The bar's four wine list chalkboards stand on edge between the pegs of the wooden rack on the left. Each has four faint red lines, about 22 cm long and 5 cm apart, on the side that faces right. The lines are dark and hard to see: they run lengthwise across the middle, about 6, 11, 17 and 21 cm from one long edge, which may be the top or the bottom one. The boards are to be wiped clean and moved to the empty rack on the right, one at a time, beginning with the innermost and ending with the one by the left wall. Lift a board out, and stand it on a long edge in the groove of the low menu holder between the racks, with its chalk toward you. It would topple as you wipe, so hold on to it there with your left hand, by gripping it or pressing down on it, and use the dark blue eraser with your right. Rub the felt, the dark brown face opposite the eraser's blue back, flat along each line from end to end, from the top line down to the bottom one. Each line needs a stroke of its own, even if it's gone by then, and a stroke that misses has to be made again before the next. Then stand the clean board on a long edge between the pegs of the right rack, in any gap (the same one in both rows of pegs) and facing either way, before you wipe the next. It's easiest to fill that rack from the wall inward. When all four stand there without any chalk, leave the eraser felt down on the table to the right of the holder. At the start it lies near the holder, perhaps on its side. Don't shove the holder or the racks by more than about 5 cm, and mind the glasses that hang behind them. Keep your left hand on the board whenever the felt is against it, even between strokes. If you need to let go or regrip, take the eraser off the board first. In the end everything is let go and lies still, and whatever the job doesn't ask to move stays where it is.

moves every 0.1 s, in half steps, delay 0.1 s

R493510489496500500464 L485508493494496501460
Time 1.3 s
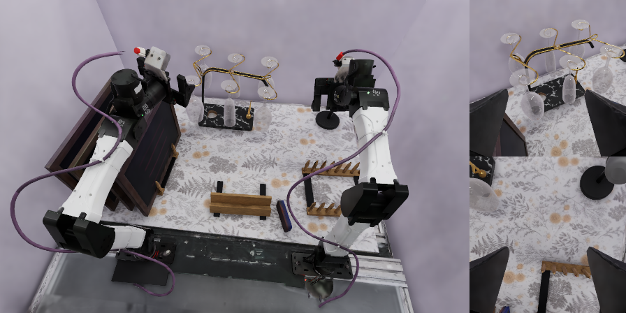C556 R584649404494561579600503505091 L464620402549500587587507451091

R486518477494500501464 L471516484490494503460
R474534458488502499474 L449528470482488503470
R465536441488502499500 L430534458478482504500
R458524429490504499500 L419536449476480504500
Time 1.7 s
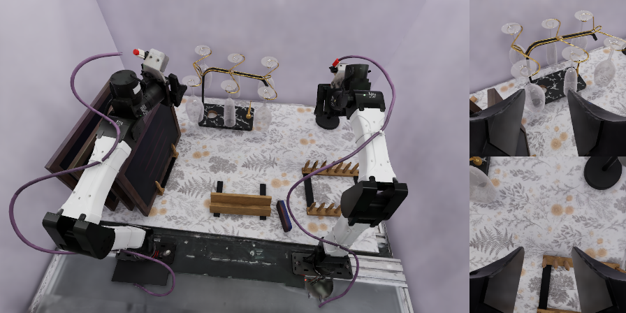C556 R582658400494568573600503505056 L459624400545508589589505454050

R460518425492504499500 L419538445474480504500
R466518427492506499500 L421546446472478504500
R468528426490506499500 L423554446468478505500
R480520448494508499500 L447544460474486504500
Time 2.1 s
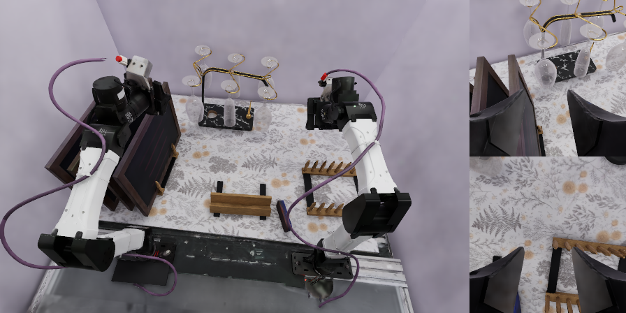C556 R574663389493573568600503506056 L447629392535519592593502464050

R479524446494506499500 L446544458476484504500
R477524444494506499500 L446544456476484504500
R470534432492506499500 L436544449474480504500
R476518452 L448532458480484504500
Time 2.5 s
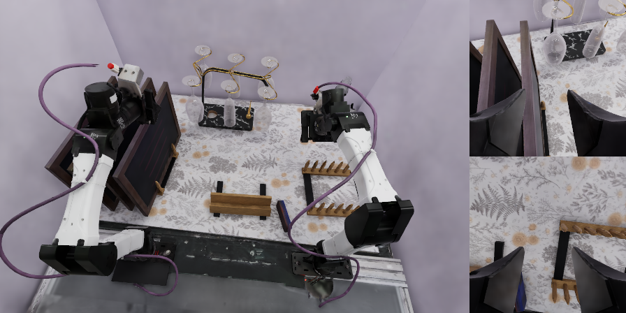C556 R570671380494578562600503506056 L438635387527531591596498473050

R480518452498504498500 L463528465484490505500
R482524449498506498500 L474524474486494505500
R475538436494504497500 L472522476488492505500
R478522452 L478512480492494505500
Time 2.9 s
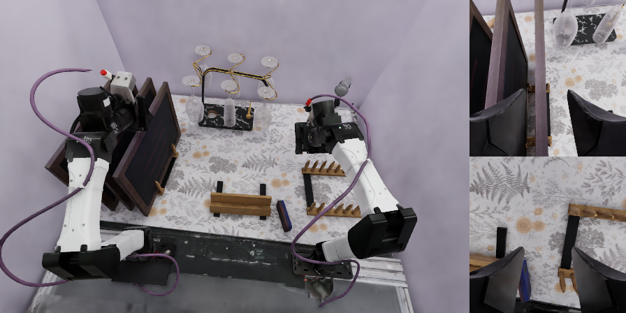C556 R565677371494582557600502507056 L433640384521539590598496478050

R482518455500504498500 L487504485
R484524453500504498500 L491498491
R479540438496502498500 L491496493
R482526453 L492494495
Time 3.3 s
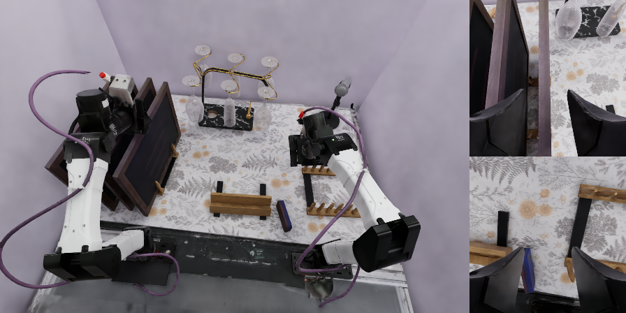C556 R561683362494585553600501509056 L433641382521541589598496479050

R484524457500502500500 L492492495504498504500
R484526457502504498500 L494494497
R479540442498500498500 L496496498
R484528457
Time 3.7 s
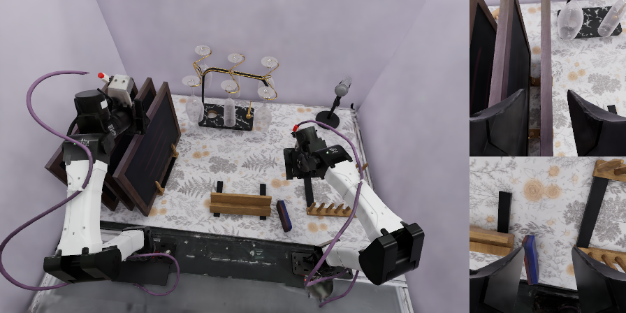C556 R558690353493587549599501512056 L432640381520540590598497480050

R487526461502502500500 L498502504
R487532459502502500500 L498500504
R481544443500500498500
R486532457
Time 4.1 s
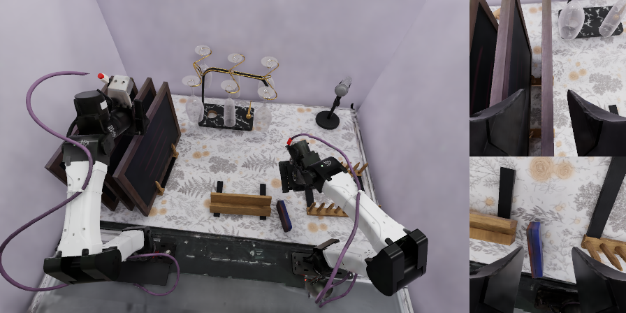C556 R555696345492589545599501515056 L432641381519540590598498480050

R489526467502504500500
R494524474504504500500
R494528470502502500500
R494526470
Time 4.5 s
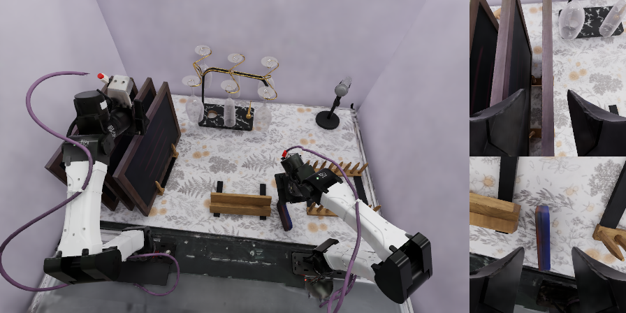C556 R553702337492590542598501517056 L432641381519540590598498480050

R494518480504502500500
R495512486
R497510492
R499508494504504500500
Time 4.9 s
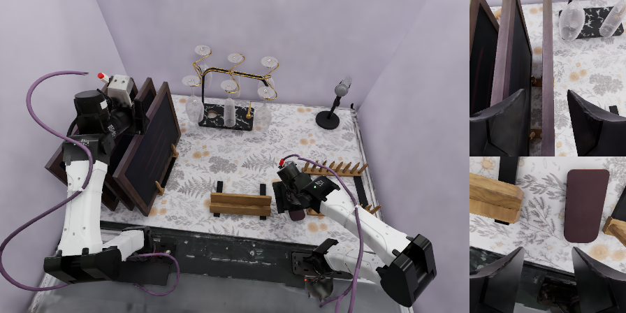C556 R551705334491590542598501519056 L432641382519540590598498480050

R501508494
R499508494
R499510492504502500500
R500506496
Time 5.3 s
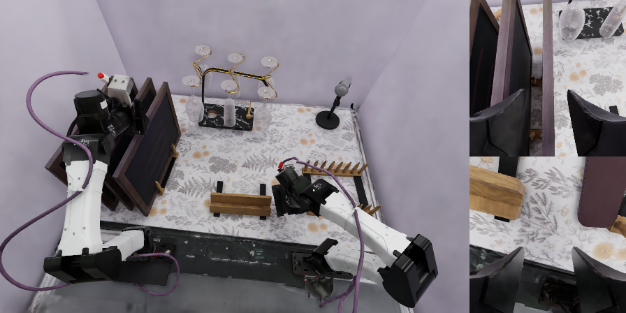C556 R551707332491591541598501519056 L432641382519540590598498480050

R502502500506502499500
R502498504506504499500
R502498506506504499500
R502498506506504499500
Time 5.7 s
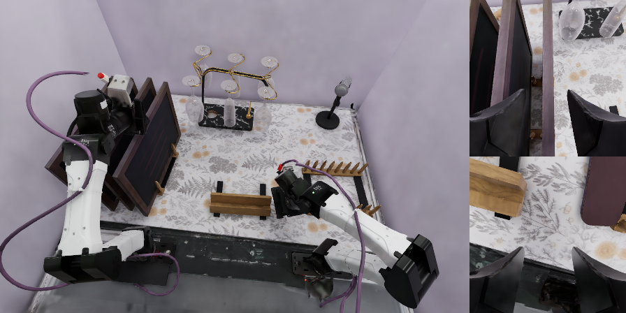C556 R551707331490591541598502519056 L432641382519540590598498480050

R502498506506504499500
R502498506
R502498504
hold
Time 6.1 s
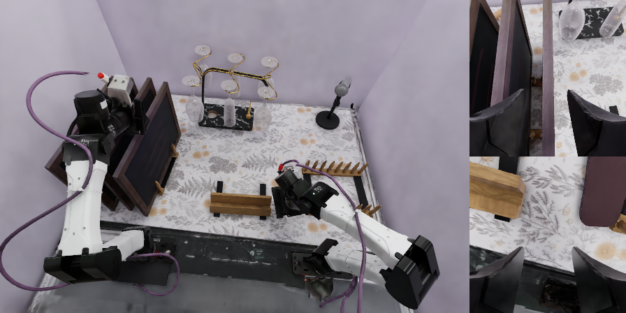C556 R551707332491590543598501518056 L432641382519540590598498480050

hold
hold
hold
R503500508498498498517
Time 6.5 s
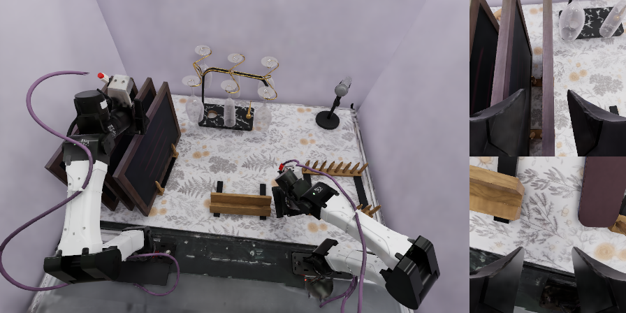C556 R551707332492590543598501517056 L432641382519540590598498480050

R505502516496500496517
R515506537492500495512
R521508558485500493500
R524506576484500495500
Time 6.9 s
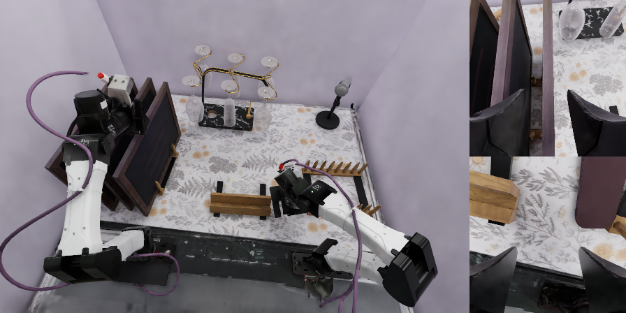C556 R554710334497592539599497514072 L432641382519540590598498480050

R519500585486496499500
R517504581486492503500
R520506571486490505500
R515504555489490507500
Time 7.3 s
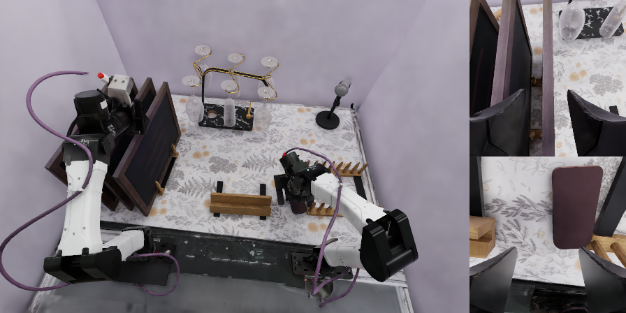C556 R560713346502595531599495511072 L432641382519540590598498480050

R512502545491490507500
R509500537493490509500
R509502535495490508500
R509502531495492508500
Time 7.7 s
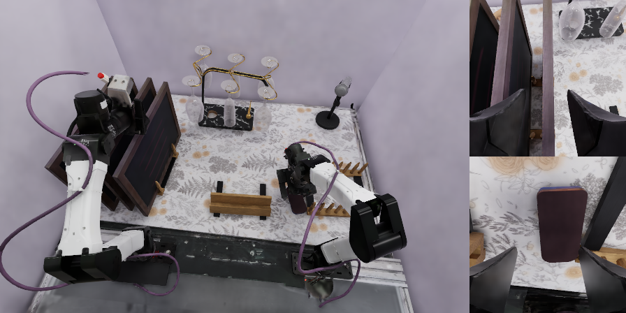C556 R563715350501597526599496512072 L432641382519540590598498480050

R504500530495492508500
R500496528497494508500
R502494528497494508500
R504496524497496506500
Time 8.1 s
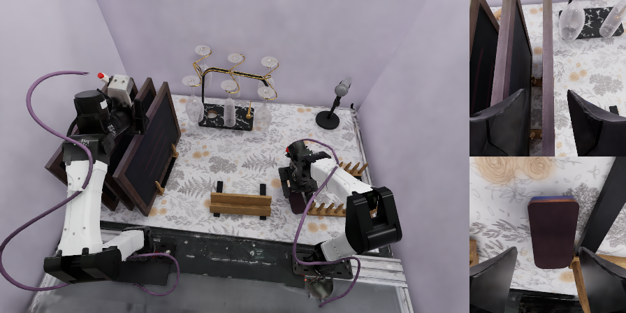C556 R565716352500597524599497513072 L432641382519540590598498480050

R506498524497496506500
R502496520497496506500
R497494516499496508500
R495490516501496508500
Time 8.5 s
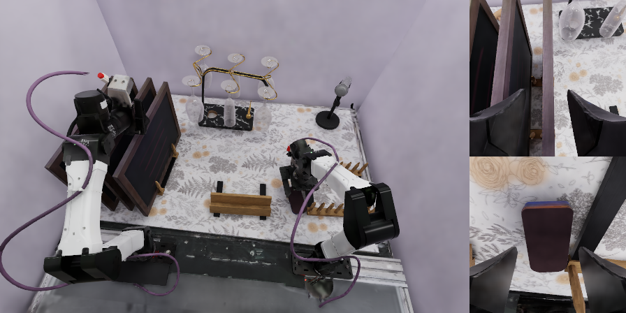C556 R566717354500598522599497513072 L432641382519540590598498480050

R495490514501496508500
R495490514501496506500
R495490514501496506500
R495492512501498506500
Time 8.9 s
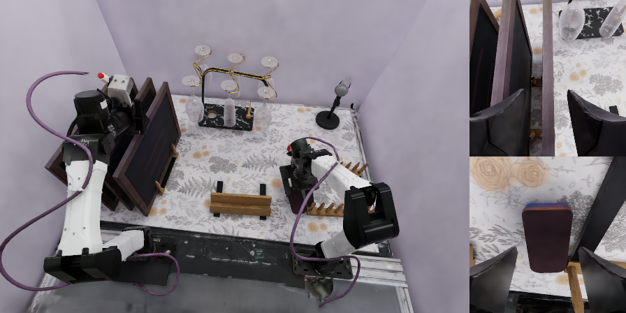C556 R566716355499597523599498513072 L432641382519540590598498480050

R498498504
hold
R500502496
hold
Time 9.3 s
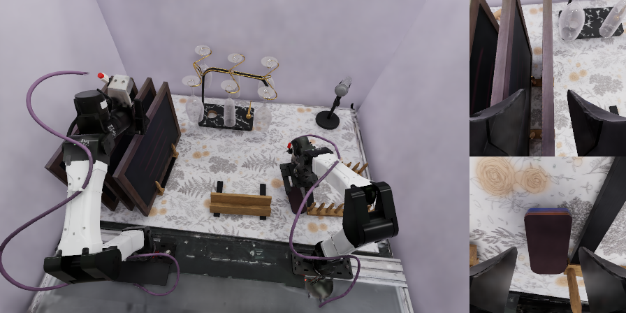C556 R565716356496597523599500514072 L432641382519540590598498480050

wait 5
R500504496498500498500 L506496499502502504500
R500508496496498498500 L512492499505506510500
R500516496 L530486497514512519500
R498524496496496498500 L542480496521516530500
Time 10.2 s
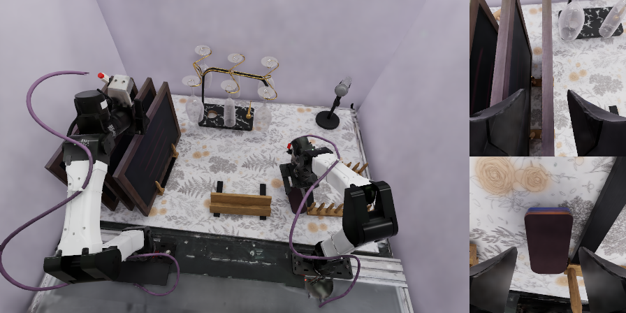C556 R566717355497598521599500514072 L433640382521540589598499478050

R498528496 L552482496527520540500
R498532498 L550490498530520546500
R498536498 L546506502530516550500
R498538496 L547514506532516549500
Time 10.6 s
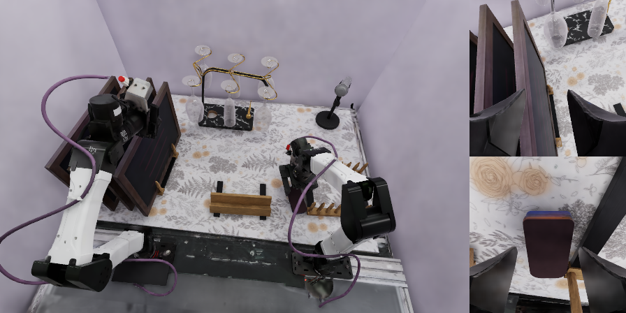C556 R566720356497598520599500515072 L447639379530532590590522462050

R498534496 L549524506532516551500
R498530496 L547526504534514549500
R498522496 L550530502536514549500
R498518494 L550534500538514549500
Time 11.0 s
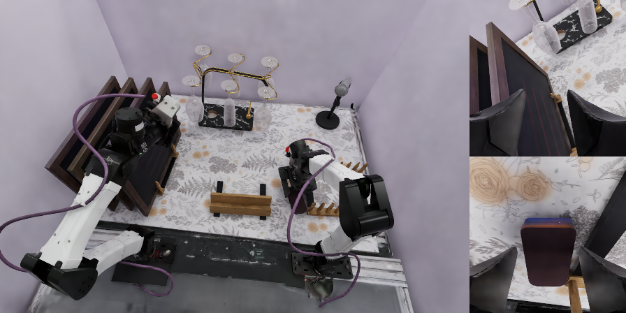C556 R565723356497598520599500515072 L459646377537528589576545454050

R498514494 L550538496538514547500
R497514492 L550540494538514545500
R499512492 L530522497531508534500
R500506496500498498460 L530524494531506532500
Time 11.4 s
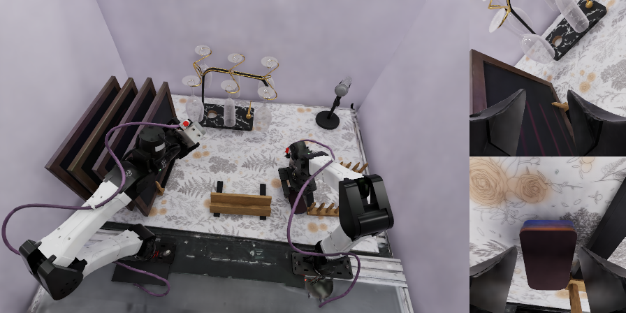C556 R566724355497598520599500515072 L468655375543525586560563451050

R500502500500500500460 L531526489533508531500
R498500500500500500460 L527530488528506528500
R500500500500500500460 L534540479527510530500
R500500500500500500460 L532536477531508530500
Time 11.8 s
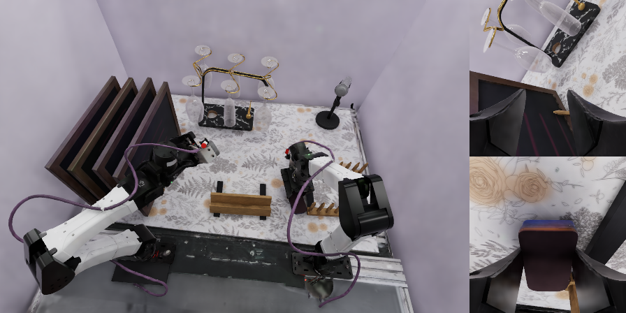C556 R566724355497598520599500515053 L476661371548522585545577455050

R498500500500500500460 L528534478528506526500
L534540471529508530500
L532536471530508528500
L526534474528506526500
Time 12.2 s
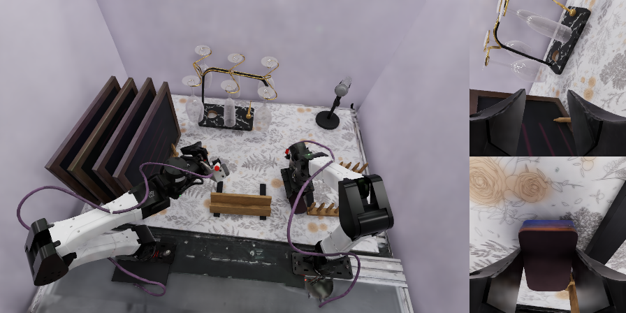C556 R566724355497598520599500515053 L483669365554519582530587461050

R498490500 L531544465529508530500
R498482500 L531542461531508530500
R498478500 L525536466528506526500
R484454505 L529536459530506526500
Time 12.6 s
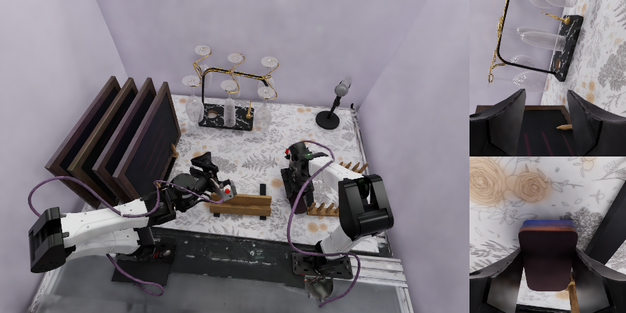C556 R566724355497598520599500515053 L490677359559518579514593467050

R473430510500504502490 L529530459532506525500
R471426514 L521524464530504522500
R459426519502510504490 L521520462530506522500
R451432514498514504490 L517512466532504519500
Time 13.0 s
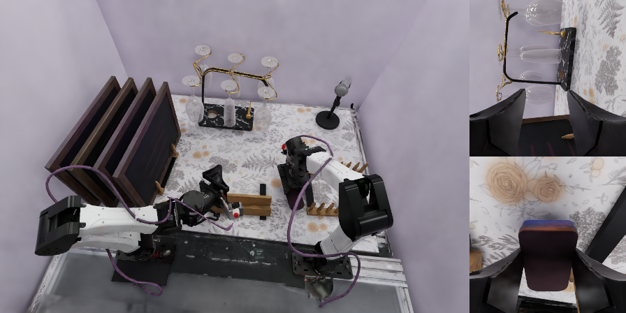C556 R561717358496598521599501517053 L496682352564516575500598478050

R441430515497516506490 L521512464532504519500
R435432517499518506490 L525514464532506519500
R435438515497522506490 L521508468532506517500
R435440511497522506490 L520502472531506515500
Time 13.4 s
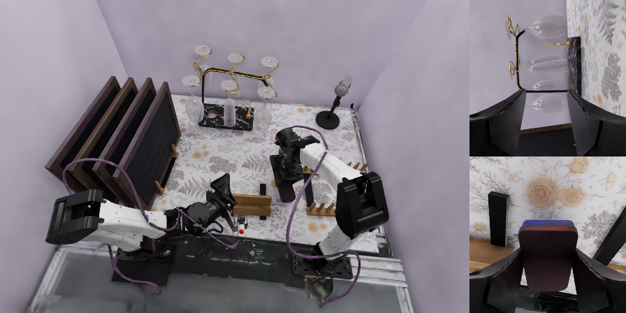C556 R550709362493597523599504514053 L502686346567513573489599492050

R433438514497522508490 L512496477527504512500
R433438514499522508490 L507496483521502510500
R435438513499522508490 L499496488517500507500
R433436512499522508490 L494500495512498505500
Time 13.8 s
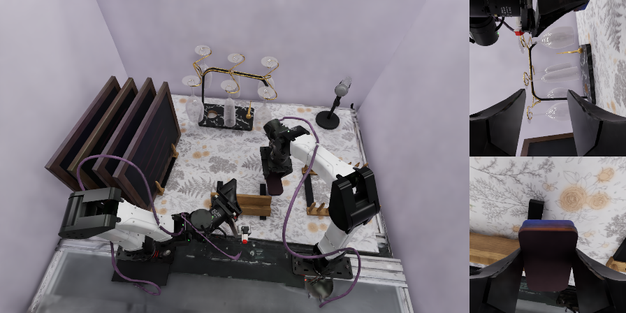C556 R537700366490597524599509507053 L506685343571508570485599503050

R433436512501524508490 L490504497508496505500
R435436511501524510490 L488506499506494505500
R443440509501522508490 L486508499504494506500
R454446508501522508490 L486510499502496506500
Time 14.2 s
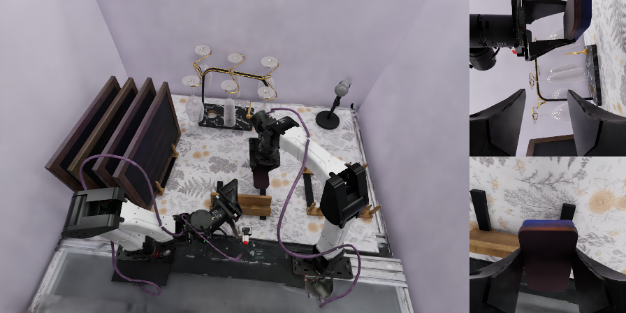C556 R525692368486595527599514501053 L507684342571507570484599506050

R464454505501520506490 L486510499502496506500
R474462502500518504490 L488510499502496504500
R480466504502516502490 L490506499
R484470505502514502490 L494502501
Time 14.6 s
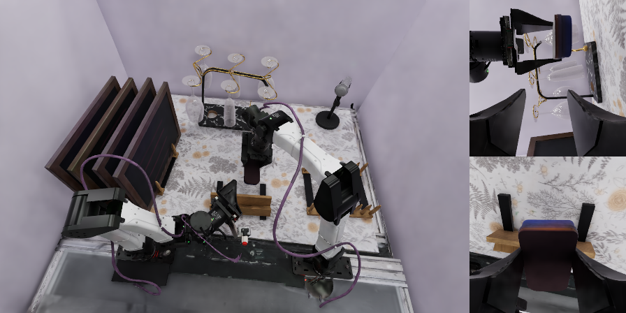C556 R520689369485595527599517497053 L505685342570508571482598506050

R490472505502512502490
R493472507502512502490
R493472507504510502490
R490472505504510502490
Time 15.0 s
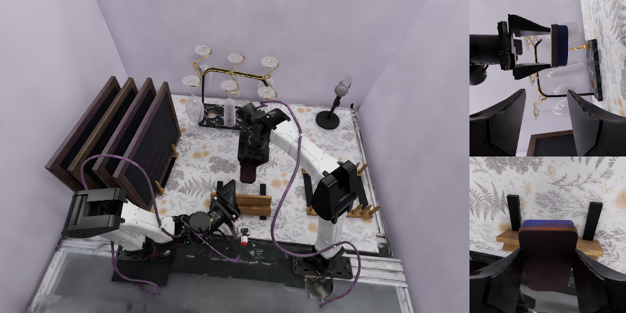C556 R518687369484595528598518494053 L505685342569507572483598507050

R490472505504510502490
R496476504504510500490
R502478506502508500490
R506482505502508498490
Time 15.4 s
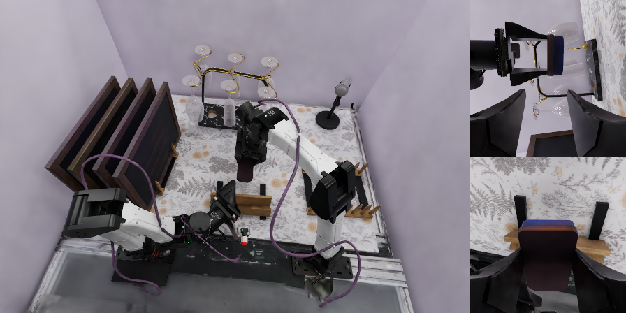C556 R516686369483594529598519493053 L505685342569507572483598507050

R506482505502506498490
R506482505504506500490
R508482503504506500490
R506484503504506500490
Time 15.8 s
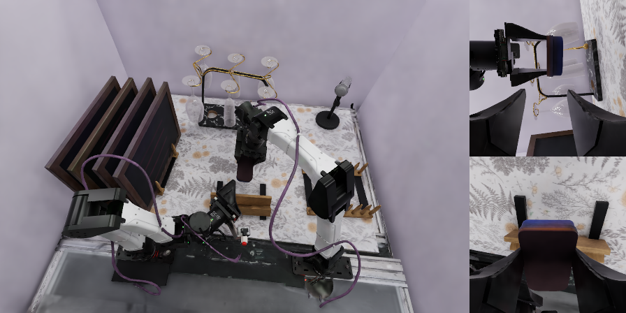C556 R516686369484595529598519492053 L505685342569507572483598507050

R506484503
R504486504
R502492502
R502496500
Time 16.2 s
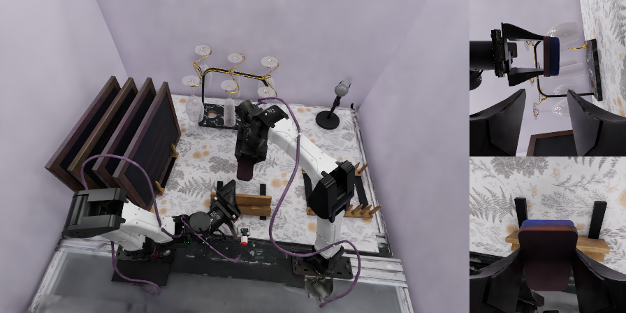C556 R516685370485594530598518490053 L505685342569507572483598507050

R502496498
R500496498
R500496498
R500496498
R502496500
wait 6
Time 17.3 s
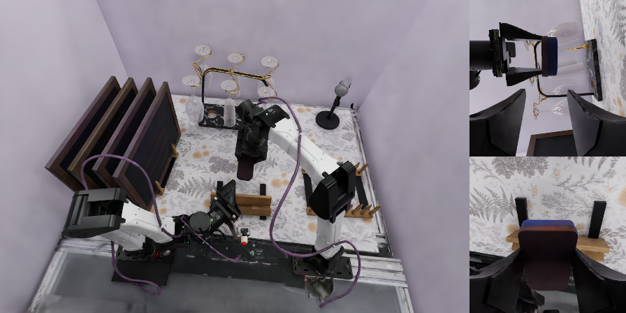C556 R516684370485594531598519490053 L505685342569507572483598507050

R500504498
hold
L504500504
L509500509
L518502521
L527498530502502498500
L533490537
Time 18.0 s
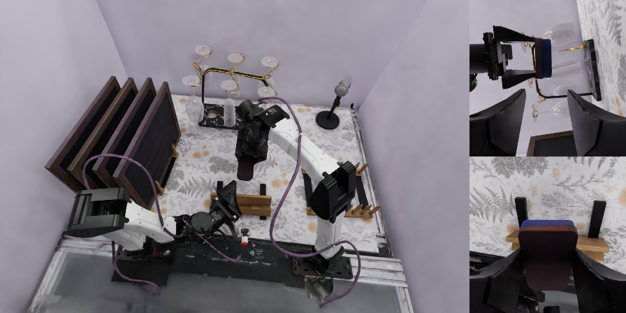C556 R516684369485594530598519490053 L505689344568511572478597506050

L539478535503506492500
L540464525505506488500
L536462521505506488500
L534466519505506490500
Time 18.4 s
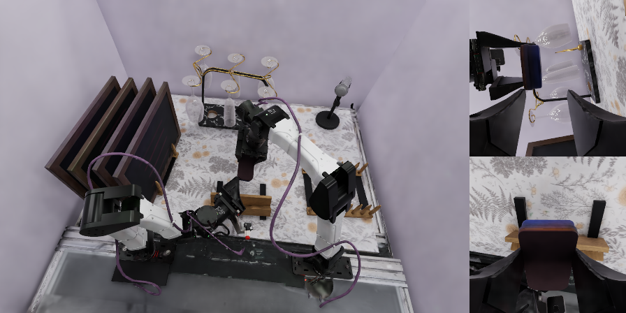C556 R516684369485594530598518490053 L509691349569511572478597506050

L532468519505504490500
L530470520505504490500
L527470516505504490500
L526468518505504490500
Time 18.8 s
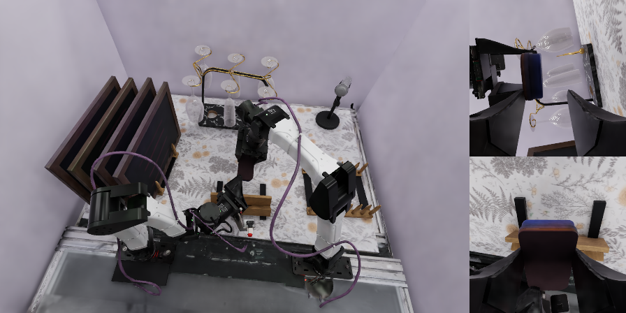C556 R516684369485594530598519490053 L510691351569511571477597507050

L526466518505502490500
L523466516503502490500
L521468510503502490500
L517468509503502490500
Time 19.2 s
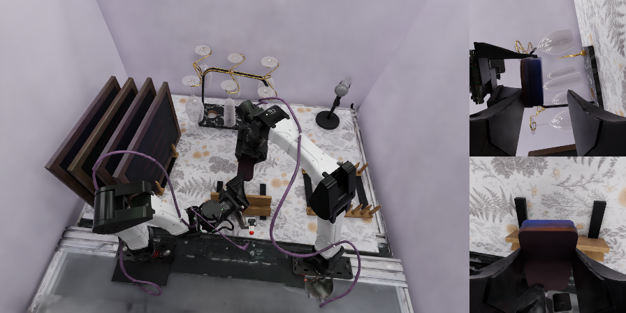C556 R516684369485594530598519490053 L512691352570510571478597507050

L515470507503502492460
L515470507503500492460
L513474507503500492461
L507490507500500498480
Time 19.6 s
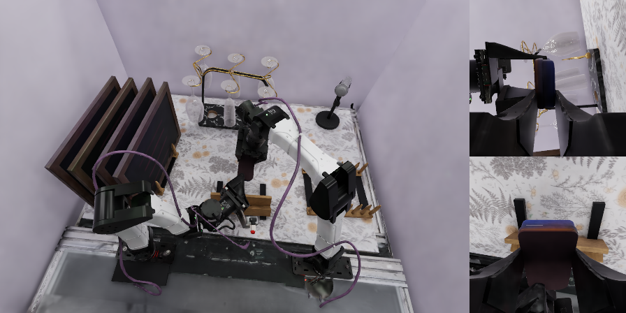C556 R517684370485594531598518490053 L513688352571508570481598509019

L507488507500500498481
L506490505500500498481
R496498496 L504490504
R496500496 L502492502
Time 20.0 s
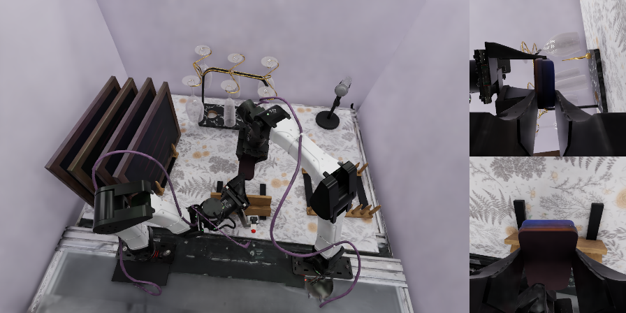C556 R517684370485594532598519490053 L514688353571508570481598509019

R496500496 L500492502
R496500496 L500492502
R496502494 L500492502
R494502495 L500494500
R496502494 L500494500
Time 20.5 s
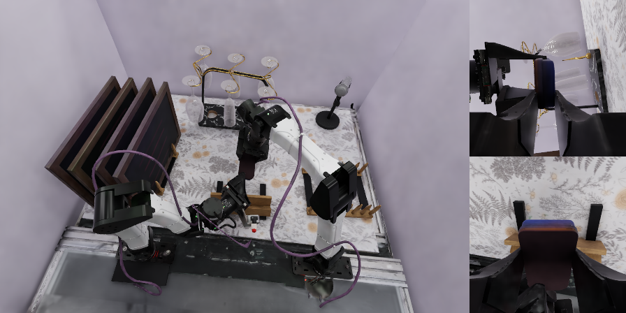C556 R518683371486594532598518490053 L514688353571508570481598509019

R496502494 L500494500
R496502494 L500496500
R494504495 L500496500
R494504495
R494504495
R494504495
R494504495
R494504495
R496504494
R496504494
R496506496
R496504496
R496504496
R496504496
R496504496
R496504496
R496504494496500500531
R496504494496500500531
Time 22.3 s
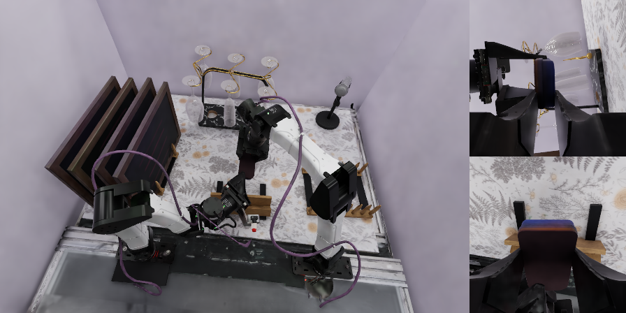C556 R516683369485594530598519490067 L514687354571507570481598509019

R496504494496500500529
R513504515 L498504494
R525498532510504495500 L497508492
R523496532512504495500 L497506492
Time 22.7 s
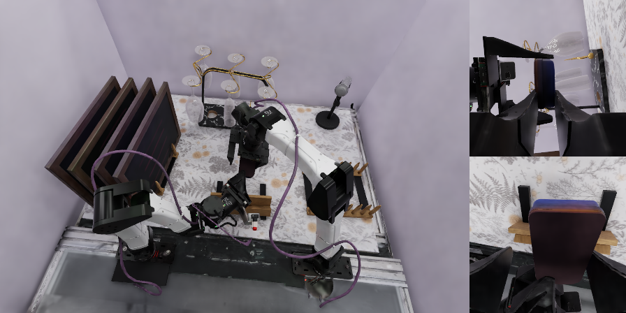C556 R514684366483595526598520491083 L514686354570506571482598509019

R521496530510504495500 L498508494
R518484525510502497500 L496508494
R515472517510500497500 L494508497
R515452507510494499500 L494508499
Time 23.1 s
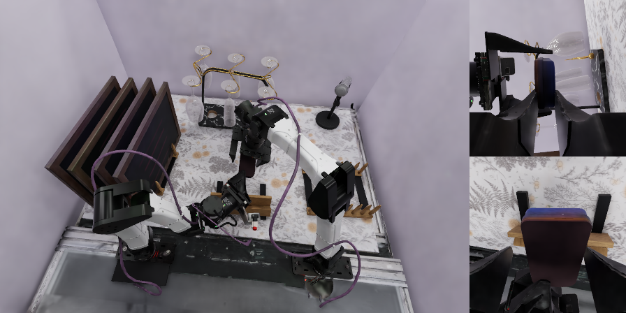C556 R515683369483594529597521490083 L514686354571506571483598509019

R518440495508488499500 L494510499
R523444484510474501500 L496508498485498487490
R526454474512464503500 L496508498472498472490
R525464464516452505500 L498504500443496445490
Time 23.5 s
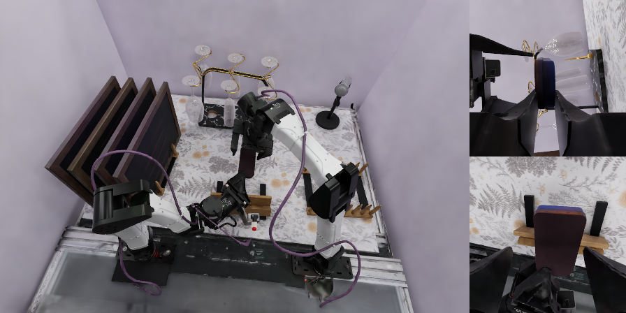C556 R516676370480592532598522498083 L514686354571506570487599505019

R521462458521446510500 L498504500421494424490
R515462461527442514500 L500508502404494410490
R509466467531442515500 L504510502397494402490
R505474469531442515500 L510512503393494399490
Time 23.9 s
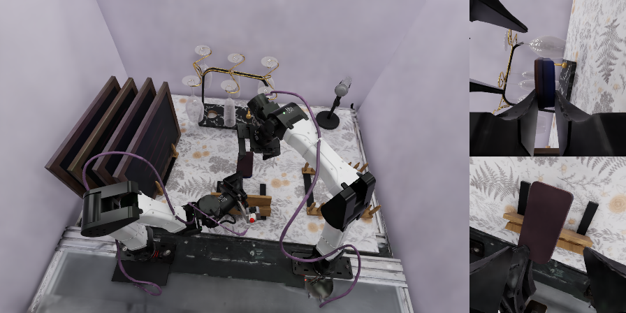C556 R521672364469589534595524522083 L513685352571504570525592469019

R504478472533442515500 L512510505391494397490
R504482474535442515500 L513506507389496395490
R504486474537442513500 L514504503389496393490
R502488476539442513500 L516502501389498393490
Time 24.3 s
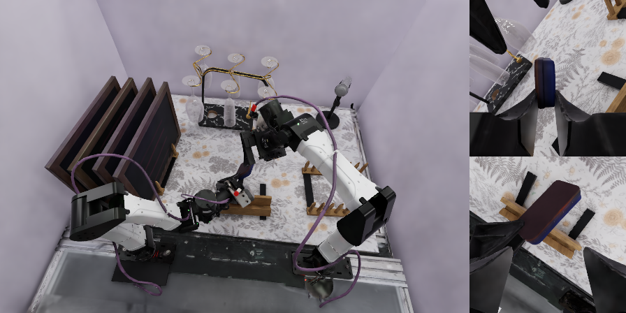C556 R523671360457583536585524547083 L512684354570504571562545436019

R502490478541442513500 L518504498389498393490
R502496480543442512500 L516506497389498393490
R502498482545442512500 L514508495389500393490
R501500484547444510500 L511512493395500402490
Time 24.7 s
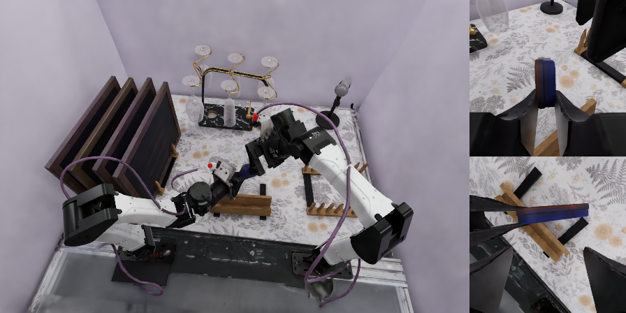C556 R525672357446576537570517569083 L512683355570502571569474433019

R499502488547444510500 L507514493404500412490
R497506490549446510500 L507508493433502437490
R495510490549446508500 L506504496459502461490
R493512491551446508500 L506506499478502482490
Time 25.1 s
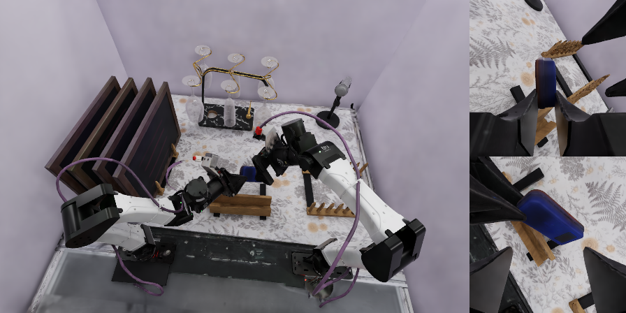C556 R528675355436568537553504585083 L512684354570504571553431451019

R491510493553446508500 L502508502489500493490
R490510495555448507500 L500510504494500499490
R486512495555450507500 L501512506
R480510496555452505500 L499512506
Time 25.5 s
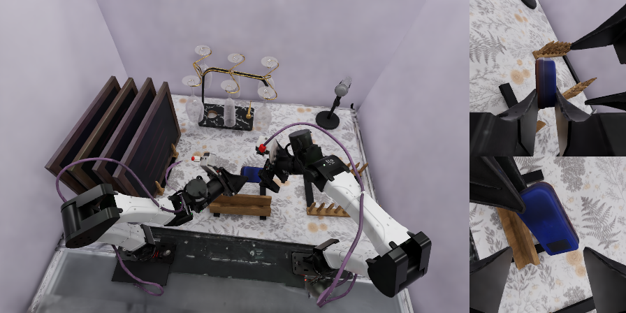C556 R528679353428559535532483593083 L512683354571503570549426454019

R478508498553454506500 L500512504
R480502500545464506500 L500510502
R478500498541468507500 L500506500
R478498496539470505500
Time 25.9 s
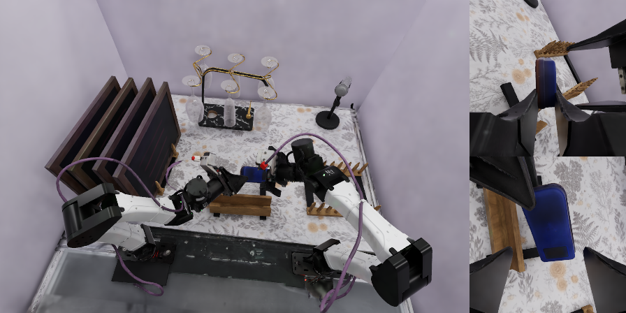C556 R527681353423554535520468593083 L512684355571505570550426455019

R477500494539470505500
R475502492535472505500
R475502488530474503500
R479498488522480504500
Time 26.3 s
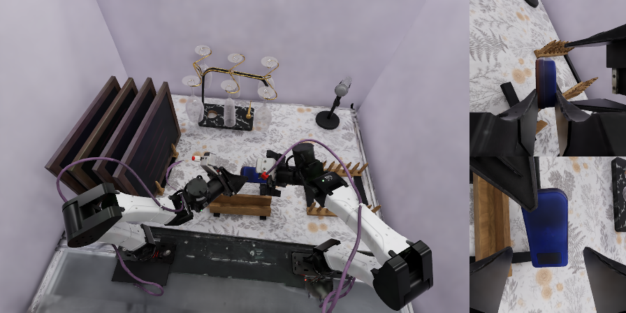C556 R526682354421550535512455589083 L512684355571505570550426454019

R481494488516484505500
R483494485510486505500
R485498483506488505500
R485500483504488506500
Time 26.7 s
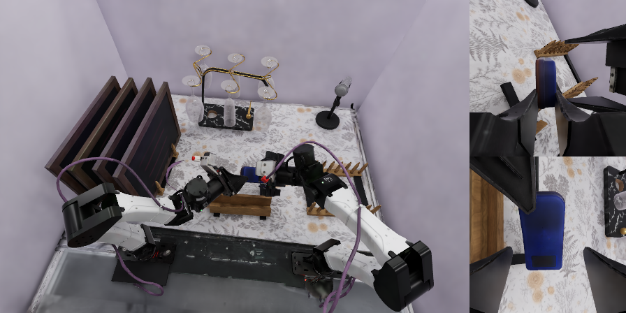C556 R525681355420548536509451587083 L512684355571505570550426454019

R486502481504488506500
R487500483502490504500
R491498489502494504500
R494496497
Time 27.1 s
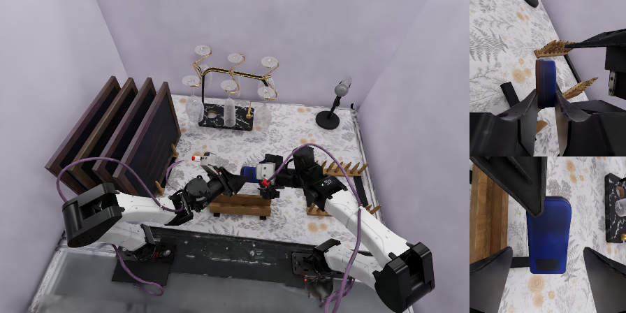C556 R523681353417546533506450586083 L512684355571505570550426455019

hold
hold
R502504500
R502504500
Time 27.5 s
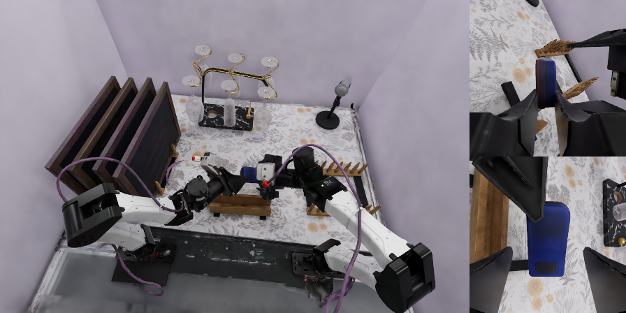C556 R523681352417545533506449586083 L512685355571505570550426455019

R502504500
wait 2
R502504504496500498500
R502508506
R503516512490500499500
R503524516486500499500
R500526518488500501500
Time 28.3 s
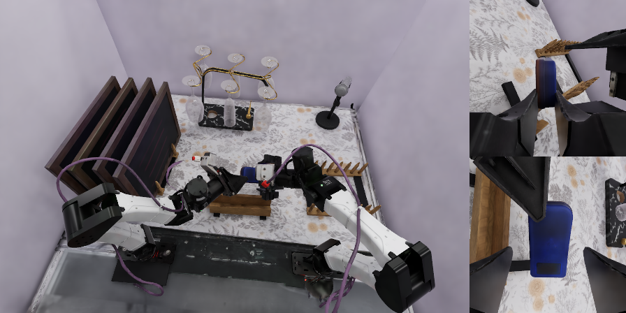C556 R522683353417546530505452587083 L512685355571505570551427455019

R498520520492500501500
R495508516
R493508517
R493508517
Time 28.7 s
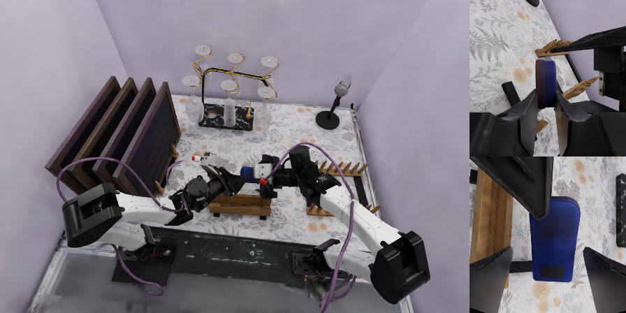C556 R522686354417548529505455589083 L512685355571505570551427455019

R491510517
R493512513
R493512511
R493514511
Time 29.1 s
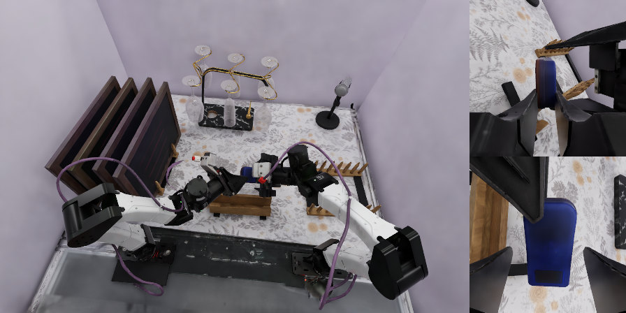C556 R521687356417547529505454588083 L512685355571505570550427454019

R495512508
R499512506
R498510504
R500508504
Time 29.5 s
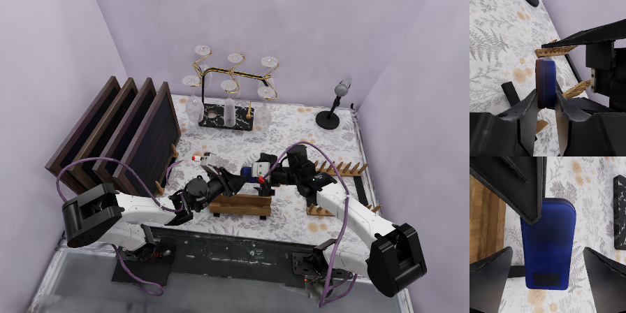C556 R521688357416546530505453588083 L512685355571505570550427454019

R500508504494502501500
R500508502494502501500
R500508502494502501460
R500502502498502500460
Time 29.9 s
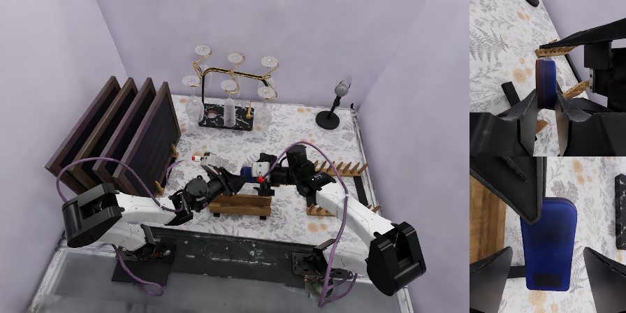C556 R521689357417547529506455589072 L512685355571505570550427454019

R500500502500502500460
R500500500500500500460
R500500500500502500460
R500500500500500500460
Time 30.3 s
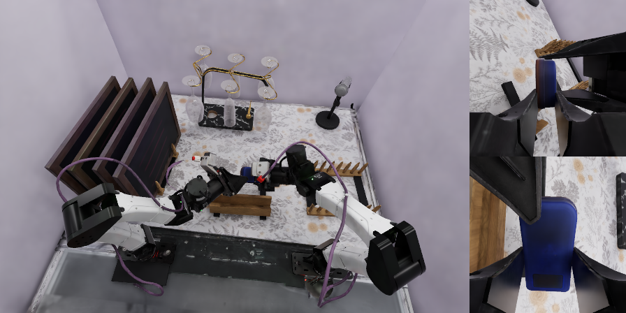C556 R521689357417547529506455589052 L512685355571505570550427454019

hold
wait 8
R500500500500500500514
R500500500500500500513
R500500500500500500512
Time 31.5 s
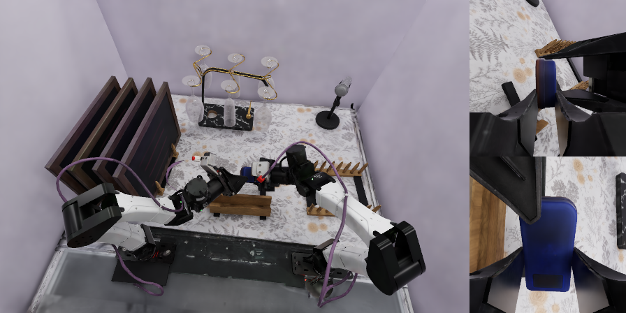C556 R521689357417547529506455589063 L512685355571505570550427454019

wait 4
R502496500
R504494498
R504494498
R502494496
R502494496500500500460
R502494496500500500460
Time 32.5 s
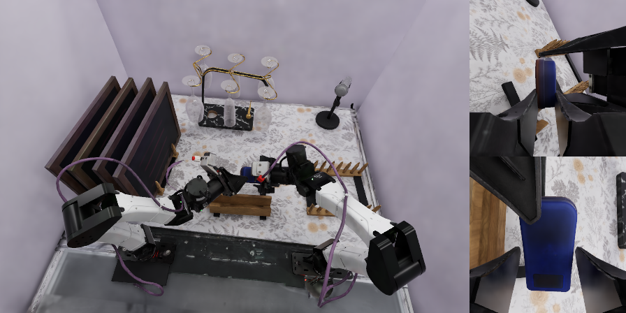C556 R521689357417547529506455589055 L512685355571505570550427454019

R502494496500500500460
R502494496500500500460
R502494496500500500460
R502494496500500500460
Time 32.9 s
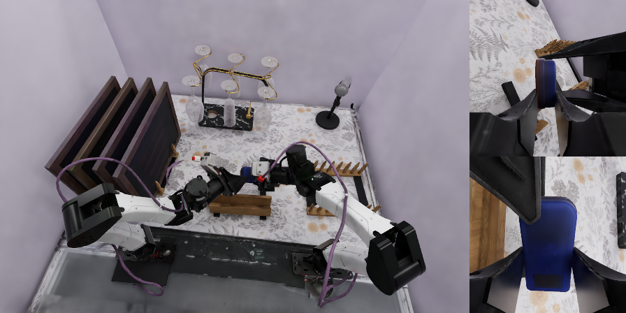C556 R521689357417547530506455589053 L512684355571505570550427454019

R502496496
R502496496
hold
hold
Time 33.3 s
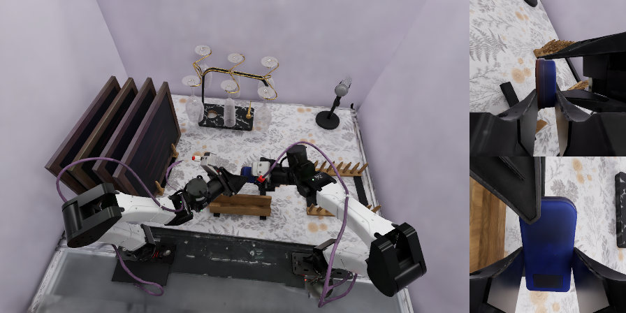C556 R521688357417547530507455589053 L513684354571504570550426454019

L500504502
L500504502
L500504502
L500504502
L500504502
L500504502
L498504502
L498504502
L498504502
L500504502
L500504502
L500504502
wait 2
R498500500500498500517
R498500500500498500517
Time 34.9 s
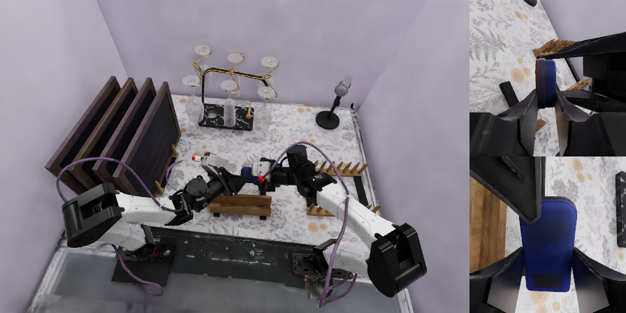C556 R521688357417547530507455589053 L513684354572504570549426454019

R498498500500498500516
R499494508 L500496500
R497492512506502501500 L502490498
R499494512506502501500 L502490498
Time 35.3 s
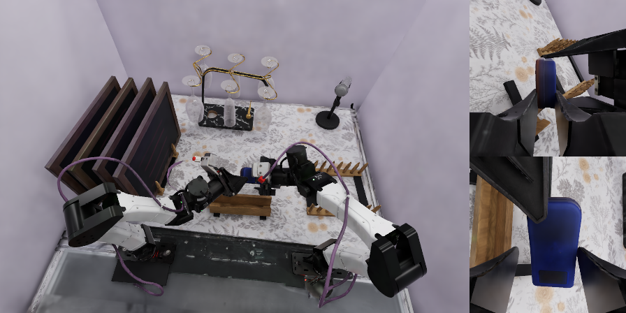C556 R521689355417548527505458591068 L512686355570506571552427455019

R499494512506502501500 L502490498
R499494512506502501500 L502490498
R499496510 L502490498
R499498508 L502490498
R501500506 L502490498
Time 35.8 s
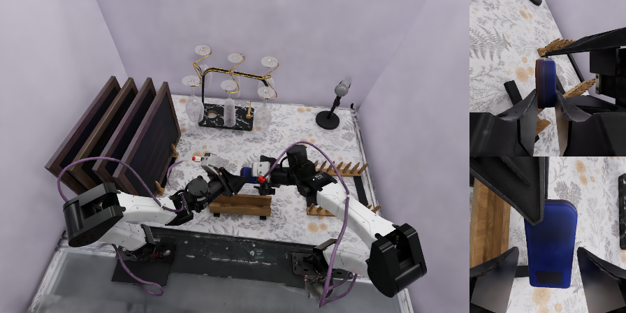C556 R521688356416546528506456589068 L512686355570506571552427455019

R500504504 L502490498
R502506502 L502490498
R502506500 L502492498
R504506500 L502492498
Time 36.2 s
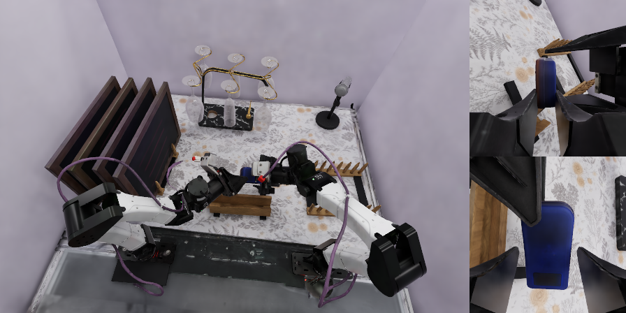C556 R520688357416546529506455589068 L512685355570506571551427455020

R504504500 L502494498
R502504500 L502496498
R502504498 L502496498
R502504498
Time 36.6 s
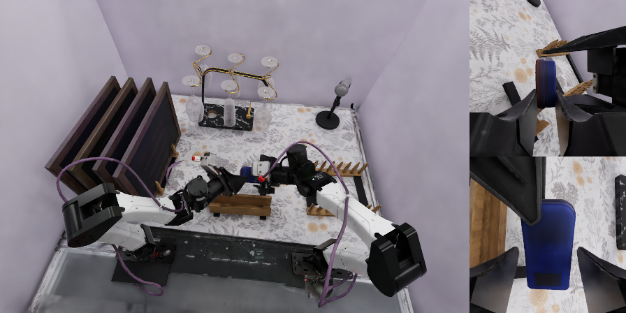C556 R521688357416546529506455589068 L512685355570505571551427455020

R502504498
R502504498
R500504498
R500504498498500498460
R500504496498500498460
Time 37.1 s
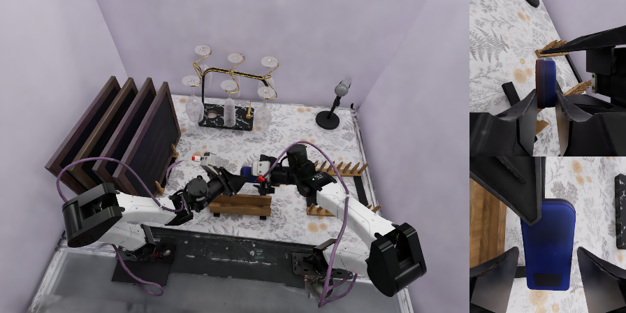C556 R521688357416546529506455589057 L512685355571505571551427455020

R502504498498500498460
R502504498500500498460
R502502500500500498460
R502504498498500498460
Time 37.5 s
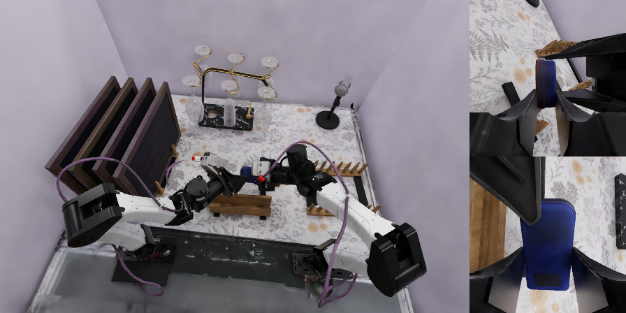C556 R521688357416546529506455589052 L512685355571505571551427454020

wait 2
L500500500500500498530
L500500500500500498530
L500500500500500500528
R498494502 L500504500
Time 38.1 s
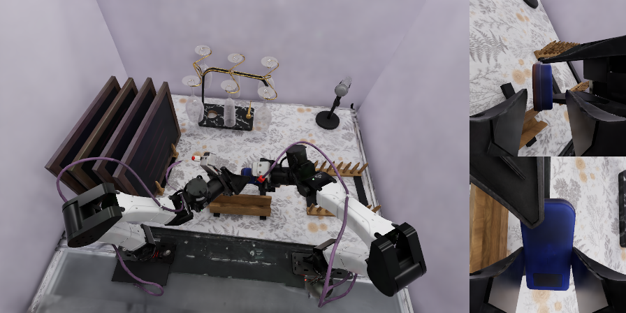C556 R521689356418549529506457590051 L512684355571504571550426454049

R496490504504498504490 L500508500
R494488504504498504490 L498508500
R494488504504498504490 L500508500
R494488504504498504490 L500508500
R494488504504498504490 L500508500
R494488504504498504490 L500508500
R494490502 L500506500
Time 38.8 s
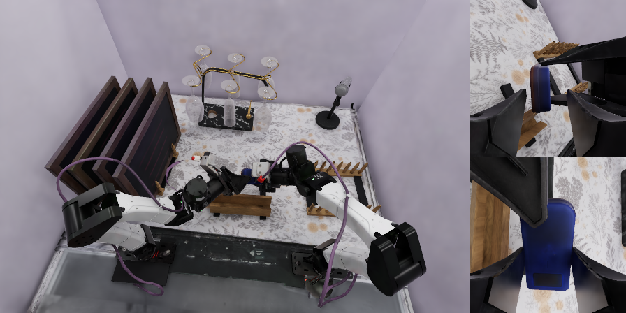C556 R521689356418549529506457590051 L512684355571504571550426454049

R494492502 L493506493
R496494500 L487506487
R498496498 L468494483500498504500
L450488484502496506500
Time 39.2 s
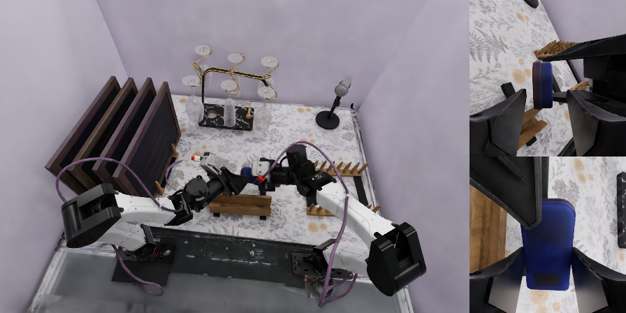C556 R521688357417547529506455589051 L512683354571503571550426454049

L438480503505494516500
L434480528510490525500
L443492539509490531500
R498502496502502498490 L448488549509488535500
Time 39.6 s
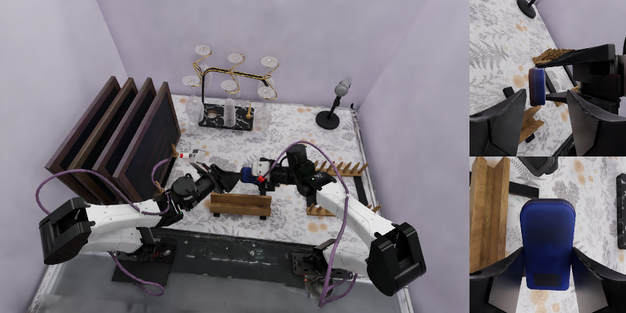C556 R521688357417547529506455589051 L502675356568502574554430453049

R496502494504504496490 L452474546511492535500
R494502495505506494490 L448466549513492535500
R489500491511512487490 L442460547513490533500
R489498489514518481490 L439462543511490533500
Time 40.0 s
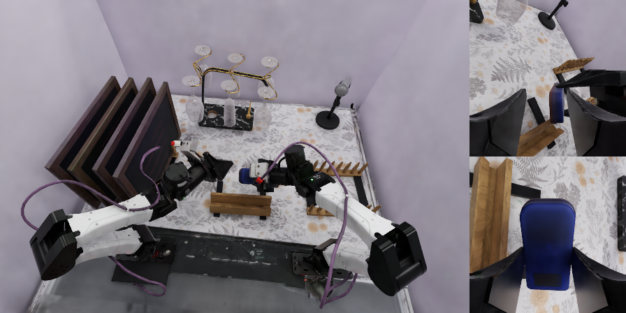C556 R519688355417548529504454589051 L494668364562506578565440453049

R489498487518522478490 L439466539511490533500
R493500489520528476490 L435464538509490533500
R499502490522534474490 L435462534509490533500
R501502490522536474490 L434458532509490531500
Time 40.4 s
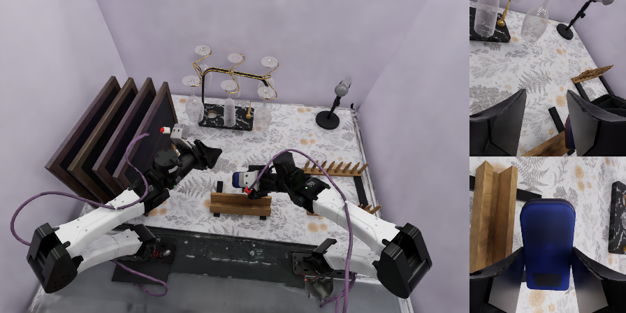C556 R511687349424553537500443582051 L484660371554509583576452456049

R507500487524538476490 L432456528509490531500
R513498489526540478490 L430458526507490532500
R515494489526540480490 L430458524506490530500
R519492486529540482490 L428456522504490530500
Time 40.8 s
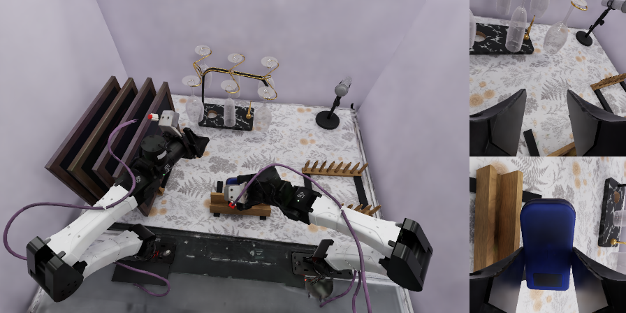C556 R507686344431555547500435576051 L474653376548511587583462459049

R521490484531540481490 L425456518503490530500
R523490484533540481490 L427456516503490530500
R525490484533538483490 L427460514501490530500
R527490484535540483490 L425470512497490530500
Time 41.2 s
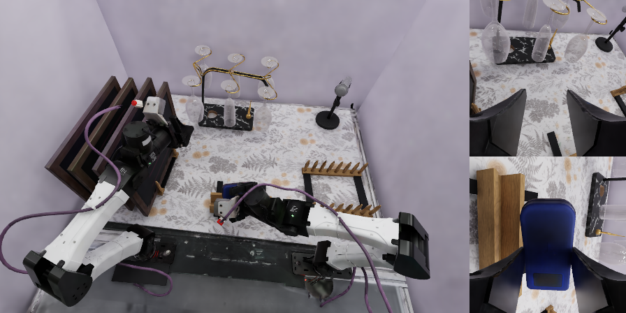C556 R505685337439552559500425566051 L462643379540513591590473465049

R529486486537538487490 L425474512495492531500
R529482482539538489490 L421478511491492531500
R531478481541538491490 L420484509487492531500
R533476483542536493490 L422490507484494529500
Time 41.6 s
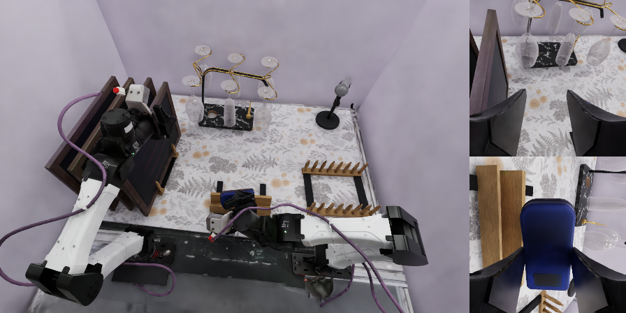C556 R504684330446547570498416554051 L449636381530518594595483473049

R532478495532532497490 L450500500488498523500
R534474499530532499490 L458514498486500519500
R532474499528530502490 L464524497481502518500
R528476494530526499490 L458514498483500515500
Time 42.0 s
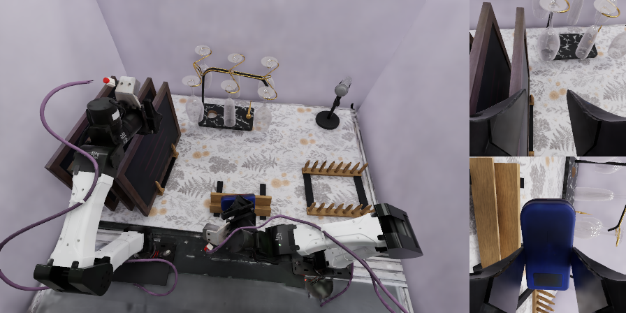C556 R504683327453539579500410544051 L441637381525527593597490476049

R525480492528522498490 L458506502487498515500
R528480498526522498490 L470510499489500513500
R528480500522522500490 L478510498491502511500
R526482504518520502490 L484506499493502509500
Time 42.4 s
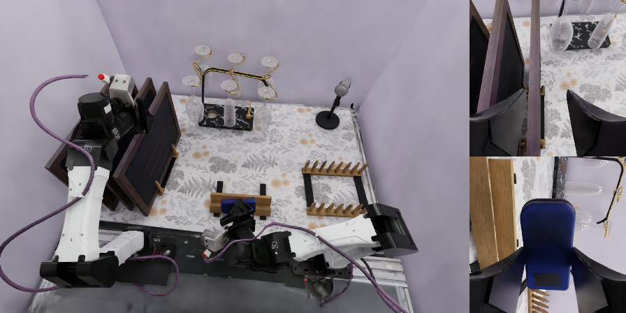C556 R504682324456533583499407537051 L435638381522534592598494479049

R524482502518518502490 L484506501495502506500
R526484502518518500490 L484506503495500506500
R524486500518516498490 L482508502495500506500
R524486498518516498490 L482508503493500507500
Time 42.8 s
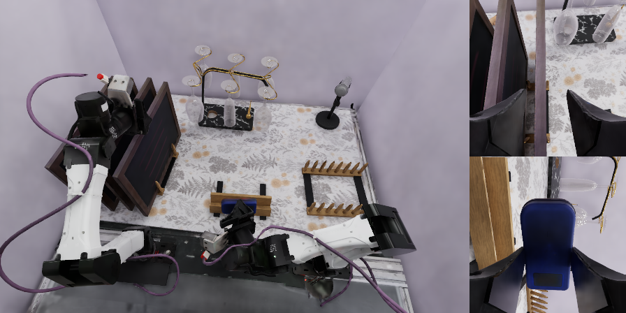C556 R505681323457530585500406534051 L433639381521537591598496479049

R524486502518516498490 L486504503495500506500
R524486504516516499490 L490502503496500504500
R525488508514514499490 L494500502
R525488508512514499490 L494498502
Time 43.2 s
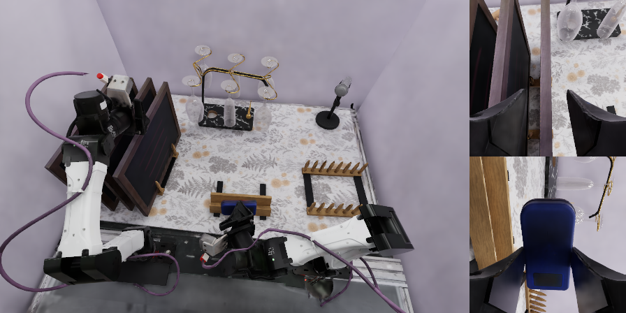C556 R505681322458528586501405531051 L432640381520540590598497480049

R525488508512512499490 L494498504
R525488506512512499490 L494496504
R523488506512512499490 L496496504
R518492504510510499490 L498496502
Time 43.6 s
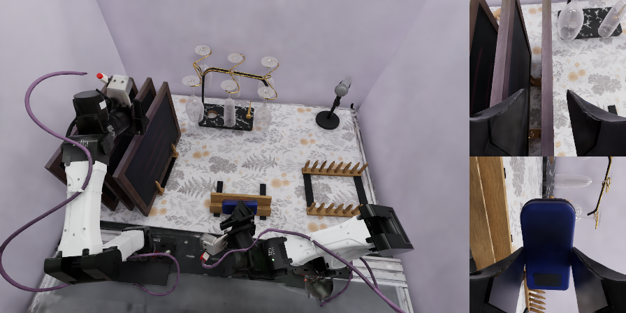C556 R506680322461526588502404529051 L431640382520540590598497480049

R514494505506508499490
R508498503
R504500502
hold
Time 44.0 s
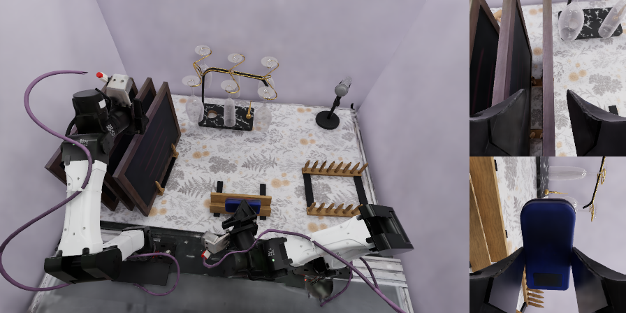C556 R508679323463523590503404526051 L431640382520540590598498480049

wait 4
L500506500
L500510500
L502522500
L502532500
L504544500
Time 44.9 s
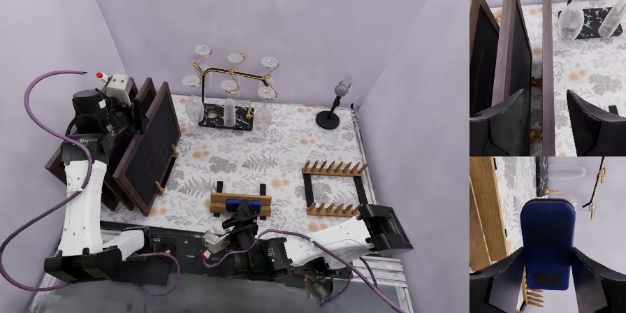C556 R508679323464523590502403526051 L432642381520540589598497480049

L504548500502500502500
L504546504
L502544504
L501534506
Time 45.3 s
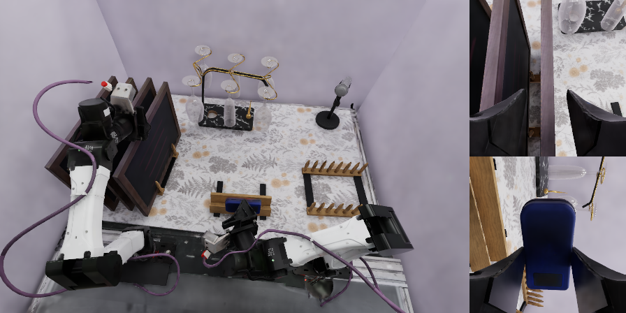C556 R508679323464523590502403526051 L432648380520541589598497480049

L499528508
L499516508
L499512506
L500510504
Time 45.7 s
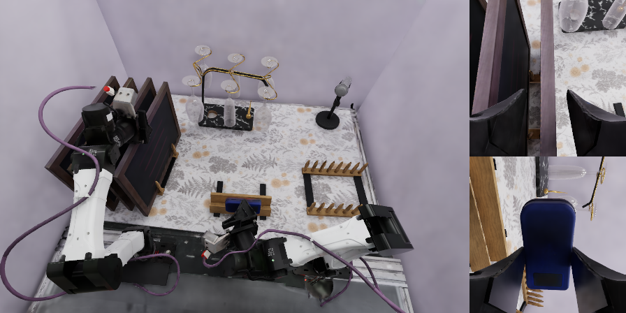C556 R508679323464523590502403526051 L432650381520540589598498480049

L502512504
L502514502
L502514502
L500512502500498500460
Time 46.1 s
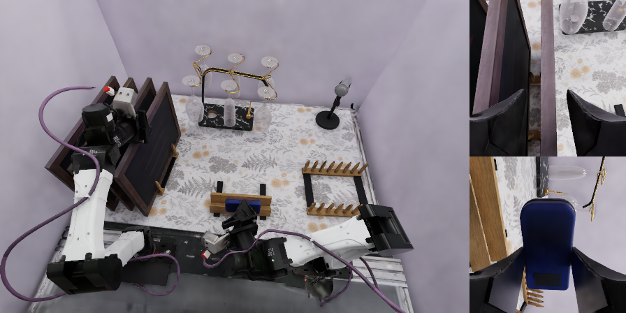C556 R508679323463524590502404526051 L432651381520540590598498480049

L500504502502498500460
L498500502502498500461
L498500502502498500485
L498500502500500500485
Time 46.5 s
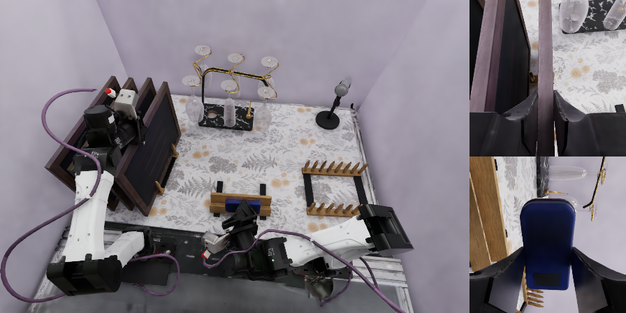C556 R508680323463524590502404526051 L432651381520539590598498480015

L500500502500500500485
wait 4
L500488502
L500478502
L500448502
L502414500
L502380496
L503360490508500501490
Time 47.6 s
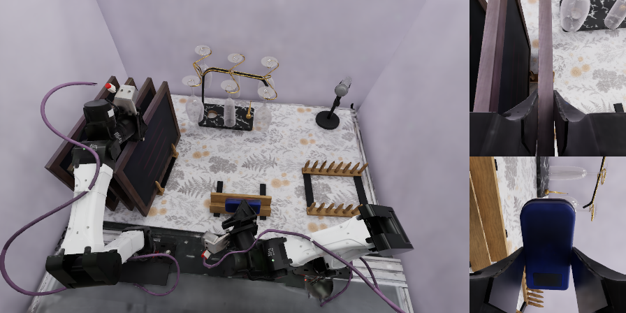C556 R508680323463524590502404526051 L431649383518546587598497481015

L505342488516502501490
L505334492522502500490
L505356494522502500490
L505382494520502500490
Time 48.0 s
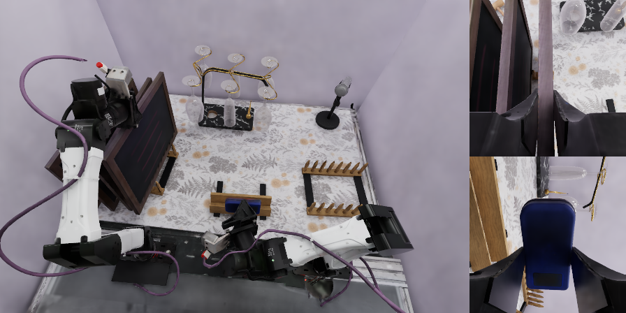C556 R508680323463524590502404526051 L431633383518547587598497481015

L505418492518502500490
L505438492516502501490
L505442492518502500490
L506436496522502500490
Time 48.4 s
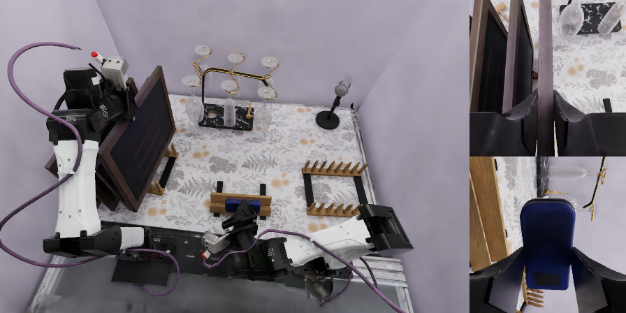C556 R508680323463524590502404526051 L431631382517550585598497482015

L506430499526504500490
L506426501528504500490
L506428503528504500490
L504438504524504500490
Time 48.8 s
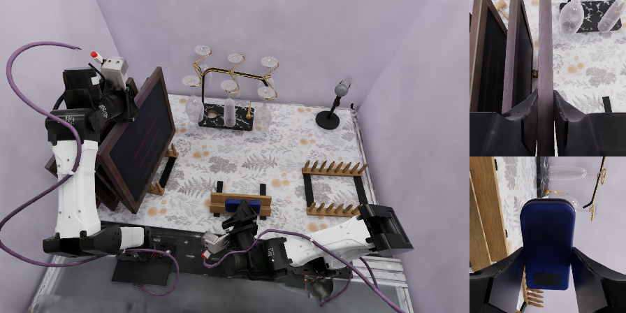C556 R508680323463524590502404526051 L431628381517547586598497482015

L504456504518504498490
L504474502512504499490
L506488498506502499490
L504496496
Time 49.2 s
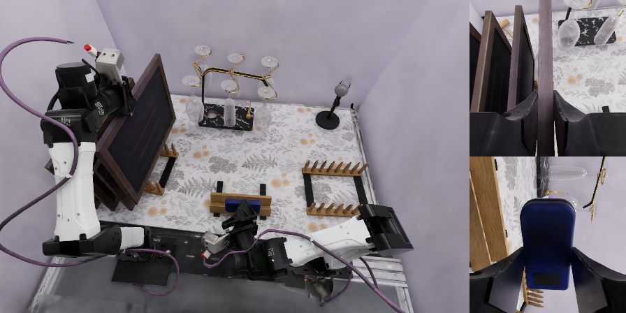C556 R508680323463524590502404526051 L432622382519540590598498480015

hold
L498504500
L498506502
L498506504
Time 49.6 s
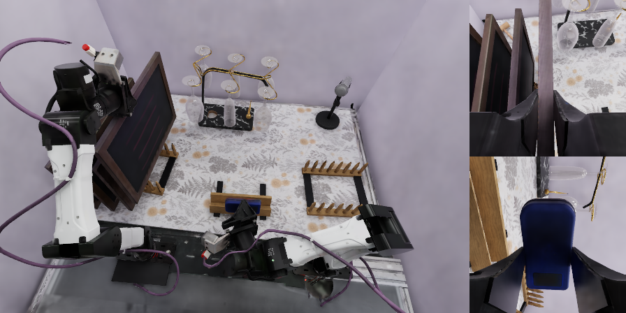C556 R508680323463524590502404526051 L432622381519539590598499480015

L496508502
L496506504
L496506504
L496506504
L496506502
L497510488496502502490
L498512474497504506490
L512518449495514512490
L528524423493526517490
L530528427491526515490
L552534431487536513490
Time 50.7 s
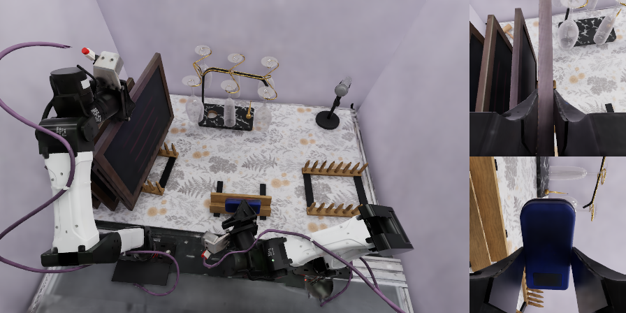C556 R508680323463524590502404526051 L433620374521538590597505475015

L572542446485546509490
L563544465485540507490
L572544468484544505490
L578540467486546505490
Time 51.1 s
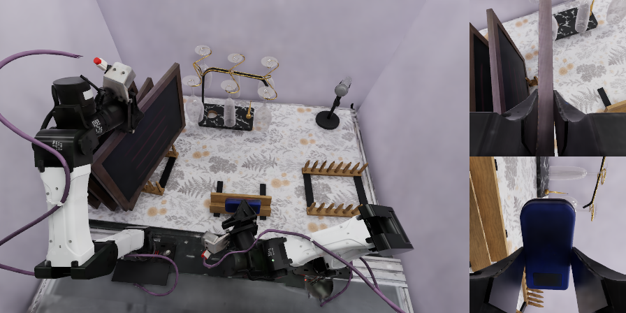C556 R508680323463524590502404526051 L443622368536540584590508458015

L566534472488540505490
L576532470490544503490
L580532471490546501490
L562532477490538503490
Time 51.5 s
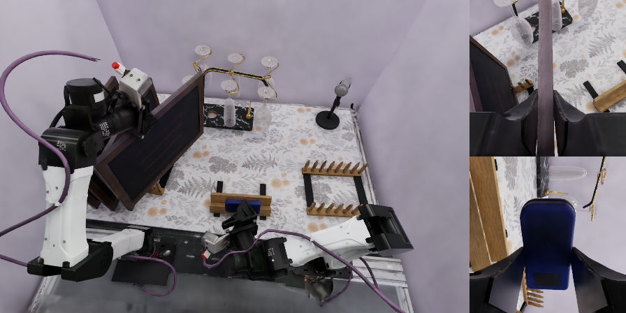C556 R508680323463524590502404526051 L453624364551541576581508442015

L574530476492544501490
L580526475492548499490
L567526484492540501490
L579526481492544499490
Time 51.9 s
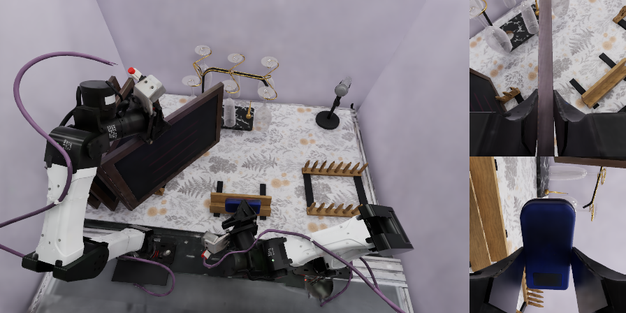C556 R508680323463524590502404526051 L463625360565541564568507427015

L585526479494548499490
L569524484494540499490
L576524478494546499490
L582526475494548497490
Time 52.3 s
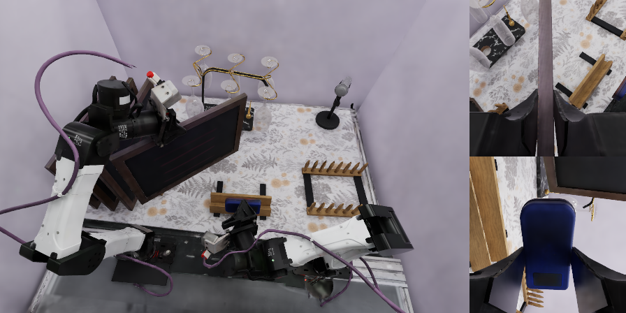C556 R508680323463524590502404526051 L473626357576541551554506416015

L568526478494540499490
L578528471492546499490
L581528465492550499490
L568526470492542499490
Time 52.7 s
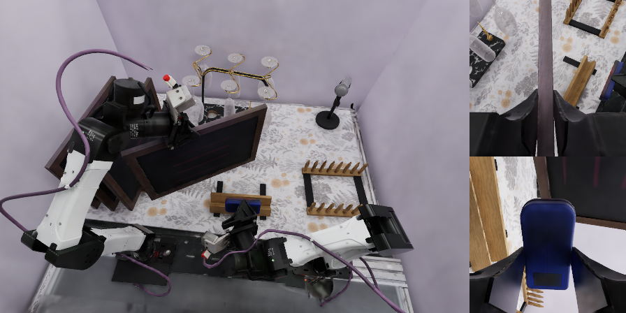C556 R508680323463524590502404527051 L483627353584540537538505408015

L573528462492546499490
L573530456490548499490
L567530456492544499490
L565534456490542501490
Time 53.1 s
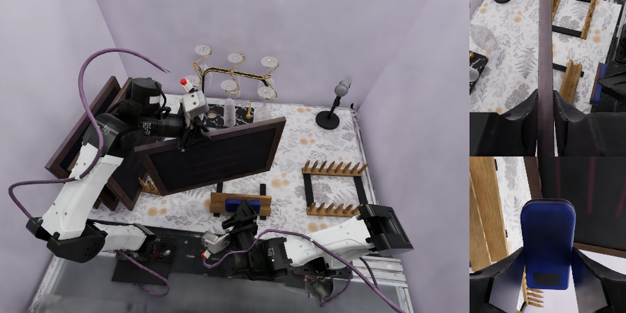C556 R508680323463524590502404527051 L494629348590539519519504402015

L555534459490538501490
L545530462490534503490
L539530465490530503490
L533530467488526503490
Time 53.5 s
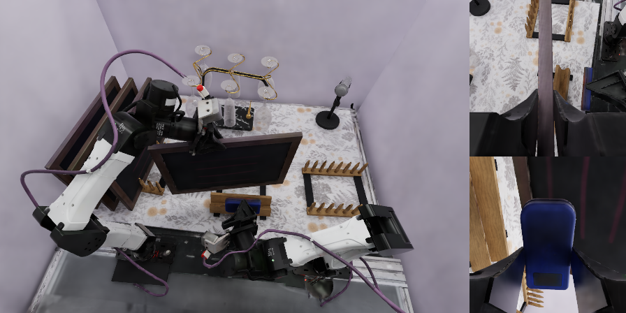C556 R508680323463524590502404527051 L500631345592539509508503400015

L526526470490524503490
L522524472490522503490
L520526472490520503490
L520528472488520505490
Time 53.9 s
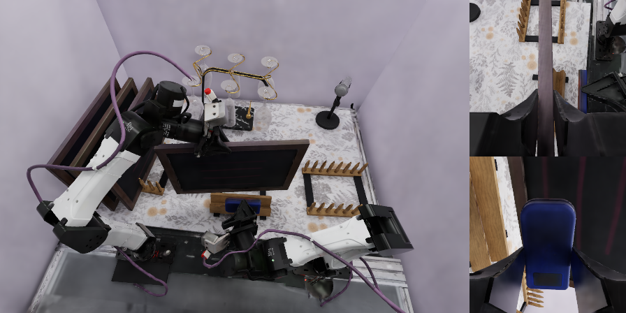C556 R508680323463524590502404527051 L503631343592538504503503400015

L522528470488520505490
L518528474488520505490
L512526477488518505490
L506520479490514503490
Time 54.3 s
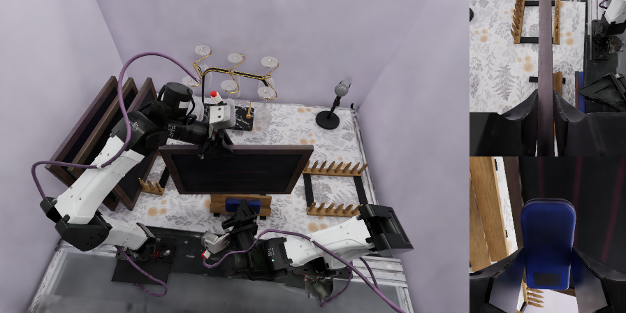C556 R508680323463524590502404527051 L506633342592539500499503400015

L504518480490514503490
L502516480490512503490
L502518478490512503490
L502518480488512503490
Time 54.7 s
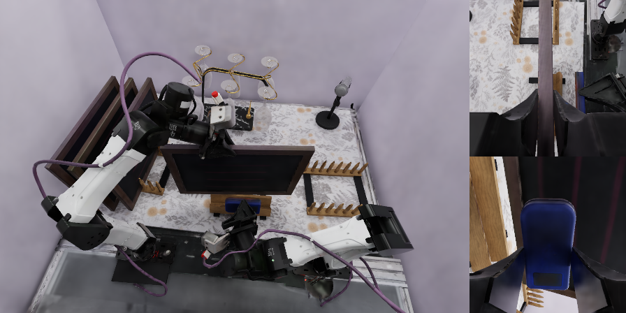C556 R508680323463524590502404527051 L506633342592539499497503400015

L500518482490510505490
L499518488490506505490
L497514492492502505490
L496510494
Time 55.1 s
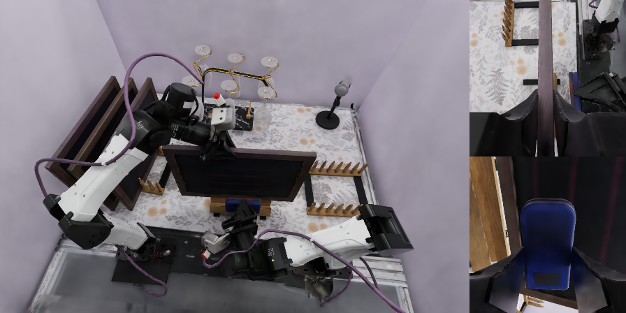C556 R508680323463524590502404527051 L506634340592539493493499400015

L496504496
L496502498
hold
hold
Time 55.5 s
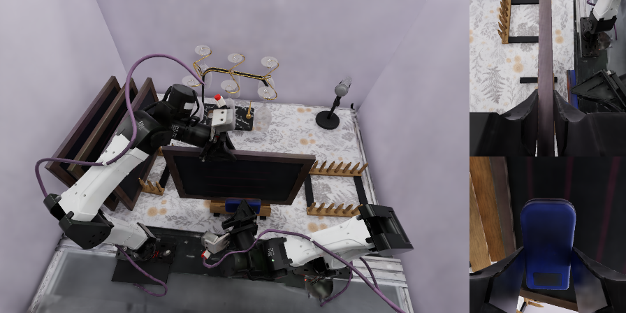C556 R508680323463524590502404527051 L506635340591540493493498400015

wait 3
L498500500
L498502502
L496512504
L496520504502502496490
L496528504504502496490
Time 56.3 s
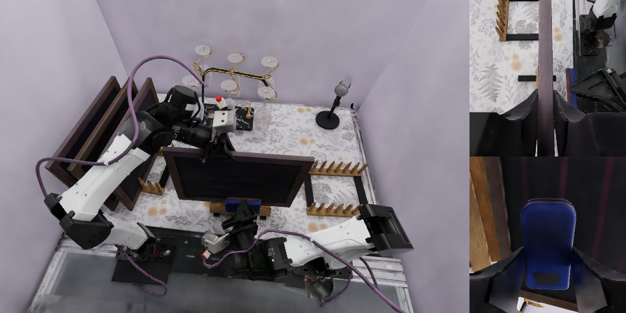C556 R508680323463524590502404527051 L506639339590542491493495400015

L499526506505502492490
L501516508509500491490
L501522510507500493490
R491498507 L504524524502498498490
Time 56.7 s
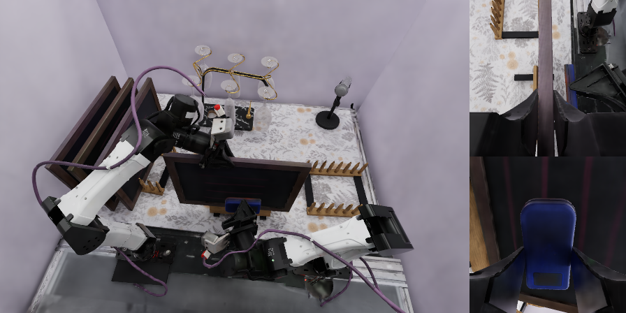C556 R508680323463524590502404527051 L505643338592539490491496400015

R479494512 L503528538496498500490
R456484526498502498490 L507532560488498503490
R437476539496504498490 L510536575480498506490
R439476539496504498490 L510536571483496507490
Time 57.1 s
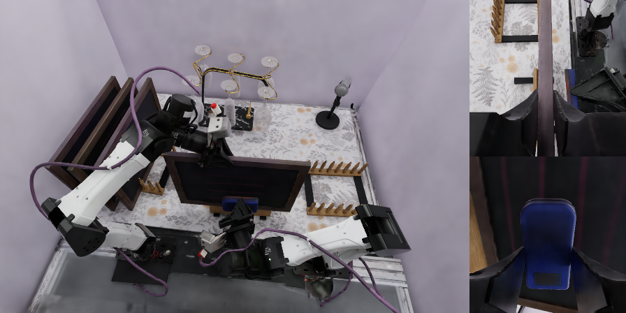C556 R503677325465524591502403526051 L505643342593536489491491401015

R437478541 L512540571483500507490
R437478543 L510540567483502507490
R439480543496498498490 L511540563483504507490
R434476550 L511542559485504507490
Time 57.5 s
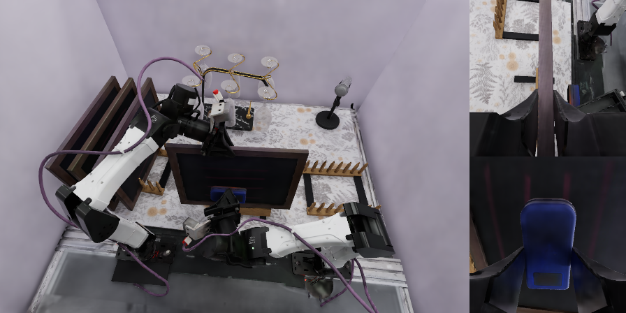C556 R494674332467525591502404527051 L506644352593536487494480402015

R432474550 L508544547489504507490
R436478546 L507542540492506505490
R441482543 L507544532494506504490
R449486536500494500490 L506546526499506506490
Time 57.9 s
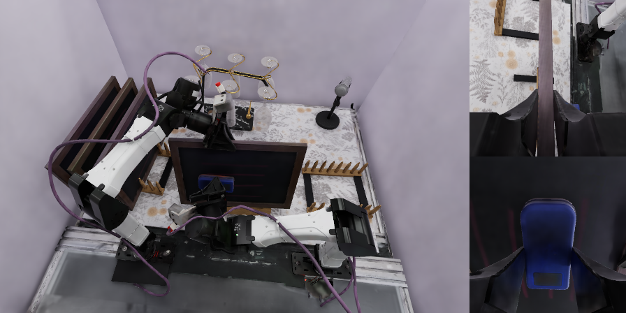C556 R485669339468525591502404527051 L506645356593535485495474404015

R457490534 L508546519501506506490
R462492529 L507548517501506506490
R468492525 L508550519501506506490
R472490520 L508550519501506506490
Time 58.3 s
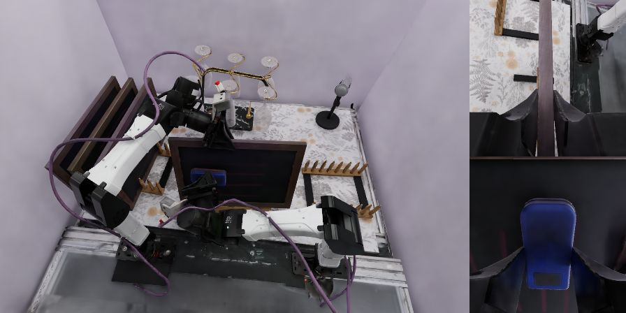C556 R479668343467525591501404527051 L506645357593535485495473404015

R478492520 L507552517501506506490
R480494520 L509554517501506506490
R480496520 L509554517501506506490
R479496518 L509556517501506506490
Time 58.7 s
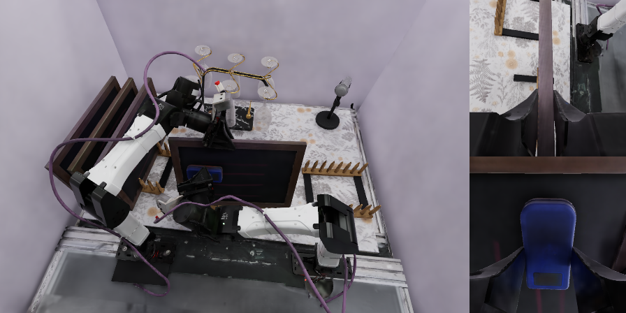C556 R477667345467525591501404527051 L506645357593535485495473404015

R481498516 L507556517501506506490
R487500511 L508556519501506506490
R491500509 L508556519501506506490
R493500509 L510556519501506508490
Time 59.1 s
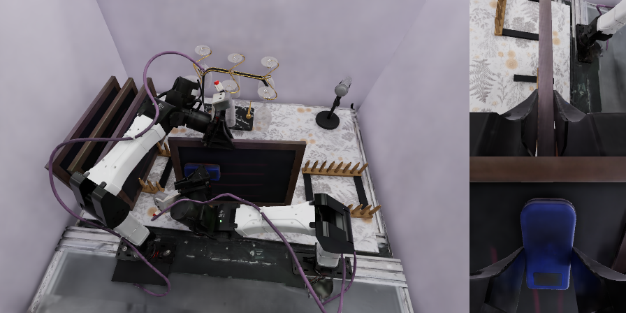C556 R475667346467525591501404527051 L506645357593534485495473404015

R493500509 L510556519501506508490
R493500509 L510556519501506508490
R495500506 L509556517501506508490
R496500502 L510556519501506508490
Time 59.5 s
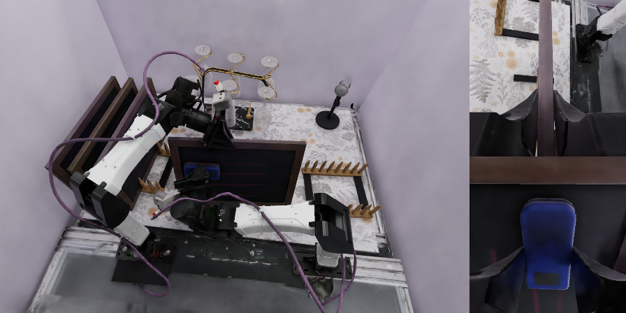C556 R475667347466525591501404527051 L506645357593534485495473404015

L510556519501506508490
L510556519501506508490
L509556517501506508490
L510556519501506508490
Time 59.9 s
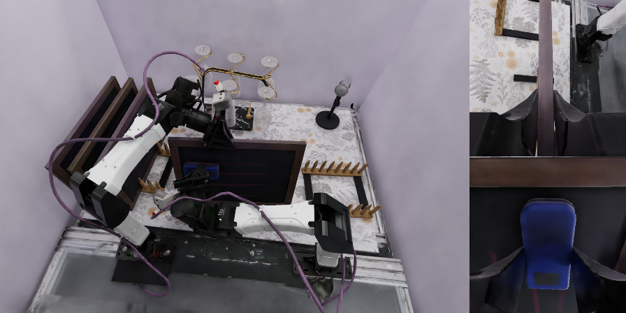C556 R475667347465525590502404528051 L506645357593534485495473404015

L508556519501506508490
L510556519501506508490
R500500500 L500500500500500500490
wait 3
L500504498
L498506496
L498506496
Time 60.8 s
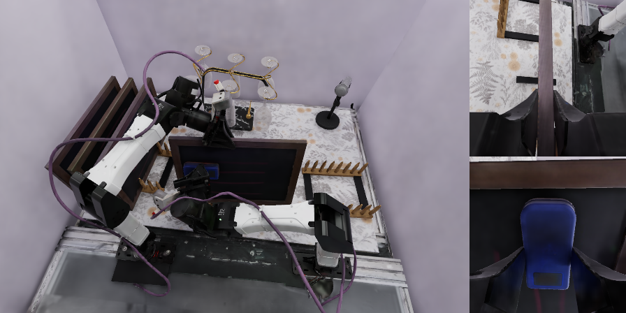C556 R475667347465525590502404528051 L506645357593534486494475403015

L498506496
L498506498
L500506500
L501508506494502504490
L503510512494502504490
L505512516494504504490
L507508515496504504490
L504504506
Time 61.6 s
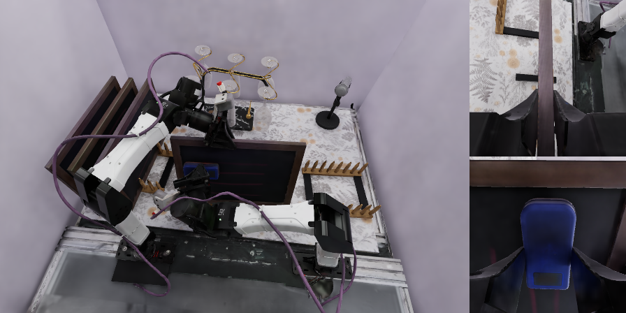C556 R474667347465525590502404528051 L507648359592536484494473404015

L502504500
L499506494
L499512492
L497514492
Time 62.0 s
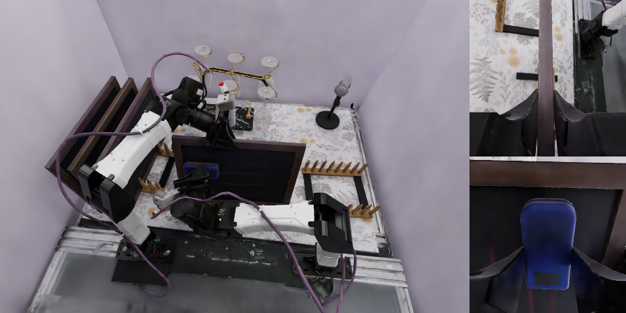C556 R474667347465525590502404528051 L507650360592536483493472404015

L497514490
L497506488
L497508488
L497510492
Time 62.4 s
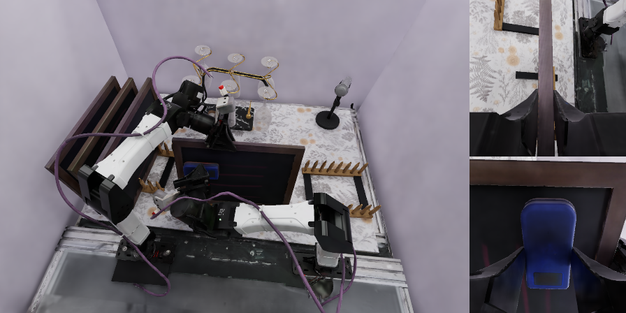C556 R474667347465525590502404528051 L507652359592536483493473404015

L499512494
L499512494
L500510496
L500510496
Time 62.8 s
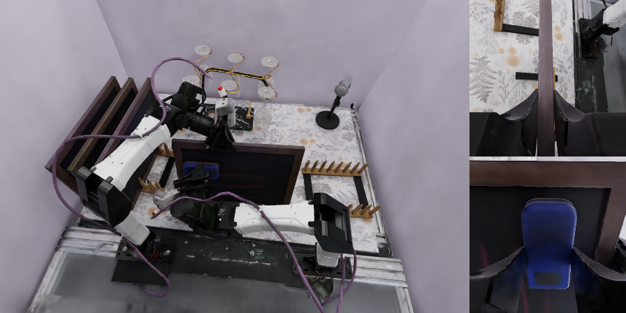C556 R474667347465525590502404528050 L507652359592535483493473404015

L500510496
L500510496
L500510496
L500510496
L500510498
L500510498494500502490
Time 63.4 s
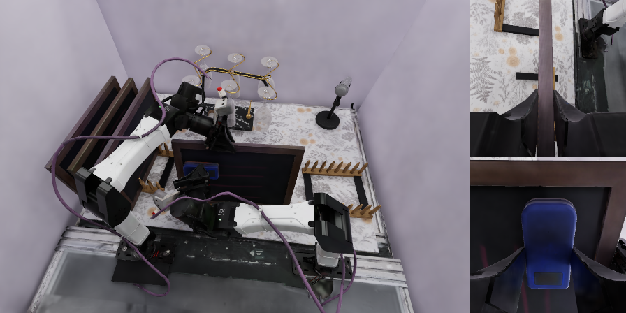C556 R474667347465525590502404528050 L506652358592535484493474404015

L500510498494500502490
L500510498494500502490
L500510498
L500510498
R501502506 L500510498
R501502512502498500490 L500510498
R504508524504496500490 L500510498
R505514536506496499490 L500510498
R529522534504494500490 L500510498
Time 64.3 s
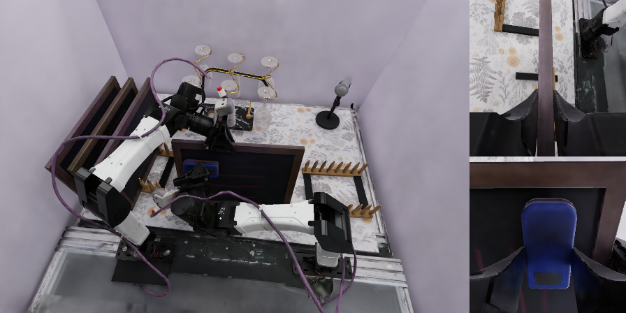C556 R475665350466523591504403525050 L506652359592535484493474404015

R548524526504492498490 L500510498
R571516508502490498490 L500510498
R595504506 L500510498
R597494508 L500510498
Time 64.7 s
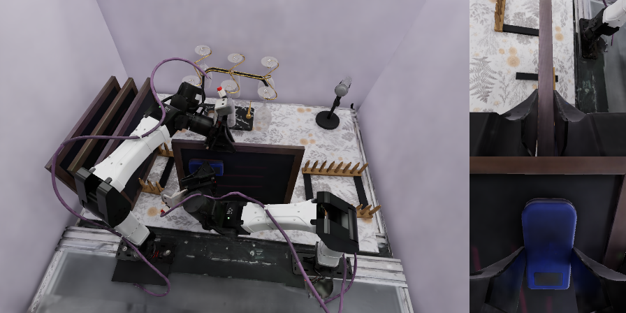C556 R481669351462522590501403524051 L506652359592535484493473404015

R603494507 L500510498
R605500505 L500510498
R601510504 L500510496
R603512503498502494490 L500510496
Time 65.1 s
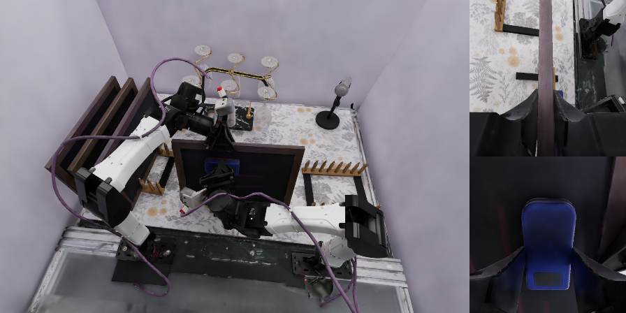C556 R496666350461520590504403524050 L506652359592535484493473404015

R604514501498504494490 L500510496
R600520500497504492490 L500510496
R604524499497502490490 L500510496
R606530497497502488490 L500510496
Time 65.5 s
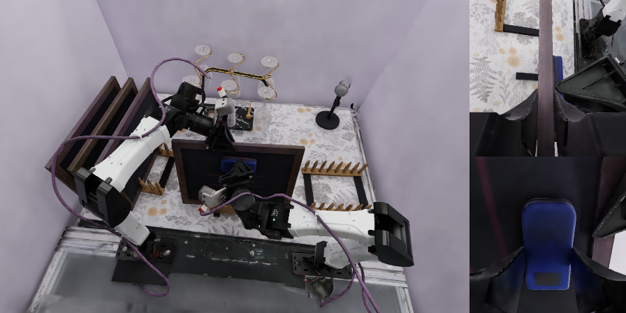C556 R507664350461518590507403523050 L506652359592535484494473404015

R600534496497502486490 L500510496
R602534493497502486490 L500510496
R600538492495500484490 L500510496
R588540491495498484490 L500510496
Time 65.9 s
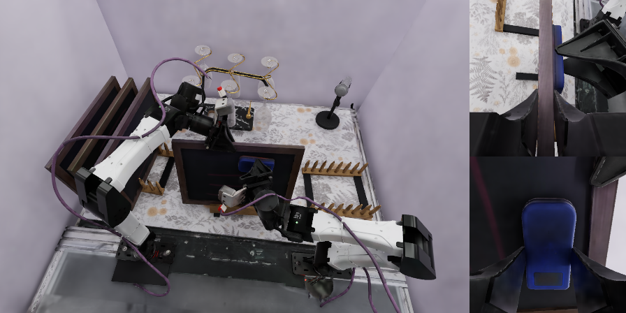C556 R522663349462517591509403522050 L507652359592535484494473404015

R566536474493498485490 L500510496
R543532458493496483490 L500510496
R492538453493496483490 L500510496
R456542456493496485490 L500510496
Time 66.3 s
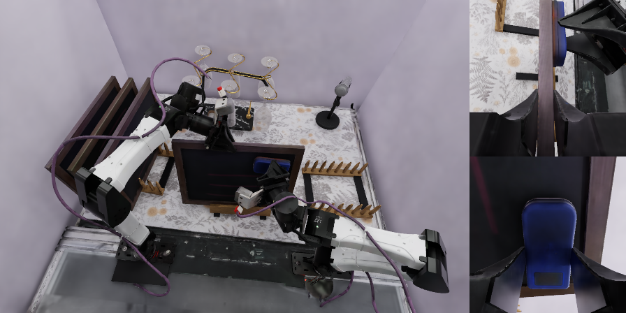C556 R530663345462517591507403521050 L507652359592535484494473404015

R453538472493500489490 L498510496
R445530487496504494490 L500510496
R439520495498506502490 L500510496
R423506496501504510490 L500510496
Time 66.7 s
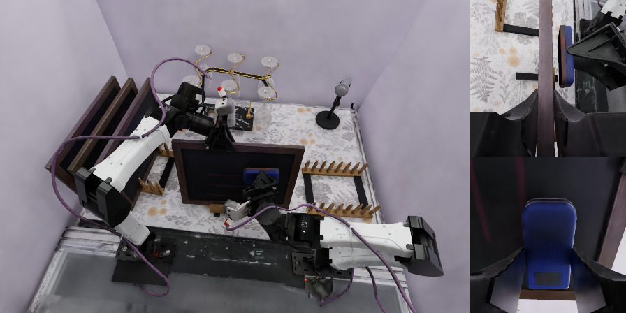C556 R520669343464524590496403524050 L507652359592535484494473404015

R440502497499502512490 L500510496
R440502497499502512490 L500510496
R435500495499502514490 L500510496
R415504495501502512490 L500510496
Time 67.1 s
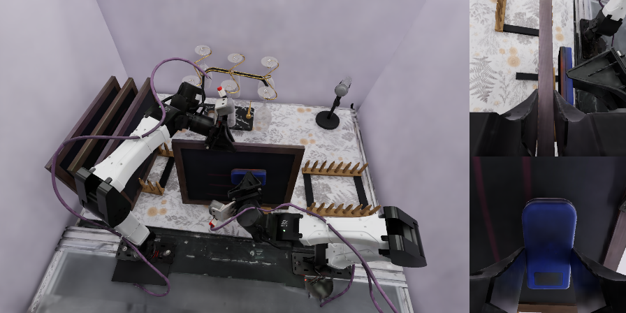C556 R510671343464523590497403524050 L507652359592535484494473404015

R435508493499500510490 L498510496
R437508495499500510490 L498510496
R436504497499500512490 L500508496
R416506499501500512490 L500510496
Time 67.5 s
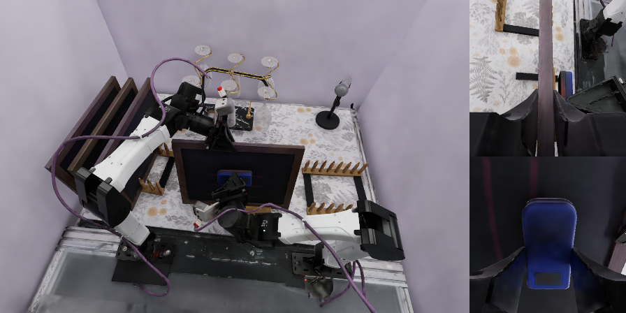C556 R496673344464523590498403524050 L507652359592535484494473404015

R435510495499500508490 L500510496
R441512495499500508490 L500510496
R450504496499500508490 L500510496
R444504499501500508490 L500510496
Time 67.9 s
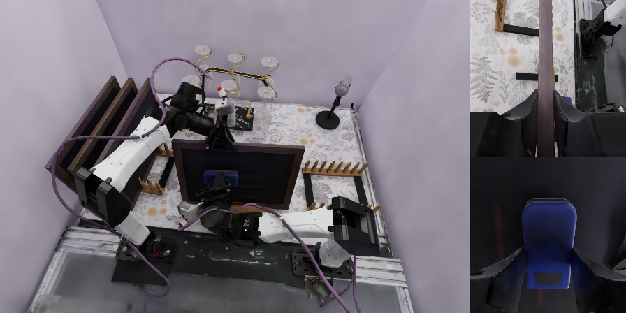C556 R488675344464523590499403524050 L507652359592535484494473404015

R448510496499500506490 L500510496
R457510494 L500510496
R471504492 L500510496
R477502492 L500510496
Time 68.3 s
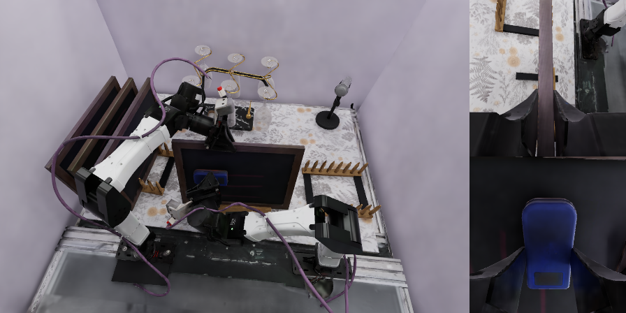C556 R480676345464522590500403524050 L507652359592535484494473404015

R481504492 L500510496
R481508492 L500510496
R481510492 L500510496
R481508492 L500510496
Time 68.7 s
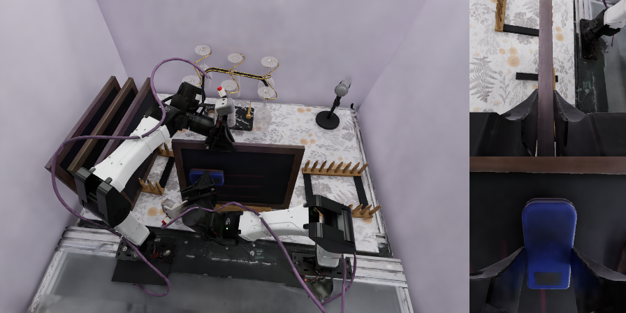C556 R477676346464522591500403524050 L507652359592535484494473404015

R479506492 L500510496
R485504491 L500510496
R491504491 L500510496
R497504488 L500510496
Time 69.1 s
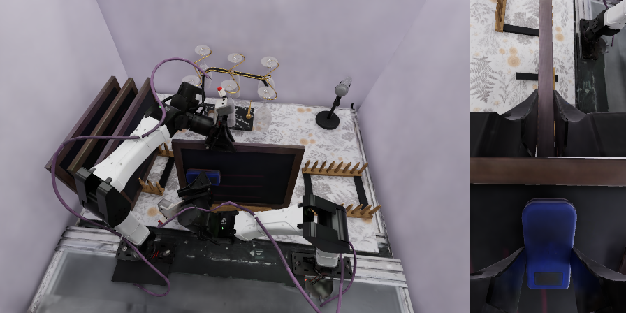C556 R475677346464522591500403524050 L507652359592535484494473404015

R499504488 L500510496
R499504488 L500510496
R499504490 L500510496
R499504492 L500510496
R502504496 L500510496
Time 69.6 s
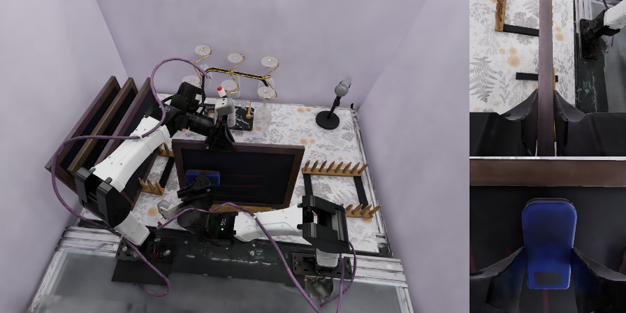C556 R475677345463522590502403524049 L507652359592535484494473404015

R502504498 L500510496
R502504500 L498510496
R502504500 L500510496
L500510496
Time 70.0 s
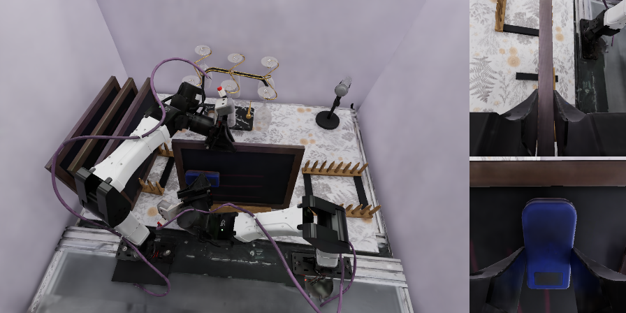C556 R475677345463522590502403524049 L507652359592535484494473404015

L500510496
R502504506 L500510496
R503506512 L500510496
R504510524502498498490 L500510496
R503514536 L500510496
R525512536 L500510496
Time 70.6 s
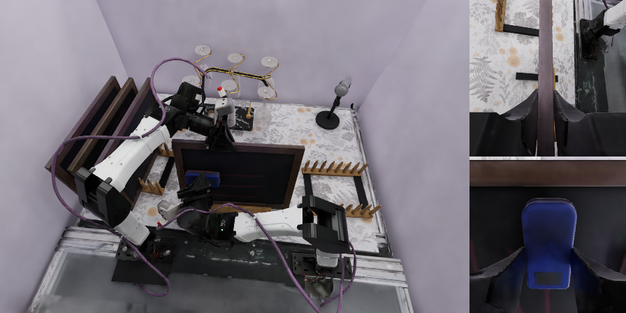C556 R475677345463521590503403524049 L507652359592535484494473404015

R549516536 L500510496
R576512522502496496490 L500510496
R587490511502494500490 L500510496
R589476513 L500510496
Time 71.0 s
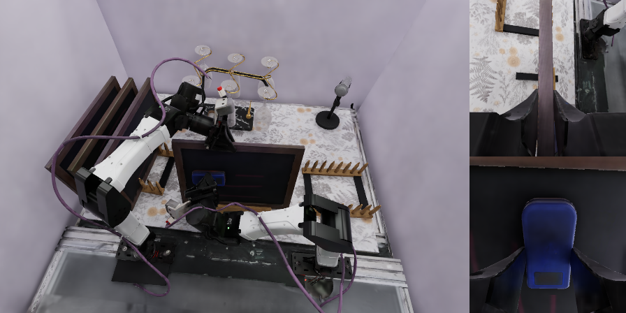C556 R483681347463524590498403525050 L507652359592535484494473404015

R591476512502500506490 L500510496
R593484510 L500510496
R589494509 L500508496
R593496506 L500510496
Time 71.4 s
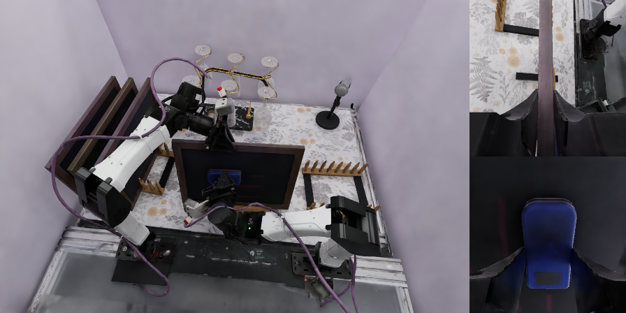C556 R496679347463522590500403524050 L507652359592535484494473404015

R593496506 L499508494
R589500507 L499508494
R591502504 L498508496
R593506504 L498508496
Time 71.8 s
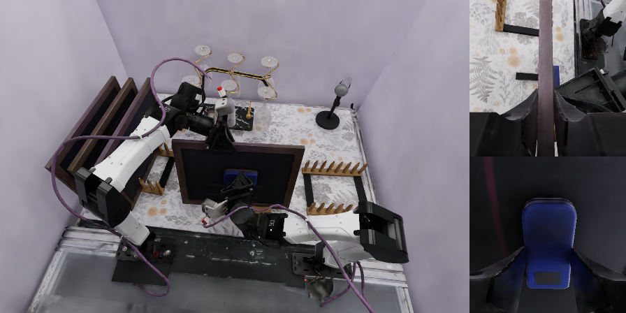C556 R509677347462521590503403524050 L507652359592535484494473404015

R589512503501498494490 L499508494
R592514500499498492490 L498508494
R592518498499498490490 L498508494
R584522497499496488490 L498508494
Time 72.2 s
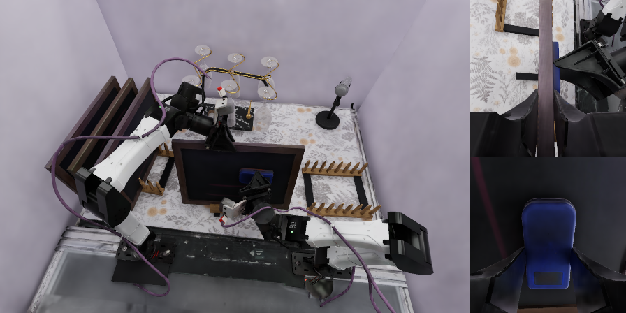C556 R522676346462519591506403523050 L507652359592535484494473404015

R562518479499496488490 L498508494
R537514463497496486490 L498508494
R489520459497494486490 L498508494
R453526462497498488490 L498508494
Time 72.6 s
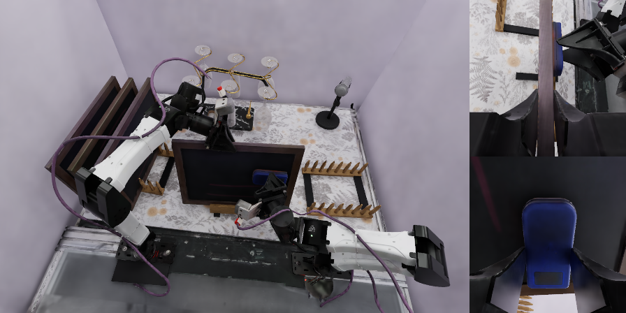C556 R529676342461519590504403523049 L507652359592535484494473404015

R452522478497502492490 L498508494
R439514493 L498508494
R434502502501506508490 L498508494
R418490503503506516490 L498508494
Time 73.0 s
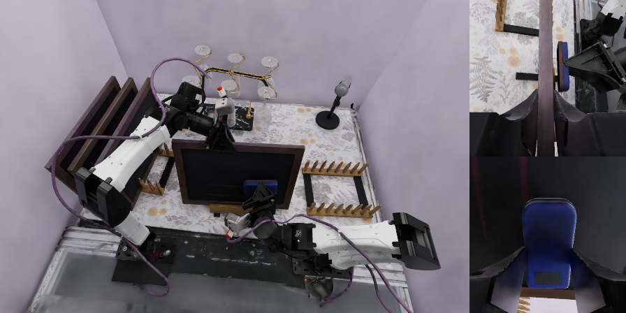C556 R520682339463525590493403525049 L507652359592535484494473404015

R434488502503502516490 L498508494
R434492502503502518490 L498508494
R430492502503502518490 L498508494
R410496504503502516490 L498508494
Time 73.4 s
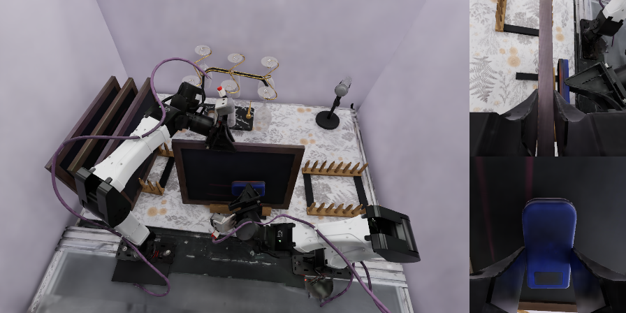C556 R510684339464524590495403524049 L507652359592535484494473404015

R430494500501500514490 L498508494
R434494504501502514490 L498508494
R430494504501502514490 L498508494
R410500506501502514490 L498508494
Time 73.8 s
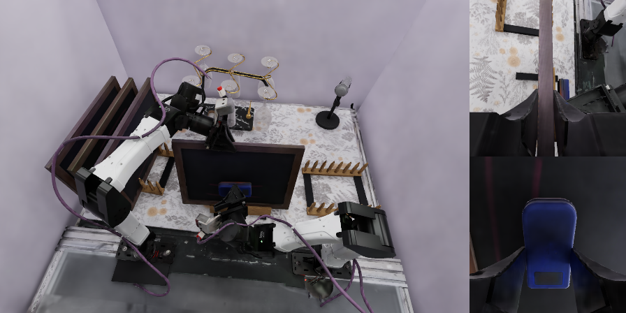C556 R499686339464524590496403524049 L507652359592535484494473404015

R432504504501500510490 L498508494
R440502503501500510490 L498508494
R446496505501502512490 L498508494
R436496507501502512490 L498508494
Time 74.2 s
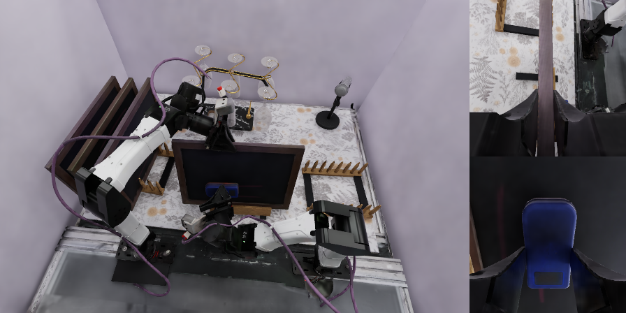C556 R488688340464524590496403524049 L507652359592535484494473404015

R442500505501500510490 L498508494
R454502504503500508490 L498508494
R468496503503500508490 L498508494
R470494503503500508490 L498508494
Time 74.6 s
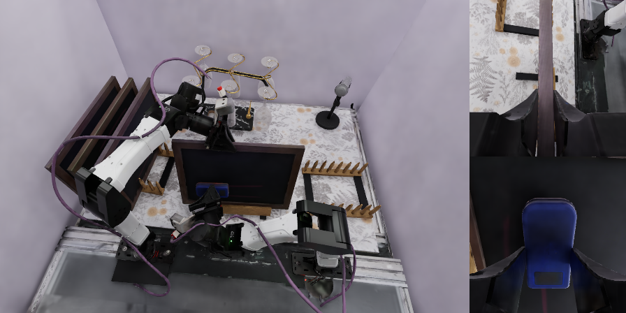C556 R481690341463523590497403524049 L507652359592535484494473404015

R474492502501500508490 L498508494
R474490502501500506490 L498508494
R474494502 L498508494
R476498502 L498508494
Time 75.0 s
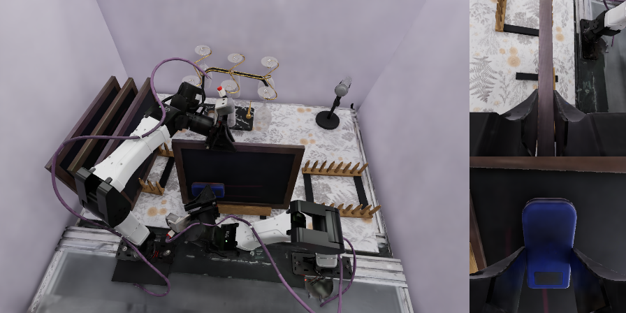C556 R478690341463522590499403524049 L507652359592535484494473404015

R478502502 L498508494
R486502501 L498508494
R490498501 L498508494
R494496501 L498508494
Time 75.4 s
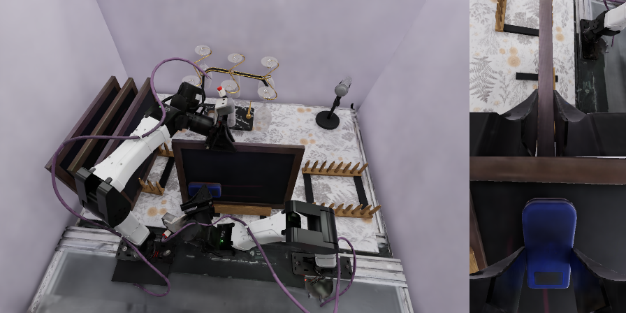C556 R475690341463522590499403524049 L507652359592535484494473404015

R494496501 L498508494
R496496500 L498508494
R496498500 L498508494
L498508494
L498508494
L498508494
L498508494
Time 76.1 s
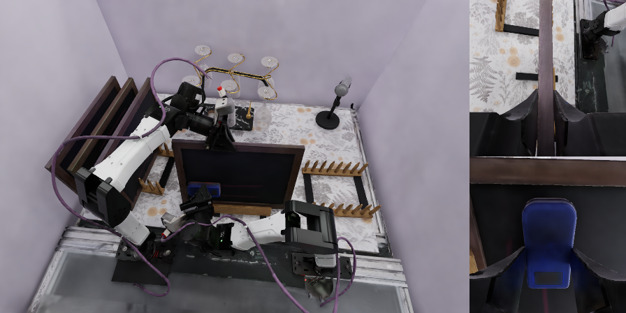C556 R475690341463522590500403524049 L507652359592535484494473404015

L498508494
L498508494
L498508494
L498508494
R501500506 L498508494
R499500512 L498508494
R500502526500500504490 L498508494
R501504538 L498508494
R525500538 L498508494
R551498536 L498508494
R578498522 L498508494
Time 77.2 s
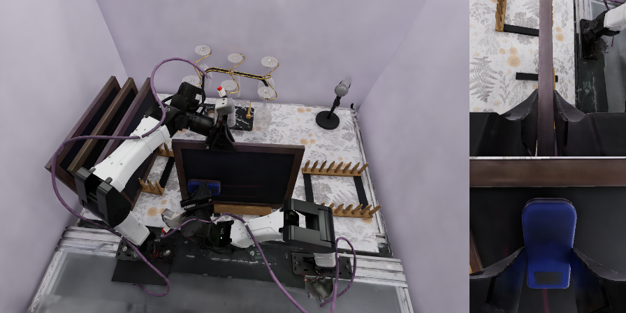C556 R478692345464522591502403524049 L507652359592535484494473404015

R595488508 L498508494
R593478510 L498508494
R593478510 L498508494
R593488508 L498508494
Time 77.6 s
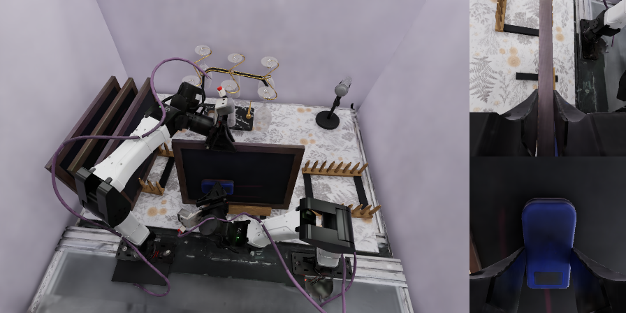C556 R489690345463522590502403524049 L507652359592535484494473404015

R591496504 L498508494
R595500504 L498508494
R597500504 L498508494
R591502502 L498508494
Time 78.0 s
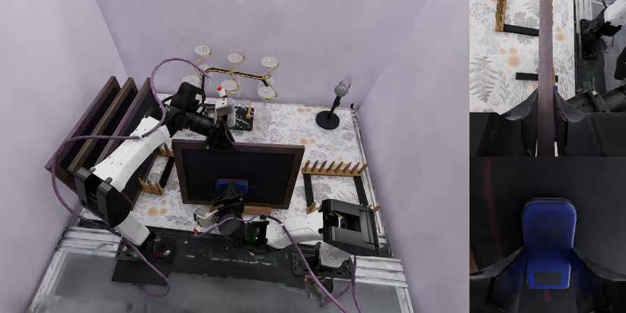C556 R502690344462521590502403524049 L507652359592535484494473404015

R593502502 L498508494
R595506502 L498508494
R590510500 L498508494
R594512498 L498508494
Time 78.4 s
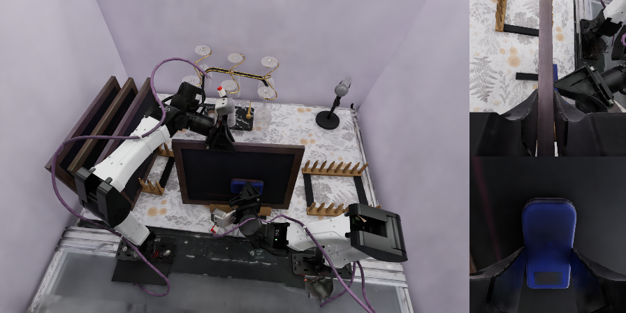C556 R516689343462520590506403523049 L507652359592535484494473404015

R596516496499498492490 L498508494
R586522495497496490490 L498508494
R562520477497496488490 L498508494
R537518459497494486490 L498508494
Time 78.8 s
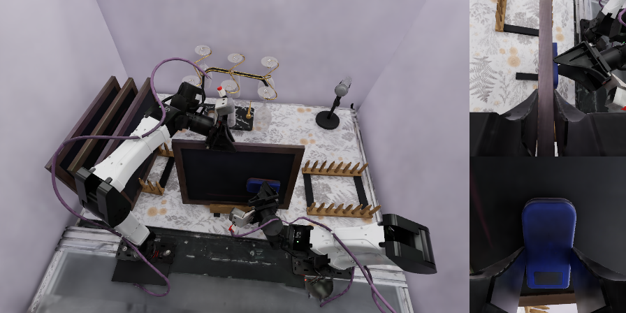C556 R528686343463517591510403522049 L507652359592535484494473404015

R492528456497494482490 L498508494
R463536461497498484490 L498508494
R462534481497504486490 L498508494
R447524492499506494490 L498508494
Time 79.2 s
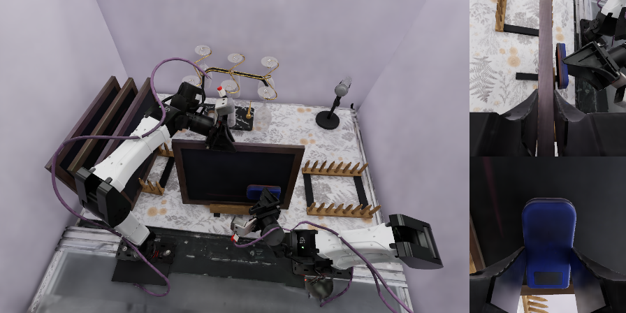C556 R523691336461523589499403524049 L507652359592535484494473404015

R438508499501506506490 L498508494
R422500503501506512490 L498508494
R412506501501504512490 L498508494
R412506499501502512490 L498508494
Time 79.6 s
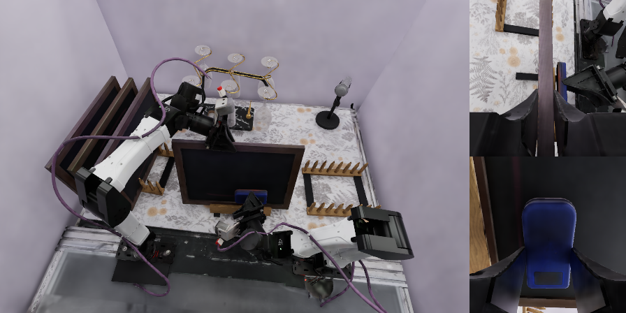C556 R511694336463524590497403525049 L507652359592535484494473404015

R412506499501502512490 L498508494
R412508501501502512490 L498508494
R412508503501502510490 L498508494
R414512505503502508490 L498508494
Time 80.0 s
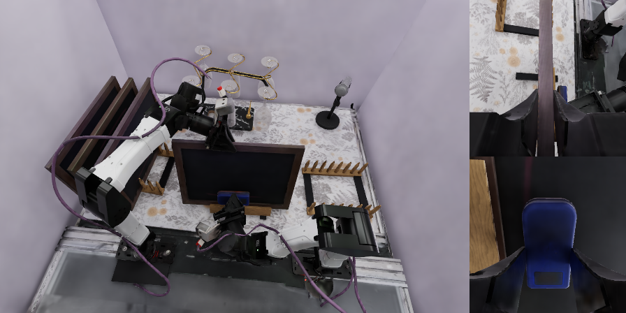C556 R495698336462523590499403524049 L507652359592535484494473404015

R420512505502502506490 L498508494
R428510506502502506490 L498508494
R442506505 L498508494
R454502504 L498508494
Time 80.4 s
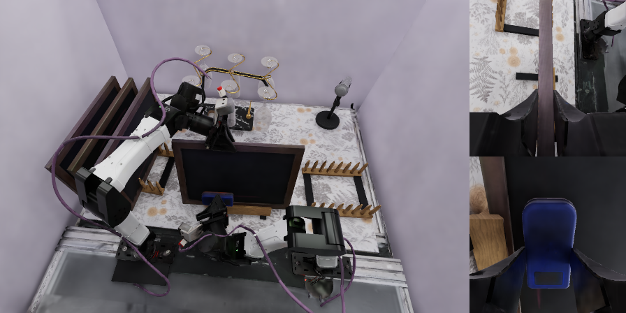C556 R484700337462522590501403524049 L507652359592535484494473404015

R464502503 L498508494
R476502504 L498508494
R482502503 L498508494
R486502503 L498508494
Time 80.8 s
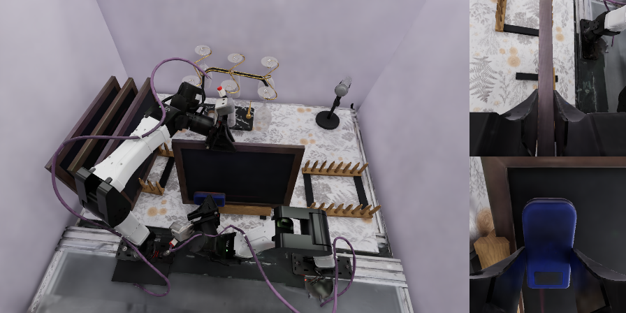C556 R479701337462521590502403524049 L507652359592535484494473404015

R484502503 L498508494
R484502503 L498508494
R486504503 L498508494
R486504503 L498508494
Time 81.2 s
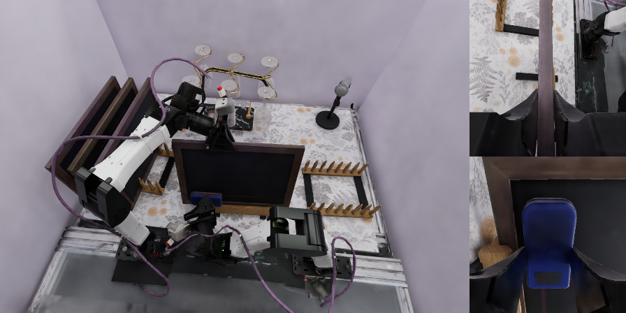C556 R475702337462521590503403524049 L507652359592535484494473404015

R492502503 L498508494
L498508494
L498508494
R504500502 L498508494
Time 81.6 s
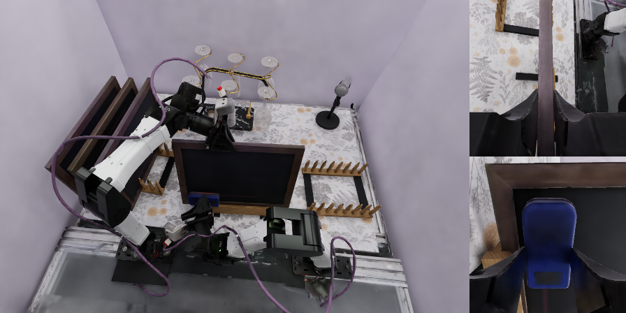C556 R474702338462521590503403524049 L507652359592535484494473404015

R504500502 L498508494
R504500502 L498508494
R504500502 L498508494
L498508494
L498508494
L498508494
L498508494
L498508494
L498508494
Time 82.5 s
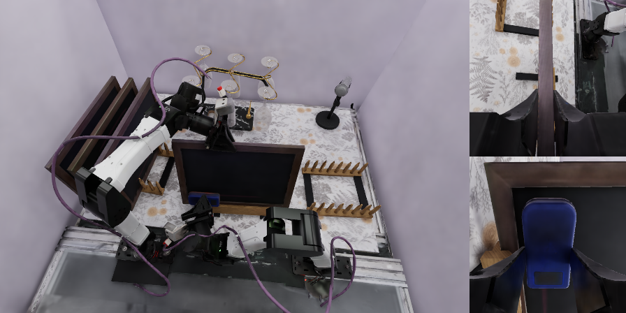C556 R474702338463521590502403523049 L507652359592535484494473404015

R503502508 L498508494
R503504512 L498508494
R504508526498498498490 L498508494
R505510536 L498508494
R525510540 L498508494
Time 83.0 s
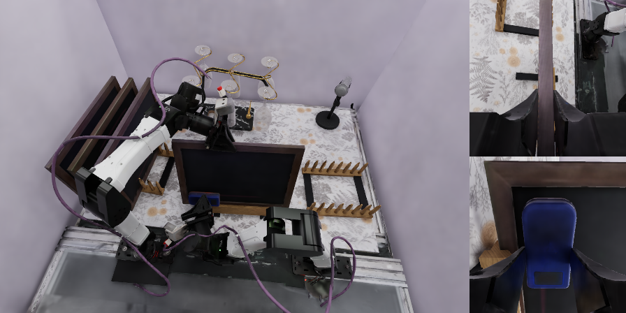C556 R475702339463521591501403523049 L507652359592535484494473404015

R543508535496496500490 L498508494
R568506516496494500490 L498508494
R583492509496496502490 L498508494
R583482511499498506490 L498508494
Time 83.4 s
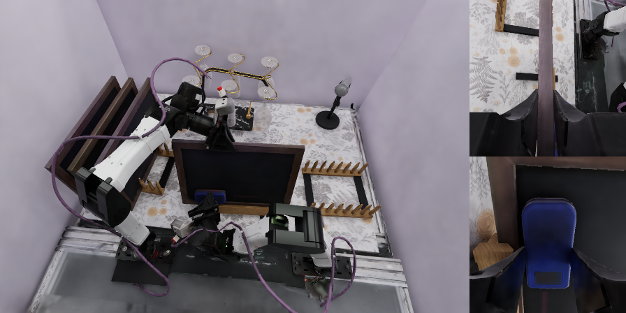C556 R483705341462524590496403524050 L507652359592535484494473404015

R583478511499500510490 L498508494
R587484511499500510490 L498508494
R585490509499502508490 L498508494
R587492507499502508490 L498508494
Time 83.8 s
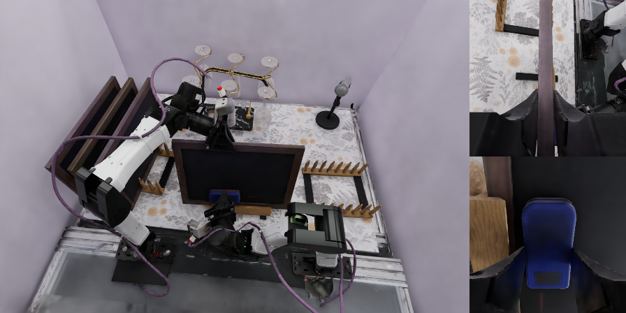C556 R496703341462524589497403525050 L507652359592535484494473404015

R589494507501502508490 L498508494
R589496507501502508490 L498508494
R591496504501502508490 L498508494
R593496504501502508490 L498508494
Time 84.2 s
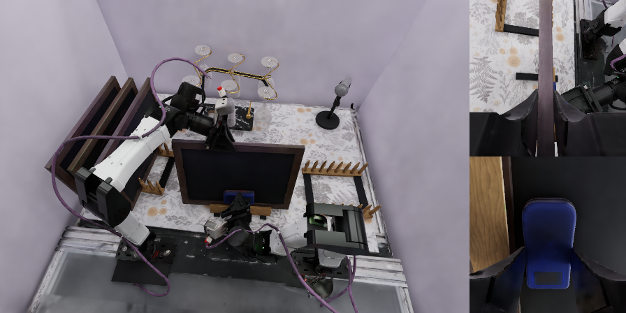C556 R508703340461524589498403525050 L507652359592535484494473404015

R589498505501502506490 L498508494
R591500502 L498508494
R590502500 L498508494
R586504501 L498508494
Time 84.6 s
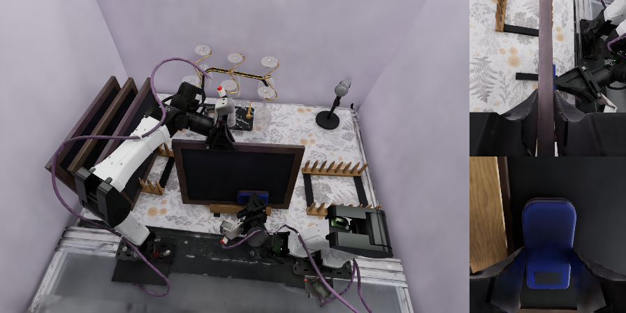C556 R523703339461522589500403524050 L507652359592535484494473404015

R567500484 L498508494
R547496466 L498508494
R522496452488494497490 L498508494
R506502447480488496490 L500508496
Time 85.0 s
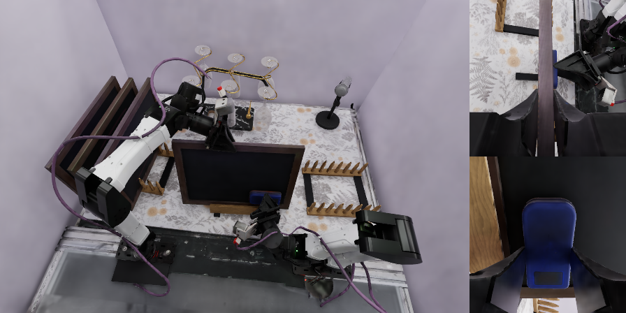C556 R528700336459521589503403524049 L507652359592535484494473404015

R503512460465486491490 L500508496
R497518468457482488490 L498508496
R503532470447480484490 L498508496
R507542467441478485490 L498508496
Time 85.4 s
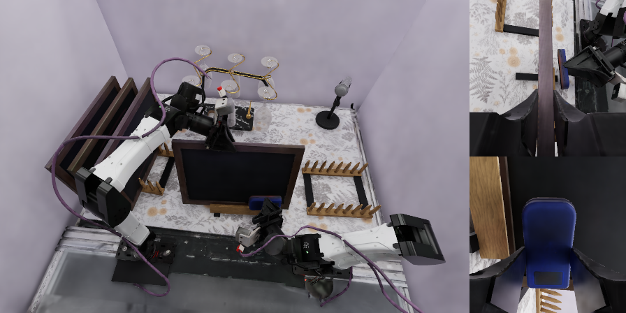C556 R527697331452533582500407537049 L507652359592535484494473404015

R519548466434484483490 L498508496
R523550464432486484490 L498508496
R529548459431488486490 L500508496
R535548457429490488490 L500508496
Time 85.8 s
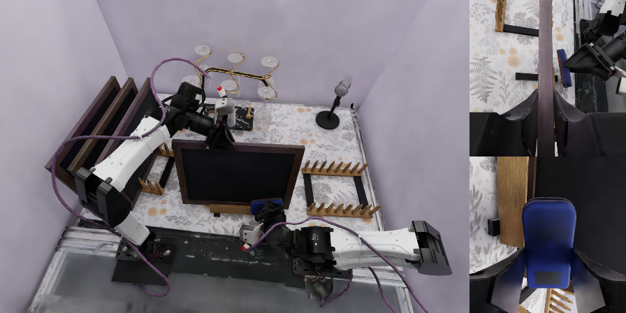C556 R532701329453559566491422563049 L507652359592535484494473404015

R540546454429492492490 L498508496
R540544450429494494490 L498508496
R542542448429496496490 L498508496
R540538447430498498490 L498508496
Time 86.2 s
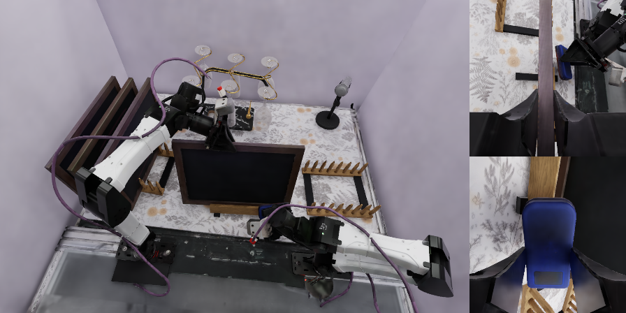C556 R539706327457575550490441580049 L507652359592535484494473404015

R540536447430500502490 L498508496
R538536447432500504490 L500508496
R536536447434502506490 L500508496
R532536449435502509490 L498508496
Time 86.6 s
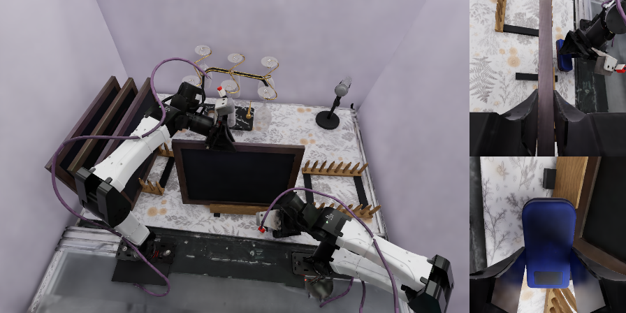C556 R548712325462587531499466594049 L507652359592535484494473404015

R512522455451496510490 L498508496
R505520461457498514490 L498508494
R497516466465498517490 L498508496
R496514472467502519490 L500508496
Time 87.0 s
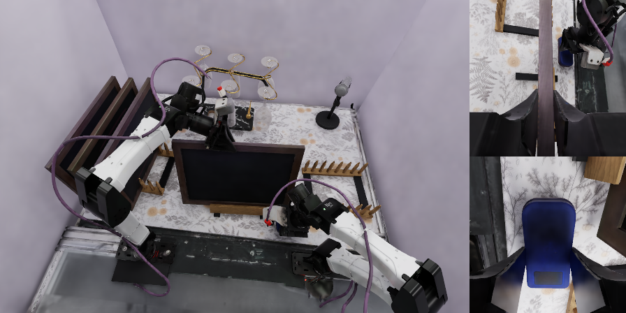C556 R554717322464592513503487599049 L507652359592535484494473404015

R494518476475502516490 L498508496
R486518477481496514490 L500508496
R484520477485494513490 L498508496
R486524479485496511490 L498508496
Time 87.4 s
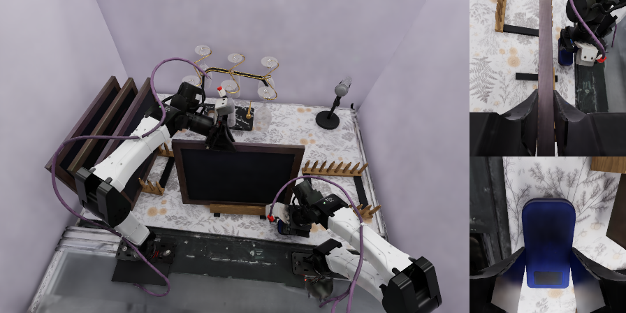C556 R555719321463592508506494600049 L507652359592535484494473404015

R488524479487498511490 L498508496
R486524481489498511490 L500508496
R487524483491498511490 L500508496
R487522483491498511490 L500508496
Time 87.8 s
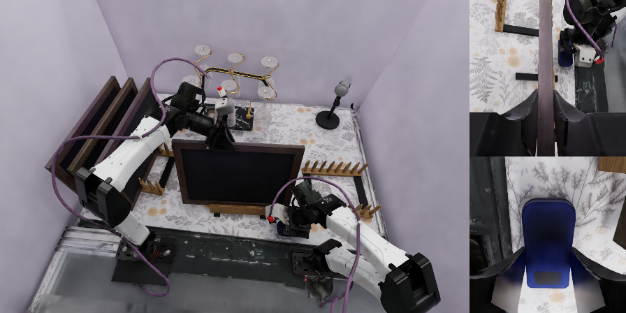C556 R555721321463593506506495600049 L507652359592535484494473404015

R487516483491498511490 L498508496
R487512483491498511490 L498508496
R487512483491498511490 L498508494
R488512481491498511490 L500508496
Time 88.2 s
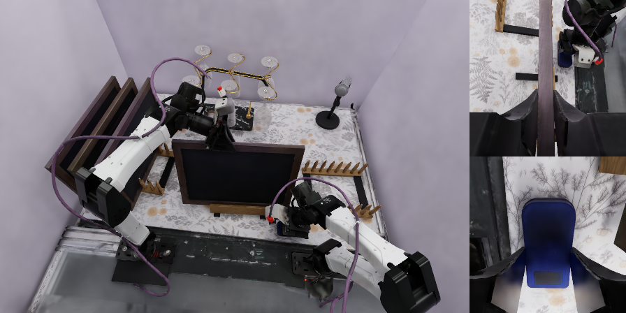C556 R555722321462592507506495600049 L507652359592535484494473404015

R488512481489498511490 L500508496
R490510481491498509490 L498508496
R495508482490498505490 L498508496
R497506486492498503490 L498508496
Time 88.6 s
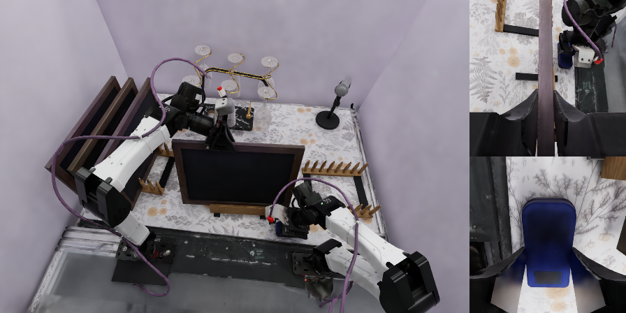C556 R554723320459591505506497600049 L507652359592535484494473404015

R499506486494498502490 L498508496
R499504488494500502490 L500508496
R499504488 L500508496
R499506488494500501490 L498508496
R499506488494500501490 L498508496
R499506488494500501490 L498508496
R499506488494500501490 L498508496
R499506488494500501490 L500508496
R499506488 L500508496
R499506488494500501490 L500508496
R499506488494500501535 L498508496496502502535
R499506488494500501535 L498508496496502502535
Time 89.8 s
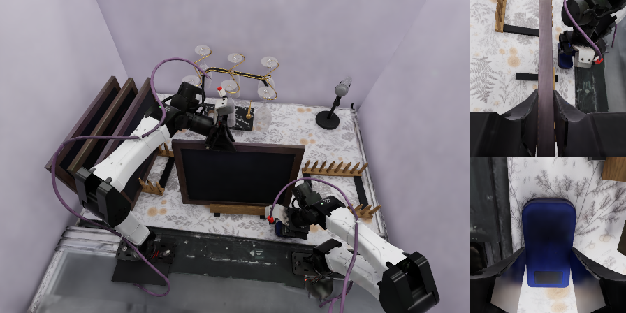C556 R554723320458591505506497600050 L507652359592535484493473404017

R499504488494500501532 L498510496496502502532
R498494502 L496512504499498506500
R499490508 L497512506499496506500
R499490510 L497512508499494506500
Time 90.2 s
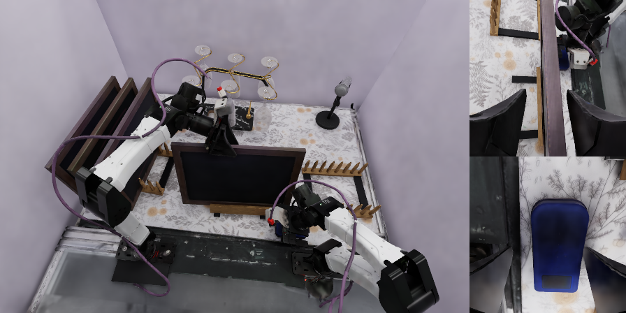C556 R554725318458591501505502600083 L507651357593532481490473404049

R499490510 L497514508499494508500
R499490510 L497516516499494508500
R499490510 L498516522499494508500
R499492510 L492504525499494508500
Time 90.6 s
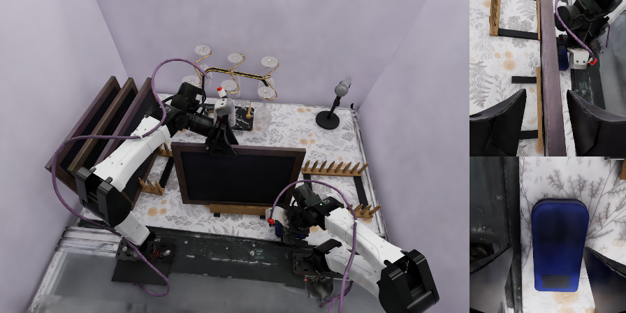C556 R554724318458591501505502600083 L507651358592533480490472405049

R501494508 L486492527501494506500
R502484506 L466468531503488508500
R502470504 L449444532504484506500
R502470502 L449438532508482503500
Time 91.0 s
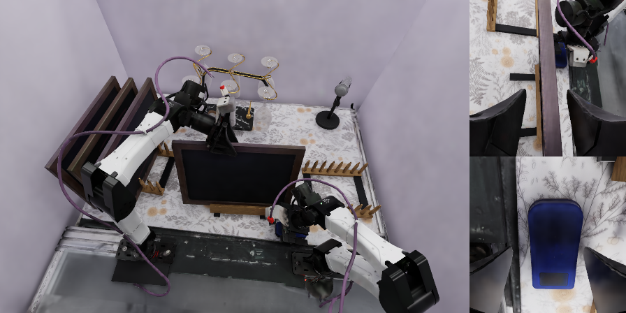C556 R553722319458590503506500600083 L505652359591536479492465407049

R494454504498500502500 L441434539518474502500
R490442503494502502500 L437436537524470502500
R484432505492502505500 L433436542528466502500
R474426506489502507500 L427426544534462501500
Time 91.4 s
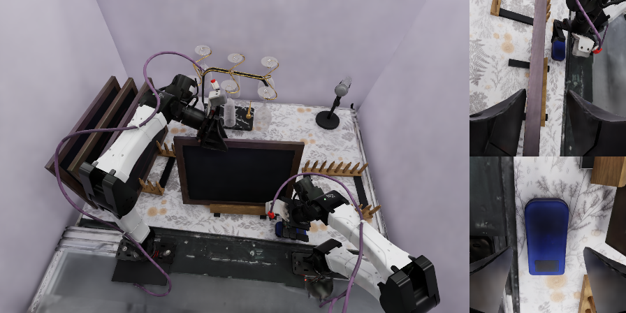C556 R551711323456589506507497600083 L496650364591541488505461408049

R470430503485502509500 L425422540536460501500
R462428501483502513500 L425422540536458501500
R470450497485500511500 L443432537532464501500
R467450495485500515472 L441440539530464501500
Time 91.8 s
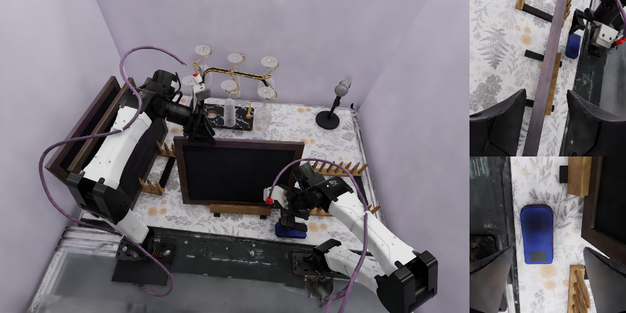C556 R547700326452588505509499600083 L488645366590543503519467407049

R467446495485500515472 L439446541528462504500
R460428503488500519480 L426446546528456504500
R466444503491500517500 L439448539528464504500
R466446501489500517500 L439450535528464504500
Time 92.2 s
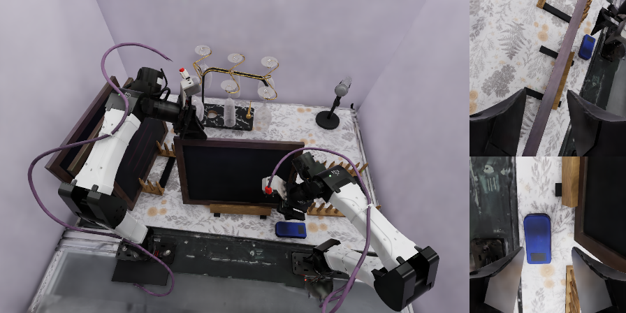C556 R543690328446584504509501600055 L480643370587546516532470410049

R466444499487500517500 L437452537528462504500
R458428507490500521500 L425452542529456506500
R464444505492498519500 L437450537528462504500
R466444503492498519500 L437446539532464503500
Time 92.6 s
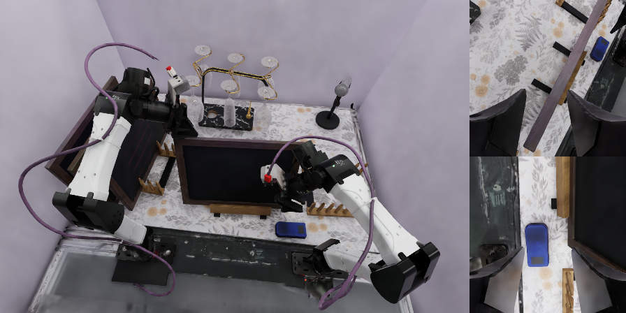C556 R539680331440580504510502599055 L473643372583549528545473415049

R466442505490500519500 L433446542533462505500
R459426513492500523500 L422446547533456505500
R465444509492500519500 L437444543533462505500
R465446509492498519500 L435444542535462505500
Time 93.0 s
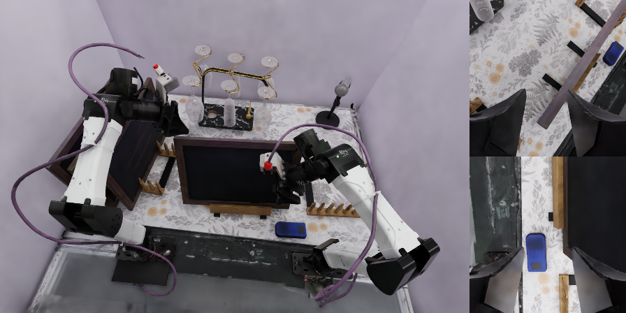C556 R534669333434575504510503599055 L465643375576551540557475422049

R463444511490498519500 L431442542535460507500
R457428520492500523500 L417442545535454507500
R465444513494500521500 L431440542535462507500
R465446513492500521500 L431440540535462507500
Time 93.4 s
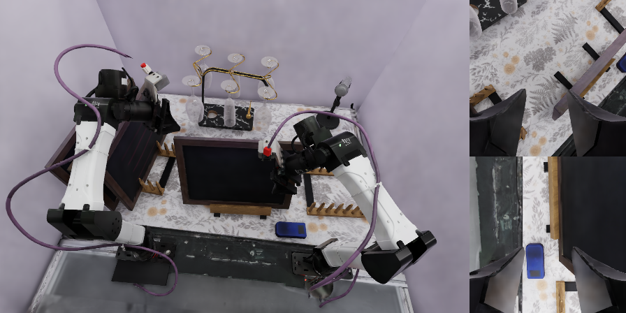C556 R529660337429570504510504599055 L457642377568552551568479430049

R463444517490500521500 L427438540535460507500
R455428532490500525500 L413438543537454509500
R464446525492498521500 L427436538537462509500
R464450527490500521500 L427434536537462509500
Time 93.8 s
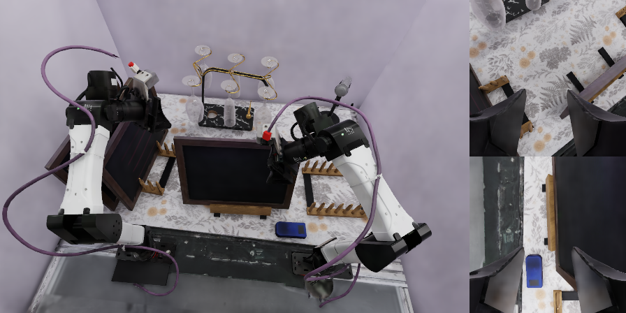C556 R524650341423564504510506599055 L449642380559553561578482440049

R464450531488500523500 L423434537537460509500
R456436544488500525500 L409434538537454511500
R465454535490500521500 L424434532535460509500
R463464539488498521500 L422430531535460511500
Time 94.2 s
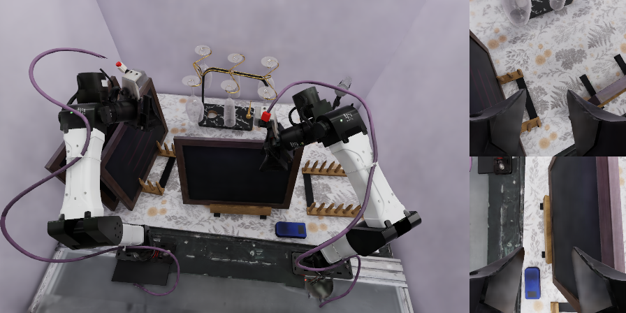C556 R519642346418557503510509599055 L441642382549553569586485450049

R460470546484498521500 L416430531537458511500
R451462564484498523500 L404430532537452513500
R450480570482498522500 L402434530537456513500
R459498564479498518500 L412434529537462513500
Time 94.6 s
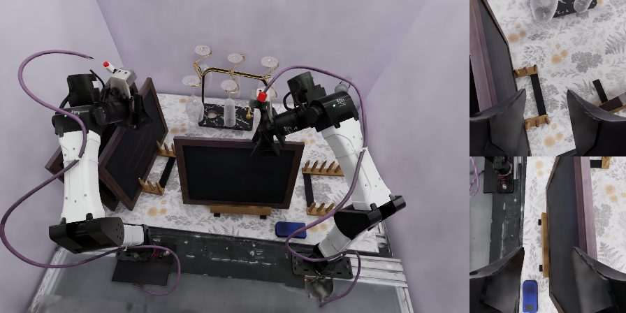C556 R513637355414551501509515598055 L432642384537554576592489463049

R468508551479498516500 L420438527535468511500
R474504544485498515500 L430438524535472511500
R477500538489498513500 L438434523535476511500
R481496532493496513500 L448432520535478511500
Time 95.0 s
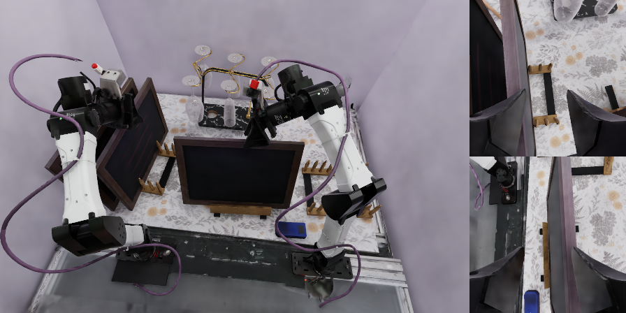C556 R509640361412548496509525596055 L425644385530553579595490471049

R484496529495496512500 L453432518533482511500
R488504525495496510500 L457436518533484511500
R492508523493498509500 L455438516531484511500
R492508523495498508500 L457440518531486511500
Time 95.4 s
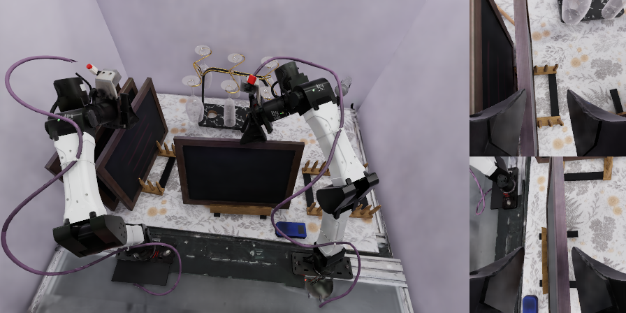C556 R507641364411546495508527596055 L422644386527552581596491474049

R490506525495498508500 L459442515531488511500
R490506525497498508500 L461444515529488512500
R492502523497498508500 L467444513529490512500
R493502517499498508500 L473444512527492512500
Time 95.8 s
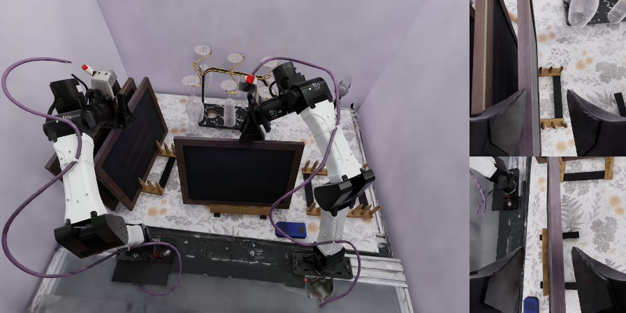C556 R506642366411546494509529595055 L419644386525551582597491476049

R495496514501498508500 L477444512527492512500
R497496512501498508500 L477444512527492510500
R497496512501498508500 L477444512527492510500
R497496512501498508500 L477444512527492510500
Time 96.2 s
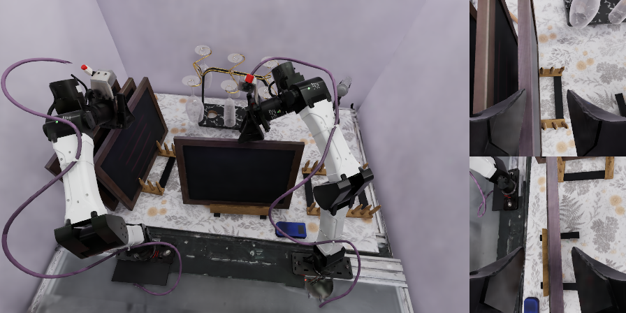C556 R506642366411545494508530595055 L419644386524550583597491477049

R497498512501498508500 L479444512525494510500
R497500510 L485448511523494510500
R497504506 L489458513519496508500
R498506502 L491468513515498507500
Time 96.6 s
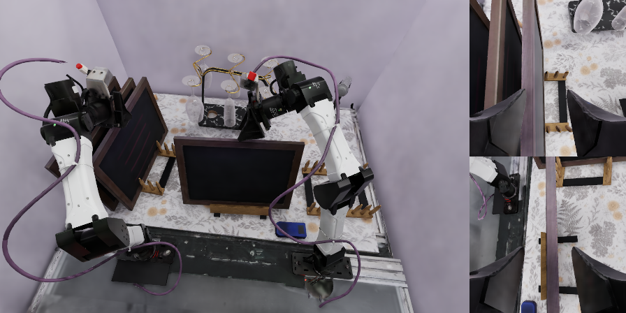C556 R506641368409542494507529596055 L417640386522545587597496478049

R500508500 L493478511508498505500
R500508498 L495486506504498504500
R502508500 L496490502
R502506498 L498494502
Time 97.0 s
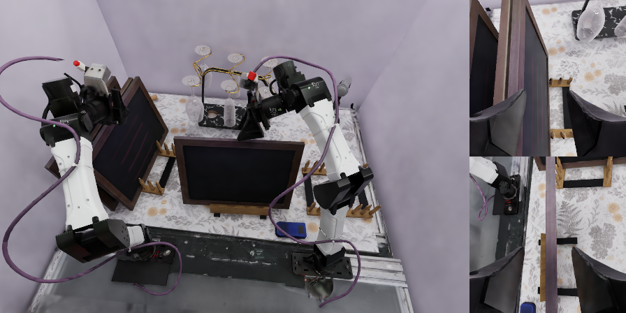C556 R506641368409541493506529595055 L416637388520542589598498479049

R502504500
hold
L500504502
L500504502
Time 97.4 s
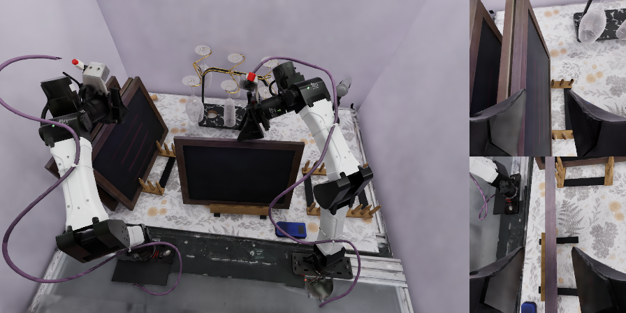C556 R506642368409542493506530595055 L416636388519541589598499479049

L502506500
L502506498
L502506498
L502506498
L502506498
R502500498 L502506498
R502502498 L502506498
R504506496 L502504498
R503510494 L502504498
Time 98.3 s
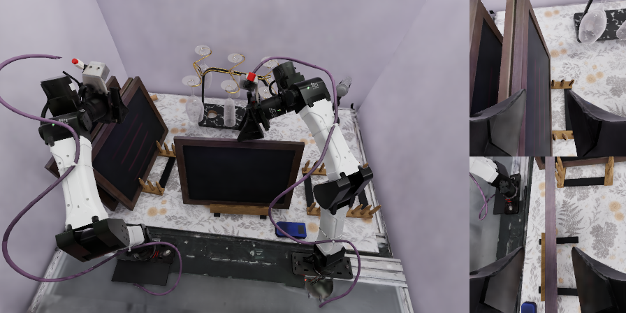C556 R506643368410542492506532595055 L416636388519542589598499479049

R505514490502498500500 L502504498
R505504488508498501500
R507492485512498503500
R507488485516498505500
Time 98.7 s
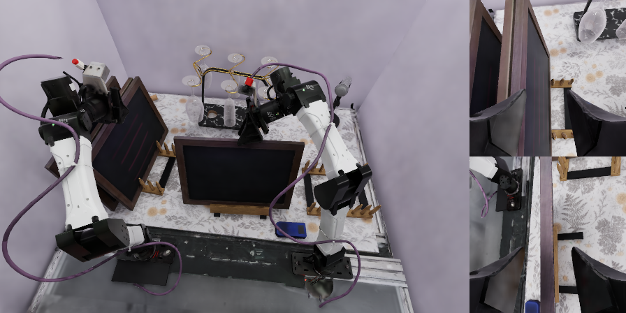C556 R506648367410543490507536593055 L416636388519542589598499479049

R507488485516498505500
R507494487516498505500
R505498490514498503500
R503502490514498503500
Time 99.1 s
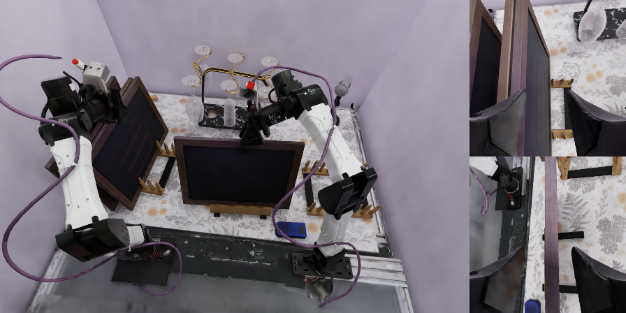C556 R507649365410543491507534594055 L416636388519542589598499479049

R501502492514498503500
R501504490514498503500
R501504490514498505500
R499506490514498503500
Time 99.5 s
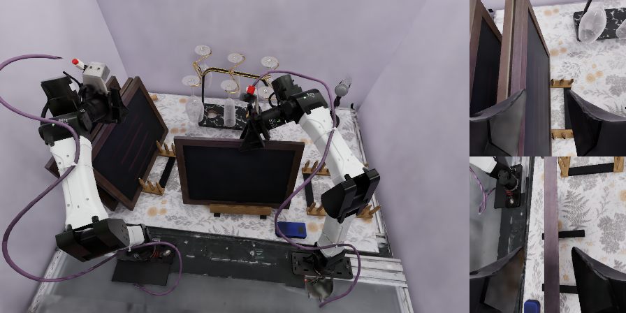C556 R507652365410543490506534594055 L416636388519542589598499479049

R499500490514498503500
R497496492514498503500
R497492492512498503500
R497490492512498503500
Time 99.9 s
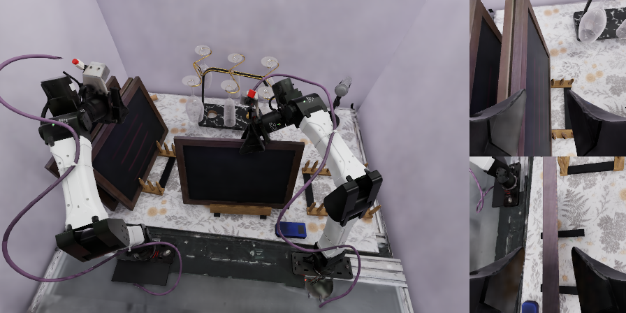C556 R507654364410543491506533594055 L416637388519542589598499479049

R497488492512498503500
R499488490510498503500
R499488490510498501460
R499486490510498501460
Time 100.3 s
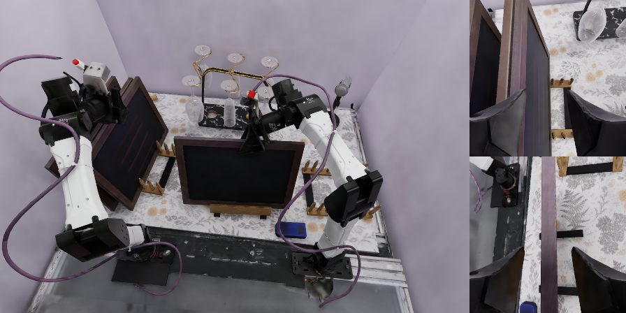C556 R507654364410543491506532594044 L416637388520542588598499479049

R499488490508498501463
R499492494506500501489
R500496496504500502492
R500496498502500500492
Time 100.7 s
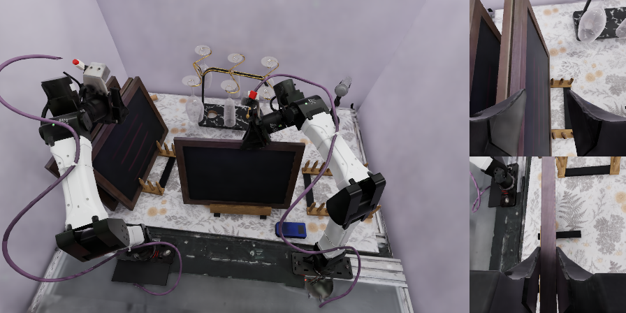C556 R508653364410542493506529596016 L416637388520542588598499479049

R500496500500500500492
R498496502500500500486
hold
hold
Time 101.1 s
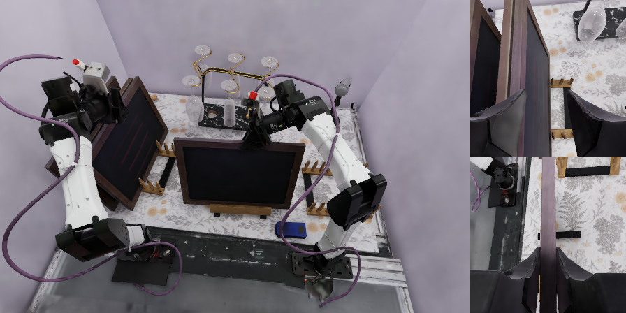C556 R508653363410542493506529596015 L416637388520542588598499479049

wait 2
R498492500
R500488496504500500490
R498470496506500501490
R498454494508500501490
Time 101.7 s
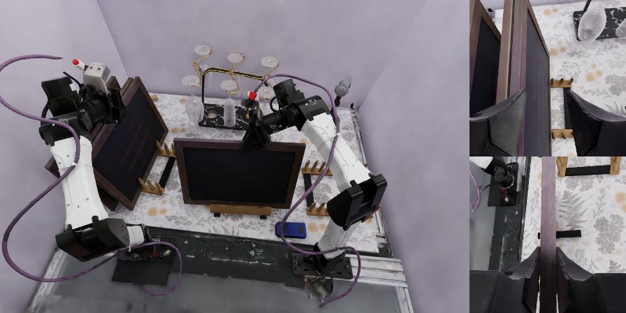C556 R508652363410543493506528596015 L416637388520542588598499479049

R499432490510500501490
R497418486512500503490
R494412474516498505490
R491412463520498504490
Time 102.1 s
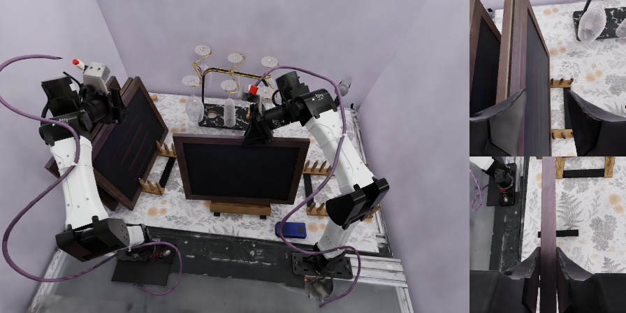C556 R509642361411546497508521597015 L416637388520542588598499479049

R488412453522498504490
R490408447525498506490
R492418451519498506490
R496430458515498507490
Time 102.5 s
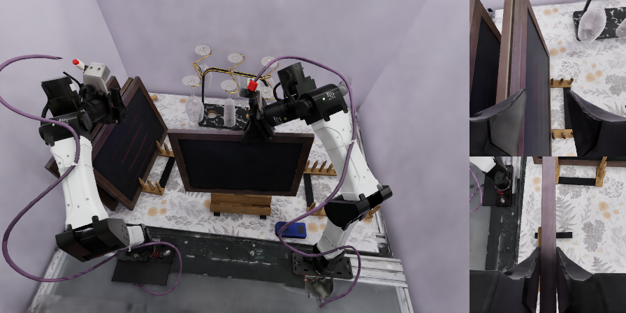C556 R507631355412548502507509599015 L416637388520542588598499479049

R498450472509498507490
R495470486505498508490
R492484497503498508490
R488486501503498508490
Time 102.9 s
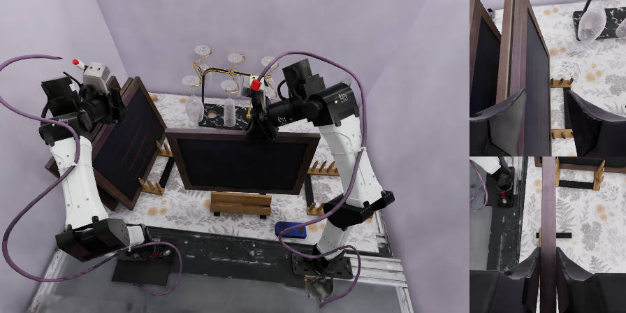C556 R508627351412548504508507599015 L416637388520542588598499479049

R486482501503496510490
R486482501503496510490
R486482501503496510490
R486482501505496510490
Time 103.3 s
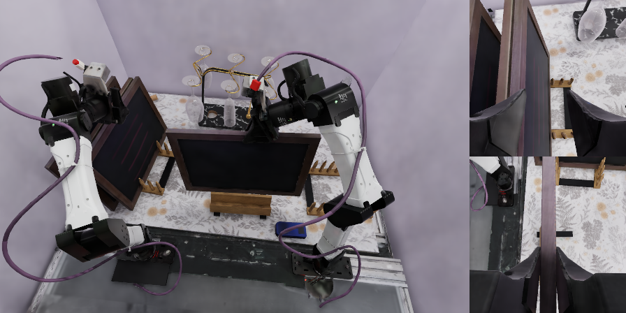C556 R508627351413548504509507599015 L416637388520542588598499479049

R488484501505494510490
R490486501505494508490
R494490499502496506490
R498496496
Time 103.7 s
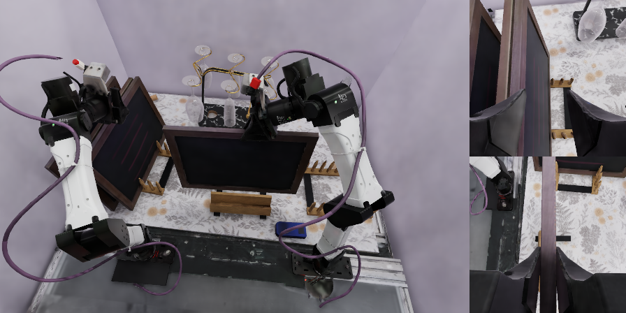C556 R507625352411545504507506600015 L416637388520542588598499479049

hold
hold
hold
R504500498
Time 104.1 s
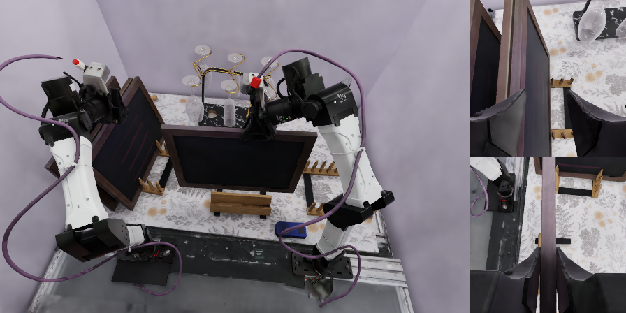C556 R506625352410544503506505600015 L416637388520542588598499479049

R504500496
R504498496
R504498496
R504498498
R504498498
R518494502500504500490
R531492507502510500490
R557490515502520500490
R580488523502528500490
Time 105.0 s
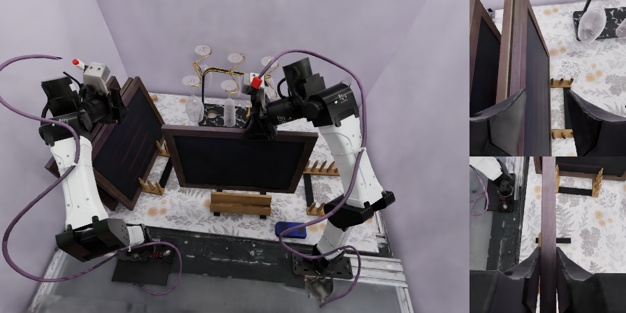C556 R508624352410544505508505600015 L416637388520542588598499479049

R589488531502532500490
R589490535502536500490
R587498535500536498490
R587504537496536498490
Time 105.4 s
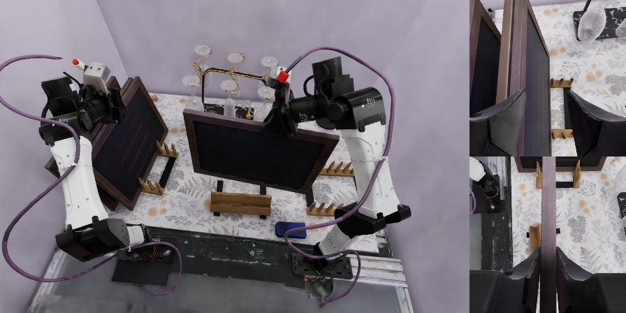C556 R523621355412543521525503597015 L416637388520542588598499479049

R592502540498538498490
R594506540498540496490
R589508535496538496490
R591510531496538496490
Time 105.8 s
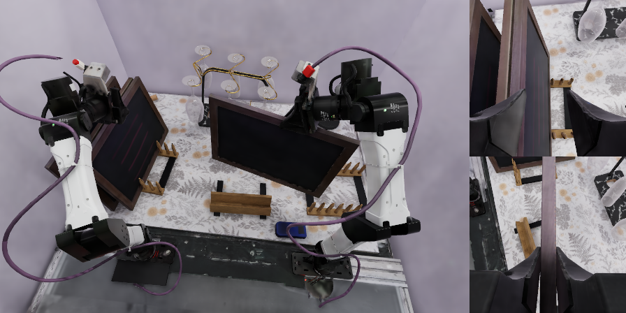C556 R537620359417542538543502590015 L416637388520542588598499479049

R597512530496540496490
R595514528496540496490
R597514526496540496490
R596514524496540496490
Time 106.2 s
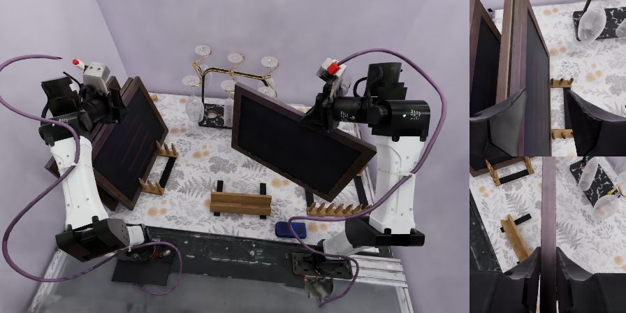C556 R551619361426541553559502581015 L416637388520542588598499479049

R595514526496540496490
R600516524494540497490
R602516522494540497490
R602516522494540497490
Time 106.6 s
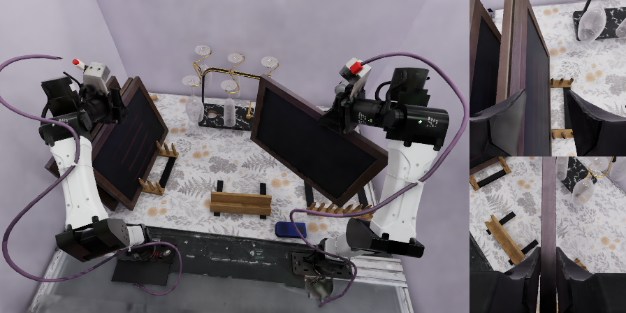C556 R564619362437541566573502568015 L416637388520542588598499479049

R604518515494540497490
R603518509494540497490
R603518507494540497490
R607518505496540496490
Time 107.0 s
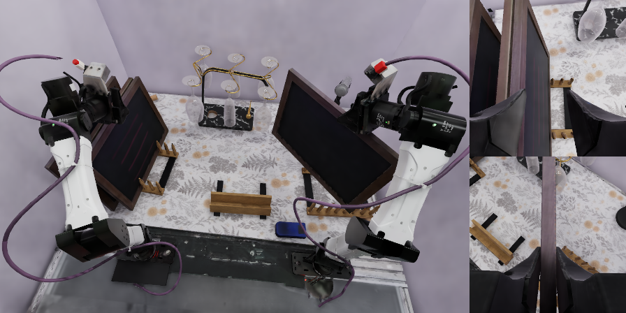C556 R579619362451541577585502553015 L416637388520542588598499479049

R609520503494538497490
R613522503494540497490
R614520500496538496490
R614520498496536496490
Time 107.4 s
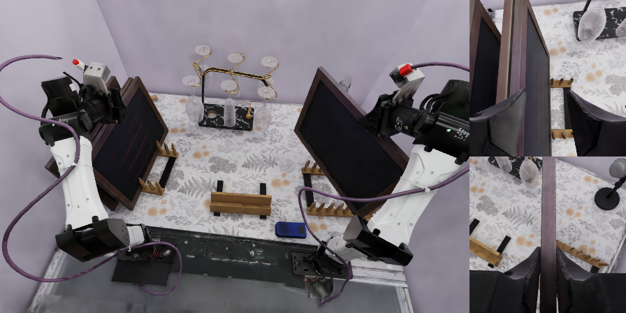C556 R593620360466542585593503536015 L416637388520542588598499479049

R616520498496536494490
R616518496496534494490
R618520498496534494490
R622522498496534496490
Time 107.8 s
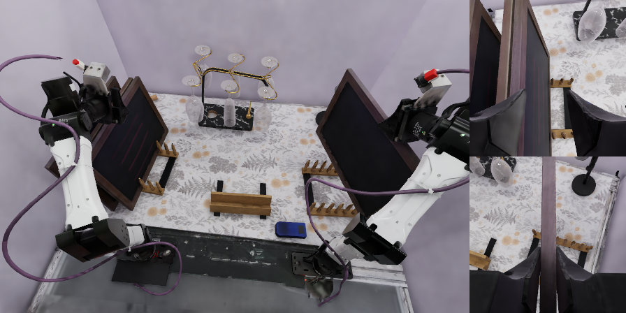C556 R606621357482542589598503518015 L416637388520542588598499479049

R599522506496524496490
R595524506494522497490
R589526507494518497490
R591526502494520497490
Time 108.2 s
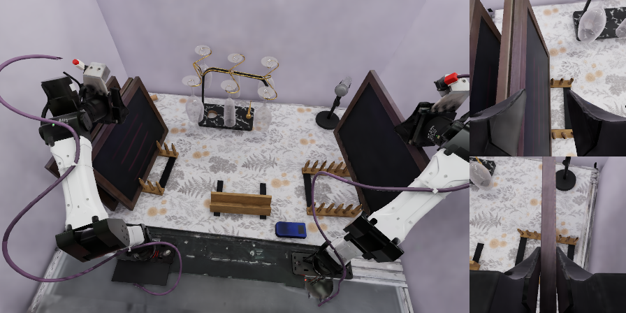C556 R615621355492542590600503508015 L416637388520542588598499479049

R590524500494520497490
R581520503494516495490
R573520504494514495490
R567520504494512495490
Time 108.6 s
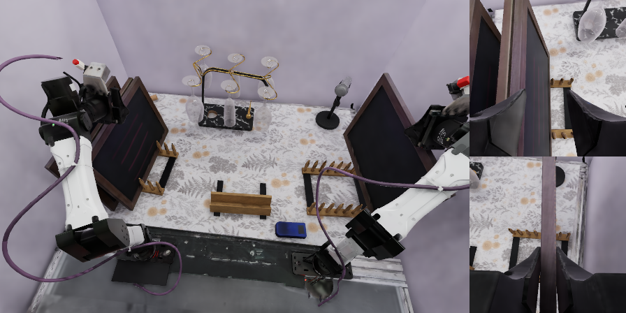C556 R622623354497543590600504501015 L416637388520542588598499479049

R562514503496512494490
R562512501495512492490
R562514503495512492490
R564514503496512494490
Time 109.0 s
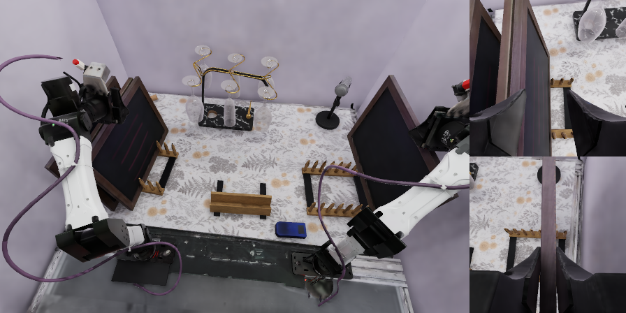C556 R625624353499543590600504499015 L416637388520542588598499479049

R558512503495512492490
R552512504496510494490
R547512504496508494490
R543512504496508494490
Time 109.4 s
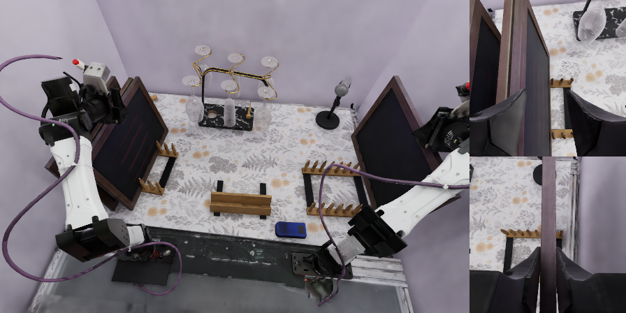C556 R627624353501543590600504497015 L416637388520542588598499479049

R543512504496508494490
R543512504496508494490
R541512505496506494490
R530508503496506496490
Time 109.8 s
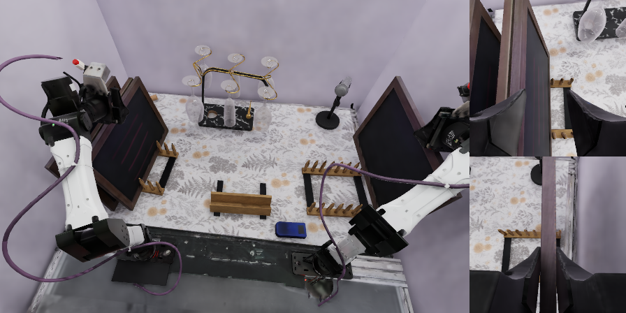C556 R630625353503544590600504495015 L416637388520542588598499479049

R516500501498502494490
R500492498
R492488497
R490492497
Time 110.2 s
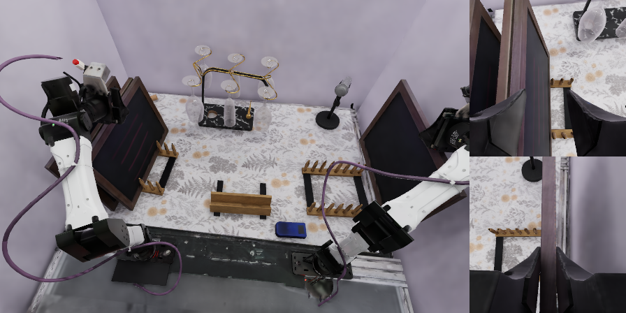C556 R634626354505546589600501493015 L416637388520542588598499479049

R490494497
R490494497
R490494497
R490496497
R490496499
R492496499
R492498499
R494500499
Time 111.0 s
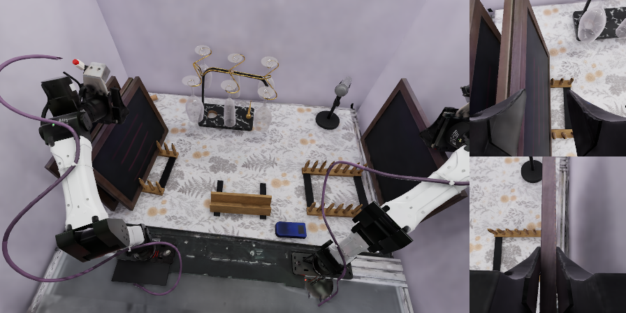C556 R633625353506545589600500493015 L416637388520542588598499479049

R494500499
R496502500
R498502502
hold
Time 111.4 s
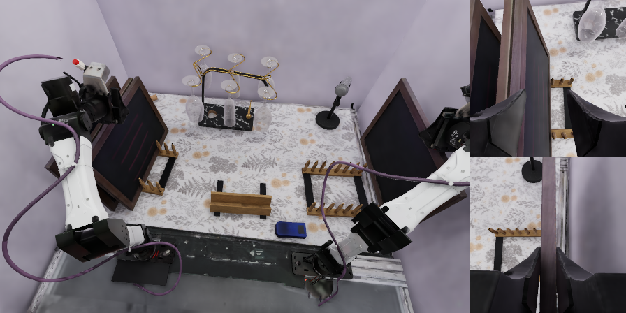C556 R633625353506545589600500493015 L416637388520542588598499479049

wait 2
R498504502
R498508502
R498516502502498502490
R498524502
R500536504504498502490
R506540505
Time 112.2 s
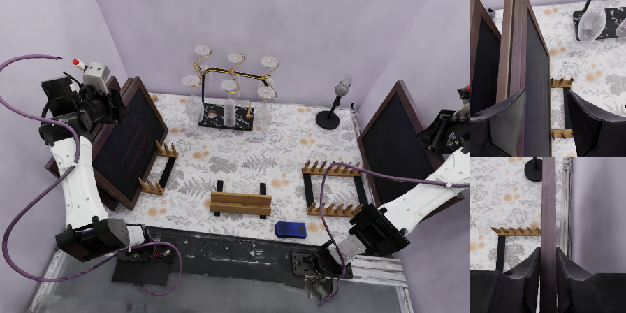C556 R631628352504545589600503494015 L416637388520542588598499479049

R513546507
R515548509
R517558509
R521576506
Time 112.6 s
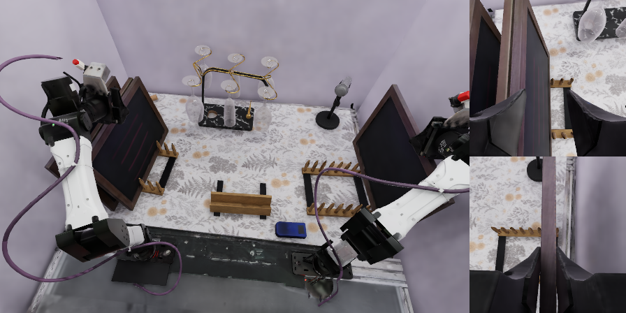C556 R628631353503541591600500497015 L416637388520542588598499479049

R529578508494504504490
R537594505487508507490
R545608504483510509490
R546618502479512512490
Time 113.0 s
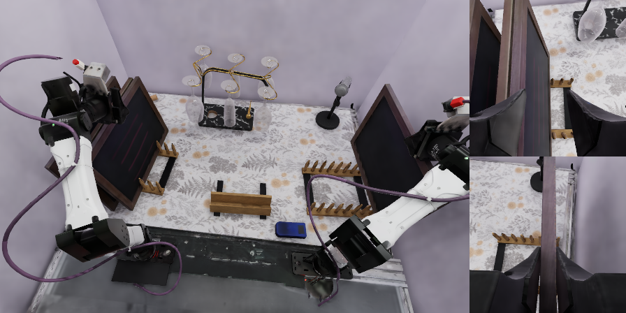C556 R626631353502534594600496499015 L416637388520542588598499479049

R550624504477512514490
R557630509475510516490
R559634511473510518490
R559630513473510518490
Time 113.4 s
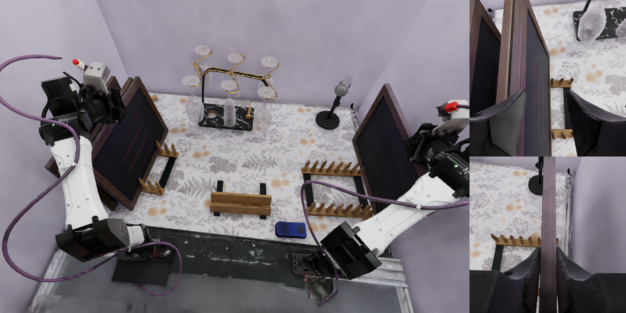C556 R624630351504531595600493498015 L416637388520542588598499479049

R559630513473508518490
R561630515471508518490
R561632515471508518490
R559632515471506518490
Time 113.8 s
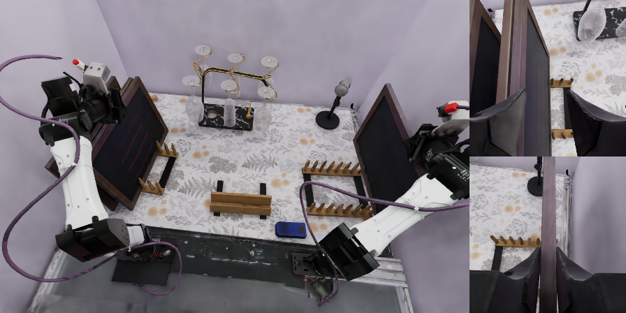C556 R624630351505530595600493497015 L416637388520542588598499479049

R559632515471506518490
R559632513471506518490
R559632513471506518490
R559632513471506518490
R559632513471506518490
R557632513471506518490
R557632513471506518490
R557632513471506518490
R500500500500500500490
hold
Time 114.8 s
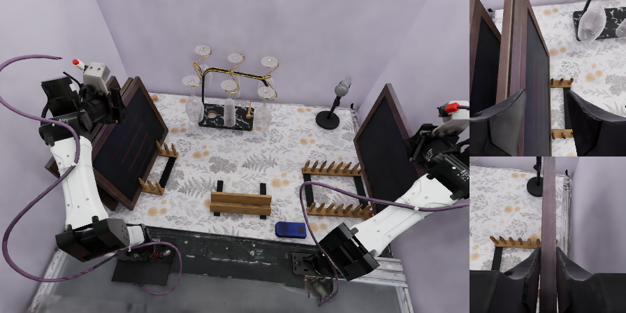C556 R624630351505530595600493497015 L416637388520542588598499479049

R504498502
R510504505
R510506505
R515506507
R517506507
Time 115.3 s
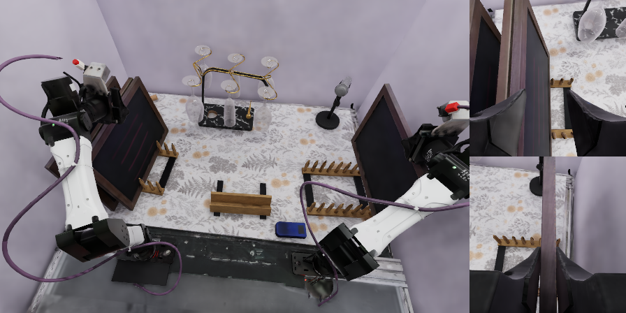C556 R623630351504530595600495497015 L416637388520542588598499479049

R517506507
R519504506
R517504507
R514502505
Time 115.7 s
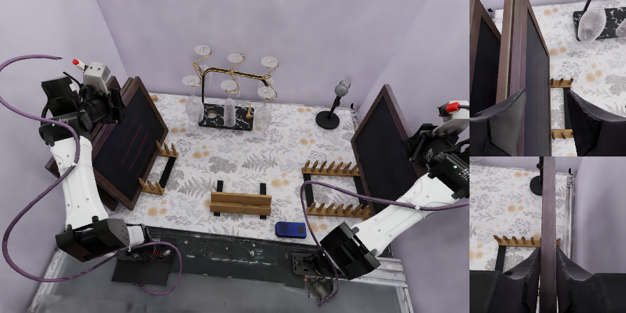C556 R624630351504531595600496498015 L416637388520542588598499479049

R510504503
R508504501
R508502501
R508500501
R508496501
R510488501
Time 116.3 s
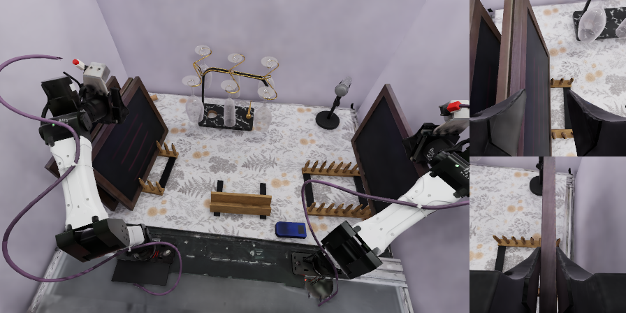C556 R624630352504531595600496497015 L416637388520542588598499479049

R510480501
R514480499500504500490
R516484497
R511492493
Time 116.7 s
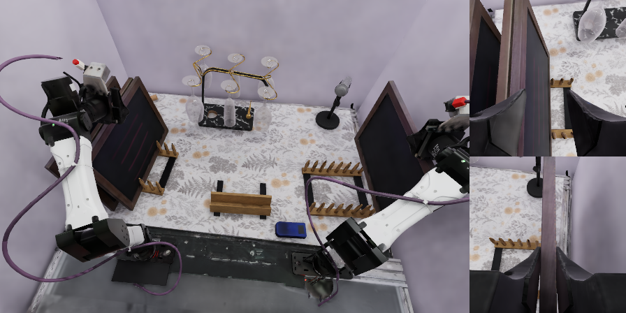C556 R627628353504530595600494497015 L416637388520542588598499479049

R511498493499504506490
R509500493497504506490
R507496493499504506490
R503494494
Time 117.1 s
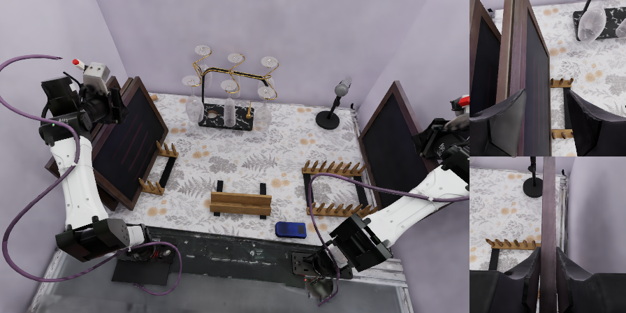C556 R631629353505532595600496496015 L416637388520542588598499479049

R501496492
R501494492
R499494492
R495494492
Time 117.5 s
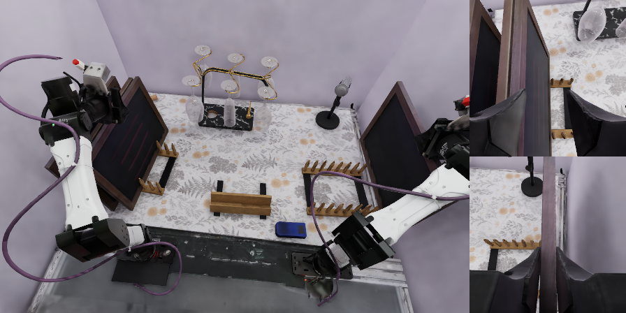C556 R632629353507532595600497494015 L416637388520542588598499479049

R491494493
R487492493
R487492493
R487492493
R488494495
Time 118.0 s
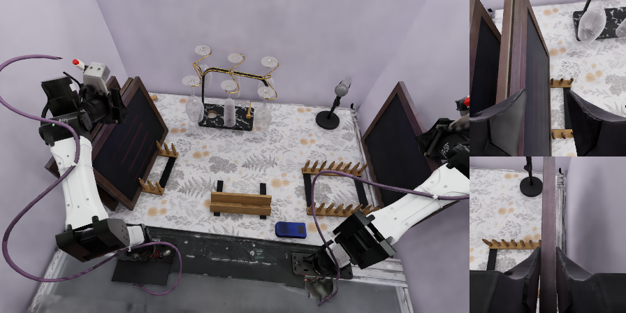C556 R633629353507532594600497494015 L416637388520542588598499479049

R490496495
R490496497
R490494497
R492494499
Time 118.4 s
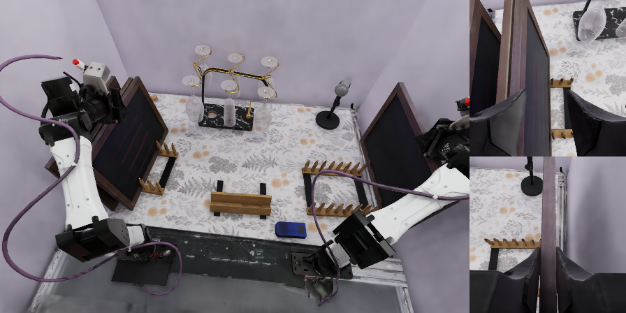C556 R632629352506532594600498494015 L416637388520542588598499479049

R494494499
R496494498
R496494498
R498496498
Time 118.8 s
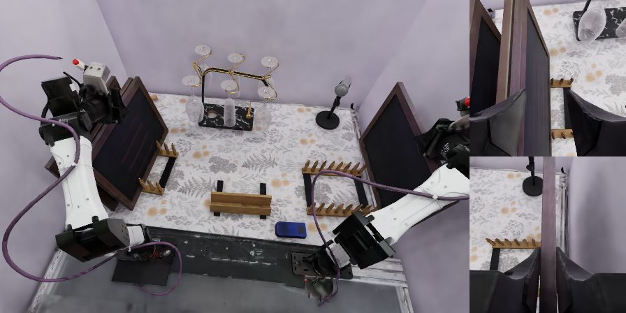C556 R632628352506532595600498495015 L416637388520542588598499479049

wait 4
R500502502
R498502502
R496504502498500502490
R494506502
R503514508497498506490
R509524511495498508490
R515534513493498511490
R521546516493498513490
R519564514493500513490
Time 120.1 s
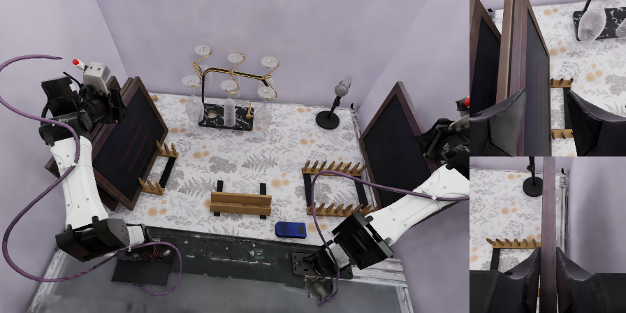C556 R632629352506532594600499495015 L416637388520542588598499479049

R513578511495500510490
R507590507497500506490
R498580502
R496552502
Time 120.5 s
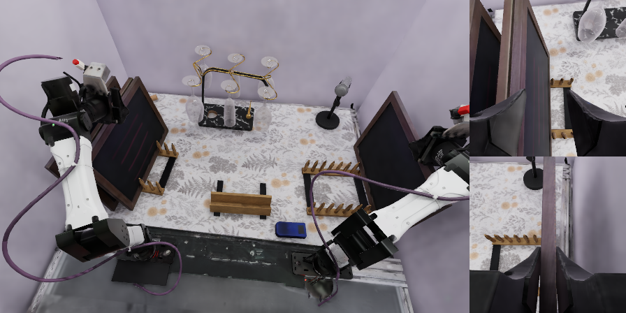C556 R633640353504535594600503495015 L416637388520542588598499479049

R496542502
R500540504
R504546506
R504544506
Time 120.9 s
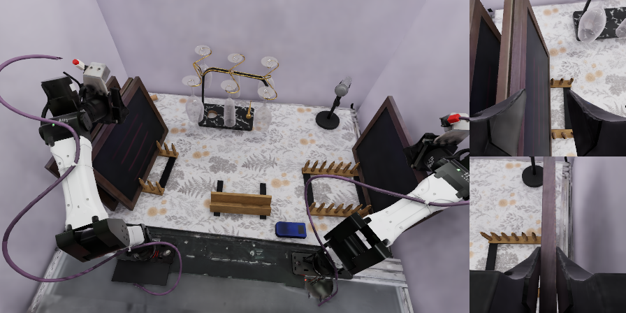C556 R632644353505534594600501495015 L416637388520542588598499479049

R504540506
R502536506
R500534504
R500530504
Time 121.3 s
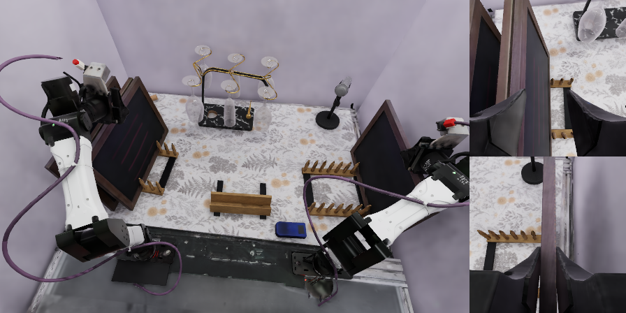C556 R633647353505534594600501495015 L416637388520542588598499479049

R500530504
R500528504
R500526504
R500524504
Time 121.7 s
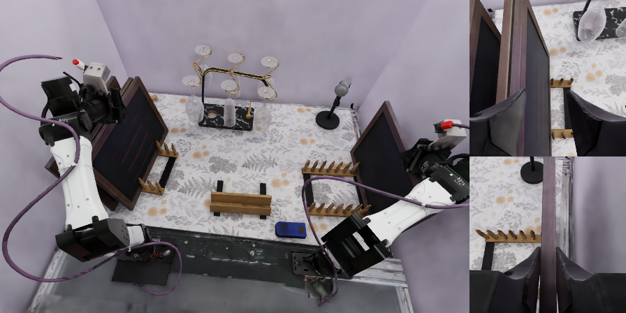C556 R633649353505534594600500495015 L416637388520542588598499479049

R500522504
R500522504
R500520502
R498512502
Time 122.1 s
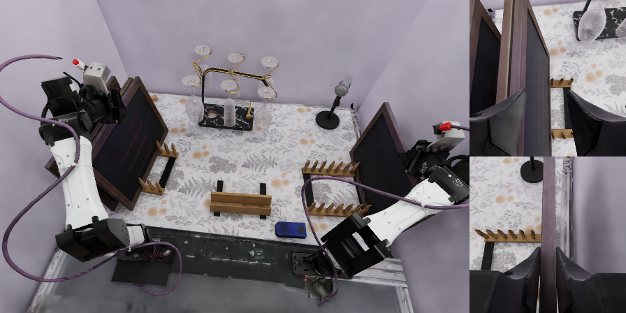C556 R633650353505533594600501495015 L416637388520542588598499479050

R500508500
R500508500
R500506498
R500506500
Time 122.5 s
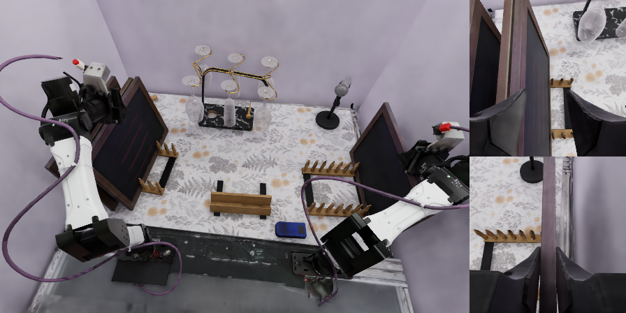C556 R633650353505533594600501495015 L416637388520542588598499479050

R500506500
R500506498
R500506498
R500506500
R500506498
R500506500
R500506500 L494502502498500498460
R500506498 L488504503496500494460
R500506498 L476510506487500491466
R500506500 L465516511481500486494
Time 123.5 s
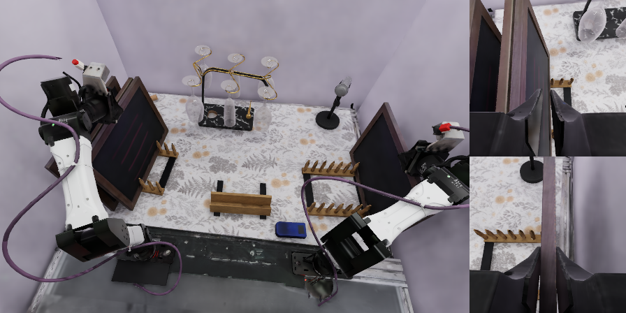C556 R633650353505533594600501495015 L415637388519543588598497480007

R500506500 L461518511477502484500
R500506498 L464522507474504482500
R500506498 L472522500474506482500
R500506500 L478522498477508484500
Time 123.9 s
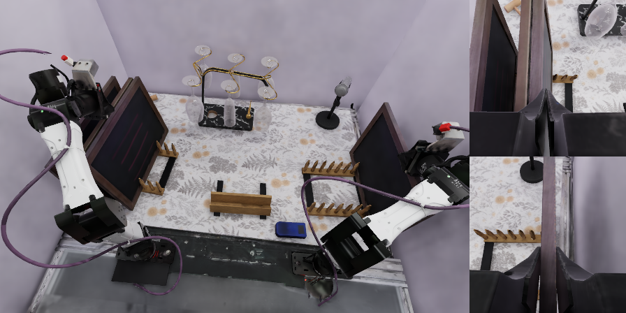C556 R633650353505533594600501495015 L407640392521550584598488483001

R500506500 L489524493483508487500
R500506498 L499528488487508491500
R500506500 L507526487491506493500
R500506500 L509528489496506494500
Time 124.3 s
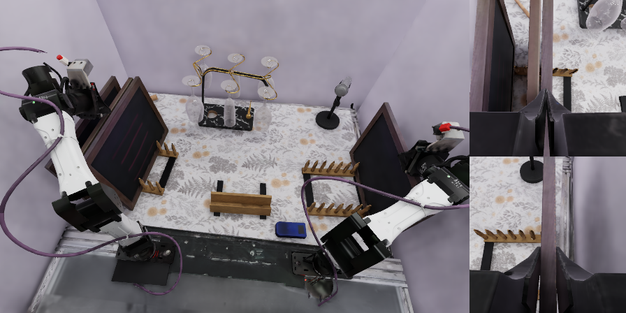C556 R633650353505533594600501495015 L404642392524554580597484482001

R500506498 L509534489496504496500
R500504500 L509530489
R500504500 L517516489500504504500
R500504500 L527516488497504506500
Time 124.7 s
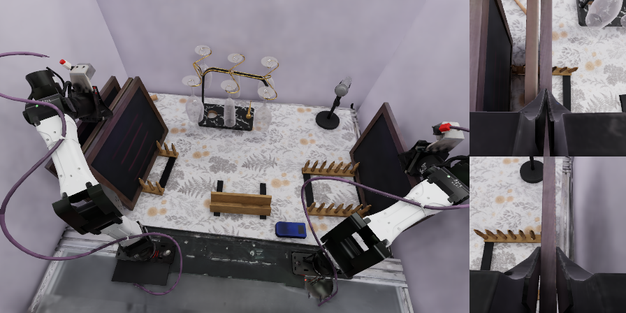C556 R633650353505533594600501495015 L405645392524554581597484482001

R500504500 L537516485495502508500
R500504500 L543516482495502510500
R500504500 L543518482495500512500
R500504500 L535518483495496512500
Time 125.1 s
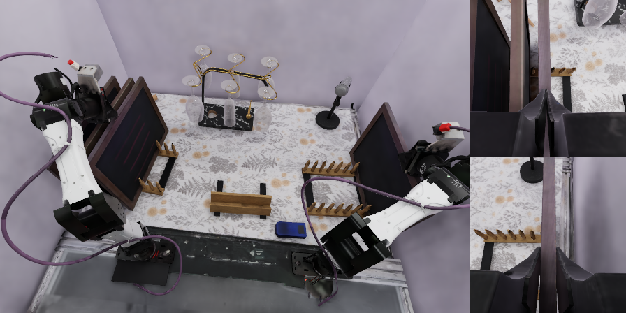C556 R633650353505533594600501495015 L411644391524553581597490478001

R500504500 L531518485493494513500
R500504498 L527518486493492513500
R500504498 L519506488493490511500
R500504498 L509494489493490509500
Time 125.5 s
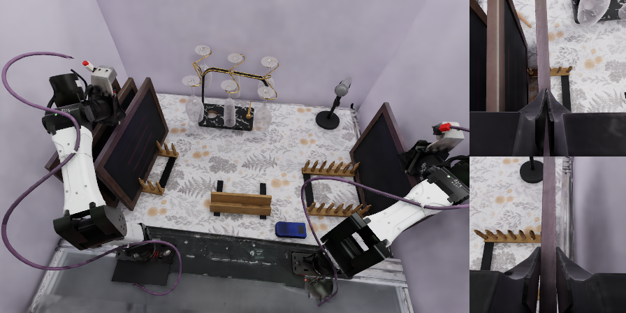C556 R633650353505533594600501494015 L418644389521554581597497476001

R500504498 L497478492494490504500
R500504498 L493460493494490501500
R500504498 L496458494496492498540
L498472494494494499540
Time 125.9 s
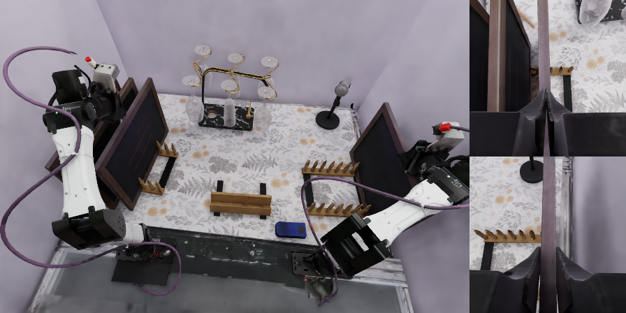C556 R633650353505533594600501494015 L418638389518553583598500479012

R500504500 L499496492490496497537
L499506492490496497510
R500504498 L500508496492496497506
R500504500 L500506496494496499500
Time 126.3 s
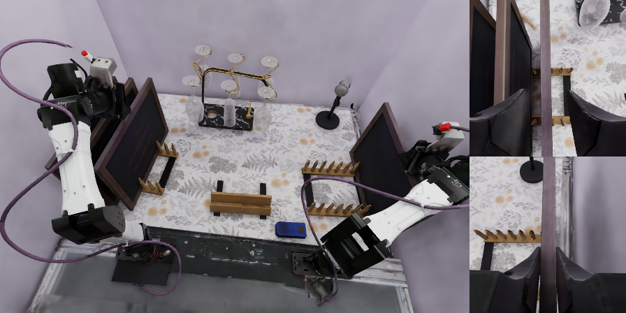C556 R633650353505533594600501494015 L418637389518555582598500479049

L500504496494496499500
L500504496494496499500
L500502498
hold
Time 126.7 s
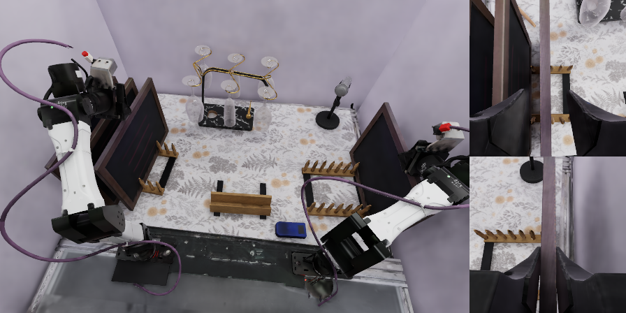C556 R633650353505533594600501494015 L418638388517556581598499480049

hold
hold
hold
hold
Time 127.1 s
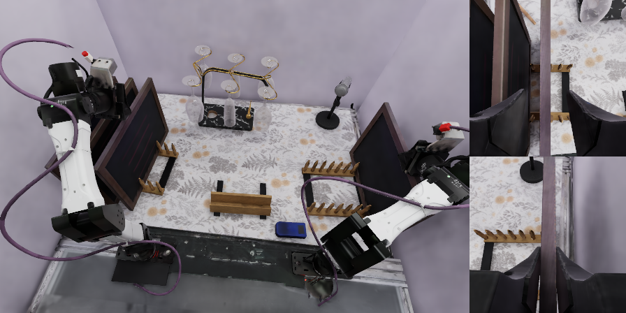C556 R633650353505533594600501494015 L417638388516557580598498481049

hold
R500502500500500500536 L500500500
R500502500500500500536 L498502500504502500500
R500502500500500500532 L498506500506502499500
L498510500510502499500
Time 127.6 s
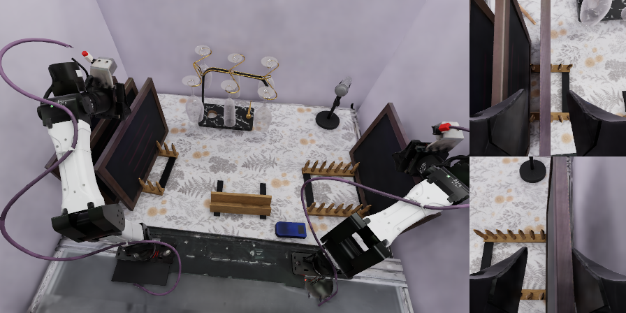C556 R633651353505534594600501494050 L417638388516557581598498481049

R500490500 L502514498512504497500
R500476500 L502510498514504497500
R490448499502498496500 L500504498518502497500
R482420500501496490500 L500504502518502497500
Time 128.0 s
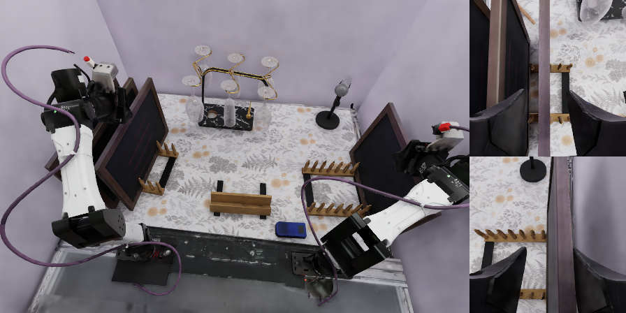C556 R633651353505535593600503494050 L418641387517555582598498481049

R482418500505496486500 L502502502514502497500
R458420502506490471500 L500500504514504497500
R436440499503484464500 L500502504514504497500
R440448499503484464500 L500508500512504497500
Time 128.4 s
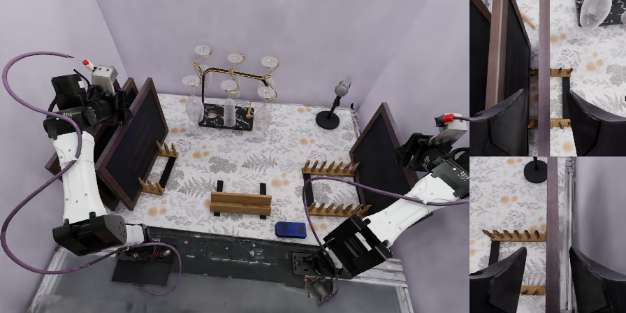C556 R628645354503538593600500497050 L418642388517551584598498481049

R431456494503480460500 L500506498512504497500
R431474492502480458500 L500502500514504497500
R429488494499478460500 L500504500514502497500
R427508492497474464500 L502506500512502497500
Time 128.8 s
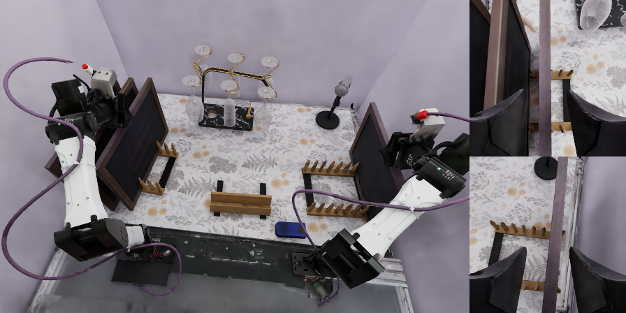C556 R615644354497540591599487509050 L417643387518548586598498480049

R435520489495474468500 L502506500512502497500
R437534491494474472500 L500504500512504497500
R437540491492472475533 L500508500512504497500
R437538489492472477533 L500508500512504497500
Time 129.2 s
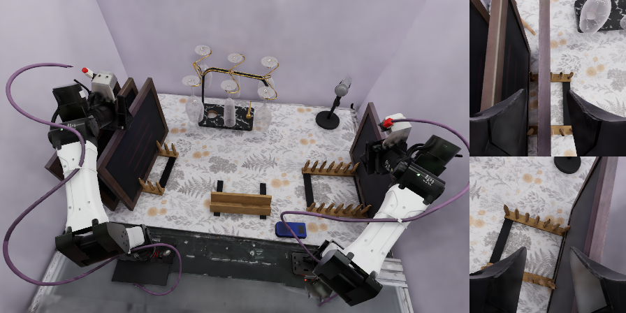C556 R603651352488548587595479524059 L417644387518545587598498480049

R441538487494472476524 L502508500512504497500
R463520491498480480500 L502504500512502497500
R465524491498480482500 L500506500512502497500
R463526491499478484500 L500510500510502497500
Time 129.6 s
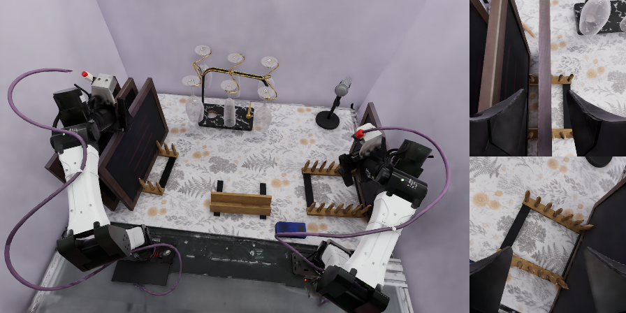C556 R594659350481555581590477537083 L417645387519543589598498480049

R449542488495472484500 L500514498510502497500
R445546485493470485500 L500518500508504499500
R448544482493470485500 L500522500506504499500
R452542484493470487500 L500524500506504499500
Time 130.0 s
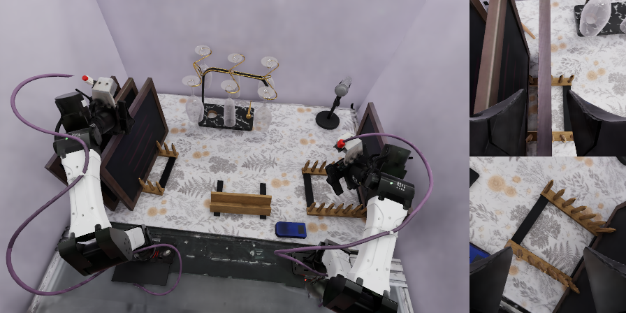C556 R583671347470565570581478555083 L417648387519541589598498480049

R454544482493470489500 L500522500506502499500
R454546480493468489500 L500520498506502499500
R456542480495470490500 L500512498506502499500
R456542478495468490500 L500506498506502499500
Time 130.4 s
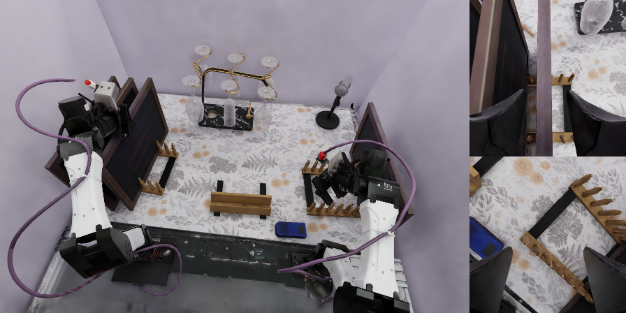C556 R576680343463572558571482568083 L417651387519541589598498480049

R456544478493468491500 L500506498
R462538481495470492500 L500506498
R462542477495468492500 L500508498
R462544475495466492500 L500506498
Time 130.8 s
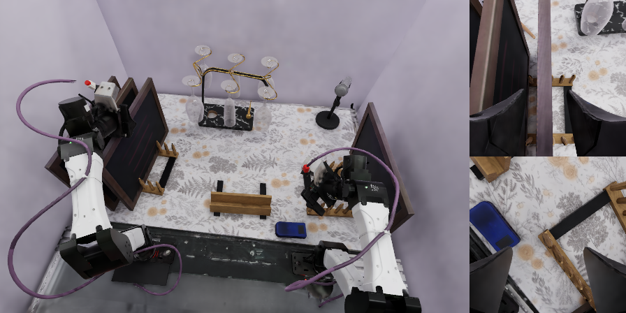C556 R569690338457578545559487579083 L417651387519540590598498480049

R464538479495468492500 L500506498
R464538477495466492500
R466540475495466492500
R470538480498470494500
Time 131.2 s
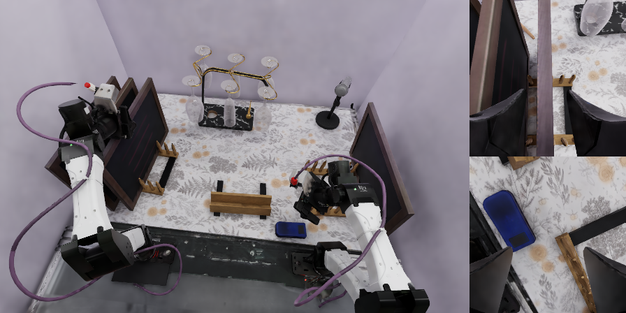C556 R563698331454584529544493590083 L417651387520539590598498479049

R470542476496468494500 L500500500500500500460
R470544476498466494500 L500502500500500500460
R471534484500470496500 L500502498498500500462
R472540482502466496500 L500502498498500500485
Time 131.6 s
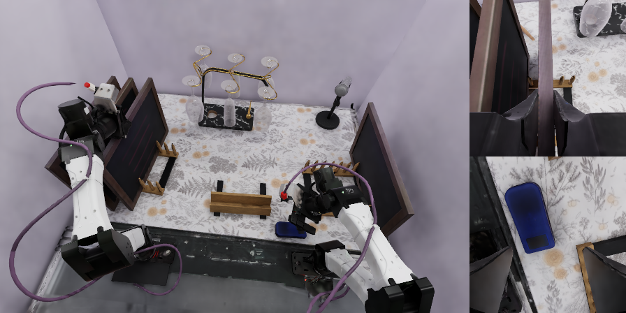C556 R558708323455588512527501596083 L417651387520538590598498479015

R471542484502464496500 L500502498498500500485
R473540486504466496500 L500502498498500500485
R477530494504472498500
R483508513510484503500 L502492498
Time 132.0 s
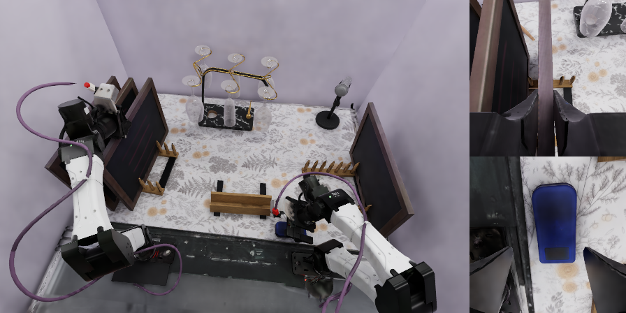C556 R556716317459591499511506599083 L417651387520538590598498479015

R484496523512492505500 L502480500
R486492523513494507500 L502450500
R486492521513496507500 L502420500
R486490521511498507500 L504422498
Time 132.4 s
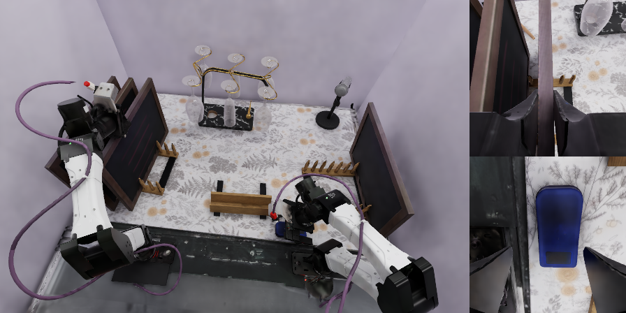C556 R556716317459591499509505600083 L416650387520542588598497479015

R488490521511498507500 L508400497508502501490
R487490517509498507500 L510386499514502501490
R489492513507498507500 L510380503516502501490
R491492509504498506500 L510380505518502500490
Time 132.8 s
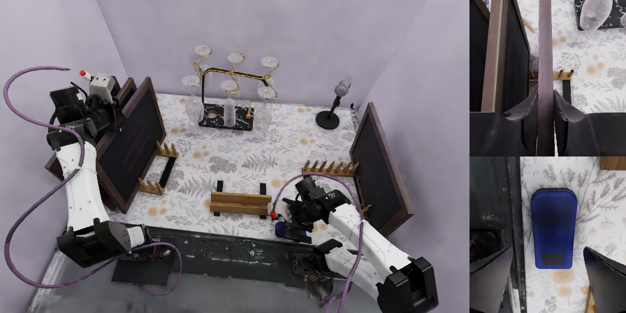C556 R555716319458591502508502600083 L416643386519547586598497480015

R493492507 L510392505520502500490
R494494502 L510400505518502500490
R496494500 L510408505520502500490
R496494500 L513412507520504500490
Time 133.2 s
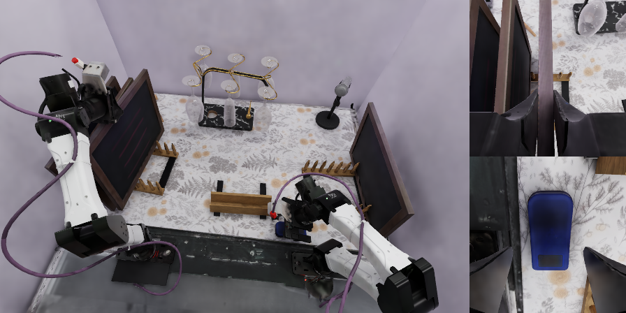C556 R554716320457590502507501600083 L416636386519547586598496481015

R496496500 L513416507522504500490
R498496502 L513416507522504500490
R500496502 L513416507522504500490
R500496502 L513416507524504502490
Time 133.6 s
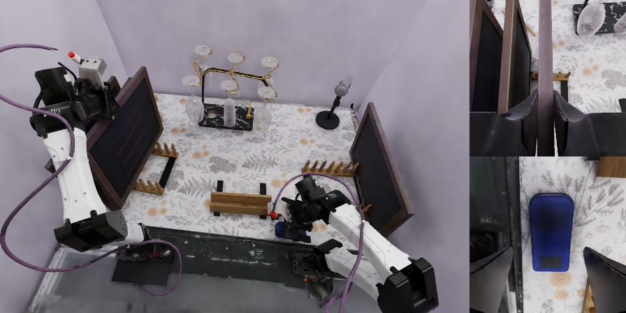C556 R554716320456590502506501600083 L416633386518548586598496481015

L513418509524504502490
L513424509524504502490
L513428509524506502490
L513432509524504502490
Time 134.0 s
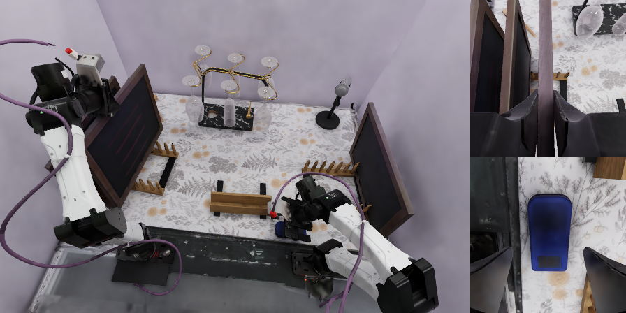C556 R554715320456590503506500600083 L416631386518548585598495482015

L513434509524506502490
L513434509524506502490
L511434509524504502490
L513438509524506502490
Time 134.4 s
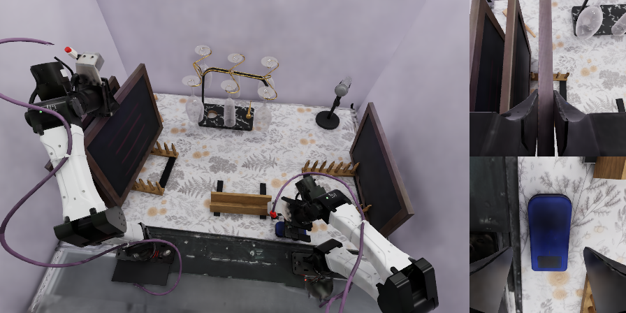C556 R554715320456590503506500600083 L416629386519547586598495482015

L509450511520504504490
L501464512516502505490
L497474510513500507490
L497482506510500505490
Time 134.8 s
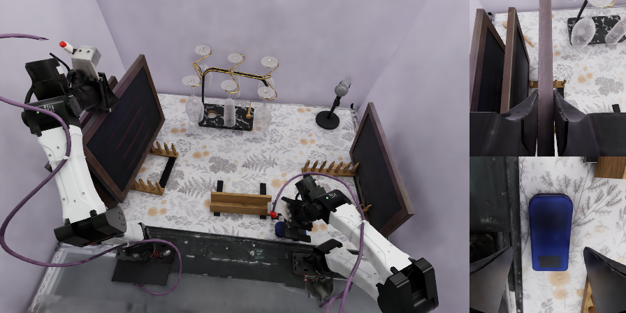C556 R554715320456590502506501600083 L417624387520542589598496480015

L496488504506500505490
L498494500
hold
hold
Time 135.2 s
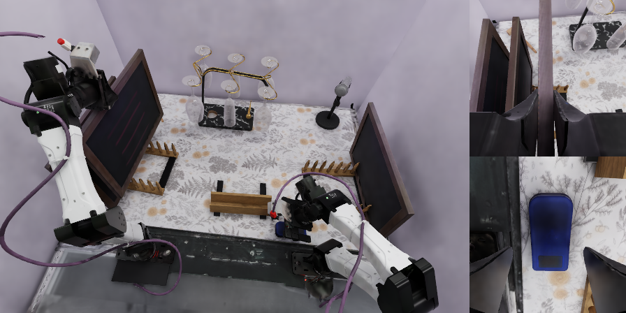C556 R554715320456590502506501600083 L417622388520539590598497480015

hold
hold
hold
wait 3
L498504500
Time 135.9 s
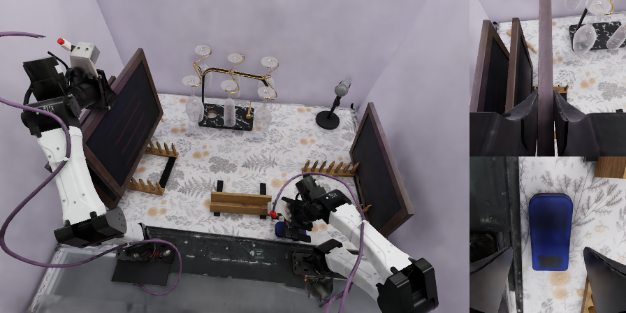C556 R554715320456590502506501600083 L417622387520539590598498479015

L498506502
L498506502
L496506500
L496506500
L496504500
L496504500
L498504500
L498504500
L500504502
R500506502 L500504500
R502512502502500500500
R502524504
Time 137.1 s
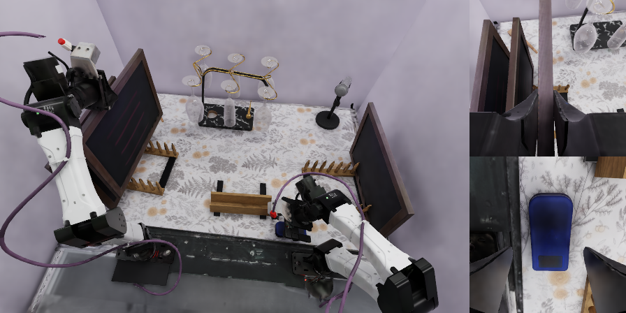C556 R554715320456590502507501600083 L417622387519539590598499479015

R502536506504498500500
R502548502
R504554498
R502548500 L509502491500502500490
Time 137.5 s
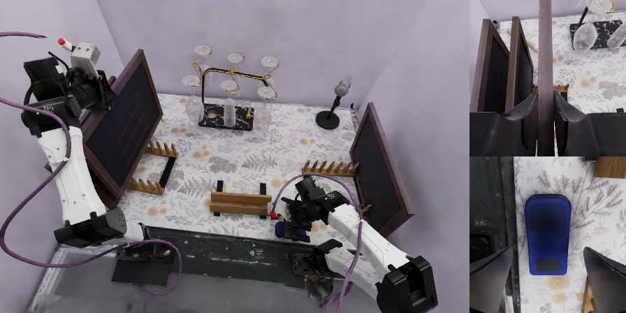C556 R554719320456590503507500600083 L417622387520539590598498479015

R500540502 L518504478498504502490
R500530502 L539508459496512504490
R502522500 L559512439495520506490
R504518496 L568514430493522507490
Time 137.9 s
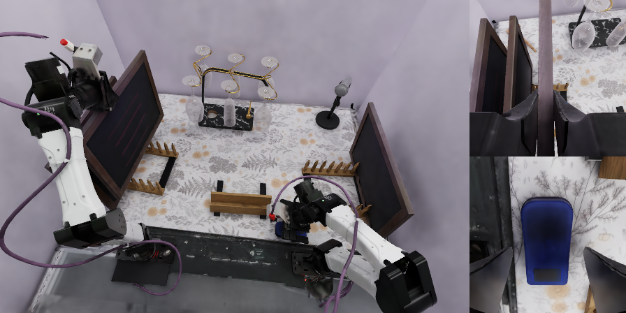C556 R554722321456590504507499600083 L420622384522540589597500476015

R503518494 L578520429492528505490
R505518492 L581526437490532503490
R505518492 L578532447490534503490
R505516492 L585534455490538501490
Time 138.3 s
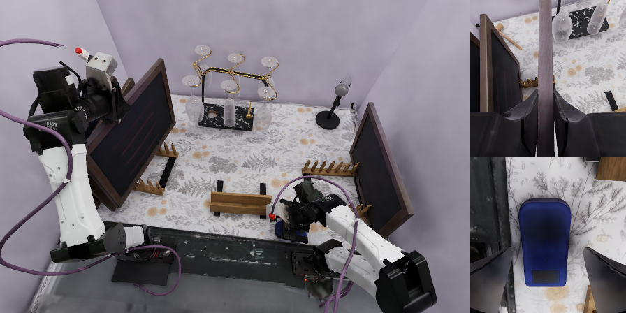C556 R554723320456590503506500600083 L434622373534542584592503461015

R502508498 L589532458490542501490
L583528463492540499490
R500500502502500500460 L585524463494542497490
R500500500502500500460 L587524463494544497490
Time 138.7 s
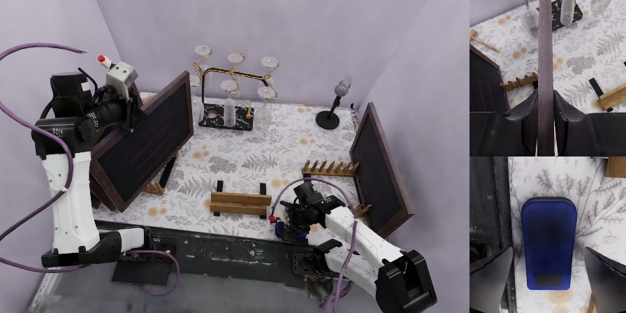C556 R554724320456590503506499600072 L445624368547544577584503446015

R500500500502500500460 L576522468496540496490
R500500500500500500460 L582520467496544496490
R502500500500502500460 L584522467496546494490
R502500500500502500460 L572518474496540496490
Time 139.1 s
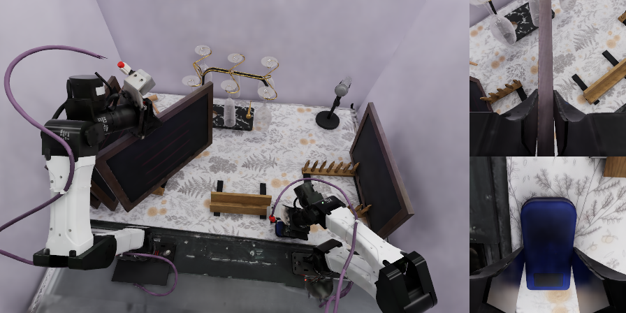C556 R554724320456590504506499600053 L456626364561545566573502431015

L580516471498544494490
L586514471497546492490
L572516478498540494490
R500490498 L580516475497544492490
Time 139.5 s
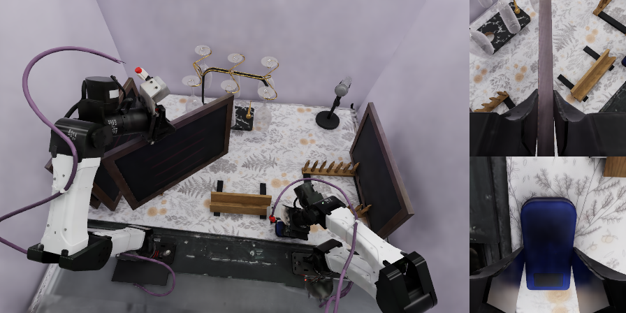C556 R554724320456590504506498600053 L467627358573544552558501418015

R500480498 L586516477497548492490
R500478498 L575516484498540494490
R494462499504496498490 L583518479498546494490
R488446501510492497490 L586520473495548492490
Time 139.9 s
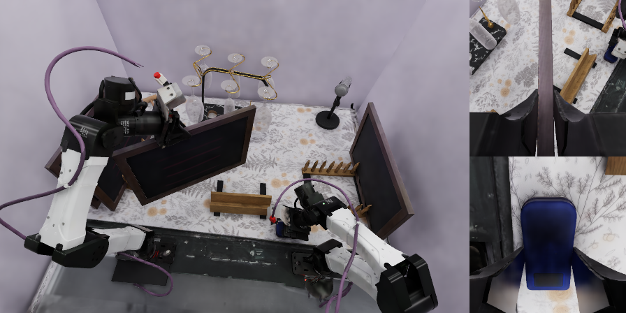C556 R555723320457590504506499600053 L477628354582543538542500409015

R484444505512494497490 L574518474496542494490
R476446504520492498490 L580520469496544494490
R470454501524490496490 L583522463495548492490
R470462501524492496490 L573520466496542494490
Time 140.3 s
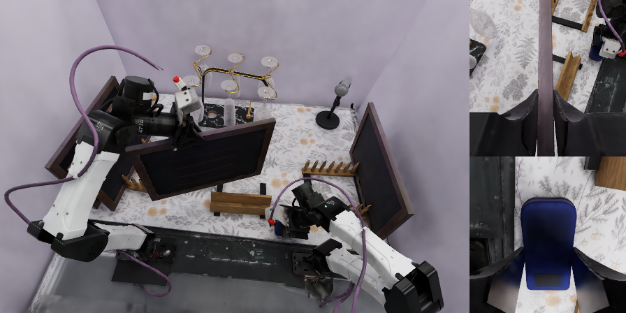C556 R551717319457590509497489599053 L487630350588542523525500403015

R459456509530494497490 L581522459495546492490
R449450518536498499490 L583524455496546494490
R450450524534498501490 L571522460496540494490
R434438532541500509490 L561522463494536495490
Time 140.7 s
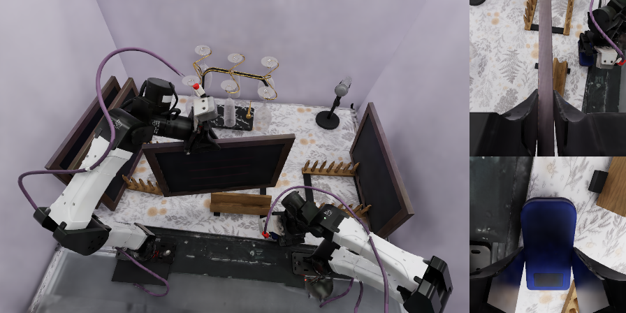C556 R545714316460590515483477596053 L498632345591541506506500400015

R425432538547504512490 L546520470494530495490
R433438538541506513490 L532518477494522497490
R423432535544506516490 L523516482496518496490
R419426543548510518490 L515514485494514499490
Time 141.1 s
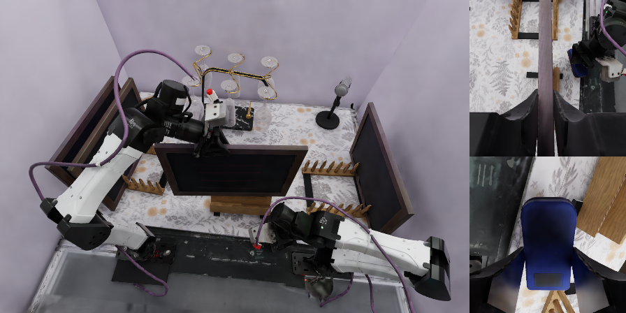C556 R537709318457586527479461590052 L503633343592540499499500400015

R427430536542510517490 L511514485494512499490
R417422535546508520490 L509512485492512499490
R415414537550512526490 L509512485492512499490
R429424534542512523490 L509512487492510499490
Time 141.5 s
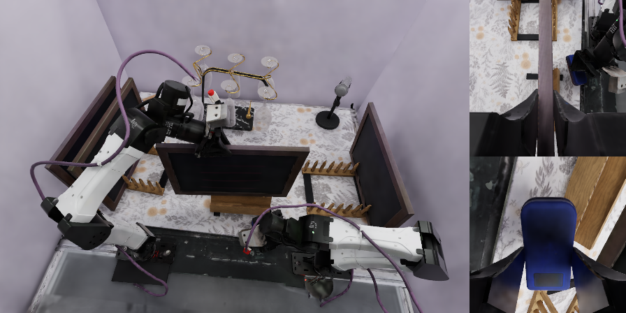C556 R528704319456579542477445580052 L503633342592540497497500400015

R424418528546514524490 L507510489494508499490
R426410532551518528490 L503506492496504500490
R422402533556522527490 L502500496
R422400527559522529490
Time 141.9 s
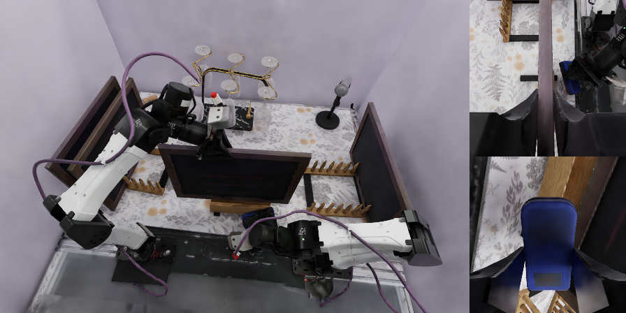C556 R519698320454568557478429567052 L504635341592540493493497400015

R442412527547524528490
R452414524545526528490
R462416521541526529490
R461418517540524527490
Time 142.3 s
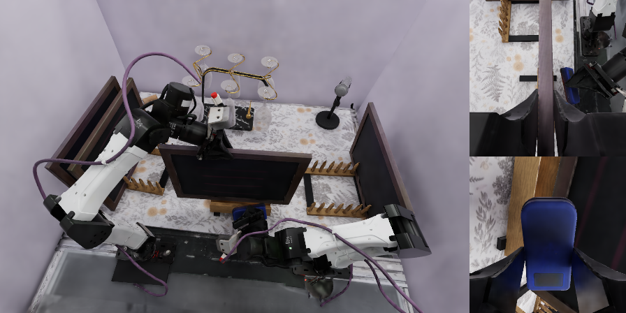C556 R513692322455553572485416552052 L504635341592540492493497400015

R465424515536524525490
R471428514532522523490
R475432512530520522490
R479436508528518520490
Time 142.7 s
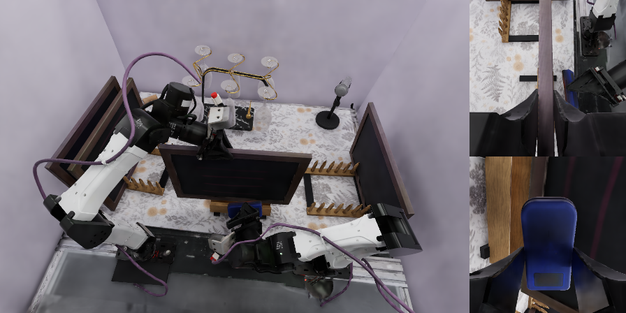C556 R509687323458540581492409541052 L504635341592540492493497400015

R480440506526516518490
R480442506523516516490 L498496500
R482444505523516516490
R486448503519514514490 L498496500
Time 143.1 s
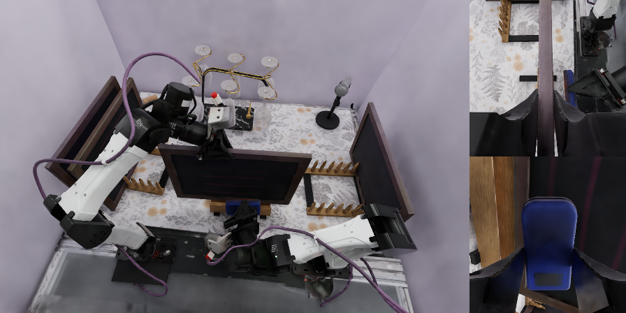C556 R508684324461532586496406533052 L504635341592540492493497400015

R488456501515512515490
R490460501511510513490
R490462501509508513490
R490464501509506511490
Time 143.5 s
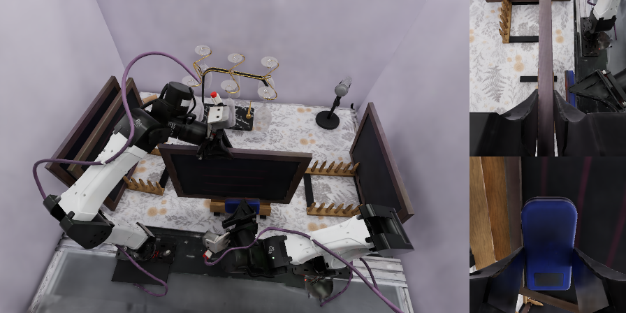C556 R508683324462529588498405530052 L504634341592539493493498400015

R490466501507506511490
R492472501507506509490
R496482500504504506490
R500494500
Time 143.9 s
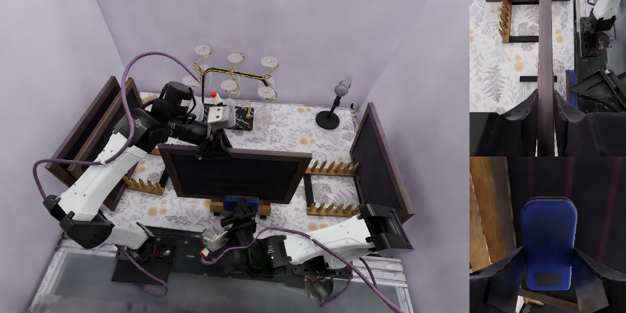C556 R506678324463524590503404527052 L504634341592539492493497400015

hold
hold
hold
hold
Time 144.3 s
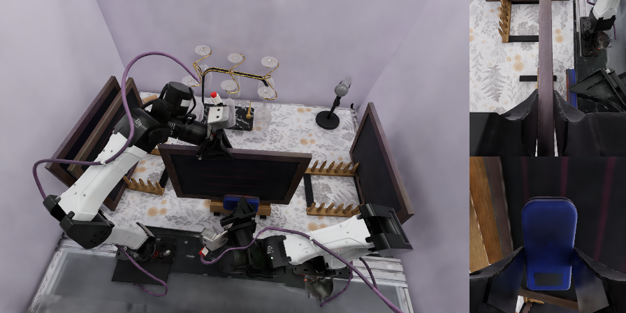C556 R506678324464523590504404526052 L504634341592540493493497400015

L500504504
L499506506498500498490
L499514514
L500520520494502499490
L500528528492502497490
L503536532488504497490
R489498507 L507542534486508497490
R479496512 L509544533482510498490
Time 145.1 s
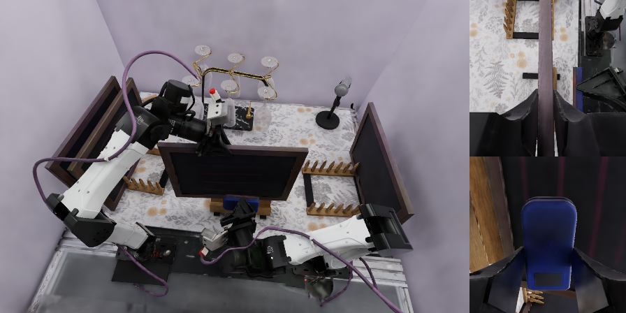C556 R506678324464523590502403526052 L503638347591540494497493400015

R456486528496502498490 L509542535482510496490
R433474540 L509540533480510496490
R437472541494502504490 L506538524482510498490
R435472544494498504490 L506544526480508502490
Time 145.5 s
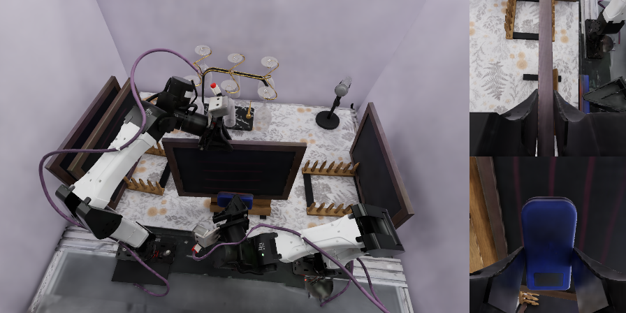C556 R499676328466524591502404526052 L504639352593537491495488401015

R434474546496496502490 L506550530480508504490
R432474546496496504490 L504554530480506506490
R428470552498496504490 L502558528478506506490
R426470552498494504490 L502564528479506508490
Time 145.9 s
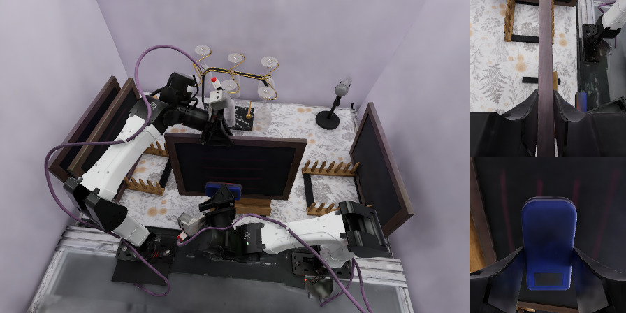C556 R490673334467525591501404527052 L505639356593535489495483402015

R432470550499494506490 L504568526481506508490
R436472550499494506490 L506572520483508507490
R445476543501492506490 L505574512485508507490
R451478538501492506490 L507578509485508507490
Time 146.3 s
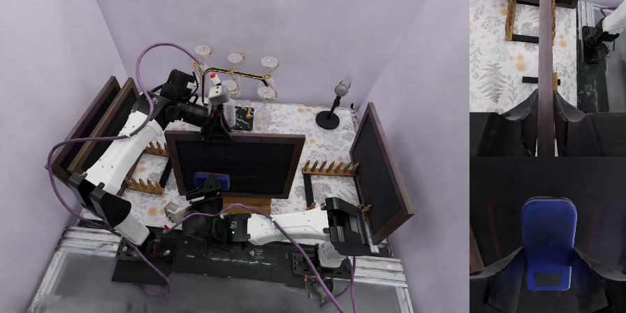C556 R481669341466524591500403526052 L504640359593534489496480402015

R459480534501494506490 L507580509485508507490
R464480531501494506490 L507582509485508509490
R472482524499494508490 L507582509485510509490
R476486522499494508490 L507586507485510509490
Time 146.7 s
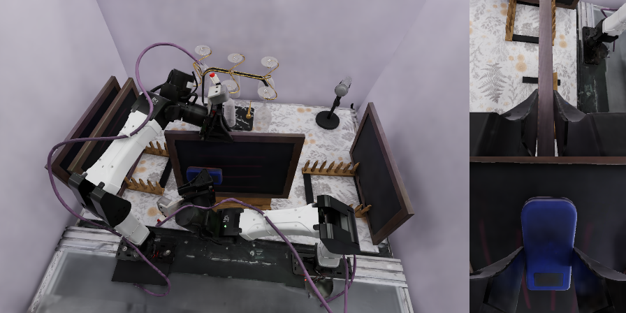C556 R477668344465524591499403525052 L504640359593534489496480402015

R478486522499496508490 L507590507485510509490
R476486522499496508490 L508592505485510509490
R476486524499496508490 L508596503485510509490
R482486522499496508490 L508596505485510509490
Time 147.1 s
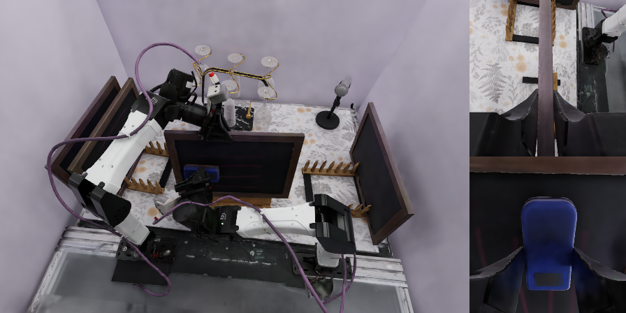C556 R475667346465524590499403525052 L503639360594533489496479402015

R485488517499496508490 L508600503485510511490
R489488515499496508490 L510602505485510511490
R489490513499496508490 L510604505485510511490
R491490513499498508490 L511604507485510511490
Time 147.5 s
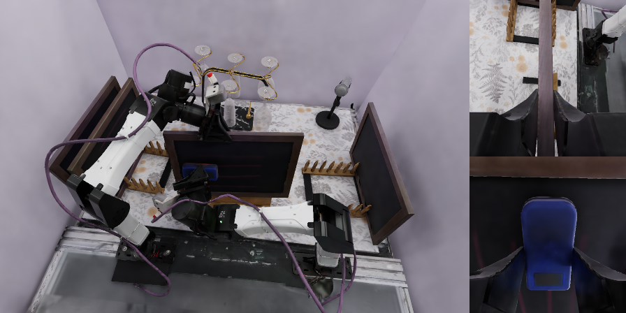C556 R474667346464524590498403525052 L503639359594532490496480402015

R491490513499498510490 L513604509483510511490
R493490511499498508490 L513604509483510511490
R495494506501498506490 L513604509483510513490
R496496500 L515604509483510513490
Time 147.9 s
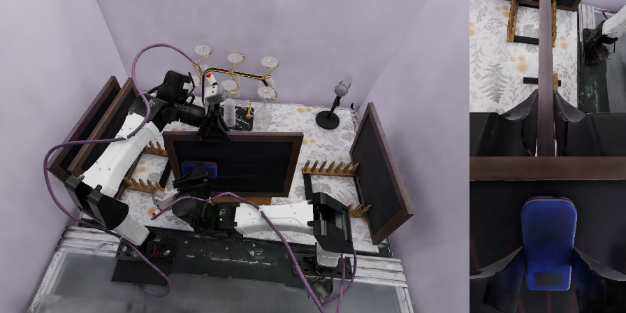C556 R473666348463523590501403526052 L503639359594532490497480402015

L515604507483512513490
L515604509483512513490
L515604509483512513490
L515604507483512513490
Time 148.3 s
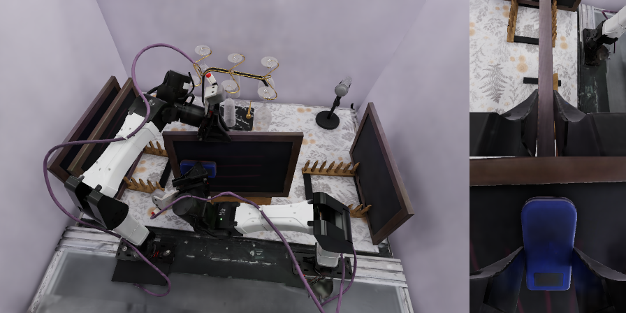C556 R473666348462522590502403525052 L503639359594532491497480402015

L513602507483512511490
L513602507483512511490
L515604507483512513490
L515604507483512513490
L515604507483512513490
L515604507483512513490
R500500500 L500500500500500500490
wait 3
L502502496
L502502496
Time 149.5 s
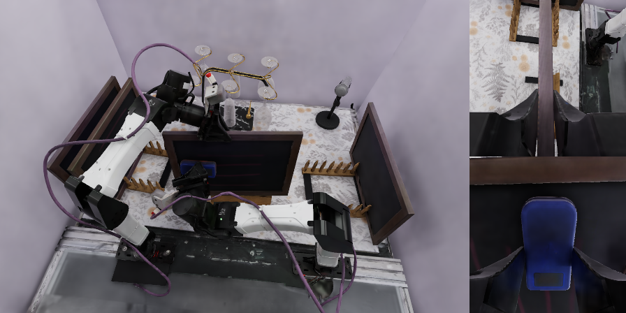C556 R473666348462522590502403525052 L503639360594533492498481402015

L502502496
L502500496
L502496496
L502490496
L501484494496504500490
L505484494488508501490
L507488491482512503490
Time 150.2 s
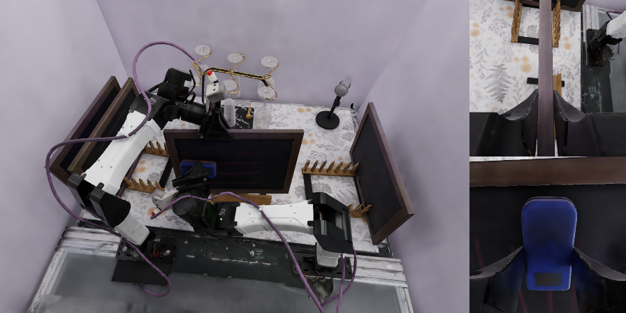C556 R473666348462523590502403525052 L504637362594533491497482402015

L507498489478514504490
L504506482476514504490
L498506472478512504490
L493498466482510502490
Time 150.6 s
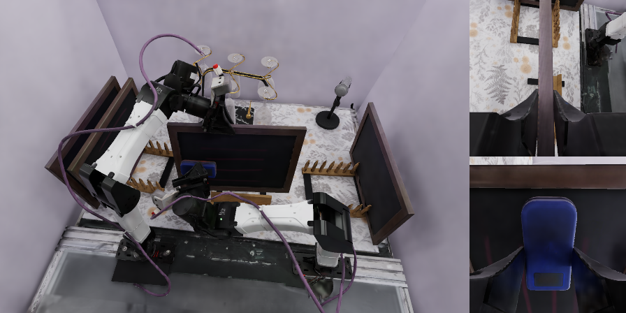C556 R473666348462523590502403525052 L506638365593535488496477403015

L493492464486508497490
L495490466488508497490
L495494468488508497490
L496498470490506497490
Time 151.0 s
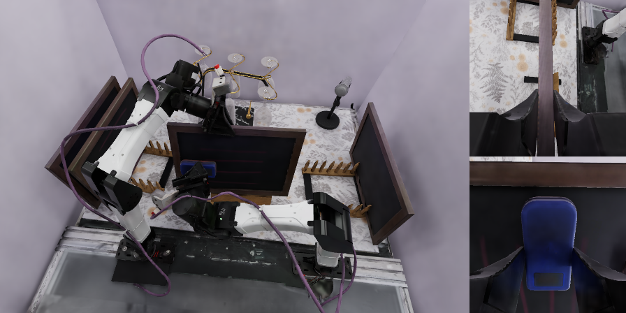C556 R473665348462523590502403525052 L505638364593535485494475403015

L496506474492506497490
L496514480494502499490
L495518482
L497516486
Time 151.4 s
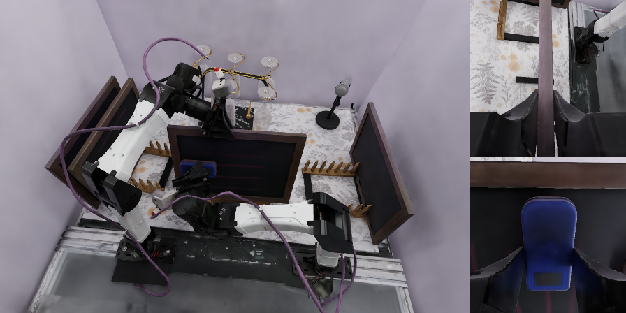C556 R473665348462523590502403525052 L505641361592534482492470405015

L497508490
L497508492
L497510492504500498490
L497512492
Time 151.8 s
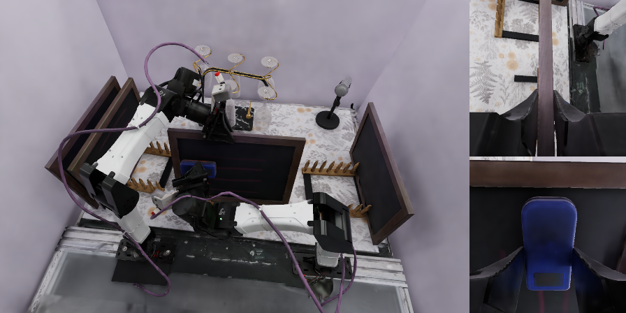C556 R473666348462523590502403525052 L505643361592534482492471405015

L497510492
L497506492
L497502492
L497500492
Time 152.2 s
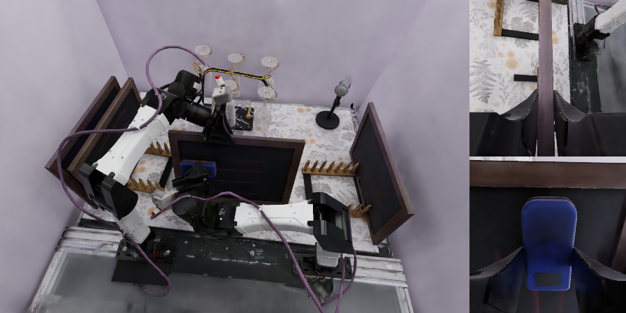C556 R473666348462523590502403525052 L505644360592534481491471405015

L497498492
L497498492
L495500492
L496498494
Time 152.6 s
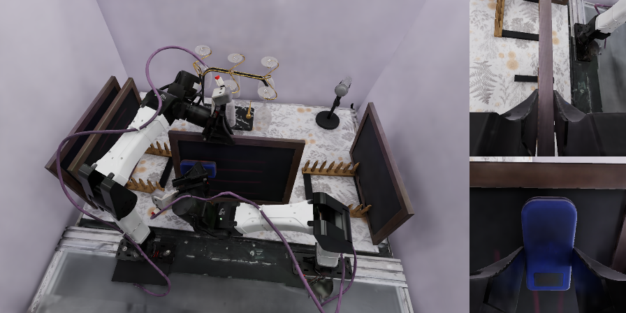C556 R473666348462523590502403525052 L505644360592534482491472404015

hold
hold
hold
hold
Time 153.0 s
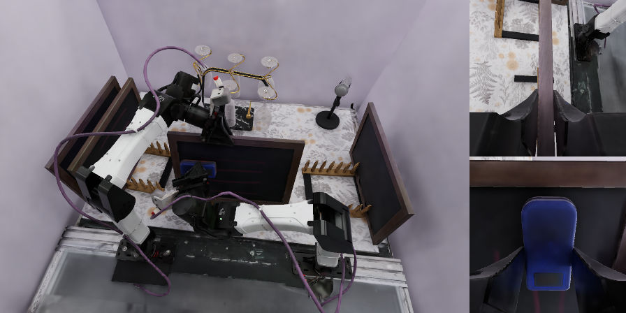C556 R473666348462523590502403525052 L505644359592533482491473404015

hold
L500504502
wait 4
L500504502
L500504504
L501508510500498500490
L501510514500496500490
L501516516
L501516514
L499518510
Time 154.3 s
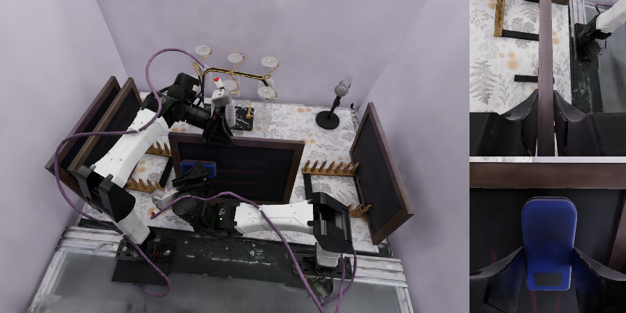C556 R473666348462523590502403525052 L505646360593533482492472404015

L499520508
L498522504
L496518498
L494512495
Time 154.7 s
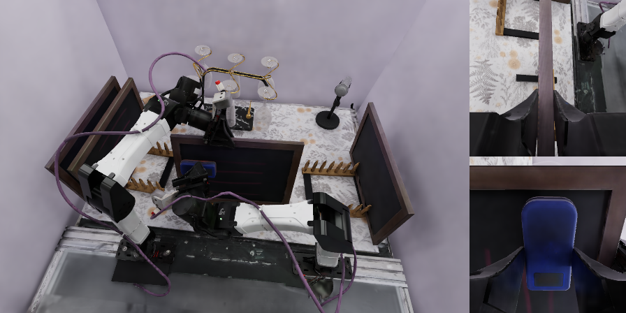C556 R473666348462523590502403525052 L505649361593533483492472404015

L496516494
L498522494
L498522494
L498514494
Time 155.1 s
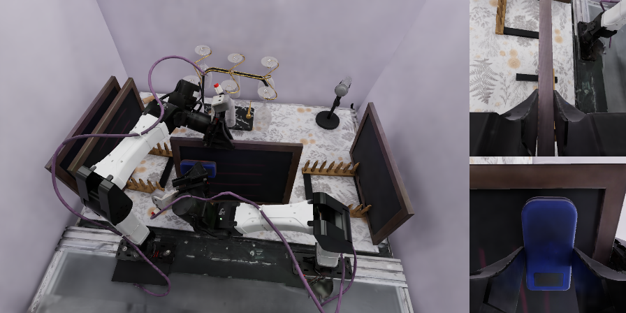C556 R473666348462523590502403525052 L505651360593533483492472404015

L496508494
L498508496
L498510500
L498510500
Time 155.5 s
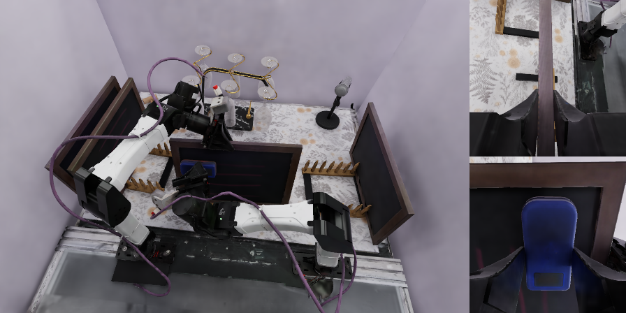C556 R473666348462523590502403525052 L505651360593532483492473404015

L498510502
L498510502
L498510500
L498510500
L500510500
L500510502
L500510504
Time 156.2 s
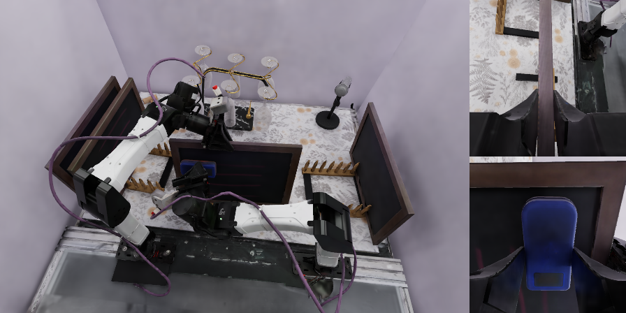C556 R473665348462523590502403525052 L505651359593532484492473404015

L500510502
L500510502
L500510502
R501502506 L500510502
R501506512 L500510502
R504512524 L500510502
R507518538502502498490 L500510502
R521522540 L498510502
R535526537 L500510502
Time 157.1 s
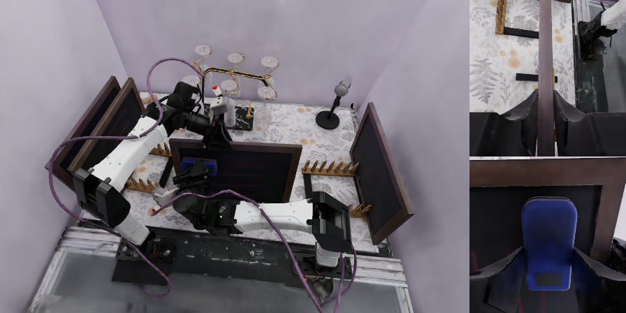C556 R474665352465521591503403524052 L505651359593532484492473404015

R558526519498496496490 L500510502
R581514507498496496490 L498510502
R593498508 L498508502
R601490510 L500508502
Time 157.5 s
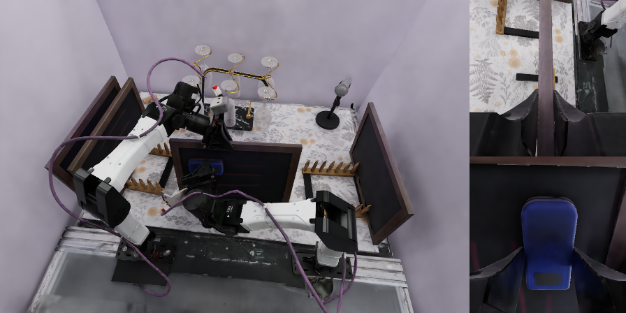C556 R482669352463523590498403524052 L505651360593532484493473404015

R603492509 L500508500
R599500506 L498508500
R601502506 L498508500
R603504503 L498508500
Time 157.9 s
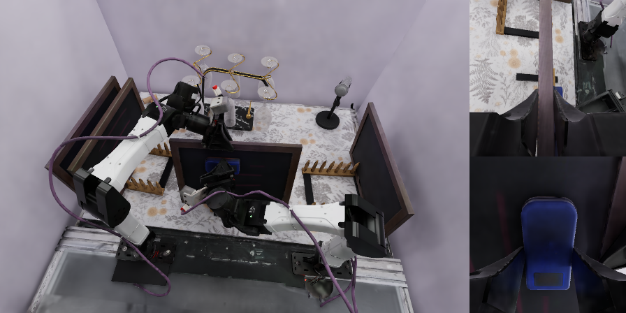C556 R497666352463522590501403524053 L505651360593532484493473404015

R598508502 L498508500
R600512502 L500508500
R600514500 L498508500
R596522498498500494490 L498508500
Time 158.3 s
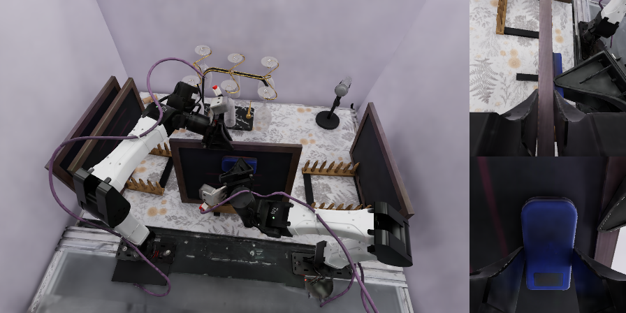C556 R509665351463520591504403523053 L505651360593532484493473404015

R598524498497498492490 L498508500
R598526496497498490490 L498508500
R590530494495498488490 L500508500
R575528480495498488490 L500508500
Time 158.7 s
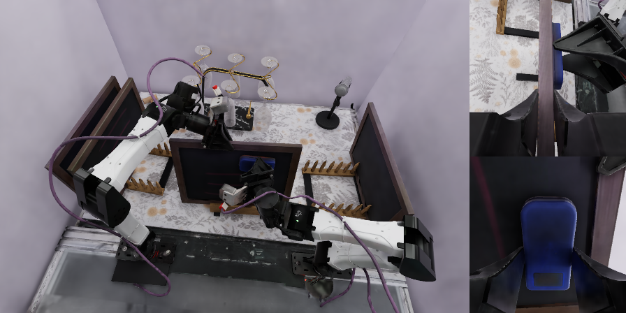C556 R525663350463518591507403522053 L505651360593532484493473404015

R557528463493498487490 L500508500
R506532455493496487490 L500508500
R464536455493498487490 L498508500
R457538469493498489490 L498508500
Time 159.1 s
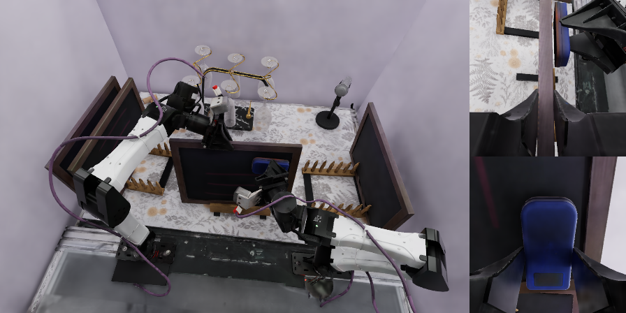C556 R527663345462519591504402522052 L505651360593532484493473404015

R447532486496502494490 L500508500
R444522497 L500508500
R428506500501506510490 L498508500
R436500499501502514490 L498508500
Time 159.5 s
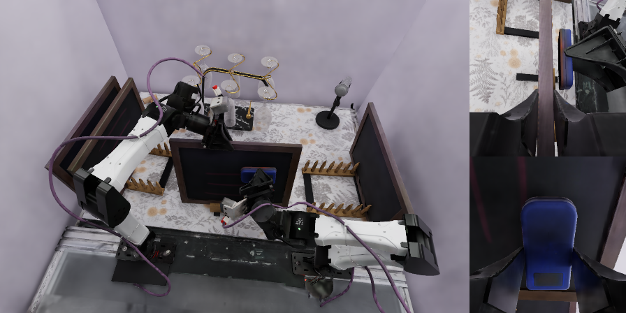C556 R517670344465525590494403524052 L505651360593532484493473404015

R434500498499502516490 L500508500
R432498498500502518490 L500508500
R414500499499502516490 L498508500
R432504498499502514490 L498508500
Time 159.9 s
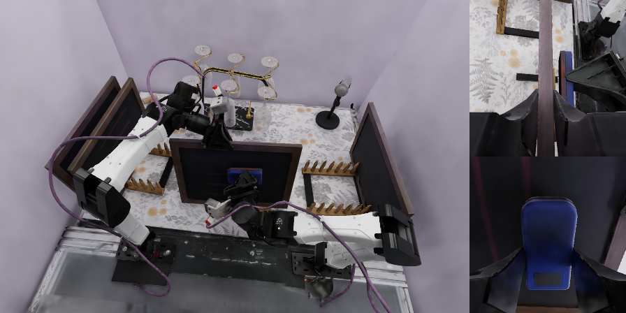C556 R504672344464525590495403524052 L505651360593532484493473404015

R434506500501502512490 L498508500
R432504500501502514490 L500508500
R414504501501502514490 L498508500
R434506500499500512490 L500508500
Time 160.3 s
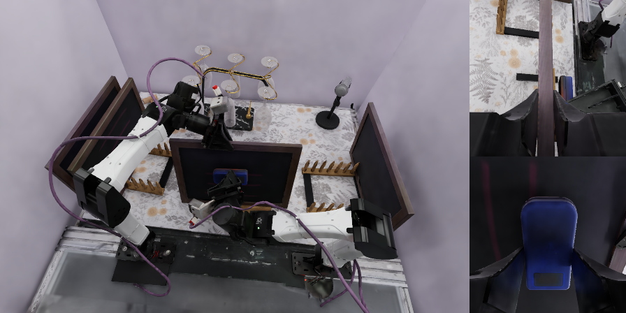C556 R494674345465524591495403524052 L505651360593532484493473404015

R440506499499500512490 L500508500
R446504501499500512490 L500508500
R438502501499500512490 L498508500
R442508501499500510490 L498508500
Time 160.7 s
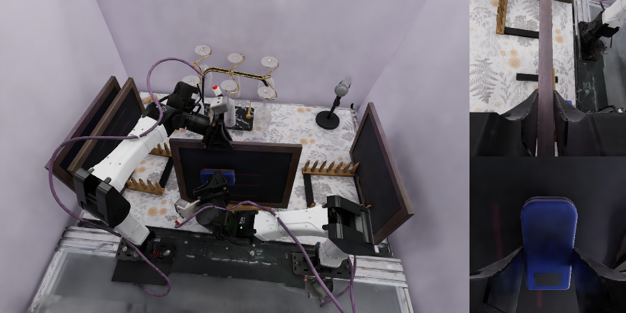C556 R485675346465523591496403524052 L505651360593532484493473404015

R456508498499500508490 L500508500
R470502497499500510490 L500508500
R476500496499500510490 L500508500
R478500496499500510490 L498508500
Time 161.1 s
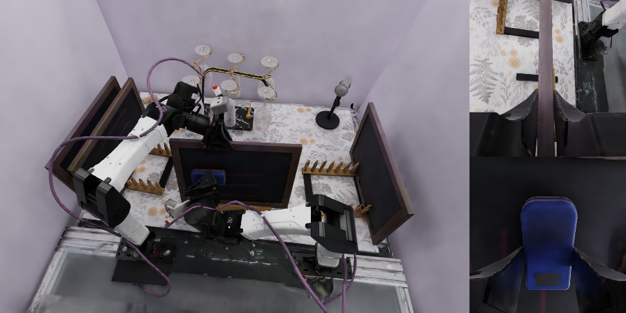C556 R479677347465524590496403524052 L505651360593532484493473404015

R476500496499500508490 L500508500
R476502496499500508490 L500508500
R476502496499500508490 L500508500
R478504496499500506490 L498508500
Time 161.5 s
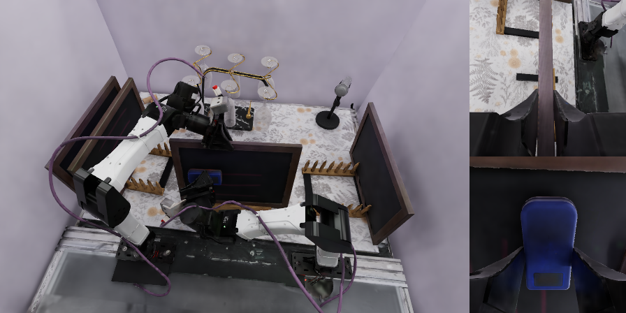C556 R476677347464523591497403524052 L505651360593532484493473404015

R482502496499500506490 L498508500
R487502493499500506490 L500508500
R493502493499500506490 L500508500
R495500492499500506490 L498508500
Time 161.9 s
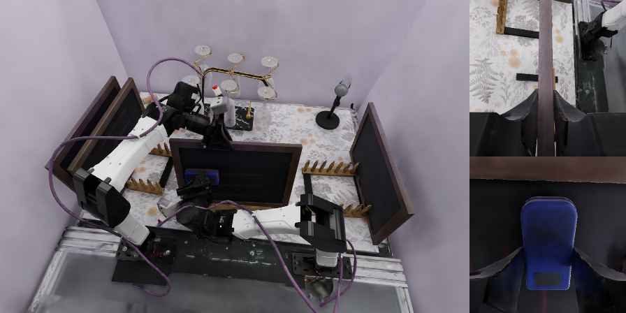C556 R474677347464523591498403524052 L505651360593532484493473404015

R496502494499500506490 L498508500
R498502494499500506490 L498508500
R498502494 L500508500
R498500496 L500508500
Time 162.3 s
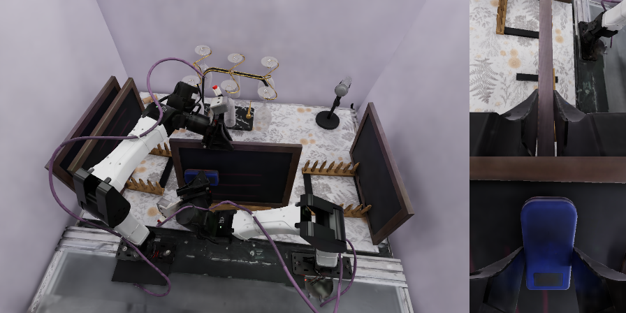C556 R474677347464523590499403524052 L505651360593532484493473404015

L498508500
L498508500
L500508500
L500508500
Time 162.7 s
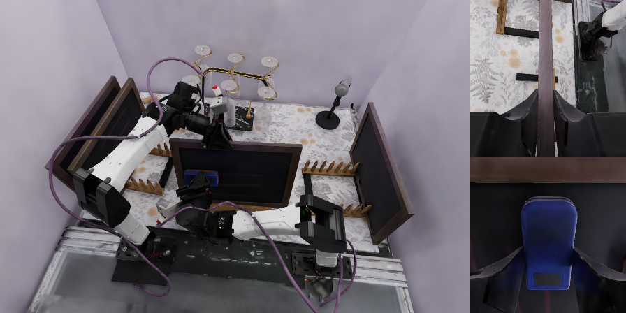C556 R474677346464523590501403524052 L505651360593532484493473404015

L500508500
L500508500
R501504506 L498508500
R501504512 L498508500
R502508526502500498490 L498508500
R503510536 L498508500
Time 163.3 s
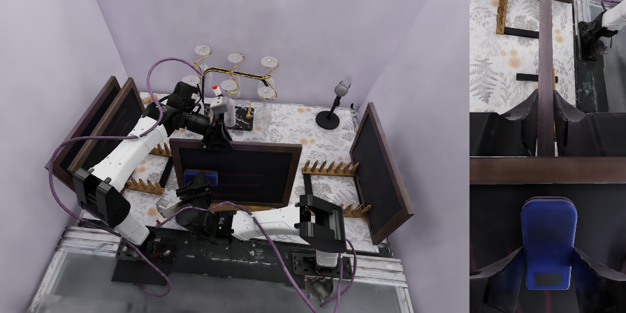C556 R474677346463522590502403524052 L505651360593532484493473404015

R529508536504498496490 L500508500
R557506533501496494490 L500508500
R582506517501494492490 L500508500
R595488506500494496490 L498508500
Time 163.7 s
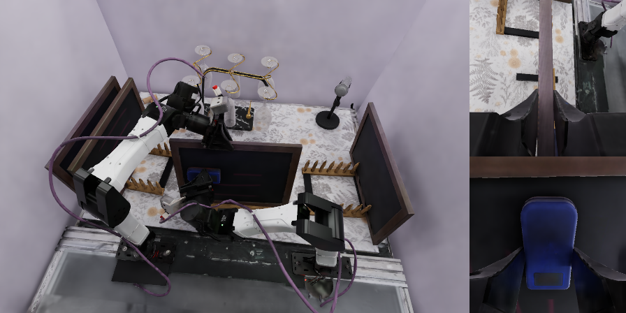C556 R480681349464522591499403524052 L505651360593532484493473404015

R593476508 L498508500
R593478508 L500508500
R595488504 L498508500
R591498502 L498508500
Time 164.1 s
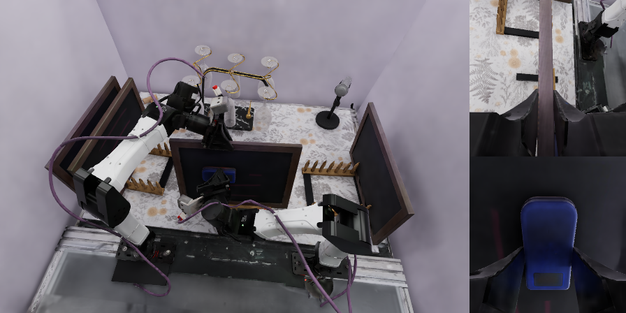C556 R492677349464521591502403523052 L505651360593532484493473404015

R593500502 L500508500
R592502500 L500508500
R588506501499496494490 L498508500
R592508498501496494490 L498508500
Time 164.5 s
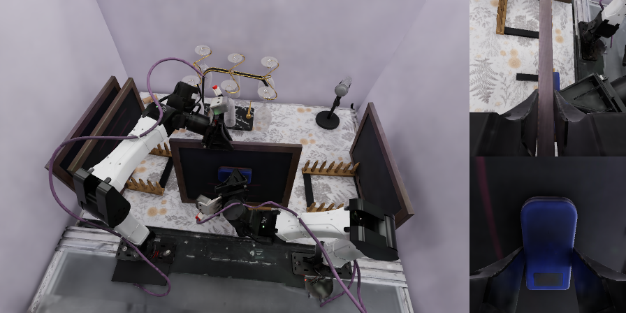C556 R505677349464520591503403523052 L505651360593532484493473404015

R594510498499496492490 L498508500
R588514497499496490490 L500508500
R590514494499496490490 L500508500
R590520492497496488490 L498508500
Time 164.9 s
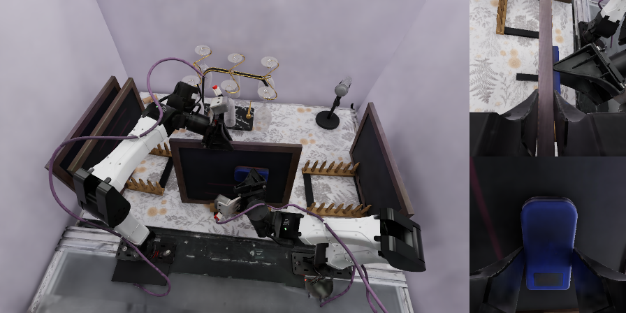C556 R519674348464518592507403521052 L505651360593532484493473404015

R580528491497494484490 L498508500
R554522473497494484490 L500508500
R531520457495494482490 L500508500
R484530455494494480490 L500508500
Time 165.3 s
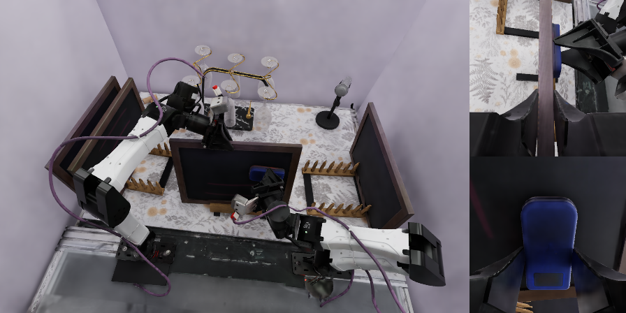C556 R528673346464517592508402521052 L505651360593532484493473404015

R455536462495496482490 L498508500
R456530480497502486490 L498508500
R445520493498504494490 L500508500
R438510499 L500508500
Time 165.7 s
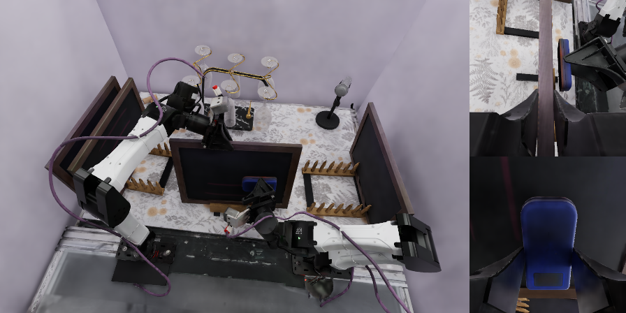C556 R520680340463524590495403524052 L505651360593532484493473404015

R422500503503504510490 L500508500
R410506502503502510490 L498508500
R412508499501502510490 L498508500
R412504499501502512490 L500508500
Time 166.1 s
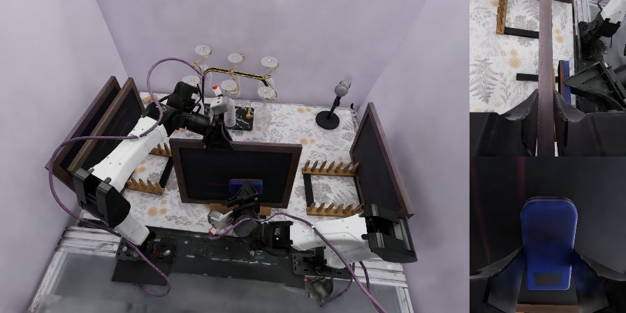C556 R507683341464524590494403523052 L505651360593532484493473404015

R410502502501502512490 L500508500
R412506503501502510490 L498508500
R412512505501502508490 L498508500
R418512505501502506490 L500508500
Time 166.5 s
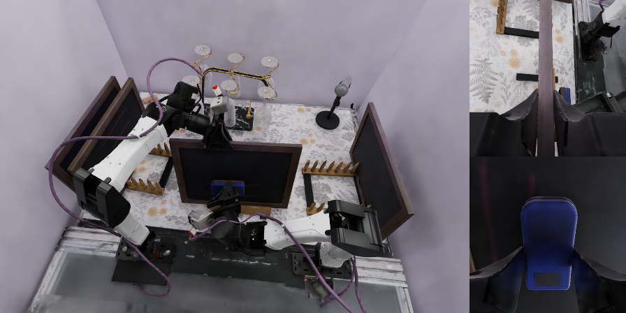C556 R492686341464523590497403523052 L505651360593532484493473404015

R426510504 L500508500
R440506505 L500508500
R452504504 L498508500
R462502503 L498508500
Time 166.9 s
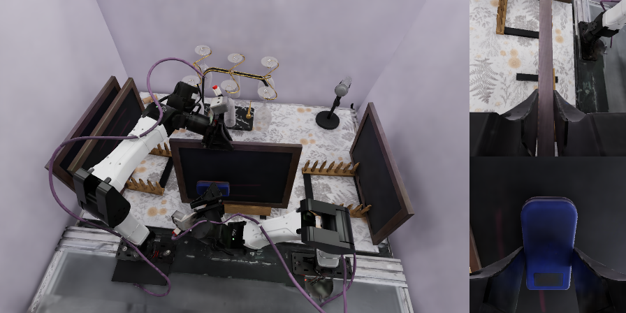C556 R481688342464522591499403523052 L505651360593532484493473404015

R474502502 L498508500
R478500502 L500508500
R482500502 L498508500
R480500502 L498508500
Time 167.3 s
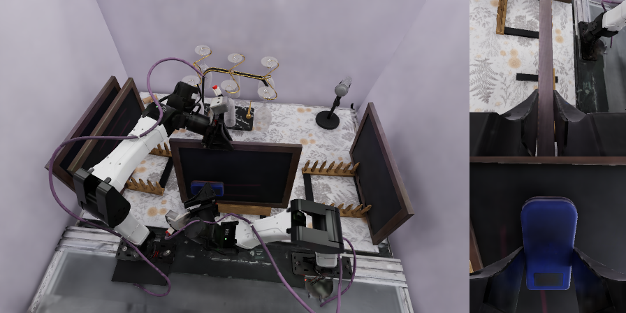C556 R478689343464522591499403523052 L505651360593532484493473404015

R480502500 L498508500
R482502500 L500508500
R482502500 L500508500
R488500499 L498508500
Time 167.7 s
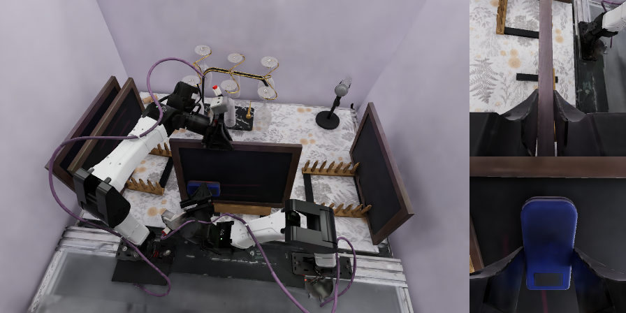C556 R475690343464522591500403523052 L505651360593532484493473404015

R494500501 L498508500
R498500500 L500508500
L500508500
L498508500
L498508500
L500508500
L500508500
L500508500
L498508500
L498508500
L500508500
L498508500
R500502504 L498508500
R501504510 L500508500
R502508524 L500508500
R503510538 L498508500
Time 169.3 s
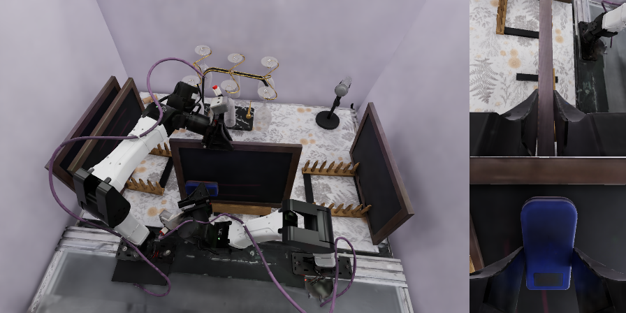C556 R474690343464522591500403523052 L505651360593532484493473404015

R523506538 L498508500
R545500538 L498508500
R572498524 L500508500
R589488509500494498490 L500508500
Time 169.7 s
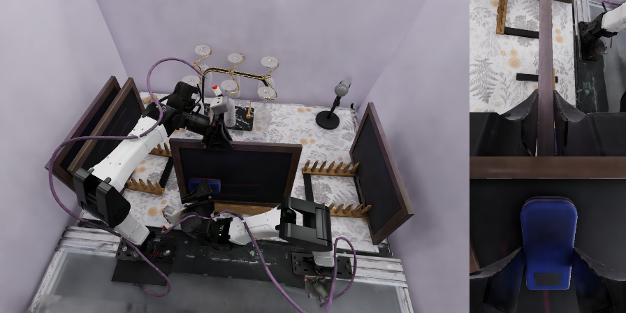C556 R478693347465523591499403524052 L505651360593532484493473404015

R589476509 L498508500
R591472508 L498508500
R593482506 L500508500
R591492502 L500508500
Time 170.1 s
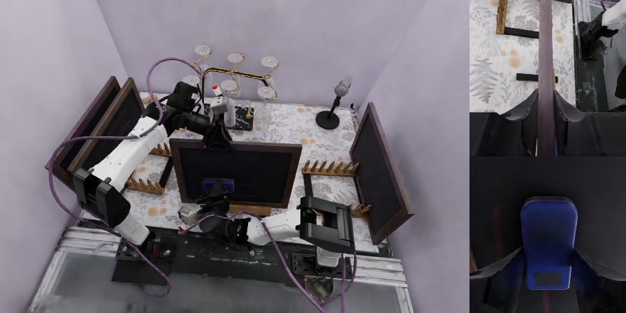C556 R491691346465523591499403524052 L505651360593532484493473404015

R593494502 L498508500
R593494502 L498508500
R589496503 L500508500
R590498500 L500508500
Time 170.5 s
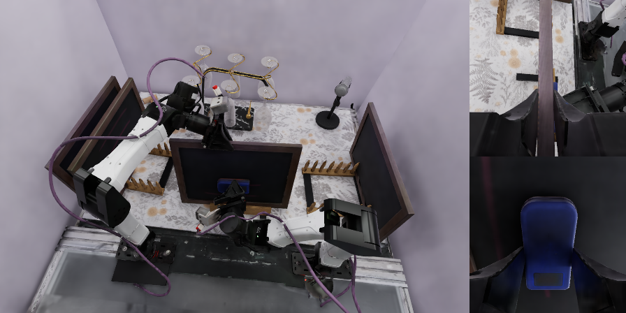C556 R505690345465522591499403524052 L505651360593532484493473404015

R592500498 L498508500
R588506499 L498508500
R590506496 L500508500
R592510494500496496490 L500508500
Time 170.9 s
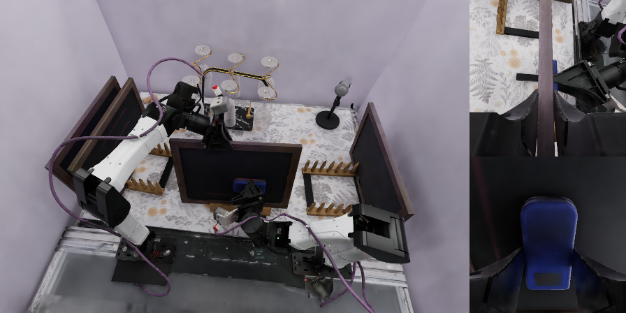C556 R517688345465520591503403523052 L505651360593532484493473404015

R584516493499494494490 L498508500
R564514477497494492490 L500508500
R541512460497494488490 L498508500
R494520456497494486490 L500508500
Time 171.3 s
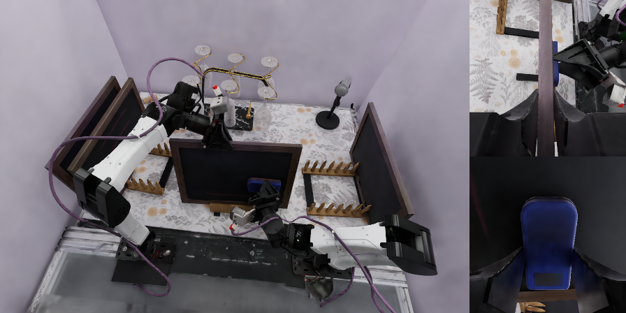C556 R528686343464518591505403522052 L505651360593532484493473404015

R462532459497496486490 L500508500
R460532477497502488490 L498508500
R445522493500504496490 L498508500
R438508499501504506490 L500508500
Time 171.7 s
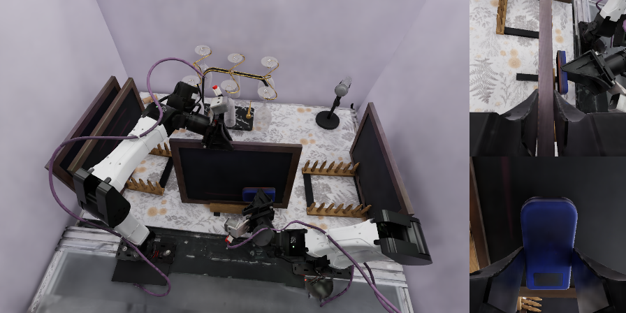C556 R520692337464524590494403524052 L505651360593532484493473404015

R422504503501504512490 L500508500
R438502501501502512490 L500508500
R438502499501502514490 L500508500
R434502500501502514490 L498508500
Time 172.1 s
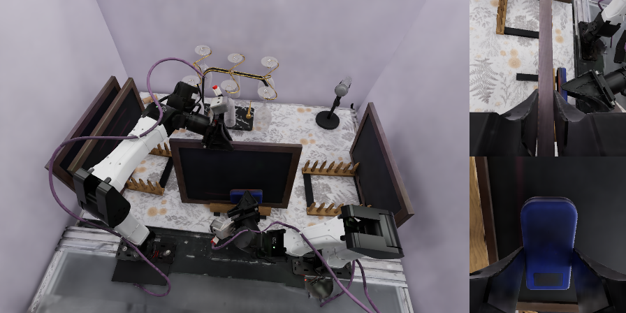C556 R509695337464524590494403524052 L505651360593532484493473404015

R416506499501502512490 L498508500
R438504499501500510490 L500508500
R440504501501502510490 L500508500
R438506503501502510490 L498508500
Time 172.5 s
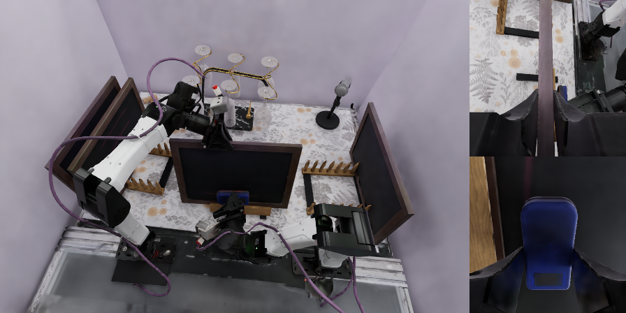C556 R499697337464524590495403524052 L505651360593532484493473404015

R416512505501502508490 L498508500
R438510503501500506490 L500508500
R446508505501500506490 L500508500
R452506504501500506490 L498508500
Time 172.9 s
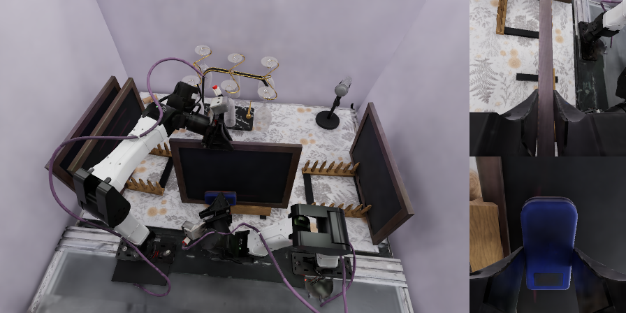C556 R487699338464523590496403523052 L505651360593532484493473404015

R444506505501500506490 L498508500
R450508504 L500508500
R462506503 L500508500
R474504504 L500508500
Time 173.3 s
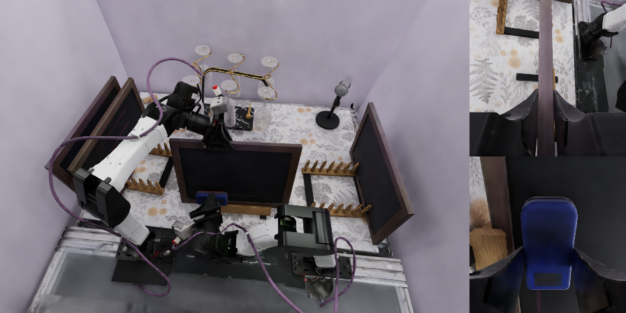C556 R480701339464523590498403523052 L505651360593532484493473404015

R478504504 L498508500
R482504503 L498508500
R482504503 L500508500
R482502503 L500508500
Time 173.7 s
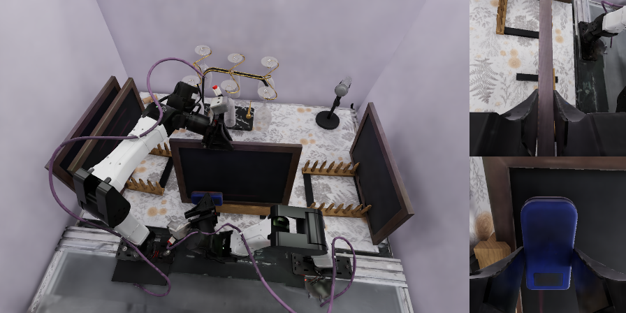C556 R476702339464522591498403523052 L505651360593532484493473404015

R484504503 L498508500
R484504503 L498508500
R490504503 L498508500
R496502502 L500508500
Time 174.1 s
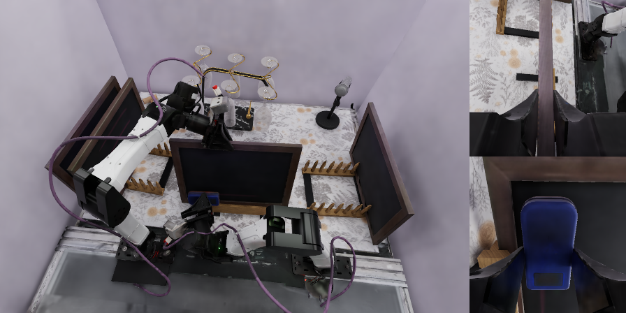C556 R474702339464522591499403523052 L505651360593532484493473404015

L500508500
L498508500
L498508500
L498508500
L498508500
L500508500
L500508500
L498508500
L500508500
L498508500
L498508500
L498508500
R501502506 L500508500
R501504512 L500508500
R502508524 L498508500
R503510536500498502490 L498508500
R523508540 L500508500
R543508537 L500508500
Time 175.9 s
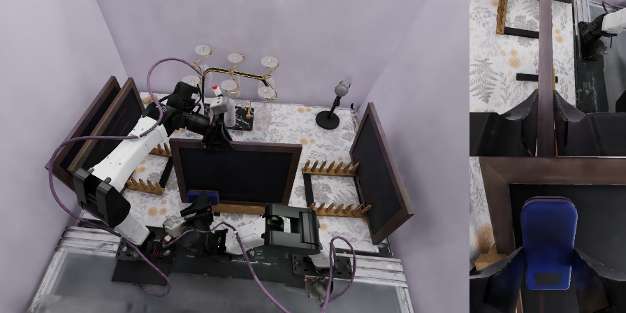C556 R474702343465521591500403523052 L505651360593532484493473404015

R568504518 L498508500
R581490507 L498508500
R583476509 L500508500
R585472511501502510490 L500508500
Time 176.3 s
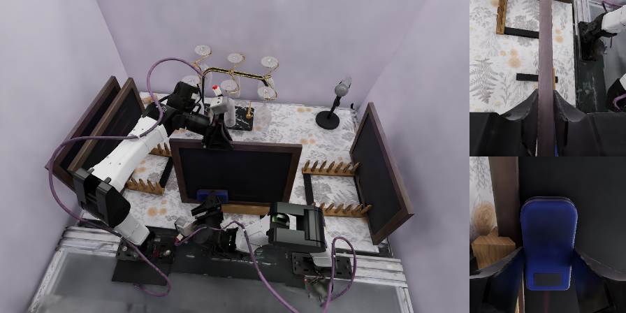C556 R487705343463524590496403524053 L505651360593532484493473404015

R587476509501502510490 L498508500
R585484507501502508490 L498508500
R591488504501502506490 L498508500
R591490504502502506490 L500508500
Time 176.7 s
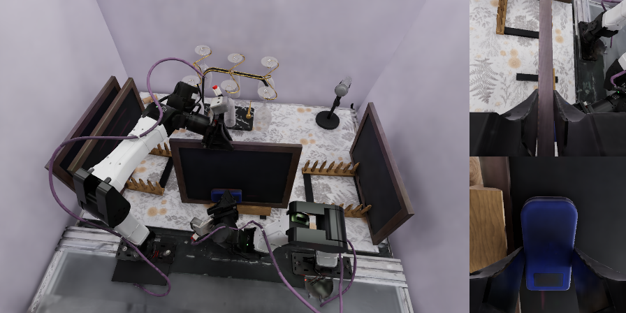C556 R497704343463524590497403524052 L505651360593532484493473404015

R587492503502502506490 L498508500
R589492503502502506490 L498508500
R591492502501502506490 L498508500
R589492503501502506490 L500508500
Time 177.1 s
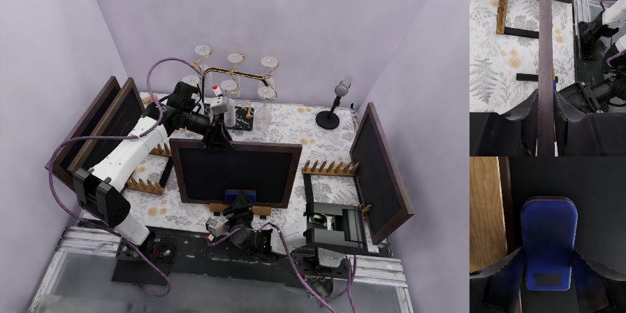C556 R511704342463523590498403524053 L505651360593532484493473404015

R590494500 L500508500
R590498498 L498508500
R582502497 L498508500
R565496481 L498508500
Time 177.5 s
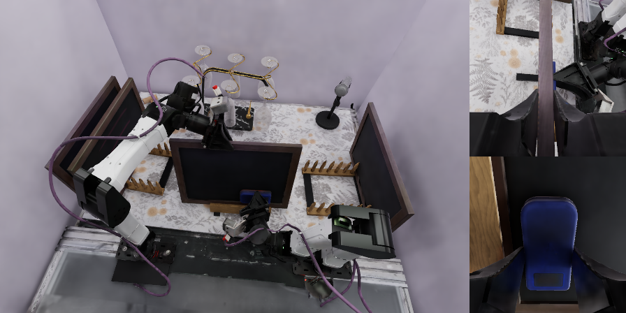C556 R524703341464522591500403524053 L505651360593532484493473404015

R543492464 L500508500
R518494452490492495490 L500508500
R502500448479488494490 L500508500
R501514460467488487490 L498508500
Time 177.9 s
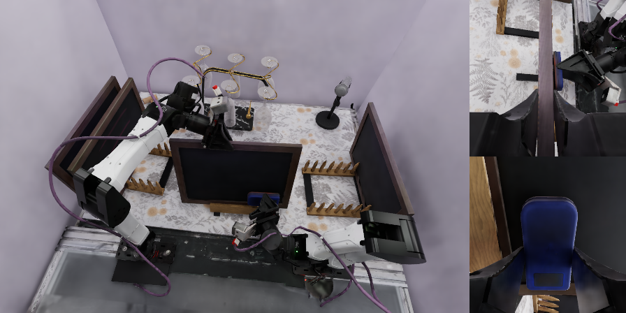C556 R527699335459523588503403526053 L505651360593532484493473404015

R495518468457486486490 L498508500
R506532471446484482490 L500508500
R513544469440482481490 L498508500
R525550468436484481490 L500508500
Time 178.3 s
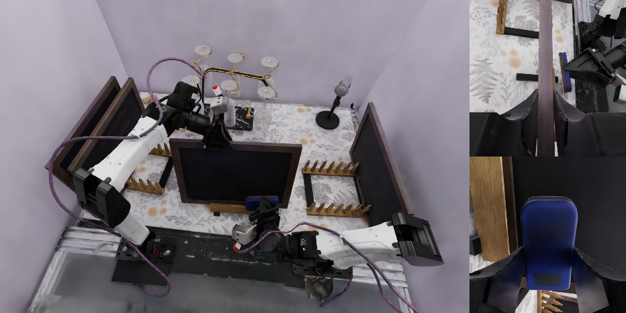C556 R526698332454542578497411546052 L505651360593532484493473404015

R531552463434486481490 L498508500
R537550459432488484490 L498508500
R539548457433490488490 L498508500
R544546454431492492490 L498508500
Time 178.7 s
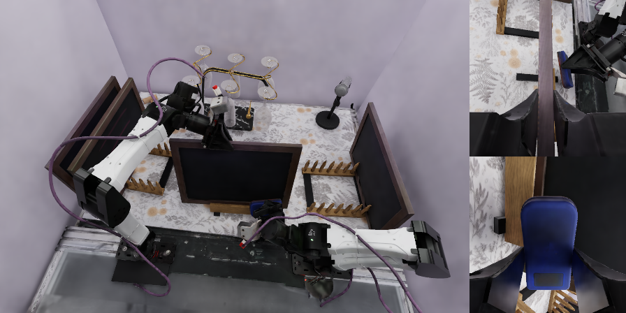C556 R531702330456562564491426566052 L505651360593532484493473404015

R546544452431494494490 L498508500
R548542448431496496490 L498508500
R546540446432496498490 L500508500
R546540446432498500490 L500508500
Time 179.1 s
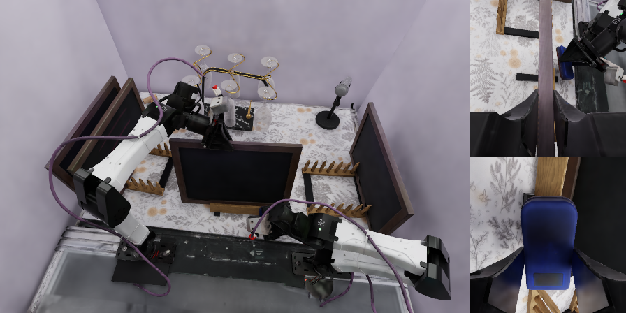C556 R540708327460580545493448585052 L505651360593532484493473404015

R546538446434498504490 L498508500
R542536448436500507490 L498508500
R536536451439502509490 L498508500
R517524458453496510490 L500508500
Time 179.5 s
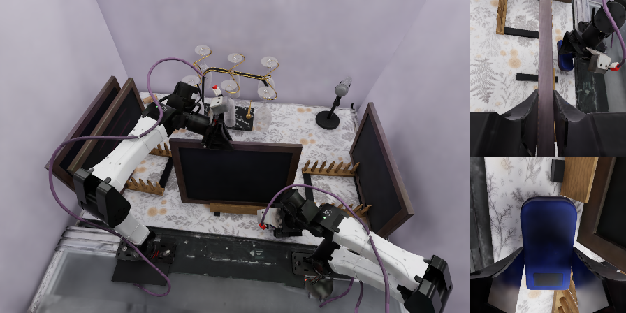C556 R551714324464590524504476597052 L505651360593532484493473404015

R507522465459496513490 L500508500
R501520470465496515490 L498508500
R502518478469502517490 L498508500
R496518480477500514490 L498508500
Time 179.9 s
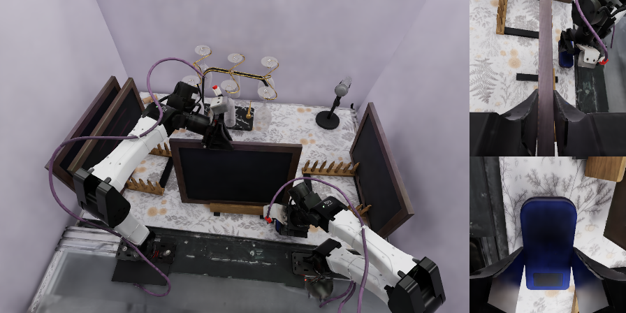C556 R555718322464592512509491599052 L505651360593532484493473404015

R490520479483494511490 L500508500
R486522479487492511490 L500508500
R488526481489494511490 L498508500
R491526483489496509490 L498508500
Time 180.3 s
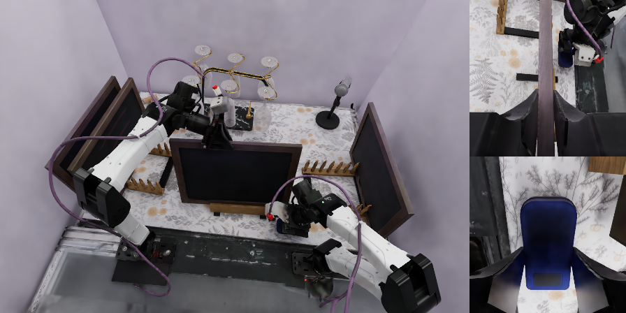C556 R555720322462592508509495599052 L505651360593532484493473404015

R491526485491496509490 L500508500
R489526485493496509490 L500508500
R491524485493496509490 L498508500
R491518485493496509490 L498508500
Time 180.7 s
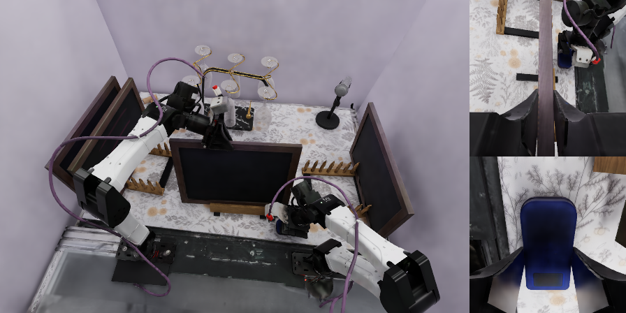C556 R555723322462592508509496600052 L505651360593532484493473404015

R489512485493496509490 L500508500
R491512485493496509490 L500508500
R491512483493496509490 L498508500
R491512483491496509490 L498508500
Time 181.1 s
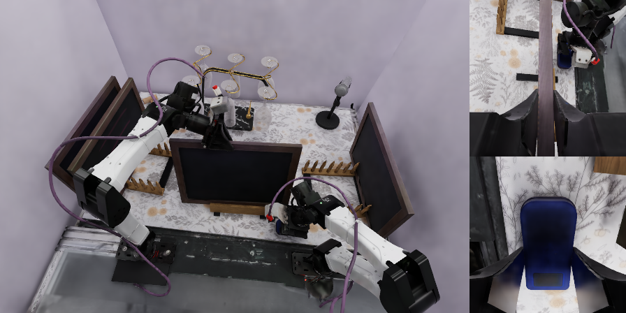C556 R555723322462592508509495600052 L505651360593532484493473404015

R493510485493496507490 L500508500
R493504491495496506490 L500508500
R496502494 L498508500
R498502496 L498508500
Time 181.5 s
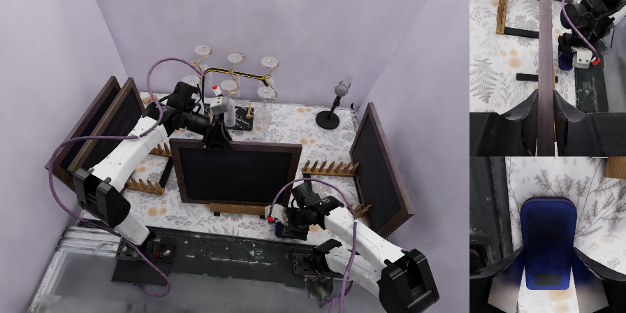C556 R554724320459591504507499600052 L505651360593532484493473404015

L498508500
L500508500
L498508500
L498508500
R502500502500500498532 L500508500498500504535
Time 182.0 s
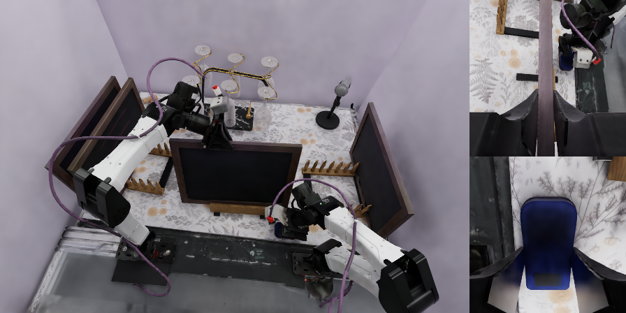C556 R553724320458591503507499600052 L505651360593532484493473404015

R502500502500500498532 L498508500498500504535
R502500500500500498530 L498508500496498504531
L498508500494498504500
L498508500492496505500
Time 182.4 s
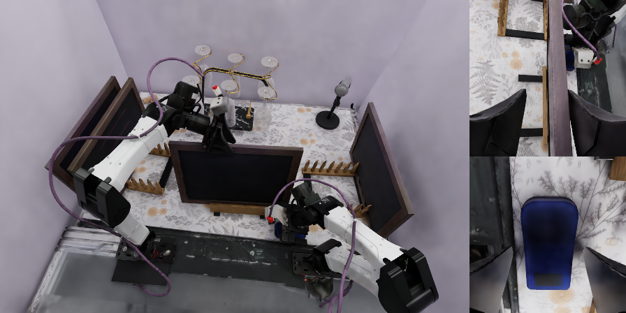C556 R553725320458591503507500600083 L505651360593532484491476403049

L498508498492496505500
L498508500494496504500
L498508500494496504500
L498508500494498504500
L499508506494498504500
L499510514494498504500
R500486502 L493498517494498504500
R500474502 L485486515494498504500
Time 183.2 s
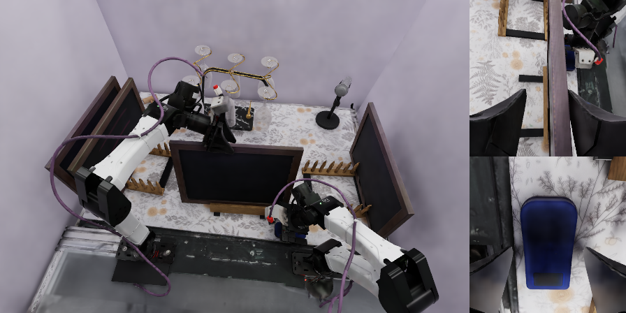C556 R554724320458591503507499600083 L506651361593532483492475404049

R490440505500502502500 L463458517496492504500
R479408512499502506500 L442432525502486502500
R467396515497502510500 L422422533510476499500
R460402507493502511500 L419416535520472498500
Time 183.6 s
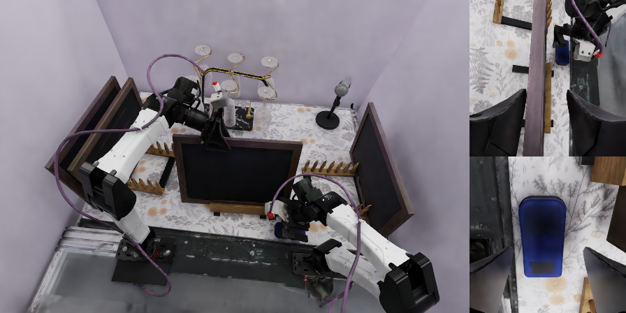C556 R551713323457590507507495600083 L499649364592536486499464407049

R459418495487500511500 L420426529524470498500
R457422494483500513472 L420424527530468499500
R454418498485502515472 L416418527536466499500
R452418502485502517480 L416418529536464499500
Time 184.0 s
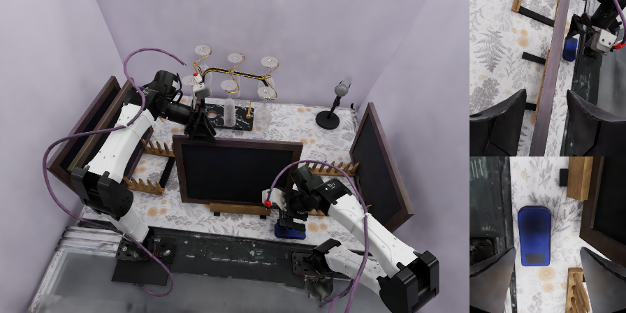C556 R546701326453588506507497600056 L488647368592540499515463408049

R450416502488500519500 L416424531536464499500
R452416504486500521500 L417430535534462501500
R452416504488500521500 L418434533532462503500
R450414506488500523500 L416438531530462503500
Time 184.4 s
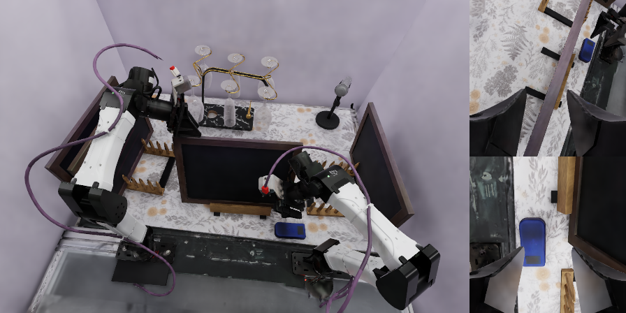C556 R540688329446584505507499600055 L475643373589542518533468411049

R450414506488502523500 L416440531531460505500
R453414508488502523500 L416440529531462505500
R453414510488502523500 L416440529531460507500
R453414510488500523500 L414442527531460507500
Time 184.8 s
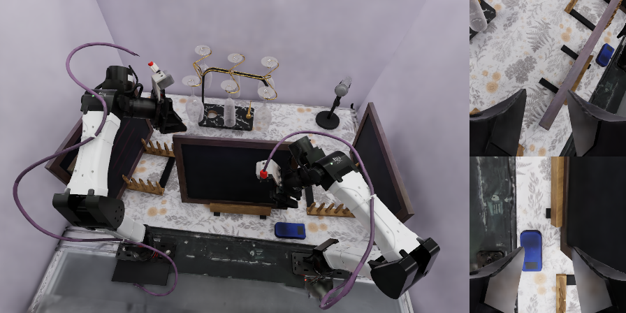C556 R534675333438579505508500600055 L463641376583544535549472418049

R453416510488500523500 L414442527531460507500
R453414512488500525500 L412442525531460509500
R453414514488500525500 L410442526531460509500
R453414516488500525500 L410444528531462511500
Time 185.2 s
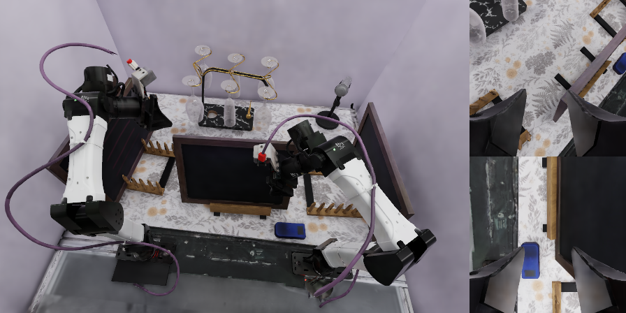C556 R527661337430572504508502600055 L449639380572546552567476430049

R454416522486502525500 L408444526531460511500
R456418524486502525500 L408442526533460513500
R456420526484504525500 L408438524533460515500
R455422532484502527500 L406438524533460515500
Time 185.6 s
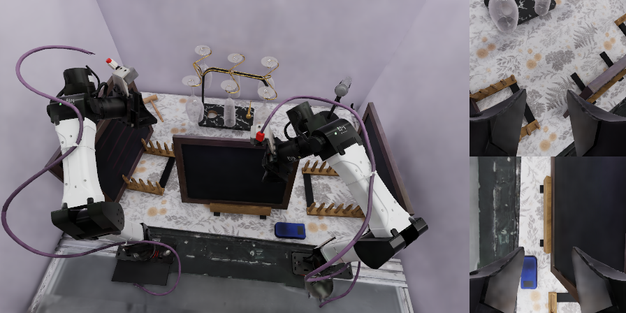C556 R521649343424564504509504600055 L436639382559548565579479443049

R453426536482502528500 L402438524534460517500
R453430540482502528500 L402438524534460517500
R452442548478502526500 L397436521534460519500
R450452554476502526500 L393434517532458521500
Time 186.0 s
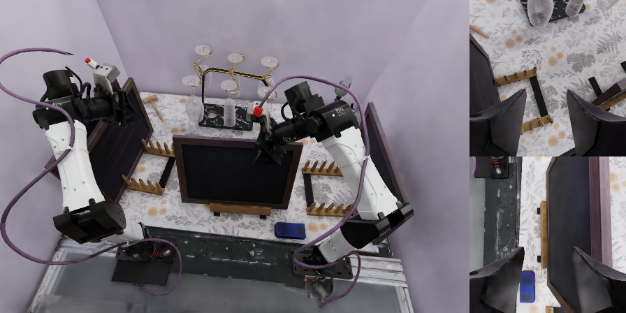C556 R515641350418557503510509599055 L425638384547548574588482456049

R453462556476500524500 L397436517532460521500
R458482554476500520500 L403440516530466522500
R466492545477498518500 L415442515532472521500
R473498536479498516500 L425446514530478520500
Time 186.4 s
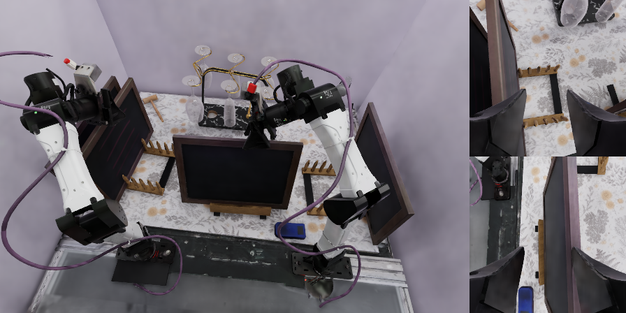C556 R508639360414551500510518598055 L412638384532549581595486471049

R478496530481498514500 L435450515528482520500
R480494526485498513500 L445448515528486520500
R483492517487498511500 L453450514526488518500
R489494513489498511500 L457454516526490518500
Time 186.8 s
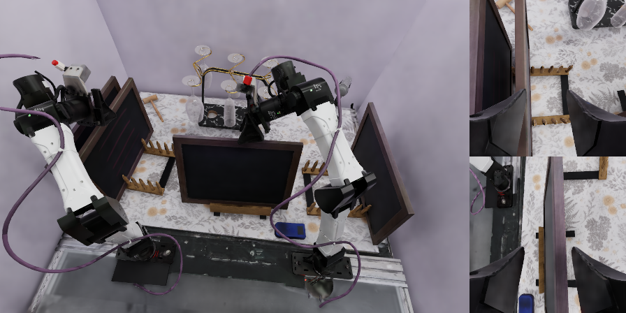C556 R505641365412548497510524597055 L406638385526548584596488477049

R491494513491498511500 L459454515526492518500
R491496513491498509500 L459456515526494518500
R489498517491498509500 L459456515526494518500
R489500517493498509500 L461456515526496518500
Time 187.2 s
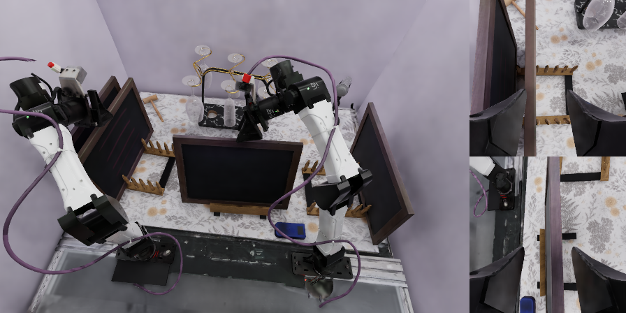C556 R504641367412547496509526596055 L402640385523548585597488480049

R493500511491498507500 L469454517524498518500
R496494504493500507500 L475450516526500518500
R498492502495498508500 L479448516526502520500
R498492500495498508500 L481446516526502520500
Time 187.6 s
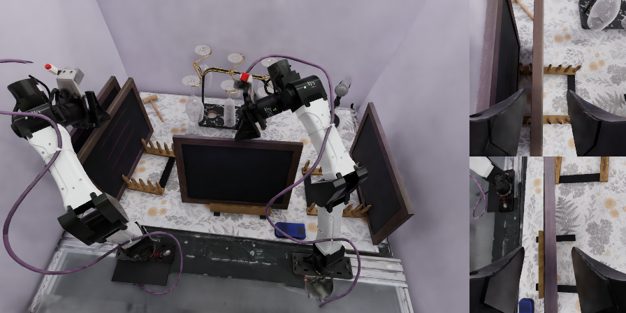C556 R504642368412547495509527596055 L401641385523548585597487481049

R498492502495498508500 L481446516526502520500
R498494502495498506500 L483446513526502518500
R498494502497500506500 L485448513524502518500
R498498502 L489452511521502514500
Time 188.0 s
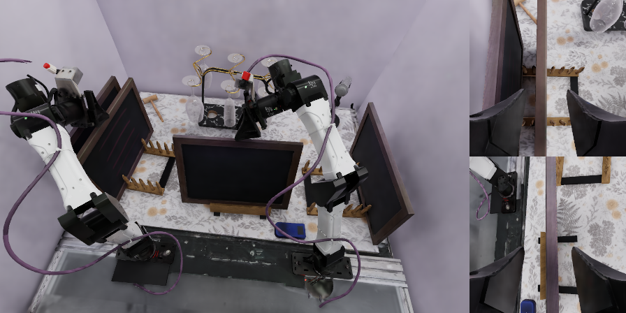C556 R504641368411545494508529595055 L400639386521546586598490481049

R496500502 L495458508517502513500
L496464504513500509500
R500492500 L500470500511500507500
R502494498 L502482498506498503500
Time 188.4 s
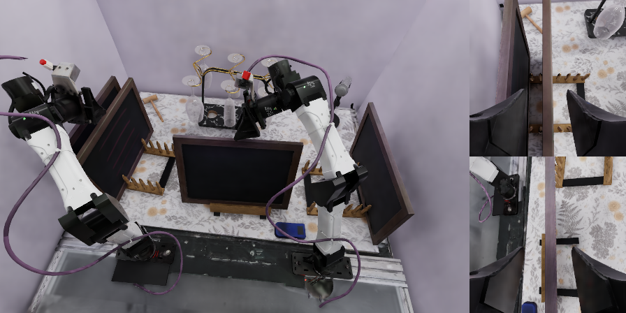C556 R503642369410543494508531595055 L399635387520541589598497479049

R502494498 L502494498
R502496498 L500504500
R502496498 L498512502496498496500
R502496498 L498512502494498497500
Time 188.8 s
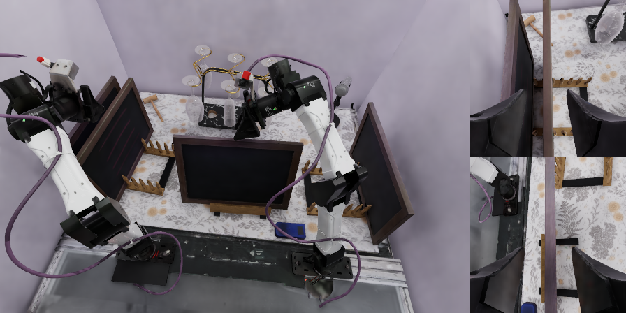C556 R503642369410543494508530595055 L399632386519539590598499479049

R502496498 L498512502496498496500
R502496496 L498512502496498496500
R502496498 L498512502496498496500
R502496498 L498512502496498496500
L498512502
L498512502
L498508500
L498508500
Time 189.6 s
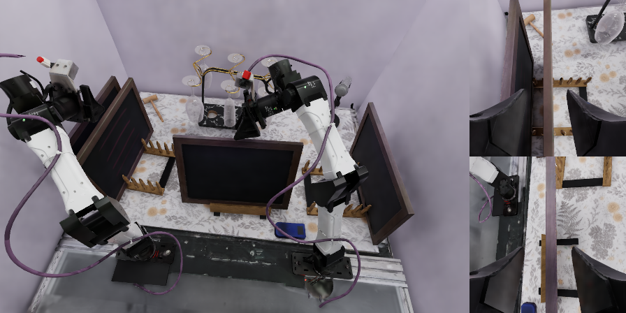C556 R503641368410543494508530595055 L399633387519539590598498480049

L498508498
L500506498
L502506500
L502506500
L502504500
hold
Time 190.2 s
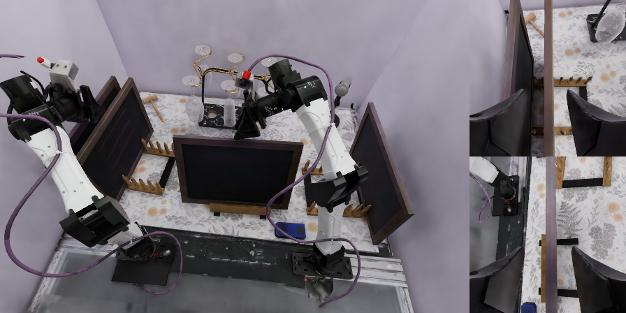C556 R503641368410543494508530595055 L399634387519540590598498481049

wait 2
R504500498
R506498498
R514498495502500502500
R520500494
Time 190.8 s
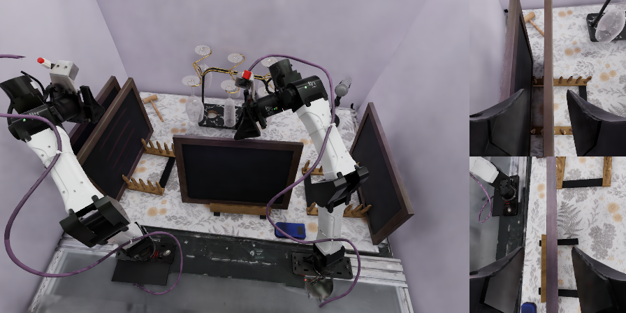C556 R504640368410543494508529595055 L399634387519540590598497481049

R520504496
R514506499502496504500
R504512500
R500516500
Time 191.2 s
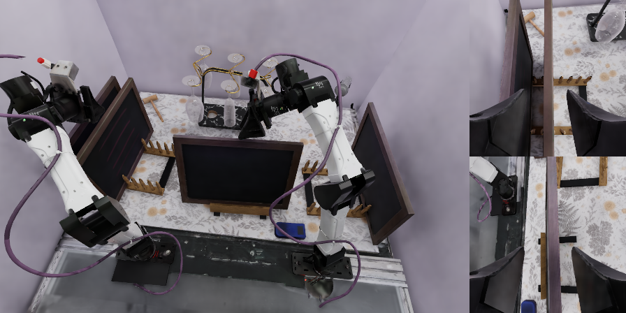C556 R507640367410543496509528596055 L399634387519540590598497481049

R496510500
R496510500
R496512500
R496514500
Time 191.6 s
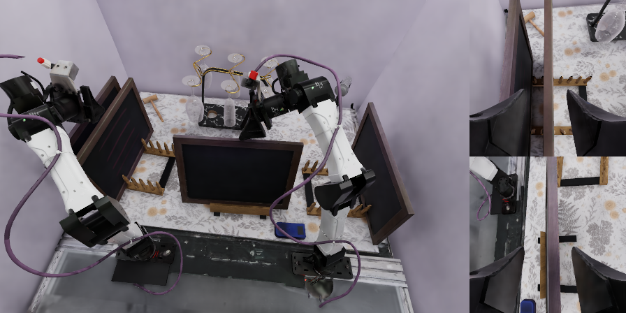C556 R507641367410543495508529595055 L399634387519540590598497481049

R496514498
R496512498
R498510494
R496508496506500503500
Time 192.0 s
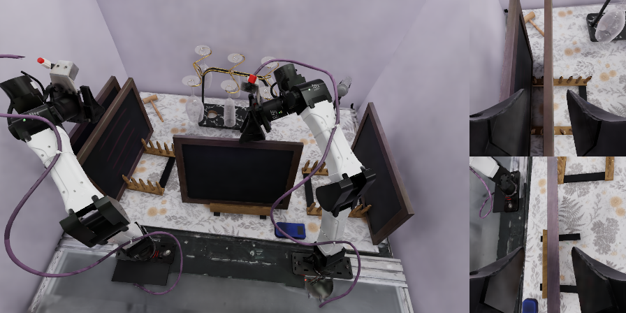C556 R507644367410543493508531595055 L399634387519540590598497481049

R494510497506500503500
R492512499504500504500
R492514499
R490516499
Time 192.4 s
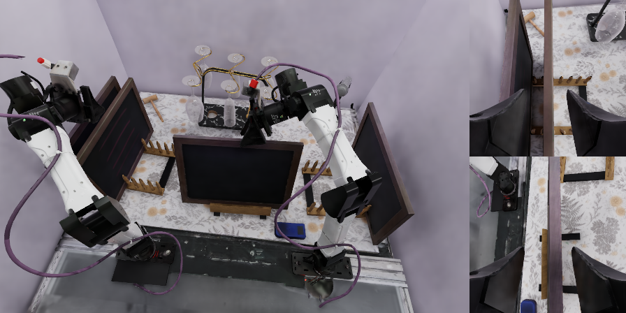C556 R508646365410542494508529595055 L399634387519540590598497481049

R490516497
R490516497
R490514497
R492516495
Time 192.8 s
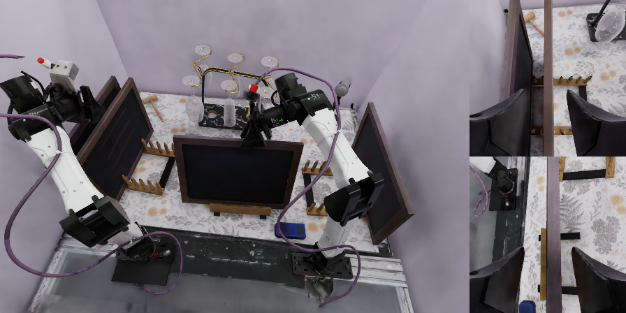C556 R508649365410542495508529595055 L399634387519540590598497481049

R490516495
R492516495
R490512497
R490510497
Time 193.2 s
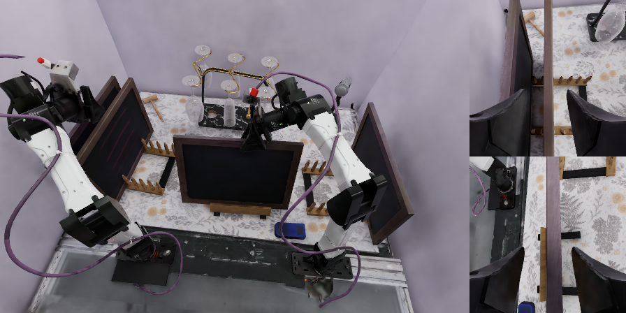C556 R508652364409542495508529595055 L399634387519540590598497481049

R490506499
R490504499
R490502499
R490502497
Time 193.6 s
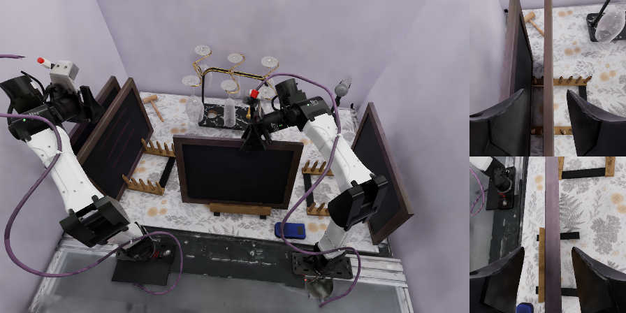C556 R508652365409541495508528596055 L399634387519540590598497481049

R492504497500498498460
R492504497500498498460
R494504497500500498463
R498504498498500498489
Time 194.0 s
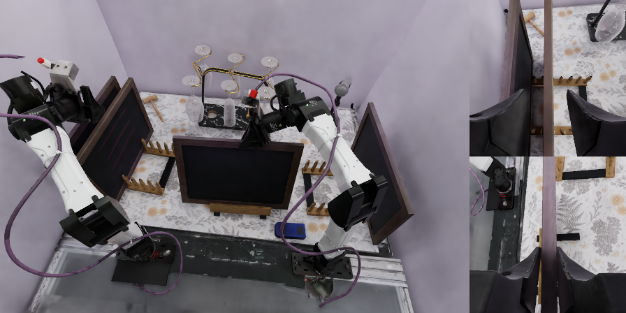C556 R507652364409541495508528596016 L399634387519540590598497481049

R498504500498500498492
R498504500500500498492
R498504500500500498492
R498504500500500498486
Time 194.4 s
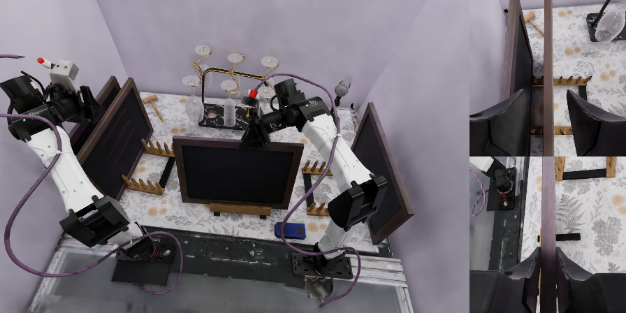C556 R507652364409541495508528596016 L399634387519540590598497481049

hold
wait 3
R498498498
R500492496504500500490
R499476494506500499490
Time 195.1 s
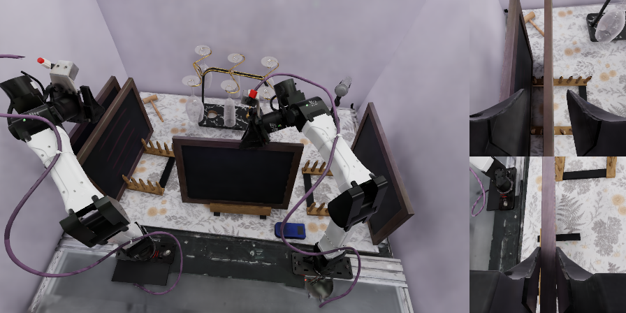C556 R507652364409542495508528596016 L399634387519540590598497481049

R501460492508500499490
R501436488510500499490
R505418488512500501490
R506398477518502504490
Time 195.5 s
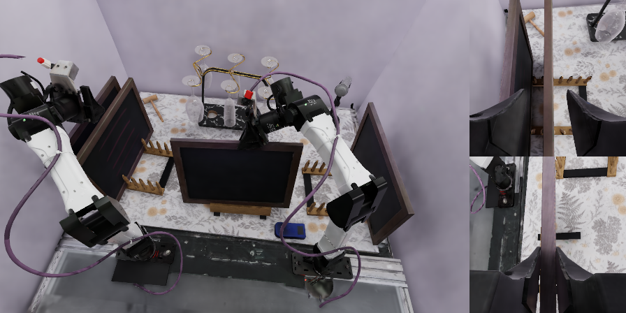C556 R505648362412546496508525597015 L399634387519540590598497481049

R507384461523500508490
R504378450529498510490
R501370444533498511490
R504386450527498514490
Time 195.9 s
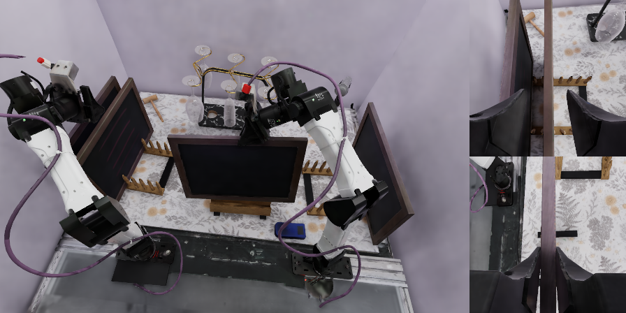C556 R505637357413549500509515598015 L399634387519540590598497481049

R505404459523498514490
R508430475515500513490
R509440485513500513490
R505446494511500515490
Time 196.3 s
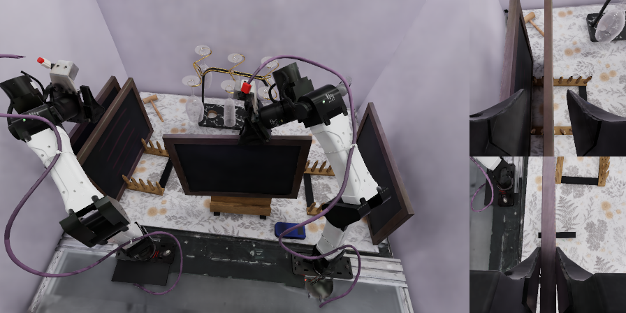C556 R505631352414551502509510599015 L399634387519540590598497481049

R502448498511500517490
R500450500511498517490
R498448500514498519490
R498450500514498519490
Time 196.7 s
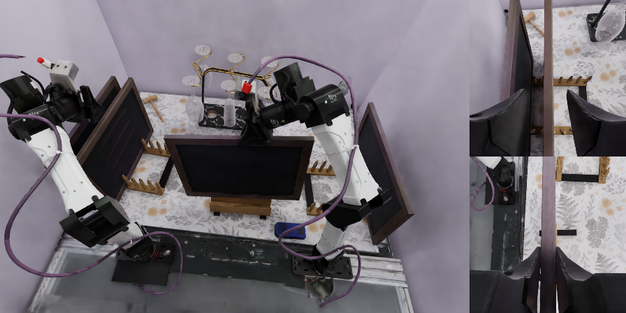C556 R506630352414550504510510599015 L399634387519540590598497481049

R496458498511496517490
R498462496509496513490
R501470494507496511490
R502480496505498508490
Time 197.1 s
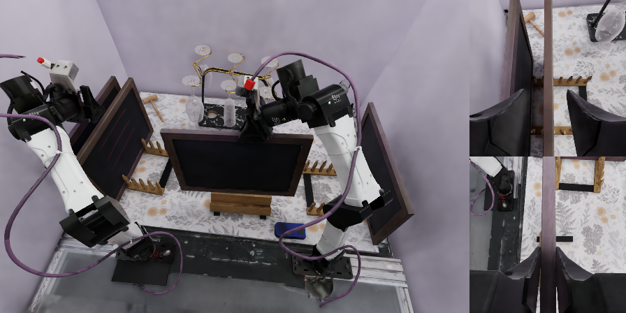C556 R505625351411545504508506600015 L399634387519540590598497481049

R502492498
hold
R499512506
R499516508
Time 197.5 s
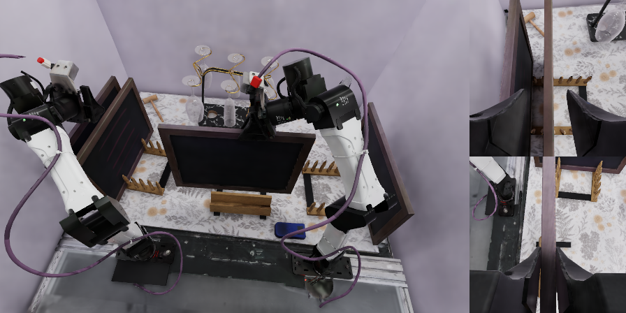C556 R505623350409542504507504600015 L399634387519540590598497481049

R499516508
R499514508
R499510508
R501508506
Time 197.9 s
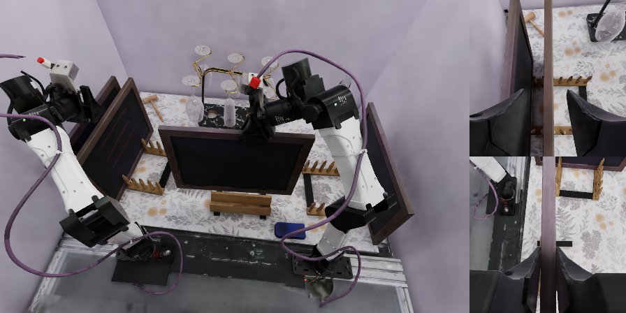C556 R505624351410543504507506600015 L399634387519540590598497481049

R501506506
R501506506
R500504504
R500504504
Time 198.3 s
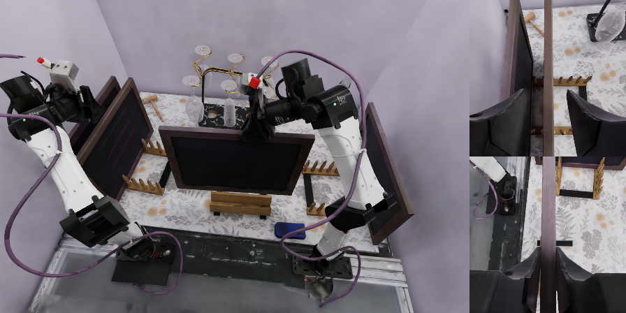C556 R505624351410543504507506600015 L399634387519540590598497481049

R517500509500506498490
R533498513500512498490
R560494519500524498490
R582492515500532498490
R589486507500534498490
R594474500504536500490
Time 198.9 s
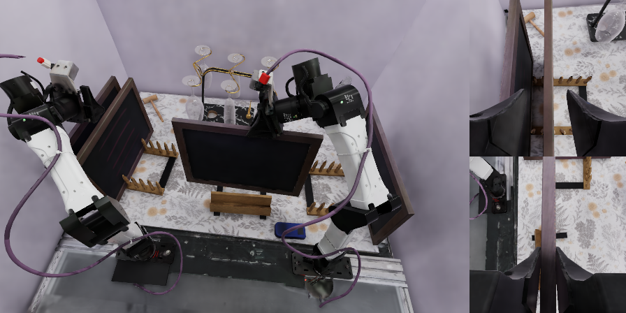C556 R516626357412545515521508597015 L399634387519540590598497481049

R592472500504536500490
R586484499500536498490
R589494503496538496490
R591502502494540497490
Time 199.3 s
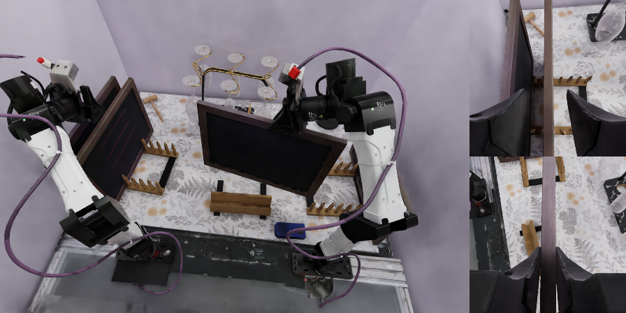C556 R530621358416543533538503592015 L399634387519540590598497481049

R582504501492538497490
R586504497494540497490
R586502495496540496490
R578504493496536498490
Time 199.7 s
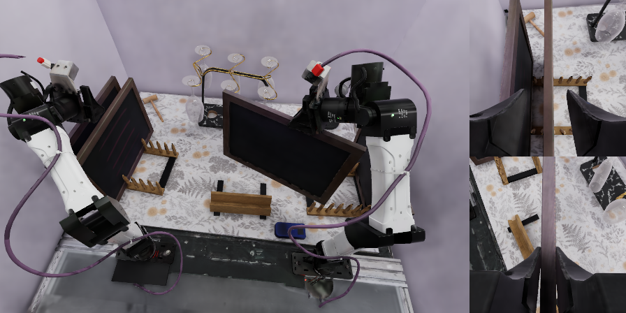C556 R544621360424544549556504583015 L399634387519540590598497481049

R582504495496540498490
R584506497496542498490
R576506498496538498490
R582504497498540498490
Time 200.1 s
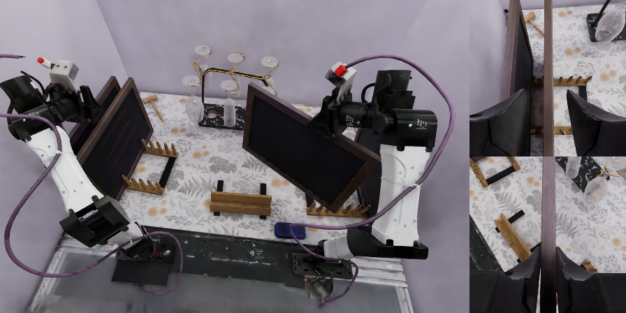C556 R559621360437544564573504568015 L399634387519540590598497481049

R584504497498540496490
R574504498498536498490
R580504495498538498490
R582508495498540498490
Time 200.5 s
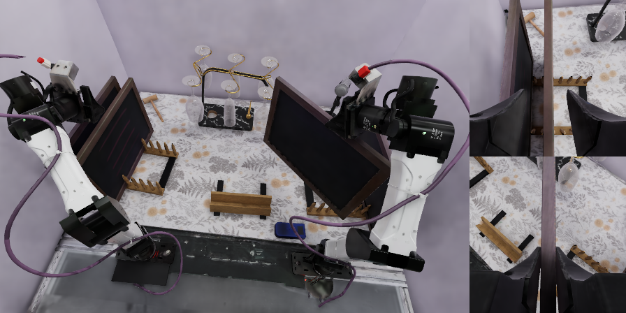C556 R570621359449544574583503555015 L399634387519540590598497481049

R576506494498536498490
R580506493500538498490
R584502495502540498490
R578504495502536498490
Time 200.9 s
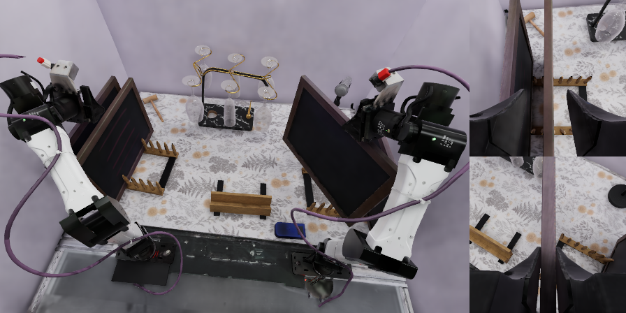C556 R582622358464545582592504538015 L399634387519540590598497481049

R584500495502538496490
R586498497503538494490
R584498497504538496490
R582500495503536494490
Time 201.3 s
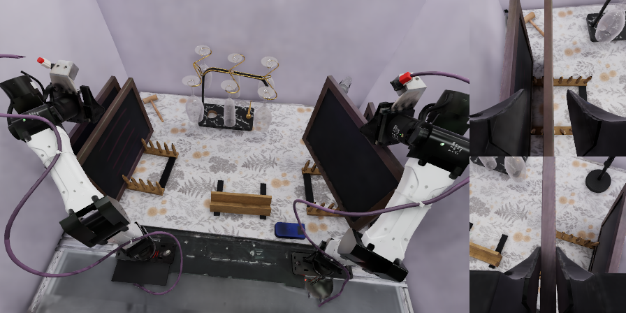C556 R595623356481545587598504520015 L399634387519540590598497481049

R572498496504532496490
R564496497504528496490
R556494497504524496490
R546494498503520494490
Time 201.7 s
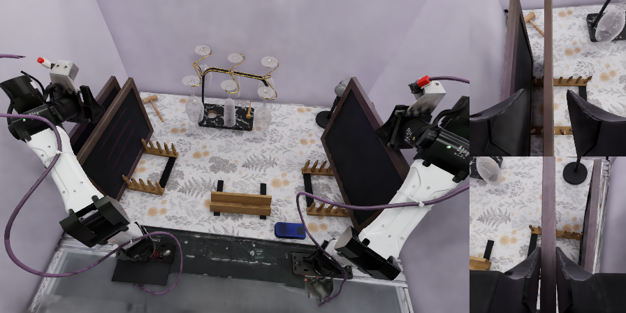C556 R604624354493545589600504506015 L399634387519540590598497481049

R536494499503516494490
R532496501504514496490
R530494499504514496490
R530492497504514496490
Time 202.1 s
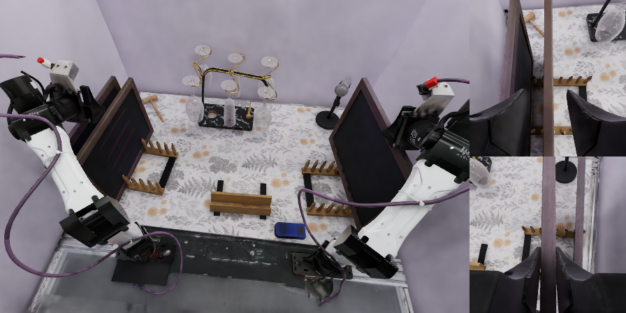C556 R608625354498545589600504501015 L399634387519540590598497481049

R530492497503514494490
R530492499503512494490
R526492500503512494490
R520492500501510494490
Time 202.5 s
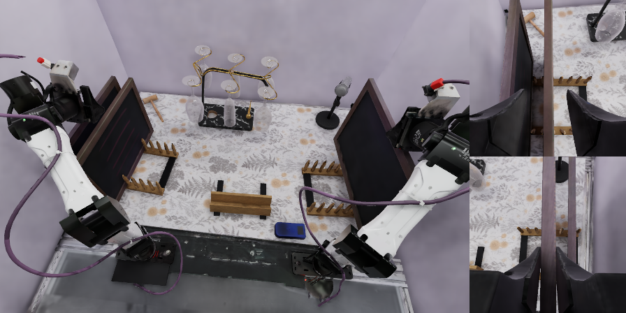C556 R611625353501545590600503497015 L399634387519540590598497481049

R516492501501508494490
R512492501502506496490
R512492501502506496490
R510492501502506496490
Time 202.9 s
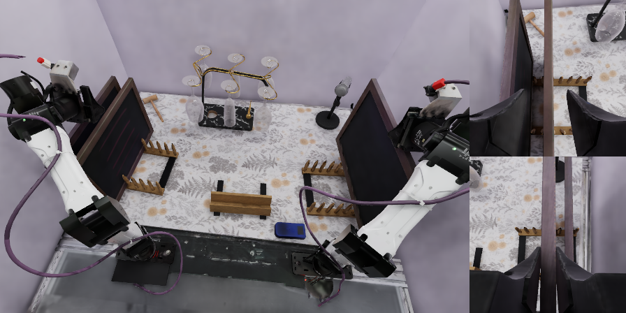C556 R612625353502545589600503496015 L399634387519540590598497481049

R510492501504506496490
R508492501504504496490
R506492501
R502494502
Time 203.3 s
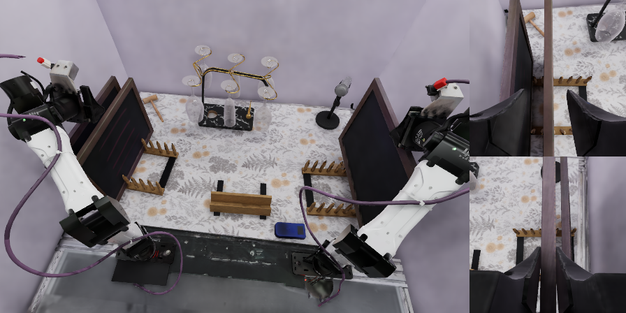C556 R613624354505544590600502494015 L399634387519540590598497481049

hold
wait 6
R504502500
R510502501
R522504502498498500490
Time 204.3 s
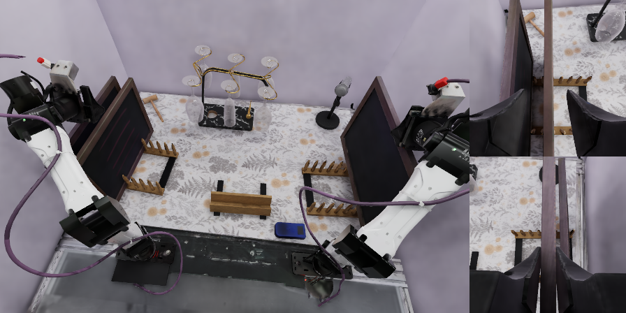C556 R613624353506543590600501493015 L399634387519540590598497481049

R530504503
R535504505500494500490
R535500505500492500490
R530498503500492500490
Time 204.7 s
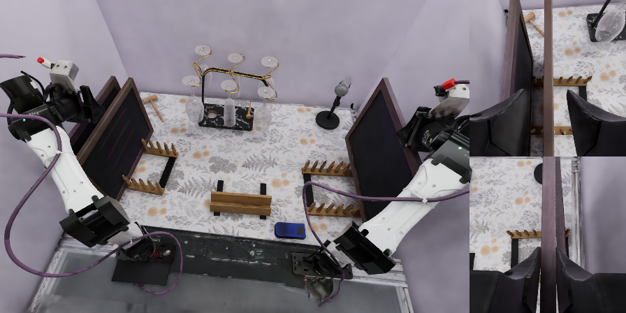C556 R619625353508544590600502490015 L399634387519540590598497481049

R526492502500490498490
R518494502500488500490
R512498501500488502490
R504502502500488504490
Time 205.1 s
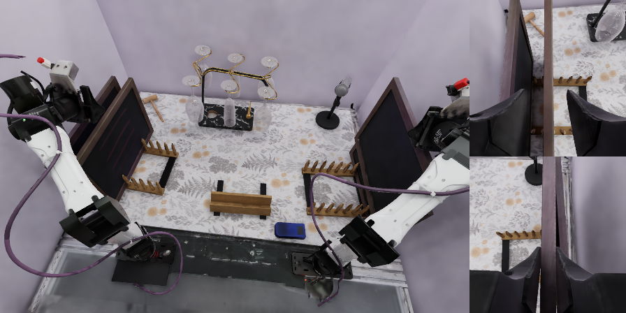C556 R626624353510543590599499489015 L399634387519540590598497481049

R500502502501488506490
R498500502500488504490
R496498502500488504490
R482498500502490500490
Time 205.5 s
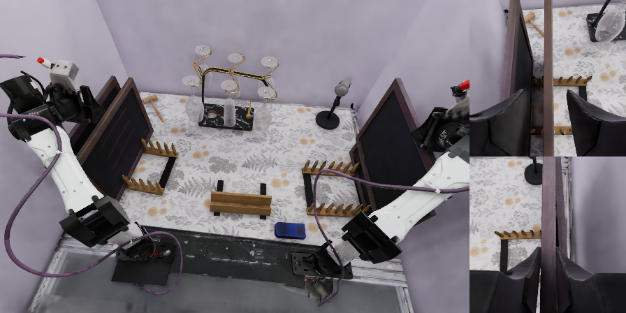C556 R627624353508544590600501491015 L399634387519540590598497481049

R468500497502490500490
R451500494504492498490
R441500493504492498490
R447498494504492498490
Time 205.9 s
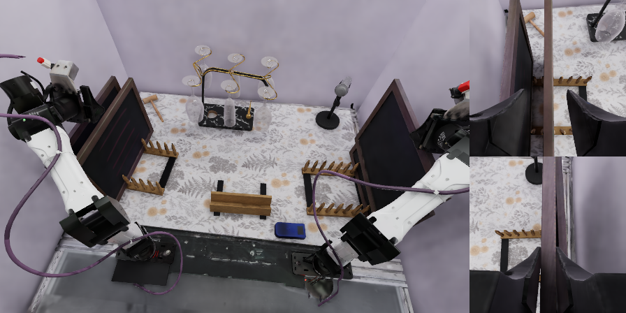C556 R624625352508543590600499492015 L399634387519540590598497481049

R454496498504494498490
R468502503
R474508504
R478506504500498500490
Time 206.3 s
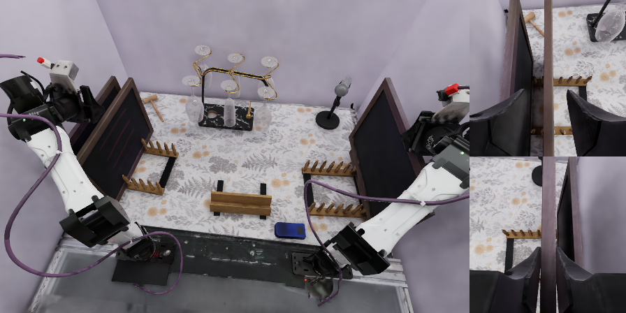C556 R617624351507541591600498493015 L399634387519540590598497481049

R480504504
R480502502
R480502502502498498490
R482502502
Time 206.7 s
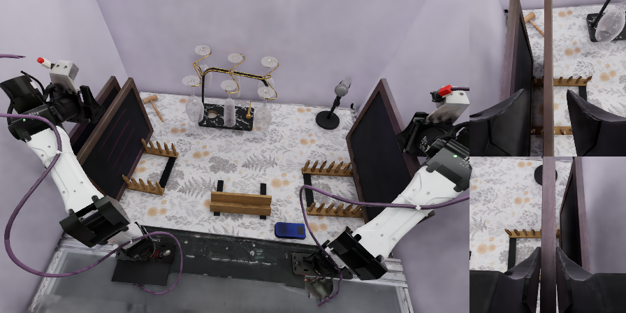C556 R615625350507541591600498493015 L399634387519540590598497481049

R488502503
R494500504
R499502508
R499502508
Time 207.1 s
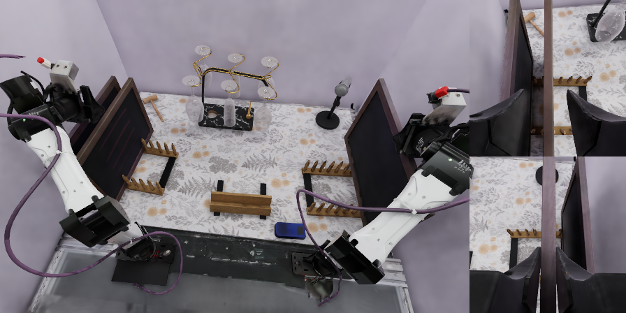C556 R613624350507540591600497493015 L399634387519540590598497481049

R499502508
R499502506
R500504504
R502504504
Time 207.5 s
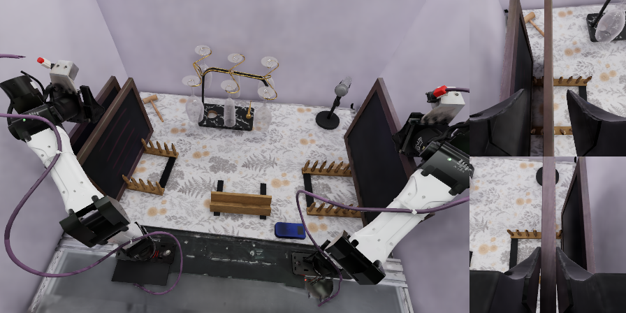C556 R613624350507540591600497494015 L399634387519540590598497481049

R502504504
hold
hold
hold
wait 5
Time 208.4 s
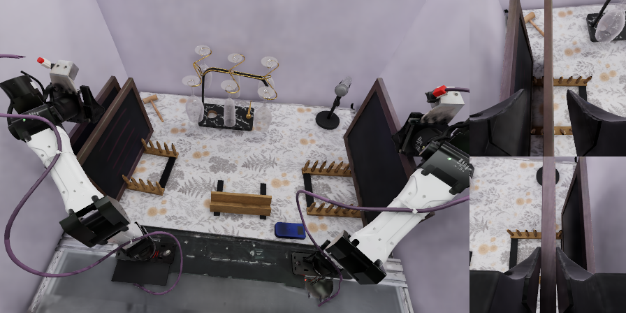C556 R613625351506540591600497494015 L399634387519540590598497481049

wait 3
R502502502
R504504504498500502490
R507508507
R507510509496498504490
R507510511
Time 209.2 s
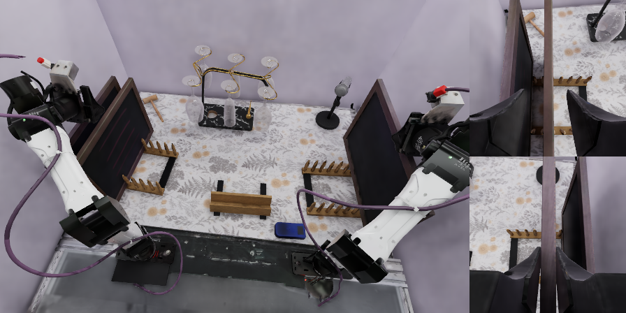C556 R614626352506541591600498494015 L399634387519540590598497481049

R509514513496498504490
R509516515497498506490
R513520517495498506490
R518526519493500509490
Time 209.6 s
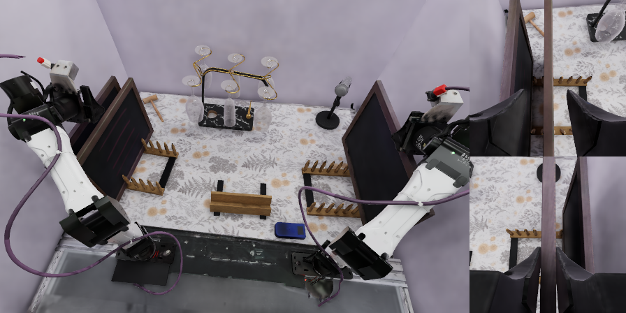C556 R616628354504543590600500495015 L399634387519540590598497481049

R515532515495500508490
R509536507495500506490
R498544496500500502490
R487548485
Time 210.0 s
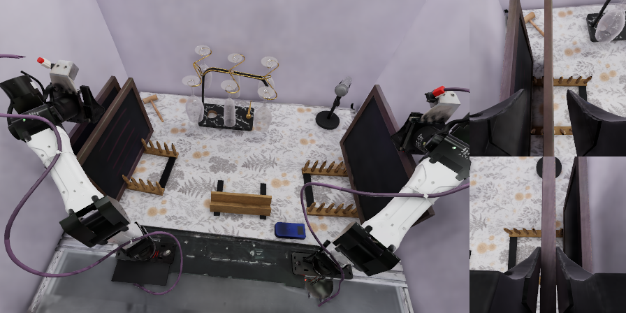C556 R619635357502547588600504495015 L399634387519540590598497481049

R480548480508500495490
R476530476511500491490
R478510482511500491490
R483506489509500493490
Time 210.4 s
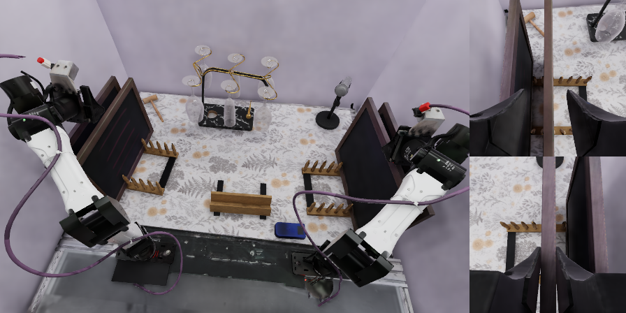C556 R617645354503546589600503495015 L399634387519540590598497481049

R490506495508500495490
R494512495506500498490
R493508493
R493504493
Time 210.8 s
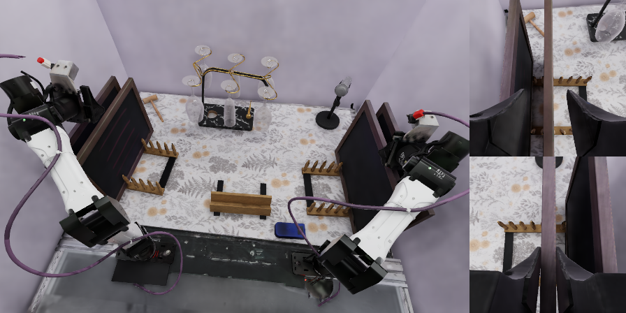C556 R617649354504545589600502494015 L399634387519540590598497481049

R491500493
R491504493
R491502493
R494504495
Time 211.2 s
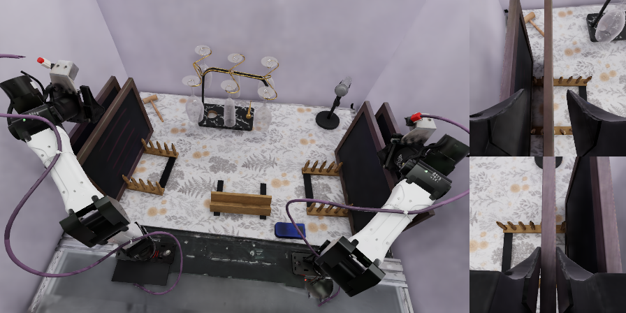C556 R617650354505543590600501494015 L399634387519540590598497481049

R494506495
R494506495
R493506493
R495506492
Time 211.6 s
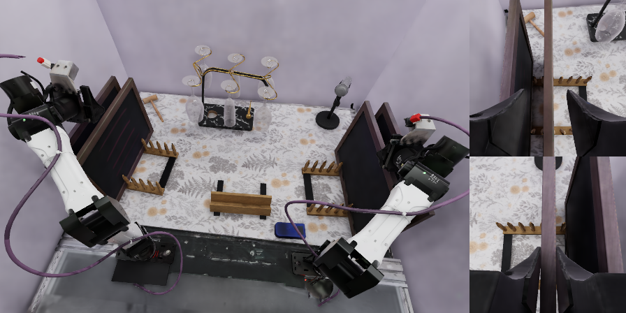C556 R617650354505543590600501494015 L399634387519540590598497481049

R495506492
R495506492
R494506495
R494506495
R494506495
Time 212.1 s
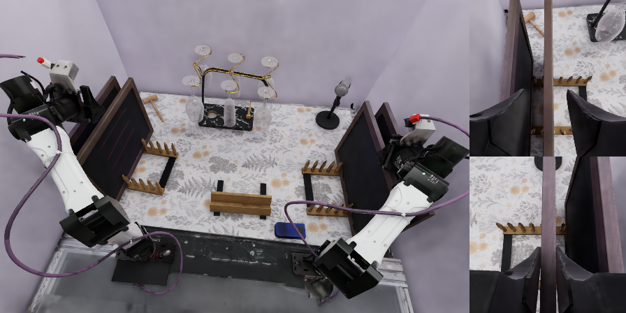C556 R616650354505542591600501494015 L399634387519540590598497481049

R496506496
R496506496
R496506496
R496506496
R496506496
R496506496
R496506496
R498506496
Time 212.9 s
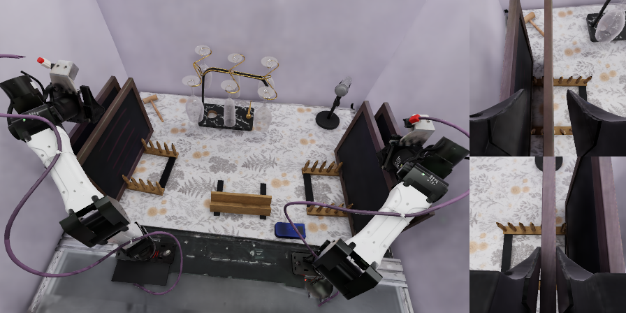C556 R616650354504542591600500495015 L399634387519540590598497481049

R498506496
R498506498
R500506498
R500506498
R500506498
R500506498
R500506498
R500506498498502502536 L500506500
R500504498498502502536 L500512498
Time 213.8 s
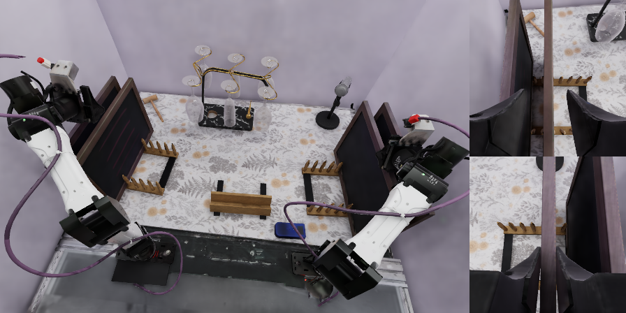C556 R616650354504542591600500496033 L399634387519540590598497481049

R500504498498502502532 L500522498
R502506498 L502534498
R502506500 L504536498
R502506500 L504532500504502504500
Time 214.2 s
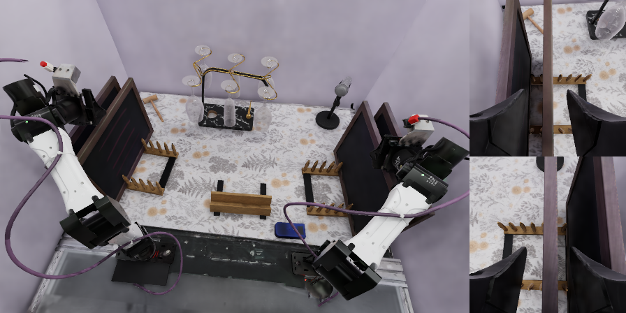C556 R615650354504542591600500496050 L399639386519542589598496481049

R502506500 L502528500504502504500
R502506500 L502530502504502504500
R502494500 L500532502504502504500
R502480500 L502534502506502503500
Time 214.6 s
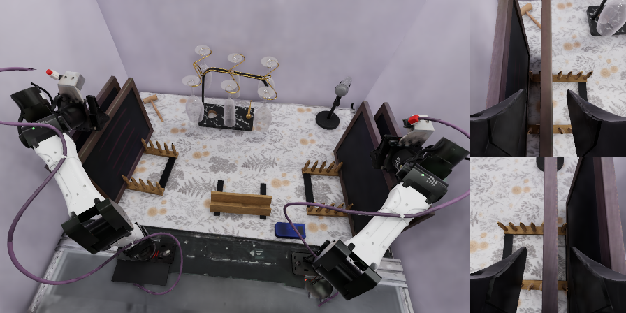C556 R615650354504542591600500496050 L399644386519542589598496481049

R498450498498500502500 L500534500506502505500
R494416501500498498500 L502532502506502505500
R494418499 L500520502506502505500
R463438493501490490500 L500516504506502505500
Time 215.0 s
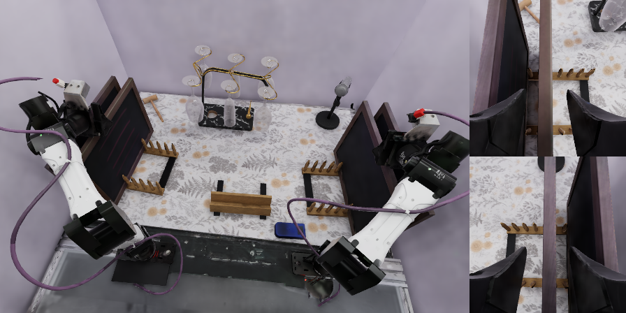C556 R616641354504542591600500496050 L399649386519541589598496481049

R435462487499480486500 L498516502504502504500
R441476489497482488500 L500512502
R431480486500476480500 L502508500
R428490482500474474500 L502504500
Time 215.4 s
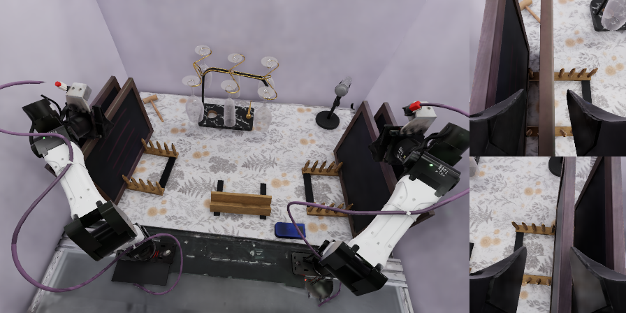C556 R608639354497543590600499504050 L399651386519541589598497481049

R428500484500474474500 L502504500
R428524482494470474500 L504506500
R436544481490472477500 L504506500
R447548484488474479500 L504504500
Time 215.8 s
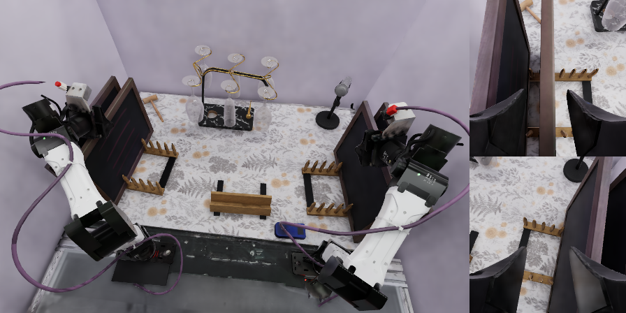C556 R595640351487544589597489520050 L399651386519541589598497481049

R448556482486472479533
R452558480488472479533
R456558482488474481523
R456564480486472481500 L502500500502502500460
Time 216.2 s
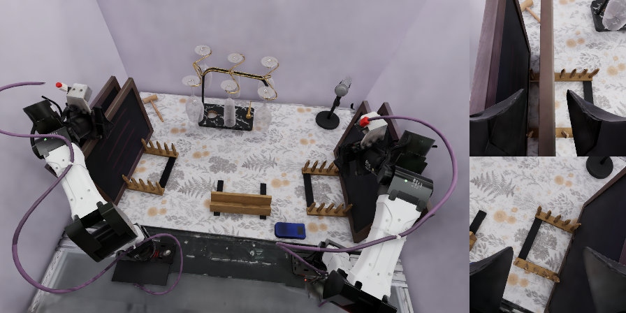C556 R586650349476552582592485536083 L399651386519540590598498480049

R458564479486470479500 L502502500500502500460
R462564481486472481500 L502502500500500500462
R464568477486470481500 L502500500500500500485
R466570475486470481500 L500500500500500500485
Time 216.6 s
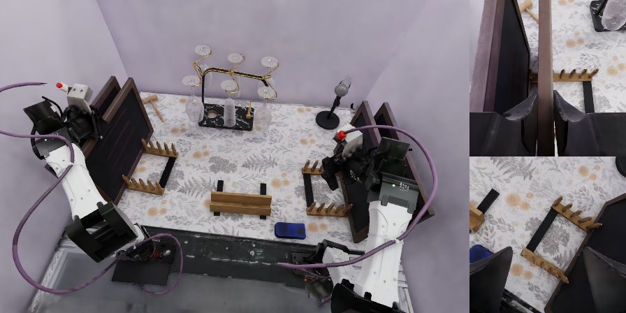C556 R578660347468560574584483551083 L399651386520540590598498480015

R468566475487472483500 L498500498500500500485
R468570473485470483500
R468572473485470483500
R472568474487470483500
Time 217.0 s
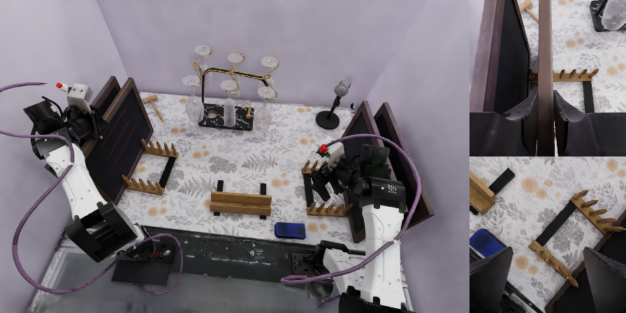C556 R572671343461567563575484565083 L399651386520540590598498480015

R471570470487470483500 L502492500
R473568468487468483500 L502484500
R475564470487470485500 L502478500
R475566470487468485500 L502454500
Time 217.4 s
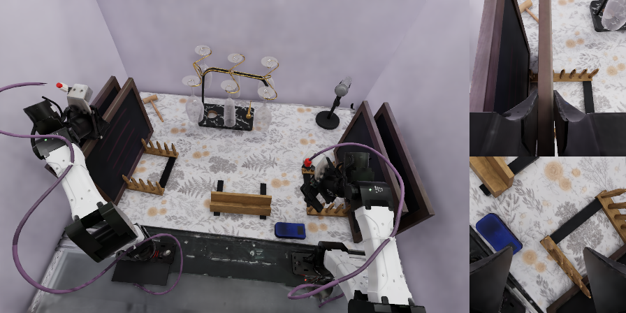C556 R565684338455576548561487578083 L400651386520540590598498479015

R475568466487466485500 L502428500
R477562470489468485500 L500418500
R477562468489466485500 L502398502506498501490
R477564470491466485500 L504382502510500501490
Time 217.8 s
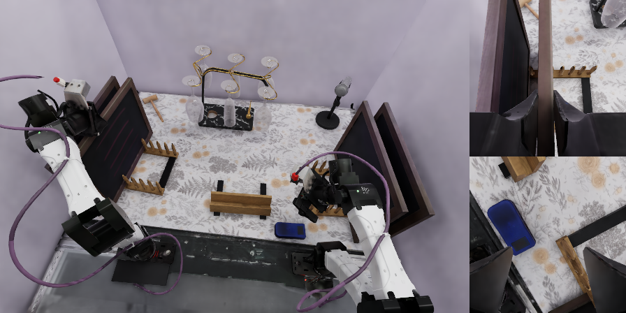C556 R561694332452582533547492588083 L399646386520544587598497480015

R480558474493468487500 L504386504512500501490
R480562472493466487500 L504382504512500501490
R482556475495466486500 L506388503512500501490
R484552477495468486500 L506396503512500501490
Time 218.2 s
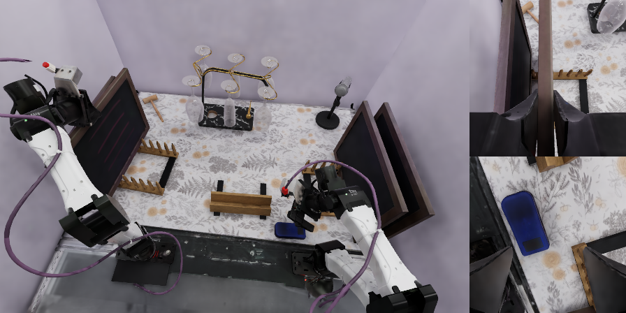C556 R557703326452585520534496594083 L398636386519545587598496480015

R488546479497470488500 L506410503514500503490
R491538487499474490500 L508428501514500503490
R493534489499478492500 L506440503512500501490
R493528491499480492500 L504442506514500503490
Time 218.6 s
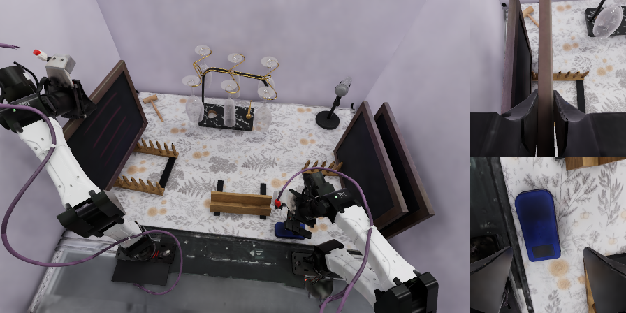C556 R555710322454588511521499598083 L399630385520545587598496480015

R493524493501482494500 L503440510514500503490
R496518494501484494500 L503440510516500505490
R498518494501486494500 L503442508518500504490
R498516494501486494500 L503446508519500506490
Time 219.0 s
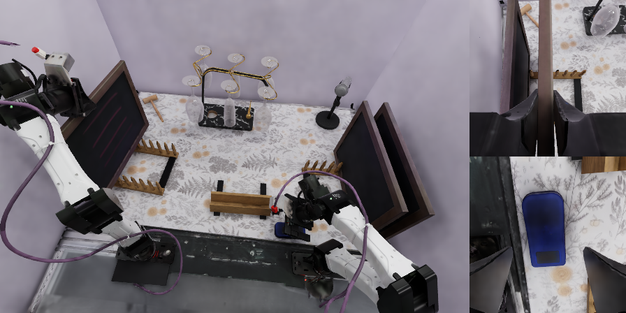C556 R554713321455589507515500599083 L399629385520546586598494480015

R497518492501486494500 L503446508519500506490
R497516492501486494500 L503446508519500506490
R500512498502490496500 L503446508519500506490
R500506500502492496500 L503450508517500507490
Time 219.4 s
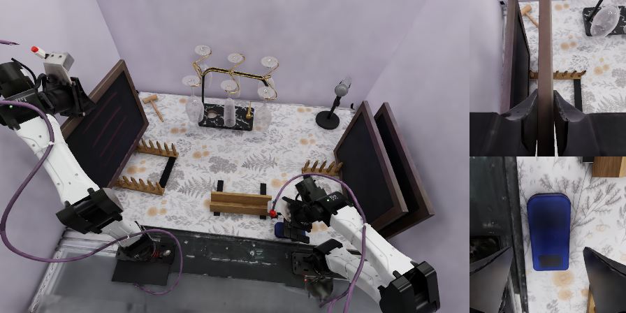C556 R553715319456590504511501599083 L399627385519545587598495481015

R502504502502494496500 L501460508514500505490
R502502502502494498500 L501474510510502503490
R502502502502494498500 L499486508508502501490
L501492506
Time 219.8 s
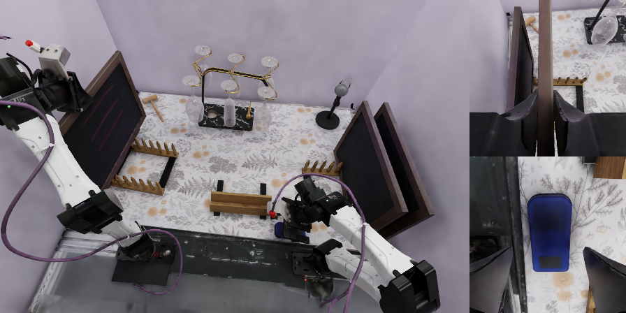C556 R553715319456590504510500600083 L399623386518541589598498481015

L500496504
hold
hold
L500504498
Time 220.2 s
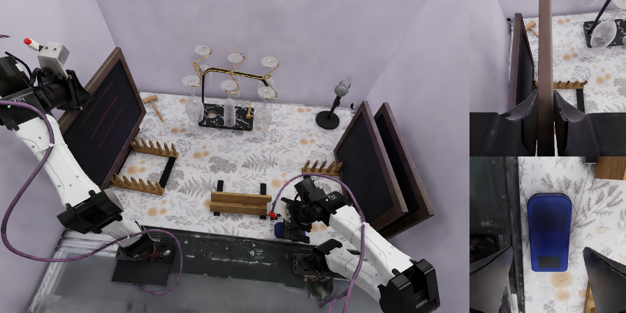C556 R553716319456590504508500600083 L399622386519539590598498480015

L500506498
L498506498
L500506498
L500506500
L500506500
L500506500
L498504498
hold
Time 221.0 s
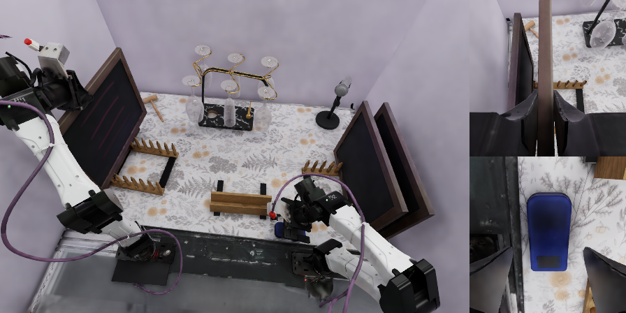C556 R553716319457590504508500600083 L399622387520540590598498480015

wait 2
R500506500
R500510500
R500522502
R500532502
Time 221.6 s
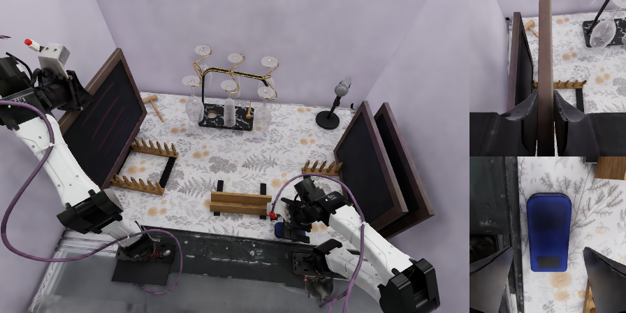C556 R553717319457590503508500600083 L399622387520540590598498480015

R500538502
R498538504
R497530508 L517502493498504500490
R497522510 L531504485496508500490
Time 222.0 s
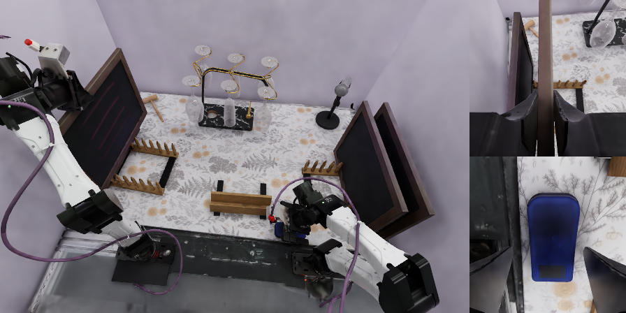C556 R554723318457590502508502600083 L399622387520540590598498479015

R497512510 L558506473494514501490
R497506508 L581510461492520499490
R499502506 L594512454492522497490
L598516452490526495490
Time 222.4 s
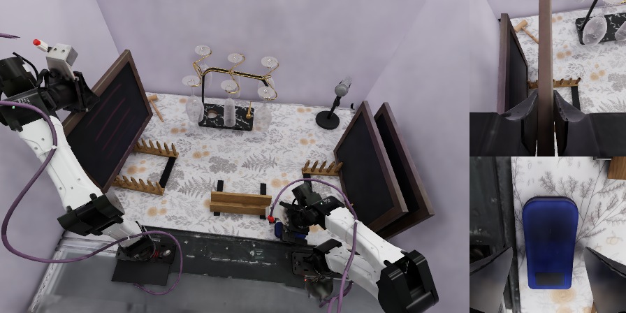C556 R553724320457590503508500600083 L408622384526540588596499472015

L596520454489528493490
L593524460487530493490
L566526472487522493490
L566526472487524493490
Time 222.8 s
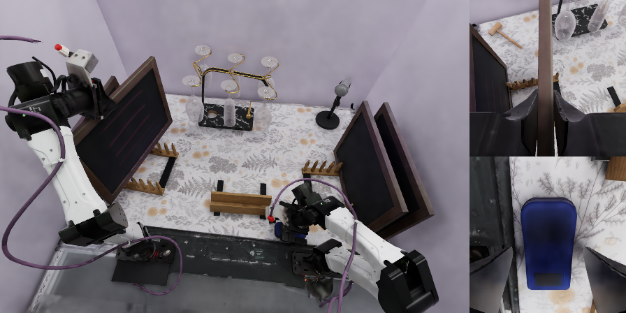C556 R553724320457590503508500600083 L423622377539542582591497458015

L570524472490526495490
L586526469490532495490
R498500500500500500460 L597524464489538493490
R500500498500500500460 L599524460489538491490
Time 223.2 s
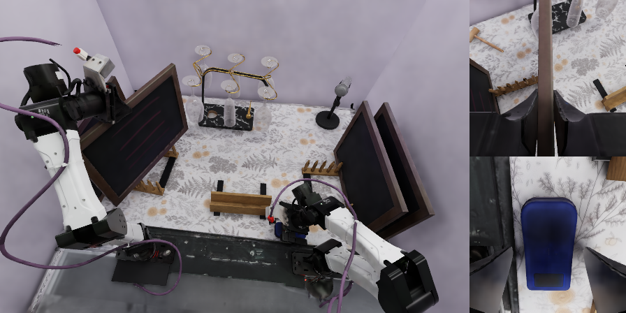C556 R553724320457590503507500600063 L436624373553542573582496443015

R500500500500500500460 L589522462489536491490
R500500500500502500460 L588524467491536493490
R500500500500502500460 L590522468491538493490
R500500498500500500460 L580520473493536493490
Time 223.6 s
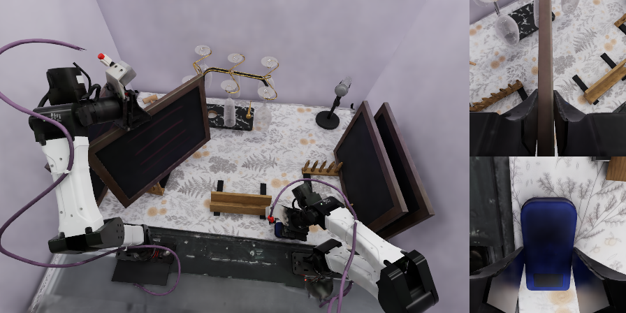C556 R553724320457590504507500600053 L449626368565542563571494430015

L582516475495538490490
L582514475497538490490
L575512480497534492490
R500492500 L580512475497538492490
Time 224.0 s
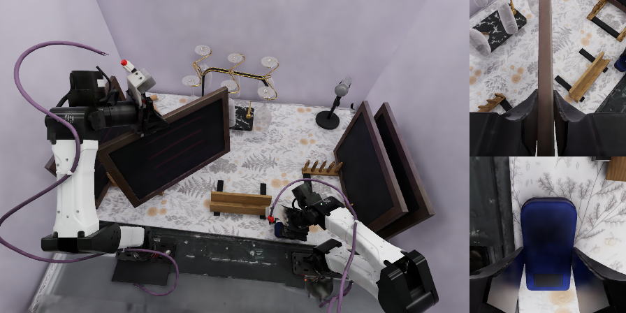C556 R553724320456590504507500600053 L461628364577541548556492417015

R500482500 L582510473497540490490
R500478500 L570512478495534492490
R492458503506498498490 L576514476495538490490
R483438507512494497490 L580516475495540490490
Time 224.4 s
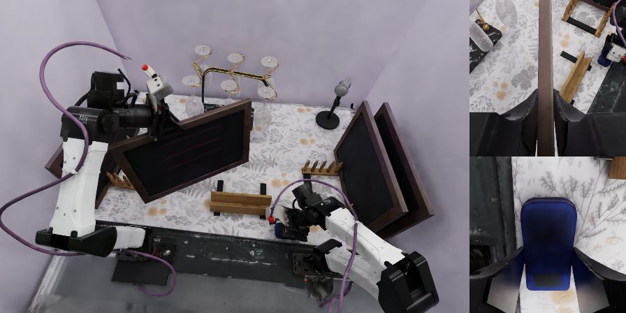C556 R554724319457590503507500600053 L473628358586538533539493408015

R479434512514494497490 L571518482495536492490
R467434515520492496490 L576520478493538493490
R461442513526490494490 L578522475495540492490
R463450511524490494490 L571522480496536494490
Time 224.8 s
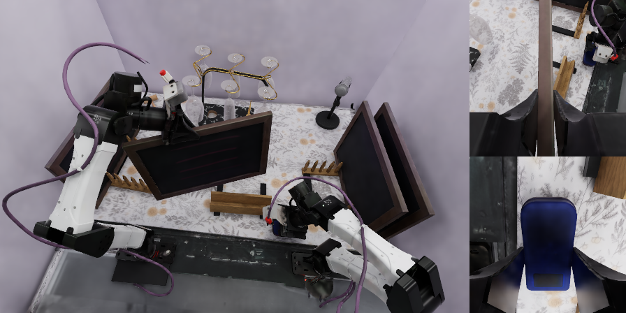C556 R548716319458591508495490599052 L485629353593535515518493402015

R454446522532494497490 L576526476496538494490
R446442531540498499490 L578524471495540492490
R449446532538500501490 L566524476498534494490
R433438536545500506490 L556522479498530494490
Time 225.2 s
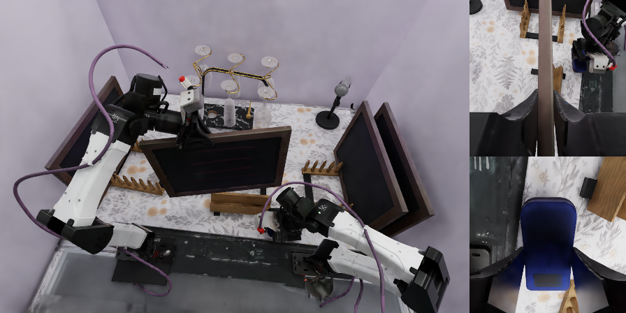C556 R542712318461591514485478597052 L494631348595533500502494400015

R427434542551504510490 L545518484496524496490
R415428541559504511490 L531516491496518498490
R407422540563504515490 L522516498496512498490
R411416544566512521490 L512516501494508501490
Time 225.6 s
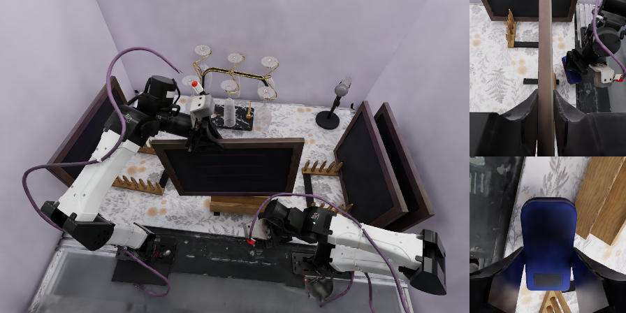C556 R531707319460585533478456587052 L499631346595531492493495400015

R413412545566516525490 L508512499494506501490
R417408541566518527490 L508512499494504501490
R419404539567520529490 L506514499492504501490
R425400534567522529490 L506514499492504501490
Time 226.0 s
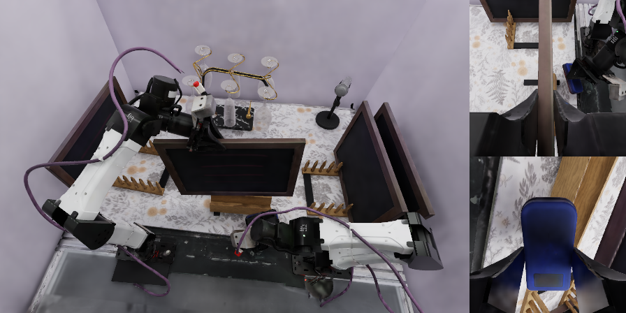C556 R523701320457574552478436574052 L499632346595531492493495400015

R430396532565524531490 L506512499494504501490
R448410528551522528490 L504508500
R456410526547524528490
R462414523544524526490
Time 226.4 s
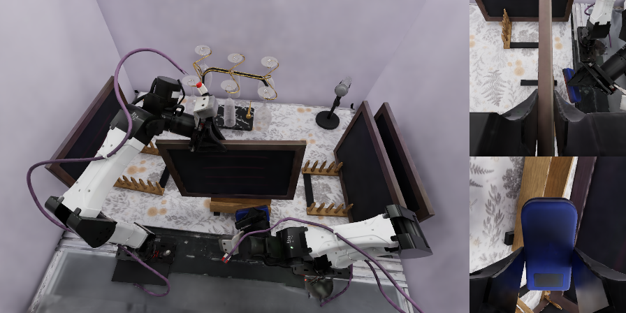C556 R515694322457556571485418555052 L500633347595531489491492401015

R461418517542522525490 L498498496
R465422513538520525490
R473426512536520523490
R477428510532518521490
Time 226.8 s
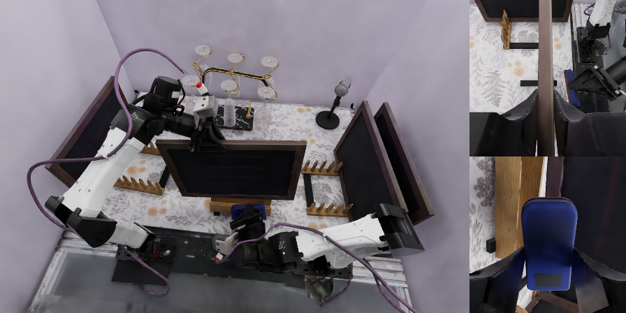C556 R512690323459544580491411544052 L500633346595530489491492401015

R477432508530518520490
R479436508528516518490
R480438506527516516490
R482440505527516516490
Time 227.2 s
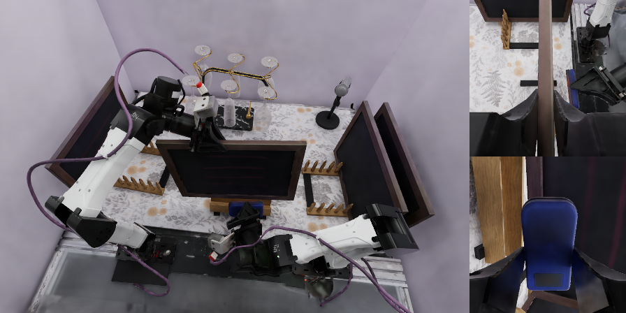C556 R510686323461535585495407536052 L500633346595531489491492401015

R486444503521512514490
R488450503517510515490
R490454503511508513490
R490458501511508513490
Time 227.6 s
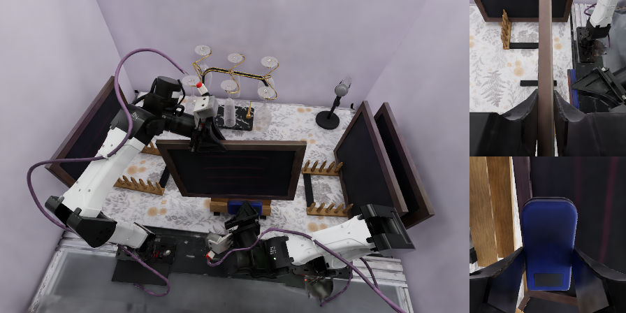C556 R510684324463529588497405531052 L500633346595531489491492401015

R492460501509508511490
R492462501509506511490
R492466501507506509490
R498482502504504506490
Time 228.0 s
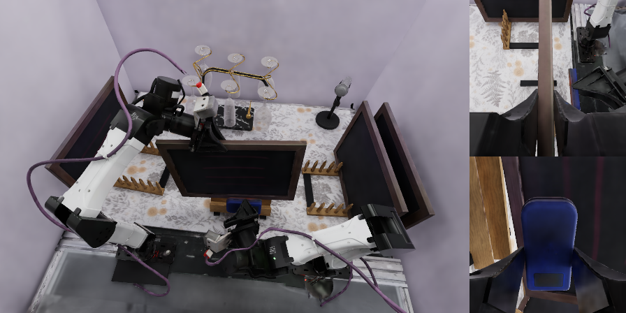C556 R509680324463525590502404528052 L500633346595530489491493401015

R500492502
hold
hold
hold
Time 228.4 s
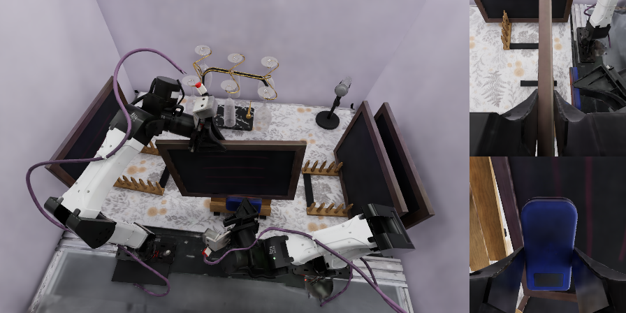C556 R509679324464524590504404527052 L499633346595530489491493401015

hold
L502506504496500502490
L502508506
L505518514492500505490
L508526521490500505490
L512536529489500507490
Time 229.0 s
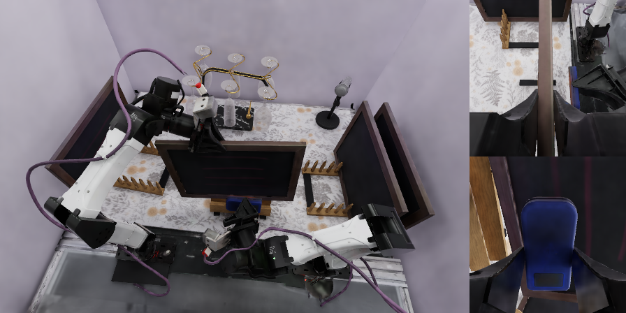C556 R509679324464524590503404526052 L499633346594531489491492401015

L517542535487500507490
L517544539485500507490
L517544537485500507490
R488498505 L517542537485498507490
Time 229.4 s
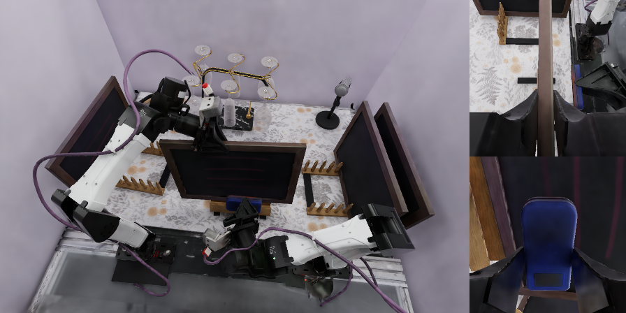C556 R509679324464524590503404526052 L502639350593534486491486401015

R479492512 L515538537487498507490
R456480526498502498490 L513530535488498505490
R437466539 L511526533490498505490
R437462541 L508518529492498503490
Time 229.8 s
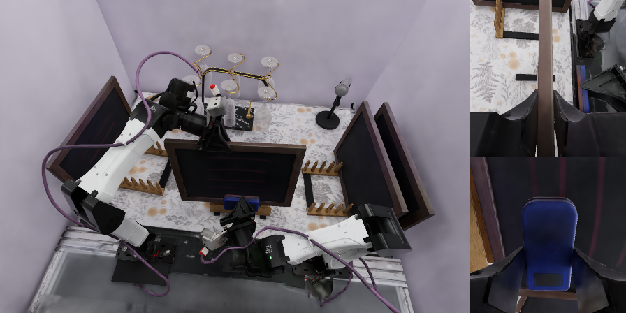C556 R503676327467524591502404526052 L504644353592536485491481402015

R435462542 L506512528494498502490
R435462544 L506508528494496501490
R434460546 L506508528494496501490
R432458550 L506508526494496501490
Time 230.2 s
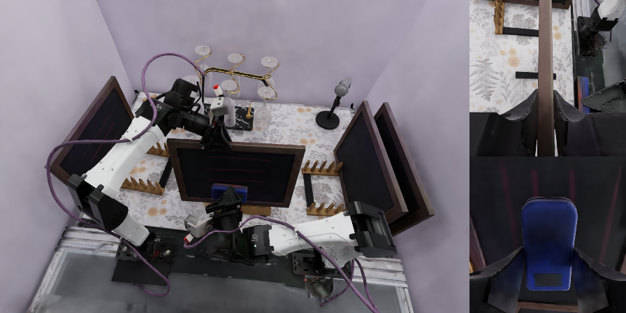C556 R495672333467524591502404526052 L504646355592537484492479403015

R432458550498494502490 L508510525494498502490
R434460548498492502490 L508510525492498503490
R434462550500492502490 L508512525492498503490
R440466547500492502490 L508508521492498503490
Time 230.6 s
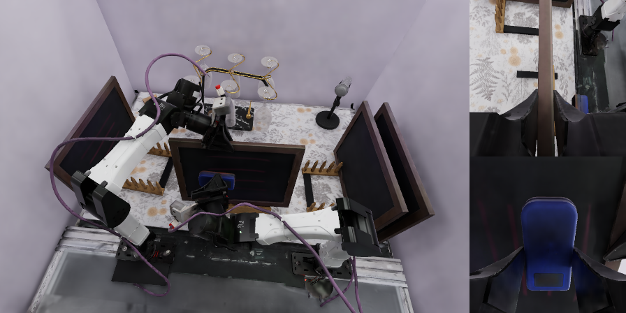C556 R486666340467524591502404526052 L505649357591538484492478403015

R443468543502492502490 L505504518492498501490
R455474536502492502490 L505500516494498501490
R462476529502492502490 L507502517492498501490
R468478527500492504490 L507504517492498501490
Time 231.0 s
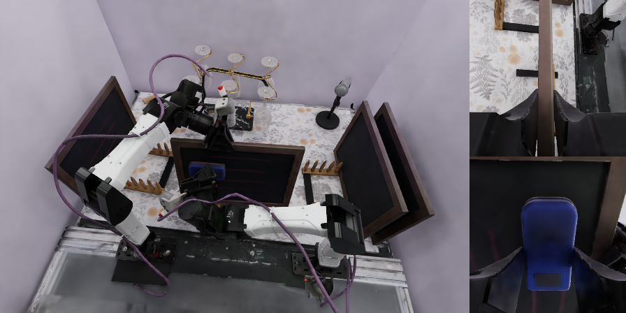C556 R479663346466523591500403525052 L506650358591538483492476403015

R470478523501492506490 L507506517492498501490
R477484518501494506490 L509506517492498503490
R485488511501494506490 L509508515492498503490
R489490507498496504490 L509510515492498503490
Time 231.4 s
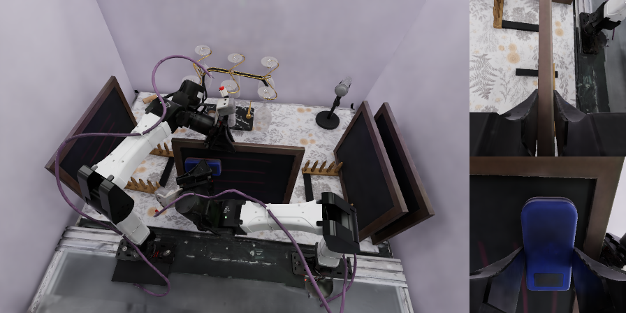C556 R476662348464523591500403524052 L506652359591539482492474404015

R491490507499496506490 L507512509492498503490
R493490507499498506490 L506514505494498502490
R495492506 L504516502
R495492506 L504516500
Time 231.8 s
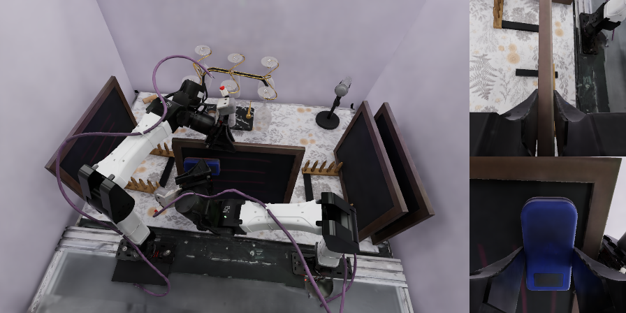C556 R476662348464523590500403525052 L506652359591538482492474404015

R496494504 L500516502
R496496502 L500514502
L498514502
L500514502
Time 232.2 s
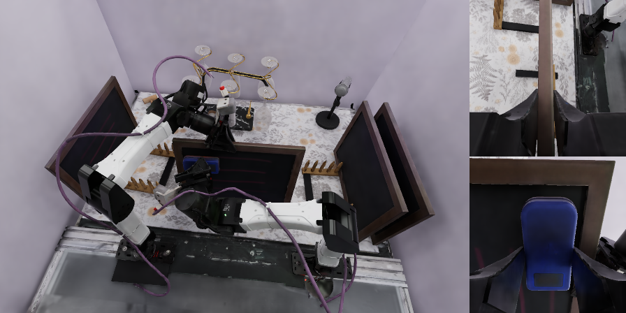C556 R475661349463523590501403525052 L507652359591538482492474404015

L498514502494498502490
L500514502
L498514500
L500514500
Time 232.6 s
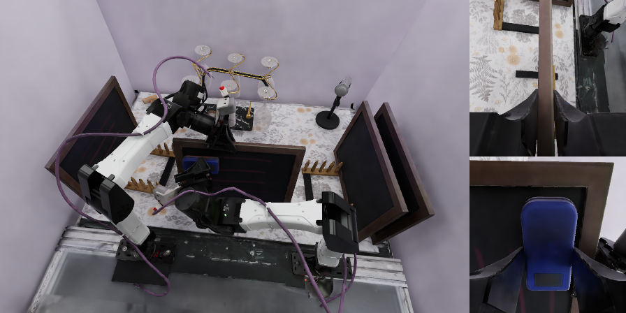C556 R475661349463523590501403525052 L507652359591537482492474404015

L498514500
L498514498496498504490
L498514500
L496512498
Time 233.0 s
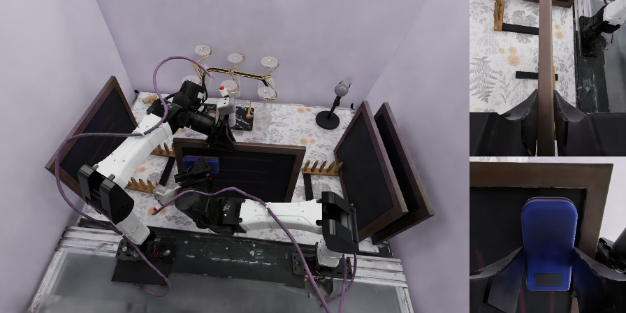C556 R475661349463523590501403525052 L507652359592536482492474404015

L496512500497498506490
L496512500497498506490
R502502506 L496512500497498506490
R503504512 L496512500497498506490
R506508526 L496512500496498504490
R509514535502500498490 L496512500496498504490
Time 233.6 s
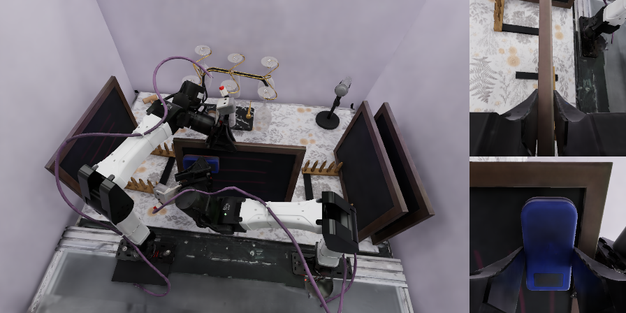C556 R476660351463522590503403525052 L507652359592536482492474404015

R521516536 L496512500496498504490
R531522532501498494490 L496512498496498504490
R557526513501496492490 L496512498
R583520503501498490490 L496512500
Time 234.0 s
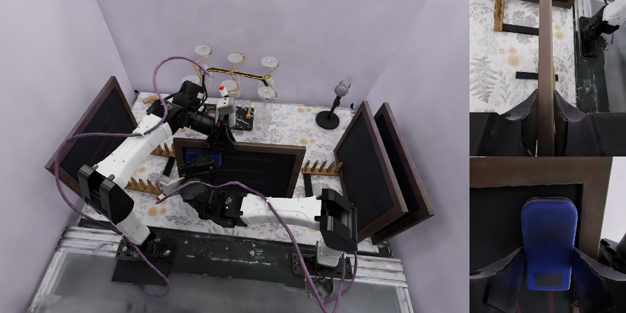C556 R479662355462521590506403524053 L507652359592536482492474404015

R599514504501500490490 L498510500
R609500505501504492490 L498510500
R613498505501506494490 L498510500
R609502505501506492490 L498510500
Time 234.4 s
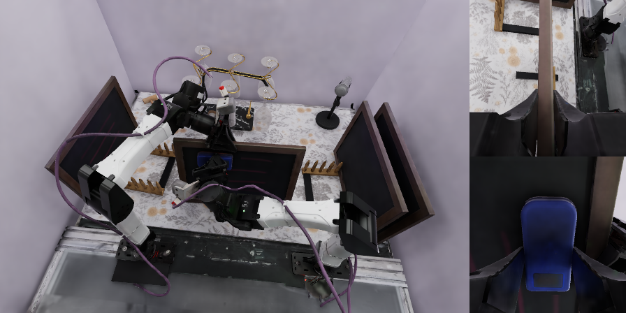C556 R489662354461521590505403525053 L507652359592536483492474404015

R613506503501506492490 L498510500
R614512500501506490490 L498510500
R608518499501504488490 L498510500
R612516499501506488490 L498510500
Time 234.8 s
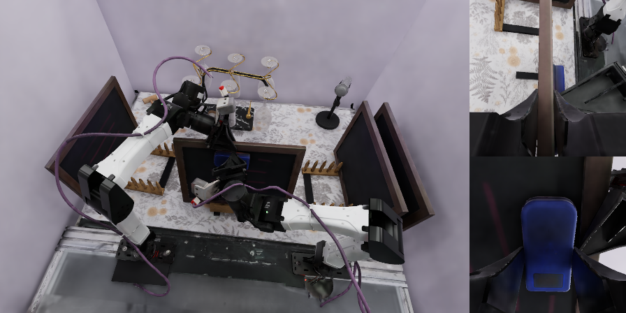C556 R505660353460519590508403524053 L507652359592536483492474404015

R612518497501506486490 L498510500
R606522497501506486490 L498510500
R610520497501506486490 L496510500
R612518495501506486490 L498510500
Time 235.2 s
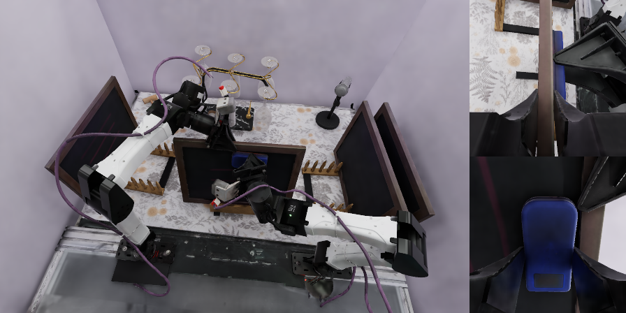C556 R517660352461518590510403524053 L507652360592536483492474404015

R604528493498504482490 L498508500
R589522479498504482490 L498510498
R571518466499502484490 L498508500
R520520456499502484490 L498510500
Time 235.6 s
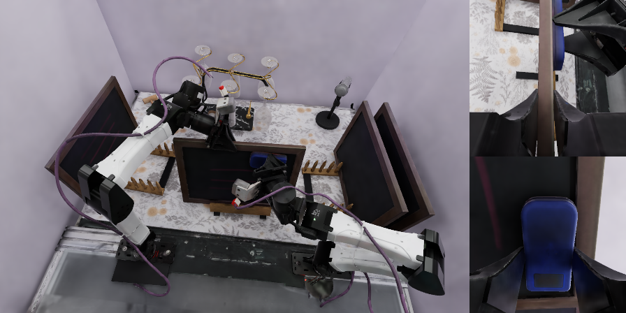C556 R530659351462519591509403524053 L507652360592536483493473404015

R476522454499502486490 L498508500
R435538465497500484490 L498508500
R422540482497504486490 L498508498
R425528496499508494490 L498508498
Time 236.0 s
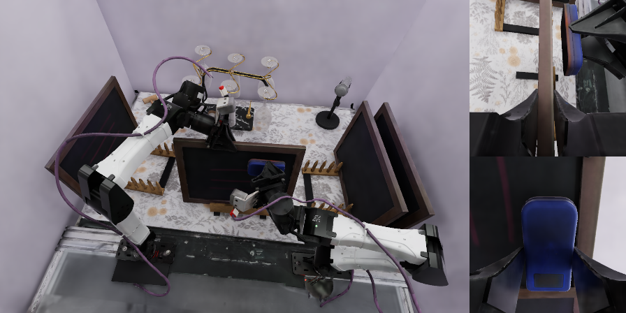C556 R521664345461524589500403526053 L507652360592536483493473404015

R452502498504508504490 L498508500
R446488497505506510490 L498508500
R437492495505504510490 L498508500
R419500497505504508490 L498508500
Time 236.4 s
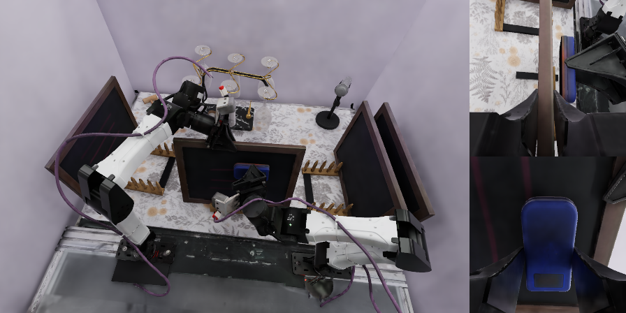C556 R512666346464523590500403525053 L507652360592536483493473404015

R439506495502502506490 L498508498
R441506495502502506490 L498508500
R440500497504502506490 L498508500
R420502499504502506490 L498508500
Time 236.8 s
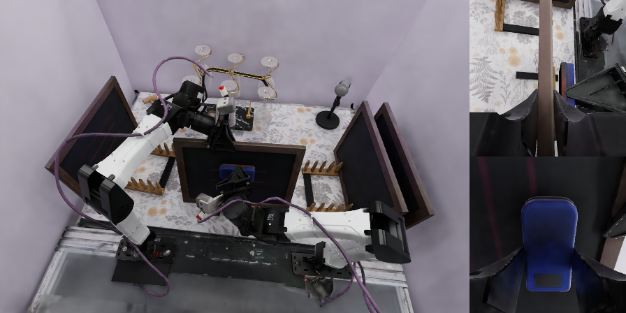C556 R501668347464523591501403525053 L507652360592536483493473404015

R437504495 L498508500
R441506495 L498508500
R450502496 L498508500
R442500497502502506490 L498508500
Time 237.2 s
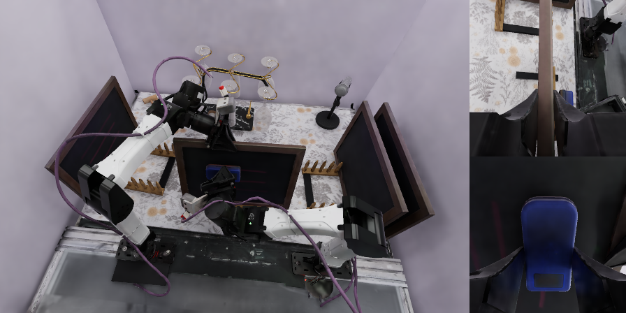C556 R490670348464523591501403525053 L507652360592536483493473404015

R447506494 L498508500
R459506493 L498508500
R475500492 L498508500
R481498492 L498508500
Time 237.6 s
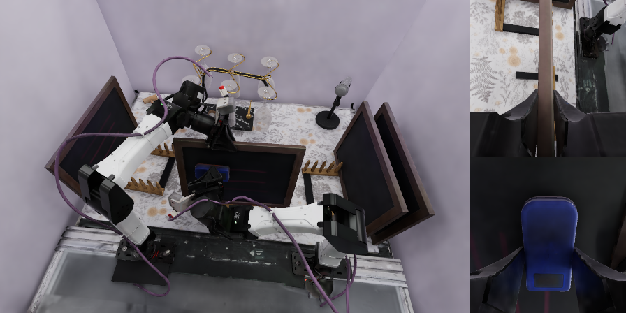C556 R482672349464523590502403525053 L507652360592536483493473404015

R483498491 L498508500
R481500490 L498508500
R481502490 L498508500
R481502490 L498508500
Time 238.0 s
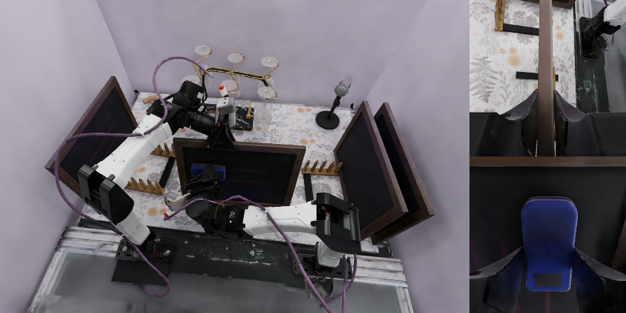C556 R480673349464522591503403525053 L507652360592536483493473404015

R483500489 L498508500
R483498489 L498508500
R491498489 L498508500
R495498488 L498508500
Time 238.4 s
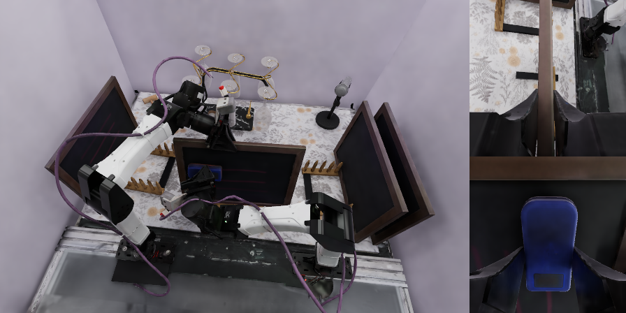C556 R477673349464522591503403525053 L507652360592536483493473404015

R499498488 L498508500
R499498488 L498508500
R501498488 L498508500
R501498488 L498508500
R501498490 L498508500
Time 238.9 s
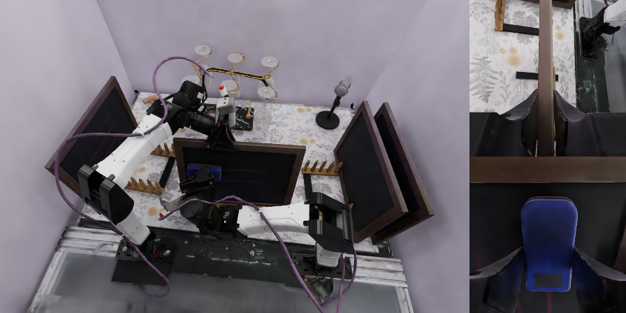C556 R477673349464522591503403525053 L507652360592536483493473404015

R501500494 L498508500
L498508500
L498508500
L498508500
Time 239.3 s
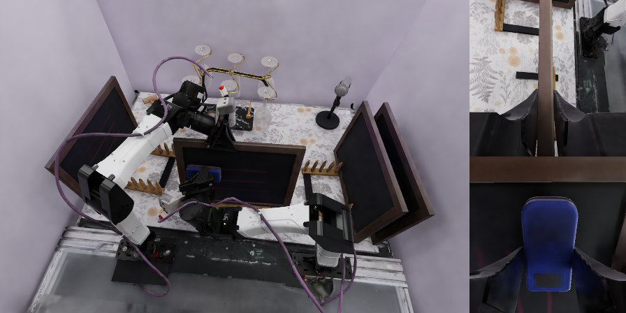C556 R477673348464521591503403524053 L507652360592536483492473404015

L498508500
L498508500
R501504506 L498508500
R501504512 L498508500
R502508524500498498490 L498508500
R501512536 L498508500
R525512536499496494490 L498508500
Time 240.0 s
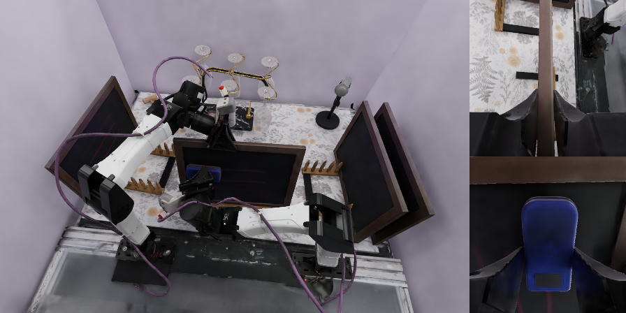C556 R476672349464520591505403524053 L507652360592536483492473404015

R549514534499496492490 L498508500
R576514518499496490490 L498508500
R593498506499494494490 L498508500
R593484508 L498508500
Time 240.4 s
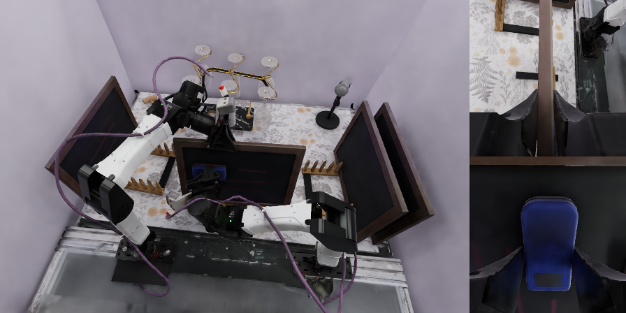C556 R484676351464522591501403524053 L507652360592536483492473404015

R595482506 L498508500
R595490504 L498508500
R589502503 L498508500
R590504500 L498508500
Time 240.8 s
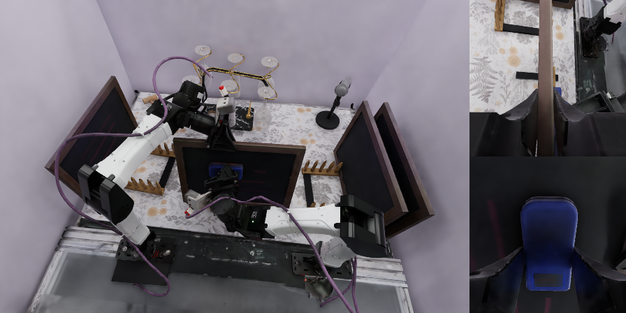C556 R498673351464521591504403524053 L507652360592536483493473404015

R590506500 L498508500
R586508499499498494490 L498508500
R590510498499498494490 L498508500
R592514498499498492490 L498508500
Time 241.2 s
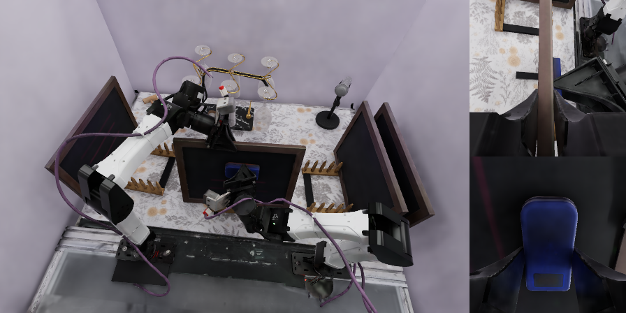C556 R511671350464519591507403523053 L507652360592536483493473404015

R586522497497496488490 L498508500
R590522494497496486490 L498508500
R590524492497496484490 L498508500
R580530491497494482490 L498508500
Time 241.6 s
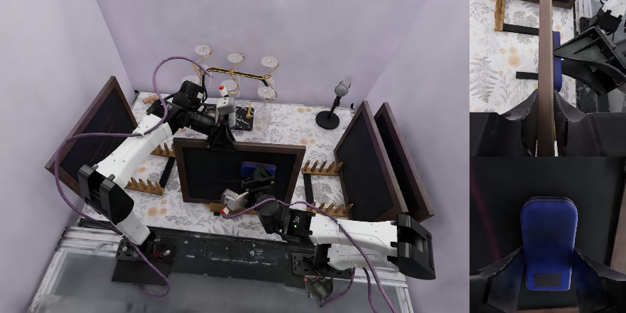C556 R524670349465517592509403522052 L507652360592536483493473404015

R556526473495494482490 L498508500
R531522457495492482490 L498508500
R484530455493492483490 L498508500
R453536462495496484490 L498508500
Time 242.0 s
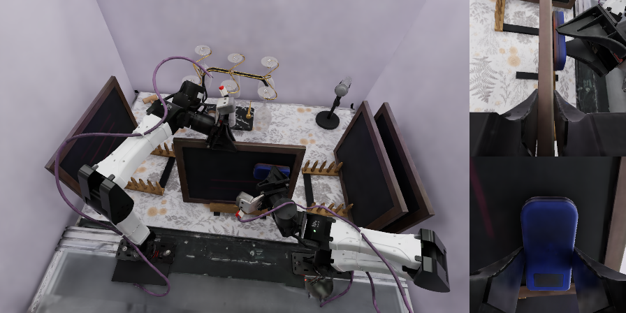C556 R530669344462517591507403522052 L507652360592536483493473404015

R454534480495502486490 L498508500
R443526493497506492490 L498508500
R436510501500506502490 L498508498
R422494503503506512490 L498508498
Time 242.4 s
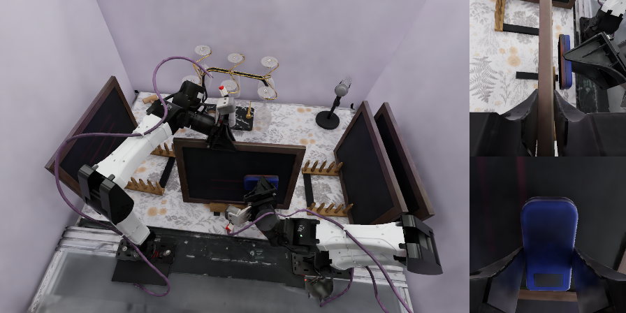C556 R519677342464524590496403524052 L507652360592536483493473404015

R440492503501504512490 L498508500
R438496501501502512490 L498508500
R434496502501502512490 L498508500
R414502503503502510490 L498508500
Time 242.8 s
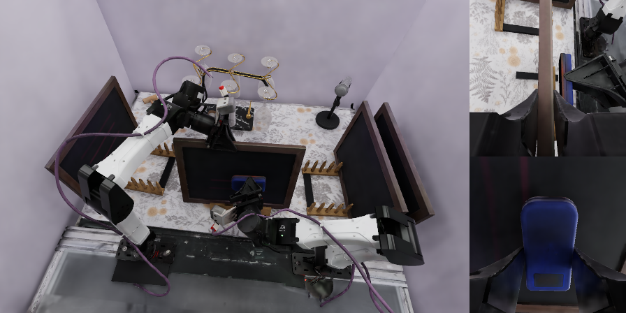C556 R510678342465523591498403524052 L507652360592536483493473404015

R436502501501500506490 L498508500
R438502503501502508490 L498508500
R434498506501502508490 L498508498
R414504505501502508490 L498508500
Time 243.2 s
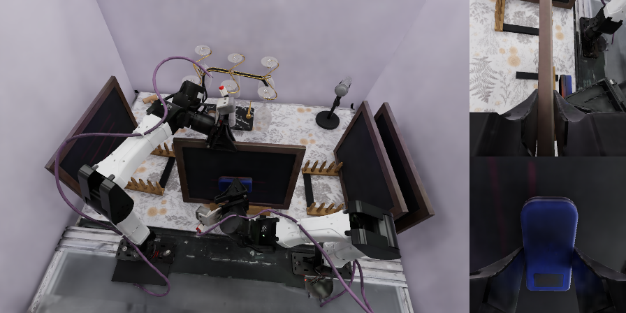C556 R499680343465523591499403524052 L507652360592536483493473404015

R436508503 L498508500
R444508503 L498508500
R450502506 L498508500
R442502507501500506490 L498508500
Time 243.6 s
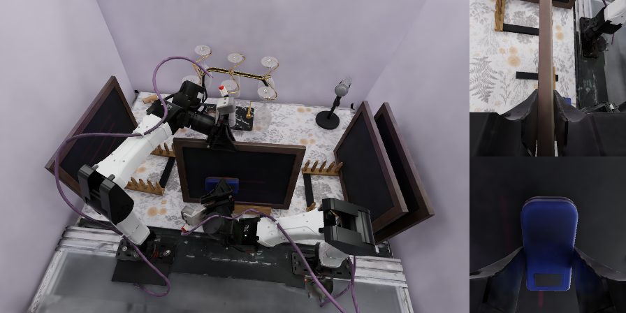C556 R489682343465523591499403524052 L507652360592536483493473404015

R446506505 L498508500
R458506504 L498508500
R468500503 L498508500
R472498502 L498508500
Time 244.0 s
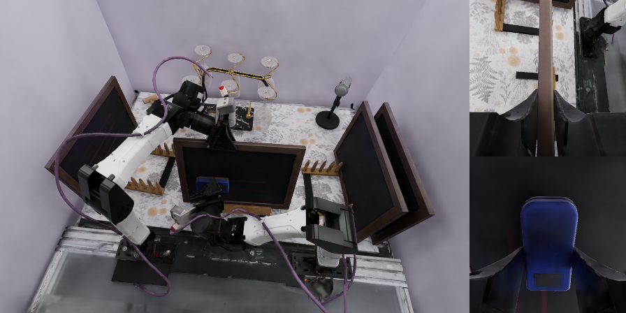C556 R482684344464522591500403524052 L507652360592536483493473404015

R476500500 L498508500
R476500500 L498508500
R478502500 L498508500
R478502502 L498508500
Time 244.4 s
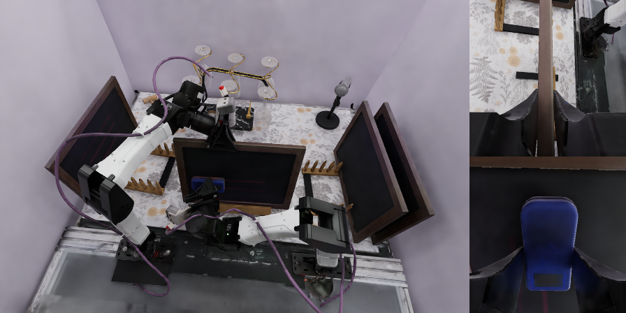C556 R479685344464522591500403524052 L507652360592536483493473404015

R478502502 L498508500
R484500501 L498508500
R490498501 L496508500
R496498500 L498508500
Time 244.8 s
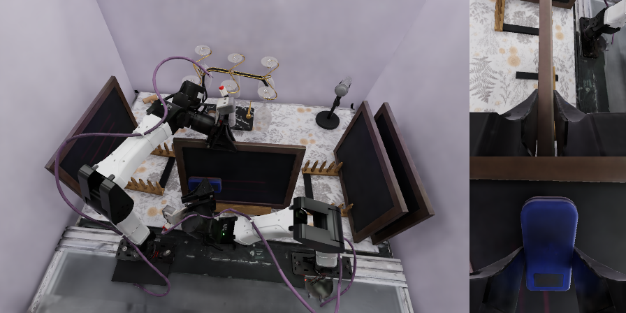C556 R477685345464522591500403524052 L507652360592536483492473404015

R496496500 L498508500
R496496500 L498508498
R496498500 L498508500
L498508500
L498508500
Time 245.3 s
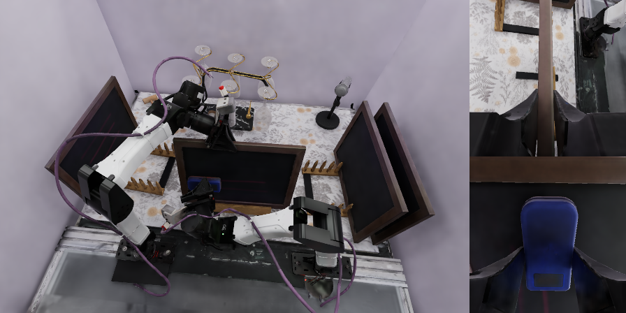C556 R476685345464522591501403524052 L507652360592536483492473404015

L498508500
L498508500
L498508500
L498508500
L498508500
R501502506 L498508500
R501502512 L498510500
R502506524 L498508500
R503508536 L498508500
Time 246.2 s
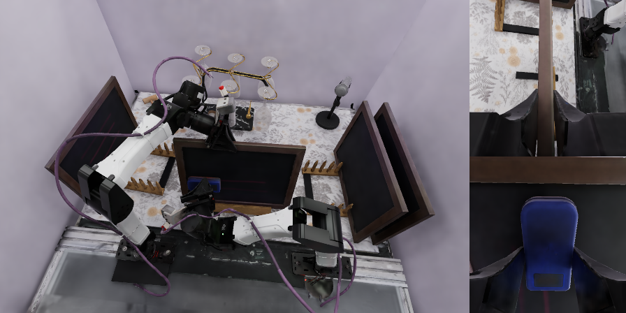C556 R476685345464522591501403524052 L507652360592536483492473404015

R523506538 L498508500
R545504538 L498508500
R572504522 L498508500
R591496506 L498508500
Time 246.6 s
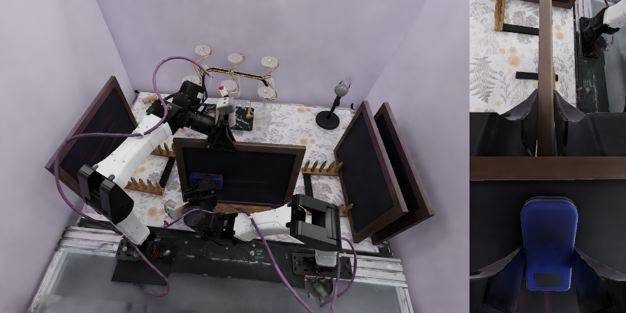C556 R479687348464522591502403525053 L507652360592536483492473404015

R595484506 L498508500
R595480506 L498508500
R597488506 L498508500
R591498502 L498508500
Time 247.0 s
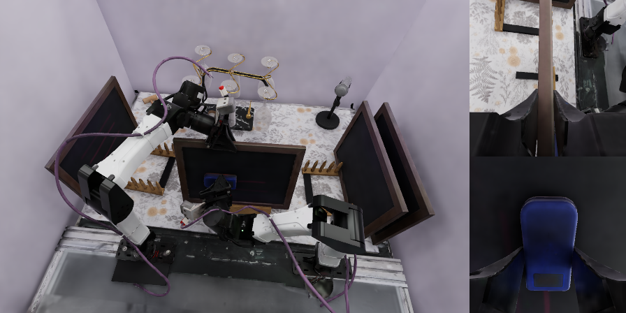C556 R493685348464522591503403524053 L507652360592536483492473404015

R594502500 L498508500
R596502500 L498508500
R592506500 L498508500
R594506498 L498508500
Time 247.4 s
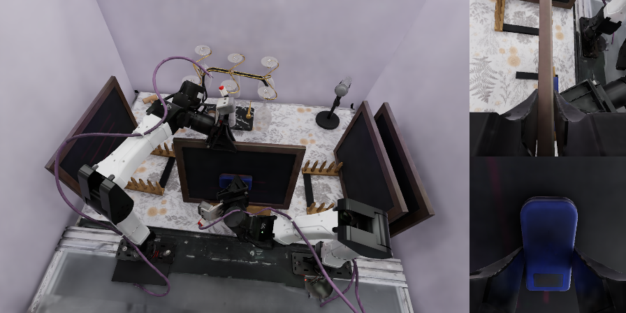C556 R508685347464521591504403524053 L507652360592536483492473404015

R594510498 L498508500
R590514496 L498508500
R592516494499498494490 L498508500
R594520492499498490490 L498508500
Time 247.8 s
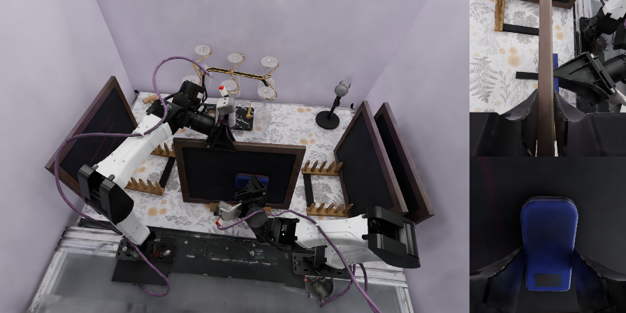C556 R521683346464518591508403523052 L507652360592536483492473404015

R586526491499496488490 L498508500
R566522476497496486490 L498508500
R545520460497494484490 L498508500
R496526456495494482490 L498508500
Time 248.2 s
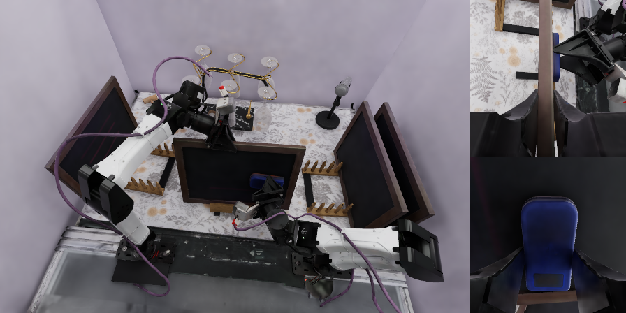C556 R530681344464517592510403522052 L507652360592536483492473404015

R462536459495498482490 L498508500
R464538477497502482490 L498508500
R449528492499506488490 L498508500
R446512501 L498508500
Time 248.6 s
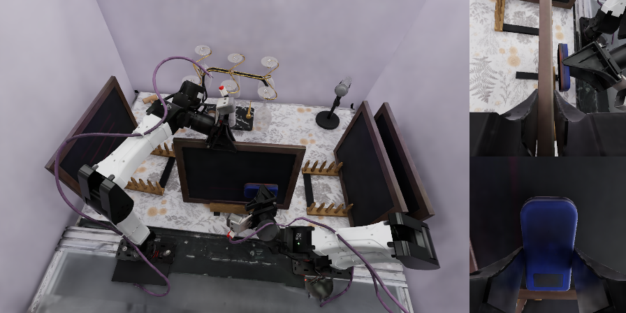C556 R523688338463524590497403525052 L507652360592536483492473404015

R424498504503506510490 L498508500
R440496503501502510490 L498508500
R440498503501502512490 L498508500
R436498503501502512490 L498508500
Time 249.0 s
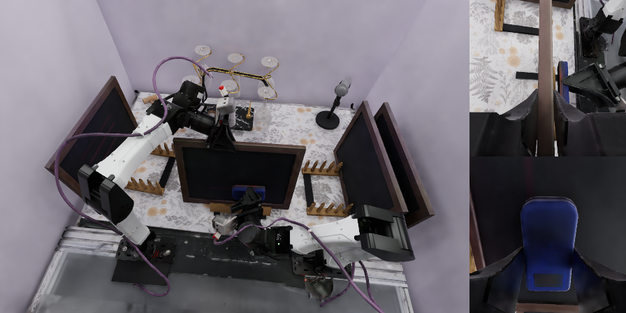C556 R513689339464523590498403524052 L507652360592536483492473404015

R416506503501502508490 L498508500
R440506501501500506490 L498508500
R442504501501502506490 L498508500
R440502503503502508490 L498508500
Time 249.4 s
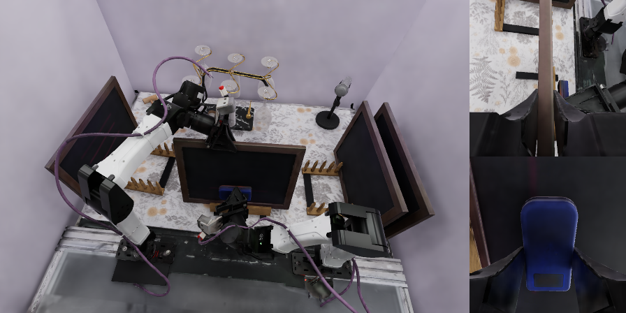C556 R500691340464523590500403524052 L507652360592536483492473404015

R418508507502502506490 L498508500
R440508505 L498508500
R446506505 L498508500
R452502506 L498508500
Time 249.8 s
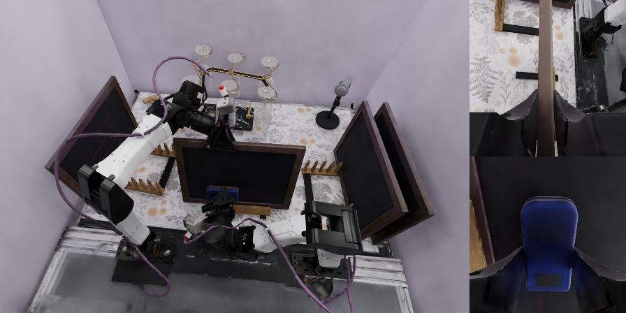C556 R490693340464522591500403524052 L507652360592536483492473404015

R446502506 L498508500
R452508506 L498508500
R464508503 L498508500
R476504502 L498508500
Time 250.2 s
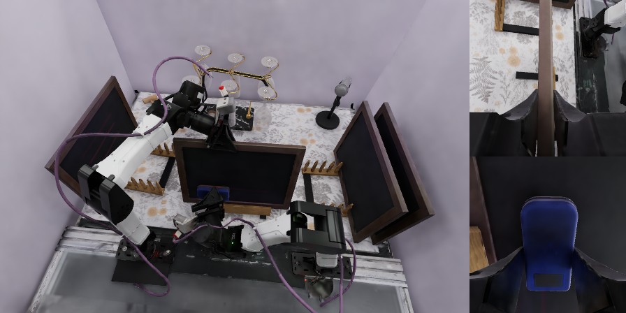C556 R482694341464522591502403524052 L507652360592536483492473404015

R480502502 L498508500
R484502501 L498508500
R482502502 L498508500
R484504501 L498508500
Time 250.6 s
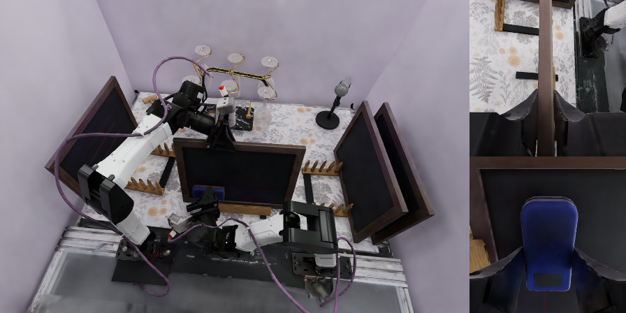C556 R478695342464521591503403524052 L507652360592536483492473404015

R484504501 L498508500
R486504501 L498508500
R490502501 L498508500
R498502500 L498508500
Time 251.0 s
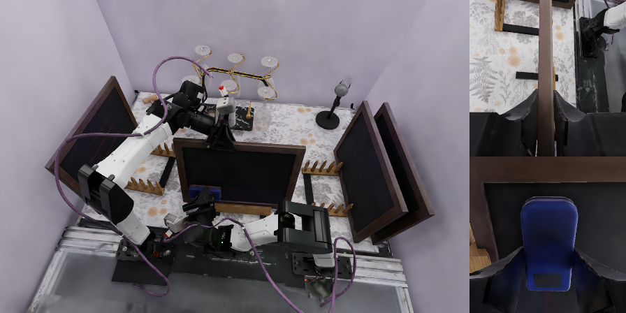C556 R475695342464521591503403524052 L507652360592536483492473404015

L498508500
R504502500 L498508500
R504502500 L498508500
R504502500 L498508500
R504502500 L498508500
R504504500 L498508500
L498508500
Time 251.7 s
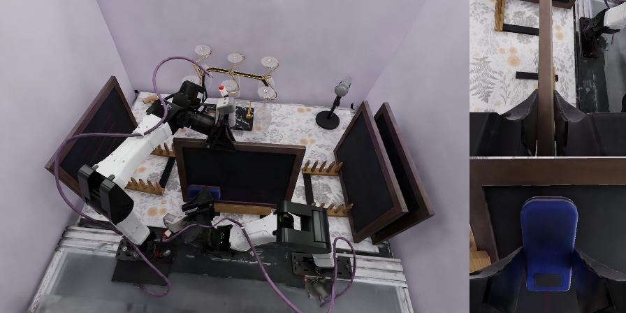C556 R475695342464521591503403524052 L507652360592536483492473404015

L498508500
L498508500
L498508500
L498508500
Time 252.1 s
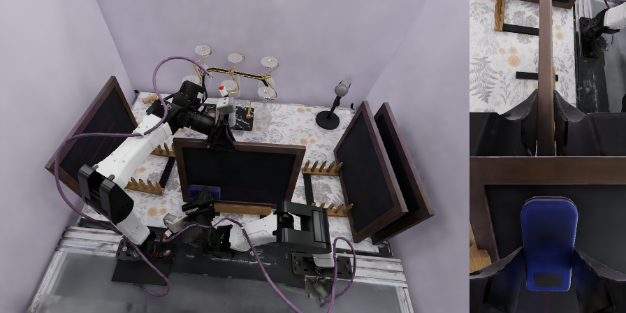C556 R476695342464521591502403523052 L507652360592536483492473404015

L498508500
R501502506 L498508500
R503504512 L498508500
R504508526 L498508500
R505512538 L498508500
R525510540498498500490 L498508500
R547508538 L498508500
R572502524 L498508500
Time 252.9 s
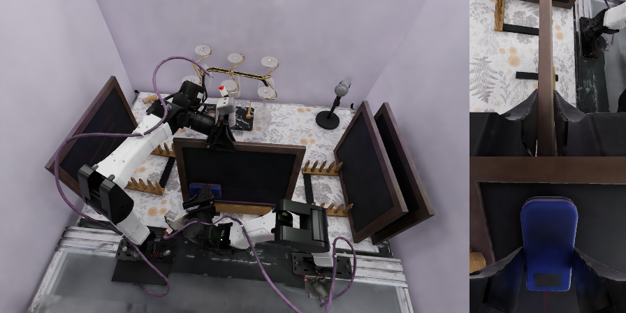C556 R478698346466522591499403523053 L507652360592536483492473404015

R583484509499496506490 L498508500
R585472511499498508490 L498508500
R585472511501500512490 L498508500
R587480509501500510490 L498508500
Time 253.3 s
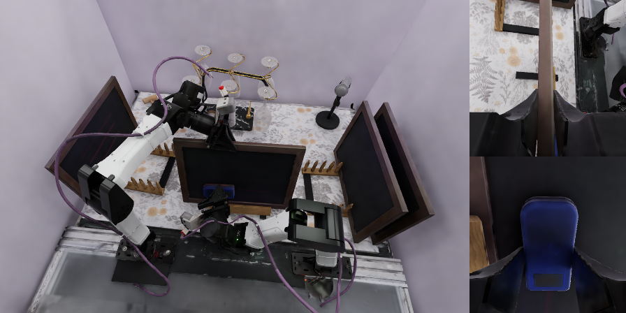C556 R491698345465524590497403524053 L507652360592536483492473404015

R585486507501500510490 L498508500
R587490505499500508490 L498508500
R589488505499500510490 L498508500
R585490505501500508490 L498508500
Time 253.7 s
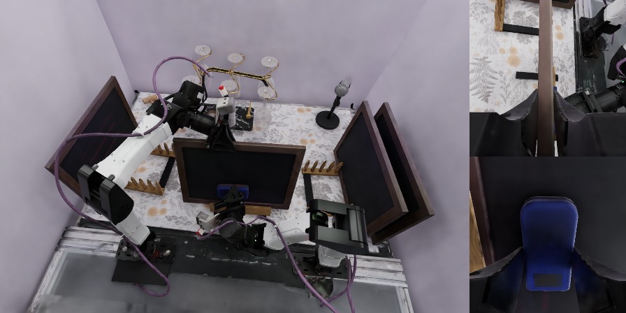C556 R504697344464524590498403525053 L507652360592536483492473404015

R589494503501500508490 L498508500
R588498501501500508490 L498508500
R586500501 L498508500
R586498499 L498508500
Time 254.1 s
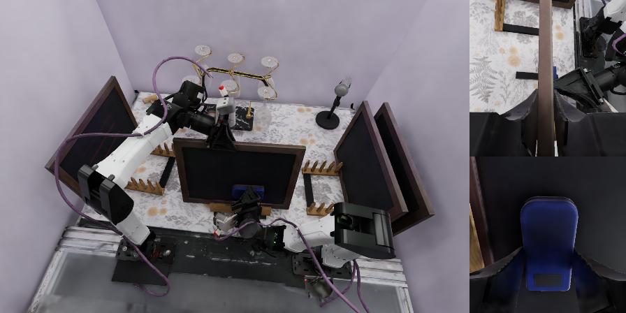C556 R518697343464523591500403524053 L507652360592536483492473404015

R586500497 L498508500
R578504495 L498508500
R556502477498496498490 L498508500
R533500459496494496490 L498510500
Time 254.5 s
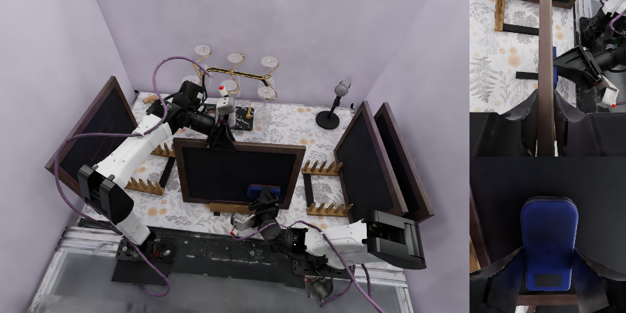C556 R530695342465520592505403523053 L507652360592536483492473404015

R508506447485486493490 L498508500
R497514444477480492490 L498508500
R496524456465480491490 L498508500
R493524462457476492490 L498508500
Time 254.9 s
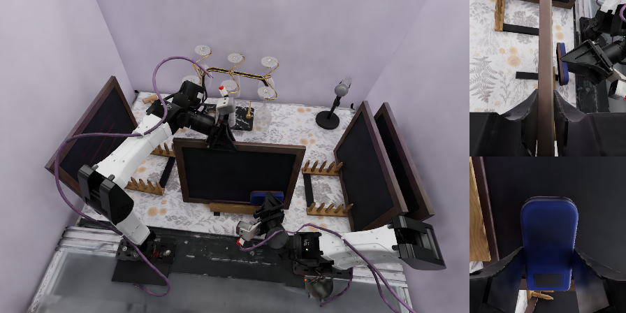C556 R530694335457526587501404529053 L507652360592536483492473404015

R497534464447476490490 L498508500
R503544462441474489490 L498508500
R513550461437480487490 L498508500
R523554462433484488490 L498508500
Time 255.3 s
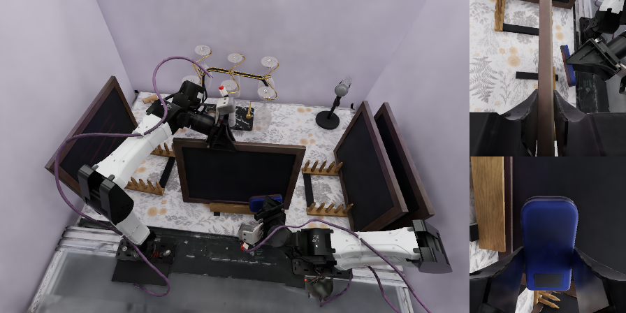C556 R530696331450548573493414551052 L507652360592536483492473404015

R529556459431488490490 L498508500
R535556457429490492490 L498508500
R538554453429492494490 L498508500
R538550451429494496490 L498508500
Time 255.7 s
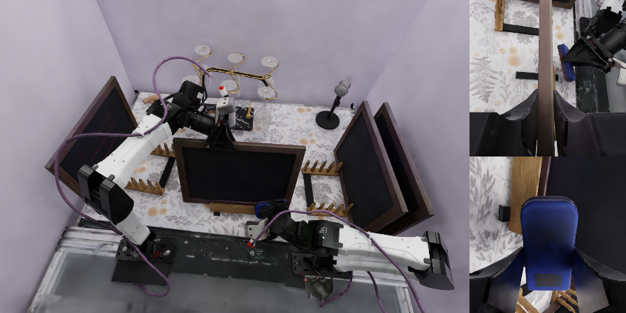C556 R535702329453567558488430571052 L507652360592536483492473404015

R538548449430498498490 L498508500
R538546449432500500490 L498510500
R538546449432504502490 L498508500
R536544449434504504490 L498508500
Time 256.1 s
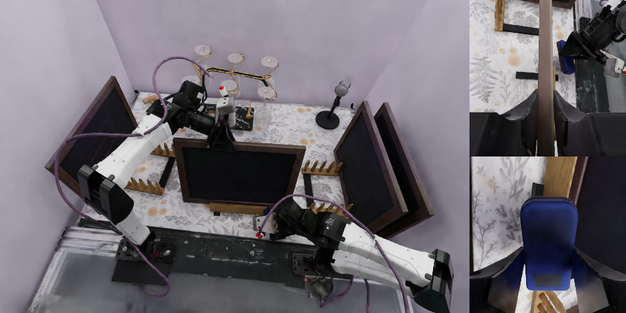C556 R544709326459582540493454588052 L507652360592536483492473404015

R532542451436506507490 L498510500
R528536451439508511490 L498510500
R511520459455502514490 L498508500
R503518464459502515490 L498508500
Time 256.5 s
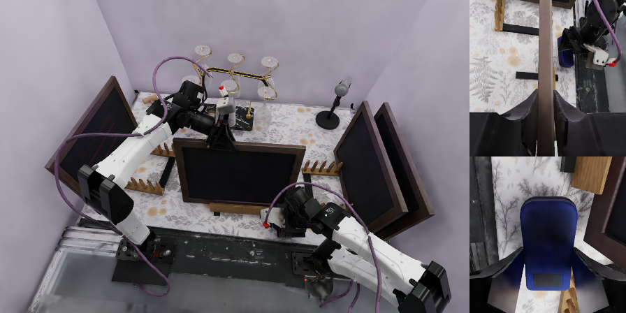C556 R553717323464591520503480598052 L507652360592536483492473404015

R497516466465502517490 L498508500
R498512472469504517490 L498508500
R494514478477504514490 L498508500
R488516479483498513490 L498508500
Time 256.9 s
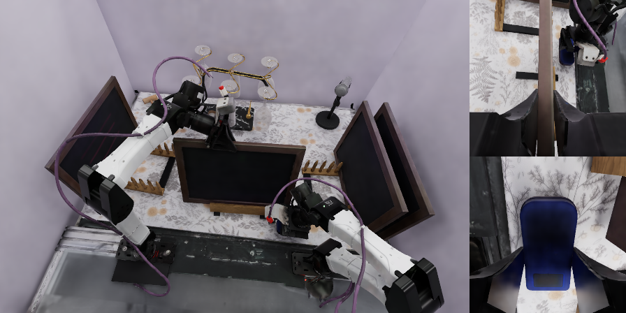C556 R555720321463592510508492599052 L507652360592536483492473404015

R488518479485498513490 L498508500
R488522481487498513490 L498508500
R491522483489498513490 L498508500
R489522483491498511490 L498510500
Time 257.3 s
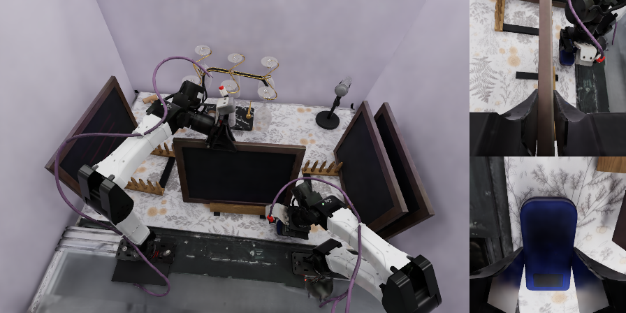C556 R555722320462592507508496600052 L507652360592536483492473404015

R489522485491498511490 L498508500
R487520485493498511490 L498508500
R487516485491498511490 L498508500
R487512485493498511490 L498508500
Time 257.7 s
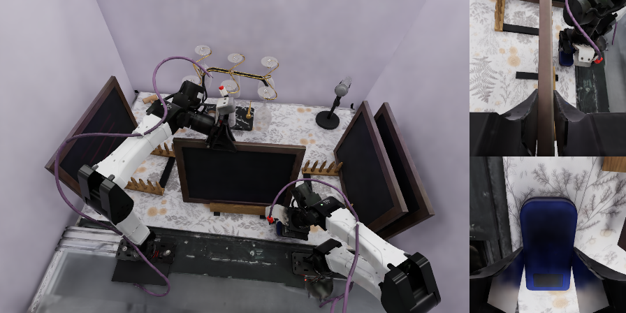C556 R555723320462592507508496600052 L507652360592536483492473404015

R487508485493498511490 L498508500
R489508483491498511490 L498508500
R489508483491498511490 L498508500
R491506483493498511490 L498508500
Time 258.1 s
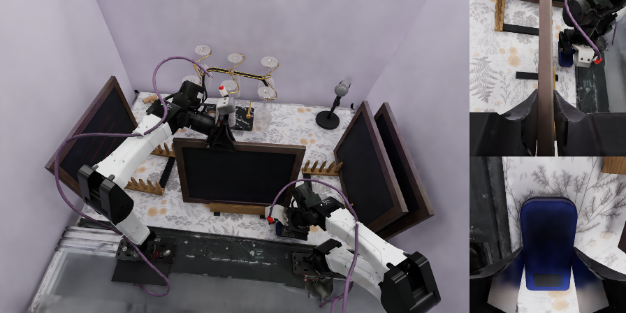C556 R554724320460591505508498600052 L507652360592536483492473404015

R493504489495498508490 L498508500
R494502495 L498508500
L498508500
L498508500
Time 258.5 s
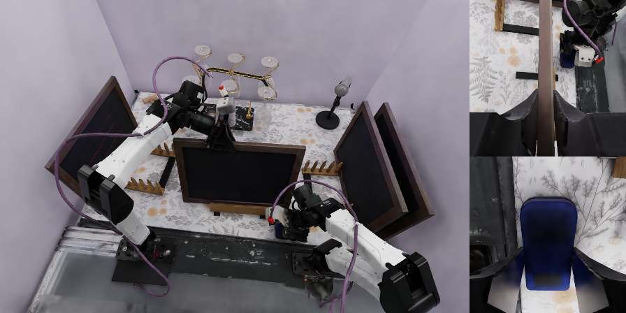C556 R554725319457590504507499600052 L507652360592536483492473404015

L498508500
L498508500
L498508500
R500500500500502500532 L498510500498500504535
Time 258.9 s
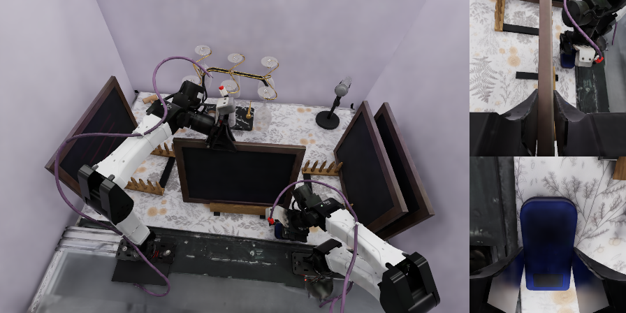C556 R553725319457590503507500600052 L507652360592536483492473404015

R500500500500502498532 L498508500498500504535
R502500500500502498530 L498508500498500504532
L498510498496500504500
L498508496492498505500
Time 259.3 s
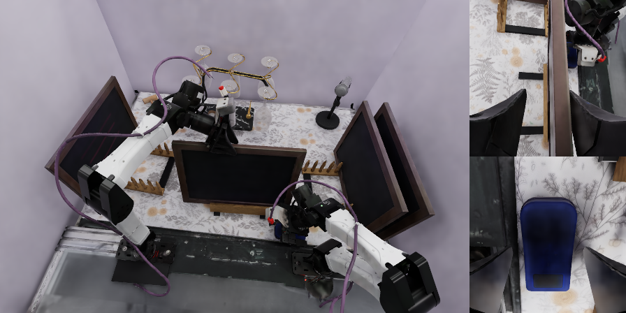C556 R553725319456590503507500600083 L507652360592536483492476403049

L498508496492498505500
L498508496492498505500
L498508496492498505500
L498508496492498505500
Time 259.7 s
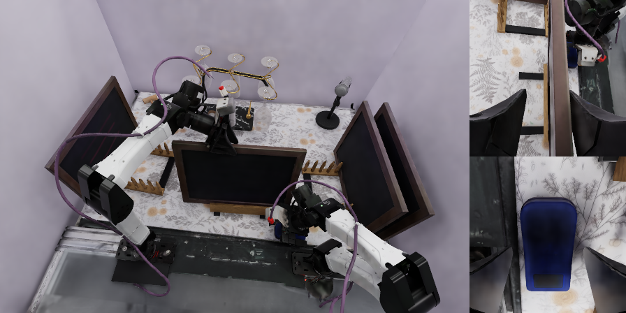C556 R553725319456590503507500600083 L507652360592536483492476403049

L498510502492498505500
L499512510492498505500
R502486502 L493502513492498505500
R502474502 L489490513492500505500
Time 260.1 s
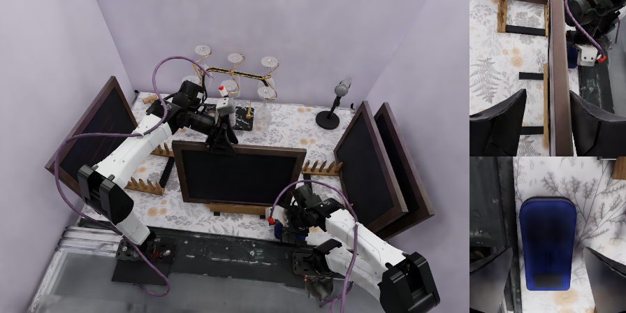C556 R553725319457590504508500600083 L507652360592536483492476403049

R493440507498500502500 L470464521492494505500
R481406516499500506500 L448438528494488502500
R468392521497500510500 L428426532500480500500
R463398515491500513500 L423418535508476497500
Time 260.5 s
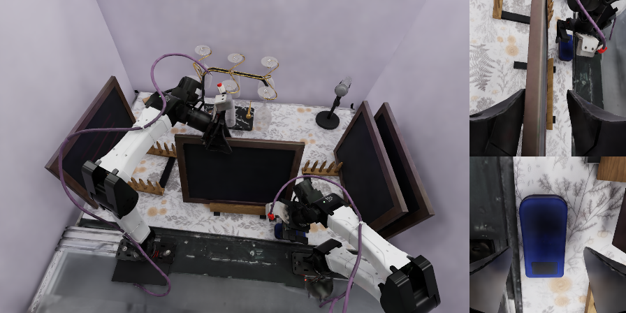C556 R551712323456589507509497600083 L499650364590542486501466406049

R464416503485502513500 L426428528512474495500
R462418501483500515472 L424432526514472497500
R458414504485500517472 L420430527520468496500
R456412506488500519480 L418424527524468496500
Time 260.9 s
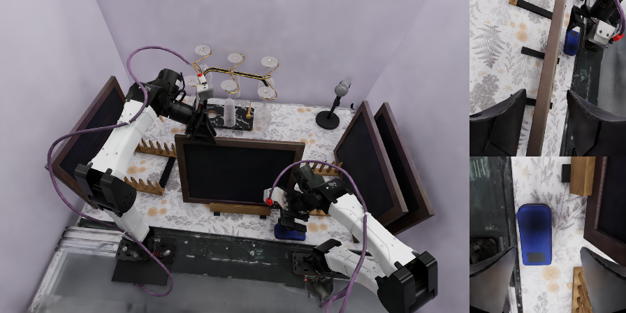C556 R547701325452588504510501599057 L488648367589545495514462409049

R454410508490500521500 L416422529526466496500
R454410506490500523500 L418424531528466496500
R454412506490500523500 L420430531528468498500
R454410508490498525500 L420434531528468500500
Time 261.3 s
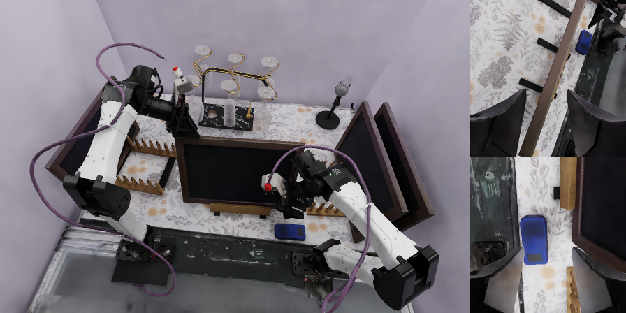C556 R542688329445583504512503599056 L474645371587547512532464412049

R454410508492498525500 L418434531528466502500
R455410510492498525500 L418434531530468501500
R455410512492498525500 L416434531532466503500
R455408512492500527500 L416434531534466503500
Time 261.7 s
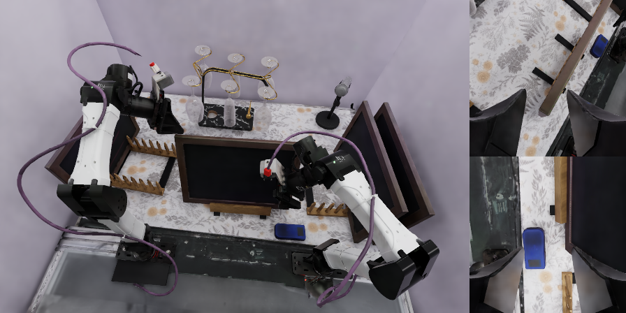C556 R536676332438578503511505599056 L461643375582549528548465419049

R455410514492500527500 L418436531535468505500
R455410516492500527500 L416436531535468507500
R455408520492500527500 L412438531533468507500
R458412522492500527500 L412438531533468509500
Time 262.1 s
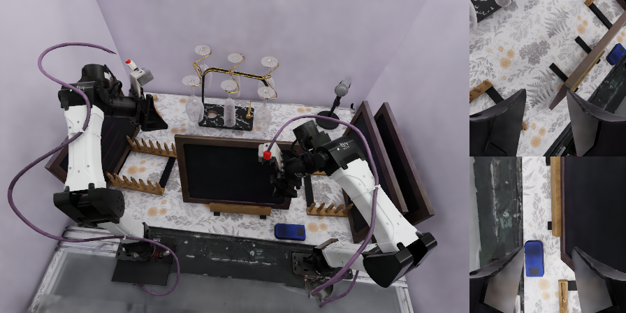C556 R530663336430572503511506599056 L447641378575551543562469428049

R456412526492500529500 L410438530535468511500
R456412526492500529500 L410438530535468513500
R454414528492500529500 L410436530535468513500
R453418534492500529500 L406434532537468515500
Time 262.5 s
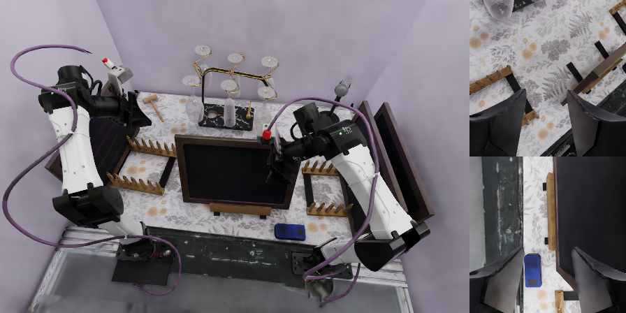C556 R524650342422563504512509599056 L432641381563552557576472441049

R453424540490500529500 L403430534540468517500
R454426544488500529500 L403430534540468519500
R452438552486498527500 L401428534540468521500
R451448556484498525500 L399428535540466521500
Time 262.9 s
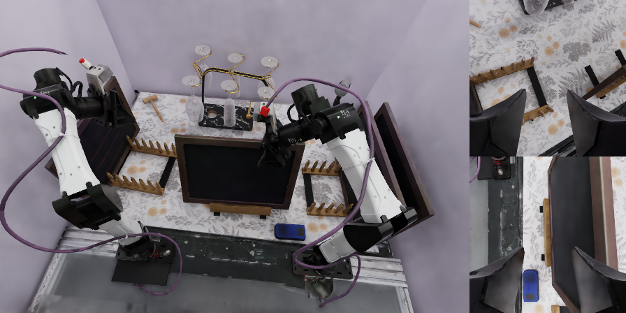C556 R518642350417556504513512598056 L420640383552553567585477452049

R451456558484496525500 L397426535540466521500
R455476560482496524500 L393426535540466523500
R459488560482496522500 L392428531538468521500
R463498559482496520500 L394430531536468521500
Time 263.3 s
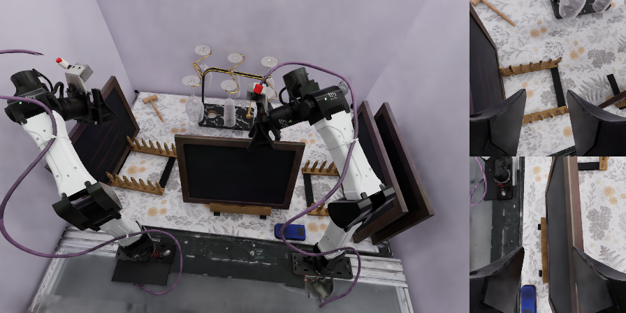C556 R511640360413549500512522597056 L405639384538551577592484465049

R471492543489496517500 L422434529532478517500
R478488530493496515500 L428442530530482518500
R487484517497496514500 L434450530527486516500
R489478515501496514500 L428454528527486516500
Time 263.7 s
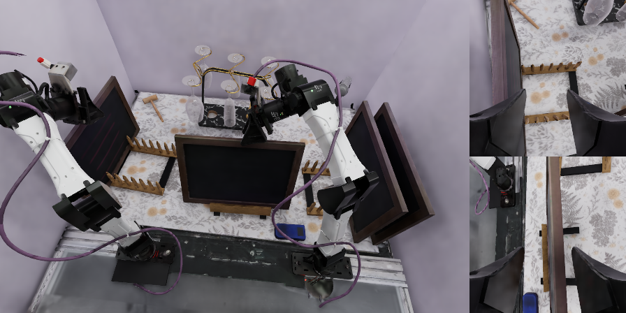C556 R508643366412547496511529595056 L395637385528548583596490474049

R489484515501496512500 L432458526525486514500
R489488517501496512500 L442460525523490514500
R491488517501496512500 L452460526523492512500
R493486513503496512500 L458460526521494512500
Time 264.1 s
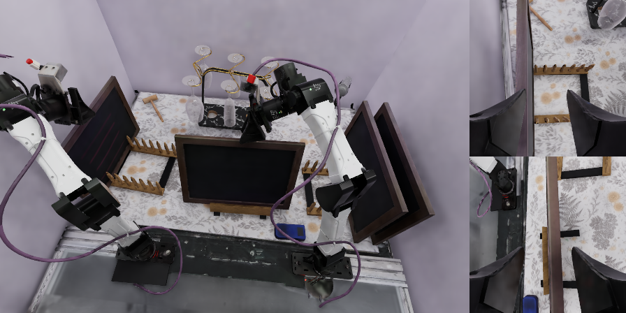C556 R507643367411546495511531595056 L390638386523547585597491478049

R493484511503496510500 L460462523521496512500
R495484510505496510500 L460462523521496512500
R495484508505496510500 L460464523521496512500
R497486506503496510500 L464462523521498512500
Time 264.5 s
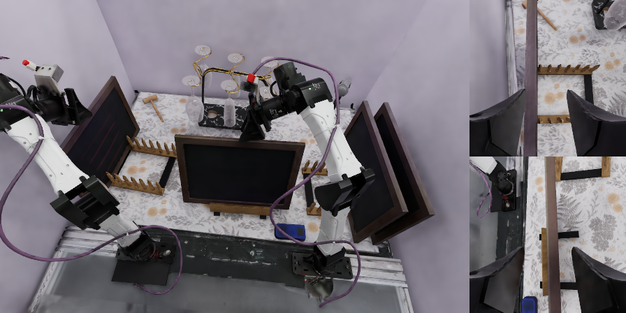C556 R507643367411545495511531595056 L387639386522547585598491480049

R497488506503496508500 L470460523521500512500
R497490506502498506500 L474458522521500512500
R496494504 L478454520523502514500
L482452520523502514500
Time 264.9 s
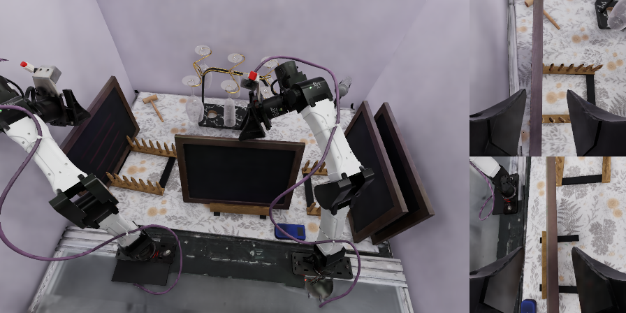C556 R507641368409542495508530595056 L385640386521548585598490481049

L482452520523502514500
L484450519523502514500
L486452519521502512500
L489456515519502510500
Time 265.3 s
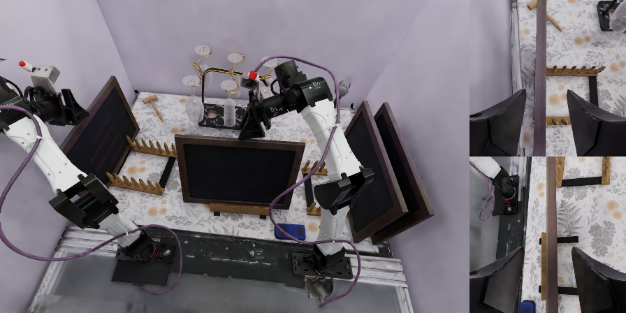C556 R507641368409542495508530595056 L384639387520545587598493481049

L493462513515502509500
L495468508511500507500
L496478504506500505500
L498492502
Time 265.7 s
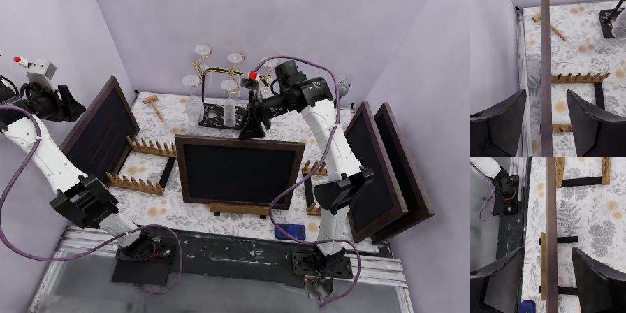C556 R507641368409542495508530595056 L383634389519540590598499479049

hold
L500504500
L500506500
L500506500
L500506500
L500506498
L500506500
L500506500
L500506500
L500506498
L500504498
hold
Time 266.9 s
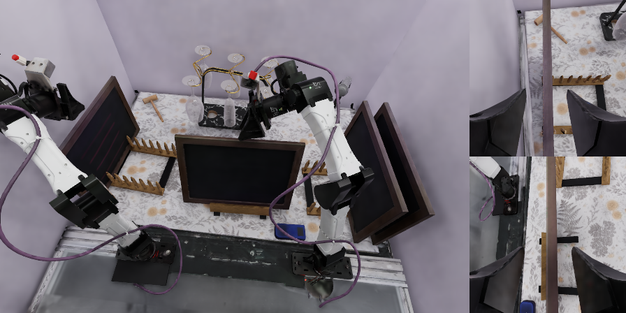C556 R507641368409542495508530595056 L383634389520540590598498479049

hold
hold
hold
hold
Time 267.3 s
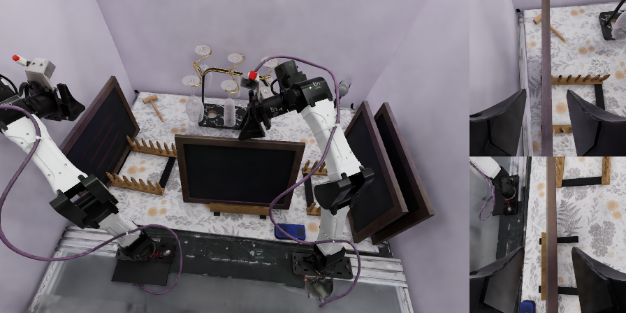C556 R507641368409542495508530595056 L383634389519540589598498480049

R502502498
R502504498
R502510496502500500500
R503508494
R503504492506498503500
R501498492508498503500
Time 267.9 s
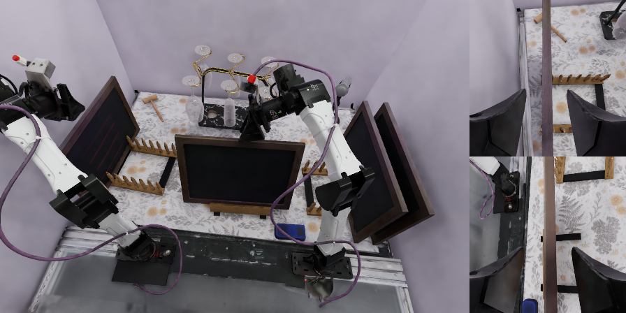C556 R507645367410543494509533594056 L383634389519540589598498480049

R501500492508498503500
R501502494508498503500
R501506492508498503500
R501504494508498503500
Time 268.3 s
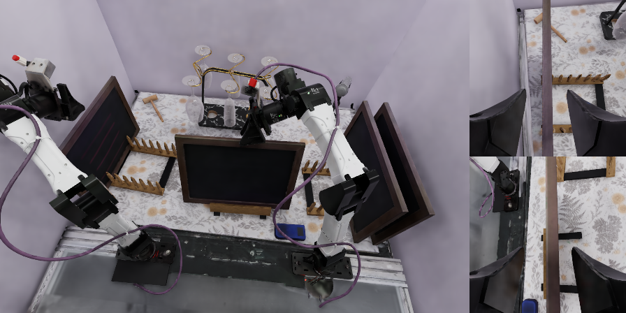C556 R508647366410543494509532594056 L383634389519540589598498480049

R499504494510498505500
R499504494510498505500
R498508494508498503500
R498508494508498503500
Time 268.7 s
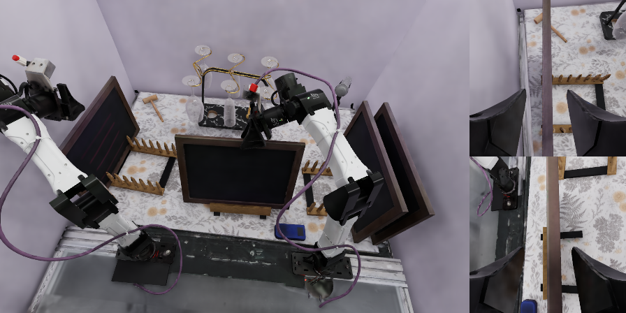C556 R508650365410543494509532594056 L383634389519540589598498480049

R496510494508498503500
R496514494506498503500
R496508496506498503500
R496502498506498503500
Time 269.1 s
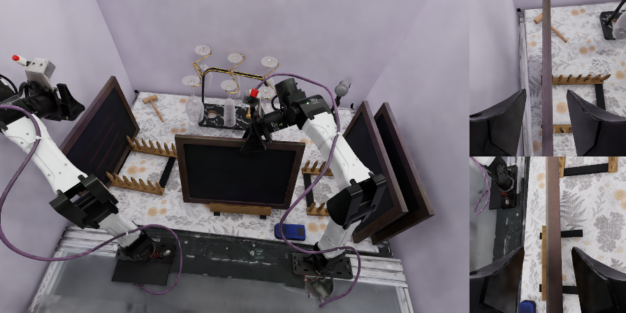C556 R508653364410543494509531595056 L383634389519540589598498480049

R496498498506498503500
R498494496506498501500
R498492496
R498490496
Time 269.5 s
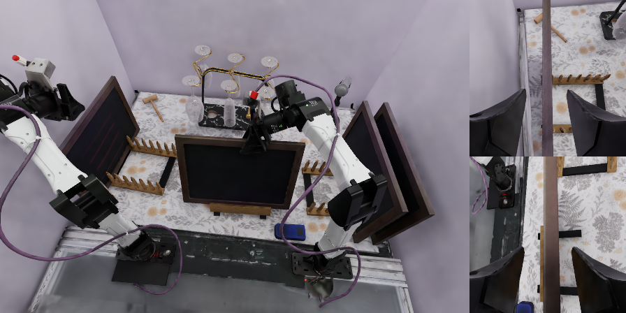C556 R508654365410542495509530595056 L383634389519540589598498480049

R498490496504498502460
R498490496504498502460
R498490496504498502463
R498490496504498502489
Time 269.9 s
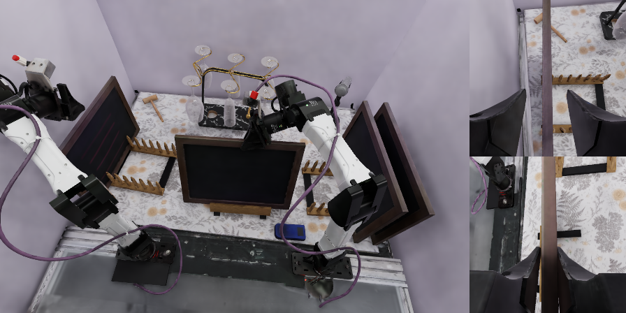C556 R508654365410543495509530595016 L383634389519540589598498480049

R498490496504498502492
R498490496504498502492
R498492496502498502492
R498492496
R498492498
R498492498502500502486
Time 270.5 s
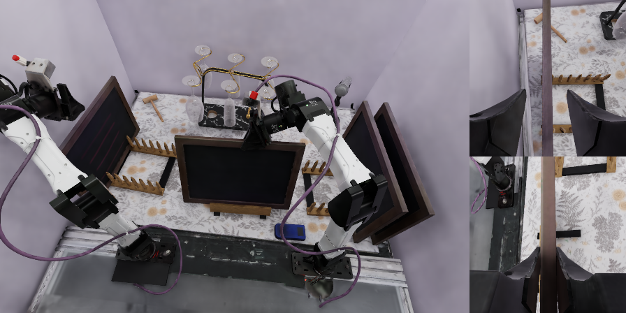C556 R508654364410543495509529595016 L383634389519540589598498480049

R498492498
R498492498
R500488498
R500484496504500504490
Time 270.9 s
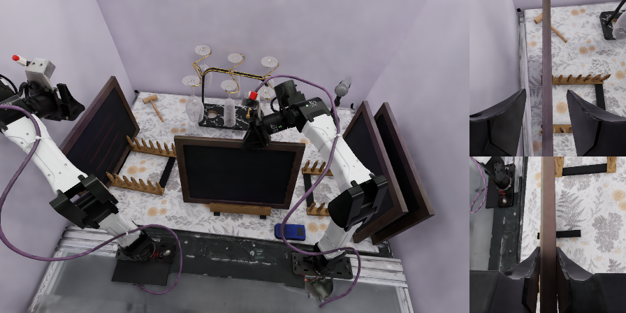C556 R508654364410543495508529595016 L383634389519540589598498480049

R499466494506500503490
R499448492508500503490
R499424486512500503490
R499406484514500505490
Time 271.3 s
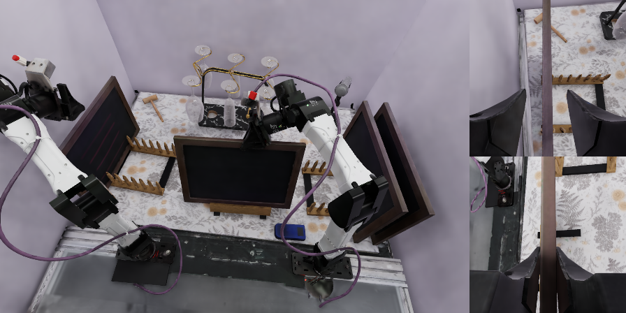C556 R508647362410544497509524597015 L383634389519540589598498480049

R496400472518500504490
R495404464520500502490
R494412456520500500490
R496412450518500500490
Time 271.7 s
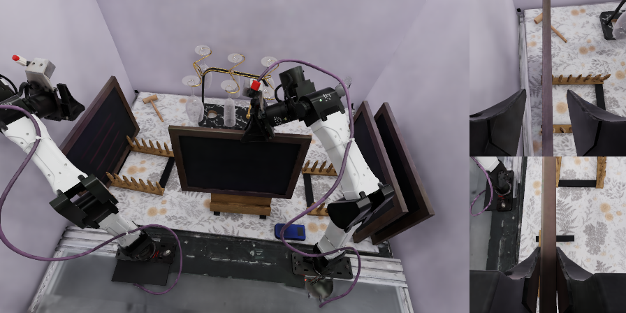C556 R507634358410544502508513599015 L383634389519540589598498480049

R497428460514500501490
R498446474510502501490
R496478496
R493502513
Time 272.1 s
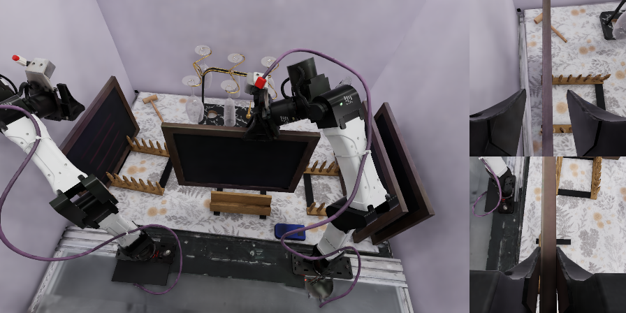C556 R508622349410543505507503600015 L383634389519540589598498480049

R490512523494504499490
R486508525
R484502525
R484498525
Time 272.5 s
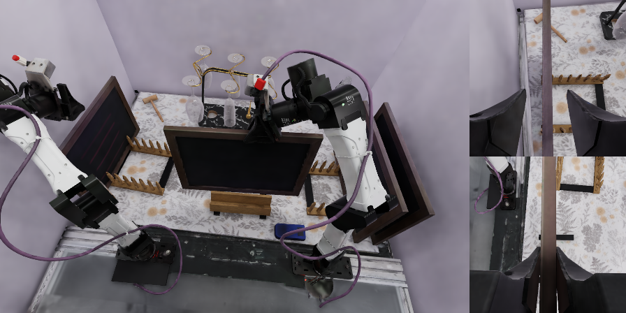C556 R509624349411546505508506599015 L383634389519540589598498480049

R486496521
R487492517504500506490
R491490511504498506490
R495490506504498506490
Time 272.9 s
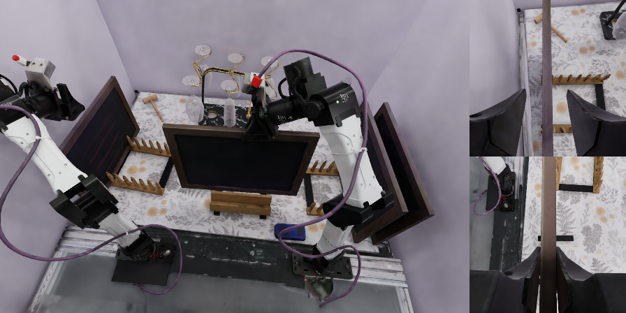C556 R507624352411545505509507599015 L383634389519540589598498480049

R496492502
R500496498
R500498496
R499500494
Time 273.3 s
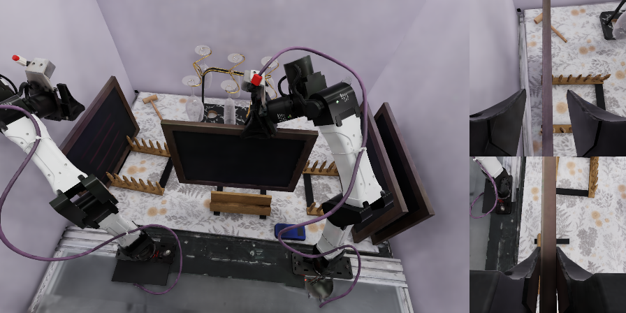C556 R507623353410544506509505599015 L383634389519540589598498480049

R499500494
R499500494
R501500494
R502502496
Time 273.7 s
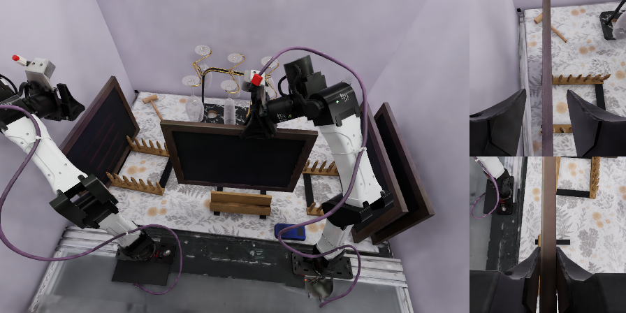C556 R506623352410543505508505600015 L383634389519540589598498480049

hold
hold
R500504498
hold
hold
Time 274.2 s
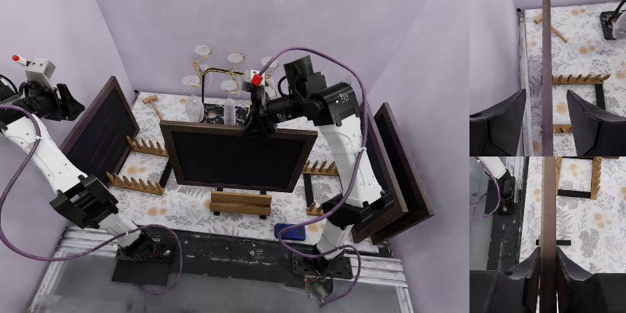C556 R506624352410543504507506600015 L383634389519540589598498480049

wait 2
R502496498
R502496498
R516494501502508498490
R532494503502514498490
R561492509500526496490
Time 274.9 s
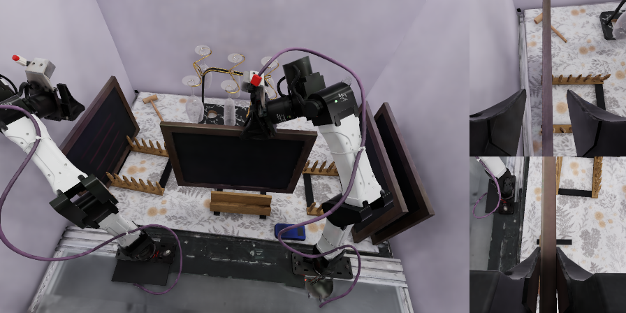C556 R507624352410544504508506600015 L383634389519540589598498480049

R588488515500538496490
R588486519502540496490
R592490518503544494490
R590496521501546492490
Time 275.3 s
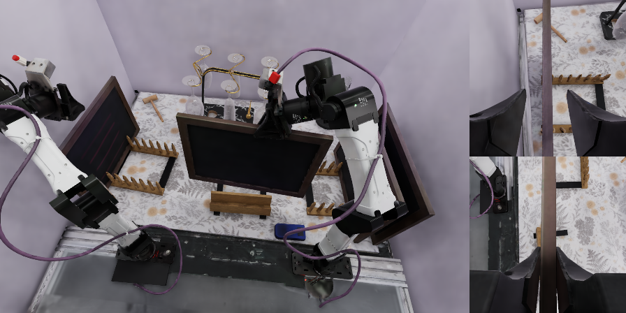C556 R519621352412544518522506597015 L383634389519540589598498480049

R578502524499542492490
R587504529501548492490
R593506530501550490490
R583508527501546492490
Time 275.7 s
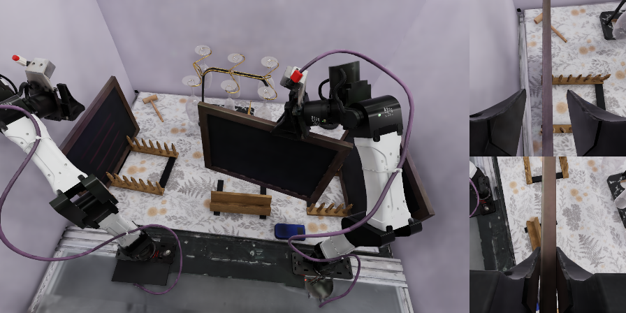C556 R531621353417545533540505592015 L383634389519540589598498480049

R589502529503548492490
R593504526503550492490
R579504528503544492490
R587504529505550492490
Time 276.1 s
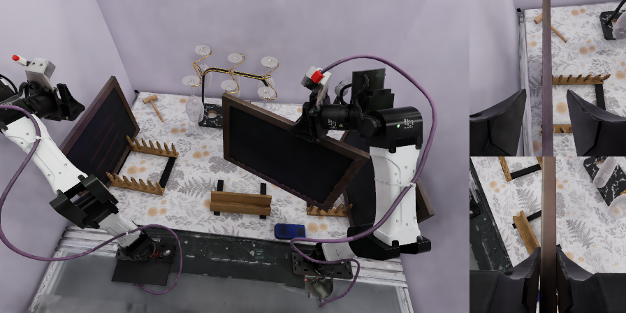C556 R544621354428546551559503581015 L383634389519540589598498480049

R593504528505552492490
R583504529505546494490
R593500530507550491490
R595500532509552491490
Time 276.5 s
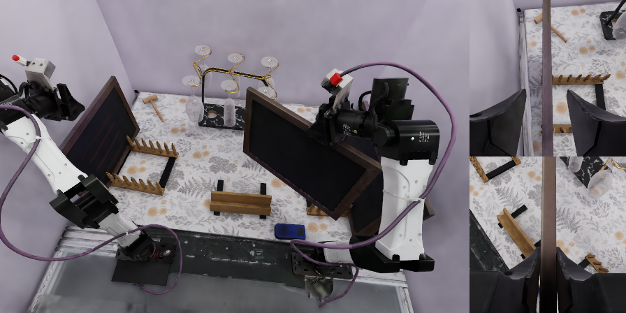C556 R554621354438546563572501570015 L383634389519540589598498480049

R581500531507546493490
R593500528507550493490
R599498528509554493490
R587496529509546493490
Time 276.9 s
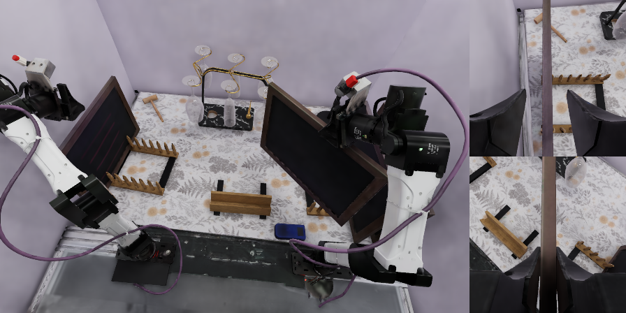C556 R564622353451546574584501555015 L383634389519540589598498480049

R595498526509550493490
R600496526509554493490
R589496527508546495490
R596496524507550493490
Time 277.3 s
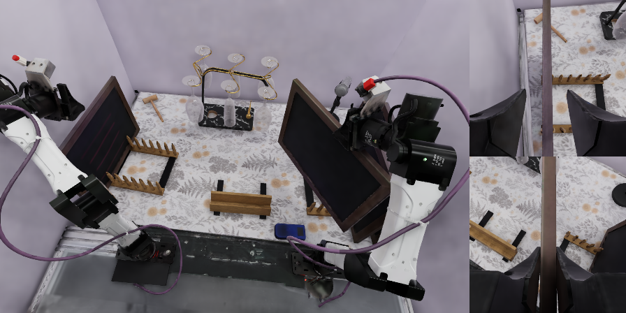C556 R575624353467545583593500537015 L383634389519540589598498480049

R596496522507550493490
R590498521507548493490
R588498517507546493490
R580494517507542493490
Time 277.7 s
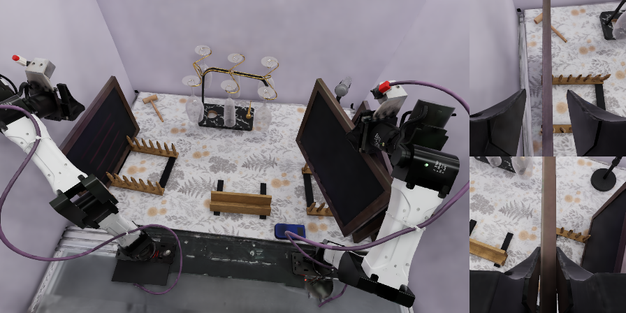C556 R583625352481545587598501521015 L383634389519540589598498480049

R576492518508538495490
R572492518507536493490
R568490518507532493490
R560490517507528493490
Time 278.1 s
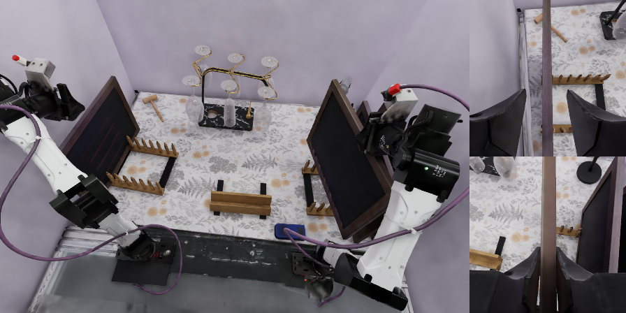C556 R589627351490545589599502510015 L383634389519540589598498480049

R557488515507528493490
R555490515507526491490
R555490515507528491490
R555490515505528492490
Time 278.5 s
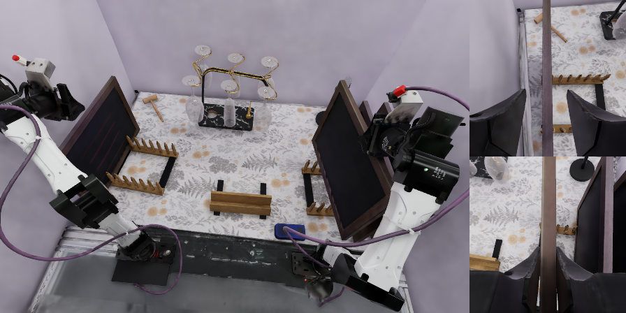C556 R592627351494544589600503505015 L383634389519540589598498480049

R551488516505524492490
R548486516505522492490
R546484516507520491490
R542484517507518491490
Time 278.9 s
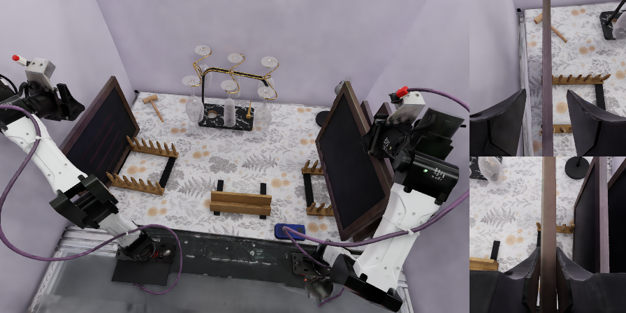C556 R593628351497545589600503501015 L383634389519540589598498480049

R542484517507516491490
R540484517507516491490
R538486517505514492490
R529490514503512492490
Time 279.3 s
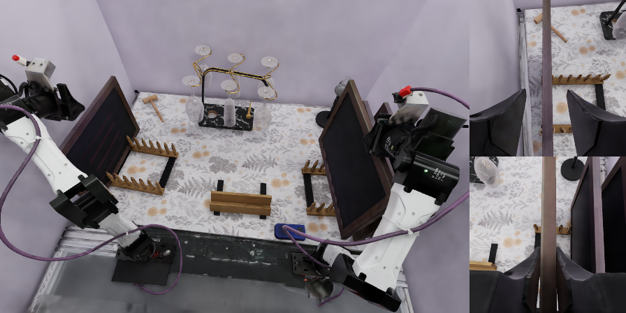C556 R596626351502543590600501497015 L383634389519540589598498480049

R521494510502508496490
R513498507
R504498502
hold
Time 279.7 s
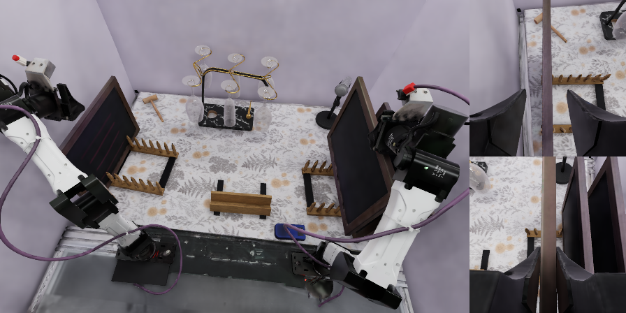C556 R599626353506542590600500493015 L383634389519540589598498480049

R496496498
R496496498
R496496498
R496496498
R496496498
R496496498
R496496498
R496496498
R498498500
R500502502
R502508506
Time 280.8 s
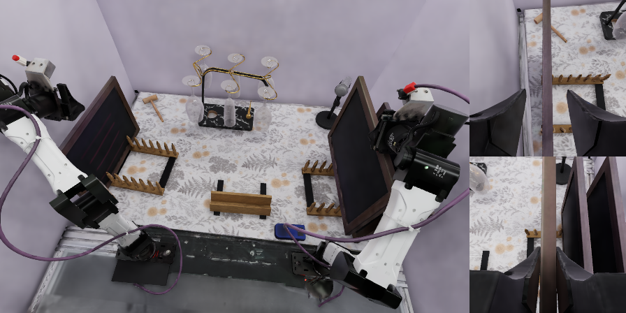C556 R599626353506542590600500493015 L383634389519540589598498480049

R505512508498498500490
R507516513496498502490
R509522517494498502490
R512532521492498503490
R512538523492498505490
R512546521492498503490
R512556521492498505490
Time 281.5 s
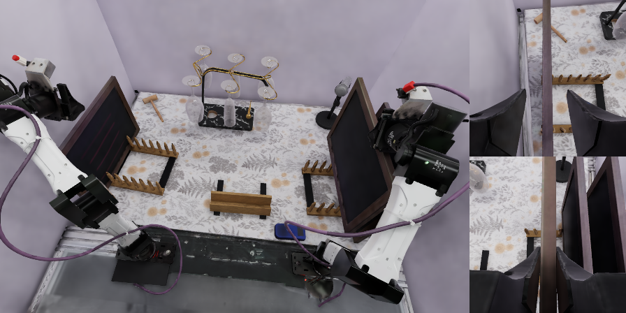C556 R600628355506544589600501493015 L383634389519540589598498480049

R509568513494498502490
R504574502498496500490
R497572490504496498490
R491560483510496495490
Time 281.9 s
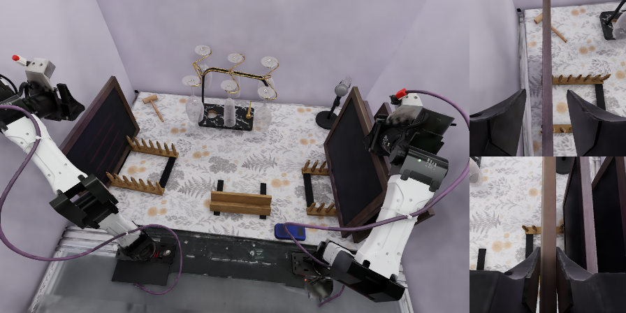C556 R601640356505549587600503493015 L383634389519540589598498480049

R491536487512494495490
R492530497510494495490
R496528504508496497490
R497536506504496498490
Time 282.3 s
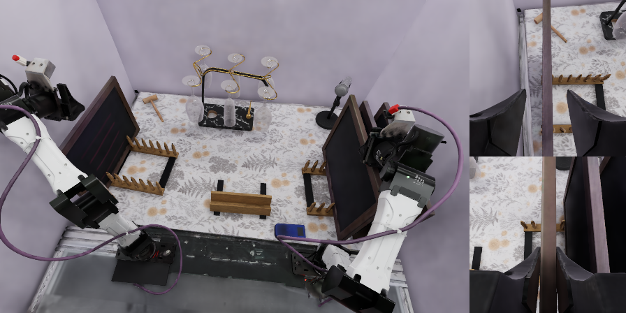C556 R600644354505544589600501493015 L383634389519540589598498480049

R496536502
R494530501
R496526500
R496528500
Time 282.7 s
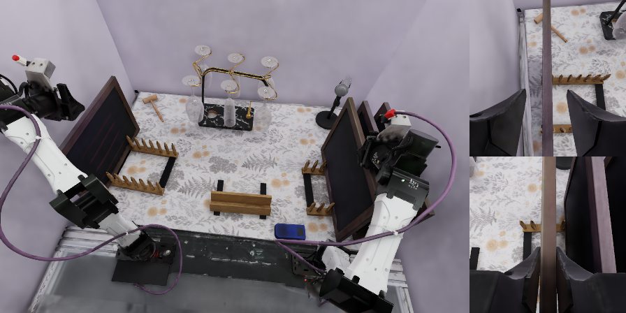C556 R600648354505544590600501494015 L383634389519540589598498480049

R496526500
R496526502
R496524500
R496522502
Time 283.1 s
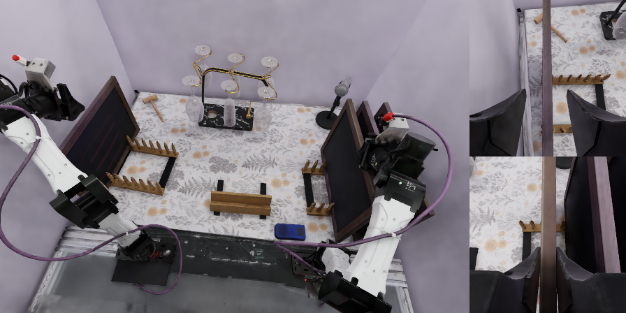C556 R600650354505544590600501494015 L383634389519540589598498480049

R496518500
R498516500
R498516500
R498516498
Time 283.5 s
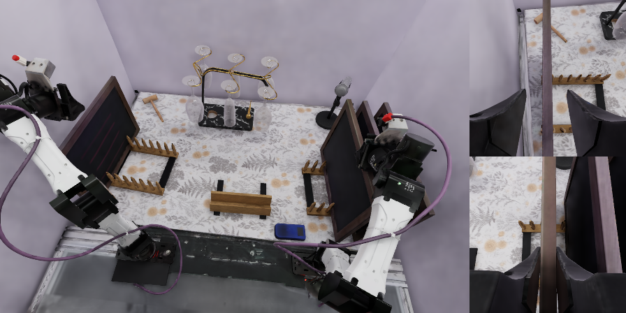C556 R600650354505543590600501494015 L383634389519540589598498480049

R498516498
R498514498
R498508500
hold
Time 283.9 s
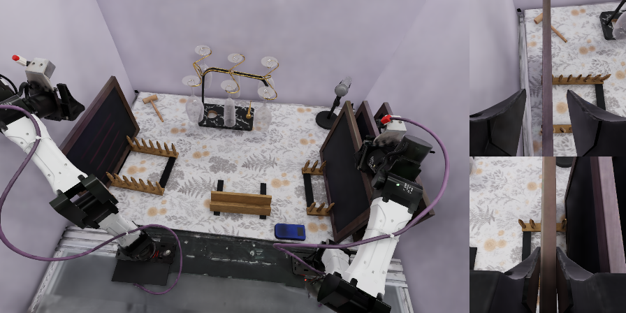C556 R600652354505544590600501494015 L383634389519540589598498480049

hold
hold
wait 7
R500504500500500500536 L500504500
R500504500500500500536 L500508500
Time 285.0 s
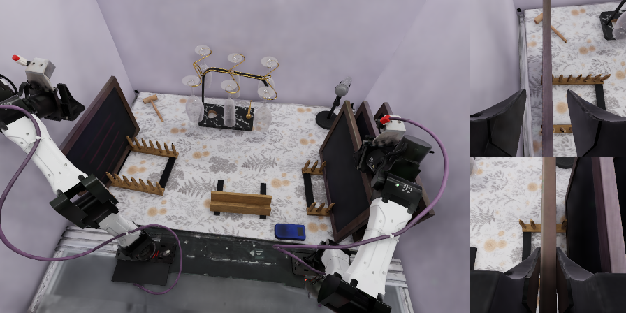C556 R600651355505543590600501494018 L383634389519540589598498480049

R500504498498500500532 L500518500
R495530488487500507500 L502528498
R493546487479500512500 L504536496
R493546487479500512500 L505528494
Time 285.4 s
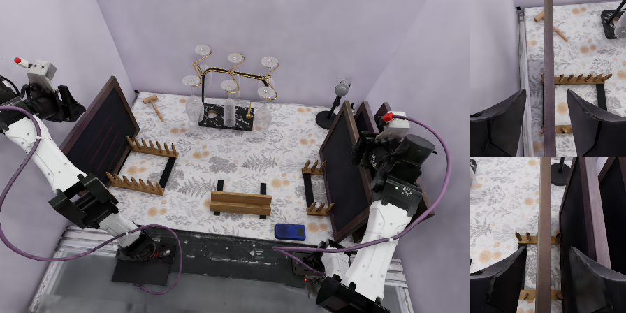C556 R601646356507535593600496494050 L382638390520541589598496480049

R493542485481500512500 L507520493504500502500
R493536485483500509500 L507518493506500503500
R493512485489500507500 L505520494
R495492488492500505500 L505522494
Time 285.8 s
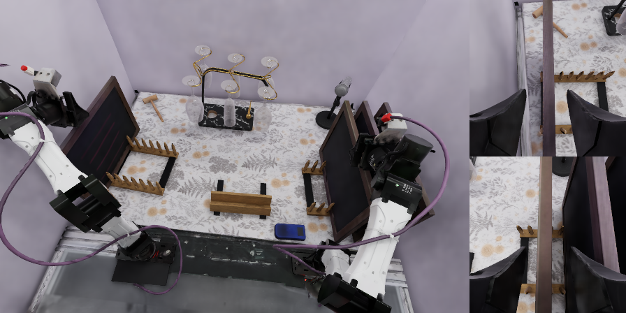C556 R600651355505542591600500495050 L383643389520541589598497480049

R493454493 L503522494
R492414497502498498500 L503524494
R492416497504496498500 L503516494
R473434490503488492500 L503518494
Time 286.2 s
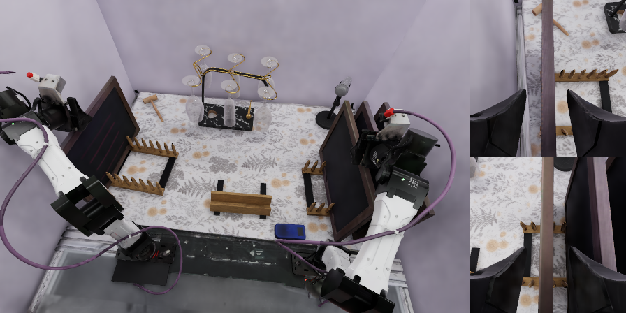C556 R600642355504542591600500495050 L383648389520541589598497480049

R452458482501478490500 L505522494
R426474476501466484500 L505522492
R415478473504458478500 L505518492
R411496469504454476500 L503506494
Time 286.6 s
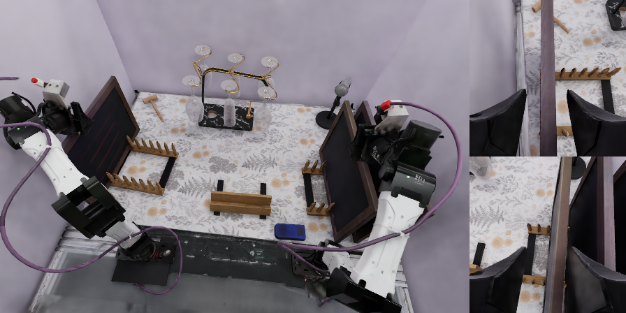C556 R591639354494543590599494509050 L383651389519541589598498480049

R415508467504454474500 L505500494
R425534466498456474533 L505498492
R431558470490456475533 L505498492
R460550479491472483524 L507500491
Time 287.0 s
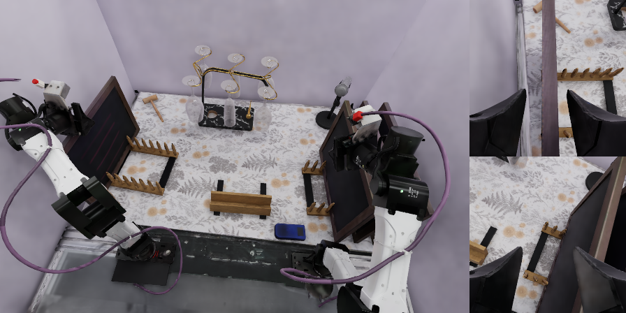C556 R576641350475544586592483535082 L382651389519540590598499480049

R468554481489474483500 L507500491
R470558476489474483500 L507500491
R470554476491476485500 L503498494
R468562473489472483500 L502500498500500496460
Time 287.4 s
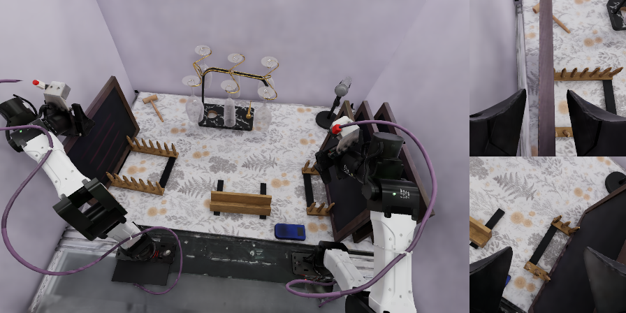C556 R570650347466552579584479550083 L383651388519540590598499480049

R472566472489472483500 L500502500500500496460
R474564474487474485500 L502502502500500496461
R476572472485474485500 L500504502500500498485
R477574470485474485500 L500504500500500498485
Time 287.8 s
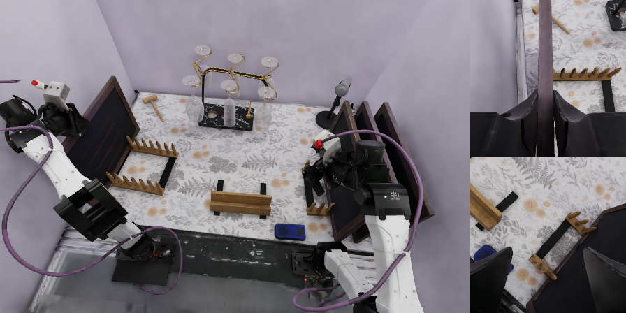C556 R565659344459559569574477563083 L383651388519539590598499480015

R479574470485474485500 L500504502500500498485
R479576468483474485500
R481578465483472483500
R483576465483474485500
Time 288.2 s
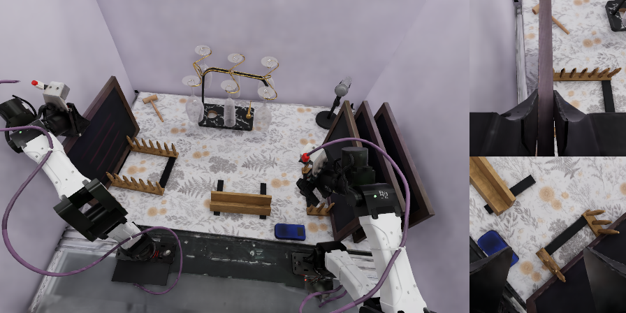C556 R560671340454568557562479575083 L383651388519539590598498480015

R485580463483474485500 L500494500
R487580461483474485500 L502486502
R487578463483474485500 L502480502
R489578461483472485500 L502458502
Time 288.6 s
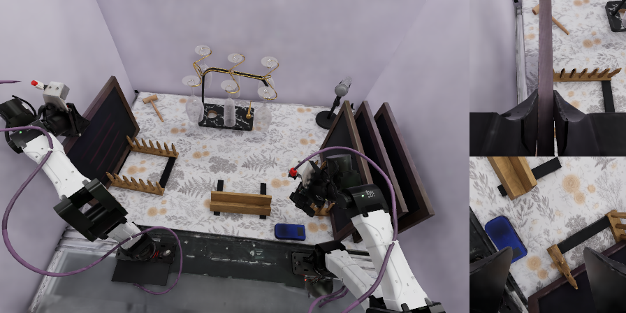C556 R557685334451577541548484586083 L383651388519539590598498480015

R491580461483472485500 L502436502
R493578460483474485500 L504422500
R493580458483472485500 L510400497
R493576460485470487500 L516384495506502505490
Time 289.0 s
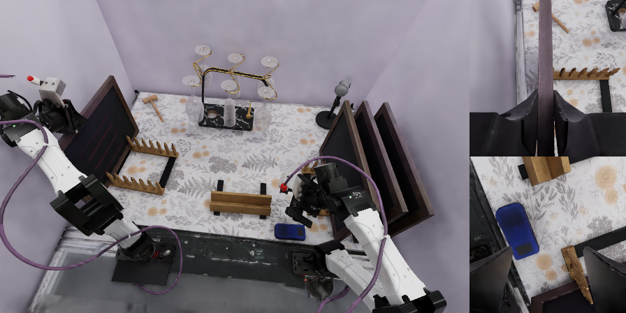C556 R555696329452583528535489593083 L381648389519542589598495481015

R493572464485472487500 L518380497508502505490
R493564468489474489500 L518388497508502505490
R494552474491478491500 L516404497508502505490
R496544480494482495500 L514418497508502505490
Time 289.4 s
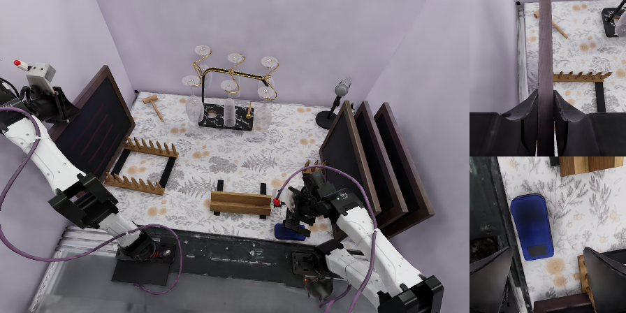C556 R553707323454588514521495598083 L381636389519542589598495482015

R499536484496486494500 L512426499509502507490
R499530486496488496500 L512430499509502507490
R499526486496488496500 L512432499511502507490
R499518492498492496500 L512440497511502509490
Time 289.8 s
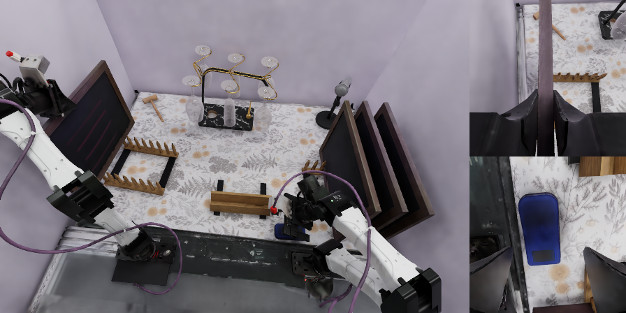C556 R553712320455589509514497599083 L381631389519544588598493482015

R499516490496494496500 L512442497513502509490
R499518488496494498500 L512440499513502511490
R501520486496494496500 L512438499513502511490
R503522486494492497500 L514436501513504511490
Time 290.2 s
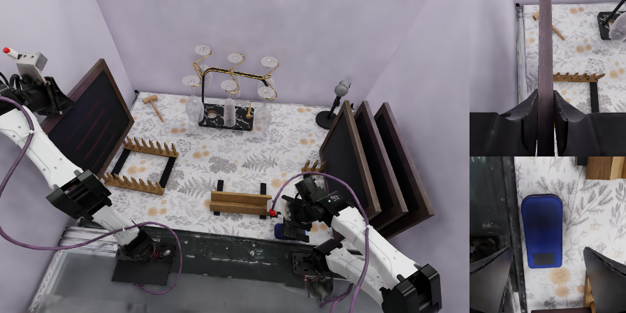C556 R553713320456589507511498599083 L381630389519544588598493482015

R501516488496494496500 L512440499513502511490
R501512492 L512444499513502511490
R501508494 L512452499513504511490
R503506494 L510452501513502511490
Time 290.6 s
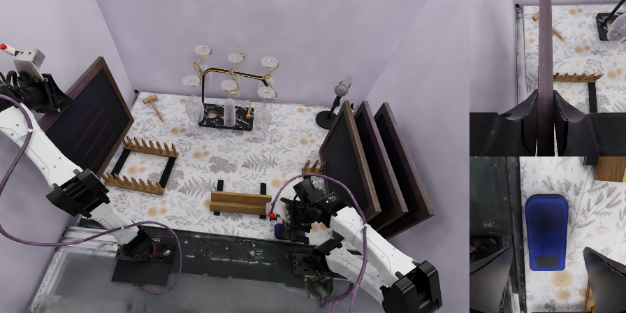C556 R552715319456590505508499600083 L382628388520544587598492482015

R503506494 L508452503515504513490
R503506494 L508452503515504513490
R503506494 L508454503515504513490
R502502496 L506464503513504511490
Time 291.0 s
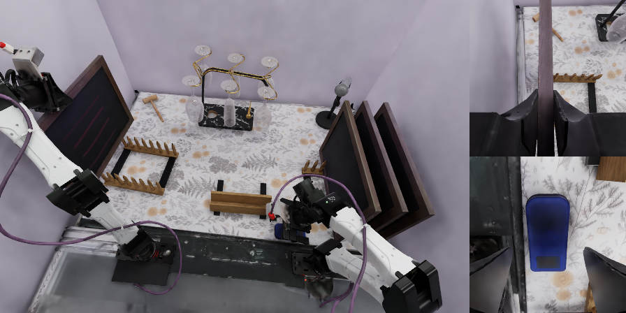C556 R553715319457590504508499600083 L382625388518543589598495482015

L504480504509502507490
L502488504506502503490
L502488502506502503490
L504492500
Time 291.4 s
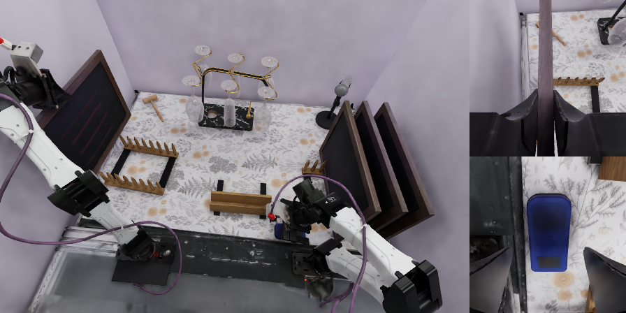C556 R553716318457590504508500600083 L382623389518541590598498482015

L506494499
L506496498
L508496495
L508496495
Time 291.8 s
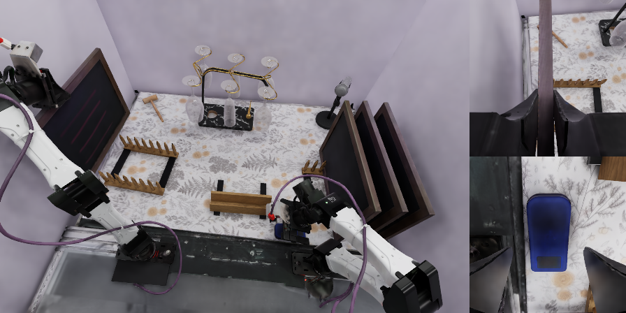C556 R553716318457590504508499600083 L382623389518540590598498481015

L506498496
hold
hold
L496504502
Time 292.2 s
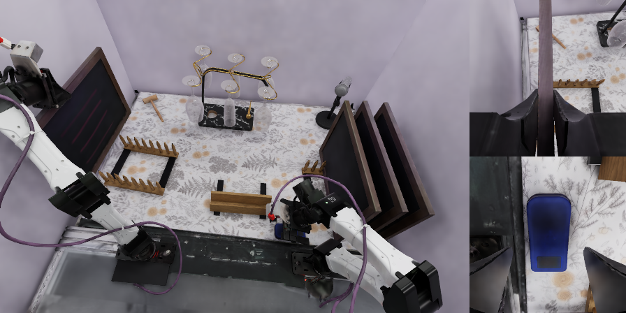C556 R553716318457590504508499600083 L383622388519539590598498481015

L496504502
L496504502
R502506500 L496504502
R502512500 L496504502
R504524502 L496504502
R504534504500498502500 L496504502
R501538508 L510504497498502500490
R497538512 L526502494496504500490
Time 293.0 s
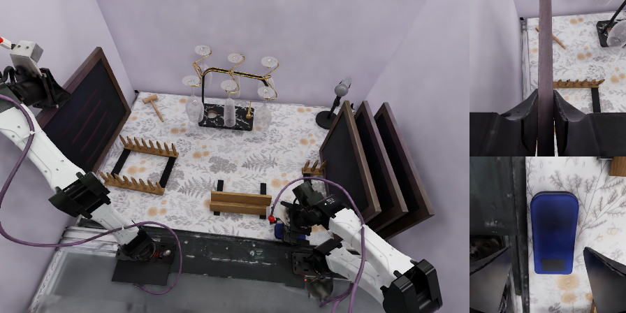C556 R554720317458591502508502600083 L383622388519539590598498481015

R493530515504498504500 L553504486494508501490
R493522515506498505500 L580502475494512501490
R493514517506498505500 L592502466492514501490
R493510515506498505500 L597498458492514503490
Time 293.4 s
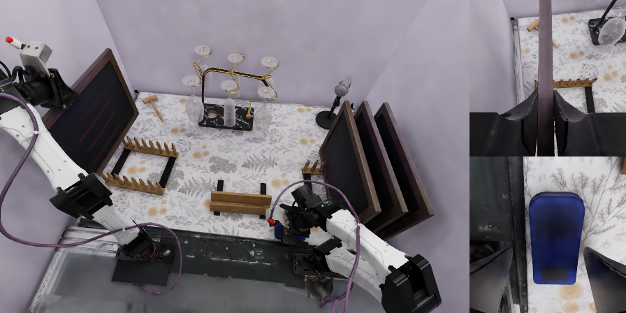C556 R554724317458591502508502600083 L394622387527540588596497472015

R493504513504498504500 L593500458492516503490
R495504510 L589512462490516501490
R497504508 L560520471490510501490
R497502508 L558524473488512501490
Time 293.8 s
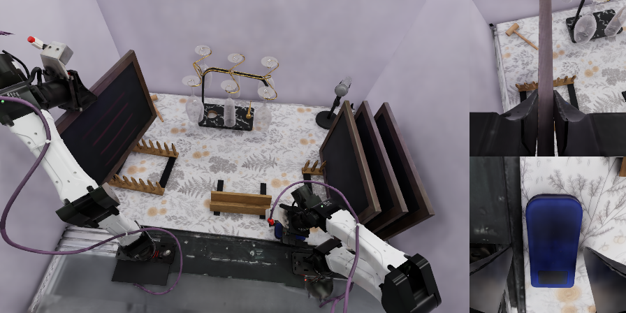C556 R554724317458591502507501600083 L408621383535540585593497463015

R497502506 L562522473490516501490
R498502504 L576520472490520501490
L560520475492516503490
L564518471492518501490
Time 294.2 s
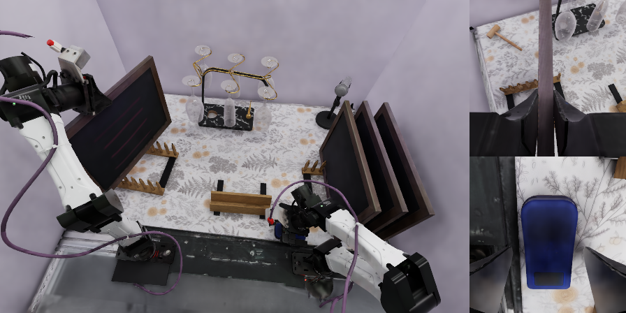C556 R554724319458591504507499600083 L419622381544541580588496453015

L566518468492520501490
R498500496 L578522469492524501490
R498500498 L562520475492520501490
R498500498500500502460 L564520473492522499490
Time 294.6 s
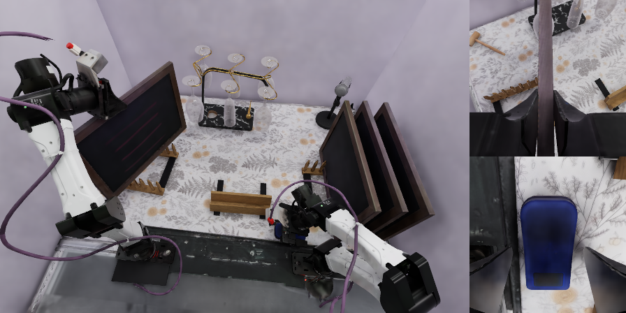C556 R553724318457590503507500600083 L431623377554542573582495442015

R498498498500502502460 L562516473494522499490
R500500500500502500460 L576520472494528499490
R500498500500502500460 L562518477494522499490
R500498500500500500460 L562514475496524498490
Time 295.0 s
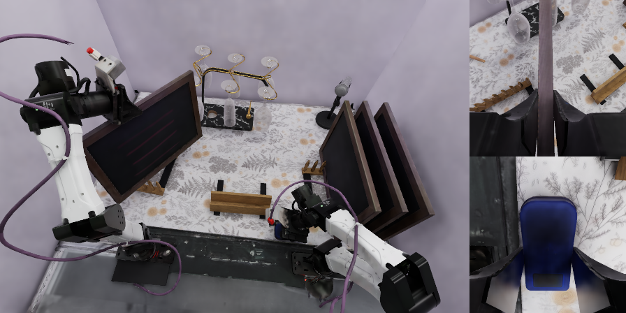C556 R553725318457590503507500600053 L442625373564543564573493432015

R500498500500500500460 L562512475498526496490
L572514476498530496490
L586514471498536494490
L590510466497538492490
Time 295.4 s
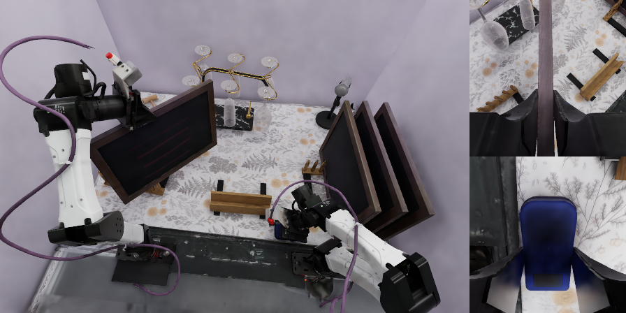C556 R553725318457590503507500600053 L452626369572542554562493422015

L582508469497534492490
R500490500 L582506467499536492490
R500482500 L581506465499536490490
R500478500 L576506470499534492490
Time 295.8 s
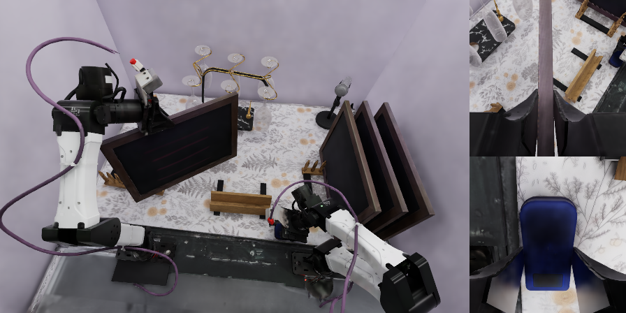C556 R553724318457590503507500600053 L466628363583540539546493411015

R490460505506498498490 L577506465497536490490
R481446512510494497490 L579506465499536490490
R479442514514492497490 L572508470497534490490
R471450516519490490490 L575510466497536490490
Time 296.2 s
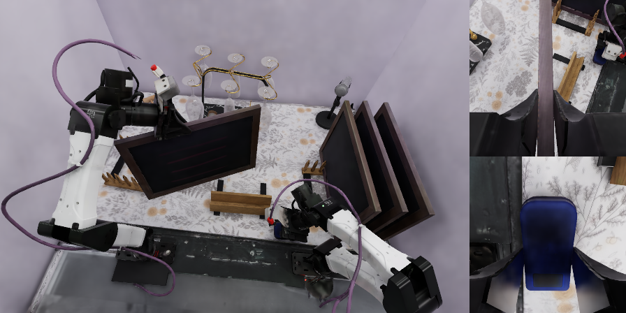C556 R551719318455589504503497600053 L478629358590537523528492404015

R467460517525488486490 L577508463499536490490
R465466517527490486490 L572510468499534492490
R456462528535494489490 L576514468499536492490
R445458537543498490490 L576514468499538490490
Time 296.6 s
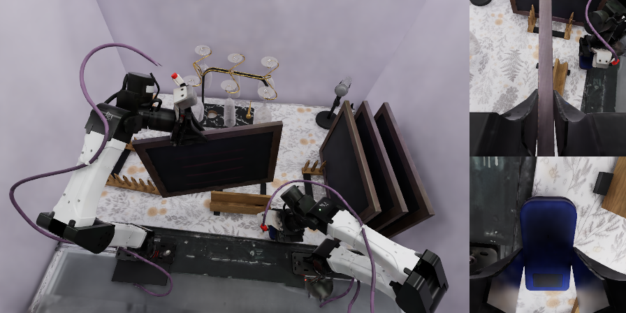C556 R545715317460591507491489599053 L489630351594534506509493401015

R445458539544500494490 L568516478497532492490
R433452544550502500490 L557518485496526494490
R426446548556506503490 L545516490496520496490
R414438551565506507490 L530512496498514496490
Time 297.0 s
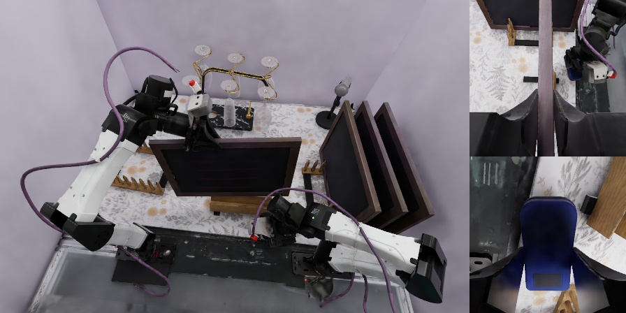C556 R536712317463591521480471594053 L498631346595530492493494400015

R404430550567508510490 L518510500496508498490
R406424554570514516490 L510510505496504500490
R410418554572516520490 L508510505494504501490
R414412551572518524490 L508512505494504501490
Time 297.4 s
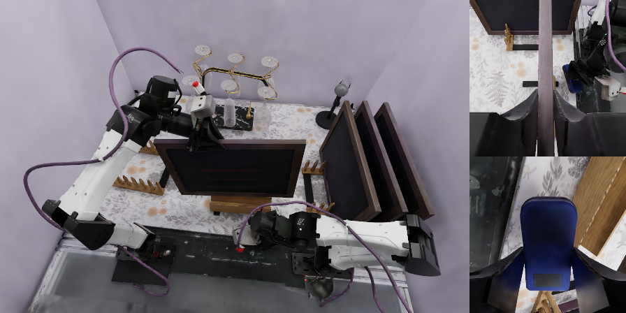C556 R525707319462584539477450584053 L499631346595530491492495400015

R418406549572520526490 L506512505494502501490
R424400547573522528490 L506510503
R429396542573524528490 L502506502
R441394537571526530490
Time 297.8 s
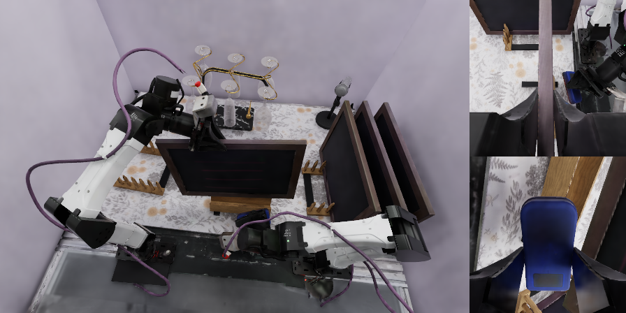C556 R515699322460565564481426564053 L500633347595530490491493401015

R453396532565526529490
R466404527554524528490
R476408520548522526490
R481416516544520522490
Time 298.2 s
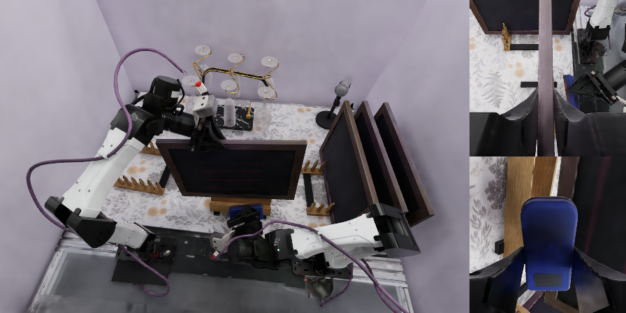C556 R511692324460550577490414550052 L500633347595529489491493401015

R485422509540518521490
R487428509536516517490
R489432507534516517490
R491440507527514516490
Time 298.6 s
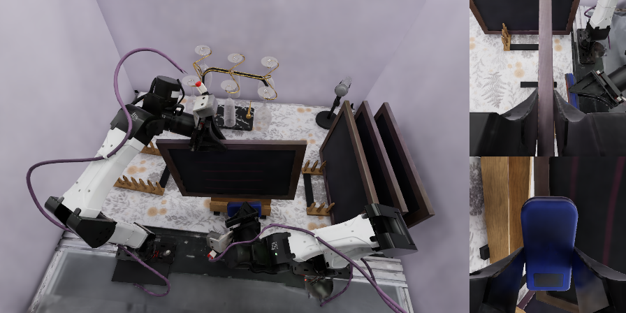C556 R510687324461539583494409540052 L500633347595529489491492401015

R490442503527514514490
R492442503527514514490
R492444501525514514490
R494450501521512512490
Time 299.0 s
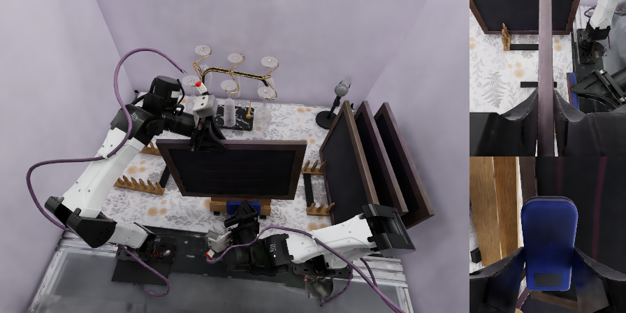C556 R509685324462533587497406534052 L500633347595529489491492401015

R496454502517510513490
R496458500515510511490
R496460500515510511490
R498462500513510511490
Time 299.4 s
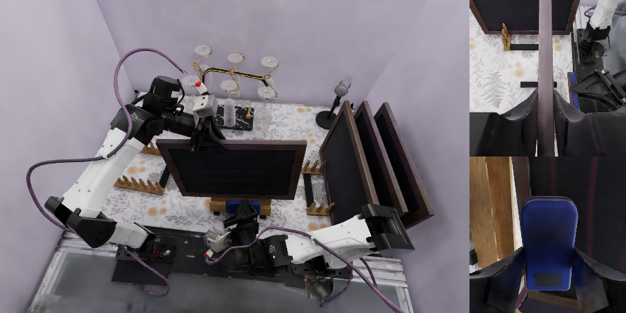C556 R508683324463530588498405532052 L500633347595529489491492401015

R498466502513508509490
R502476504509508507490
R504486504506506503490
R504492502
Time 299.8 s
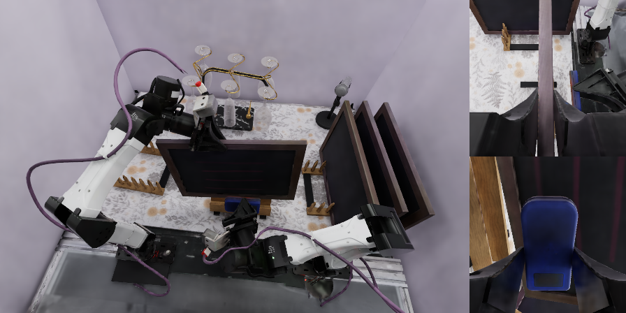C556 R508679324464525590503404527052 L500633347595529489491492401015

hold
hold
hold
R500504500
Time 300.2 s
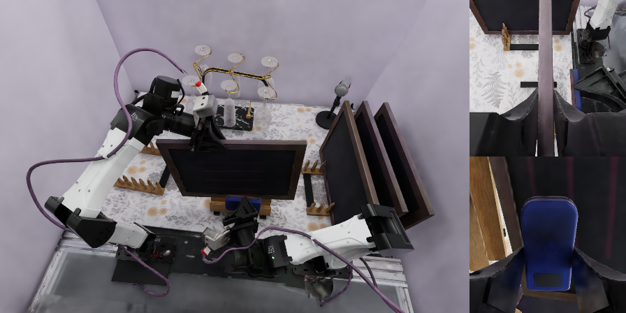C556 R508679324465523591504404526052 L500633347595530489491492401015

R500504500
R500504500
R500504500
R500504500
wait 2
L500504502498500502490
L500508504
L503516510494500504490
L505526518492502505490
L510534525489502507490
L512538527489502507490
L510536525489502507490
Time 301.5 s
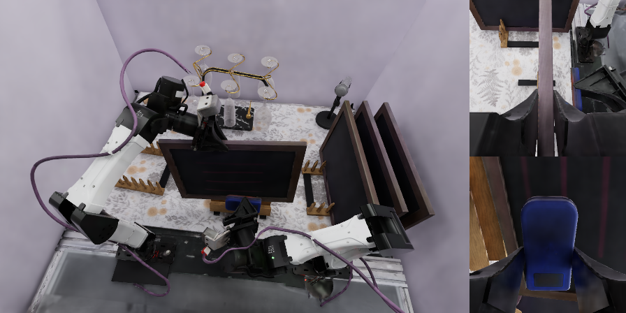C556 R508679324465524591503404526052 L501637349594532487491487401015

L510530525490502505490
L508526523492502505490
L508526525492500505490
R487496509 L506520524494500502490
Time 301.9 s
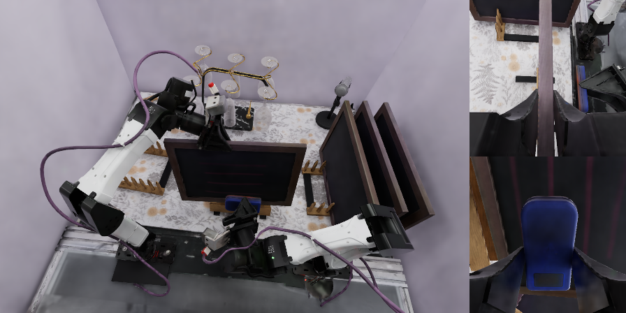C556 R508679324465524590503404527052 L504642353593534485491481402015

R471490516 L504514524494500502490
R448480530500502498490 L502508522
R429468544 L504506522496500500490
R420460551498502502490 L502502518
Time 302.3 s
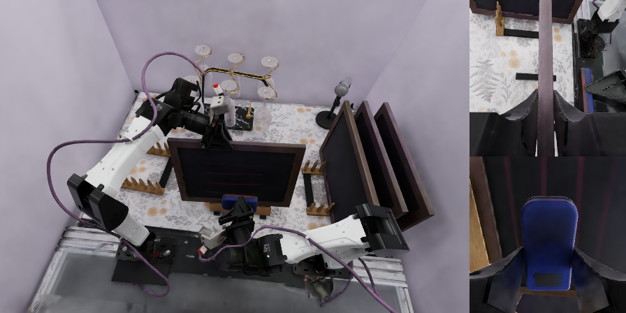C556 R503678327467526591501404528052 L505646356592536485492478403015

R418458553 L503498514496500500490
R418458553 L503498512
R418458555502494502490 L503500510
R441468541502494502490 L501498508
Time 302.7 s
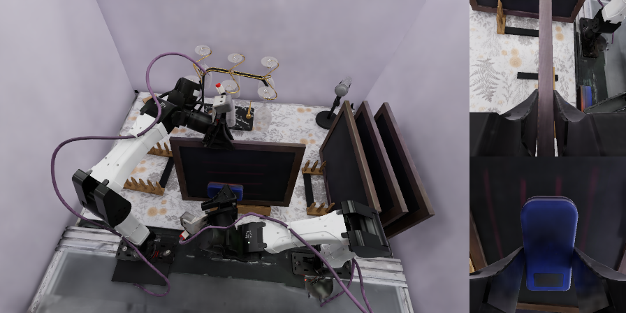C556 R491674335468527591502404529052 L505648358592536484492477403015

R441468543504492502490 L501502508496500500490
R441468543504492502490 L503504510
R436464548506494503490 L503508512494500502490
R442466545506494503490 L503508512494500502490
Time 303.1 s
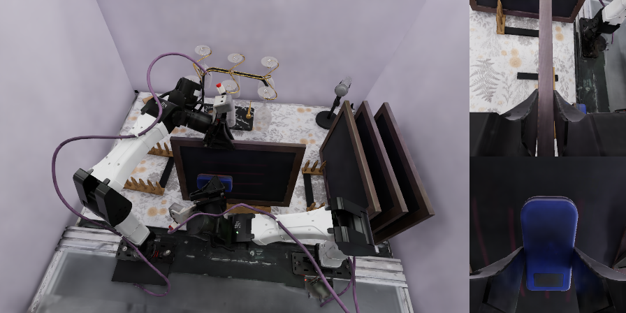C556 R483671341466527590500404528052 L506648358592536483492476403015

R451470538506494503490 L503508512494500502490
R459472534504494504490 L503504510
R464474529504496506490 L503502508496500502490
R472476524504496506490 L501498506
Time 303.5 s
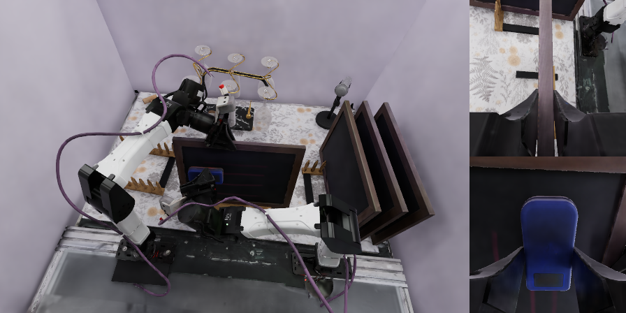C556 R478669346465526590499404527052 L507651360591537482492474404015

R481480518504496506490 L502502506496500502490
R487482513504498506490 L502504506
R491482511502498506490 L502504504496500502490
R491482509502500506490 L502508500
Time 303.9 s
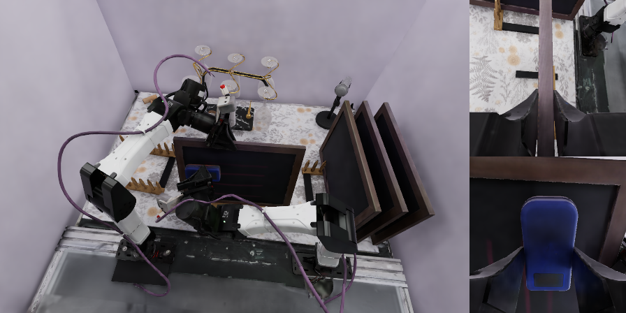C556 R476669346464525590498404527052 L507652360591537482492473404015

R493482509502500506490 L500510496
R493484511502500506490 L499510494
R495488508 L497510492498498500490
R497492506 L497510492
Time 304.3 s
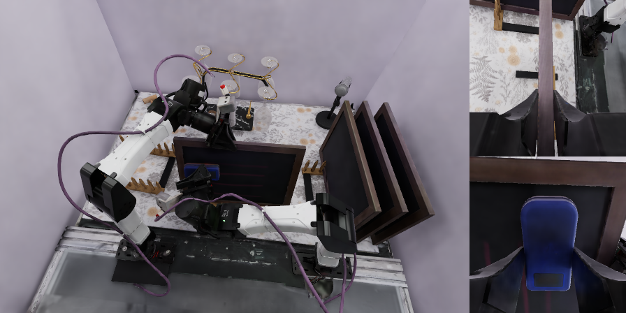C556 R476667347464524590500404526052 L507652360591537482492473404015

R496494502 L495510492
R498496500 L494510495
L494512497
L494512495
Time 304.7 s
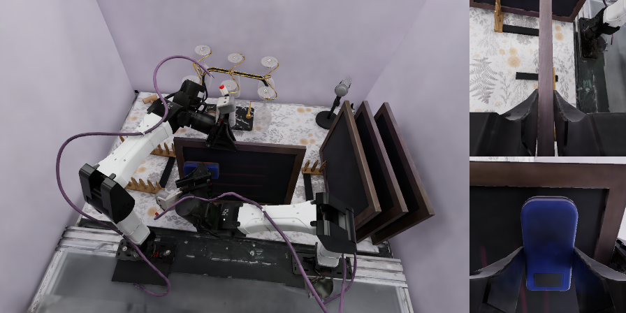C556 R475667348463523590501403526052 L507652360592536482492473404015

L496512494
L496512494
L496512496
L496512498497500506490
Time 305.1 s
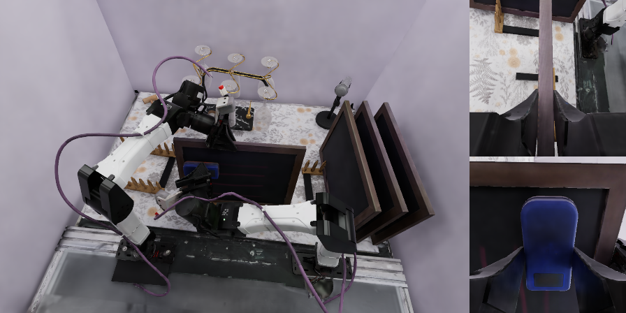C556 R475667348463523590501403526052 L507651359592535483492474404015

L496512498497500506490
L496512498497500506490
L496512498497500506490
L496512498497500506490
R502502506 L496512498497498506490
R503504514 L496512500497498506490
R506508528502502500490 L496512500497498506490
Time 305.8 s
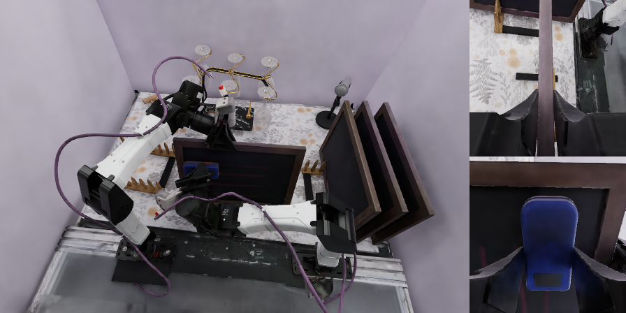C556 R475667348463524590501403526052 L507651359592535482491474404015

R509512537 L496510500496498504490
R521516536504502500490 L498510502
R531522534 L498510504
R557524515 L498510502
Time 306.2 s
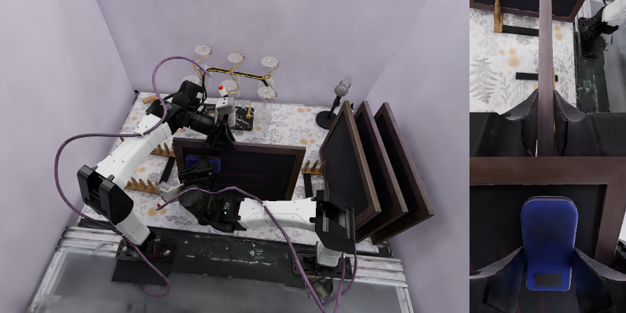C556 R477667354465521591503403524053 L507651359592536482491474404015

R581516503 L498508502
R595508504 L498508502
R605496505 L498508502
R609494505502506502490 L498508500
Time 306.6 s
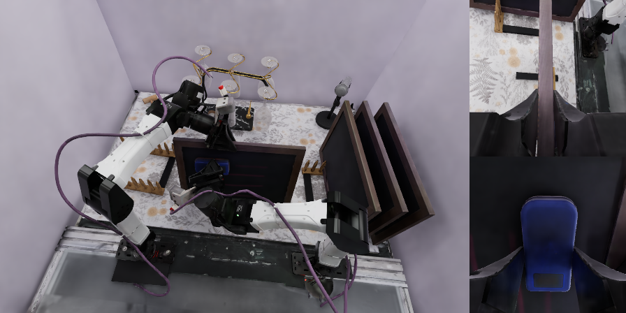C556 R486668353461522589501403525053 L507651359592536482492474404015

R607502503502508500490 L500508500
R609504503502508498490 L498508500
R608506501502508498490 L498508500
R604510499500508496490 L498508500
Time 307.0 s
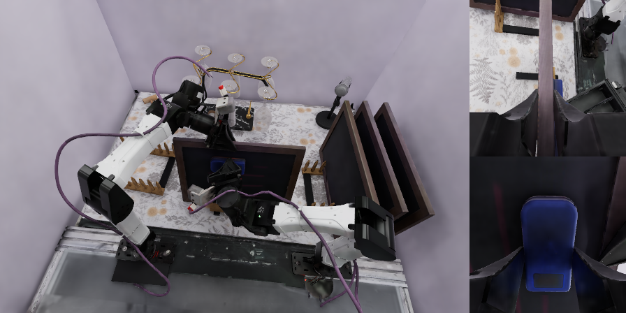C556 R500667352461521590503403524053 L507651359592536482492474404015

R608512499499508494490 L500508500
R608516499499506494490 L498508500
R604526495499504490490 L498508500
R606530493497504488490 L498508500
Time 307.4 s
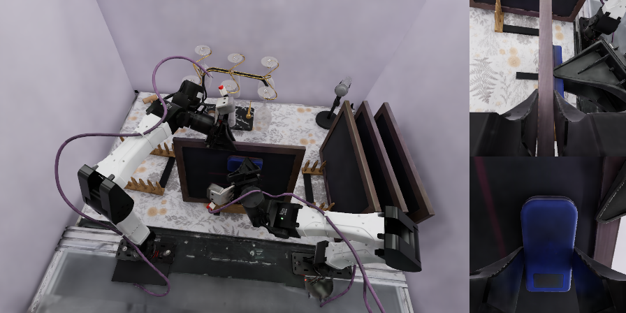C556 R514665351461518590508403523053 L507652360592536482492474404015

R604532493497504486490 L500506500
R596534492497504484490 L500508500
R585532479497504484490 L500508500
R569530464495502482490 L500506500
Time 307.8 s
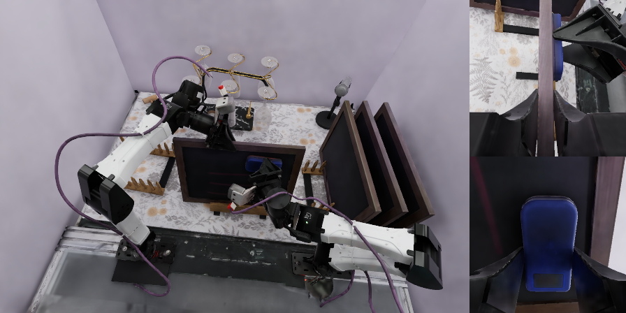C556 R528664350463516591509403521053 L507652360592536483492474404015

R518532454495500482490 L500506500
R476534452495502484490 L500506500
R435544465495502486490 L500508500
R424540484495506490490 L500508500
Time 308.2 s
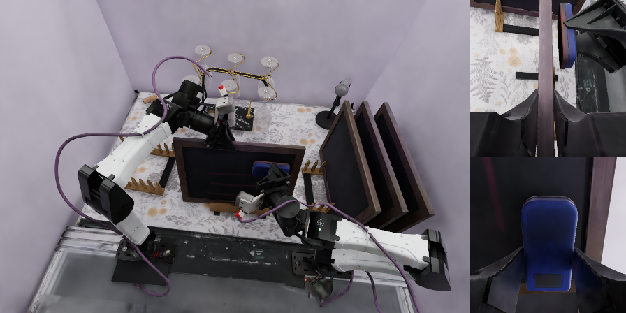C556 R526666343460520590502403523053 L507652360592536483492474404015

R426522500498510500490 L500506500
R452496502501510512490 L500508500
R444486501503508518490 L500506500
R436492497503506516490 L500508500
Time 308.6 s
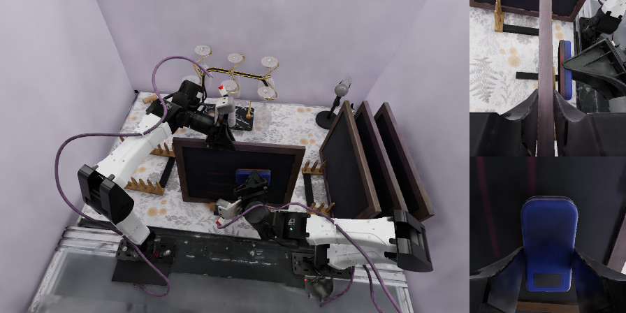C556 R514671345464524590496403525052 L507652360592536483492474404015

R417500497503506512490 L500506500
R438502497503506510490 L500506500
R440500497503506512490 L500506500
R438498499503506514490 L500506500
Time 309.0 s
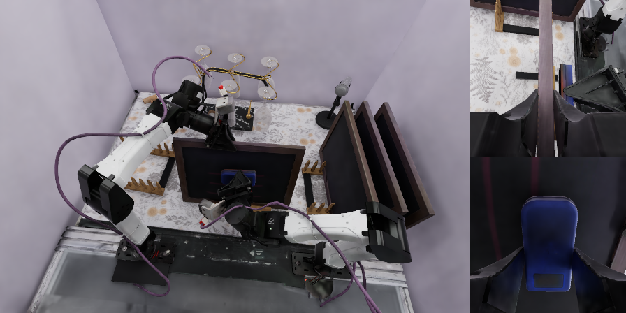C556 R504674345464525590496403525052 L507652360592536483492474404015

R418502501503506512490 L500506500
R438504497501504510490 L500506500
R442506499501504510490 L500506500
R448502498501504510490 L500506500
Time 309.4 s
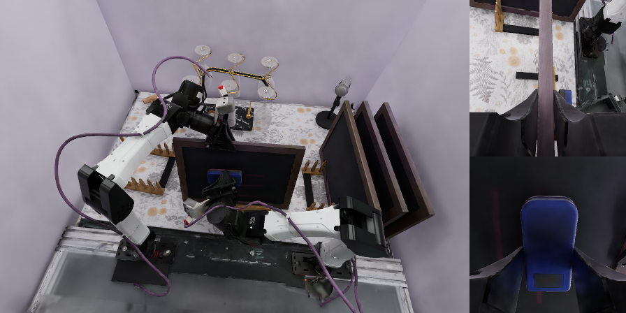C556 R493676346464524590497403525052 L507652360592536483492474404015

R440500499503504510490 L500506500
R446506497503504508490 L500506500
R459506495502504506490 L500506500
R475500494502504506490 L500506500
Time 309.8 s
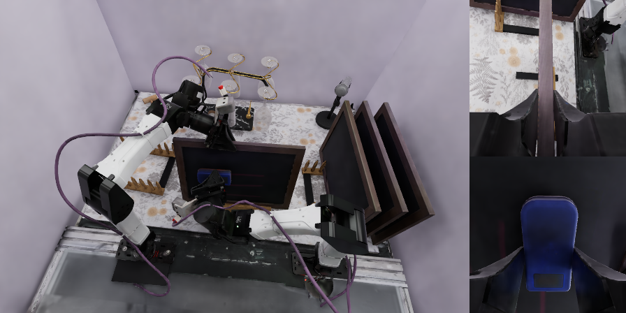C556 R484677347464523590498403524052 L507652360592536483492474404015

R479496494501504506490 L500506500
R481496494501504506490 L500506500
R479498494501504506490 L500506500
R483506491 L500506500
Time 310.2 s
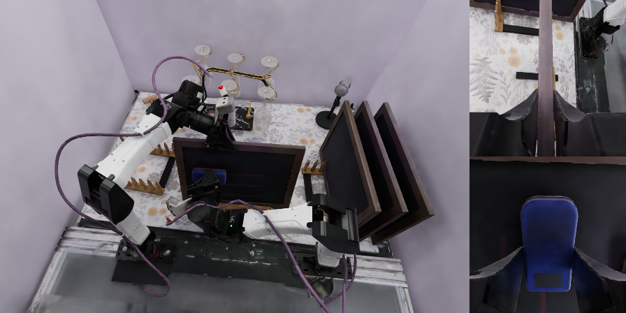C556 R480676348464522590501403524052 L507652360592536483492474404015

R485508491 L500506500
R485506491 L500506500
R485504491 L500506500
R491502491 L500506500
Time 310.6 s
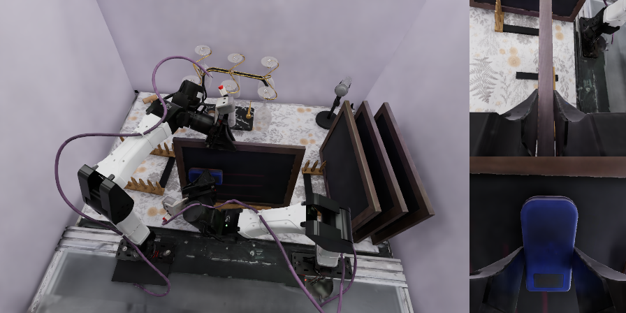C556 R477677348464523590500403524052 L507652360592536483492474404015

R495502490 L500506500
R499500490 L500506500
R499500490 L500506500
R501502488 L500506498
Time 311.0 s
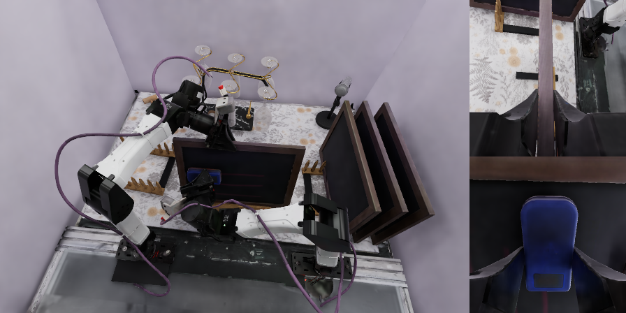C556 R477677349464522590501403524052 L507652360592536483492474404015

R501502490 L500506498
R501502490 L500506498
R501502494 L500504498
L500506498
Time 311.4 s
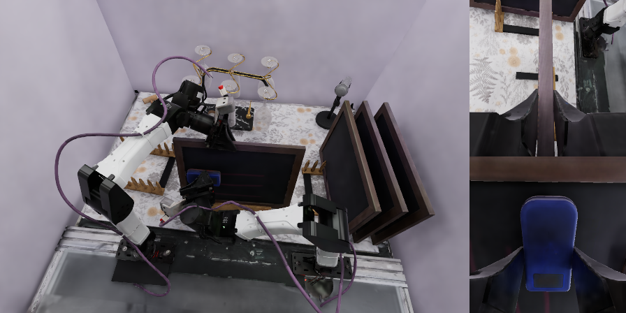C556 R476678347464522591502403524052 L507652360592536483492474404015

L500506498
L500506498
L500504498
L500506498
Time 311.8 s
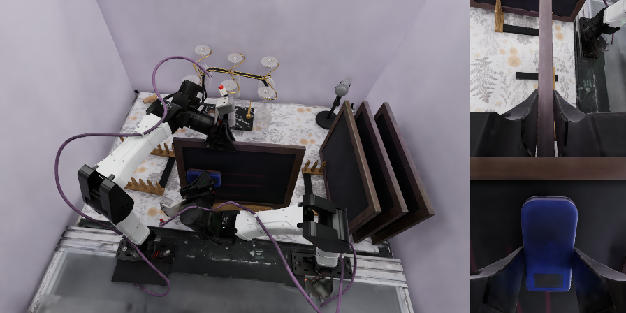C556 R477678347465522591502403524052 L507652360592536483492474404015

R501502506 L500506498
R499504512 L500504498
R500506526502498498490 L500506498
R499508538 L500504498
R523502538 L500506498
R547498534 L500504498
R574498518 L500506498
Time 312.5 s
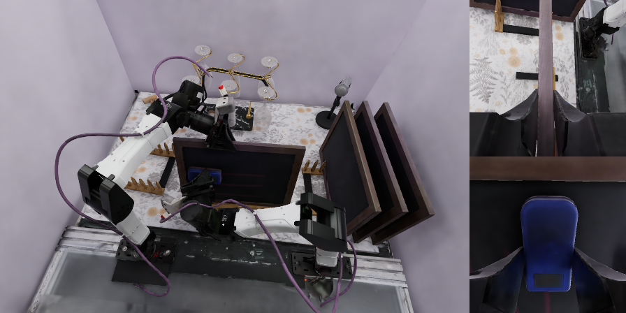C556 R478679351466522592502403524052 L507652360592536483492474404015

R595490506 L500504498
R593480506 L500504498
R593478506 L498504498
R593486504 L498506498
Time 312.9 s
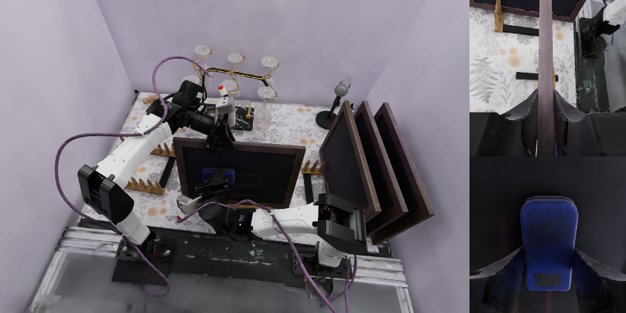C556 R492678350465522591501403524053 L507652360592536483492474404015

R588496501 L498506498
R592500500 L498506498
R592500500 L498506498
R586504499 L498504498
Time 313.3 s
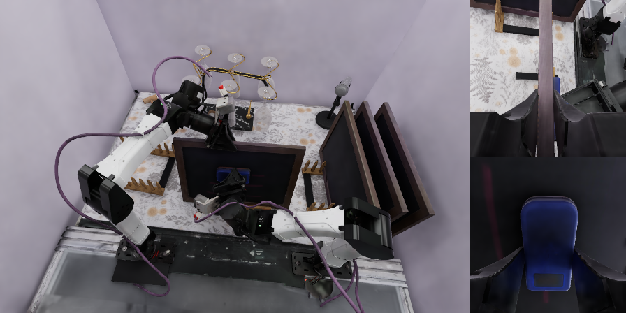C556 R506678349465521591502403524053 L507652360592536483492474404015

R590504498 L498504498
R592508496 L498504498
R588514495499496494490 L498504498
R590516494499496492490 L498504498
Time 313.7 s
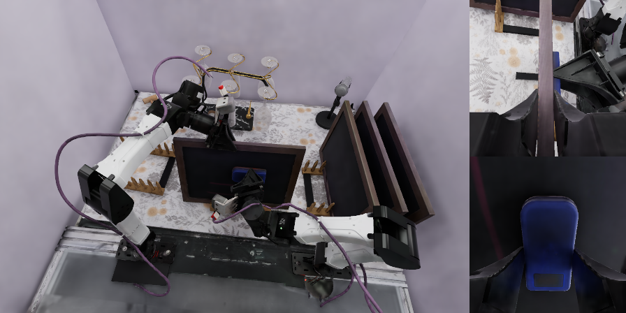C556 R518676348465519592506403523053 L507652360592536483492474404015

R588520491499494492490 L498504498
R577526490499494490490 L498504498
R556520473497494488490 L498504498
R531516459497494488490 L498504498
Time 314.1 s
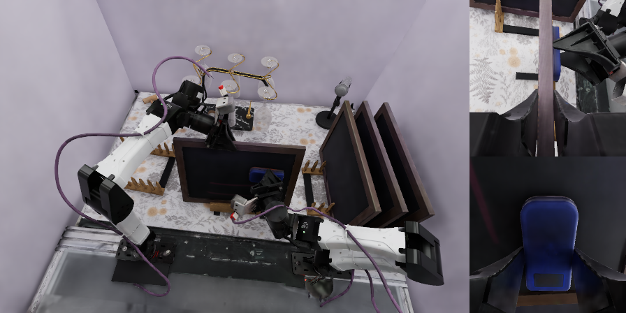C556 R530675347466517592508403521053 L507652360592535483492474404015

R486524457497494486490 L498504498
R453530462497496488490 L498504498
R454528480497502492490 L498504498
R443520493 L498504498
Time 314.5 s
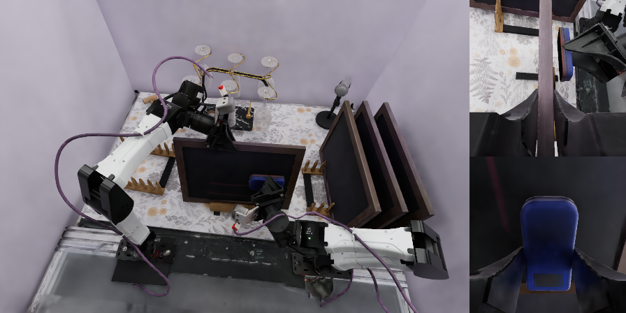C556 R524679341463523590497403523052 L507652360592535483492474404015

R436506501501504508490 L498504498
R420494505503504516490 L498504498
R438492503503502516490 L500504498
R438496501503502516490 L500504498
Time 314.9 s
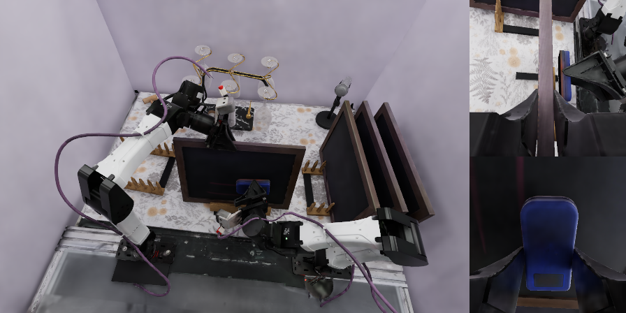C556 R514683341465525591494403524052 L507652360592535483492474404015

R434496502503502516490 L498504498
R414500503503502514490 L500504498
R436500501501502512490 L500504498
R438500503501502512490 L500504498
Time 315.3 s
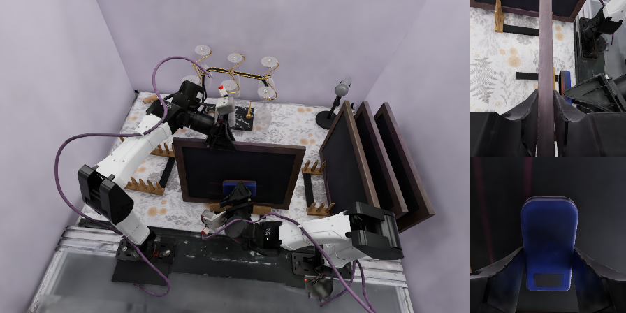C556 R503685341465524591495403524052 L507652360592536483492474404015

R436498505501502514490 L500504498
R416504507501502512490 L500504498
R414512507501500508490 L500504498
R424510506501500508490 L498504498
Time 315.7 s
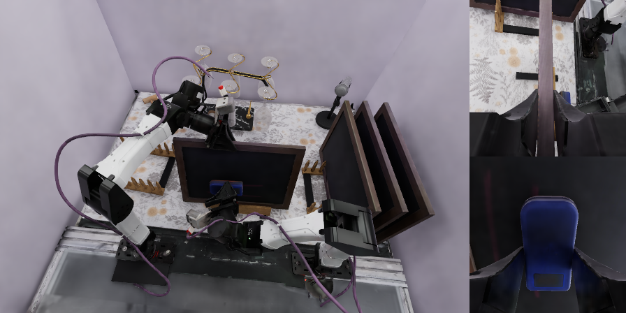C556 R491687342466523591497403524052 L507652360592536483492474404015

R438504507501500510490 L500504498
R450500506503500510490 L500504498
R460500503503500508490 L500504498
R472498502503500508490 L500504498
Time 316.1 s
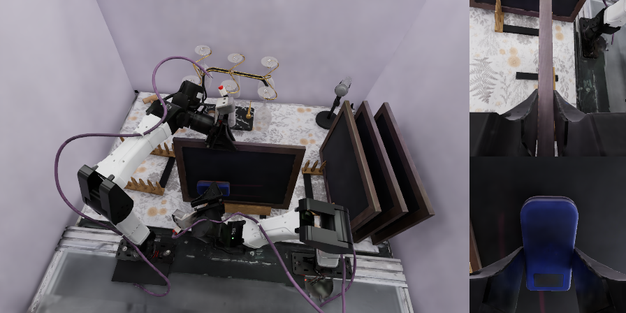C556 R482689343465522591499403523052 L507652360592536483492474404015

R476496502 L500504498
R480494502 L500504500
R478494502 L500504498
R480496502 L500504500
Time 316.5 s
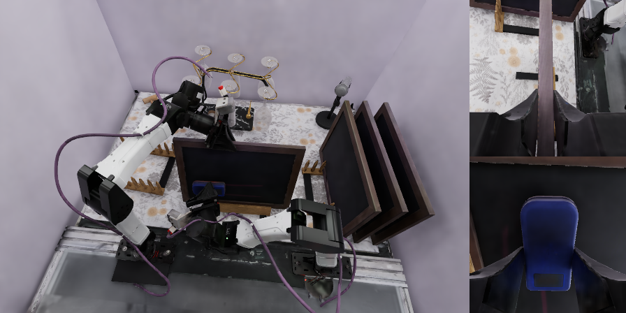C556 R479690343465522591500403523052 L507652360592536483492474404015

R480498502 L500504500
R480498502 L500504500
R486496501 L500504500
R492494501 L500504500
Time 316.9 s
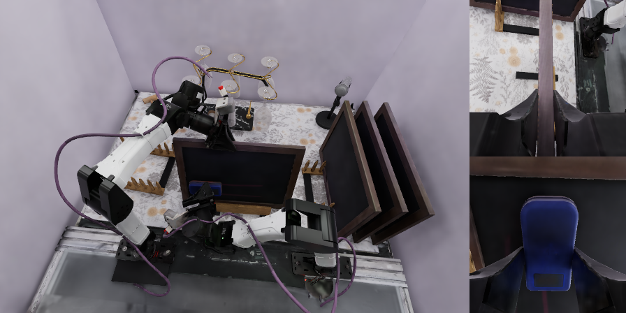C556 R476691344465522591500403523052 L507652359592536483492474404015

R496494500 L500504500
R498492500 L500504500
R498492500 L500504500
R498494500 L500504500
R498494500 L500504500
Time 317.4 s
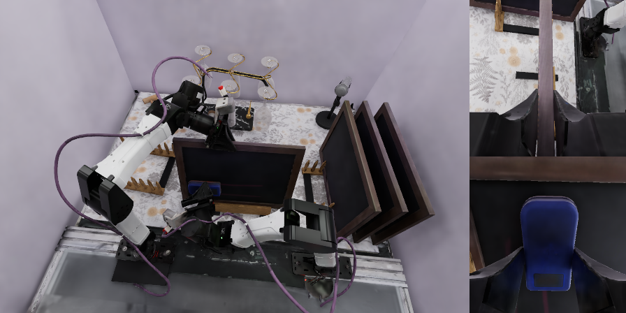C556 R476690344465521591501403523052 L507652359592536483492474404015

L500504500
L500504500
L500504500
L500504500
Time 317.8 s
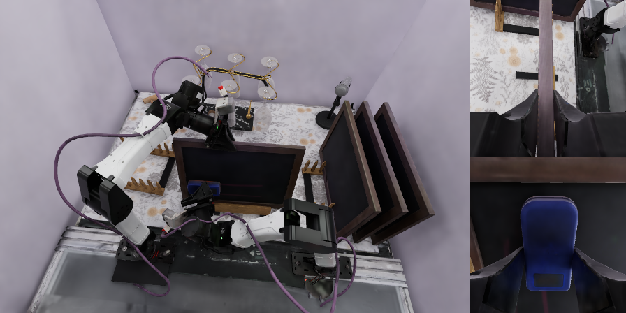C556 R476690344465520591502403522052 L507652359592536483492474404015

L500504500
L500504502
R501502506 L500504502
R501504512 L500504502
R502508526498500500490 L500504502
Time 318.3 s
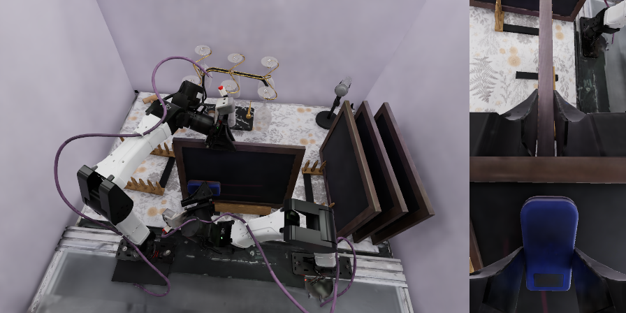C556 R476689344465520591501403522053 L507652359592536483492474404015

R503512538 L500504500
R523512538 L500504502
R543512539494498499490 L500504502
R568512522494496499490 L500504500
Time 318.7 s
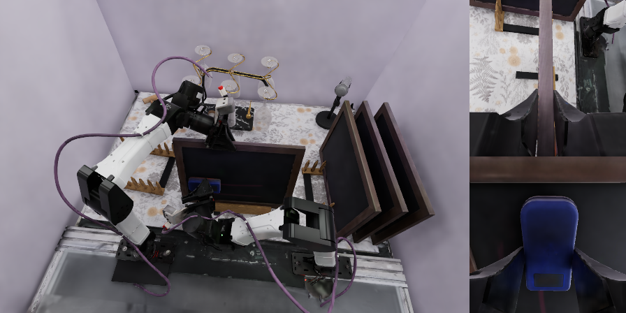C556 R477690348466520592502402522053 L507652359592536483492474404015

R589504509496496498490 L500504500
R591490506 L500504502
R593488506 L500504502
R593494504 L500504502
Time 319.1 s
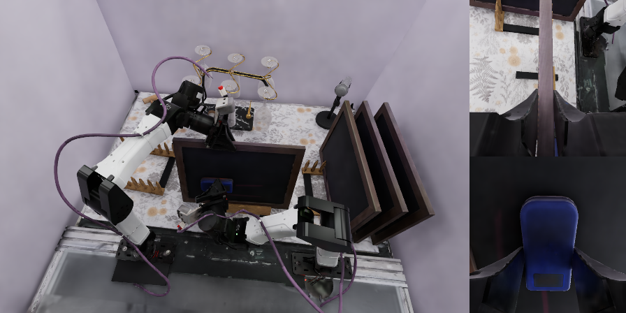C556 R489690347465521591501403523053 L507652359592536483492474404015

R591502502 L500504502
R593504502 L500504500
R592504500 L502504502
R588508501 L502504502
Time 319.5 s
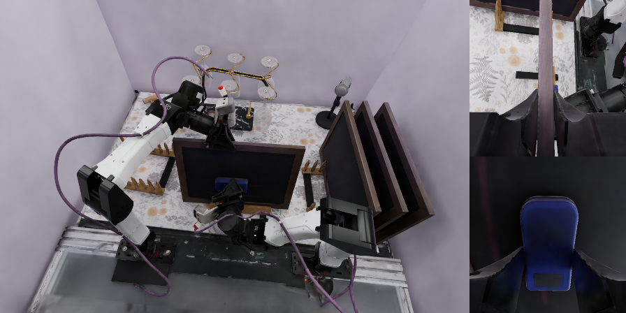C556 R503690346465521591502403523053 L507652359592536483492474404015

R592510498 L502504500
R592512498 L502504502
R588516497 L500504502
R590516496 L500504500
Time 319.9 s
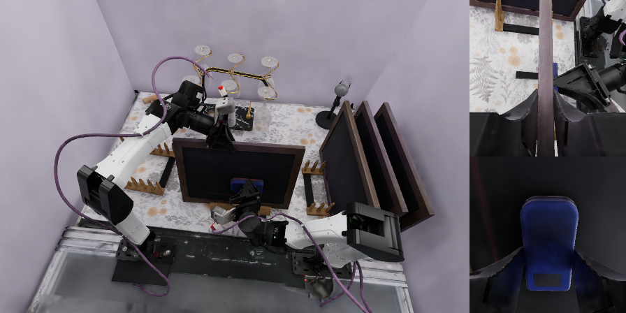C556 R516689345465520592504403522053 L507652359592536483492474404015

R592518492496496496490 L502504500
R584526493495496492490 L500504500
R564522475493494491490 L500504500
R541524460493494489490 L500504500
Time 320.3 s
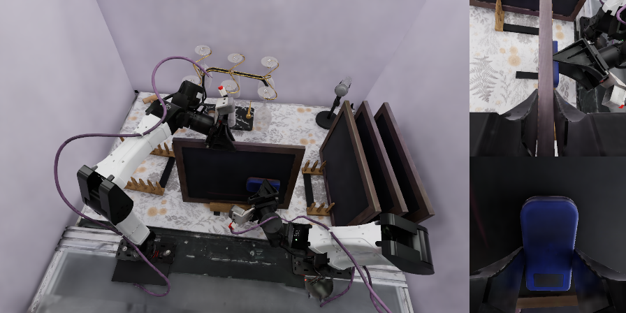C556 R529686344465517592509403521052 L507652359592536483492474404015

R496532456493494485490 L502504500
R462542459493498485490 L502504500
R464546477493504485490 L502504500
R449536492495506492490 L502504500
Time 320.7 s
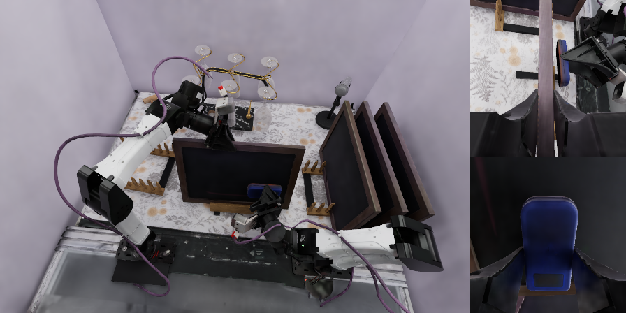C556 R524690338462522590499403523052 L507652359592536483493474404015

R442518501498506504490 L502504500
R422510503499506512490 L502504500
R438506501499504512490 L502504500
R438506501499504514490 L502504500
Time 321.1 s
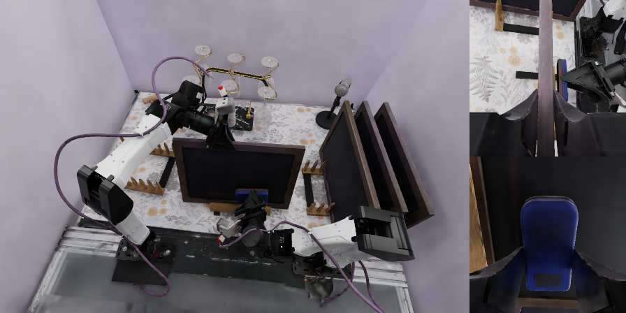C556 R513694338464524590495403524052 L507652359592536483493474404015

R436506503499504514490 L502504500
R418514503499504510490 L500504500
R438512501499502508490 L500504500
R440512501499502508490 L500504500
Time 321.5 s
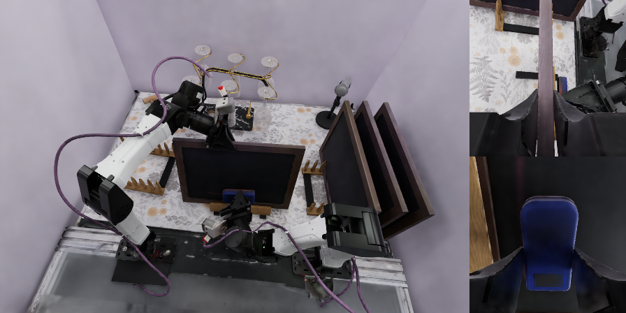C556 R502696338464523591497403524052 L507652360592536483493474404015

R438512505499502508490 L502504500
R420518507499502508490 L502504500
R440518505499502506490 L502504500
R446516505499502506490 L500504500
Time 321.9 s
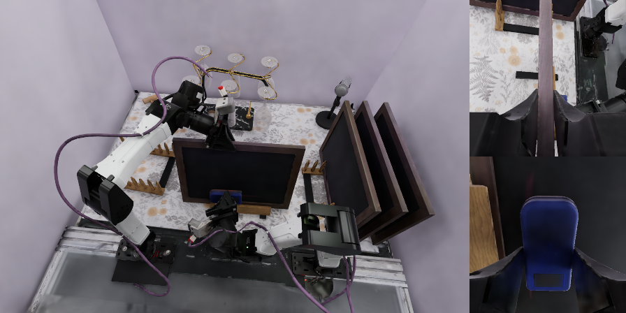C556 R491699339464522591499403523052 L507652360592536483493474404015

R450514504499502506490 L500504500
R444514505499502506490
R450516504
R464516503 L500504500
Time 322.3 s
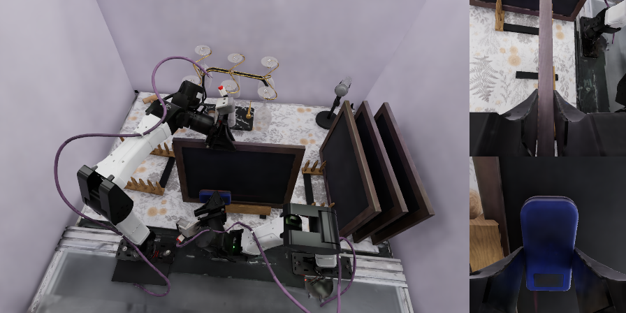C556 R482700340464521591500403523052 L507652360592536483493474404015

R476512502 L502504500
R482512503 L502504500
R484512503
R484512503 L500504500
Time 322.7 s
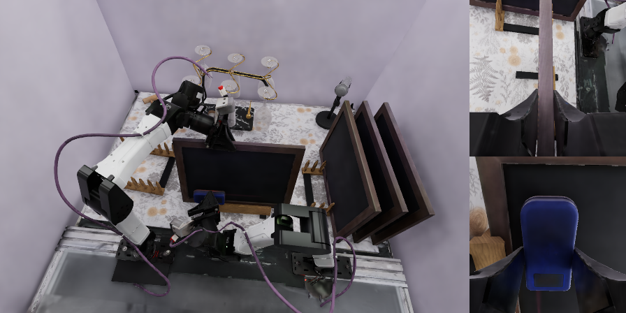C556 R479701340464521591501403523052 L507652360592536483493474404015

R484514503
R484514503
R484514503
R490512503
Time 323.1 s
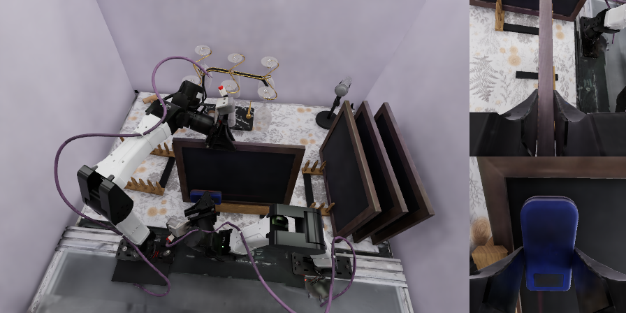C556 R476701341464521591502403523052 L507652360592536483493474404015

R498512502
R502512502
R504512502
R504512502
R504512502
R504510502
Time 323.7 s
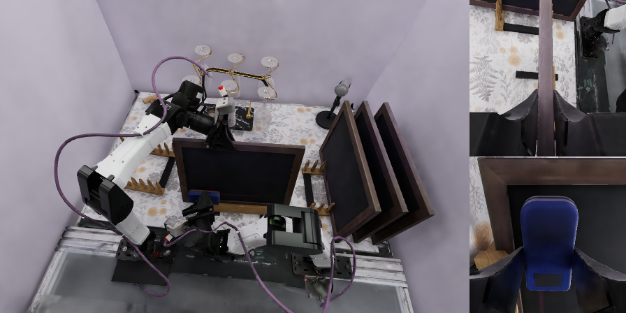C556 R475702341464521591502403523052 L506652360592536483493474404015

R504508502
R502504502
hold
hold
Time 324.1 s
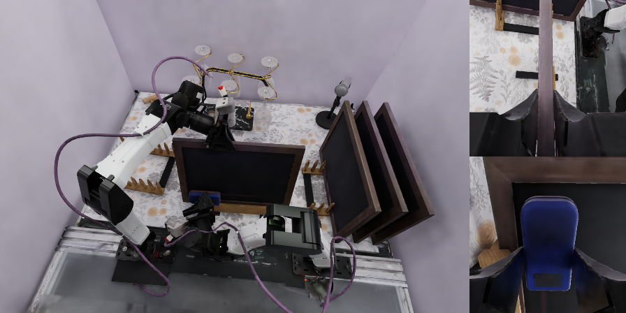C556 R475703341464522591501403524052 L506652360592536483493474404015

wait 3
R501500506
R501502512
R502504524
R501506536
R523502538
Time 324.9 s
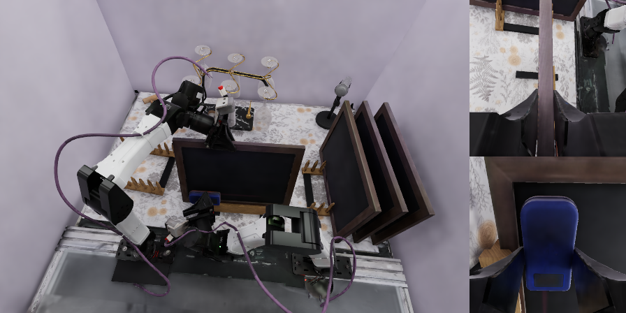C556 R476703342465522591501403524053 L506652360592536483493474404015

R545496534
R570494516500492502490
R591488506500494500490
R587476509
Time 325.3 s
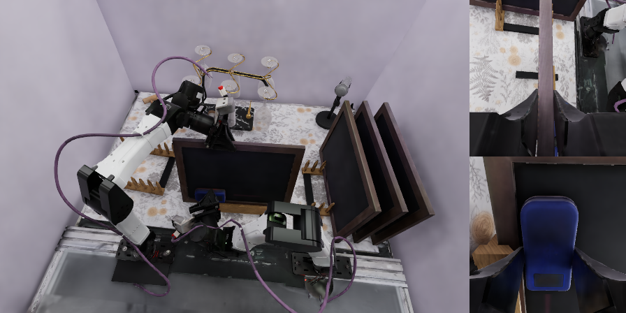C556 R484706344464523590499403525053 L506652360592536483493474404015

R589474509502498506490
R591480506502498506490
R591488504 L502504500
R591488504
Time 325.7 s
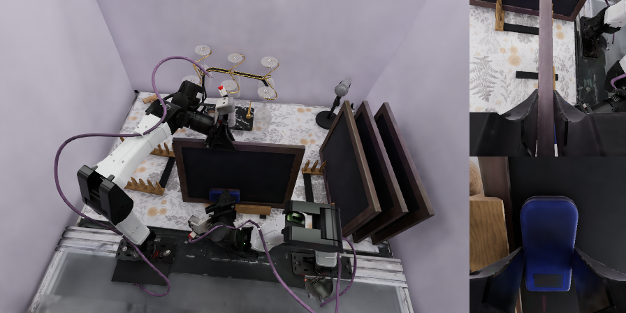C556 R497704343464523590500403525053 L507652360592536483493474404015

R593488502
R591492502
R595492502
R594494500
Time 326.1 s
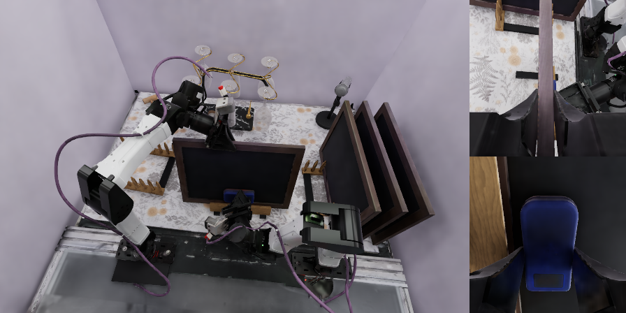C556 R509704343463523590501403525053 L507652360592536483493474404015

R590496500
R592498498
R594498496
R586500495
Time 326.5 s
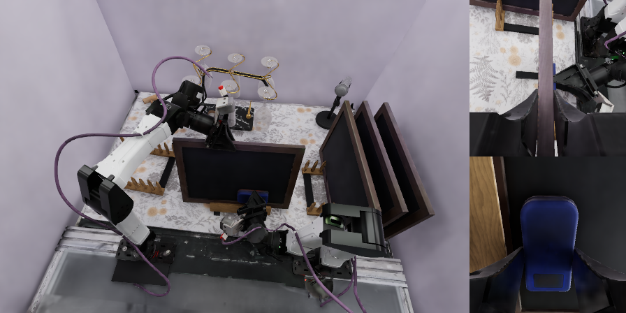C556 R522704342463522590502403524053 L507652360592536483493474404015

R566494478 L500504498
R543492462
R518494450489490493490
R504500448479486490490
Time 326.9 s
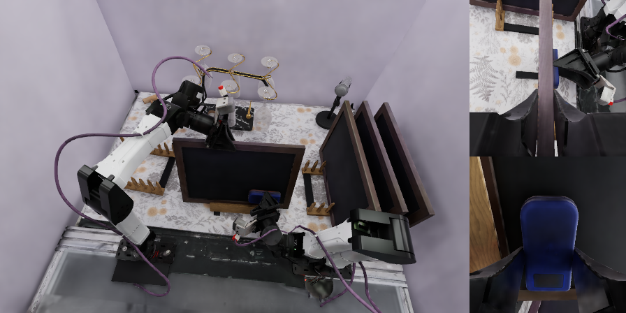C556 R528700338461519590506403524053 L507652360592536483493474404015

R505514459465486485490
R501522468456484482490
R509540469448482478490
R519554466442478477490
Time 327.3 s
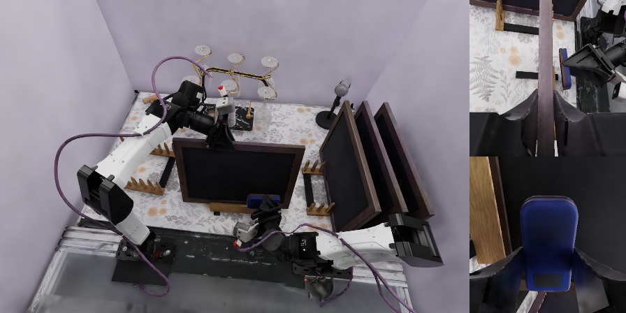C556 R527696333455532583504408538052 L507652360592536483493474404015

R529558465436482477490
R535558463434484481490
R539556459432486484490 L502504498
R540556452433488488490
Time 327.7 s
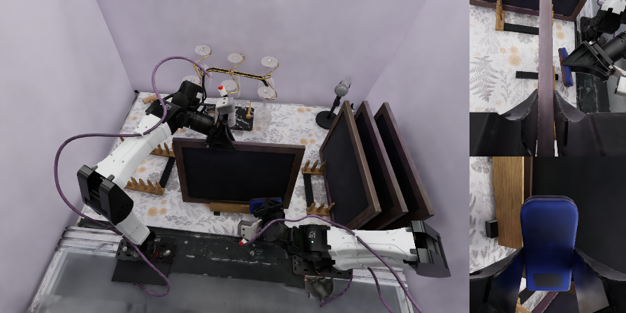C556 R531701331455556569496421561052 L507652360592536483493474404015

R544554450431490490490
R544550446431490494490
R546550446431494496490
R545546444432494498490
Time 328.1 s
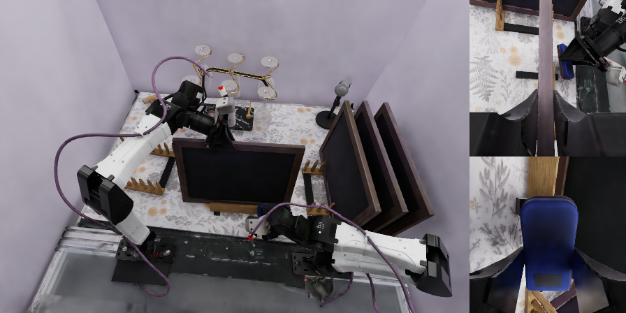C556 R539707329459575551495442581053 L507652360592536483493474404015

R543544442434494502490
R541542442434496504490
R537540443436496505490
R532538445436496507490
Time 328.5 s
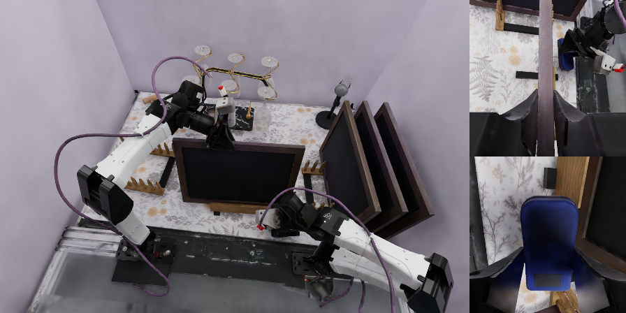C556 R548713325463587532503467594053 L507652360592536483493474404015

R514526455455492510490
R506526457459492511490
R503522462465494513490
R501520468469496515490
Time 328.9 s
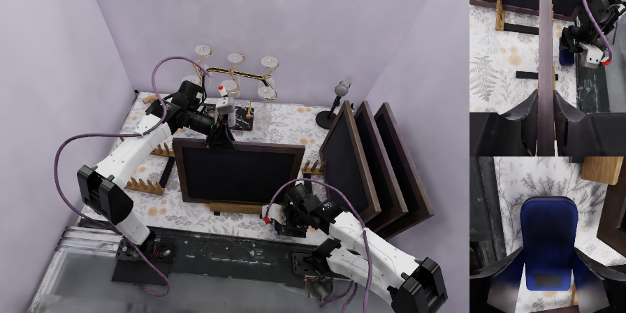C556 R554718322464592514509489599053 L507652360592536483493474404015

R500522474475496512490
R492522475483492513490
R488522475487490511490
R490526477489492511490
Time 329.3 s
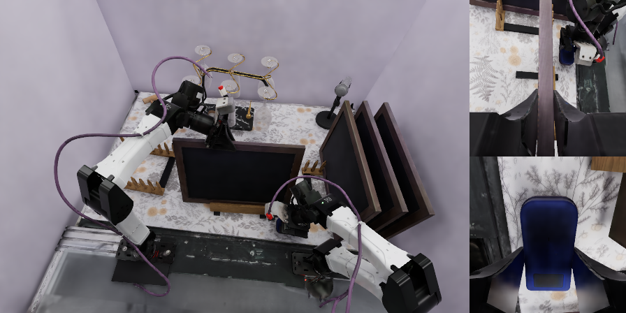C556 R554720322463592509511495599053 L507652360592536484493474404015

R490528477489492509490
R492530477491492509490
R490530479491492511490
R490526479493492511490
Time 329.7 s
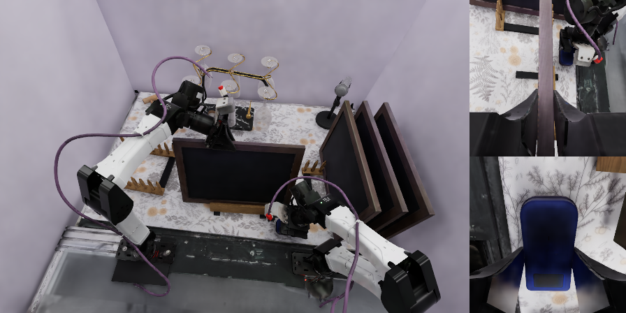C556 R555722321463592508510496599053 L507652360592536484493474404015

R490522481493492511490
R490516481493492509490
R490514481493494509490
R492516479491494509490
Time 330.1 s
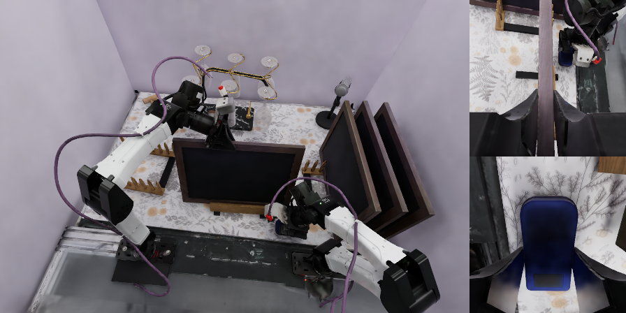C556 R554723322462592508510496599053 L507652360592536483493474404015

R492514479493494509490
R492512481493494509490
R493506487495496506490
R495502492496496504490
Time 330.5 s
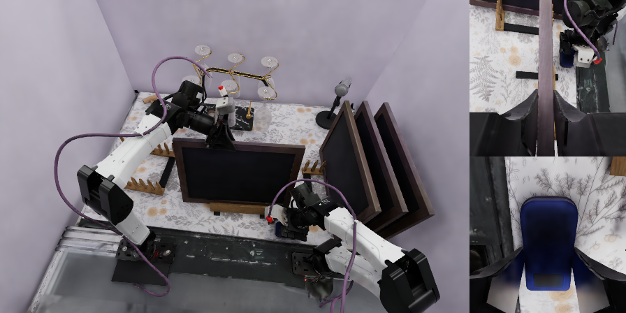C556 R554725319459591504508499600053 L507652360592536483493474404015

R498502496
hold
hold
hold
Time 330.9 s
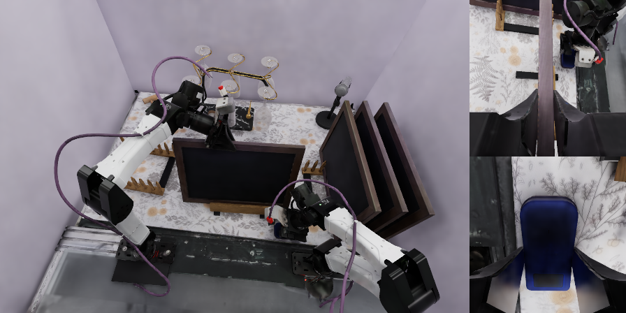C556 R553725319458591503507500600053 L507652360592536483493474404015

hold
R502500500500502498531 L500504500498502500535
R502500500500502498531 L500504500498502500535
R502500500500502498529 L500504498498502500532
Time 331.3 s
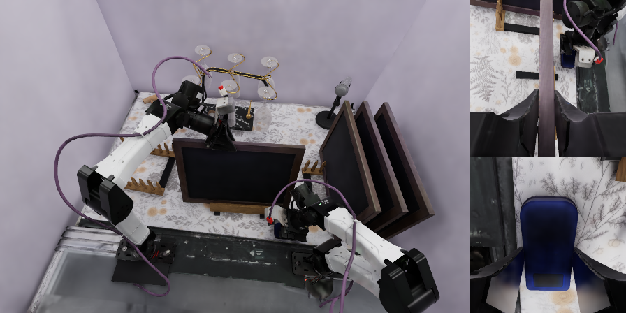C556 R553725319458591503507500600080 L507652360592536484493475404047

L500504496
L499504494
L499502492
L499502492
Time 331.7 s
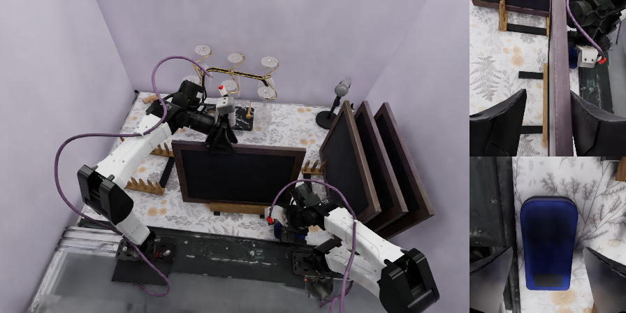C556 R553725319458591503507500600083 L507652361592537485494475403049

L499502492
L499502492
L500504498
L501506506
R502486500 L495494508
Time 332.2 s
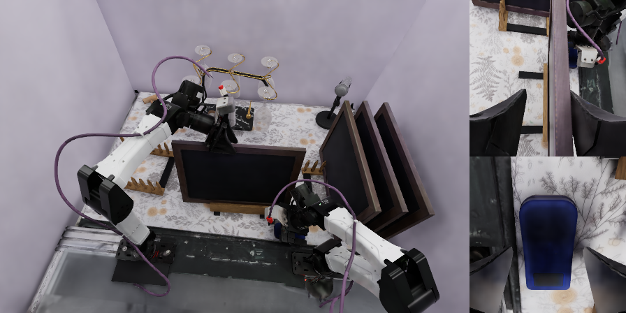C556 R553725319459591503508500600083 L507652361592537484494475403049

R500474500 L491482511
R491440507500500504500 L469456515498498498500
R479406516501500508500 L449430518500494496500
R466390525499502512500 L426418524505486492500
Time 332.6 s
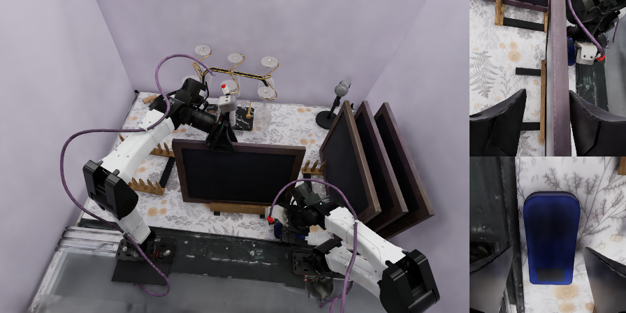C556 R553720320459591503508500600083 L504653362589541482497466406049

R459394519495502514500 L418410529513480487500
R460412507487502515500 L422410525521480484500
R458416505487502517472 L421406521527478482500
R454412506488500521472 L419398519534476479500
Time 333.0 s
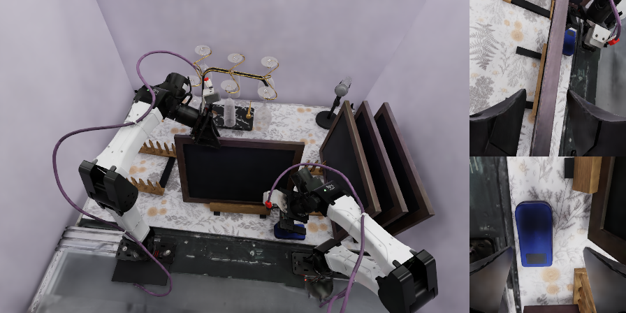C556 R548704325454589505511501599066 L490651367589544493513458410049

R453410508490500521480 L419398521539474481500
R451406508492500523500 L417408521539472483500
R453406508492500525500 L419424521533472485500
R452408506492498525500 L422438523529472488500
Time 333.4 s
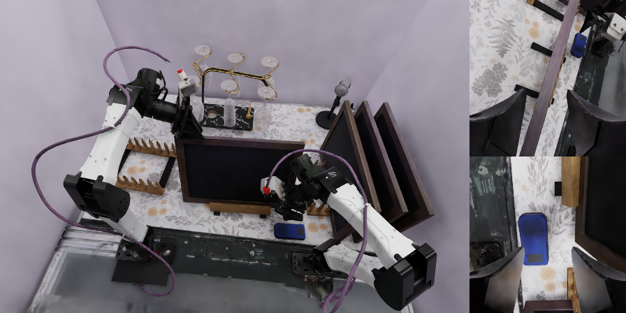C556 R543693329448585504513503599055 L478646370590543509527462411049

R453406508492498525500 L420440525529470490500
R453406508494498525500 L420442523531470491500
R453406508494498525500 L421440519532470493500
R453404510494498527500 L421442517532470495500
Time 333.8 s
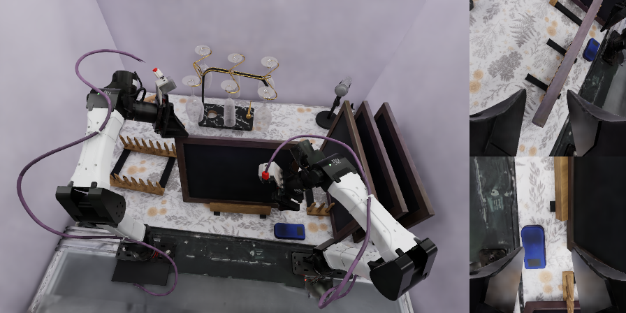C556 R537680332440580504513504599055 L464645373587543524542462418049

R453402512494498529500 L419444517532470495500
R455406512494498527500 L421450517532470497500
R453404512494498529500 L421452517532470499500
R455404514494498529500 L425450516532472501500
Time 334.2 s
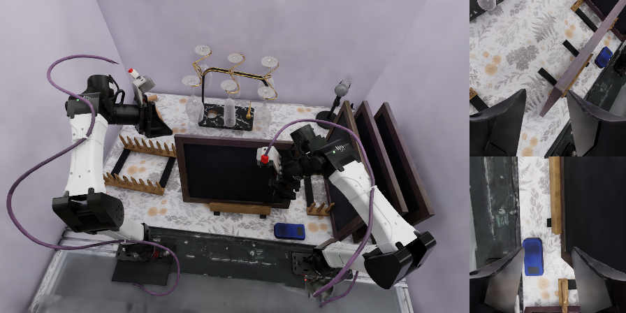C556 R531668336433574504513506599055 L451646375581543539556461427049

R455406516494498529500 L425448516534472503500
R455406520494498529500 L439450515532478503500
R456406524494498529500 L455450512532484503500
R458408524494498529500 L469448513533490505500
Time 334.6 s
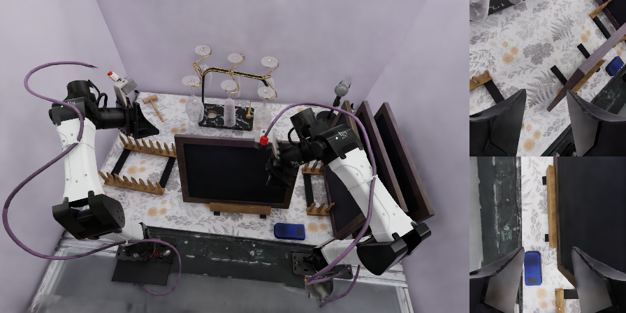C556 R525656341426567504512507599055 L441646376575544550566462435049

R456412530492498529500 L479448512533494505500
R455414534490498529500 L487446511533498505500
R455418538490498529500 L493446511535500505500
R454432546486498529500 L493446509535500505500
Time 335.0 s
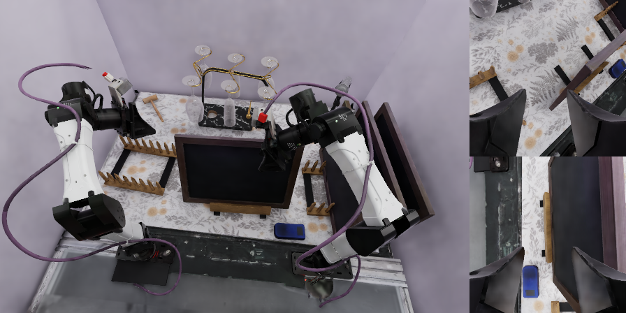C556 R518644349418558504512511599055 L440646376573544552568461437049

R454442552484498529500 L493446511535500505500
R456452552484496527500 L493444511535500505500
R460468552484496523500 L495446512533500505500
R465478543486496521500 L499454514528502504500
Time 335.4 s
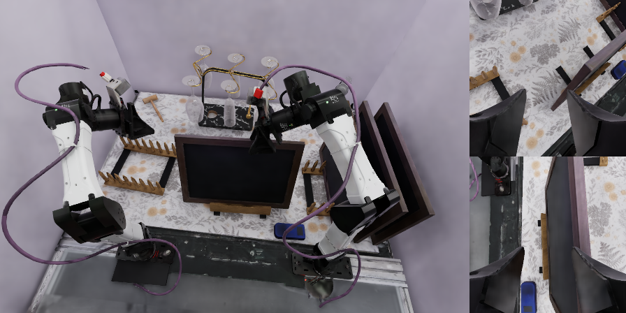C556 R512640358414551501512518598055 L439644375572543555569466436049

R473484532487496517500 L499464516522504502500
R478484528491496517500 L499474516516504501500
R482478526495496516500 L499484512510502499500
R486478519497496516500 L499496508
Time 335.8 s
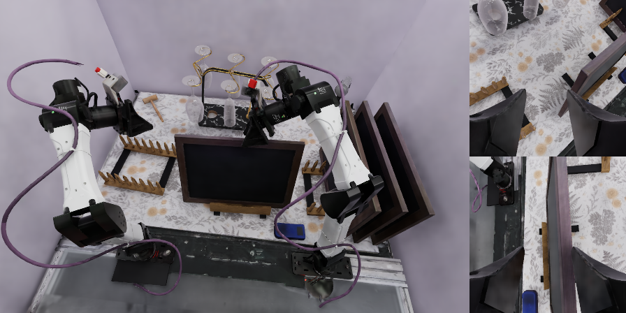C556 R509643364413548497512527596055 L439639377572538558569473432049

R487478517499496514500 L498504504
R489480515501494514500 L498506502
R489480517501494514500 L500508500
R489484517501496512500 L500508500
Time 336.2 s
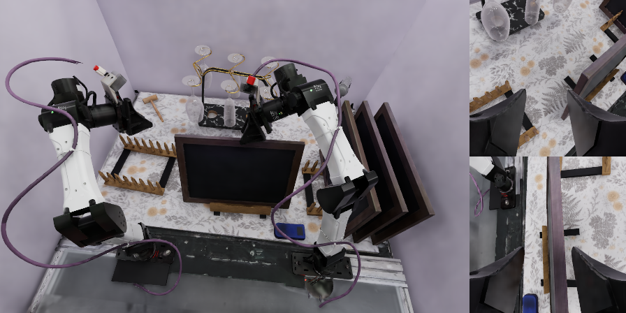C556 R507643366412547496511529595055 L439639377572537559568475431049

R491486515501496512500 L500508500
R495482508501496512500 L500508500
R495478506503496512500 L500508500
R496476504505496512500 L500506498
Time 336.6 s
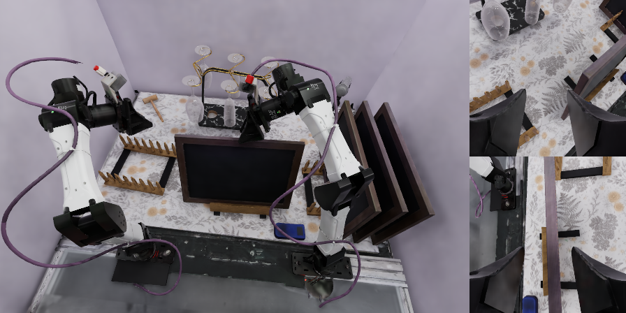C556 R507644368411546495511531594055 L439639377572537558568474432049

R496476504507496511500 L500506498
R496476504507496511500 L500506498
R496476504507496511500 L500506498
R496478502505496510500 L500506498
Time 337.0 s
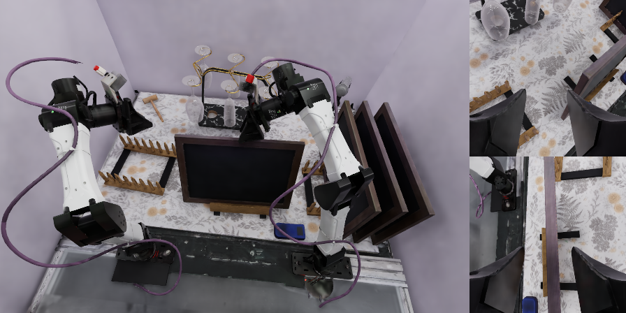C556 R507644368411545495510531595055 L439639377572537558568474432049

R498482502505496508500 L500506498
R498488500 L500506498
L500504498
R500506502
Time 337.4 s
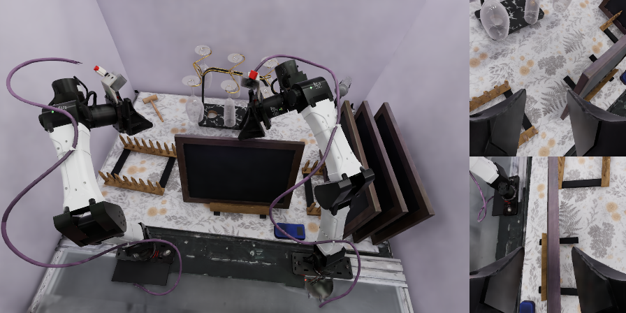C556 R506640368409541494507529595055 L439639377573537558568473432049

R500508502
R500506502
hold
hold
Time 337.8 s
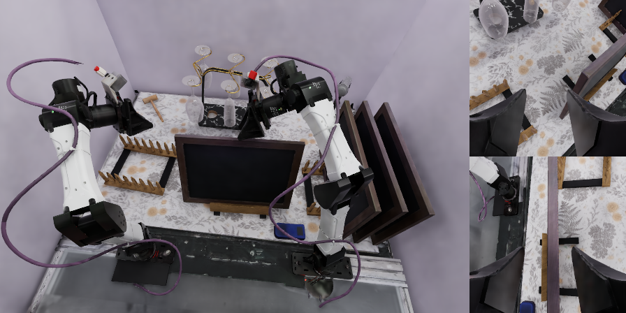C556 R506641368409541494507530595055 L439639377573537558568473432049

R502506498
R502508498
R504514496
R505518494
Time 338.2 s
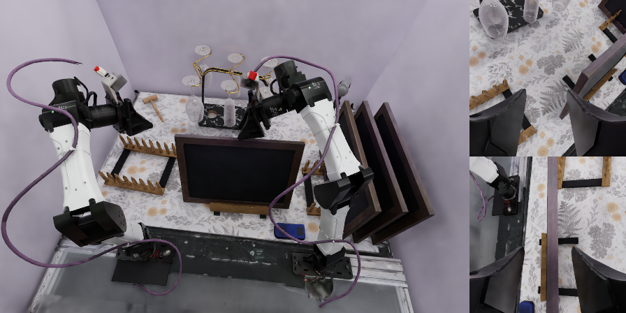C556 R506642369409541494507530595055 L439639377573537558568473432049

R507516489
R509504485508502499500
R509494483512500501500
R509492483512500501500
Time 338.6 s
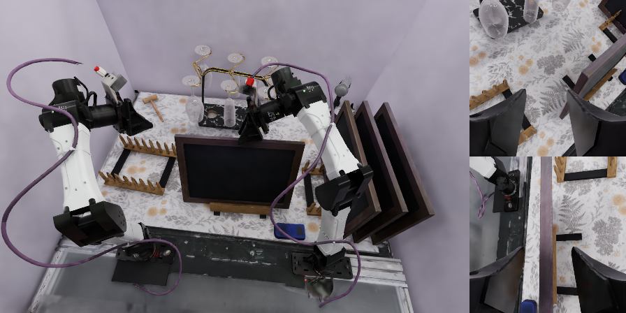C556 R506648368410543492507533594055 L439639377573537558568473432049

R509498485510500501500
R509506485508502499500
R507510485508502499500
R507508485508502501500
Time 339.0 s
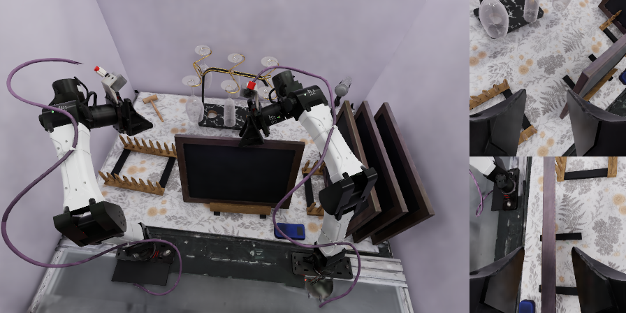C556 R507650367410543492507533594055 L439640377572537558568473432049

R505508486510502501500
R503508486510502501500
R503506488508502501500
R501502488508502501500
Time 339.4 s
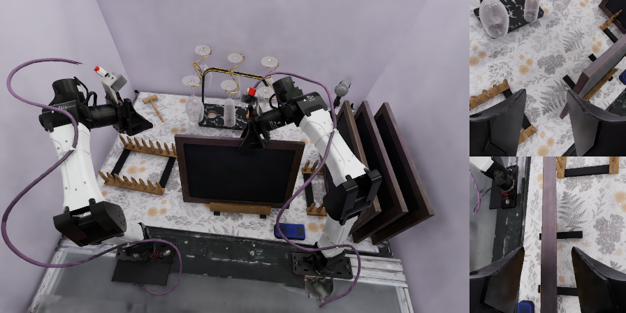C556 R507654366410542492507531595055 L439640377572537558568473432049

R501496490506502499500
R501492488
R501488488
R501488488
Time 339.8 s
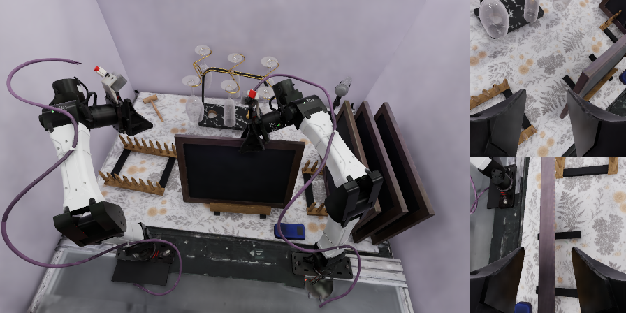C556 R507655366410542493507530595055 L439640377572537558568473432049

R501488488504502500460
R501488488504502500460
R501490488504502500463
R501496492502502498489
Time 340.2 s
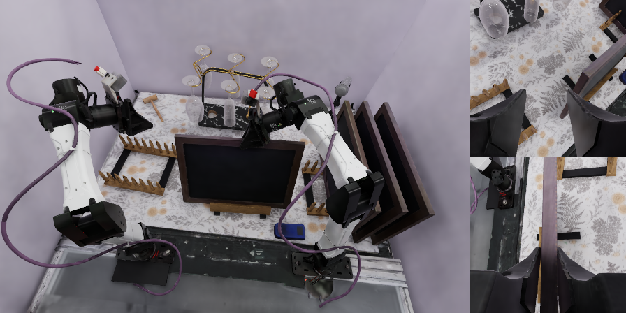C556 R508653365409542494507529595016 L439640377572537558568473432049

R502498498500502498492
R502500502502502498492
R502500502502502498492
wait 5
R502494500
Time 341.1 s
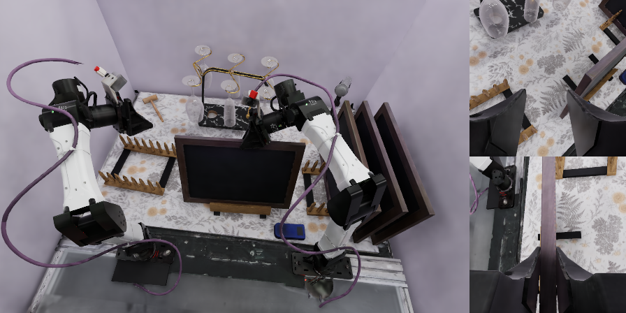C556 R508653365409542494507529596015 L439640377572537558568473432049

R500490496504500500490
R499472494506500499490
R499456492508500499490
R501434488512500499490
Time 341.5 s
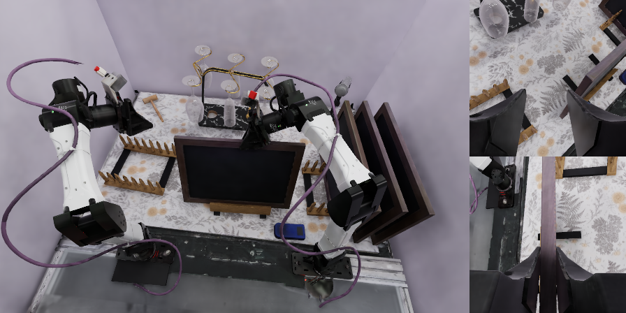C556 R507652363411545495508527596015 L439640377572537558568473432049

R501414484514500501490
R498400472518498504490
R491394463523496508490
R484394455527494508490
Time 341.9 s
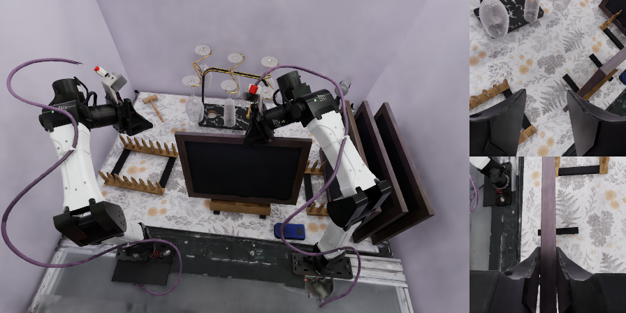C556 R509642361412548501513520597015 L439640377572537558568473432049

R482390447529492510490
R484398451527492512490
R487414461521492512490
R490444471511492513490
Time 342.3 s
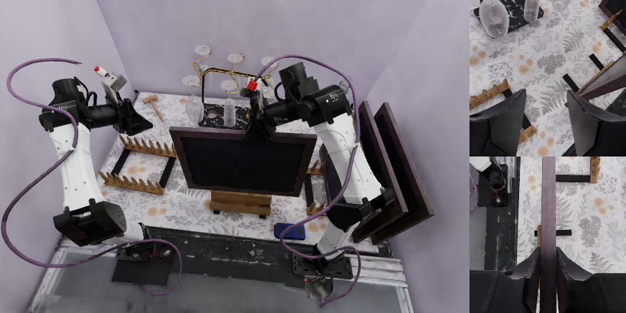C556 R508631355413549507513507599015 L439640377572537558568473432049

R490458479505490512490
R485468487503490514490
R483466489505490514490
R479466494507488515490
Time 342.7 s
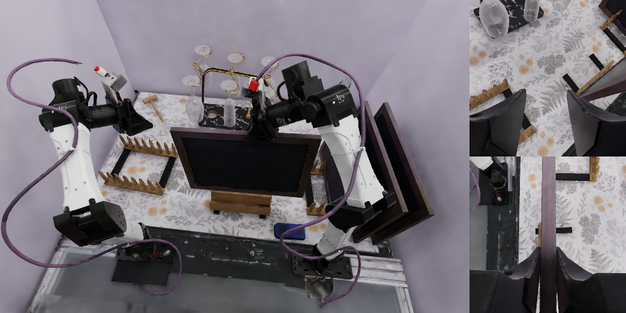C556 R509630353414551508514508599015 L439640377572537558568473432049

R479464494507488515490
R479466494507488515490
R479476494503488514490
R482488496499488510490
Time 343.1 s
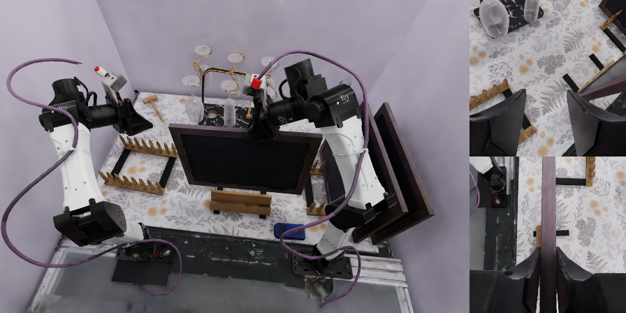C556 R509626353412547508512505599015 L439640377572537558568473432049

R484494497499492508490
R488496501499494506490
R496496500
hold
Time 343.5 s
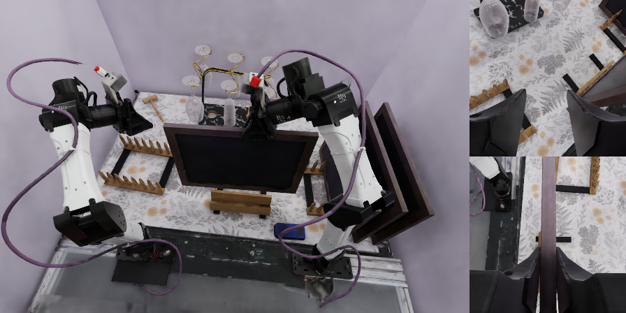C556 R507625353411545505508505600015 L439640377572537558568473432049

hold
R504504502
R504504502
R502504502
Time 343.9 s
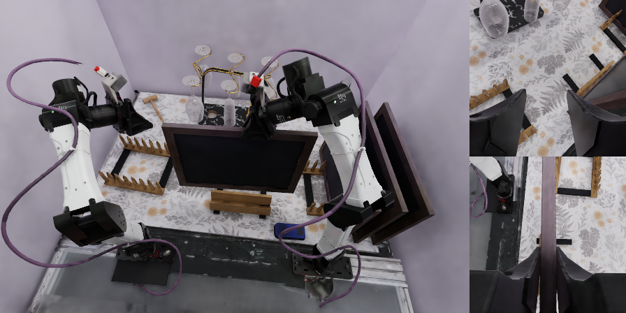C556 R506625352410544504508506600015 L439640377572537558568473432049

R502504500
R502504500
R502504500
hold
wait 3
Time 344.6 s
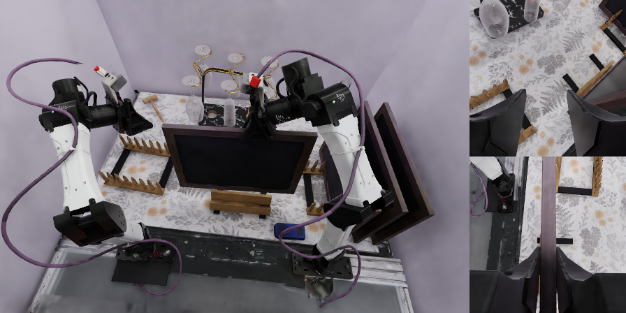C556 R506626353411545504508507600015 L439639377572537558568473432049

R512498503502508498490
R522498504500514498490
R549494510499528494490
R575486514501542492490
R596478520503556492490
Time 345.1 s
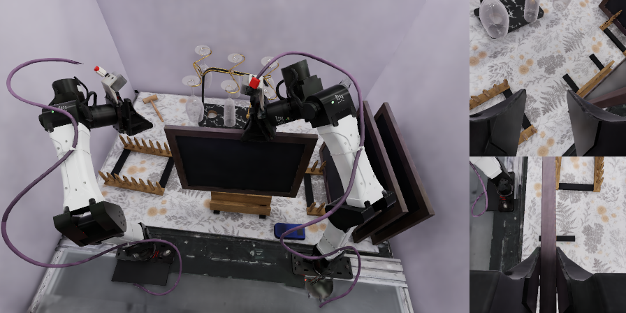C556 R509627353412546508514509599015 L439639377572537558568473432049

R606480521503562492490
R604484523503564492490
R601486528503564494490
R599490536505566494490
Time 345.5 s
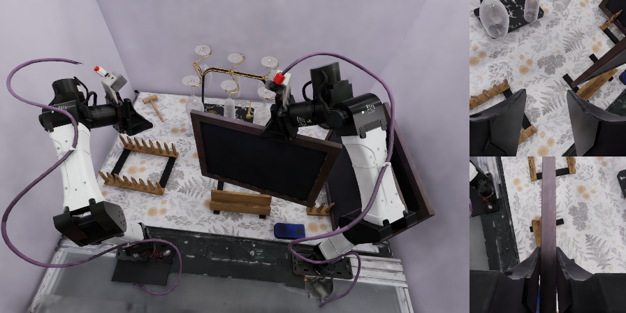C556 R525624354419549532540508591015 L439639377572537558568473432049

R600492542507566493490
R602490544510568495490
R604486543512568495490
R606484543514568497490
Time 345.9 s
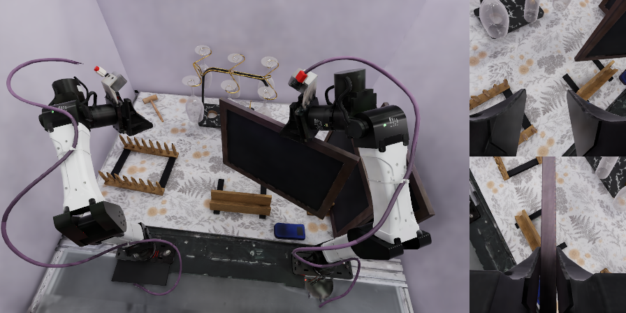C556 R538624356432551553564508576015 L439639377572537558568473432049

R606482543516568497490
R608484543516570497490
R610484543516570497490
R612484543516570495490
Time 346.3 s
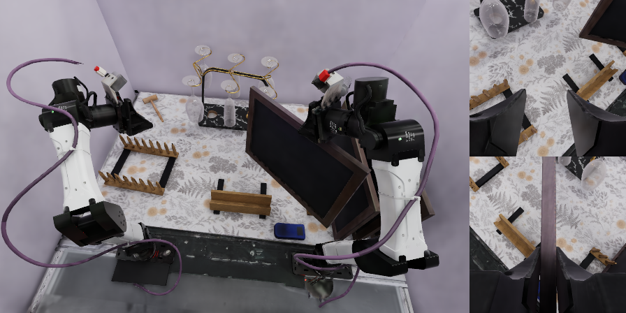C556 R552625357449550570583506555015 L439639377572537558568473432049

R614484541518570495490
R615484536518570495490
R609484531518568495490
R593480528518556495490
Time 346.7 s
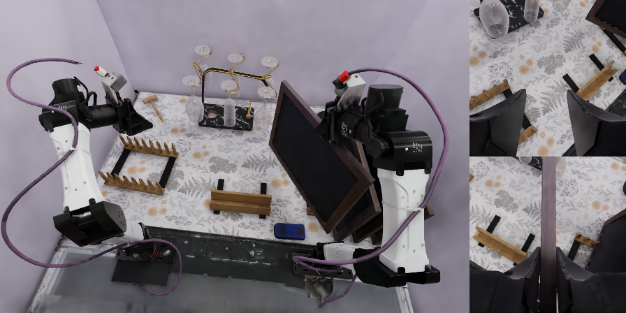C556 R565627359471550582595505531015 L439639377572537558568473432049

R582478523518550495490
R574476522516544495490
R570478520516542495490
R564476519515538493490
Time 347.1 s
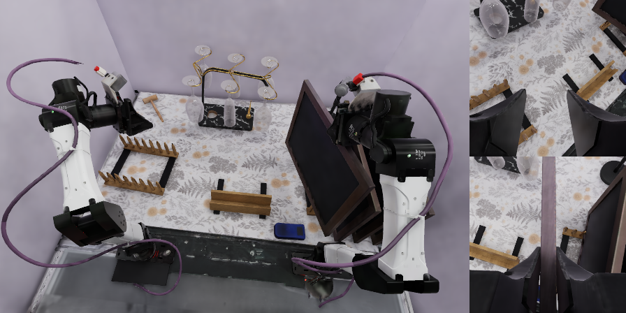C556 R573628358484550585599505515015 L439639377572537558568473432049

R560478517515534493490
R554476518515530493490
R552474518515530493490
R550474518515528493490
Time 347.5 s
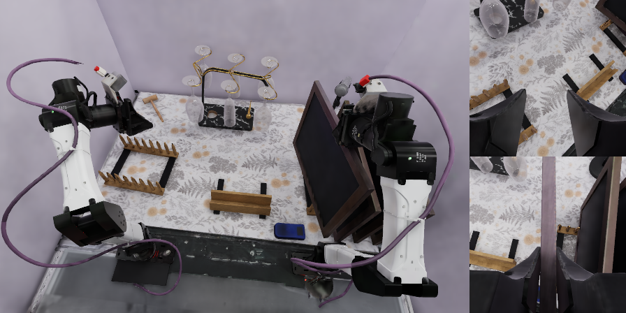C556 R576629358491550586600505508015 L439639377572537558568473432049

R551474516515528493490
R551474516515528493490
R546472516515526491490
R540472519515522491490
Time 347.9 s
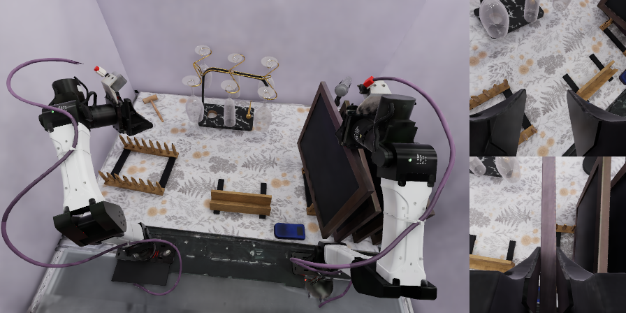C556 R579629357496550587600505502015 L439639377572537558568473432049

R536470519515518491490
R532470519515518491490
R532470517515516491490
R532470519515516491490
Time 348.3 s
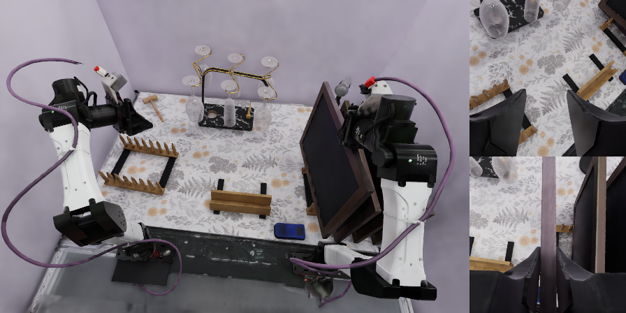C556 R580629357498549587600504500015 L439639377572537558568473432049

R530472518513516491490
R525476514511512493490
R519482510508510495490
R512488505504506498490
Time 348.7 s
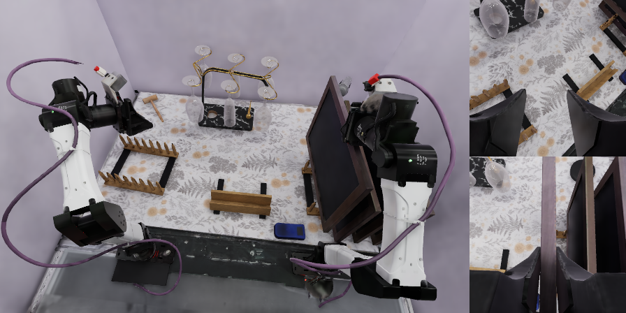C556 R582626359503545589600502496015 L439639377572537558568473432049

R504494502
hold
hold
R498496500
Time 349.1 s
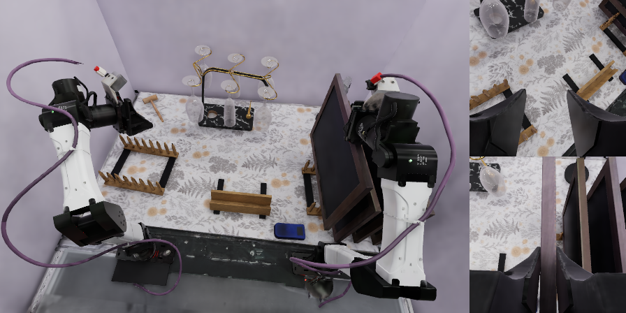C556 R583626359505544590600501494015 L439639377572537558568473432049

R498496500
hold
hold
R498506498
R498506498
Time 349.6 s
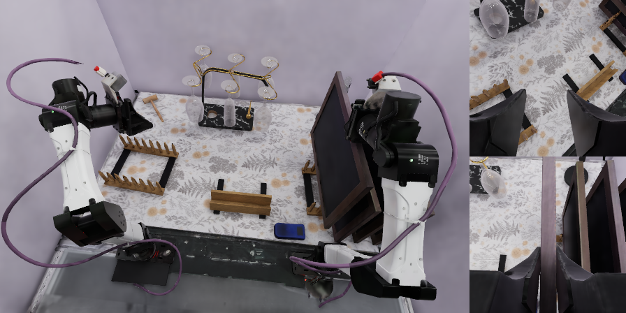C556 R583625360505543590600501494015 L439639377572537558568473432049

R498506498
R498506498
R498510498
R498514500
R498528500
R498540502
R498552504
R498548504
R499540506506498499490
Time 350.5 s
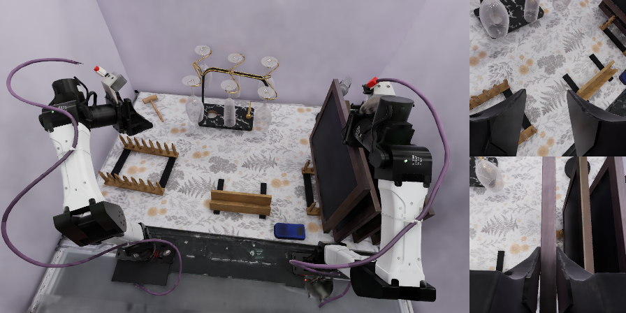C556 R584633359505548588600501493015 L439639377572537558568473432049

R499534508510498499490
R499532510510498499490
R499534510510498499490
R501534510508498499490
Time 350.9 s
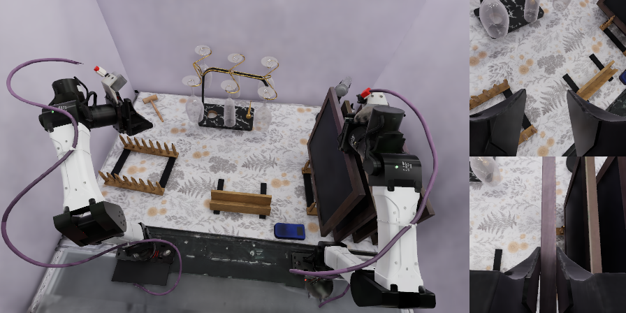C556 R583639360505548588600501494015 L439639377572537558568473432049

R501538508508498499490
R501538508508498499490
R499536508508498499490
R499524506508498499490
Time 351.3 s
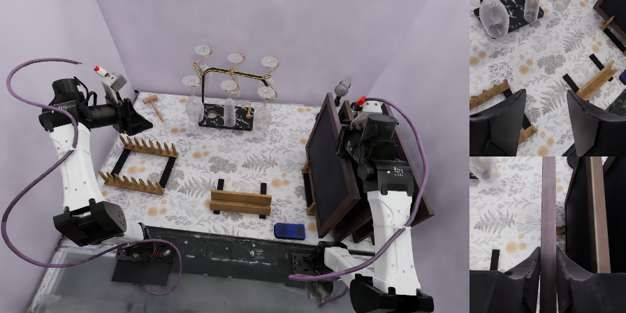C556 R584647360505548588600502494015 L439639377572537558568473432049

R499516506508498499490
R498514504508498499490
R498516504508498499490
R498514502506498498490
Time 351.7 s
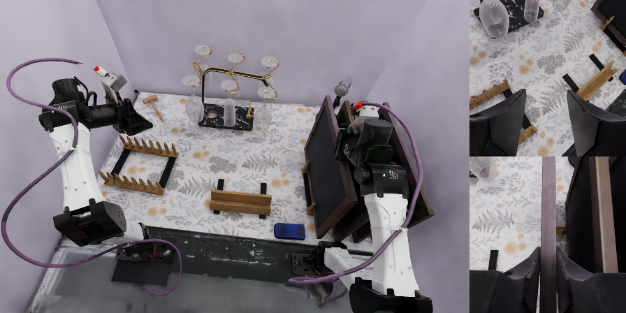C556 R584649360504547588600502494015 L439639377572537558568473432049

R498516500
R500516500
R500516500
R498514498
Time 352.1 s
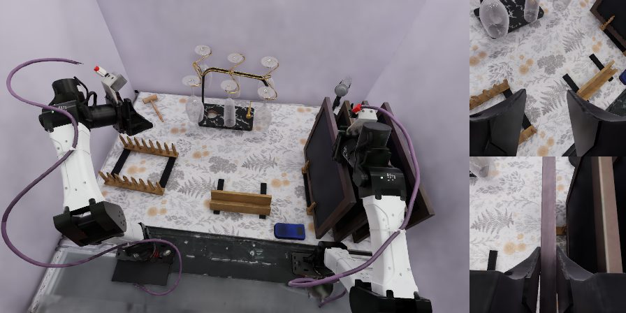C556 R584651360504546589600502494015 L439639377572537558568473432049

R498516498
R500514500
R498514500
R498514500
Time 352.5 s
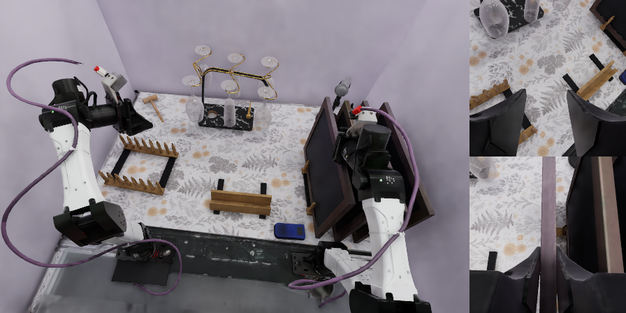C556 R584651360504545589600502494015 L439639377572537558568473432049

R498514500
R498514500
R498512500
R498510498
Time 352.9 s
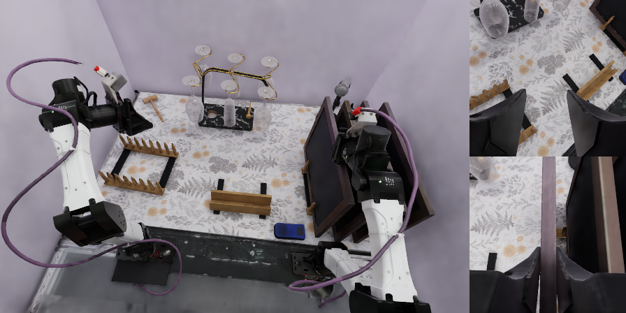C556 R584651360504544590600502494015 L439639377572537558568473432049

R498512500
R498512500
R500510498
R500510498
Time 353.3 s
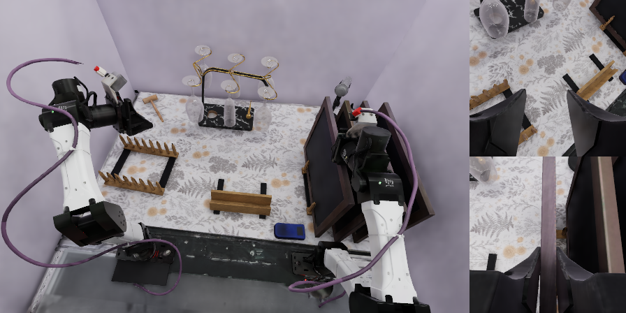C556 R584651360504543590600502494015 L439639377572537558568473432049

R500510498
R500510498
R502510498
R502510498
R500510498
R500510498496500500536
R500510498496500500536
R502512498494500501530
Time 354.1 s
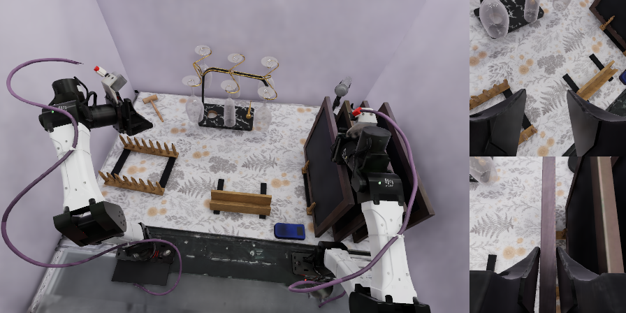C556 R584650361504540591600501495048 L439639377572537558568473432049

R499520492490500503500
R499524490488500503500
R497522490488500503500
R499522490490502503500
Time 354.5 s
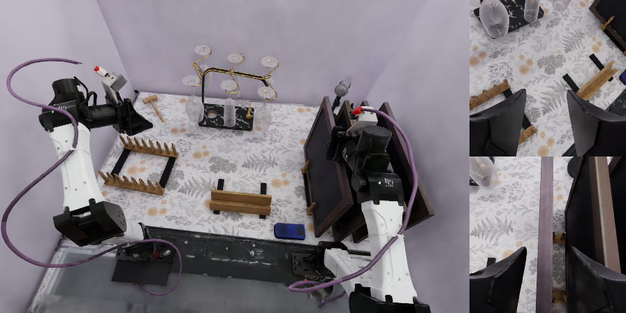C556 R584650361504541591600501495050 L439639377572537558568473432049

R499518492492502503500
R499510494
R500504496
hold
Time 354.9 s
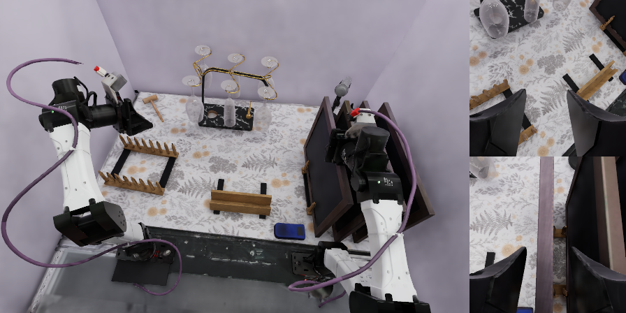C556 R584653360504544589600501495050 L439639377572537558568473432049

R500486500
R500476500
R500446496
R498414494
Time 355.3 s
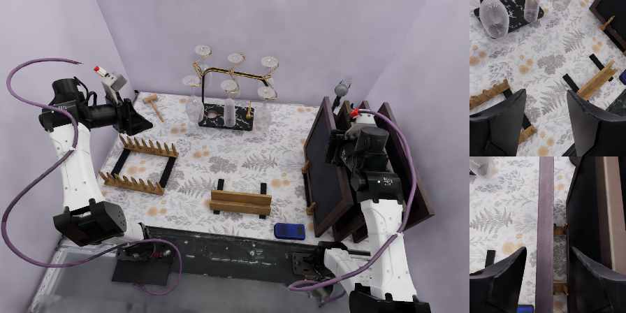C556 R584651360504547588600501495050 L439639377572537558568473432049

R496386476506500499500
R495384458
R496414450
R496444454
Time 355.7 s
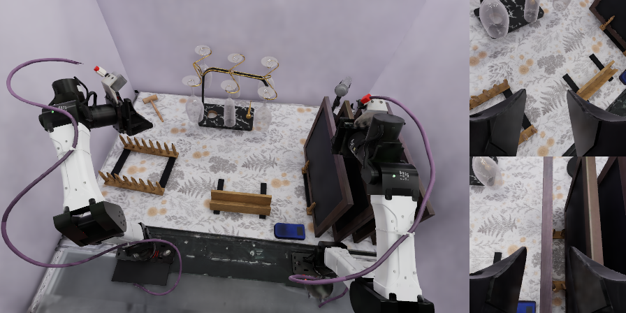C556 R583635357504542591600501495050 L439639377572537558568473432049

R497478470
R501494484
R499494492
R500488496
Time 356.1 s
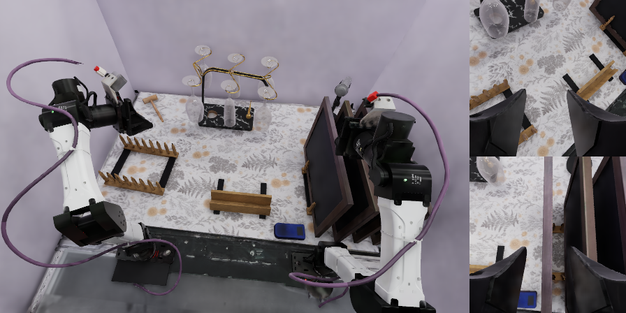C556 R583634353504546589600501495050 L439639377572537558568473432049

R500482498
R500480500
R500480500
R500486500
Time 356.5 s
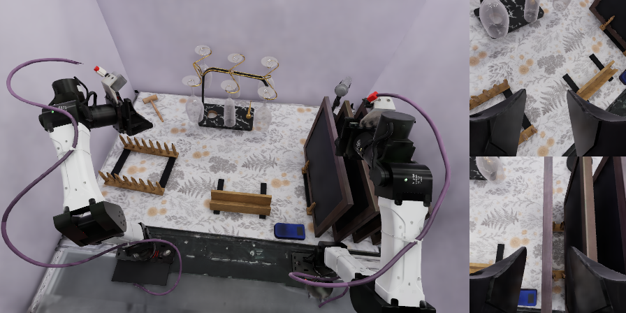C556 R583633353504545589600501495050 L439639377572537558568473432049

R500492500
hold
hold
hold
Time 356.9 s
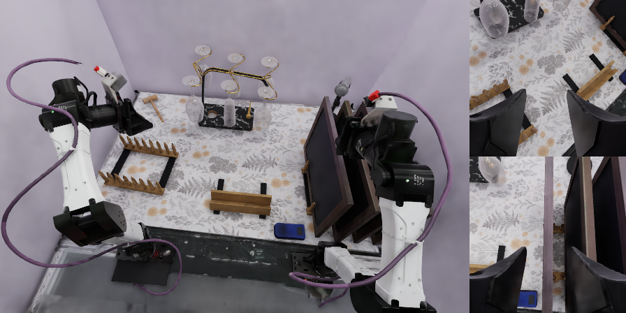C556 R583632353504544590600501495050 L439639377572537558568473432049

hold
hold
hold
hold
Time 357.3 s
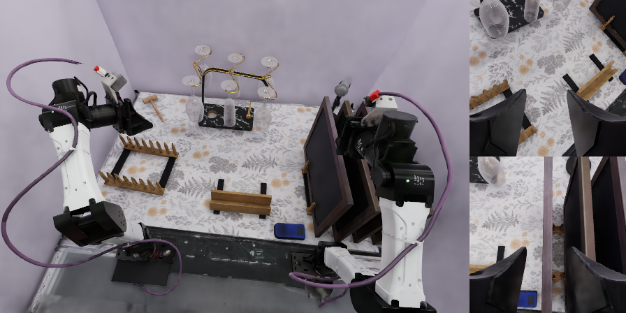C556 R583632353504544590600501495050 L439639377572537558568473432049

hold
hold
hold
hold
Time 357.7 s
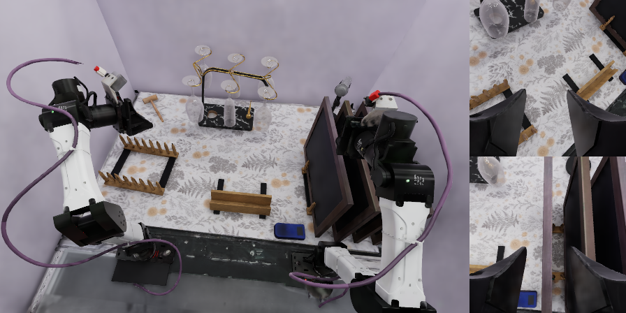C556 R583632353504544589600501495050 L439639377572537558568473432049

hold
hold
hold
hold
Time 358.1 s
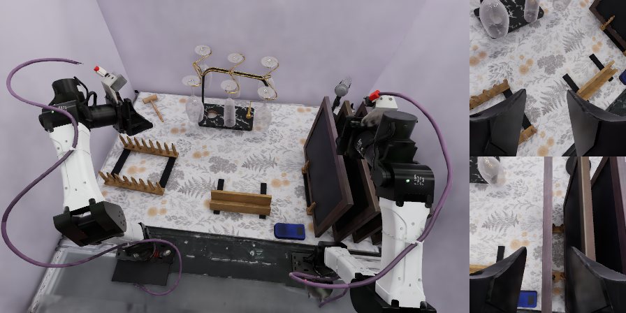C556 R583632353504544589600501495050 L439639377572537558568473432049

done
